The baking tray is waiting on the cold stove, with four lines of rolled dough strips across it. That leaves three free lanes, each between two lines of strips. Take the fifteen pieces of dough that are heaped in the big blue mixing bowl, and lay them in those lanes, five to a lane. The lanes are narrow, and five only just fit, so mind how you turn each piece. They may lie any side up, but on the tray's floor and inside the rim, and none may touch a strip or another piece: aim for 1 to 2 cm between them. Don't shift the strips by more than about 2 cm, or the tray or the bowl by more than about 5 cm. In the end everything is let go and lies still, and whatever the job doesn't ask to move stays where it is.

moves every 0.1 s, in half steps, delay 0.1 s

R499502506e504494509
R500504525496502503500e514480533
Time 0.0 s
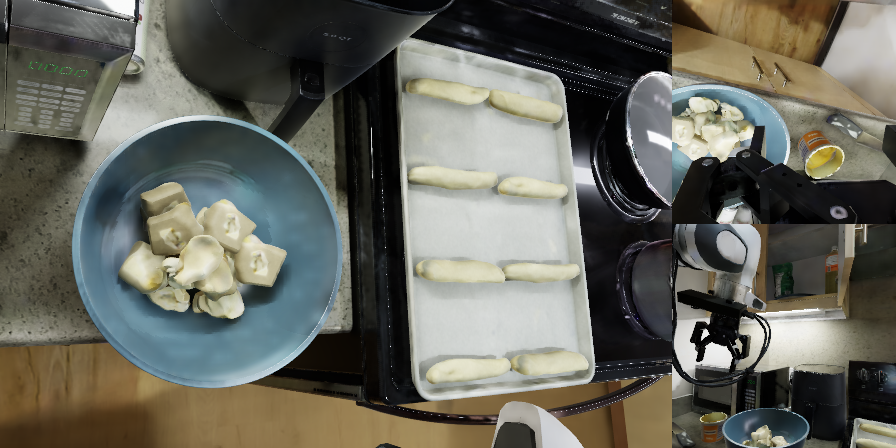C560 R538610221471596505411475463089e571544098

R499514554492506502500e526460570
R501528591487512502500e533438620
R504546629481518497500e531422671
R509568657479522489500e516414712
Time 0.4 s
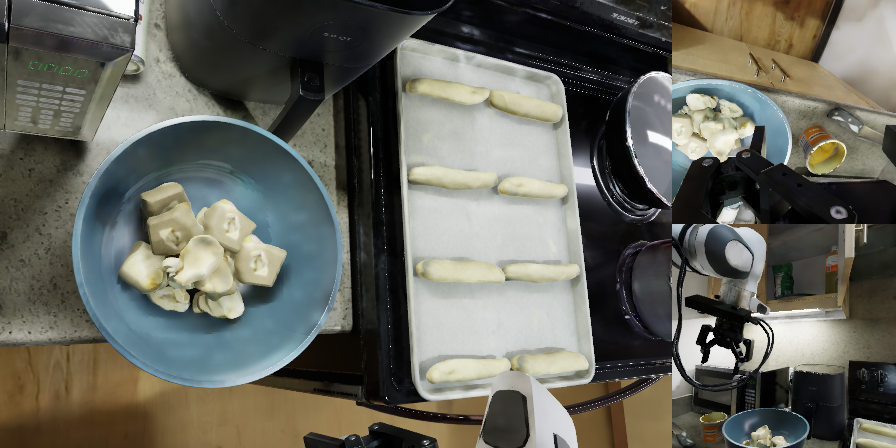C560 R538612226468595504410471466089e574541105

R517590677477526479500e487420740
R524608685480528469500e453434749
R533616685485528460500e421452741
R537610676490526454500e399472718
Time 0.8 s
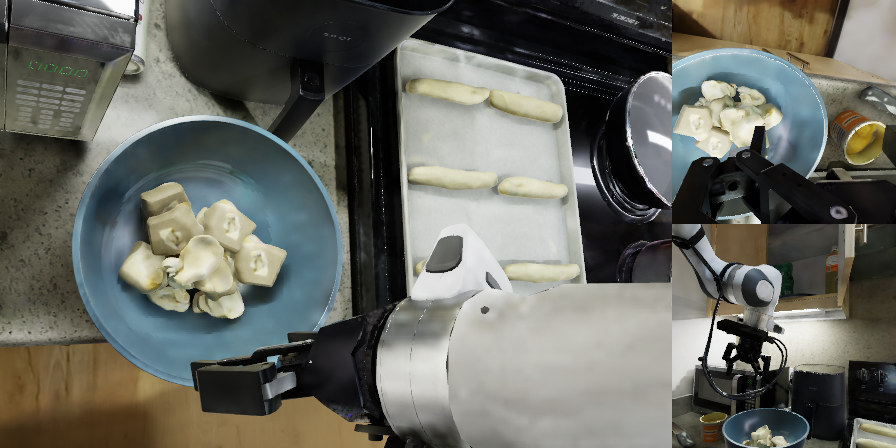C560 R539625247474597499406474479089e575531132

R540592659498522453500e392490685
R537568635500516457500e398502645
R530540600503512465500e419506600
R523518567503508477500e446506559
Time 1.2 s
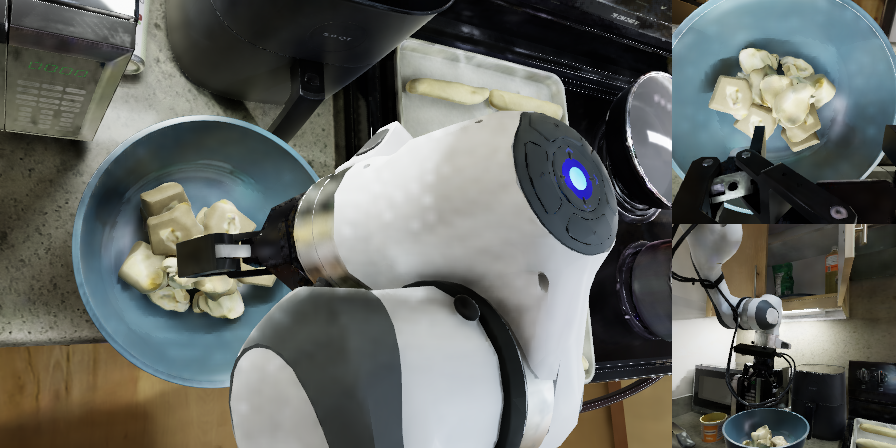C560 R543639267492600498401492489089e564528156

R519502542503506486500
R515494526502504492500
R513490518503504495500
R512490516
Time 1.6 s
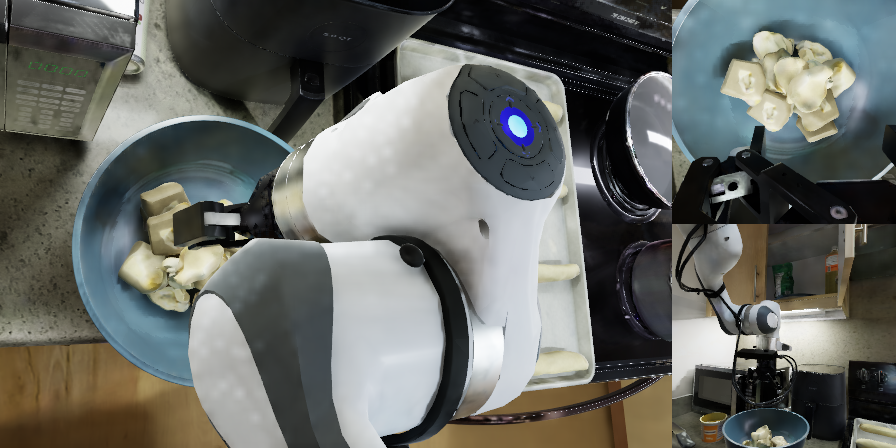C560 R544641272498600499401498490089e559529162

R511492513
R508494511
R505498507
R503500504
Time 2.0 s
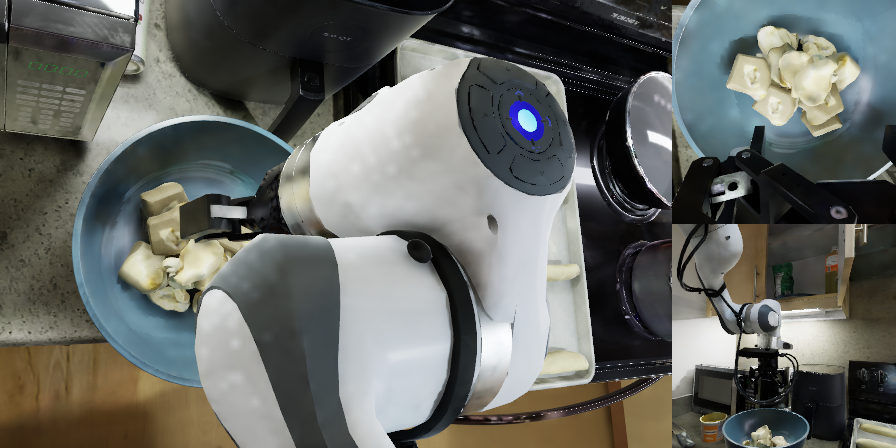C560 R545640273499600500400499491089e559529162

hold
hold
hold
hold
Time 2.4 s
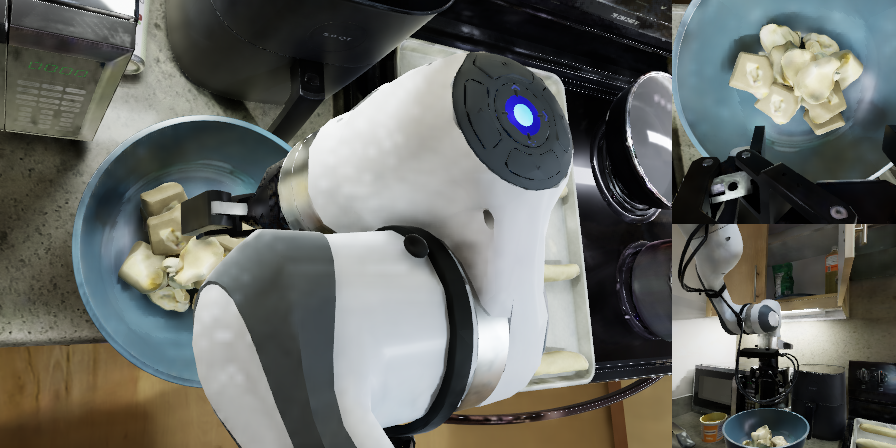C560 R546640274500600500400500492089e558529163

hold
hold
R497514494503484499489
R496528491505468498489
R493542487508454498490
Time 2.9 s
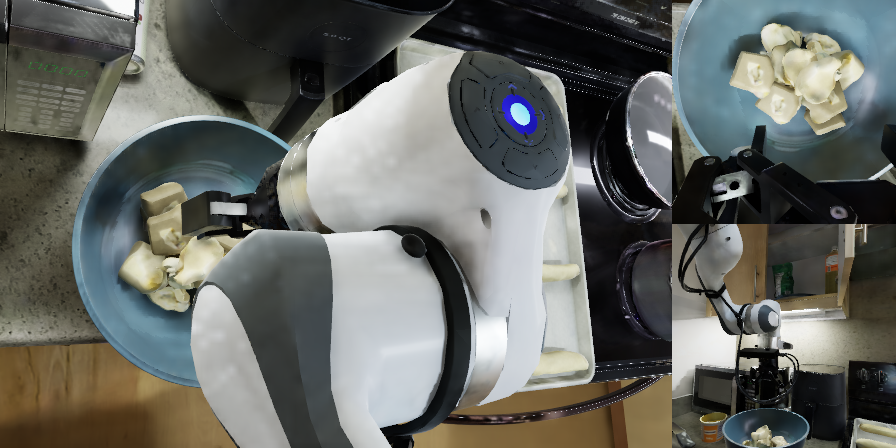C560 R546640274501600500400501491087e558529163

R492552485512448499500
R493556483512444499500
R492556482513442500500
R492554482514442499500
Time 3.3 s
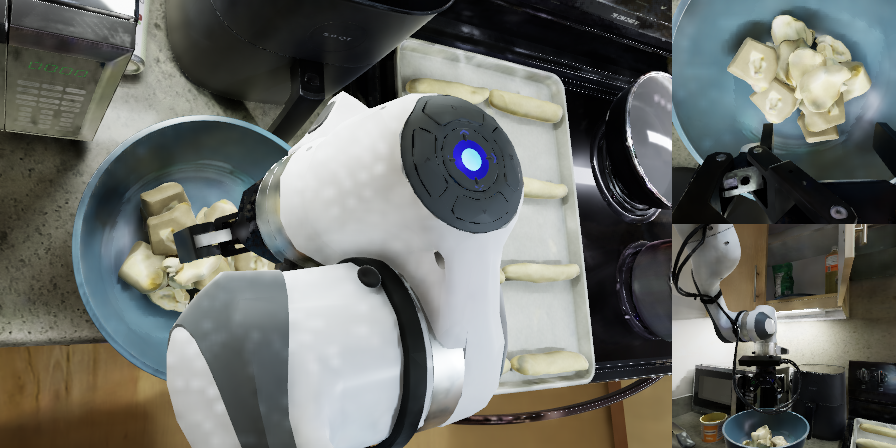C560 R545647273503600505406504467078e558529163

R492552480514442499500
R491552479513442500500
R491550479513442500500
R490554481513442500500
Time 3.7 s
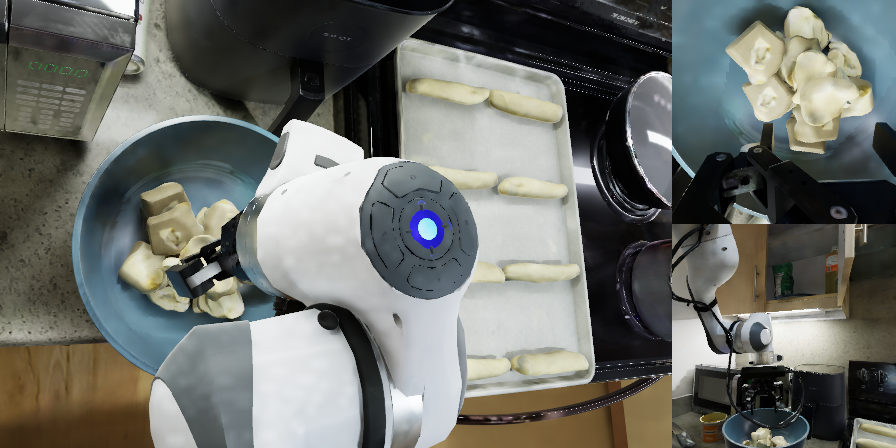C560 R544654271503599511418509443078e558529163

R490560481513444500500
R491562486512454499500
R491562491508466502500
R493556496506476501500
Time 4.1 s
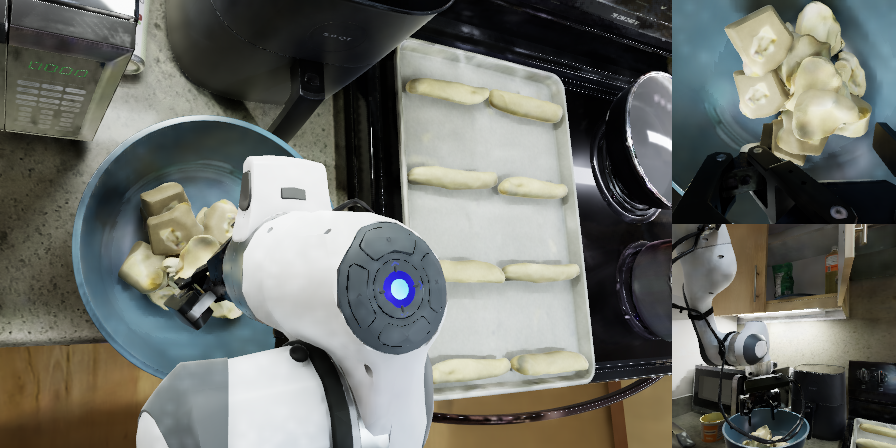C560 R543661270501599516435513425078e556530165

R496546500506484501500
R499538502504490500500
R502532501504494502500
R500528500504496502500
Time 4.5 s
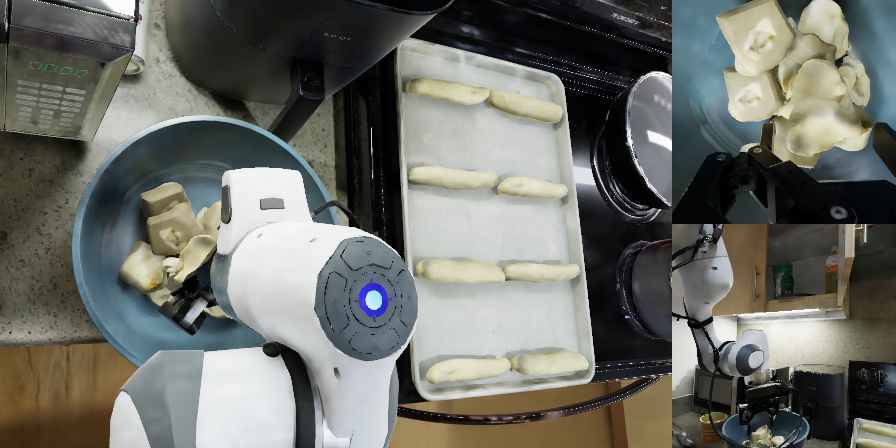C560 R543667270500599517441514420078e550531168

R499526502504496502500
R498526504
R500524504
R502518505
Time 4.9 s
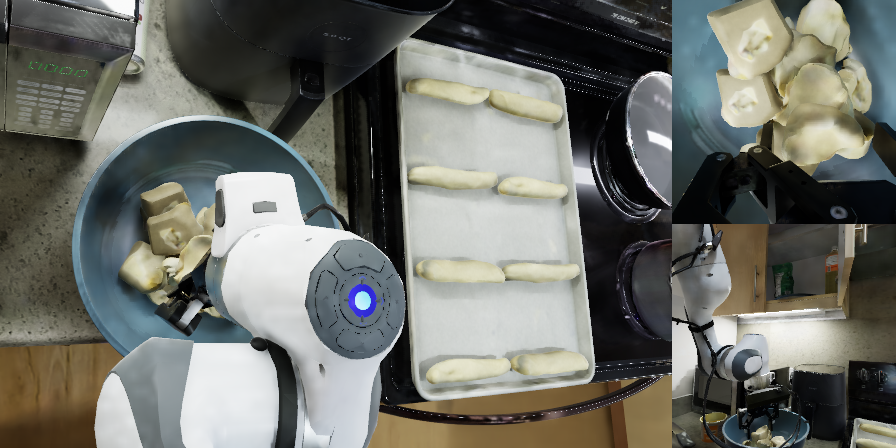C560 R542671270499599517442513420078e547532171

R506510506
R506504506
R506502506
R504500505
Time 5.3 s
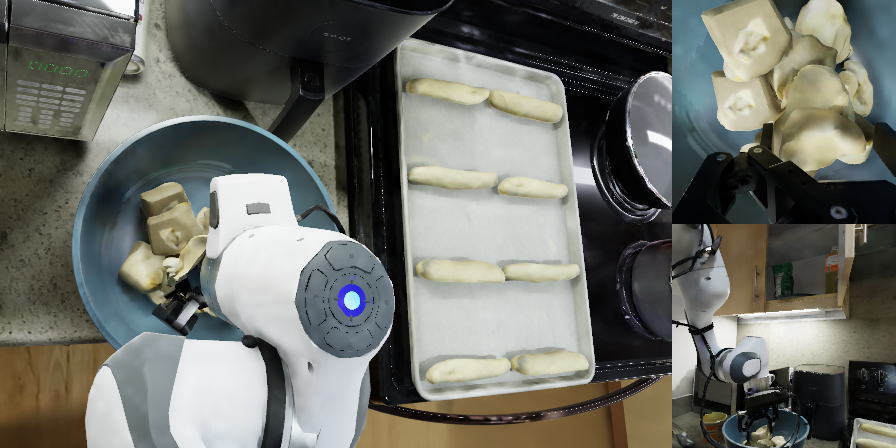C560 R542672270500599517442514420078e545533172

R504502505
R504502502
hold
hold
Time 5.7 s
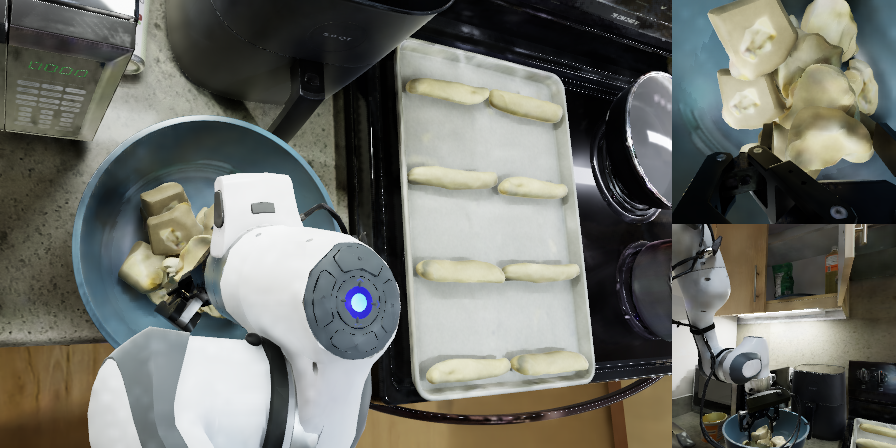C560 R543672271499598518442514419078e545533172

R500502496
R500502496
R500502496
hold
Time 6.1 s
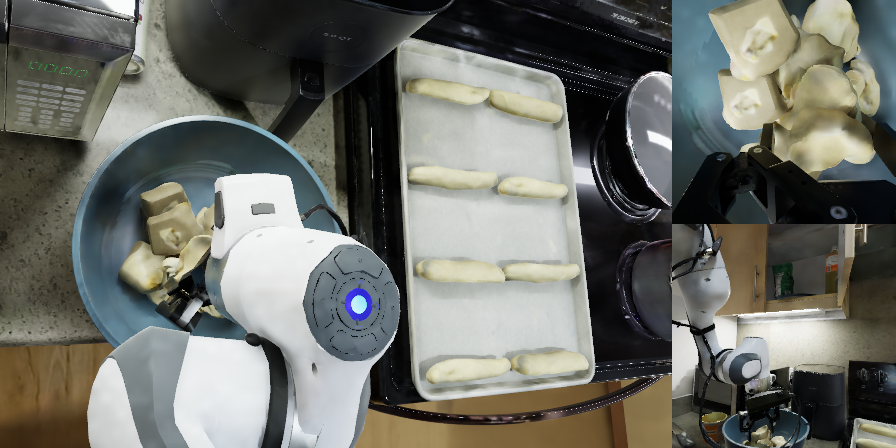C560 R543673271499598519443515419078e545533173

hold
hold
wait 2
R498498499502500501460
R498498499502500501460
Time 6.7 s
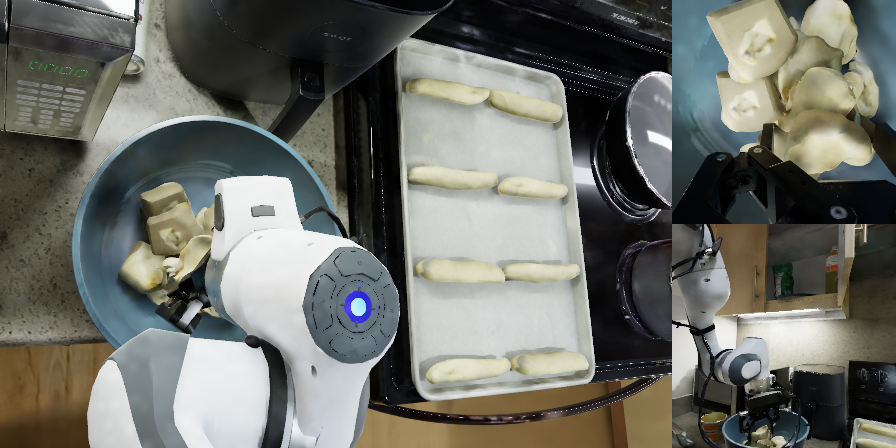C560 R543673270499598519443515419076e545533173

R498498499500500500460
R498498499500500500460
R498498499499500502460
R498498499499500502460
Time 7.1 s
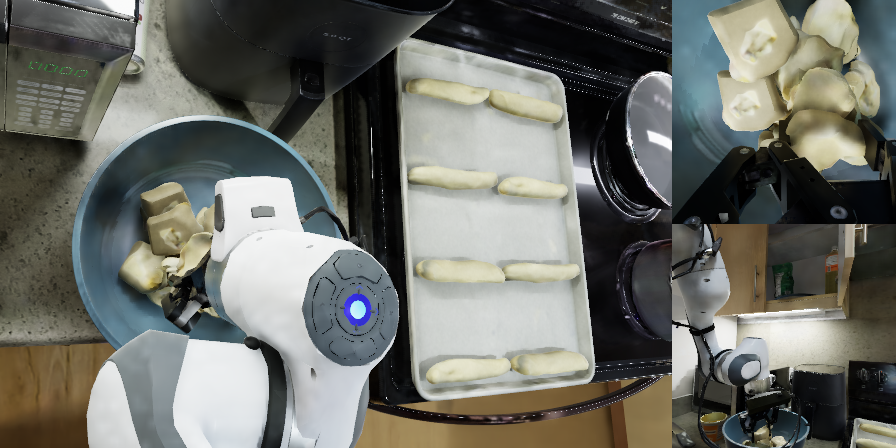C560 R543673270499598519443515420055e545533173

R498498499500500500460
hold
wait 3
R500476496499502502490
R502454492
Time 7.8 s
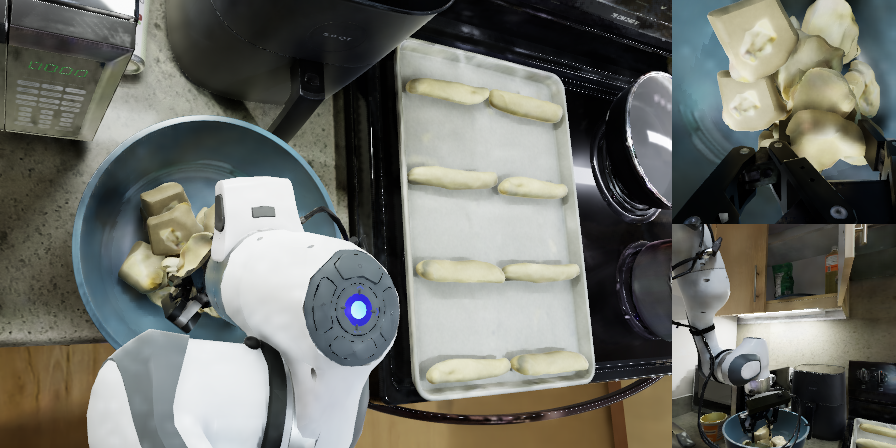C560 R543673270499598519443515420055e545533173

R510436498495518504490
R515426501492532507490
R522430510490544510490
R527436521488548510490
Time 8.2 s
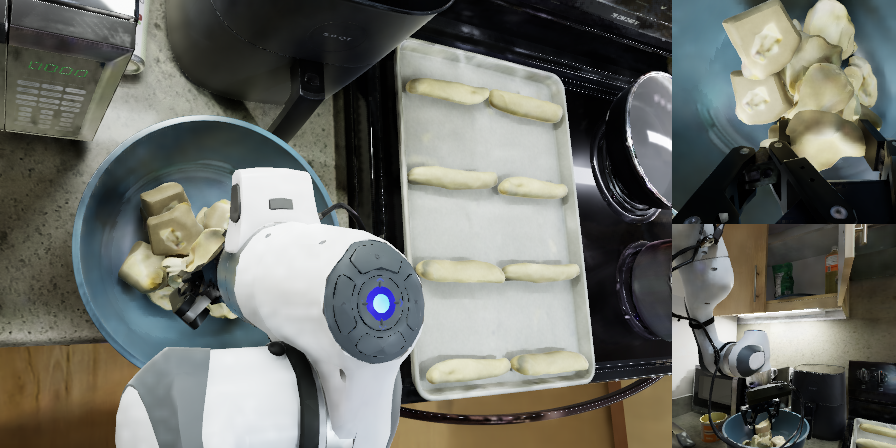C560 R544667271500598519439515422055e551531169

R533446531487550507490
R539454537486552504490
R546458545487552502490
R550462551486554501490
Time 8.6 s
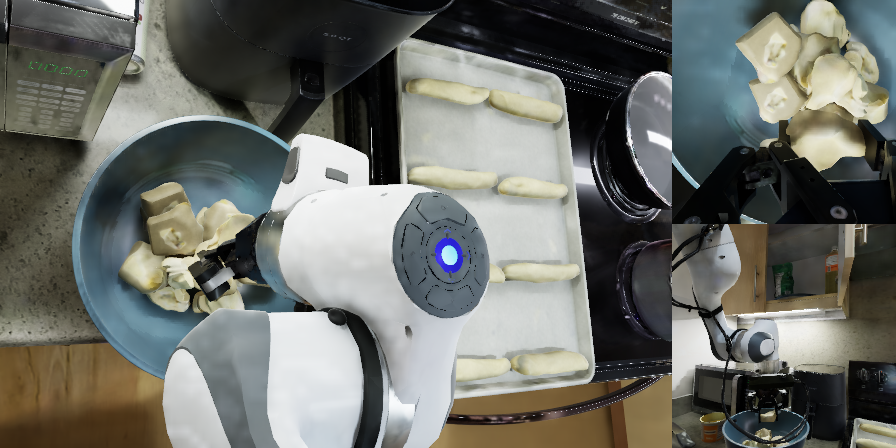C560 R548657274498599514420507441055e555530166

R555468559487552500490
R554476560488546498490
R550484559488540496490
R535494546489528494490
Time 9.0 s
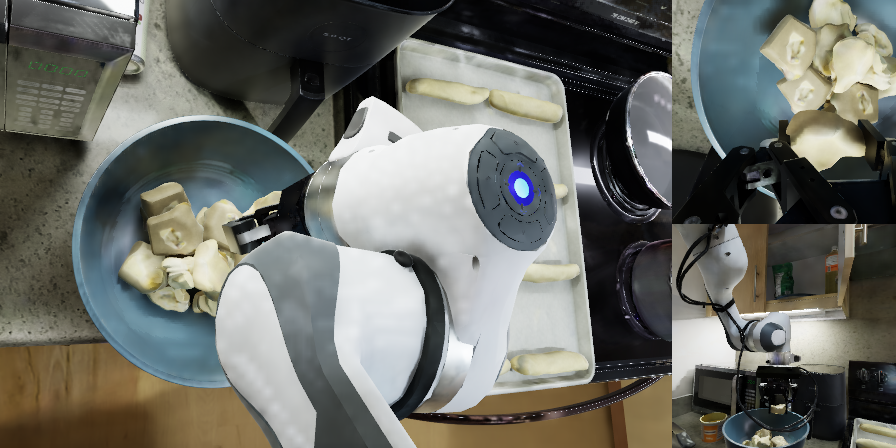C560 R554652279497599511409502458055e555530167

R530498541491524495490
R526498536491522495490
R525498534491520495490
R524496531493518496490
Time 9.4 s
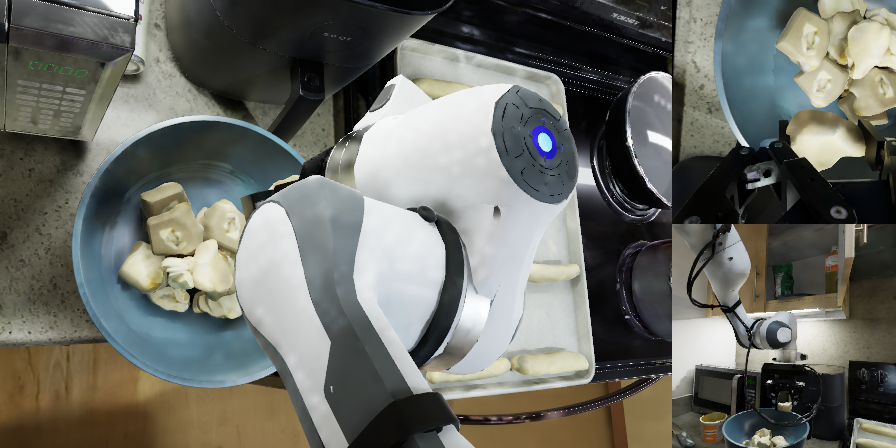C560 R559650284498600509405501470055e550532172

R522496530493516496490
R522496527492516498490
R520496526492516498490
R520496526493516496490
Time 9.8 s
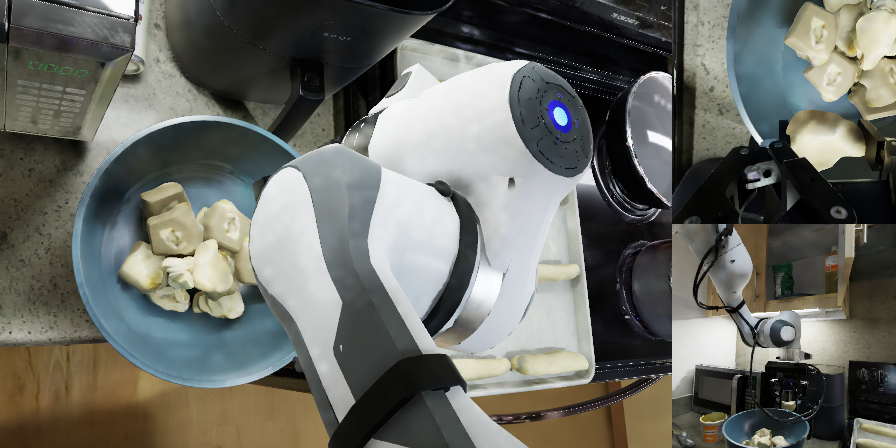C560 R562649287498600507403500475055e549533174

R515500524493514496490
R510502519495510497490
R508502515495508497490
R504502514495506497490
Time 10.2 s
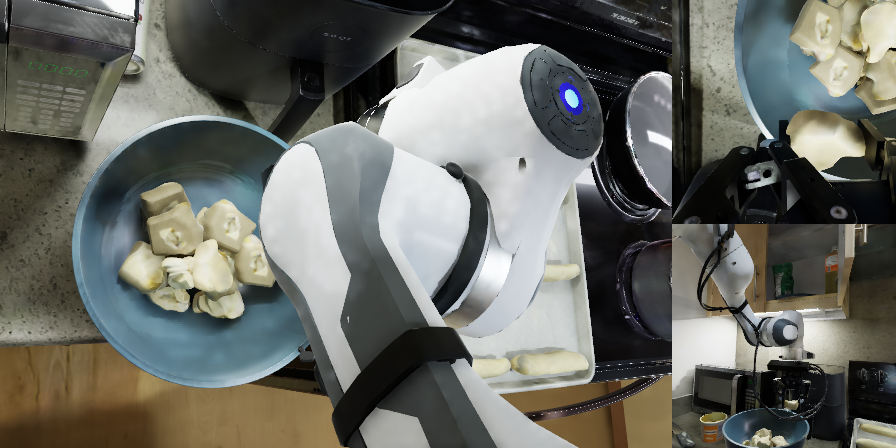C560 R563649288498600506402500479055e547534176

R505502512495506497490
R503502511495506497490
R505502512496504498490
R504502509
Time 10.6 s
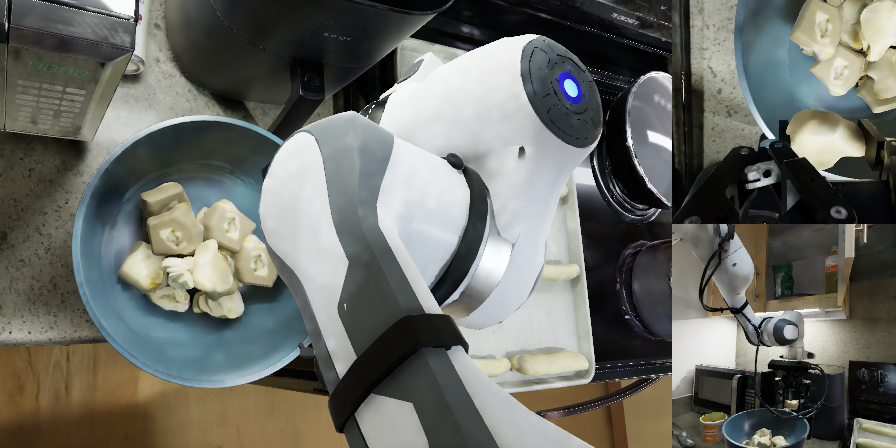C560 R563649289499600505402500481055e546534177

R503502506
hold
hold
hold
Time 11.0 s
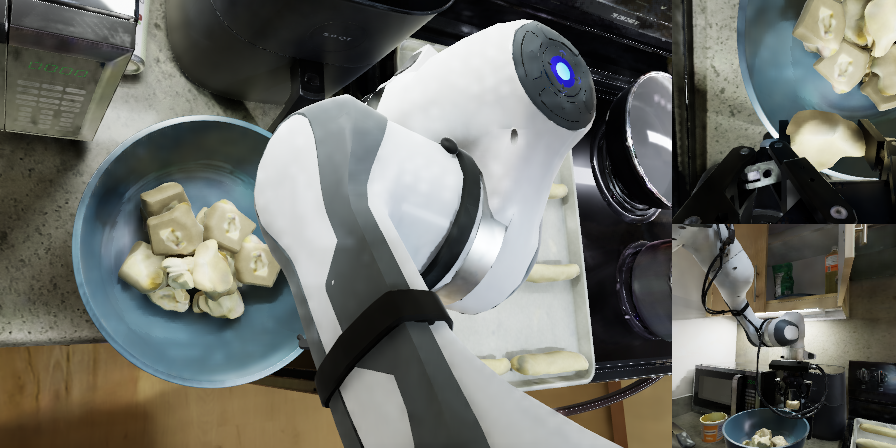C560 R564649290500600504402501482055e545536179

R499498497
R497498496
R497498496
R497498496
R497498496
R497498496
R497498496
R497498496
R497498496
R497498496
R497500496
R497500496
R498502495
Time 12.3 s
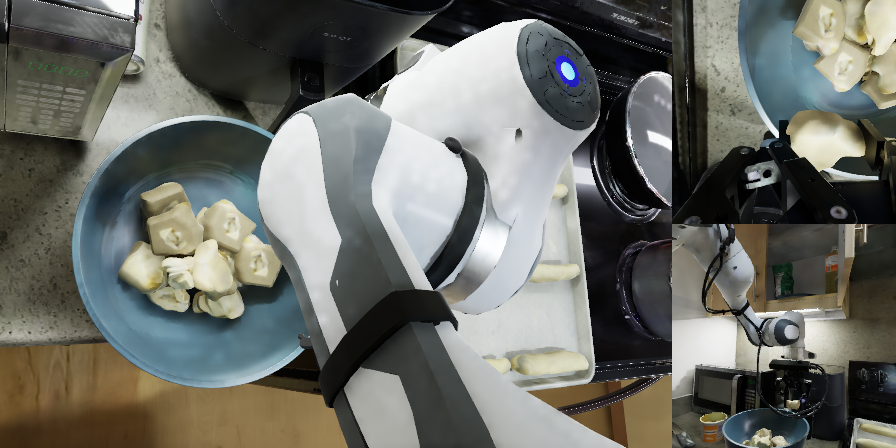C560 R564649291500600504402501482055e545535179

R498502495
R499502497
hold
hold
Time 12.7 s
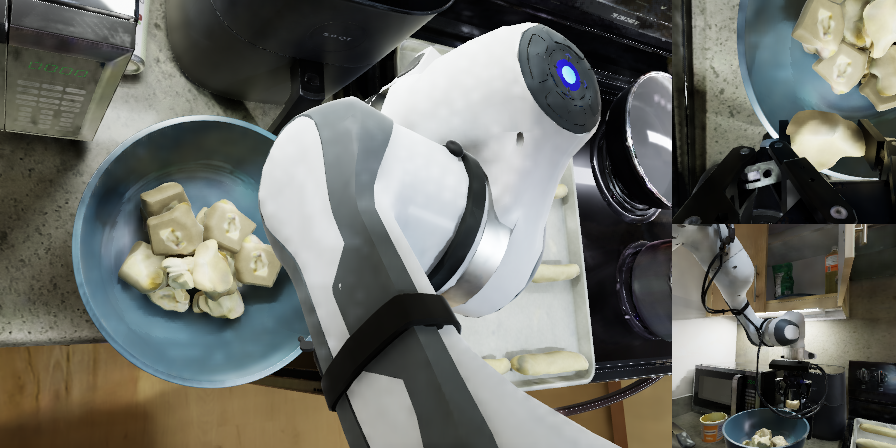C560 R564649290499600504402500482055e545535179

hold
R530500500505512496490
R559502500506522492490
R580502499509530491490
R595500501510534490490
R601500502511538488490
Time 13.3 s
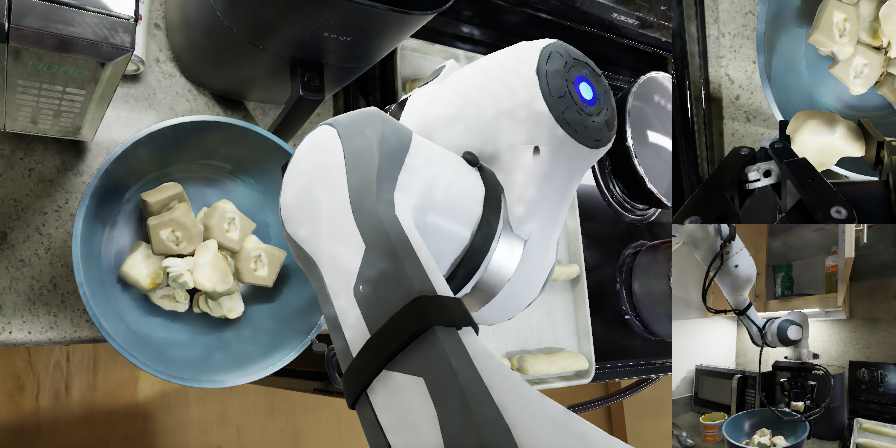C560 R571649289501600506401502490055e546535179

R596500503511536488490
R597502509514536487490
R599504514514536487490
R606504518514536487490
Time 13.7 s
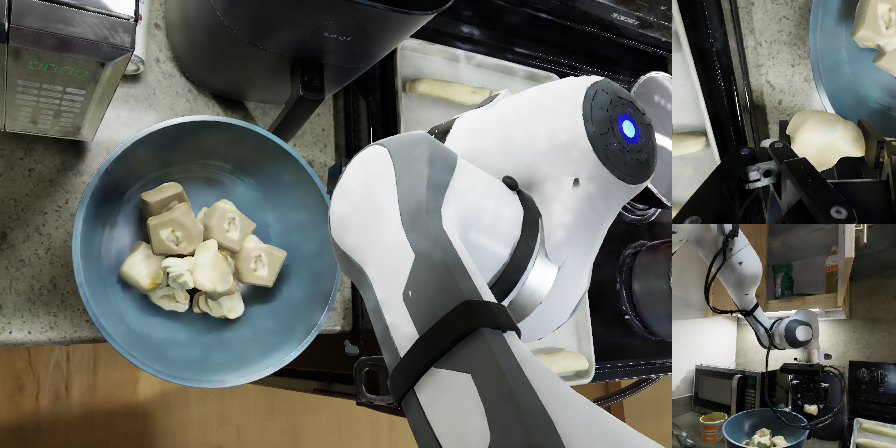C560 R584649289505599510400505507055e548535179

R608508526514534487490
R611512534514534487490
R609516542513534489490
R582514542508526489490
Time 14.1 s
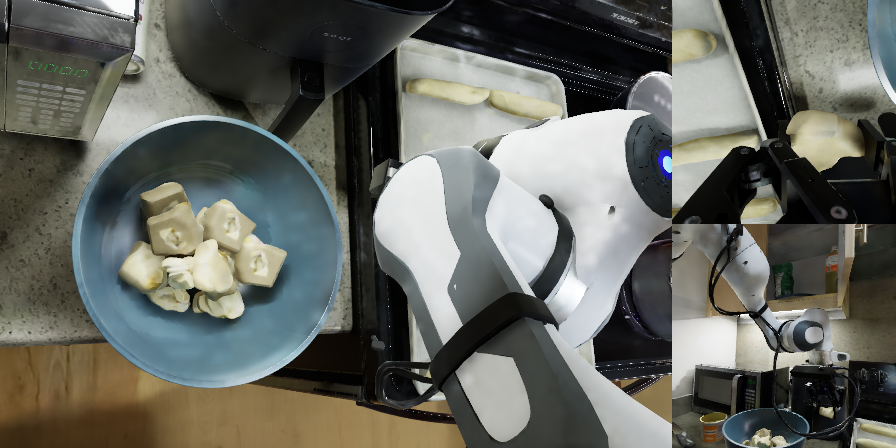C560 R598649290509598515403506522055e549536181

R583514549508524489490
R586514555509526487490
R600516560511528488490
R582514551508524489490
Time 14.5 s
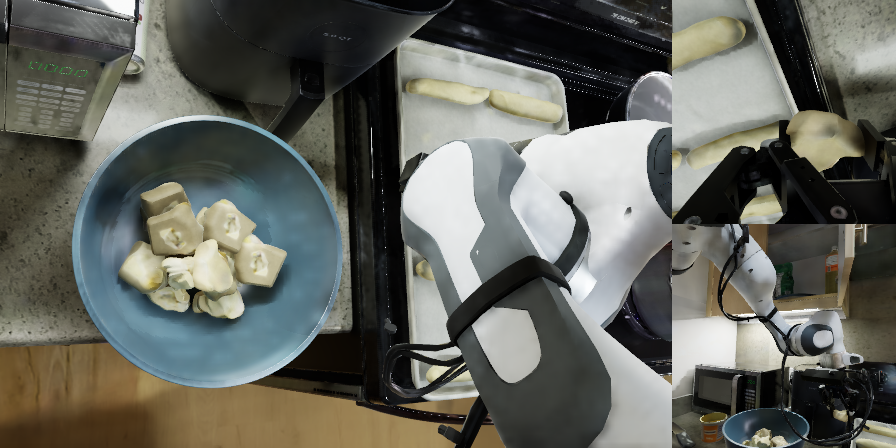C560 R609650293512598518406506533055e549538186

R585516552508524489490
R588516556510526490490
R600516560513528489490
R582516551508522489490
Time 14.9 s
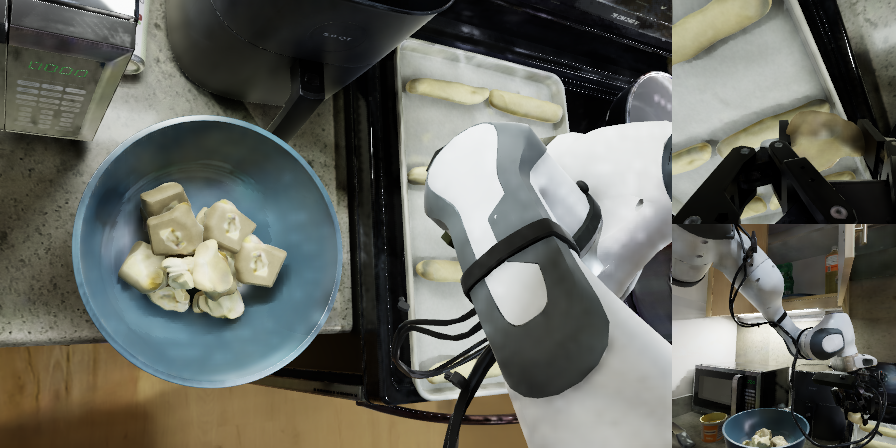C560 R619651297516597521410506543055e549542192

R586518551508524489490
R588518556510526490490
R600518560513528489490
R584518551510522490490
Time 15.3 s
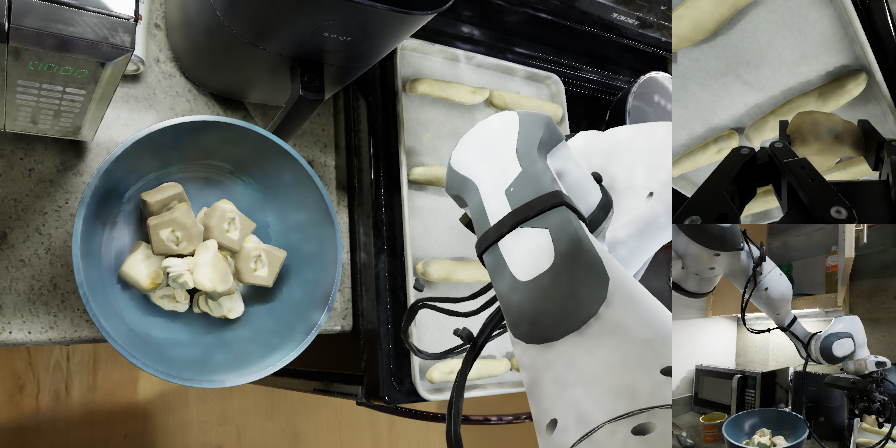C560 R629652300519596522414505551055e551546197

R585520552509524491490
R589520554509524491490
R600520560512528490490
R583520553509522491490
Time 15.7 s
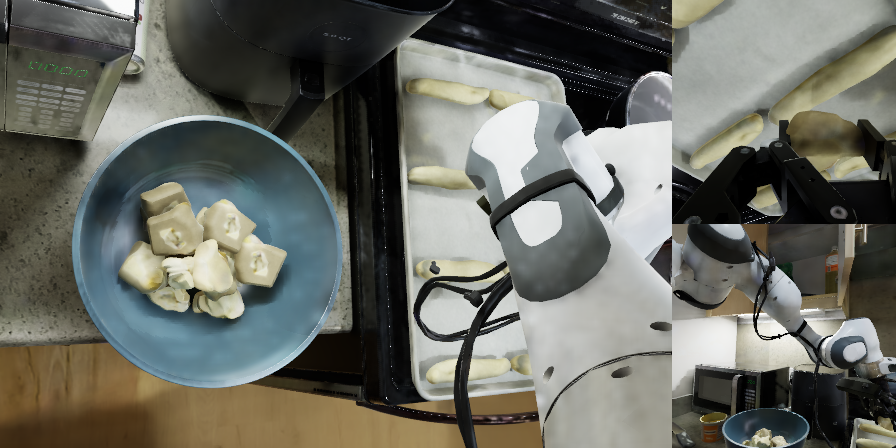C560 R640653304523594524420504560055e554551203

R585524552509522491490
R588526556509522491490
R600528560511524492490
R581526552509518491490
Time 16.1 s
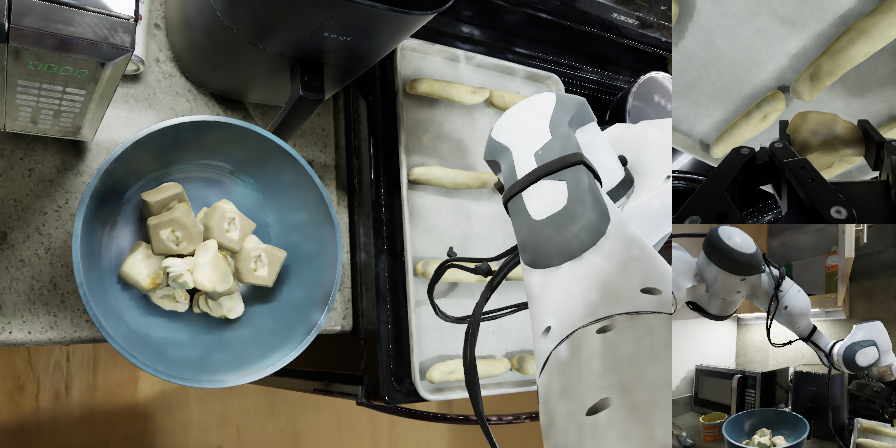C560 R652654308528592526428503569055e558558209

R585530552508518493490
R586532555510518494490
R595534560512520495490
R577532550509516496490
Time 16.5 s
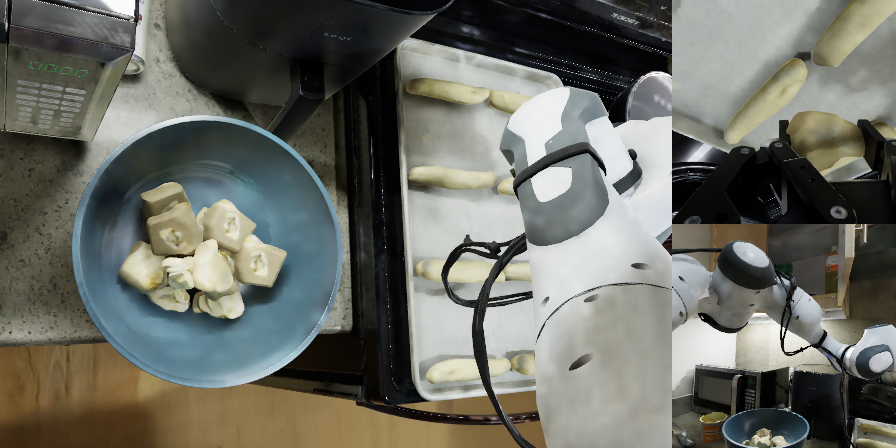C560 R662655312531591527433501574055e563564213

R582538551507514495490
R583540553508514498490
R587542558508516498490
R569540548507512499490
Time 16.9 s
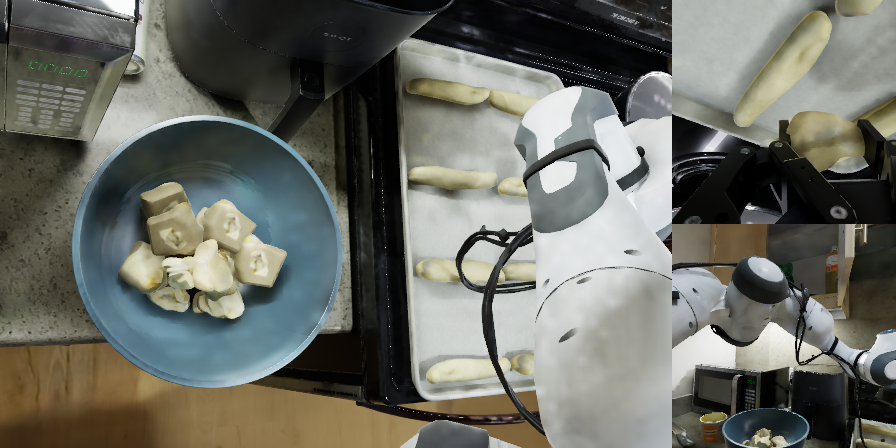C560 R674657316535589529439498579055e570572217

R560550545505510498490
R546556545504506500490
R539558546503506499490
R536556542
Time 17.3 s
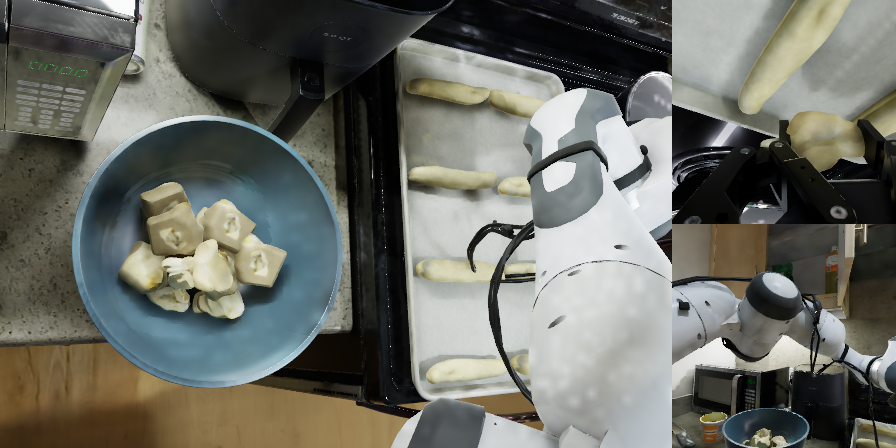C560 R683661320537588530442497582055e577580219

R529546536
R522544532
R514542528
R511542526
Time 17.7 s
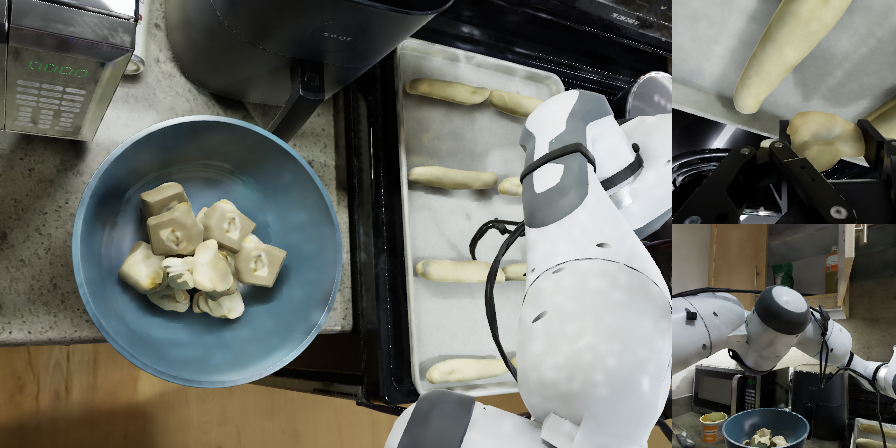C560 R687665322538588529443497582055e581587220

R509542525
R510544524
R511544522
R509540521
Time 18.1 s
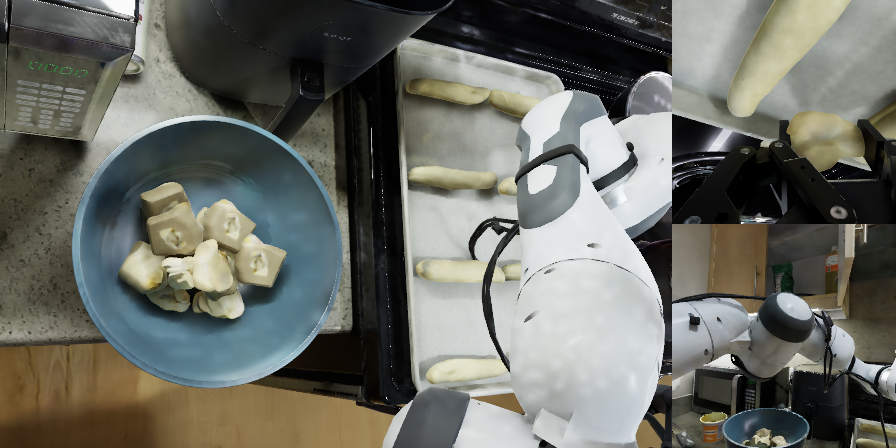C560 R688667324538588530443497582055e583590220

R507536517
R503530515
R501528514
R500526513
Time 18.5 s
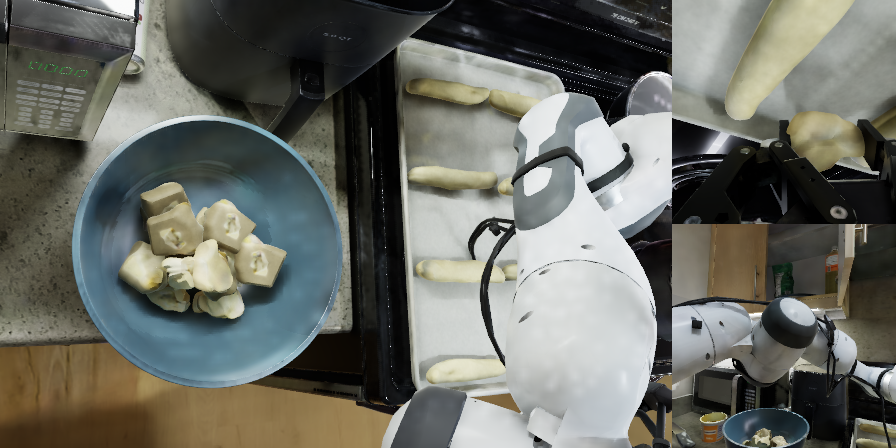C560 R689669324538588530443497582055e585593220

R500526513
R500522513
R500512513
R501502512
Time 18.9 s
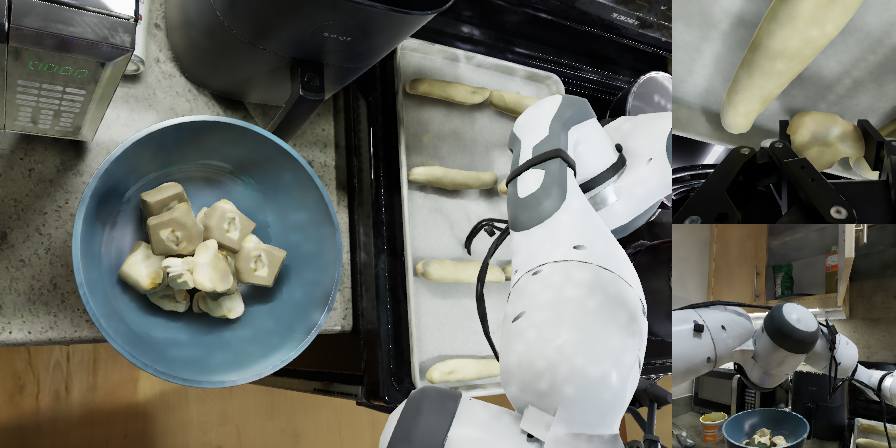C560 R689672325537588529444497583055e586595220

R500494509
R501492503
R501492498
R500496496
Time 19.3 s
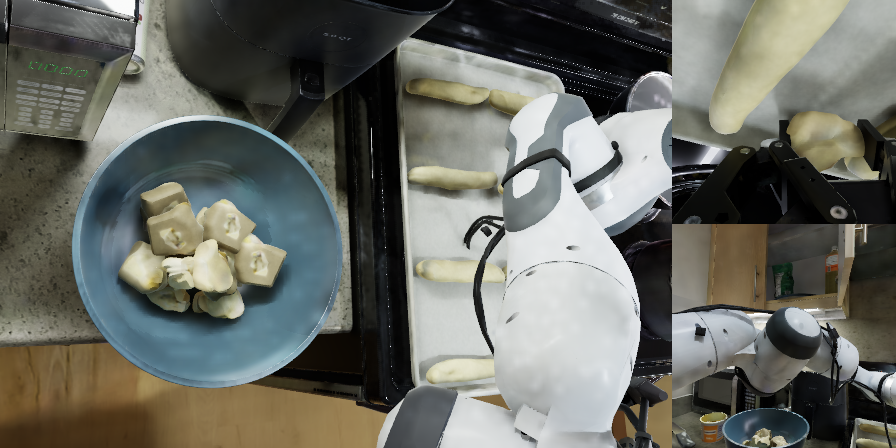C560 R689672327538588530444496583055e587597220

R498498495
R497498496
R497498496
R497498496
R497498496
R497498496
R497498496
R497498496
R497498496
R497498496
R497498496
R497500496
R498500495
R500500496
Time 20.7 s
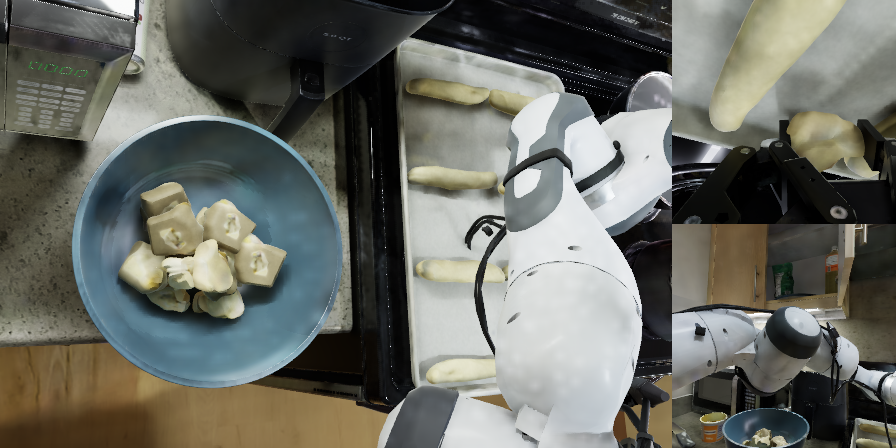C560 R689672327538588530444496583055e586597220

hold
hold
hold
hold
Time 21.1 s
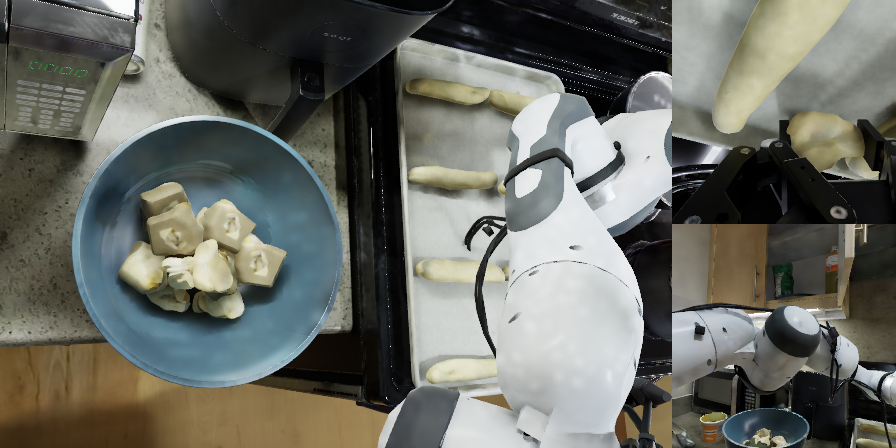C560 R689672326537588529444496583055e586596220

hold
R500508500
R500516500
R502518501
R501518503
R502514505
R503512506
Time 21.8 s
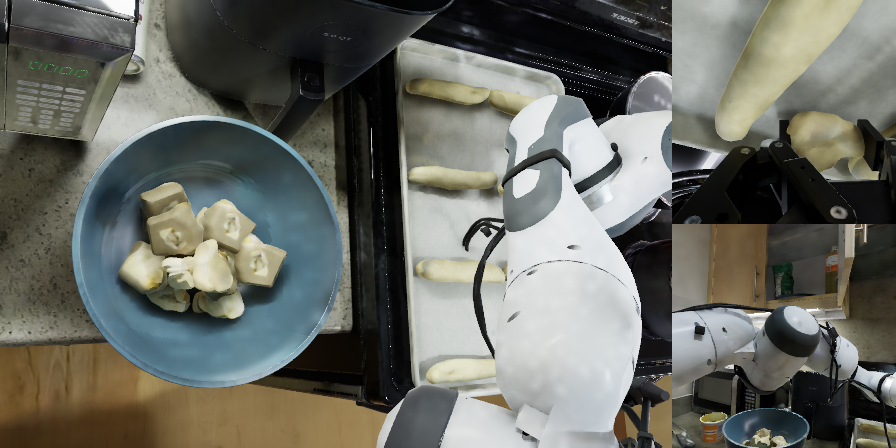C560 R689673325537588529444496583055e586596220

R502510508503500499514
R505510507503500499509
R504510509503500499509
R504510509
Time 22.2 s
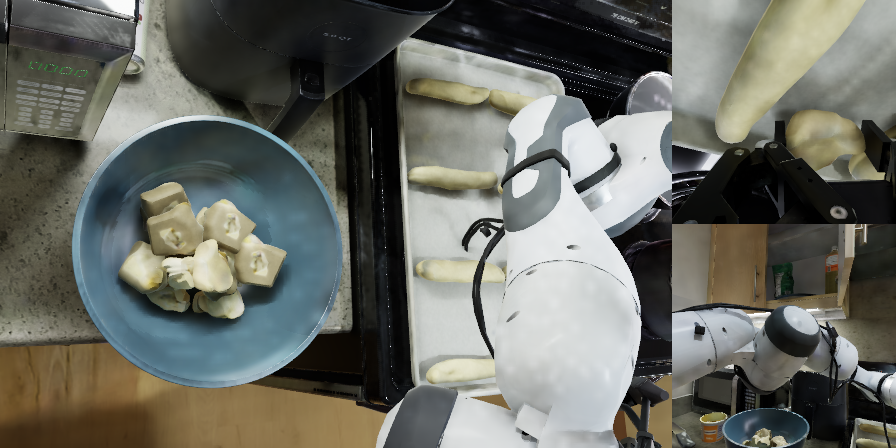C560 R689674325537588528444497583061e586596220

R504508509
R504506509
R506502510
R507498508
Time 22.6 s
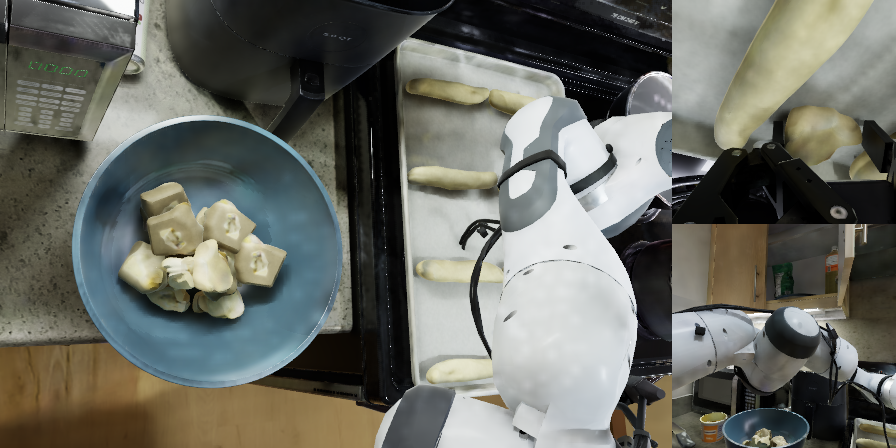C560 R688675325537588528444497583063e586597220

R505498507
R504498505
R501498503
hold
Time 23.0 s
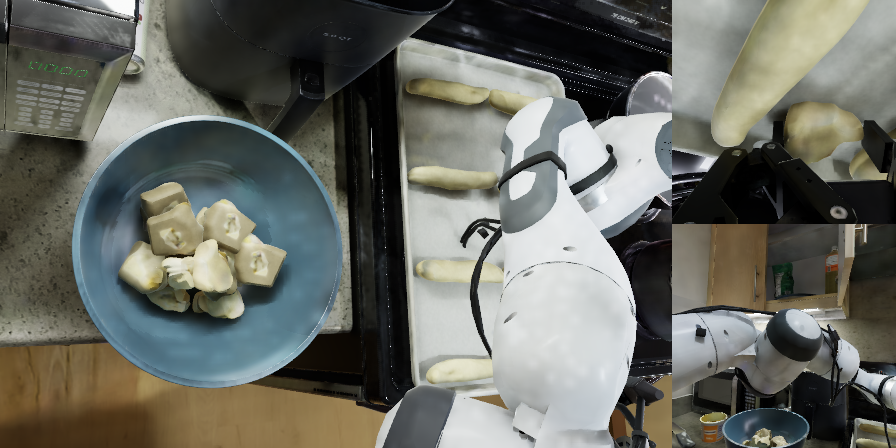C560 R689675326537588529444496583063e587598220

hold
R488478493
R479456484
R462436473498498499500
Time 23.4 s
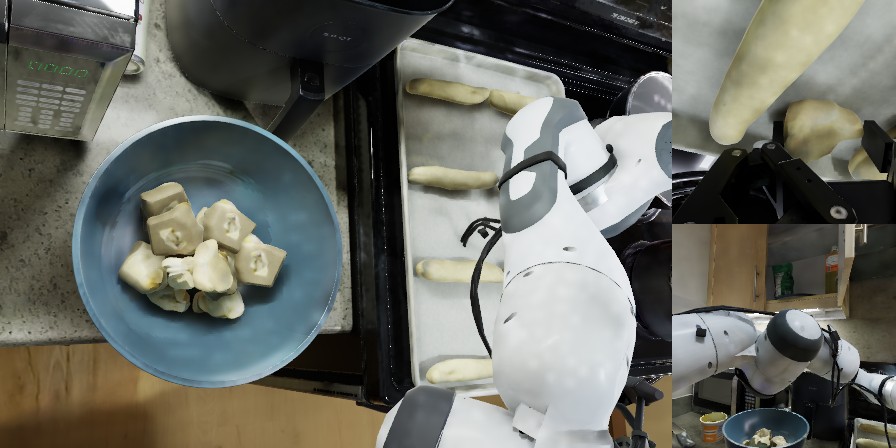C560 R689674326538588530444496583063e587598220

R445420459495494502500
R420428446488484501500
R403442435481474501500
R400462428479472500500
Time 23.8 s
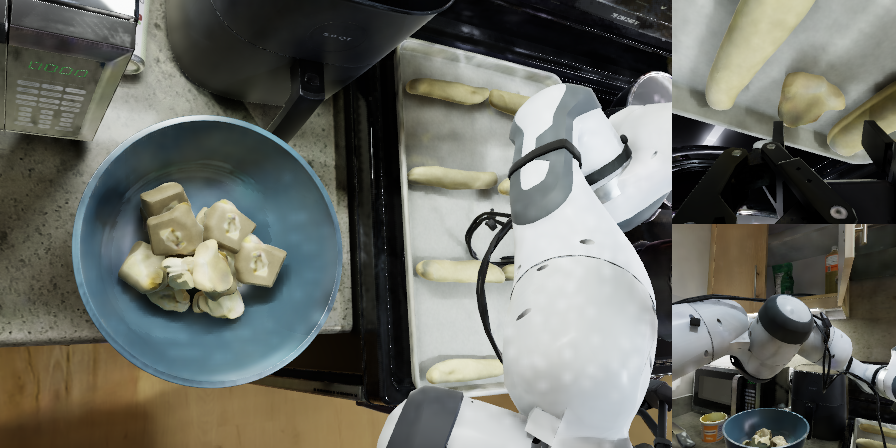C560 R685664327539587532441497581063e581589220

R394474423475468500500
R391480419473466499500
R399482421475466500500
R397480420475466500500
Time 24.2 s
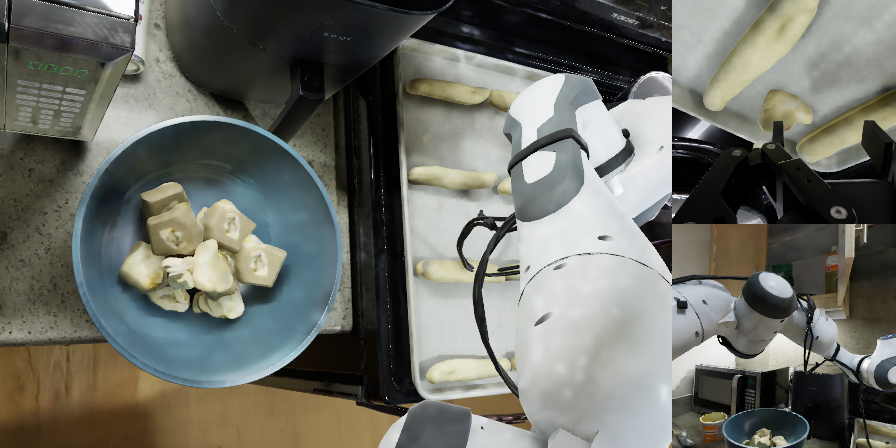C560 R672659324536588530430504571063e572577218

R396478419476464498500
R402480420478466499500
R395482421478464499500
R391484419477460501500
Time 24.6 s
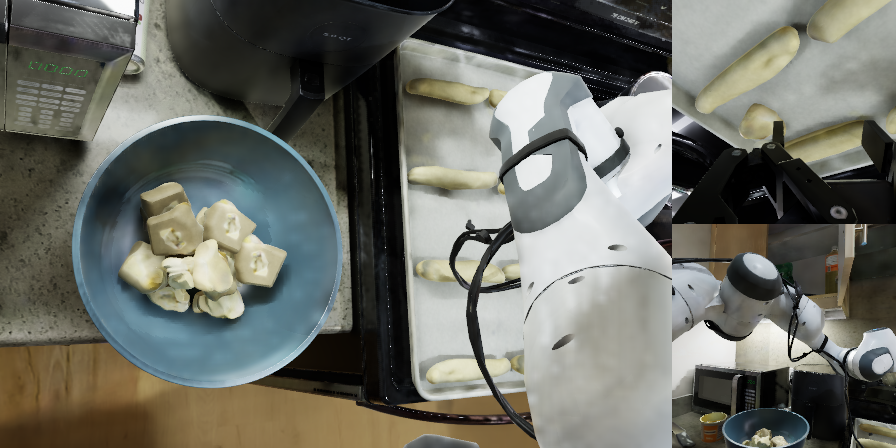C560 R661656319533590528420511559063e565567215

R397486420477462501500
R394486418478462502500
R392486417478460504500
R397488420479462505500
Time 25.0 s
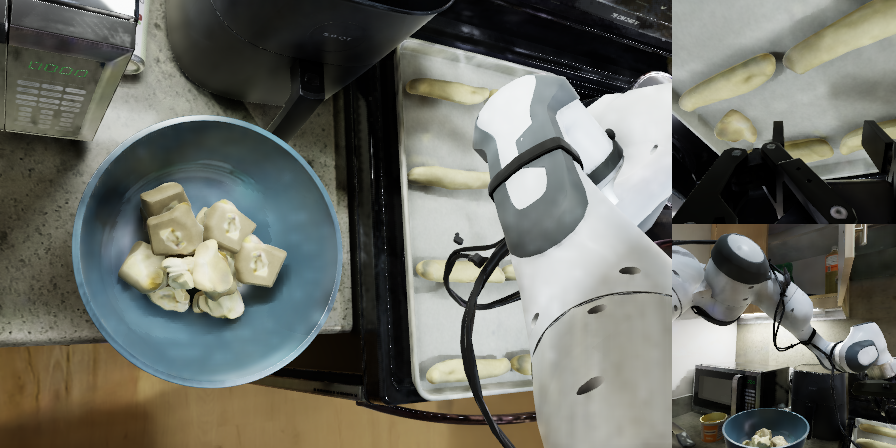C560 R649653315530592526411517543063e559559210

R394488418478460507500
R389490416478458507500
R397492418478462507500
R391494415477460508512
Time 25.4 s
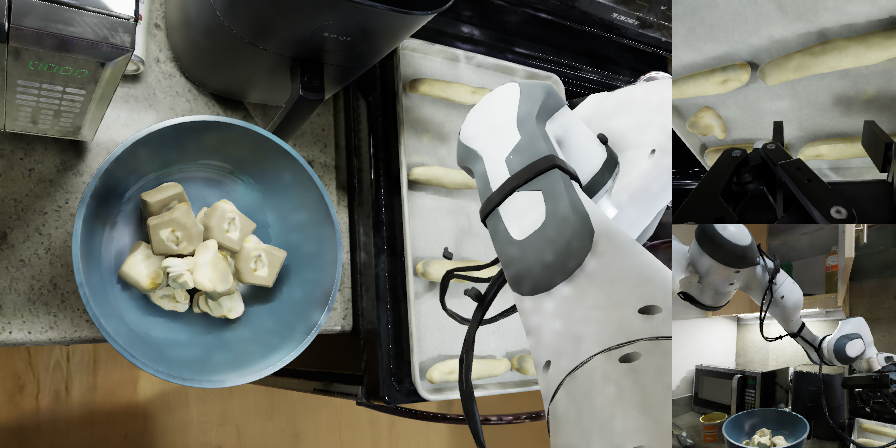C560 R639650312528593525406521528063e556552204

R388494413475458509512
R396496415476462510510
R393496416476460510500
R390496414476458510500
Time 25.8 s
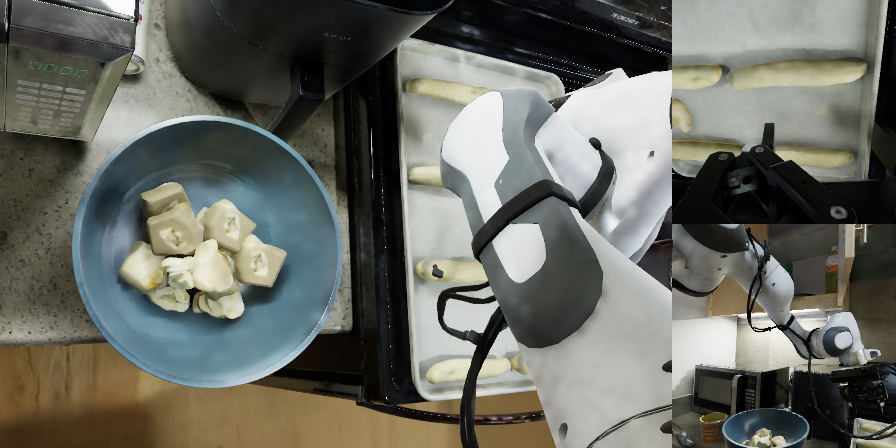C560 R625647307523595522403522508076e553546197

R399498417477460508500
R396496415477460508500
R392496413476458510500
R400500415478460511500
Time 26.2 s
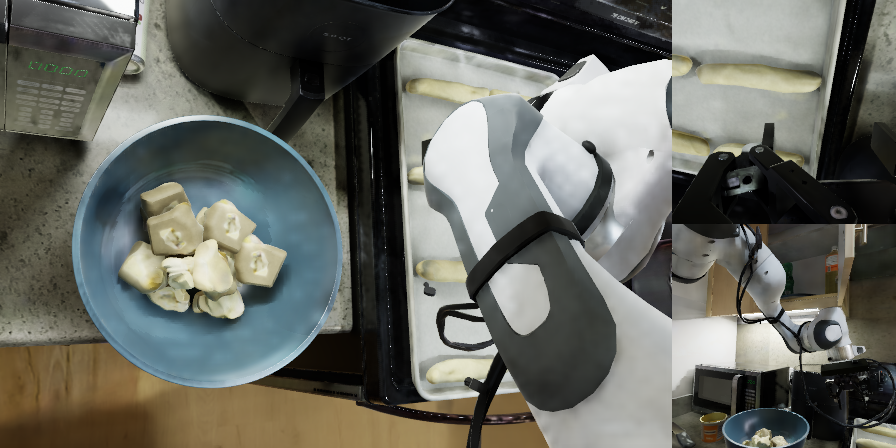C560 R613644303519596518403521490076e553541190

R396500415478458511500
R392500413477458508500
R395502417477460508500
R388504417479458509500
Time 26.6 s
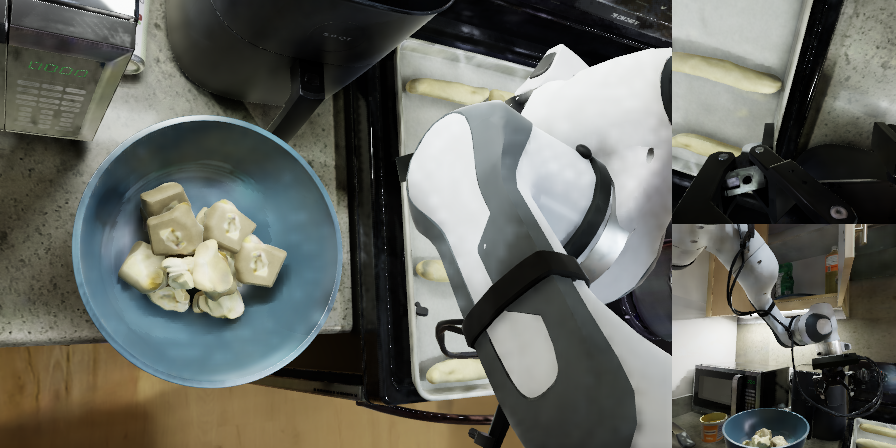C560 R604642299516598515405519474076e553537184

R386506416481458510500
R385508414481456510500
R384510411481456510500
R383512410481458510500
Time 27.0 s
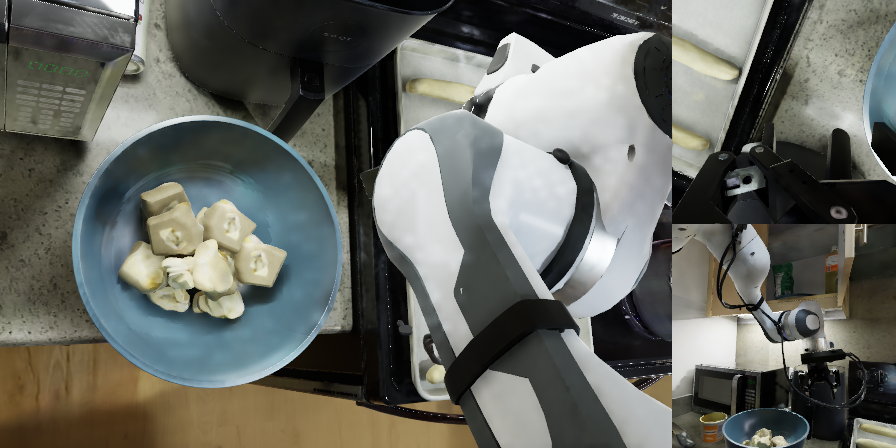C560 R588640294512599511412516455076e553534178

R383514410483458511500
R407514419485466508500
R410514418485466508500
R408516417485464508500
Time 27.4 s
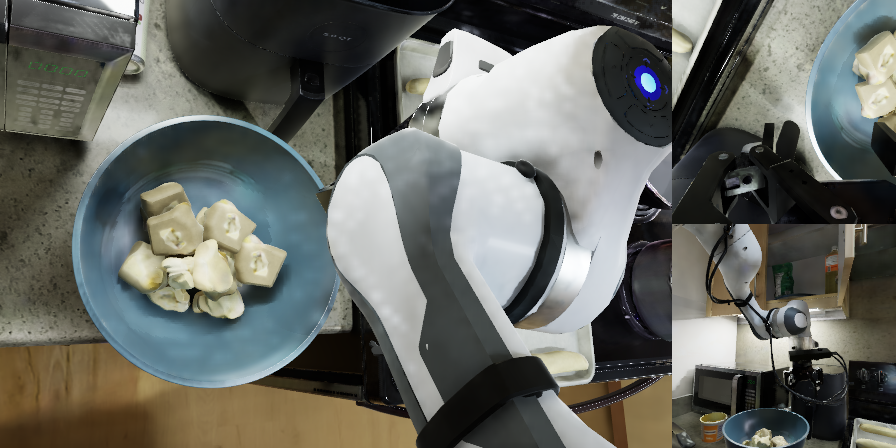C560 R575640290508599509419512442076e554532173

R401516413484460509500
R415516418485466508500
R424516421487468507500
R434514424487472507500
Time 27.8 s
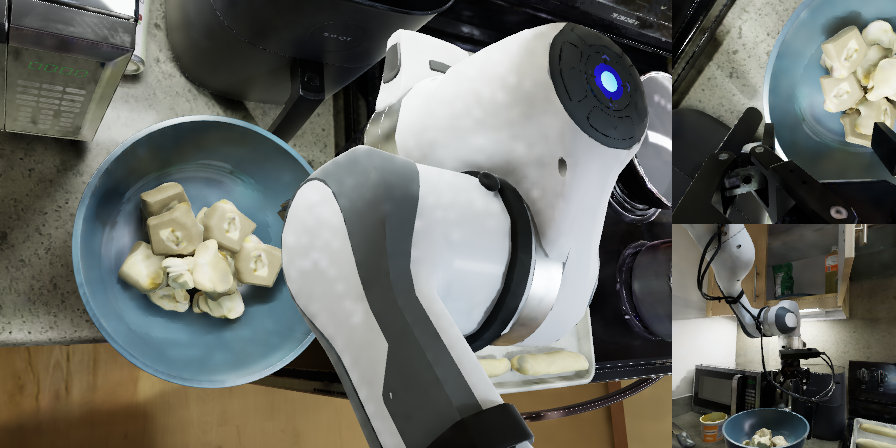C560 R563640286505600507428508431076e554531170

R439516427487472507500
R446514428486476504500
R451516431486478504500
R458516434488480505500
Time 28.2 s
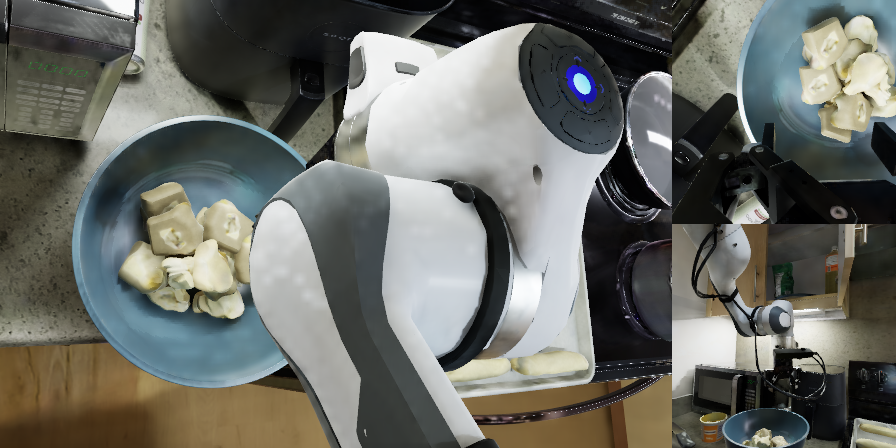C560 R556640284503600506434506426076e554531168

R464516436489482503500
R466516436489482503500
R466514436489482503500
R466514436489482503500
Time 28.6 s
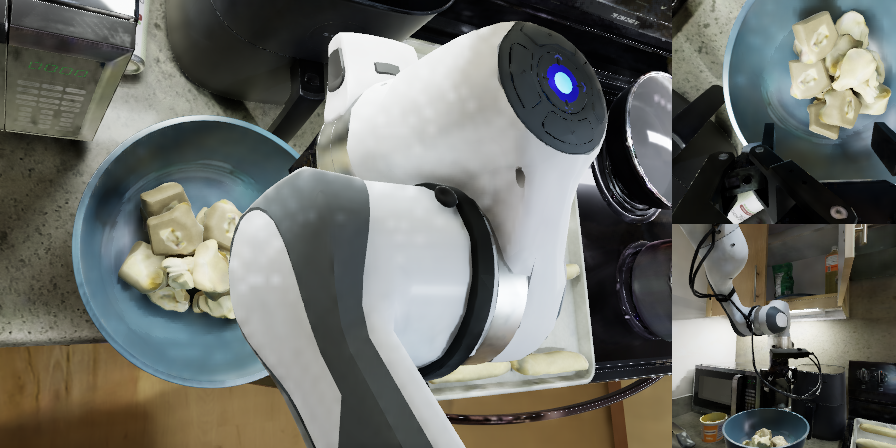C560 R553640283502600505437505423076e554530167

R472514438489484503500
R477516440489486503500
R484516441489488503500
R485516442489490503500
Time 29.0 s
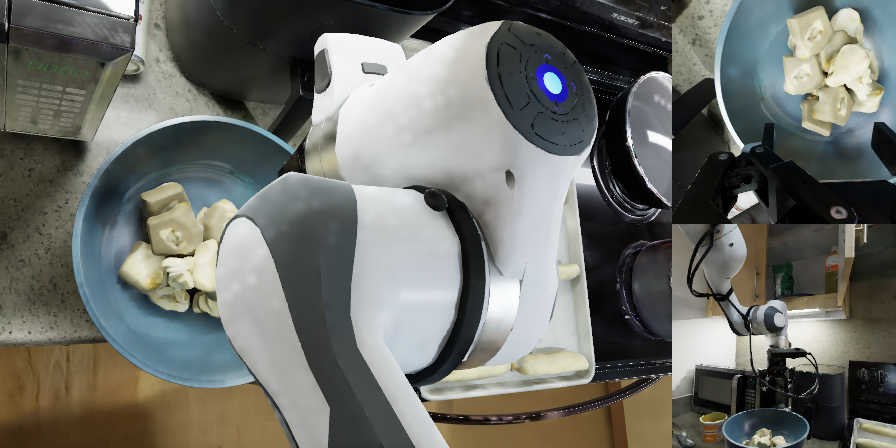C560 R551640282501600505439505421076e555530167

R485516442489490503500
R485516442489490503500
R488514450492492502500
R494508465495494502500
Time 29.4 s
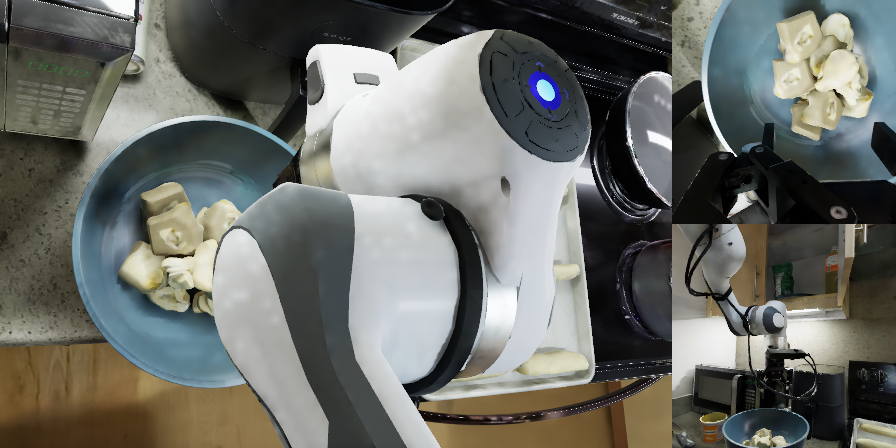C560 R549641278500600502441502419076e555530166

R499504481
R502502492
R504502502
R504502505
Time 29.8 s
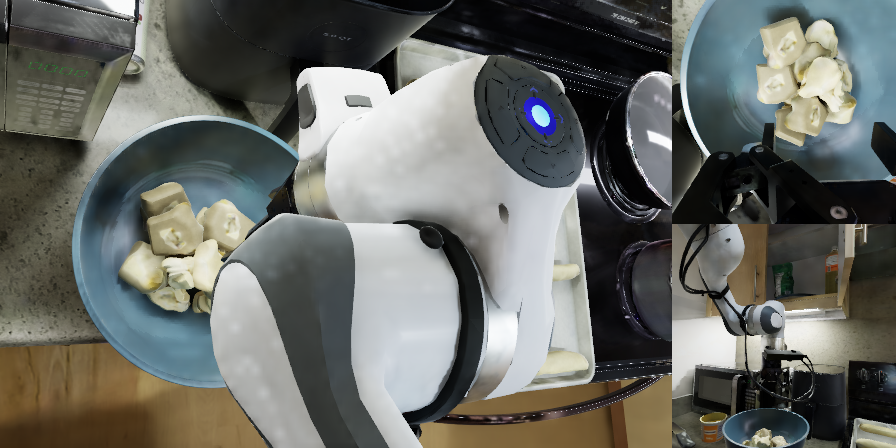C560 R549641274499600500443500418076e557529163

R503502506
R502502505
R501502507
R501502507
R501502507
R501502507
R501502507
R501502507
R501500507
R501500507
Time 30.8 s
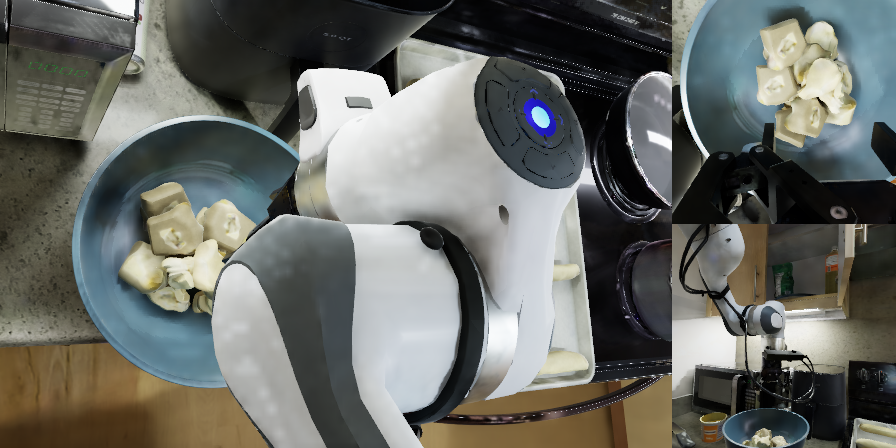C560 R549642274500600500443500418076e557529163

R502500505
hold
hold
hold
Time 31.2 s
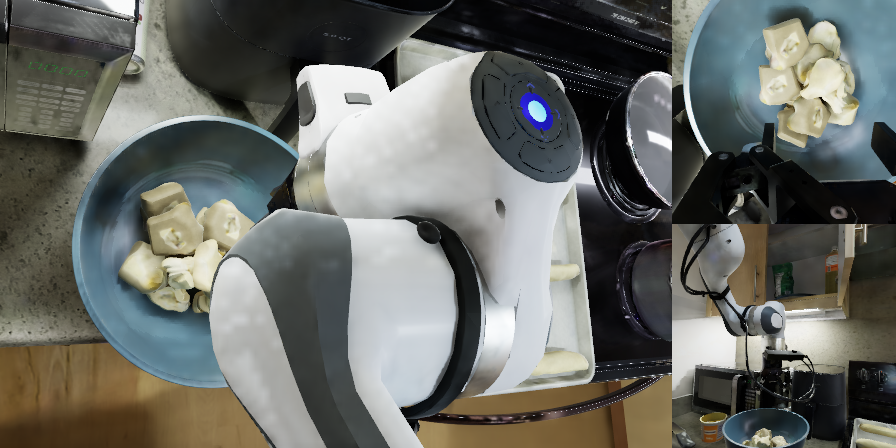C560 R549642275500600500443500418076e556529164

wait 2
R514524496504490500500
R528550490510482498500
R532562487512478499500
R540578480514474499500
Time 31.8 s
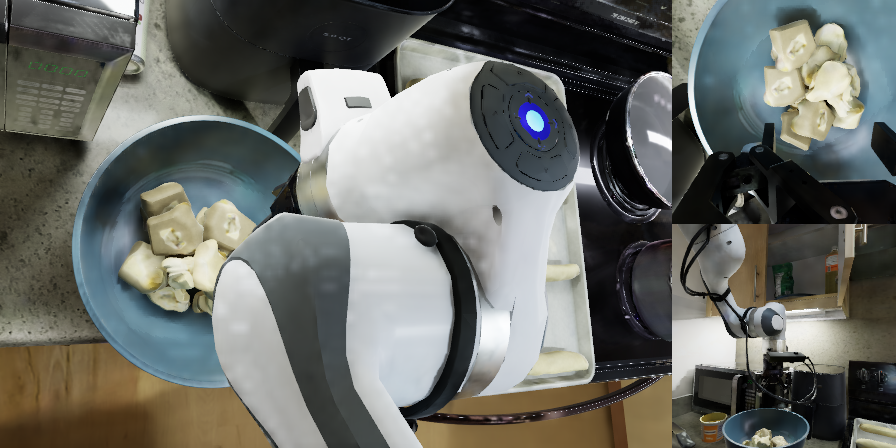C560 R551644275501600502446502416076e556530165

R542582477518470500500
R539574478516472500500
R538576475518472500500
R538578475518470500500
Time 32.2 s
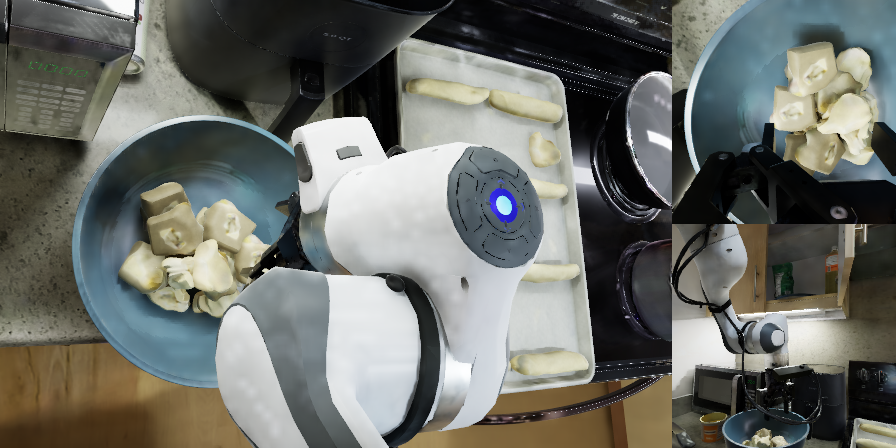C560 R557654274502600508456508410076e556530166

R532572478517474502500
R528576481512478502500
R523574487511482501500
R515562492509488500500
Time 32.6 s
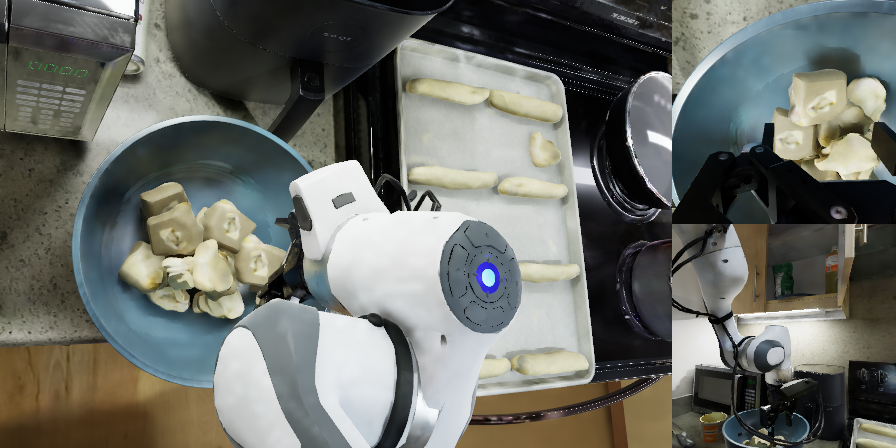C560 R562665272499599516470515406076e555531169

R511558497505492498500
R504552500
R502548501
R503536504
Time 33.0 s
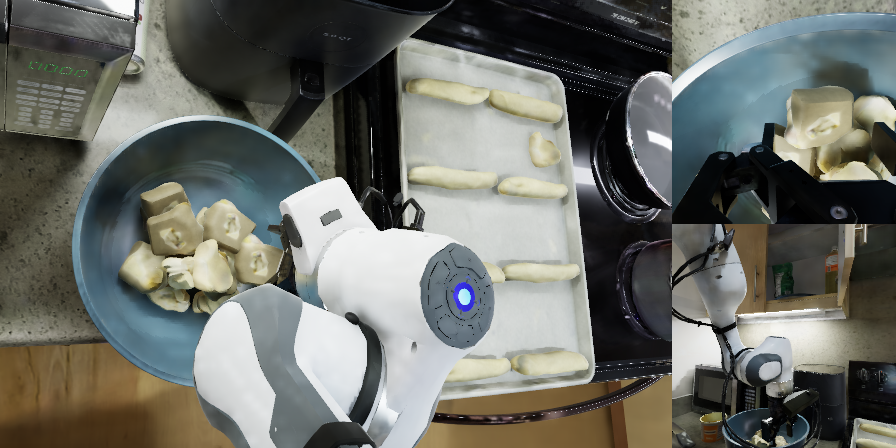C560 R563672271499598518474517405076e550533174

R504530505
R505524507
R505522507
R505522507
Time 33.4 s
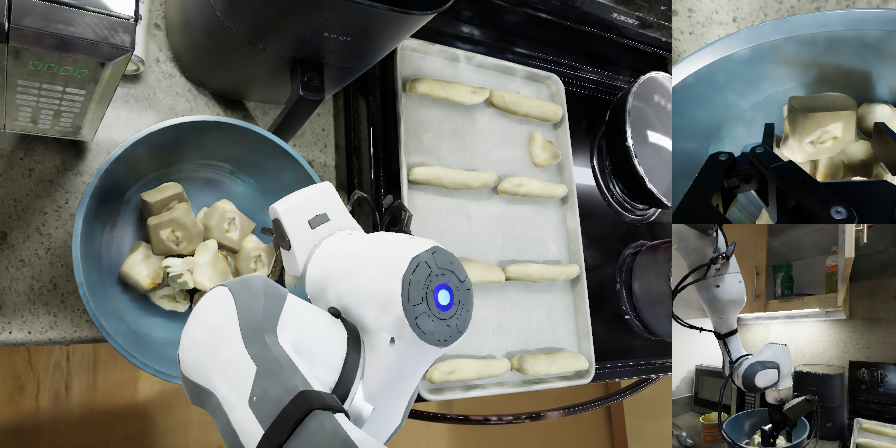C560 R563678271499598517474517405076e547535179

R505522507
R503520506
R503514506
R504510505
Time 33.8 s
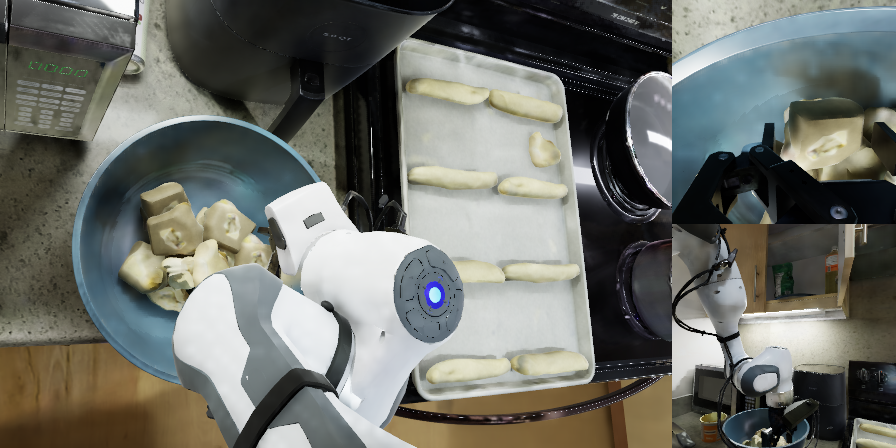C560 R563680272499598517474517405076e546536181

R504504505
R504502502
R504502502
hold
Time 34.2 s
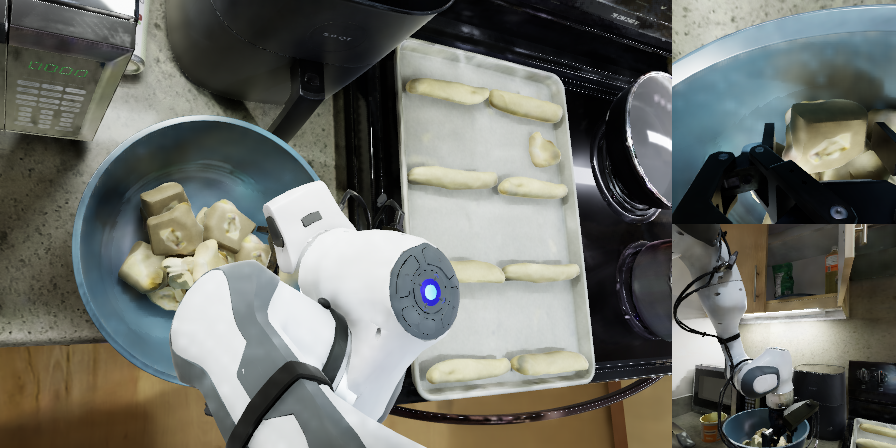C560 R563681272499598517474517405076e546537182

hold
hold
hold
hold
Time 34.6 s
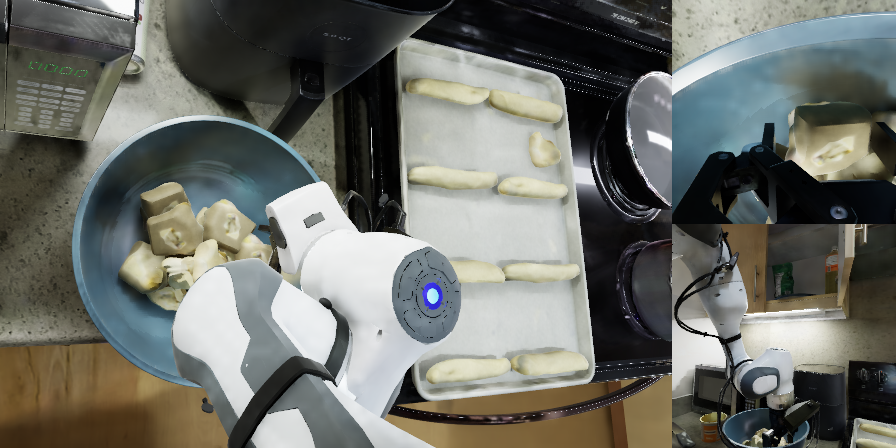C560 R564681273499598519474518405076e546537183

hold
R499500497
R500500496
R500500496
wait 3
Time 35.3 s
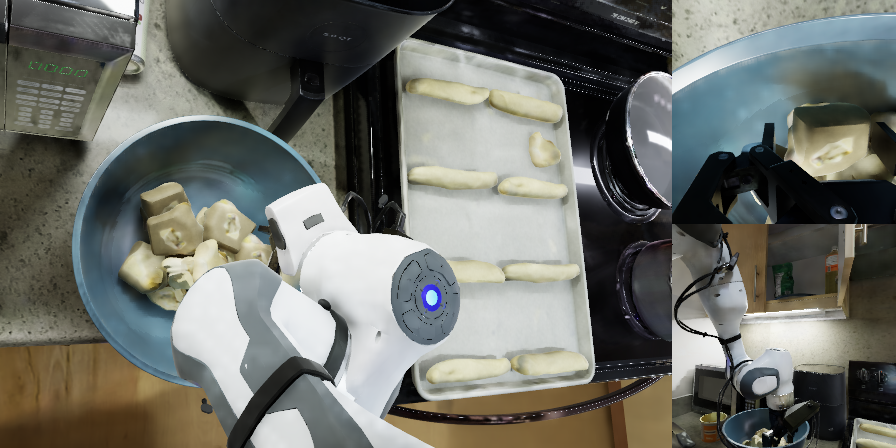C560 R564681273499598519474518405076e546537183

hold
hold
R498498499502500501460
R498498499502500501460
R498498499501500503460
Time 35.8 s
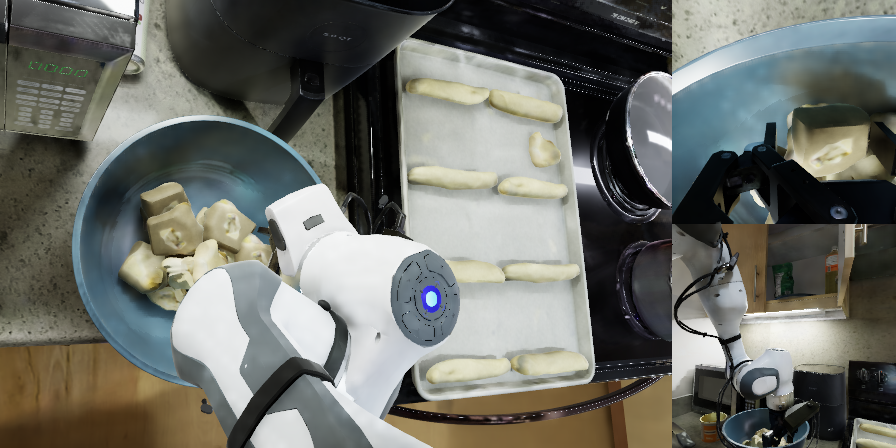C560 R564682273499598519474518405068e546537183

R498498499499500502460
R500496500500500500460
R500496500500500500460
R500496500500500500460
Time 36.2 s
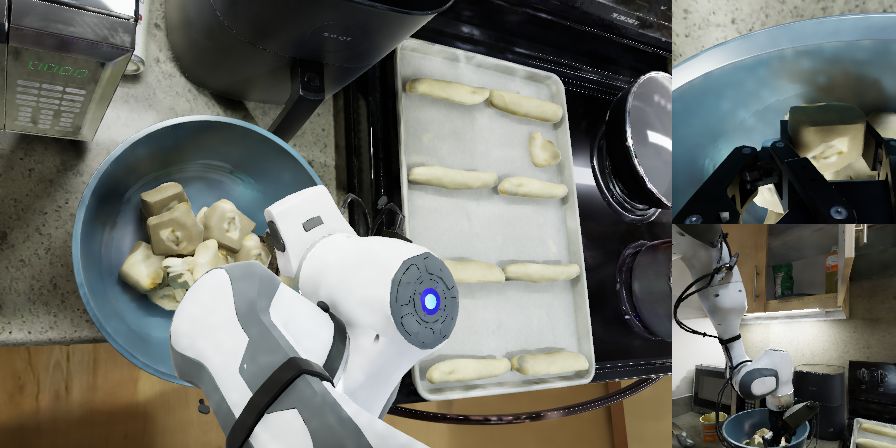C560 R564682272499598519474518405053e546537183

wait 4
R502476496499502502490
R501454494
R503432495495518504490
R497420494492532507490
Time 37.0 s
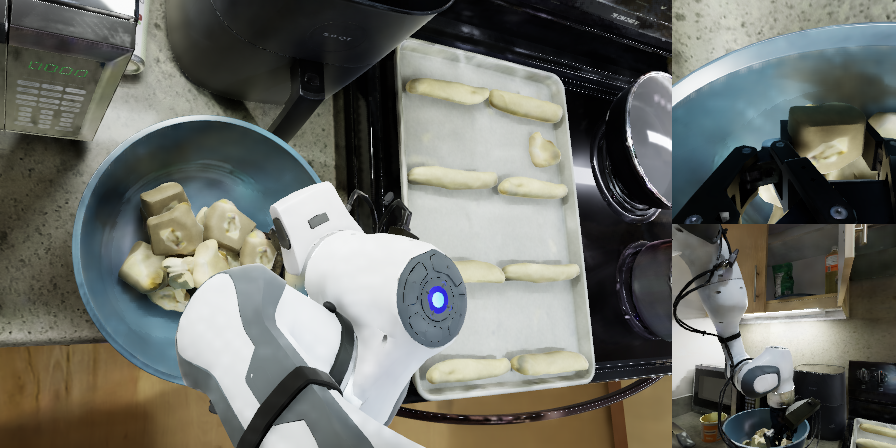C560 R565678273500598520474519405053e548536180

R493422496490542510490
R490430502487548511490
R494438511488550510490
R500442518487550507490
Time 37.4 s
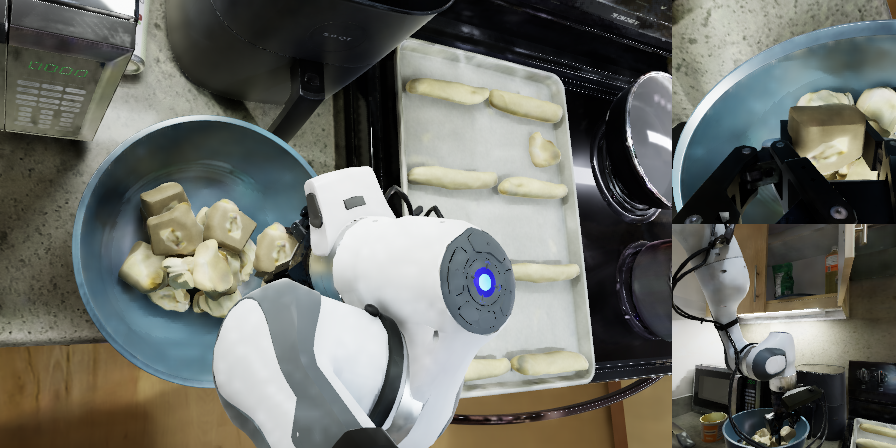C560 R565668273500599516456514412053e552532173

R504444527486550506490
R506444531486552504490
R507442538485552503490
R510440541486552501490
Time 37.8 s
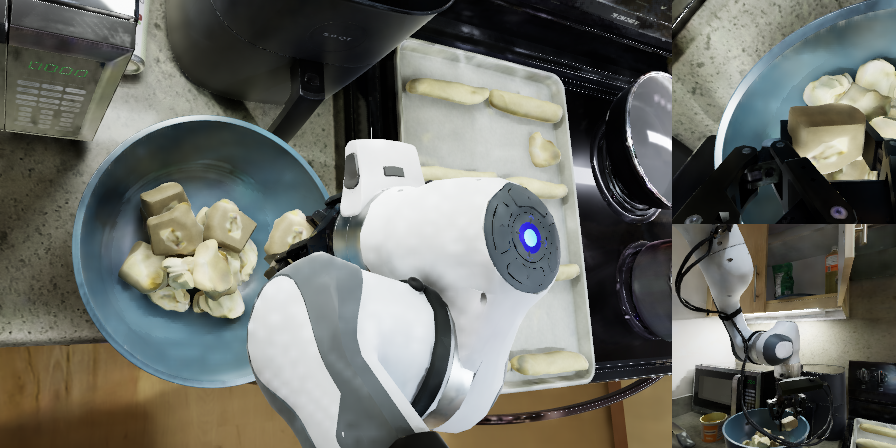C560 R566660276499599512435508425053e555531170

R510440544486552501490
R513442548485552499490
R510462537488536498490
R506482528489522494490
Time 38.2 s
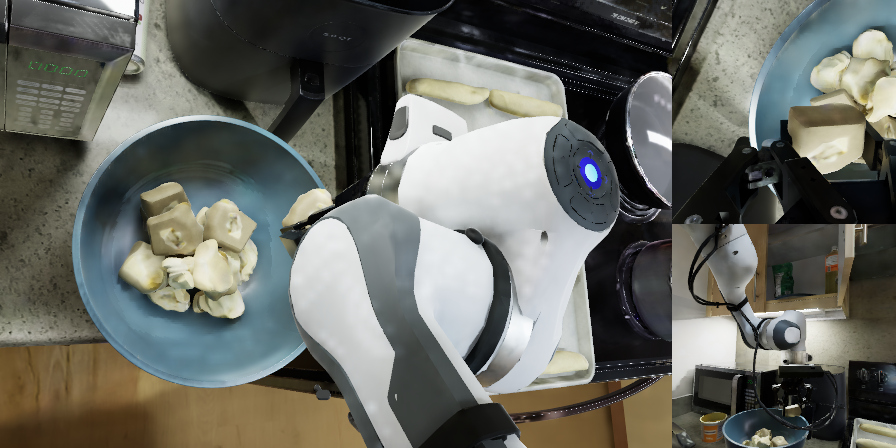C560 R568650281497600507418502443053e555531170

R501500519492512494490
R499508515492508494490
R498510512494504494490
R498506512494504494490
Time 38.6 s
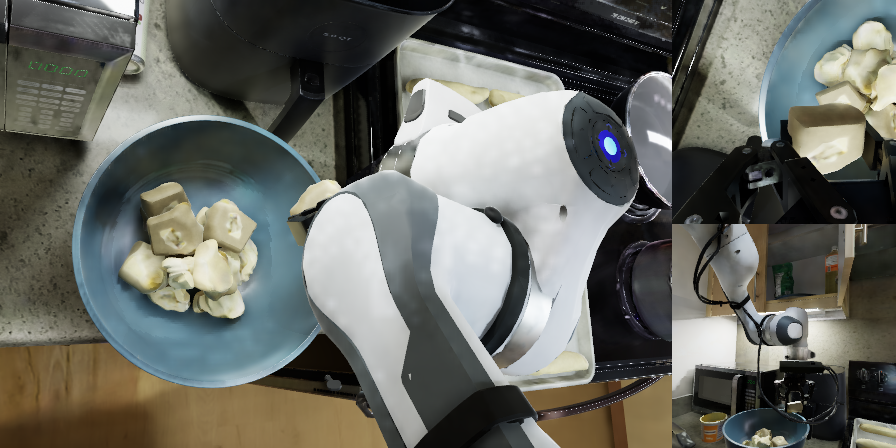C560 R569648282498600506415501448053e554532171

R496506512496502495490
R497504510
R499502506
hold
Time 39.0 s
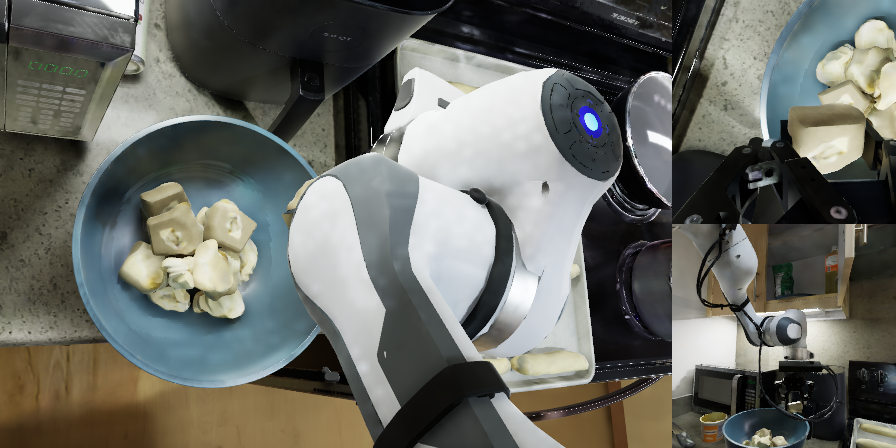C560 R568649284500600504414502448053e552532173

hold
R499498497
R497498496
R496498495
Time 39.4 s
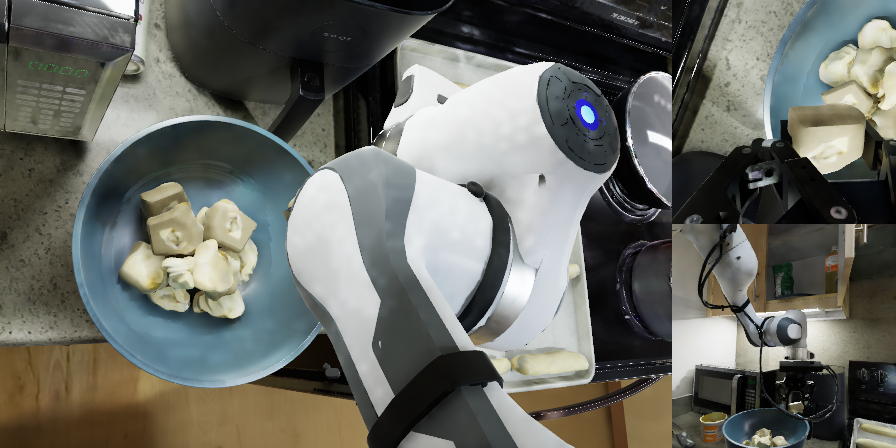C560 R569649284501600504414503449053e551533174

R496498495
R496498495
R497498496
R497498496
R497498496
R497498496
R497498496
R497500496
R497502496
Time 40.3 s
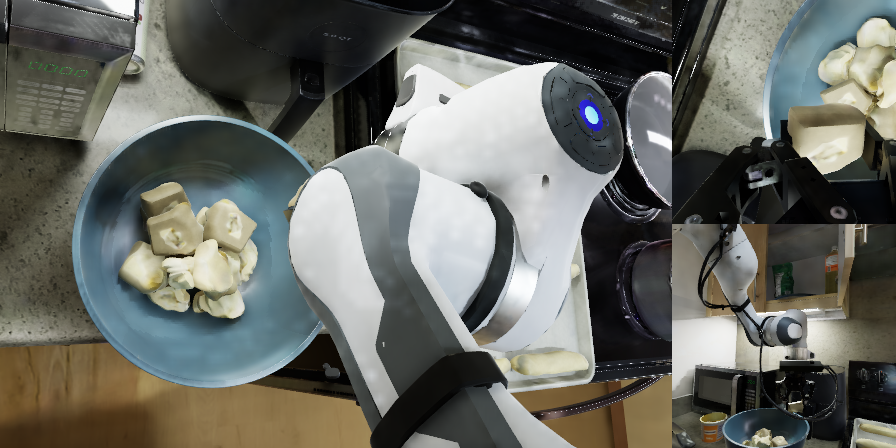C560 R569649284500600504414502449053e551533174

R497502496
R499502497
hold
hold
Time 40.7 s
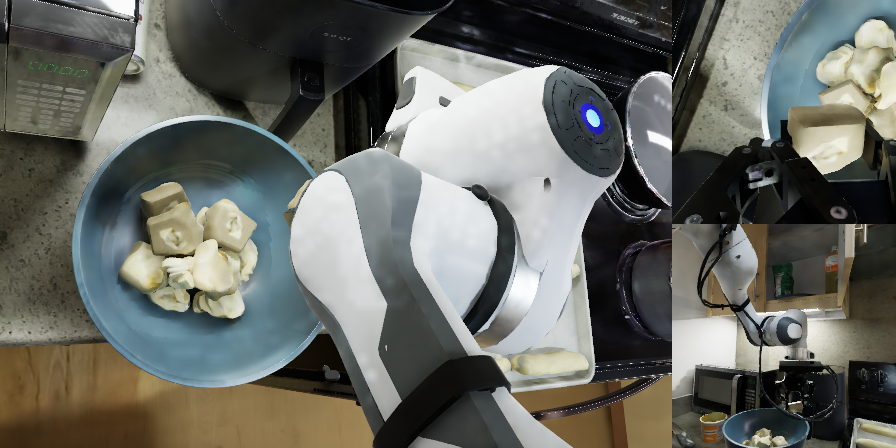C560 R568649283500600504414502449053e552533174

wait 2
R528502511504510500490
R557502521508518502490
R585502532512524502490
R577504530510520498490
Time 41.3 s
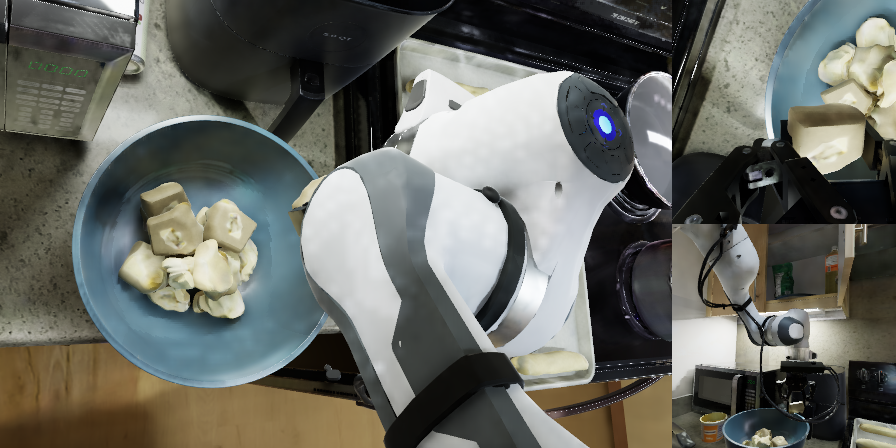C560 R571649284498600505412501452053e552533174

R585508536511520497490
R586512543512522495490
R598514550512524495490
R585514545508520493490
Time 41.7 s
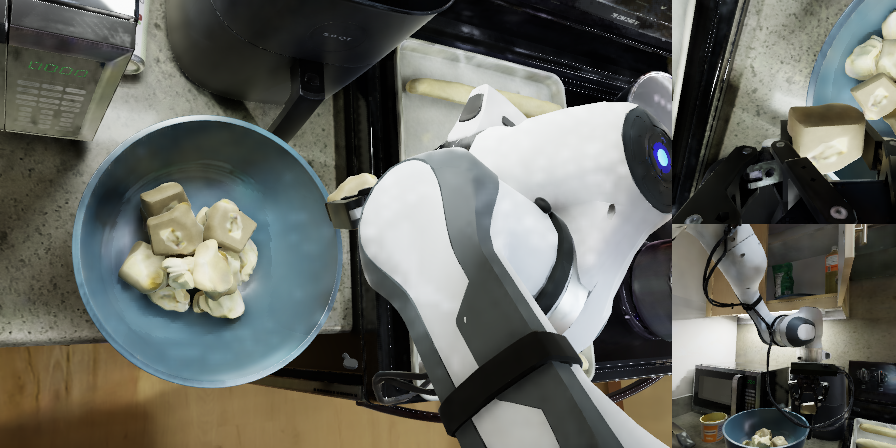C560 R580648286496599510408500461053e554533174

R589514550508518493490
R592514553510518494490
R602516559510520494490
R586516551508516493490
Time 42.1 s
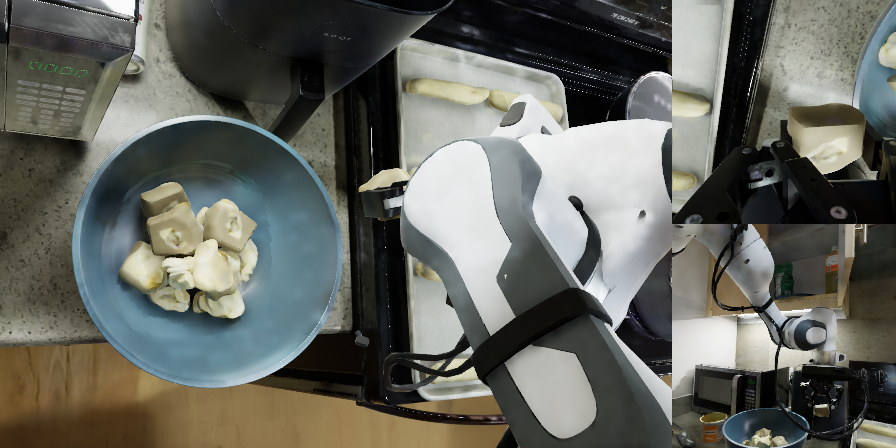C560 R590649289495599515404500471053e554534179

R588518552506516494490
R588520556507516495490
R599520562509518496490
R584520551506514494490
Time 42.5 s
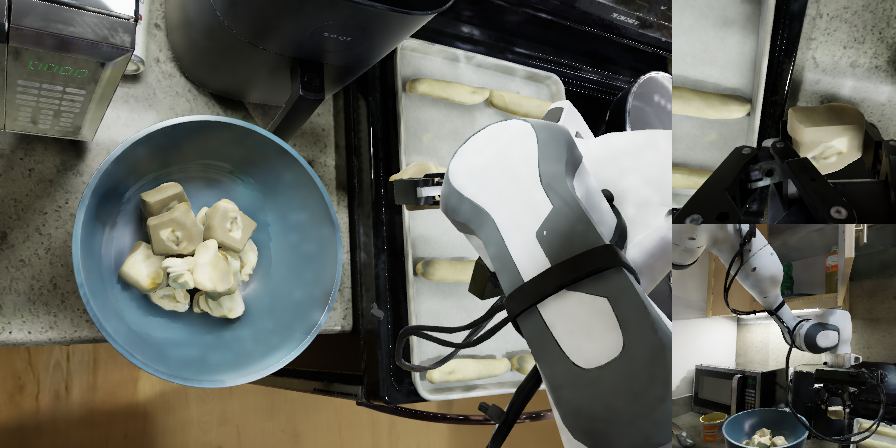C560 R603650294495598521402499481053e554538185

R588522552506514494490
R591522555506514497490
R600524560508518498490
R584522551505514496490
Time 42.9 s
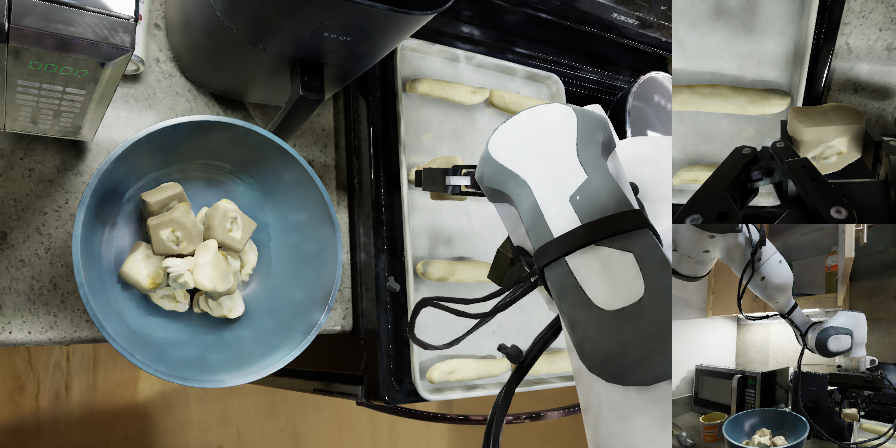C560 R614651299496597525401499489053e556541191

R586524551504514497490
R585524552505514498490
R594526557506516501490
R579524547503512499490
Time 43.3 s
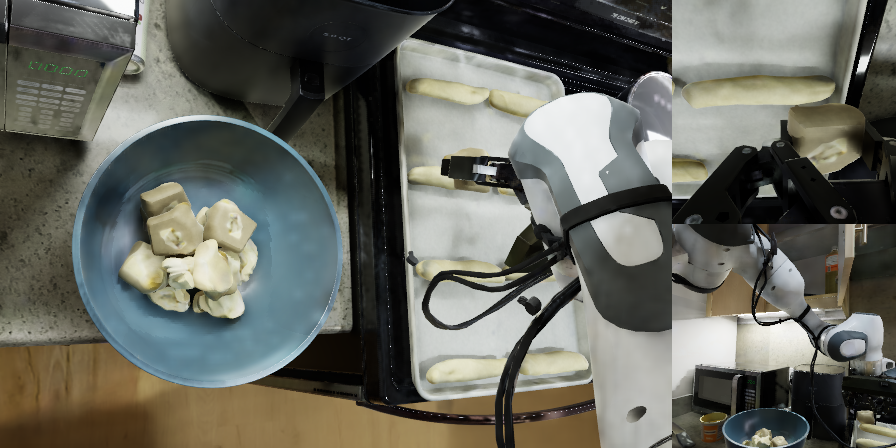C560 R623652303497596529400498496053e558545196

R582526546503512499490
R584528551504512502490
R592528556505514503490
R578528546502512501490
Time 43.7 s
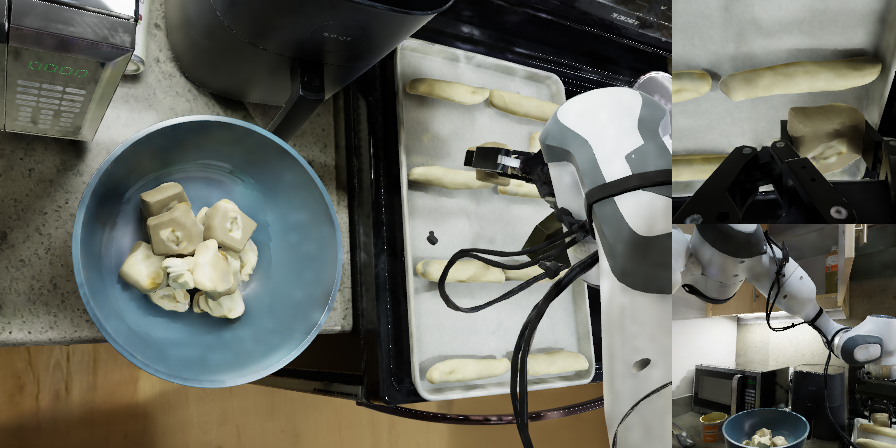C560 R636653308498594534400497504053e563551202

R582530546502512501490
R584532551502512501490
R592534556504514502490
R577534548501512503490
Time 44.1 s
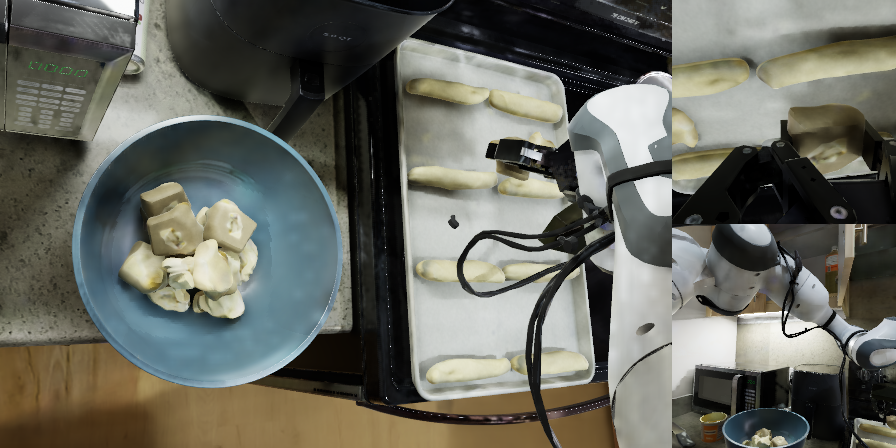C560 R647654312499593537401495510053e569557207

R578538549501512503490
R581540552503512504490
R588540556503512504490
R575538547501510503490
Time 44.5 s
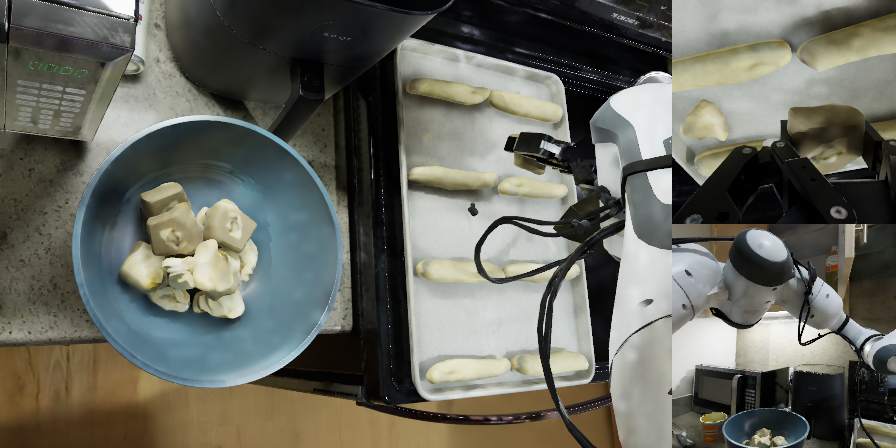C560 R657656317500592539401493515053e575564210

R564550546500510504490
R548558546500508504490
R538560548499506502490
R534560543499506502490
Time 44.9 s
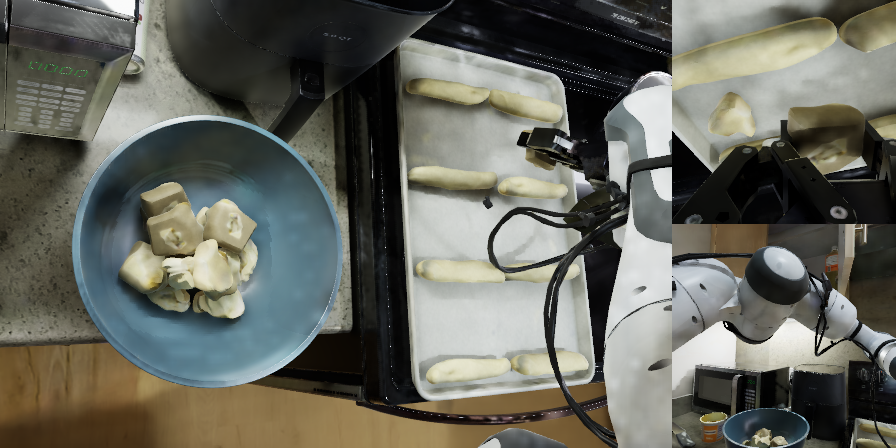C560 R666660321499591541402491518053e582572213

R527550535
R518546530
R514542525
R510542524
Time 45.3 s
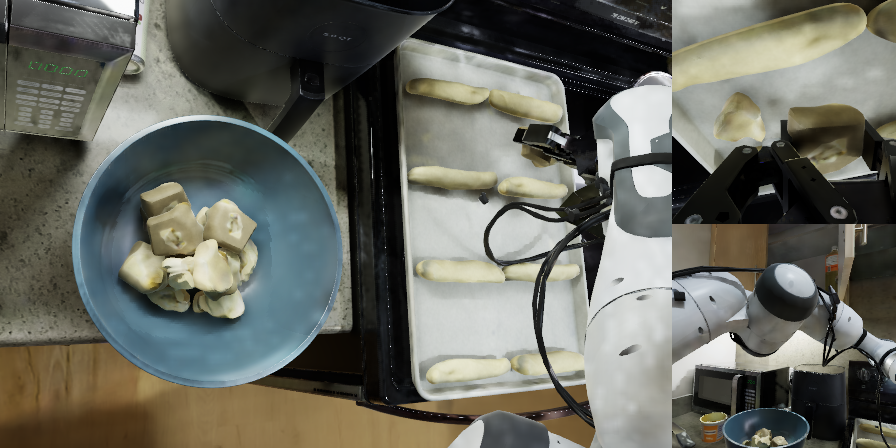C560 R669664324500591541402491519053e586578215

R507542522
R508542520
R506542519
R507540517
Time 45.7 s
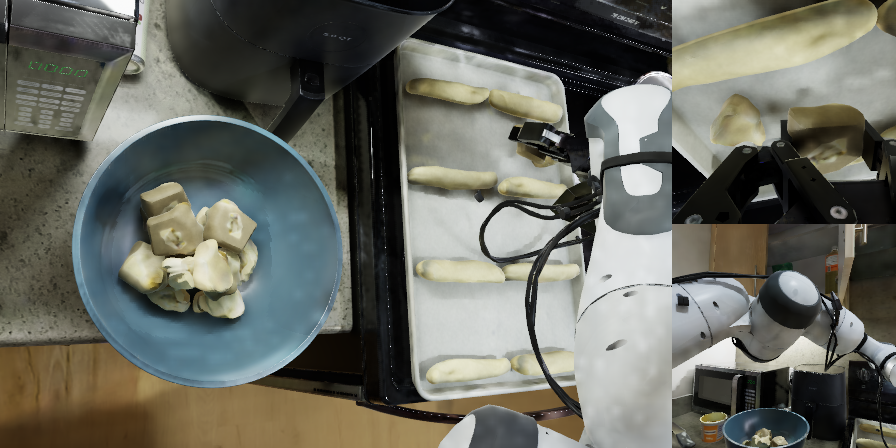C560 R669667325500591541402491519053e587581216

R508534515
R507530513
R508526511
R506524510
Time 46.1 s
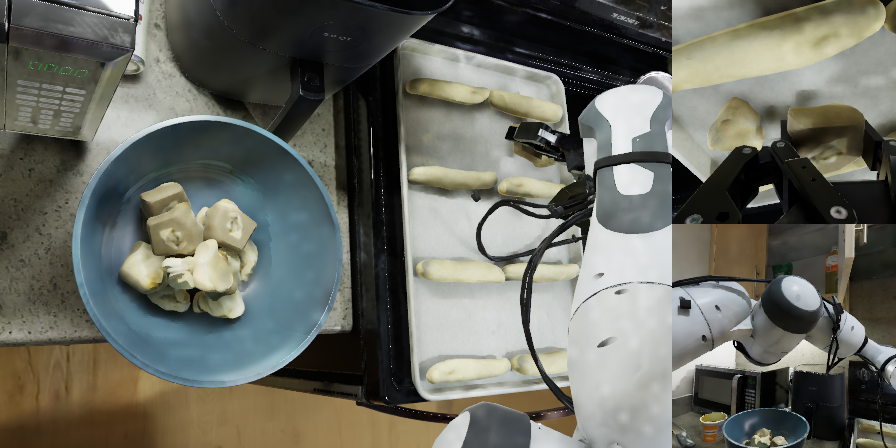C560 R669668326500591541402491519053e587583216

R506524510
R504524509
R504522509
R504514509
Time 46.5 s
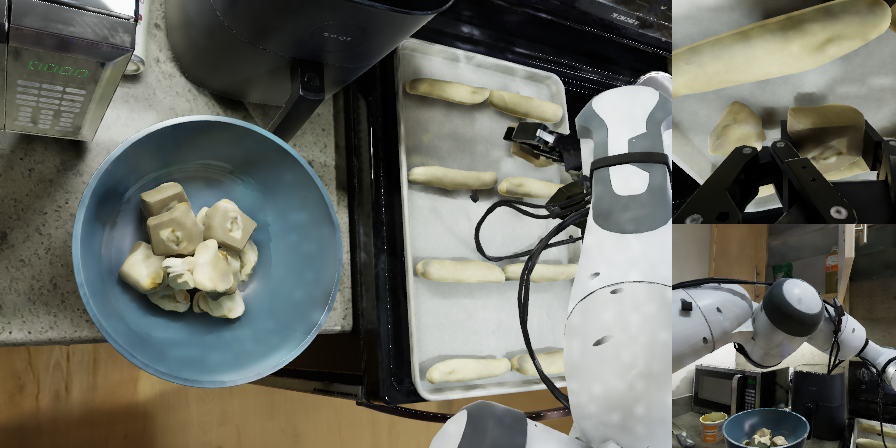C560 R670670326500591541403490520053e588585216

R502504508
R502496505
R499492502
R498492499
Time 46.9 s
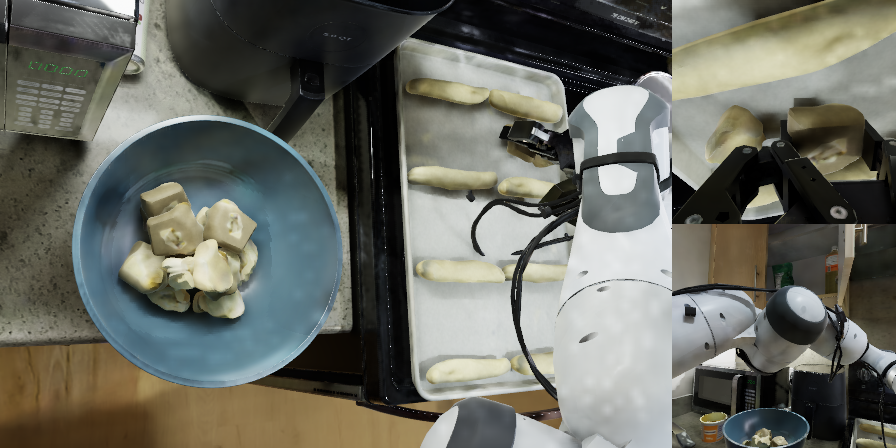C560 R670672328500591541403490521053e589588217

R499496497
R498498495
R498498495
R498498495
R498498495
R498498495
R498498495
R498498495
R498498495
R498498495
R498500495
R498500495
R497500496
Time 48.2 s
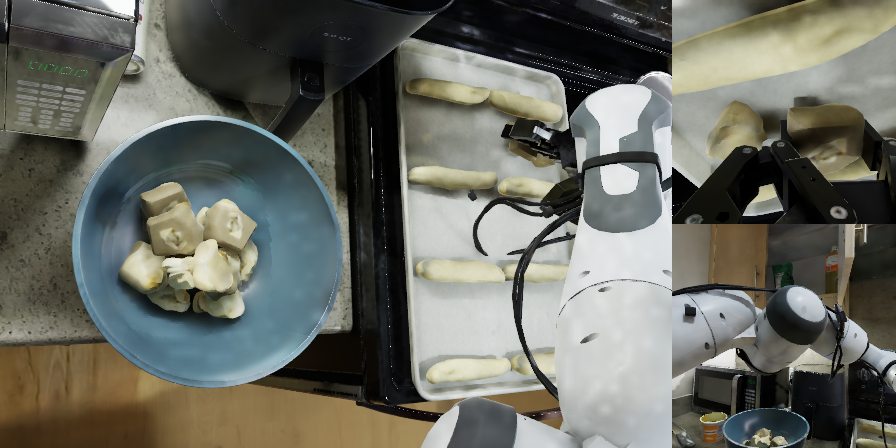C560 R670672328500591541403490521053e589587217

hold
hold
hold
hold
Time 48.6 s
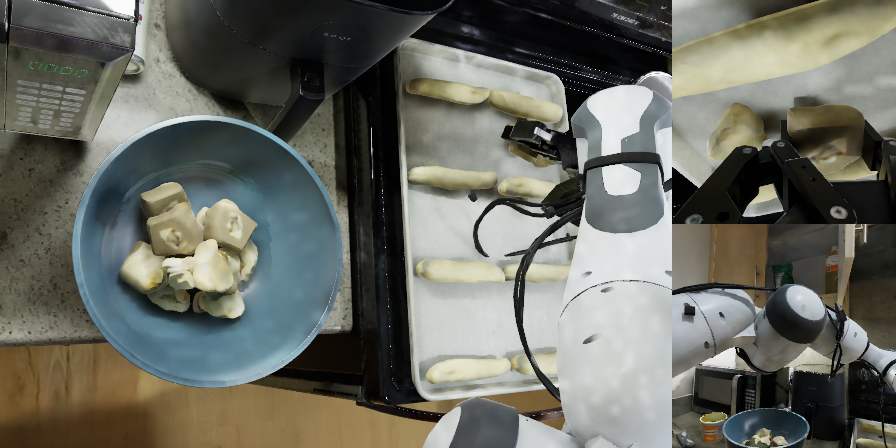C560 R670671327499591541403490521053e589587217

hold
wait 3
R503508499
R504516497
R504518497
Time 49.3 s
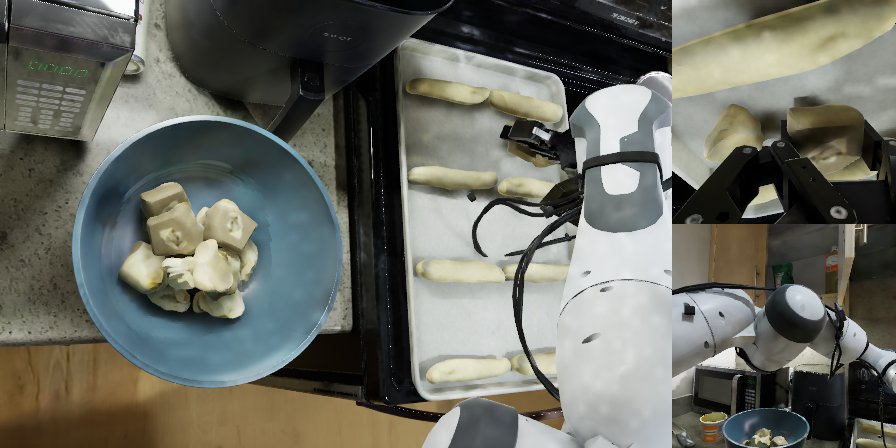C560 R669672327499591540403490521053e589587217

R504518500
R504514505
R503510506
R502508508502498496514
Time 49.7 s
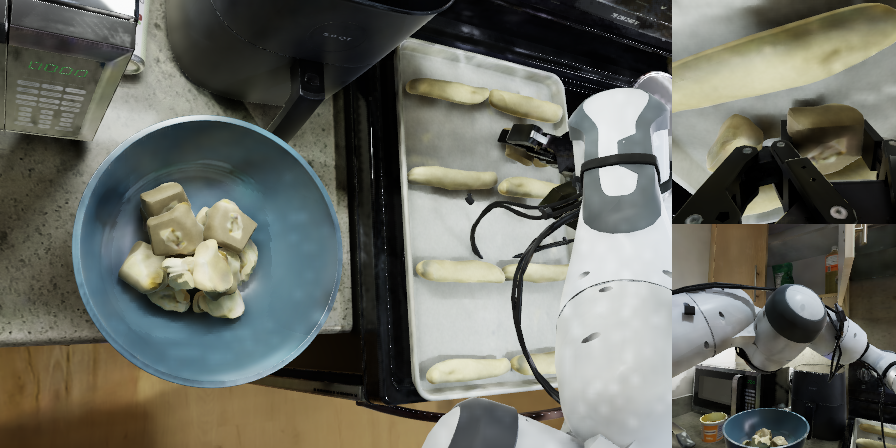C560 R670673326499592540403490521052e589587217

R502508508502498496509
R504508509502498496509
R505508507
R505508507
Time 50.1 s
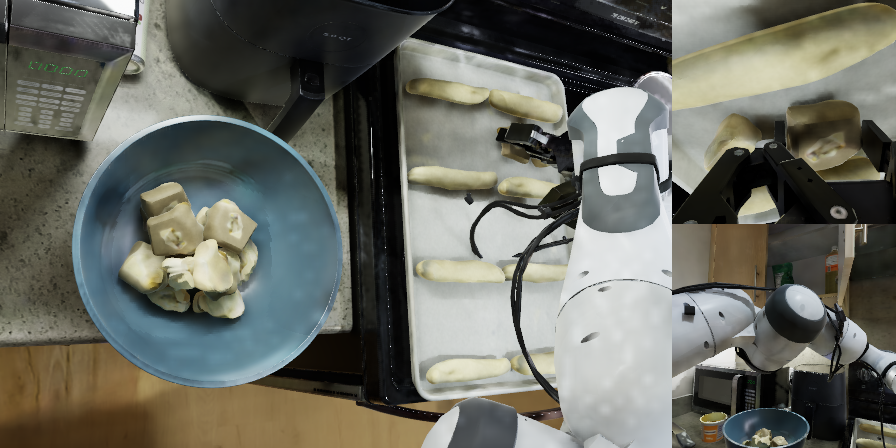C560 R669673326499592540403490521061e588587217

R505508507
R504508505
R504504505
R503500504
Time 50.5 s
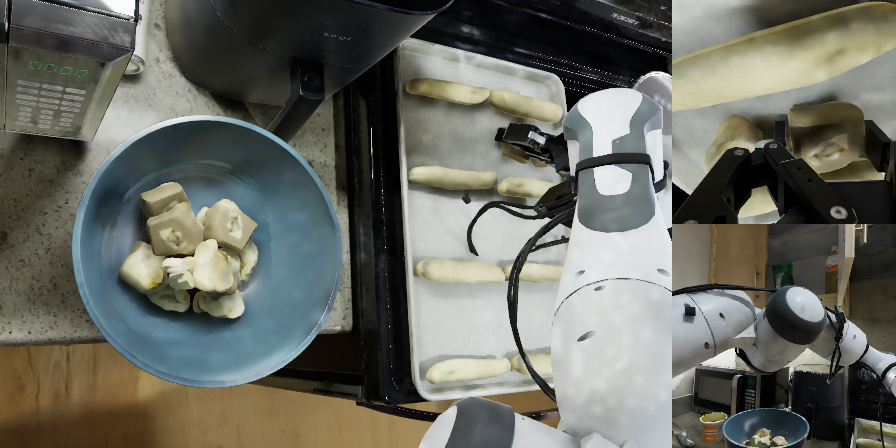C560 R670674327500592540403491520061e588587217

R503498504
R503498504
R503498504
R503498504
R502476492
R501454480
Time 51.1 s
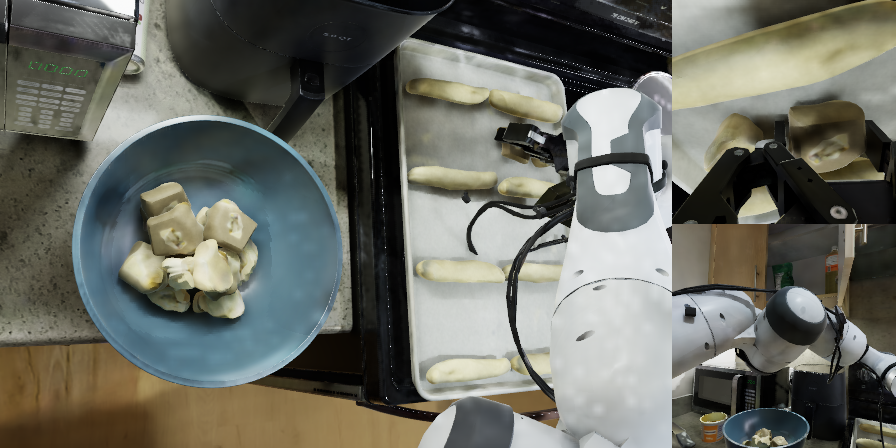C560 R670674327500592540402491520061e588587217

R493434467
R482416454496500503500
R448426440487498502500
R416444432480494503500
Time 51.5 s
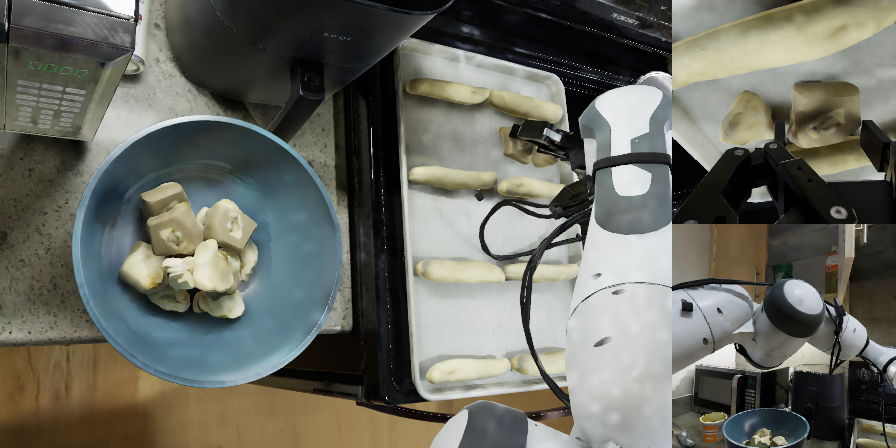C560 R672667326502591542402493520061e587583216

R388462429475494505500
R405478436481496506500
R404484433478498507500
R406486425478498507500
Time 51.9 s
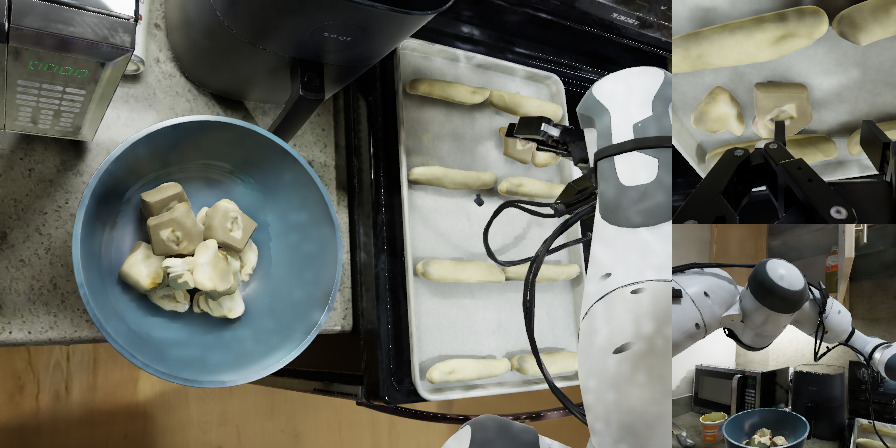C560 R661661323502594535401497516061e580574215

R397484420474498506500
R411484430480500508500
R406482429480498508500
R404482426481494506500
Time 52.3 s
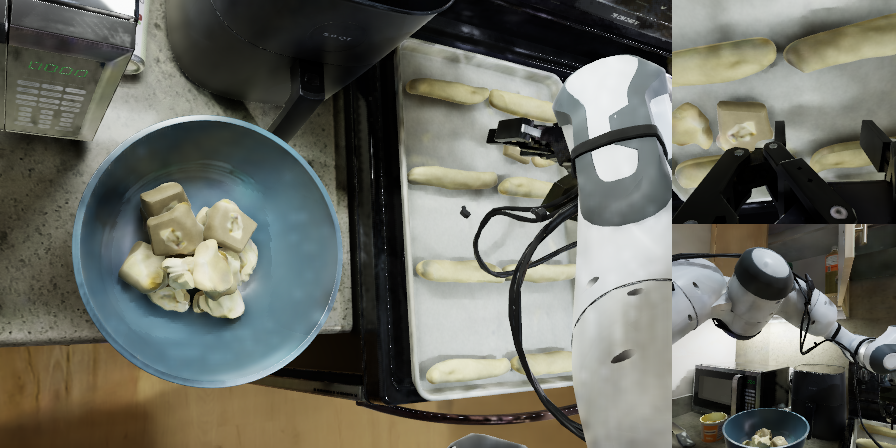C560 R652660319503596528401499512061e573568214

R396482419479492505500
R412484428483496507500
R405484427483492507500
R403484423483488507500
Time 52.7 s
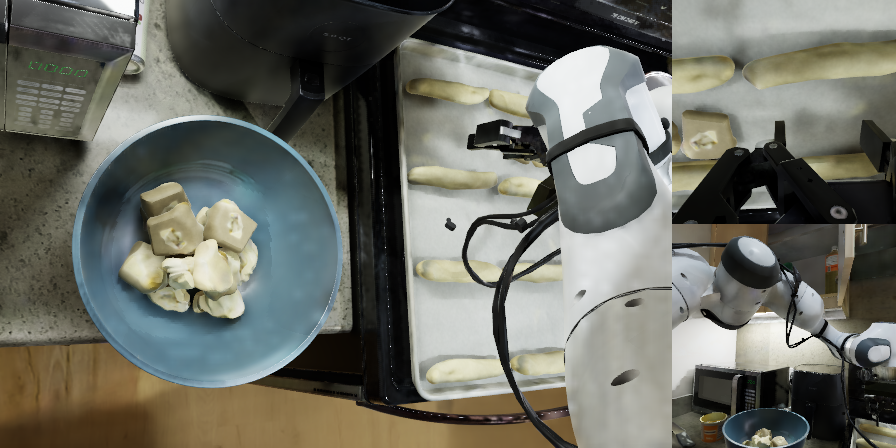C560 R640658315503598521400502506061e565562211

R394484418483482507500
R410486427486486506500
R406486425487482507523
R406488421487478507523
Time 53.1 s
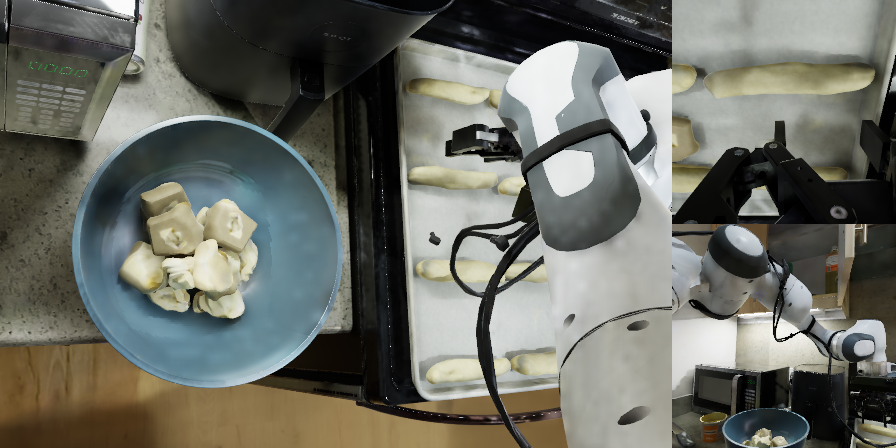C560 R629656311503599515400503497062e560556207

R397488418486472506521
R415490425488478505511
R411490425488476505500
R407490423488474505500
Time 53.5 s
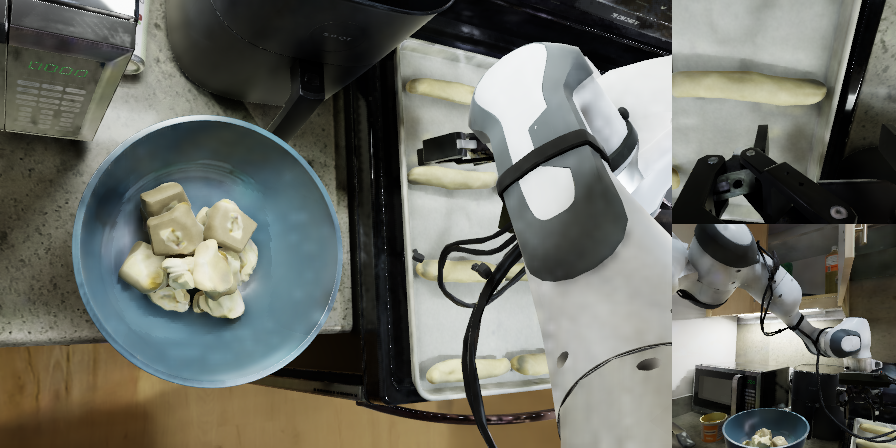C560 R618655306502599511401504485085e556551203

R400490419488470505500
R419492427490478506500
R415492425490476506500
R413492424490472506500
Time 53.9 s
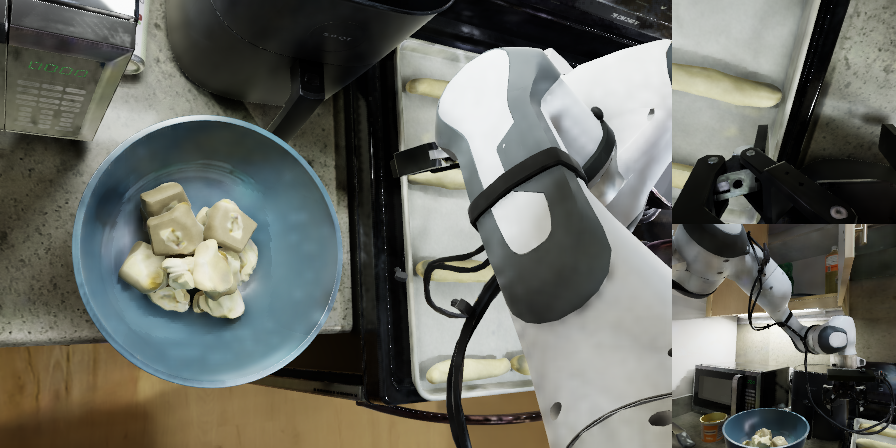C560 R607653302502600507404504472084e553547198

R408494421488470505500
R397494420488462505500
R393494420490456506500
R416496428492466507500
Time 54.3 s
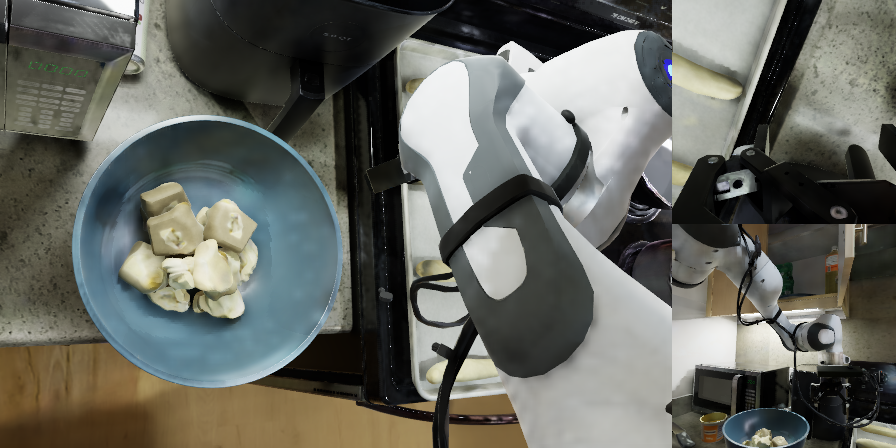C560 R598652298503600504409504459084e551543193

R420498428494464506500
R420500428494458506500
R417504431494450506500
R413504433494448506500
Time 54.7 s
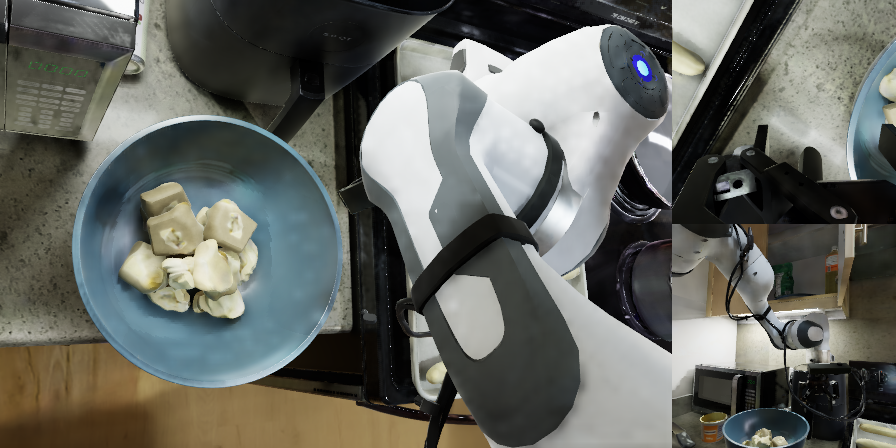C560 R586651293503600501421503439084e550539187

R417504435496446507500
R420506437497446505500
R423506436497444505500
R426506435497444505500
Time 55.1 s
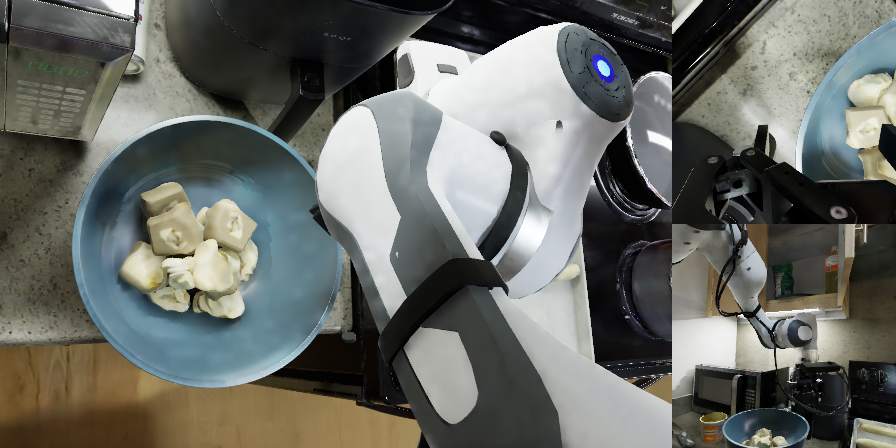C560 R576651290503600501440502420084e550537183

R426506435497444505500
R427506436497446505500
R427506436497446505500
R427506436497444505500
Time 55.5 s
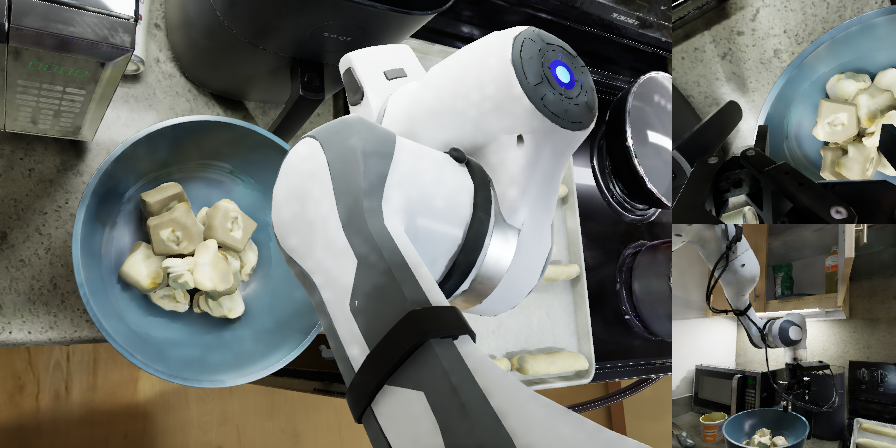C560 R566651287503600501464502407084e550535179

R426506435497444505500
R426506435497444505500
R429506437497448505500
R437506439497452505500
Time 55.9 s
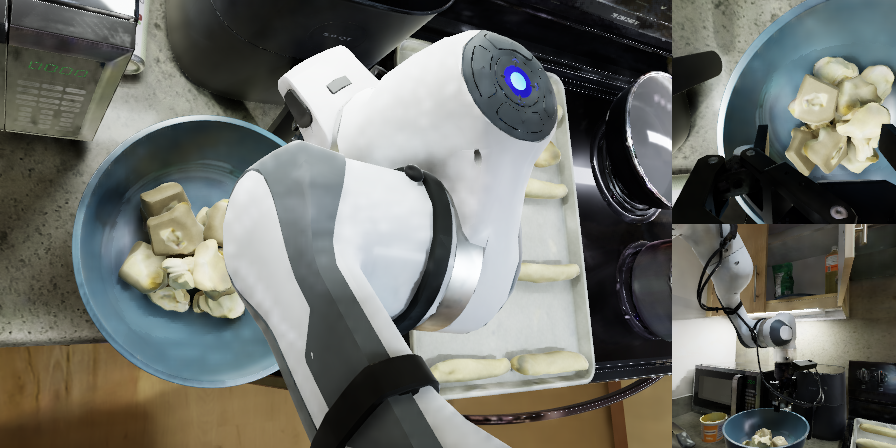C560 R558651284503600501488502401084e550533176

R447506442497460505500
R465506447495472504500
R471508448495478504500
R474508450495480504500
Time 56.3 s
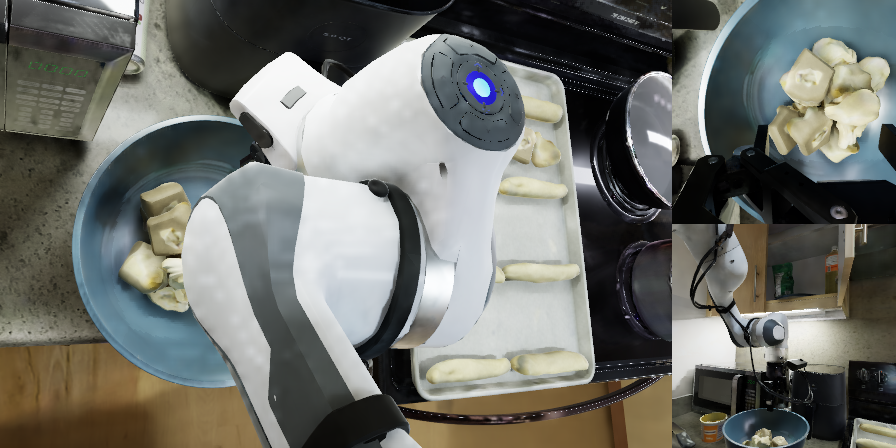C560 R550650282502600502510501400084e550533173

R473508449495480504500
R470508450495482504500
R470508450496482503500
R470508450496482503500
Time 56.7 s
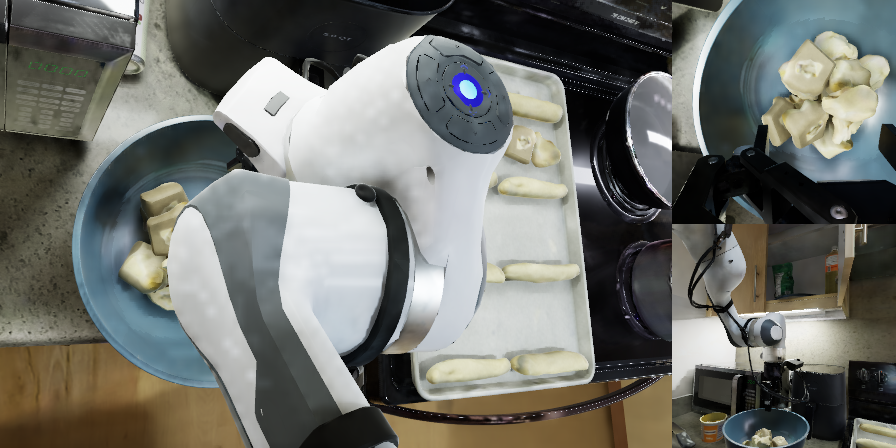C560 R548651281502600501517501401084e550532173

R474508450496484503500
R482506454497488505500
R487506457497494505500
R491506457497496505500
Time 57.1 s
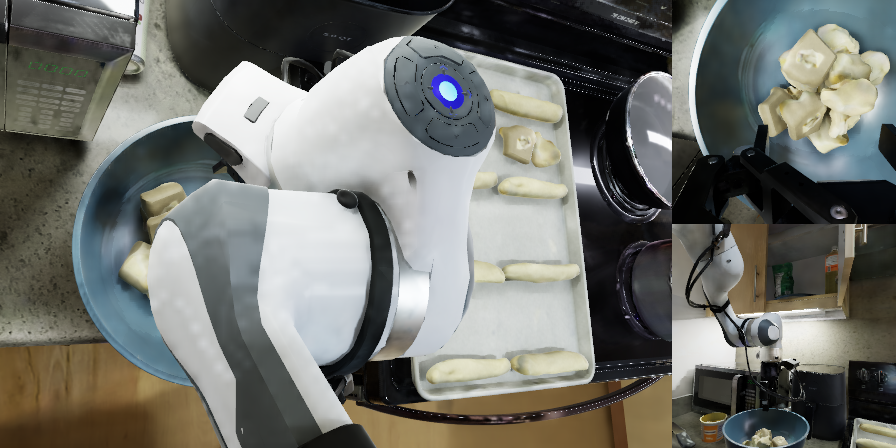C560 R545650280502600501524501403084e550532172

R491508457497498505500
R491508457495498504500
R493508462
R495506470
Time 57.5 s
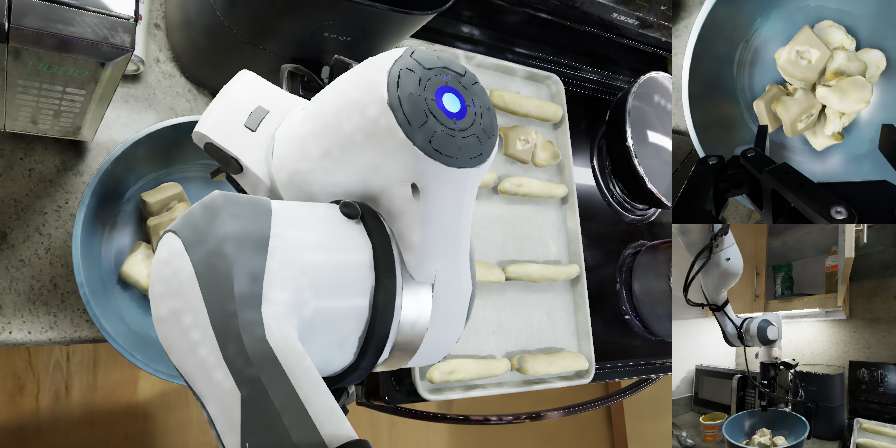C560 R545651278501600501525501403084e551532171

R499506481
R502504492
R503504499
R503502504
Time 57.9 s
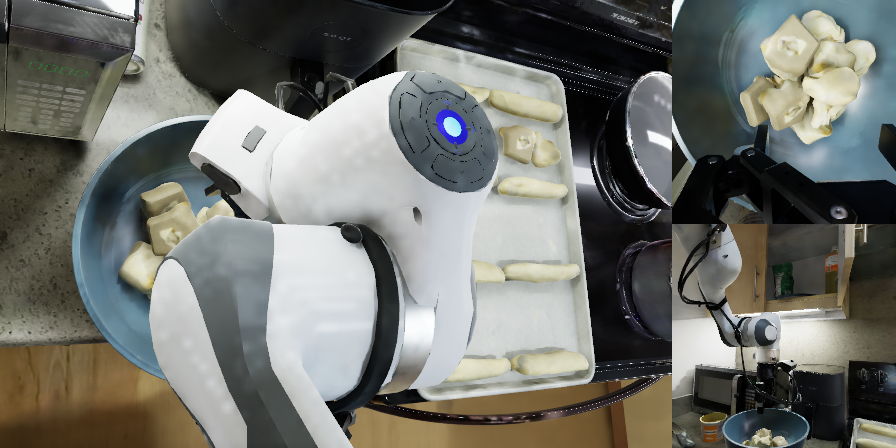C560 R544651274500600500526500403084e552531169

R502502505
R502502505
R502502505
R502502505
R502502505
R502502505
R502502505
R502502505
R502502505
R502502505
R500500504
R500500504
hold
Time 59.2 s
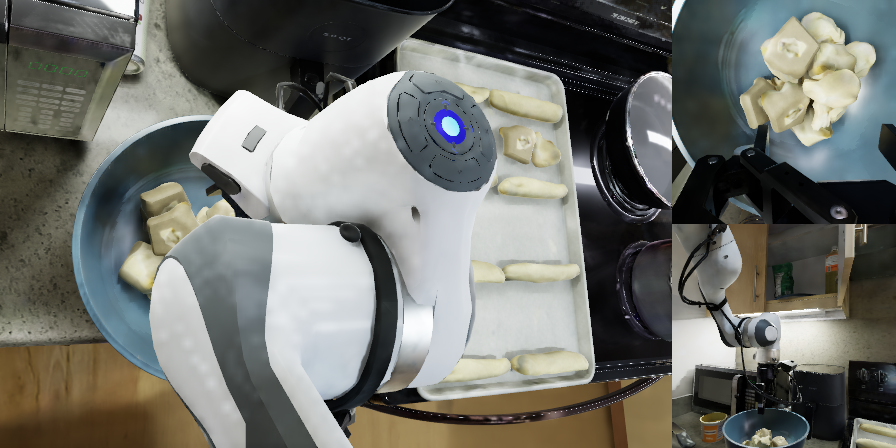C560 R544652274500600500526500403084e552531169

hold
hold
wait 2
R511524508497486494500
R522550518492472489500
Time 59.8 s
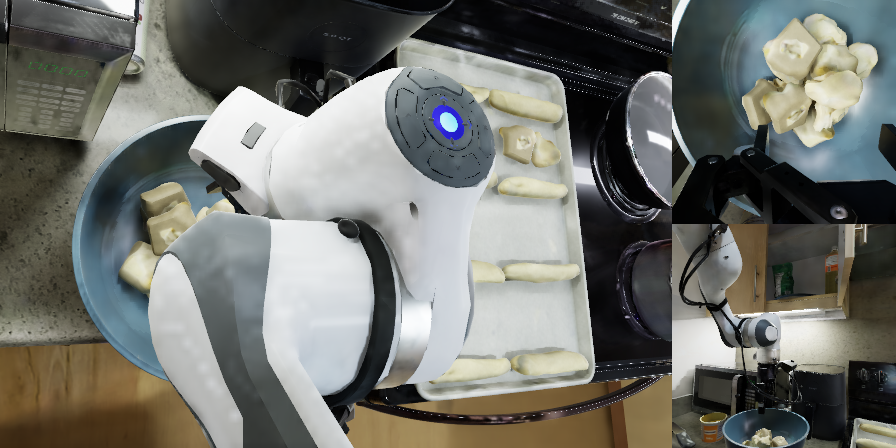C560 R544652275501600500526500403084e551531170

R523552521490472488500
R530568529488468484500
R535576537487464482500
R530562532490470485500
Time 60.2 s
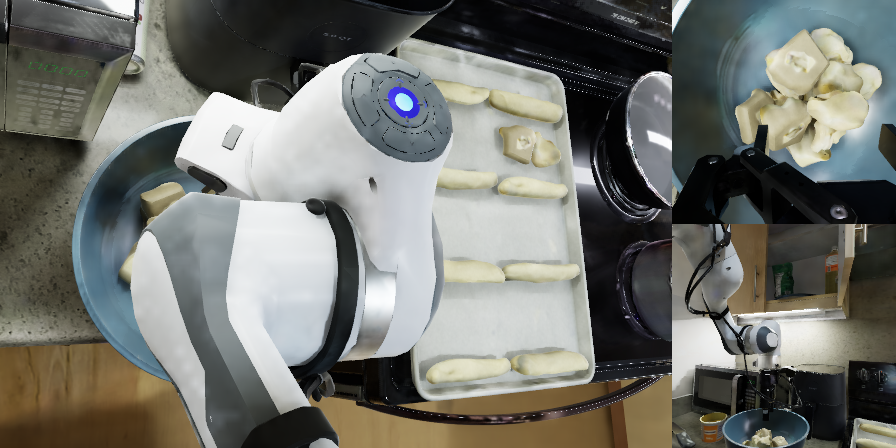C560 R547659277507600496539494408084e547534176

R533570531491472486500
R530570529493472487500
R525562525494476490500
R520558518495484493500
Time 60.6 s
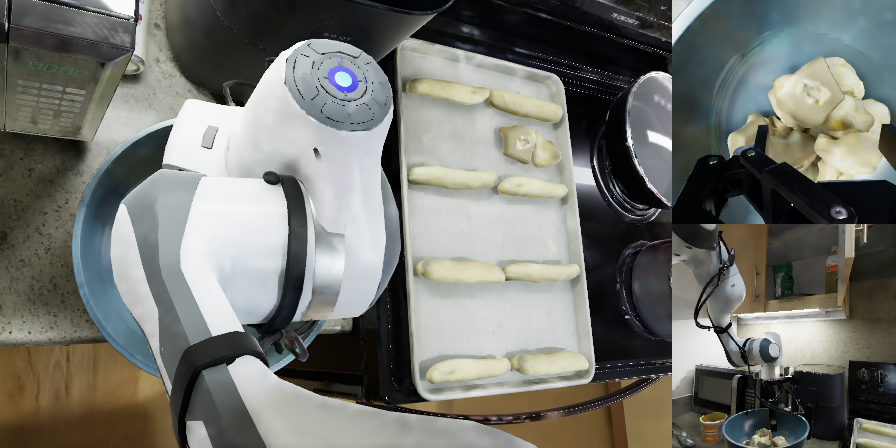C560 R551669280515599493551486415084e541539185

R514552512497490496500
R510546507
R507534504
R505528503
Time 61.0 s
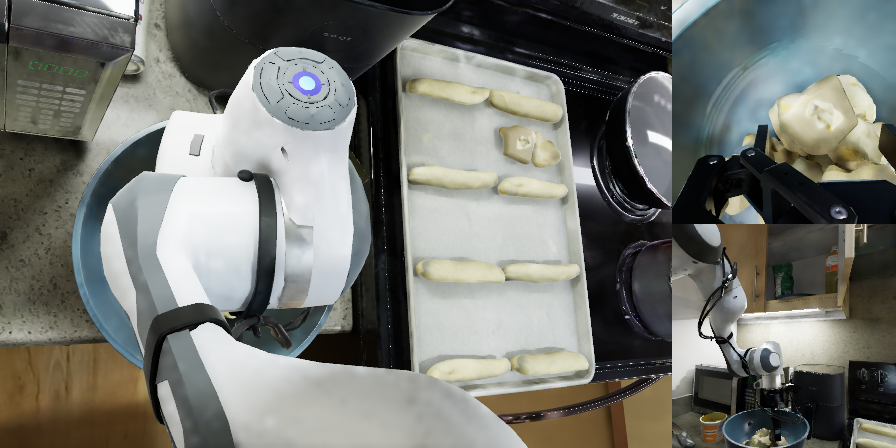C560 R553676282519598492555483418084e538543190

R504524502
R501522503
R500522500
R498524499501500507500
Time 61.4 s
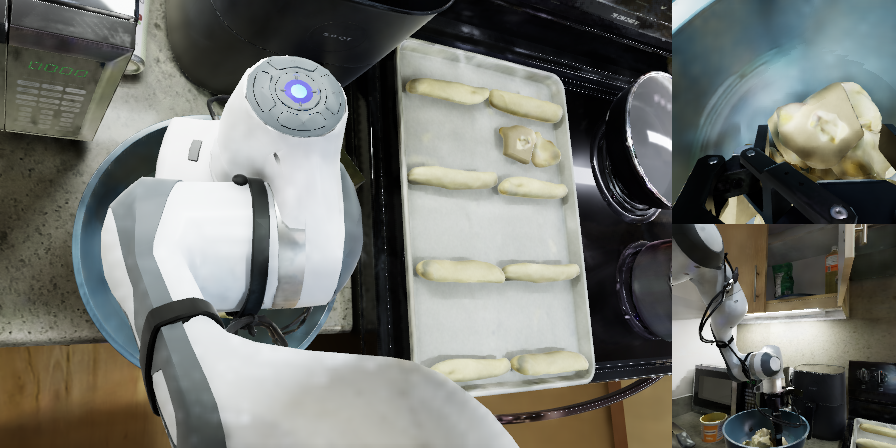C560 R555680282520598492556482419084e537545192

R496524498501500507500
R496520498501502507500
R494514499501502507500
R492508498501502507500
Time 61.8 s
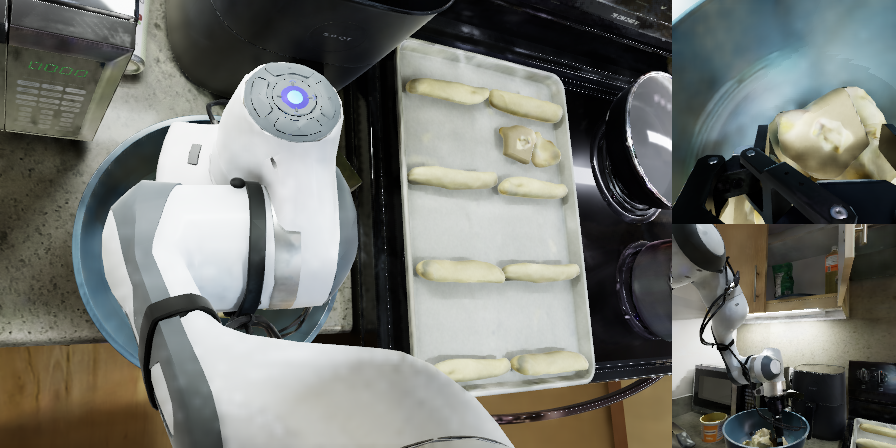C560 R556682282520598492556482419084e537546193

R491504500501502507500
R491504500501502507500
R491504500501502507500
R494502499
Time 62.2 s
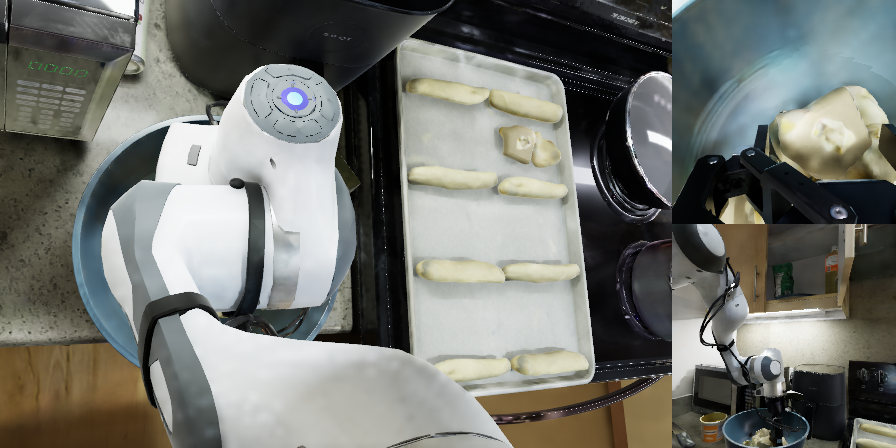C560 R555683282520598492556482419084e537546194

hold
hold
hold
hold
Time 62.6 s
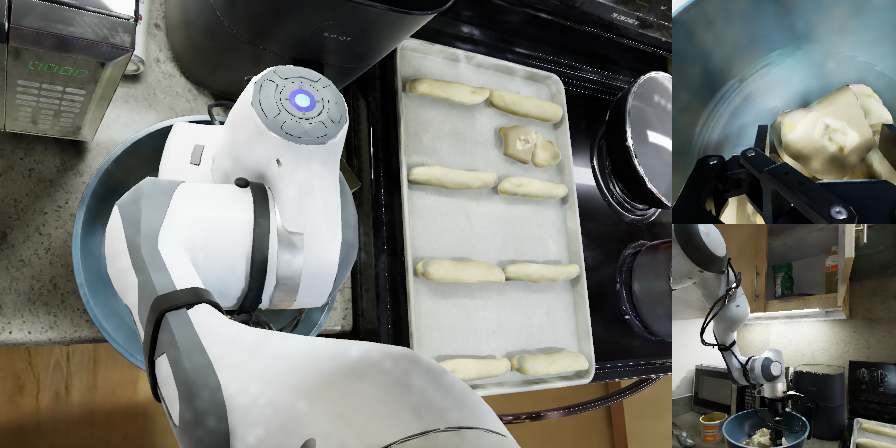C560 R555683282518598492555483419084e538546194

hold
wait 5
R499498497500500500460
R501498498500500500460
R501500498500500500460
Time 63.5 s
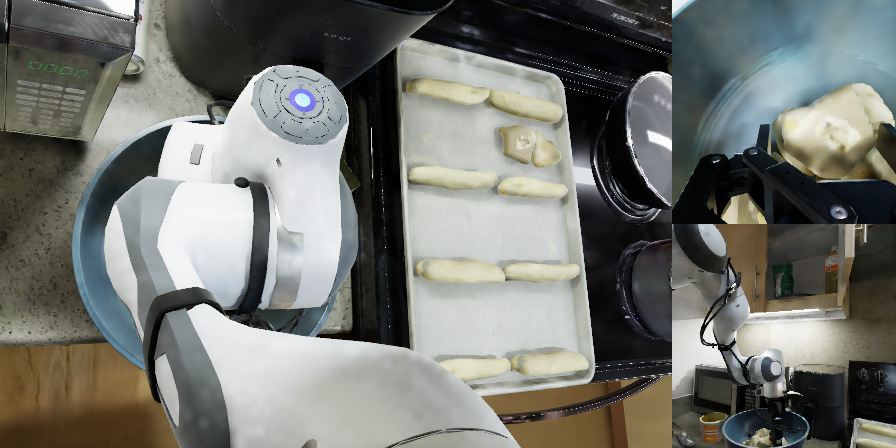C560 R555683282517598492556484419082e538546194

R499500497500500500460
R498502495498500499460
R498504495498500499460
R498504495498500499460
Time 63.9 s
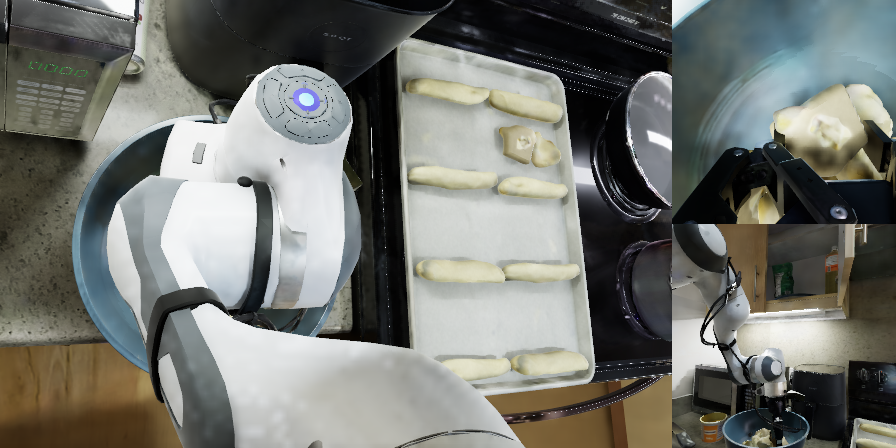C560 R555683282517598492556484418062e538546194

R498504495
R498504495
R498502495
R499502497
R496480498
R496458500500502500490
R499432497504516502490
R506412497505528503490
R517406493509540505490
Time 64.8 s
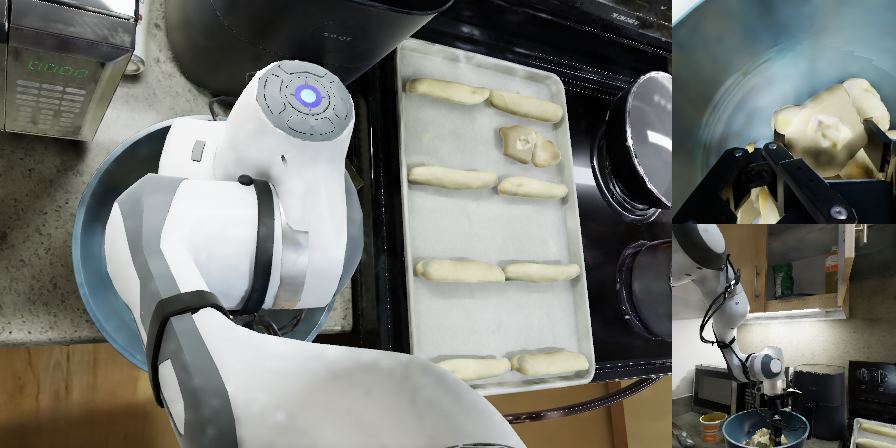C560 R554680282516598492554485417062e539544192

R528410490511548506490
R535418485511550506490
R534424482511552506490
R536426479511552506490
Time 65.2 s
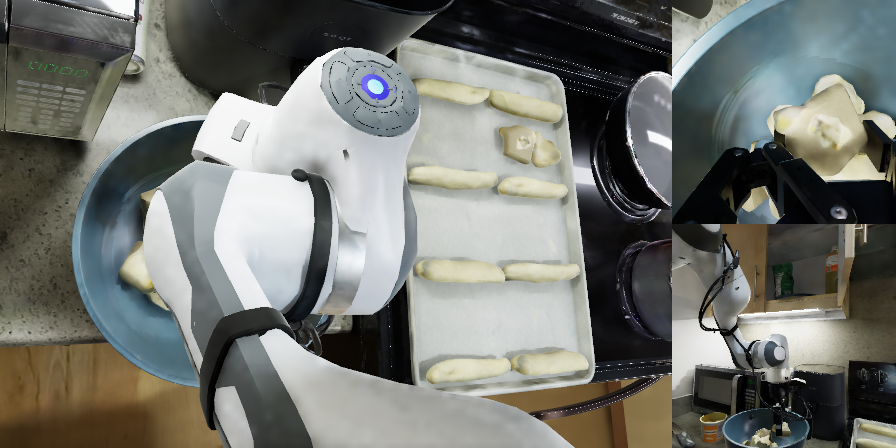C560 R557668282512599494535490407062e543539185

R538426480510554507490
R544424476510554507490
R552424475510554507490
R555424473507552508490
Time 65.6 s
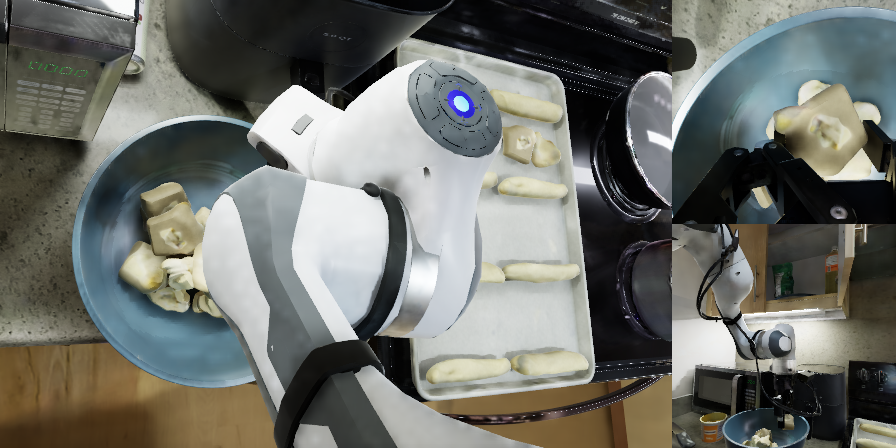C560 R562660279507600496510496401062e548535179

R559422470507552508490
R544440478506538506490
R531458485504524502490
R516476491503512499490
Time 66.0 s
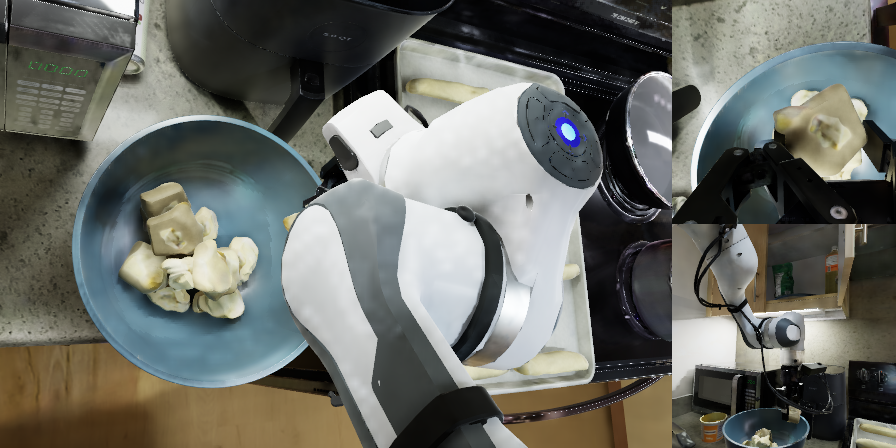C560 R568652277502600498490498401062e554532172

R514486496500506496490
R513490500500504496490
R512488502
R510488503
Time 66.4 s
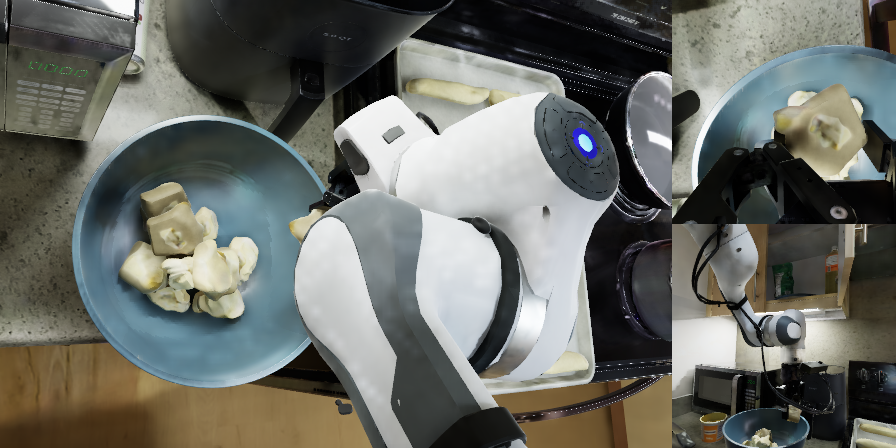C560 R569650275501600499486499401062e556531170

R508488502
R506490501
R506494501
R504498502
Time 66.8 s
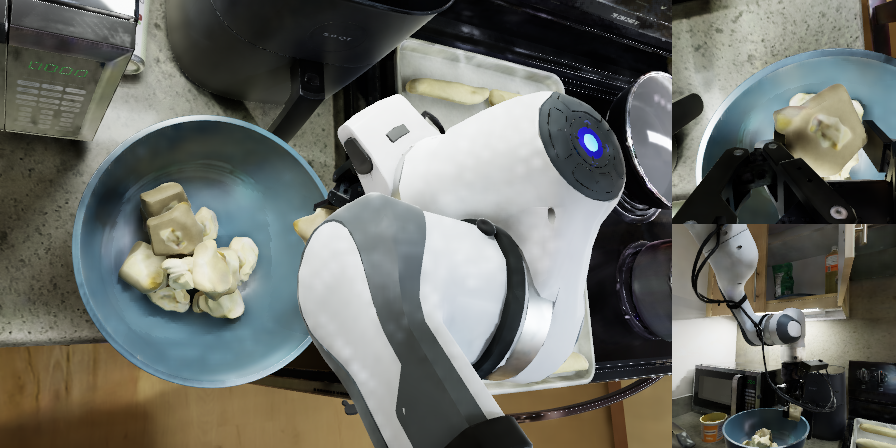C560 R570649275502600499485500401062e556531169

hold
hold
hold
hold
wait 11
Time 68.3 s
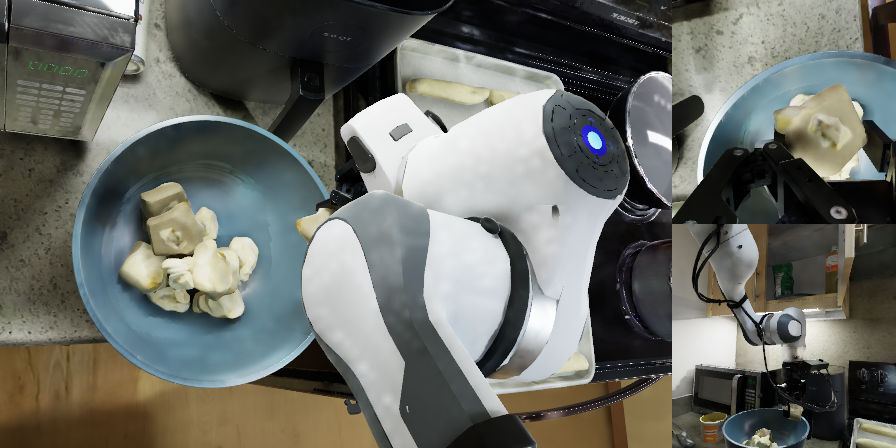C560 R570649275503600499485499401061e556531169

hold
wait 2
R529500504500504500490
R558500510499508497490
R586502514500512496490
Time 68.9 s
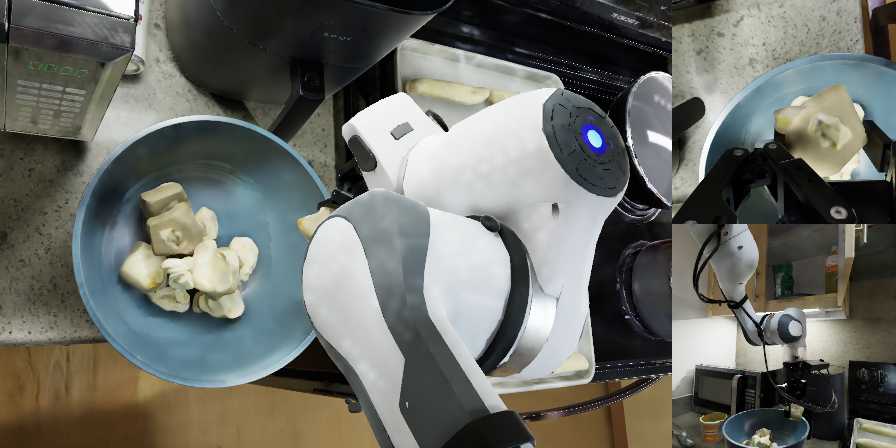C560 R572649276503600499484499401061e556531170

R577502514499510497490
R578504515499510497490
R577506516499510497490
R584506520497510496490
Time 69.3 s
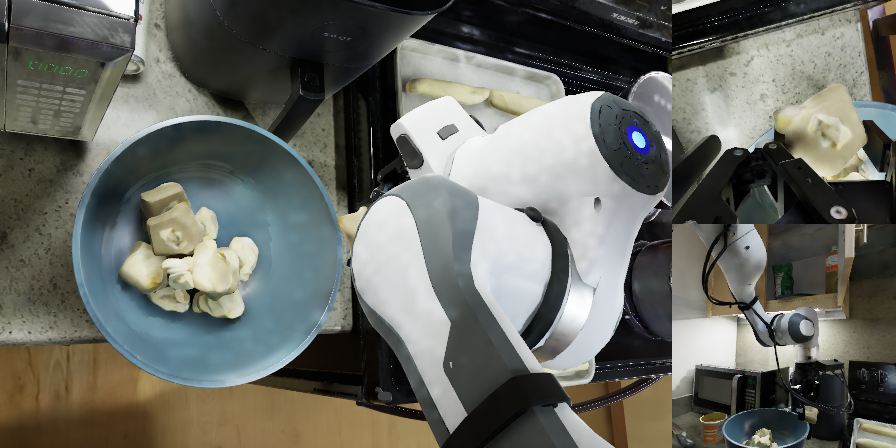C560 R584649277506600499479500402061e556532173

R570506517499510497490
R575508517499508497490
R579510517499508497490
R590510519499510497490
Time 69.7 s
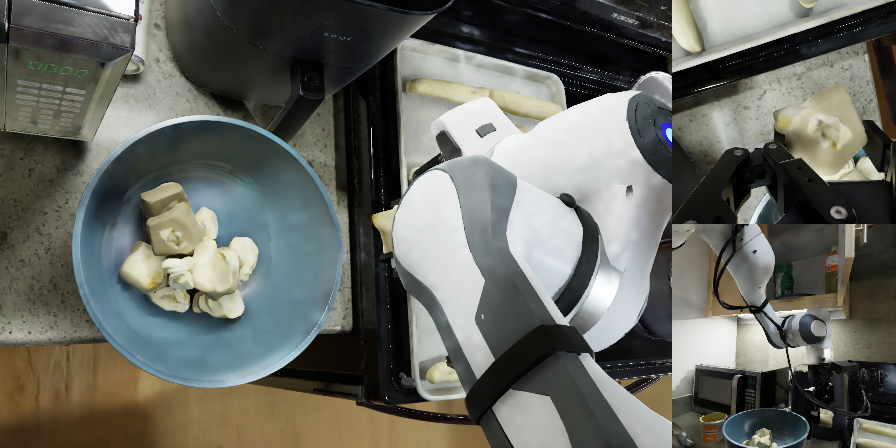C560 R596650279508600498474500403061e556534178

R576508515499508497490
R577510516499508497490
R579510517499508497490
R590510519499508497490
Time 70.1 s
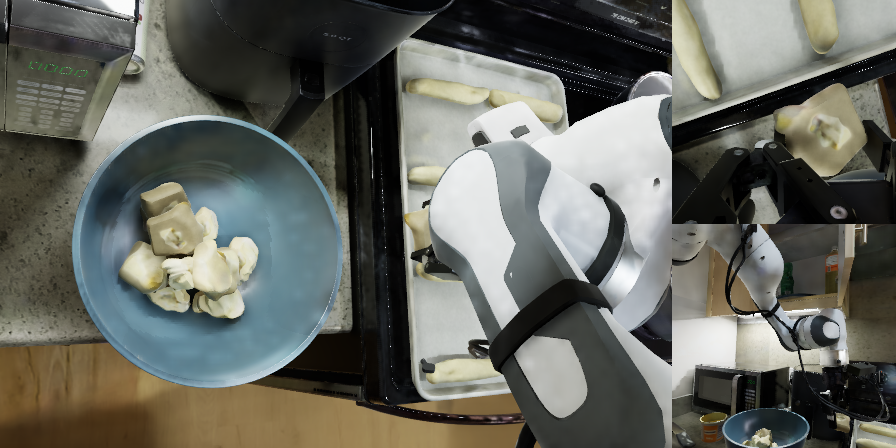C560 R608651280509600497470500404061e556537183

R577508516499508497490
R581508518499508497490
R583510519502508496490
R591510521502508496490
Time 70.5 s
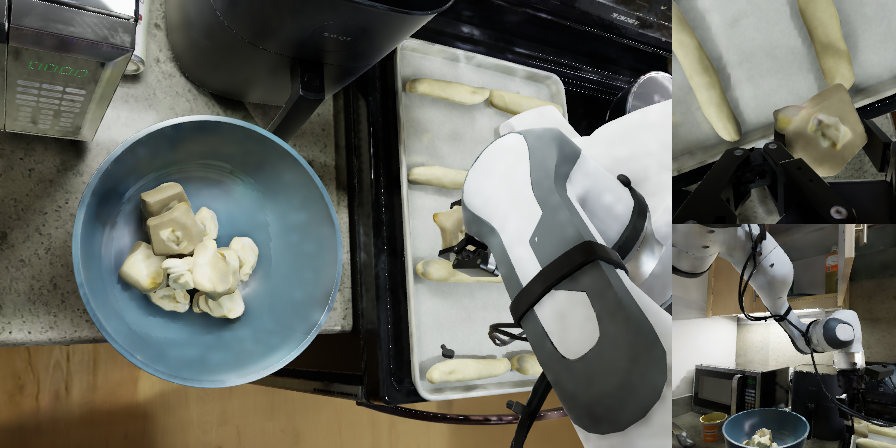C560 R620652282511599496467500406061e557540189

R576508518501508498490
R581508518501508498490
R582508521501508498490
R590510523502508496490
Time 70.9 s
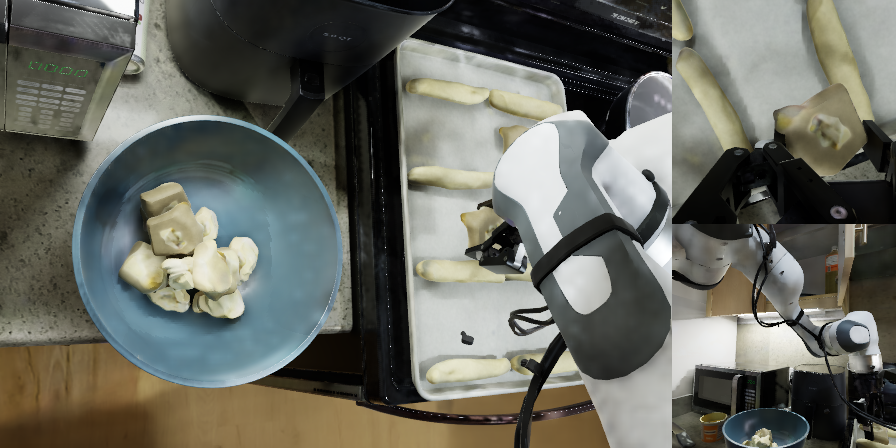C560 R632653283513599496463501407061e559544195

R576508520501506498490
R579510522501508498490
R583510524501508498490
R593508525502508496490
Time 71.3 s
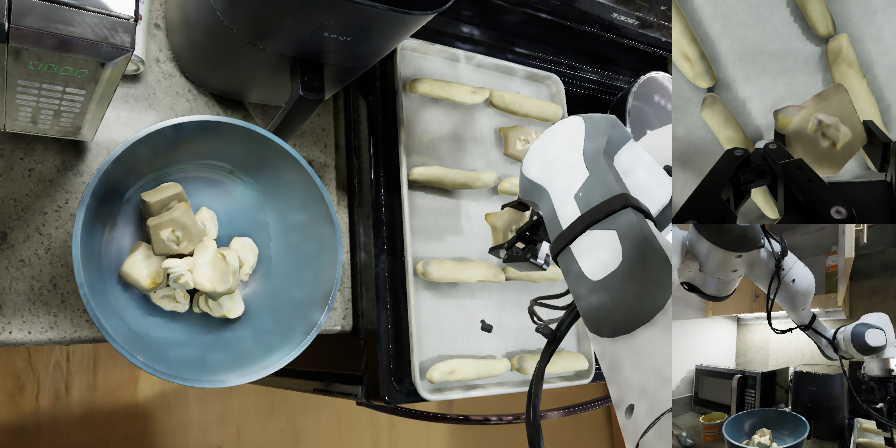C560 R644655284514599495460501408061e563549201

R579506522502506496490
R581508523501506498490
R584506525501506498490
R594506528504508497490
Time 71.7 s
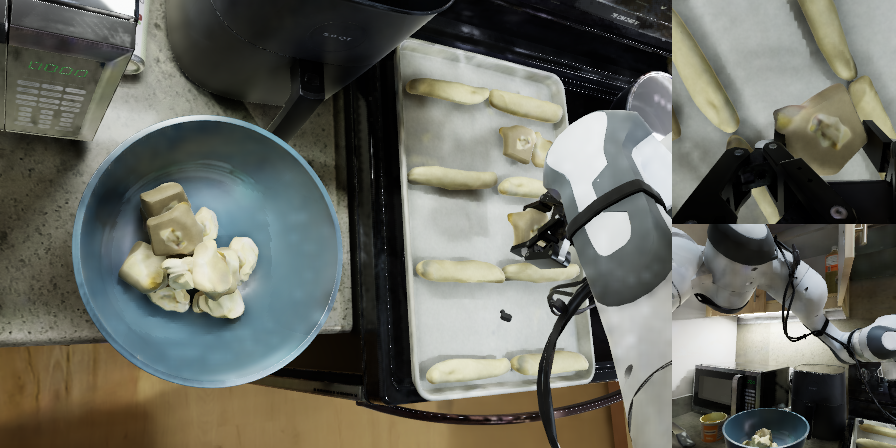C560 R656657286516599494457501410061e568555205

R582504525504506497490
R584506525504506497490
R588506527503506499490
R596506529503506499490
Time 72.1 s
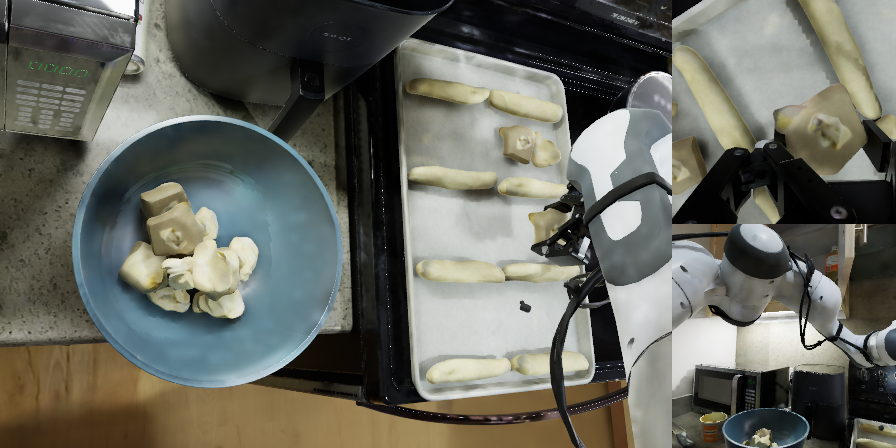C560 R667658287517598494455502411061e575562209

R583504526504504497490
R576516523
R563524522504504497490
R554526522
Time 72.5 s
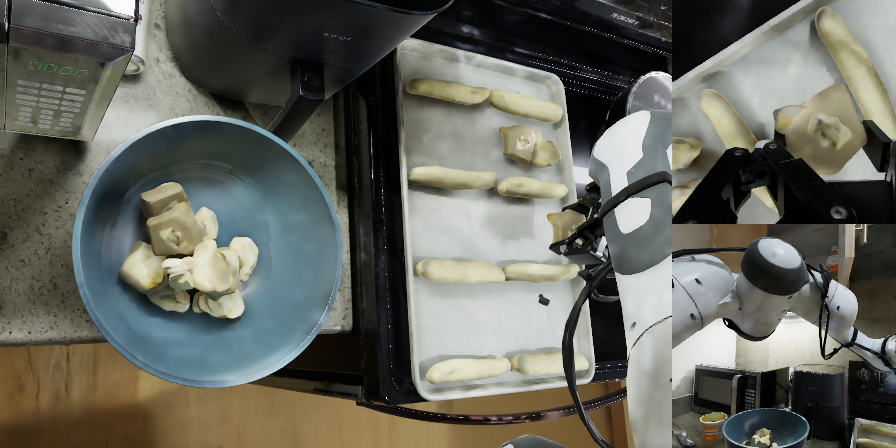C560 R679661288517598493453502412061e583570212

R548524521
R538514518
R527512517
R519508515
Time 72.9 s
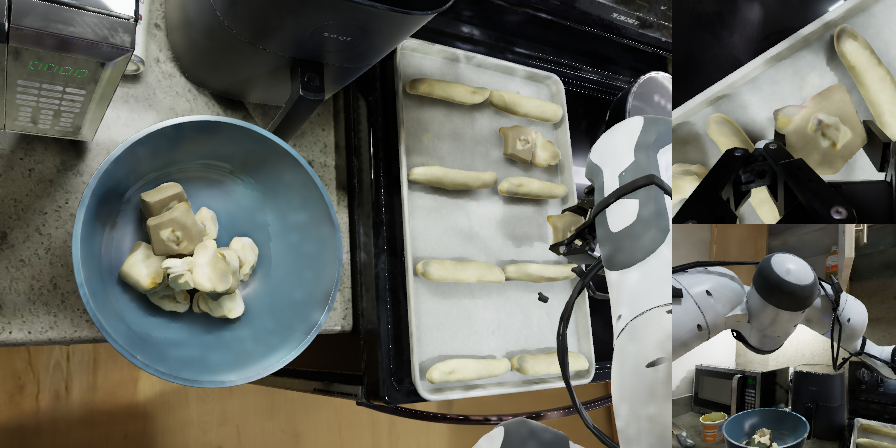C560 R684666289518598493452502412061e587576213

R515508515
R514508512
R514508512
R515508510
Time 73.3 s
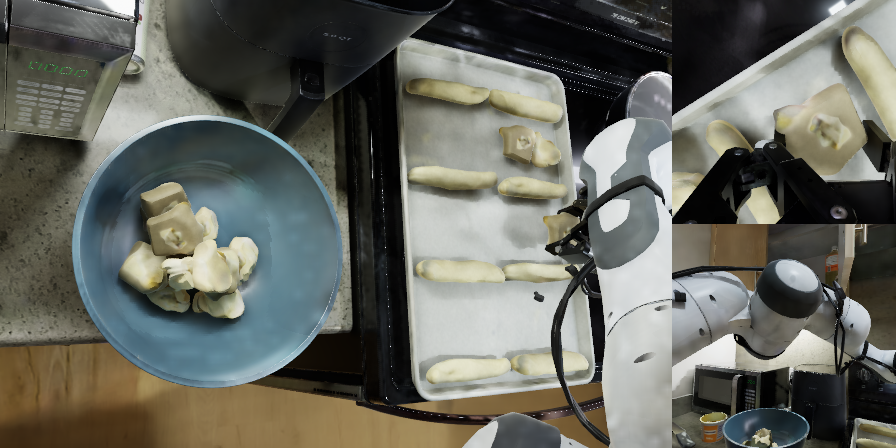C560 R685669290518598492452501412061e589579214

R517506511505502498490
R516500513505502498490
R516494513507502499490
R513492514508502498490
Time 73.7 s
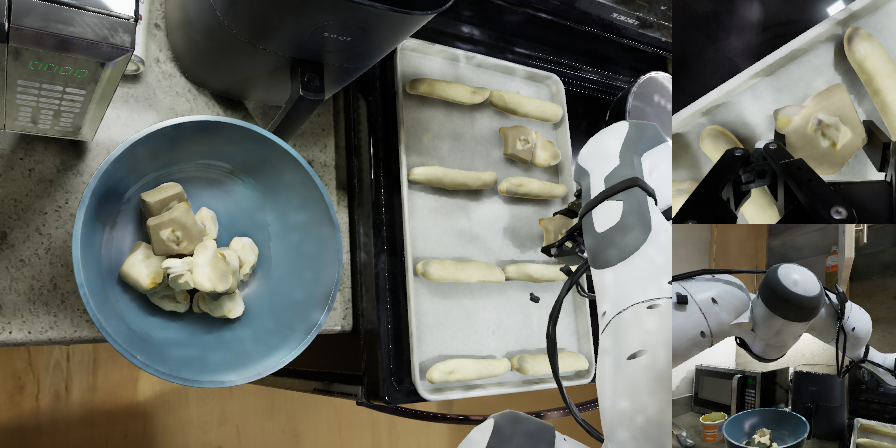C560 R686671289517598491452501412061e589580214

R513490514508502498490
R511488513506502497490
R511488513506502497490
R512490511505502498490
R510492507
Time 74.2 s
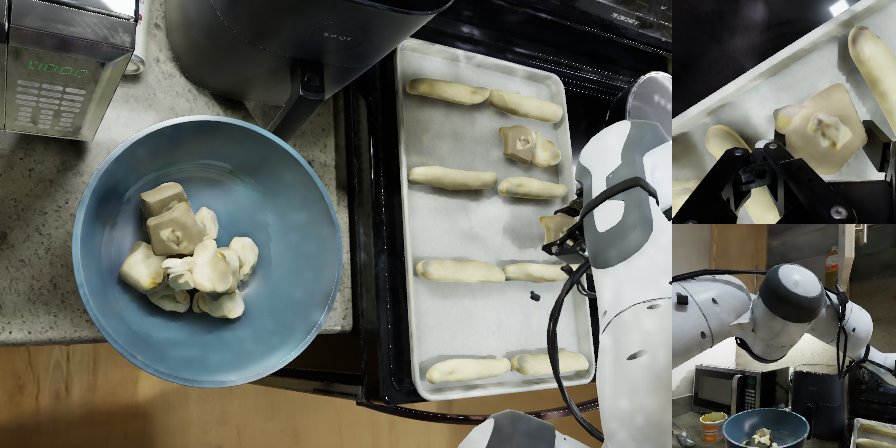C560 R686670290517598493452502412061e590580214

R507496504
R503500504
R501504503
R499504502
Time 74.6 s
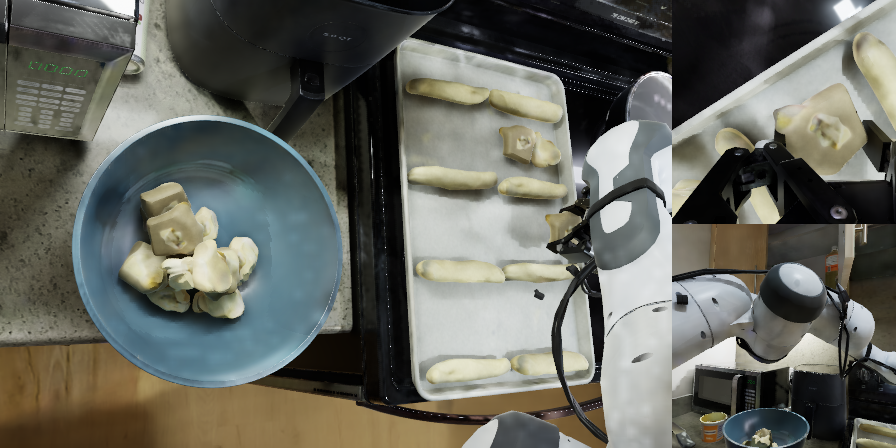C560 R687669291518598494451504413061e590580214

hold
hold
hold
hold
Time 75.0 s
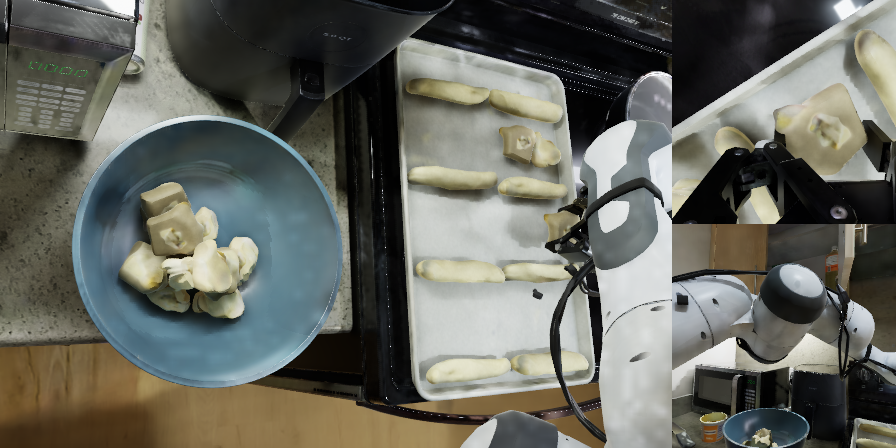C560 R687670291518598494451504413061e590581214

hold
R500506500
R501516498
R501518498
R501518498
R498512499
R498504499
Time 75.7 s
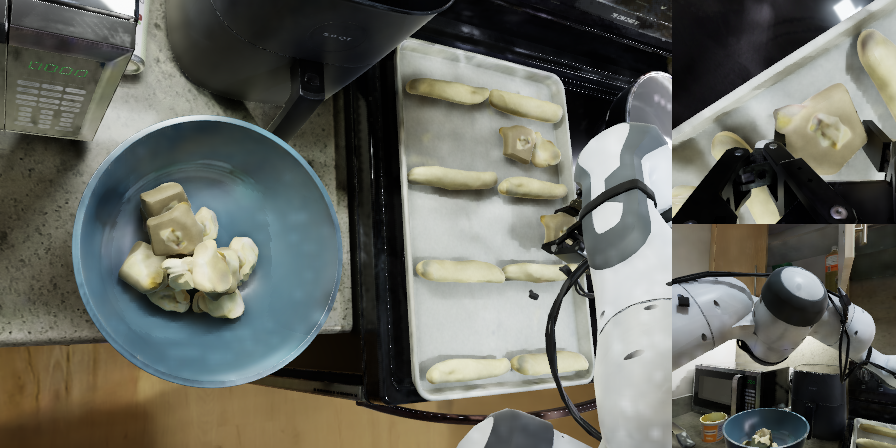C560 R687672291518598494451503413061e591582214

R497500501500500500514
R497498501500500500509
R498498499500500500509
hold
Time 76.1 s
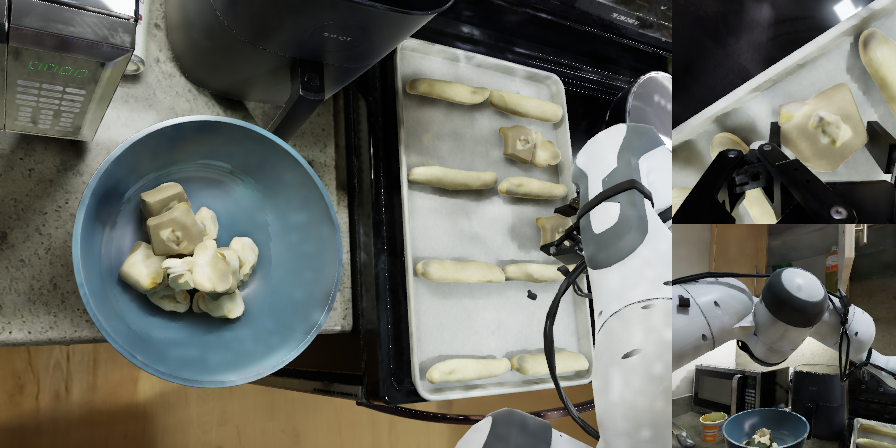C560 R687673291518598494451503413069e591582214

hold
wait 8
R493476501
R488450501
R475426500502502501500
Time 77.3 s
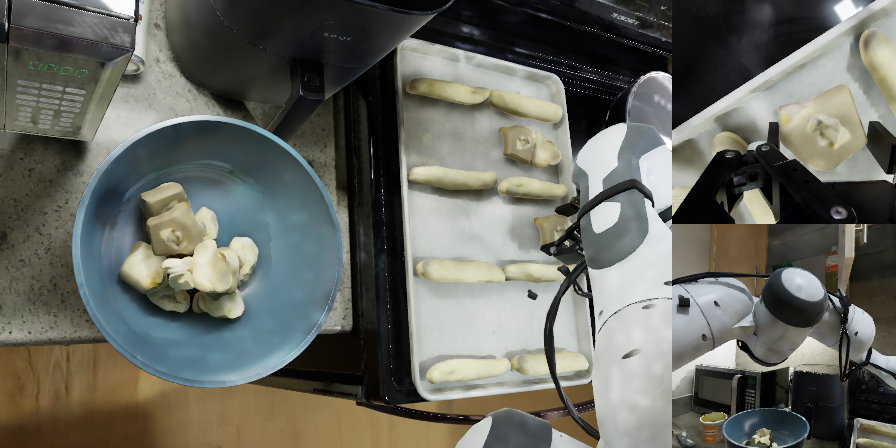C560 R687672291518598494451504413070e590581214

R461408497
R433420485498510504500
R410438473497516505500
R395456462497520505500
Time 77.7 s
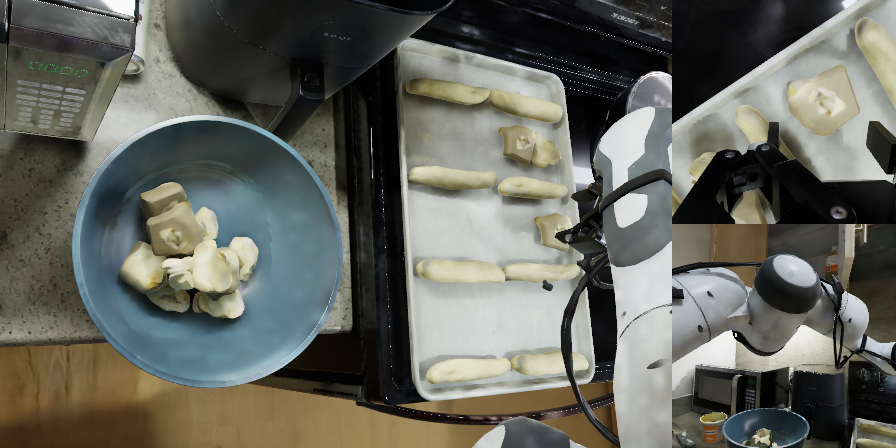C560 R683661294519598498449508414070e587576213

R416474462495516504500
R415478459496516503500
R417478460499518502500
R411476459500520500500
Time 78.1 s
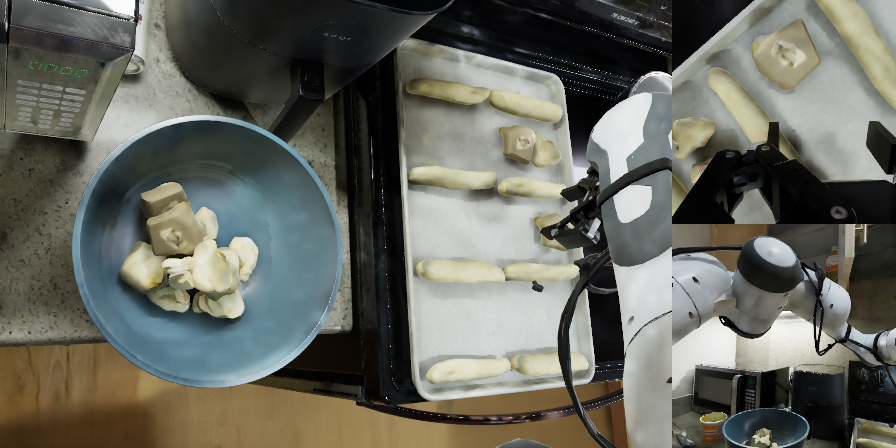C560 R671657293516599496442506419070e578567211

R425478462500516500500
R420478464500516500500
R416476462501518503500
R410476461502520501500
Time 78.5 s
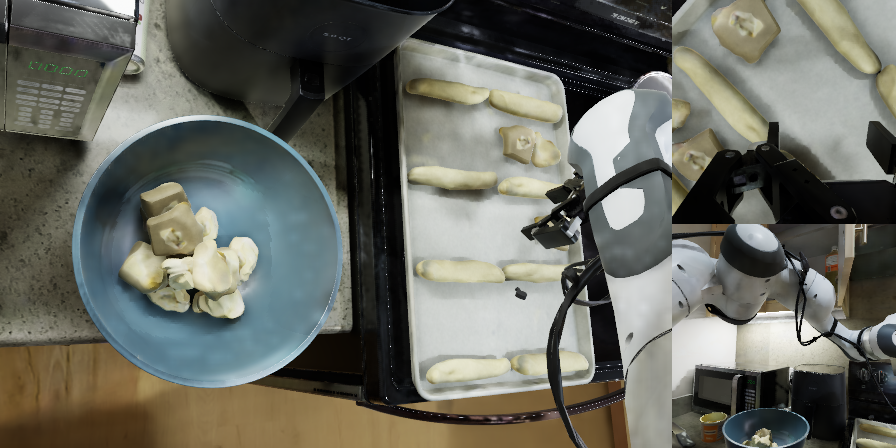C560 R659654291514599496435507425070e571559208

R428478466500514500500
R423478466502516501500
R419478466502516501500
R411476464502520501500
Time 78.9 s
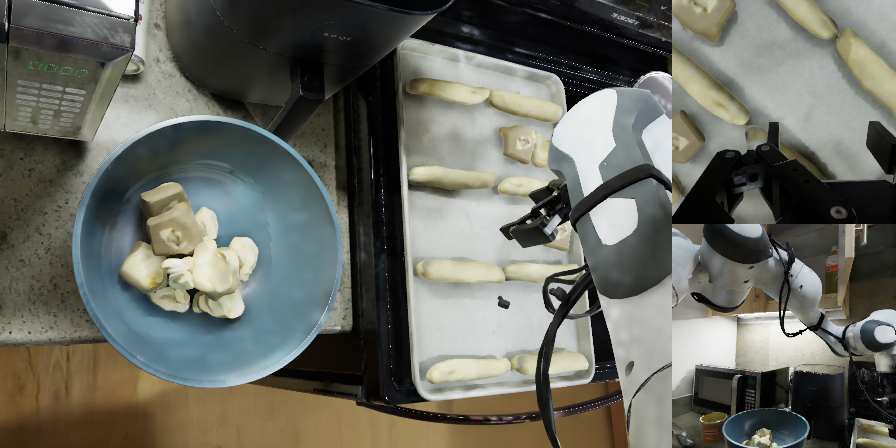C560 R647652290513599496428507431070e564553204

R428480466502514501500
R425478467502516501510
R423478466501518503510
R414478465501520503509
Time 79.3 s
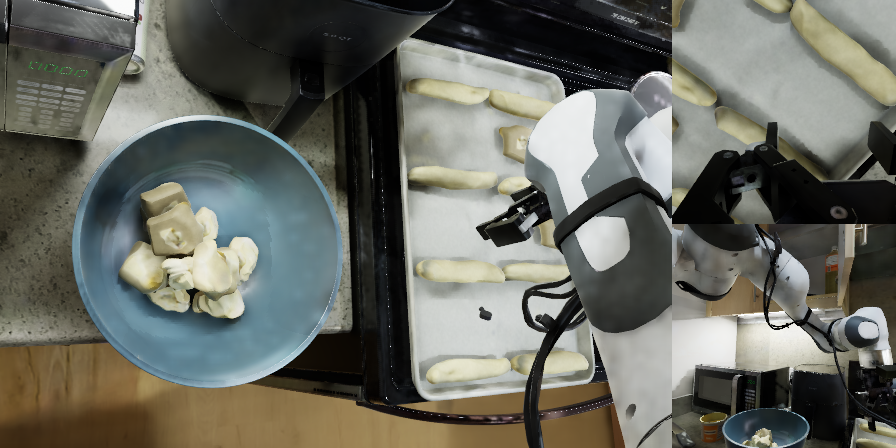C560 R635650288511599496422506438076e559547199

R430480470502514501500
R426480469502514501500
R422480467502518501500
R413478467502520501500
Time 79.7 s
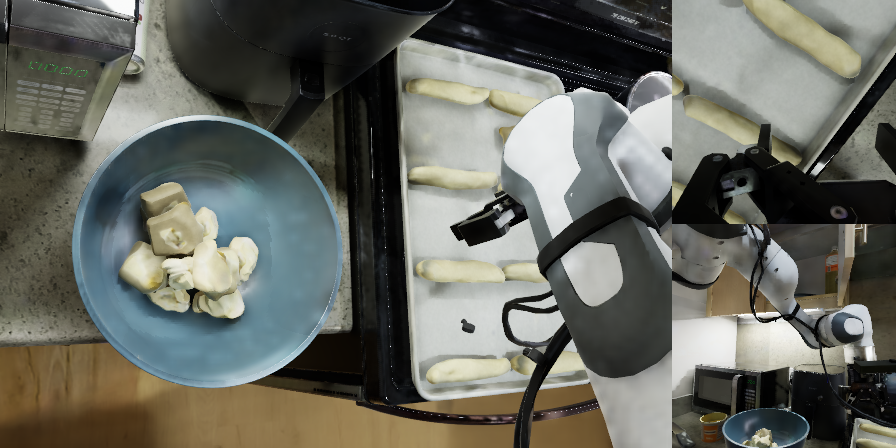C560 R624647286509600496417506445081e556543193

R430482470502516501500
R427482470504514502500
R426482469504516502500
R418480467504520502500
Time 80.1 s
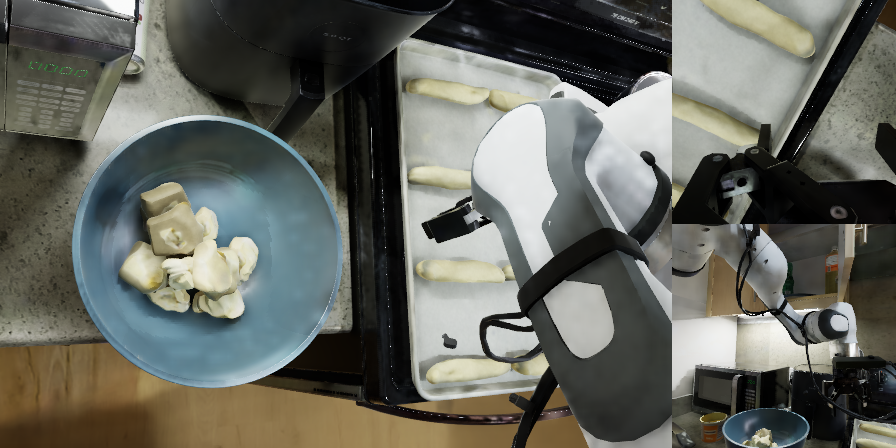C560 R613645285508600497412505452081e554539187

R434482471504514502500
R428482473503514504500
R426484472503516504500
R418484472504518502500
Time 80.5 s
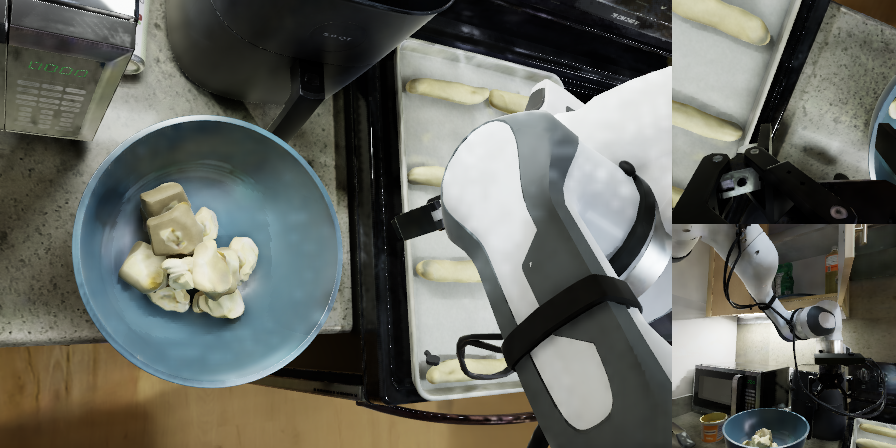C560 R600643283506600498408504461081e554535180

R434488474502514501500
R429490476502512501500
R426492477502512501500
R417494476502514501500
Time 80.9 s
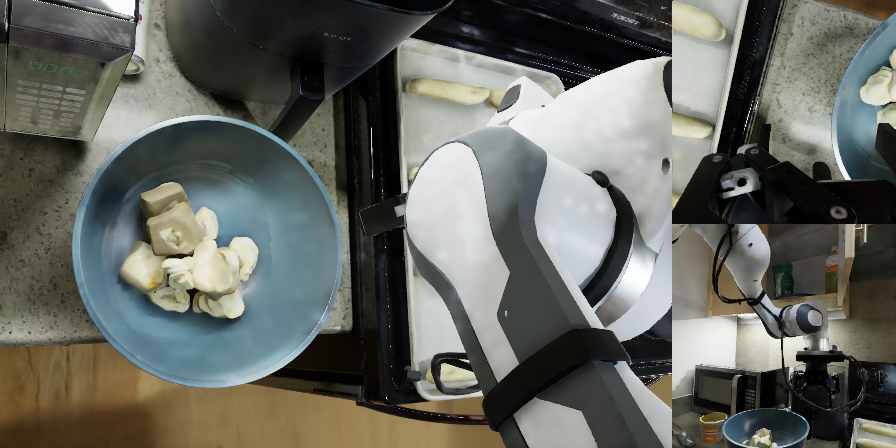C560 R588642281504600498405503469081e555533174

R432494479502510501500
R429496480502510501500
R426496481502510501500
R417498481502512501500
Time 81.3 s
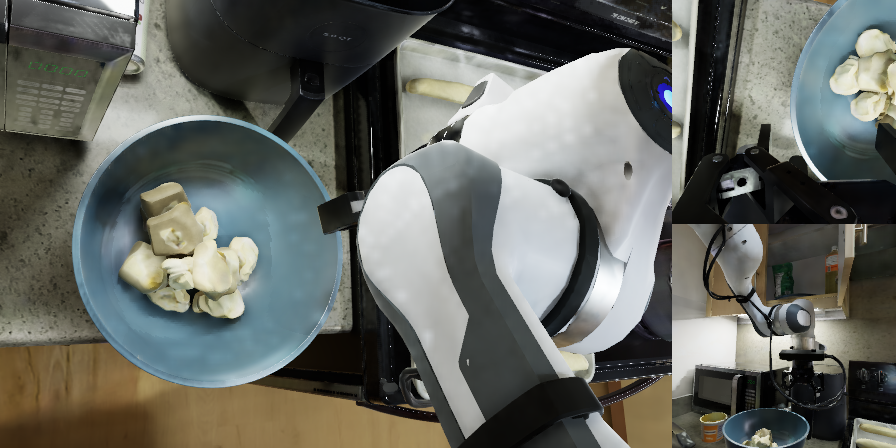C560 R576641280503600498403502475081e555531170

R434498483502508501500
R432498484502508501500
R430498483503510499500
R423498484503512499500
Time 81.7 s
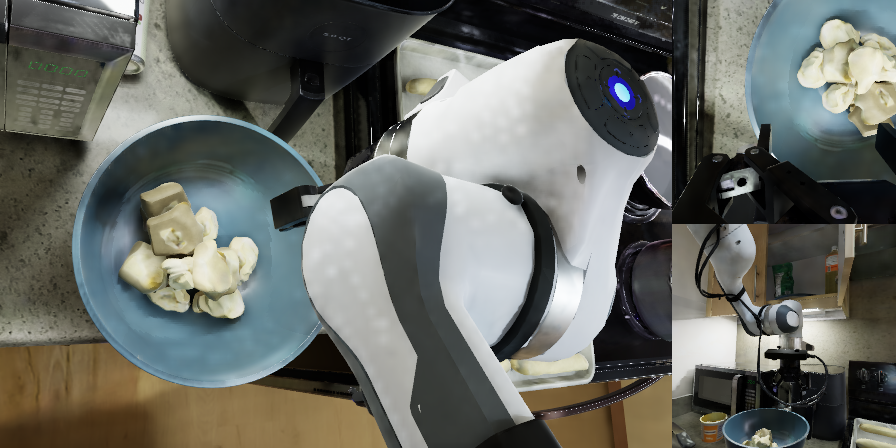C560 R564641279501600499402501481081e555531168

R434498483503508499500
R442498485501508498500
R456500485501506498500
R462500486501506498500
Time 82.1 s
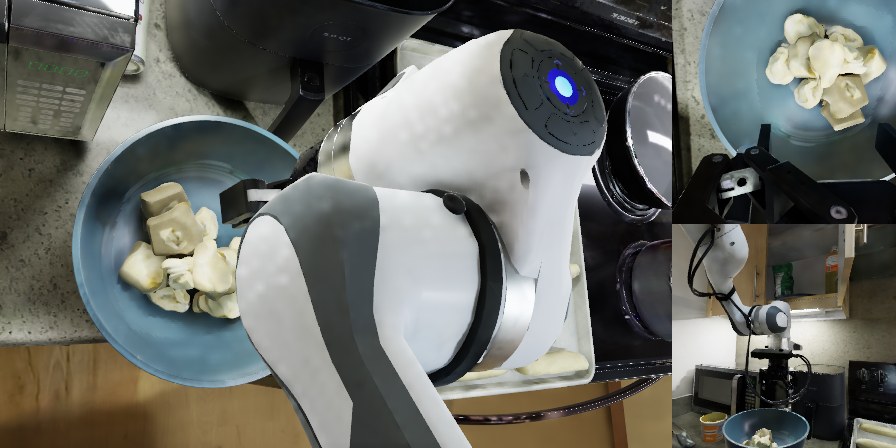C560 R552641278500600499401500486081e555530167

R468500488
R474498489501504498500
R479498489
R483498489501504498500
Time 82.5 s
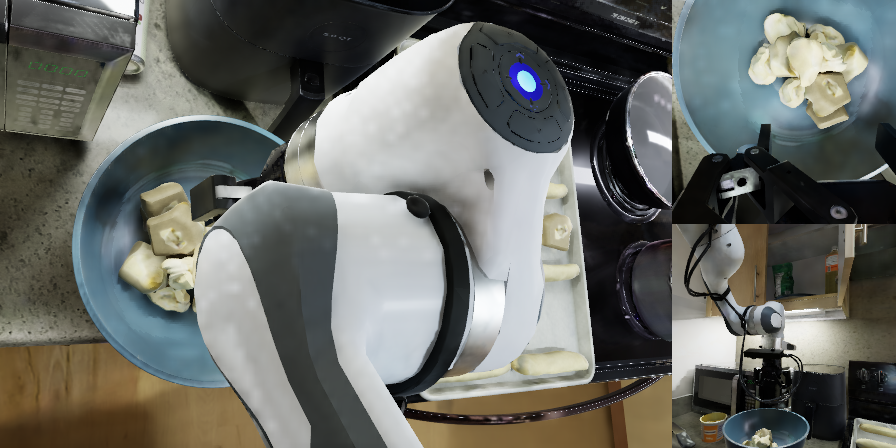C560 R547641278500600499401500489081e554530166

R486500488
R486500488
R485500490
R490500490
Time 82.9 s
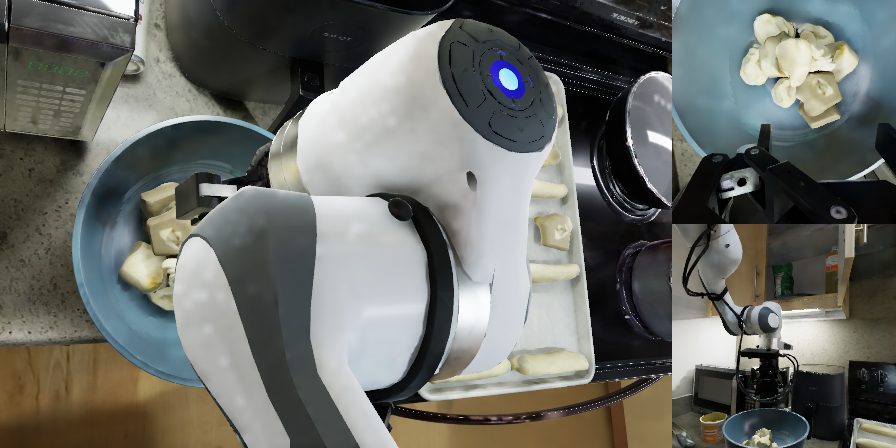C560 R543641277499600499400499491081e554530166

R496500491
R502500492
R505500491
R506500492
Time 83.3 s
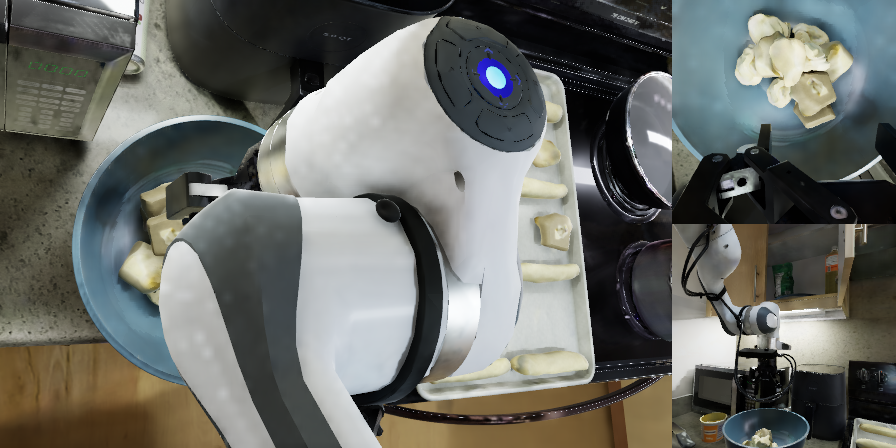C560 R542641277499600499400499491081e554530166

R505500491
R503498495
R502498496
hold
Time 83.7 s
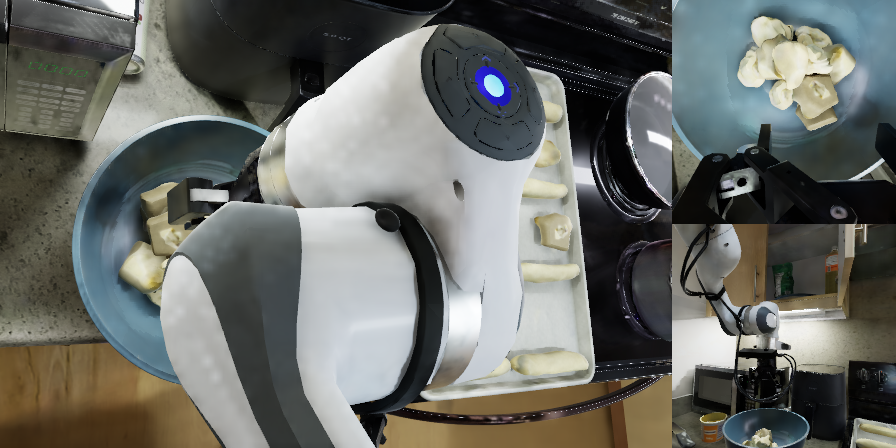C560 R542641276500600500400500491081e555530165

hold
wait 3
R496530507494502499500
R491560513489502499500
R488578518485502499500
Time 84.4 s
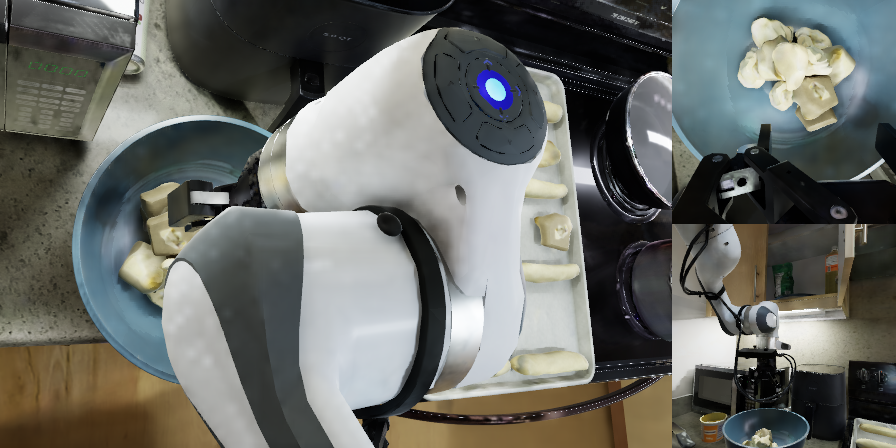C560 R542641275500600499400500491081e554530166

R486596526483500498500
R487602536481498497500
R488596544481496497500
R488598544481496497500
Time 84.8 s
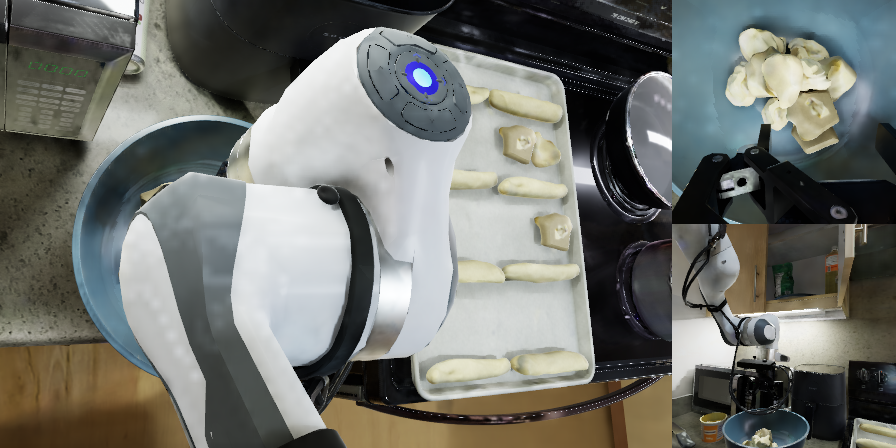C560 R540653275500600492400500493081e546533173

R487598541481496497500
R488592535480496499500
R491582525484496500500
R493570517487496502500
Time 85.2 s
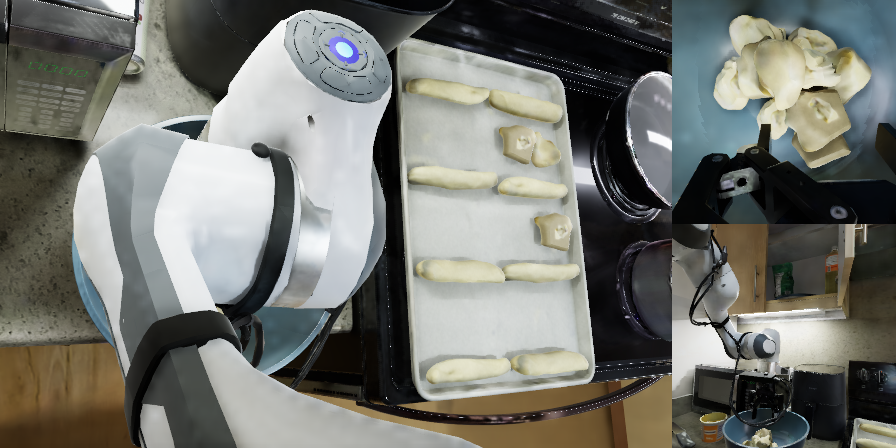C560 R539666279503599486400502493081e537539183

R492560511489496503500
R492546511493498505500
R492540511494498506500
R492536511496498507500
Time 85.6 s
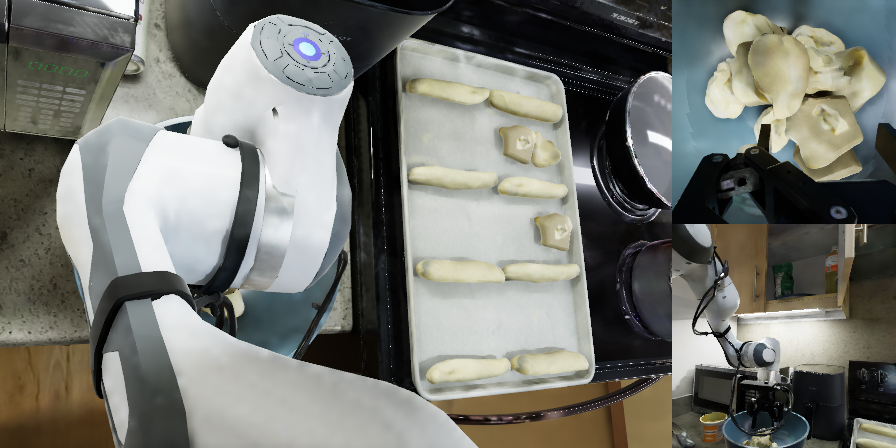C560 R539673278504598482400503493081e533543188

R493534512497498505500
R493534512499498506500
R493536512499496506500
R493538510499496506500
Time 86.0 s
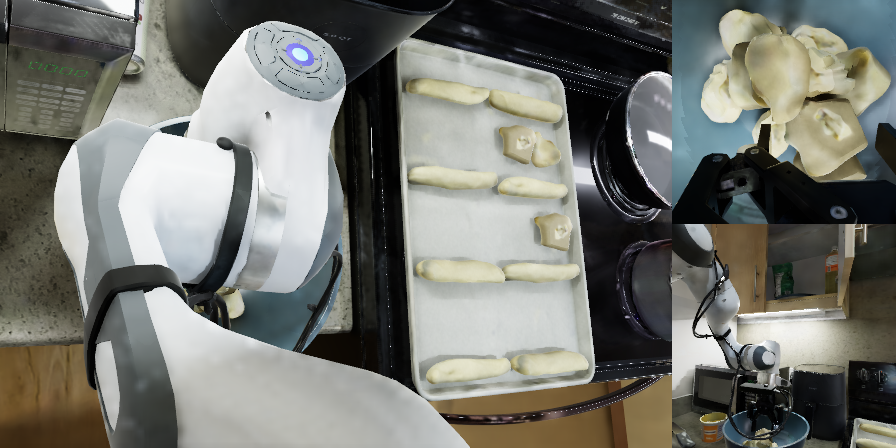C560 R539676278504598482400503493081e532545189

R494532508497498505500
R494528508497498505500
R494522511499498506500
R494518511499498506500
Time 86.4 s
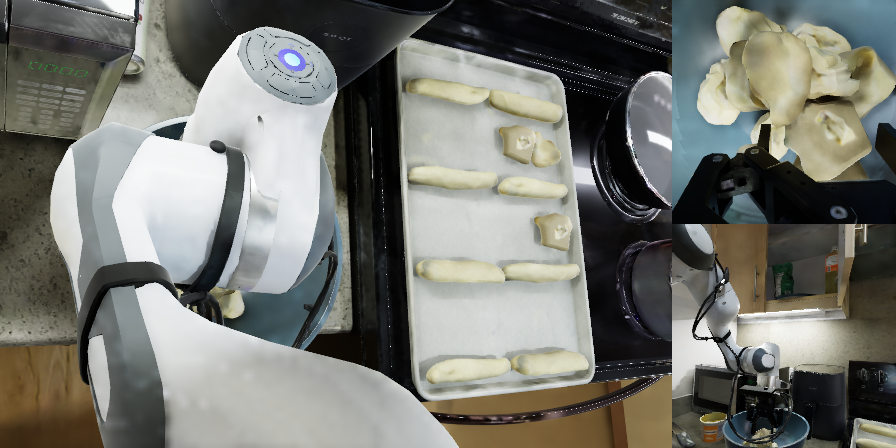C560 R539678278505598481400503492081e531546190

R494518511498498508500
R493518510498498508500
R494516511
R497510510
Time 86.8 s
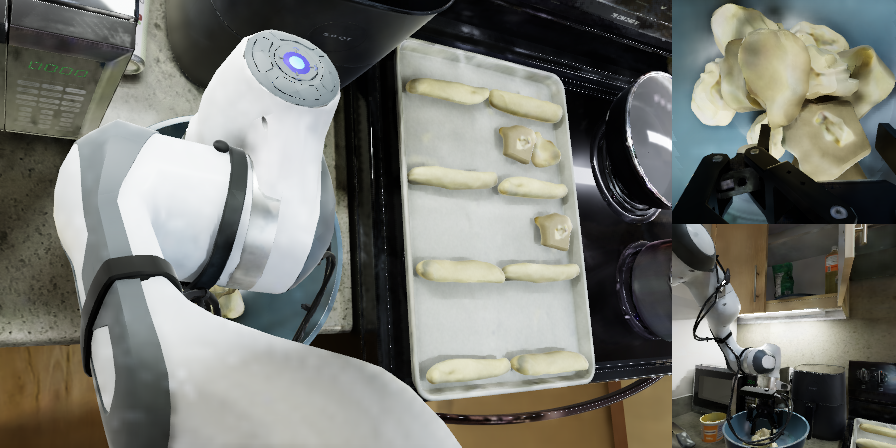C560 R539679278503598481400501492081e531546191

R497506510
R497500505
hold
R499496497
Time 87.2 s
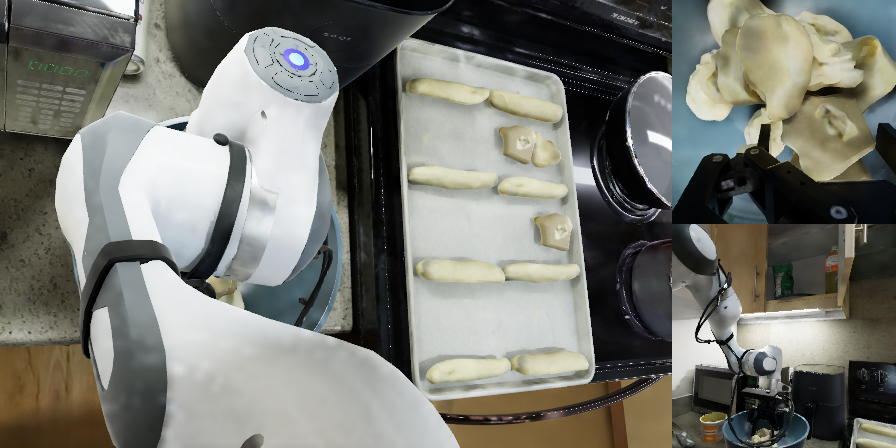C560 R538680280502598481400500491081e531548193

R500496496
R500496496
R500496496
R500496496
R500496496
R500496496
R500496496
R500496496
R500496496
R501496498
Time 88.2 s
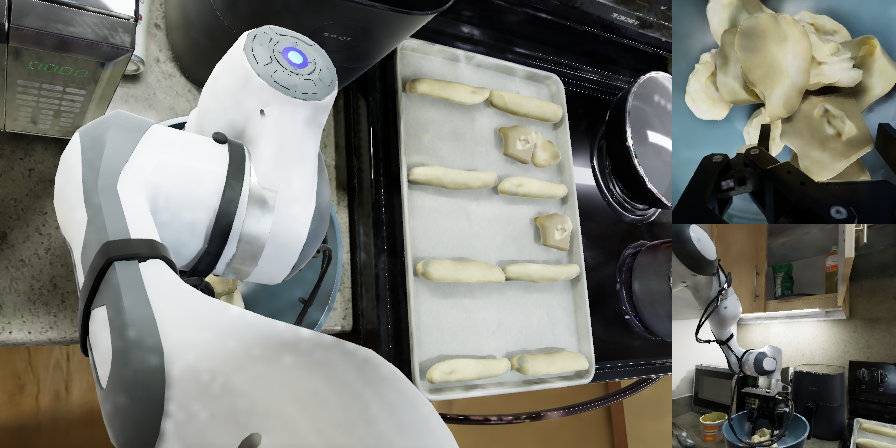C560 R538680279502598481400500491081e531548193

hold
hold
hold
hold
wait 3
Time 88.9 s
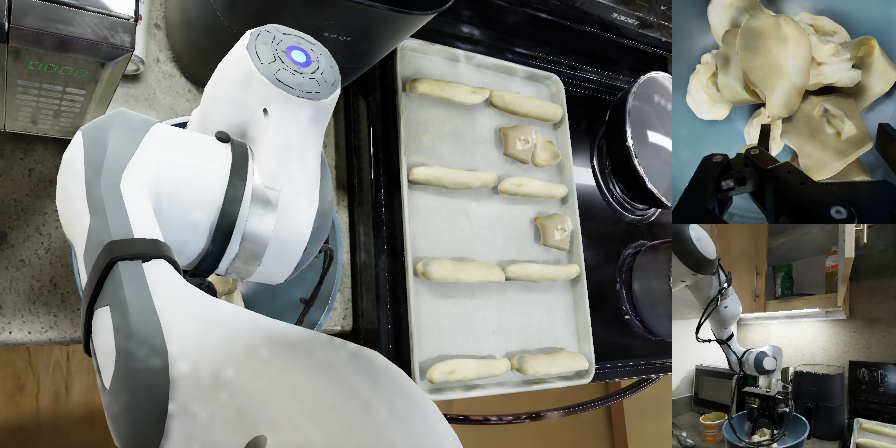C560 R538680279501598481400500491081e531547193

hold
R501502498501500498460
R501502498501500498460
R501502498501500498460
R501502498501500498460
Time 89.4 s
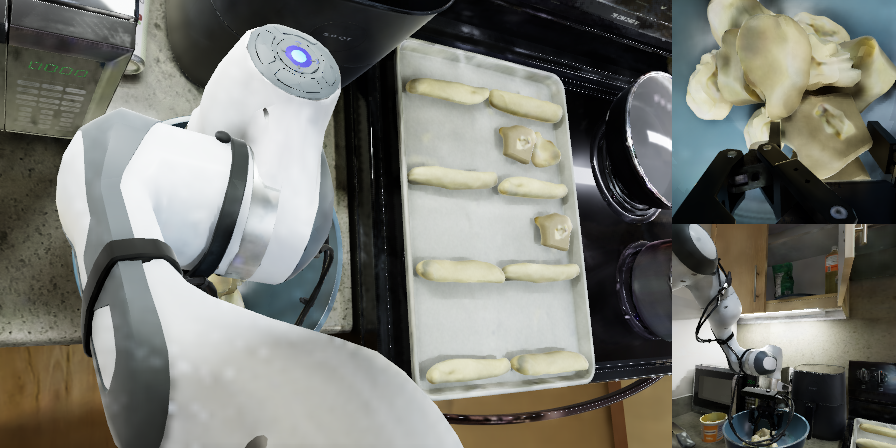C560 R538680279501598481400500491068e531547193

R501502498499500497460
R501502498499500497460
R501502498499500497460
hold
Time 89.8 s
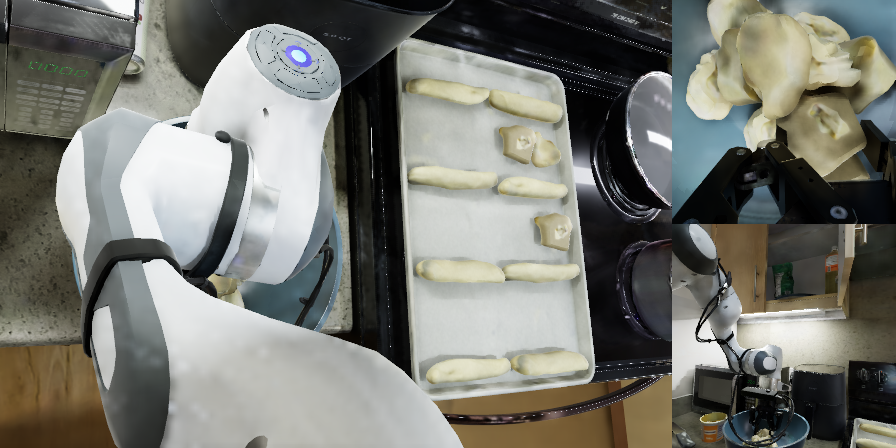C560 R538680279501598481400500491059e531547193

hold
hold
hold
R504480502
R503458506500504500490
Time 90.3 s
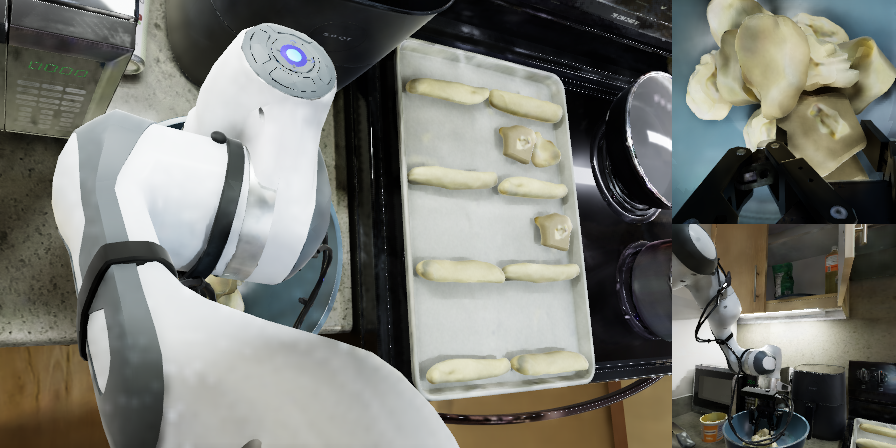C560 R538680279502598481400500491059e531547192

R513438509504516500490
R522420514507528499490
R530418512510538498490
R533424506512542499490
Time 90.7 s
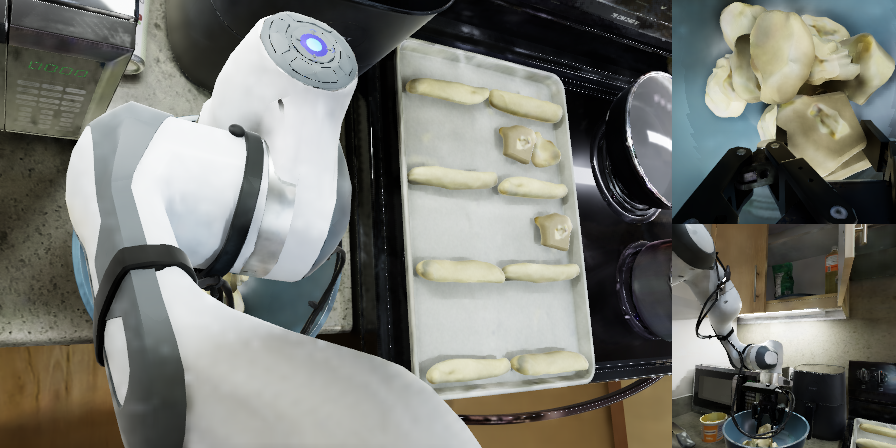C560 R541673281503598482400503500059e532545190

R538432500513546498490
R540440494513546498490
R548442496514546499490
R553442499515546501490
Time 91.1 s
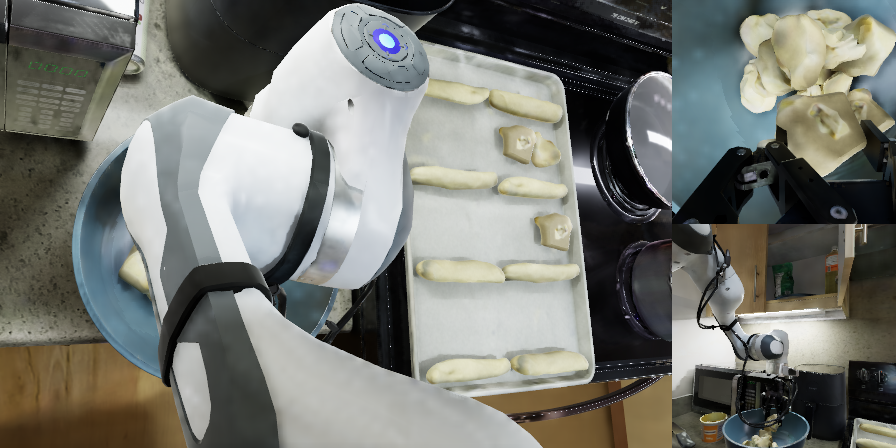C560 R548664282503599487403506523059e537541185

R564440503517548502490
R575438504517548502490
R581436505517548502490
R583434506517546502490
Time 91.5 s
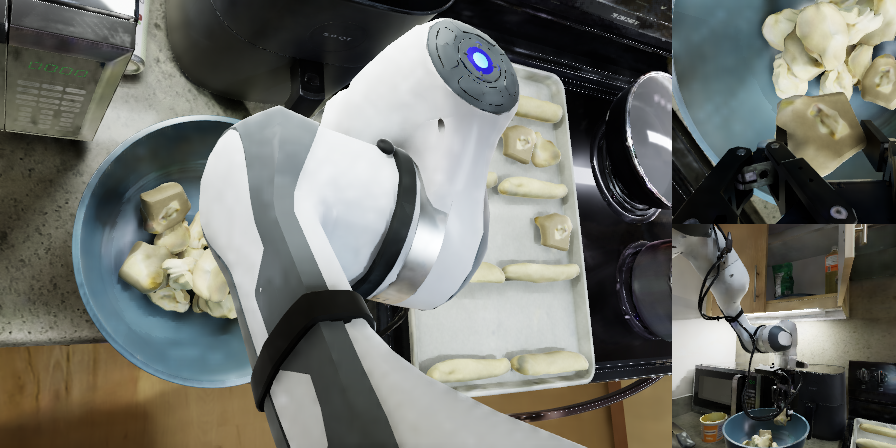C560 R560656282502600492412506547059e542537181

R554452506514532503490
R524470506512518504490
R499486506510508503490
R492494507508502502490
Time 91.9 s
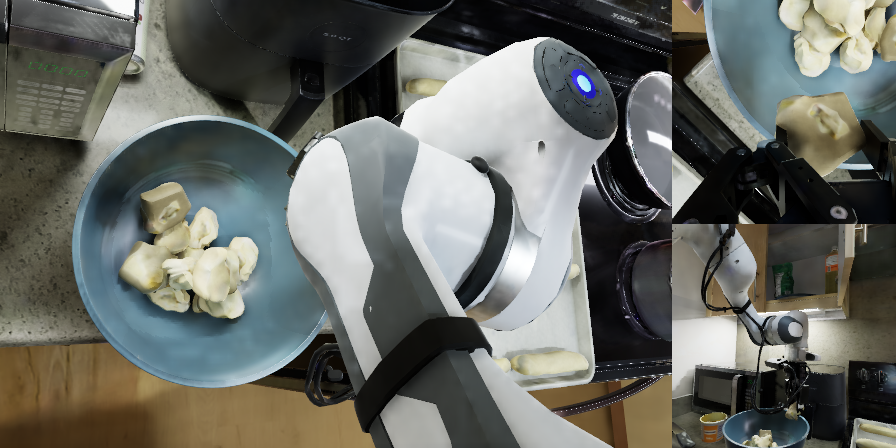C560 R569649282500600496421503561059e547534177

R493498510506500501490
R495496509506500501490
R496494507
R495494504
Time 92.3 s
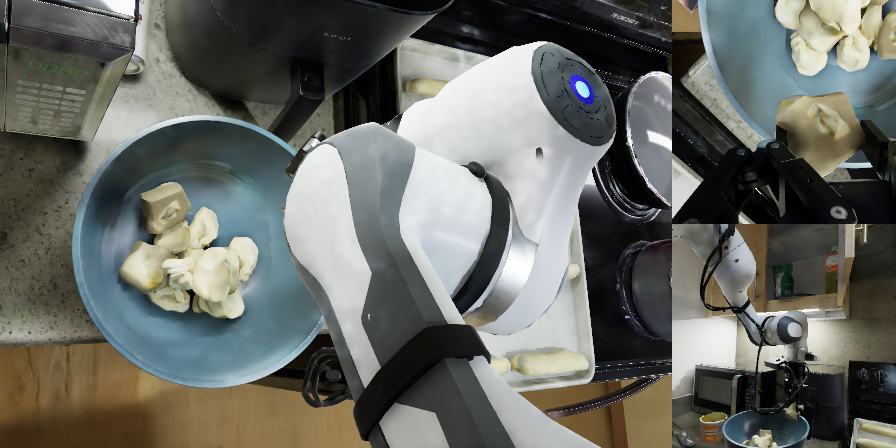C560 R569649282501600498422502562059e548534176

R496496503
hold
hold
hold
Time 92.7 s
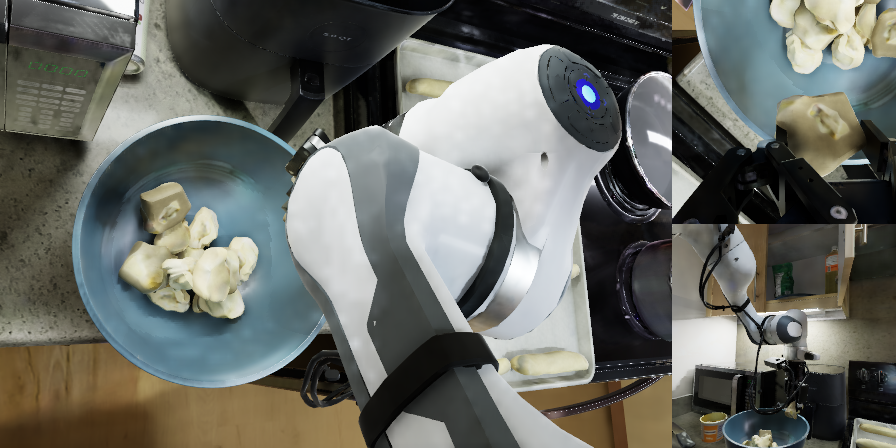C560 R568649283500600499422500562059e548533175

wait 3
R531502514503502495490
R557502528503506490490
R579504540505508487490
R592506549504510484490
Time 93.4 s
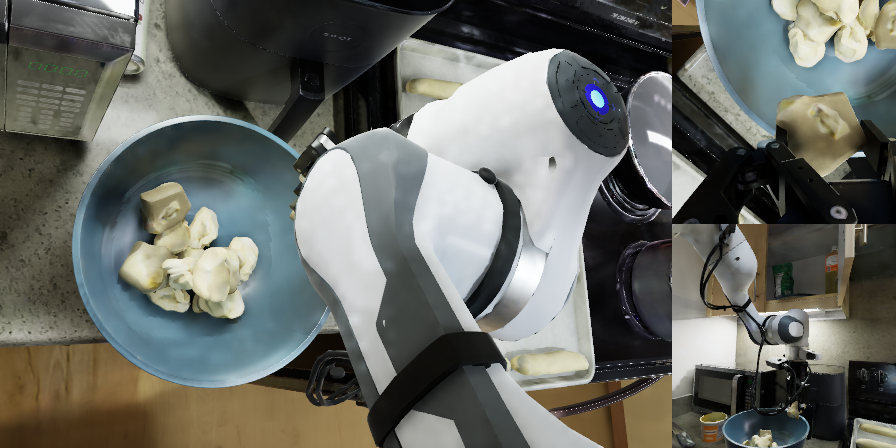C560 R572648284501600501423500563059e549534176

R598508559506510480490
R598510563504508480490
R596512567506508480490
R594516566505508482490
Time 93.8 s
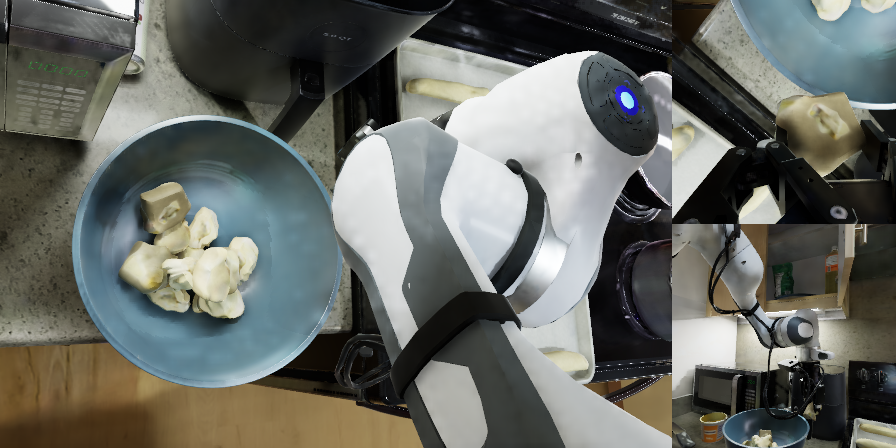C560 R585648289508600505427503568059e548536180

R593518568504506484490
R593520568504506484490
R592520570506504485490
R592522570506504485490
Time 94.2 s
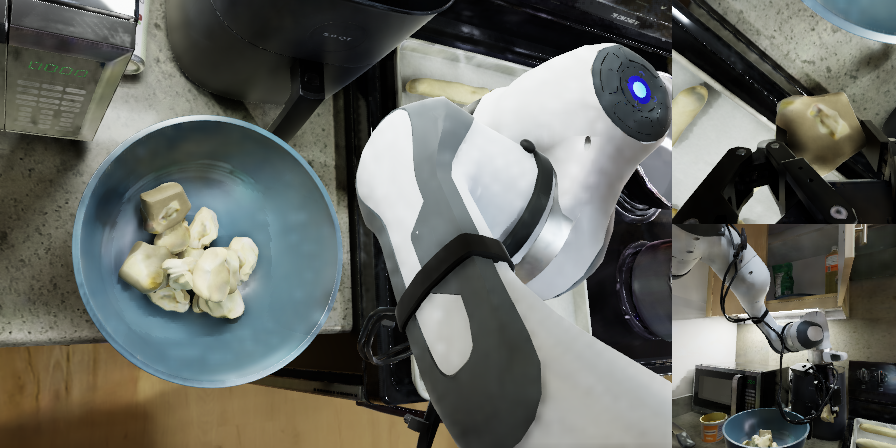C560 R597649294515599507431505572059e546540187

R592524570506504485490
R592524570506504485490
R592524570506504485490
R592524570506504485490
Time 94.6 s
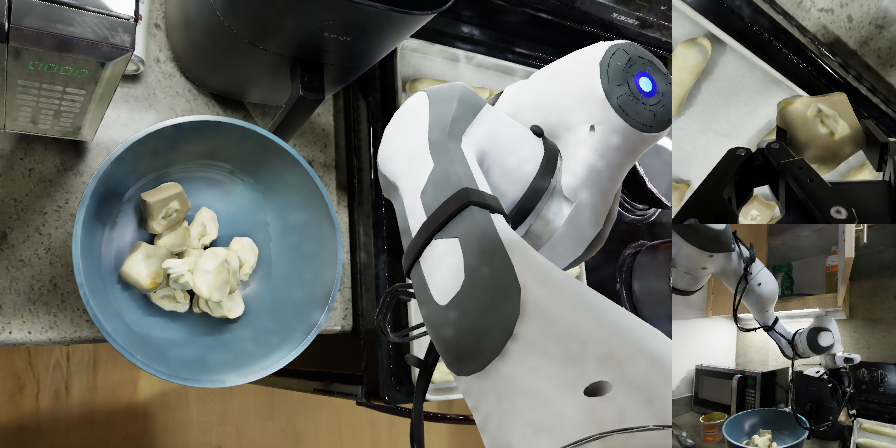C560 R610651301522597510435507576059e545545195

R593524572506504485490
R593524572506504485490
R593524572505502487490
R593524572507502488490
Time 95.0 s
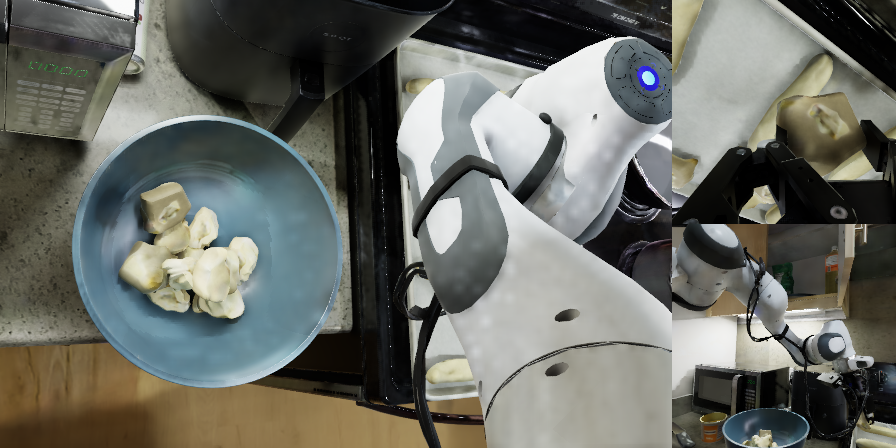C560 R625653308529595513440508580059e548553204

R592522574507502488490
R592522574506502489490
R592524574506500489490
R586524573505500491490
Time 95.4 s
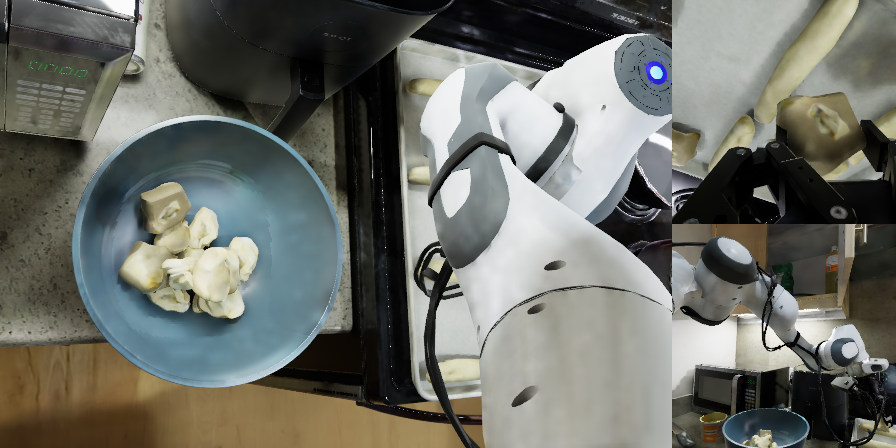C560 R639655314535593515444508583059e552560210

R561524560502498492490
R548534555500496496490
R534540550
R529544547501496498490
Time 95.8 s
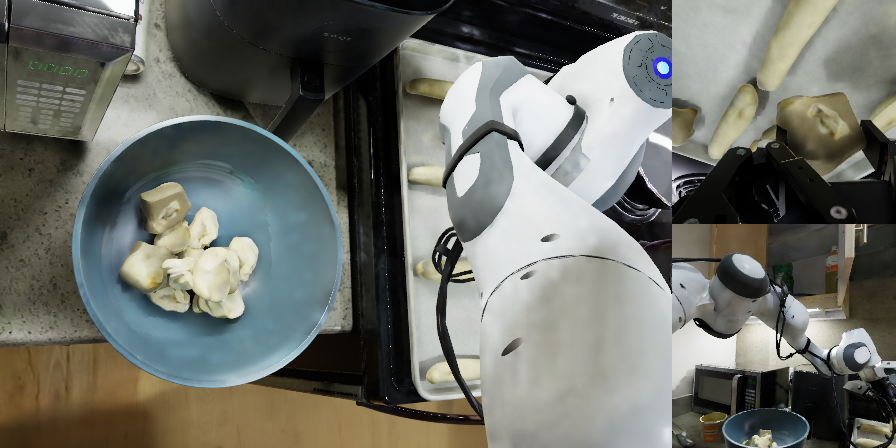C560 R649657320539591516446508584059e557567215

R528542542
R520536535
R513534534
R508532532498494499490
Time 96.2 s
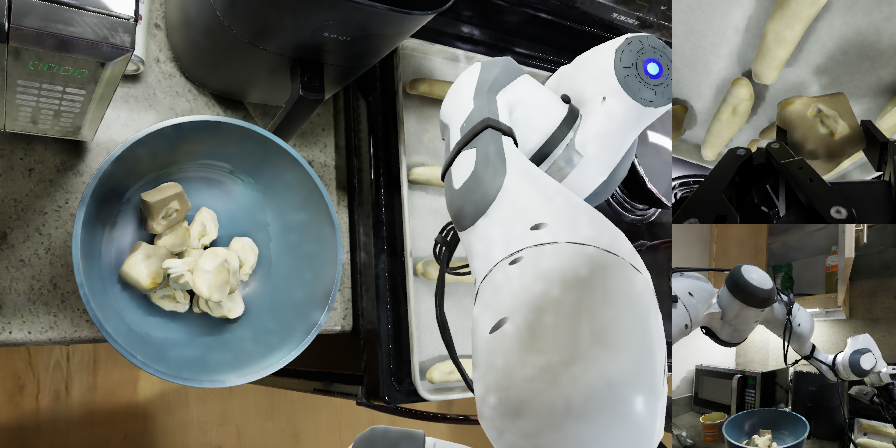C560 R654661322539591516447508584059e561572218

R505532530500494500490
R506532528
R506534528
R506534526
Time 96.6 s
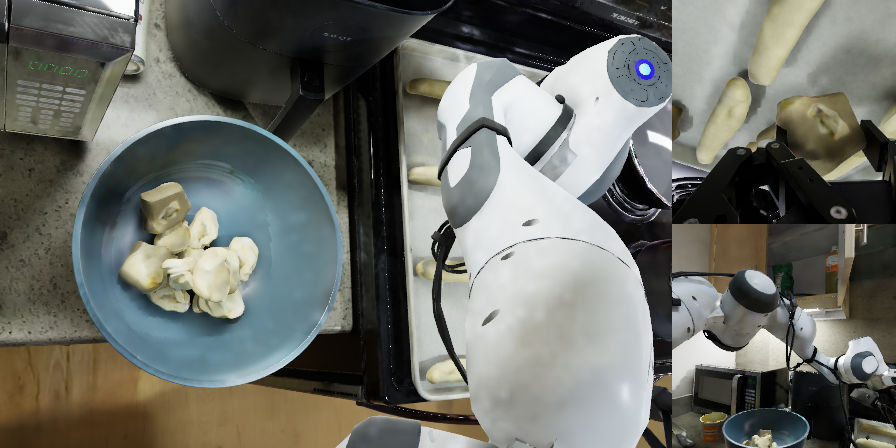C560 R655663323540590516447508584059e562574219

R505528525
R502524526500494500490
R500518525500494500490
R498516524500494500490
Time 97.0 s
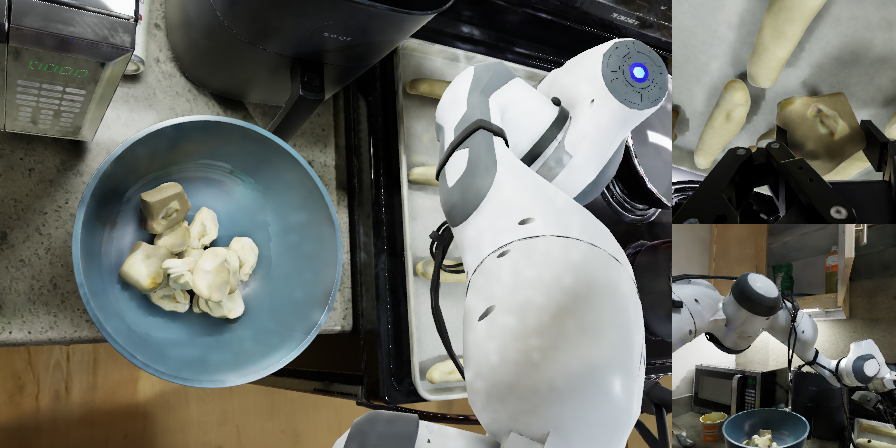C560 R656665323540590516447509584059e563576220

R497516523500494500490
R498516521
R497516519497494501490
R501512512
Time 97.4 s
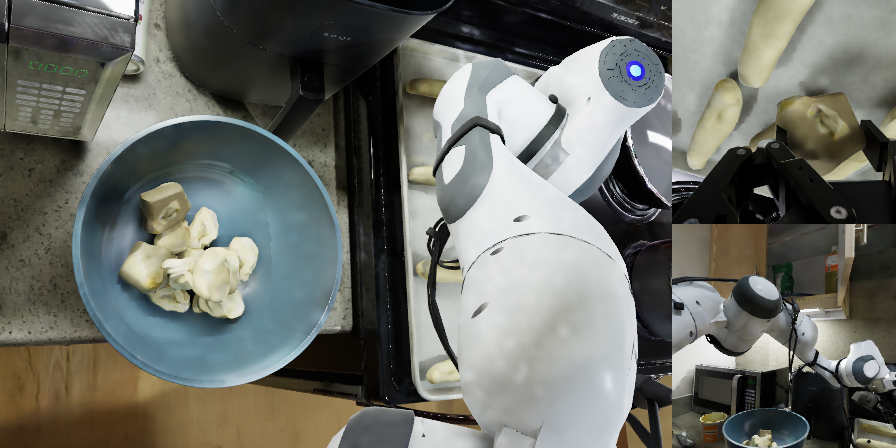C560 R655666325539590517446508584059e563577220

R502506505
hold
R500494496
R498492495
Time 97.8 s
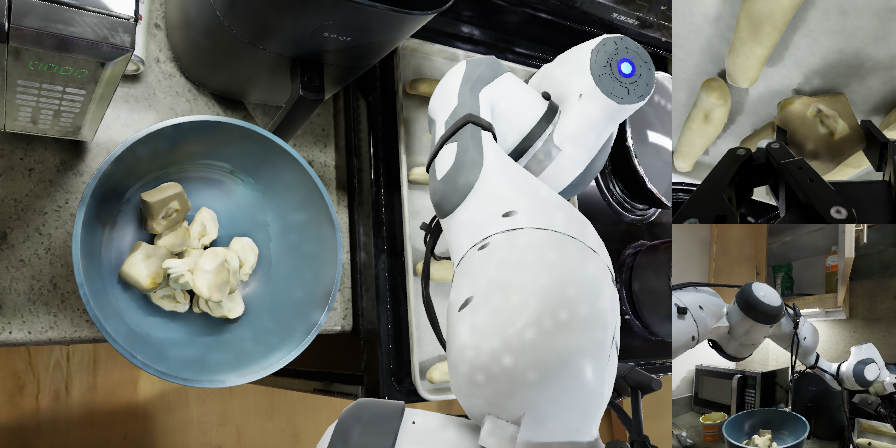C560 R656668327539590517445509583059e564580221

R498494495
R498496495
R498498495
R497498496
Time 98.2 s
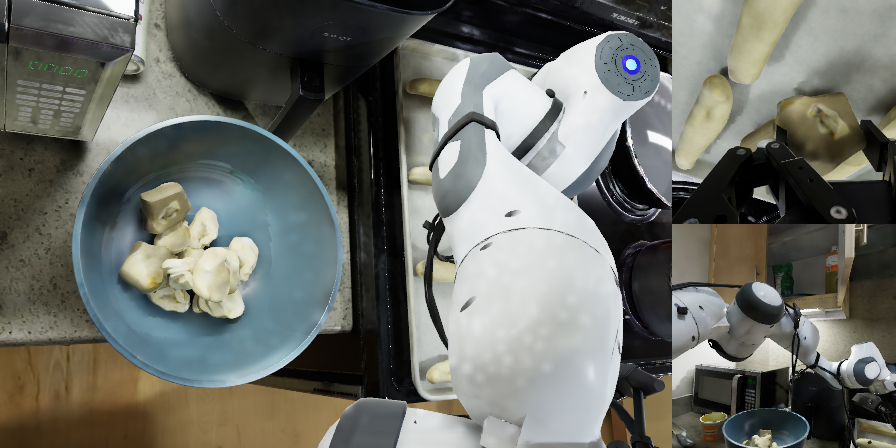C560 R656667327539591516445509583059e564580221

R496498495
R496498495
R496498495
R496498495
R496498495
R496500495
R497500496
R498500495
R498500495
R497500496
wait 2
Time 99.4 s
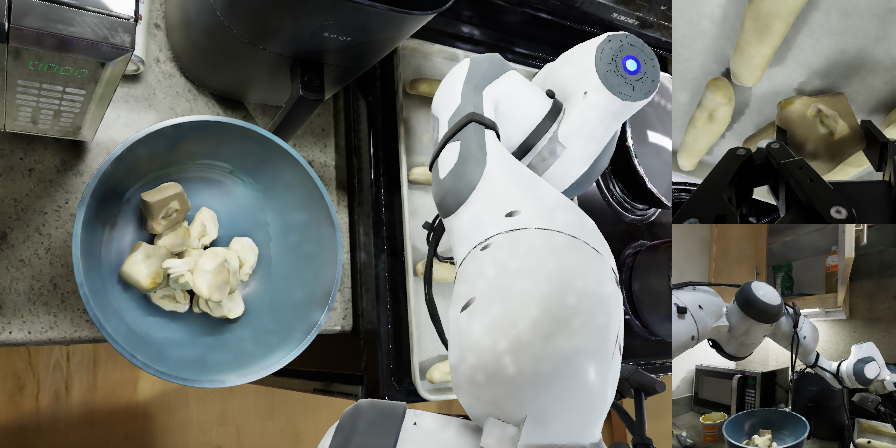C560 R656667326539591516445509583059e564580221

hold
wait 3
R502508501
R502516501
R502518501
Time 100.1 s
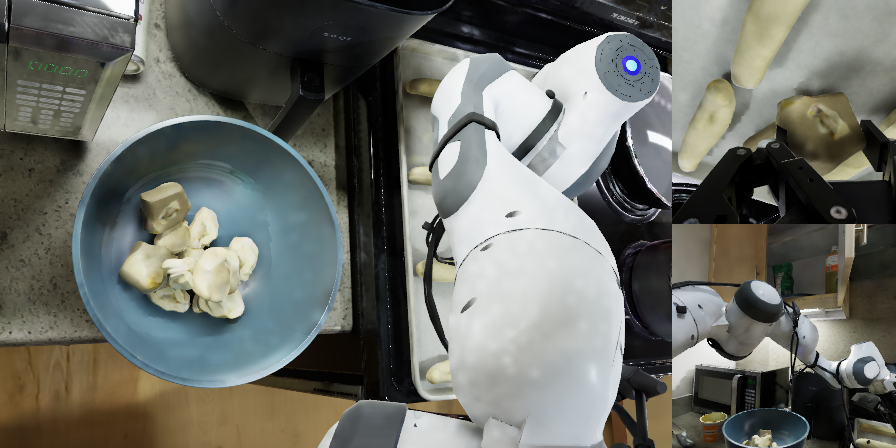C560 R655667326539591516445509583059e563579221

R502518505
R502516508
R502512510
R503512511504500497514
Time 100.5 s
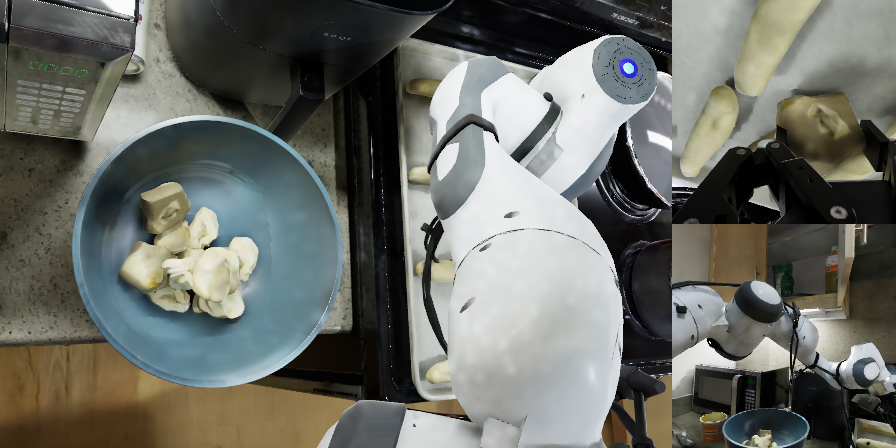C560 R655669325538591515445509583059e563579221

R503510511504500497509
R503510511504500497509
R504510509
R503510506
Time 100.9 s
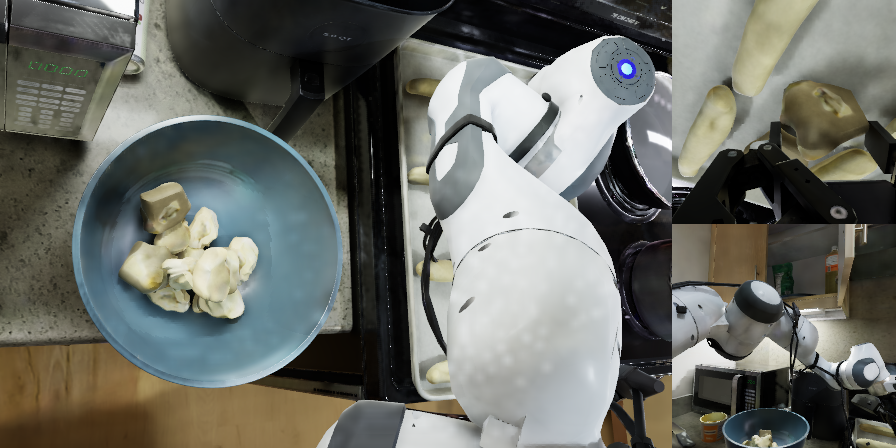C560 R655669325539591516445509583067e563580221

R504508505
R503506504
R503502504
hold
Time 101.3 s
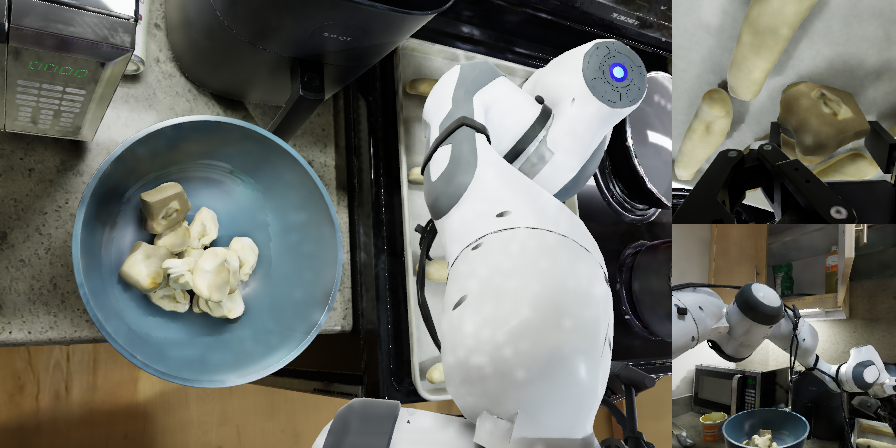C560 R655670326539590516445509583067e563581221

R501496503
R501496503
R501496503
R501496503
R492476498
R483454493
R467434485499498502500
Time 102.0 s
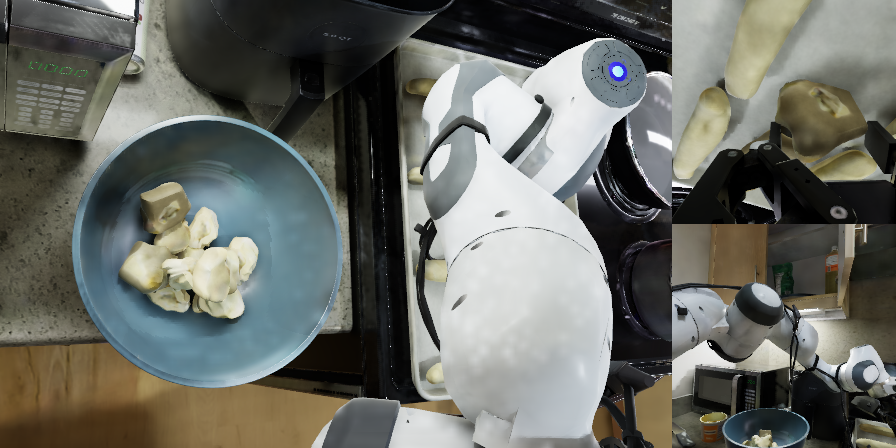C560 R655669326540590517445508583067e563580221

R453420473
R430432453493496505500
R411450432486492509500
R404468421483490511500
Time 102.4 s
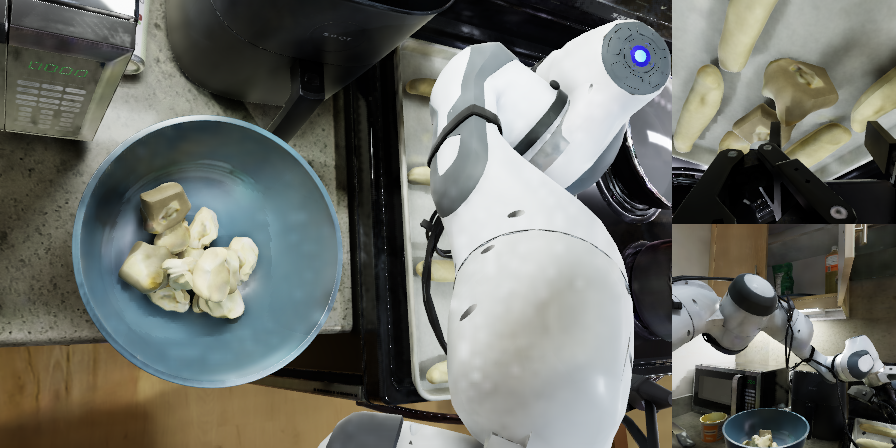C560 R650660328540590520444506583067e559575219

R399480414482488513500
R399486410480486512500
R398488407480484512500
R423490420484486509500
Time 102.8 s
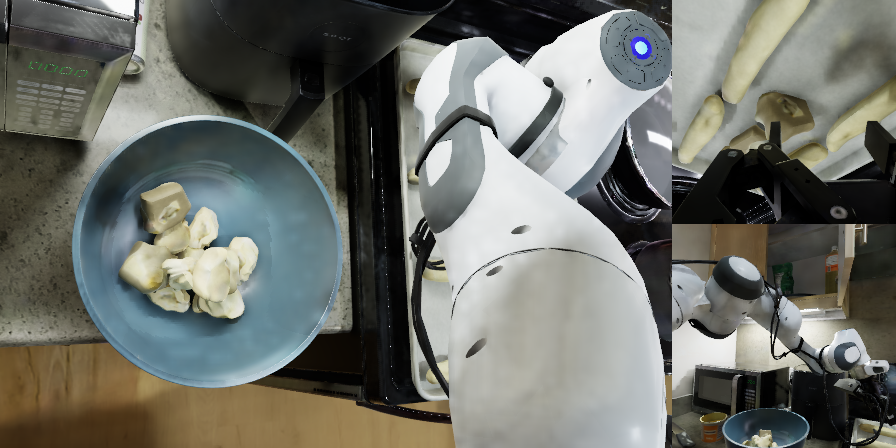C560 R638656323536592518440508580067e553566214

R421492419484486512500
R419492418484486512500
R410492413482484513500
R425492424483486511500
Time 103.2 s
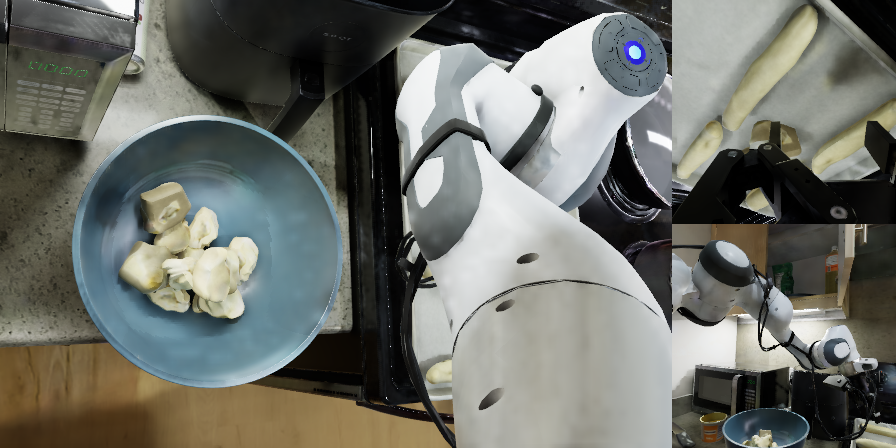C560 R627655317531594516436508577067e548559209

R419492423484484512500
R418492420484484514500
R407494414484482514500
R427494425484486512500
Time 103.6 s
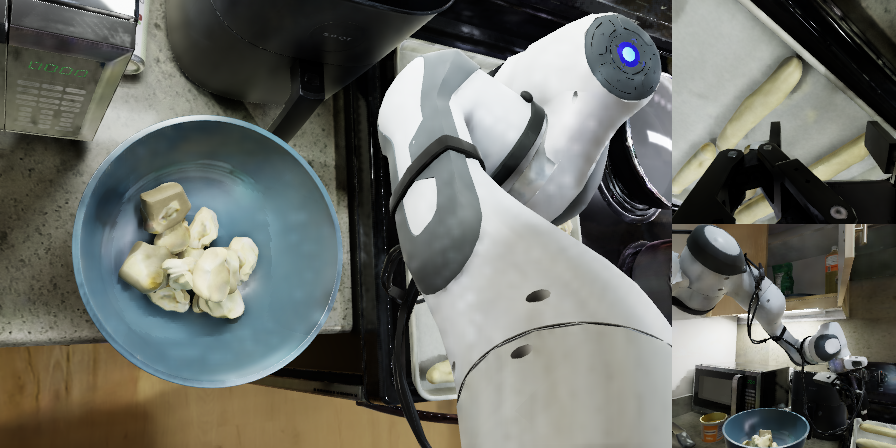C560 R617654312526595514432508573067e546553204

R422494422486484513510
R419496418484484514510
R410496413483482516508
R427496425486484513500
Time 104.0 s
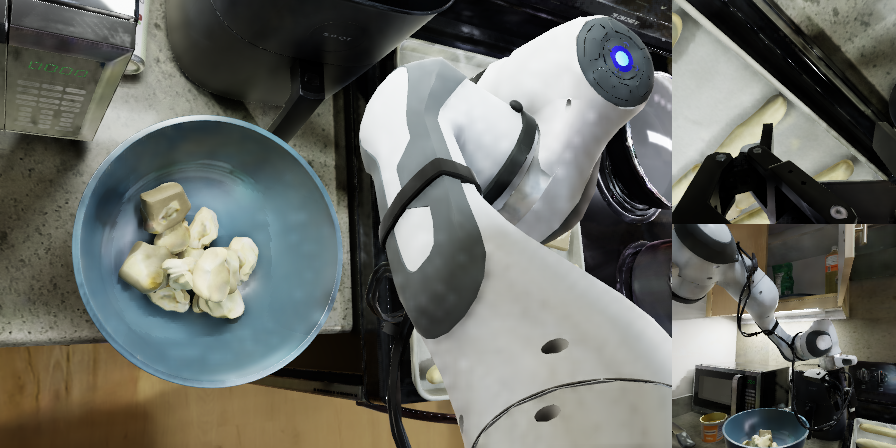C560 R608653308522597512428508569078e544548199

R423496423486484513500
R421498419486484513500
R409500415484482514500
R427500425487486511500
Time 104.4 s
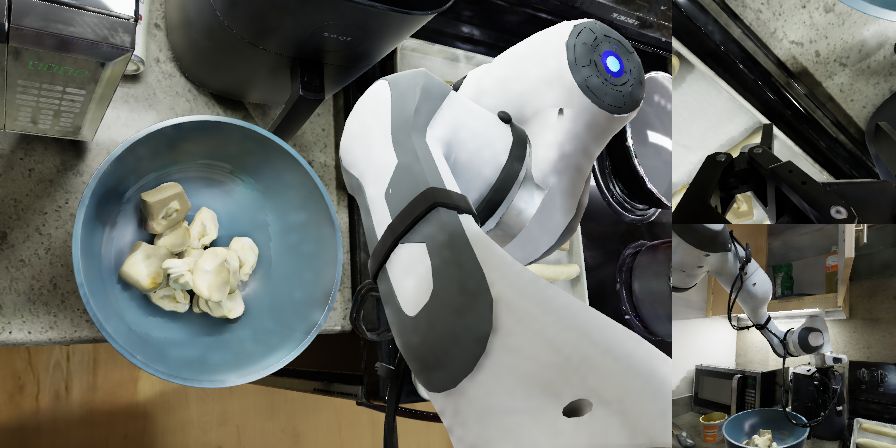C560 R596652302516598509424506565078e544544193

R425500424487486511500
R423502420488488510500
R412502414487488511500
R429502426488492510500
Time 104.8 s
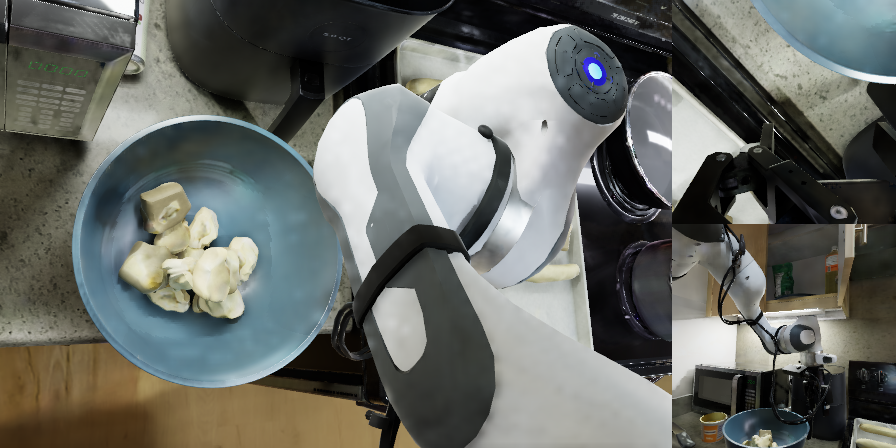C560 R585652297511599507420505560078e544540187

R425504424489492508500
R424504421489492508500
R414506415489492508500
R429506426491492509500
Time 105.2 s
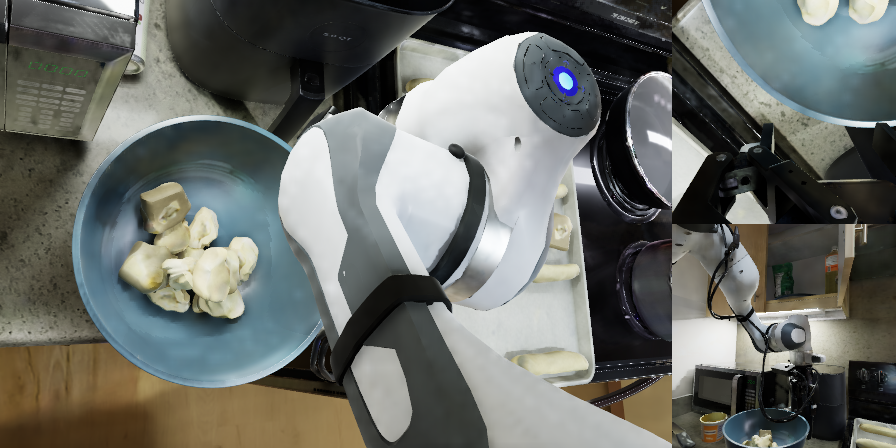C560 R575652292508600506418504557078e545537182

R427506425491492509500
R424506421491492509500
R418508420492492507500
R429508428492492507500
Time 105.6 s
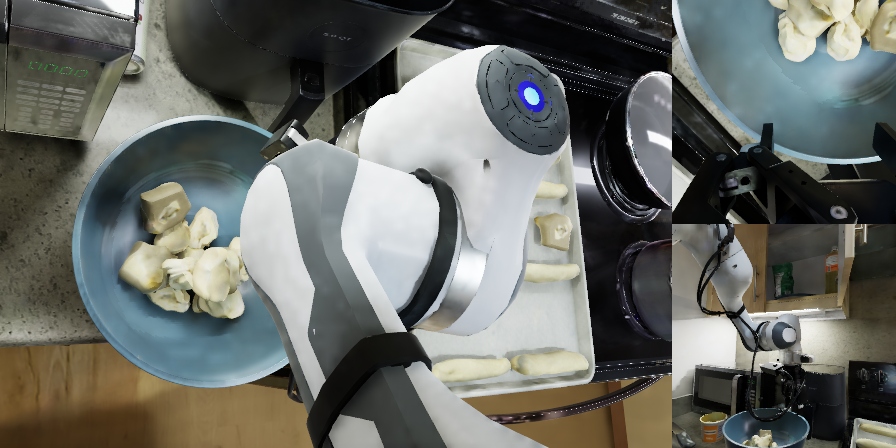C560 R566652287505600504417502555078e546534177

R436508432492494507500
R445508437493494505500
R451508440493494505500
R456508442494494503500
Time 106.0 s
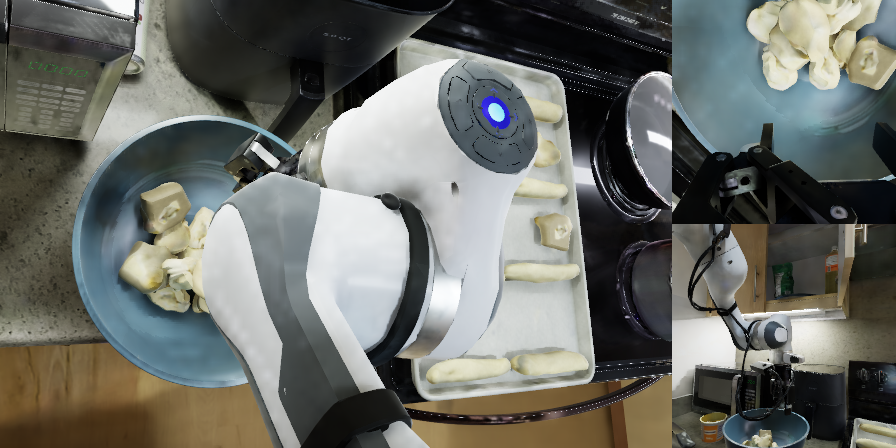C560 R556652282503600503415501553078e548533173

R460508447494494503500
R467508451494494503500
R471508453494494503500
R474508455495496502500
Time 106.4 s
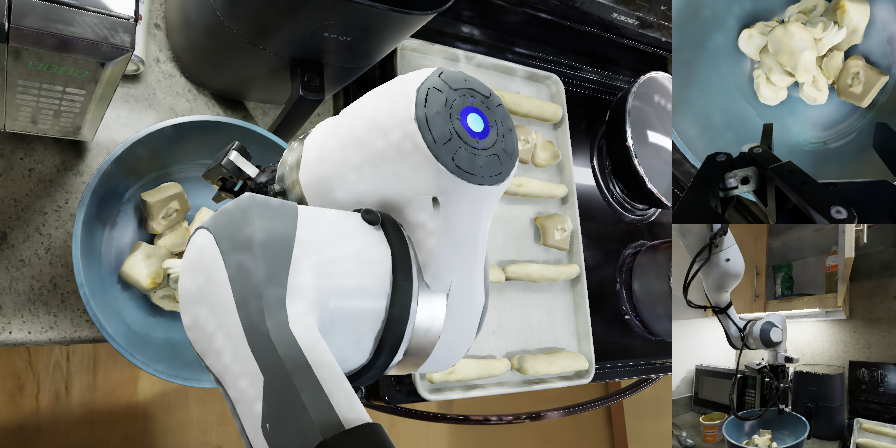C560 R551652279501600502415500552078e549532171

R474508455495496502500
R473508454495496502500
R478508456495496502500
R485508460495496502500
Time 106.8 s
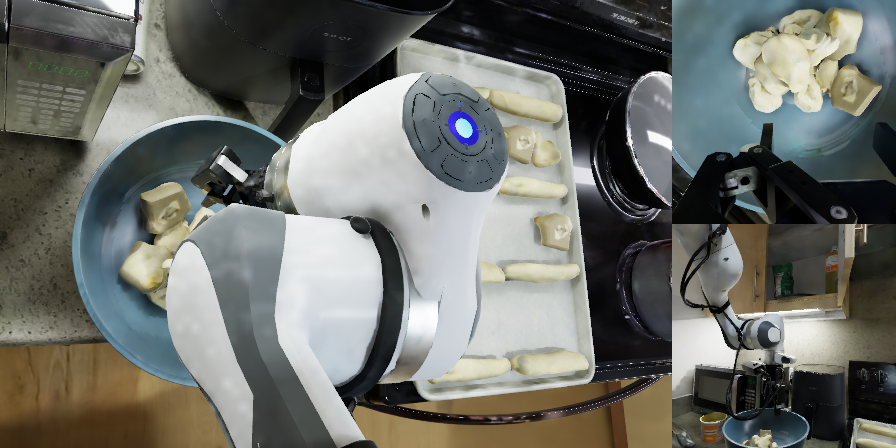C560 R548652278500600502414499552078e550531170

R490508463496496500500
R492508464496496500500
R492508464496496500500
R492508464496496500500
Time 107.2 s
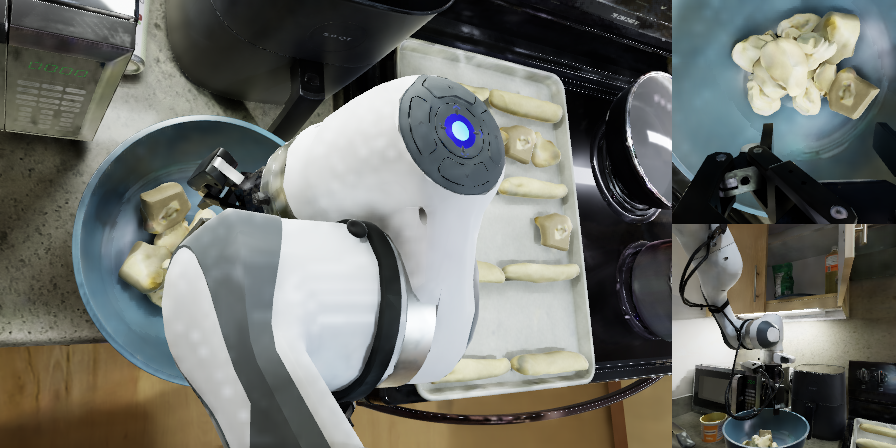C560 R548652277500600502414499551078e551531170

R494506469
R495502479
R497500489
hold
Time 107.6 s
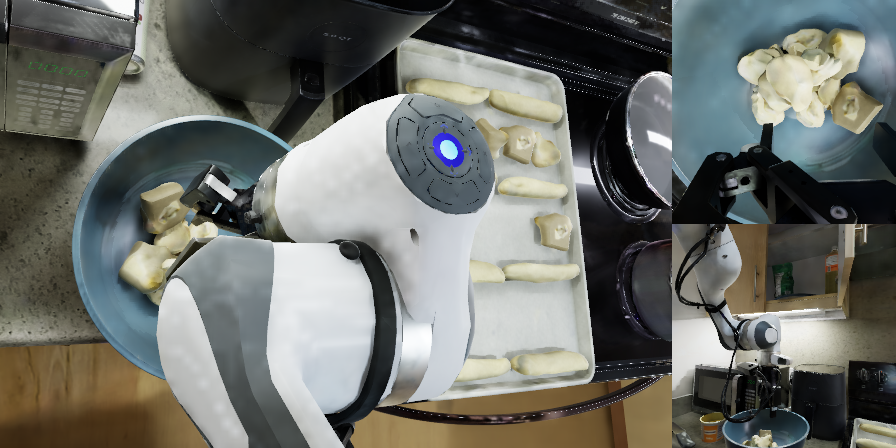C560 R547653273500600500413500550078e552531168

hold
R504500502
R504502502
R504502502
R503502504
R503502504
R503502504
R503502504
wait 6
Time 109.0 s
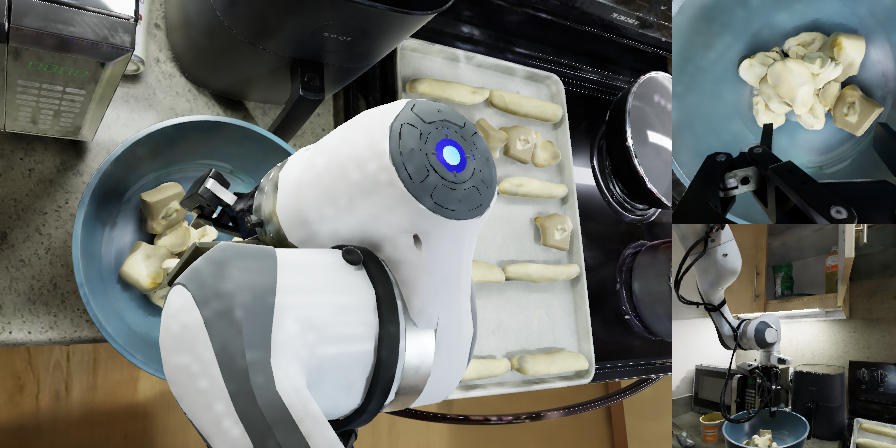C560 R547653273500600500413500550078e553530167

R500498504
R500498504
hold
hold
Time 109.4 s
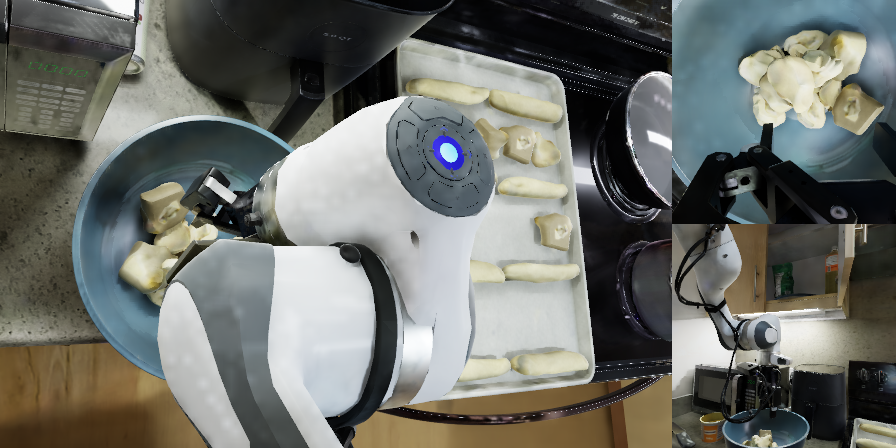C560 R547653273500600500413500550078e552531168

hold
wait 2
R500506496499516502500
R502512492499530502500
R501518489499542502500
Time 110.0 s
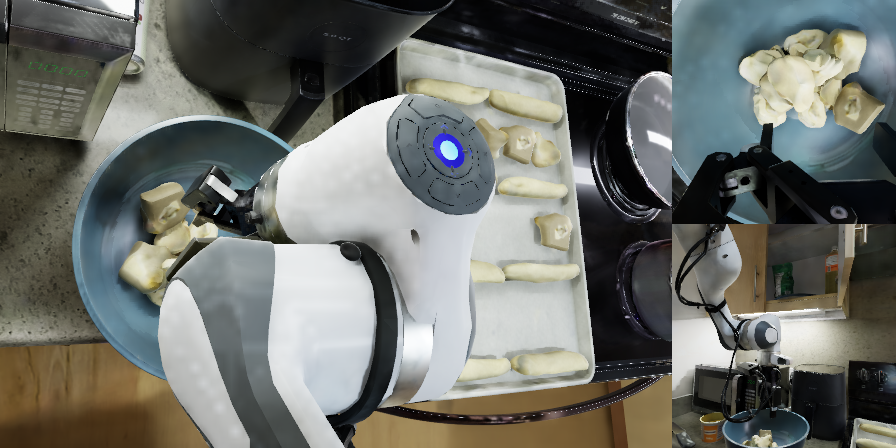C560 R547654273500600500415500553078e552531168

R500522487500548500500
R499524486500552500500
R500526484502554501500
R500528484504554502500
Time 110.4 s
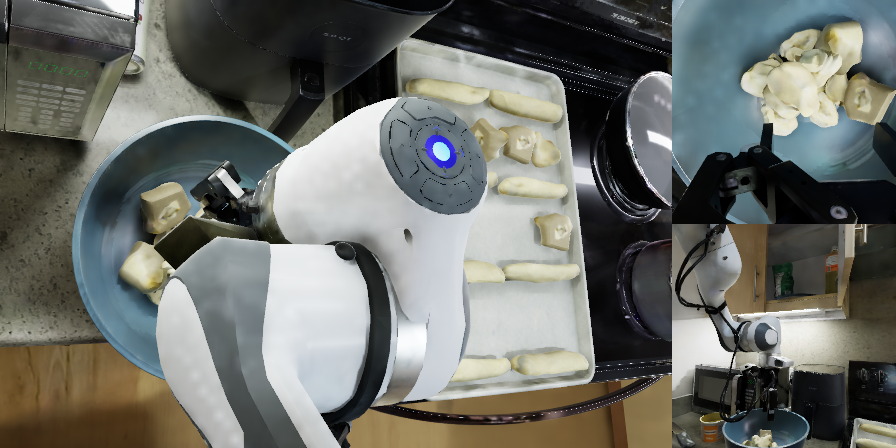C560 R548655272501600499430502571078e551531169

R500528487504552502500
R499528488505552503500
R499528488505554503500
R499528488505554503500
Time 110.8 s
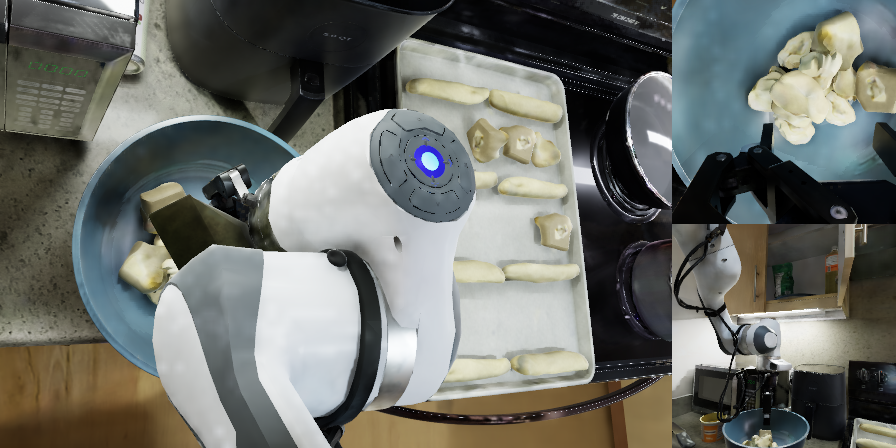C560 R548658270501600498450503587078e551531169

R499528488505554503500
R498530490505554503500
R497532489505554503500
R499538488506552501500
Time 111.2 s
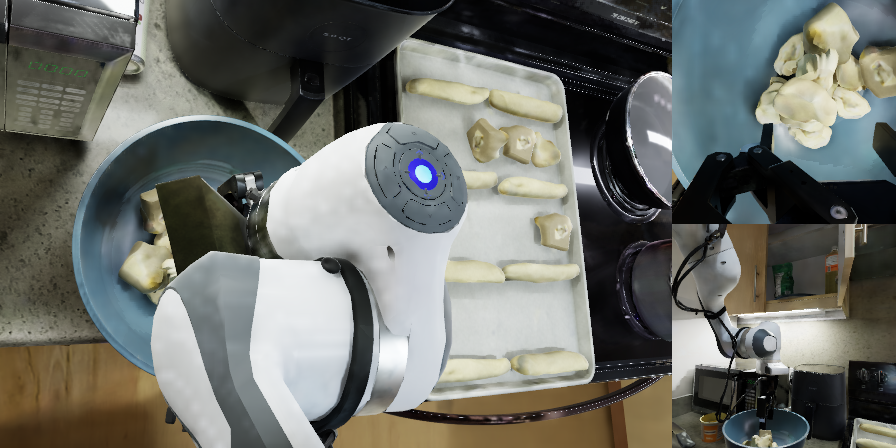C560 R549661269501600497472503596078e550531170

R499542488506552501500
R499548488506544501500
R498550490506534501500
R499548493506526501500
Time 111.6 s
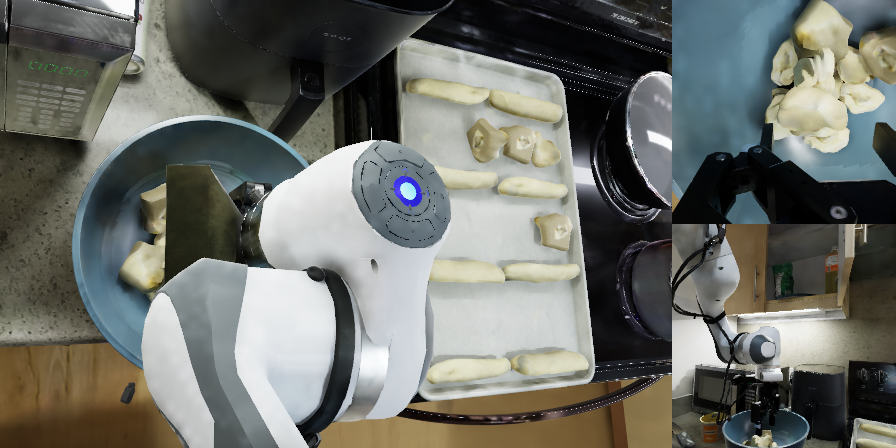C560 R549666268500600498499502600078e547532172

R500542496504518500500
R499536497504512500500
R496532498504508500500
R496530498506504501500
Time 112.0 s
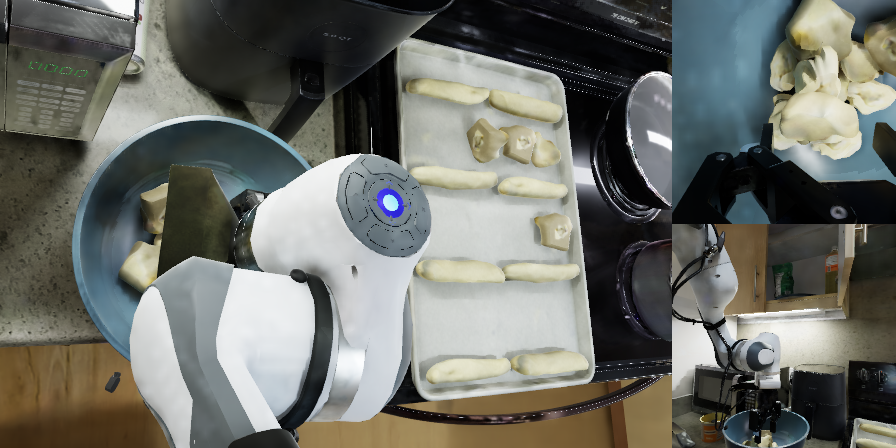C560 R550670267501600498507502600078e544534174

R496528498505504503500
R496528498
R499526497
R501520498
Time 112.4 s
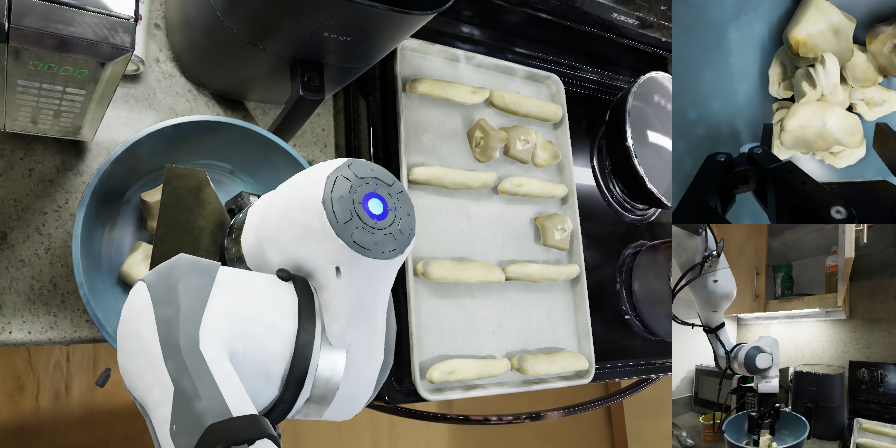C560 R549674267501600498510502599078e541535176

R504514497
R503510499505498503500
R503508499505498503500
R503506499505498503500
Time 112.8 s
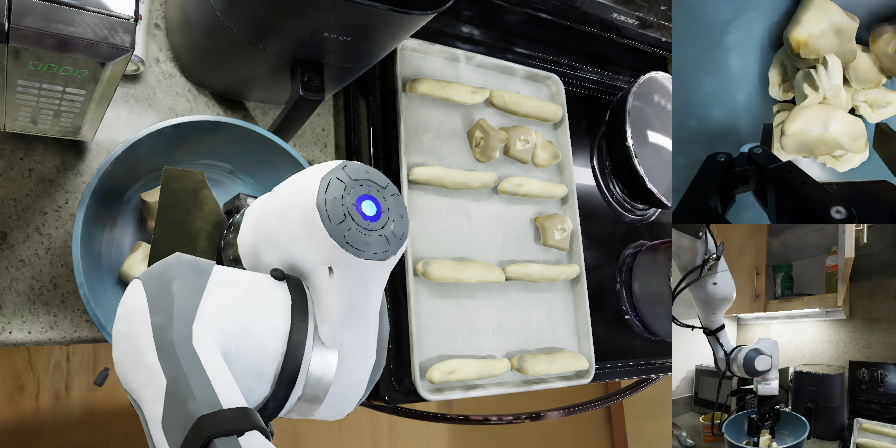C560 R549675267501600498510502599078e540535177

R501506498505498503500
R502506496
R500504496
R498502495
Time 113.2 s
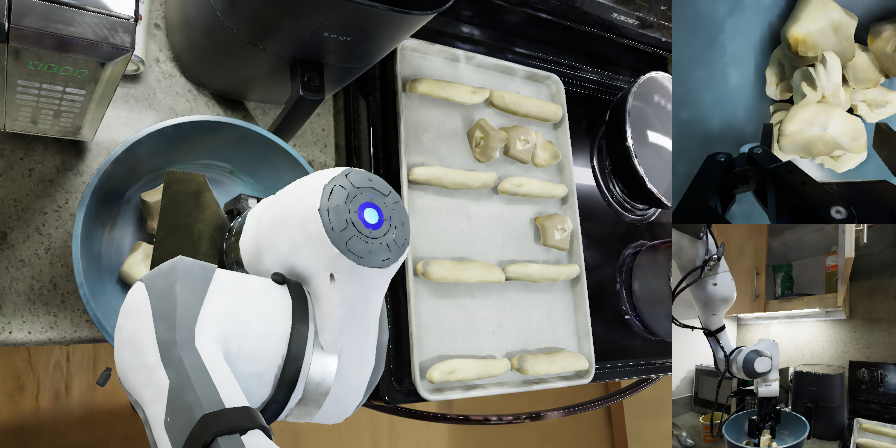C560 R549676267500600499509501600078e541535177

R497498496
R496496498
R496494498
R496494498
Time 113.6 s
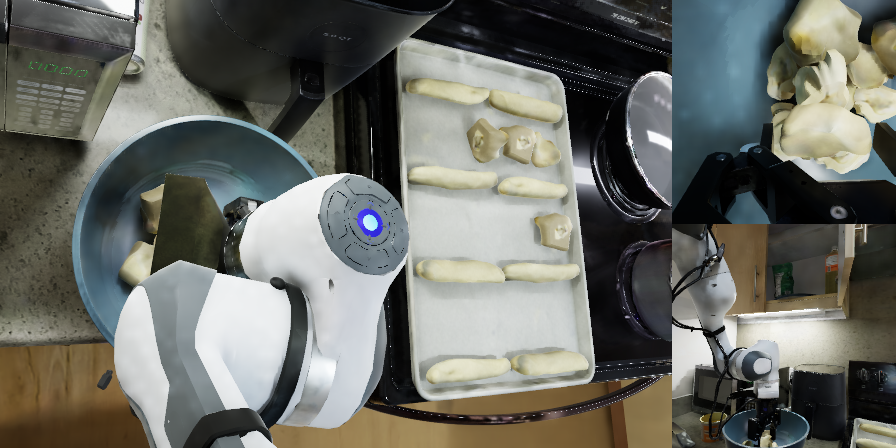C560 R549677267500600500509500600078e541535177

R496494498
R496496498
hold
hold
hold
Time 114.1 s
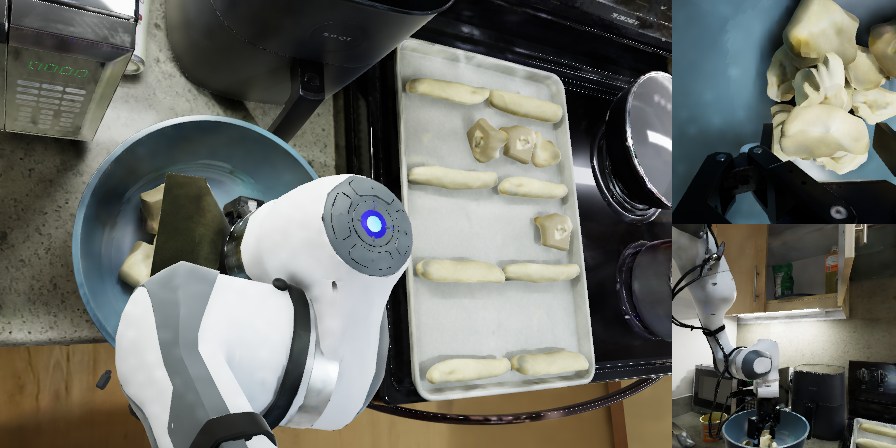C560 R549676267499600500509500600078e541535177

hold
hold
R500500500498500499460
R500500500498500499460
R500500500498500499460
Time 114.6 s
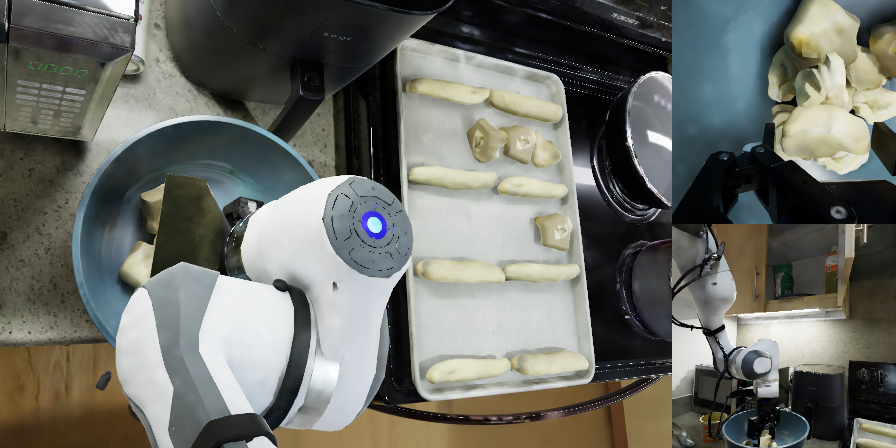C560 R549676267499600500509500600070e542535177

R500500500498500499460
R500500500498500499460
R500500500498500499460
R500500500498500499460
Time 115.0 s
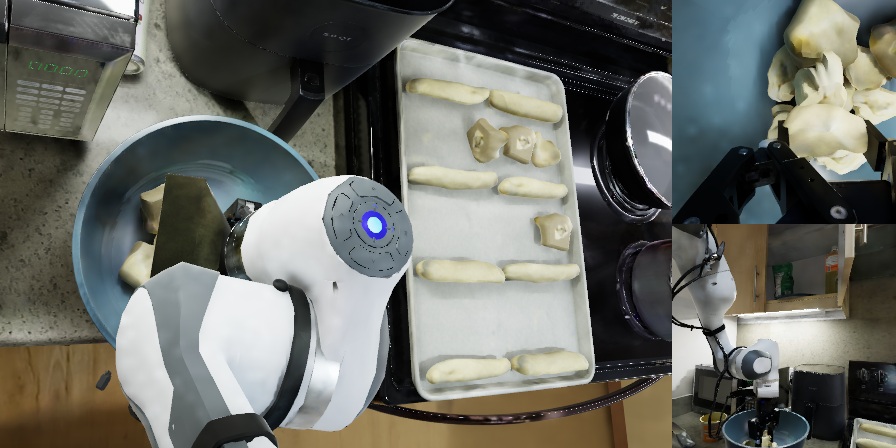C560 R549676267499600500509500600057e542535177

hold
hold
hold
hold
R503480504
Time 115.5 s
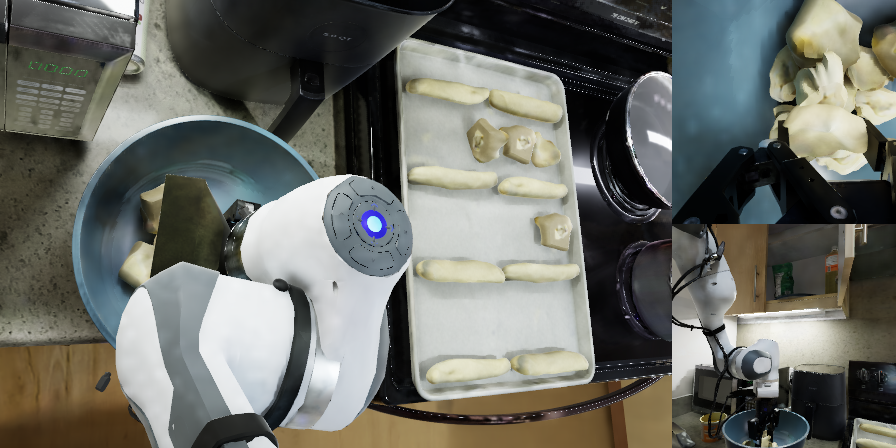C560 R549676266499600500509500600057e542535177

R504460505501498498490
R514436512501490498490
R520418518502482501490
R532410529503472504490
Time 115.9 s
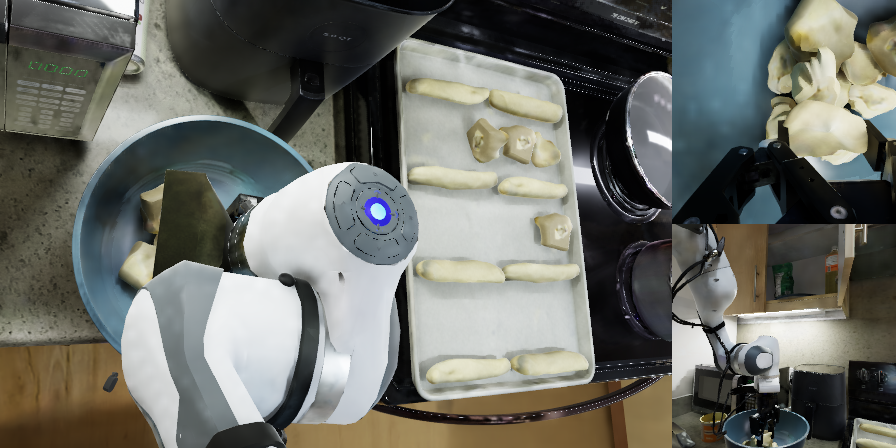C560 R550672268501600499505501600057e543534175

R544410537503464504490
R559416547503458504490
R574420557501456503490
R584424568500456500490
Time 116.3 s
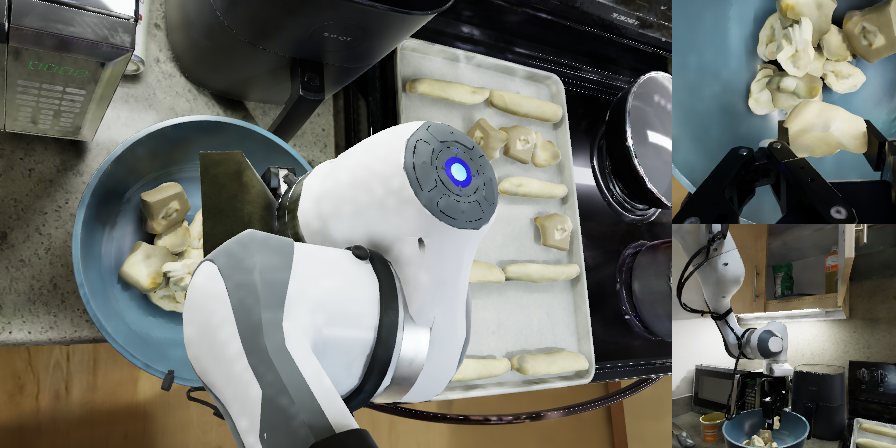C560 R556659273500600500488500599057e550532172

R588428574500458500490
R562454558500472500490
R536480539501484498490
R514502525499492497490
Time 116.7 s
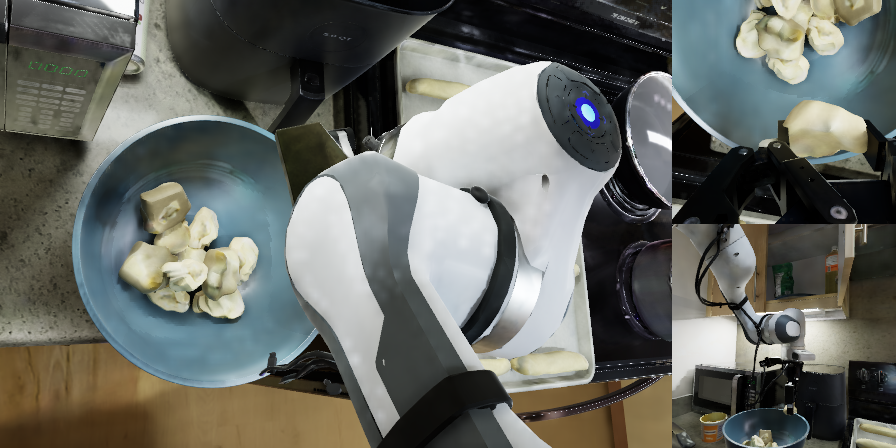C560 R567648280499600500471499596057e552532172

R503512515
R501512514
R500510513
R501506512
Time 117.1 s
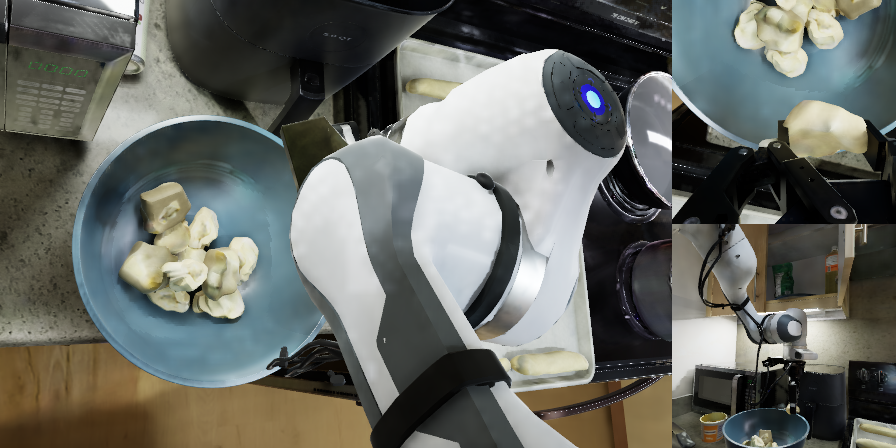C560 R568648282500600500468500595057e550533174

R502504508
R503500504
hold
hold
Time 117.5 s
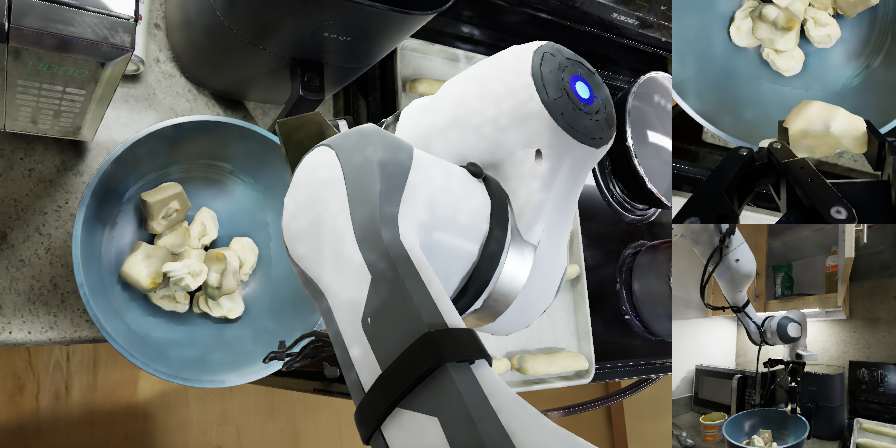C560 R568649284500600500468500595057e548534176

hold
hold
hold
hold
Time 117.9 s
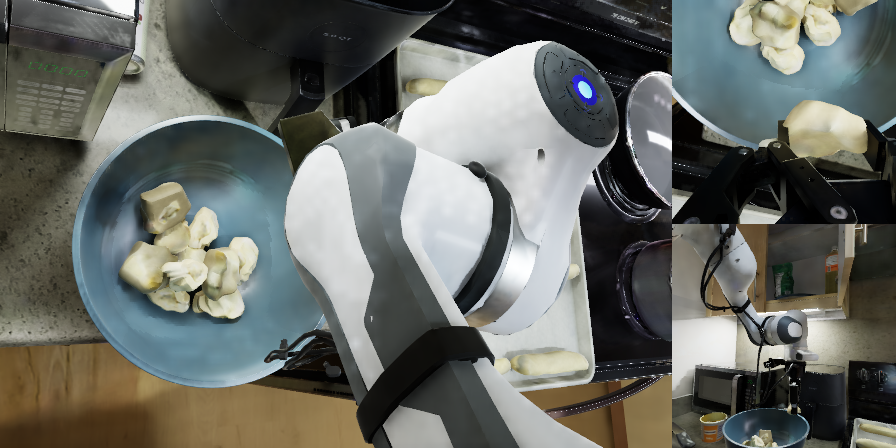C560 R569649284500600500468500595057e548534176

R496498498
R496498498
R523500512504500502490
R548500528507502504490
R573500541512504504490
R590504553512506502490
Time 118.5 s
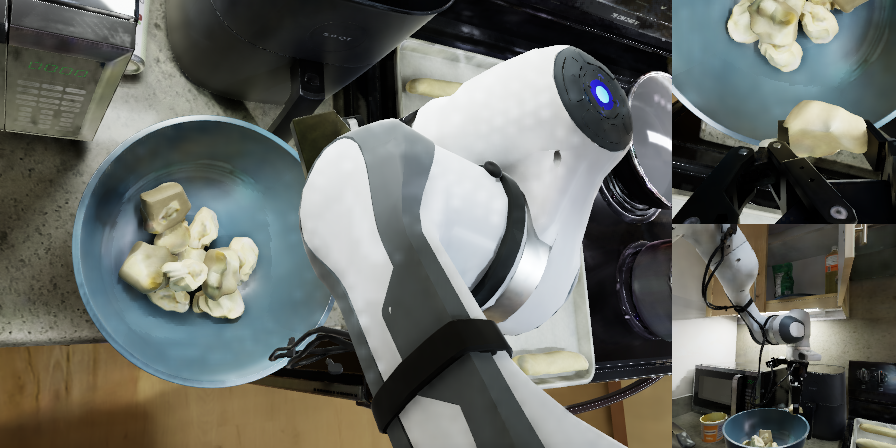C560 R572648285498600501469498595057e549534177

R593510559514506499490
R591516562514506496490
R590522564514504496490
R591526567514504496490
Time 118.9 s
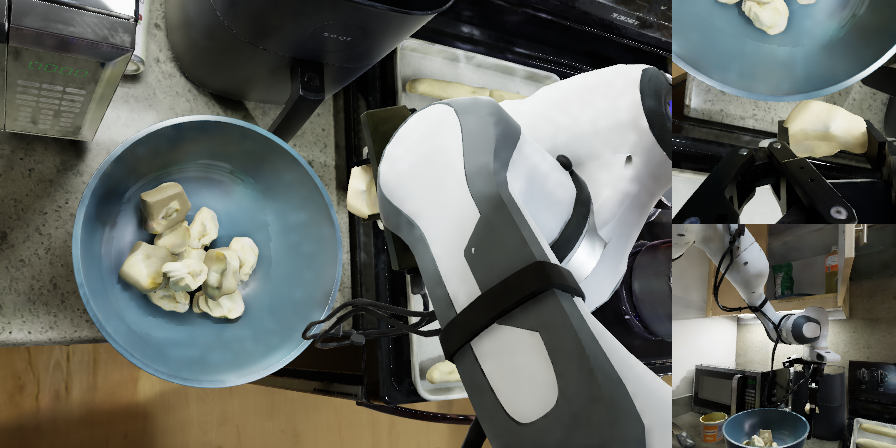C560 R583647290494600507472492596057e550536180

R592526565514506496490
R595528564514506496490
R598530563514506496490
R596530563514506496490
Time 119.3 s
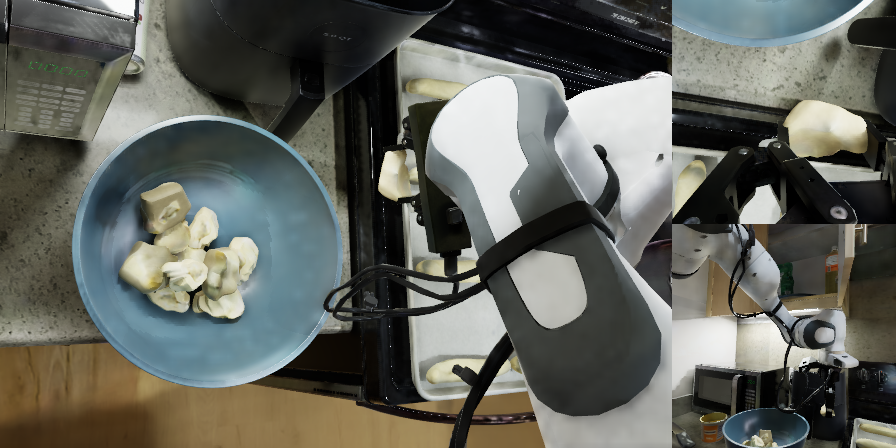C560 R596649297492599514475484595057e551540189

R598530563513506498490
R599530564513506498490
R598530563513506498490
R599530562513506498490
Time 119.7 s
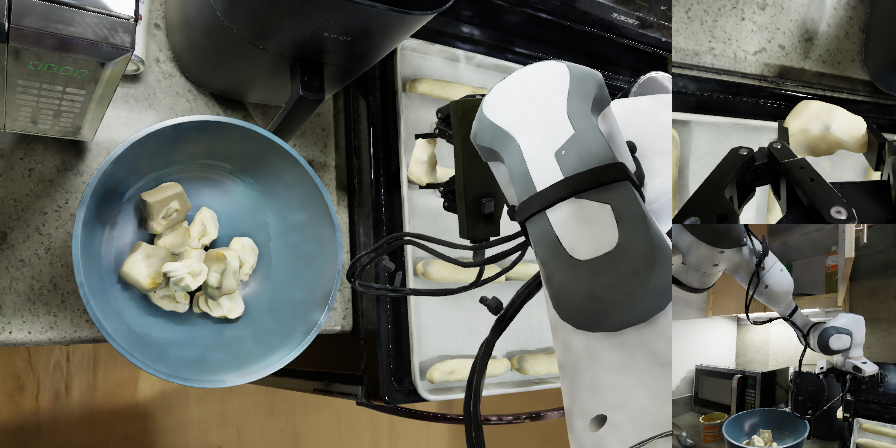C560 R607651304490597520477478595057e554545196

R597530561513506498490
R597530561512506499490
R597532561510506498490
R597532561509506500490
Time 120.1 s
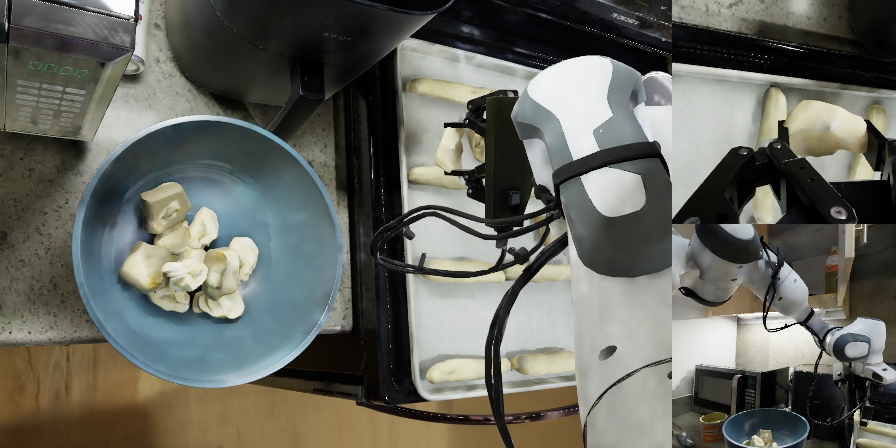C560 R622654311490595528481470593057e560552203

R592534558507504499490
R566528546
R550538542
R536542539
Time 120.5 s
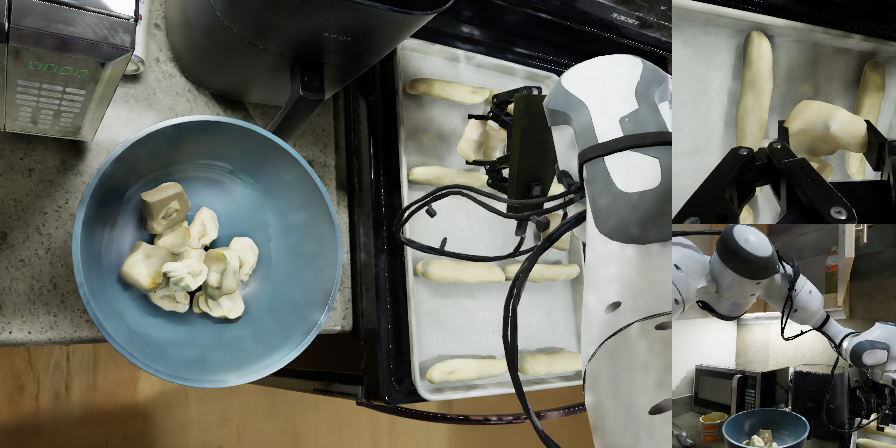C560 R634657317489594532483466592057e566559209

R529546538501502498490
R530544534
R527536526
R523530521
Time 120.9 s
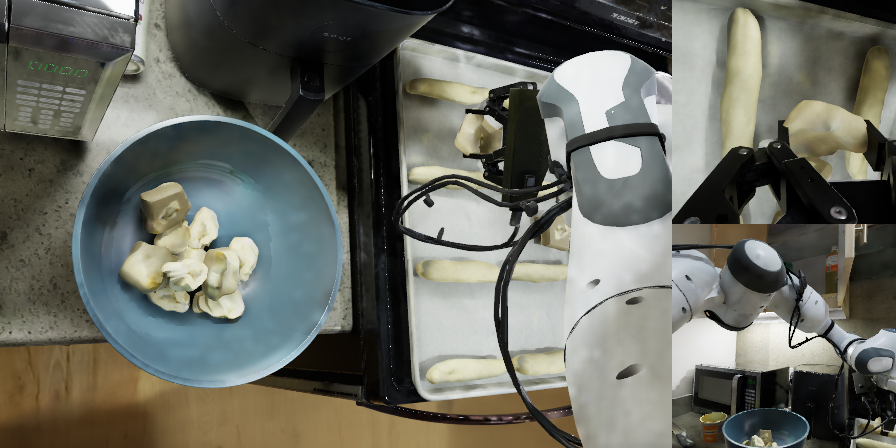C560 R636662321489594533483466592057e569564212

R517528518
R514526516
R513528514
R513528514
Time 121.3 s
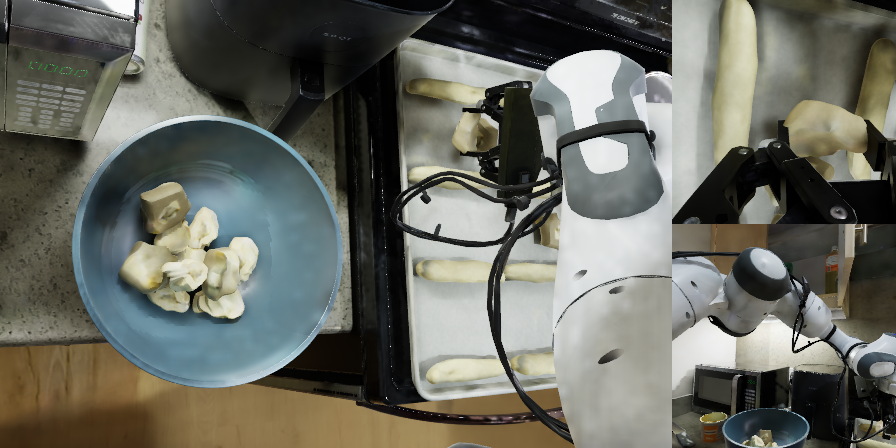C560 R637665323489594533483465592057e570567214

R513528514
R514524512
R513518509
R513514509
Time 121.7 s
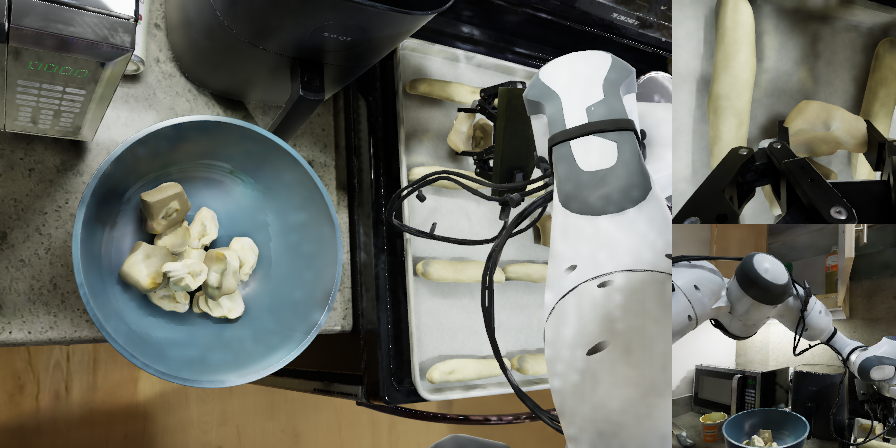C560 R637667324489594533483466592057e571569215

R511510508
R512510507
R512510507
R512510507
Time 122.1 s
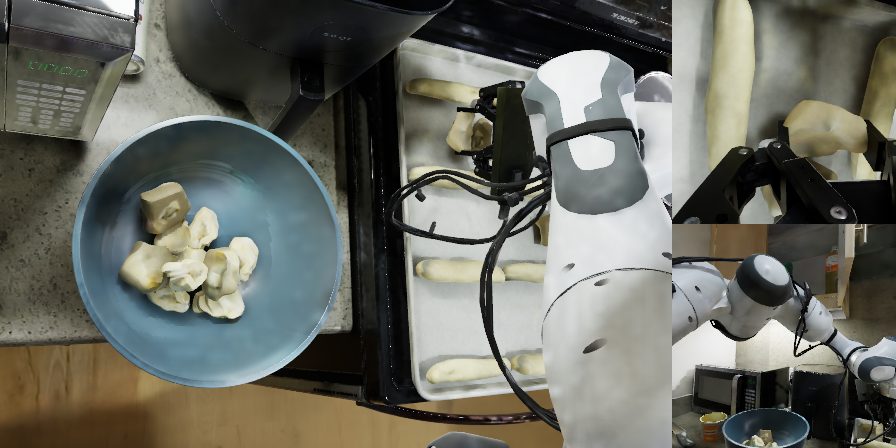C560 R638668324489594533483466592057e571570215

R509508505
R506504506
R503500504
R503498504
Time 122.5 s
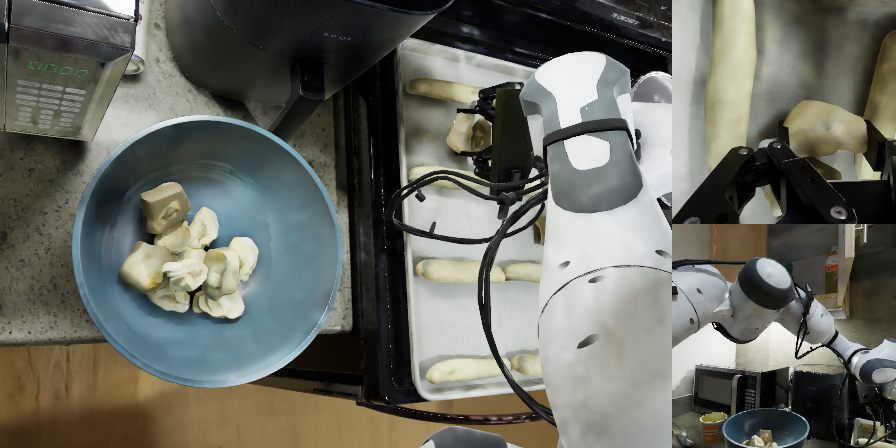C560 R639669324490594533483466592057e572571216

hold
hold
hold
hold
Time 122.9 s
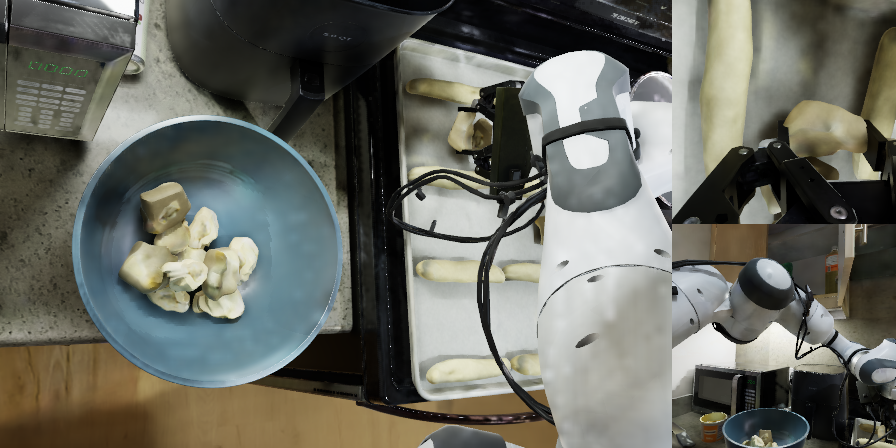C560 R639669325490594533483466592057e572571216

hold
R498508499
R498516499
R499518497
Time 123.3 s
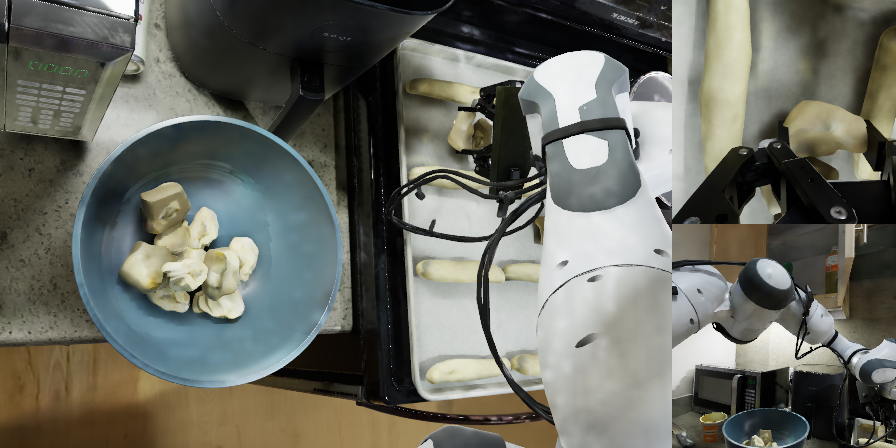C560 R639669325490594533483466592057e572571216

R501518498
R501512498
R501506498
R501502498500500500514
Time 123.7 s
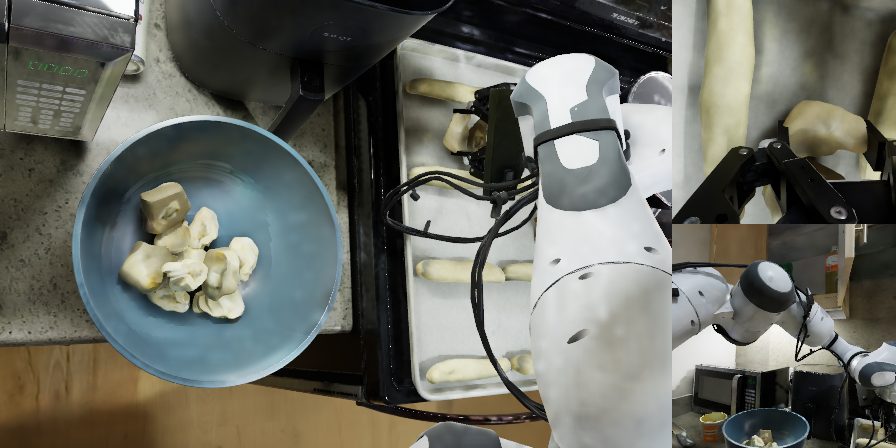C560 R639671325491594533484466593057e572572216

R501500498502500501509
R501500498502498501509
hold
hold
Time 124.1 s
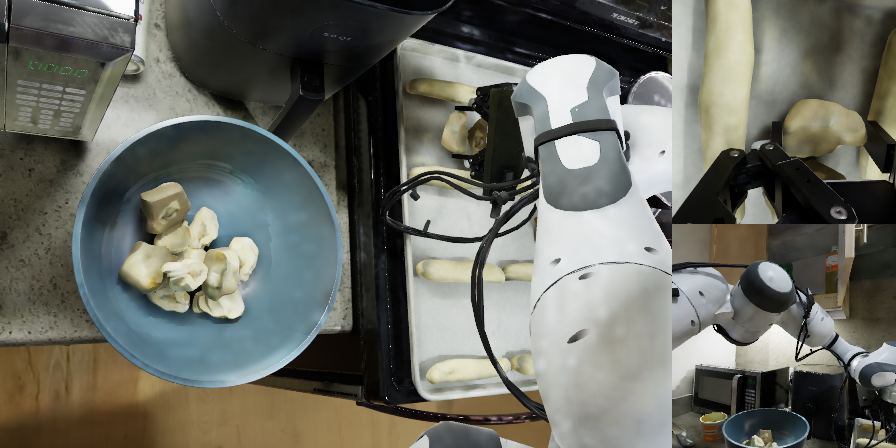C560 R639672325490594533484465593065e572572216

hold
hold
hold
hold
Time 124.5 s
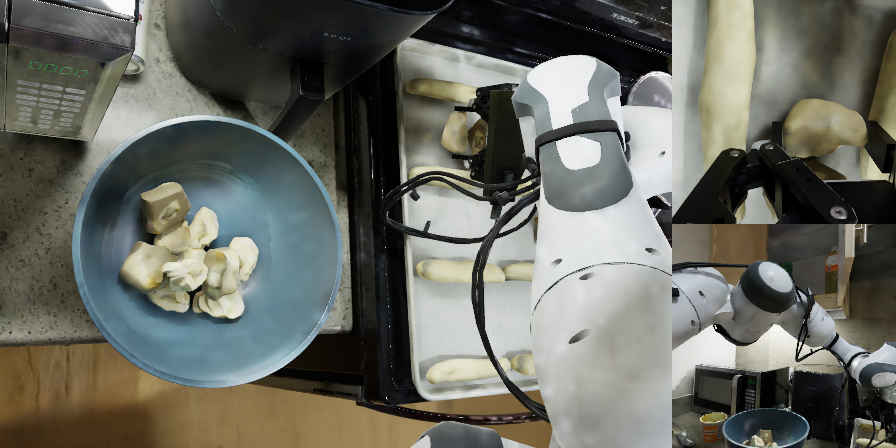C560 R639672325490594534484465592065e572572216

hold
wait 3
R501476489
R503452481
R496428469496500500500
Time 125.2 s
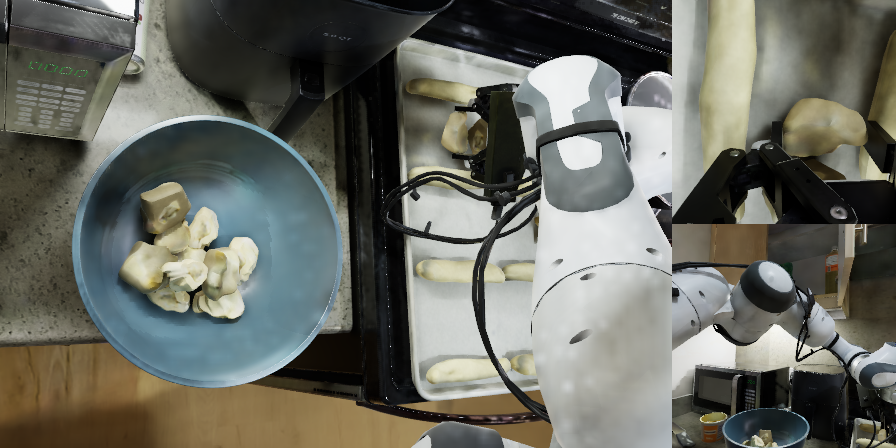C560 R639671325490594534483465592065e572572216

R488410455494498499500
R457420441483496498500
R428436430477494497500
R408452426472494494500
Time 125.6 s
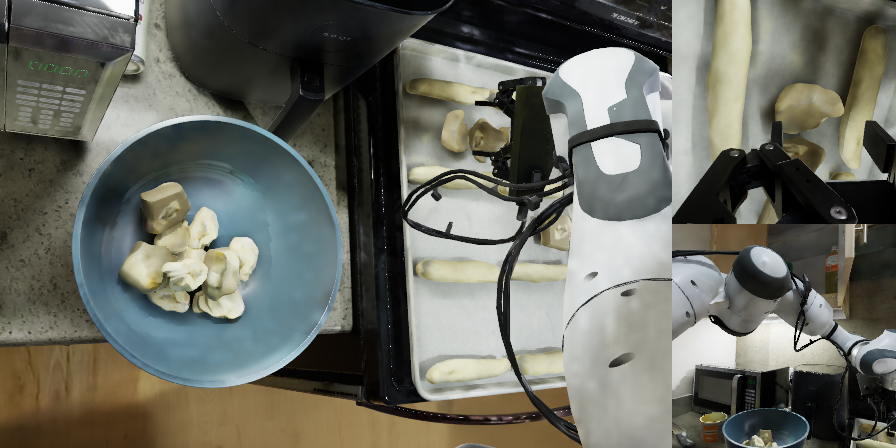C560 R640662324491593534481464592065e571567214

R425472437476496494500
R426476435476494494500
R428478430476492494500
R422474425474488493500
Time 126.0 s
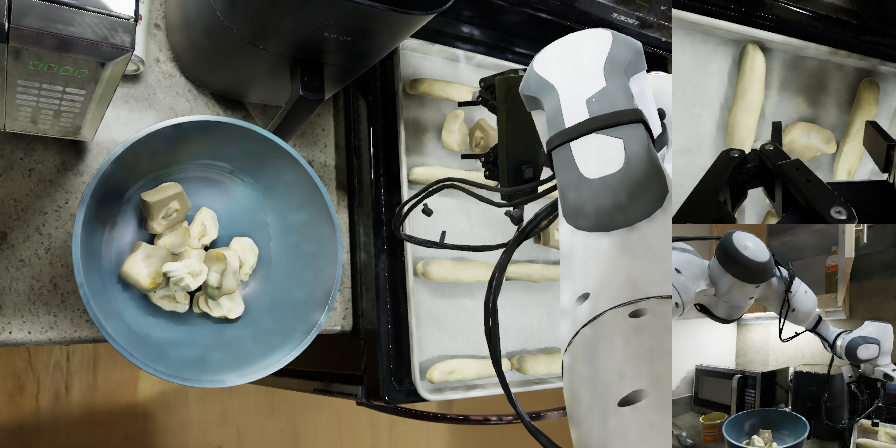C560 R627656318493597525474475593065e563559209

R437474435478492495500
R430472436480486494500
R428472432480482494500
R425472428480476494500
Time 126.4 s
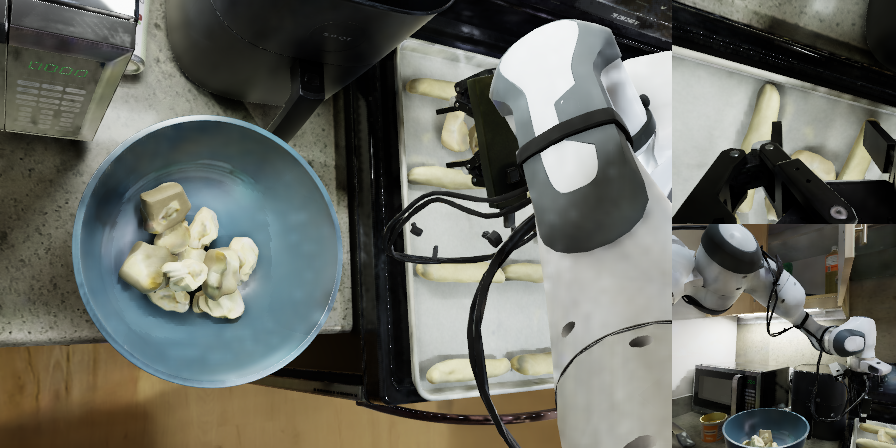C560 R617653313495599516465483592065e557554205

R417470426483470493507
R415468425483464493507
R427472429487468495505
R428472427487466495500
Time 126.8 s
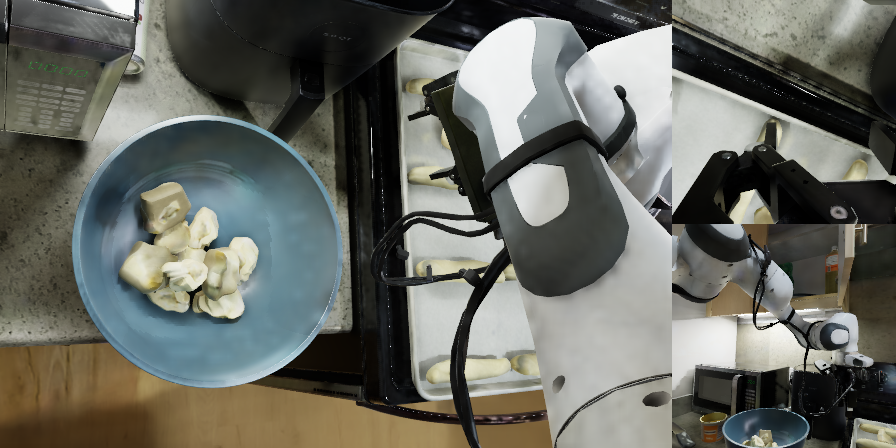C560 R605650307497599510451490586073e552548199

R427474425487462495500
R439476431487468495500
R434478433488462496500
R430480431488458496500
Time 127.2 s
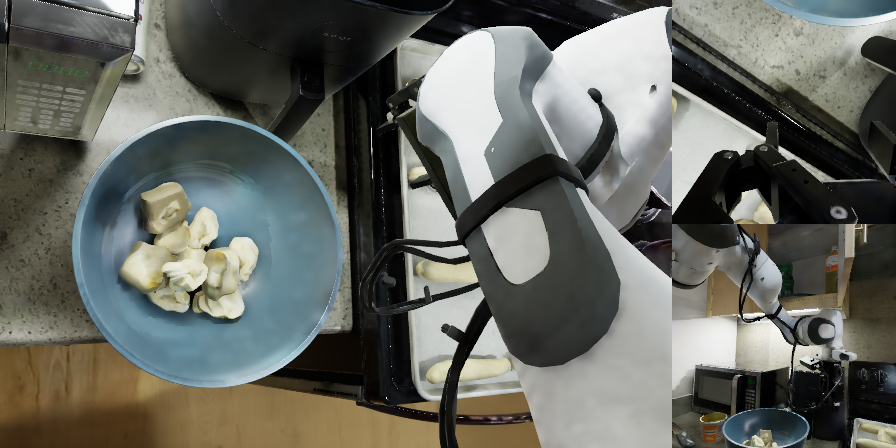C560 R594647301498600505436495576071e550543193

R449484439490466497500
R446486440492464498500
R444486439492458498500
R438488438495452497500
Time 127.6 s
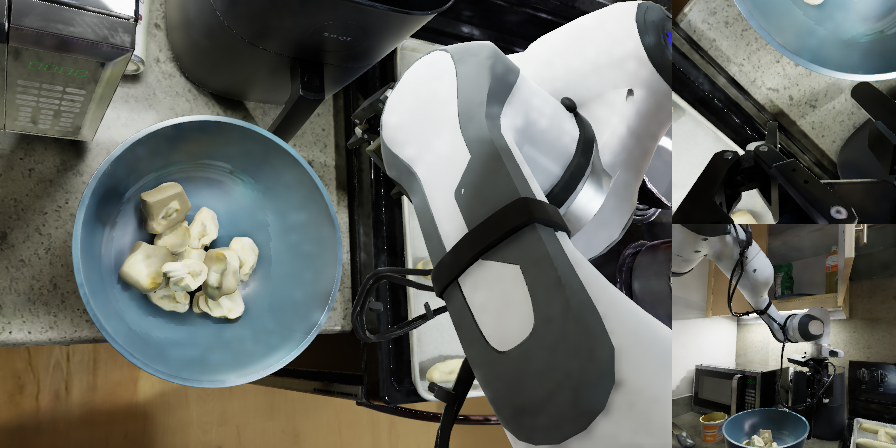C560 R585645296499600502422498562071e549539186

R431490438495448497500
R431492443496446498500
R433494446498446499500
R439496449501446498500
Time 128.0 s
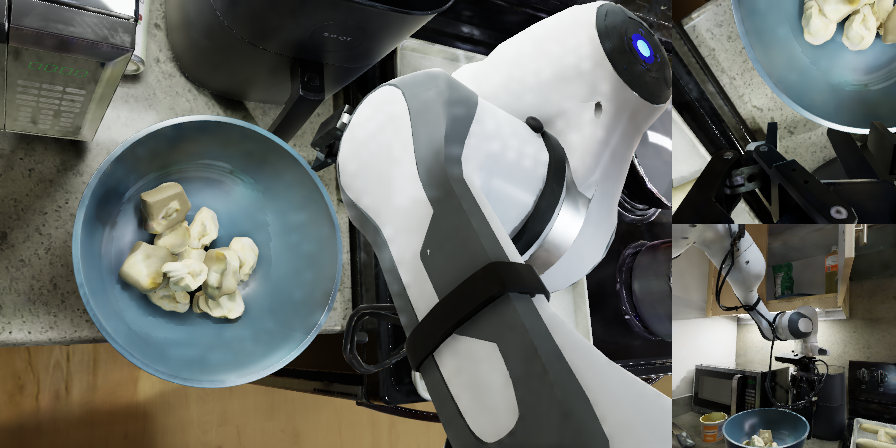C560 R574644290499600499408499540071e550535180

R440496450501444498500
R440496450501444498500
R440496450501444498500
R441498453501446498500
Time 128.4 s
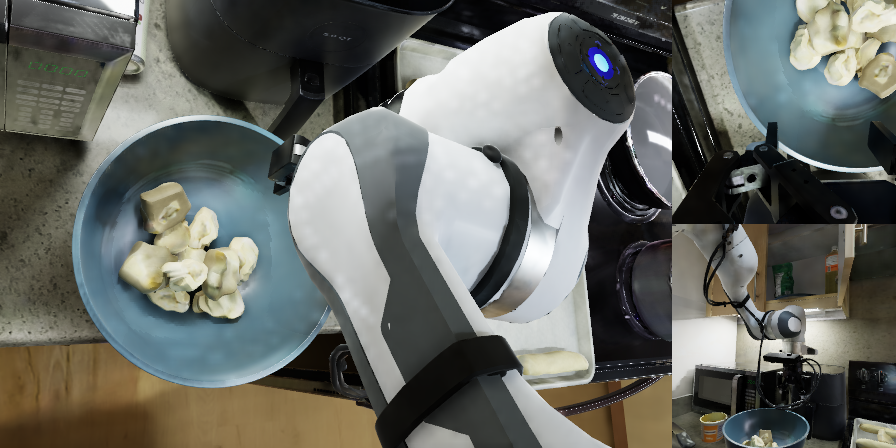C560 R563644285499600499401499513071e552533174

R441498453501446498500
R445498455501448498500
R452498458502454496500
R462498464502460496500
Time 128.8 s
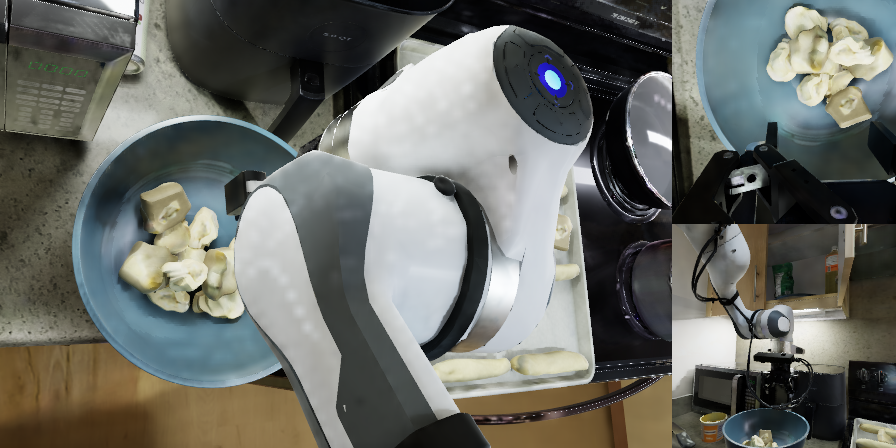C560 R553644280499600499401499485071e553531170

R479498471502474496500
R486500475501478498500
R491500479501482498500
R490500481501482498500
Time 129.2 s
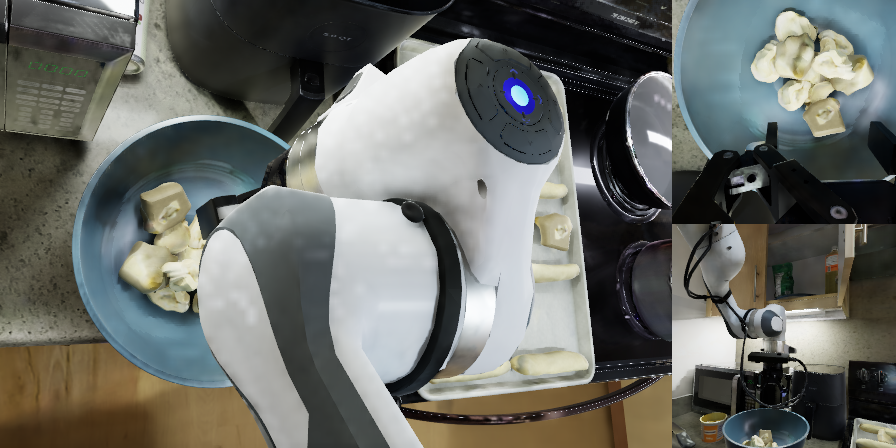C560 R548644277499600499404499471071e554530167

R490500481502484496500
R490500481502484496500
R490500481502486496500
R490500481502486496500
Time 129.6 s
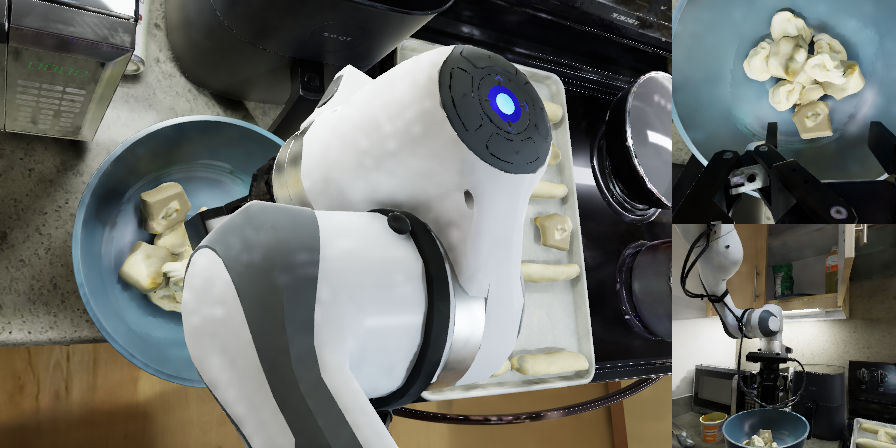C560 R545644275499600499407499463071e555530166

R497500485502490496500
R502500488502492496500
R506500489
R508500493
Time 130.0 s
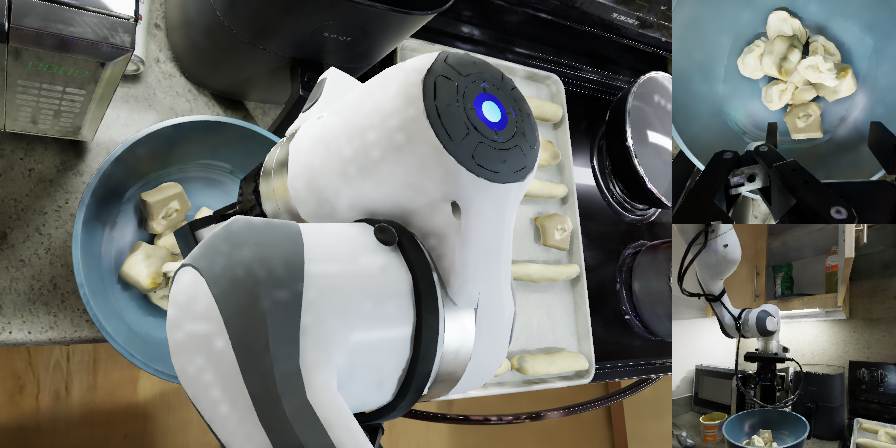C560 R543644274499600499409499459071e555530165

R508500493
R508502493
R506502492
R506500494
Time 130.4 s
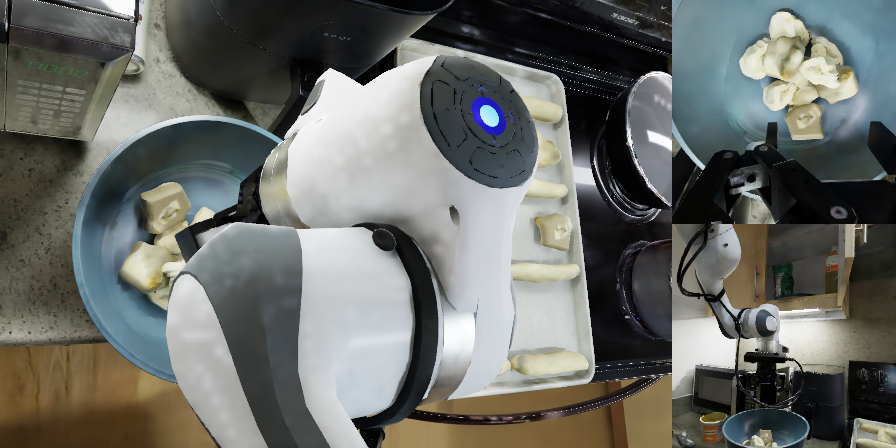C560 R544644274500600500410500457071e555530164

R504500497
hold
hold
hold
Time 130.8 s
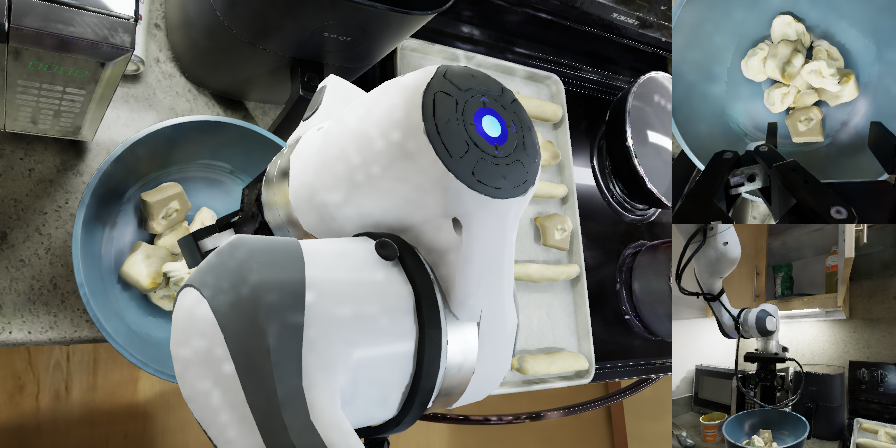C560 R544644273500600500410500457071e556529164

hold
hold
hold
hold
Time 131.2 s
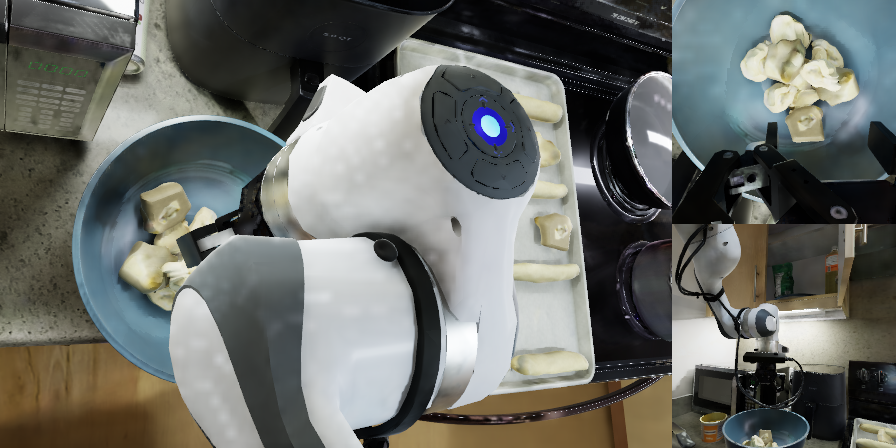C560 R544644273500600500409500458071e556529164

R501510498499516502481
R500518496498532504481
R501526494497544505484
R499530493496550507495
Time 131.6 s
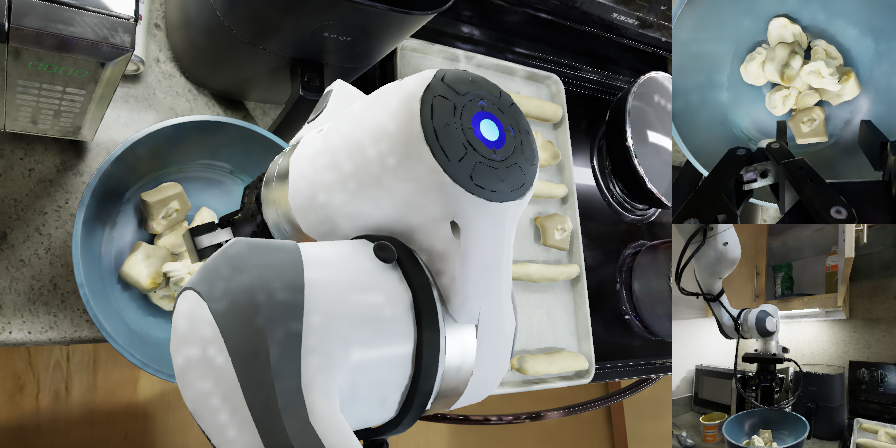C560 R544645273500600500406500466056e556529164

R497534494495554509500
R496534495497554510500
R496536498495556509500
R496536498495556509500
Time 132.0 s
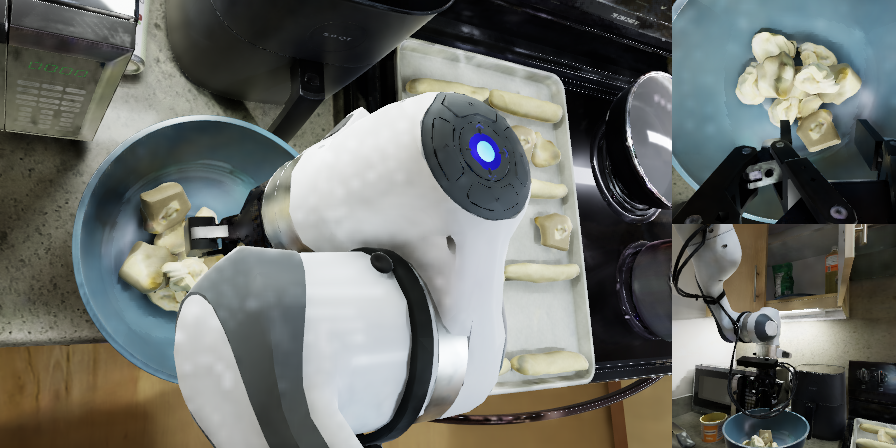C560 R544648271497600499400497491053e556529164

R498536499495556509500
R498534499495556509500
R500534500495556509500
R500534500496556507500
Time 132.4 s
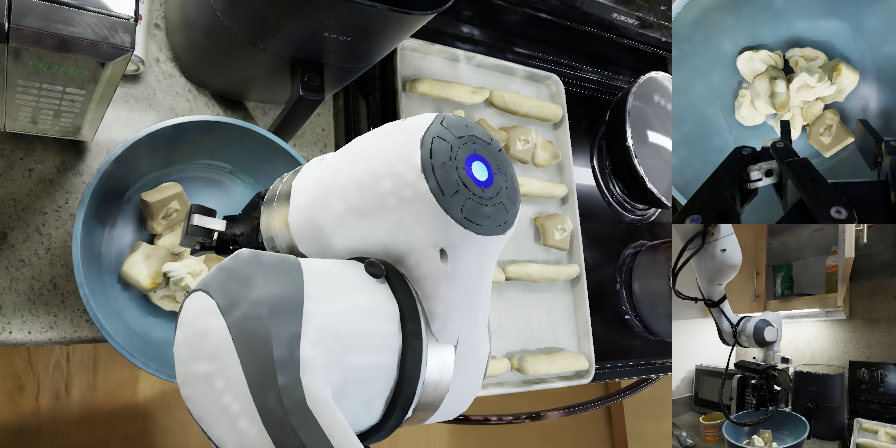C560 R544652270493600499402493519053e556530165

R500534500496556507500
R501534498496556507500
R501534498495556509500
R501534498495556509500
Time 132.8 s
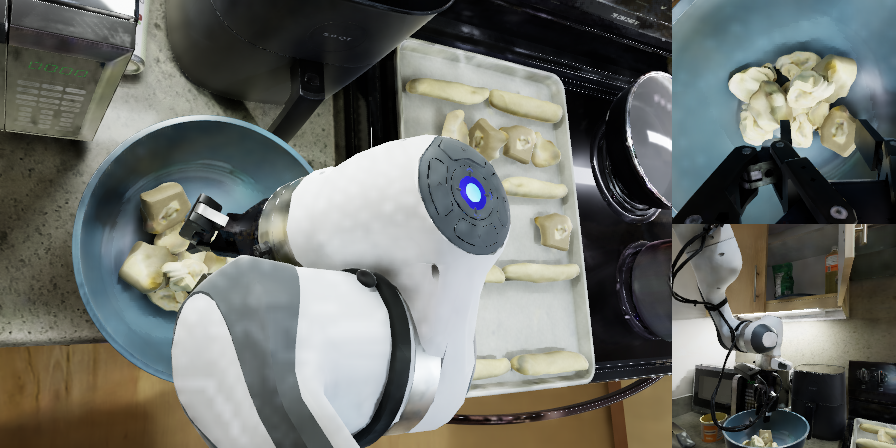C560 R544656269490600500411491545053e555530166

R503534499495556509500
R504536497495556509500
R504536497496556507500
R504536497496556507500
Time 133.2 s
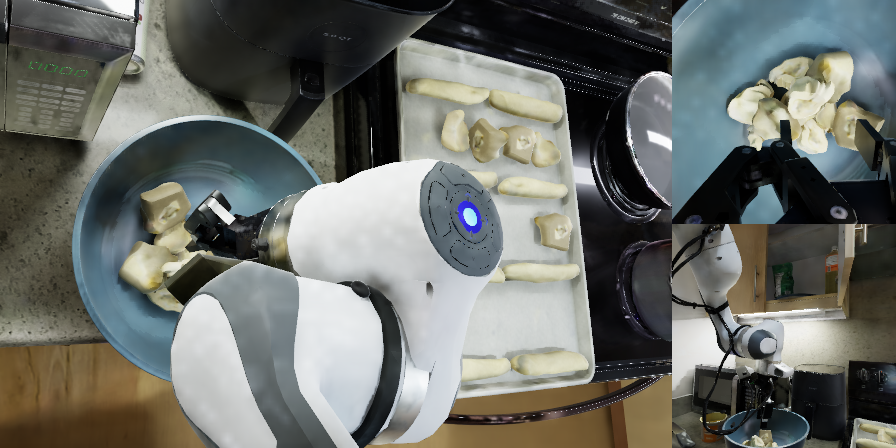C560 R544659268487599502425489565053e554530166

R502536496496556507500
R502536496495556509500
R501542498495556509500
R501546498496556507500
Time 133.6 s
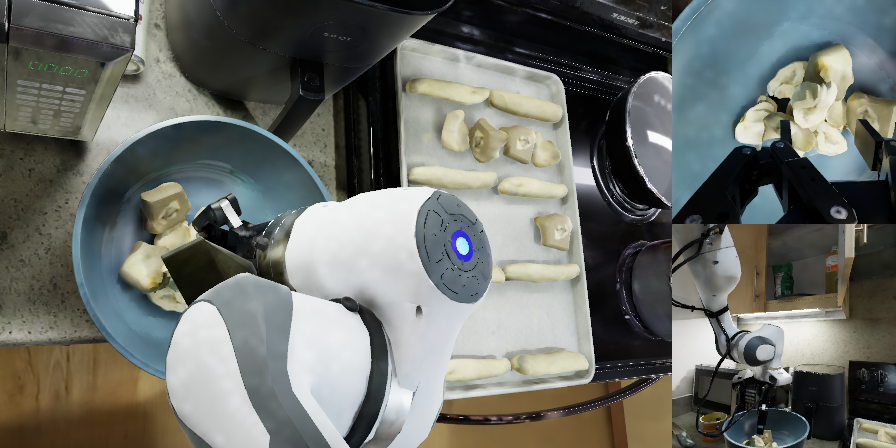C560 R544663267485599505446488583053e554530167

R498554499497546505500
R495558502495536504500
R492556502496526503500
R493548505497518501500
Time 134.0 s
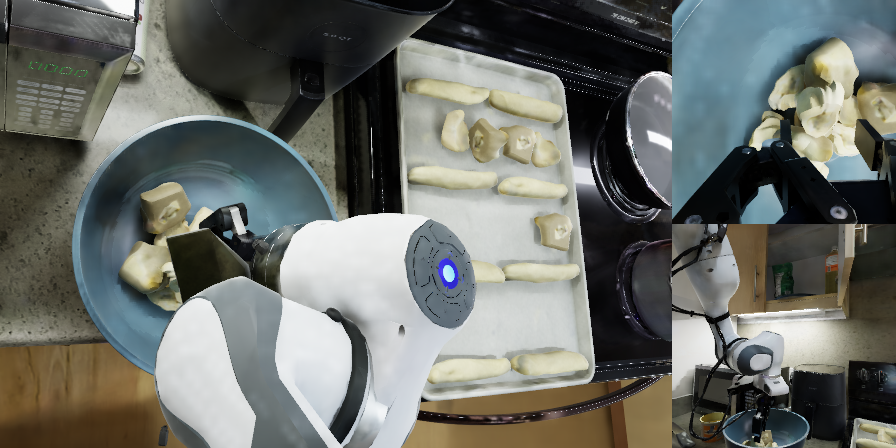C560 R544669266483598508467487594053e552531169

R494542508497512501500
R494536508499508502500
R494532508
R494530511
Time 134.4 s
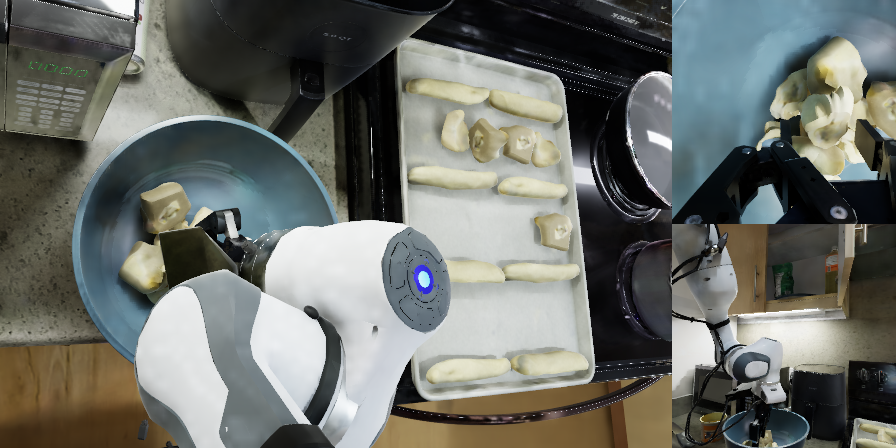C560 R543674266483598508475488596053e548533173

R496530512
R496530512
R499524511
R501518512
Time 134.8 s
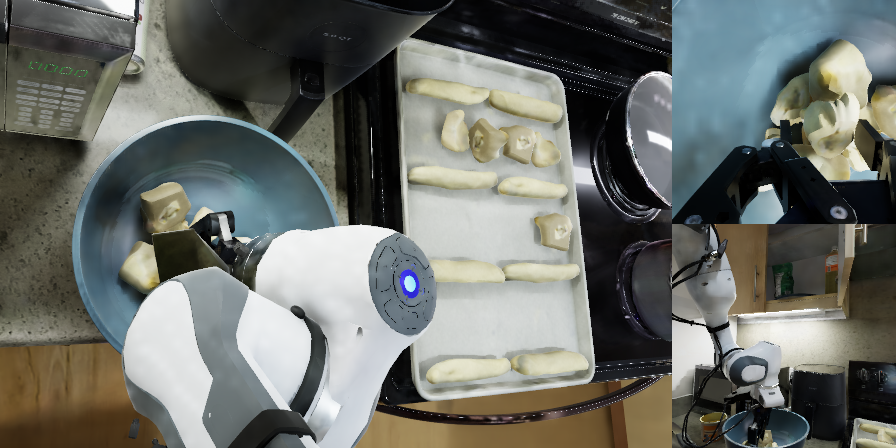C560 R542677265483598508476488596053e546534175

R501514514
R501510514
R501510514
R501510512
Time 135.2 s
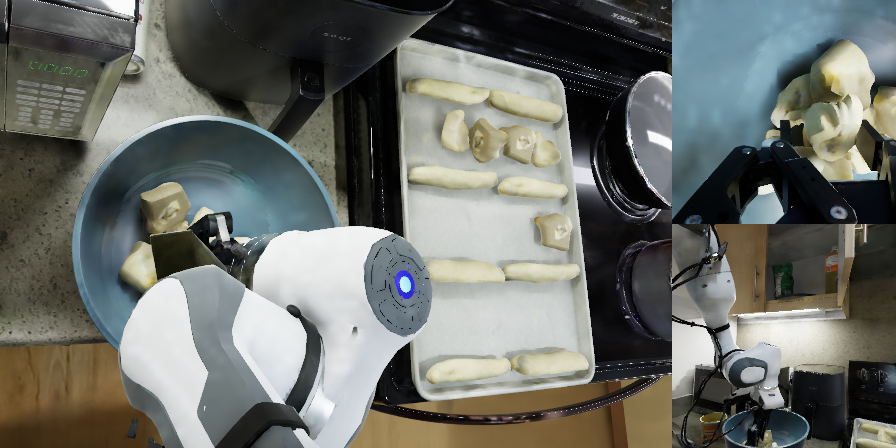C560 R542678266483598509476487596053e545534176

R500508509
R500506504
hold
hold
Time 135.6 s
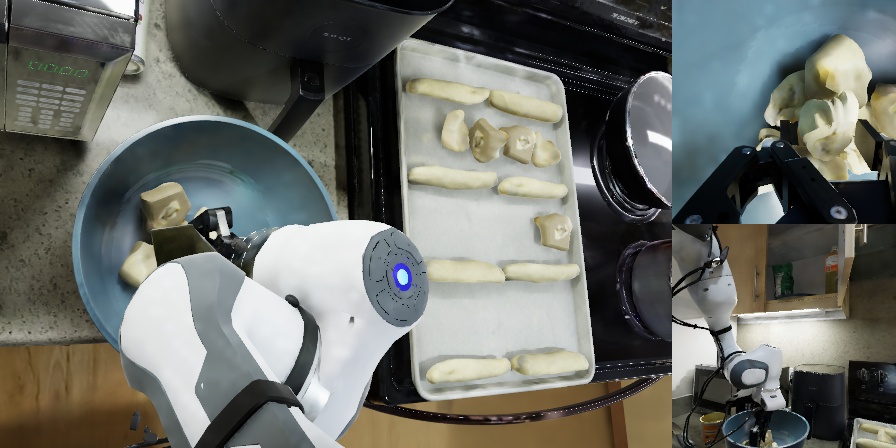C560 R543679267483598509475487596053e544535178

R497496496
R497496496
R497496496
R497496496
R497496496
R497496496
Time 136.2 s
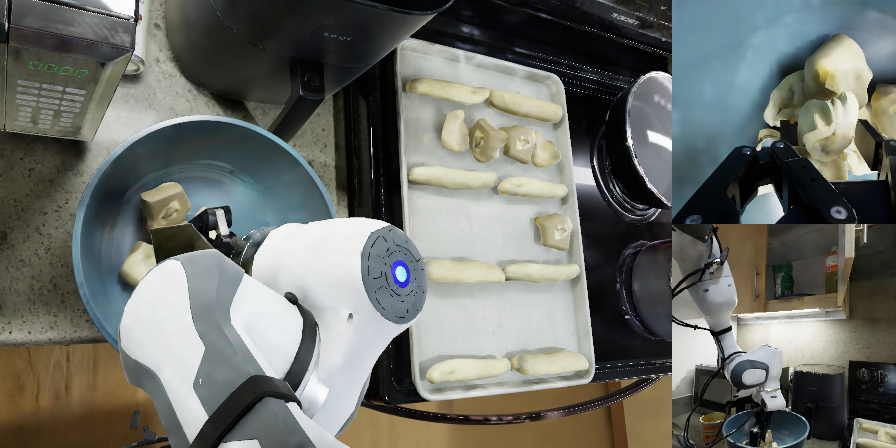C560 R543680267483598508475488596053e544535178

R499496497
R498496499
R498496499
R498496499
R499496497
R499496497
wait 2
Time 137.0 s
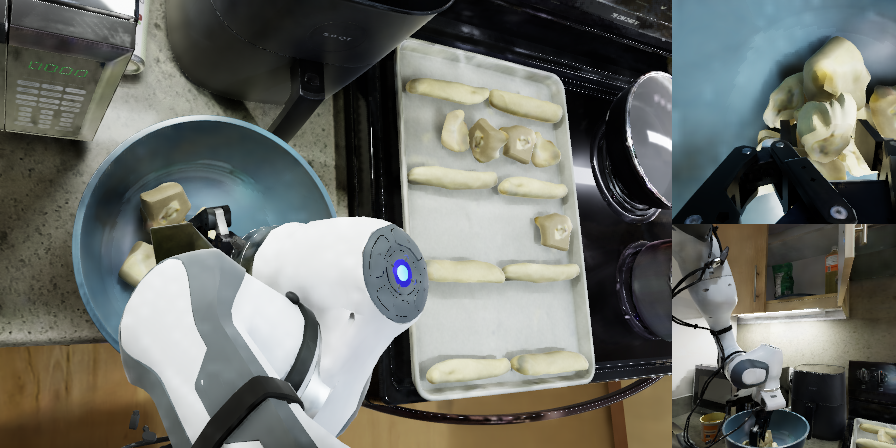C560 R542679267482598508475487596053e544535178

hold
R502502496
R502502496
R502502496498500499460
R502502496498500499460
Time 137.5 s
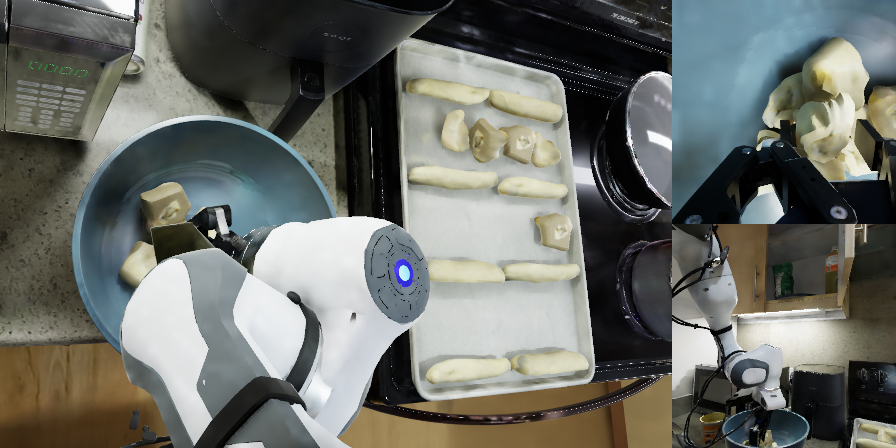C560 R542679267482598508475487596052e544535178

R502502496499500497460
R501500498501500498460
R501500498501500498466
R500500500501500498466
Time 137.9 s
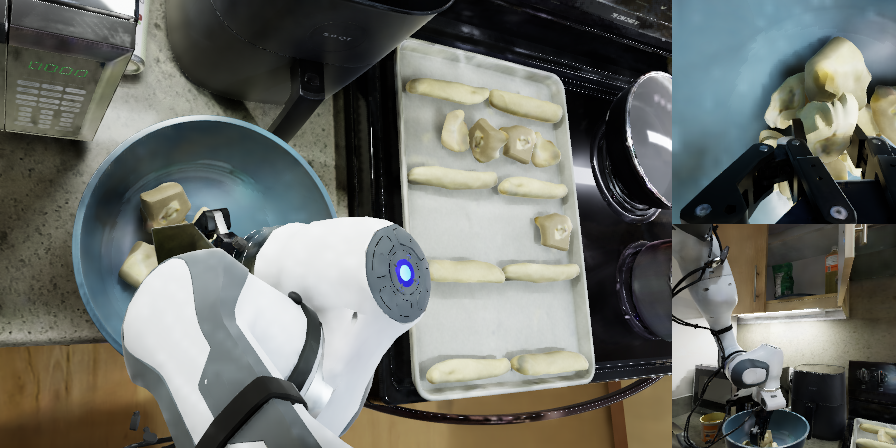C560 R542679267482598508476488596035e544535178

R500500500501500498466
hold
hold
hold
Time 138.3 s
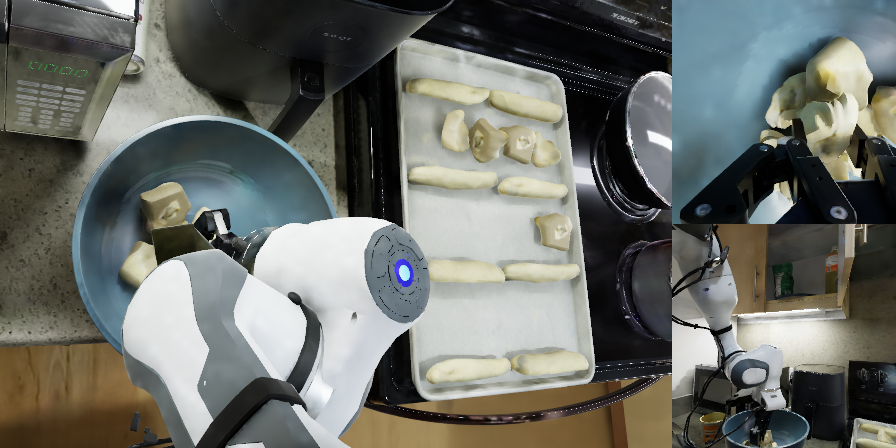C560 R542679267482598508475488596035e544535178

hold
R506478501501498498490
R511456501
R520436506502484496490
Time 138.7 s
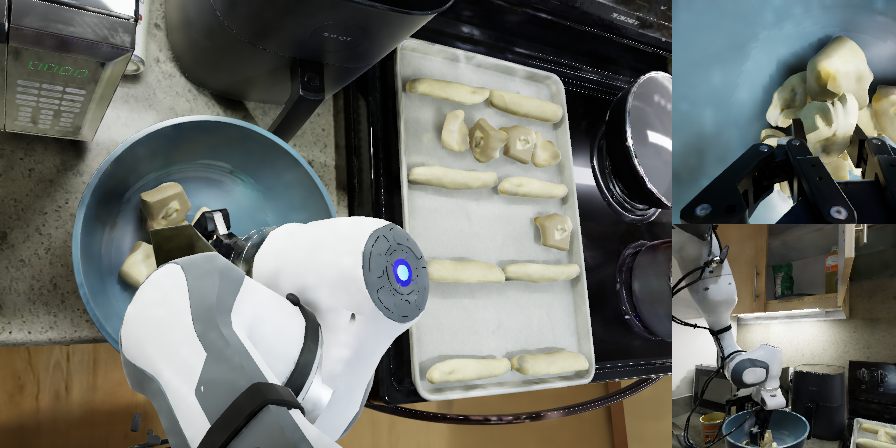C560 R543678267483598508474488596035e545535177

R528426508502472496490
R529430509500462496490
R531438514500456496490
R532446521498450495490
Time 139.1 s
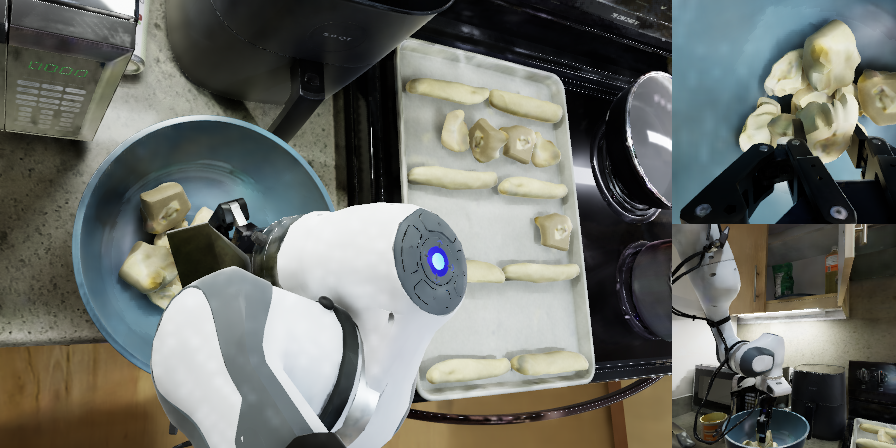C560 R547670268487599508464488593035e549532172

R537450529499448493490
R548448537498446490490
R556446544498446490490
R567440549497446489490
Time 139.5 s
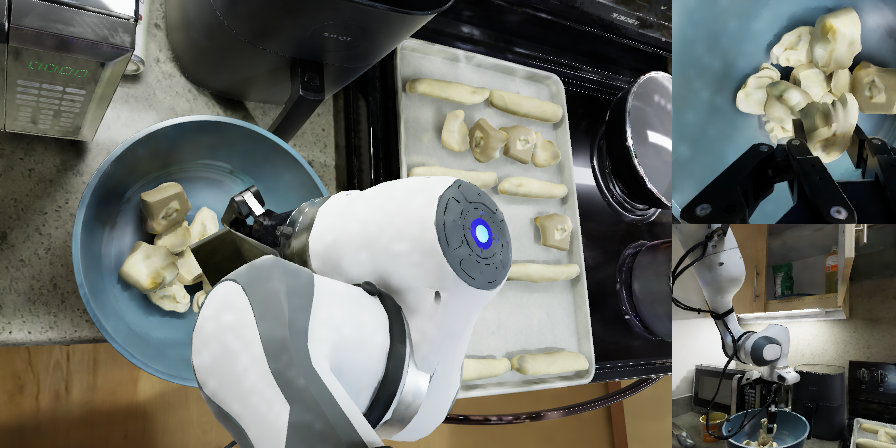C560 R552662272489599507441488580035e553531169

R575436556497446489490
R582434559495446488490
R584436563495446488490
R562458549494460490490
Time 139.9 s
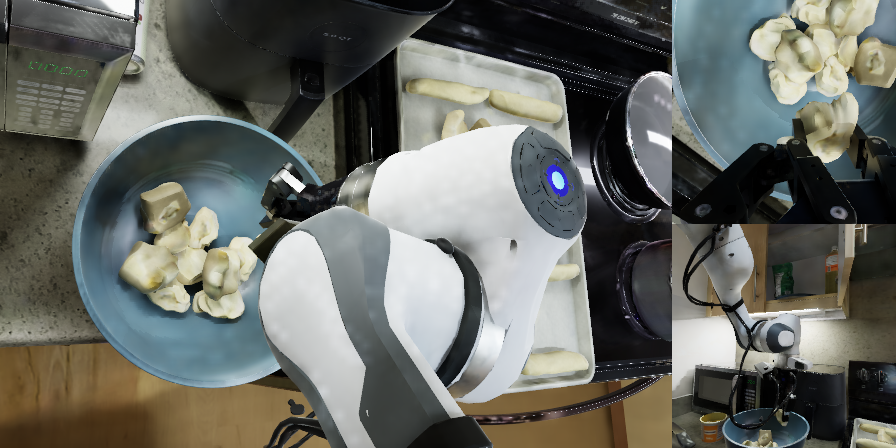C560 R561654277492600505425491565035e555531169

R539482537493474492490
R519500524492484494490
R509508516494488494490
R508508515494492494490
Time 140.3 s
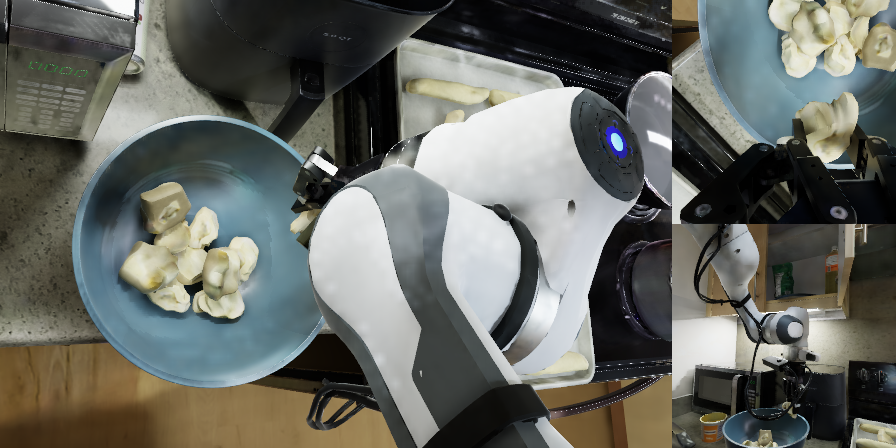C560 R567648281494600504416493554035e555531171

R506506514495492497490
R506502514495494497490
R505502512
R501502507
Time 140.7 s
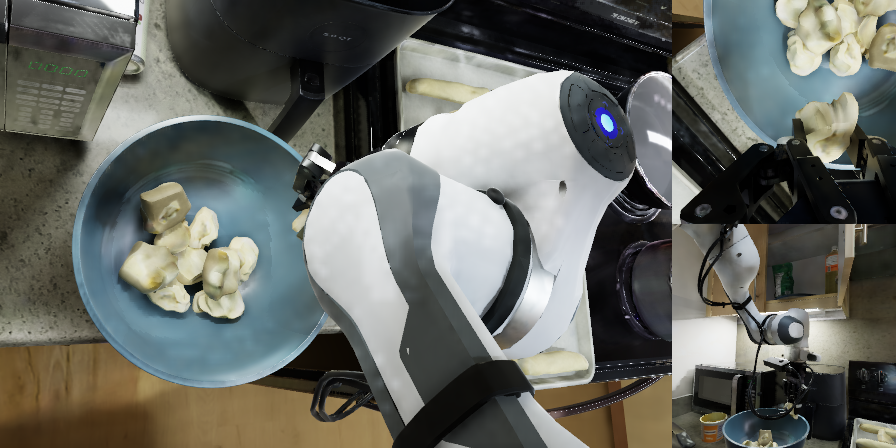C560 R568649282496600502414496551035e553532173

R498500504
R496500500
R494498499
R495498497
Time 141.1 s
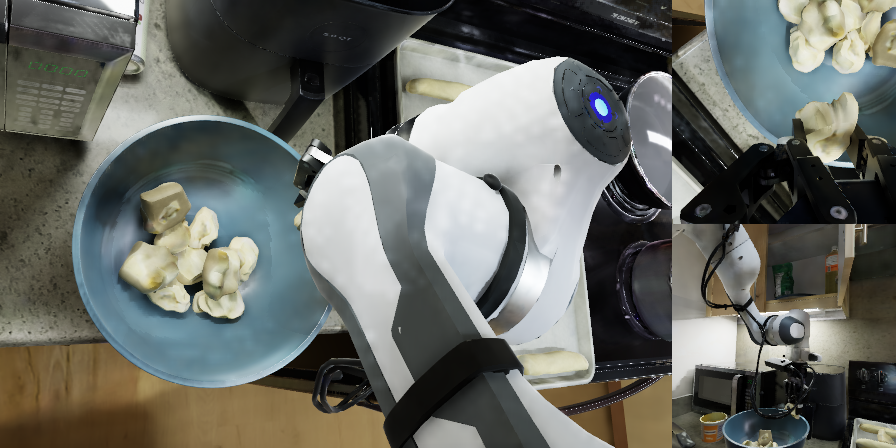C560 R569649283497600501414497550035e552533175

R496498498
R496498498
R497498496
R497498496
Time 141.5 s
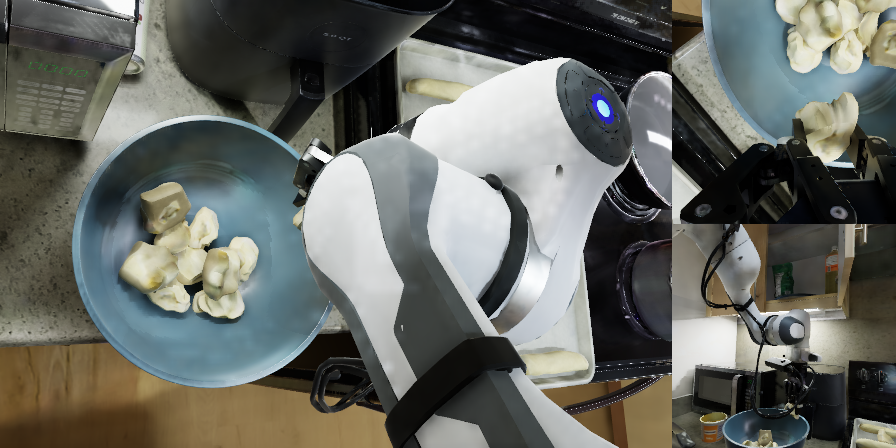C560 R569649283496600501414496551035e552533175

R499498497
R499498497
R499498497
R499498497
R499498497
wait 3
R499500497
R497502496
R497502496
R523502517506488497490
R546502538511474492490
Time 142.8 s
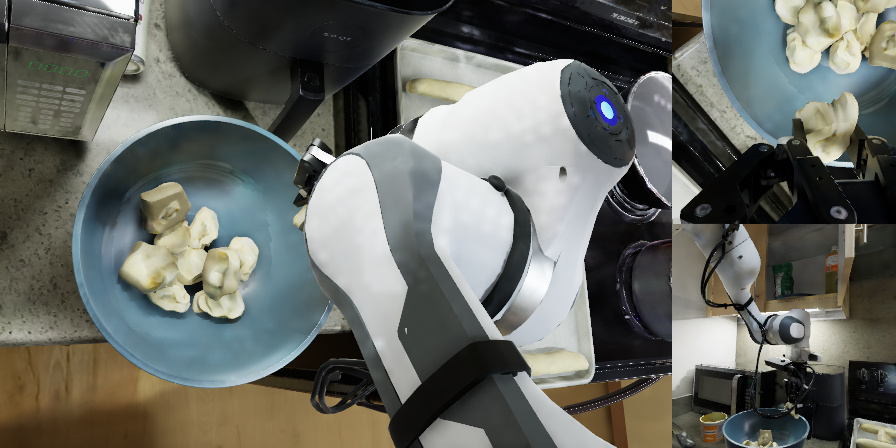C560 R569649283496600501414496550035e553533175

R552502543513474493490
R564504559515470490490
R571508572518466487490
R562510571515470485490
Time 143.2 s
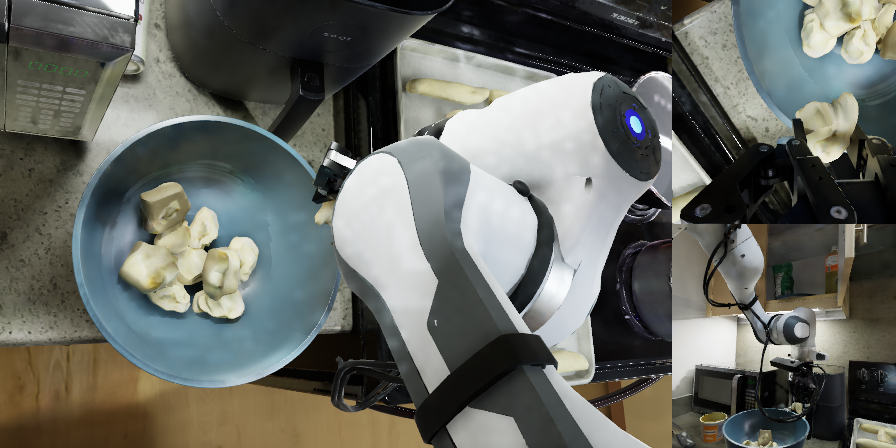C560 R575648286496600506407494537035e553533175

R566516576516466483490
R572518582518460480490
R579522585519456476490
R583524583519454474490
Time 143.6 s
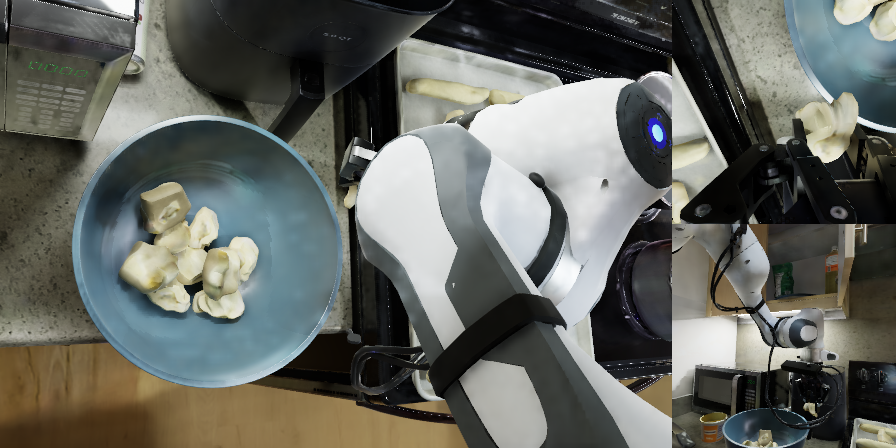C560 R584648293499599514402496519035e553535179

R581526577517454473490
R578526575518452471490
R574526574518452471490
R573528571518452471490
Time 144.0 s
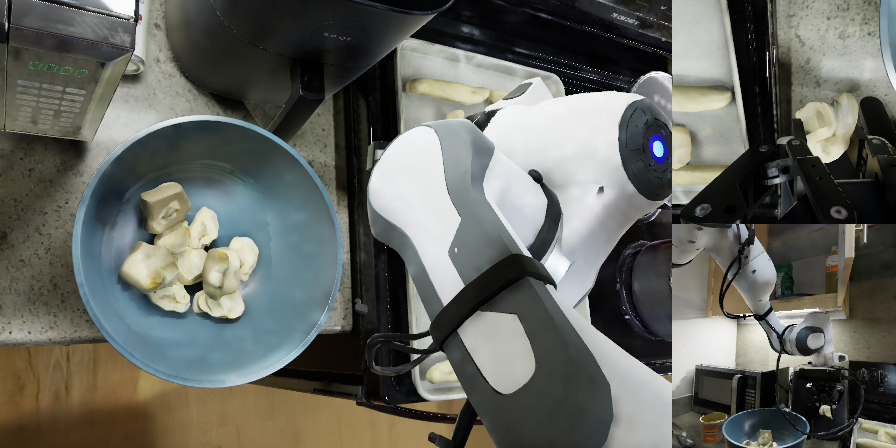C560 R594650301505597523400506495035e553538185

R573528571518452471490
R574526569518452471490
R576526570516454470490
R578526571517454468490
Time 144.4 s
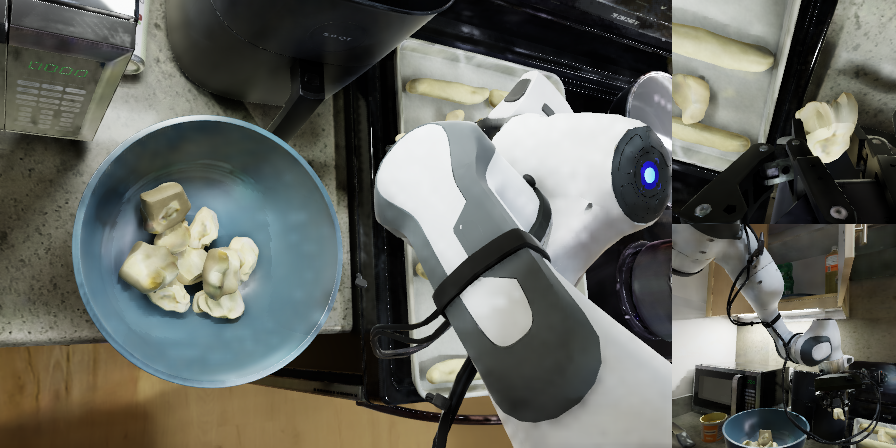C560 R604653307509594533406519472035e556541190

R582528576517456468490
R586532577516458470490
R572528568511468474490
R561538564509476480490
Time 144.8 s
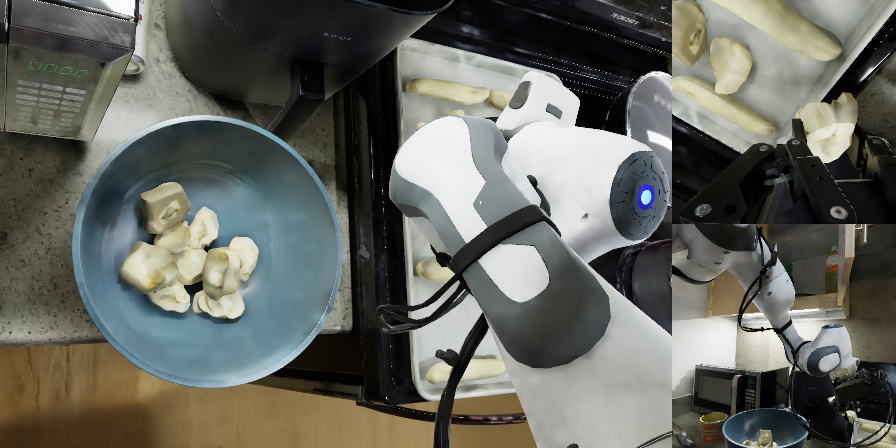C560 R614655314512590542417533454035e561544195

R548544562507484483490
R539546559508488486490
R534546555507490488490
R529538547506494489490
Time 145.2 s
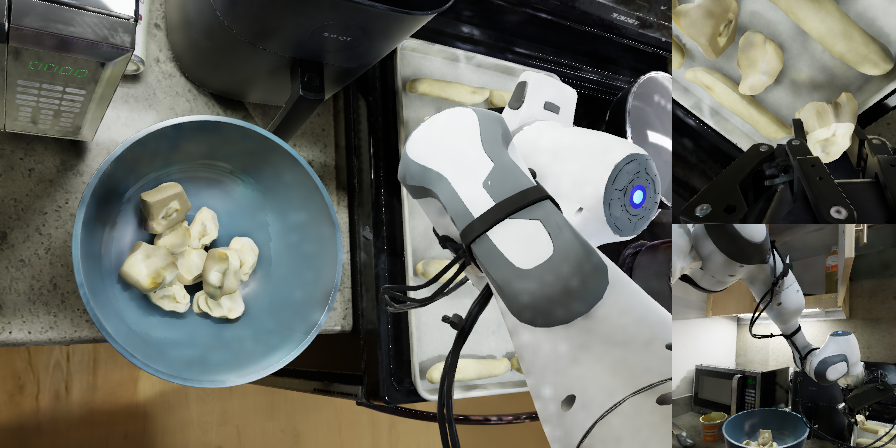C560 R619659318514588545423538448035e565548199

R524534540505496491490
R519530537506498494490
R515530535506498494490
R516532534505500496490
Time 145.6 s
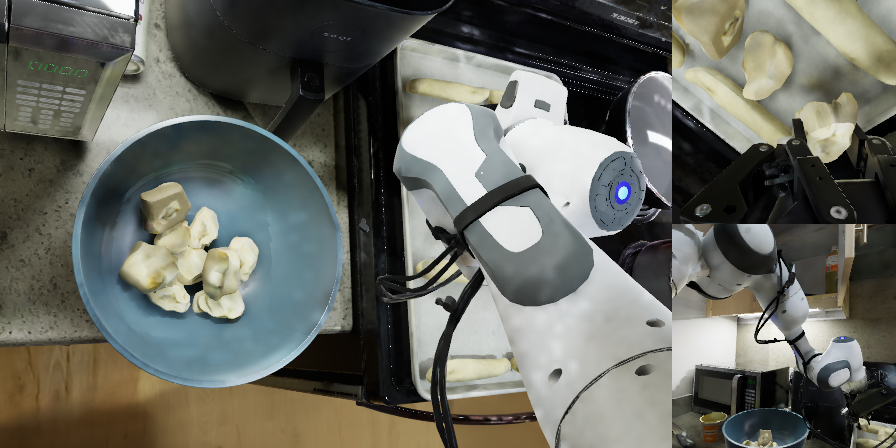C560 R622662321514588546426540446035e567552202

R517532532505500496490
R517534532505500496490
R516530529505500496490
R514524528504500493490
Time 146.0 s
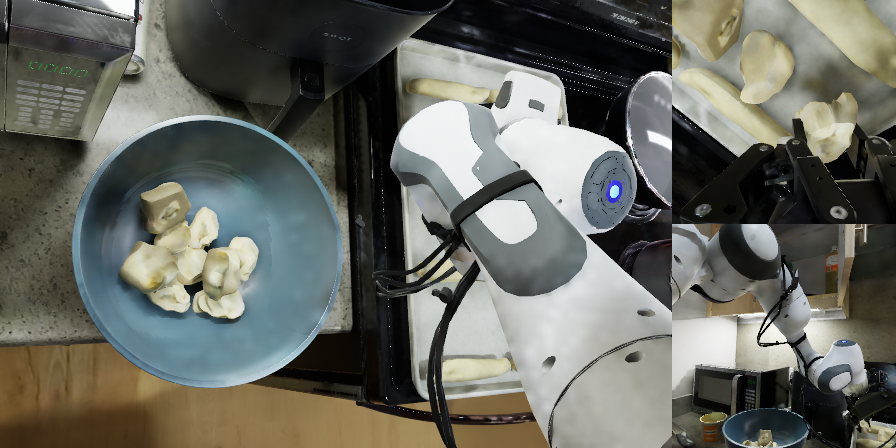C560 R622665322514588546426540446035e568553204

R514518525504500493490
R512514524504500493490
R512514524503500495490
R511514522503500495490
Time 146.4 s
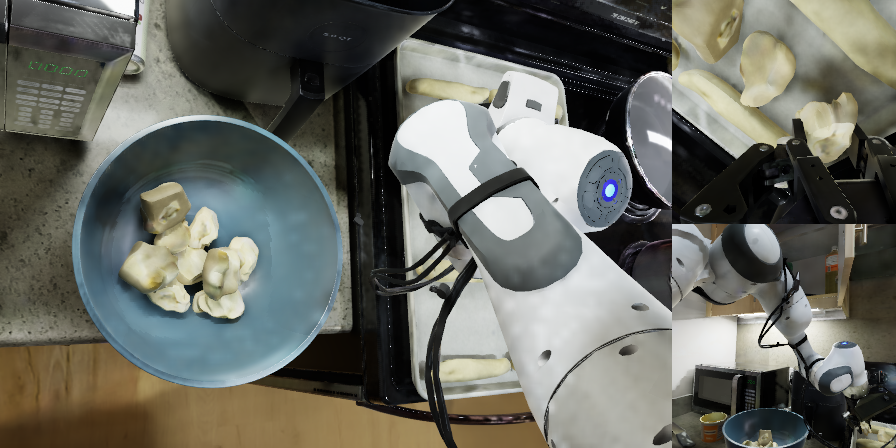C560 R623666323514587546426540446035e568555205

R510514519
R507512513
R504506509
R500500504
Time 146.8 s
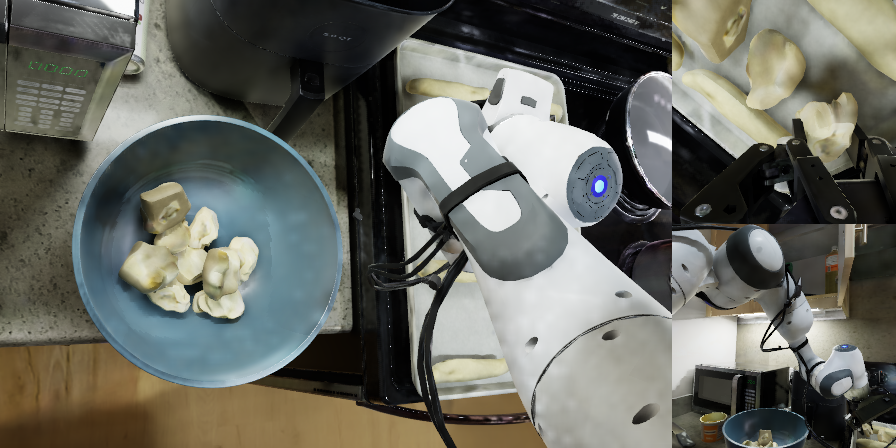C560 R624668325516587547427542446035e569557207

R499496502
R499494497
R500496496
R499498493
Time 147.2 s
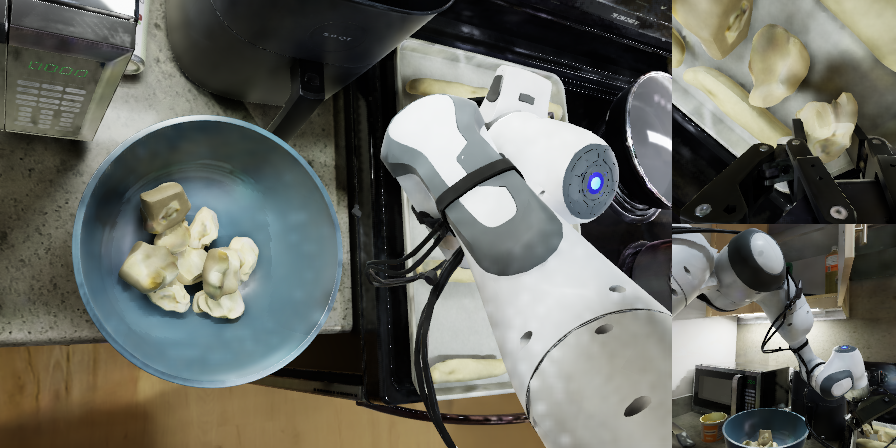C560 R624668326516586548427543447035e569558207

R499498493
R498498495
R498498495
R497498494
R497498494
R497498494
R497498494
R497498494
R497498494
R497498494
R497498494
R497500496
hold
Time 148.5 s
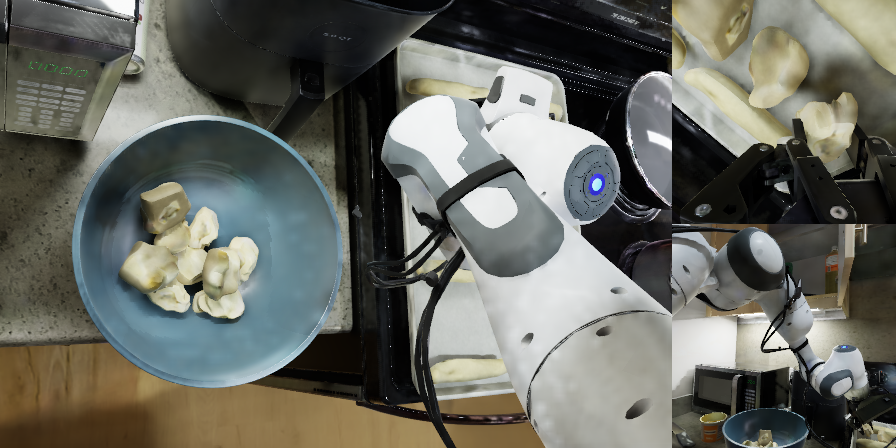C560 R624668325516586548427543447035e568557207

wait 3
R499508502
R499516502
R499518502
R500520504
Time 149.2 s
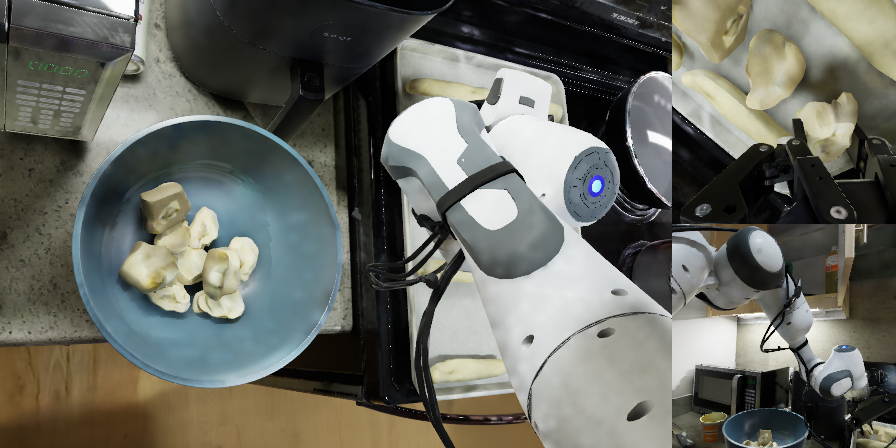C560 R624668325516587547427543446035e568557207

R501516507
R502514508
R502512510503500499514
R503512511503500499509
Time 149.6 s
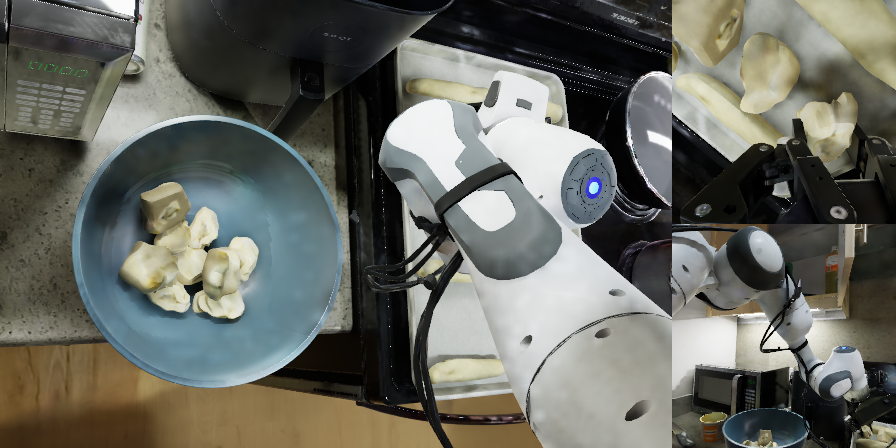C560 R623669324516587547427542446035e568557207

R503512511503500499509
R503510511
R506510510
R509508509
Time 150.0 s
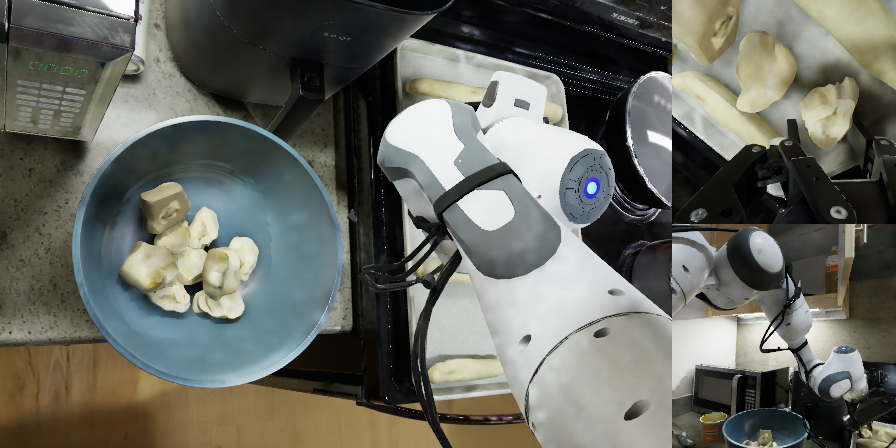C560 R623670324515587547427542446043e568557207

R509506509
R506502510
R503498511
R502498510
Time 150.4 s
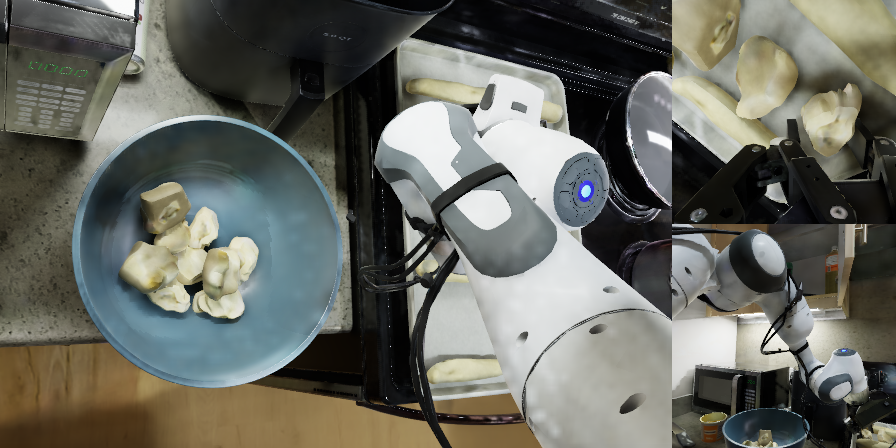C560 R624671324516587547427543447043e569558208

R500498504
hold
hold
R496478486
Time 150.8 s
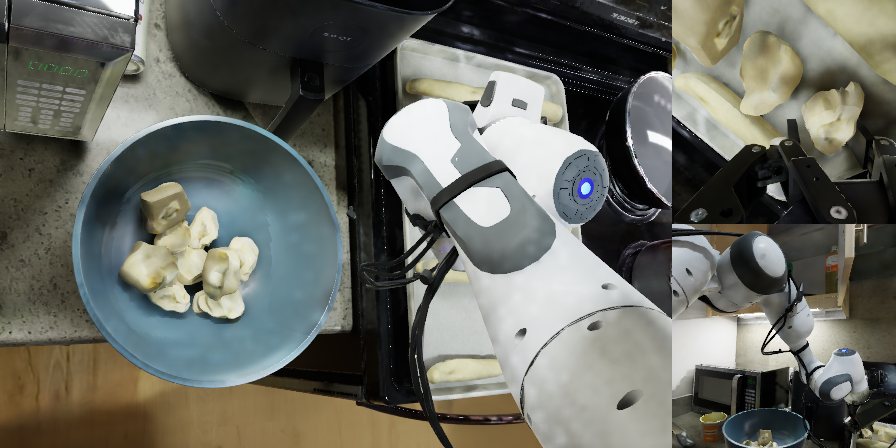C560 R624671325516586548427543447043e569558208

R493456476
R482434461
R473416445499502502500
R440410421499510506500
R410410402498518512500
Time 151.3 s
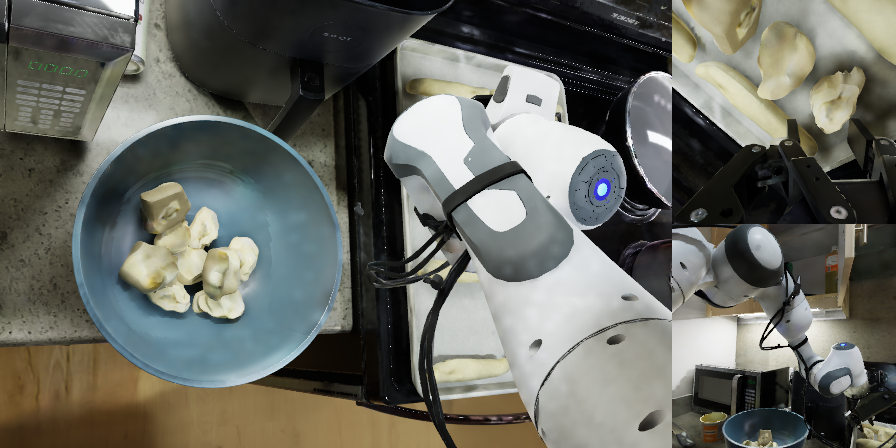C560 R624665326517585550427545448043e568556206

R394424398494520515500
R390438396492520516500
R399450396489520517500
R426470409490516515500
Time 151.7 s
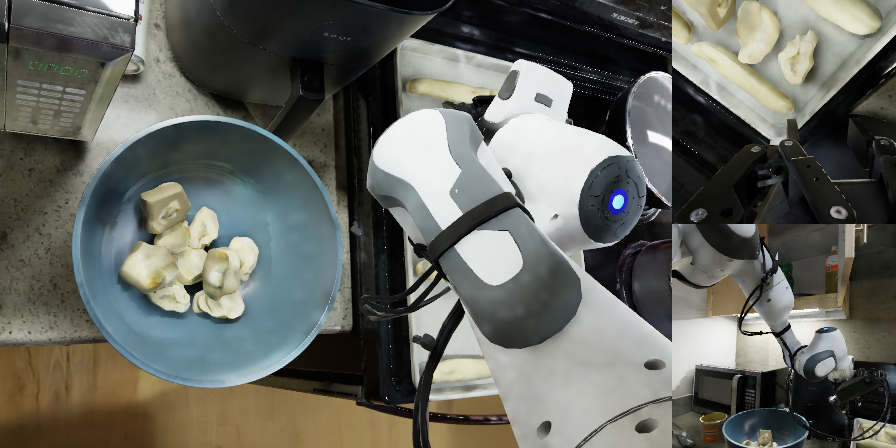C560 R613653320518585550422543454043e560546197

R433474410485514515528
R431474409483514516528
R423470407479516518526
R432476419483512516516
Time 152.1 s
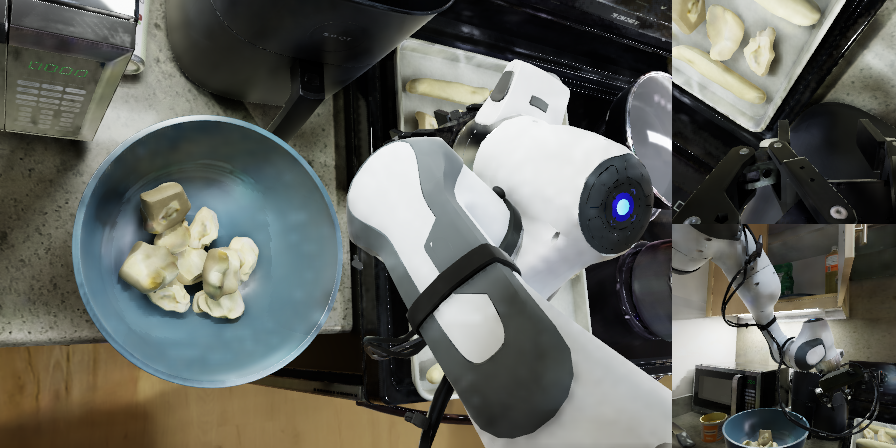C560 R602647312517588545417538458061e555539187

R429478417481512515506
R427482411479512514500
R418482407476512515500
R433488417482510513500
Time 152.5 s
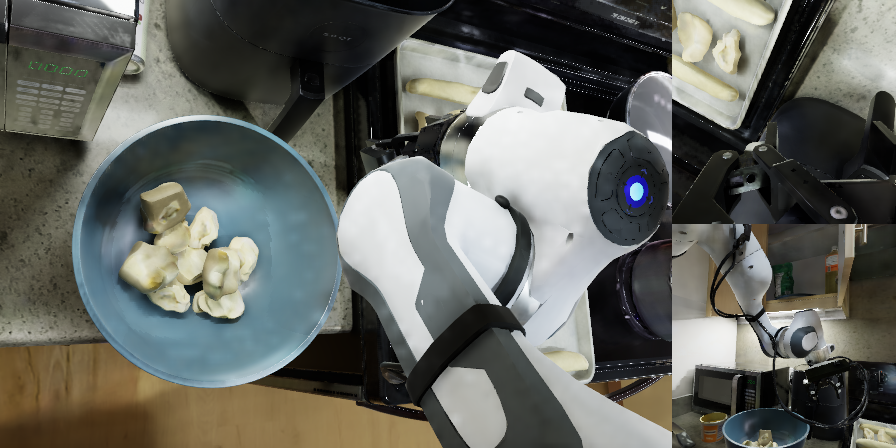C560 R592642306514591539414531459072e554535180

R432492416480510512500
R430498410477508513500
R421500406476508512500
R437500419479506509500
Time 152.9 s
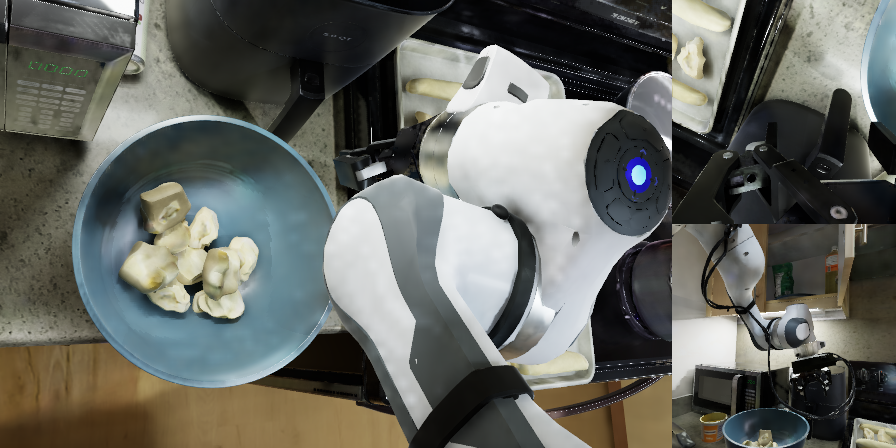C560 R583640301511594532412525459072e555532174

R435502418479506509500
R431506413477506508500
R420508407476506507500
R437506419479504505500
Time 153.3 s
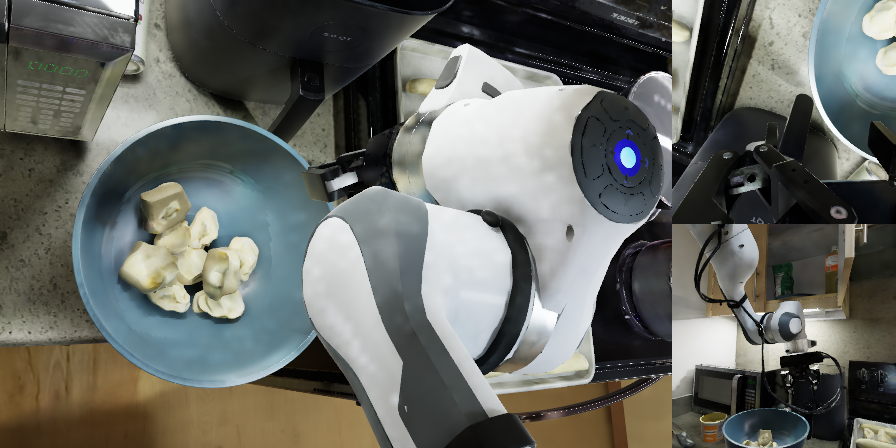C560 R571639293507597524411517458072e556531169

R435506418479504505500
R434506415477506506500
R430506410477506506500
R443504420479506505500
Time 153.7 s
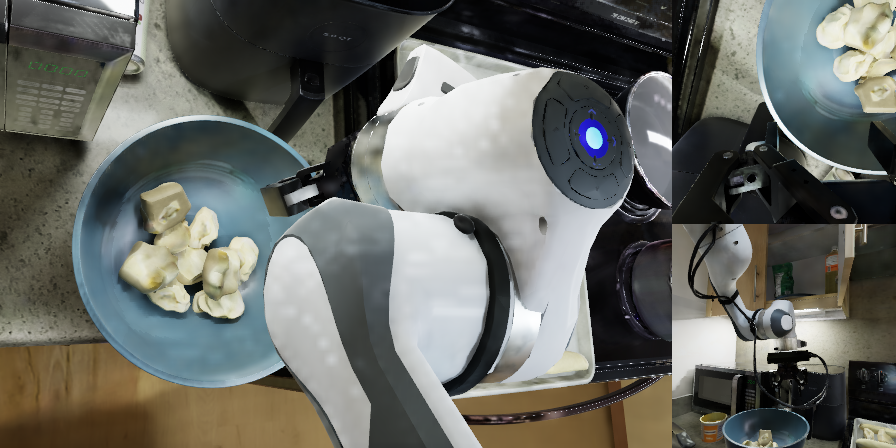C560 R560640287504599516410511457072e556530166

R451504426482504504500
R459504428482504504500
R464506431482506504500
R467506435485506503500
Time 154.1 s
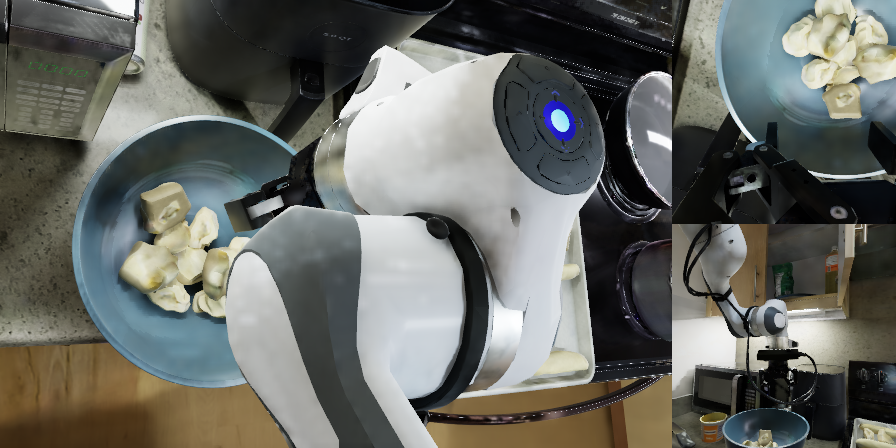C560 R552640282502600509411506456072e556530165

R469504438485506503500
R474504443486506504500
R477504445486506504500
R480504448489508503500
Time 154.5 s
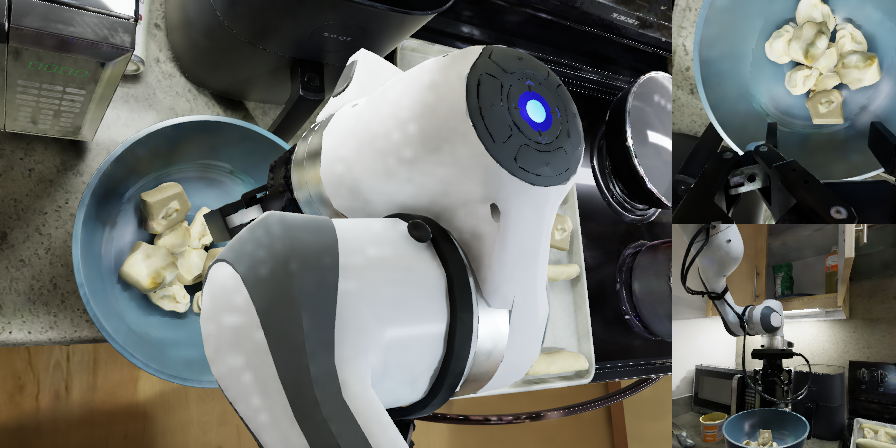C560 R548640279502600506411504455072e556529164

R482504449489508503500
R480502448487506502500
R486504450489506503500
R490502454490506502500
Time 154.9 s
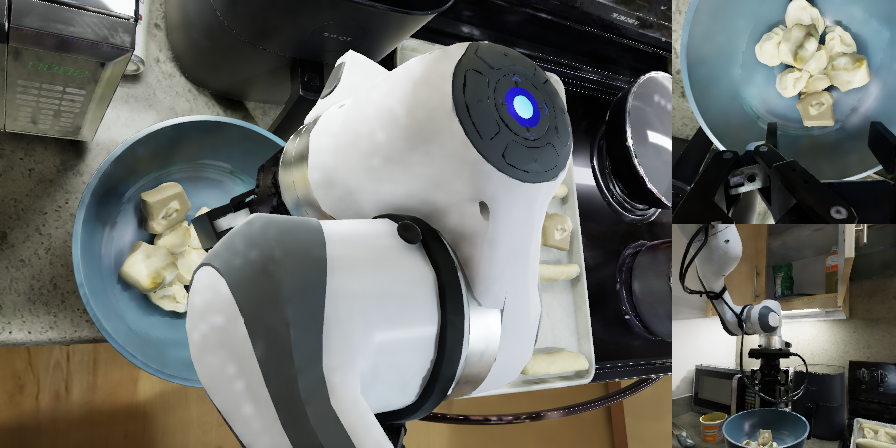C560 R546640278501600504411503455072e556529164

R496502457492508502500
R498502458492508502500
R498502458492506502500
R498504458492506502500
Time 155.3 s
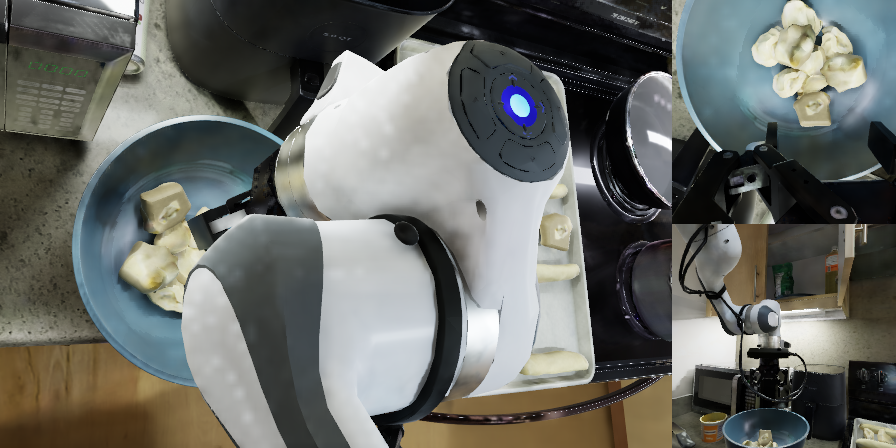C560 R545640277501600503410502456072e556529163

R496502464493506501500
R500502475
R503500486
R506500497
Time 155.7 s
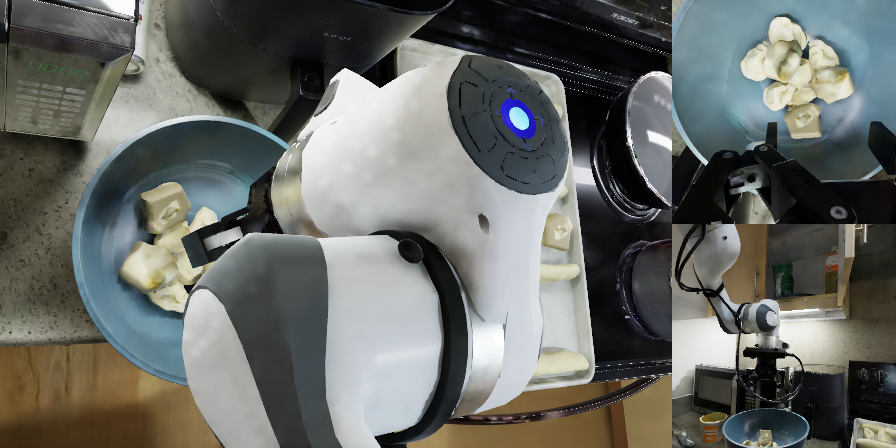C560 R544640273500600500409499458072e557529162

R506502501
R507502504
R504502505
R503500504
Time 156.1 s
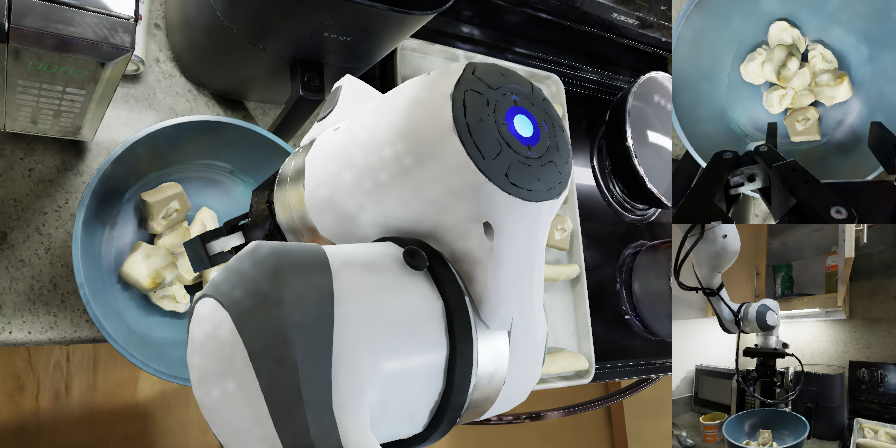C560 R544640271499600499409499459072e558529161

R502500505
R502500505
R500500504
R500500504
R500500504
R500500504
R500500504
R500500504
R500500504
R500500504
R500500504
R501502503
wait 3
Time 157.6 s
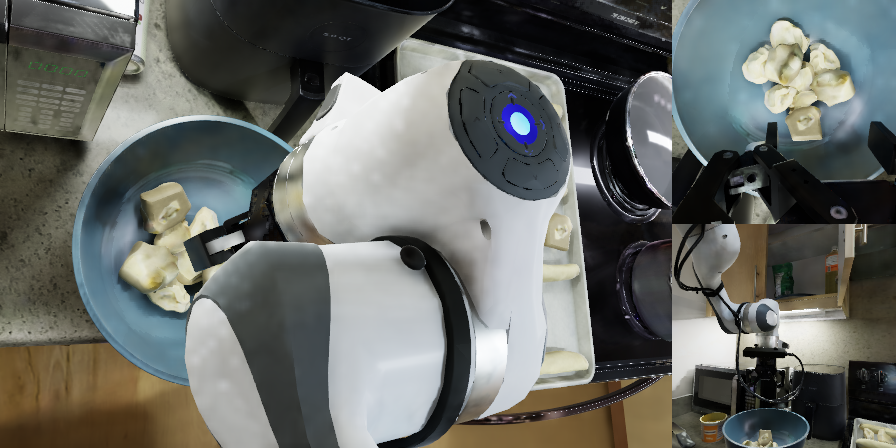C560 R545640272500600500409500458072e558529161

hold
hold
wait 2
R493526512511496508500
R488554523522492514500
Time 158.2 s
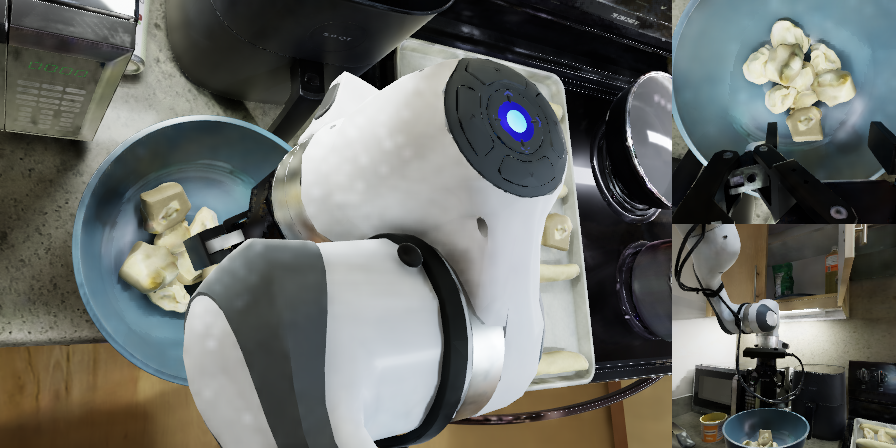C560 R545640272501600500409500458072e557529162

R485564524526490516500
R484582521528486520500
R482588522532484521500
R485576519530486520500
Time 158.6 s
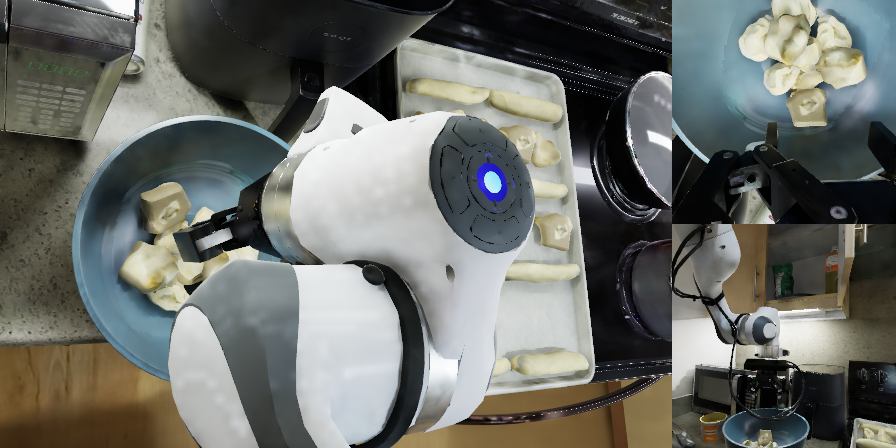C560 R542648277494599512411500455072e556530164

R489580521532486517500
R490574522532488517500
R498562517527490512500
R502552513522492505500
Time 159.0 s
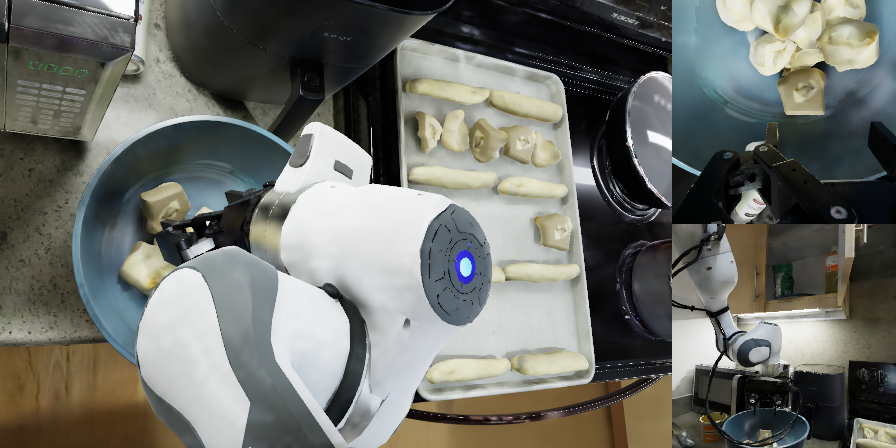C560 R539659281481595525414496449072e551531170

R503552515522492505500
R506544514520492504500
R507554522524492506500
R510554528522494505500
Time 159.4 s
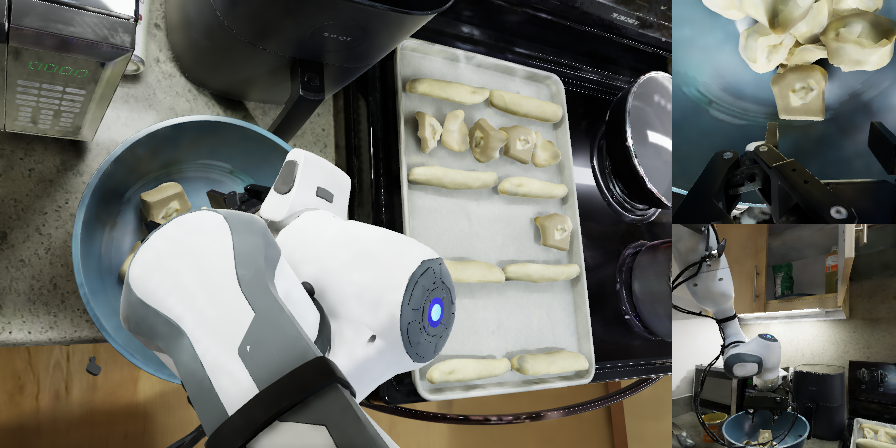C560 R536666282474591533416496446072e545534175

R508556532519494503500
R509554530514496499500
R506548528510498498500
R504542522507498499500
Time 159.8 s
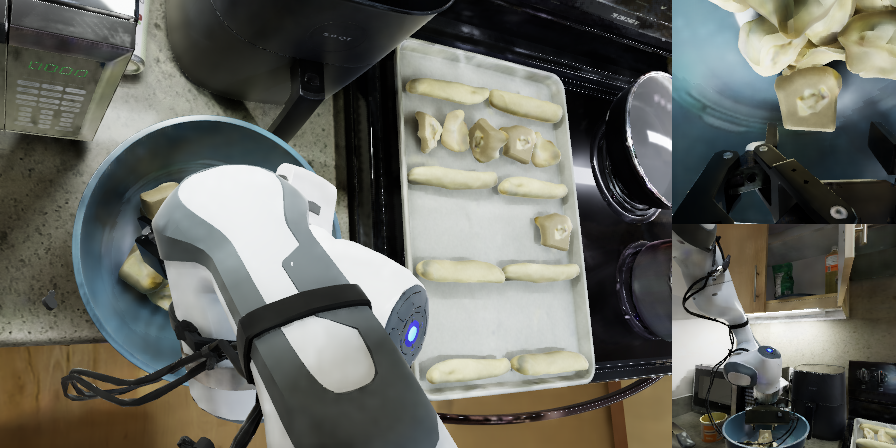C560 R535674286471587540418498443072e542538182

R506534519
R508528515
R509524514
R508520511
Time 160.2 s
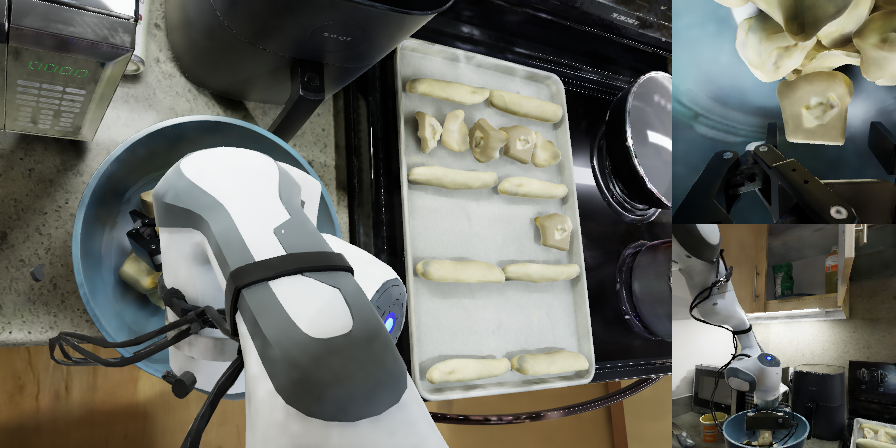C560 R534678288470586541418499443072e539541187

R508520511
R509520509
R511516506
R512510502
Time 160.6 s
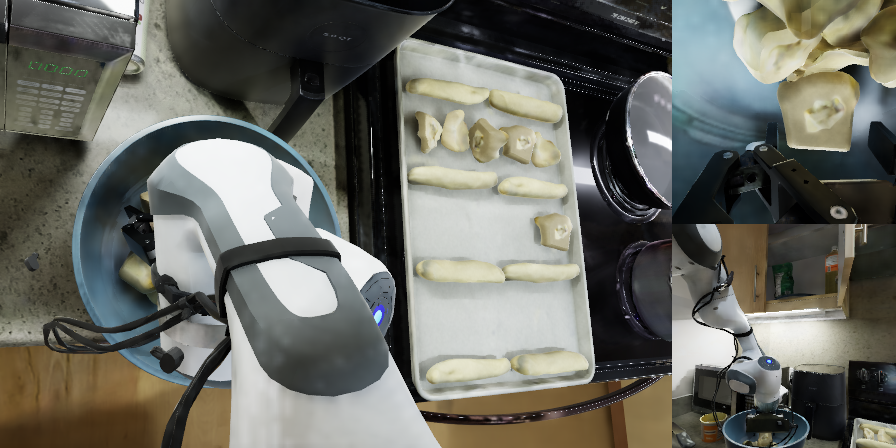C560 R533681290470586541418499442072e538543189

R513506500
R513502500
R513502500
R514502499
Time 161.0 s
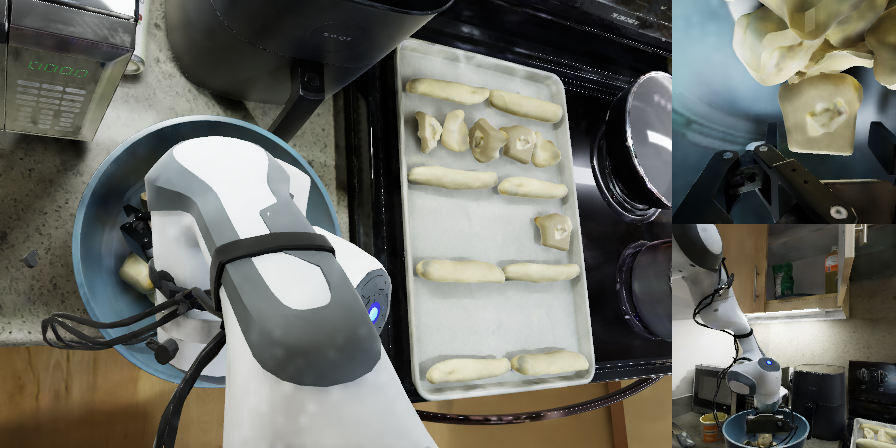C560 R533681290470586541418499442072e537543190

R514502499
R510502498
R504500497
hold
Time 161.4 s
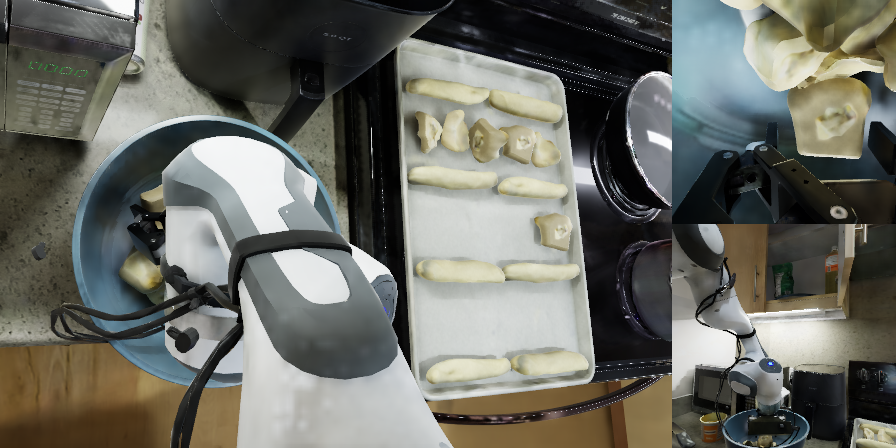C560 R535682290471586542418500443072e538543190

R497500496
hold
hold
hold
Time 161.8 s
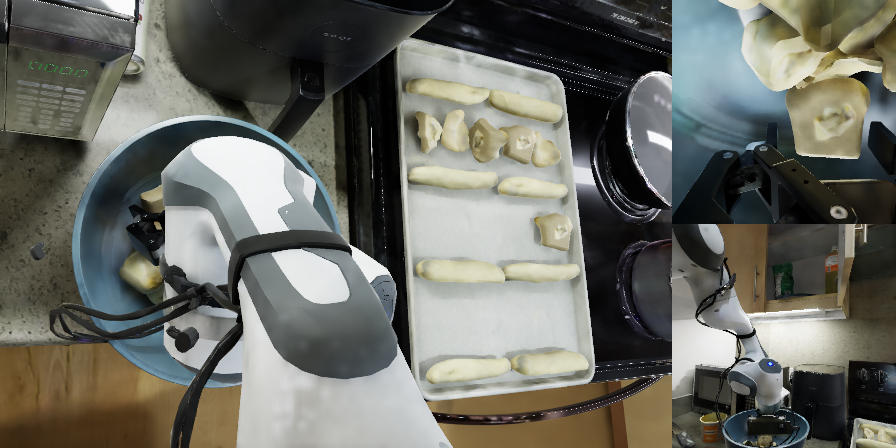C560 R534682290470586542418500443072e538543191

hold
R501500498500500500460
R501500498500500500460
R501500498500500500460
R501500498500500500460
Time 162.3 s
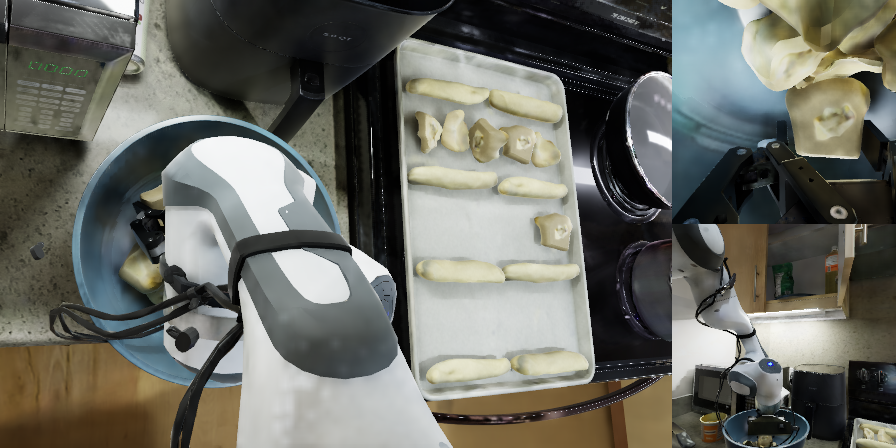C560 R534682290470586542418500443053e538543191

R501500498500500500460
R501500498500500500460
R501500498500500500460
R501500498500500500460
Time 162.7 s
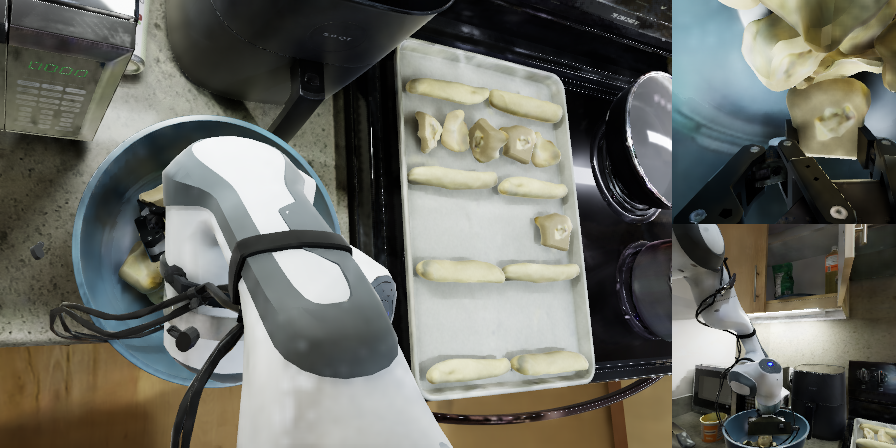C560 R534682290470586542418500443045e538543190

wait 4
R508480489499498497490
R517458477
R532436470495486488490
R544418464492478482490
R546412465488472476490
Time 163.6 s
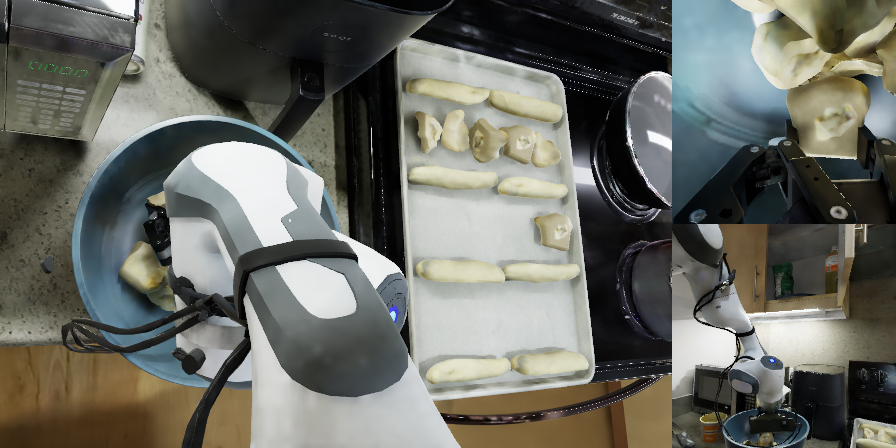C560 R537679289472587539421502438045e540541188

R544414464486468475490
R542422464486466475490
R540426463484464475490
R550430461483462477490
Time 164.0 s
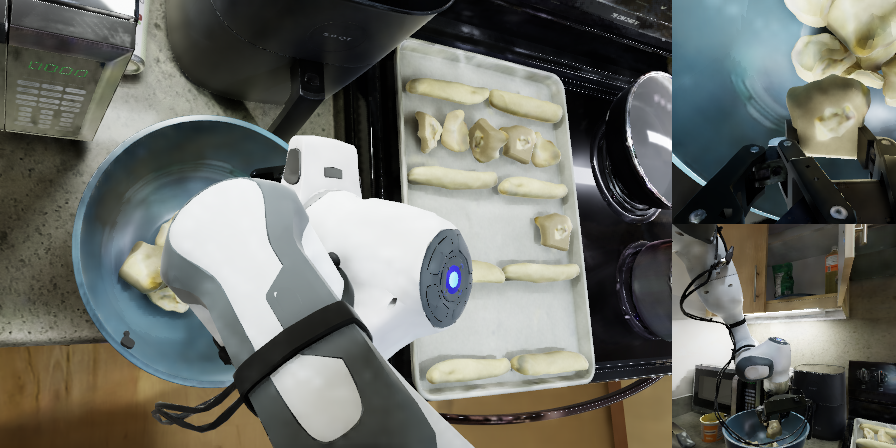C560 R546668286480593529435510425045e546536179

R559428461481462476490
R566430461482466479490
R566434465484470483490
R559440475487474486490
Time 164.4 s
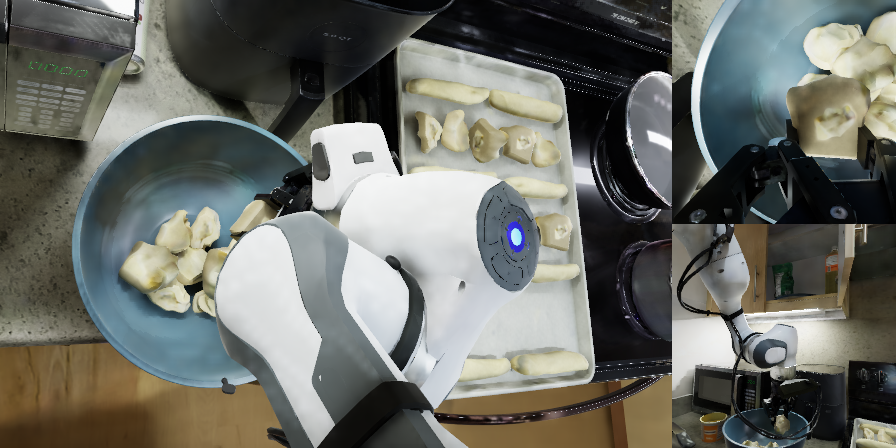C560 R556660281488598517453510412045e552532172

R540454485490484490490
R534460491491486491490
R533466493491486491490
R535466494491486491490
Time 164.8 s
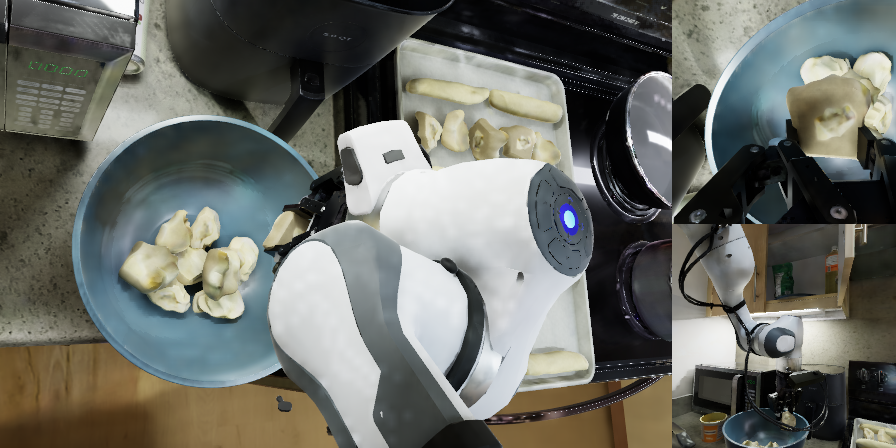C560 R562655277491599512462507408045e556531168

R534466496493486492490
R531468496495488493490
R529468497495490493490
R526470498495492493490
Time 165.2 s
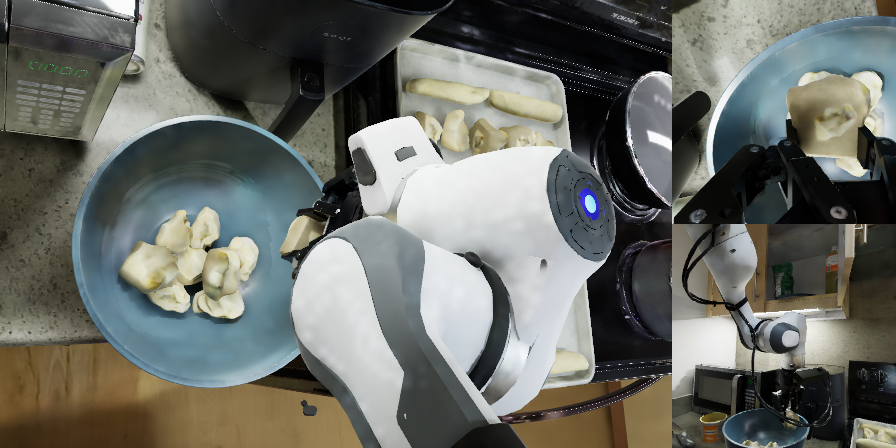C560 R566653276493599508468505405045e557530168

R526470498497492494490
R526470498497492494490
R523472499497494494490
R518474500498496495490
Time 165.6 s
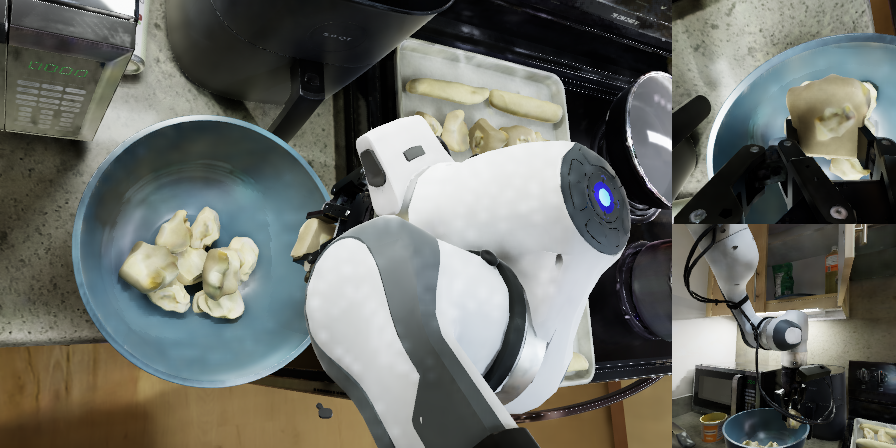C560 R569652275494600506472505404045e558530167

R512478502
R510480503
R510480503
R510480503
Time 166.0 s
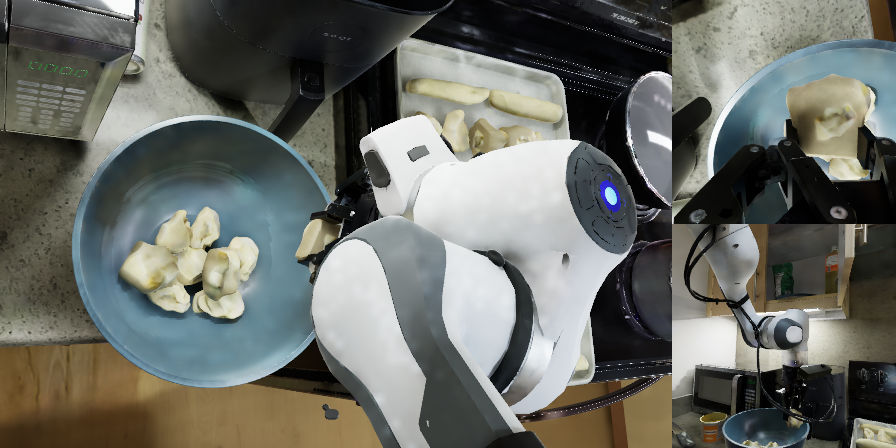C560 R570651275495600506473505404045e558530167

R508482502
R504486502
R500494500
hold
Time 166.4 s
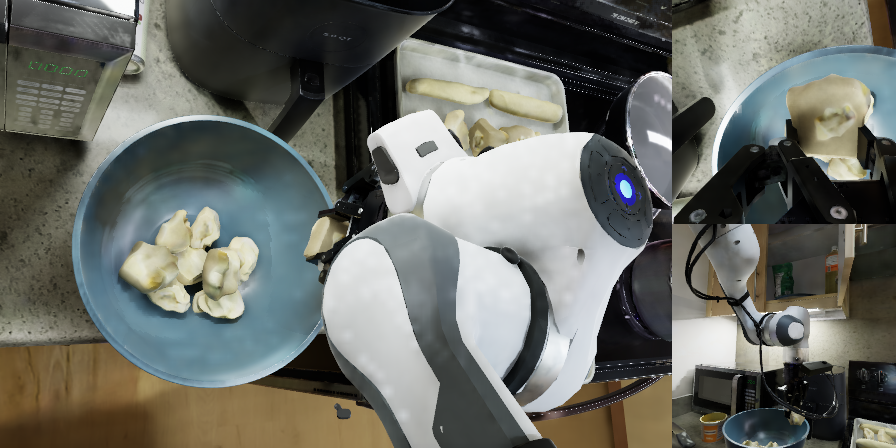C560 R571649275496600506474505403045e559530166

hold
R497504501
R497504501
R497504501
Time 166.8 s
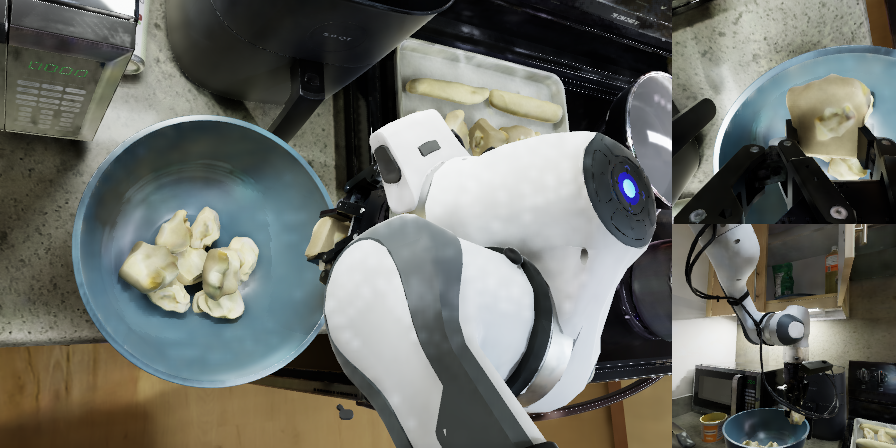C560 R571648275496600506473505404045e559530166

hold
hold
hold
hold
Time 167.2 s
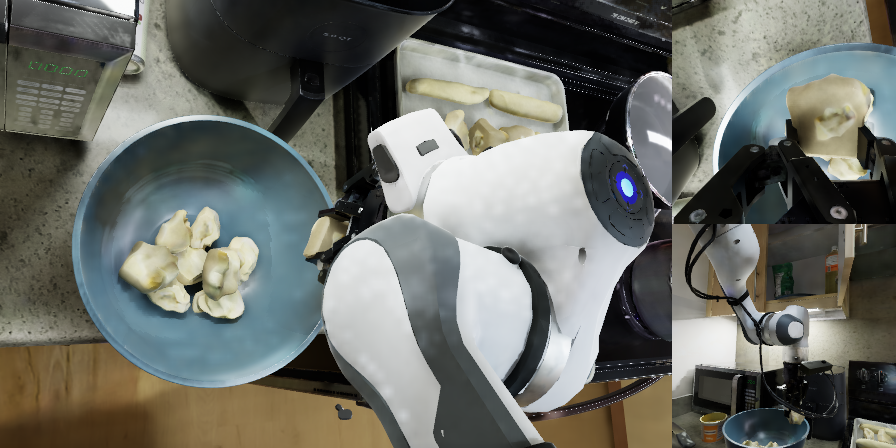C560 R570648275496600506473505404045e559530166

hold
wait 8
R529500509497496496490
R560500516497492494490
R586500521495488488490
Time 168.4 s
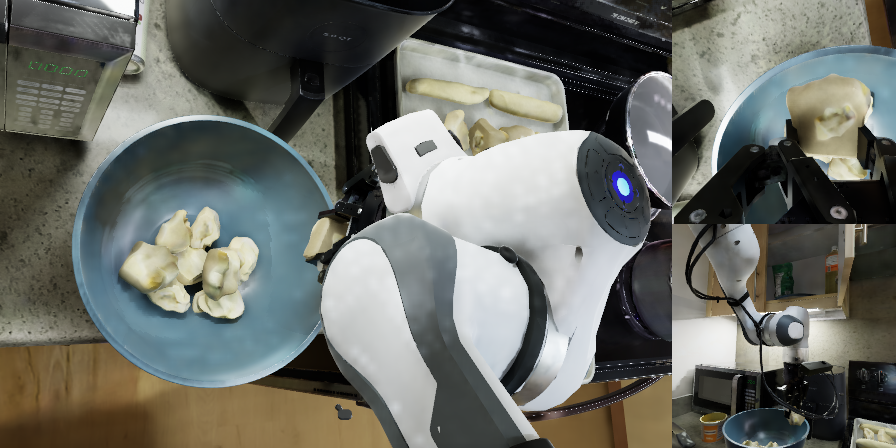C560 R571649275497600505473504404045e558530166

R574498519494490490490
R577500521492488489490
R581500523492486489490
R593500525491484486490
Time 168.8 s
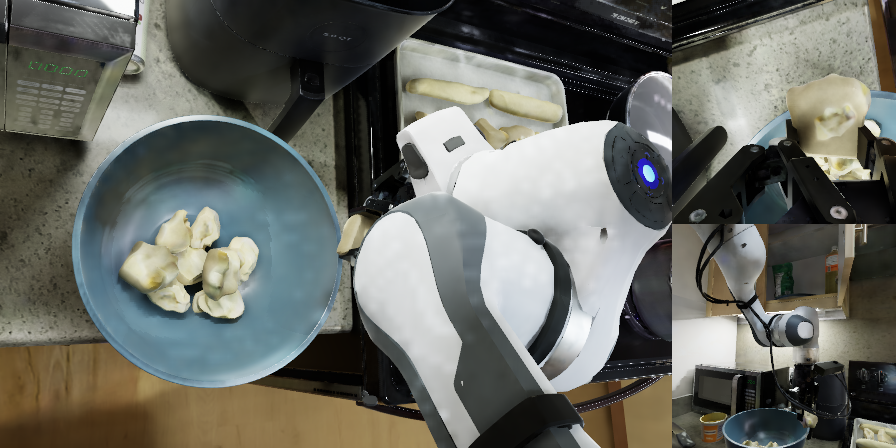C560 R581649277501600504476504403045e557531170

R576500520492488489490
R577502521492488489490
R580504520492488489490
R592506522490486488490
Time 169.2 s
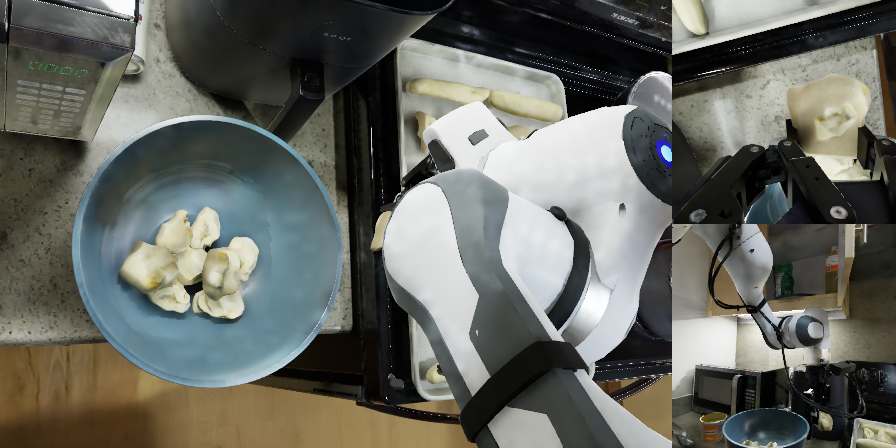C560 R594650280507600502481503402045e556533176

R572504518491488491490
R576504520490488493490
R579506522490488493490
R590506523491488491490
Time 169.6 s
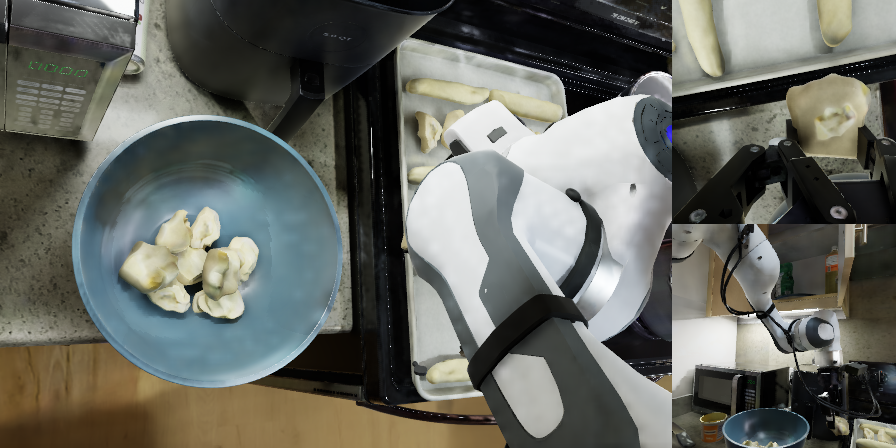C560 R605651281513599499486500401045e555536182

R568506521494490494490
R570508522494490494490
R574508523494488494490
R586508526492488494490
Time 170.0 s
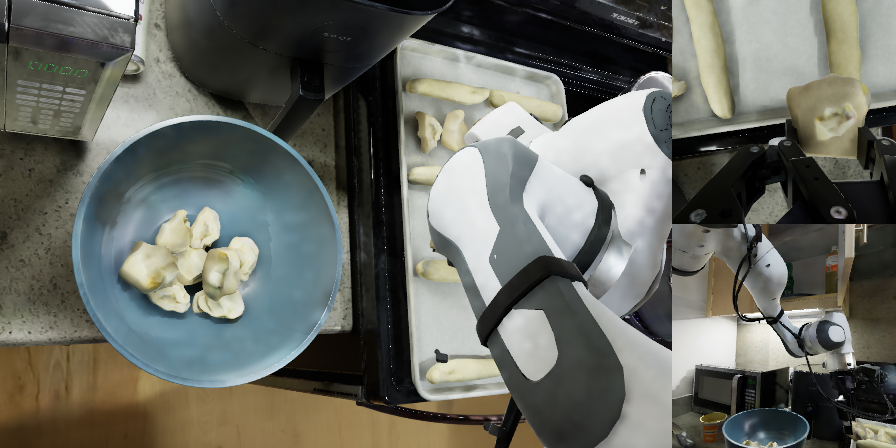C560 R617653282518598496490498401045e555540188

R567506522493490496490
R568506525493490496490
R572508527493488496490
R584508529492488494490
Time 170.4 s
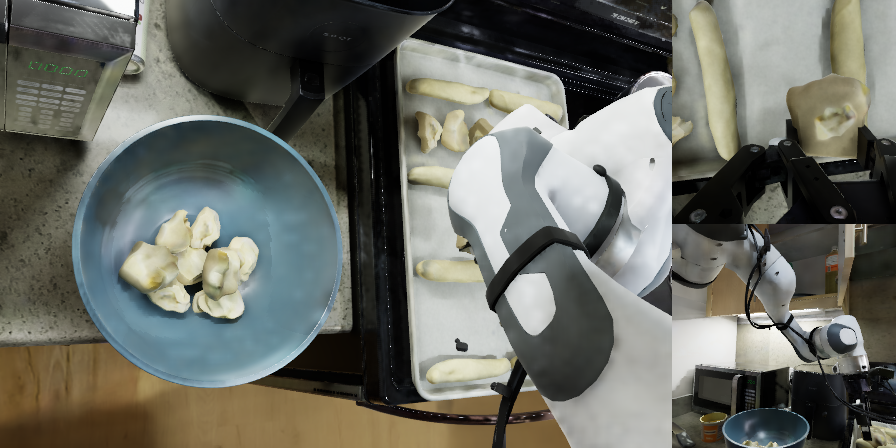C560 R628654284522597494494495400045e556544194

R566506526495490497490
R568508525495490497490
R572508527495490497490
R584508529493490496490
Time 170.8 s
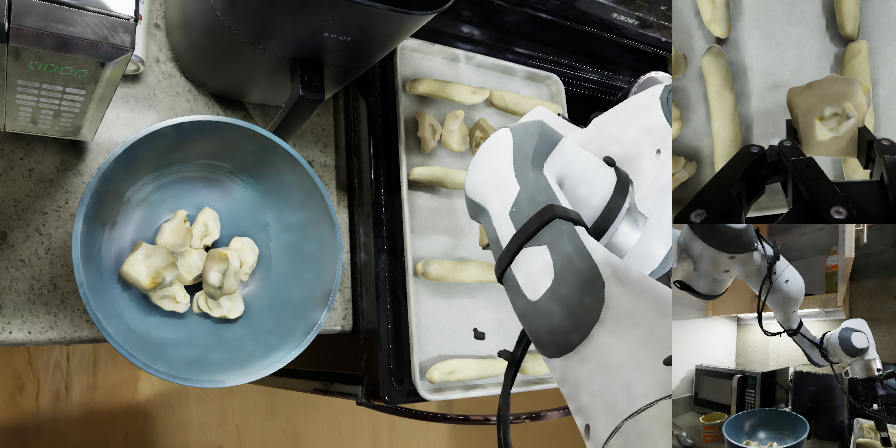C560 R638656285526596492497493400045e558548199

R566506526495492497490
R569508528495492497490
R573510530496492498490
R579512531496490500490
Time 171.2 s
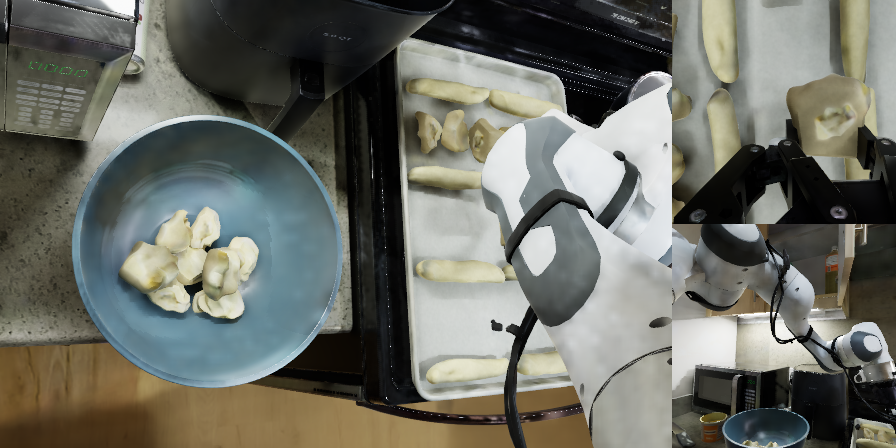C560 R650658287531595490500489401045e562554205

R563508527496492500490
R554518522497494501490
R542524523497494501490
R534528521499494502490
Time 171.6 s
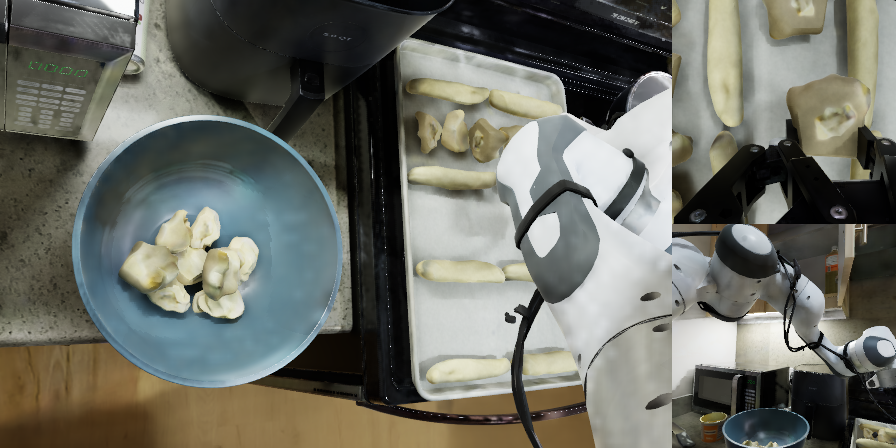C560 R660660288533594489502487401045e567559209

R533526520499494502490
R524516519
R519514519503496504490
R515510519503496504490
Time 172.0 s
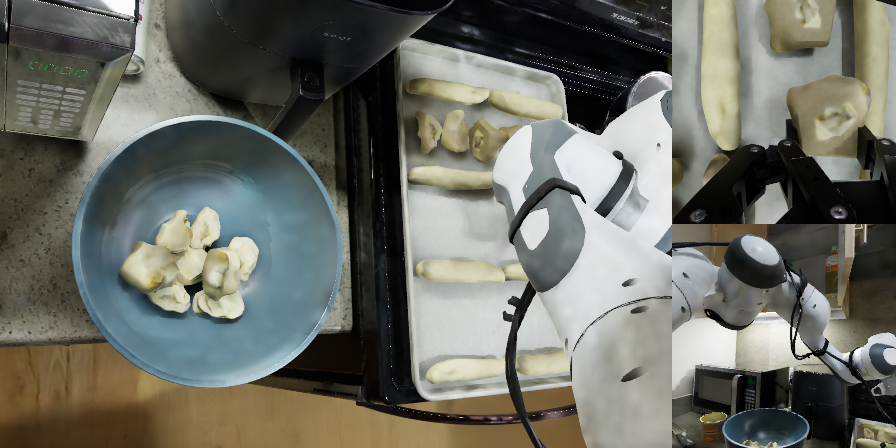C560 R664665288533593487502485401045e569563211

R510510519504496505490
R511512517504496502490
R511512517505496503490
R511512517505496503490
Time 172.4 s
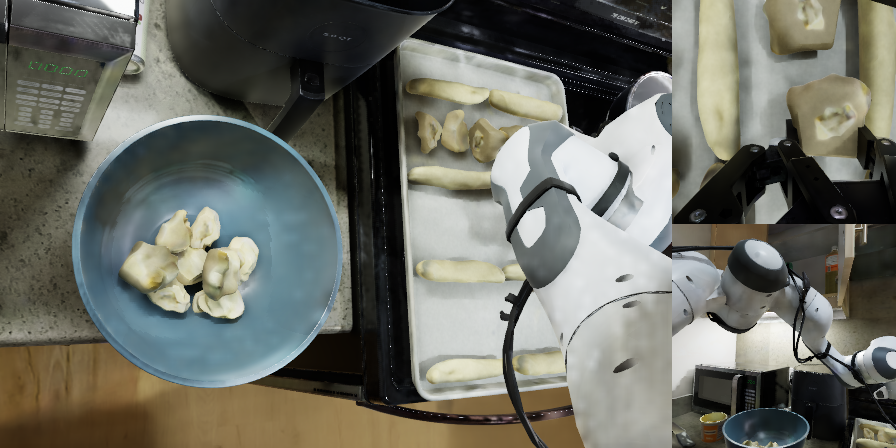C560 R665668288533593486502484401045e570565212

R512508520505494503490
R509502521506494501490
R508498523506494501490
R507496522506496501490
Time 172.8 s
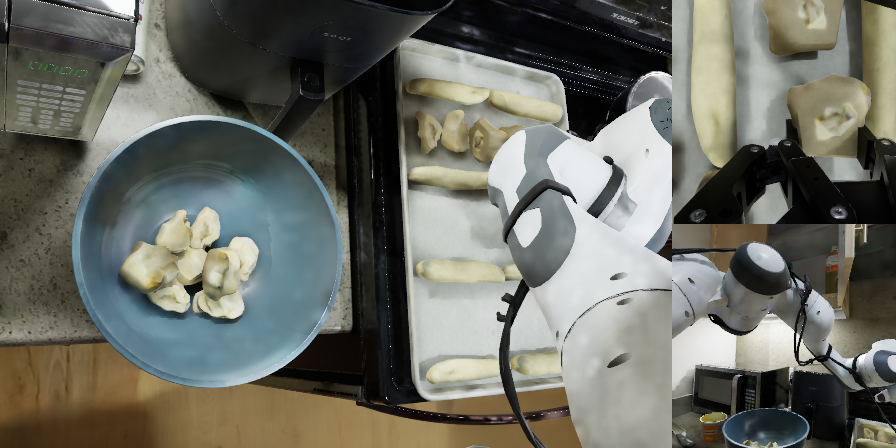C560 R666670287532594486502484401045e571566213

R505494521506496501490
R506494519506496501490
R507494517
R506496510
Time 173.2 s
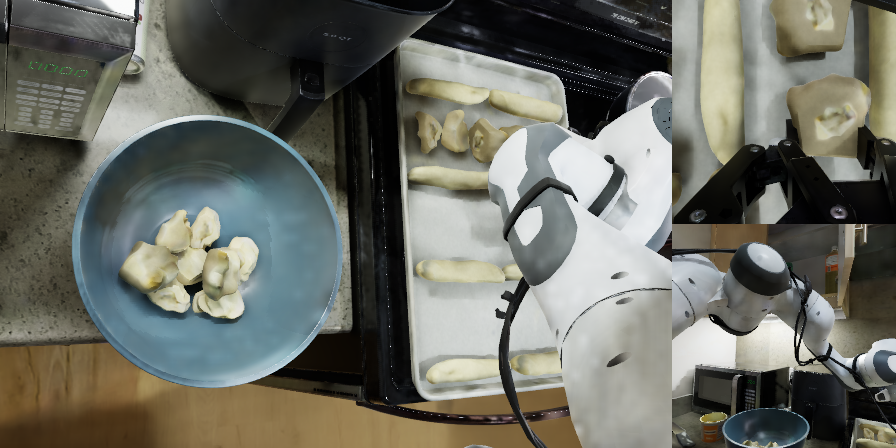C560 R666670289532594488503486401045e571566213

R503500506
hold
hold
hold
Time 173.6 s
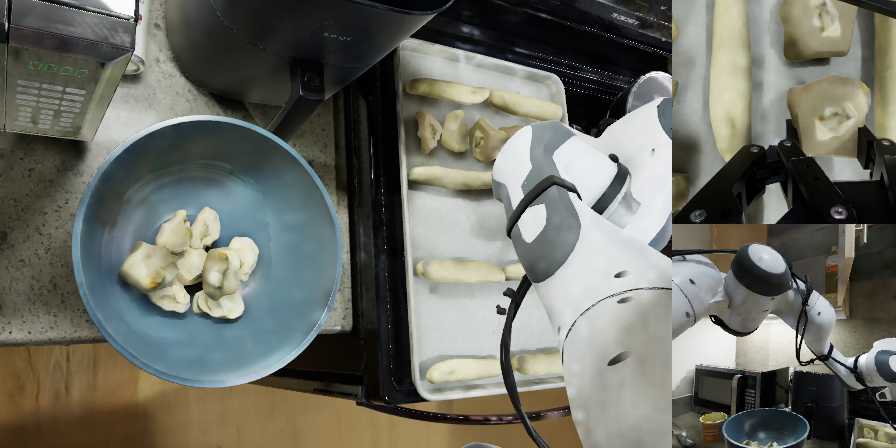C560 R667669290532594489504487401045e572567213

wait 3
R499506497
R499514497
R499516497
R499518497
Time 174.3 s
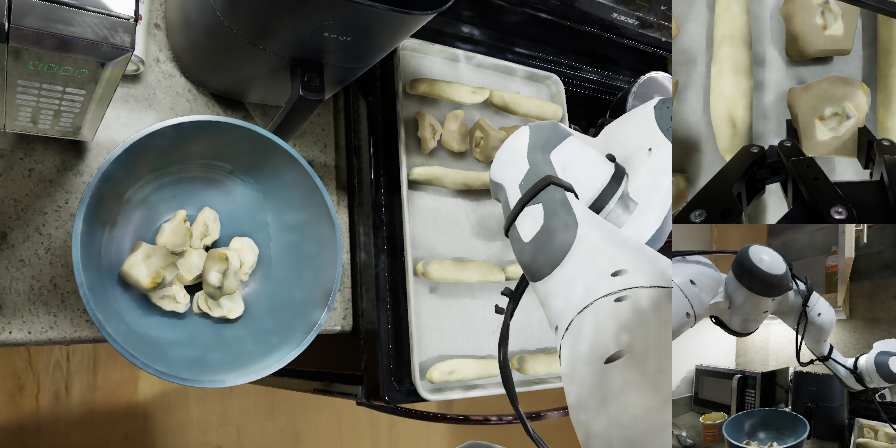C560 R667670290532594489505487401045e572567213

R499512497
R499508497
R499504497500500500514
R499502497500500500509
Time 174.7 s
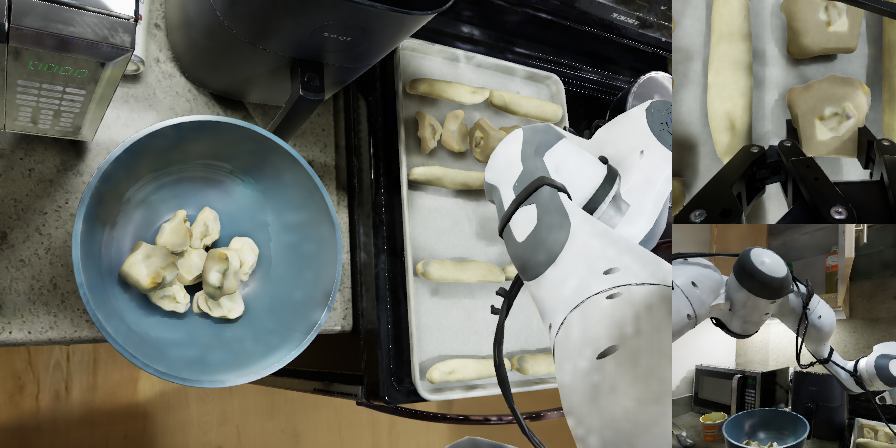C560 R667672290532594489505487401045e572568214

R499500497500500500509
hold
hold
hold
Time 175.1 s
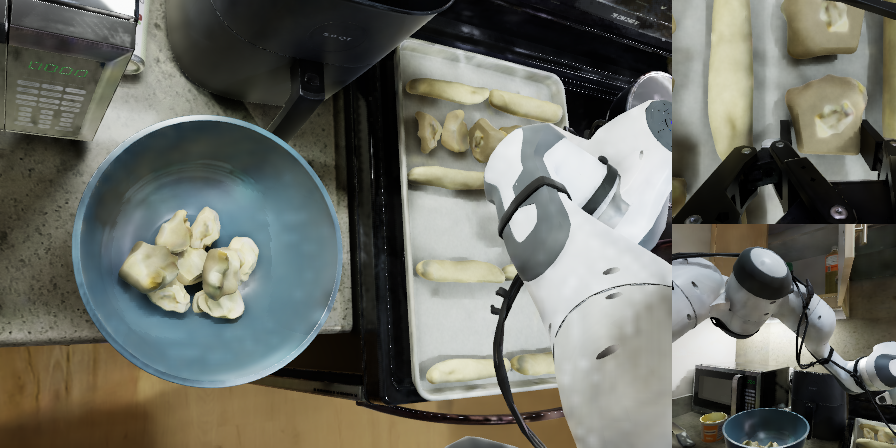C560 R667672290532594489505487401054e572568214

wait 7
R491476500
R482452504
R466428504501502503500
R451410503
R426420490500506509500
R408438476501510514500
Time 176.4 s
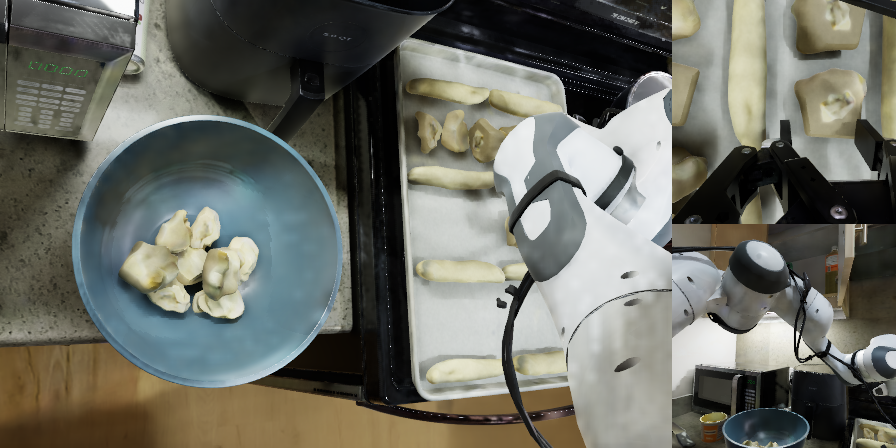C560 R664665293532595492506490401054e570564212

R396456465502514517500
R417472465501512514500
R412478465501514514500
R406482463502516517500
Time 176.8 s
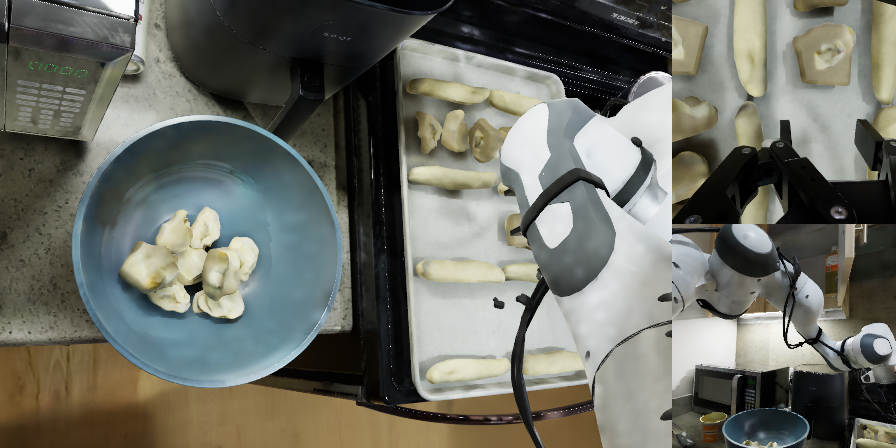C560 R653659292526596493504492400054e566557207

R393480463505520521500
R408482469504518518500
R403480469505522516500
R398480466505526516500
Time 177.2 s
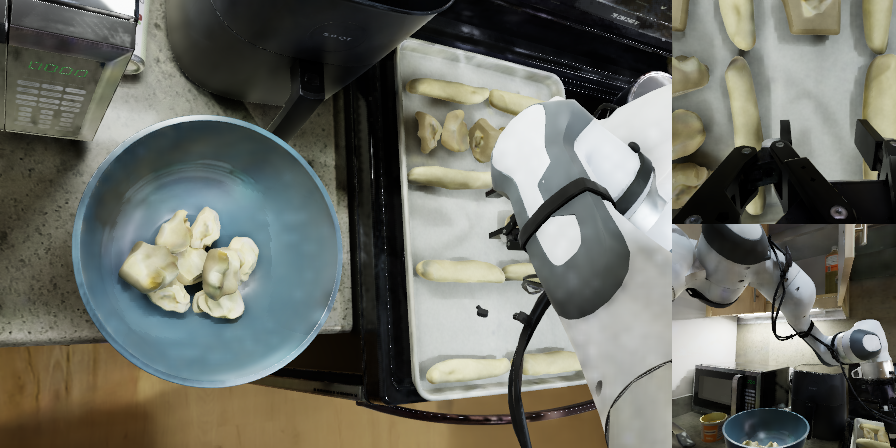C560 R641657290520598495498495400054e563551203

R389482466505530516500
R408484469503526515500
R407484466504530514500
R405484465504536514500
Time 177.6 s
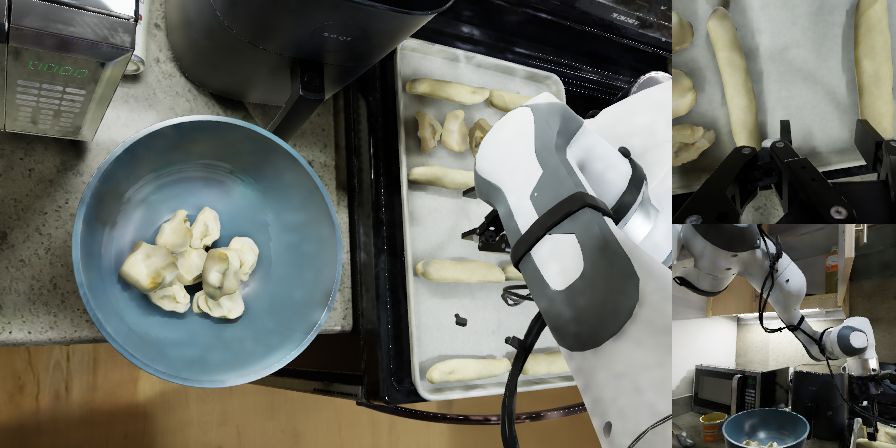C560 R629656289514599496487498401054e560546197

R407484466505538512500
R401482465505540512517
R398482466505544512517
R409484467504540509514
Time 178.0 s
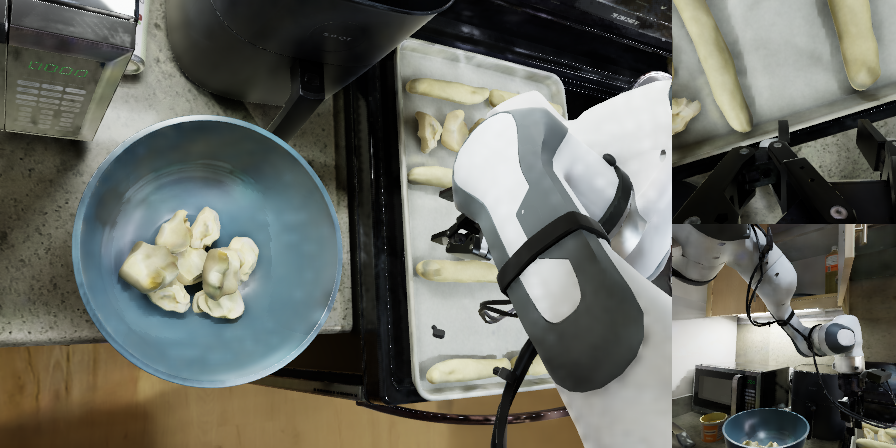C560 R616655286509600497471499404061e558542192

R408484469504542509505
R408486469504546509500
R422488472505540507500
R419490473506544506500
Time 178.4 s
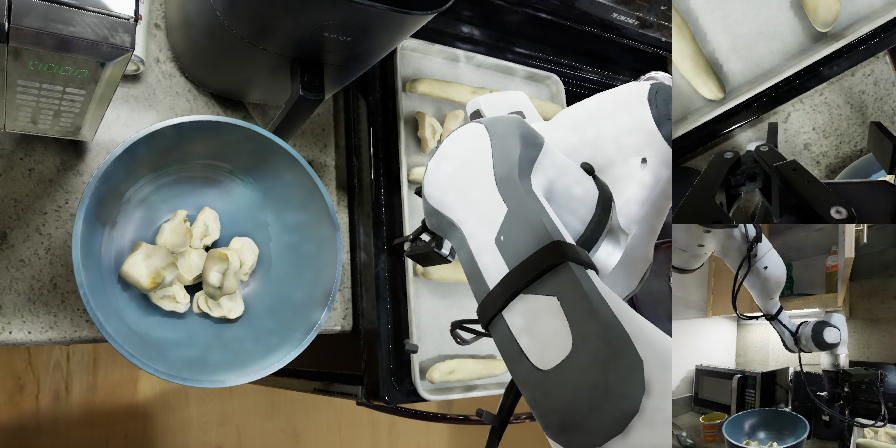C560 R602654284504600497453499411071e555538186

R418490472504550505500
R416492471504556505500
R418492472504558502500
R426494474502558501500
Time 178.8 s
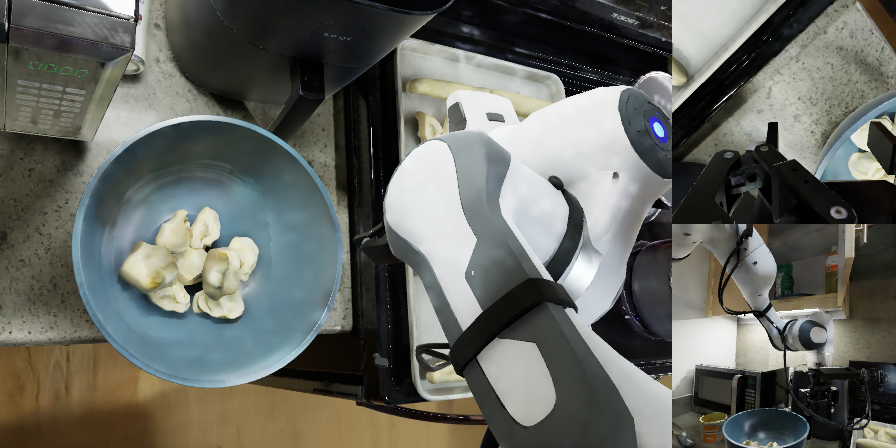C560 R591653283501600499437500423071e554536182

R432496475500558500500
R438498476500558500500
R443498479499558497500
R446500478499560497500
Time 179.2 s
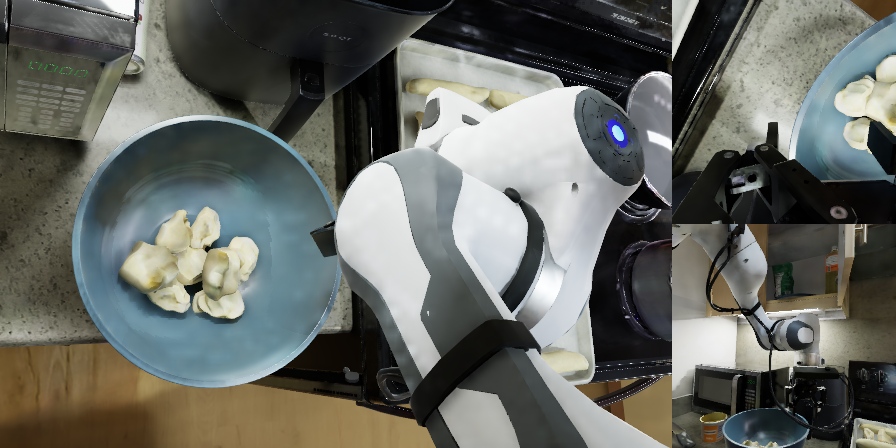C560 R578653281499600500416499446071e553534177

R445500480499560497500
R445500480499560497500
R447500481499558497500
R447500481499558497500
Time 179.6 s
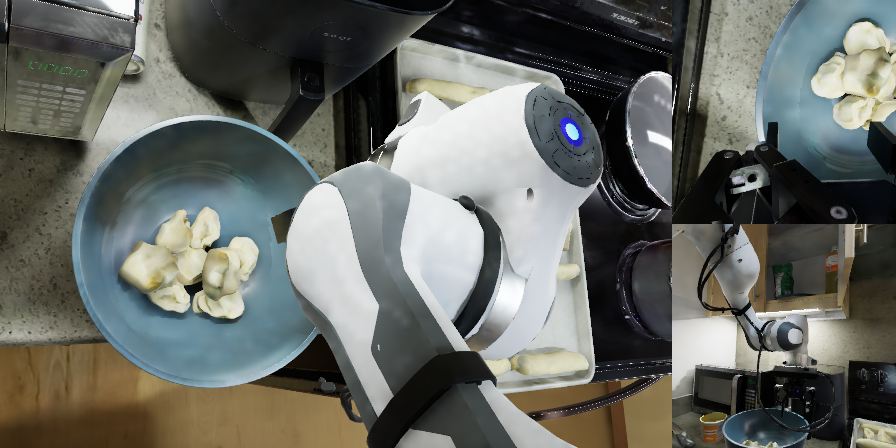C560 R568654280499600500404499472071e552533175

R447500481499558497500
R447500481499558497500
R445500480501560498500
R449500482501556498500
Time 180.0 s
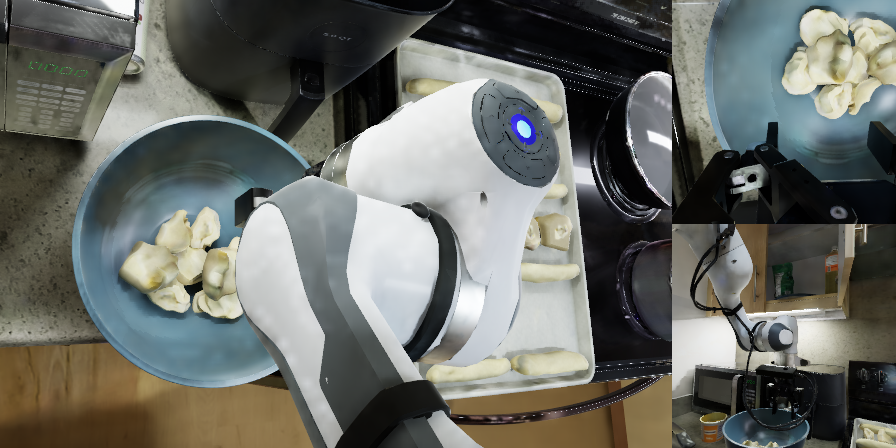C560 R559655279499600500400499500071e551532173

R453500482499550497500
R461500484498542499500
R476498485499530497500
R482498486499524497500
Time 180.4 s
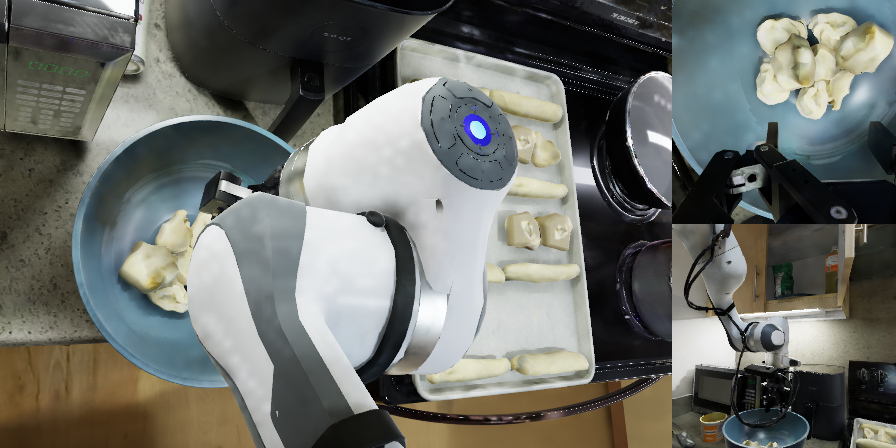C560 R551655278499600500403499523071e550532172

R486498488499522497500
R484498487499522497500
R484498487499520497500
R482500486499520497500
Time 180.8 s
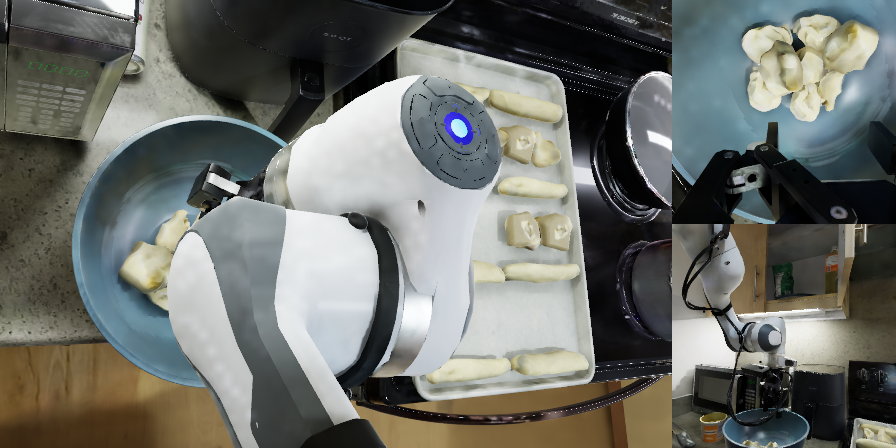C560 R548655277499600500405499533071e550532172

R484500487499520497500
R487500486499516497500
R493498487499512497500
R499498488499508497500
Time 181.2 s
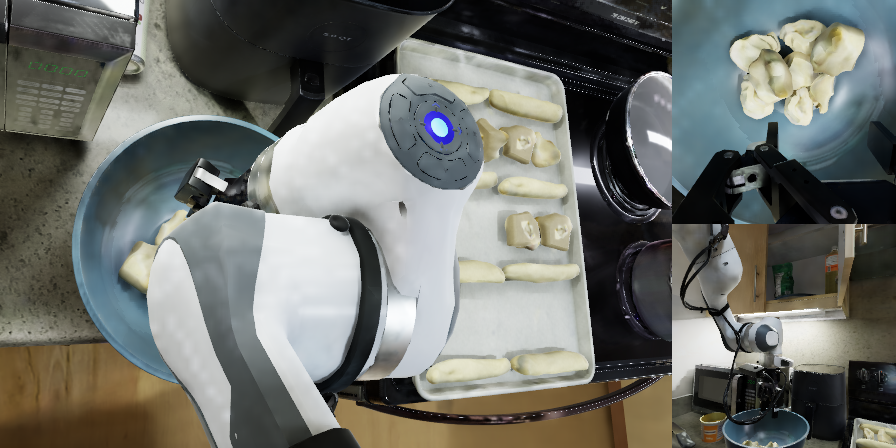C560 R546655277499600500408499539071e549532172

R504498488499506497500
R504498488
R504498488
R504496488
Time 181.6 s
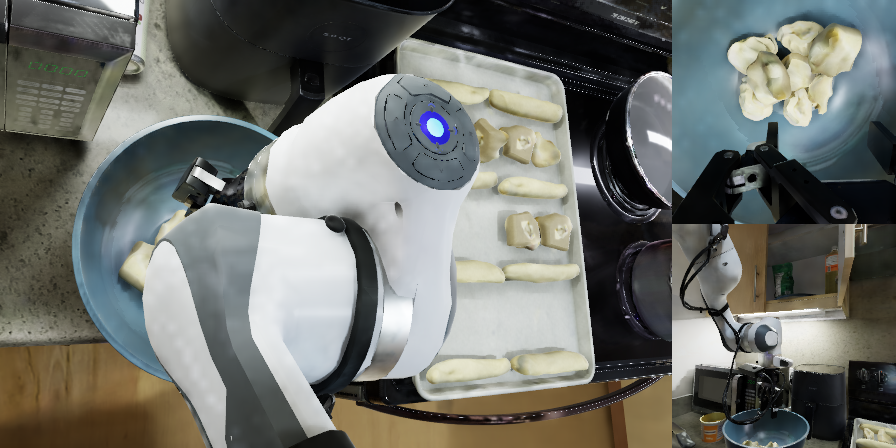C560 R545655277499600500409499541071e549532172

R503496490
R502496492
R503498495
hold
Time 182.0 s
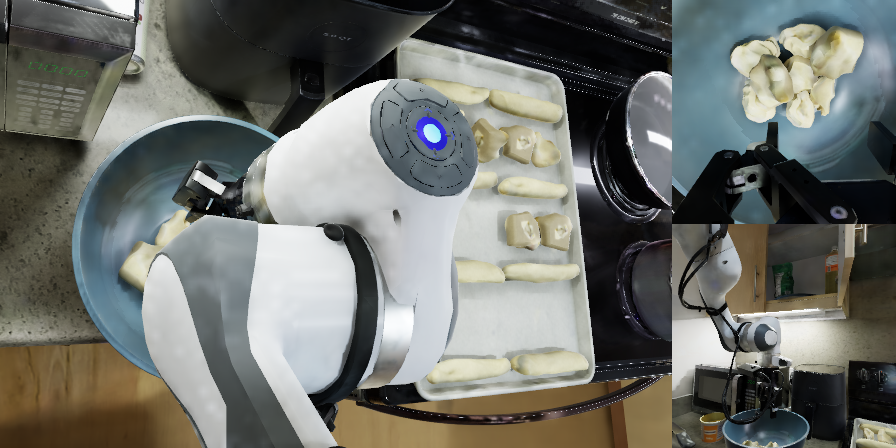C560 R545655276500600500409500542071e550532171

hold
hold
hold
hold
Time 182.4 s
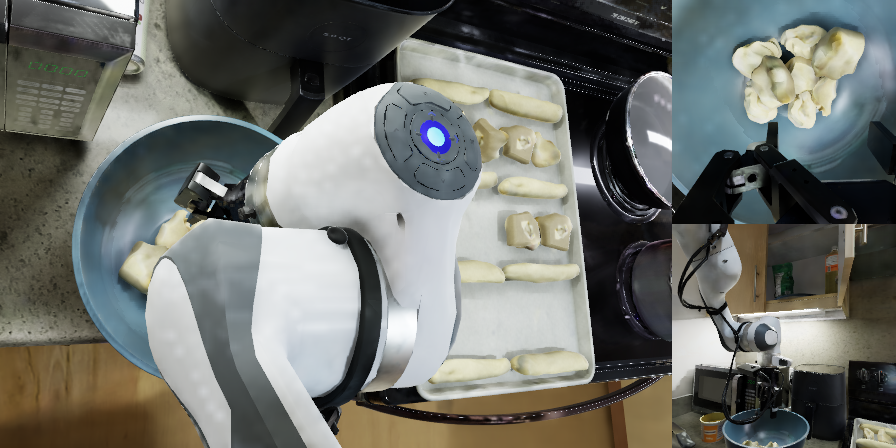C560 R546655275500600500410500543071e550531170

R506528514506506494475
R512556524511514488475
R515570531513518484478
R519588537513520480488
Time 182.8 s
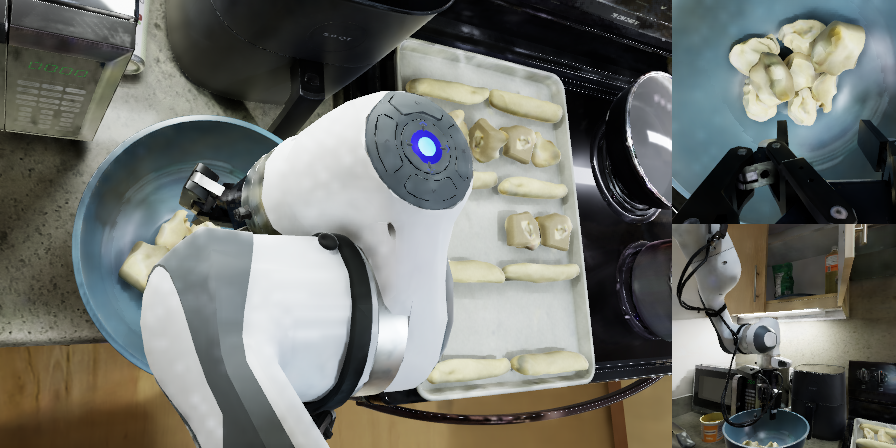C560 R546657276502600503411500546053e549532172

R520598543514522478500
R521588541513518480500
R521590536509514482500
R522584532507510488500
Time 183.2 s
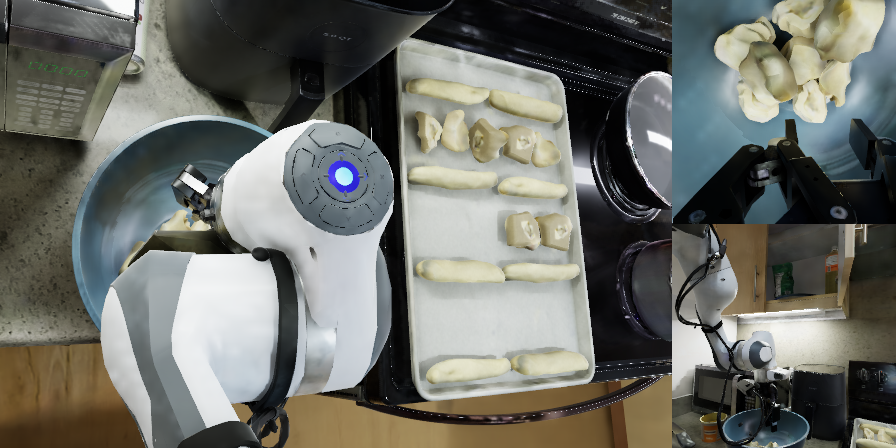C560 R548669280510599509416504555046e542536178

R517566527505508491500
R512562524503506495500
R510556524
R509552525
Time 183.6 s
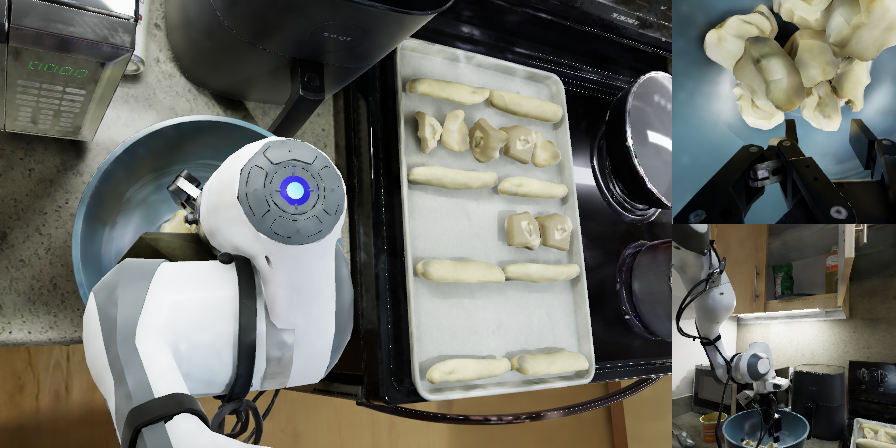C560 R550677281516598510418507557046e536540183

R509544525
R507540524
R506538523
R506536523
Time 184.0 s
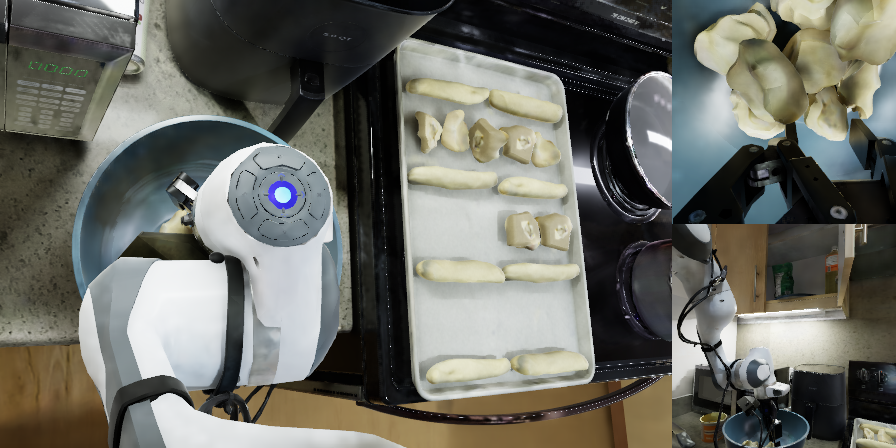C560 R551681282516598510419507559046e534542186

R507538522
R507538522
R508538520
R506532519
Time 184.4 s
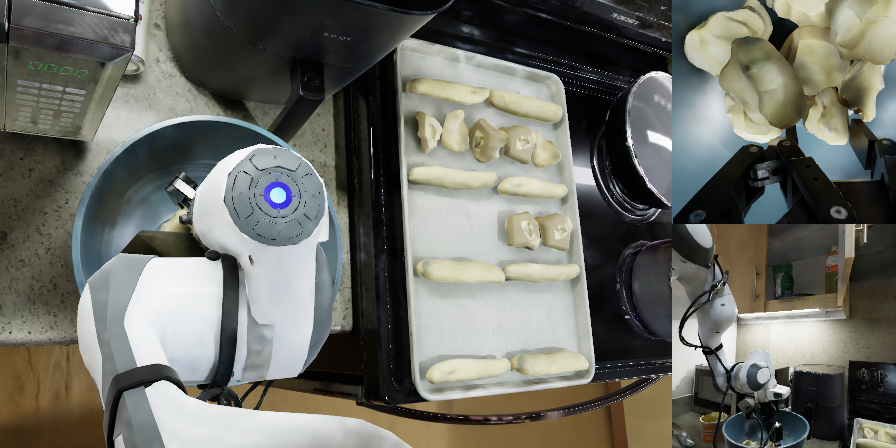C560 R551684283516598511420507559046e533544188

R505528516
R503524515
R503520515
R503520515
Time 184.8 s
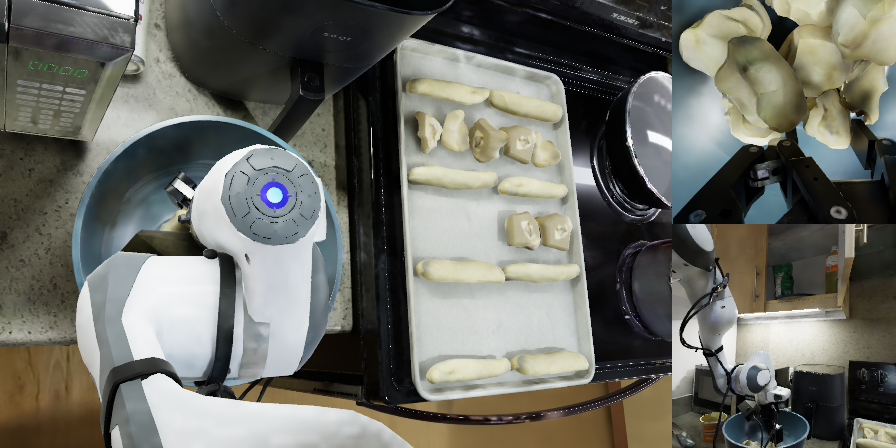C560 R551685283517598511420507559046e532545190

R503520515
R504518514
R503516511
R503510506
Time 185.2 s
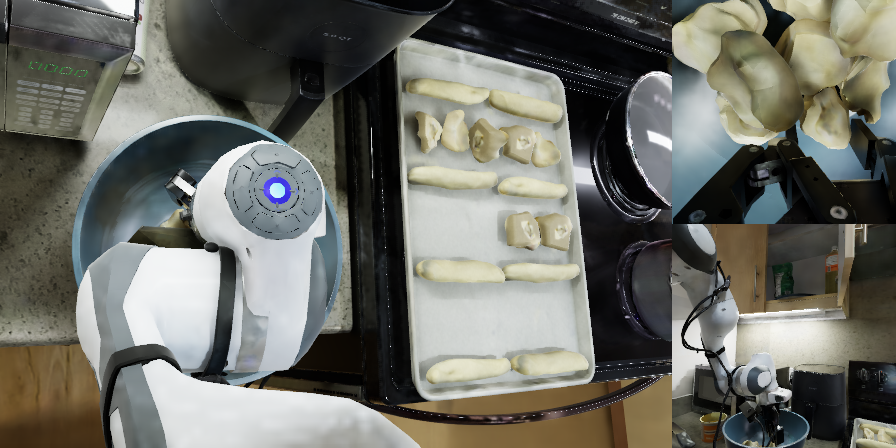C560 R551687284516598511419507558046e532546191

R504504502
hold
R498494499
R498492499
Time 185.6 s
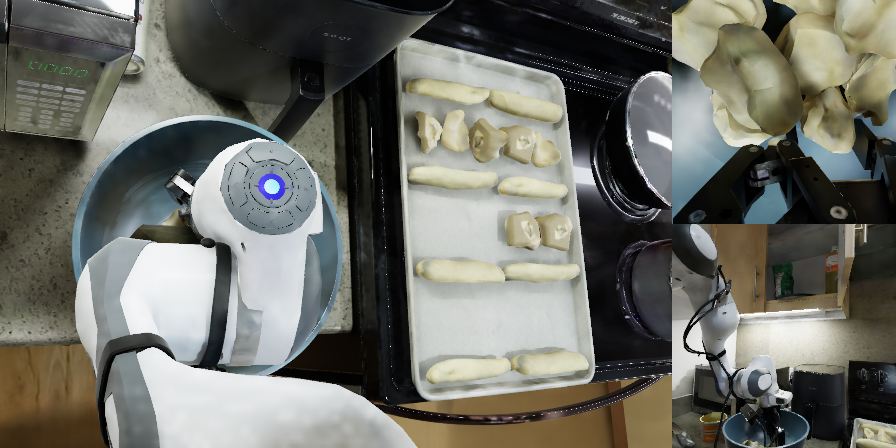C560 R552689285516598510419508558046e531547193

R498492499
R498492499
R498492499
R498492499
R498494499
R497494496
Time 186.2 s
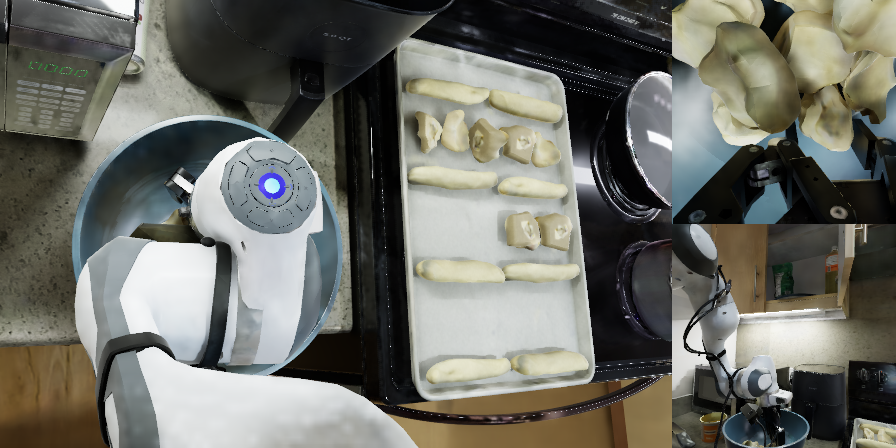C560 R552689285516598511419507558046e531547193

R498496495
R500498496
R501500494
R502500492
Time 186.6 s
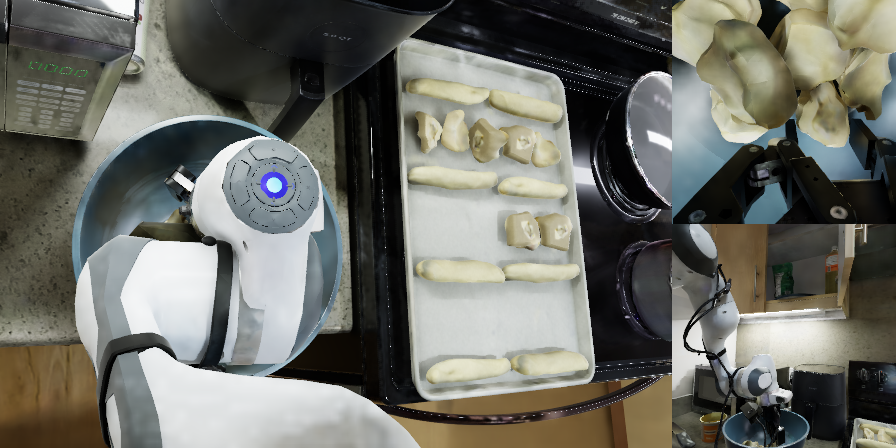C560 R551688286516598511419507558046e532547192

R502502492
R502502492
R501500494
R500500496
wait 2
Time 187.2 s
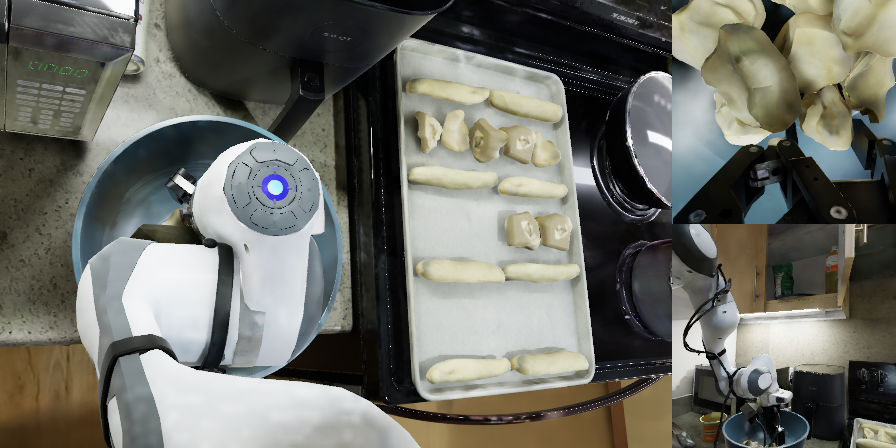C560 R552688285516598511419507558046e532547192

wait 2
R500500500500498500460
R500500500500498500460
R500500500500498500460
R500500500500500500465
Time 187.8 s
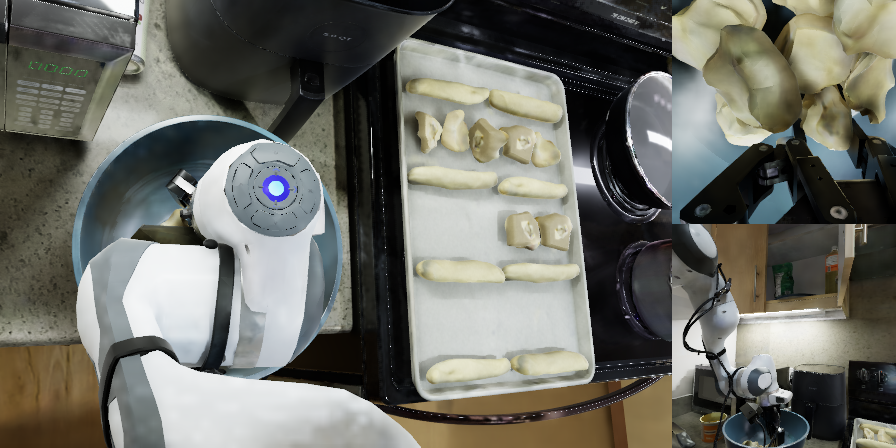C560 R552688285516598511419507558035e532547192

R500500500500500500466
R500500500500500500466
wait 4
R496478498
R493456496499498502490
R497428496496486503490
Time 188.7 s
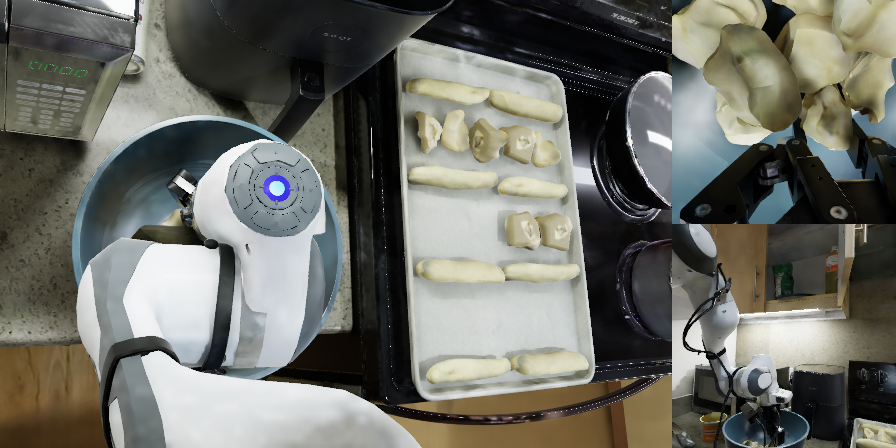C560 R552688285516598511419507558035e532546192

R501410494492474502490
R509402496488462505490
R515404497486456504490
R521410502488452505490
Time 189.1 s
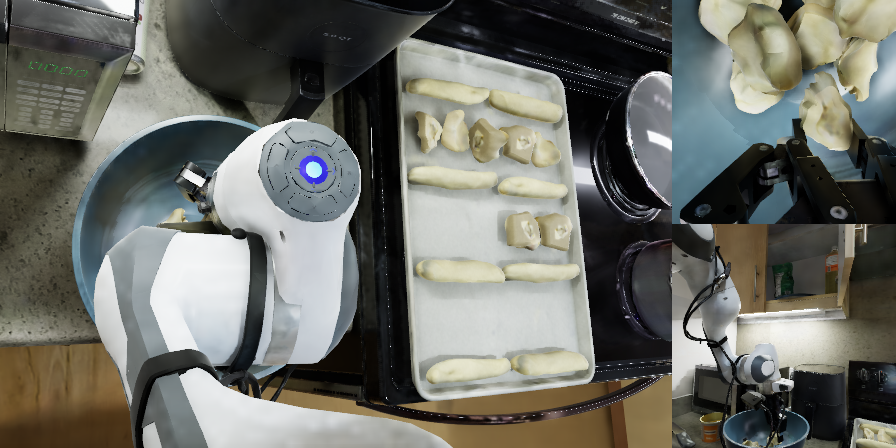C560 R552676285512599510412506547035e537541186

R527414510488452505490
R530418516488452505490
R532422521489450503490
R534426525489450503490
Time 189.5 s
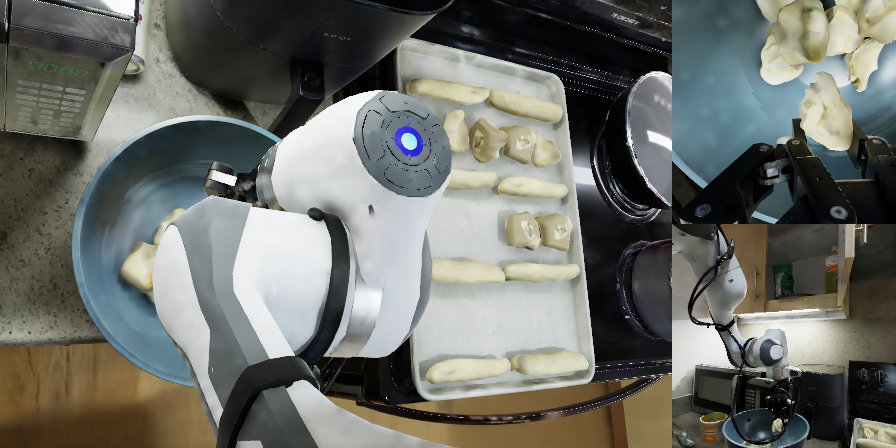C560 R556664285506600506403504524035e545536180

R535430528489450503490
R539432530488450505490
R539434532490452506490
R525454529493466505490
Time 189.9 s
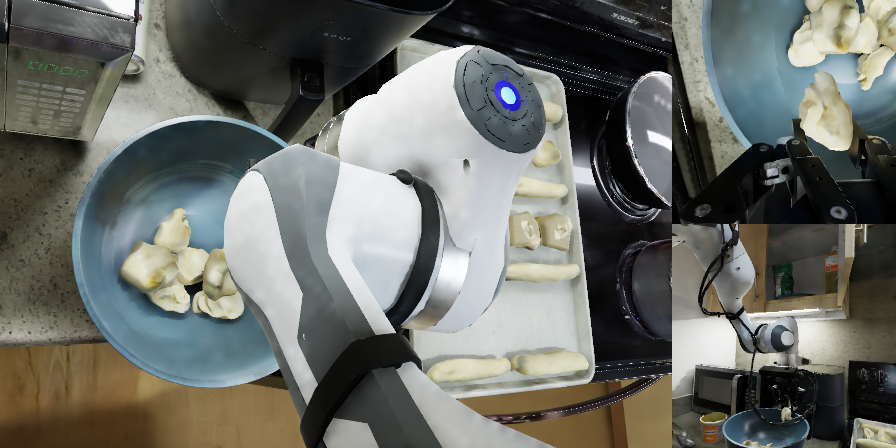C560 R562653287502600502400502498035e549535178

R512474524496482503490
R497492519497492501490
R492500516
R492502514
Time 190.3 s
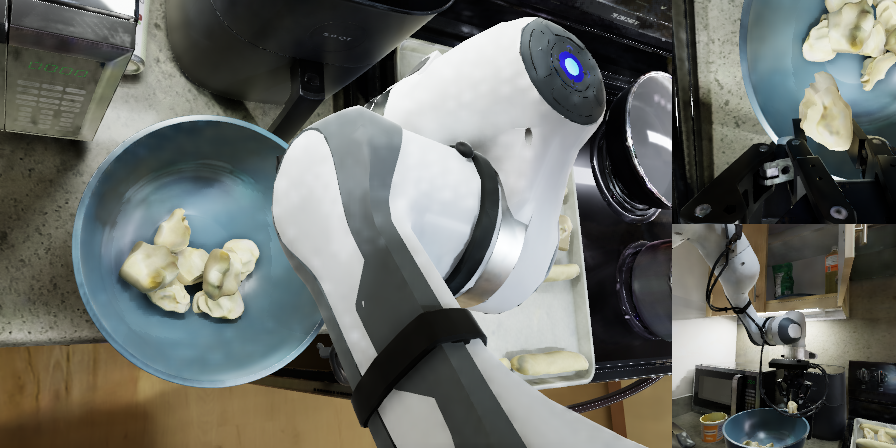C560 R565649288500600501401500486035e551535178

R496500516
R499502515
R502504513
R503506511
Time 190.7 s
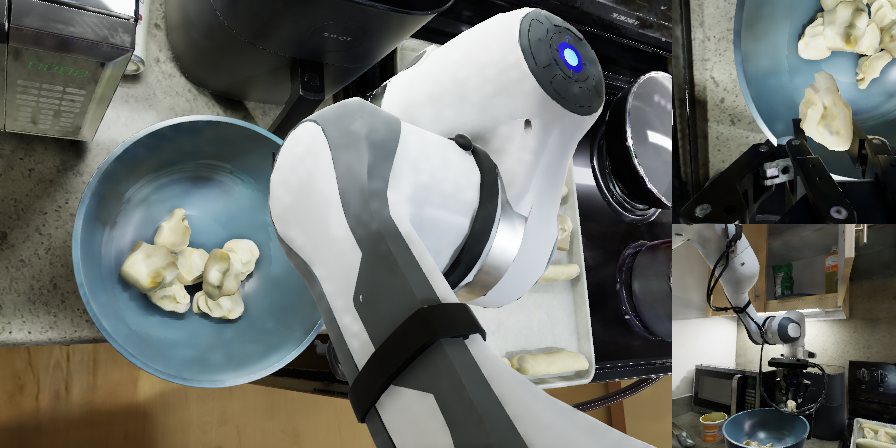C560 R564648289500600500401500486035e550535179

R503506506
R503504504
hold
hold
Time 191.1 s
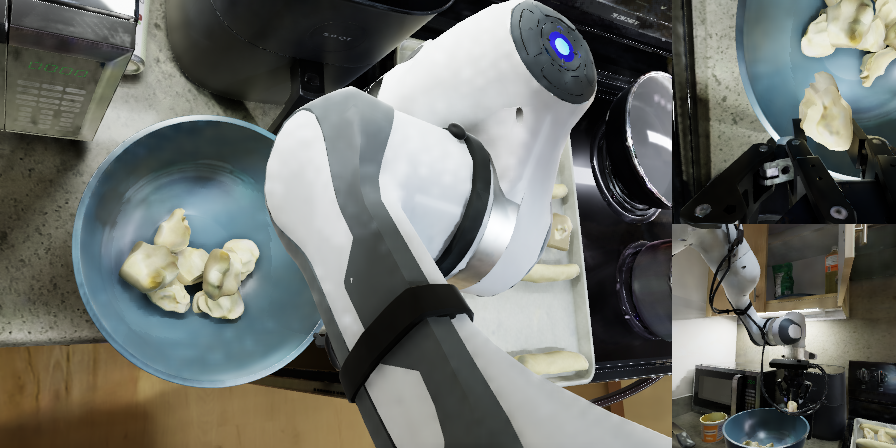C560 R564649290500600500401500486035e549536181

R499496497
R499496497
R499496497
R499498497
R499498497
R499498497
R499498497
R499498497
R499498497
R499498497
R499498497
R499498497
R528498490500502496490
R557500483501504494490
R586502475501506489490
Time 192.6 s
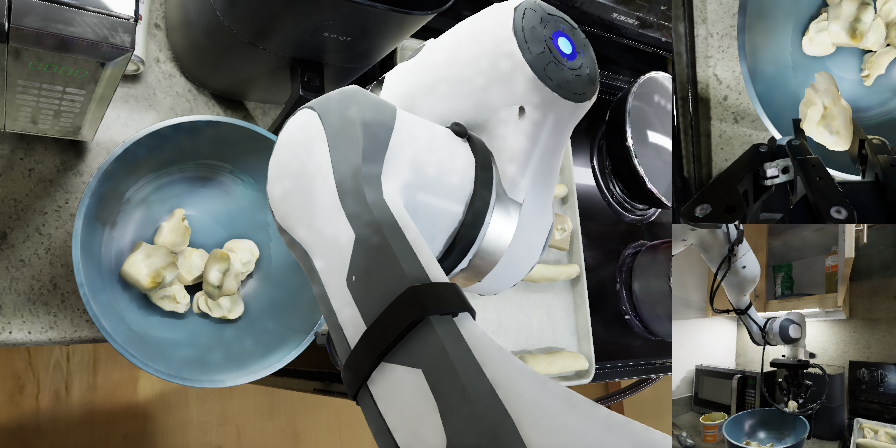C560 R565649290501600500401501487035e550536181

R577502475501504489490
R580504473502504488490
R581504475503504486490
R590506476504504484490
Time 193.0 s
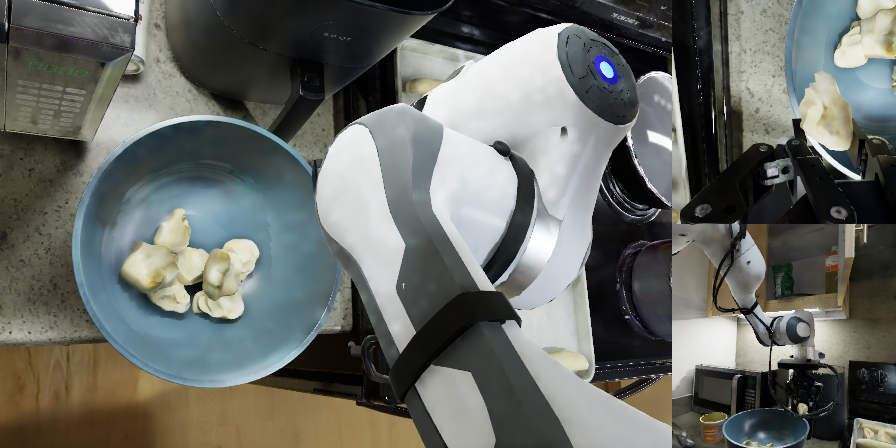C560 R577649287504600499401504491035e552535180

R573506482505504487490
R577508487505506487490
R581510493506506485490
R595512496508506481490
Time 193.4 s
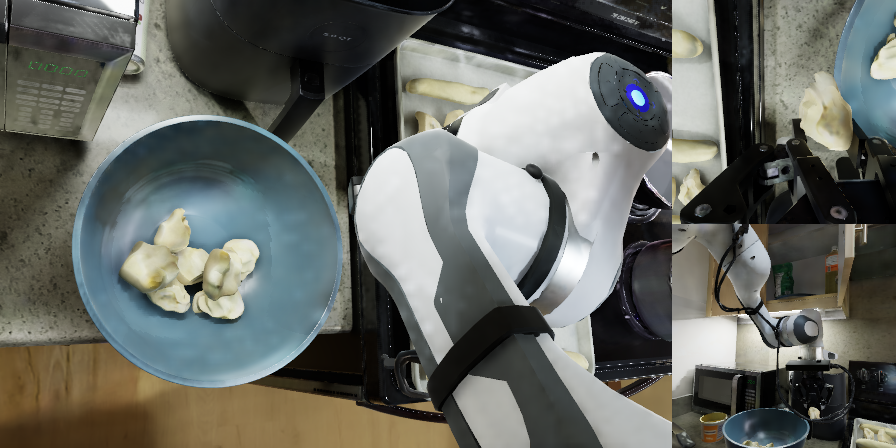C560 R588649284508600499401508494035e554535179

R578512499507504483490
R580518507507506483490
R585522516506506480490
R599526523506508476490
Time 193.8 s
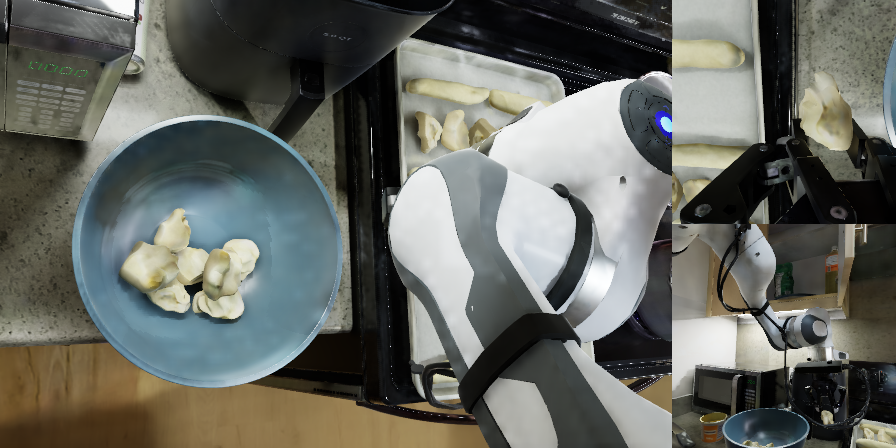C560 R598649283512599500401512497035e555535179

R584526525505506478490
R589526529503506477490
R595522535503508477490
R606522539504508475490
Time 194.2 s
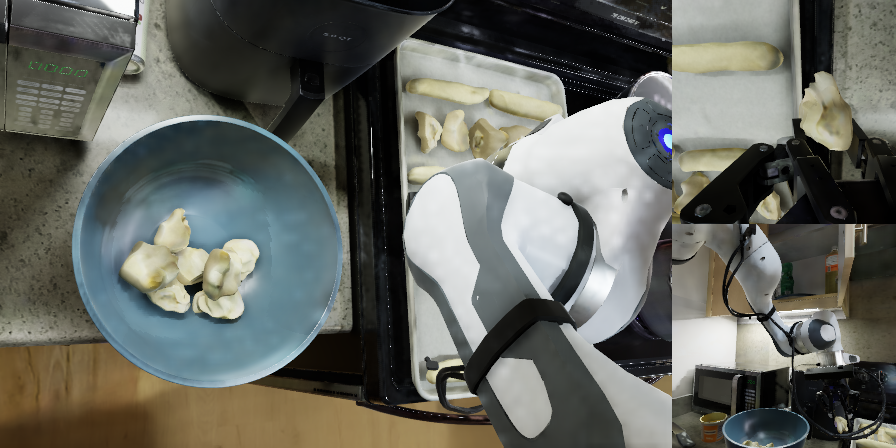C560 R610652284518598502402518502035e555537183

R589518536503506477490
R592520536503506477490
R595522539504508475490
R605522540504508475490
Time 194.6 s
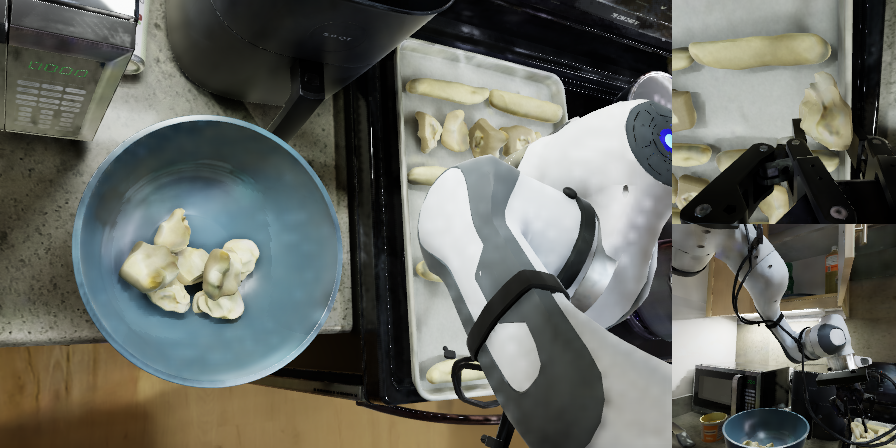C560 R622653286525597502403525506035e555540189

R589520536505508478490
R590522539504508480490
R592524540506508480490
R599526544506508480490
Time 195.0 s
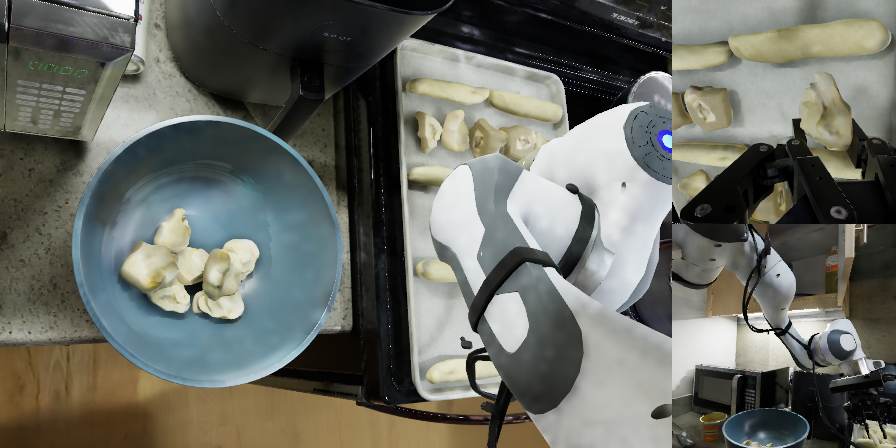C560 R632655287531595502405531509035e556543194

R583524540506506485490
R572534539505504487490
R560540536504500488490
R554544535503498490490
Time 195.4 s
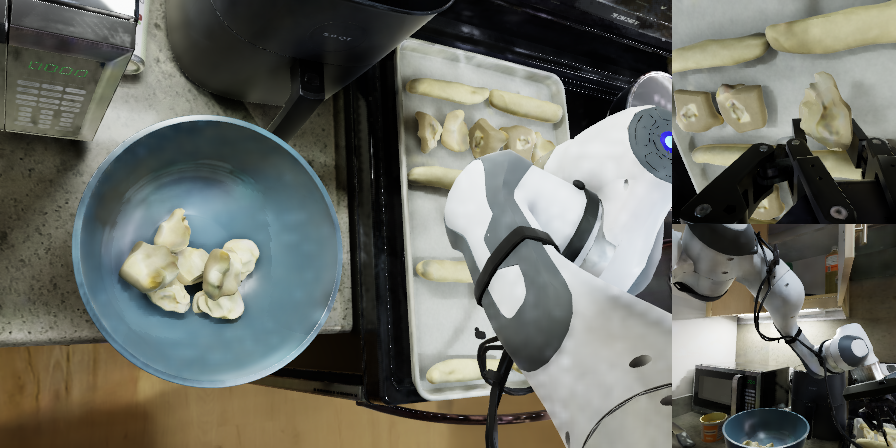C560 R644658289536593501408535514035e558548200

R547542534503498490490
R538532531505498491490
R530530529504496493490
R522528527504496493490
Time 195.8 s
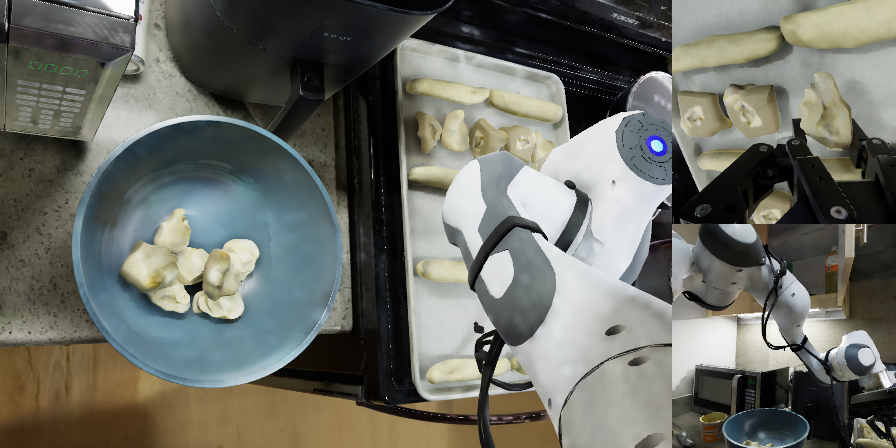C560 R650662291538592501409537516035e560553204

R520528526503496495490
R520526526503496495490
R521528525503496495490
R521528525503496495490
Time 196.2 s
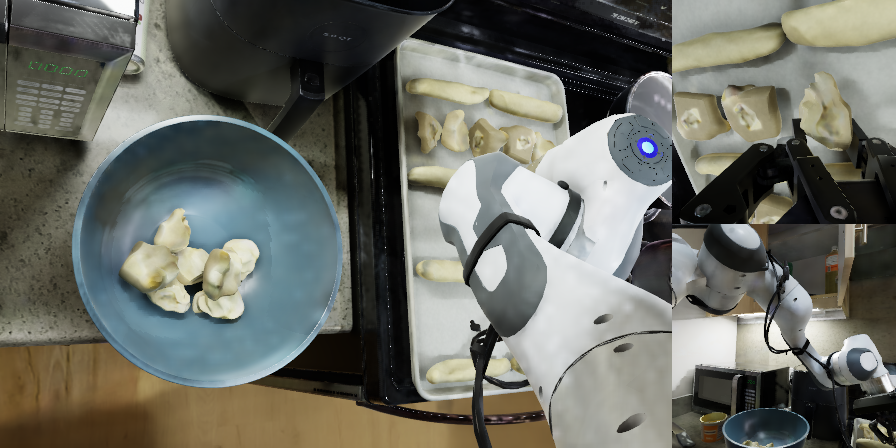C560 R652665291538592501409538516035e561555206

R519524524505496496490
R515520524505496496490
R513514523503496495490
R510510524503496495490
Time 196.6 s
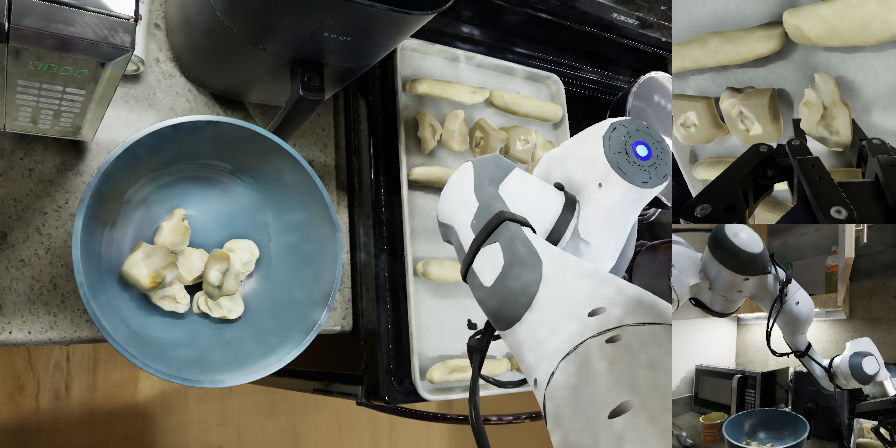C560 R653668291538592501409538516035e561556207

R510510524503496495490
R509510521503496495490
R508510518503496495490
R507508513
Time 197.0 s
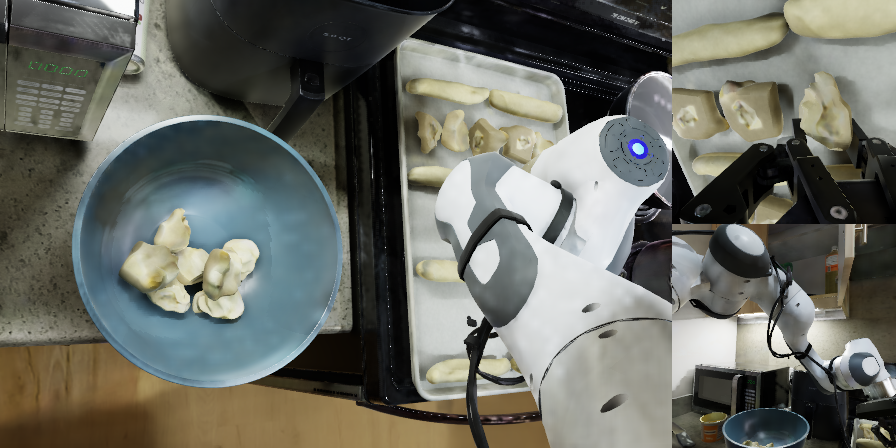C560 R653668293539592502409538516035e562557208

R505504507
R503500504
hold
R498496499
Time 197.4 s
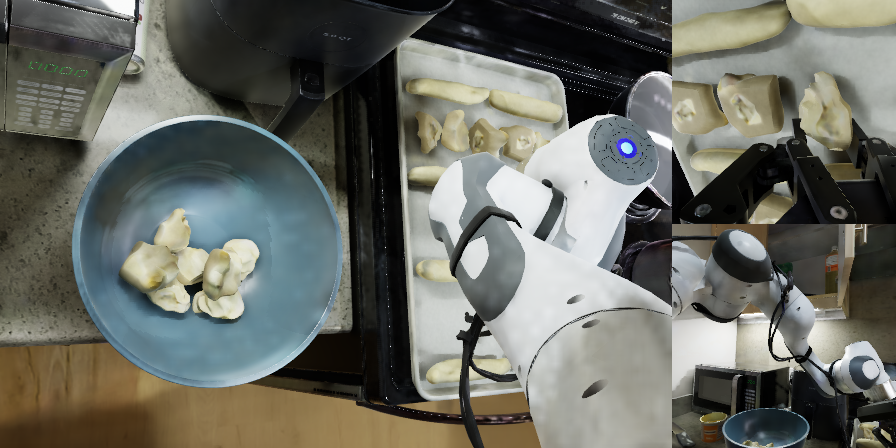C560 R654669294541591503410540515035e561559209

R499496497
R497498496
R497498496
R497498496
R496498498
R496498498
R496498498
R497498496
R496498498
R496498498
R497498496
R497498496
R497498496
R497500496
R497500496
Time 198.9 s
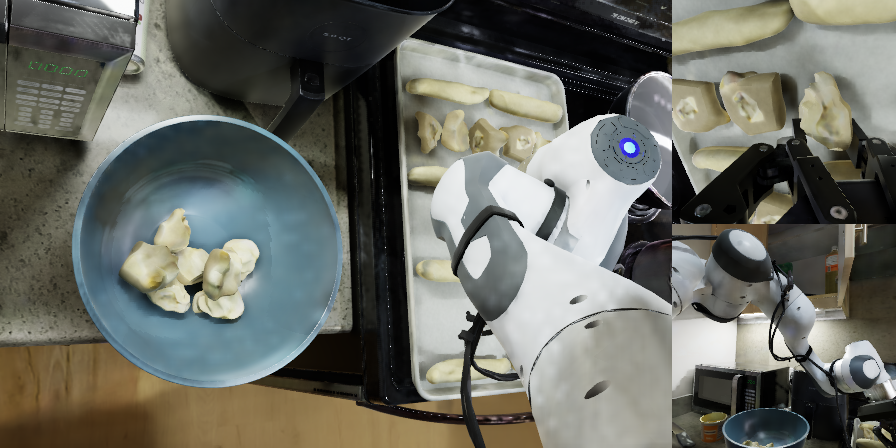C560 R654669295541591503410540515035e562559209

R497502496
R497502496
R497502496
hold
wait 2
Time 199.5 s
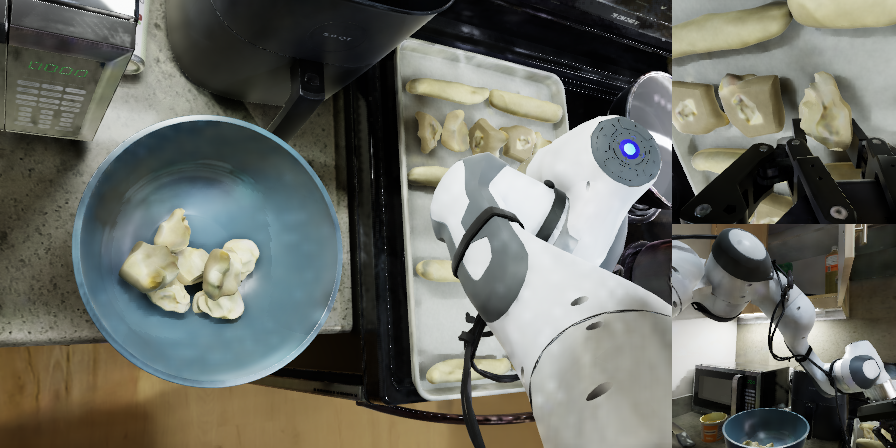C560 R654669294541591503409540515035e562558209

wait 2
R500508500
R500516500
R500518500
R504518502
R507514504
R509510505
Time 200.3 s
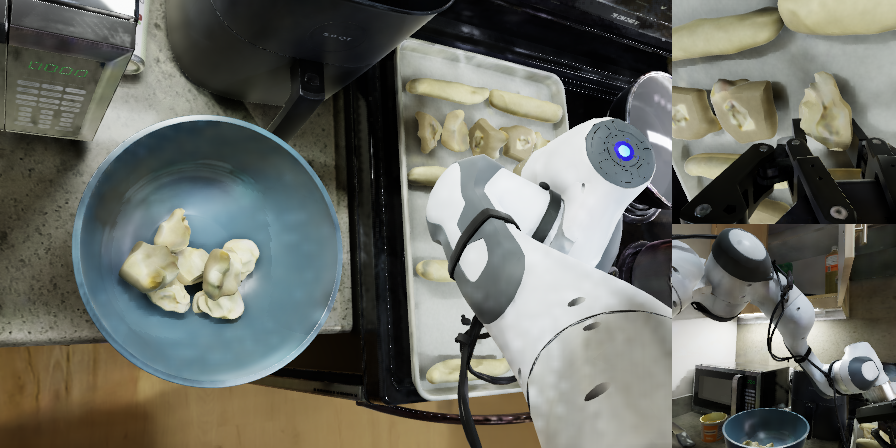C560 R653671293540592502409539514035e562558209

R510508507501500498514
R510508507501500498509
R510506507501500498509
R508506506
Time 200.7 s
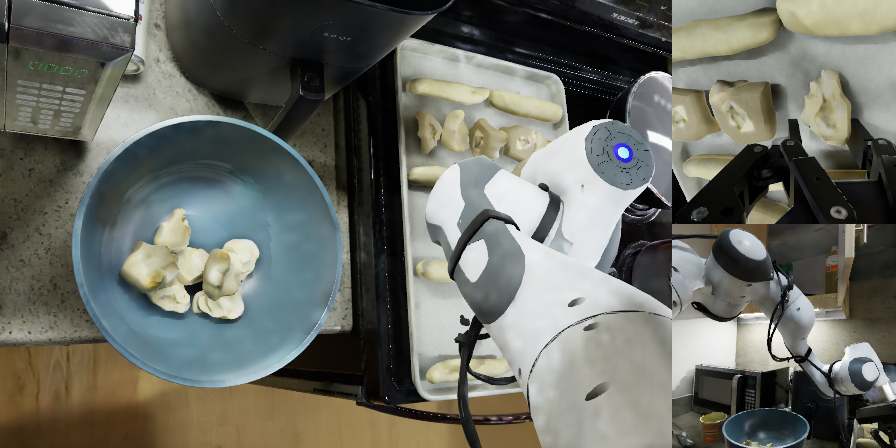C560 R653671293540592503409539515043e562558209

R506506506
R504506505
R503502506
R503500506
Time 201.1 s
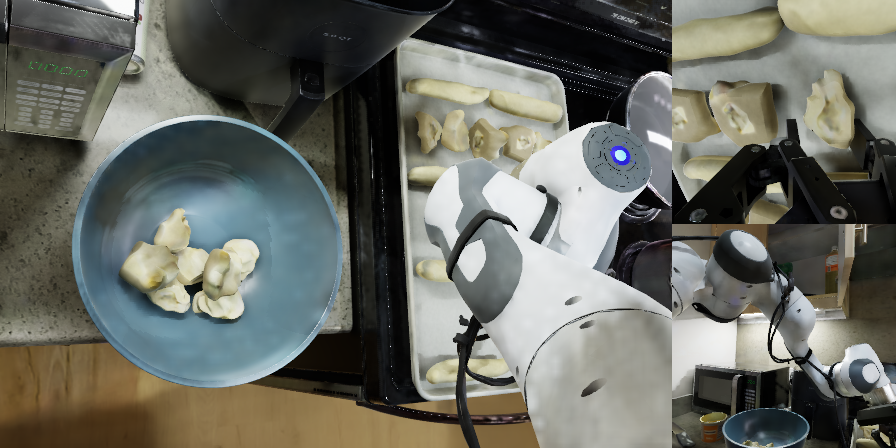C560 R654672293540592503409539515044e562559210

R503498506
R503498504
hold
hold
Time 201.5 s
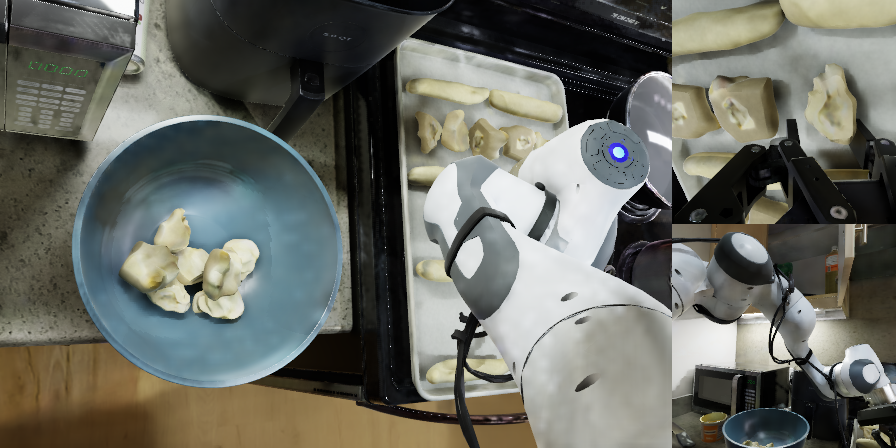C560 R654672295541591503409540515044e562560210

hold
R488476496
R478454495
R462432491
R443414483
R419422473496498503500
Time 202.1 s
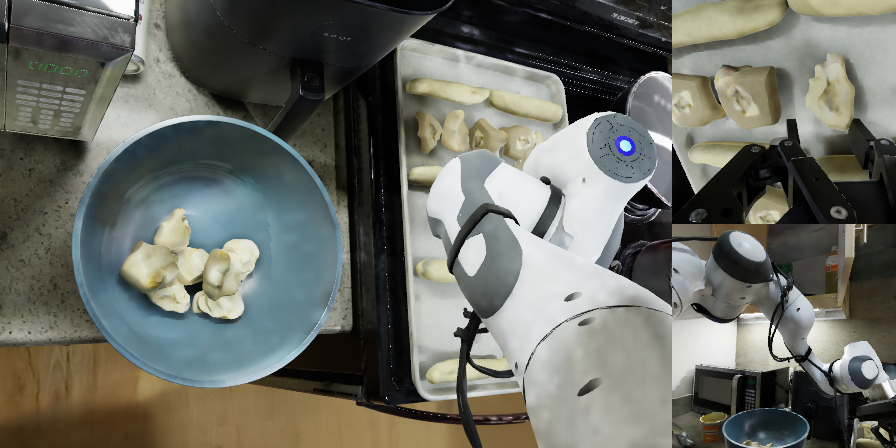C560 R654669296541591504410540515044e561559210

R403438462495496502500
R391458449495496502500
R415476448
R414482445494498503500
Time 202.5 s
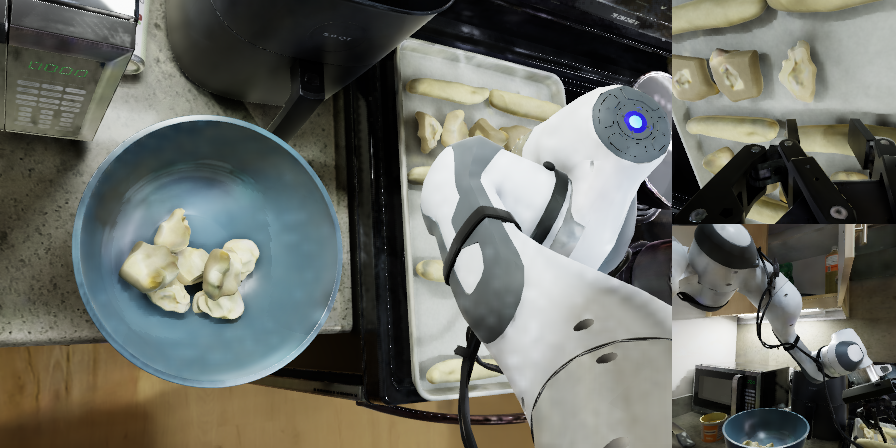C560 R642659297542591505409541510044e555552204

R413484442493494505500
R402480441491492504500
R417482447493494505500
R410484447492490507500
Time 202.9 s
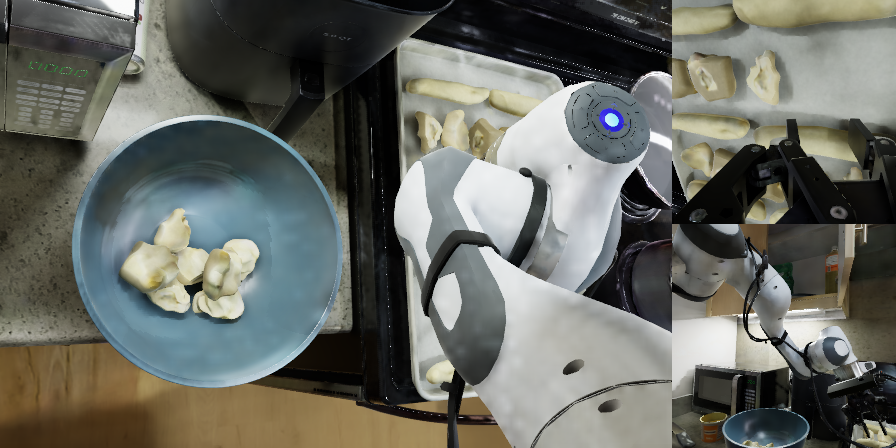C560 R631657295541591505409541505044e551547198

R407486446491484509500
R399486444488480510500
R417488447491484509500
R416488446488480510530
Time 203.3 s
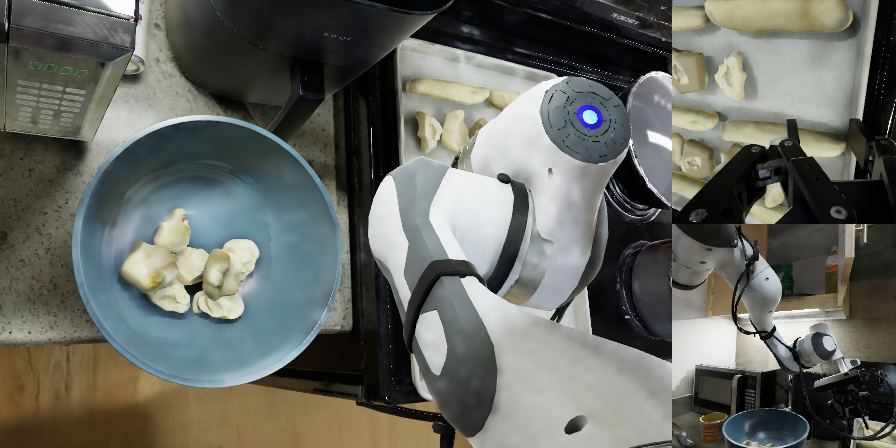C560 R619655292538592505408539496044e549543193

R412488444487474511530
R405488445484470512528
R394490443484466514518
R390490443484462514508
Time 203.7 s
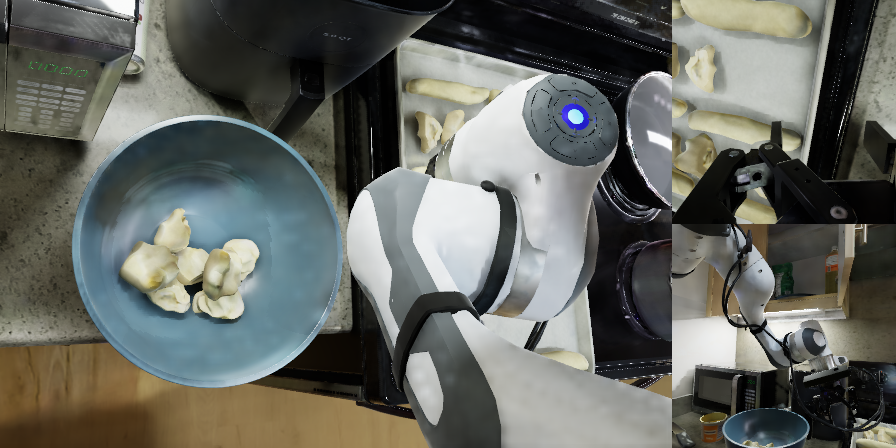C560 R608653290534594504408535483070e549539187

R400492445486464513500
R399496444486462513500
R398498441485458515500
R416498444489464512500
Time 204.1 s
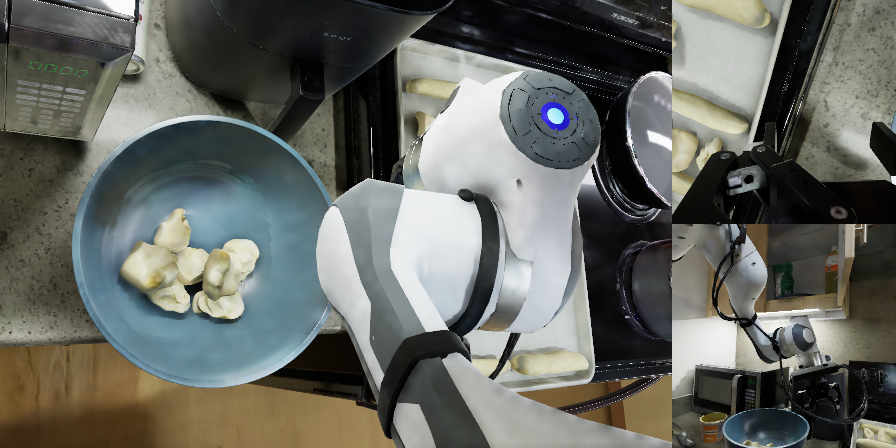C560 R594652287529596504411528465074e550536181

R416500444489462512500
R413502442488456514500
R403504439488450514500
R397506438487448516500
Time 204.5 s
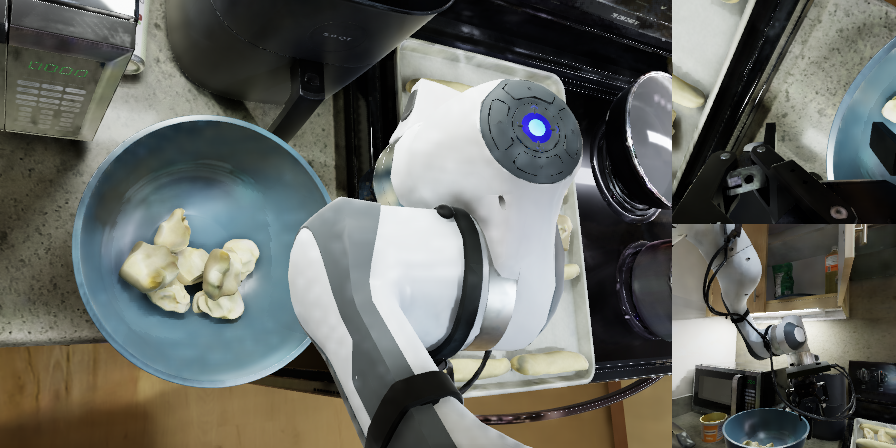C560 R583653284523597505418522447074e552534176

R394506439489446517500
R394506439488446518500
R394506439488446518500
R395508437488446518500
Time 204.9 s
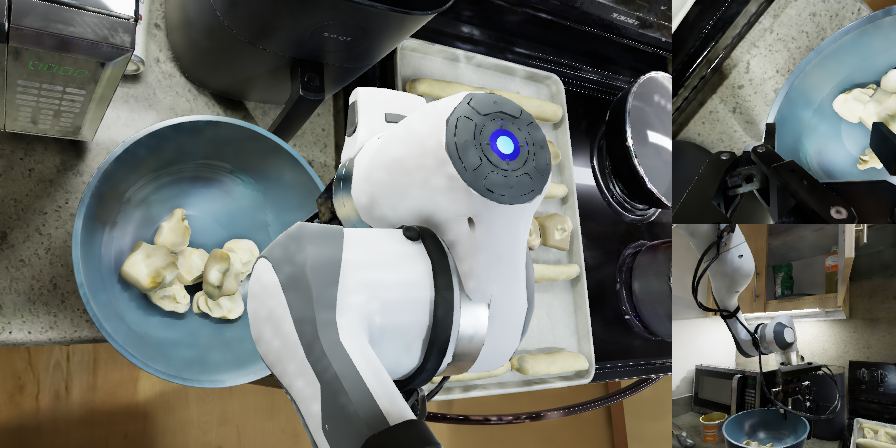C560 R570653280516599505434515426074e553532172

R401508438488450518500
R411506441489454517500
R424506446491462513500
R448504454493474510500
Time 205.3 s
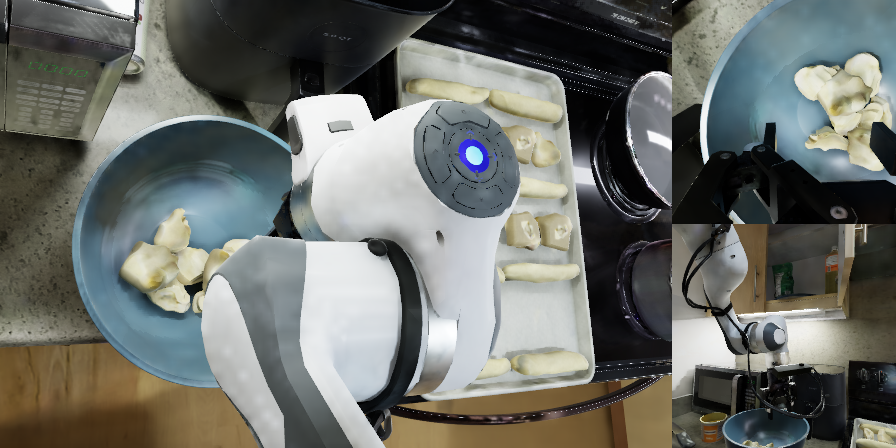C560 R557654277508600504453507412074e553531170

R454504455493478510500
R460502456493480510500
R460502456493482510500
R462502457494484508500
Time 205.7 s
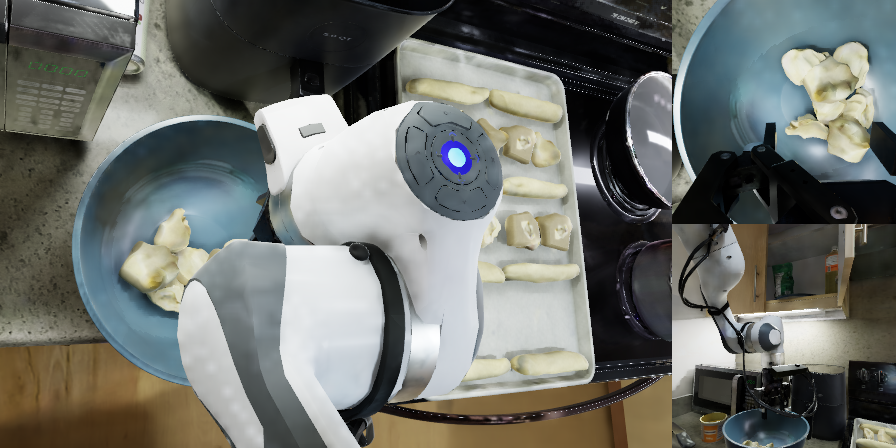C560 R552655275505600503463505407074e553531169

R464502458494486508500
R465502459494486506500
R465502459494488506500
R467502460494488506500
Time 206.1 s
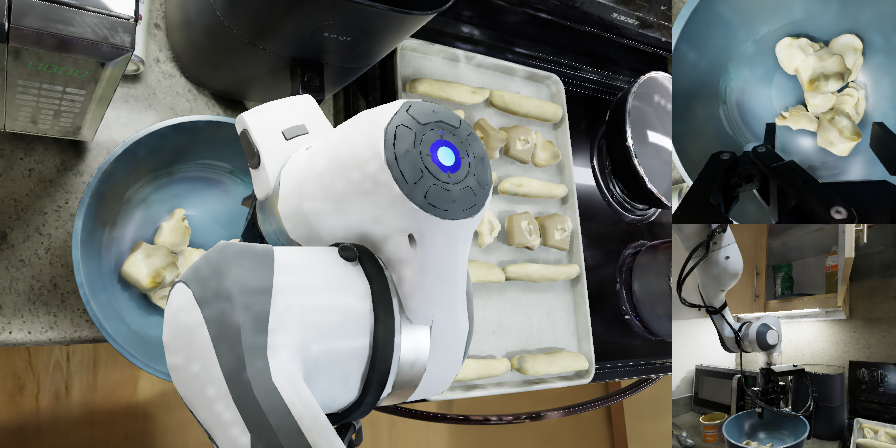C560 R549655274504600502470503405074e552531169

R473502461494492506500
R479502464494494506500
R485502465496496507500
R487502466497496505500
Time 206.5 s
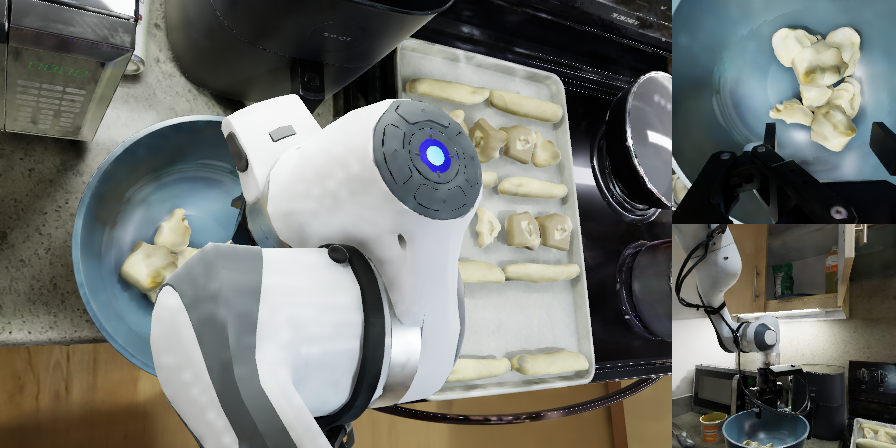C560 R547655273503600502473502404074e552531169

R487502466495498504500
R488502467
R489500469
R493498478
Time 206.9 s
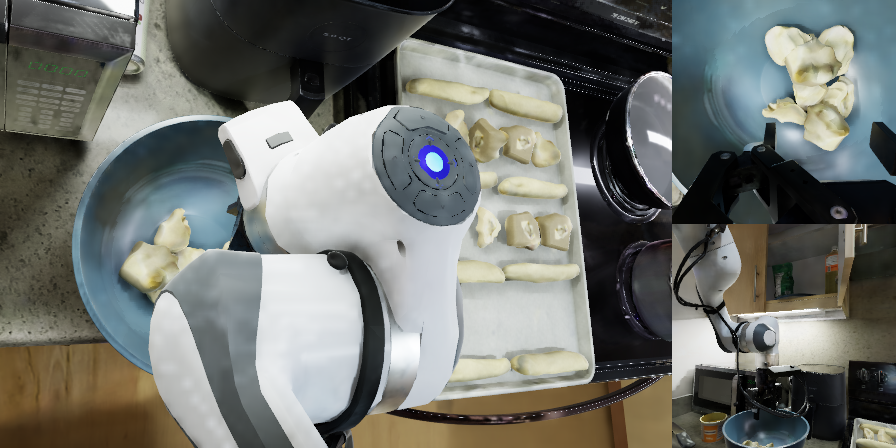C560 R546655271501600500474501403074e553531168

R498498487
R500498496
hold
R503500504
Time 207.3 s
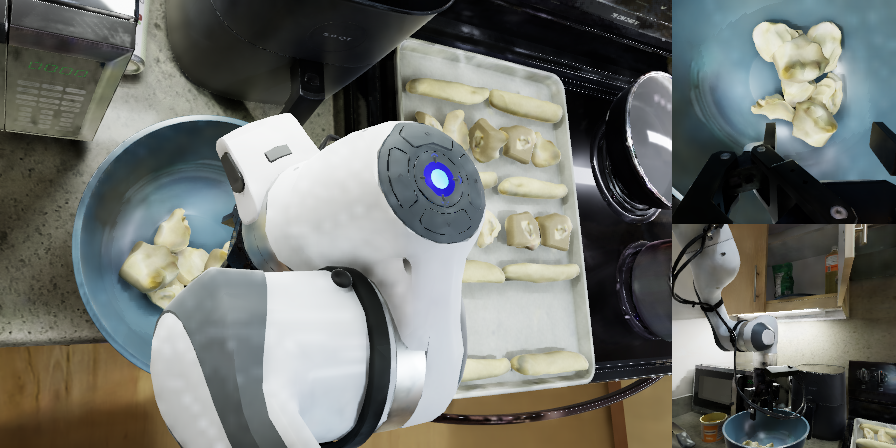C560 R544655269500600500474499403074e554530166

R504502505
R504502505
R504502505
R503502504
R503502504
R502502505
R503502504
R503502504
R503502504
R503502504
R502502505
R502500505
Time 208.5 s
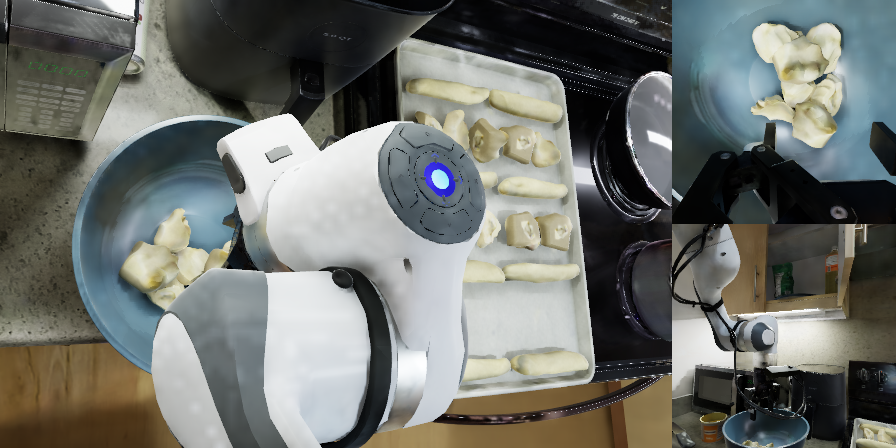C560 R545655268500600499474499403074e554530166

R500500504
R500498504
hold
hold
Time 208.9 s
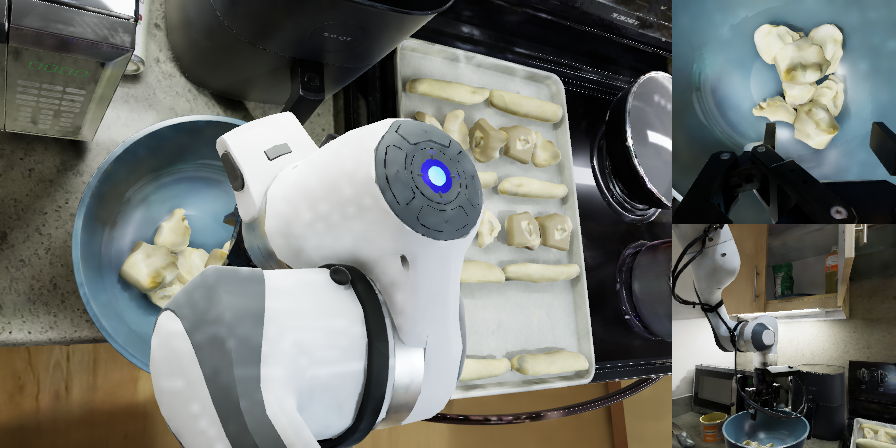C560 R545655269500600499474500403074e554530166

hold
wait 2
R483524502487494500500
R465548506475488500500
R460550511474486502500
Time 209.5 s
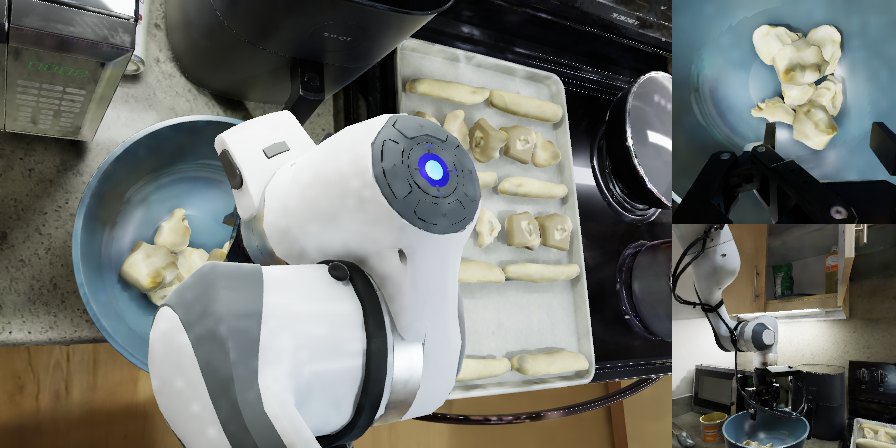C560 R544656268501600497474497403074e552531168

R452566522470482502500
R447576524465480502500
R456562524470482502500
R457570525469482504500
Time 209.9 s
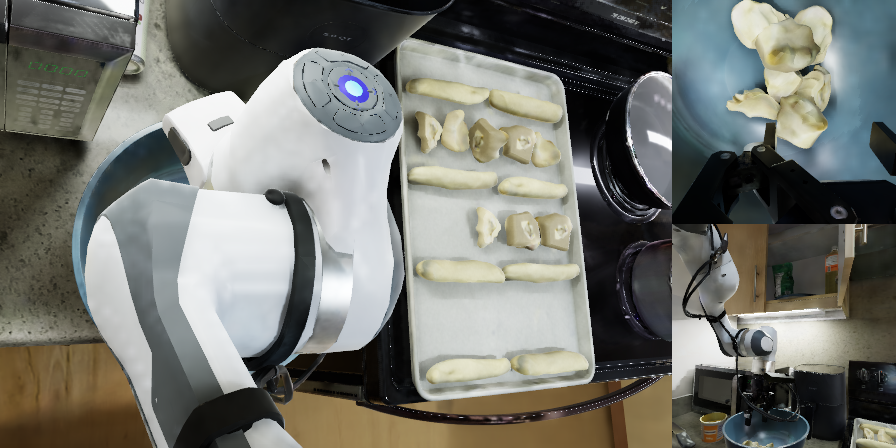C560 R538663268503598481481482403074e543536178

R461572522470484505500
R467564519476486507500
R476560515482490508500
R485552508488494510500
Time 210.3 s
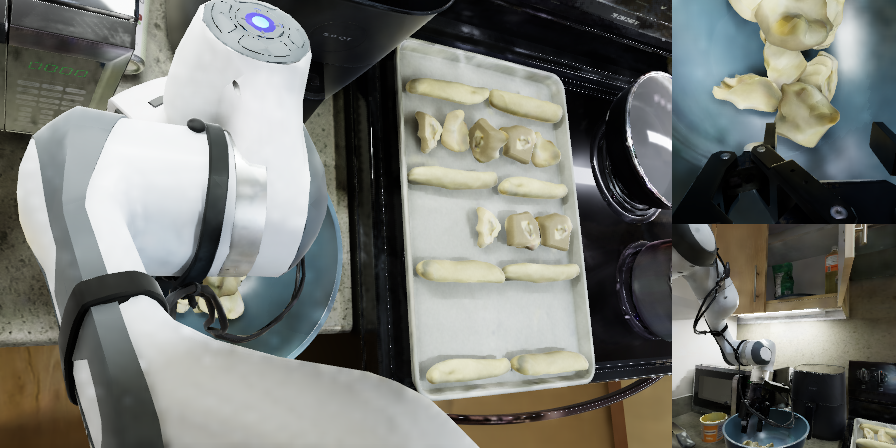C560 R533673270507595468487469406074e534544190

R490544502493496510500
R491532500497498510500
R491526500499500511500
R490522502501500512500
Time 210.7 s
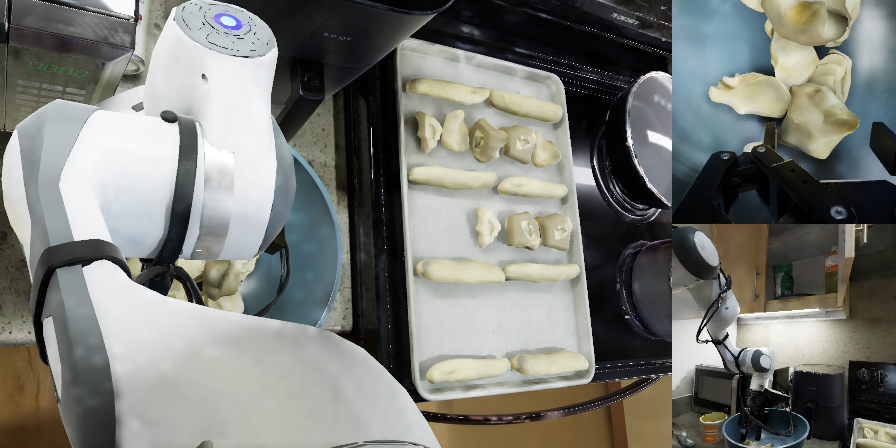C560 R532679269508593464489465407074e530549194

R492522502501500512500
R493522501503500511500
R493524501503500511500
R492524502503500511500
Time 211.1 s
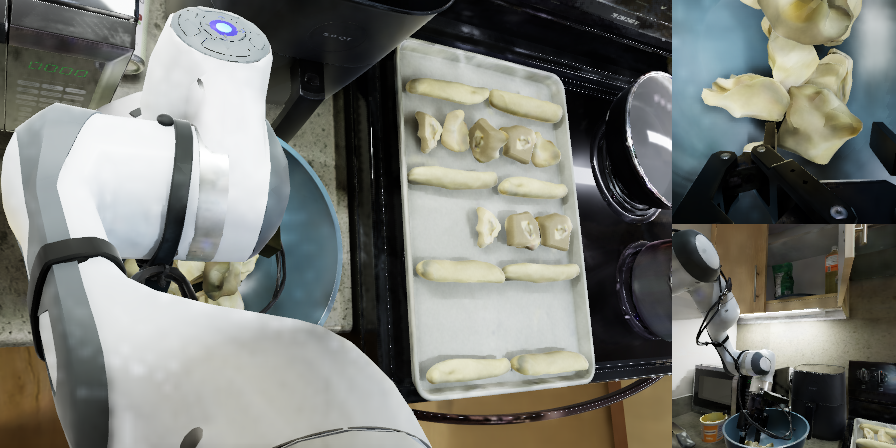C560 R532682268508592463489463408074e530550195

R494520503503500511500
R494516503505500512500
R494512506505500512500
R494510506506500510500
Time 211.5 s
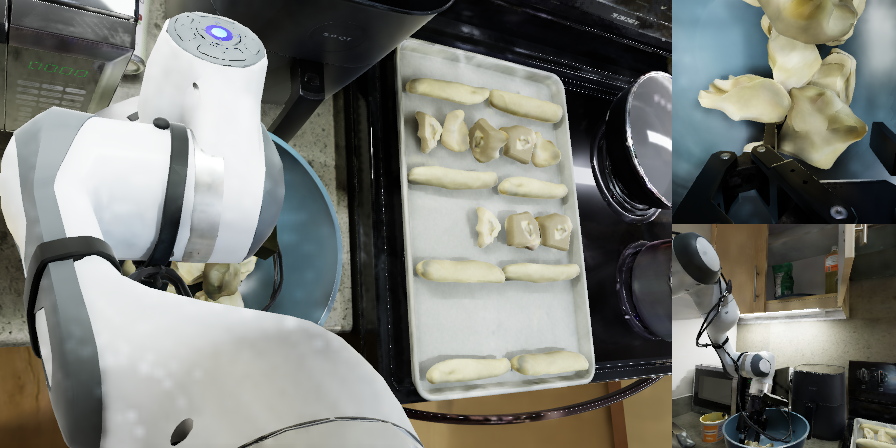C560 R532683267508592462489463408074e530551196

R493510505506500510500
R493510505506500510500
R495508502504500509500
R498504499502500505500
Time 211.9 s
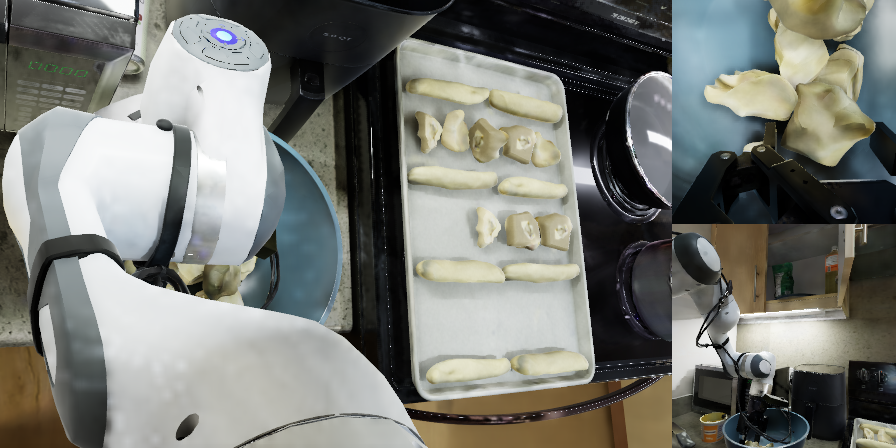C560 R531684268505593464490464407074e530551196

hold
R497498496
R496496498
R497496496
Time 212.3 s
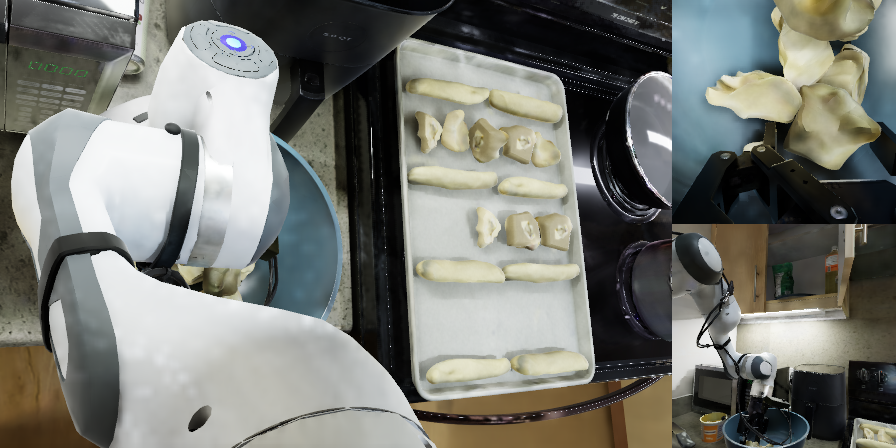C560 R531685268504593464490465407074e530551196

R499494497
R499494497
R499494497
R499496497
hold
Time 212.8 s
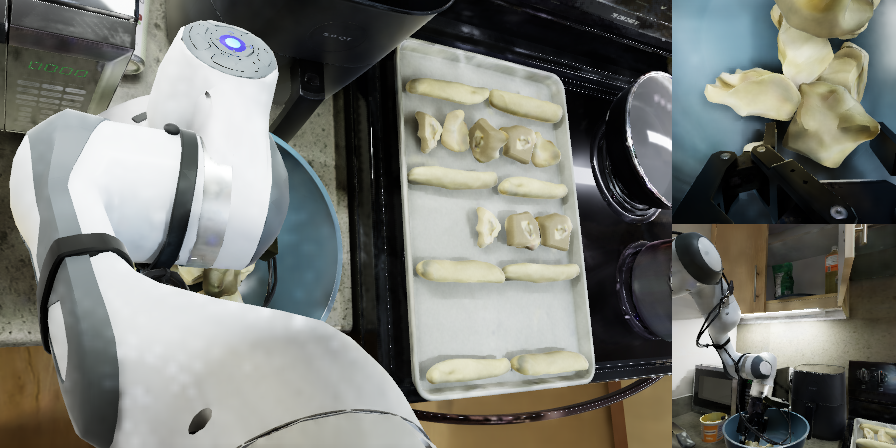C560 R531685268504593464490465407074e531550196

hold
hold
hold
hold
R500500500500500500460
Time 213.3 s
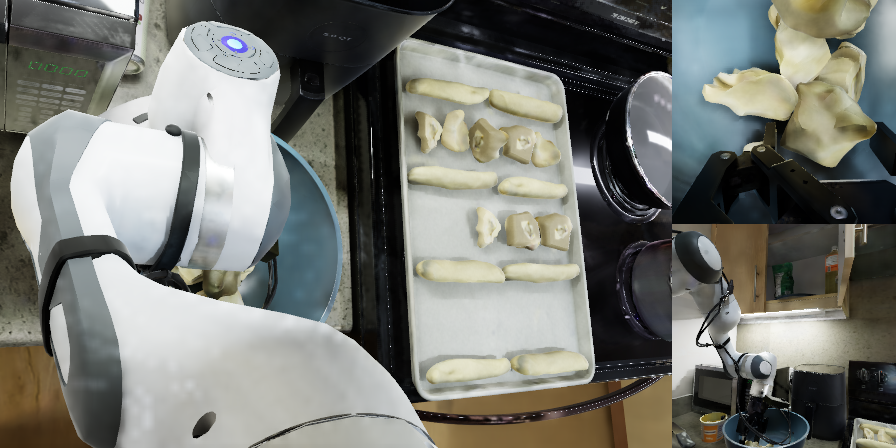C560 R531684268503593464490465407074e531550196

R500500500500500500460
R500500500500500500460
R500500500500500500460
R502500501500500500460
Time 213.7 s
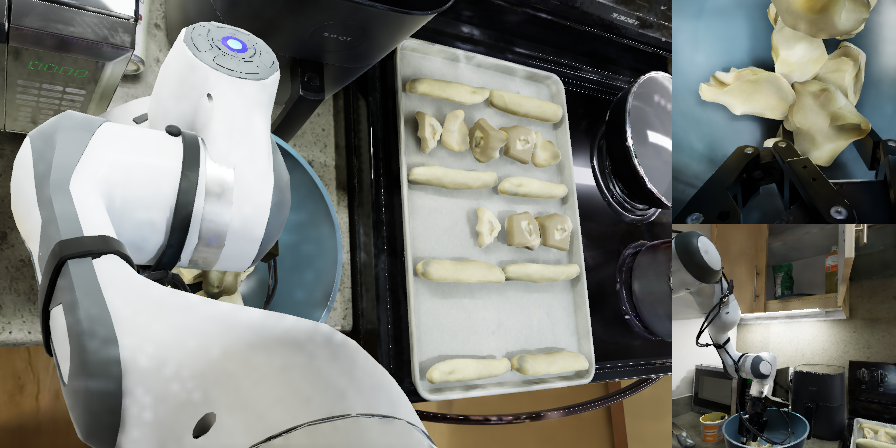C560 R531684268503593464490465407049e531550196

R502502501500500500460
R501502503500500500460
R501502503500500500460
hold
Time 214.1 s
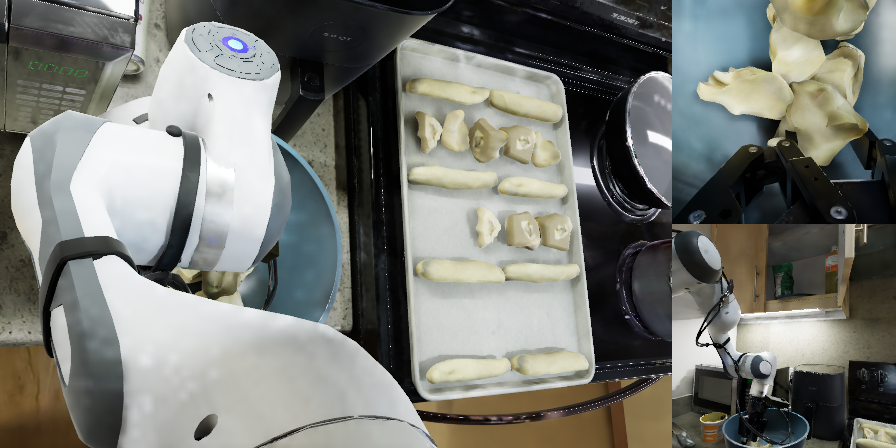C560 R531684268503593464490465407047e531550196

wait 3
R502480510
R502458517501502498490
R517434523506512497490
R531412523513524493490
R546404516516534491490
R554404504517540489490
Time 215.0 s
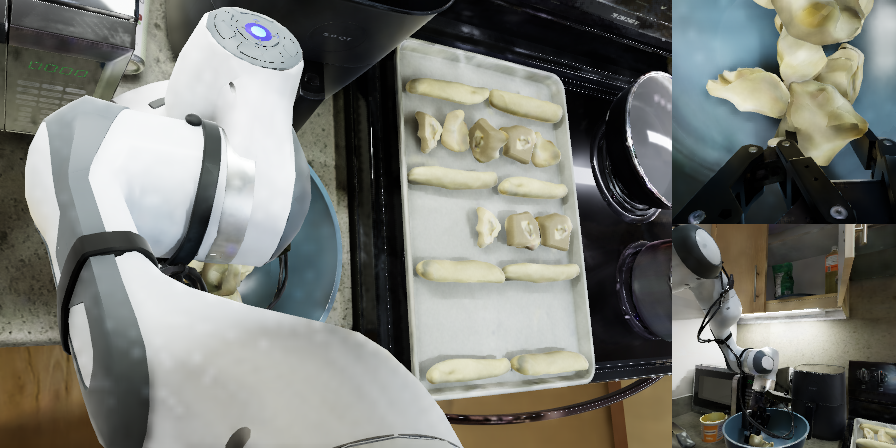C560 R533678272502595469484469406047e533547193

R562412494520544488490
R565420489522546489490
R574426489522546489490
R581428489523546492490
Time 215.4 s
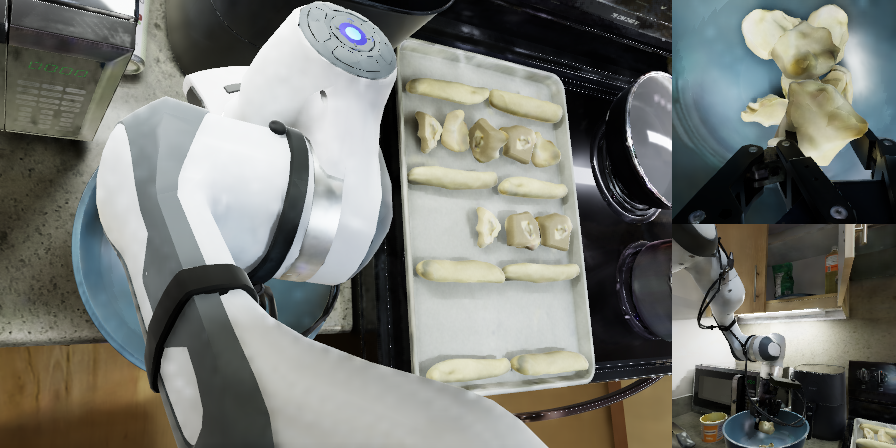C560 R542666275501598478463480409047e539540186

R586434492520542492490
R583442492519538494490
R576450493516534495490
R552464492513524498490
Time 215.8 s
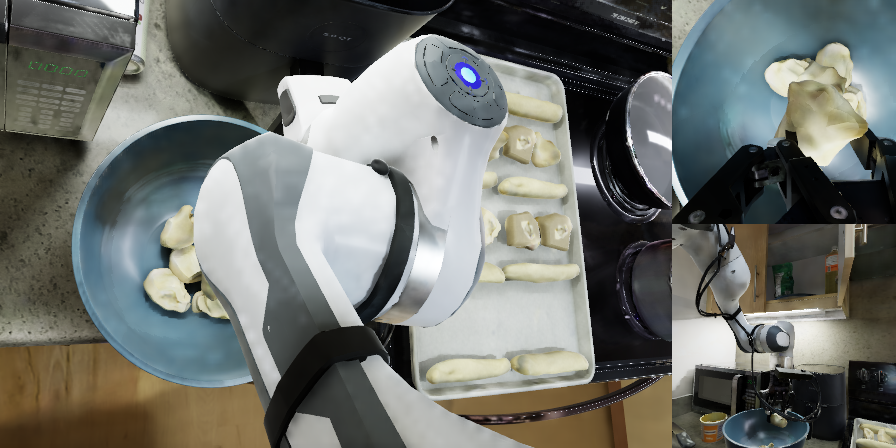C560 R556657275500599488444490418047e546535178

R544470494510520498490
R539476496508518498490
R539476498509516496490
R538478497507514495490
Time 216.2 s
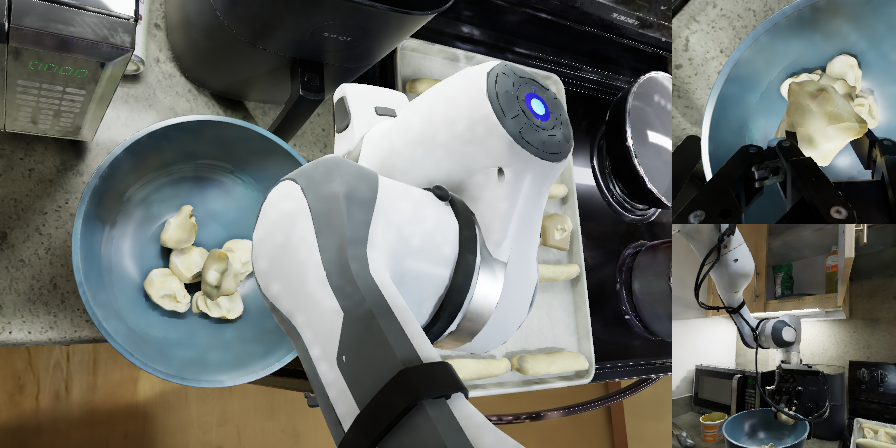C560 R562653275499600493436494423046e551533174

R533480497506512497490
R529482497505510498490
R526484498504510497490
R524484497504510497490
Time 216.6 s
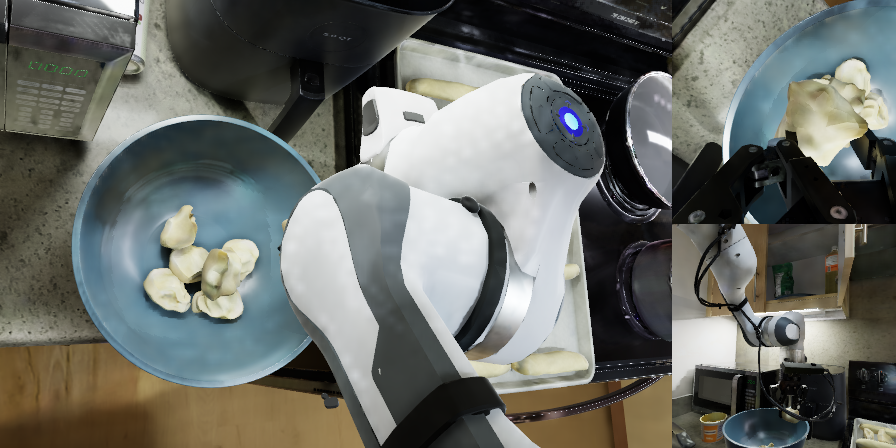C560 R566651276499600495432496427046e553532172

R524484497505508496490
R524484497505508496490
R518488496504506497490
R514490496
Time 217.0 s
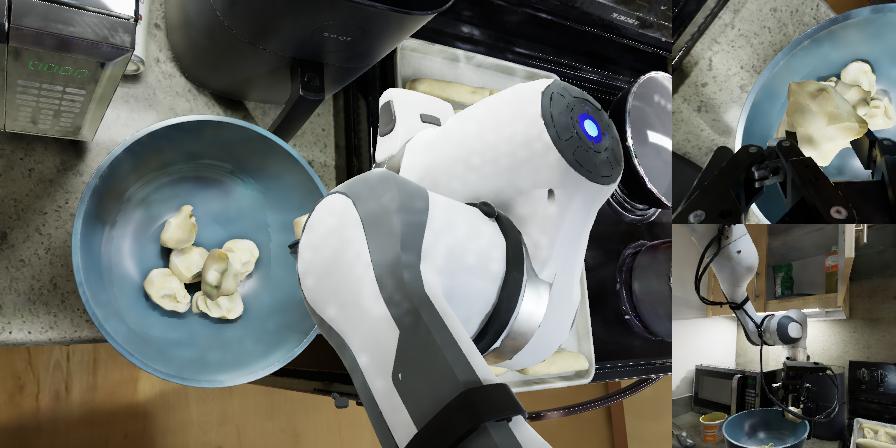C560 R569650276499600497430497429046e554532171

R509492496
R508494498
R508494498
R508494498
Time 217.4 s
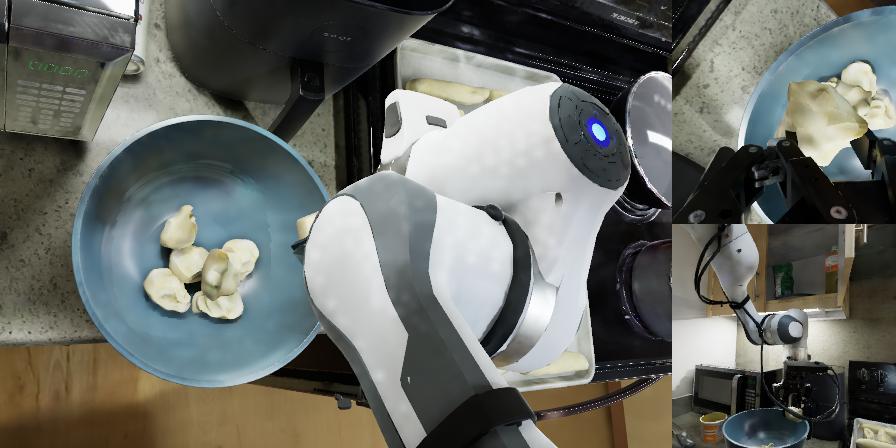C560 R569650276499600497429497429046e554531171

R506494497
R505494496
R502496496
hold
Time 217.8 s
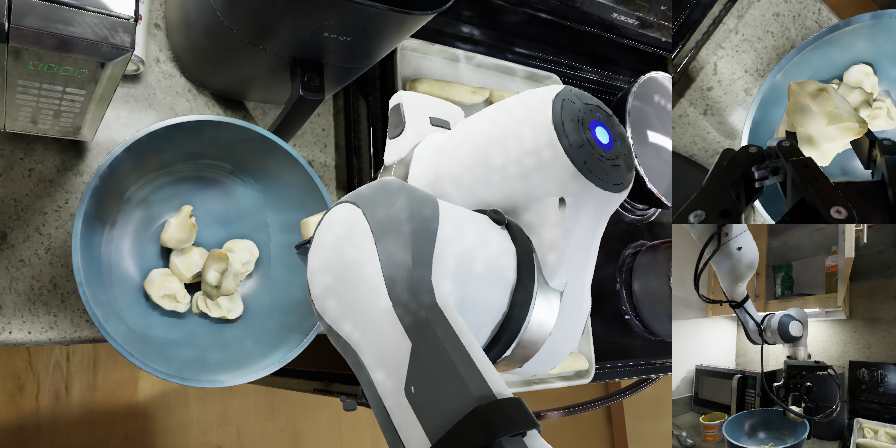C560 R570649276500600498429498430046e555531170

hold
hold
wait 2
R529502493502506496490
R559502484504510493490
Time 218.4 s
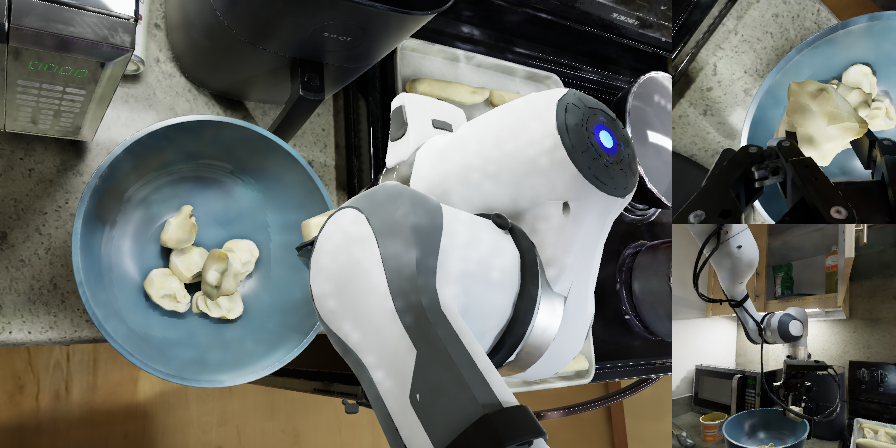C560 R570649275500600498429498430046e556531169

R581502475505516491490
R562500477505512496490
R562498477504512497490
R565498476505514496490
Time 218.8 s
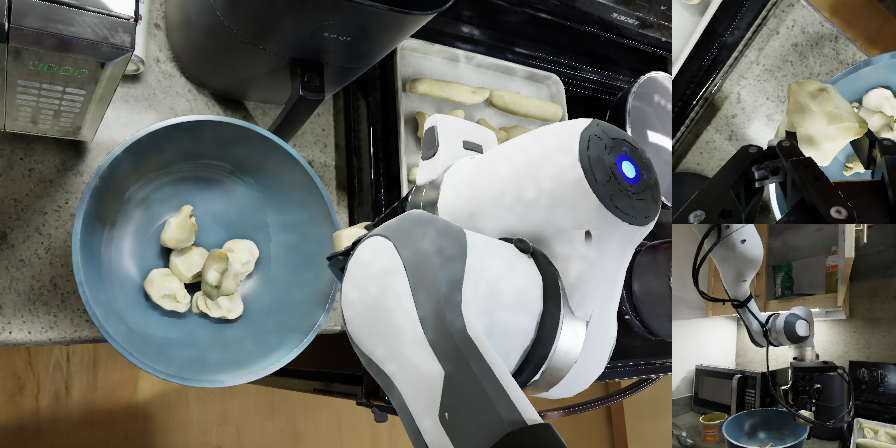C560 R581649273505600500424503435046e558530168

R579500474506516494490
R559500479505512496490
R561502483505512496490
R567504486506512497490
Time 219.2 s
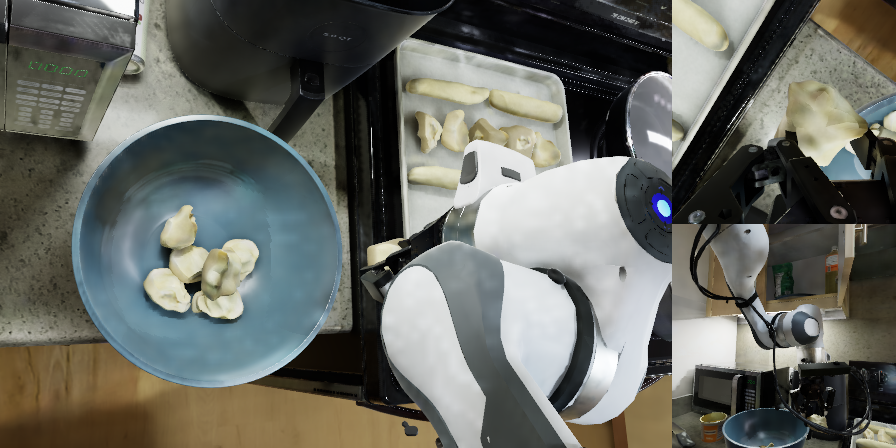C560 R592650269508600501420507441046e561530165

R583506485506512497490
R563504488504510497490
R569506489503508495490
R574506492503506495490
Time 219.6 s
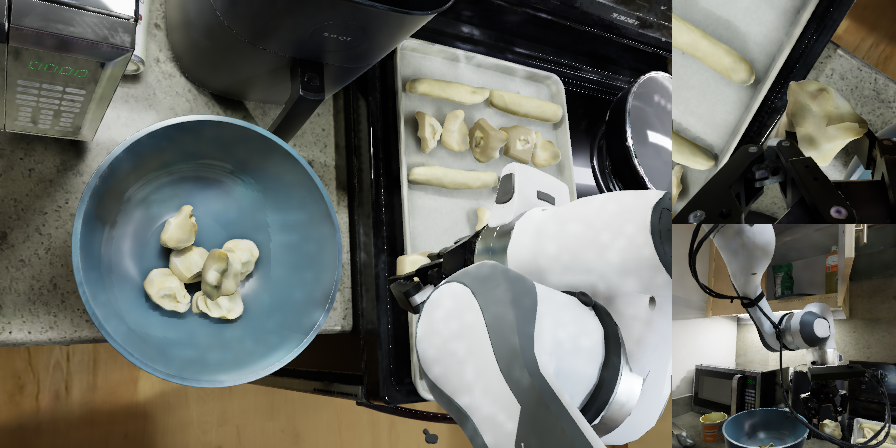C560 R602650267510599504416510447046e563530164

R590510493504508493490
R573510496503504495490
R579514497501506494490
R582516499501506494490
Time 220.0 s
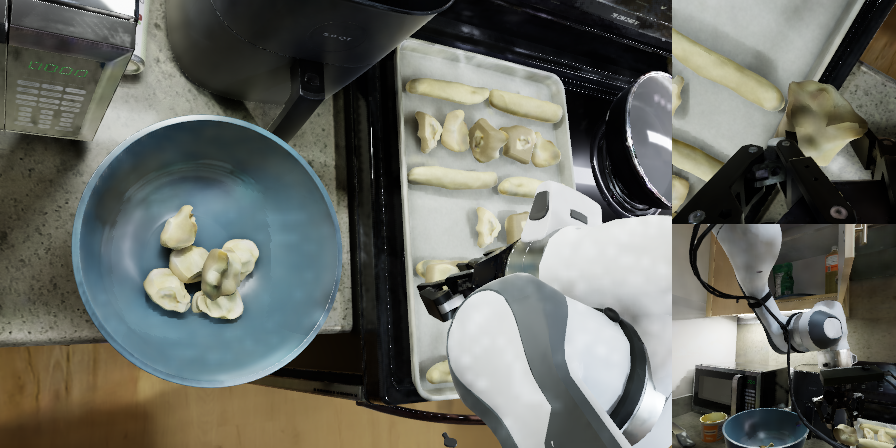C560 R613650265512599506414513451046e564530164

R594518498503508495490
R576514502501506494490
R582512503501506494490
R587510508502506492490
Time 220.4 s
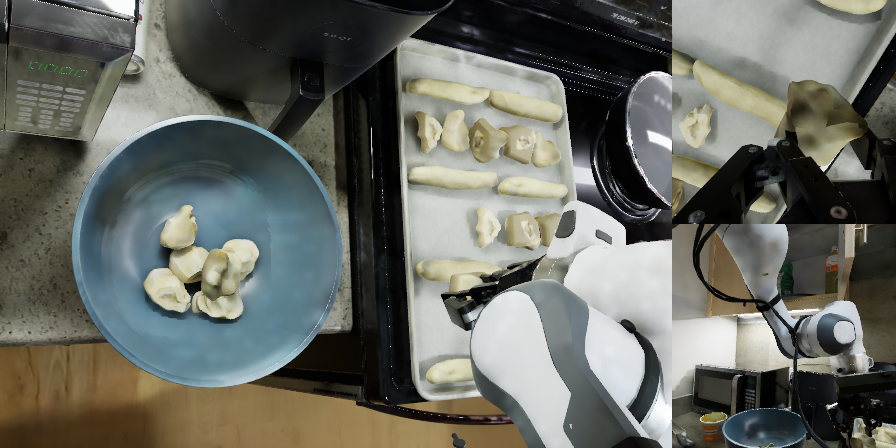C560 R623652263514599508412516456046e564531167

R603510507502508492490
R584510509499506493490
R588510509499506493490
R592512511500506491490
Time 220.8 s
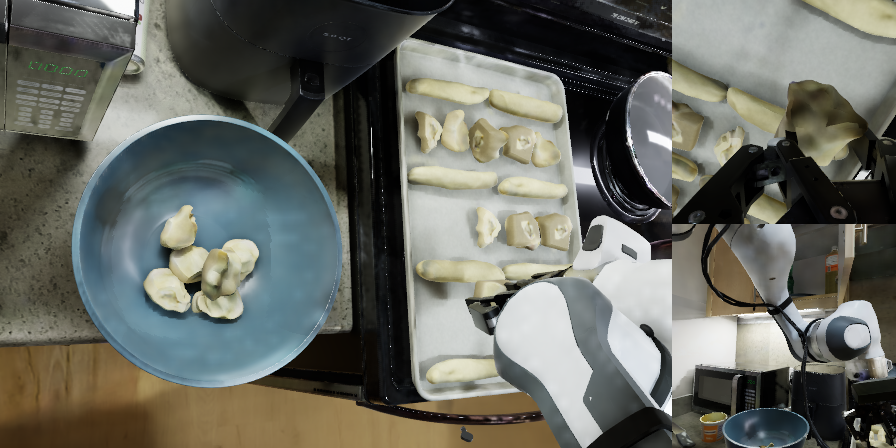C560 R634653261516598509410518461046e563532172

R604512510502508492490
R581512509499504493490
R586514509499504493490
R588516513501504494490
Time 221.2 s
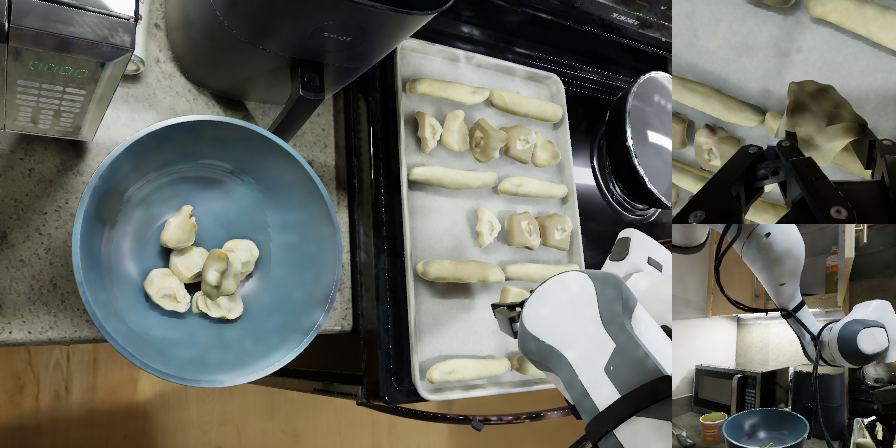C560 R646654260519598510408521466046e564534177

R600516513502506492490
R580516511501504494490
R585518511501504494490
R588520513501504494490
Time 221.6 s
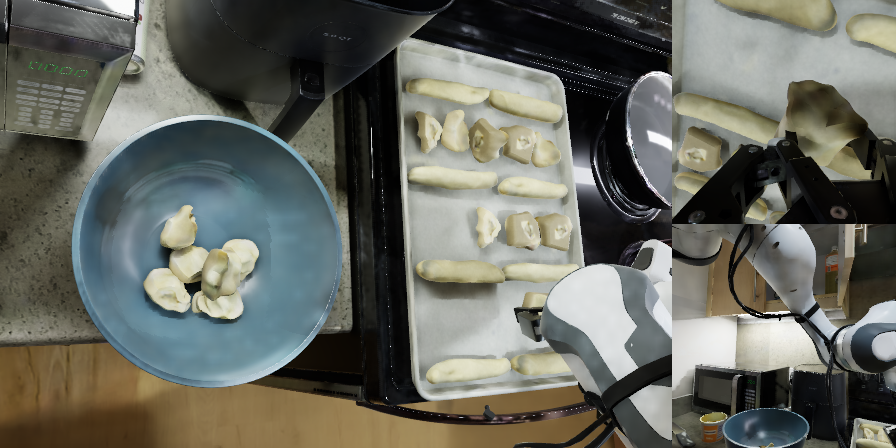C560 R656655259522597511408524470046e565537182

R600520513501504494490
R581518514
R584522513500502496490
R587524515502502496490
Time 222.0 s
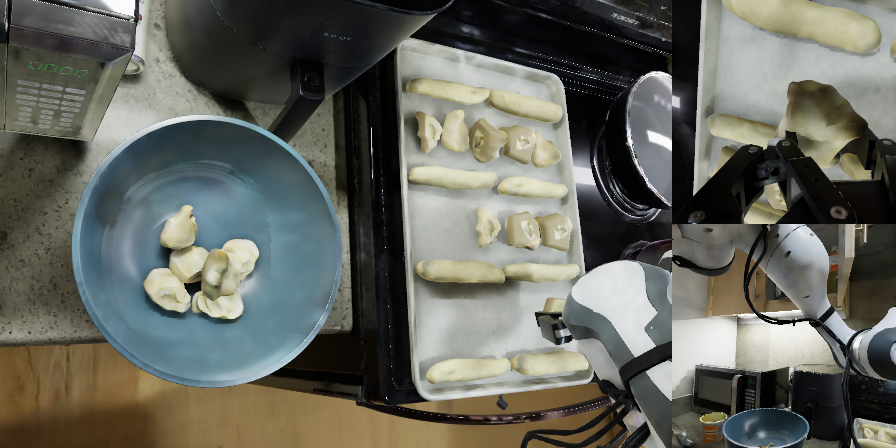C560 R668656257524596511407527475046e569540188

R596528515
R580524516501500498490
R568536518
R554546522500498500490
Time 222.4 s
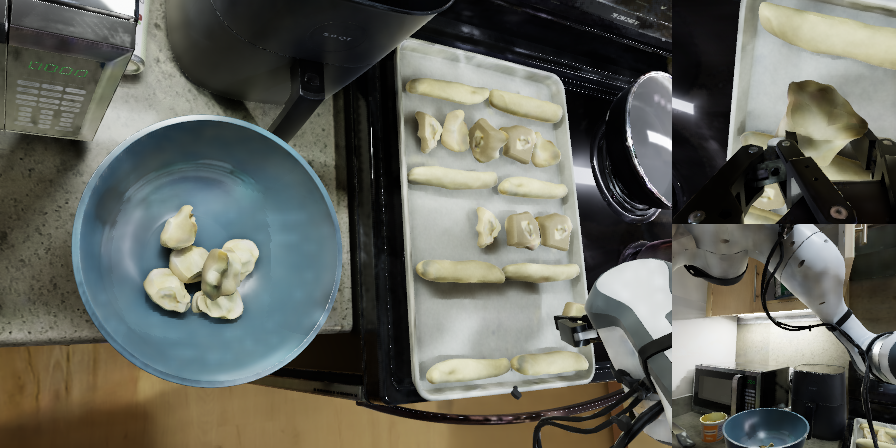C560 R679658256526596512407528478046e573544192

R545550526
R544550524500498500490
R537540524
R531536523
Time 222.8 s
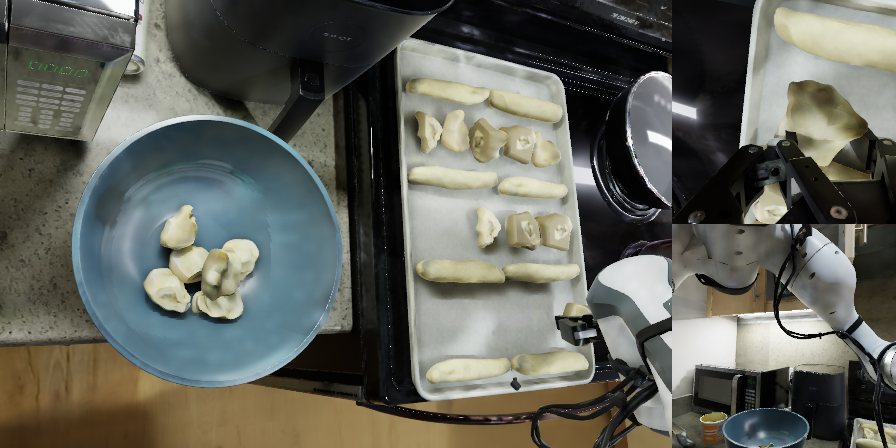C560 R684662256526596511406528479046e576548195

R524534524
R521534525
R519534524
R520534522
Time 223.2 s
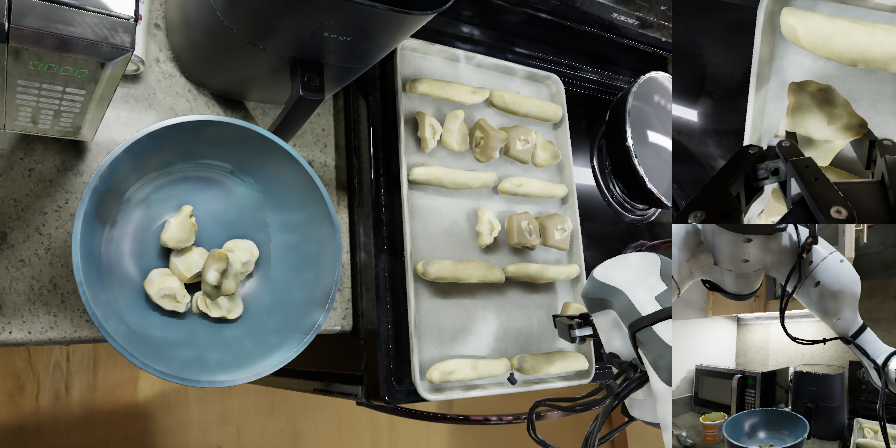C560 R686665257527596511406528479046e578550197

R520534522
R518530521
R516526520
R515522519
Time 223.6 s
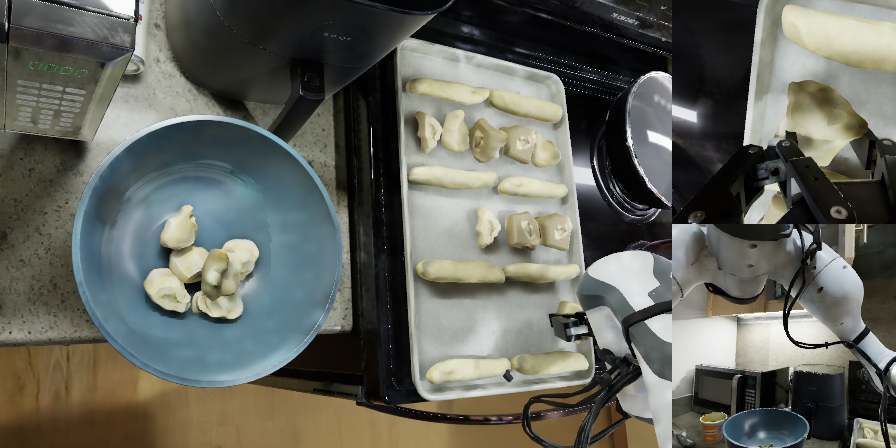C560 R687667257527596511406528479046e579552199

R513518518
R510516515
R509510509
R503506506
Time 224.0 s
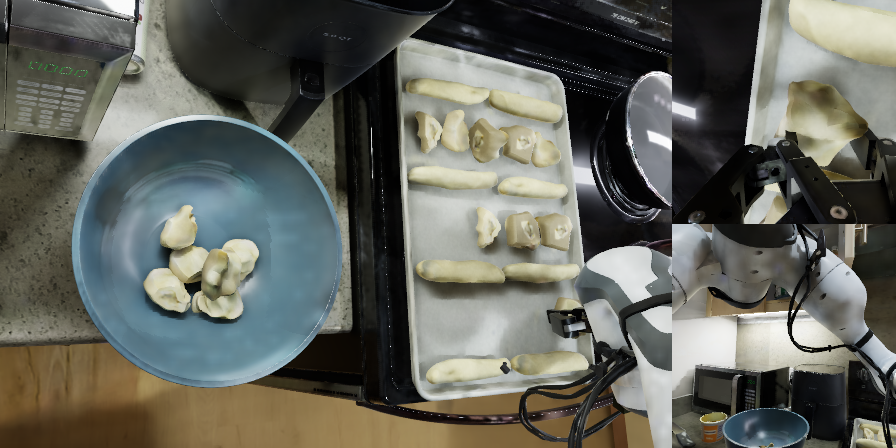C560 R688669259526596512407528478046e580554200

hold
hold
R496496498
R495496497
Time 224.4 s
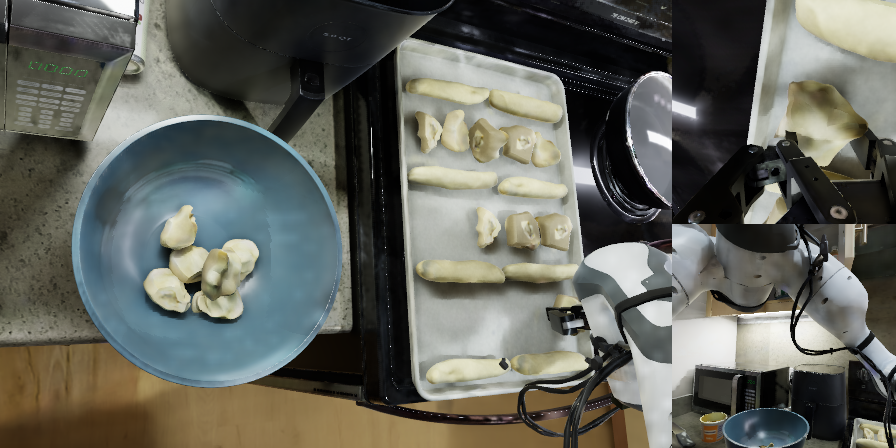C560 R689671260527596512407529477046e581555201

R496496495
R495496497
R495496497
R495496497
R495496497
R495496497
R495496497
R495496497
R496498495
R496500495
R496502495
R496502495
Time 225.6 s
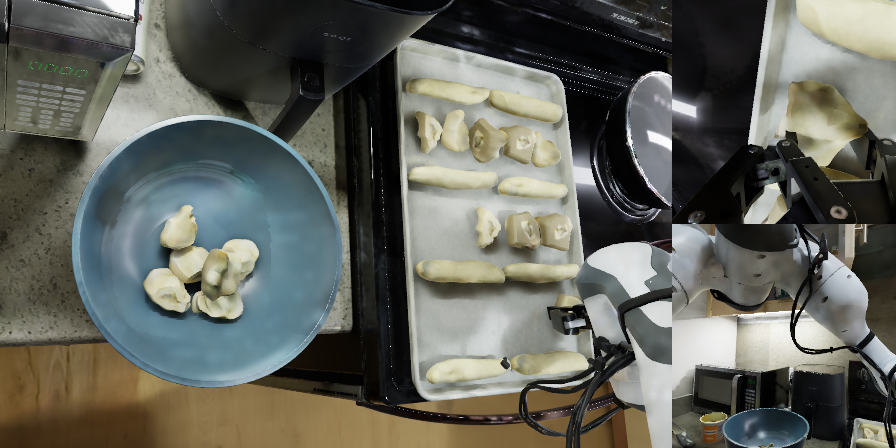C560 R689670260527596512407529478046e581555201

R497502496
hold
hold
hold
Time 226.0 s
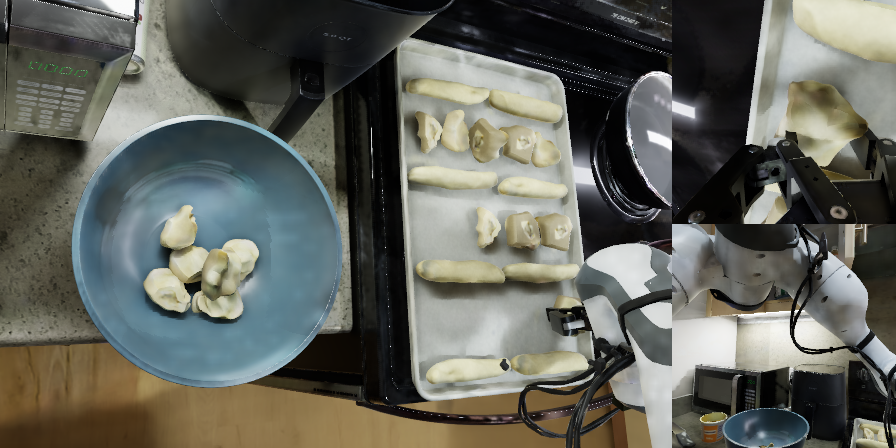C560 R689670259526596512407528478046e581555201

hold
R500508500
R500516500
R500518500
R501518503
R504514505
R506512506
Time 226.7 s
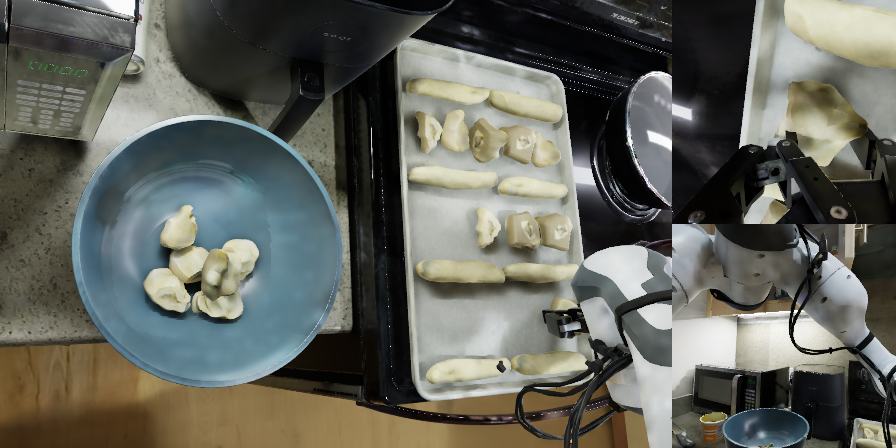C560 R688671259525596511406527478046e581555201

R509510505502500496514
R509510505502500496509
R511508506502500496509
R509508505
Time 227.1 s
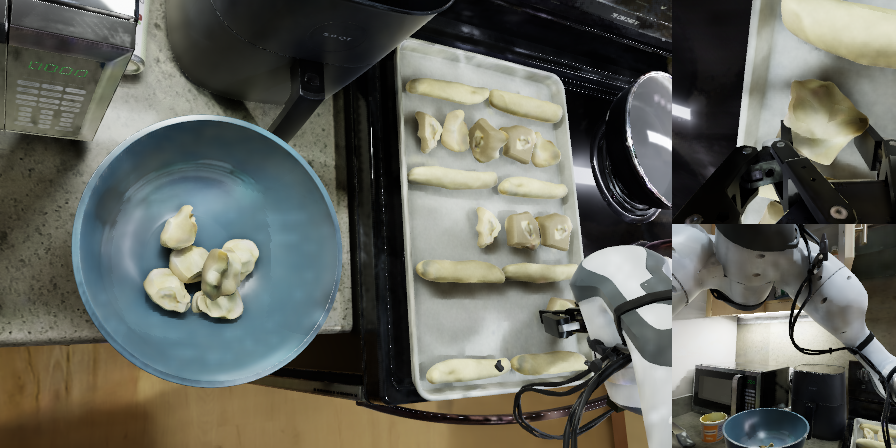C560 R688672259525596512406527478054e581555201

R507508504
R508506502
R506506501
R504502502
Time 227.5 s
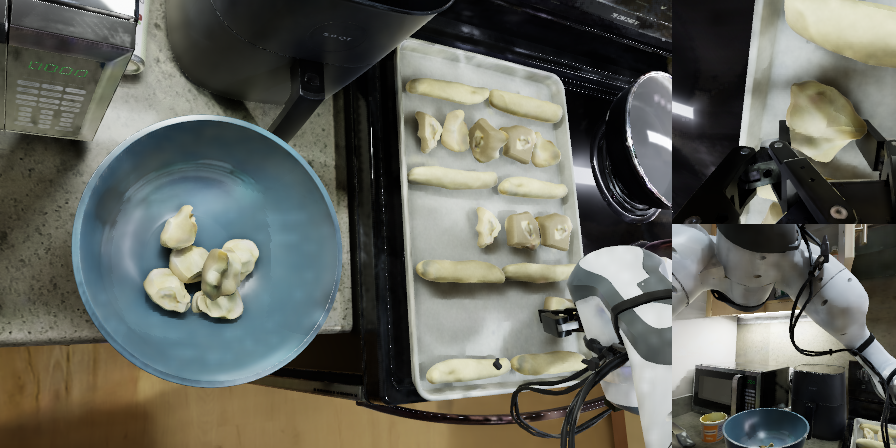C560 R688673259526596513407528478055e581555201

hold
R503498504
R503498504
R503498504
R501498503
R496474500
R487452495
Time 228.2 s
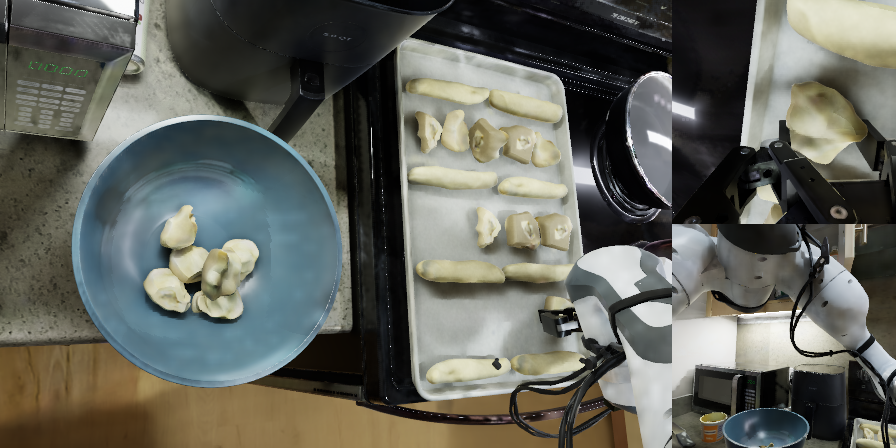C560 R689673259527596512407529478055e581555201

R472430492
R455414487
R422426485496498507500
R394444482494496511500
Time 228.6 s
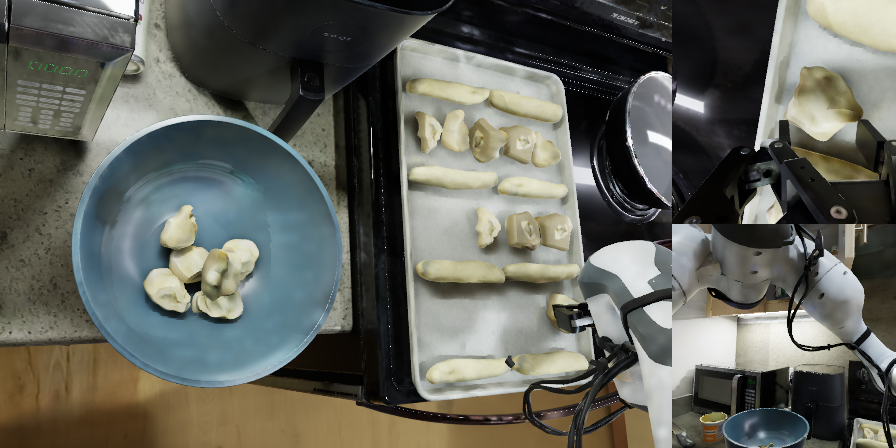C560 R689665261529595514408532477055e579553200

R377464480493496512500
R370478480492496511500
R368484479492496511500
R368486479492496511500
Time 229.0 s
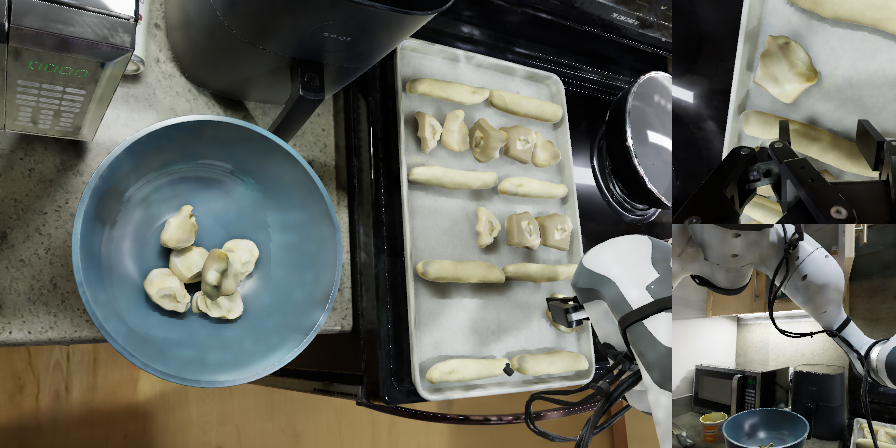C560 R678659263528595513409530473055e573547196

R398490475494498511500
R399488473494498511500
R397488472494498511500
R384488475493498512500
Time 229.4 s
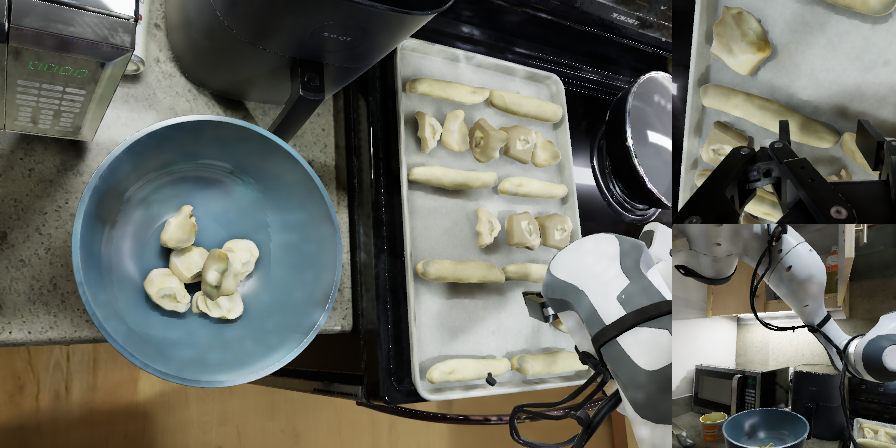C560 R664658265525596512409528468055e566542191

R402490475496498512500
R397492477495498513500
R396492474493498512500
R386492475492496511500
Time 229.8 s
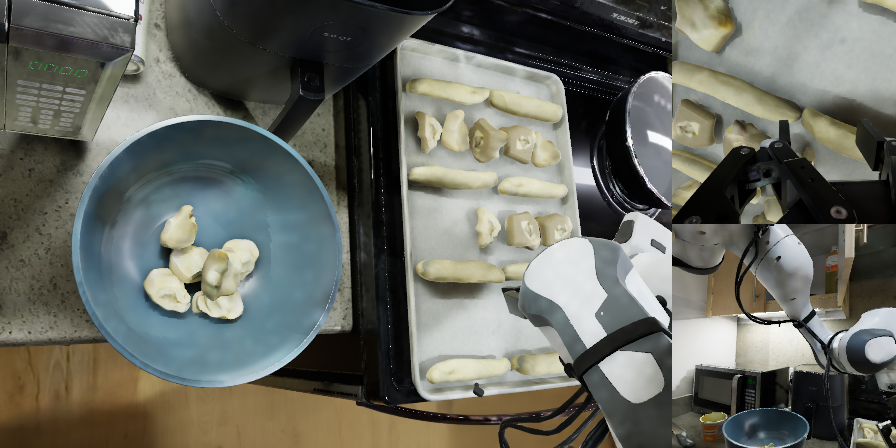C560 R652656266523597511410525465055e563539186

R404494476494498511500
R400496476493498512500
R396496474493498512500
R387496474493496512500
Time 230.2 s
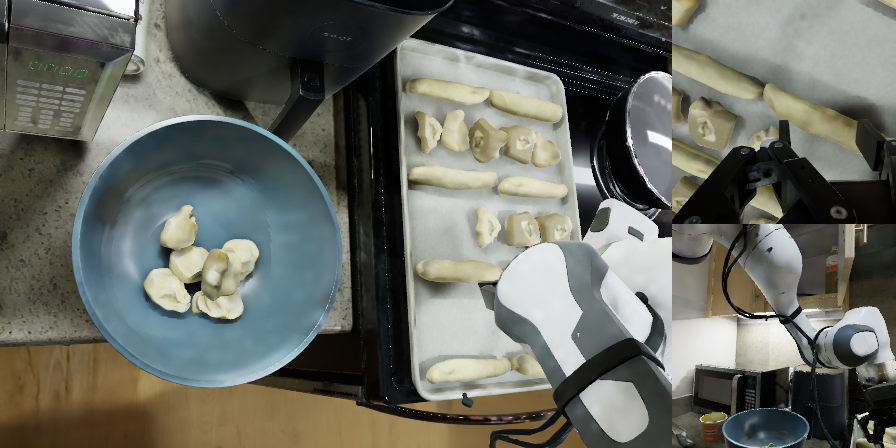C560 R640655268521597510410523462055e561536181

R407498475494498511500
R403498473493498512515
R401498472493496512515
R391496476492496511513
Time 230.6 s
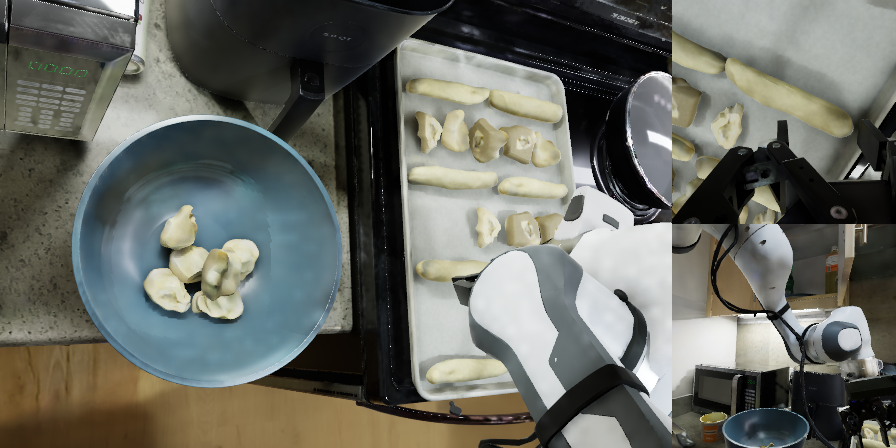C560 R629654269518598509411520459062e560533176

R409498474493498510500
R405498474492498511500
R402500475492496511500
R391498476492494511500
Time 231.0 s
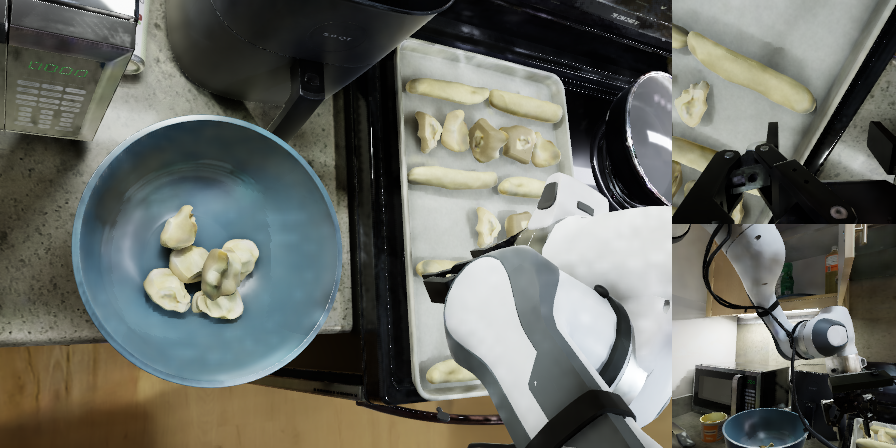C560 R617653270515599508412516456071e560532172

R411500475493496510500
R408500473493496510500
R406500472491496509500
R394500473491496509500
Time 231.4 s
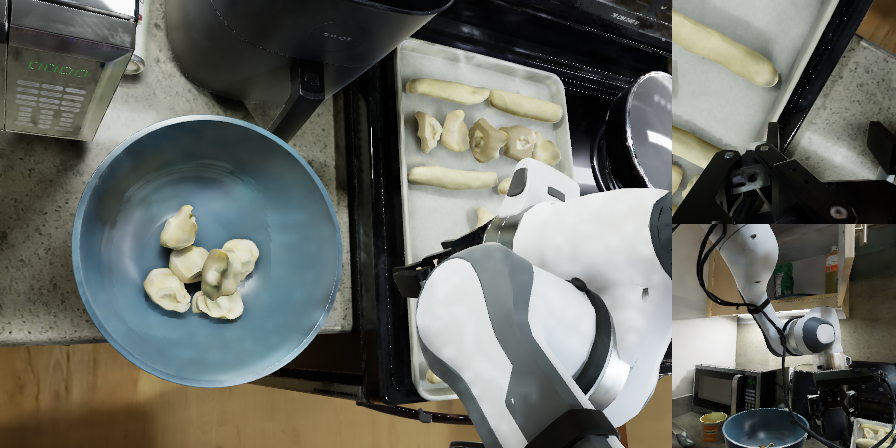C560 R607652271511599507413513453071e560531170

R413500472492498507500
R411502471492498507500
R408504469492496507500
R396506469492496507500
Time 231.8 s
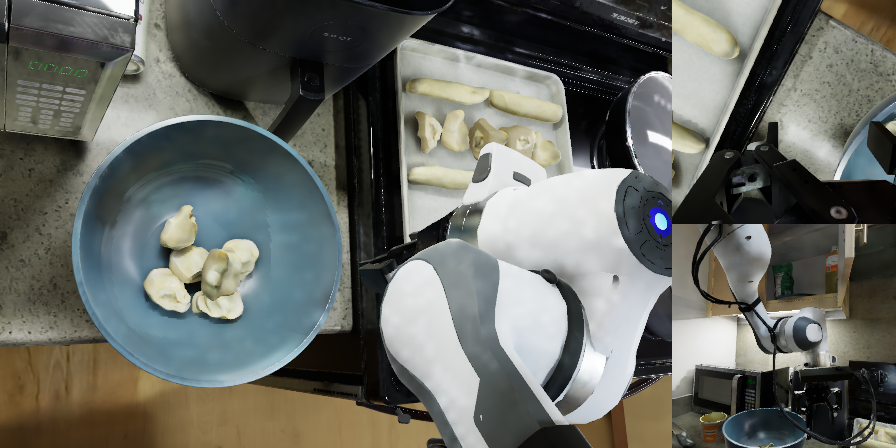C560 R593652273508600506414510450071e560531168

R418506467493498505500
R416508466493498505500
R414508465493498505500
R401508465492496507500
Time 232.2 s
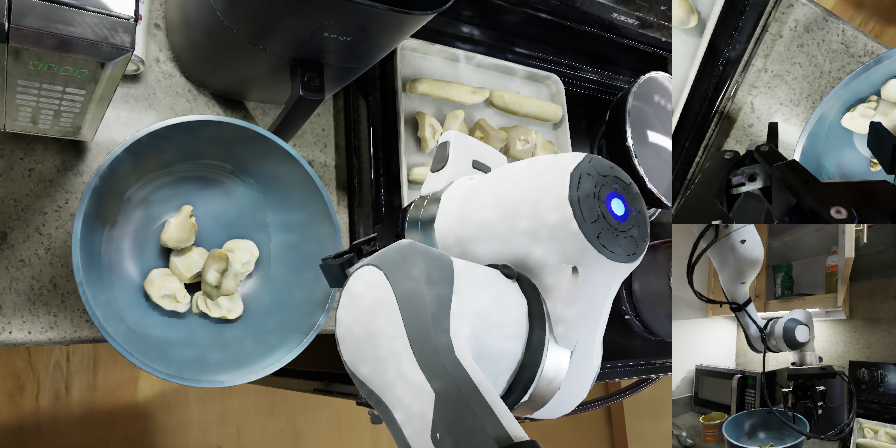C560 R583652273506600505415508448071e559530167

R419508466493498505500
R416508466493498505500
R412510465492500507500
R405510465492500507500
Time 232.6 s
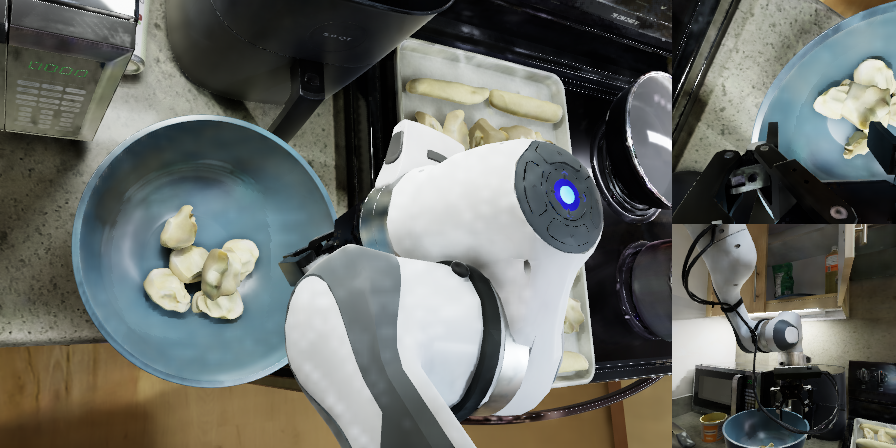C560 R570653274505600504417506445071e557530167

R419508466492500507500
R428508466491500504500
R439508465491500504500
R445508466491502504500
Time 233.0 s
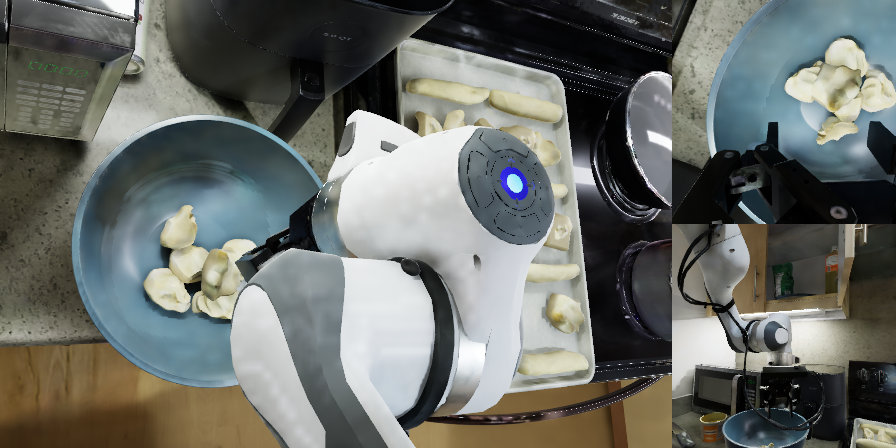C560 R560654274503600504418505443071e556530167

R451508469493502505500
R457508470492502502500
R466508470492502502500
R469510470492504502500
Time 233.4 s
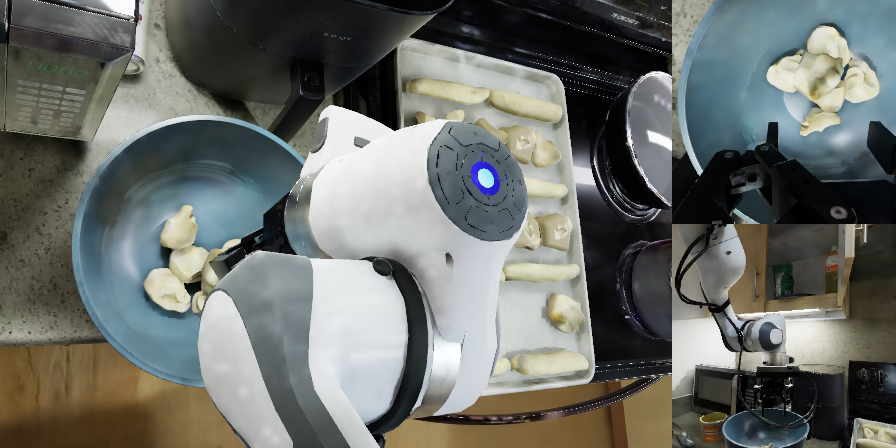C560 R553654273501600503419503442071e555530167

R472510472492504502500
R472510472492504502500
R472510472493502501500
R478510473491502500500
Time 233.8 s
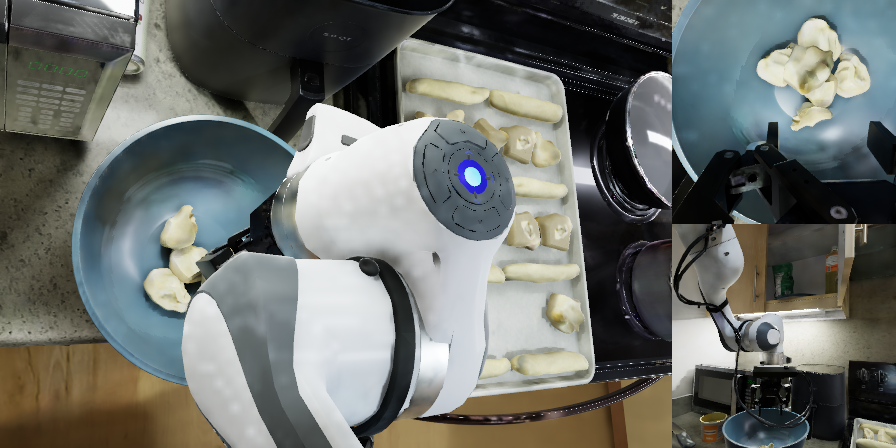C560 R550654273500600503419502442071e554530167

R483510473491504500500
R489510474491504500500
R494510474491504500500
R494510474492504498500
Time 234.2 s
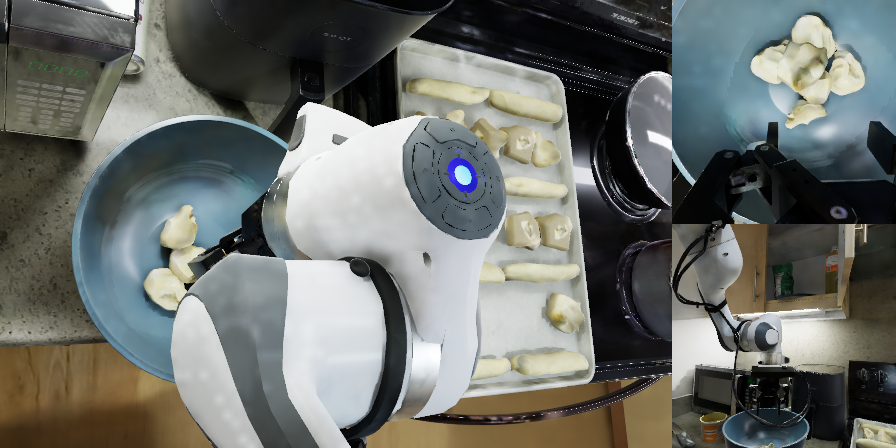C560 R548654273500600503419502441071e554530167

R494510474494504499500
R495508479494504499500
R497506485
R501504489
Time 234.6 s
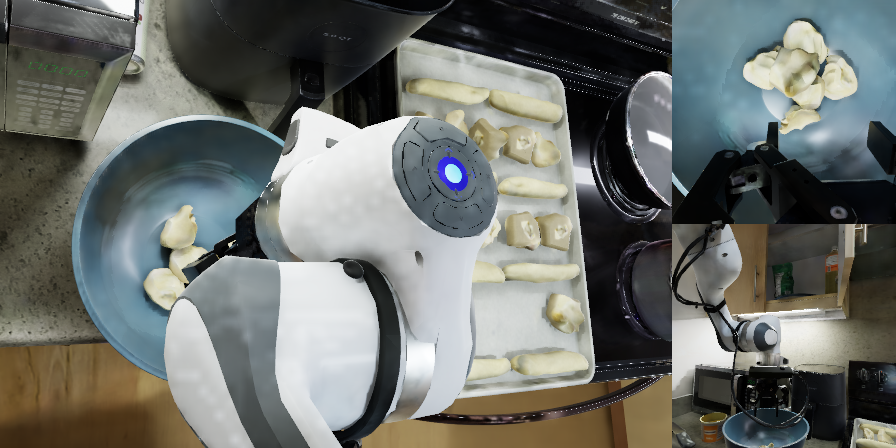C560 R547655271500600500418500442071e554530167

R505502496
R505500498
R504498500
hold
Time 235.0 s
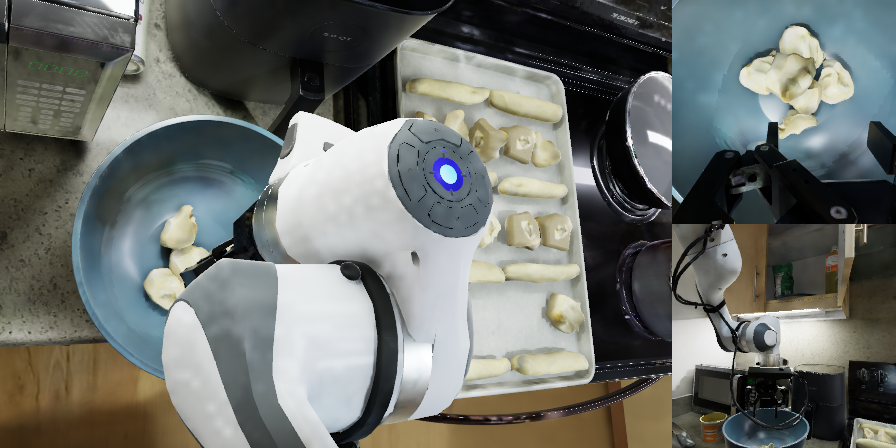C560 R547655270500600499418499443071e554530167

hold
hold
R505514503489490494513
R508530506476482490513
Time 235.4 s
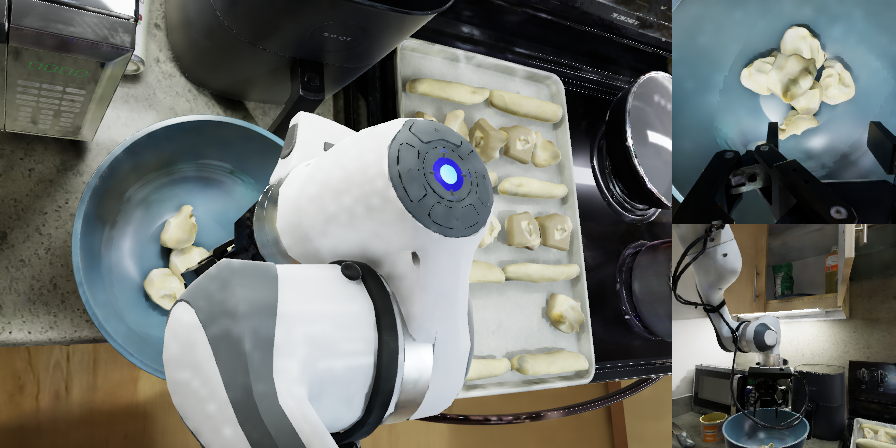C560 R547655269500600499418500443071e553530167

R511546513466474484511
R511556526461470479500
R506564535457468479500
R503568538457468479500
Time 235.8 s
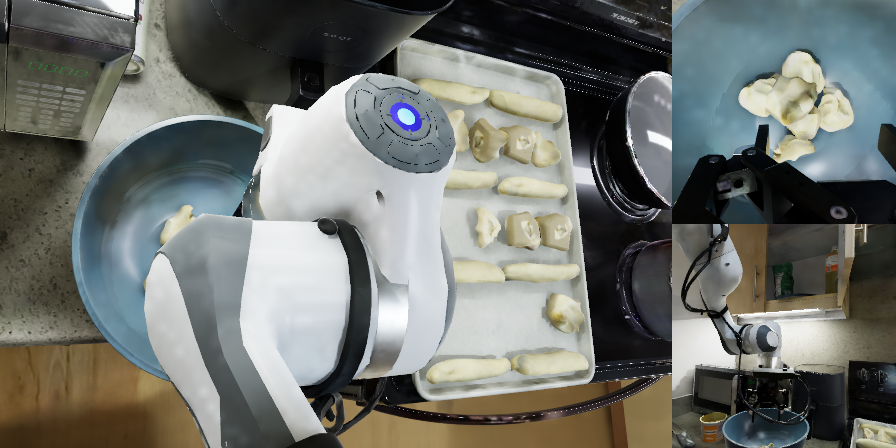C560 R549659267507599487423497436084e549532172

R503574538454468480500
R505576537455468483500
R511584526459472487500
R513586518466478491500
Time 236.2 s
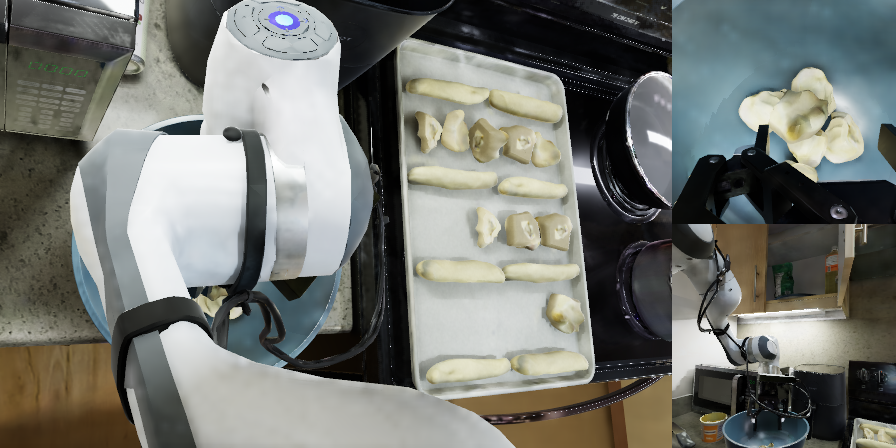C560 R551668269524591466434490426084e534543188

R510570515477486497500
R508560506486492501500
R506548501490496506500
R502542496494498508500
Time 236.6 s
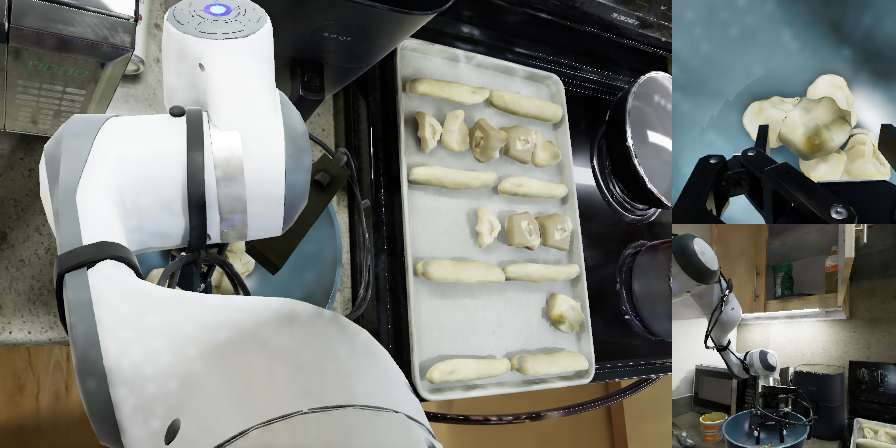C560 R554677269532585459438486422084e528552197

R498534499497498510500
R496534500499498511500
R493536501499498511500
R494538499502498510500
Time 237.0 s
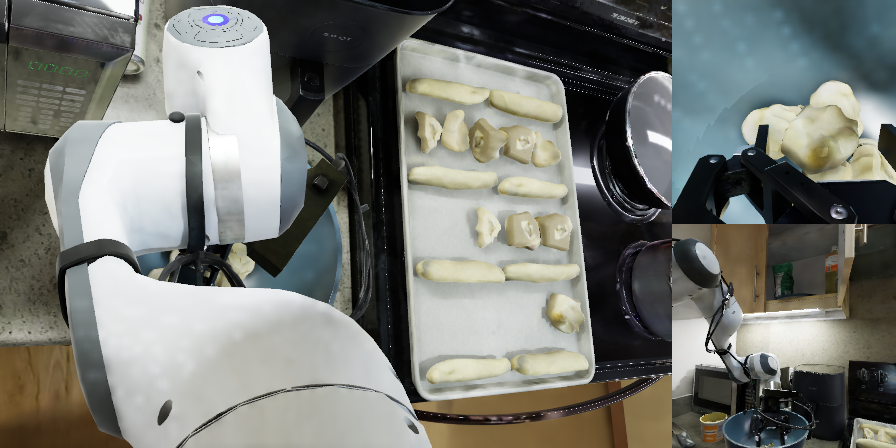C560 R556680268533584457439485422084e528554198

R495540497502500510500
R495542497502500510500
R495540497501500512500
R491534500501500512500
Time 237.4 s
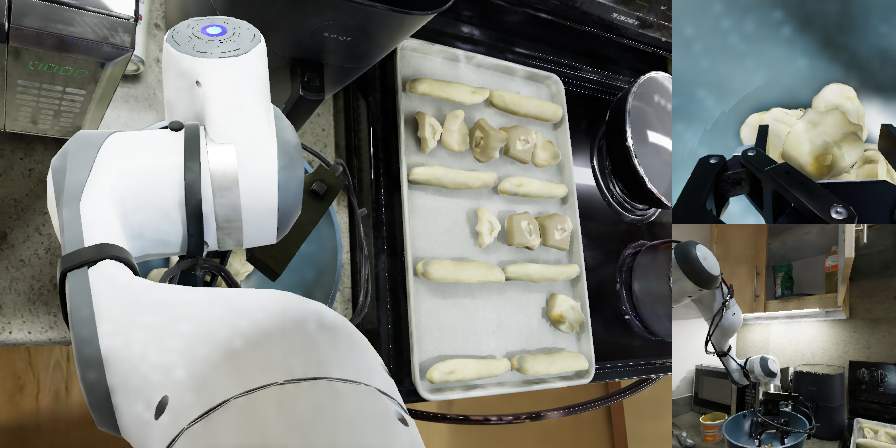C560 R556682267534584457439485422084e528554199

R490530502501500512500
R489526503502500510500
R488524505503500511500
R488524505503500511500
R488524505502500510500
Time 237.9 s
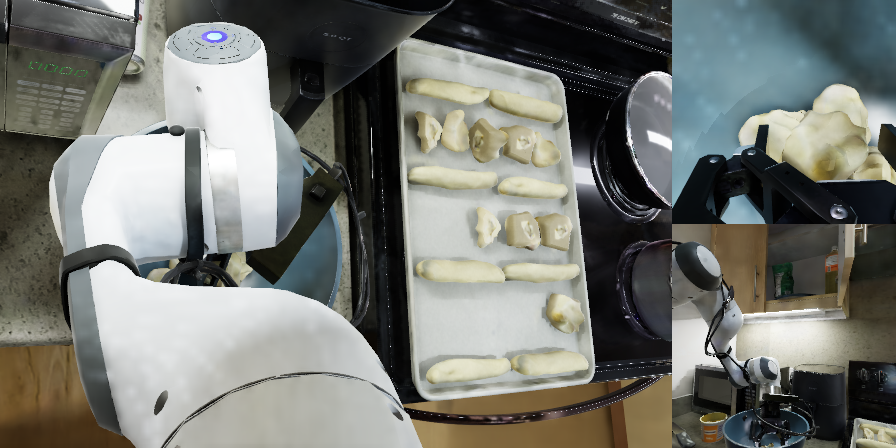C560 R557684266533584457439485422084e528555199

R492518502500500509500
R495514502501500507500
R496510500
R496508500
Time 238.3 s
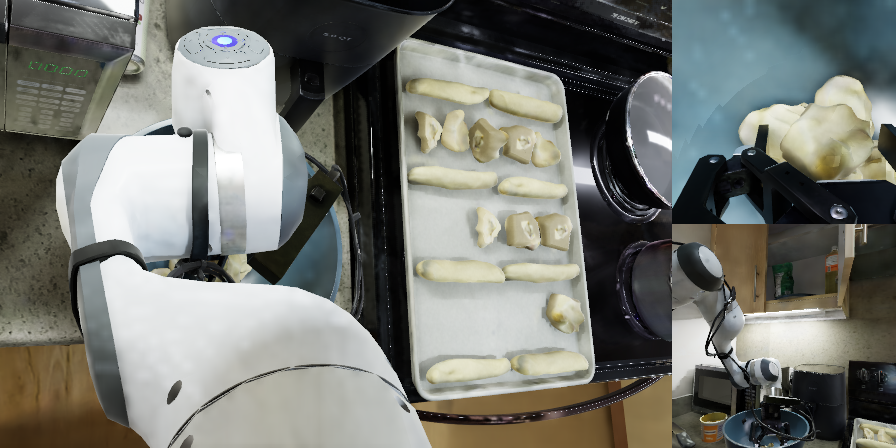C560 R556685267530585457439483422084e528555200

R496504498
R496504498
hold
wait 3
R499500497498500499460
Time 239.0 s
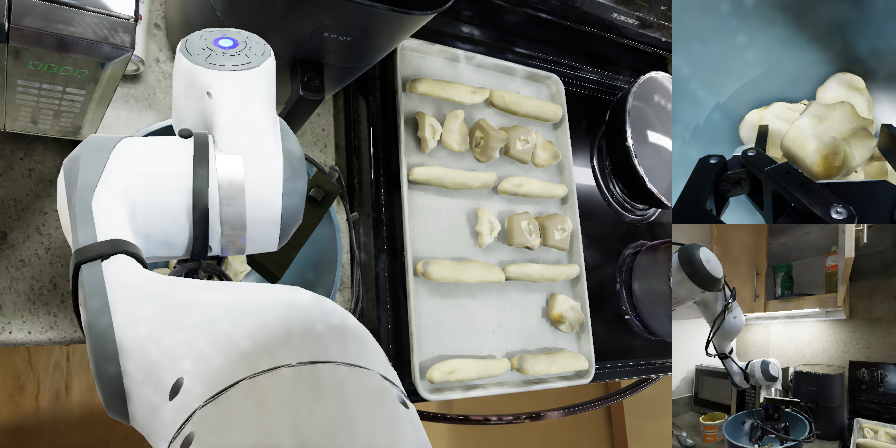C560 R556686267529586458440482422084e529555200

R499500497498500499460
R499500497498500499460
R498504490498500499460
R500506487496500498460
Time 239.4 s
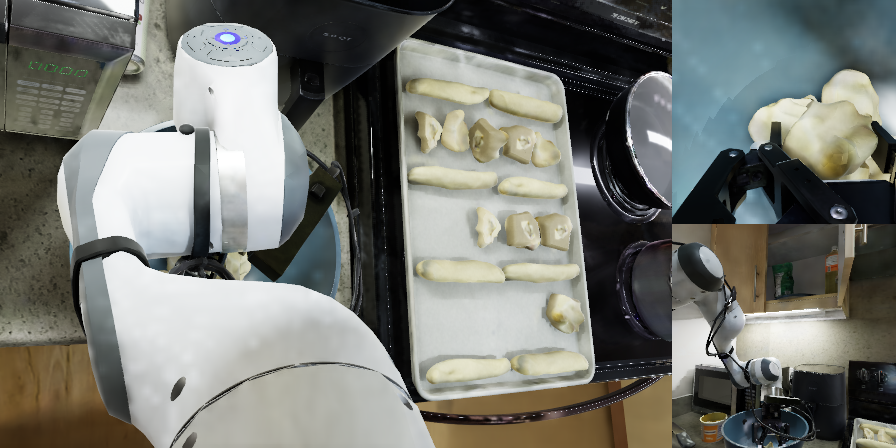C560 R555685268529586459440483422065e529555200

R500506487496500500460
R500506487496500500460
R501506485496500500460
R501506485
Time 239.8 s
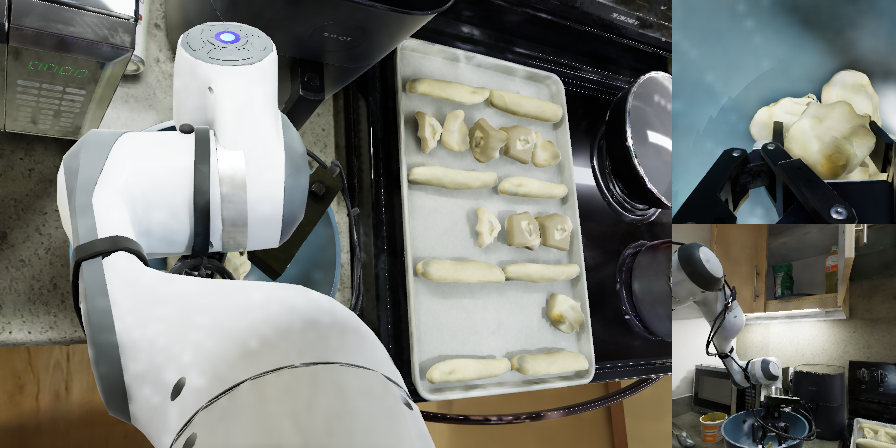C560 R555685269529586459440483422063e529554200

R501508485
R501508485
R501508485
R496486495
R489466503498502499490
R494436511507508504490
R500408516519514508490
R512384516530522512460
R526370511538528514460
R534370500541532517460
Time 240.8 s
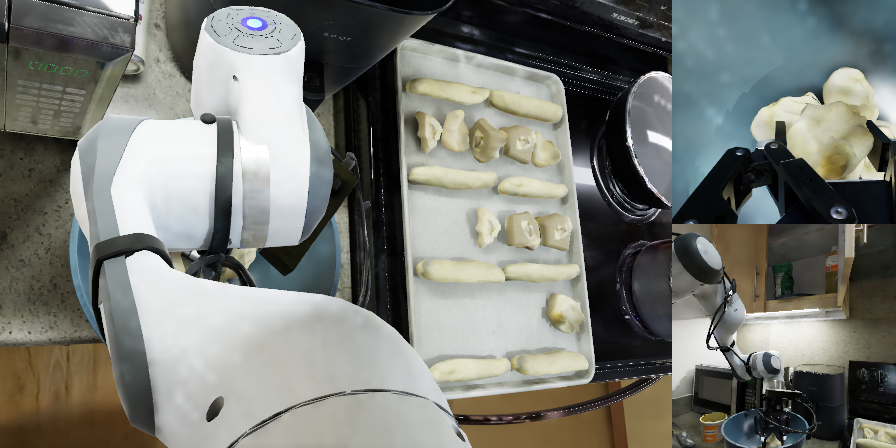C560 R555678273525590465437488423060e532550196

R538376493542534518460
R544386490542534520490
R549394490541534522490
R557398492539532521490
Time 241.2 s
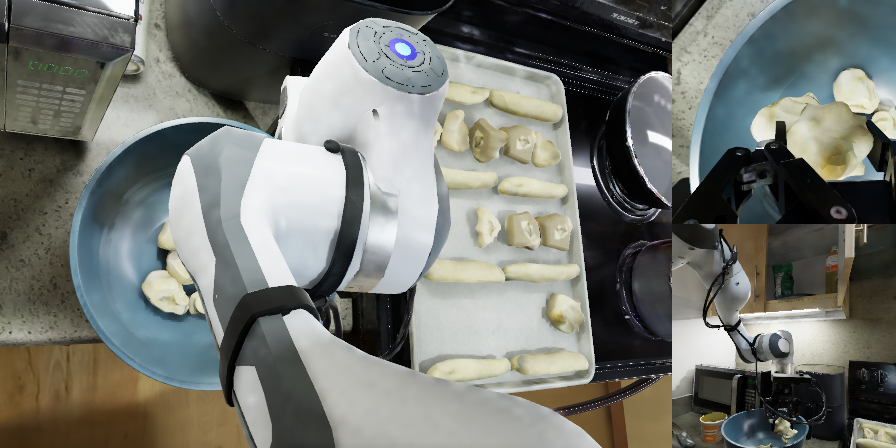C560 R562663276513597482427497432060e542539184

R561402496538532522490
R543426491527524517490
R523450487517516511490
R506470485508508506490
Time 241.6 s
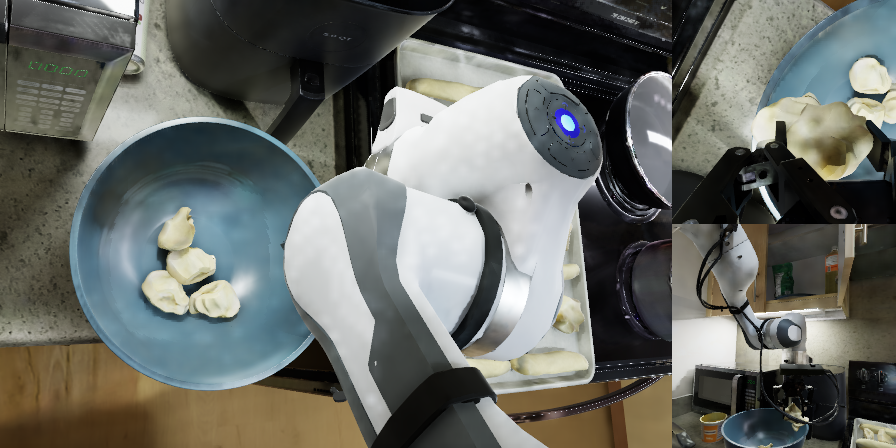C560 R570652277502600497418500442060e553532173

R498482490504504502490
R501486494
R502486496
R502486496
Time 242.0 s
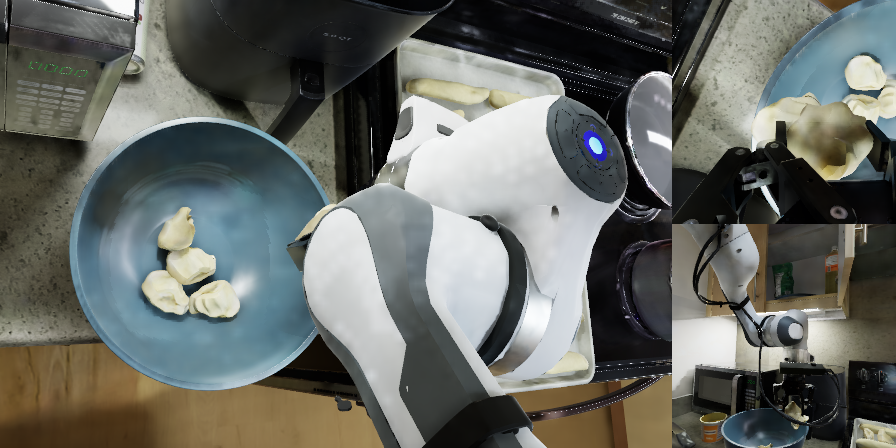C560 R570651276499600499418499443060e555531170

R505488496
R505490496
R505496496
R504498497
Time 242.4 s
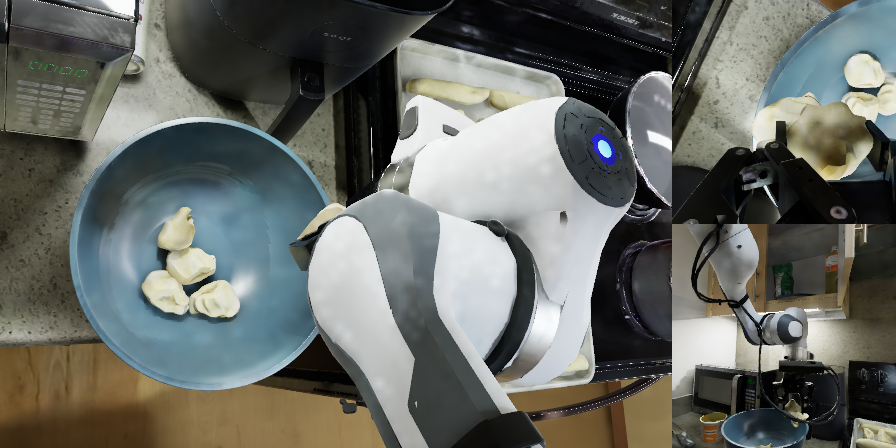C560 R570649276500600500417500444060e556531169

hold
hold
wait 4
R529502488503514495490
R557504478506528492490
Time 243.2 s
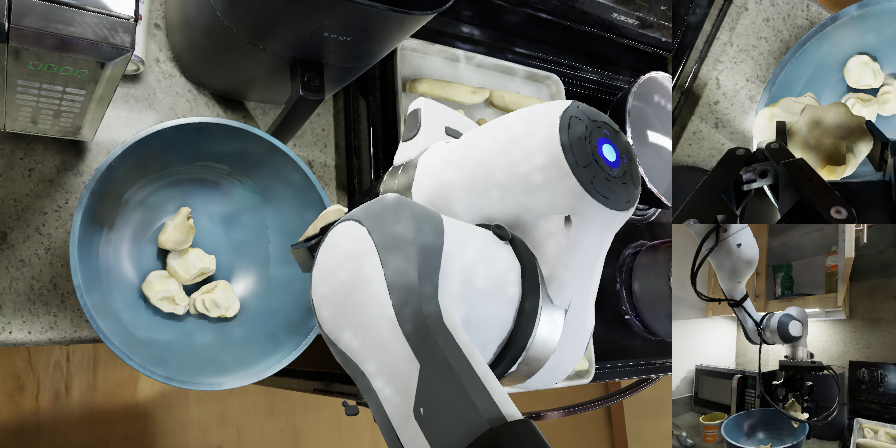C560 R571649275500600500417500445059e557531168

R556502476507528495490
R563500470511532497490
R570498467514538496490
R557496474514532496490
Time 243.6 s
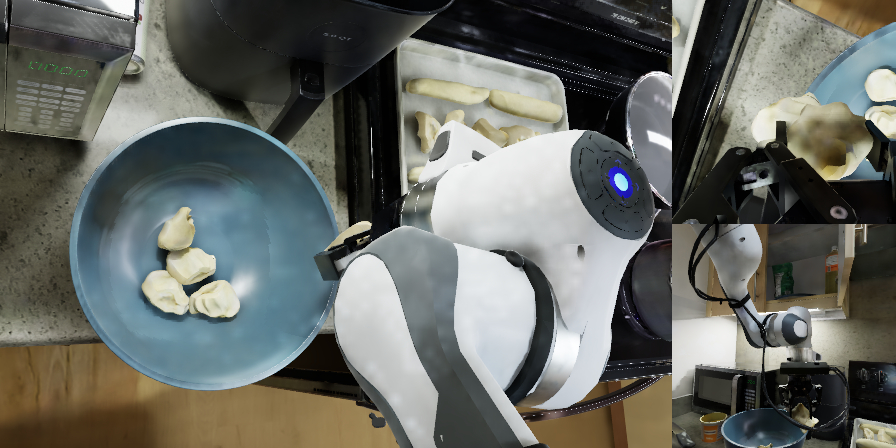C560 R580650272506600501409506458059e559530166

R561498471514534496490
R565498471515536497490
R558498476514530499490
R569500478514532499490
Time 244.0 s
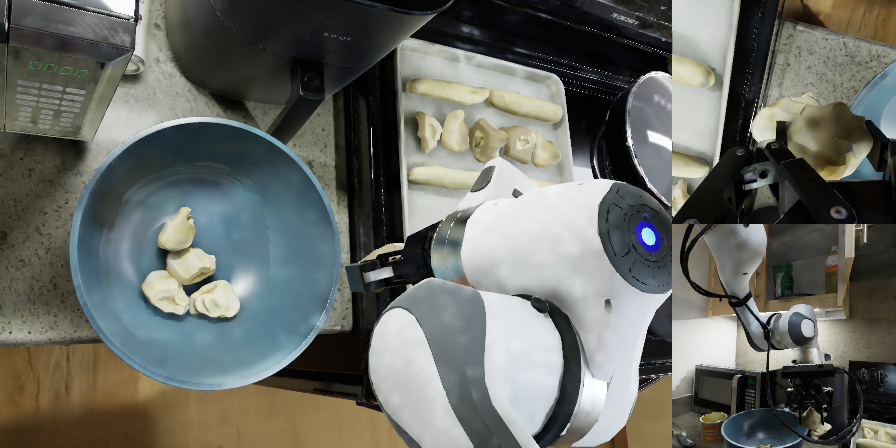C560 R591650268510599505404511475059e564529161

R575502479517534498490
R570504483515532497490
R576506484517532498490
R580508486517534498490
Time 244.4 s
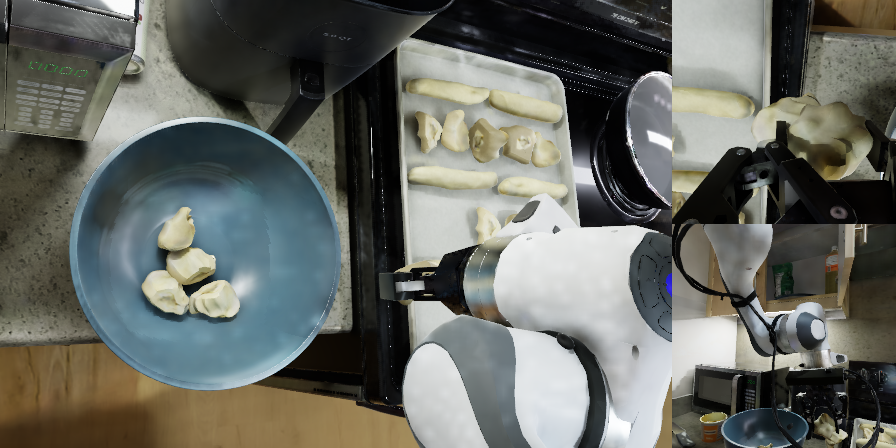C560 R602651265513599509401514492059e567529158

R579506488517532498490
R584508486517532498490
R590510489518534496490
R584512491516532495490
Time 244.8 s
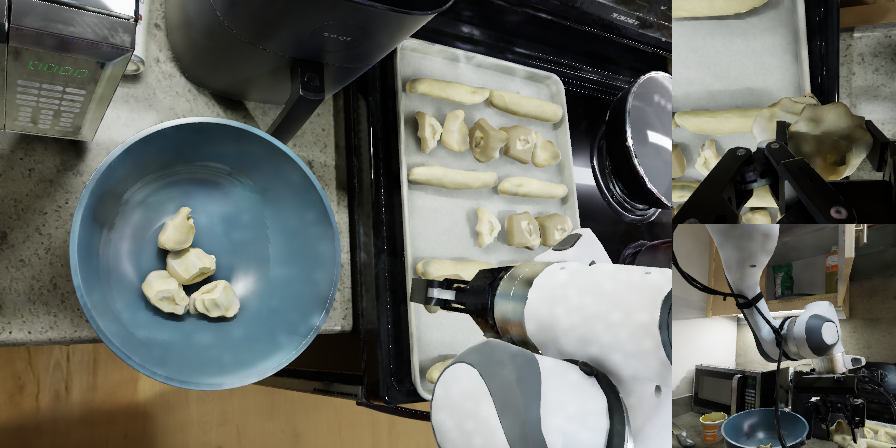C560 R614652262516598515402514510059e568529157

R592514490514534494490
R596516490514536494490
R591516492513534493490
R595518492513534493490
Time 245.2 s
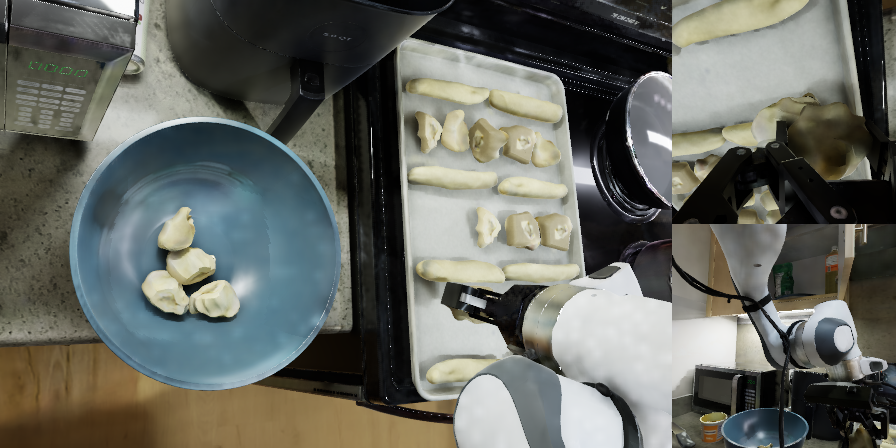C560 R626652260520596519405514528059e568529158

R599520494514536494490
R596518495513534493490
R602518491511532492490
R609516490511530492490
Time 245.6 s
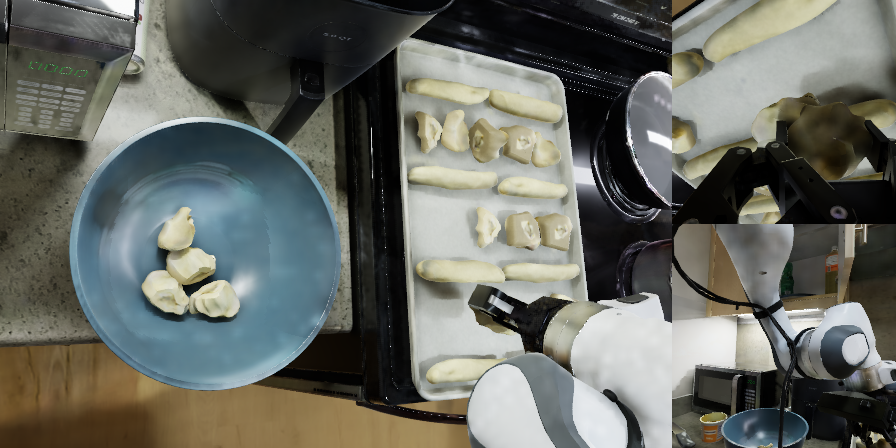C560 R638654258524594523412511546059e567530164

R617514492511530492490
R594510498507520490490
R593512500506518492490
R596514499508518493490
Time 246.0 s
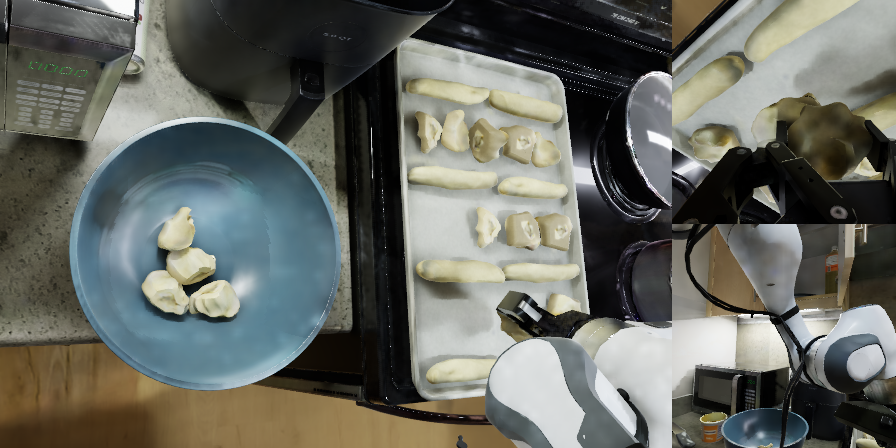C560 R650656255528593525420509559059e567532171

R607514498508520493490
R594514498506514494490
R584526504503510495490
R571534511503508495490
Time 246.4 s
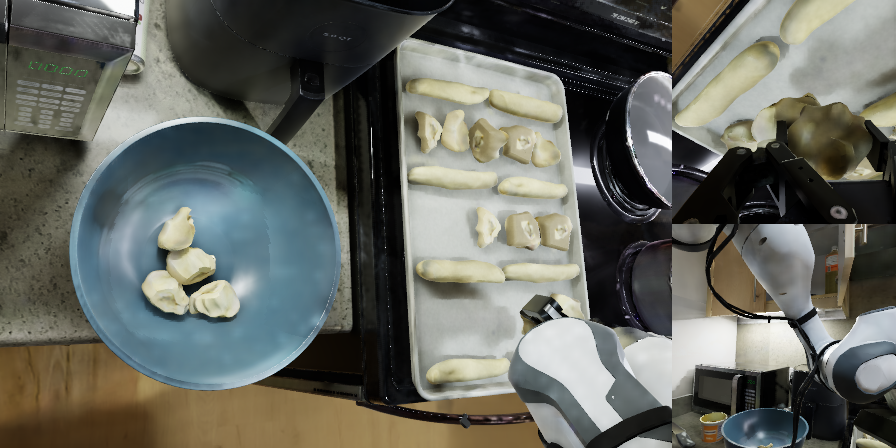C560 R661657254532591526426507567059e569535177

R566540512503506495490
R560540511503504495490
R549534510
R542532511
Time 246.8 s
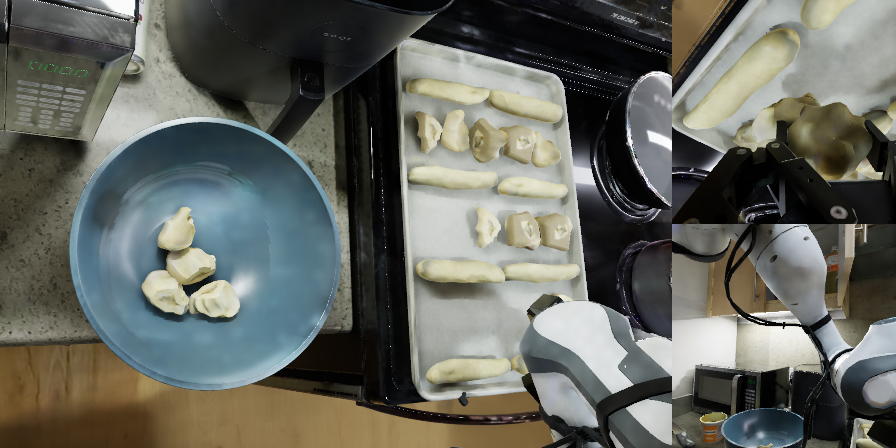C560 R668661254533591527429506570059e572538182

R535528512
R531528514
R529528513
R530528512
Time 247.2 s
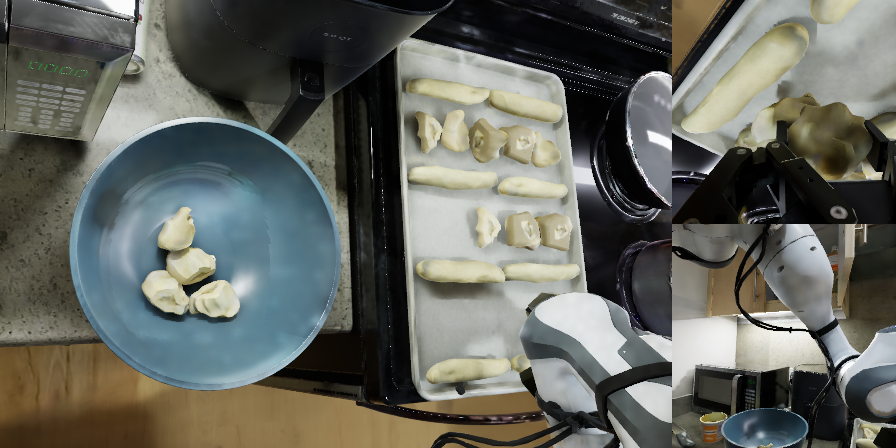C560 R670663255533590527429506570059e574540185

R528528511
R528526508
R526520507
R524516506
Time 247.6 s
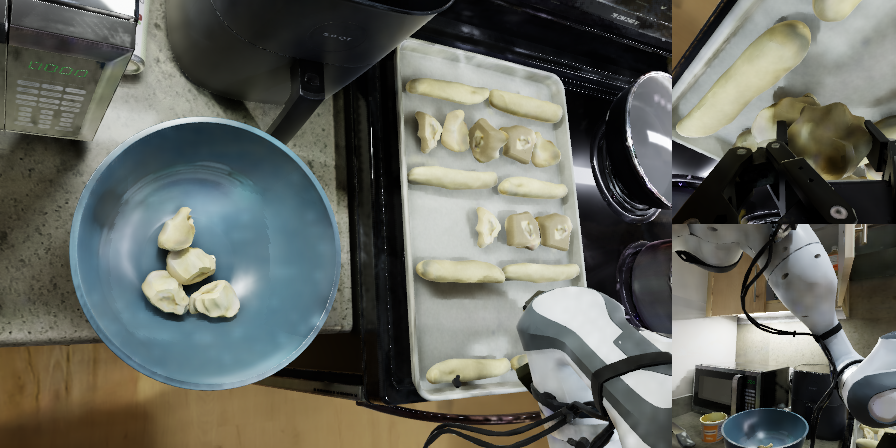C560 R671666256533590526429506570058e576541186

R522512505
R520512504
R519512503
R519512503
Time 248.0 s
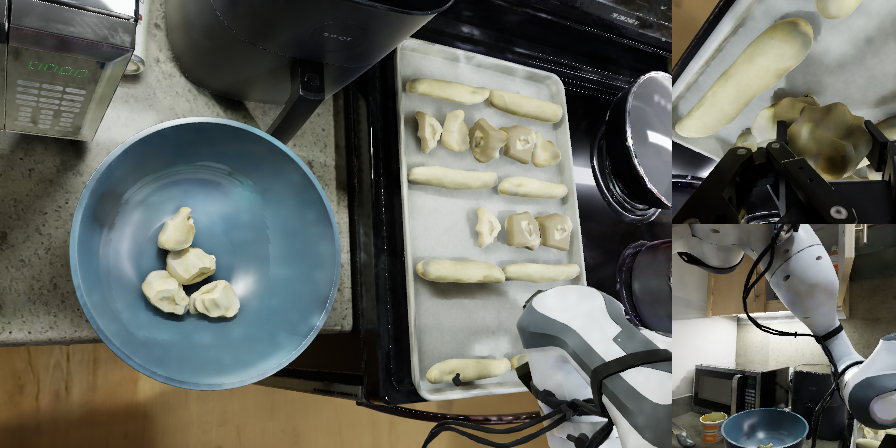C560 R672666256534590527429506570058e576542187

R516512504
R512510502
R508508502
R504504500
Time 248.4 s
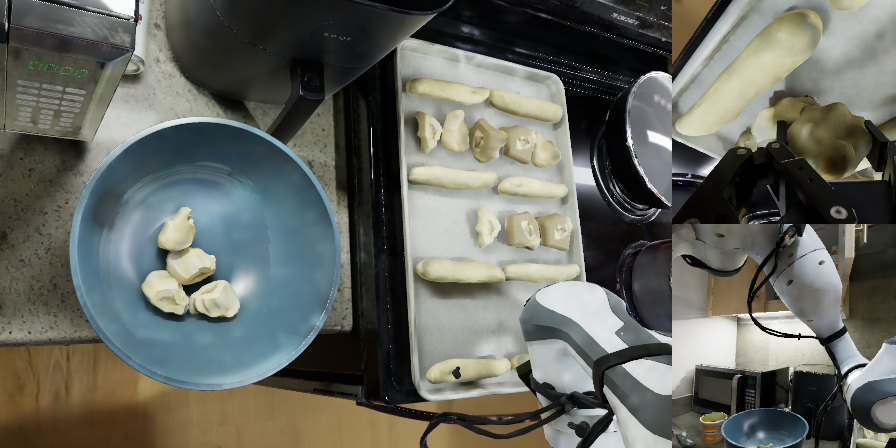C560 R674667257535590527429506570058e577543188

R501504498
R499504497
R497504496
R497504496
R497504496
R497504496
R497512496
R497520496
R497522496
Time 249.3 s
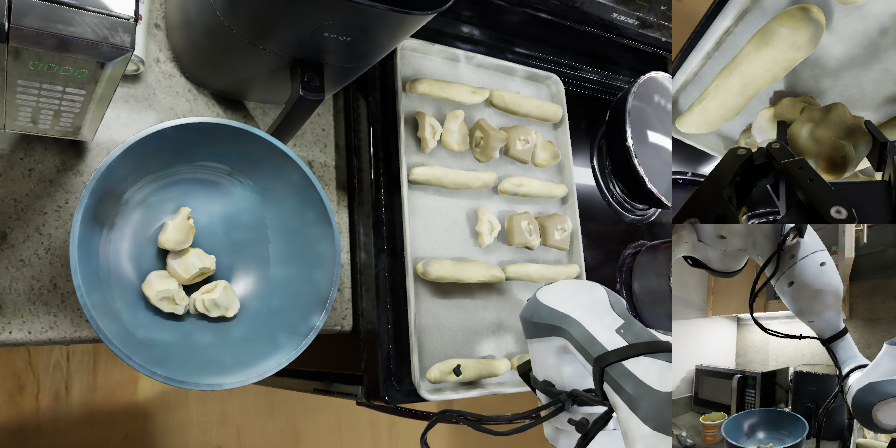C560 R674667257535590527429507570058e577543189

R497524496
R496524495
R496524495
R496524495496502503514
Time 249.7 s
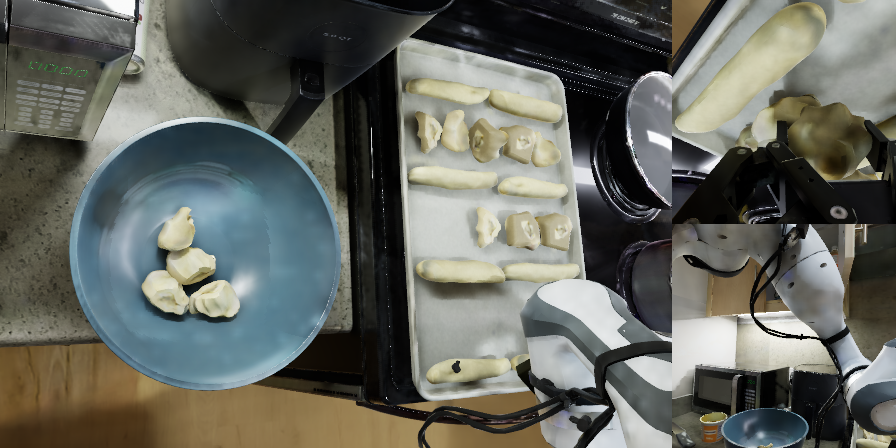C560 R675667257536589528429506570058e578543189

R494524494496502503509
R494524494496502503509
R495522497
R495510502
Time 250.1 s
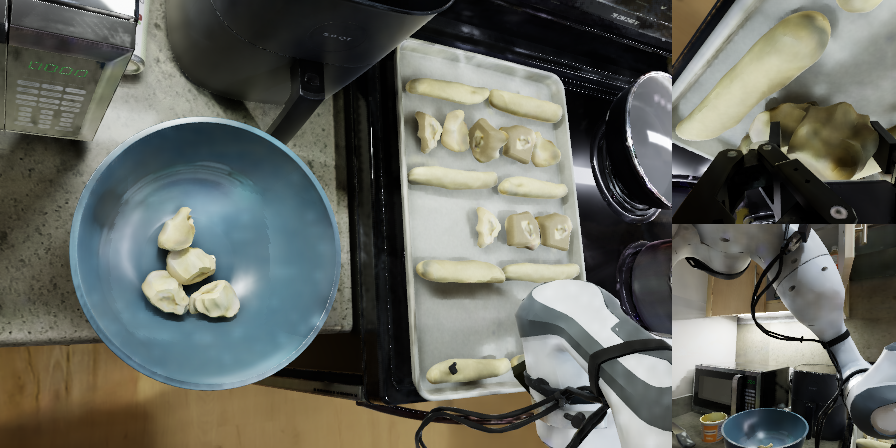C560 R675669256536589527429507570068e579544189

R493508501
R491506500
R491506500
R491506500
R491506500
R491506500
R491506500
R491506500
R486492497
R480480491
R473462488
R466446484
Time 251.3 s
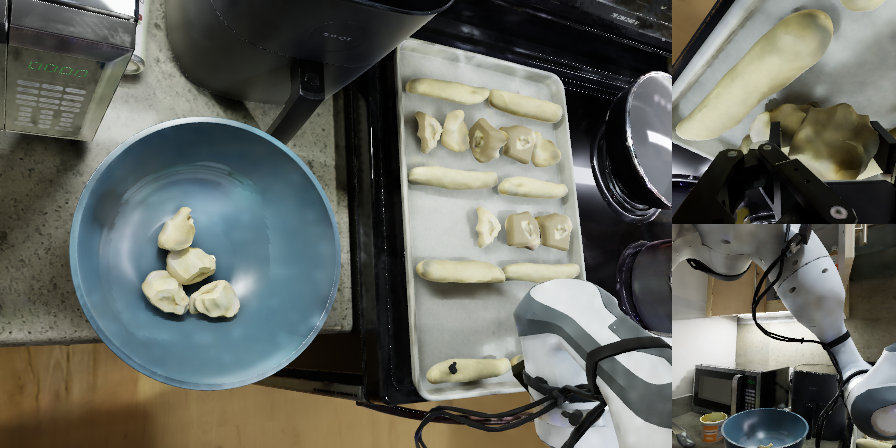C560 R675669256536589527429508570067e578544190

R453424482500500504511
R441404480503500506511
R441418482504500509509
R445442484505502512500
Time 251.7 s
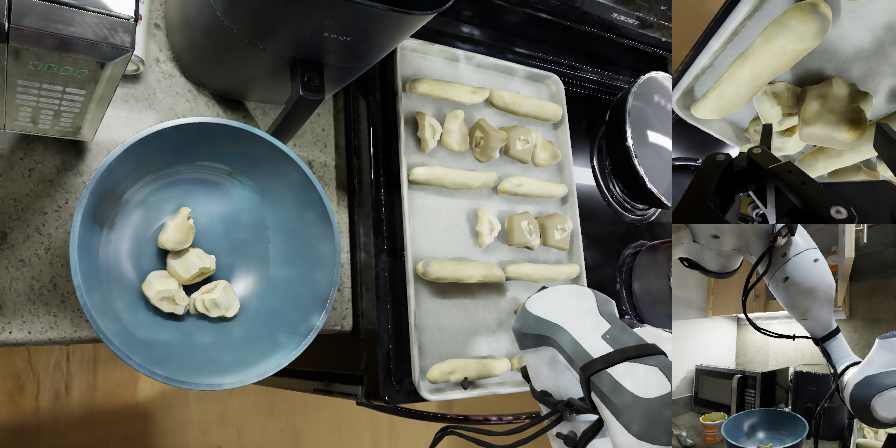C560 R674662256539589525429512570078e573542188

R453468482505502512500
R464482483503502511500
R469486486502502510500
R470484488502500508500
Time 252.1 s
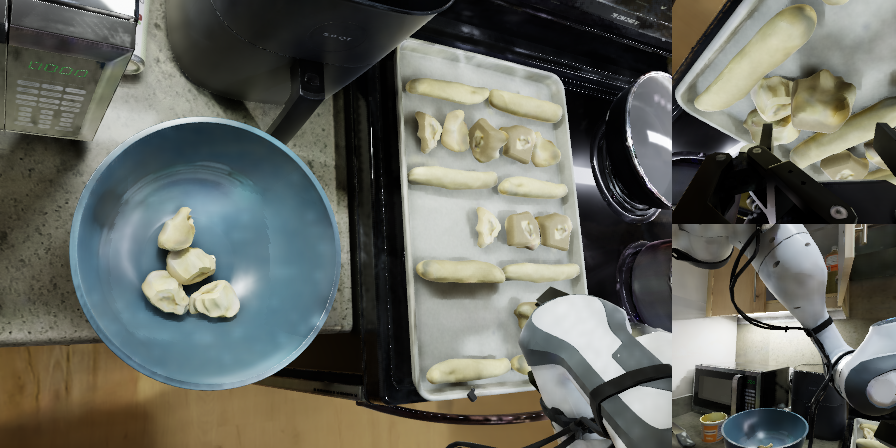C560 R671659255538589525429510570078e570539184

R474480493503500506500
R479480498504500505500
R488484501
R495490502
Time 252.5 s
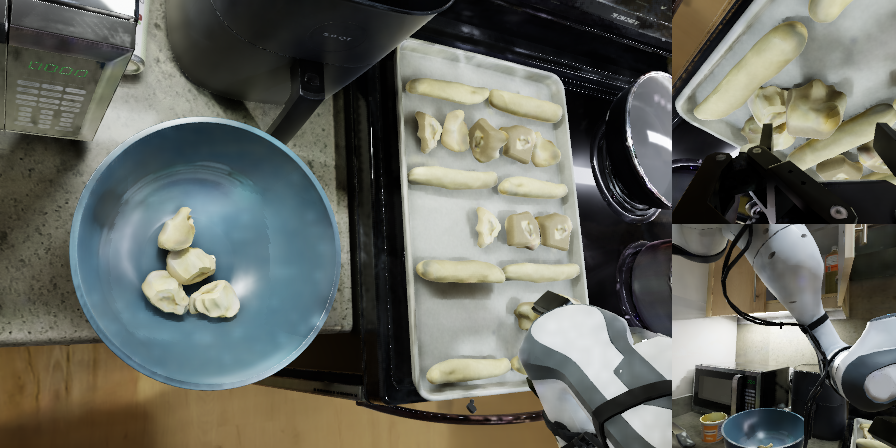C560 R668657253535590526429508570078e570537181

R502496501
R504502502
R505504503
R505504503
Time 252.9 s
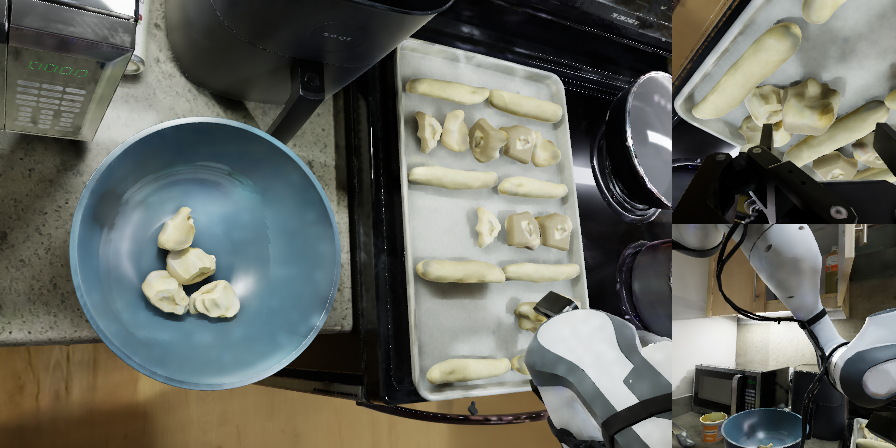C560 R667656253534590527429506570078e570536179

R505504503
R506504501
R506504501
R506504501
R506504501
R505502503
R507500504
R507498504
R506498506
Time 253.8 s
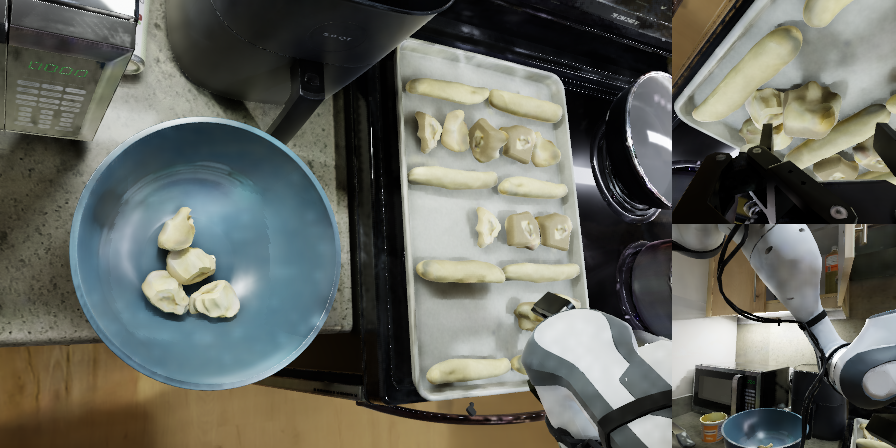C560 R667657253534590526429507570078e570536179

R505498503
R504498502
hold
hold
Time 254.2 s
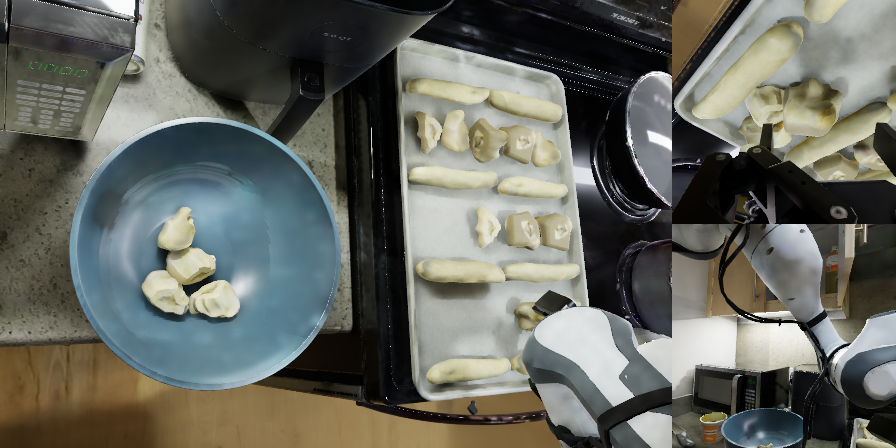C560 R667656254535590526429507570078e570536180

hold
R503502504488490501500
R503502506477482501500
R504506509466474504500
R503506511460470503500
R505508512457470504500
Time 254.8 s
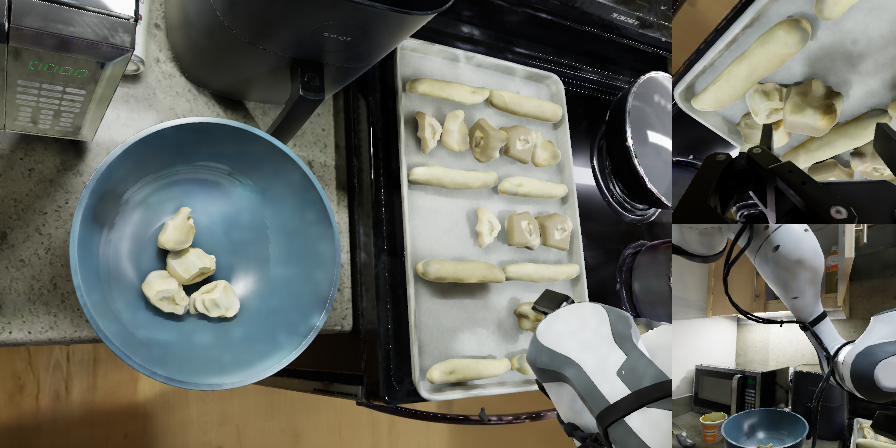C560 R668657254533592520423514563078e569537182

R506512510455468503500
R507514508455466503500
R510516507455464503500
R512522507453464502500
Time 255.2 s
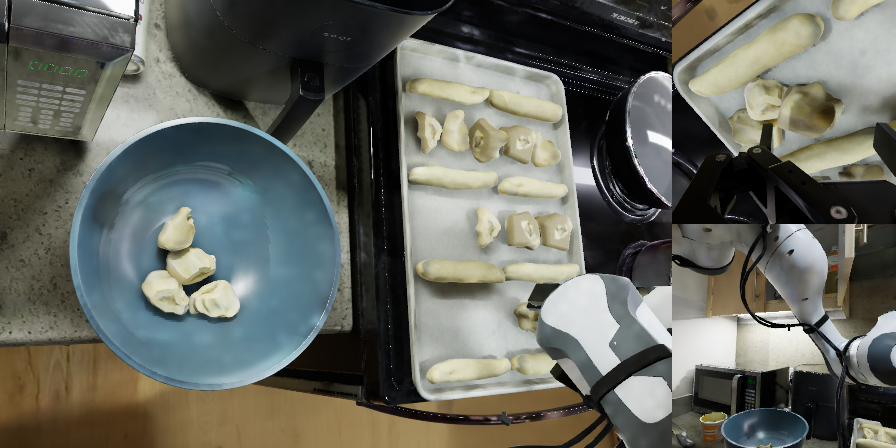C560 R668658256530595506415524547078e568540188

R515528506452464504500
R516536504464474504500
R515540501478482504500
R515540497486490504500
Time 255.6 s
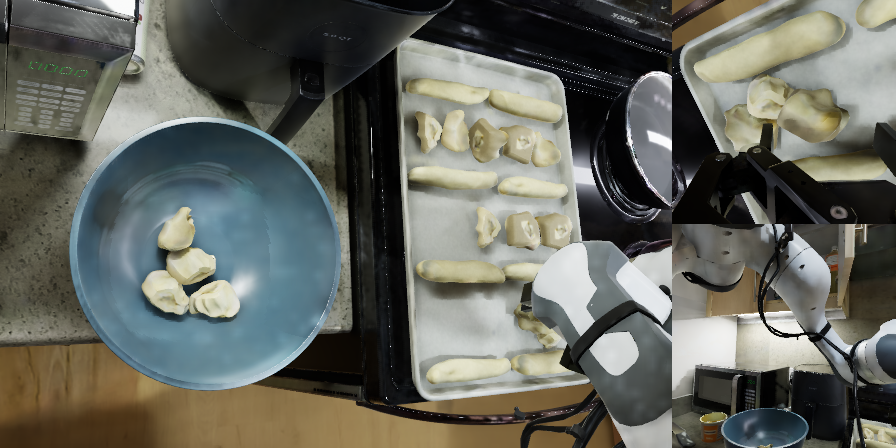C560 R669661257530595493410530530078e568545195

R511530492491492504500
R507522495494494506500
R504516500497494505500
R504516502499496506500
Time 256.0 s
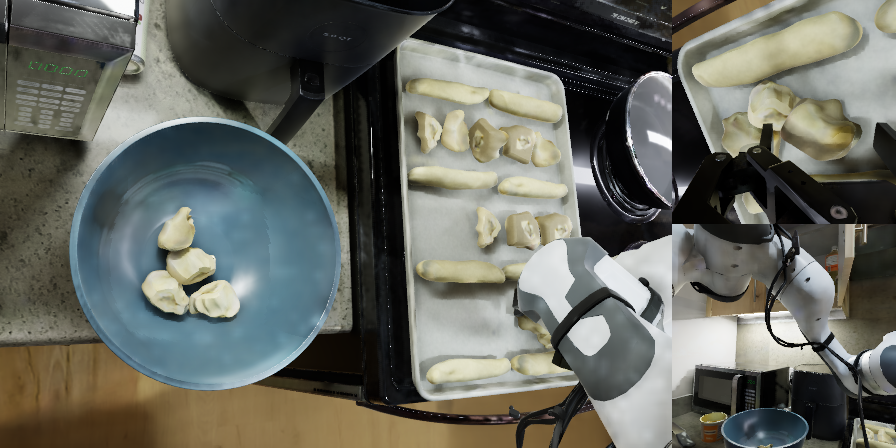C560 R672667256531594488409533526078e569549199

R503518504501496507500
R503520504502496505500
R501516503502496505500
R499512506503496506500
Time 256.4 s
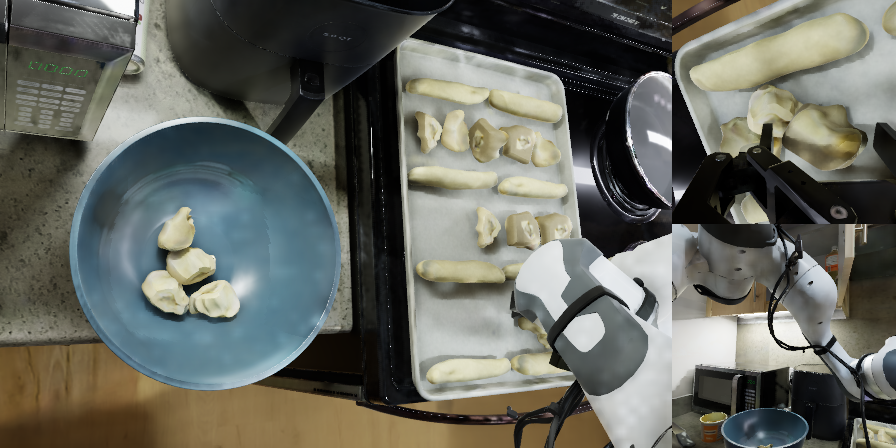C560 R673669255530594486409533525078e570551200

R498506508503496506500
R497502510504496505500
R497502510504496505500
R497502510504496505500
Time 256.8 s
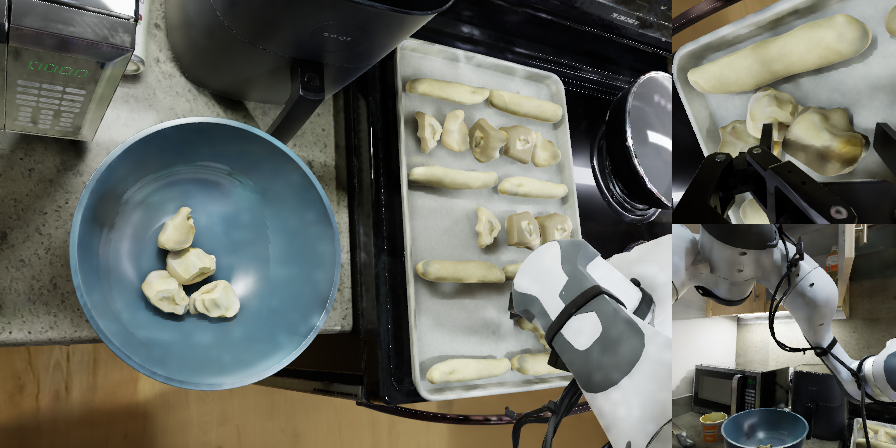C560 R673670255530594486409533525078e571551201

R498502508503496504500
hold
hold
hold
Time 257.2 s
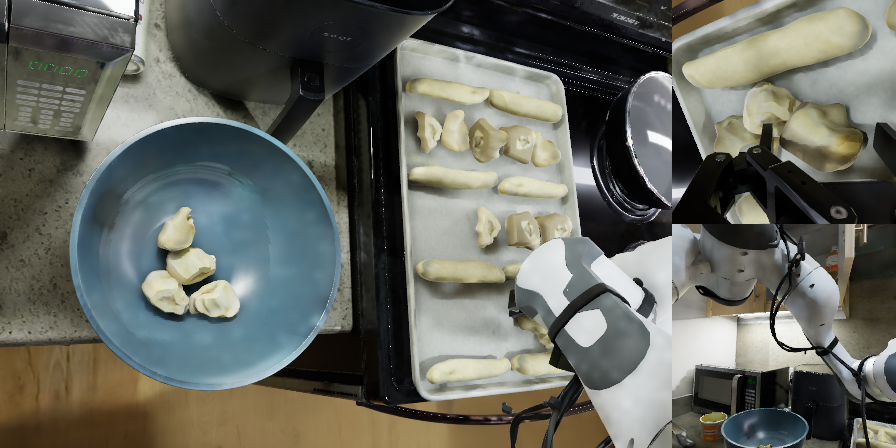C560 R673670256529595488408531524078e571551201

hold
hold
hold
R499498497500500500460
R499498497500500500460
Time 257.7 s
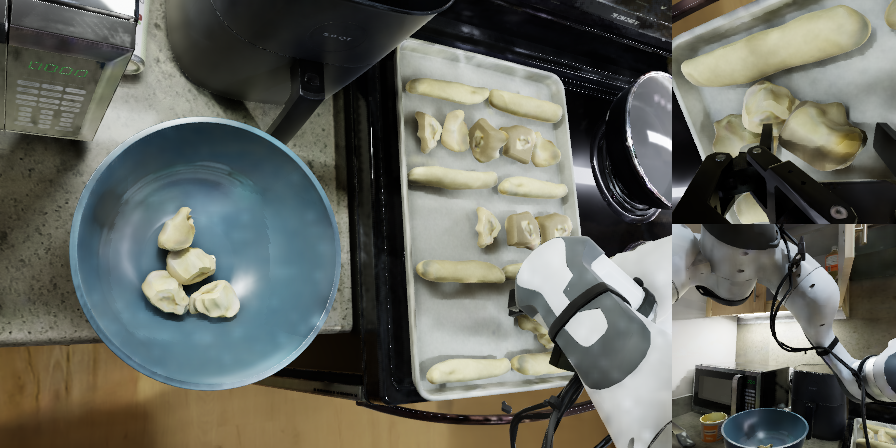C560 R673670256529595488408531524077e571551201

R499498497500500500460
R499498497500500500460
R498500499500500500460
R498500499500500500460
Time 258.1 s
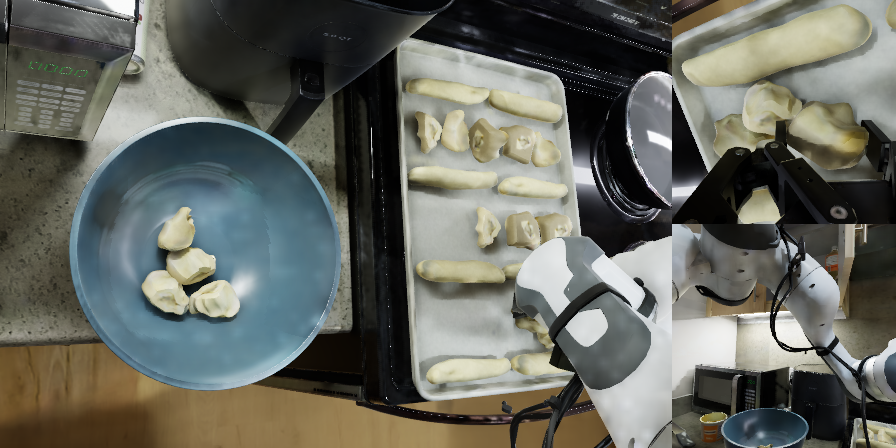C560 R673670256529595488408531524060e571551201

R498500499500500500460
R498500499
R498500499
R498500499
R498500499
R496478500
R493458501
R482438500506506506490
R471424496511512513490
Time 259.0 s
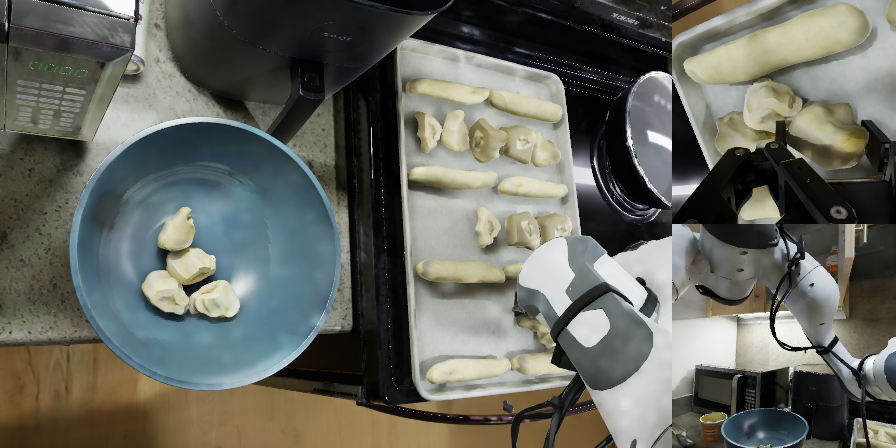C560 R673669257529595489408531524060e571550200

R458432489520520522490
R451444485526526528490
R445464480530528532490
R444478477530528534490
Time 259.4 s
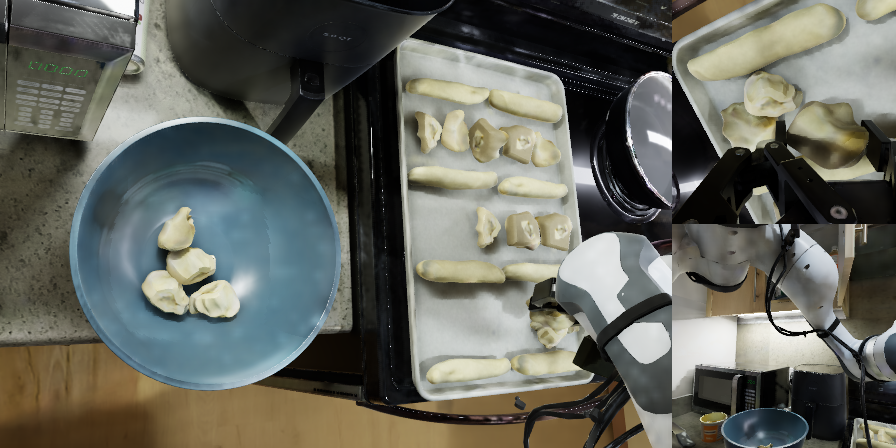C560 R670660258522598497408521534060e571545194

R441490480531526535490
R440494484532524533490
R445510489529520531490
R454518493524516524490
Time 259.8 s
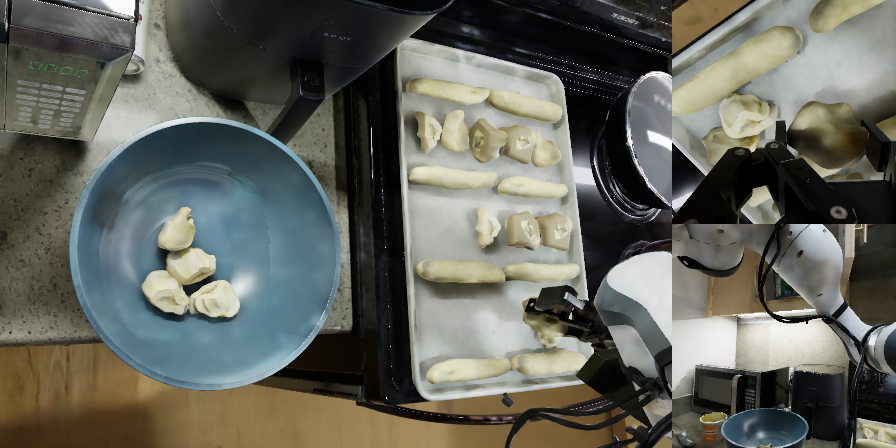C560 R665659256509599509412504547060e573541188

R461524497519512519490
R471520498513508514490
R481518501508506506490
R490514502505502503490
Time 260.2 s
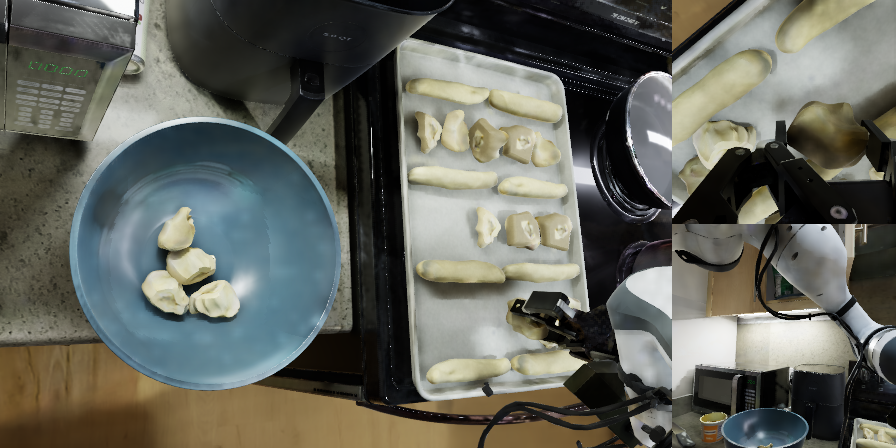C560 R660663256499598518416489553060e575540185

R494516503
R496520503
R499522502
R502526501
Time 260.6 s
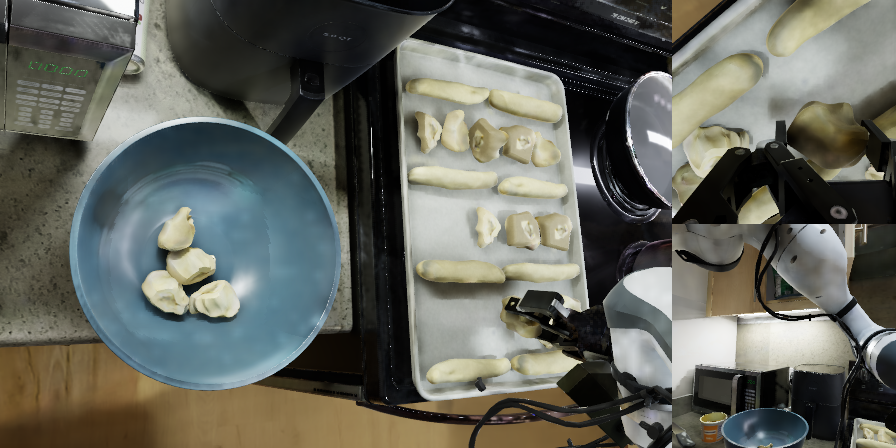C560 R659664256498598521417487554060e575541185

R502522501
R503518499
R504512500
R504508500
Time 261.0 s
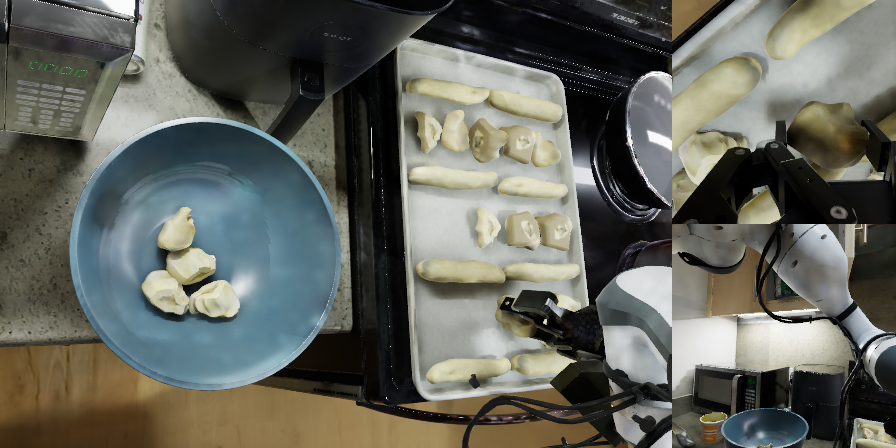C560 R658666257498598521417487554060e576541186

R504508500
R504508500
R503508499
R503506499
hold
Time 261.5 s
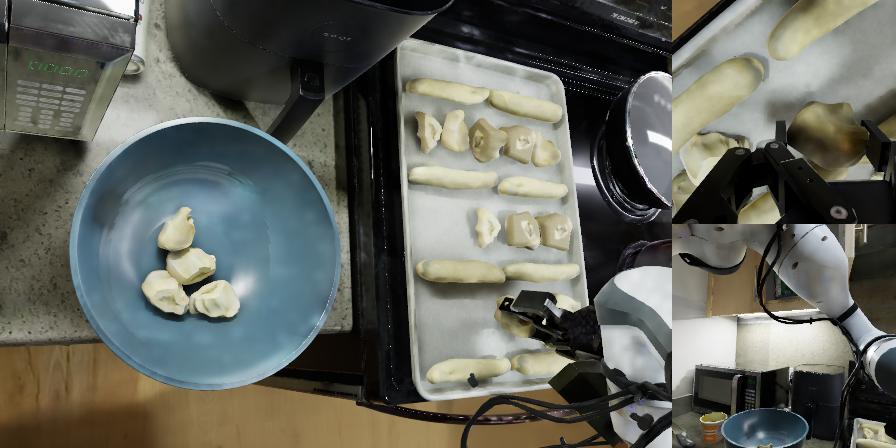C560 R659667256498598521417487554060e576541187

hold
hold
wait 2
R503500499498510495490
R504500497498520487490
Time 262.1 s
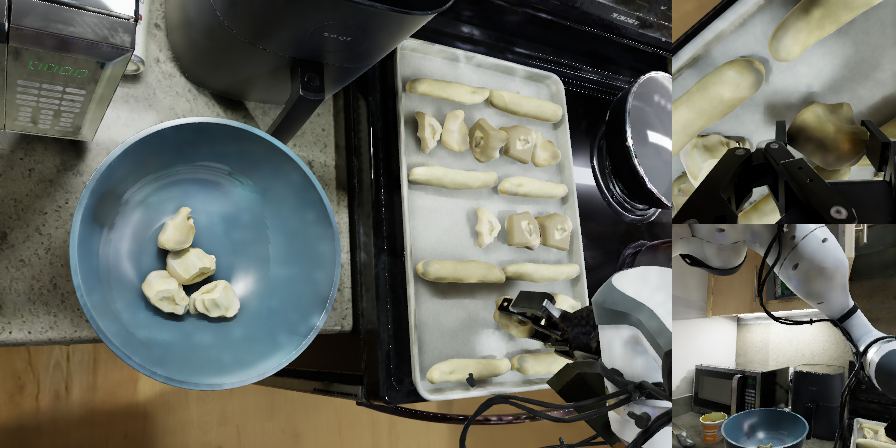C560 R659667256498598521417487554060e576542187

R501504494496530482490
R494506490492534480490
R491506486492536480490
R495504484492536480490
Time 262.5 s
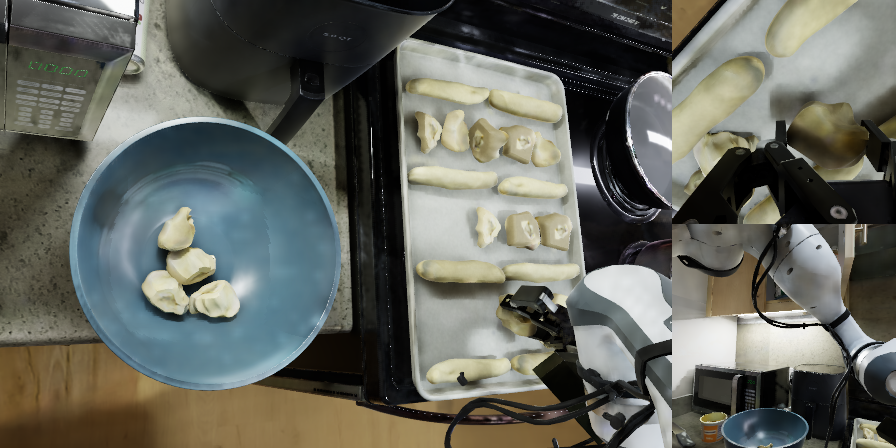C560 R661668257509598520423494564060e573542188

R498506483494526486490
R500508484494516490490
R501506485494510494490
R503502486496506495490
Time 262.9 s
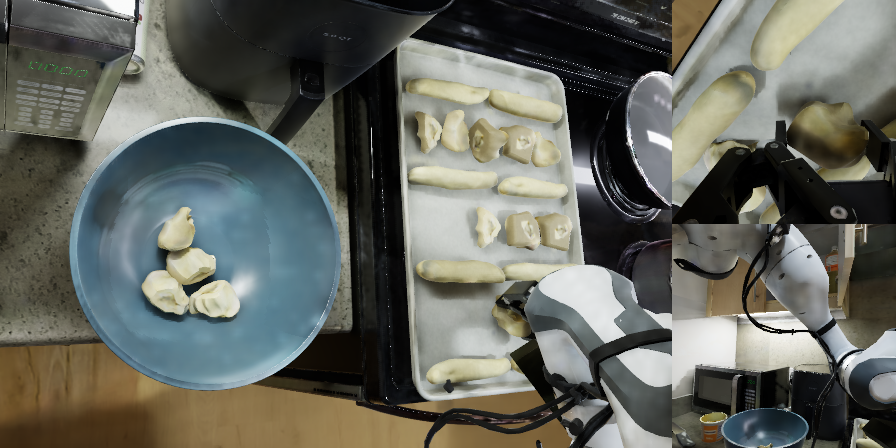C560 R660669257517597518431499572060e570542189

R502500488496504498514
R498498490496504498509
R498498490496504498509
R498498492
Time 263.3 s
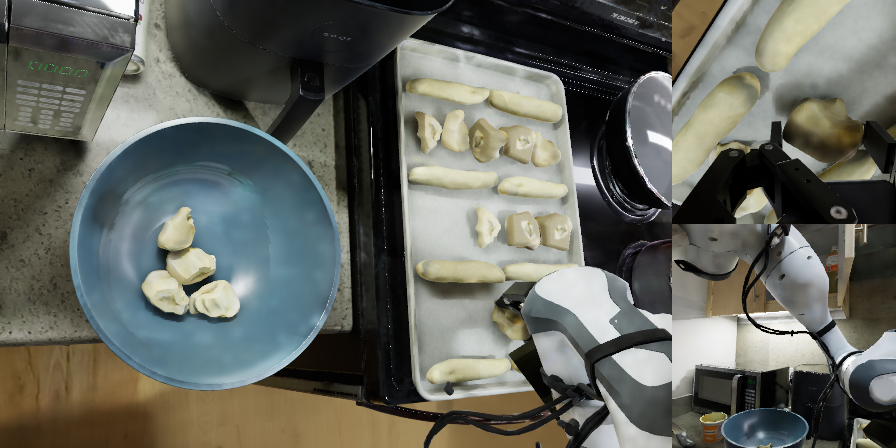C560 R661669256518597517432500573067e569542190

R494500494
R495500497
R496500498
hold
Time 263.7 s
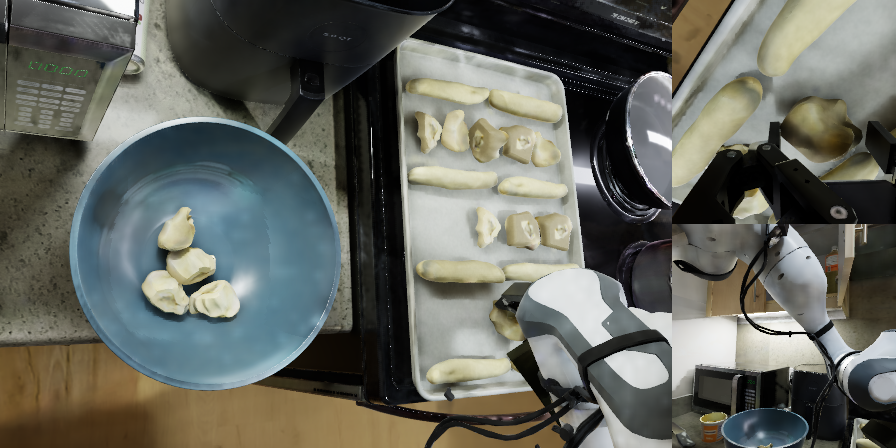C560 R660669255519597515433502574068e569542190

hold
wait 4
R495480497
R492462494
R487444491
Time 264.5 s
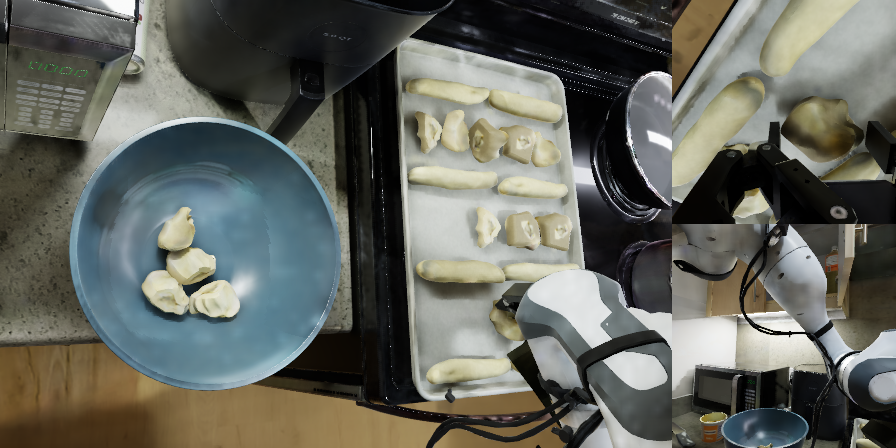C560 R661668255520597515433503574068e568541189

R481434490
R495442488497488510500
R515454485492476516500
R543474487485464519506
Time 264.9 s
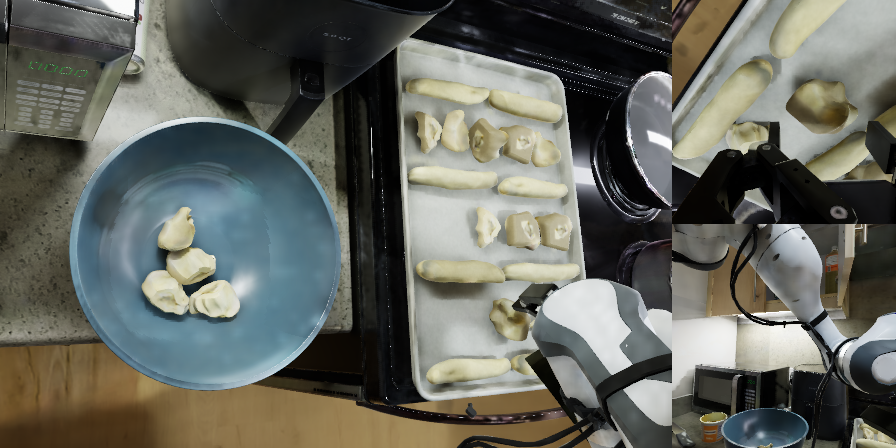C560 R661661254521597515431504572068e568538184

R570486492481454519506
R580496499479452518505
R577510509481456515500
R566520517484462514500
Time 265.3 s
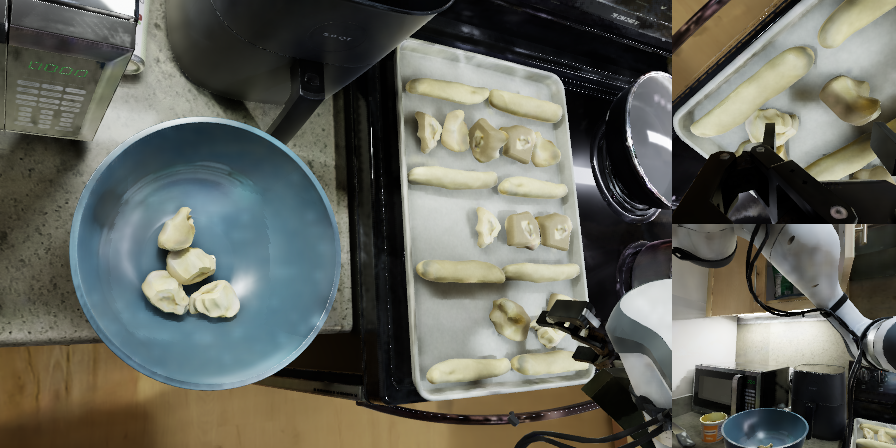C560 R669656249511599510418503558075e572539184

R544524524487474511500
R536524526490478510500
R532520526492480511500
R528516524494480511500
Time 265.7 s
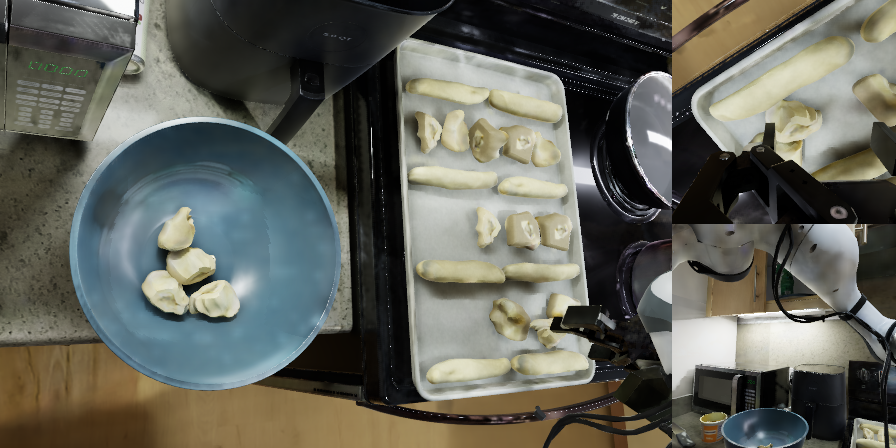C560 R676657249507600504412504547075e577544189

R529514522496482512500
R525514520496484512500
R525512520496484512500
R523512521497484510500
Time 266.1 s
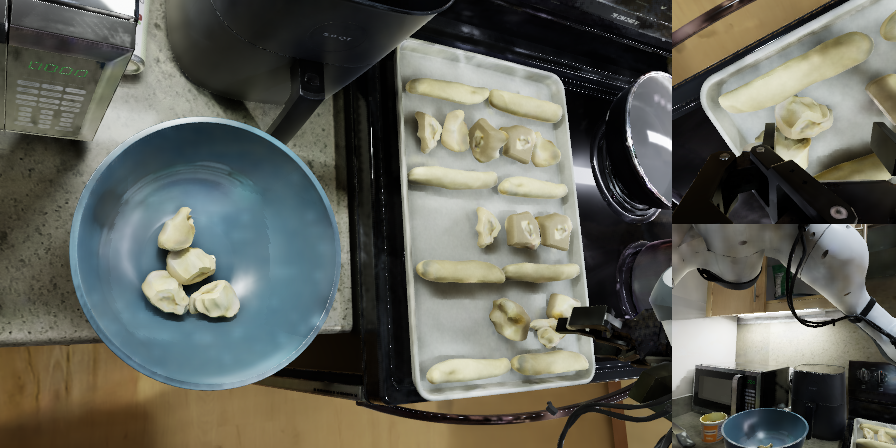C560 R679658249504600501409504541075e580547192

R520514522497486510500
R514514521500488509500
R508514520500492509500
R503512520502494508500
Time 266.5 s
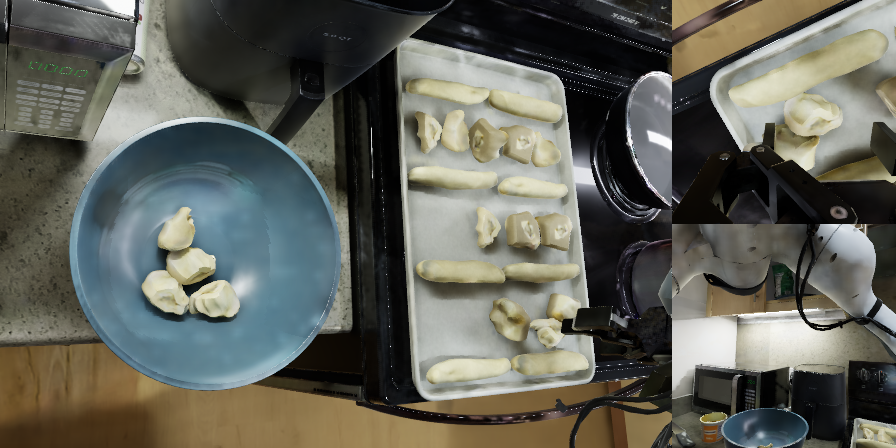C560 R682658249503600499407504537075e582549194

R500510521502494508500
R500510521502494508500
R500510521502494508500
R502508517502496505500
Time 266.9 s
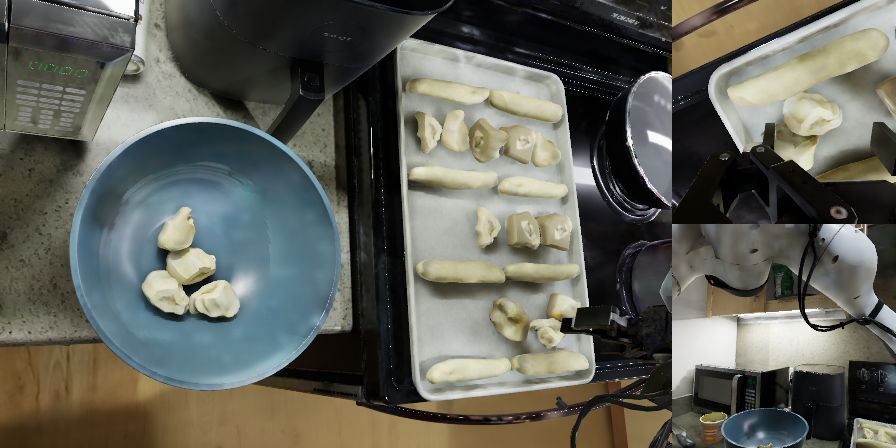C560 R682658250502600499407502535075e583550195

R503506511
R502504508
hold
hold
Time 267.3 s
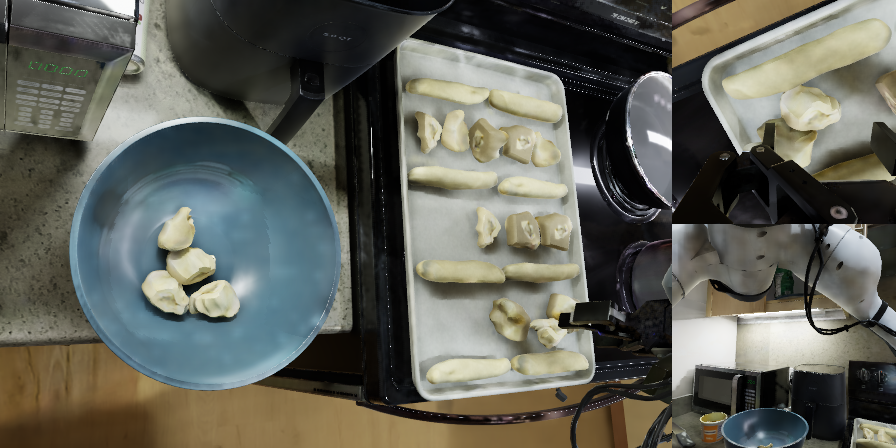C560 R682660252500600499406500534075e584552196

R498496499
R497496496
R497498496
R497498496
R497498496
R497498496
R496498498
R496498498
R496498498
R496498498
R496498498
R496498498
R496498498
R496498498
R496498498
R496500498
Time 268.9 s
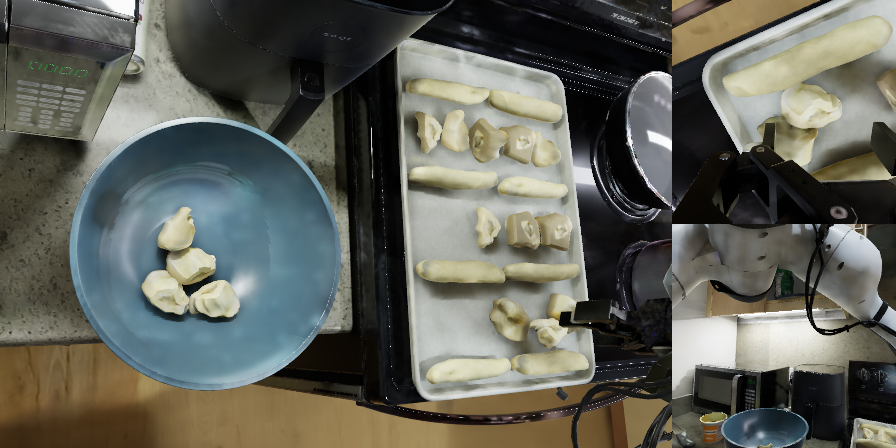C560 R682660252500600500406500534075e584552196

hold
hold
hold
hold
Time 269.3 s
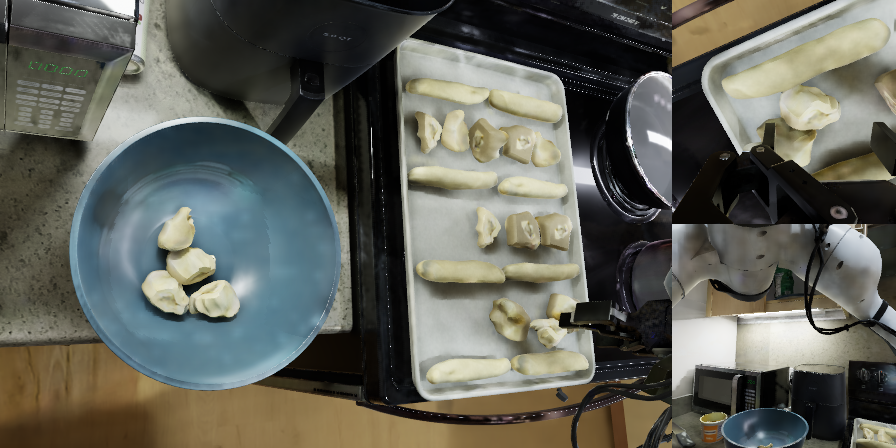C560 R682660252500600500406500534075e584551196

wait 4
R504506497
R504512497500498500500
R504516497
R505520498500496500500
R507524499501494498500
R508526502501492498500
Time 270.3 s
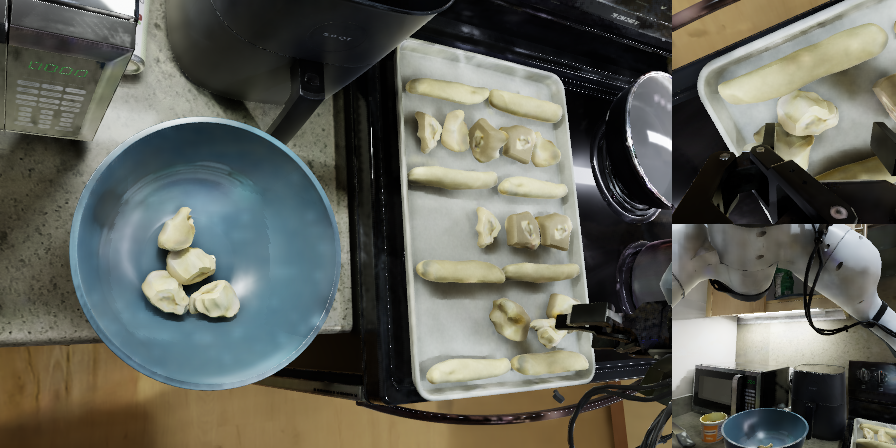C560 R681661251499600499406499534075e584551196

R510530503501494498500
R512532504501494498500
R513534505502494496500
R517534507502494496500
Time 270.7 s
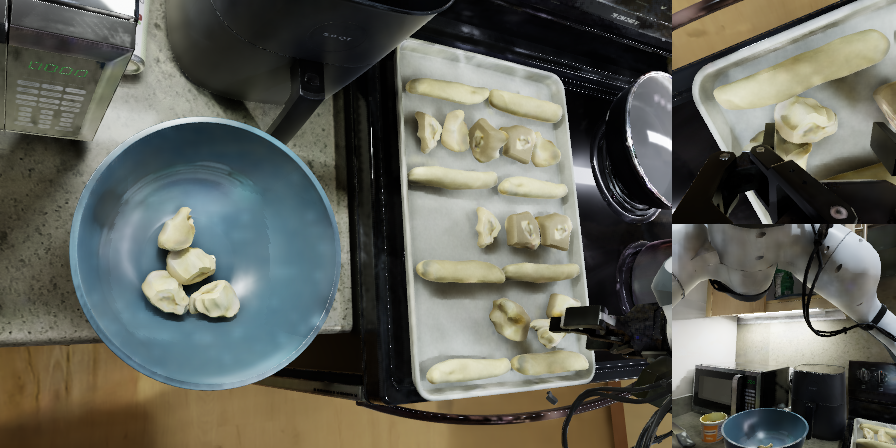C560 R680663250499600499405499532075e584552196

R517532507
R517532507
R517532507
R517534507
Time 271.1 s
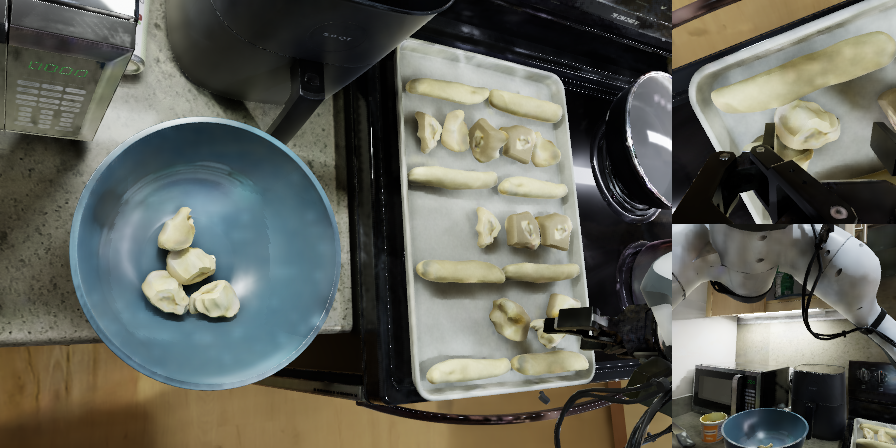C560 R680665250499600498405500531075e584552197

R516536508
R516536508
R516538508
R517538507
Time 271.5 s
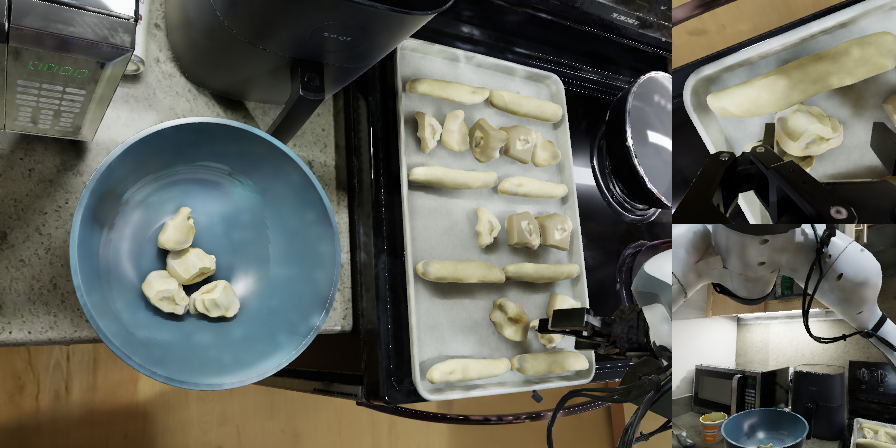C560 R680668250499600498405500531075e585553197

R517538507
R519536508
R519536508
R518536509
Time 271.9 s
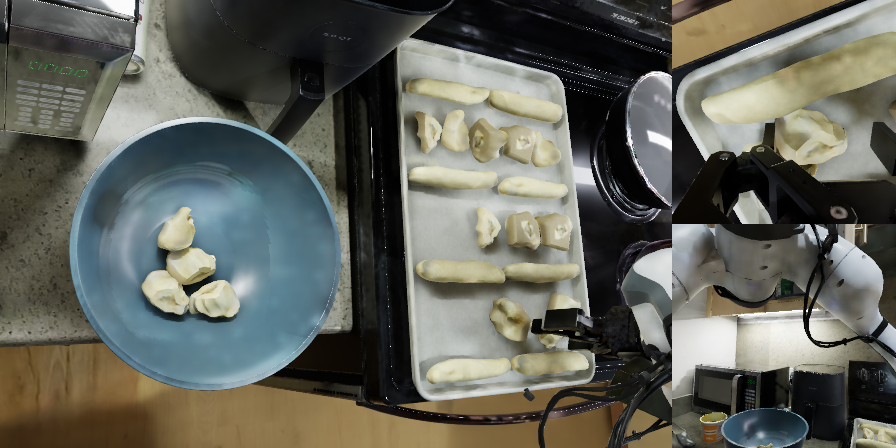C560 R680671250499600498405500531075e585554198

R516536508
R516530508
R517524507
R517520507
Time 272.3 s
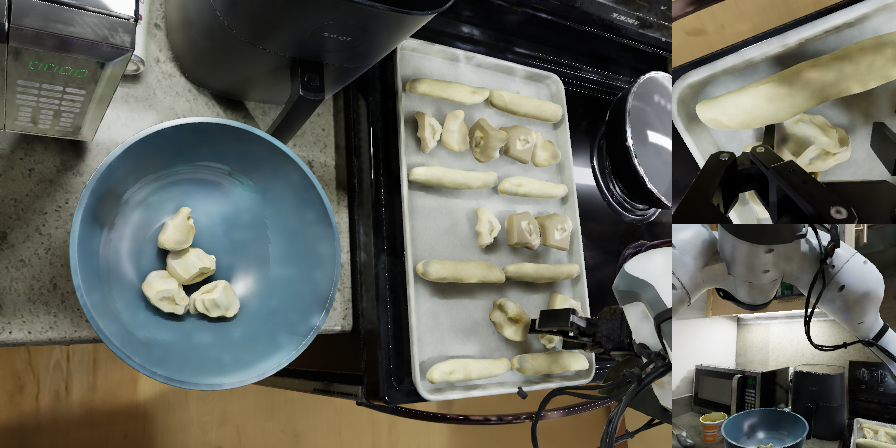C560 R680674250499600498405500531075e586556199

R517518507
R515514506
R512510507
R510504507
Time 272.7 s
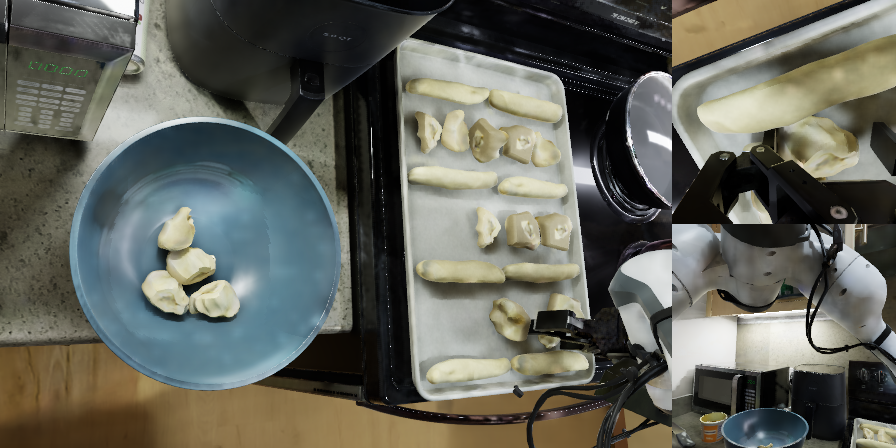C560 R681675250500600499405500530075e587556200

R507500508
R503498506
R501498503
hold
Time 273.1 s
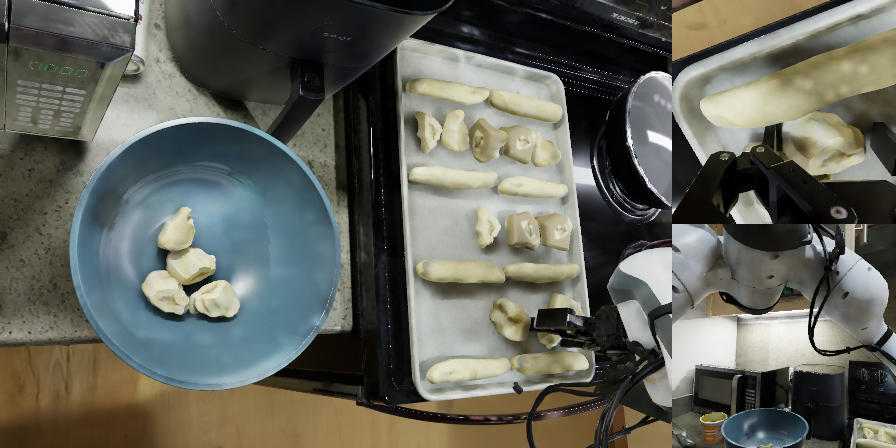C560 R682676251501600500405501530075e587557200

hold
hold
R498500499499502502460
R498500499499502502460
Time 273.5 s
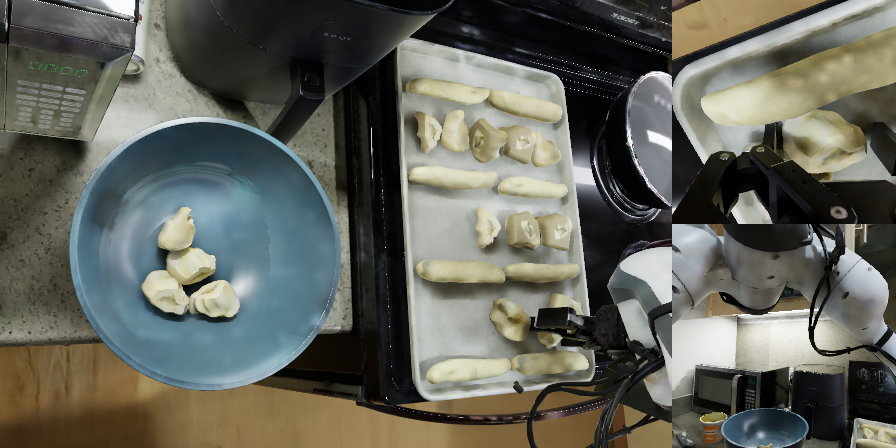C560 R683676251501600500405501530074e587558200

R498500499499500502460
R496500498499500502460
R497502496499500502460
R497500496499500502460
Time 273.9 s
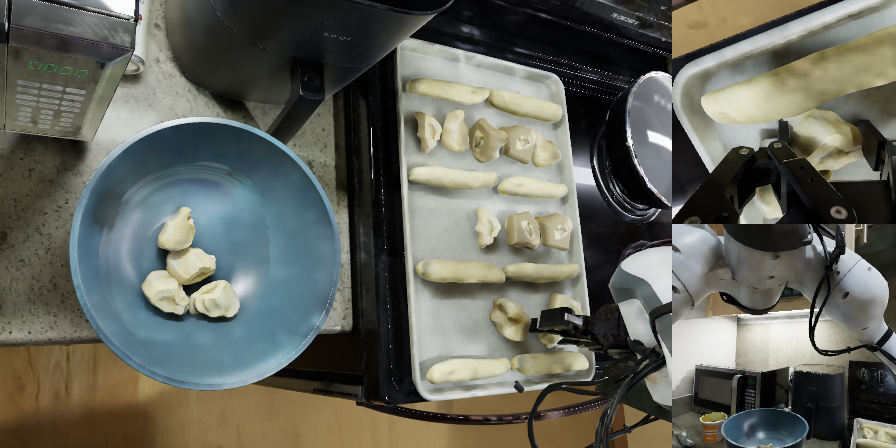C560 R683676251501600500405501530056e587558200

R496500498499500502460
hold
hold
hold
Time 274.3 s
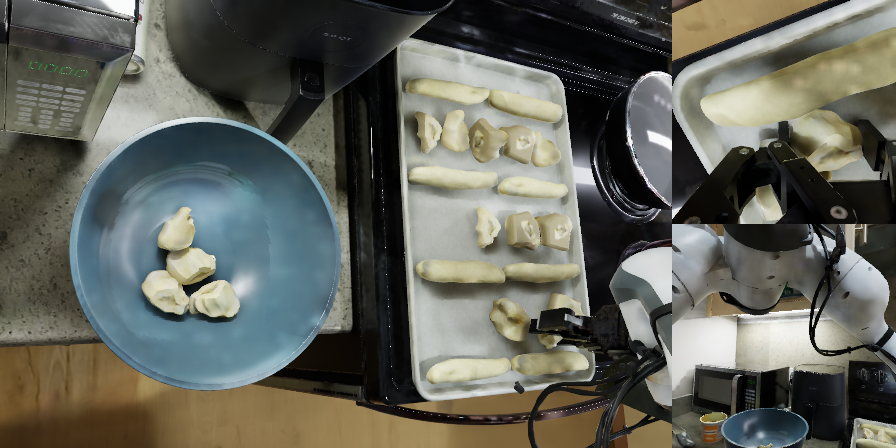C560 R682676251500600500405500530056e587558200

hold
R497482501500504500490
R495464502502506501490
R492450502501518503490
R487438502499526506490
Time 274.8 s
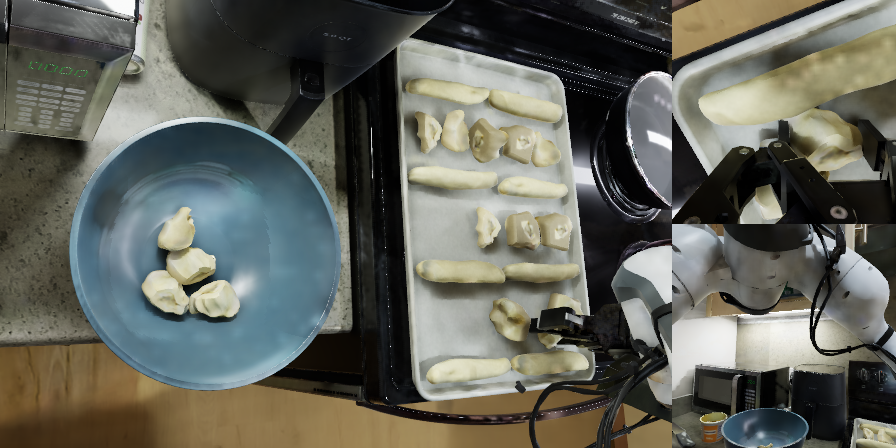C560 R682675251499600500405499531056e587557200

R482440504498538508490
R479450505497544510490
R478464507497550510490
R477474508497552510490
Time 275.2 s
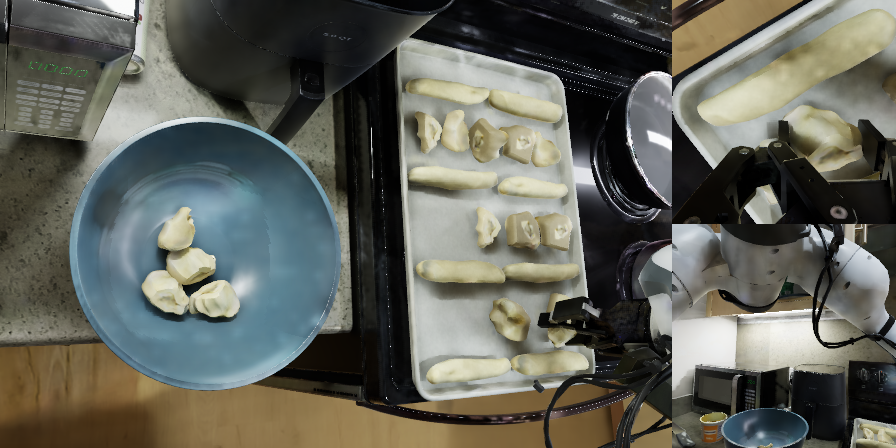C560 R680669252494600499412495547056e587556199

R479480509497554510490
R484482509496554512490
R485484510496554512490
R490488510496554512490
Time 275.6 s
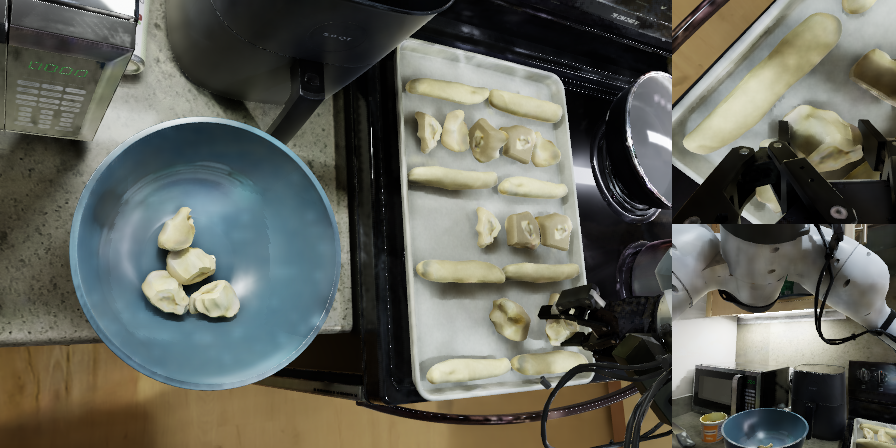C560 R677667253487599500427490567056e587556199

R492492511494554511490
R493494510494554511490
R493496510494554511490
R494498511494554511490
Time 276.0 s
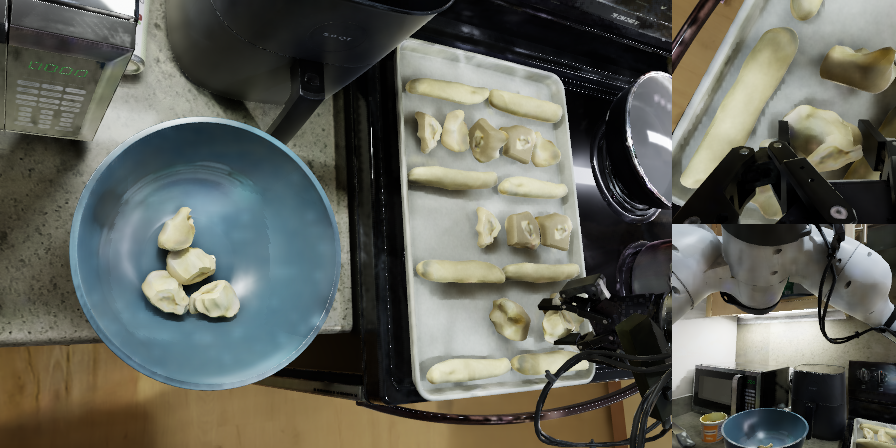C560 R674666255480598503447487584056e588557200

R494502511494554511490
R494508511494554511490
R499514506496540507490
R501516503495526504490
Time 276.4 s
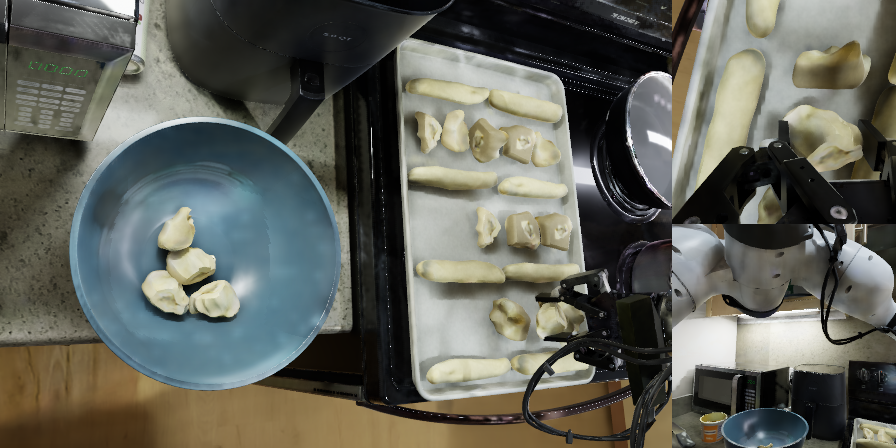C560 R672667257475597507470486594056e588558201

R504516500497516501490
R504516500497512501490
R506514501498512499490
R508512502498510499490
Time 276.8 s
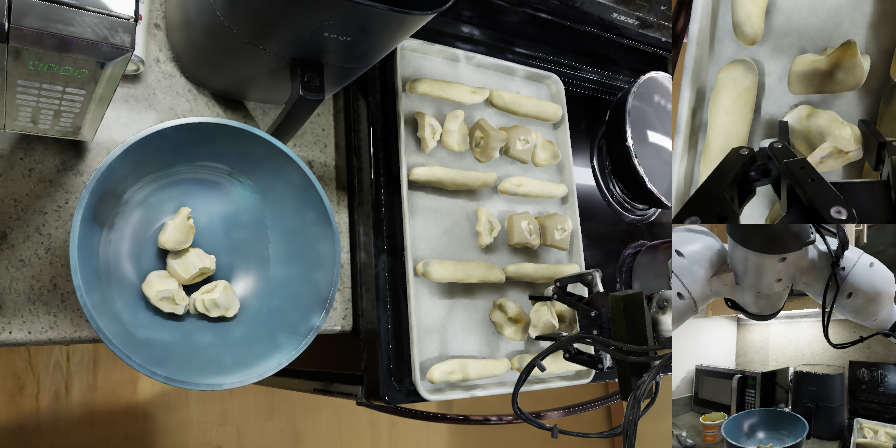C560 R671670257474596508477486596056e589560202

R509508500499508497490
R511502501499506497490
R511500501499506497490
R511498501499506497490
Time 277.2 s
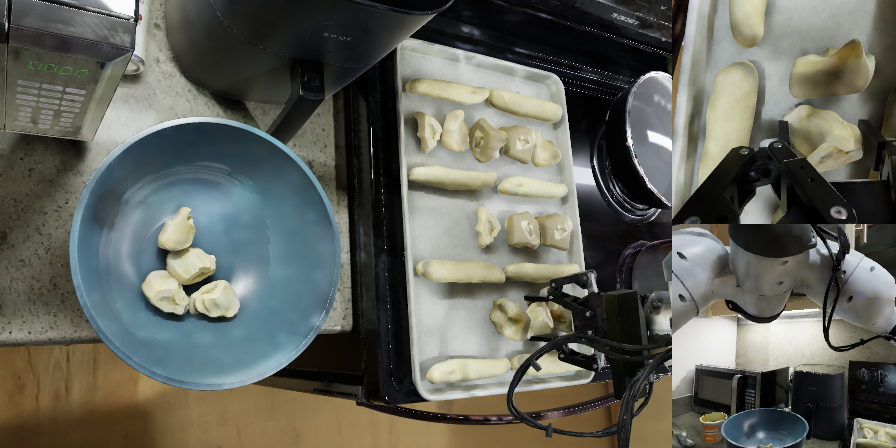C560 R671672257473596507478487597056e589561202

R510498503499506497490
R510496503499506497490
R510498503499506497490
R508498502
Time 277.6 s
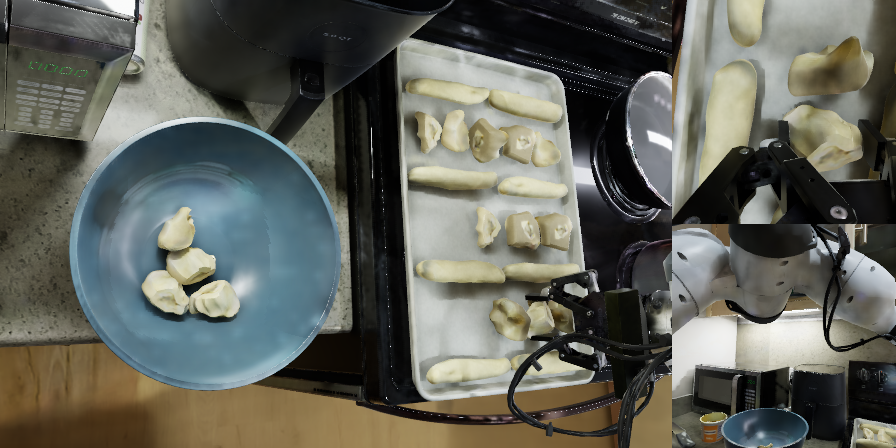C560 R671671257473596508480487597056e589561202

R507500499
R505502498
hold
hold
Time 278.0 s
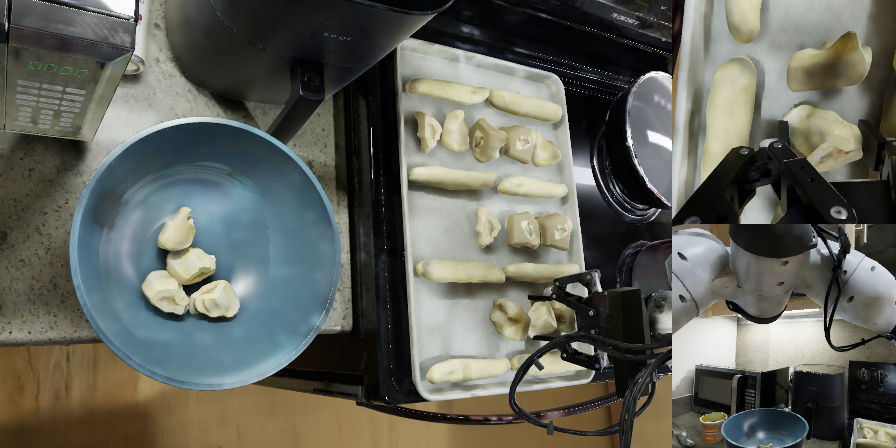C560 R672671257474596508481487597056e589561202

hold
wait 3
R497506501
R497514501
R497518501
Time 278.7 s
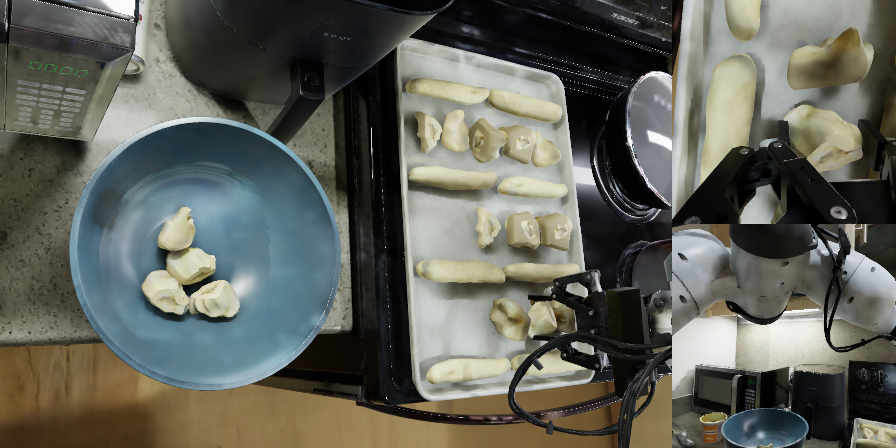C560 R672672257475596508481487597056e589561203

R498518499
R498514499
R498508499
R497502501502498501514
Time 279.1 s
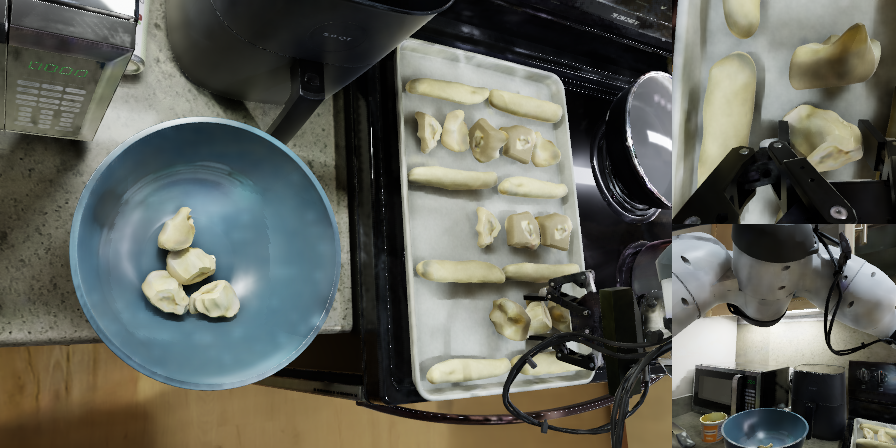C560 R672674257475597507482488598056e589562203

R497500501502498501509
R497500501502498501509
hold
hold
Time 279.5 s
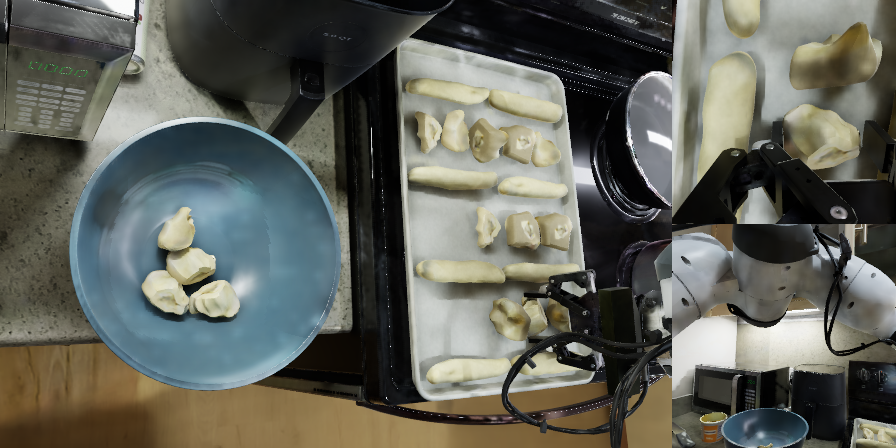C560 R672674257475597507482488598065e589562203

hold
hold
hold
hold
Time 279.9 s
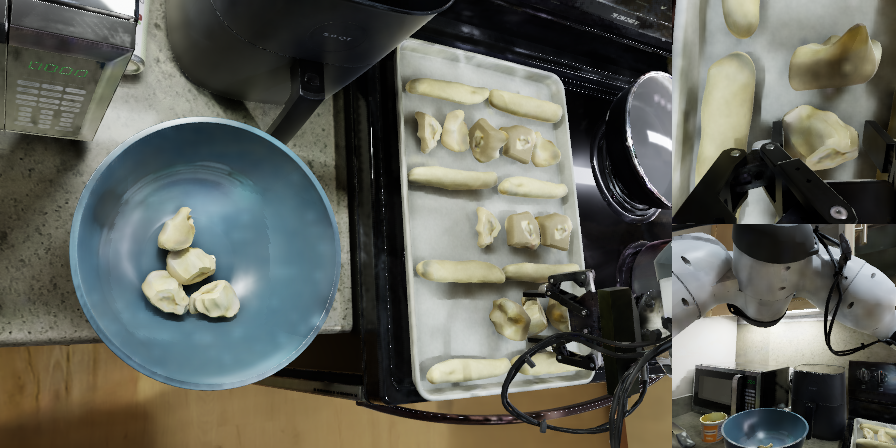C560 R672674257475596507481488597064e589562203

hold
hold
hold
hold
R504472497
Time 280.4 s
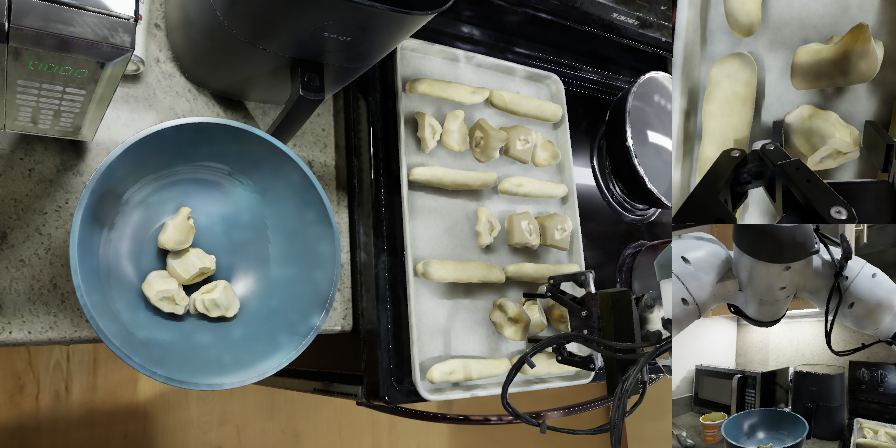C560 R672674257474596508481487597064e589562203

R511446497
R499422493501498498500
R485406485497498496500
R446424478494496494500
R412448473492496494500
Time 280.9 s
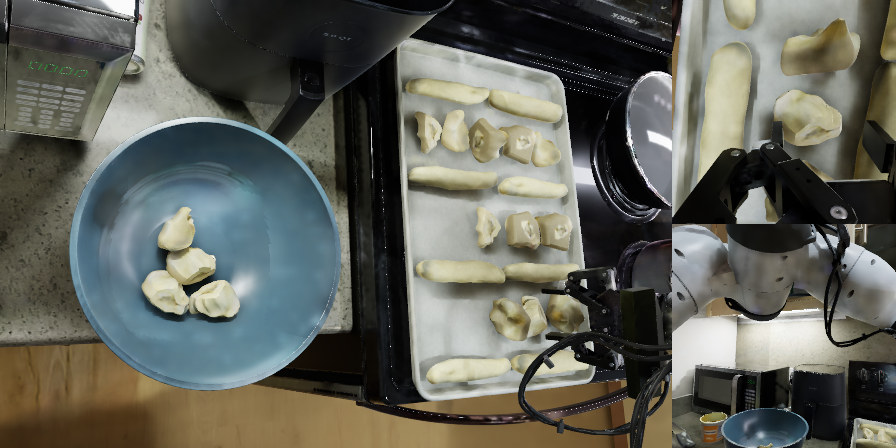C560 R675667258477597510480485597064e589560201

R386472471490496493500
R401488470490498493500
R400492467491498491500
R401492465491500491500
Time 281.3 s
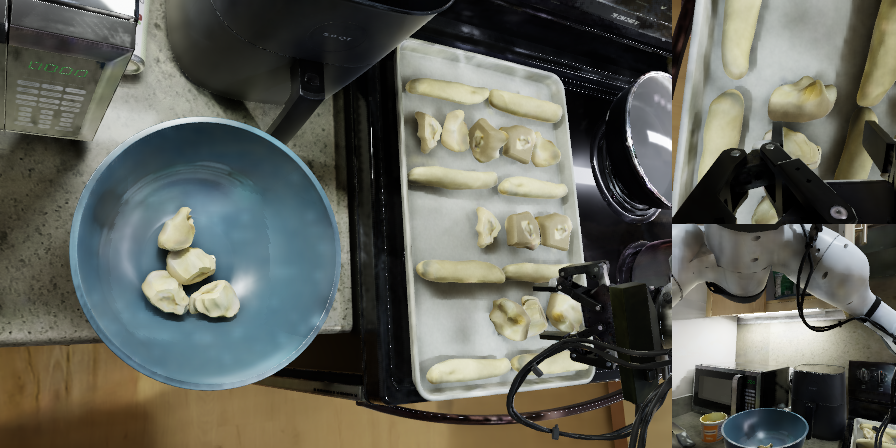C560 R663661258480598508475487596064e579550197

R394490464492500489500
R410490468496500491500
R406488472496496491500
R404486476495494493500
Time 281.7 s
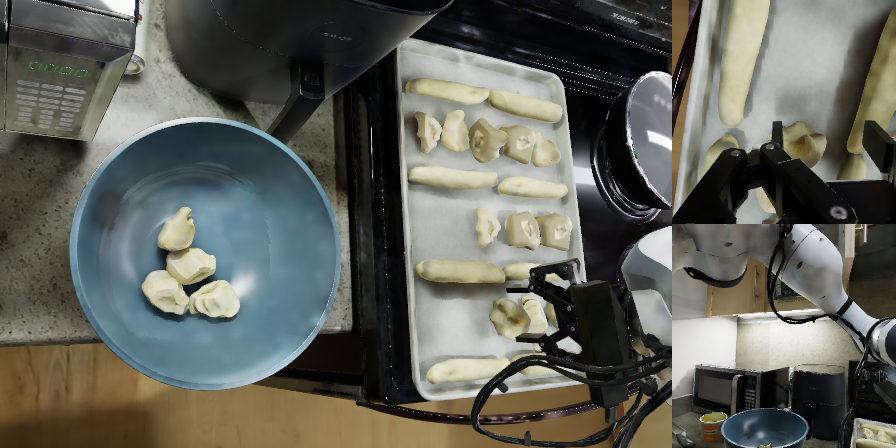C560 R650660257486599505472491596064e571543191

R396484478496492491500
R413486481497494494500
R410486486498492495500
R411486489498488495500
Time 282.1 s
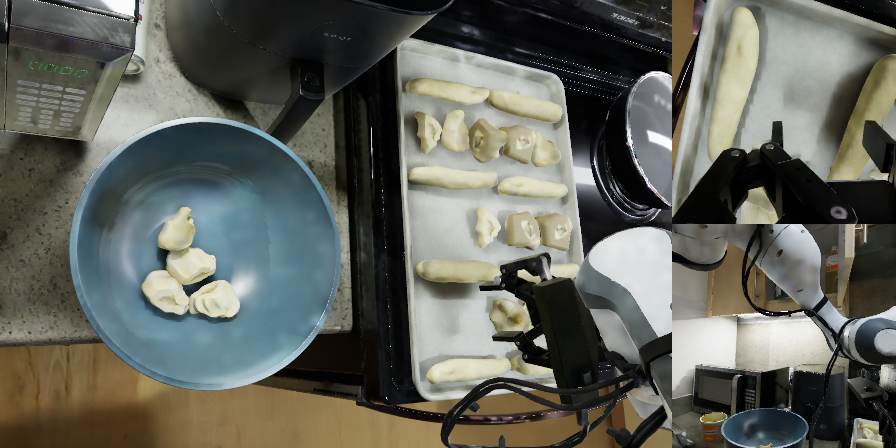C560 R638659258490599503467493594064e566538184

R404486494497484494500
R419488495498488495500
R417488499498486495506
R417488499498484495506
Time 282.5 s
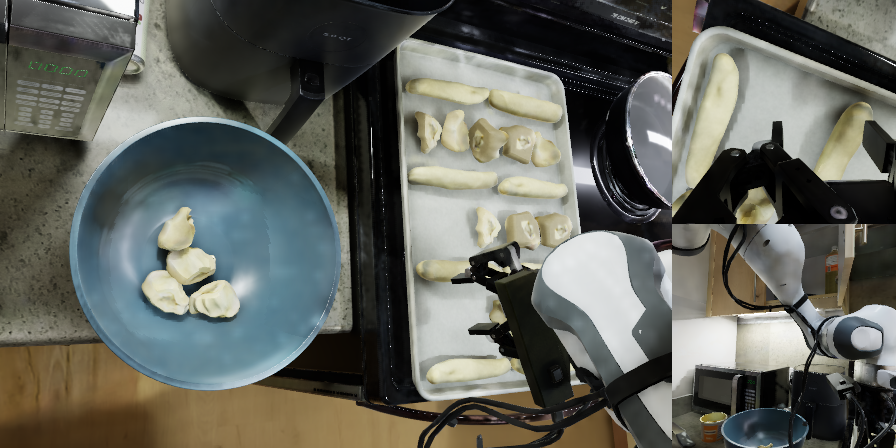C560 R627657260492600502460495591064e563534178

R410486504498482495505
R424488502498486495500
R421488503498484495500
R418490504498482495500
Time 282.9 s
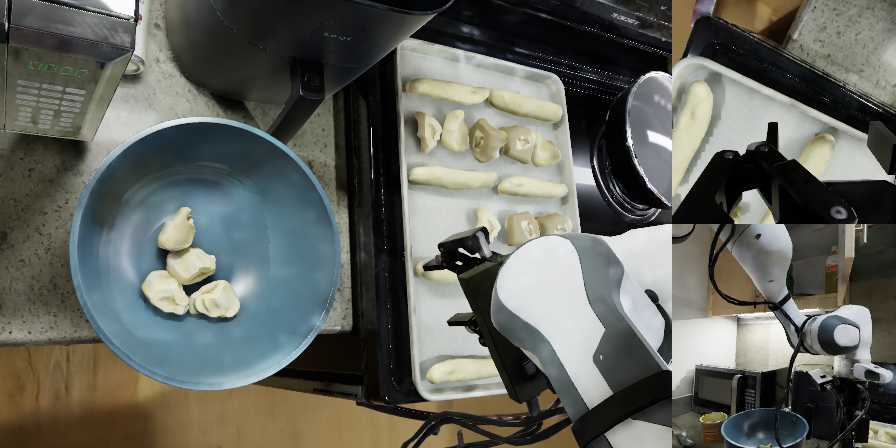C560 R614655263495600501450496586071e562532172

R410490507498480495500
R423492504498484495500
R421494503498480495500
R419496502498476495500
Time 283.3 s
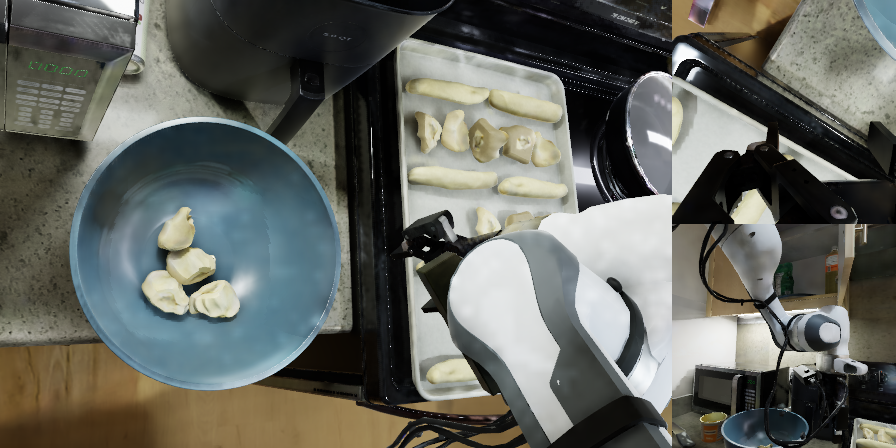C560 R602653266497600501441497580071e561531169

R412496503498470495500
R406500502498464495500
R404502501498458495500
R428504495499464497500
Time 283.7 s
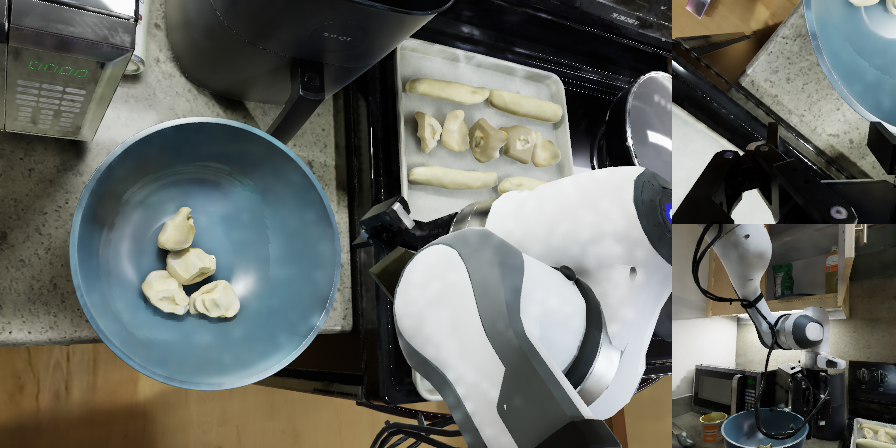C560 R588652269499600501429499570071e560530167

R430506492499460497500
R430508490498454499500
R422510490498446499500
R414510491498444499500
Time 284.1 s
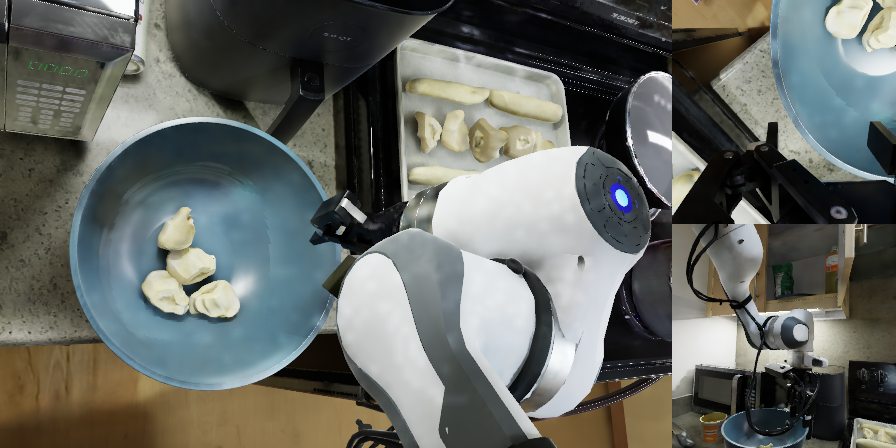C560 R578652271499600501418499557071e559530166

R411512493499442497500
R412512494499442497500
R420512493499444497500
R431512493499450497500
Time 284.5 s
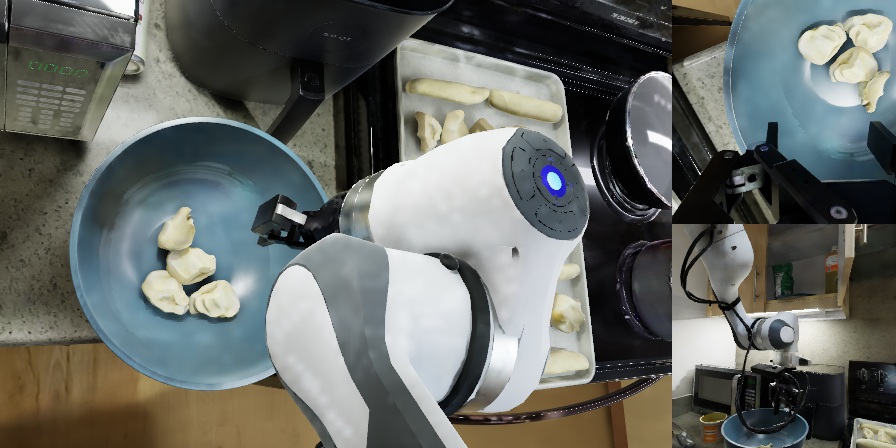C560 R562653272499600501404499528071e557530167

R445512493499458497500
R468512492497472496500
R474514493497478496500
R479514493497480496500
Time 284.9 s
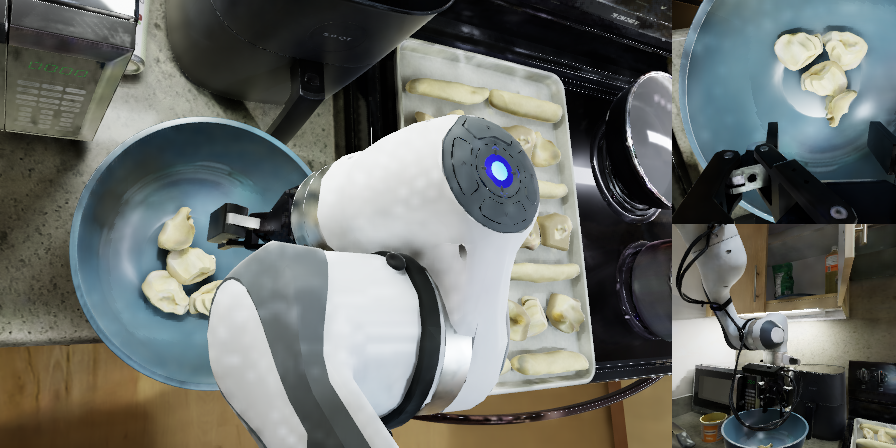C560 R553653272499600501400499508071e555530167

R478514495497480496500
R480514496497482496500
R483516498497484496500
R486516497497486496500
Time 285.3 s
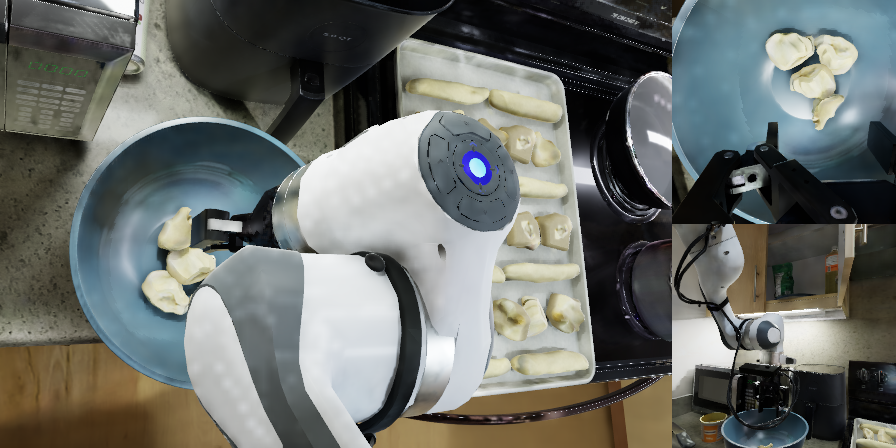C560 R549653272499600501400499500071e555530167

R485516499497488496500
R485516499497488496500
R491514500497490496500
R496514500496494498500
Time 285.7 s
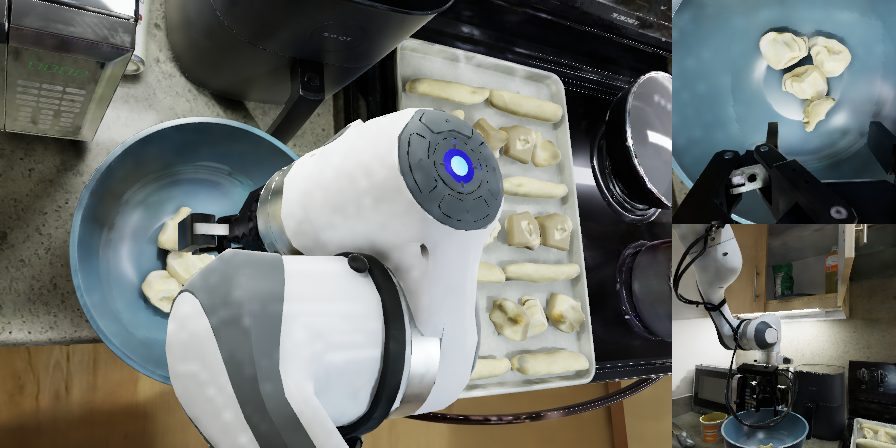C560 R546653272499600501400499494071e554530167

R502514501
R502514501
R504514502
R504512502
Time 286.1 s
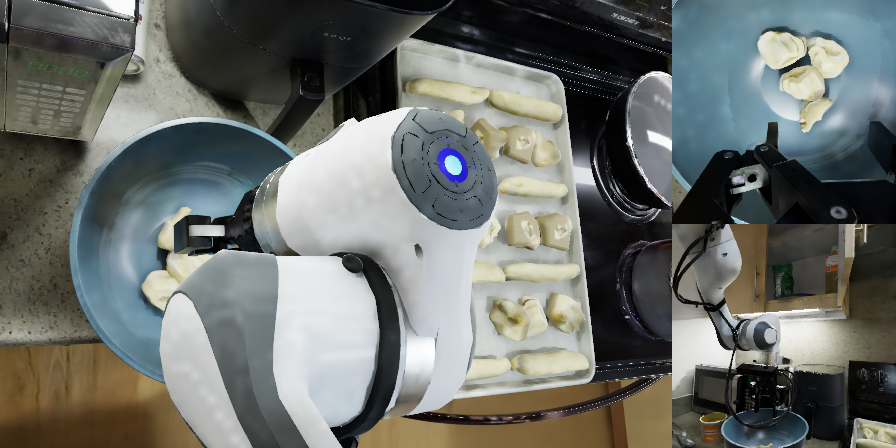C560 R546654272499600500400499492071e554530167

R504510502
R503506504
R503502504
hold
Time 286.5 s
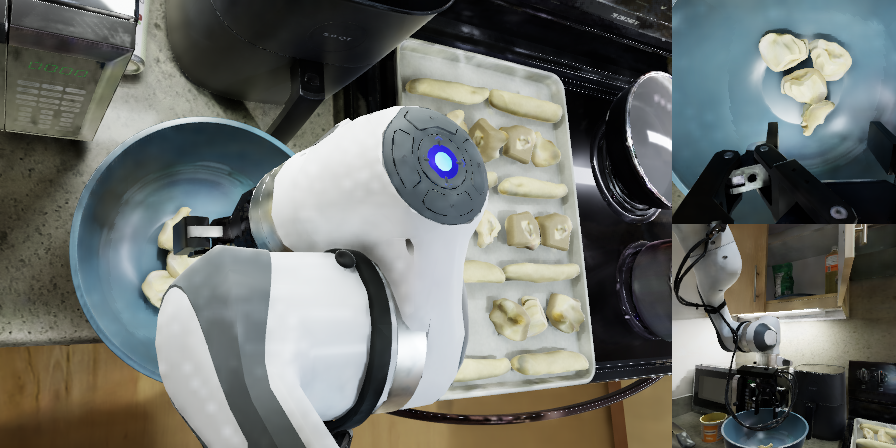C560 R546655272500600499400500492071e553531168

hold
hold
hold
R497498496
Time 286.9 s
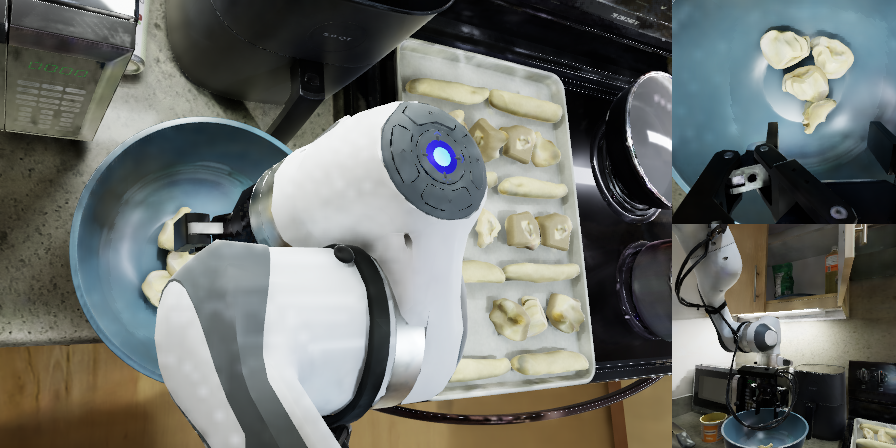C560 R546655272500600499400500492071e552531169

R497498496
R497500496
R500500496
R500500496
R500500496
R500500496
R500500496
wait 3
R494526506502488501492
R490554515502476501492
R490564519503474499493
R491584529504470497500
R488596535505466496500
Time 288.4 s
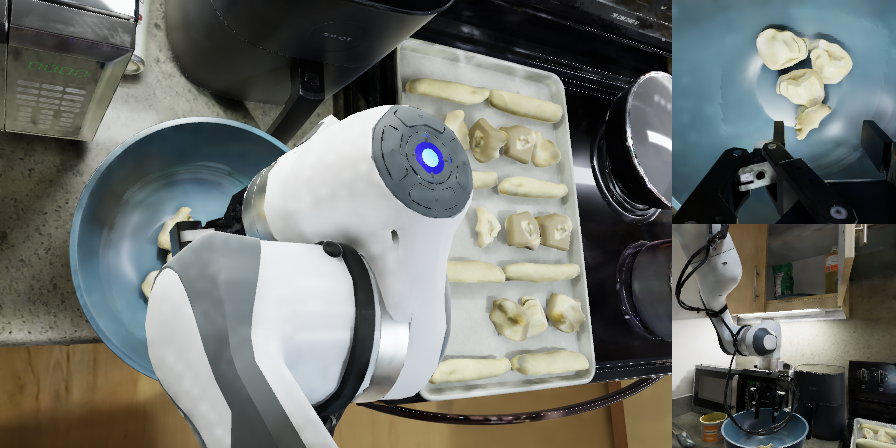C560 R545660272498600498402498482062e550532172

R490586536505470496500
R494588540503472495500
R498584542505474496500
R499574540504476497500
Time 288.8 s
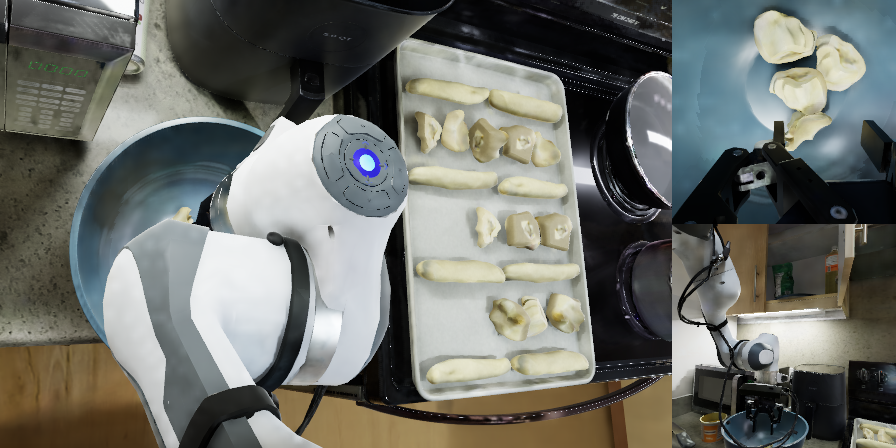C560 R542672274499600498406498467062e543536180

R502568535504482497500
R504560531504490497500
R504552527505494498500
R503544524505496498500
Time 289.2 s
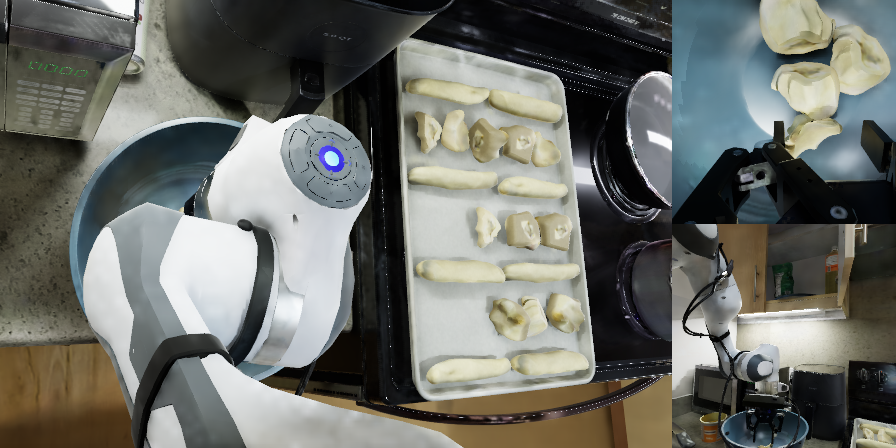C560 R542680276499600497409498460062e539540186

R504538522505496498500
R502532522505498498500
R503530520505498498500
R503528520505500498500
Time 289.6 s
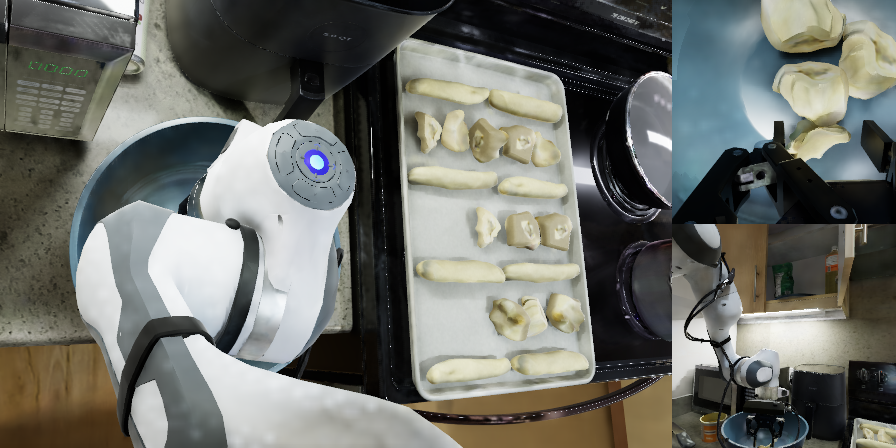C560 R542685277500600497409498458062e538543189

R504528518505500498500
R504526518505500498500
R504520518505500498500
R504516518507500499500
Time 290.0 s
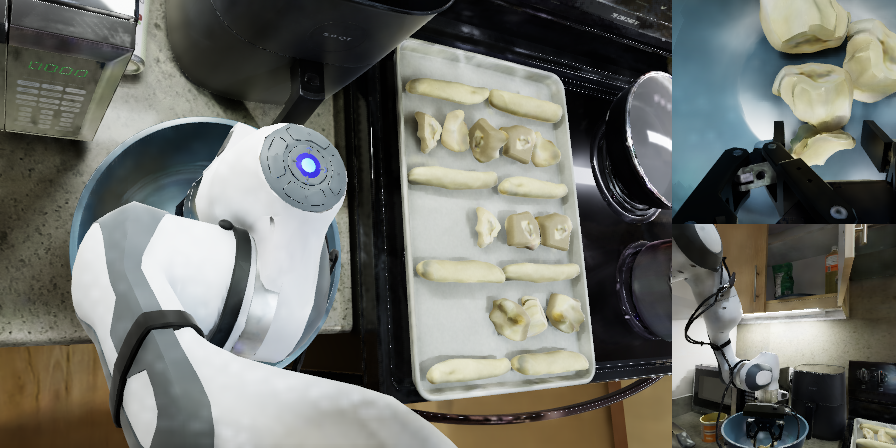C560 R542688277500600497409499458062e537544191

R503512520507500499500
R502510517
R503508515
R503508515
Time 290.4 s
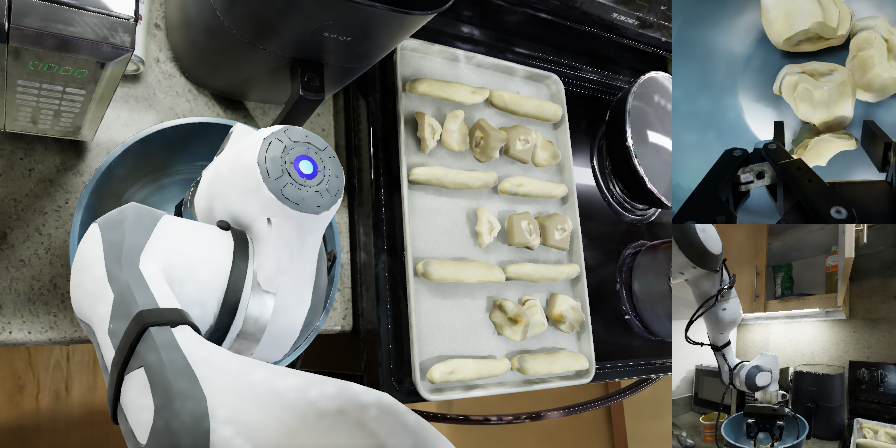C560 R542688277500600498409499458062e537545191

R502508513
R502506508
R502504505
hold
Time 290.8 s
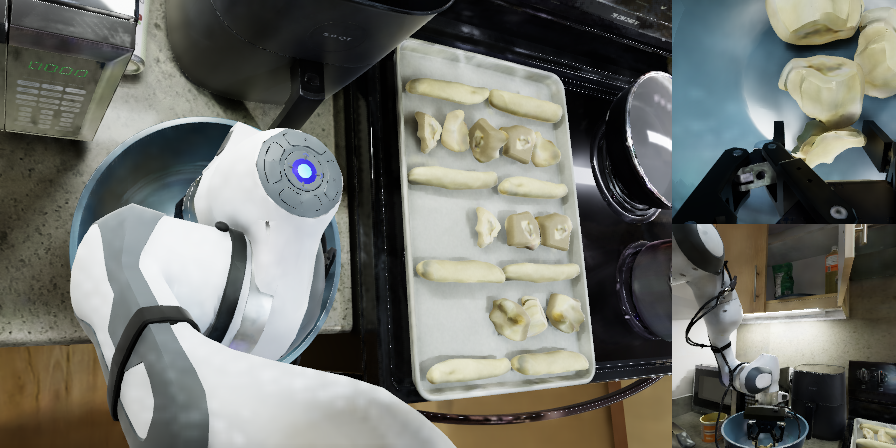C560 R542689279500600500409500458062e537545192

hold
hold
hold
hold
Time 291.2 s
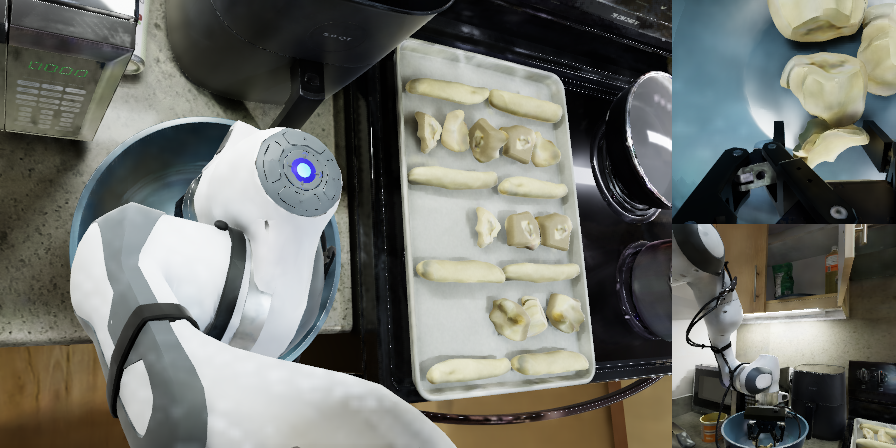C560 R542690279500600500409500458062e537545193

hold
R499500497497500501460
R499500497499500502460
R499500497497500501460
R501498498498500499460
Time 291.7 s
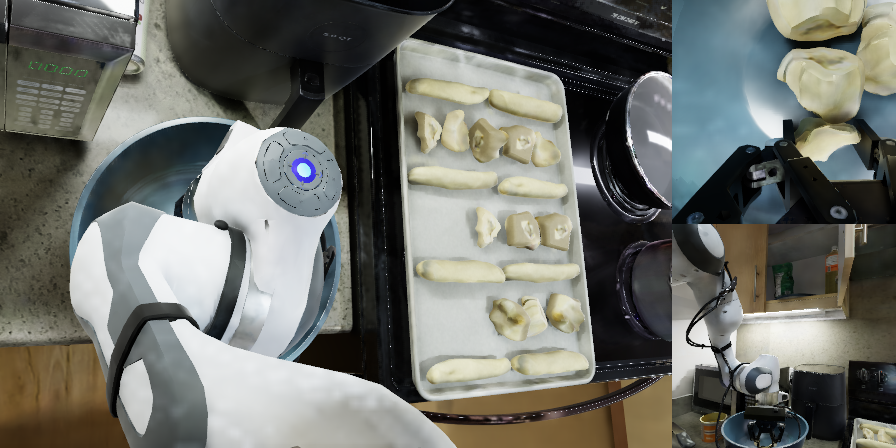C560 R542690279500600500409500458049e537545193

R499500497498500499460
R499500497498500499460
R499500497498500499460
hold
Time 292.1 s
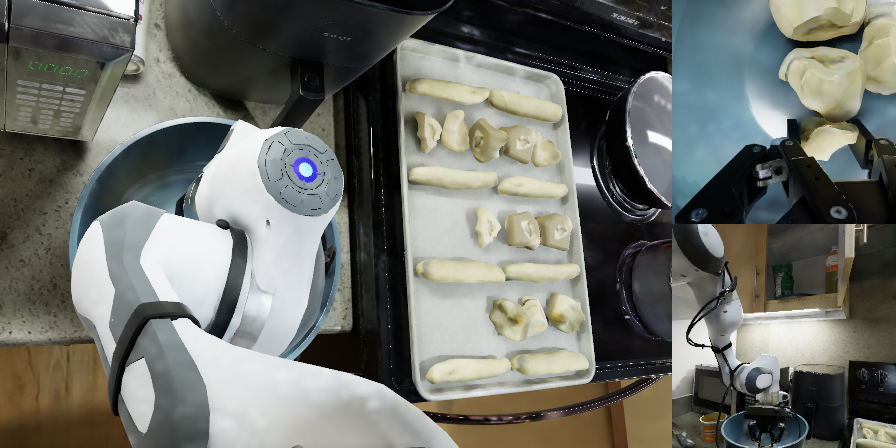C560 R542689280500600500409500458043e537545193

hold
hold
hold
R501474498500498500490
R503448499
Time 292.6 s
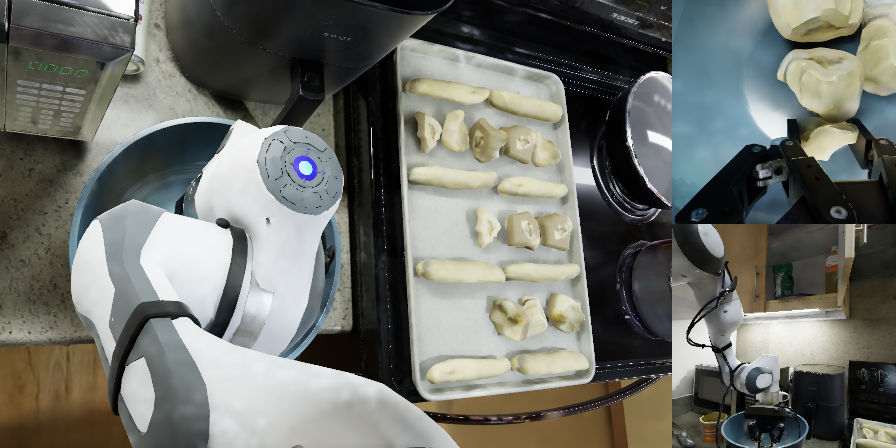C560 R542689279500600500409500458043e537545192

R513412505500484500490
R525380509500474500490
R536360513502462501490
R547352514503452504490
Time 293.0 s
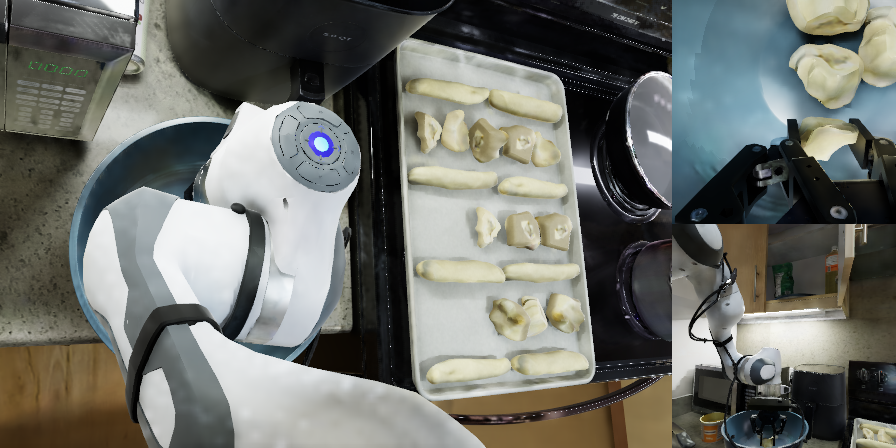C560 R544681281502600499413501451043e539542189

R561358517503446504490
R573366521501444503490
R589378529501442503490
R598386537502442501490
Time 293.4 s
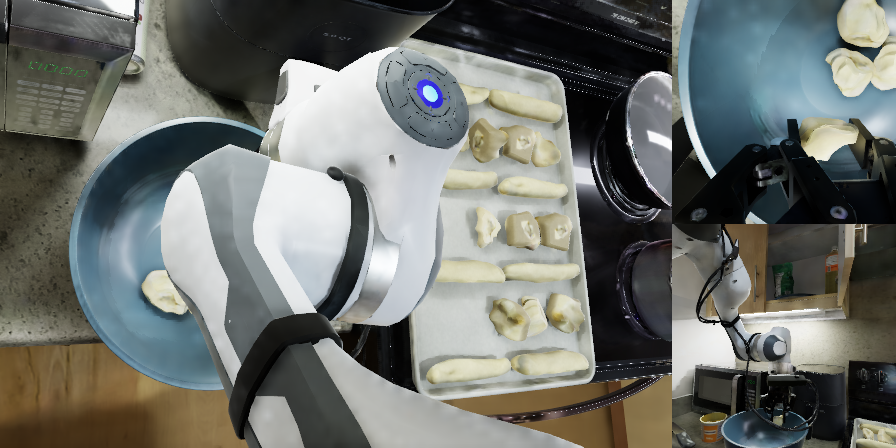C560 R553661285501600499429500430043e546537182

R574422528502458501490
R543454516500476500490
R514480503500488500490
R500492500500492500490
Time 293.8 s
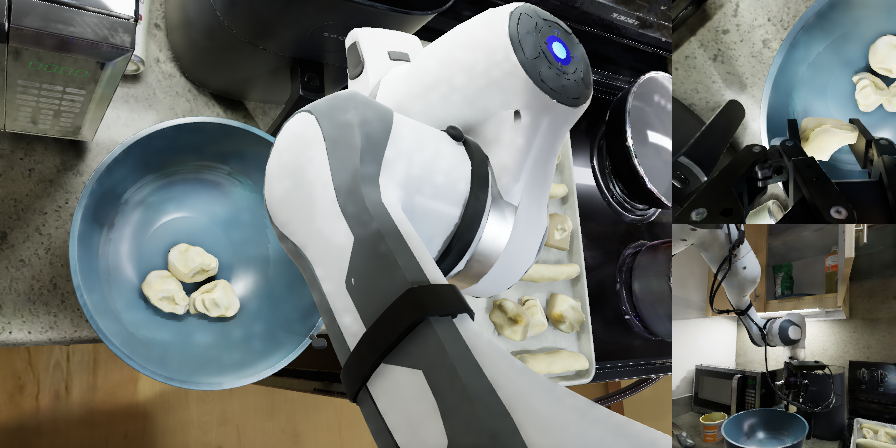C560 R563650290500600500443500418043e550536181

R500494500501494498490
R500494500
R500494500
R500494500
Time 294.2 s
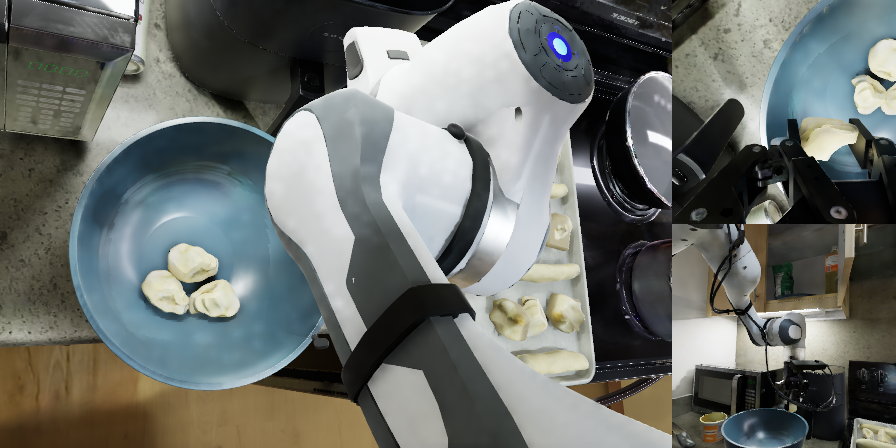C560 R563650289500600499445499417043e550536181

R500496500
R500496500
hold
hold
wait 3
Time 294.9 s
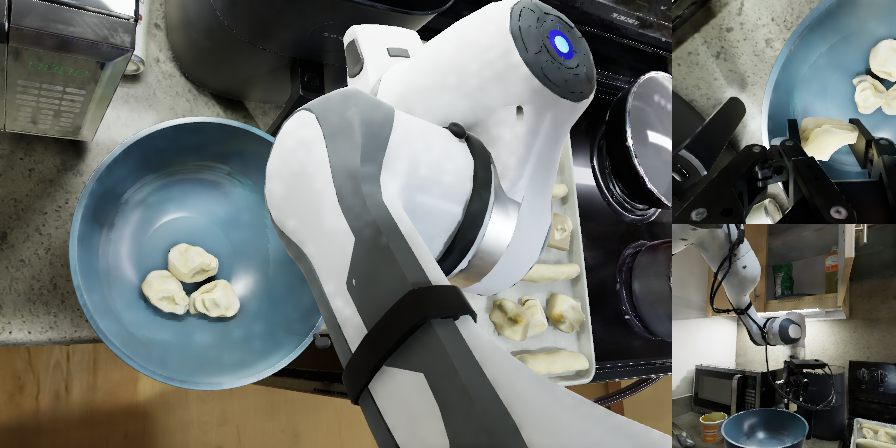C560 R563649290501600500446500416043e550536180

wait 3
R529502488
R556502480503498499490
R583504472
R576502473
R579502474504498500490
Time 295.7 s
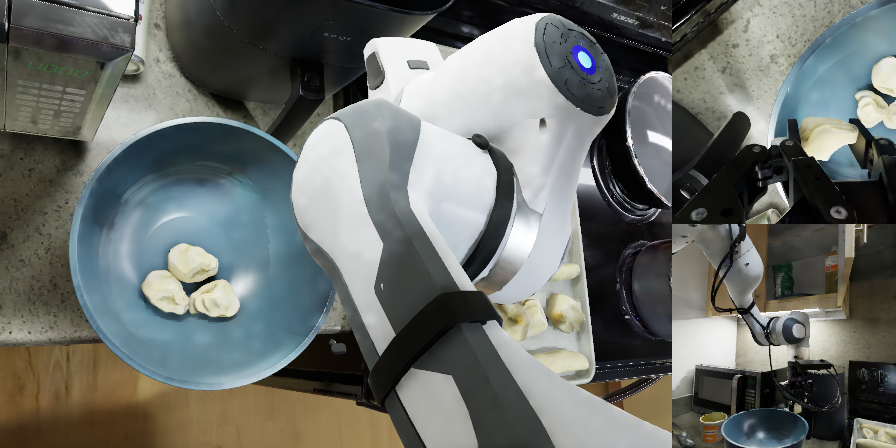C560 R571649288501600499446500416043e552535180

R579502474507496499490
R587504474507496499490
R571504477507496499490
R575506483505496498490
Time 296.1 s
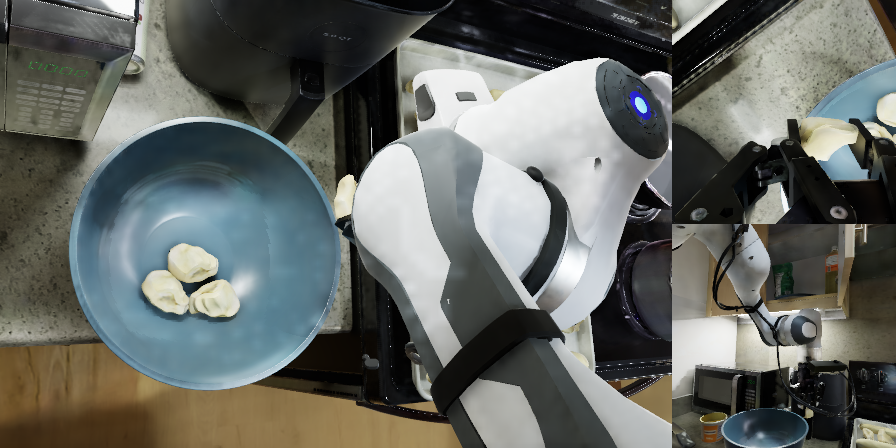C560 R583649284501600500447501415043e555534178

R579508488505494498490
R591512492508494498490
R577512496508496498490
R580518504508496498490
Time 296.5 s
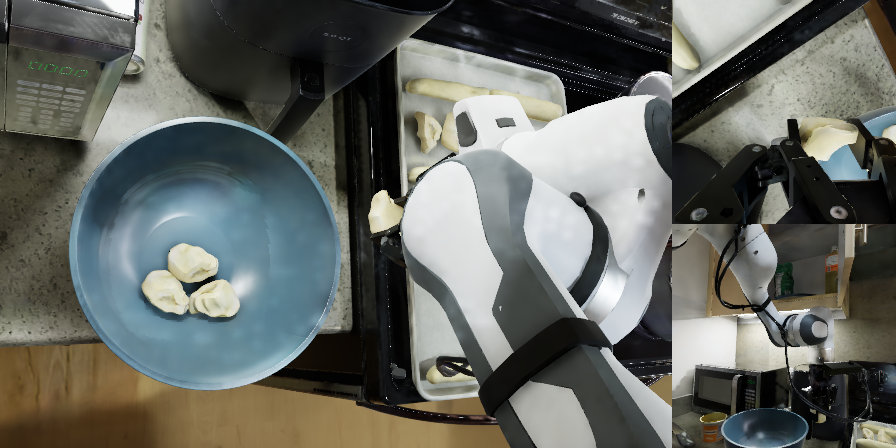C560 R594649281502600502450503414043e558534177

R581524514508496498490
R588528522508496498490
R578530524505498498490
R584530529506498497490
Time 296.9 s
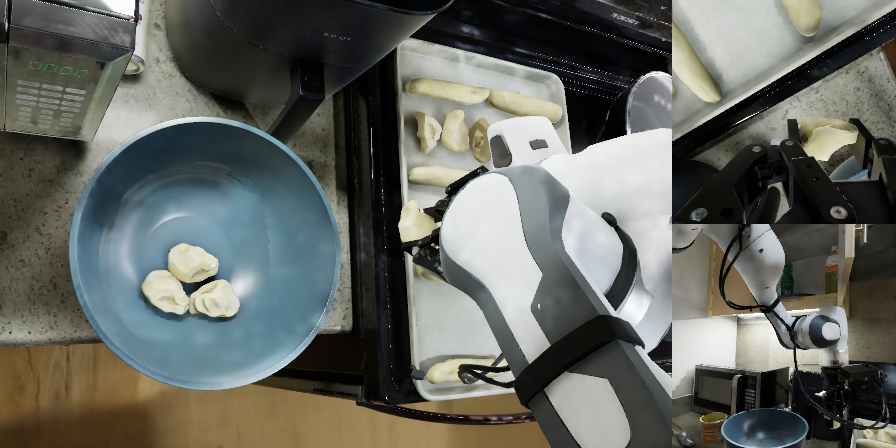C560 R604650280503600504452505412043e559534178

R589528536506496497490
R599530539507496495490
R587528537506496497490
R588530538505496496490
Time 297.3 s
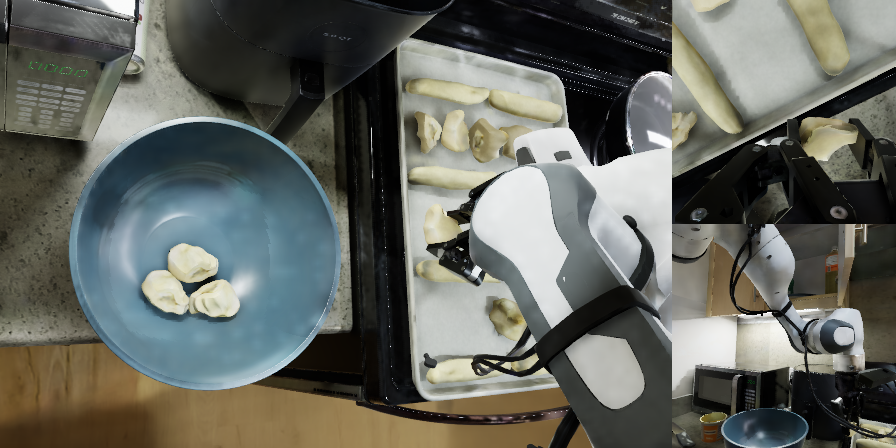C560 R617653281504600507454508411043e561537183

R591532542506496497490
R599536544506496497490
R585534541506498497490
R572544539
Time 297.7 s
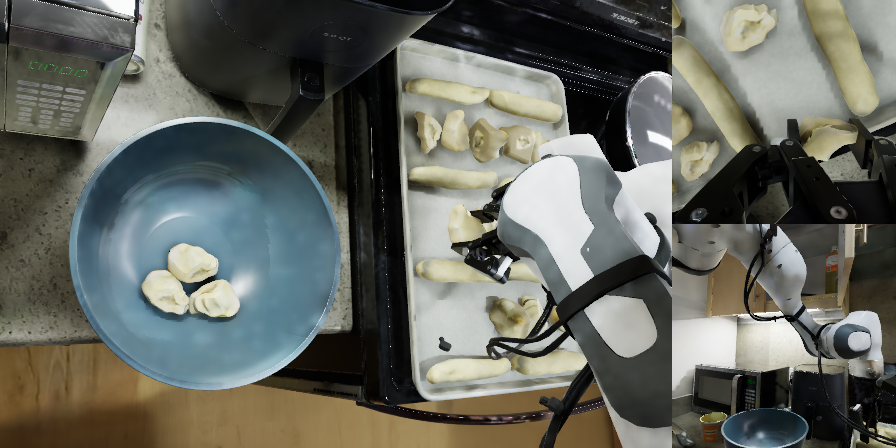C560 R629656283505600508457510410043e563540189

R559552538
R550554538
R545552535
R537542533504500497490
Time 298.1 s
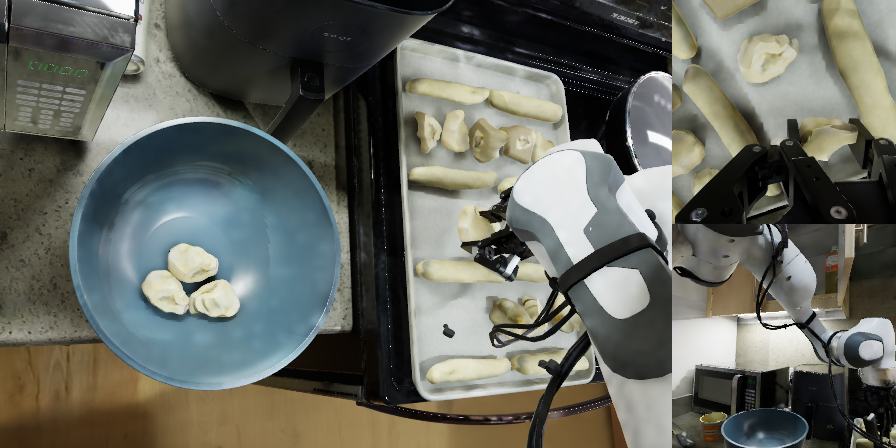C560 R635660284505599509457510410043e566544194

R529538531
R521534529
R517534527
R516534525
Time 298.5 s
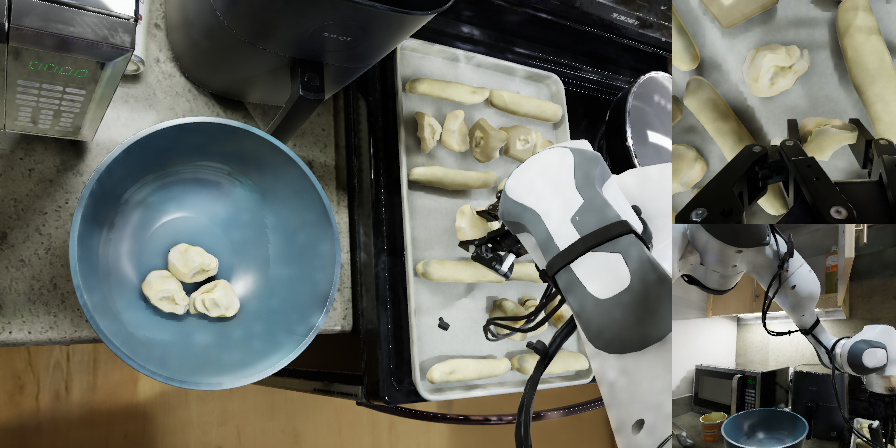C560 R638665286506599508458510410043e567547197

R517534523
R517534523
R517530523
R517524523
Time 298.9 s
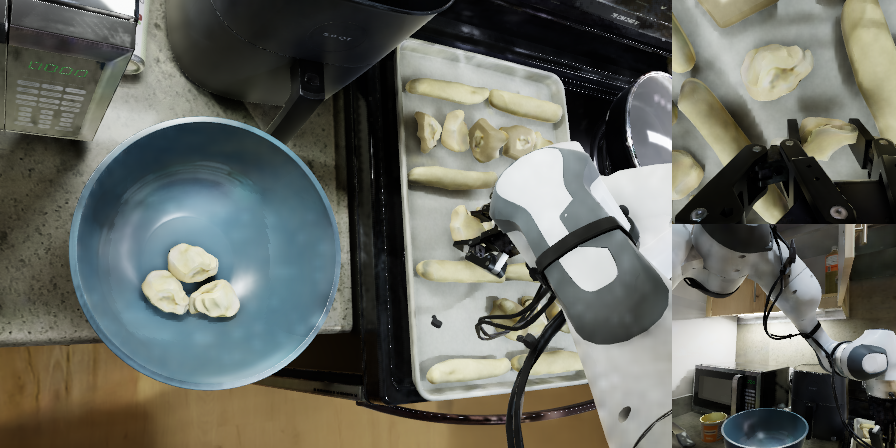C560 R638668286506599508458510410042e567549199

R516520522
R516516522505502498490
R514514521505502498490
R514514521
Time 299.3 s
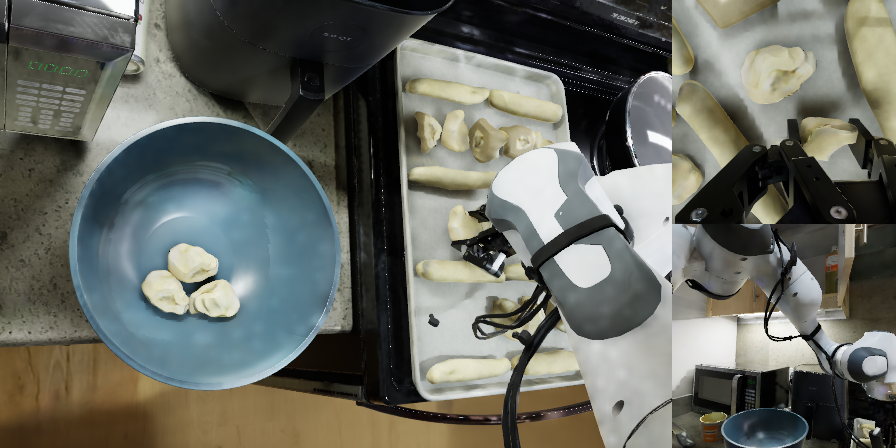C560 R638669286506599508458510410042e568550200

R514514521
R514512516
R510510512
R506506506
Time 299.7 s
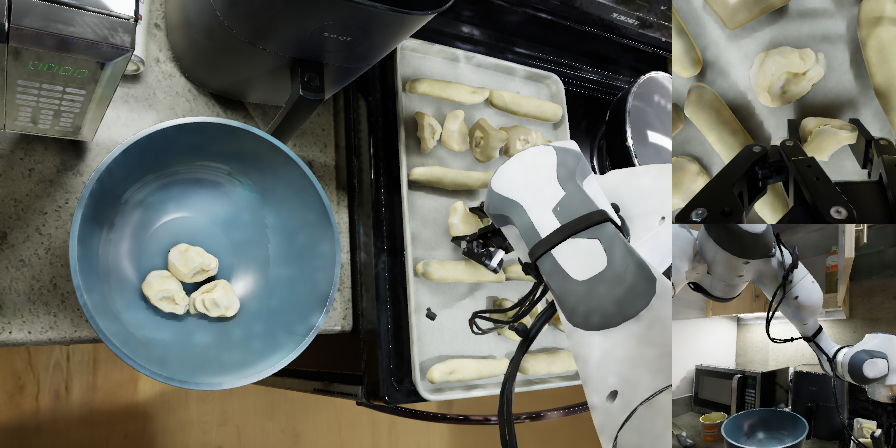C560 R640670288506599510457512410042e568551201

hold
hold
R498494499
R498496499
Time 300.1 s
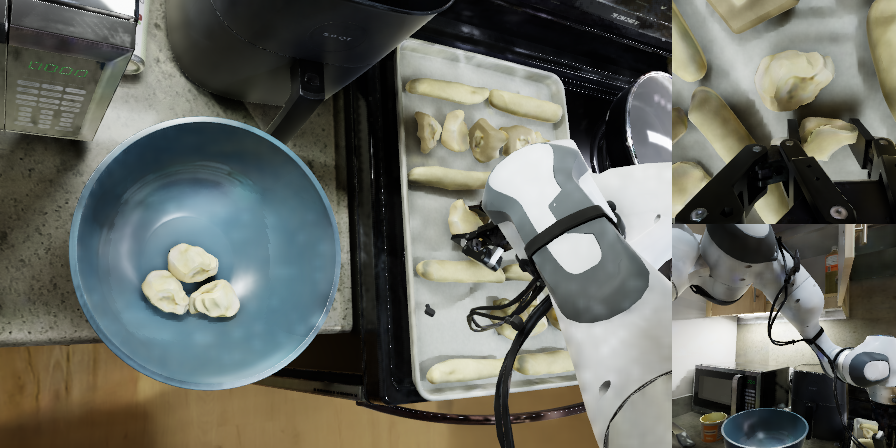C560 R641671289507599510457512410042e568552202

R497496496
R497498496
R497498496
R497498496
R497498496
R497498496
R497498496
R497498496
R496498498
R496498498
R496498498
R496498498
R496506498
R496514498
R497516496
R499518497
R501516498
R503514499
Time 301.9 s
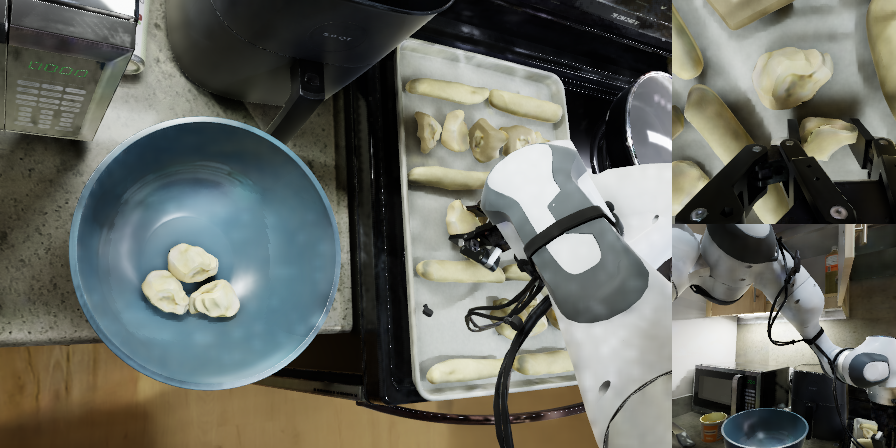C560 R640672289506599510457512410042e568552202

R504512500501500498514
R504510500501500498509
R504510500501500498509
R504508500
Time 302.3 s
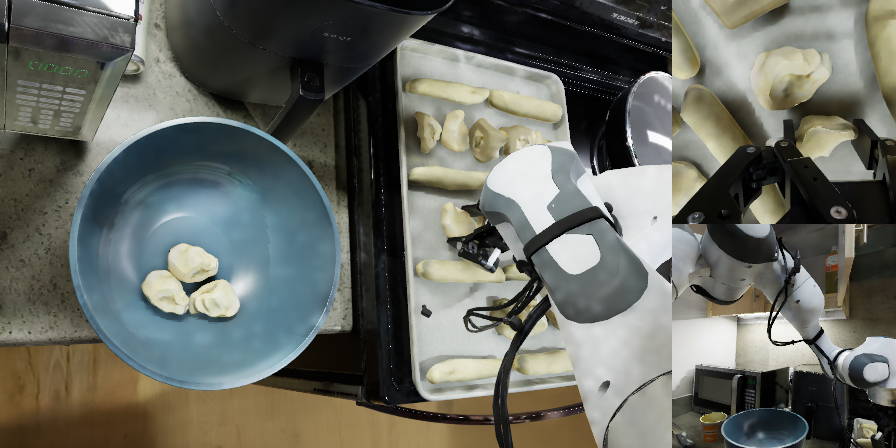C560 R640672289506599510457512410050e568552202

R504508502
R504506502
R504506502
R504504502
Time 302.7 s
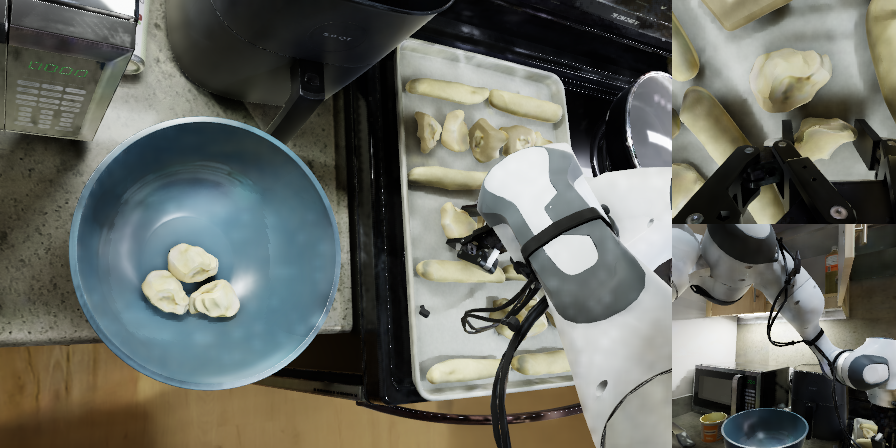C560 R640673289506599511457512410051e568552202

hold
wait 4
R500472500
R497448496
R486422492
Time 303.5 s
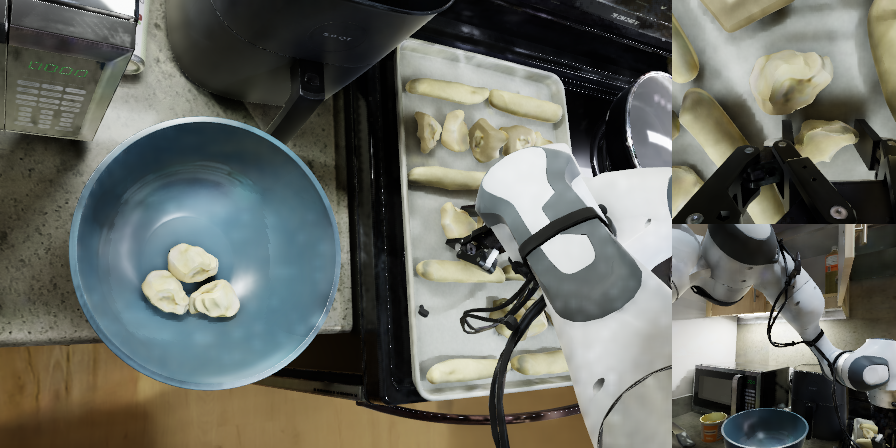C560 R640673289507599511458513410051e568552202

R471404482
R440412472496498503500
R412430465494498503500
R393450454494498503500
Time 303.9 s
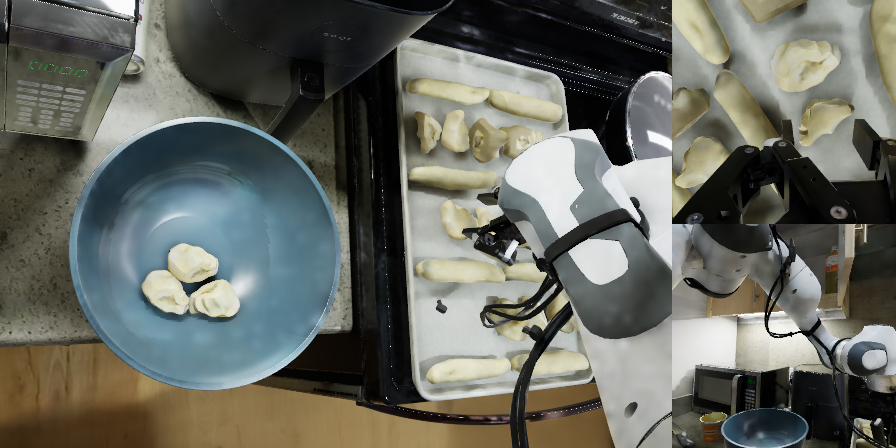C560 R640664291508599513459515410051e567549199

R411470455492500502500
R410476452492498502500
R411476450493496501500
R404476451493494501500
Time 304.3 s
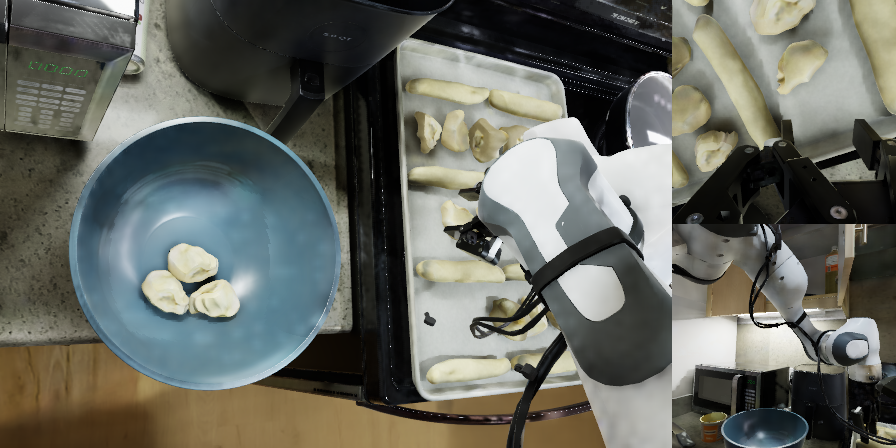C560 R626658290506599512462514408051e563542192

R420478455496496500500
R415478455496492500520
R414478454494490499520
R406480455494486499517
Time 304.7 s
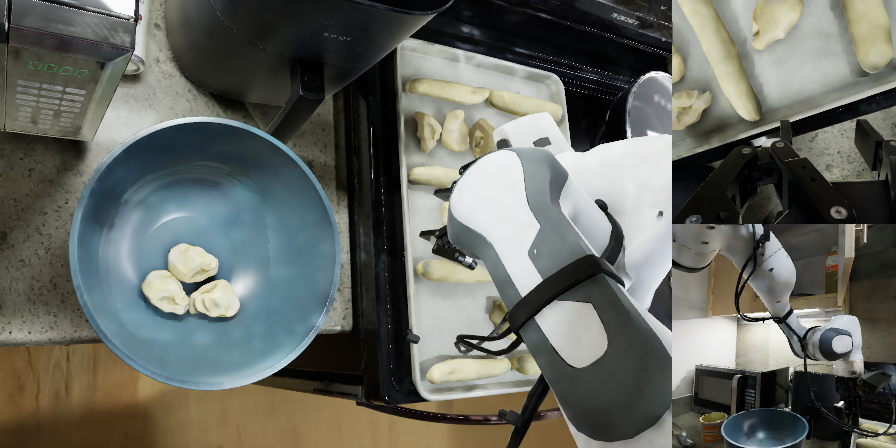C560 R614656287505599511467512406058e560539186

R421482460496490500507
R419484457495488502500
R415486455493486501500
R404486451493484501500
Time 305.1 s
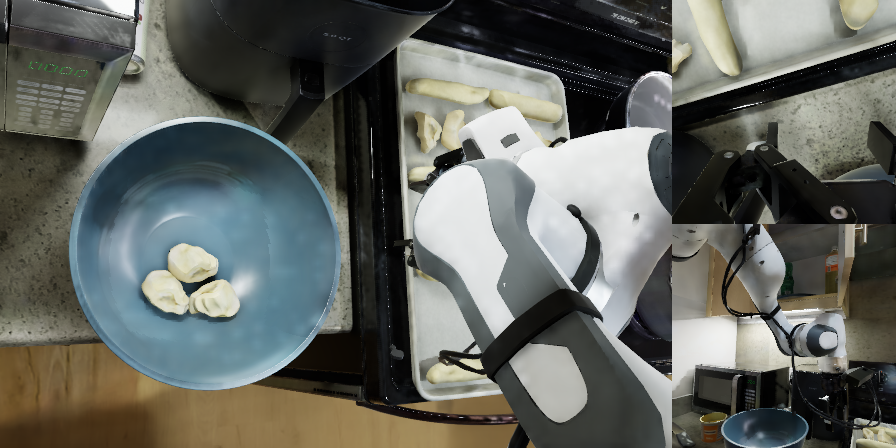C560 R602654285505599510475511404071e558536181

R418488454493488501500
R415490450493486501500
R414492445493484501500
R406494443491480500500
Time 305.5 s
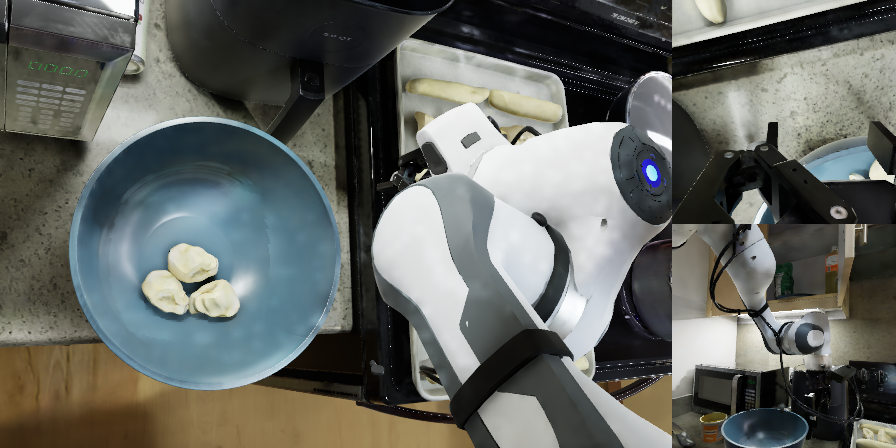C560 R591654283504600509484509402071e557534177

R422494447493484501500
R420496446493484501500
R418498441490482502500
R410500439490478502500
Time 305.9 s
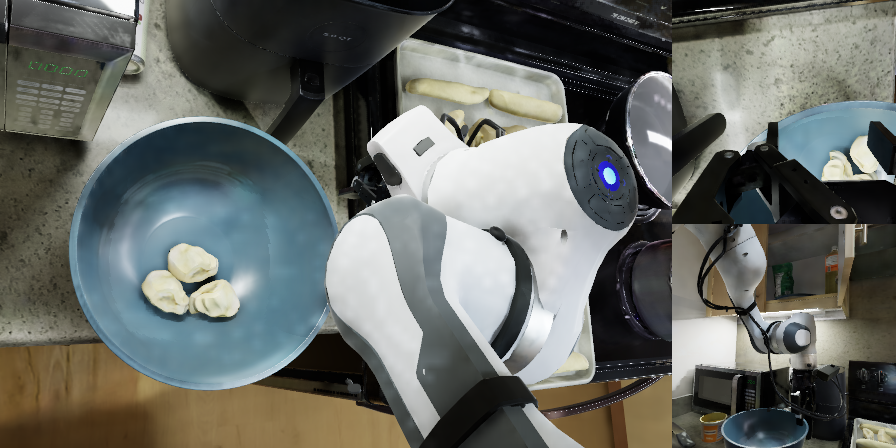C560 R579654280503600507494508400071e557532173

R425498444491482500500
R424498443491480500500
R423498441491478500500
R418498438491476500500
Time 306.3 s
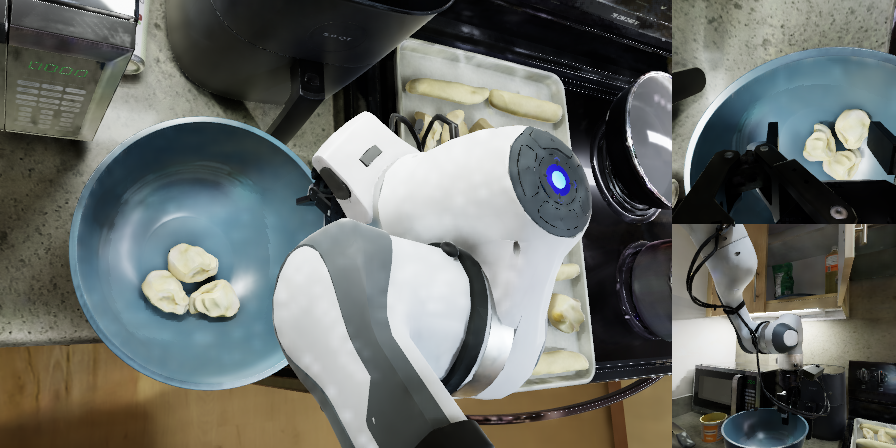C560 R567655276501600505505505400071e556531170

R431498443491480500500
R441498446491482500500
R450498449494484499500
R457496452494484499500
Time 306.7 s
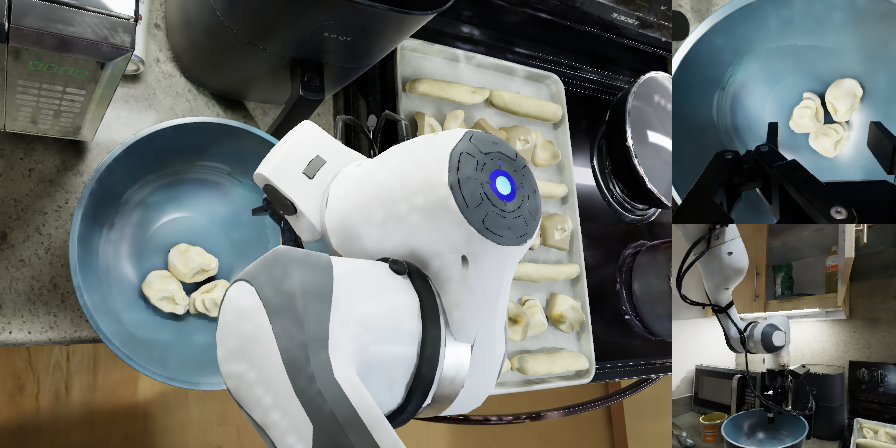C560 R556655272500600504514504401071e555530167

R463496455494486499500
R469496456494486499500
R476496460494488499500
R480496460495490497500
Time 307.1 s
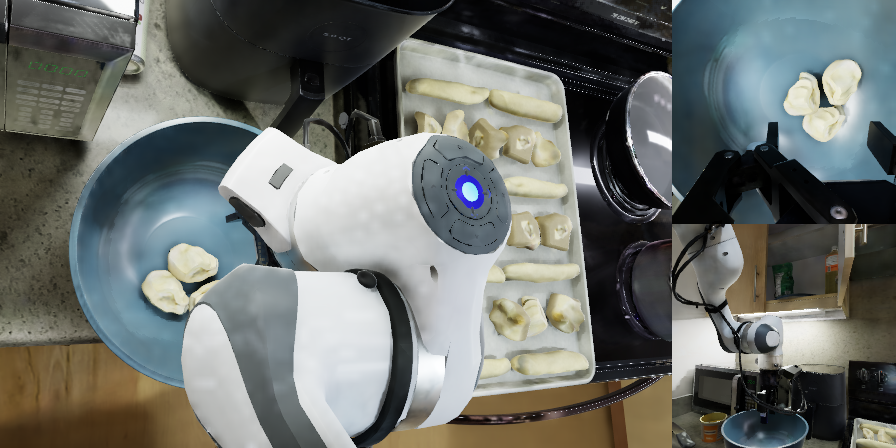C560 R550656270499600503520503402071e555530166

R482496461495492497500
R482496461495492497500
R483496464494492499500
R488496464494494499500
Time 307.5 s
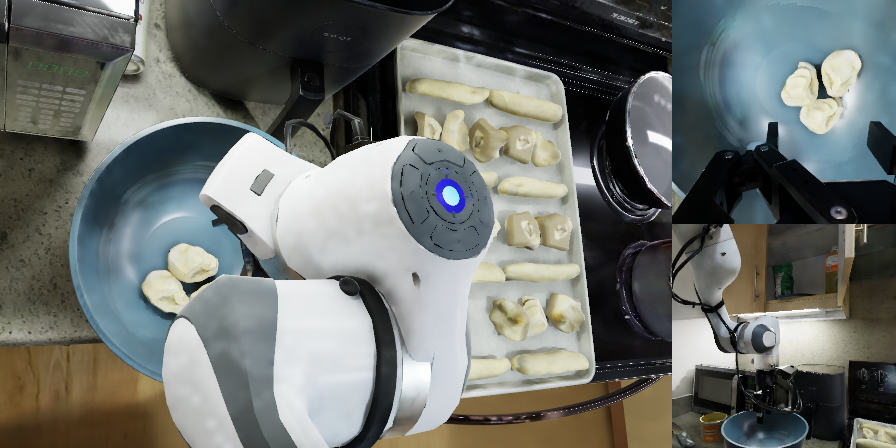C560 R546656269499600503523503403071e555530165

R493494467495494497500
R497494467495496497500
R501494469495496497500
R501494469495498497500
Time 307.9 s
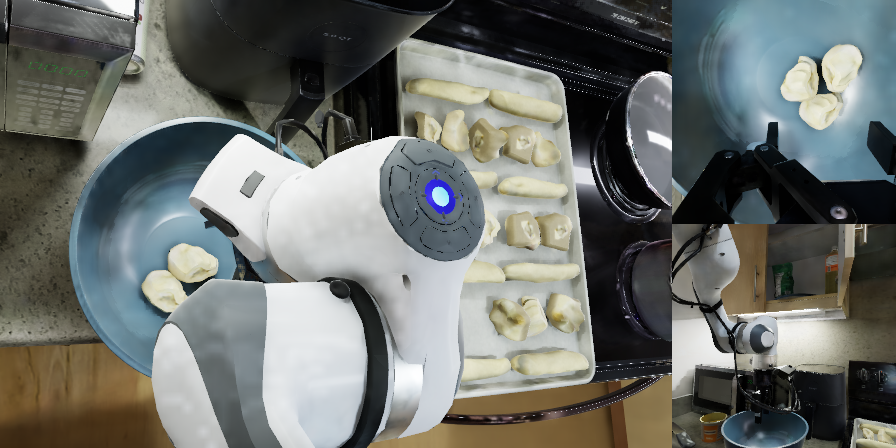C560 R545656269499600502525503403071e555530165

R503494470495498497500
R501494473
R500494482
R501498489
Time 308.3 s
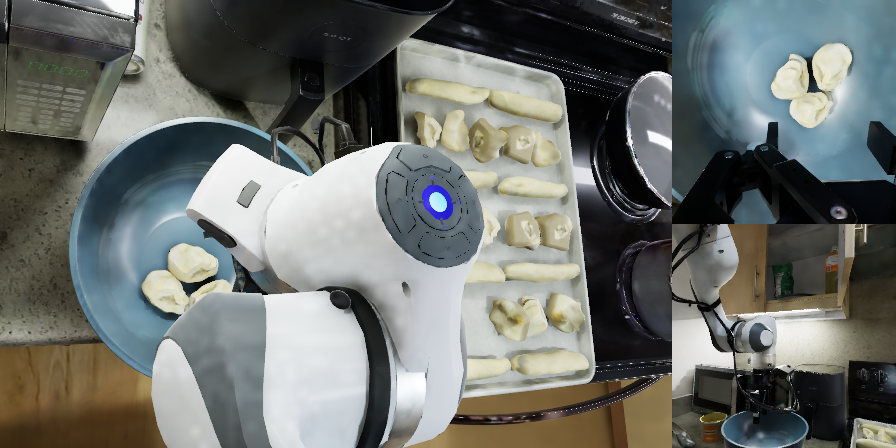C560 R545656266500600501527501404071e555529164

hold
hold
R503502504
R502502505
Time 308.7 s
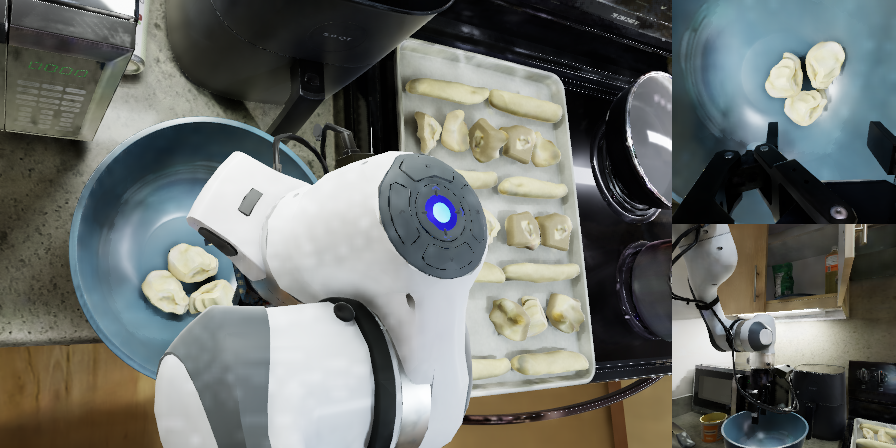C560 R545655264500600500526500403071e556529162

R500502504
R500502504
R500502504
R500502504
R502502505
R502502505
R502502505
R502502505
R502502505
R502502505
R500502504
R500500504
R500500504
hold
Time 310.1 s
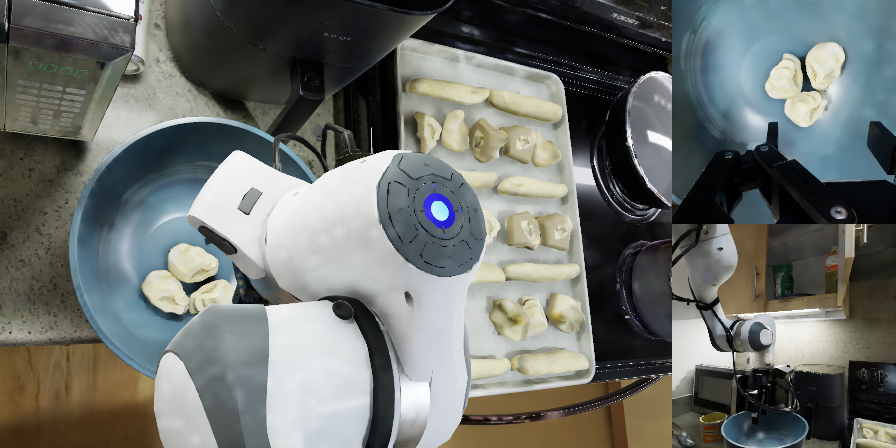C560 R545655264501600500525500403071e556529163

hold
hold
hold
hold
R498528508505506496487
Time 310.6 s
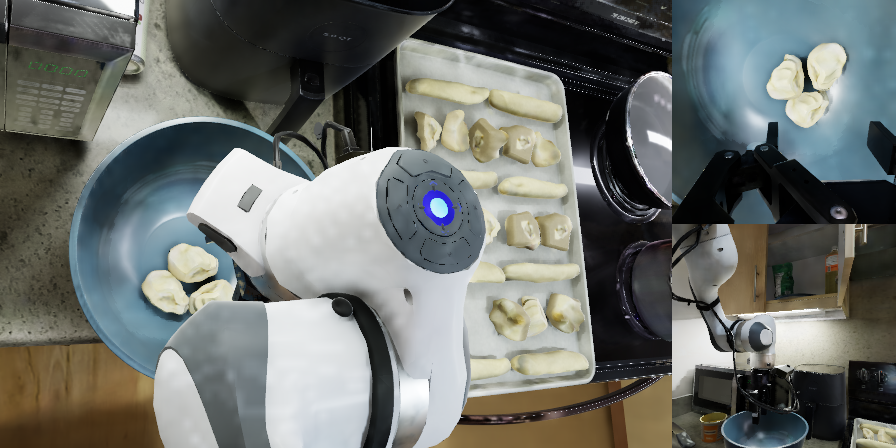C560 R545655265501600500525500403071e556529163

R498558517507512490487
R498566517508512489489
R496584516509514487500
R495592518512516486500
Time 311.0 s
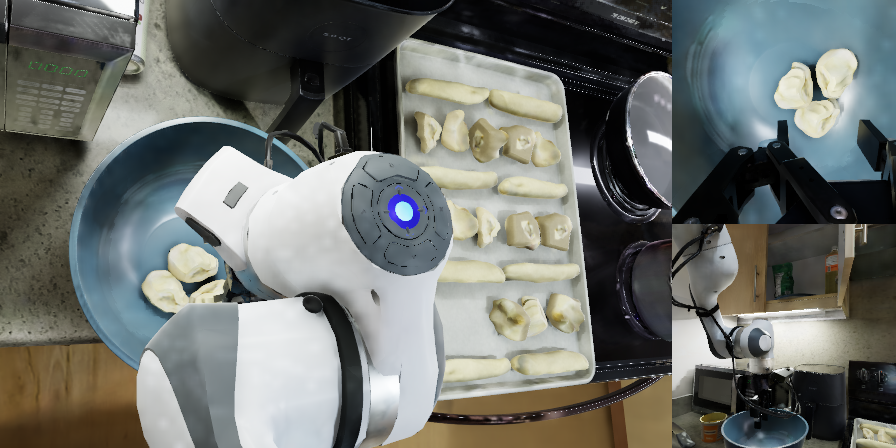C560 R546661267505600503521502402057e553530167

R495578513511516488500
R495582513511516488500
R495578513512514490500
R498568512511512492500
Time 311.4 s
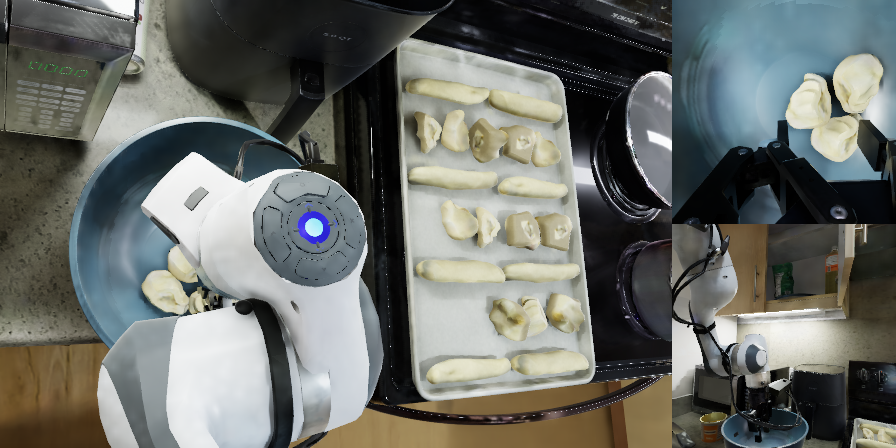C560 R545672270512599507514506401057e547534176

R501562507507508495500
R504552505505506498500
R506544506503504499500
R504534505
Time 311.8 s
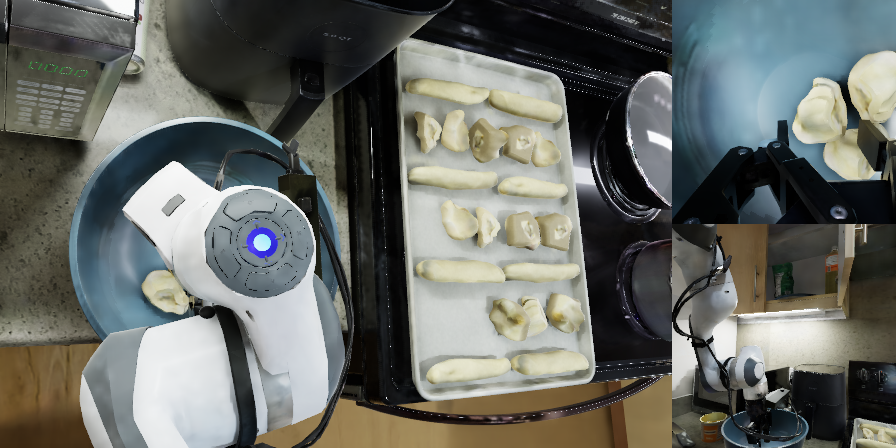C560 R545682272516598510511508401057e543537182

R504528505
R502524505504504502500
R501522507504504502500
R502522505503506504500
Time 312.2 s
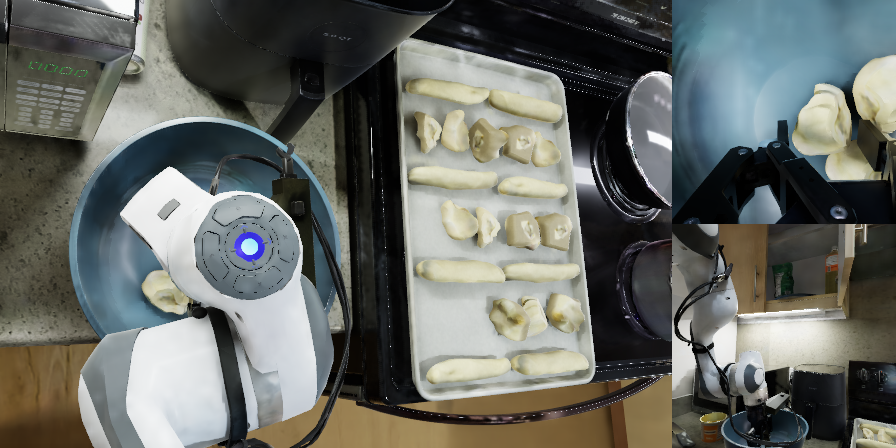C560 R546686272517598510512508401057e541539185

R502522505503504504500
R500520504503504504500
R497514505503504504500
R495508504503504504500
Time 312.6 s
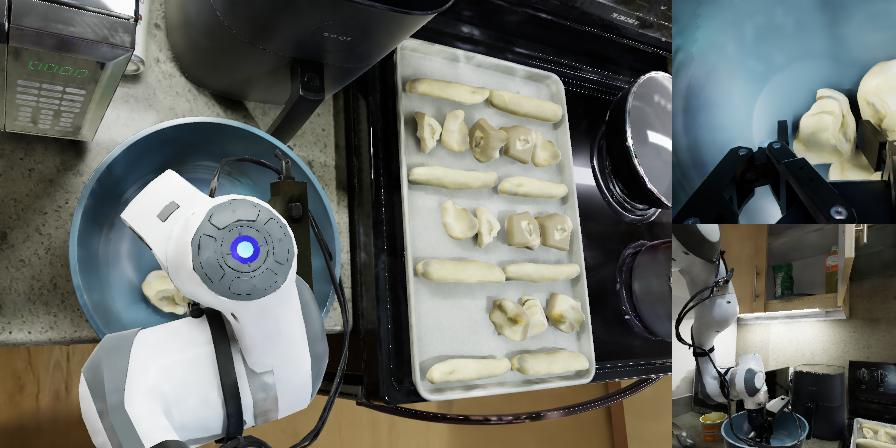C560 R547688272518598510511508401057e540541187

R495504504502504505500
R495502502502504505500
R495502502502504505500
hold
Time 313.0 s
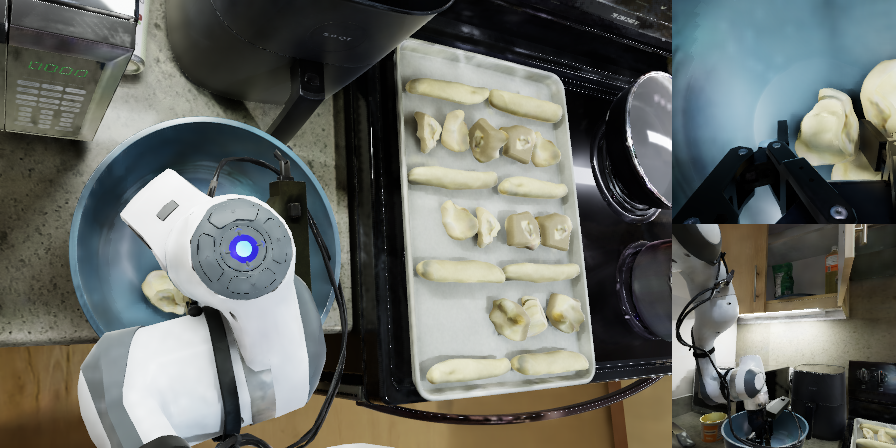C560 R547689273517598510510509401057e540541188

hold
hold
hold
hold
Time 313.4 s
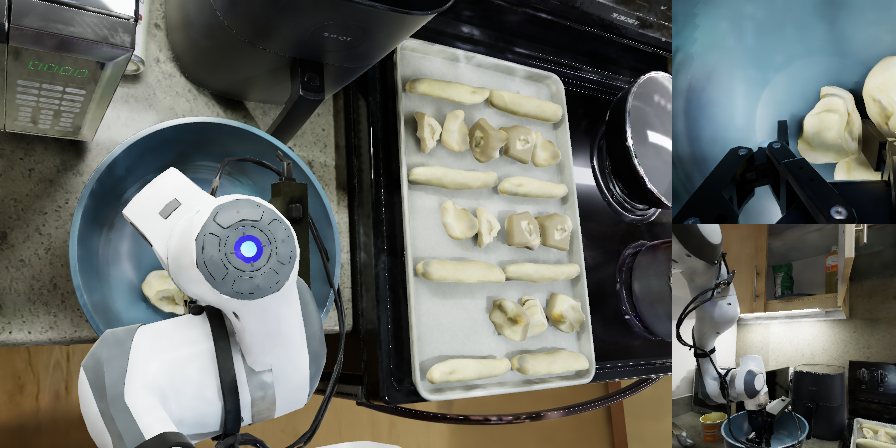C560 R546689273516598511509510401057e540541188

hold
R501500498500498500460
R501500498500500500460
R501500498500500500460
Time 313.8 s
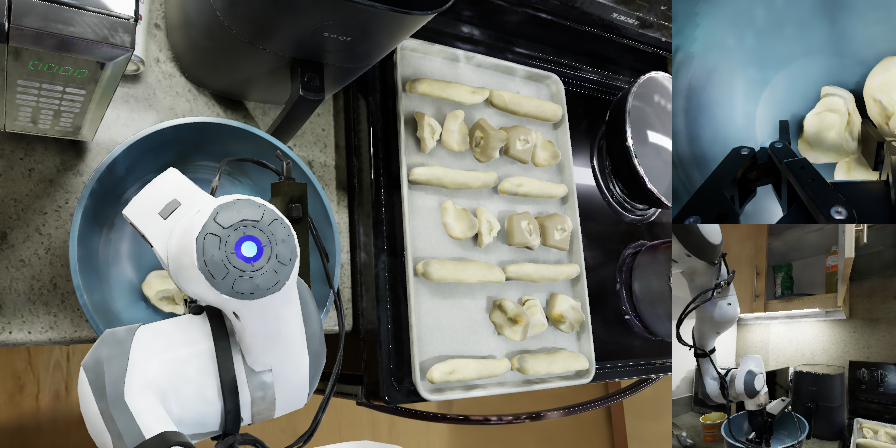C560 R546689273516598511509509401050e540541188

R501500498500500500460
R502500496500500500460
R501500498500500500460
R501500498500500500460
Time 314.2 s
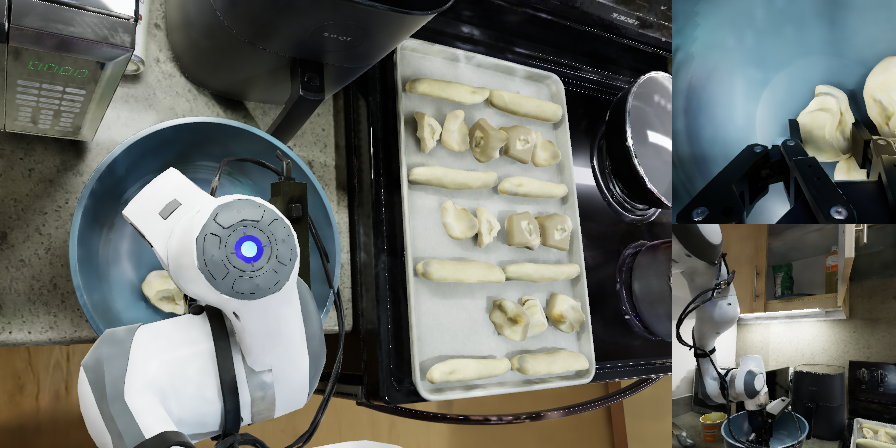C560 R546689273516598511509509401041e540541188

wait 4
R499478497
R496458495
R500428500498510504490
R505402503497518505490
R514382508494530511490
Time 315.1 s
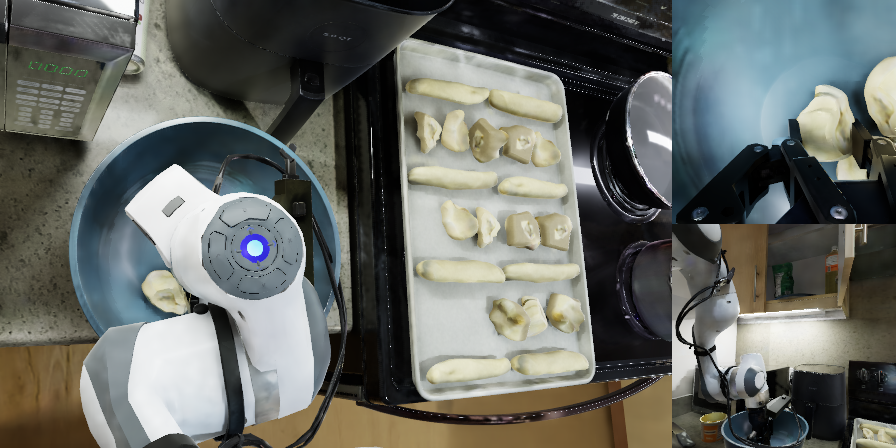C560 R546687274515598512509510401041e541540187

R519372515495540513490
R528372524494544515490
R534378530492548516490
R545388540492548516490
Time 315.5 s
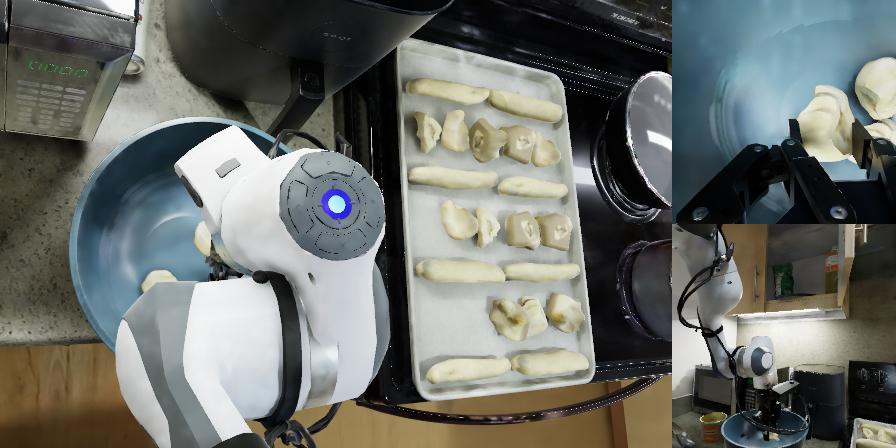C560 R550670277510599508491509401041e547535179

R552394551490550515490
R559402559488550514490
R564406566488550514490
R545434551489536508490
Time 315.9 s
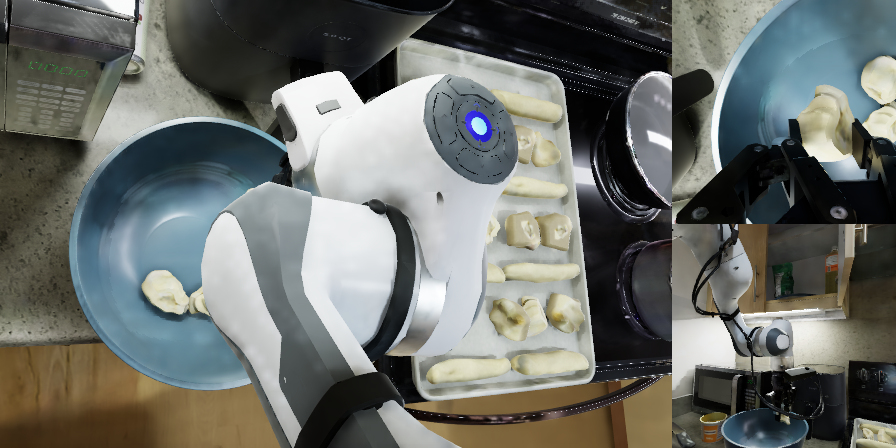C560 R557657283503600505471505405041e551534176

R524464536490522502490
R504488518492512498490
R494500511492508498490
R493500505492508498490
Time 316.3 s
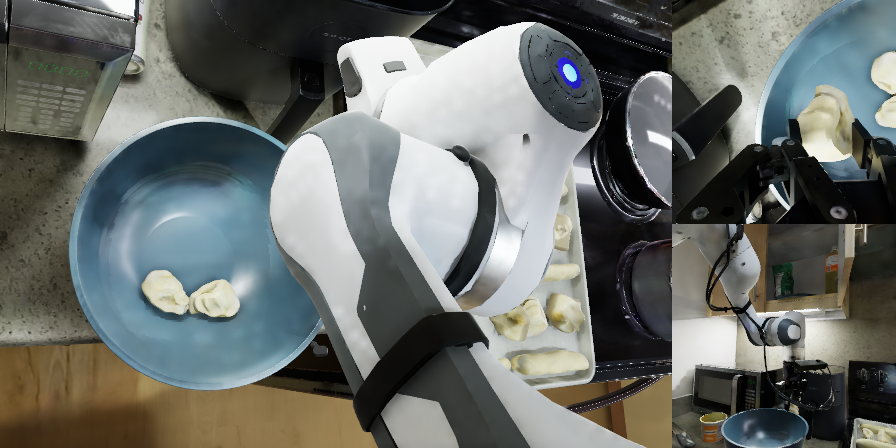C560 R564649289499600503459502409041e552534178

R493496505494506499490
R495492504495504497490
R496494503
R500496500
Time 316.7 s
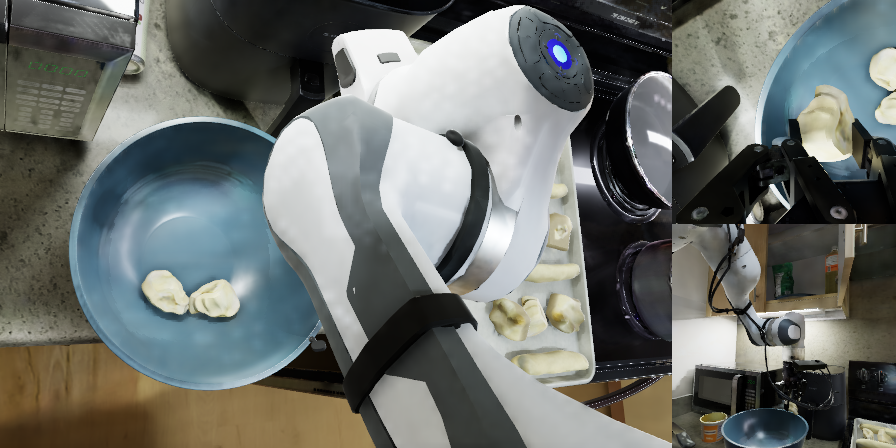C560 R563650289500600500457500410041e551535180

R503498499
R506500497
R506500497
R506500497
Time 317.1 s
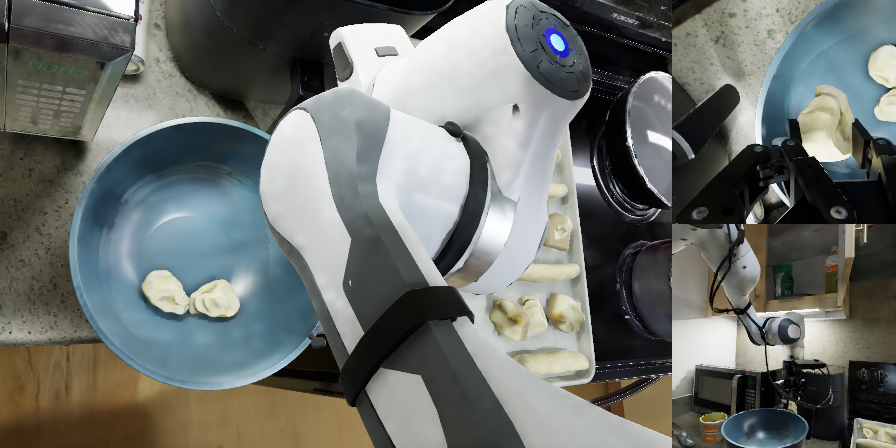C560 R562649290500600499456499410041e550536180

R506500497
R504500497
hold
hold
hold
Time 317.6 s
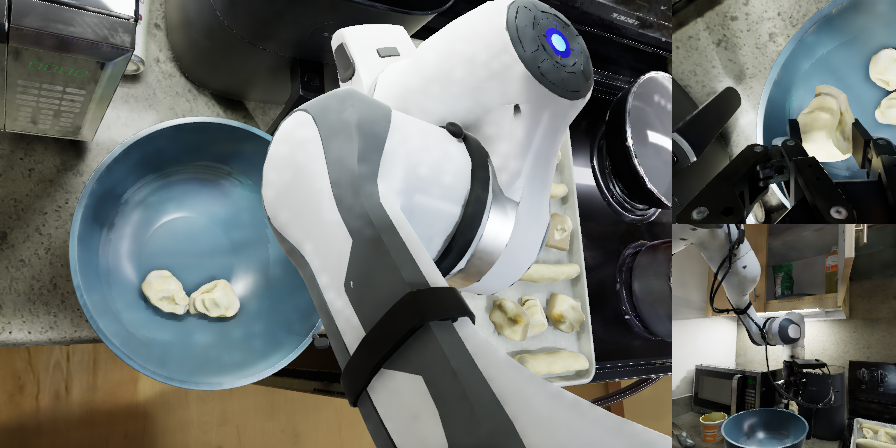C560 R563649290501600499456500410041e550536180

hold
R523500478500502500490
R547500459497504501490
R567500443497506501490
R554498445
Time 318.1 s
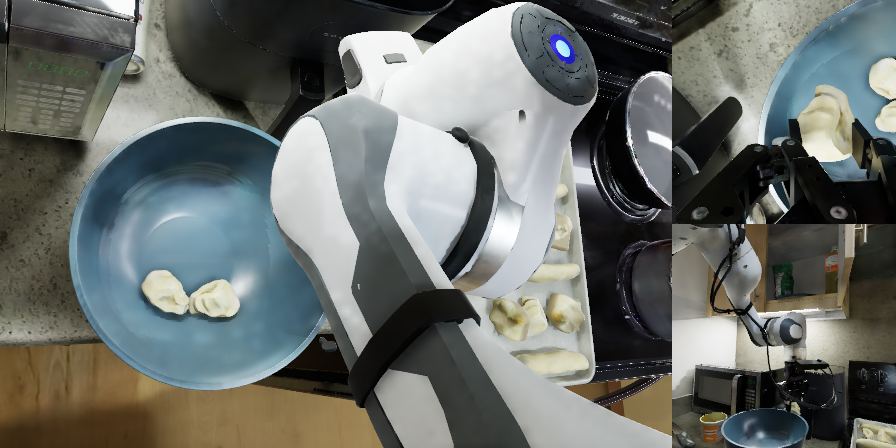C560 R565650289502600499456500410041e551535180

R554494438498504504490
R554492433
R561492428498502504490
R548492440
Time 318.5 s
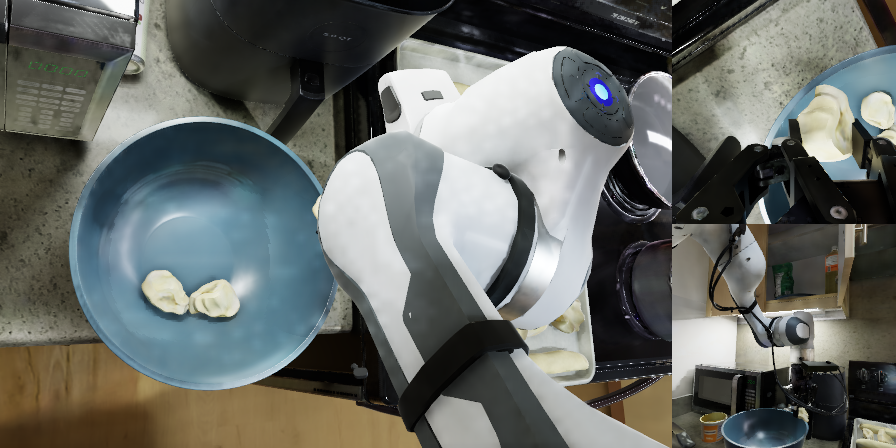C560 R577650281503600496451498413041e554534177

R551492439500500504490
R555494439500500504490
R564496435498500504490
R550496445
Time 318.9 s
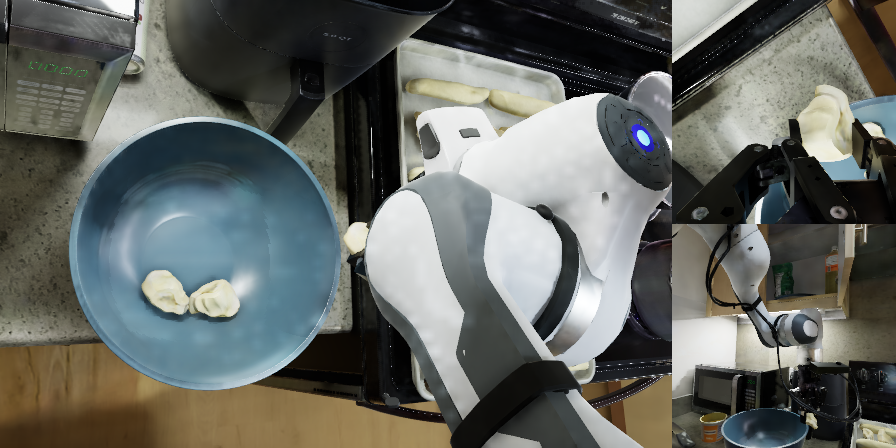C560 R587650273504600494448497414041e557532173

R555498452498500504490
R561502458498502504490
R574506460496502503490
R560506468
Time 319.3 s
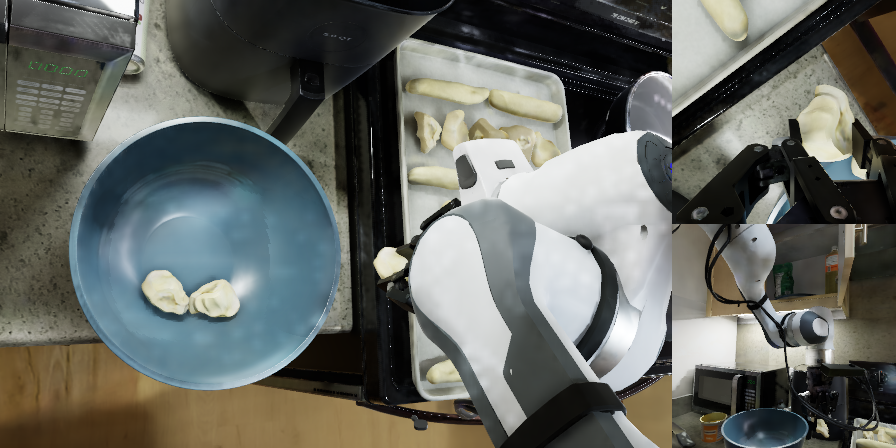C560 R597651267504600492446495416041e560532171

R566510474496502503490
R571516481495504502490
R584520483491506500490
R570518492493504501490
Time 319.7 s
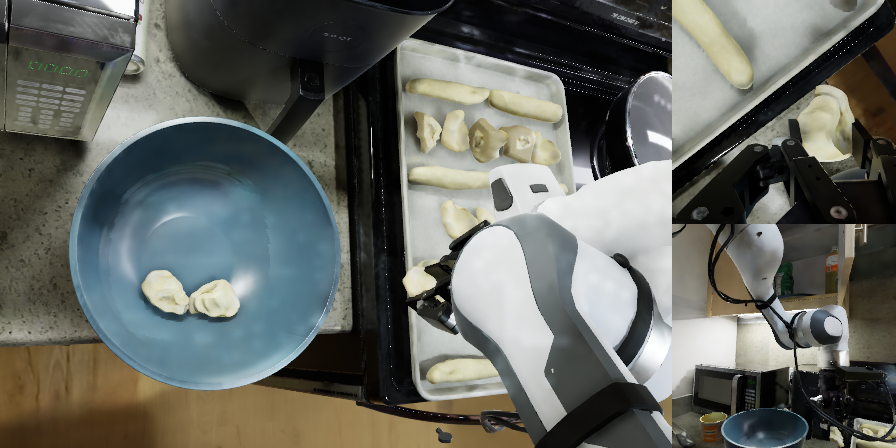C560 R608652262504599489442494418041e561532172

R573518498493504501490
R576520502493504501490
R586520501493506501490
R571518504495504502490
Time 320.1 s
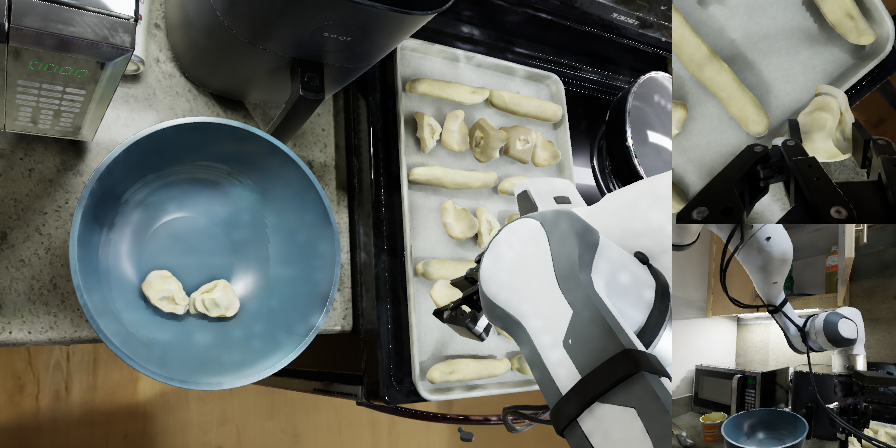C560 R619654260506599485439492421041e562534177

R573522503496504503490
R576524502496504503490
R586526501496504503490
R572522502496504503490
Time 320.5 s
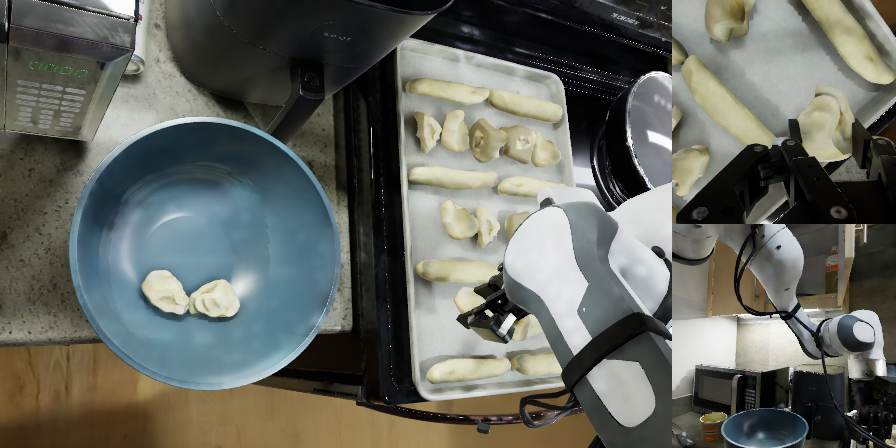C560 R631656258507598482436490424041e563537183

R560534502
R546540504498500504490
R539544503
R536544505500500504490
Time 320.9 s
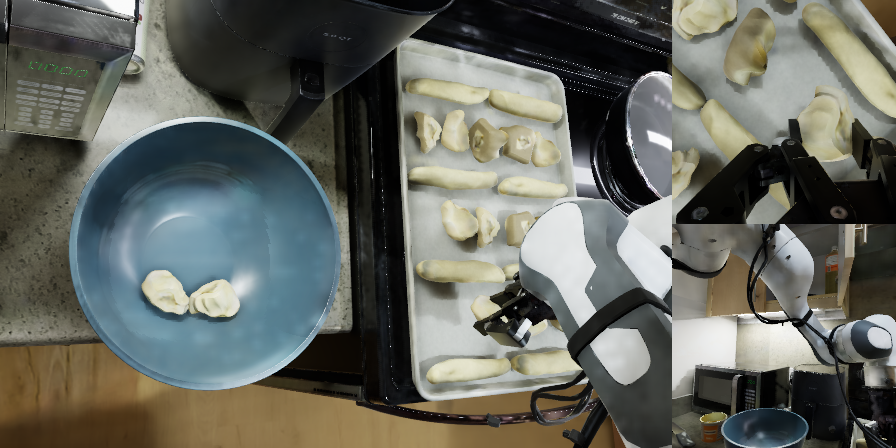C560 R639659256507598479434489426041e564540189

R527534510
R520532513
R512530516505498503490
R508530515507496504490
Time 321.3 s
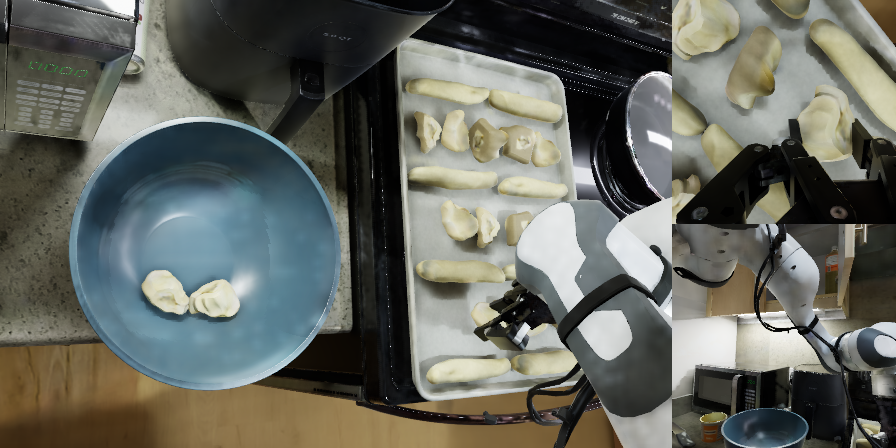C560 R643664254507597476433487427041e565544193

R508530515507496504490
R506532514509498505490
R507532513509498505490
R507530513509498505490
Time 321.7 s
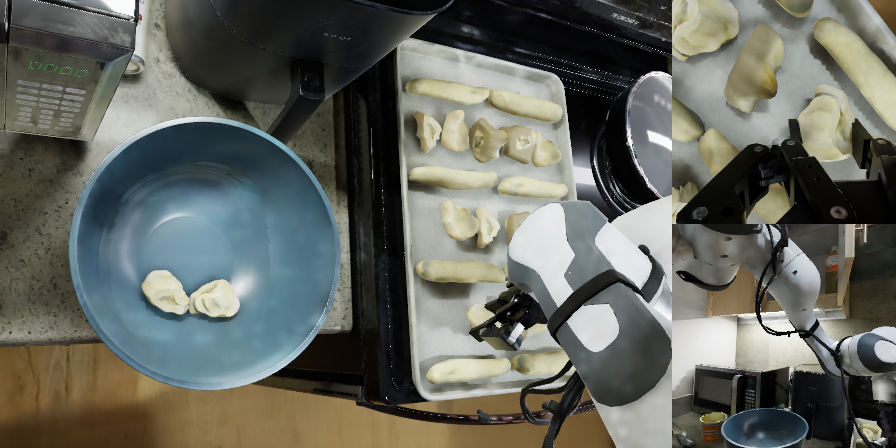C560 R643667254507597476433486427041e565545195

R507524513507496504490
R504518514507496504490
R503514515510498503490
R503512515510498503490
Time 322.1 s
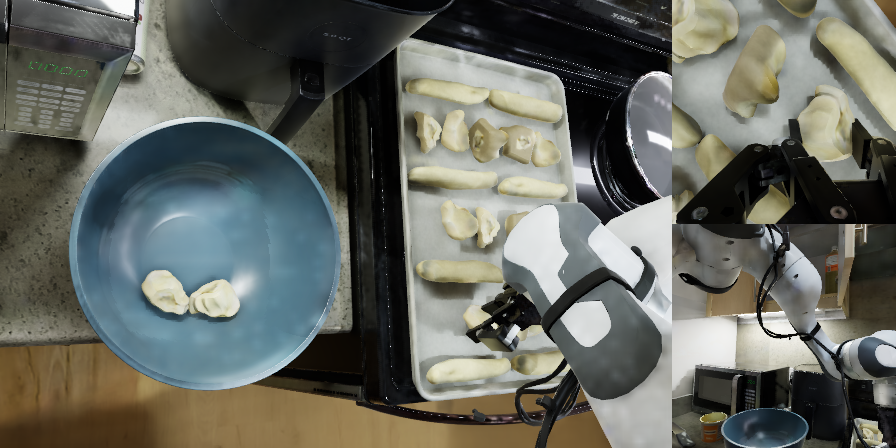C560 R644669253507597475433486427041e566546196

R503512515510498503490
R502510510507498504490
R502508505
R499504502
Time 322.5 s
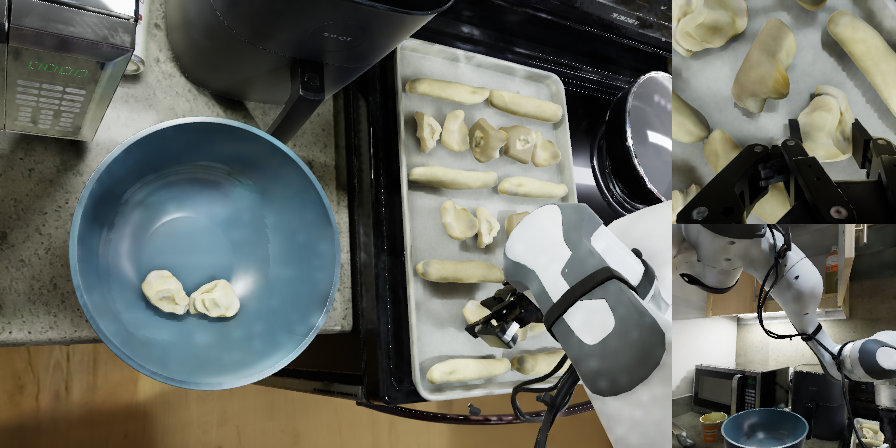C560 R644670255506598479434488426041e566546196

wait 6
R498506499
R498514499
R498518499
R501518498
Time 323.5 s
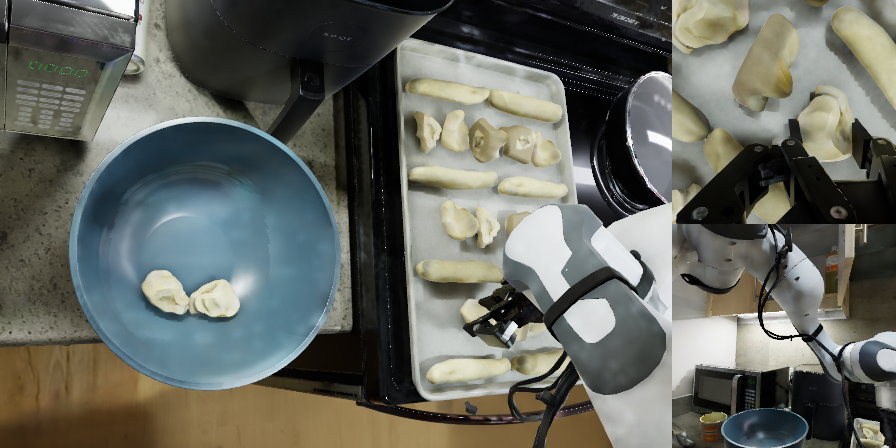C560 R644671256505598480434488426041e567546196

R501514498
R503510499
R503506499500500500514
R503504499500500500509
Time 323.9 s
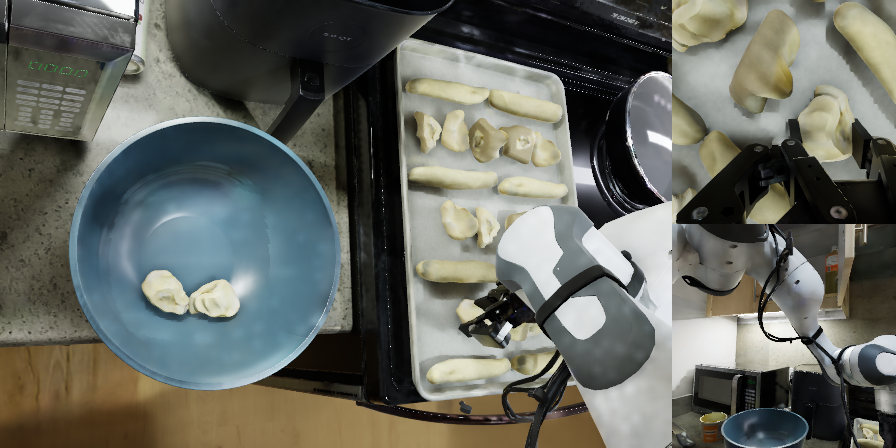C560 R644673255505598479434488426041e567547197

R503502499500500500509
hold
hold
hold
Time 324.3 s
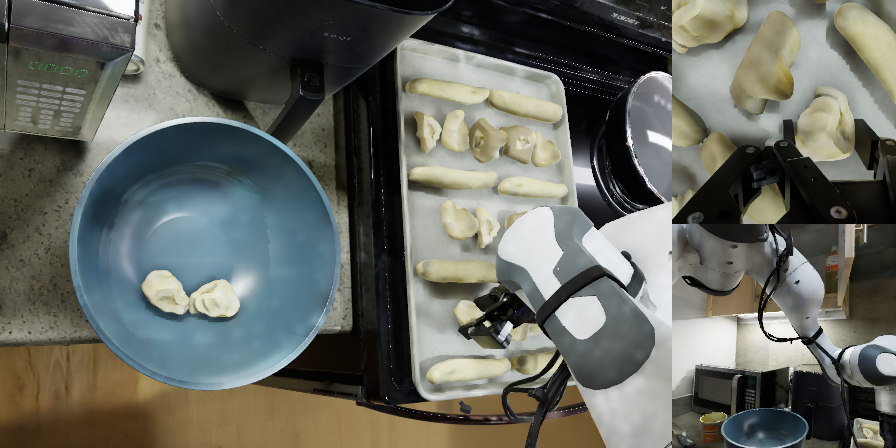C560 R644673255505598480434488426049e567547197

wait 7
R499476506
R499450511
R486424518
R471402516
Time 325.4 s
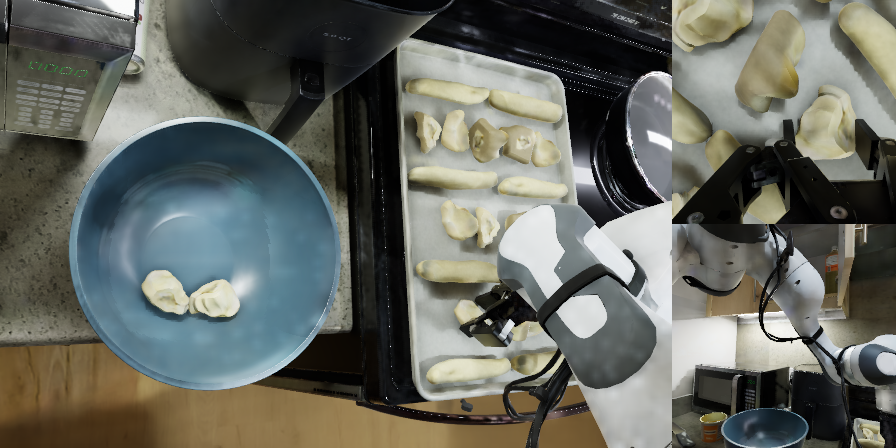C560 R644672257506598480434489425049e567547197

R442408512
R418422506496500500500
R402440500494500499500
R420460489494502499500
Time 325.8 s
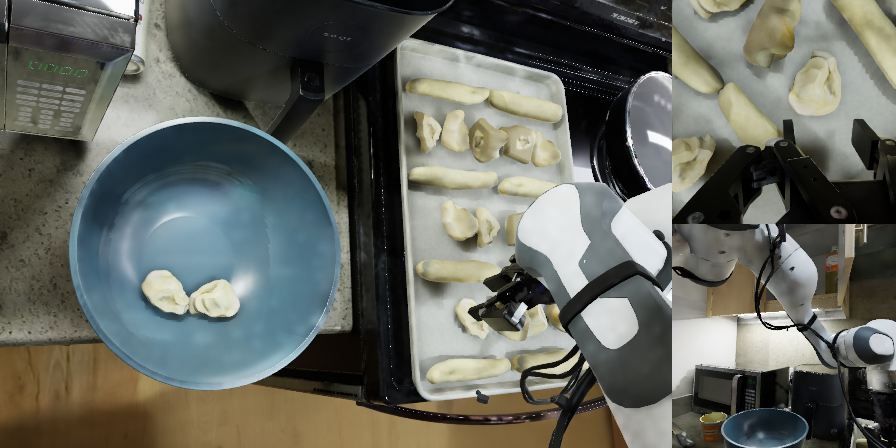C560 R640662261506598482436490424049e565543193

R419470482495502502500
R416472478
R407470480496502500500
R420470480
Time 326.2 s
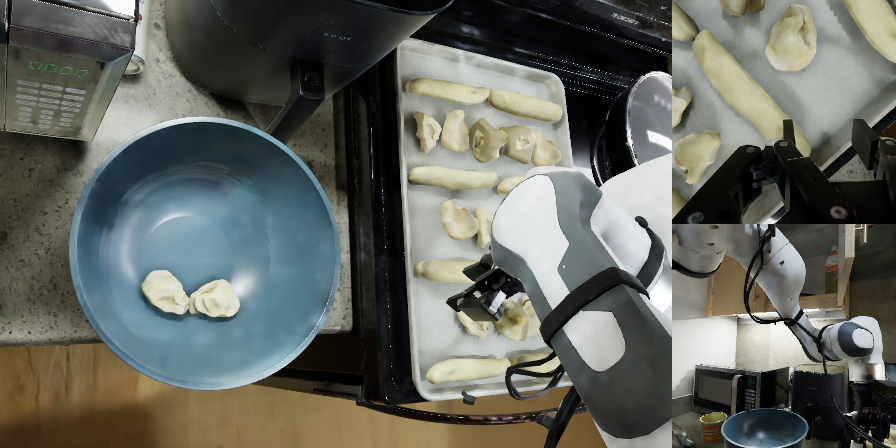C560 R626659264505598482437489423049e561540188

R413470481497500501500
R410472481499498502500
R402472484501498503500
R419474482
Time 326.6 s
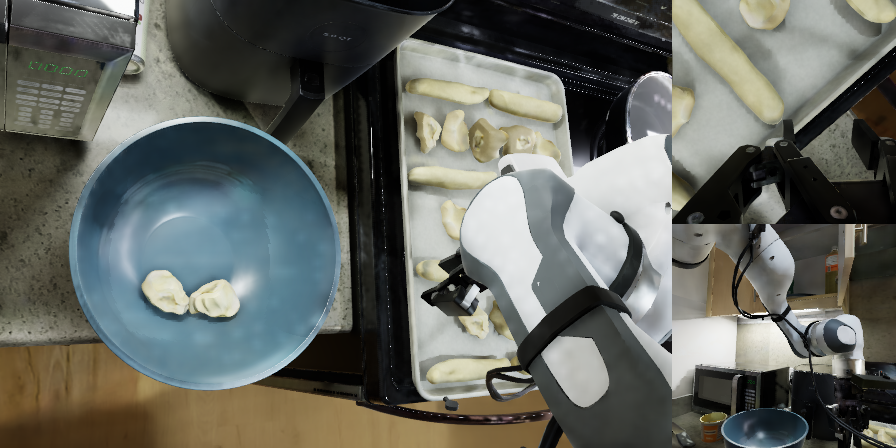C560 R615657266505598483438490422049e559537184

R416476483502498501521
R414478483502498501521
R404478485504496502519
R422482485504498500509
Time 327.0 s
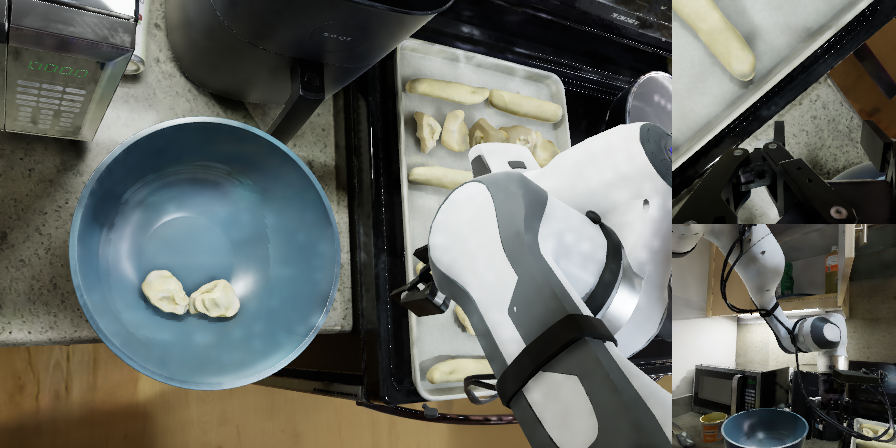C560 R602655267504599484441489420066e558535179

R420484484504496500500
R418488483505496498500
R407490482507494499500
R424492482505496498500
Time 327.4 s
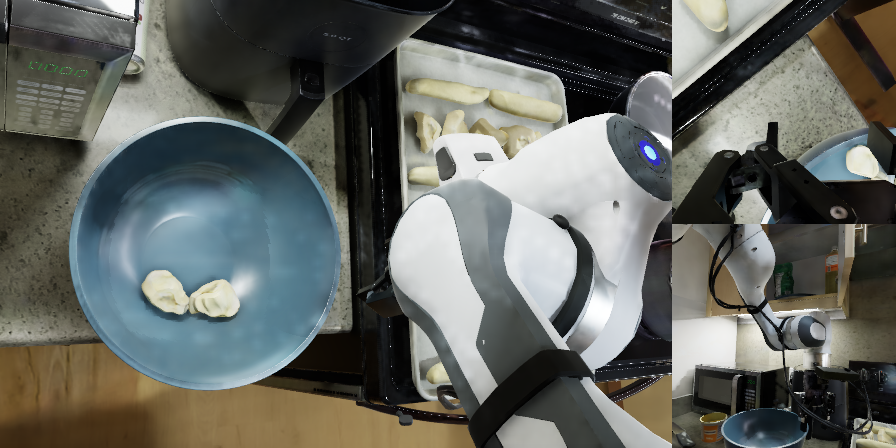C560 R590654268502599487444491418071e557533174

R421494478507494499500
R420496475507494499500
R410496473509492500500
R426496474507494499500
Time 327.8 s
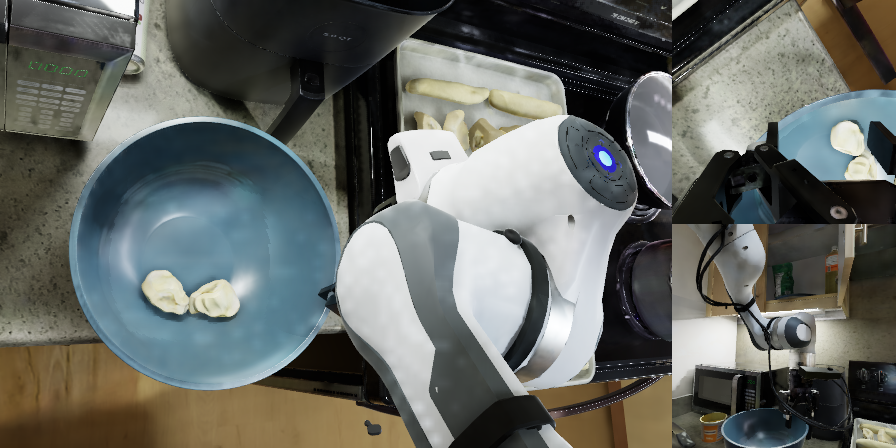C560 R578654267502600490447493415071e557531170

R423496475507494499500
R421498474507494499500
R414498474507492499500
R427498475507494499500
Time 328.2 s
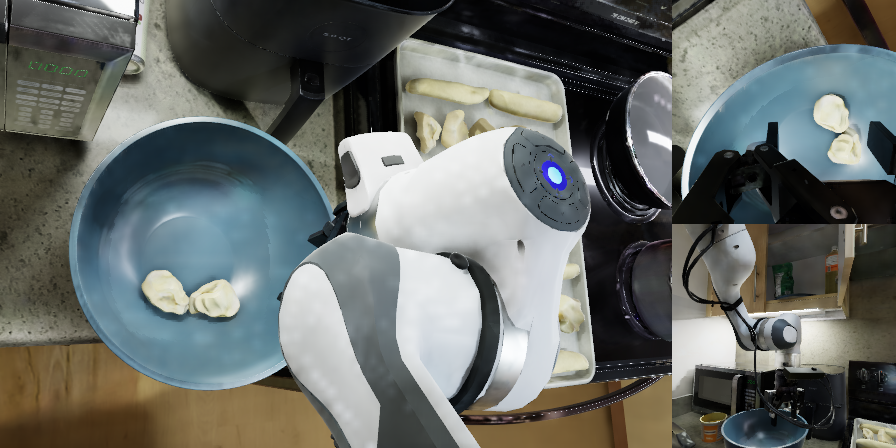C560 R566655266501600494451495413071e557530167

R435498477507494499500
R446496478504496500500
R453496477504496500500
R458496480
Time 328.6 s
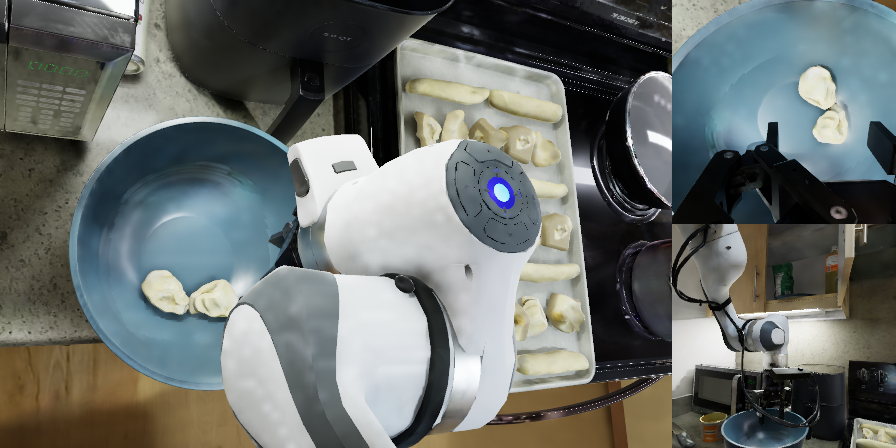C560 R555655265500600497455497411071e557530164

R465496481505498498500
R471496482
R475496482
R478496482503500499500
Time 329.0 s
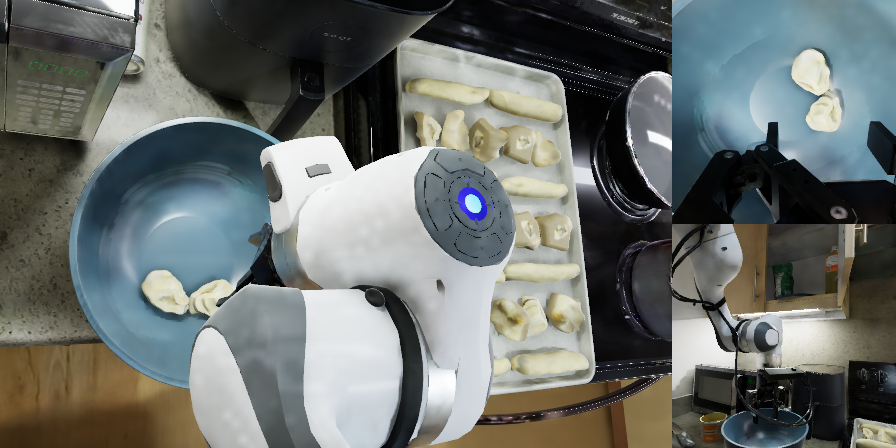C560 R550656265500600498457498410071e557529163

R480496482
R478496482
R483496482501500498500
R486496484
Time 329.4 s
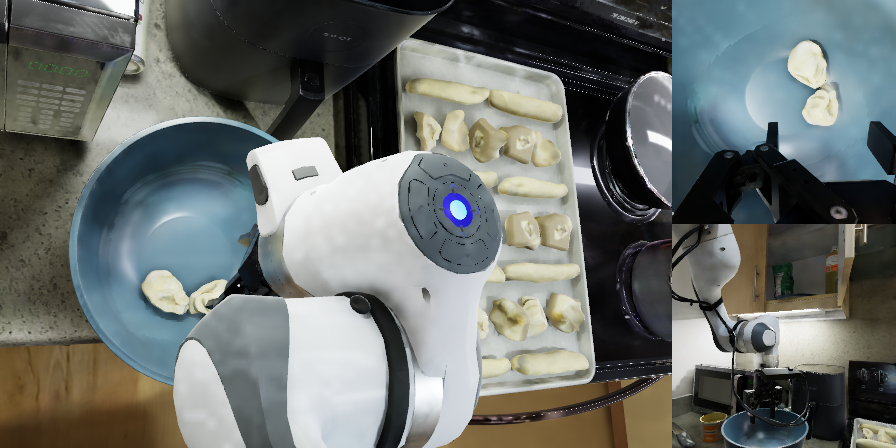C560 R548656265499600499458499409071e556529163

R492494485
R495494484
R497494485
R497494485
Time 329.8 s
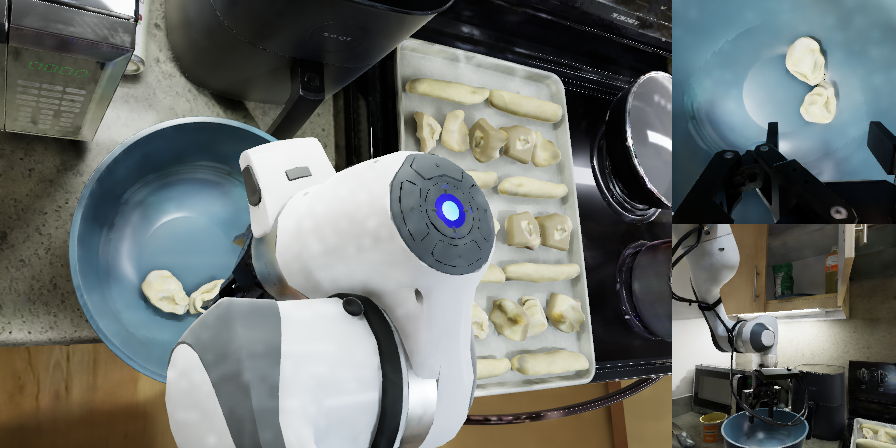C560 R547656264499600499458499409071e556529163

R498494487
R498496490
R501498494
R504500497
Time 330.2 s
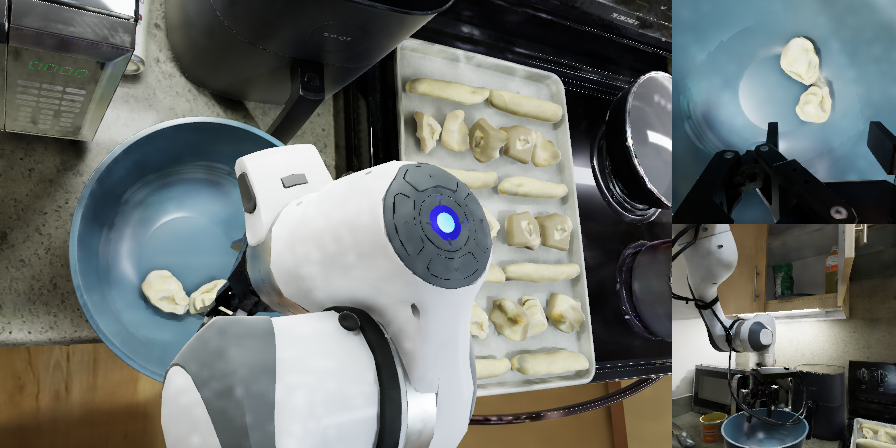C560 R546655263500600500458500409071e557529161

R504502500
R504502502
hold
hold
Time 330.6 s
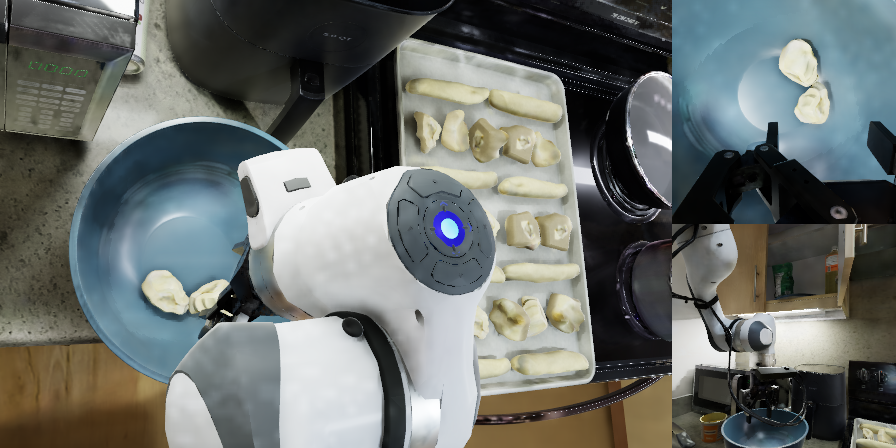C560 R546655262500600500457500410071e558529160

hold
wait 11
R509530505491500491488
R515560506480500482488
R516562508480500482490
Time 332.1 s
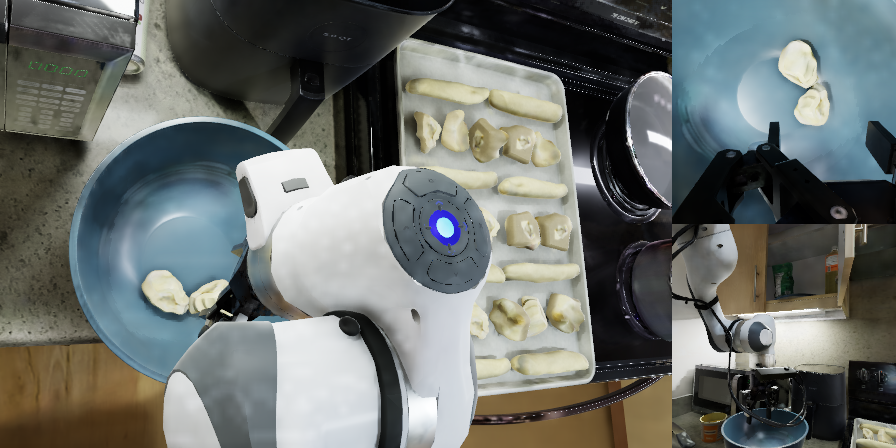C560 R547656262501600498458499409064e557529162

R518576509472500476500
R519582510469500472500
R515566510472502476500
R517570511472502476500
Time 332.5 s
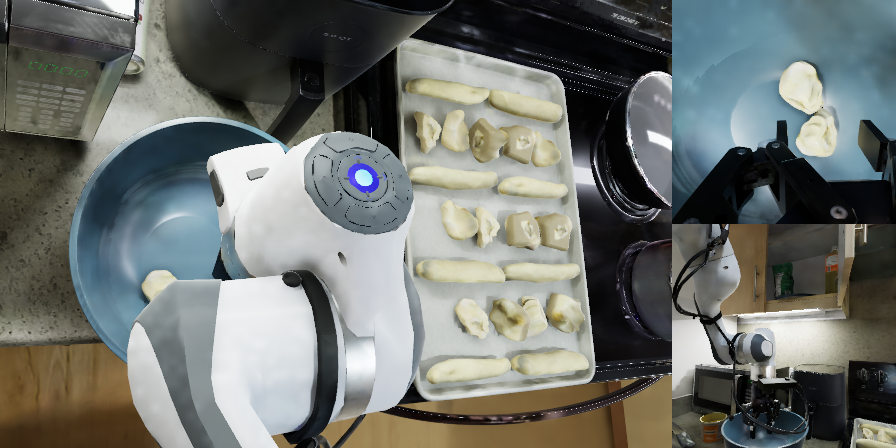C560 R549667262511599488458494409058e549533173

R516568508473502479500
R513560505476504481500
R509554500482504486500
R506544497487504491500
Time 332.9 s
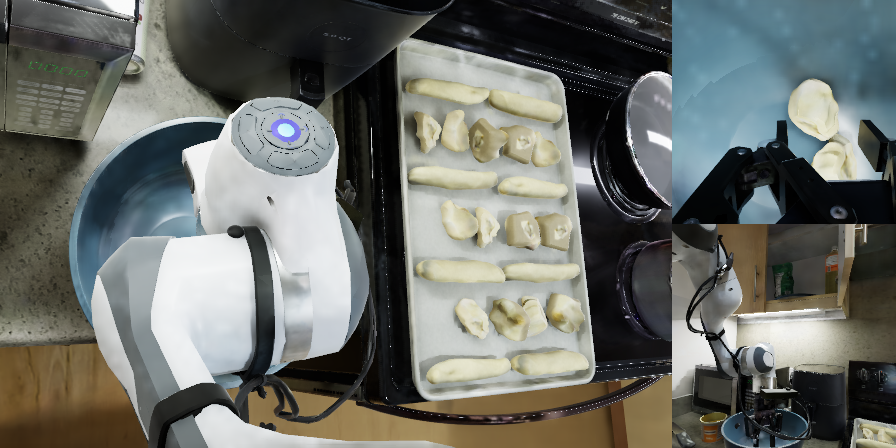C560 R553678263521595478458489410058e541539184

R502536492491504495500
R499526493492506498500
R497520494496506500500
R496518495496506503500
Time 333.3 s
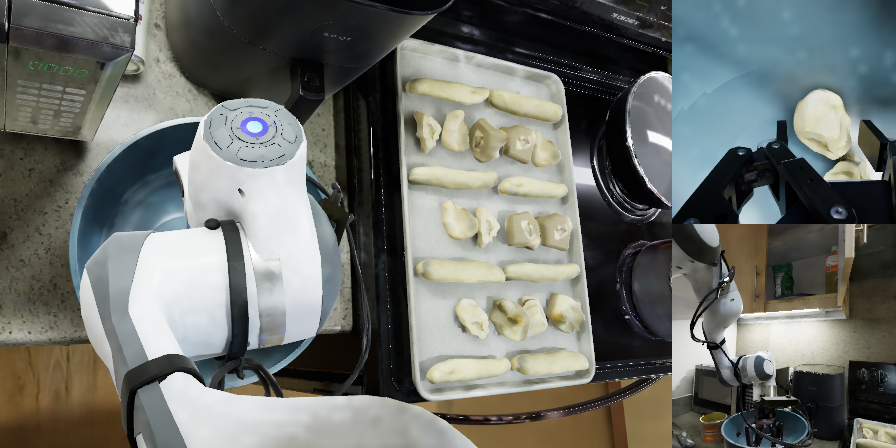C560 R555684262526593474458487410058e537543189

R493518496498506504500
R493520496500506504500
R493522496500506504500
R491518495500506504500
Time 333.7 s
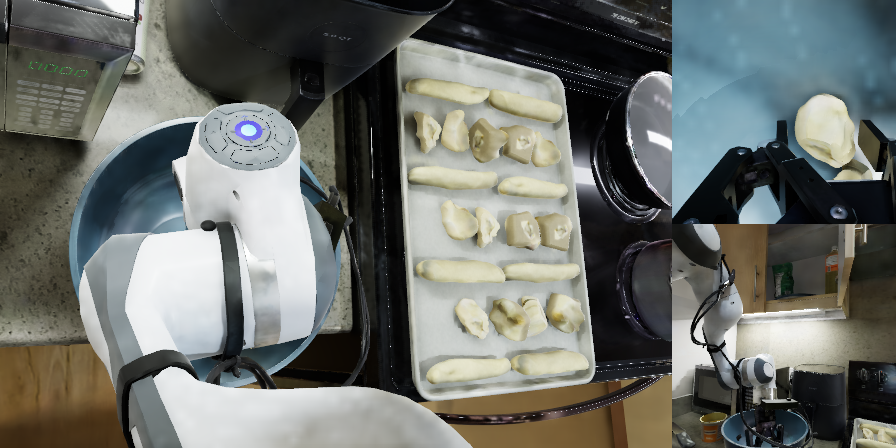C560 R556686262527593474458487410058e537544190

R489514494499506506500
R488510496499506506500
R487506495499506506500
R488504496499506506500
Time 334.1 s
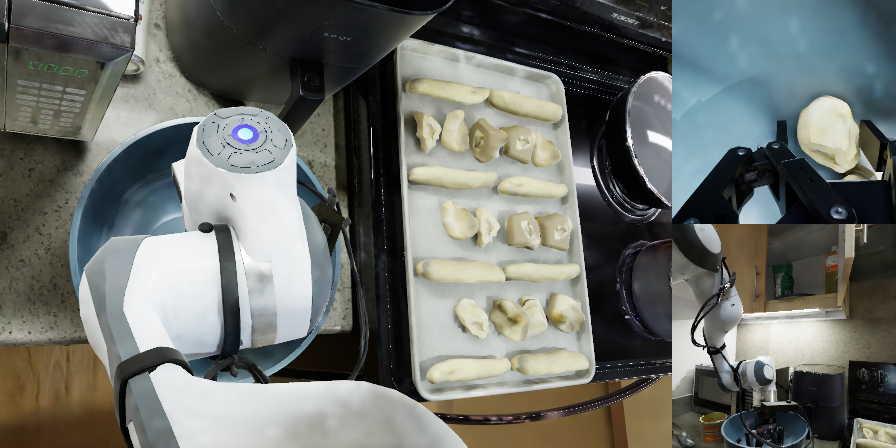C560 R556687261527593473458487410058e536545191

R488504498499506506500
R490502497500504504500
R494500499
R496498500
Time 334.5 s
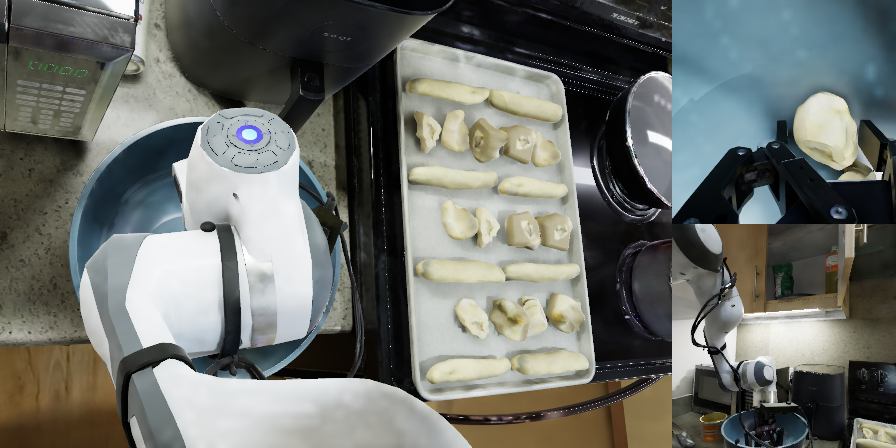C560 R555688261525593473456486411058e537545192

R497498501
hold
hold
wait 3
R500498500500500500460
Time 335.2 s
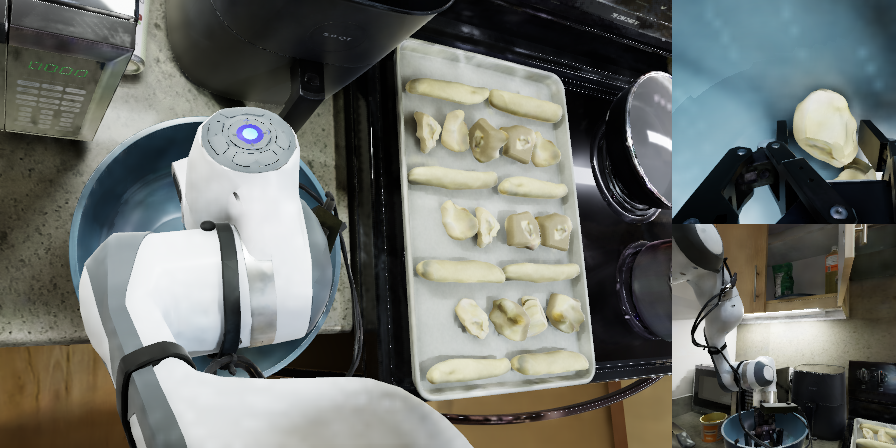C560 R554688261524593473456486411058e537545192

R500498500500500500460
R500498500500500500460
R501498498500500500460
R500498496500500500460
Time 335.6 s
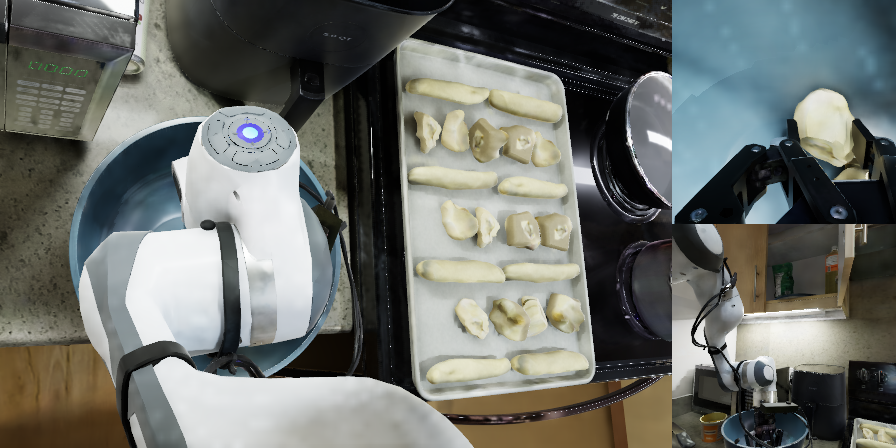C560 R554688261524593473456486411043e537545192

R500498496500500500460
R500498496500500500460
R500498496
R500498496
R500498496
R500498496
R496476503
R491454509500502500490
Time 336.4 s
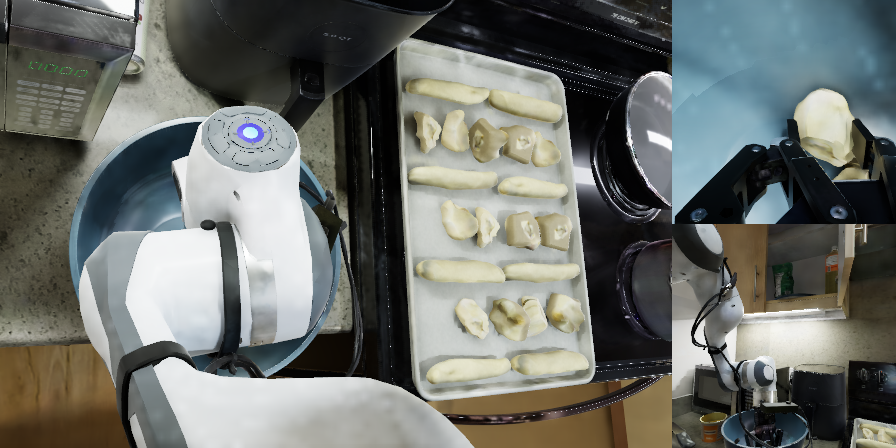C560 R554688261524593473456486411043e537544191

R497428514506514501490
R504408518511526501490
R515402519515536501490
R521402516518542500490
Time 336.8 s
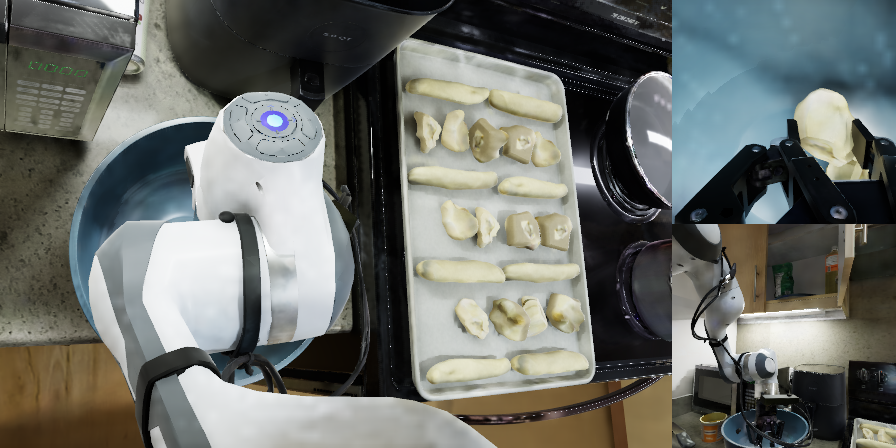C560 R554680264520595476450489414043e540541187

R526410511520546501490
R528416506520548501490
R531422505519548503490
R536424510519548503490
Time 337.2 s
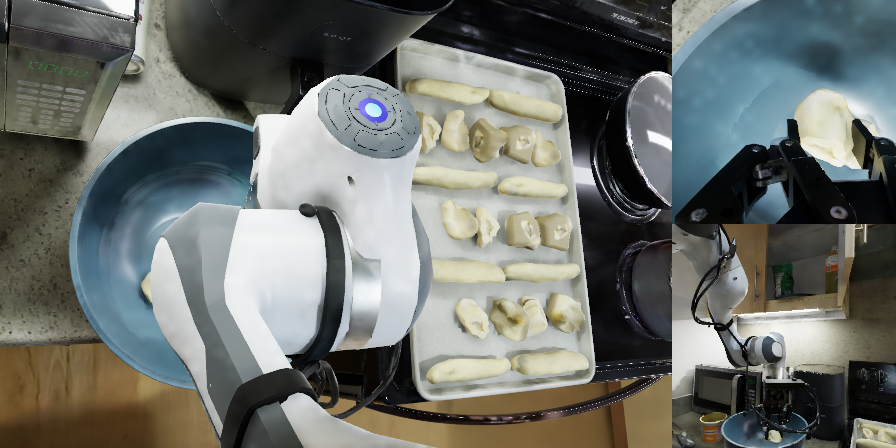C560 R557668268514597482434496425043e546536181

R540428514518548505490
R546432520518548505490
R551436523517548507490
R554438526517548507490
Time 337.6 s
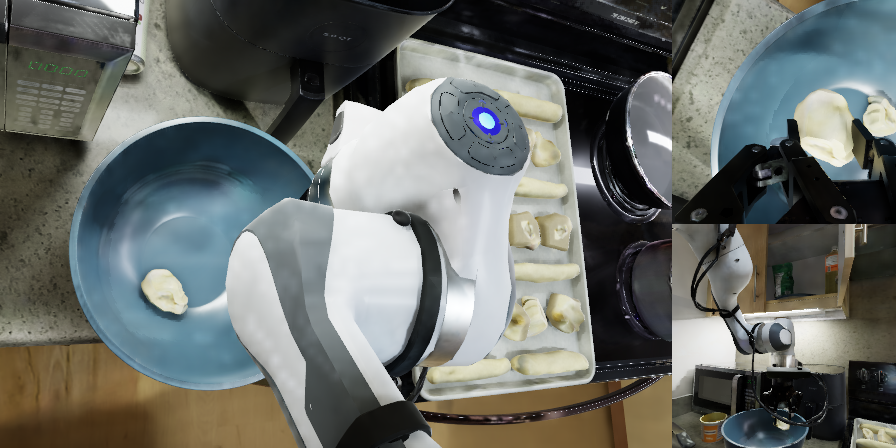C560 R564656272507599491416501445043e552532173

R536456522511536506490
R518474517507522504490
R502490513502510501490
R497498510
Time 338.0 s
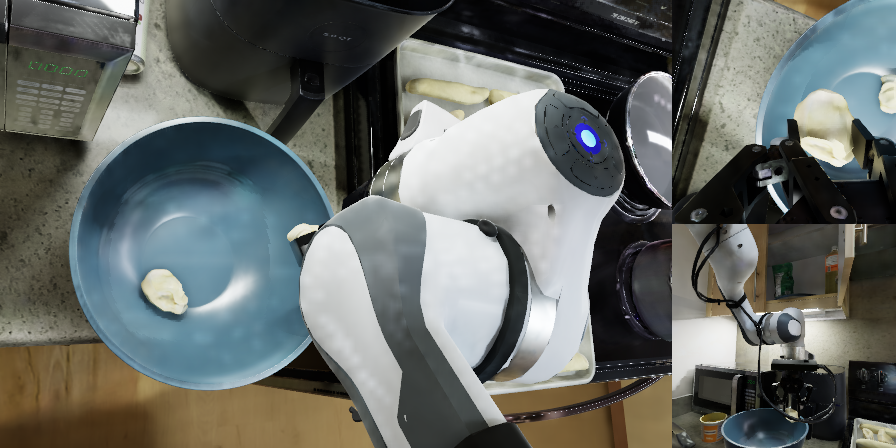C560 R570649274503600496408501460043e556531169

R497502510
R497502510
R497502510
R500502509
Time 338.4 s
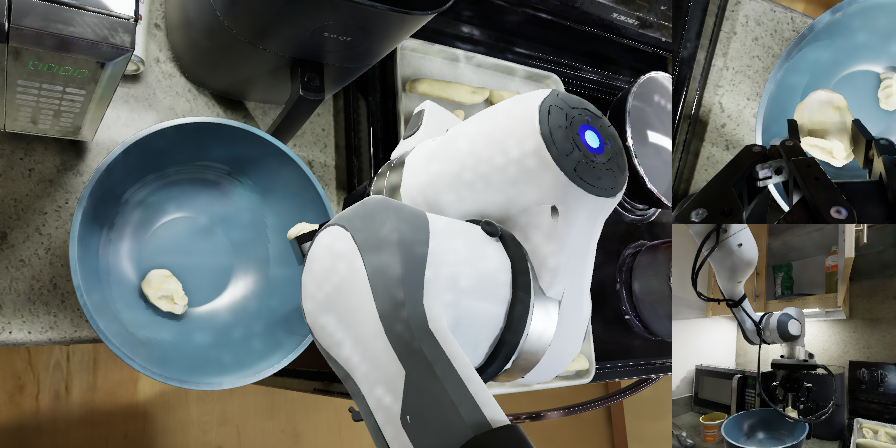C560 R570649274503600496408501461043e556531168

R502502508
R503502506
R504502502
hold
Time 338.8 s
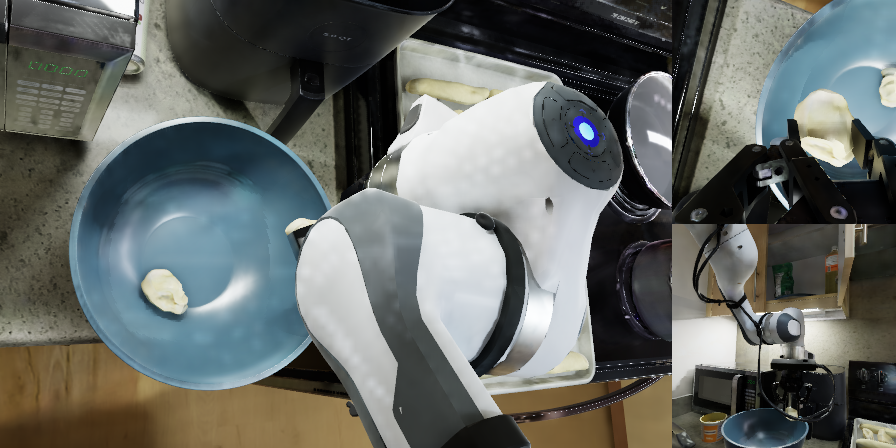C560 R570649275503600496408502461043e556531169

hold
hold
hold
hold
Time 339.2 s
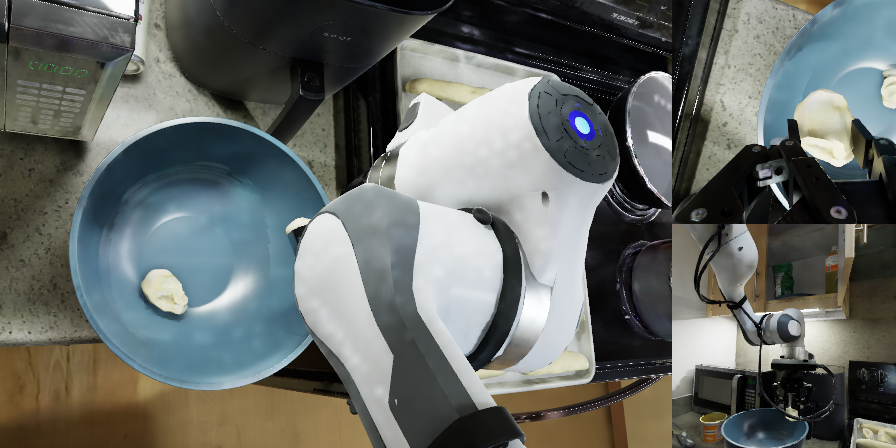C560 R570649275504600496408502461043e555531170

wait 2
R528500506504510502490
R558500515504520502490
R584500522506526501490
R574502523505522498490
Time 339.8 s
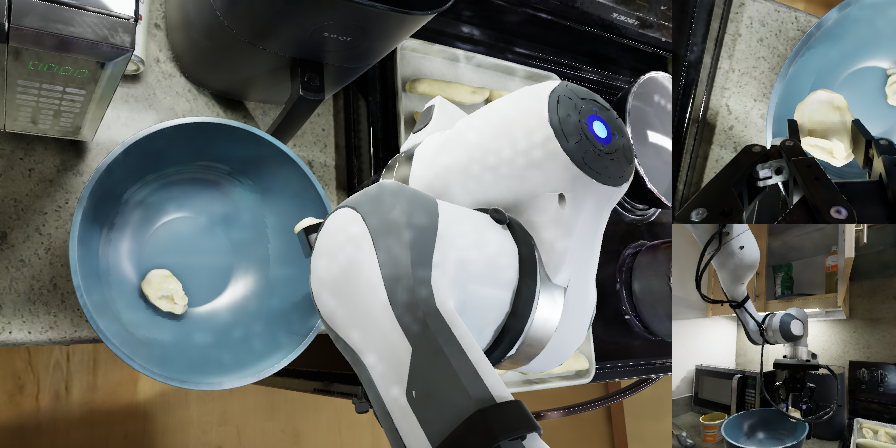C560 R572649275503600496406501465043e556531170

R577508525505524498490
R579512531507528499490
R589516534507532499490
R599520535510538498490
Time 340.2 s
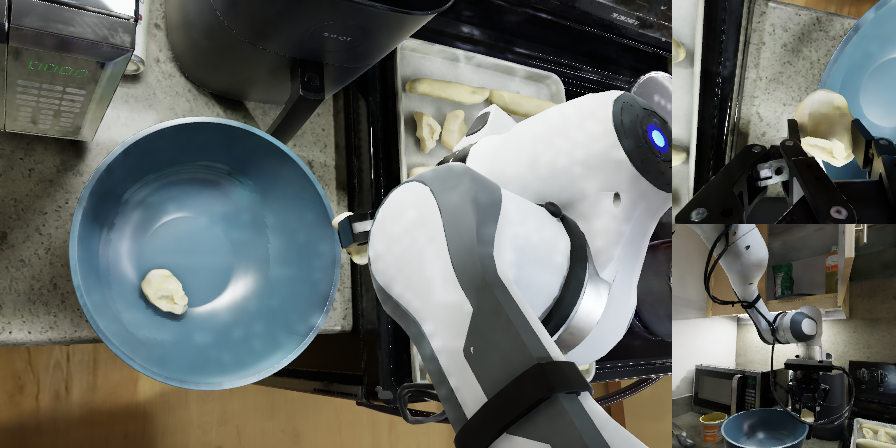C560 R585648277500600498402500479043e556532173

R606524536510542498490
R586524530508536498490
R584526529508538498490
R586530530510544498490
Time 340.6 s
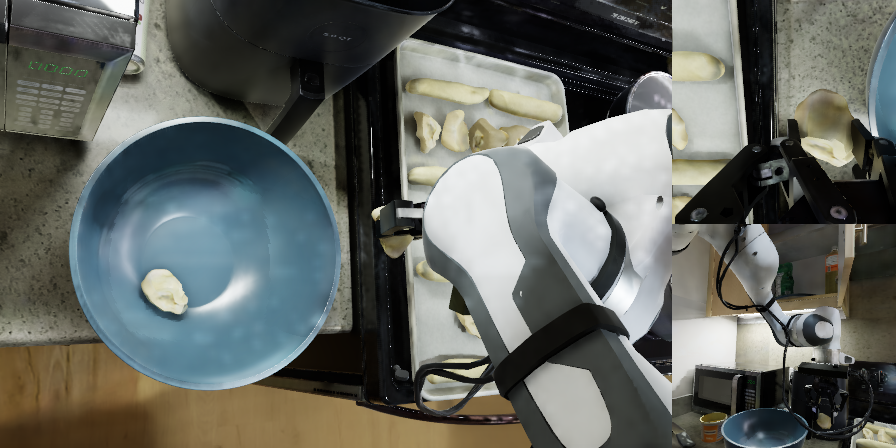C560 R596650280499600500400499496042e556534178

R595534530510550498490
R605536529510554498490
R610538527510552498490
R610538527508548498490
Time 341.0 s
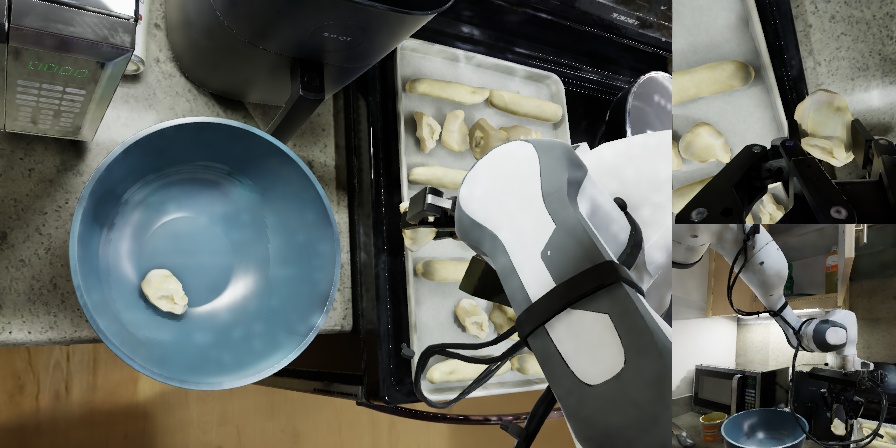C560 R609653283497600505403496522042e556538185

R598534525508540498490
R581544523506530497490
R563550522505520496490
R548552521502514496490
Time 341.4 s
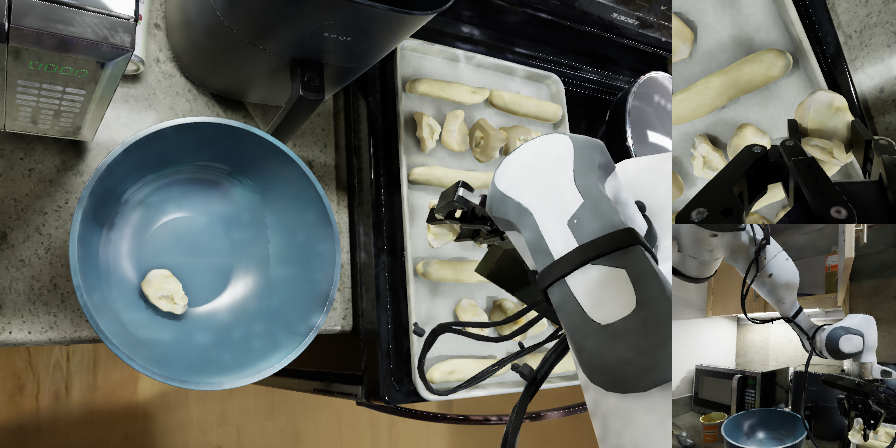C560 R620657285497600509409494540042e558542192

R542550520502512496490
R534538516502508496490
R529532513503506495490
R524530510505504496490
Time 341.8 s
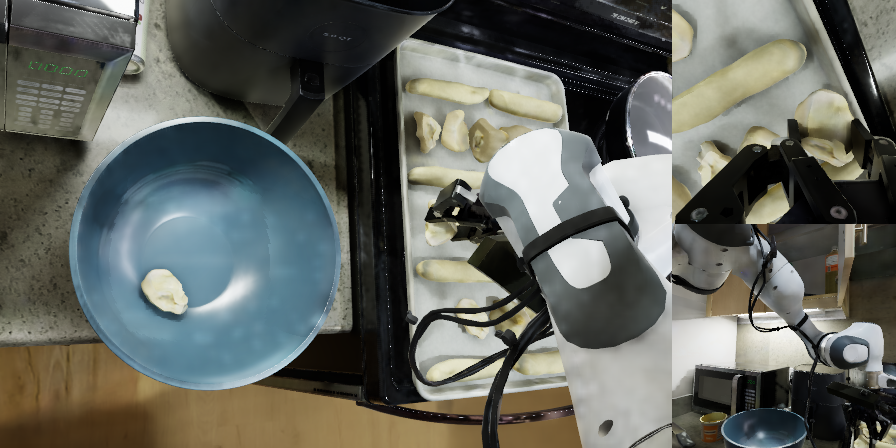C560 R624663287497600508411494545042e558546197

R519528510
R519530508
R520530506
R521530507
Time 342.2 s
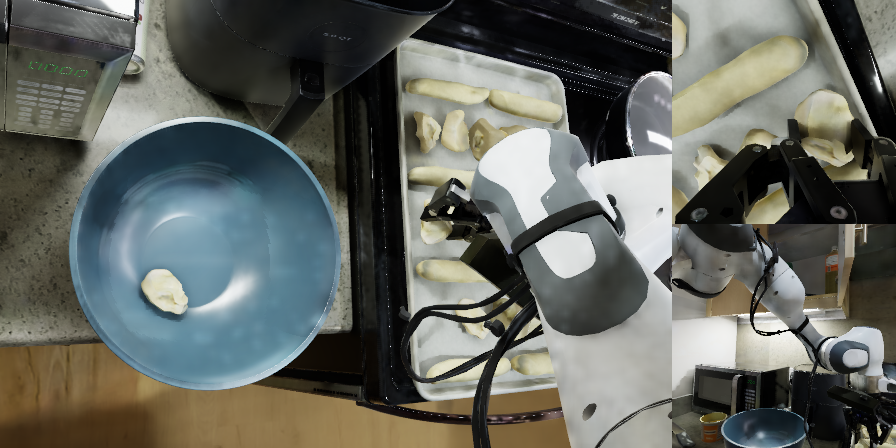C560 R624666287497600509411494546042e558547199

R522526505
R522520505
R520514504
R520510504
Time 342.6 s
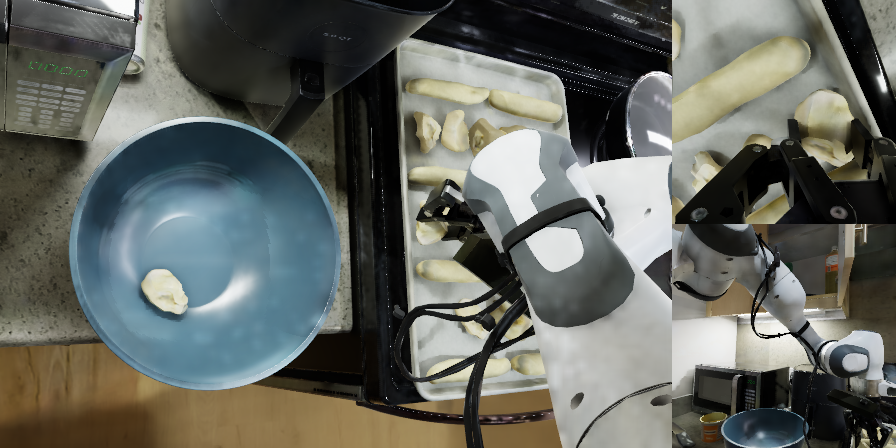C560 R624668288498600509412494547042e558548200

R520510504
R517508502
R511506501
R504504502
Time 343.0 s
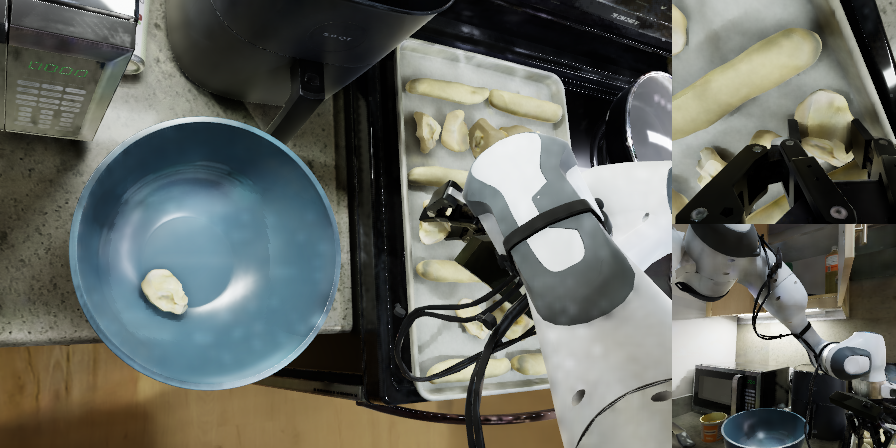C560 R626669288499599510412494546042e559549200

hold
hold
hold
hold
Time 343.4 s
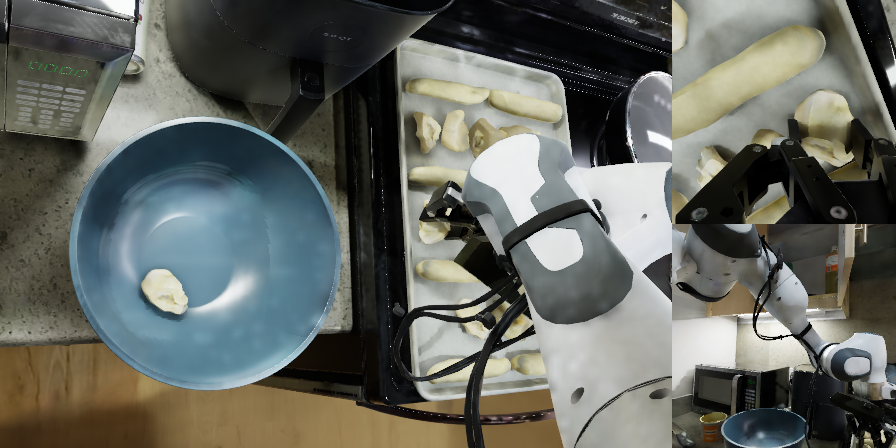C560 R627670288499599511411494546042e560549200

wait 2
R501508498
R501516498
R501518498
R501518498
R501512498
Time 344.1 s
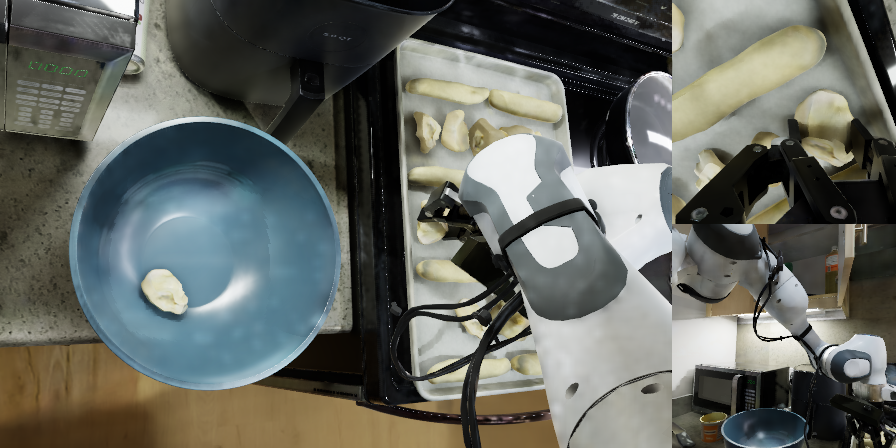C560 R627671288499599510411494546042e559550201

R501506498
R501502498500498500514
R500500500500498500509
R500500500500500500509
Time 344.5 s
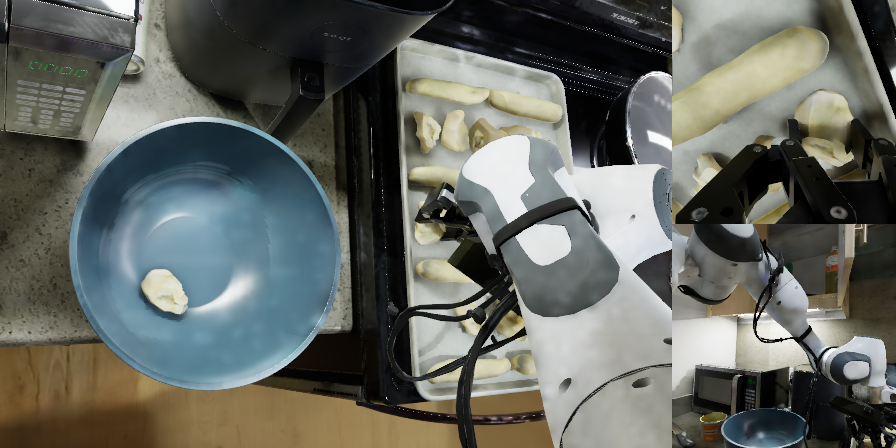C560 R627672288499599510411495546045e559550202

hold
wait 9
R500476496
R501452494
R492426489497500501500
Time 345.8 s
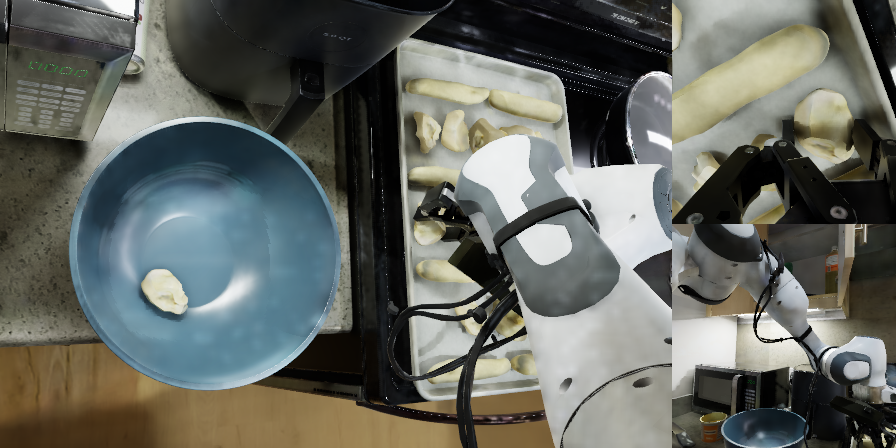C560 R627672289499599511411495545050e559550201

R484408480
R449414473492496502500
R420430467489494503500
R403448462486494501500
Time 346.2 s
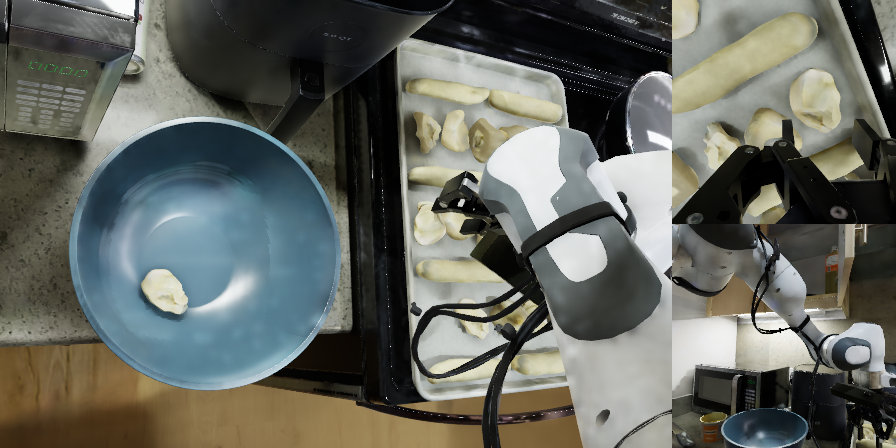C560 R626661290501599511410496544050e559546197

R391466453486490501500
R390476451486486501500
R390480446486482504500
R421484449489488503500
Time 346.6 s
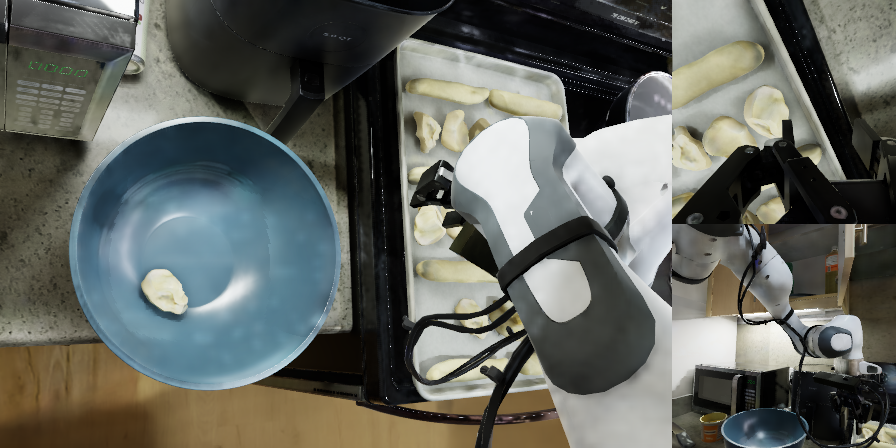C560 R612656289502600506408499538050e555541191

R422484447491486504520
R418486445489482503520
R405486445489476503518
R422488451492482502507
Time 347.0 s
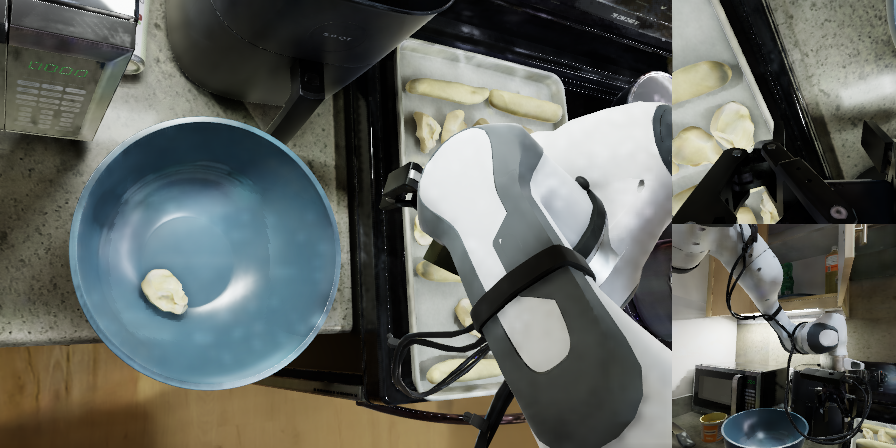C560 R601654286501600504405500530067e553538185

R418492449494482503500
R416496444494480503500
R407498441494478503500
R425498449495484502500
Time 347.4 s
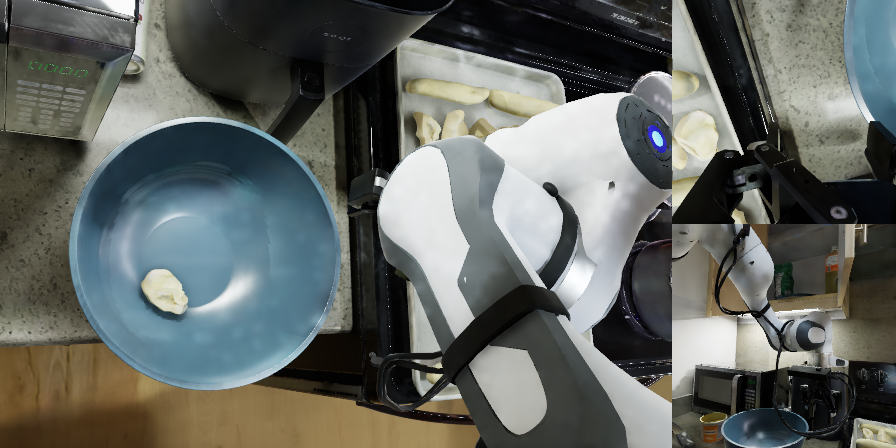C560 R590653283501600502402501519070e553535180

R421500449496482503500
R417502447496480503500
R408504444499478502500
R426504452499484502500
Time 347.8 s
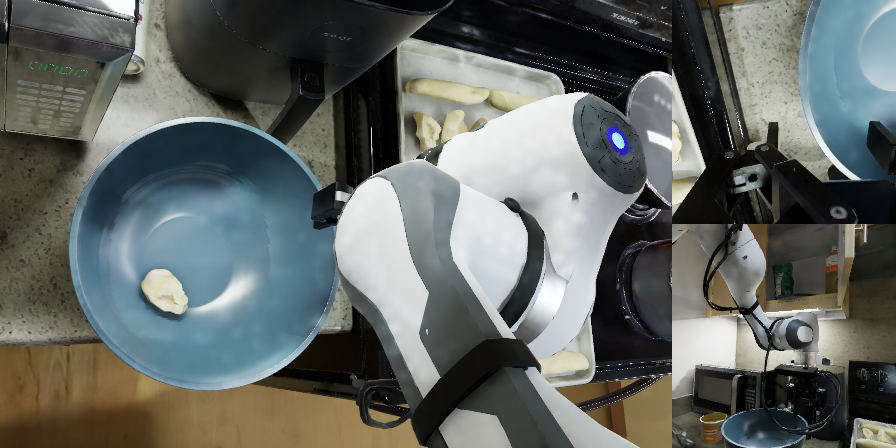C560 R579653279501600500400501509070e553533175

R422506451501484503500
R420506450499480502500
R411508446499478502500
R428506452499482502500
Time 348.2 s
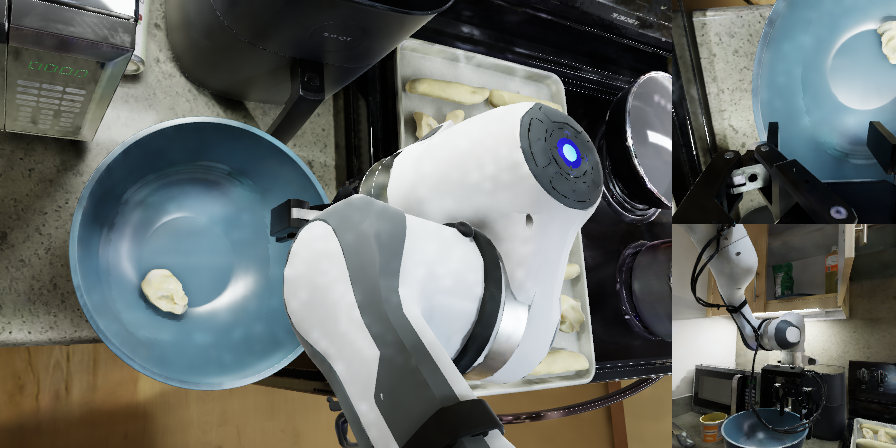C560 R568653276501600500400501500070e554531171

R426506452499482502500
R424506451499480502500
R418508449500480500500
R431508454500484500500
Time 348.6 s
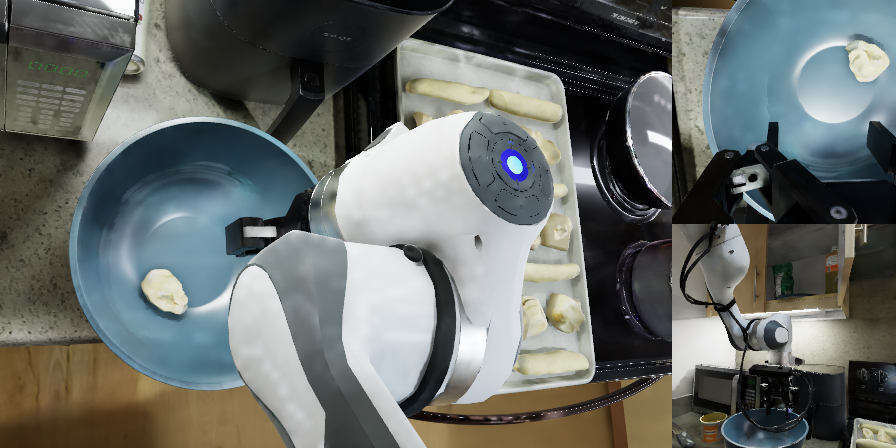C560 R556654272500600500401500490070e555530167

R438508455500486500500
R449506459499486502500
R455506460499488502500
R461506463500488500500
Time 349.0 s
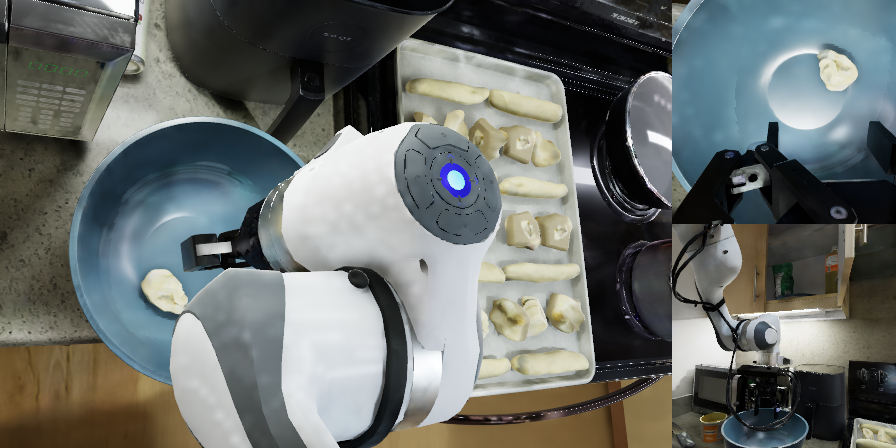C560 R547654269500600500402500482070e555530165

R467506464500490500500
R470506466500492500500
R474506468500494500500
R478506470500494500500
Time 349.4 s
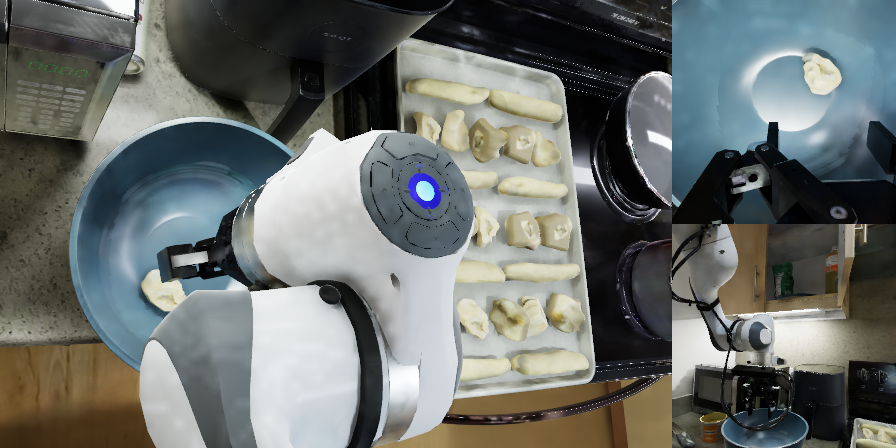C560 R542654267500600500403500478070e555530164

R478506470
R478506470500494500500
R484504471
R489504474
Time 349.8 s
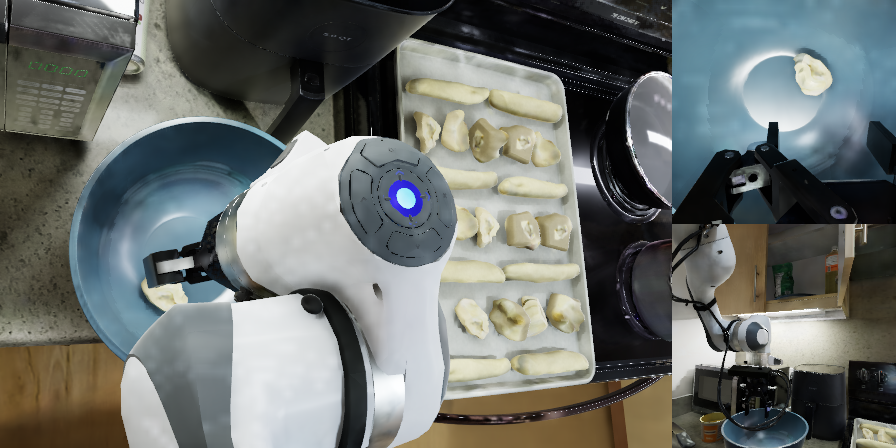C560 R540655266500600500403500475070e555529164

R495504475
R497504476
R497504476
R497506476
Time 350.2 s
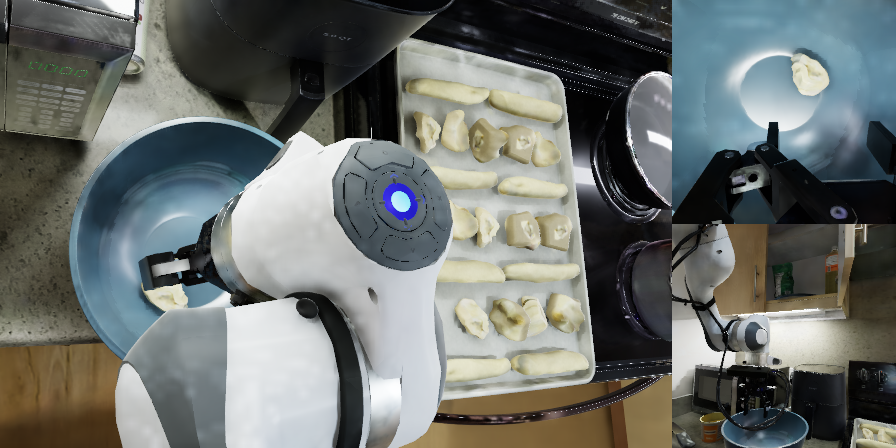C560 R539655266500600500403500475070e556529163

R497504480
R499502486
R499500493
hold
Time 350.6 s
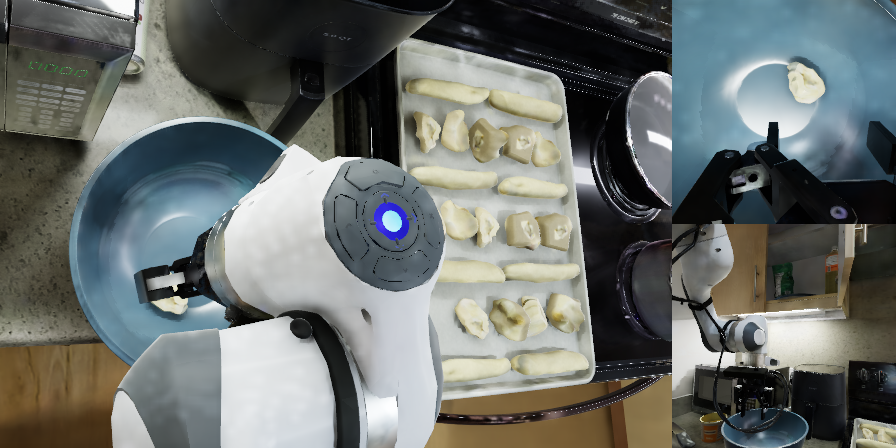C560 R538655263500600500403500474070e557529162

hold
hold
R503502504
hold
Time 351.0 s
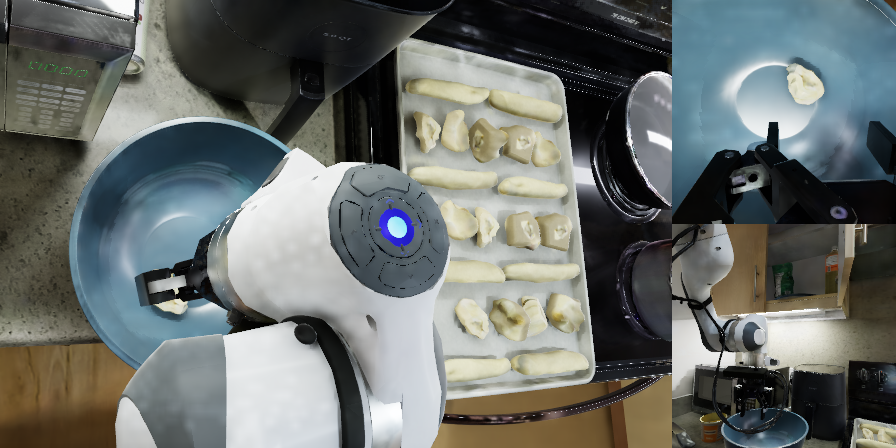C560 R538655263500600500403500474070e557529161

hold
hold
hold
hold
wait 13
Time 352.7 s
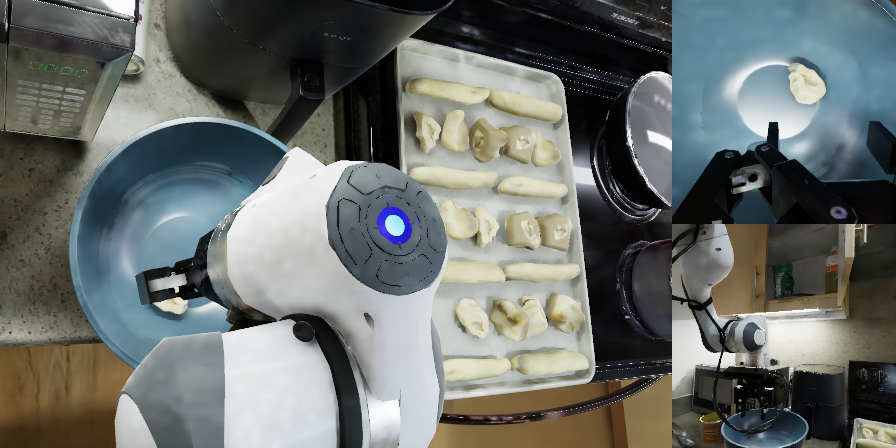C560 R539655263500600500403500474070e557529162

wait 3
R501528498494506506495
R504558497489512512495
R504564500489512512495
R509580505489514512500
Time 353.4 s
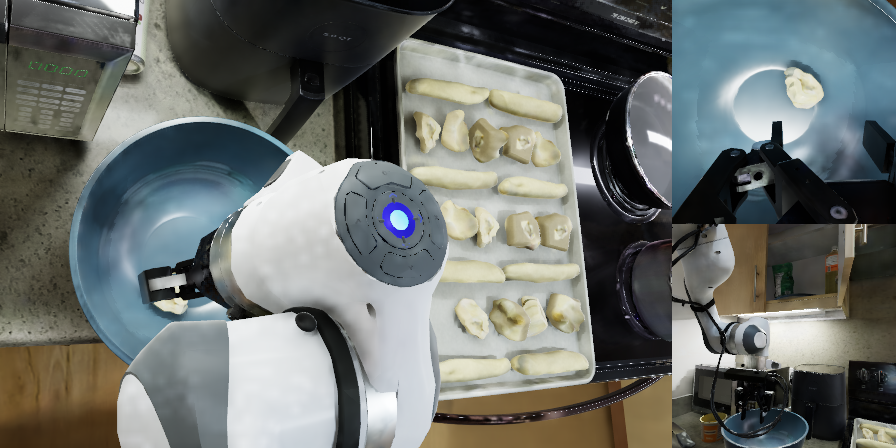C560 R539659262497600497403496478065e555530164

R507588508488516514500
R507574508491514513500
R509576509492514511500
R506572510493512510500
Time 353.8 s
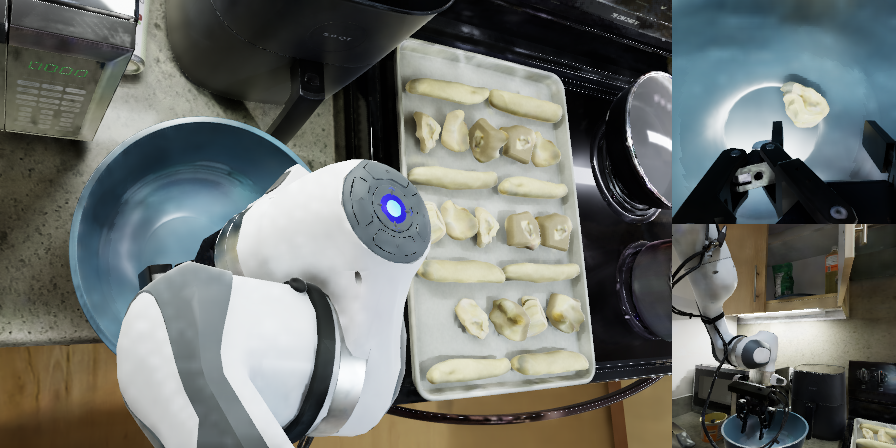C560 R540670262490599492402489486064e548533173

R502564508494510508500
R498558508496508507500
R494552506499504506500
R493544505
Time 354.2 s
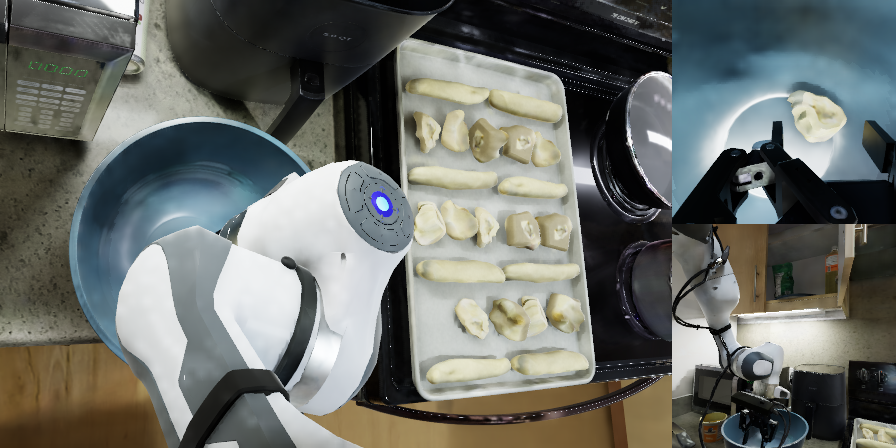C560 R541679262487598489401485491064e542536180

R494534503
R494528503
R494522503
R494522503
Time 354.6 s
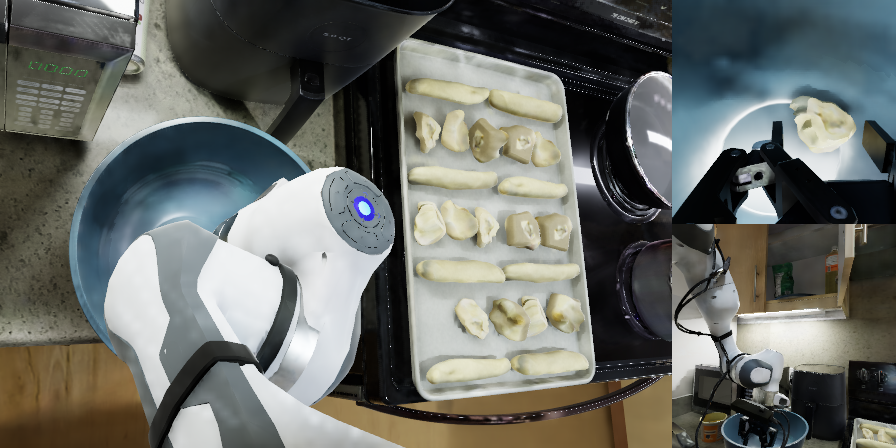C560 R540684262486598488402485491064e539539183

R494520503
R494522503
R494516503
R495512504
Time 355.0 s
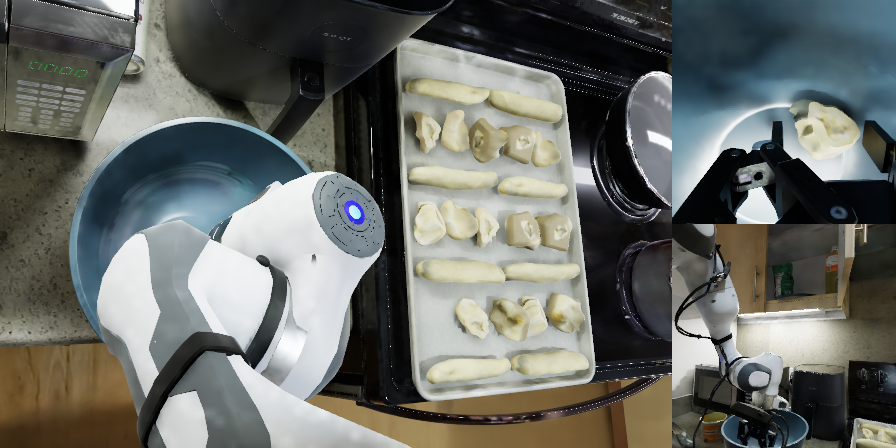C560 R540687262486598488402485491064e538540185

R495506504
R497502505
R498500504
R498500504
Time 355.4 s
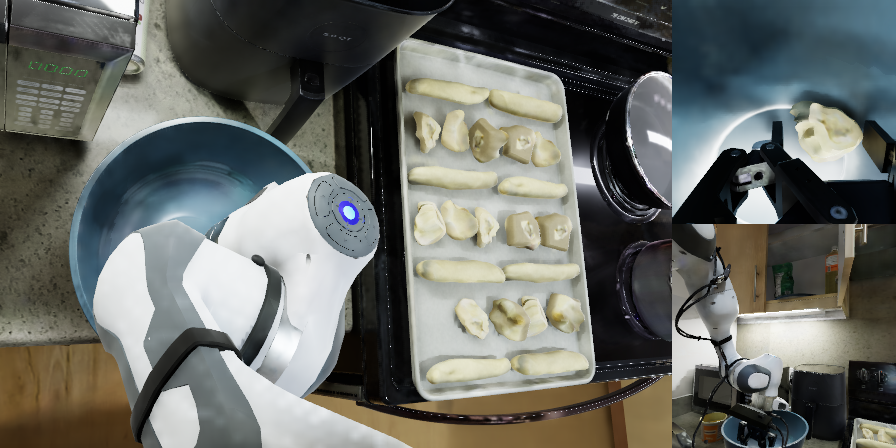C560 R539688262486598488402485491064e538541186

hold
hold
hold
hold
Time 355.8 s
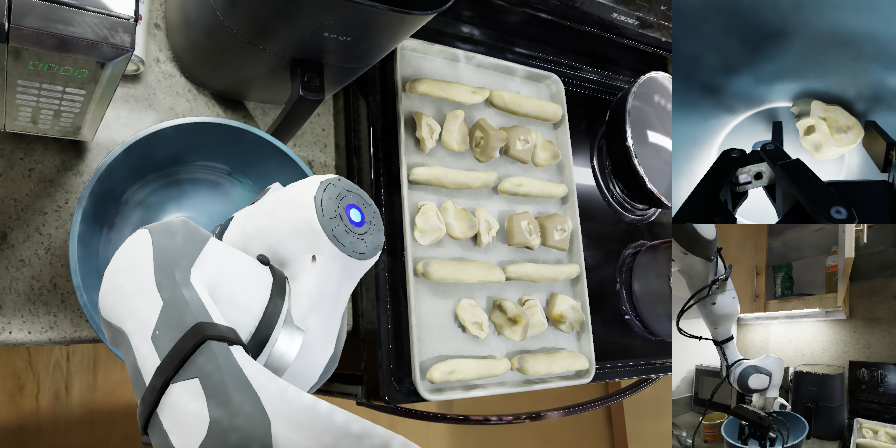C560 R539688262485598489402484492064e538541186

hold
hold
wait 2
R499498497500502500460
R499498497500502500460
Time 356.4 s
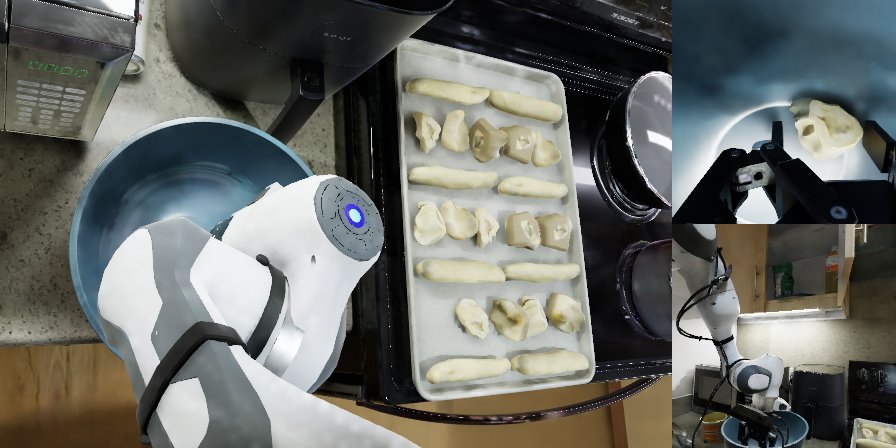C560 R539688262484598489402483492063e538541186

R499500497500502500460
R499500497500502500460
R499500497498502499460
R499500497498500499460
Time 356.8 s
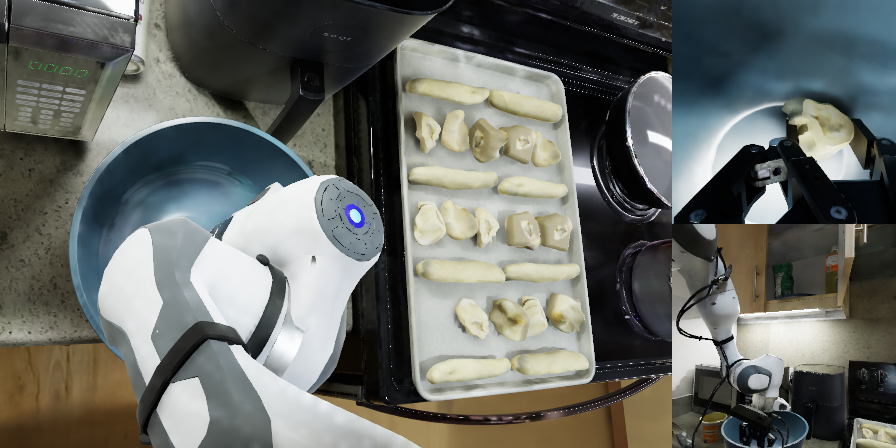C560 R539688262484598489402483492045e538541186

R499500497498500499460
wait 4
R503478499
R508456502498502499490
R519428508500512496490
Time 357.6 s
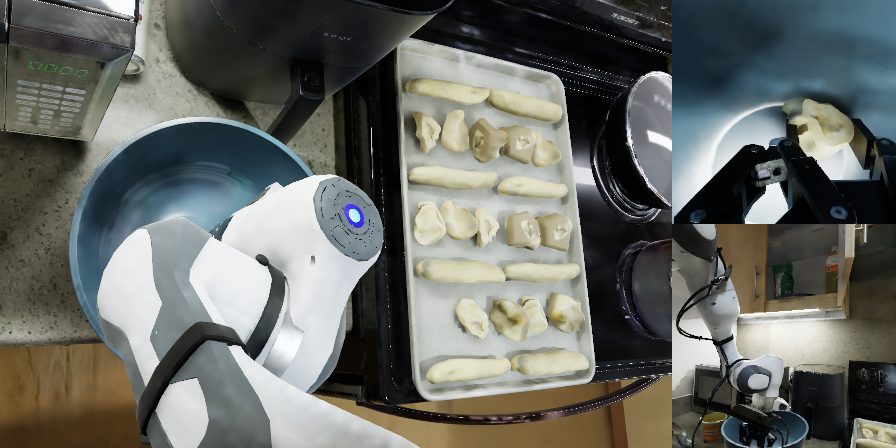C560 R539688262485598489402484492044e538540186

R527406512500522496490
R535396512501534494490
R536396508499540493490
R542400506500544491490
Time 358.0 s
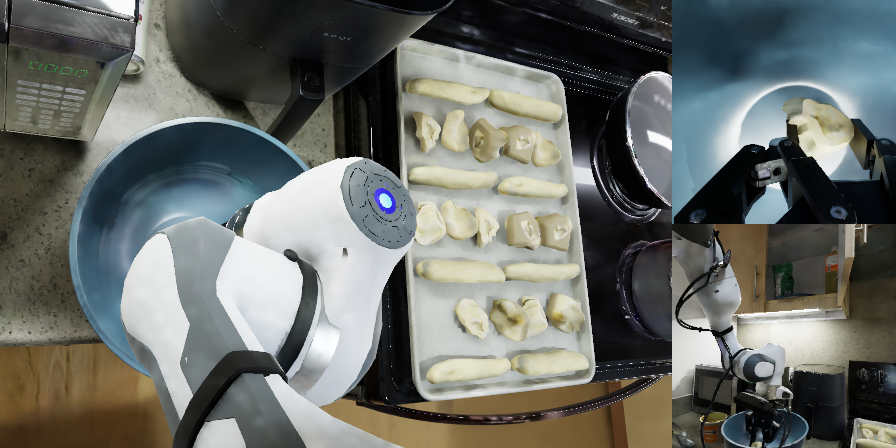C560 R544677266489599492401489504044e542537180

R543406505500546491490
R551412507500548491490
R559416509500548491490
R573420516502548492490
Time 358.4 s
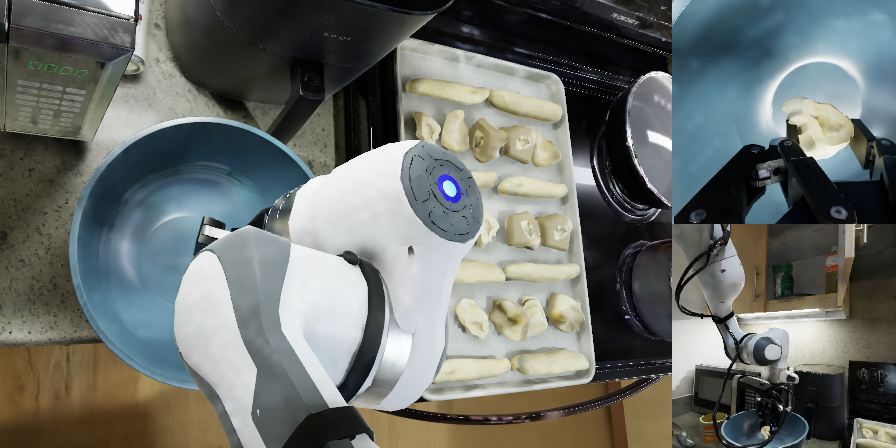C560 R551665268493600496404494527044e549532173

R583422524503546490490
R590422530503546490490
R596424533501548489490
R569444523499534493490
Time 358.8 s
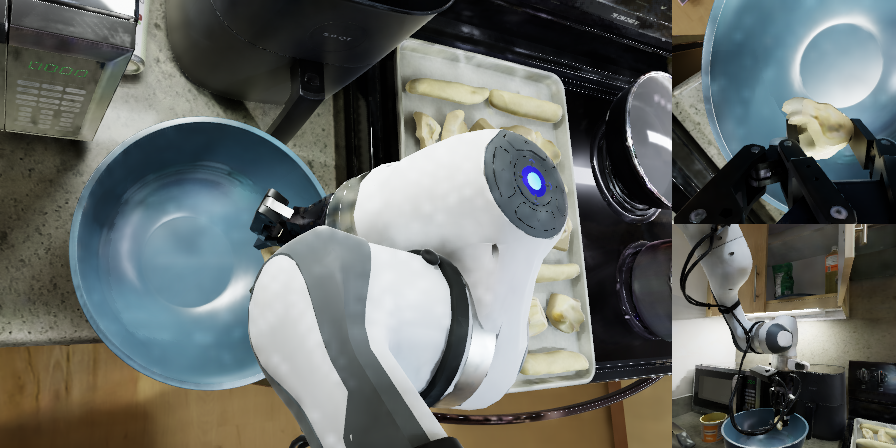C560 R563655272497600500413497550044e555531168

R544462512498518495490
R519480503497508496490
R510488498
R508490498
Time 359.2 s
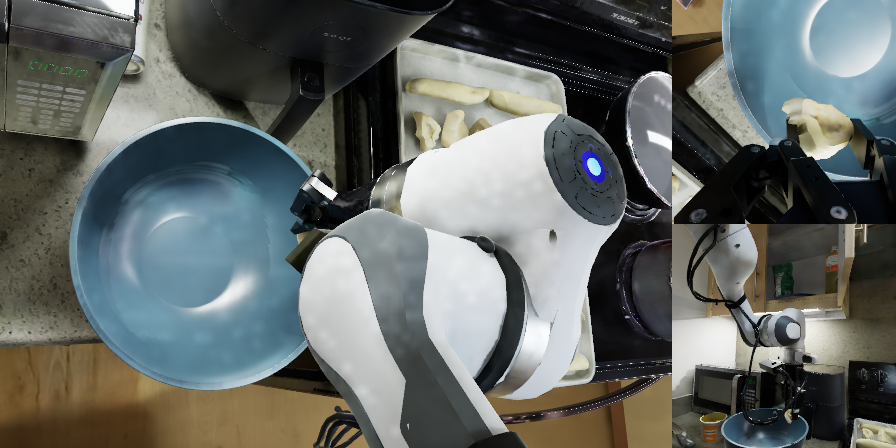C560 R569650275499600502420498560044e557530167

R506490497
R505490498
R504492500
R502494501
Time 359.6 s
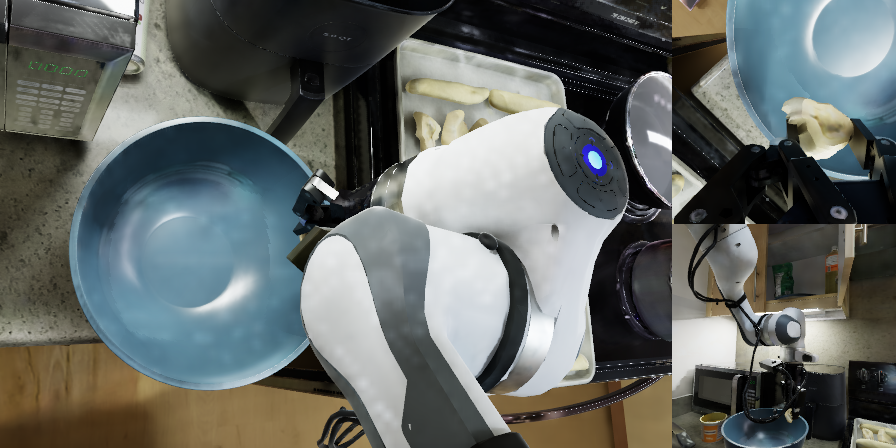C560 R570649275500600500420500560044e557530167

hold
hold
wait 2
R526502485499492502490
R553502469498486504490
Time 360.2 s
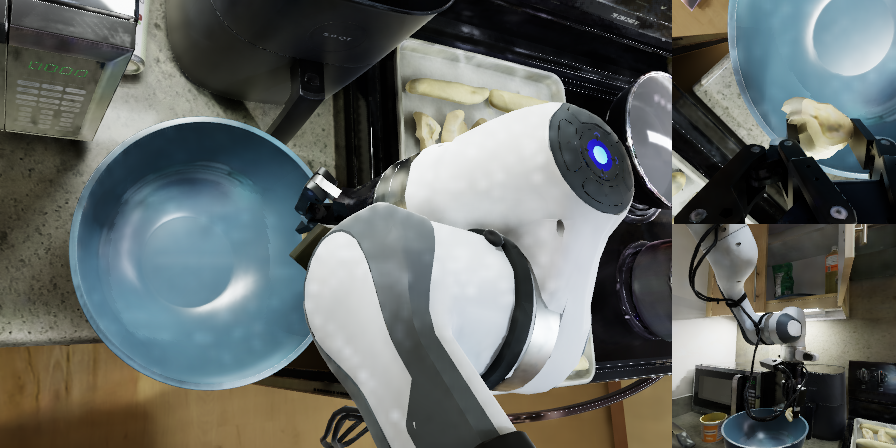C560 R570649275500600500420500560044e557530167

R572502459497480505490
R581504450498476508490
R578506447498472508490
R574508446498470508490
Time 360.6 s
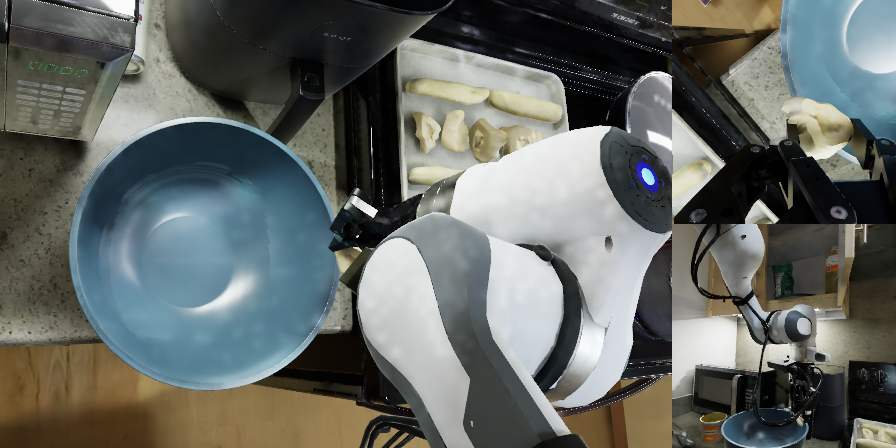C560 R582648270500600498416501554044e560530166

R571514452499468511490
R573518457499464511490
R569520464499464511490
R570526471498462512490
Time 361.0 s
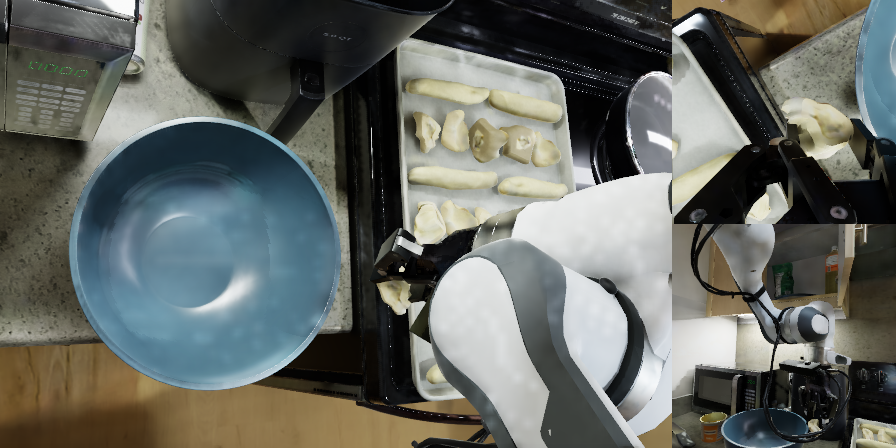C560 R595649263497600495409499542044e563530164

R573530478497460514490
R563530488497466510490
R574532494496464507490
R581534498497462505490
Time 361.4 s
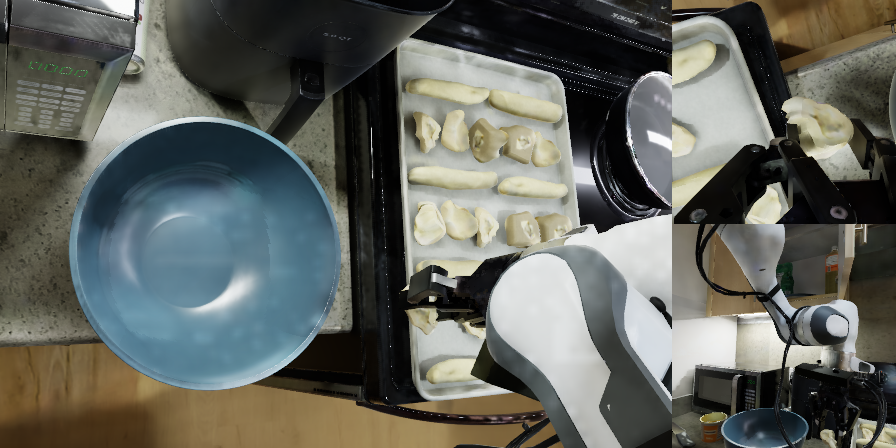C560 R605651257491599494404492526044e564530166

R572532502497466505490
R581534500495468504490
R582536499497468505490
R583536501497470505490
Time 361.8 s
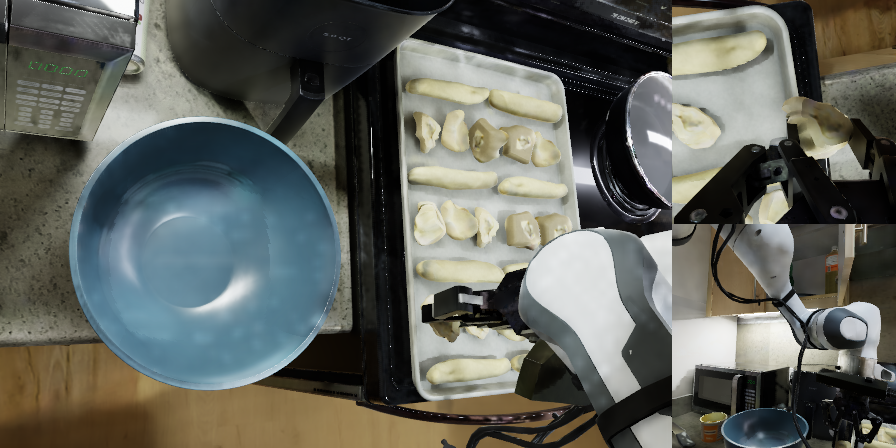C560 R616654255488599491401489510044e561533174

R563532504499478502490
R545542508499484502490
R527548512500488500490
R521552511500490500490
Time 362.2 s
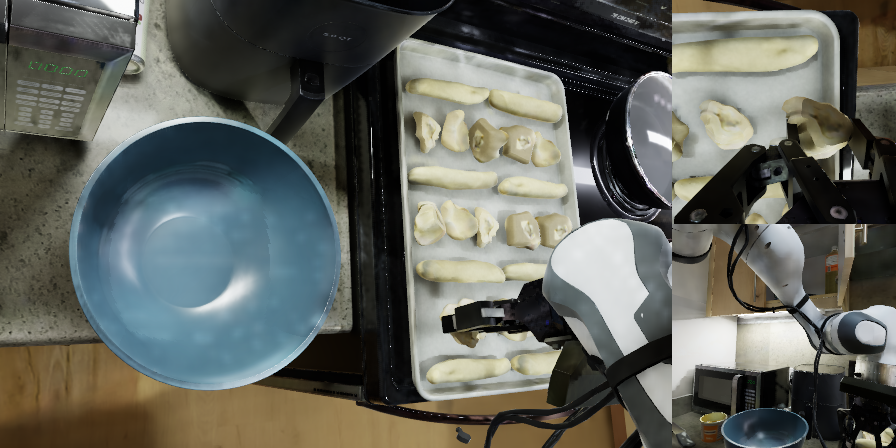C560 R624657253487598489401487501044e561536181

R521550511500492500490
R522546514503494499490
R521542516
R518538517
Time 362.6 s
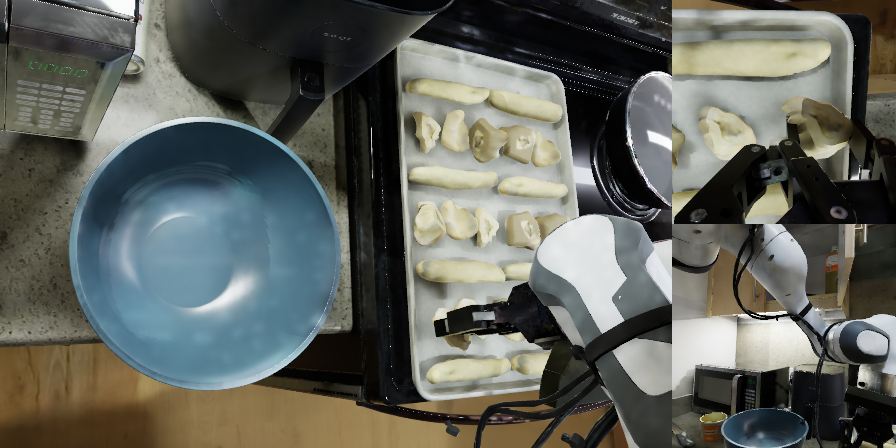C560 R625662252486598486401485498044e561538186

R518538517504496497490
R517538518505498496490
R517538518506498497490
R517532518506498497490
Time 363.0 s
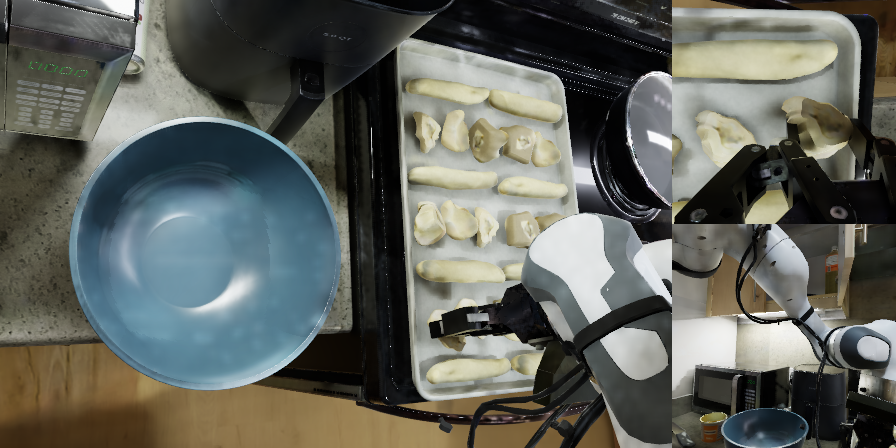C560 R625665251485598486401485498044e561540188

R518526517506498497490
R518522517506498497490
R516520517506498497490
R515518519506498497490
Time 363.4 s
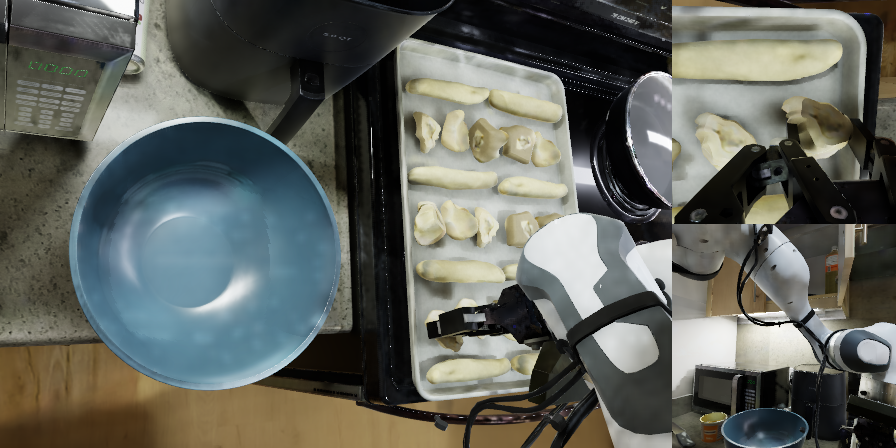C560 R626667251485598486401485498044e560540189

R513518514505498496490
R510512510
R506506506
hold
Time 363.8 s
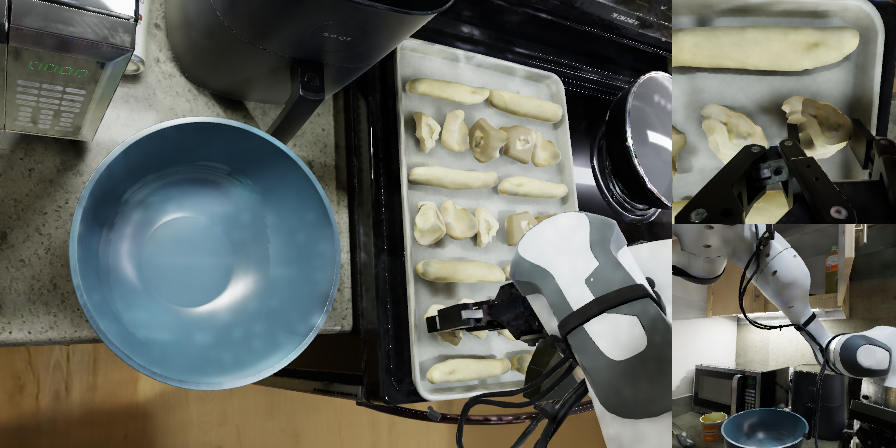C560 R627669253487598488401486497044e560541191

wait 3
R496498498
R496498498
R496498498
R496498498
R496498498
R496498498
R496498498
R496498498
R496498498
R496498498
R496498498
R496498498
R497498496
R497500496
R497500496
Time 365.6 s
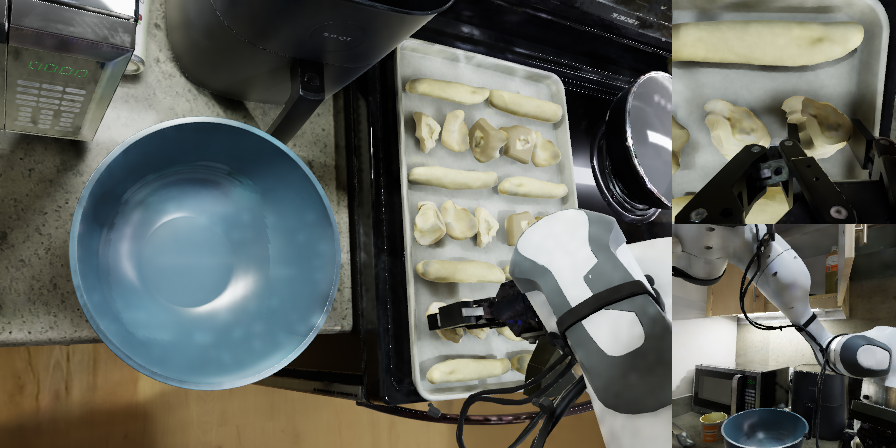C560 R628669254488599488401487496043e560542192

R497500496
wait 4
R500508500
R500516500
R500520500
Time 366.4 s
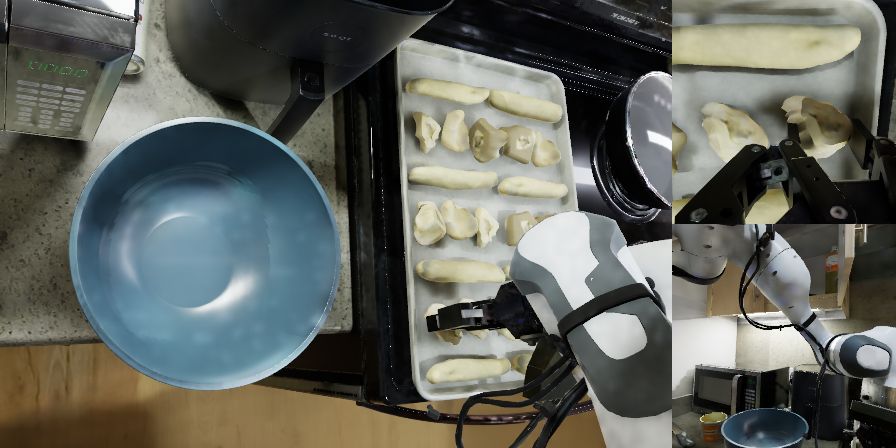C560 R627669253487598488401487497043e560542191

R504520502
R504518505
R508516506
R510514507501500498514
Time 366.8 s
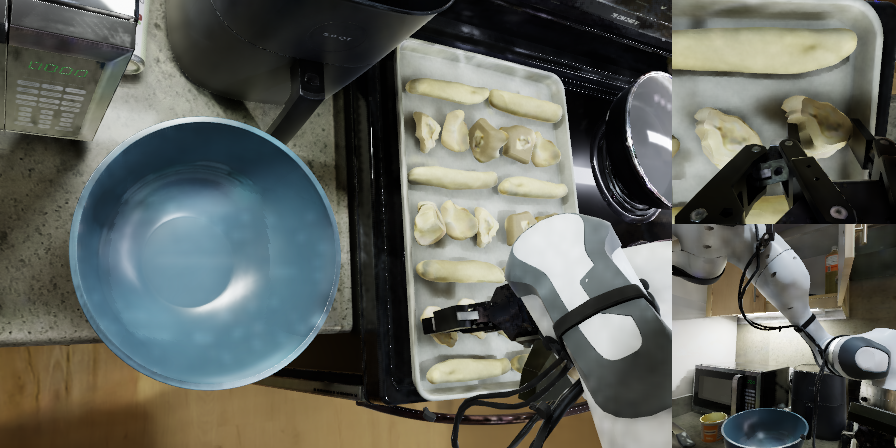C560 R626670253486598488401486497043e560542191

R510514507501500498509
R511512506501500498510
R511512506
R510510503
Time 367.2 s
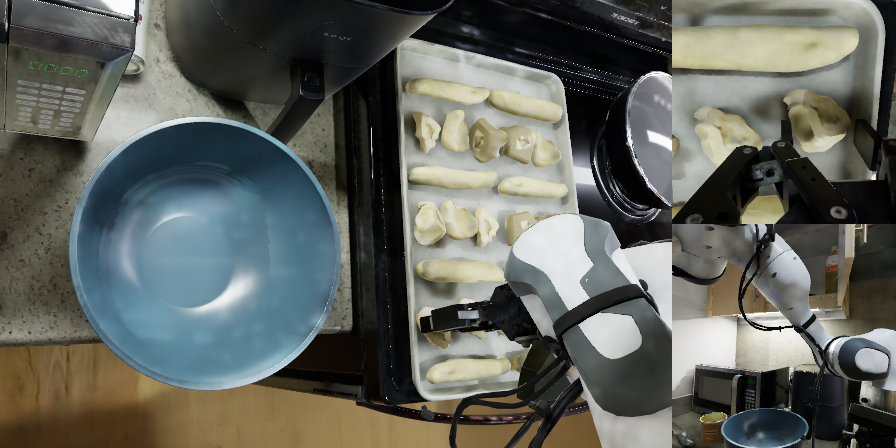C560 R626670253486598489401486497052e560542191

R507508504
R504504505
R503500506
R504496505
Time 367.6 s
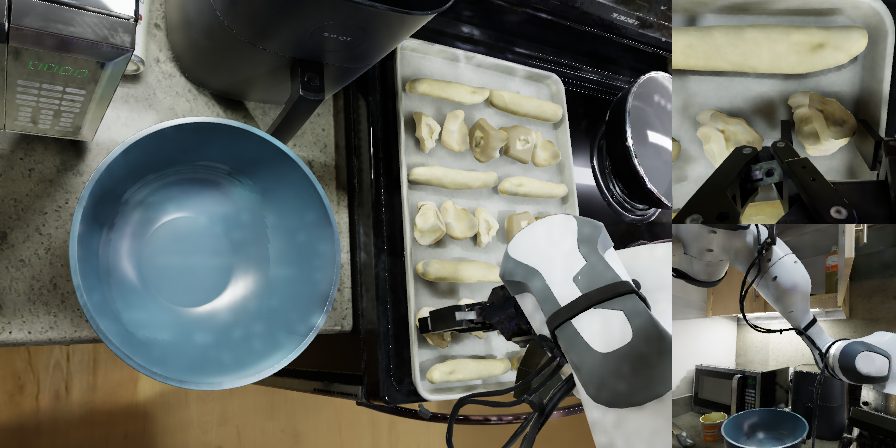C560 R627672253487598488401486497053e560543193

R503496504
hold
hold
hold
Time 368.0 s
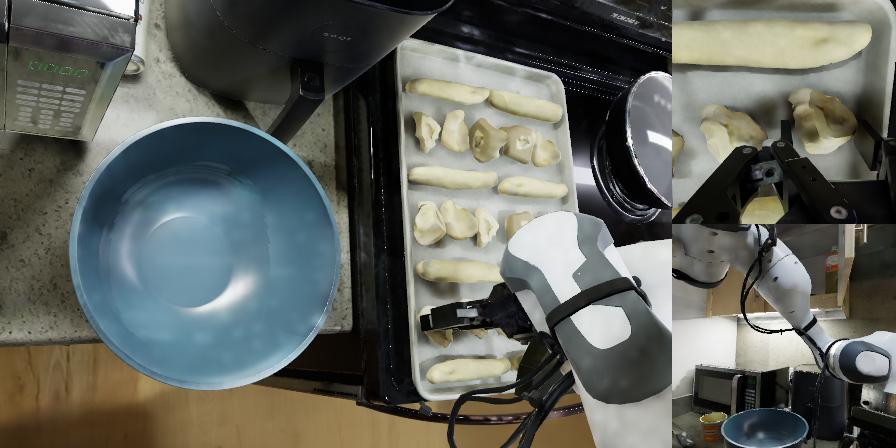C560 R628672254487599489401487496053e560543193

R500482500
R502466501
R504450502
R503440499
R498428495
R493420492
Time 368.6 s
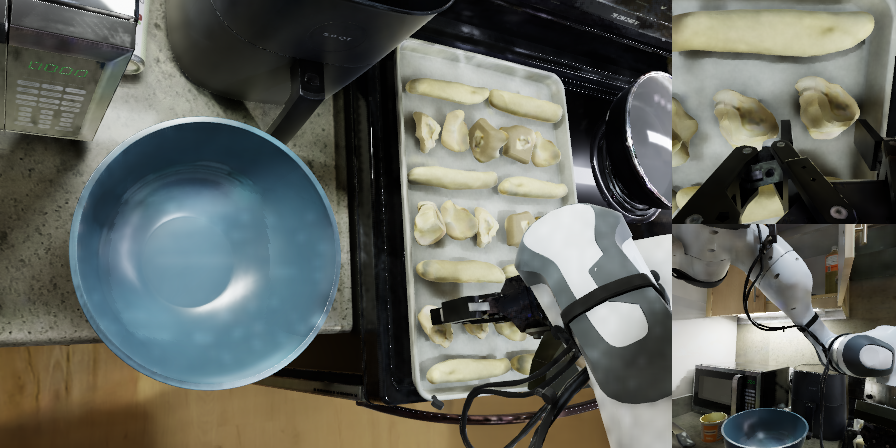C560 R630668256488599490401487496053e561542192

R479404484496502503523
R468392479496502503523
R459382476496502503520
R452378472498504504510
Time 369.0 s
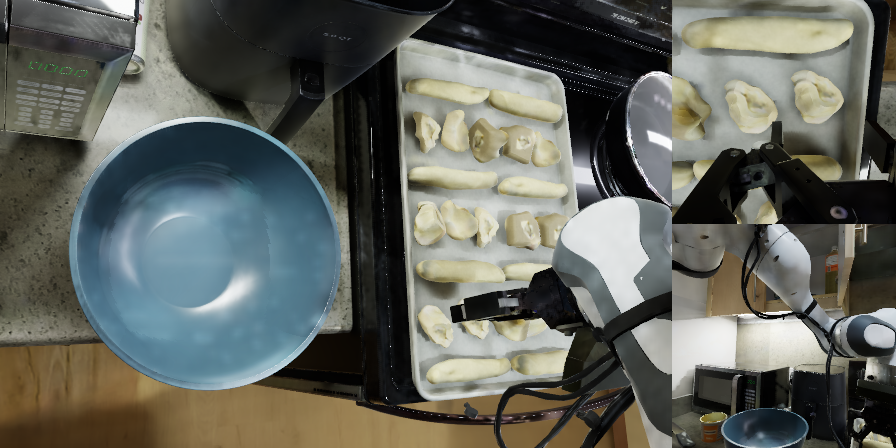C560 R630656256489599489401488495070e561539186

R458410473
R468444476
R477474474
R482494474
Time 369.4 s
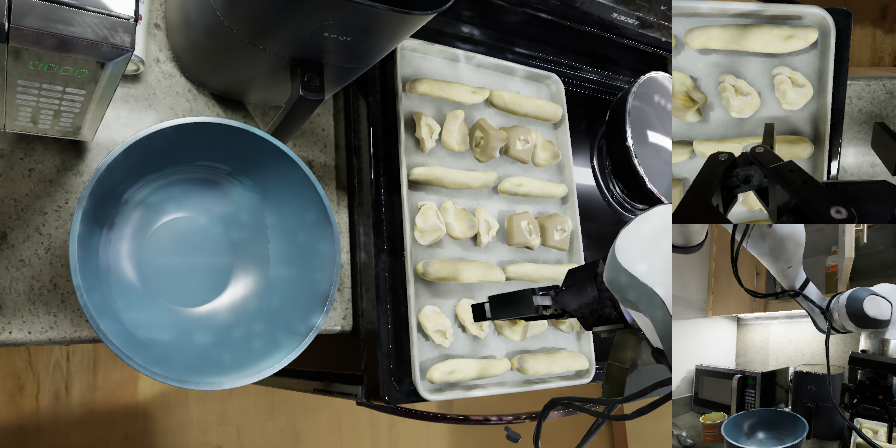C560 R627643256488599490401487495076e563534176

R484502475495502502500
R483502477494502499500
R484500480
R487496486
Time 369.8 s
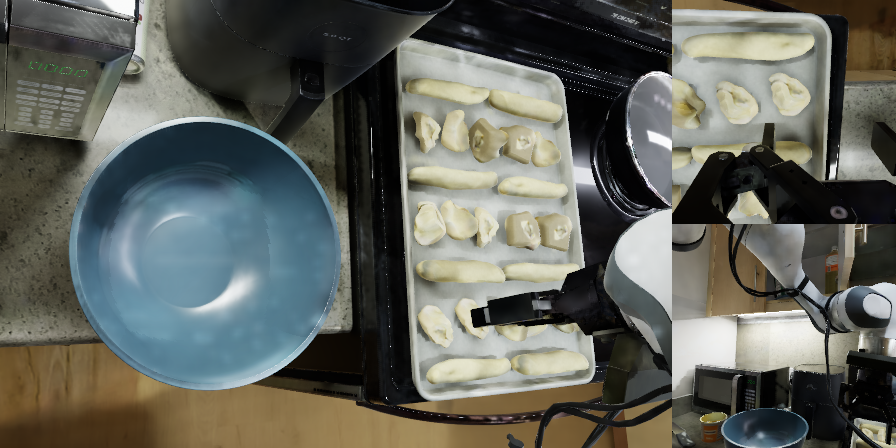C560 R626643254488599488401487496076e563533175

R492496494
R497496496
hold
hold
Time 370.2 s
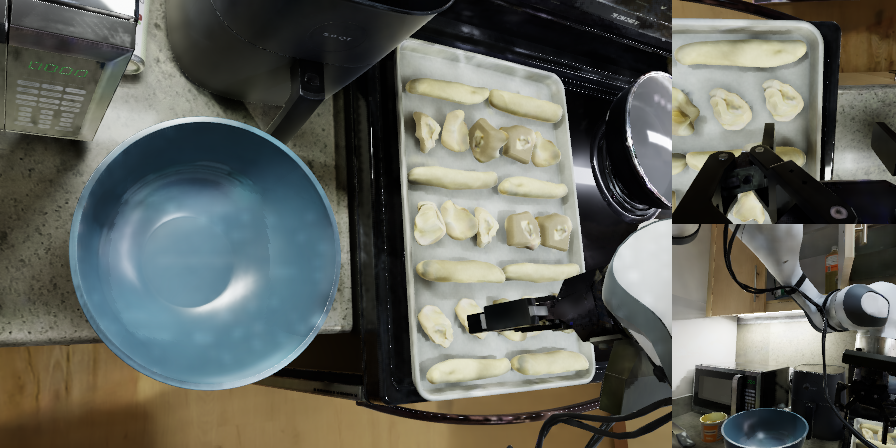C560 R624643252487598488401487497076e563532172

R503502504
R503502504
R503502504
R504502505
R505502503
R505502503
R505502503
R505502503
R505502503
R505502503
R505502503
R505500503
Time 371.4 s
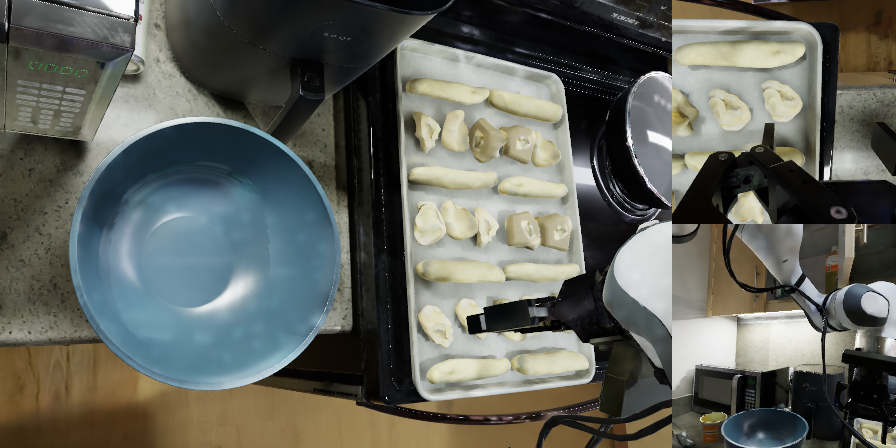C560 R624643252487598488401487496076e564532172

R504500505
R504498505
R503498504
hold
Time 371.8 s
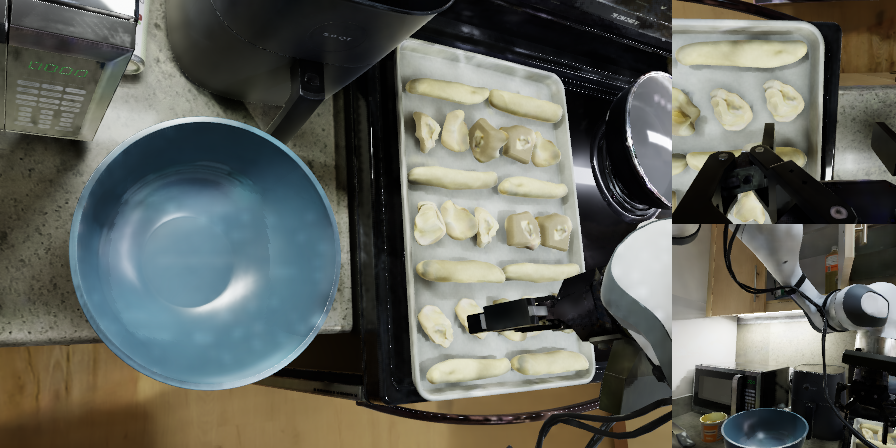C560 R624643253488598488401487496076e563532172

hold
hold
hold
hold
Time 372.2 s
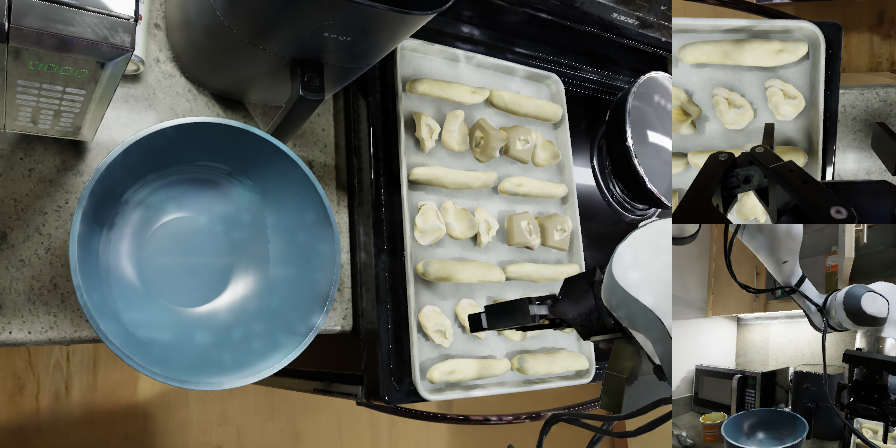C560 R624643253488599488401487496076e563532173

hold
hold
hold
hold
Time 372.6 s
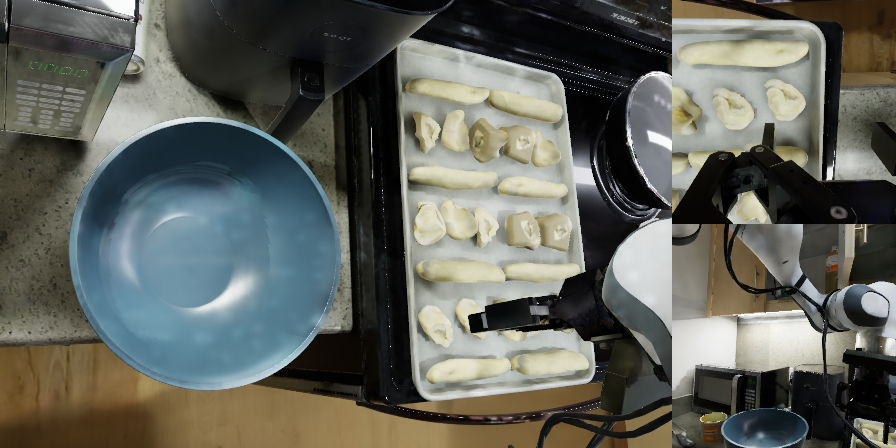C560 R625643253488599488401487497076e563532173

hold
hold
hold
hold
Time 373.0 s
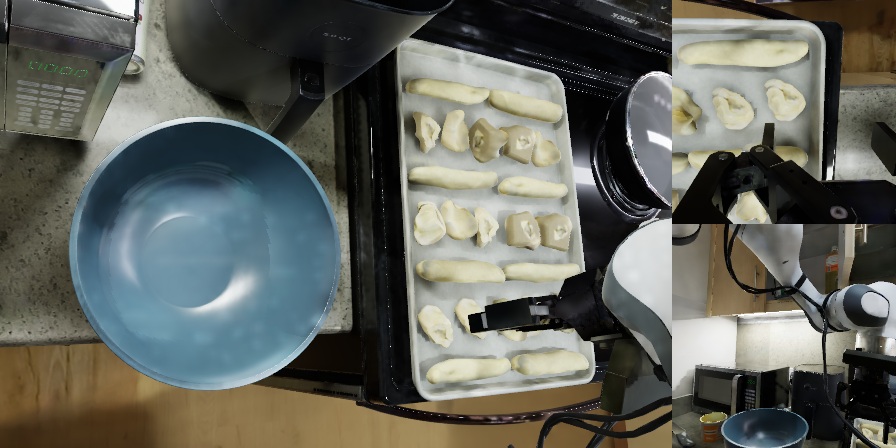C560 R625643253488599488401487497076e563532173

done
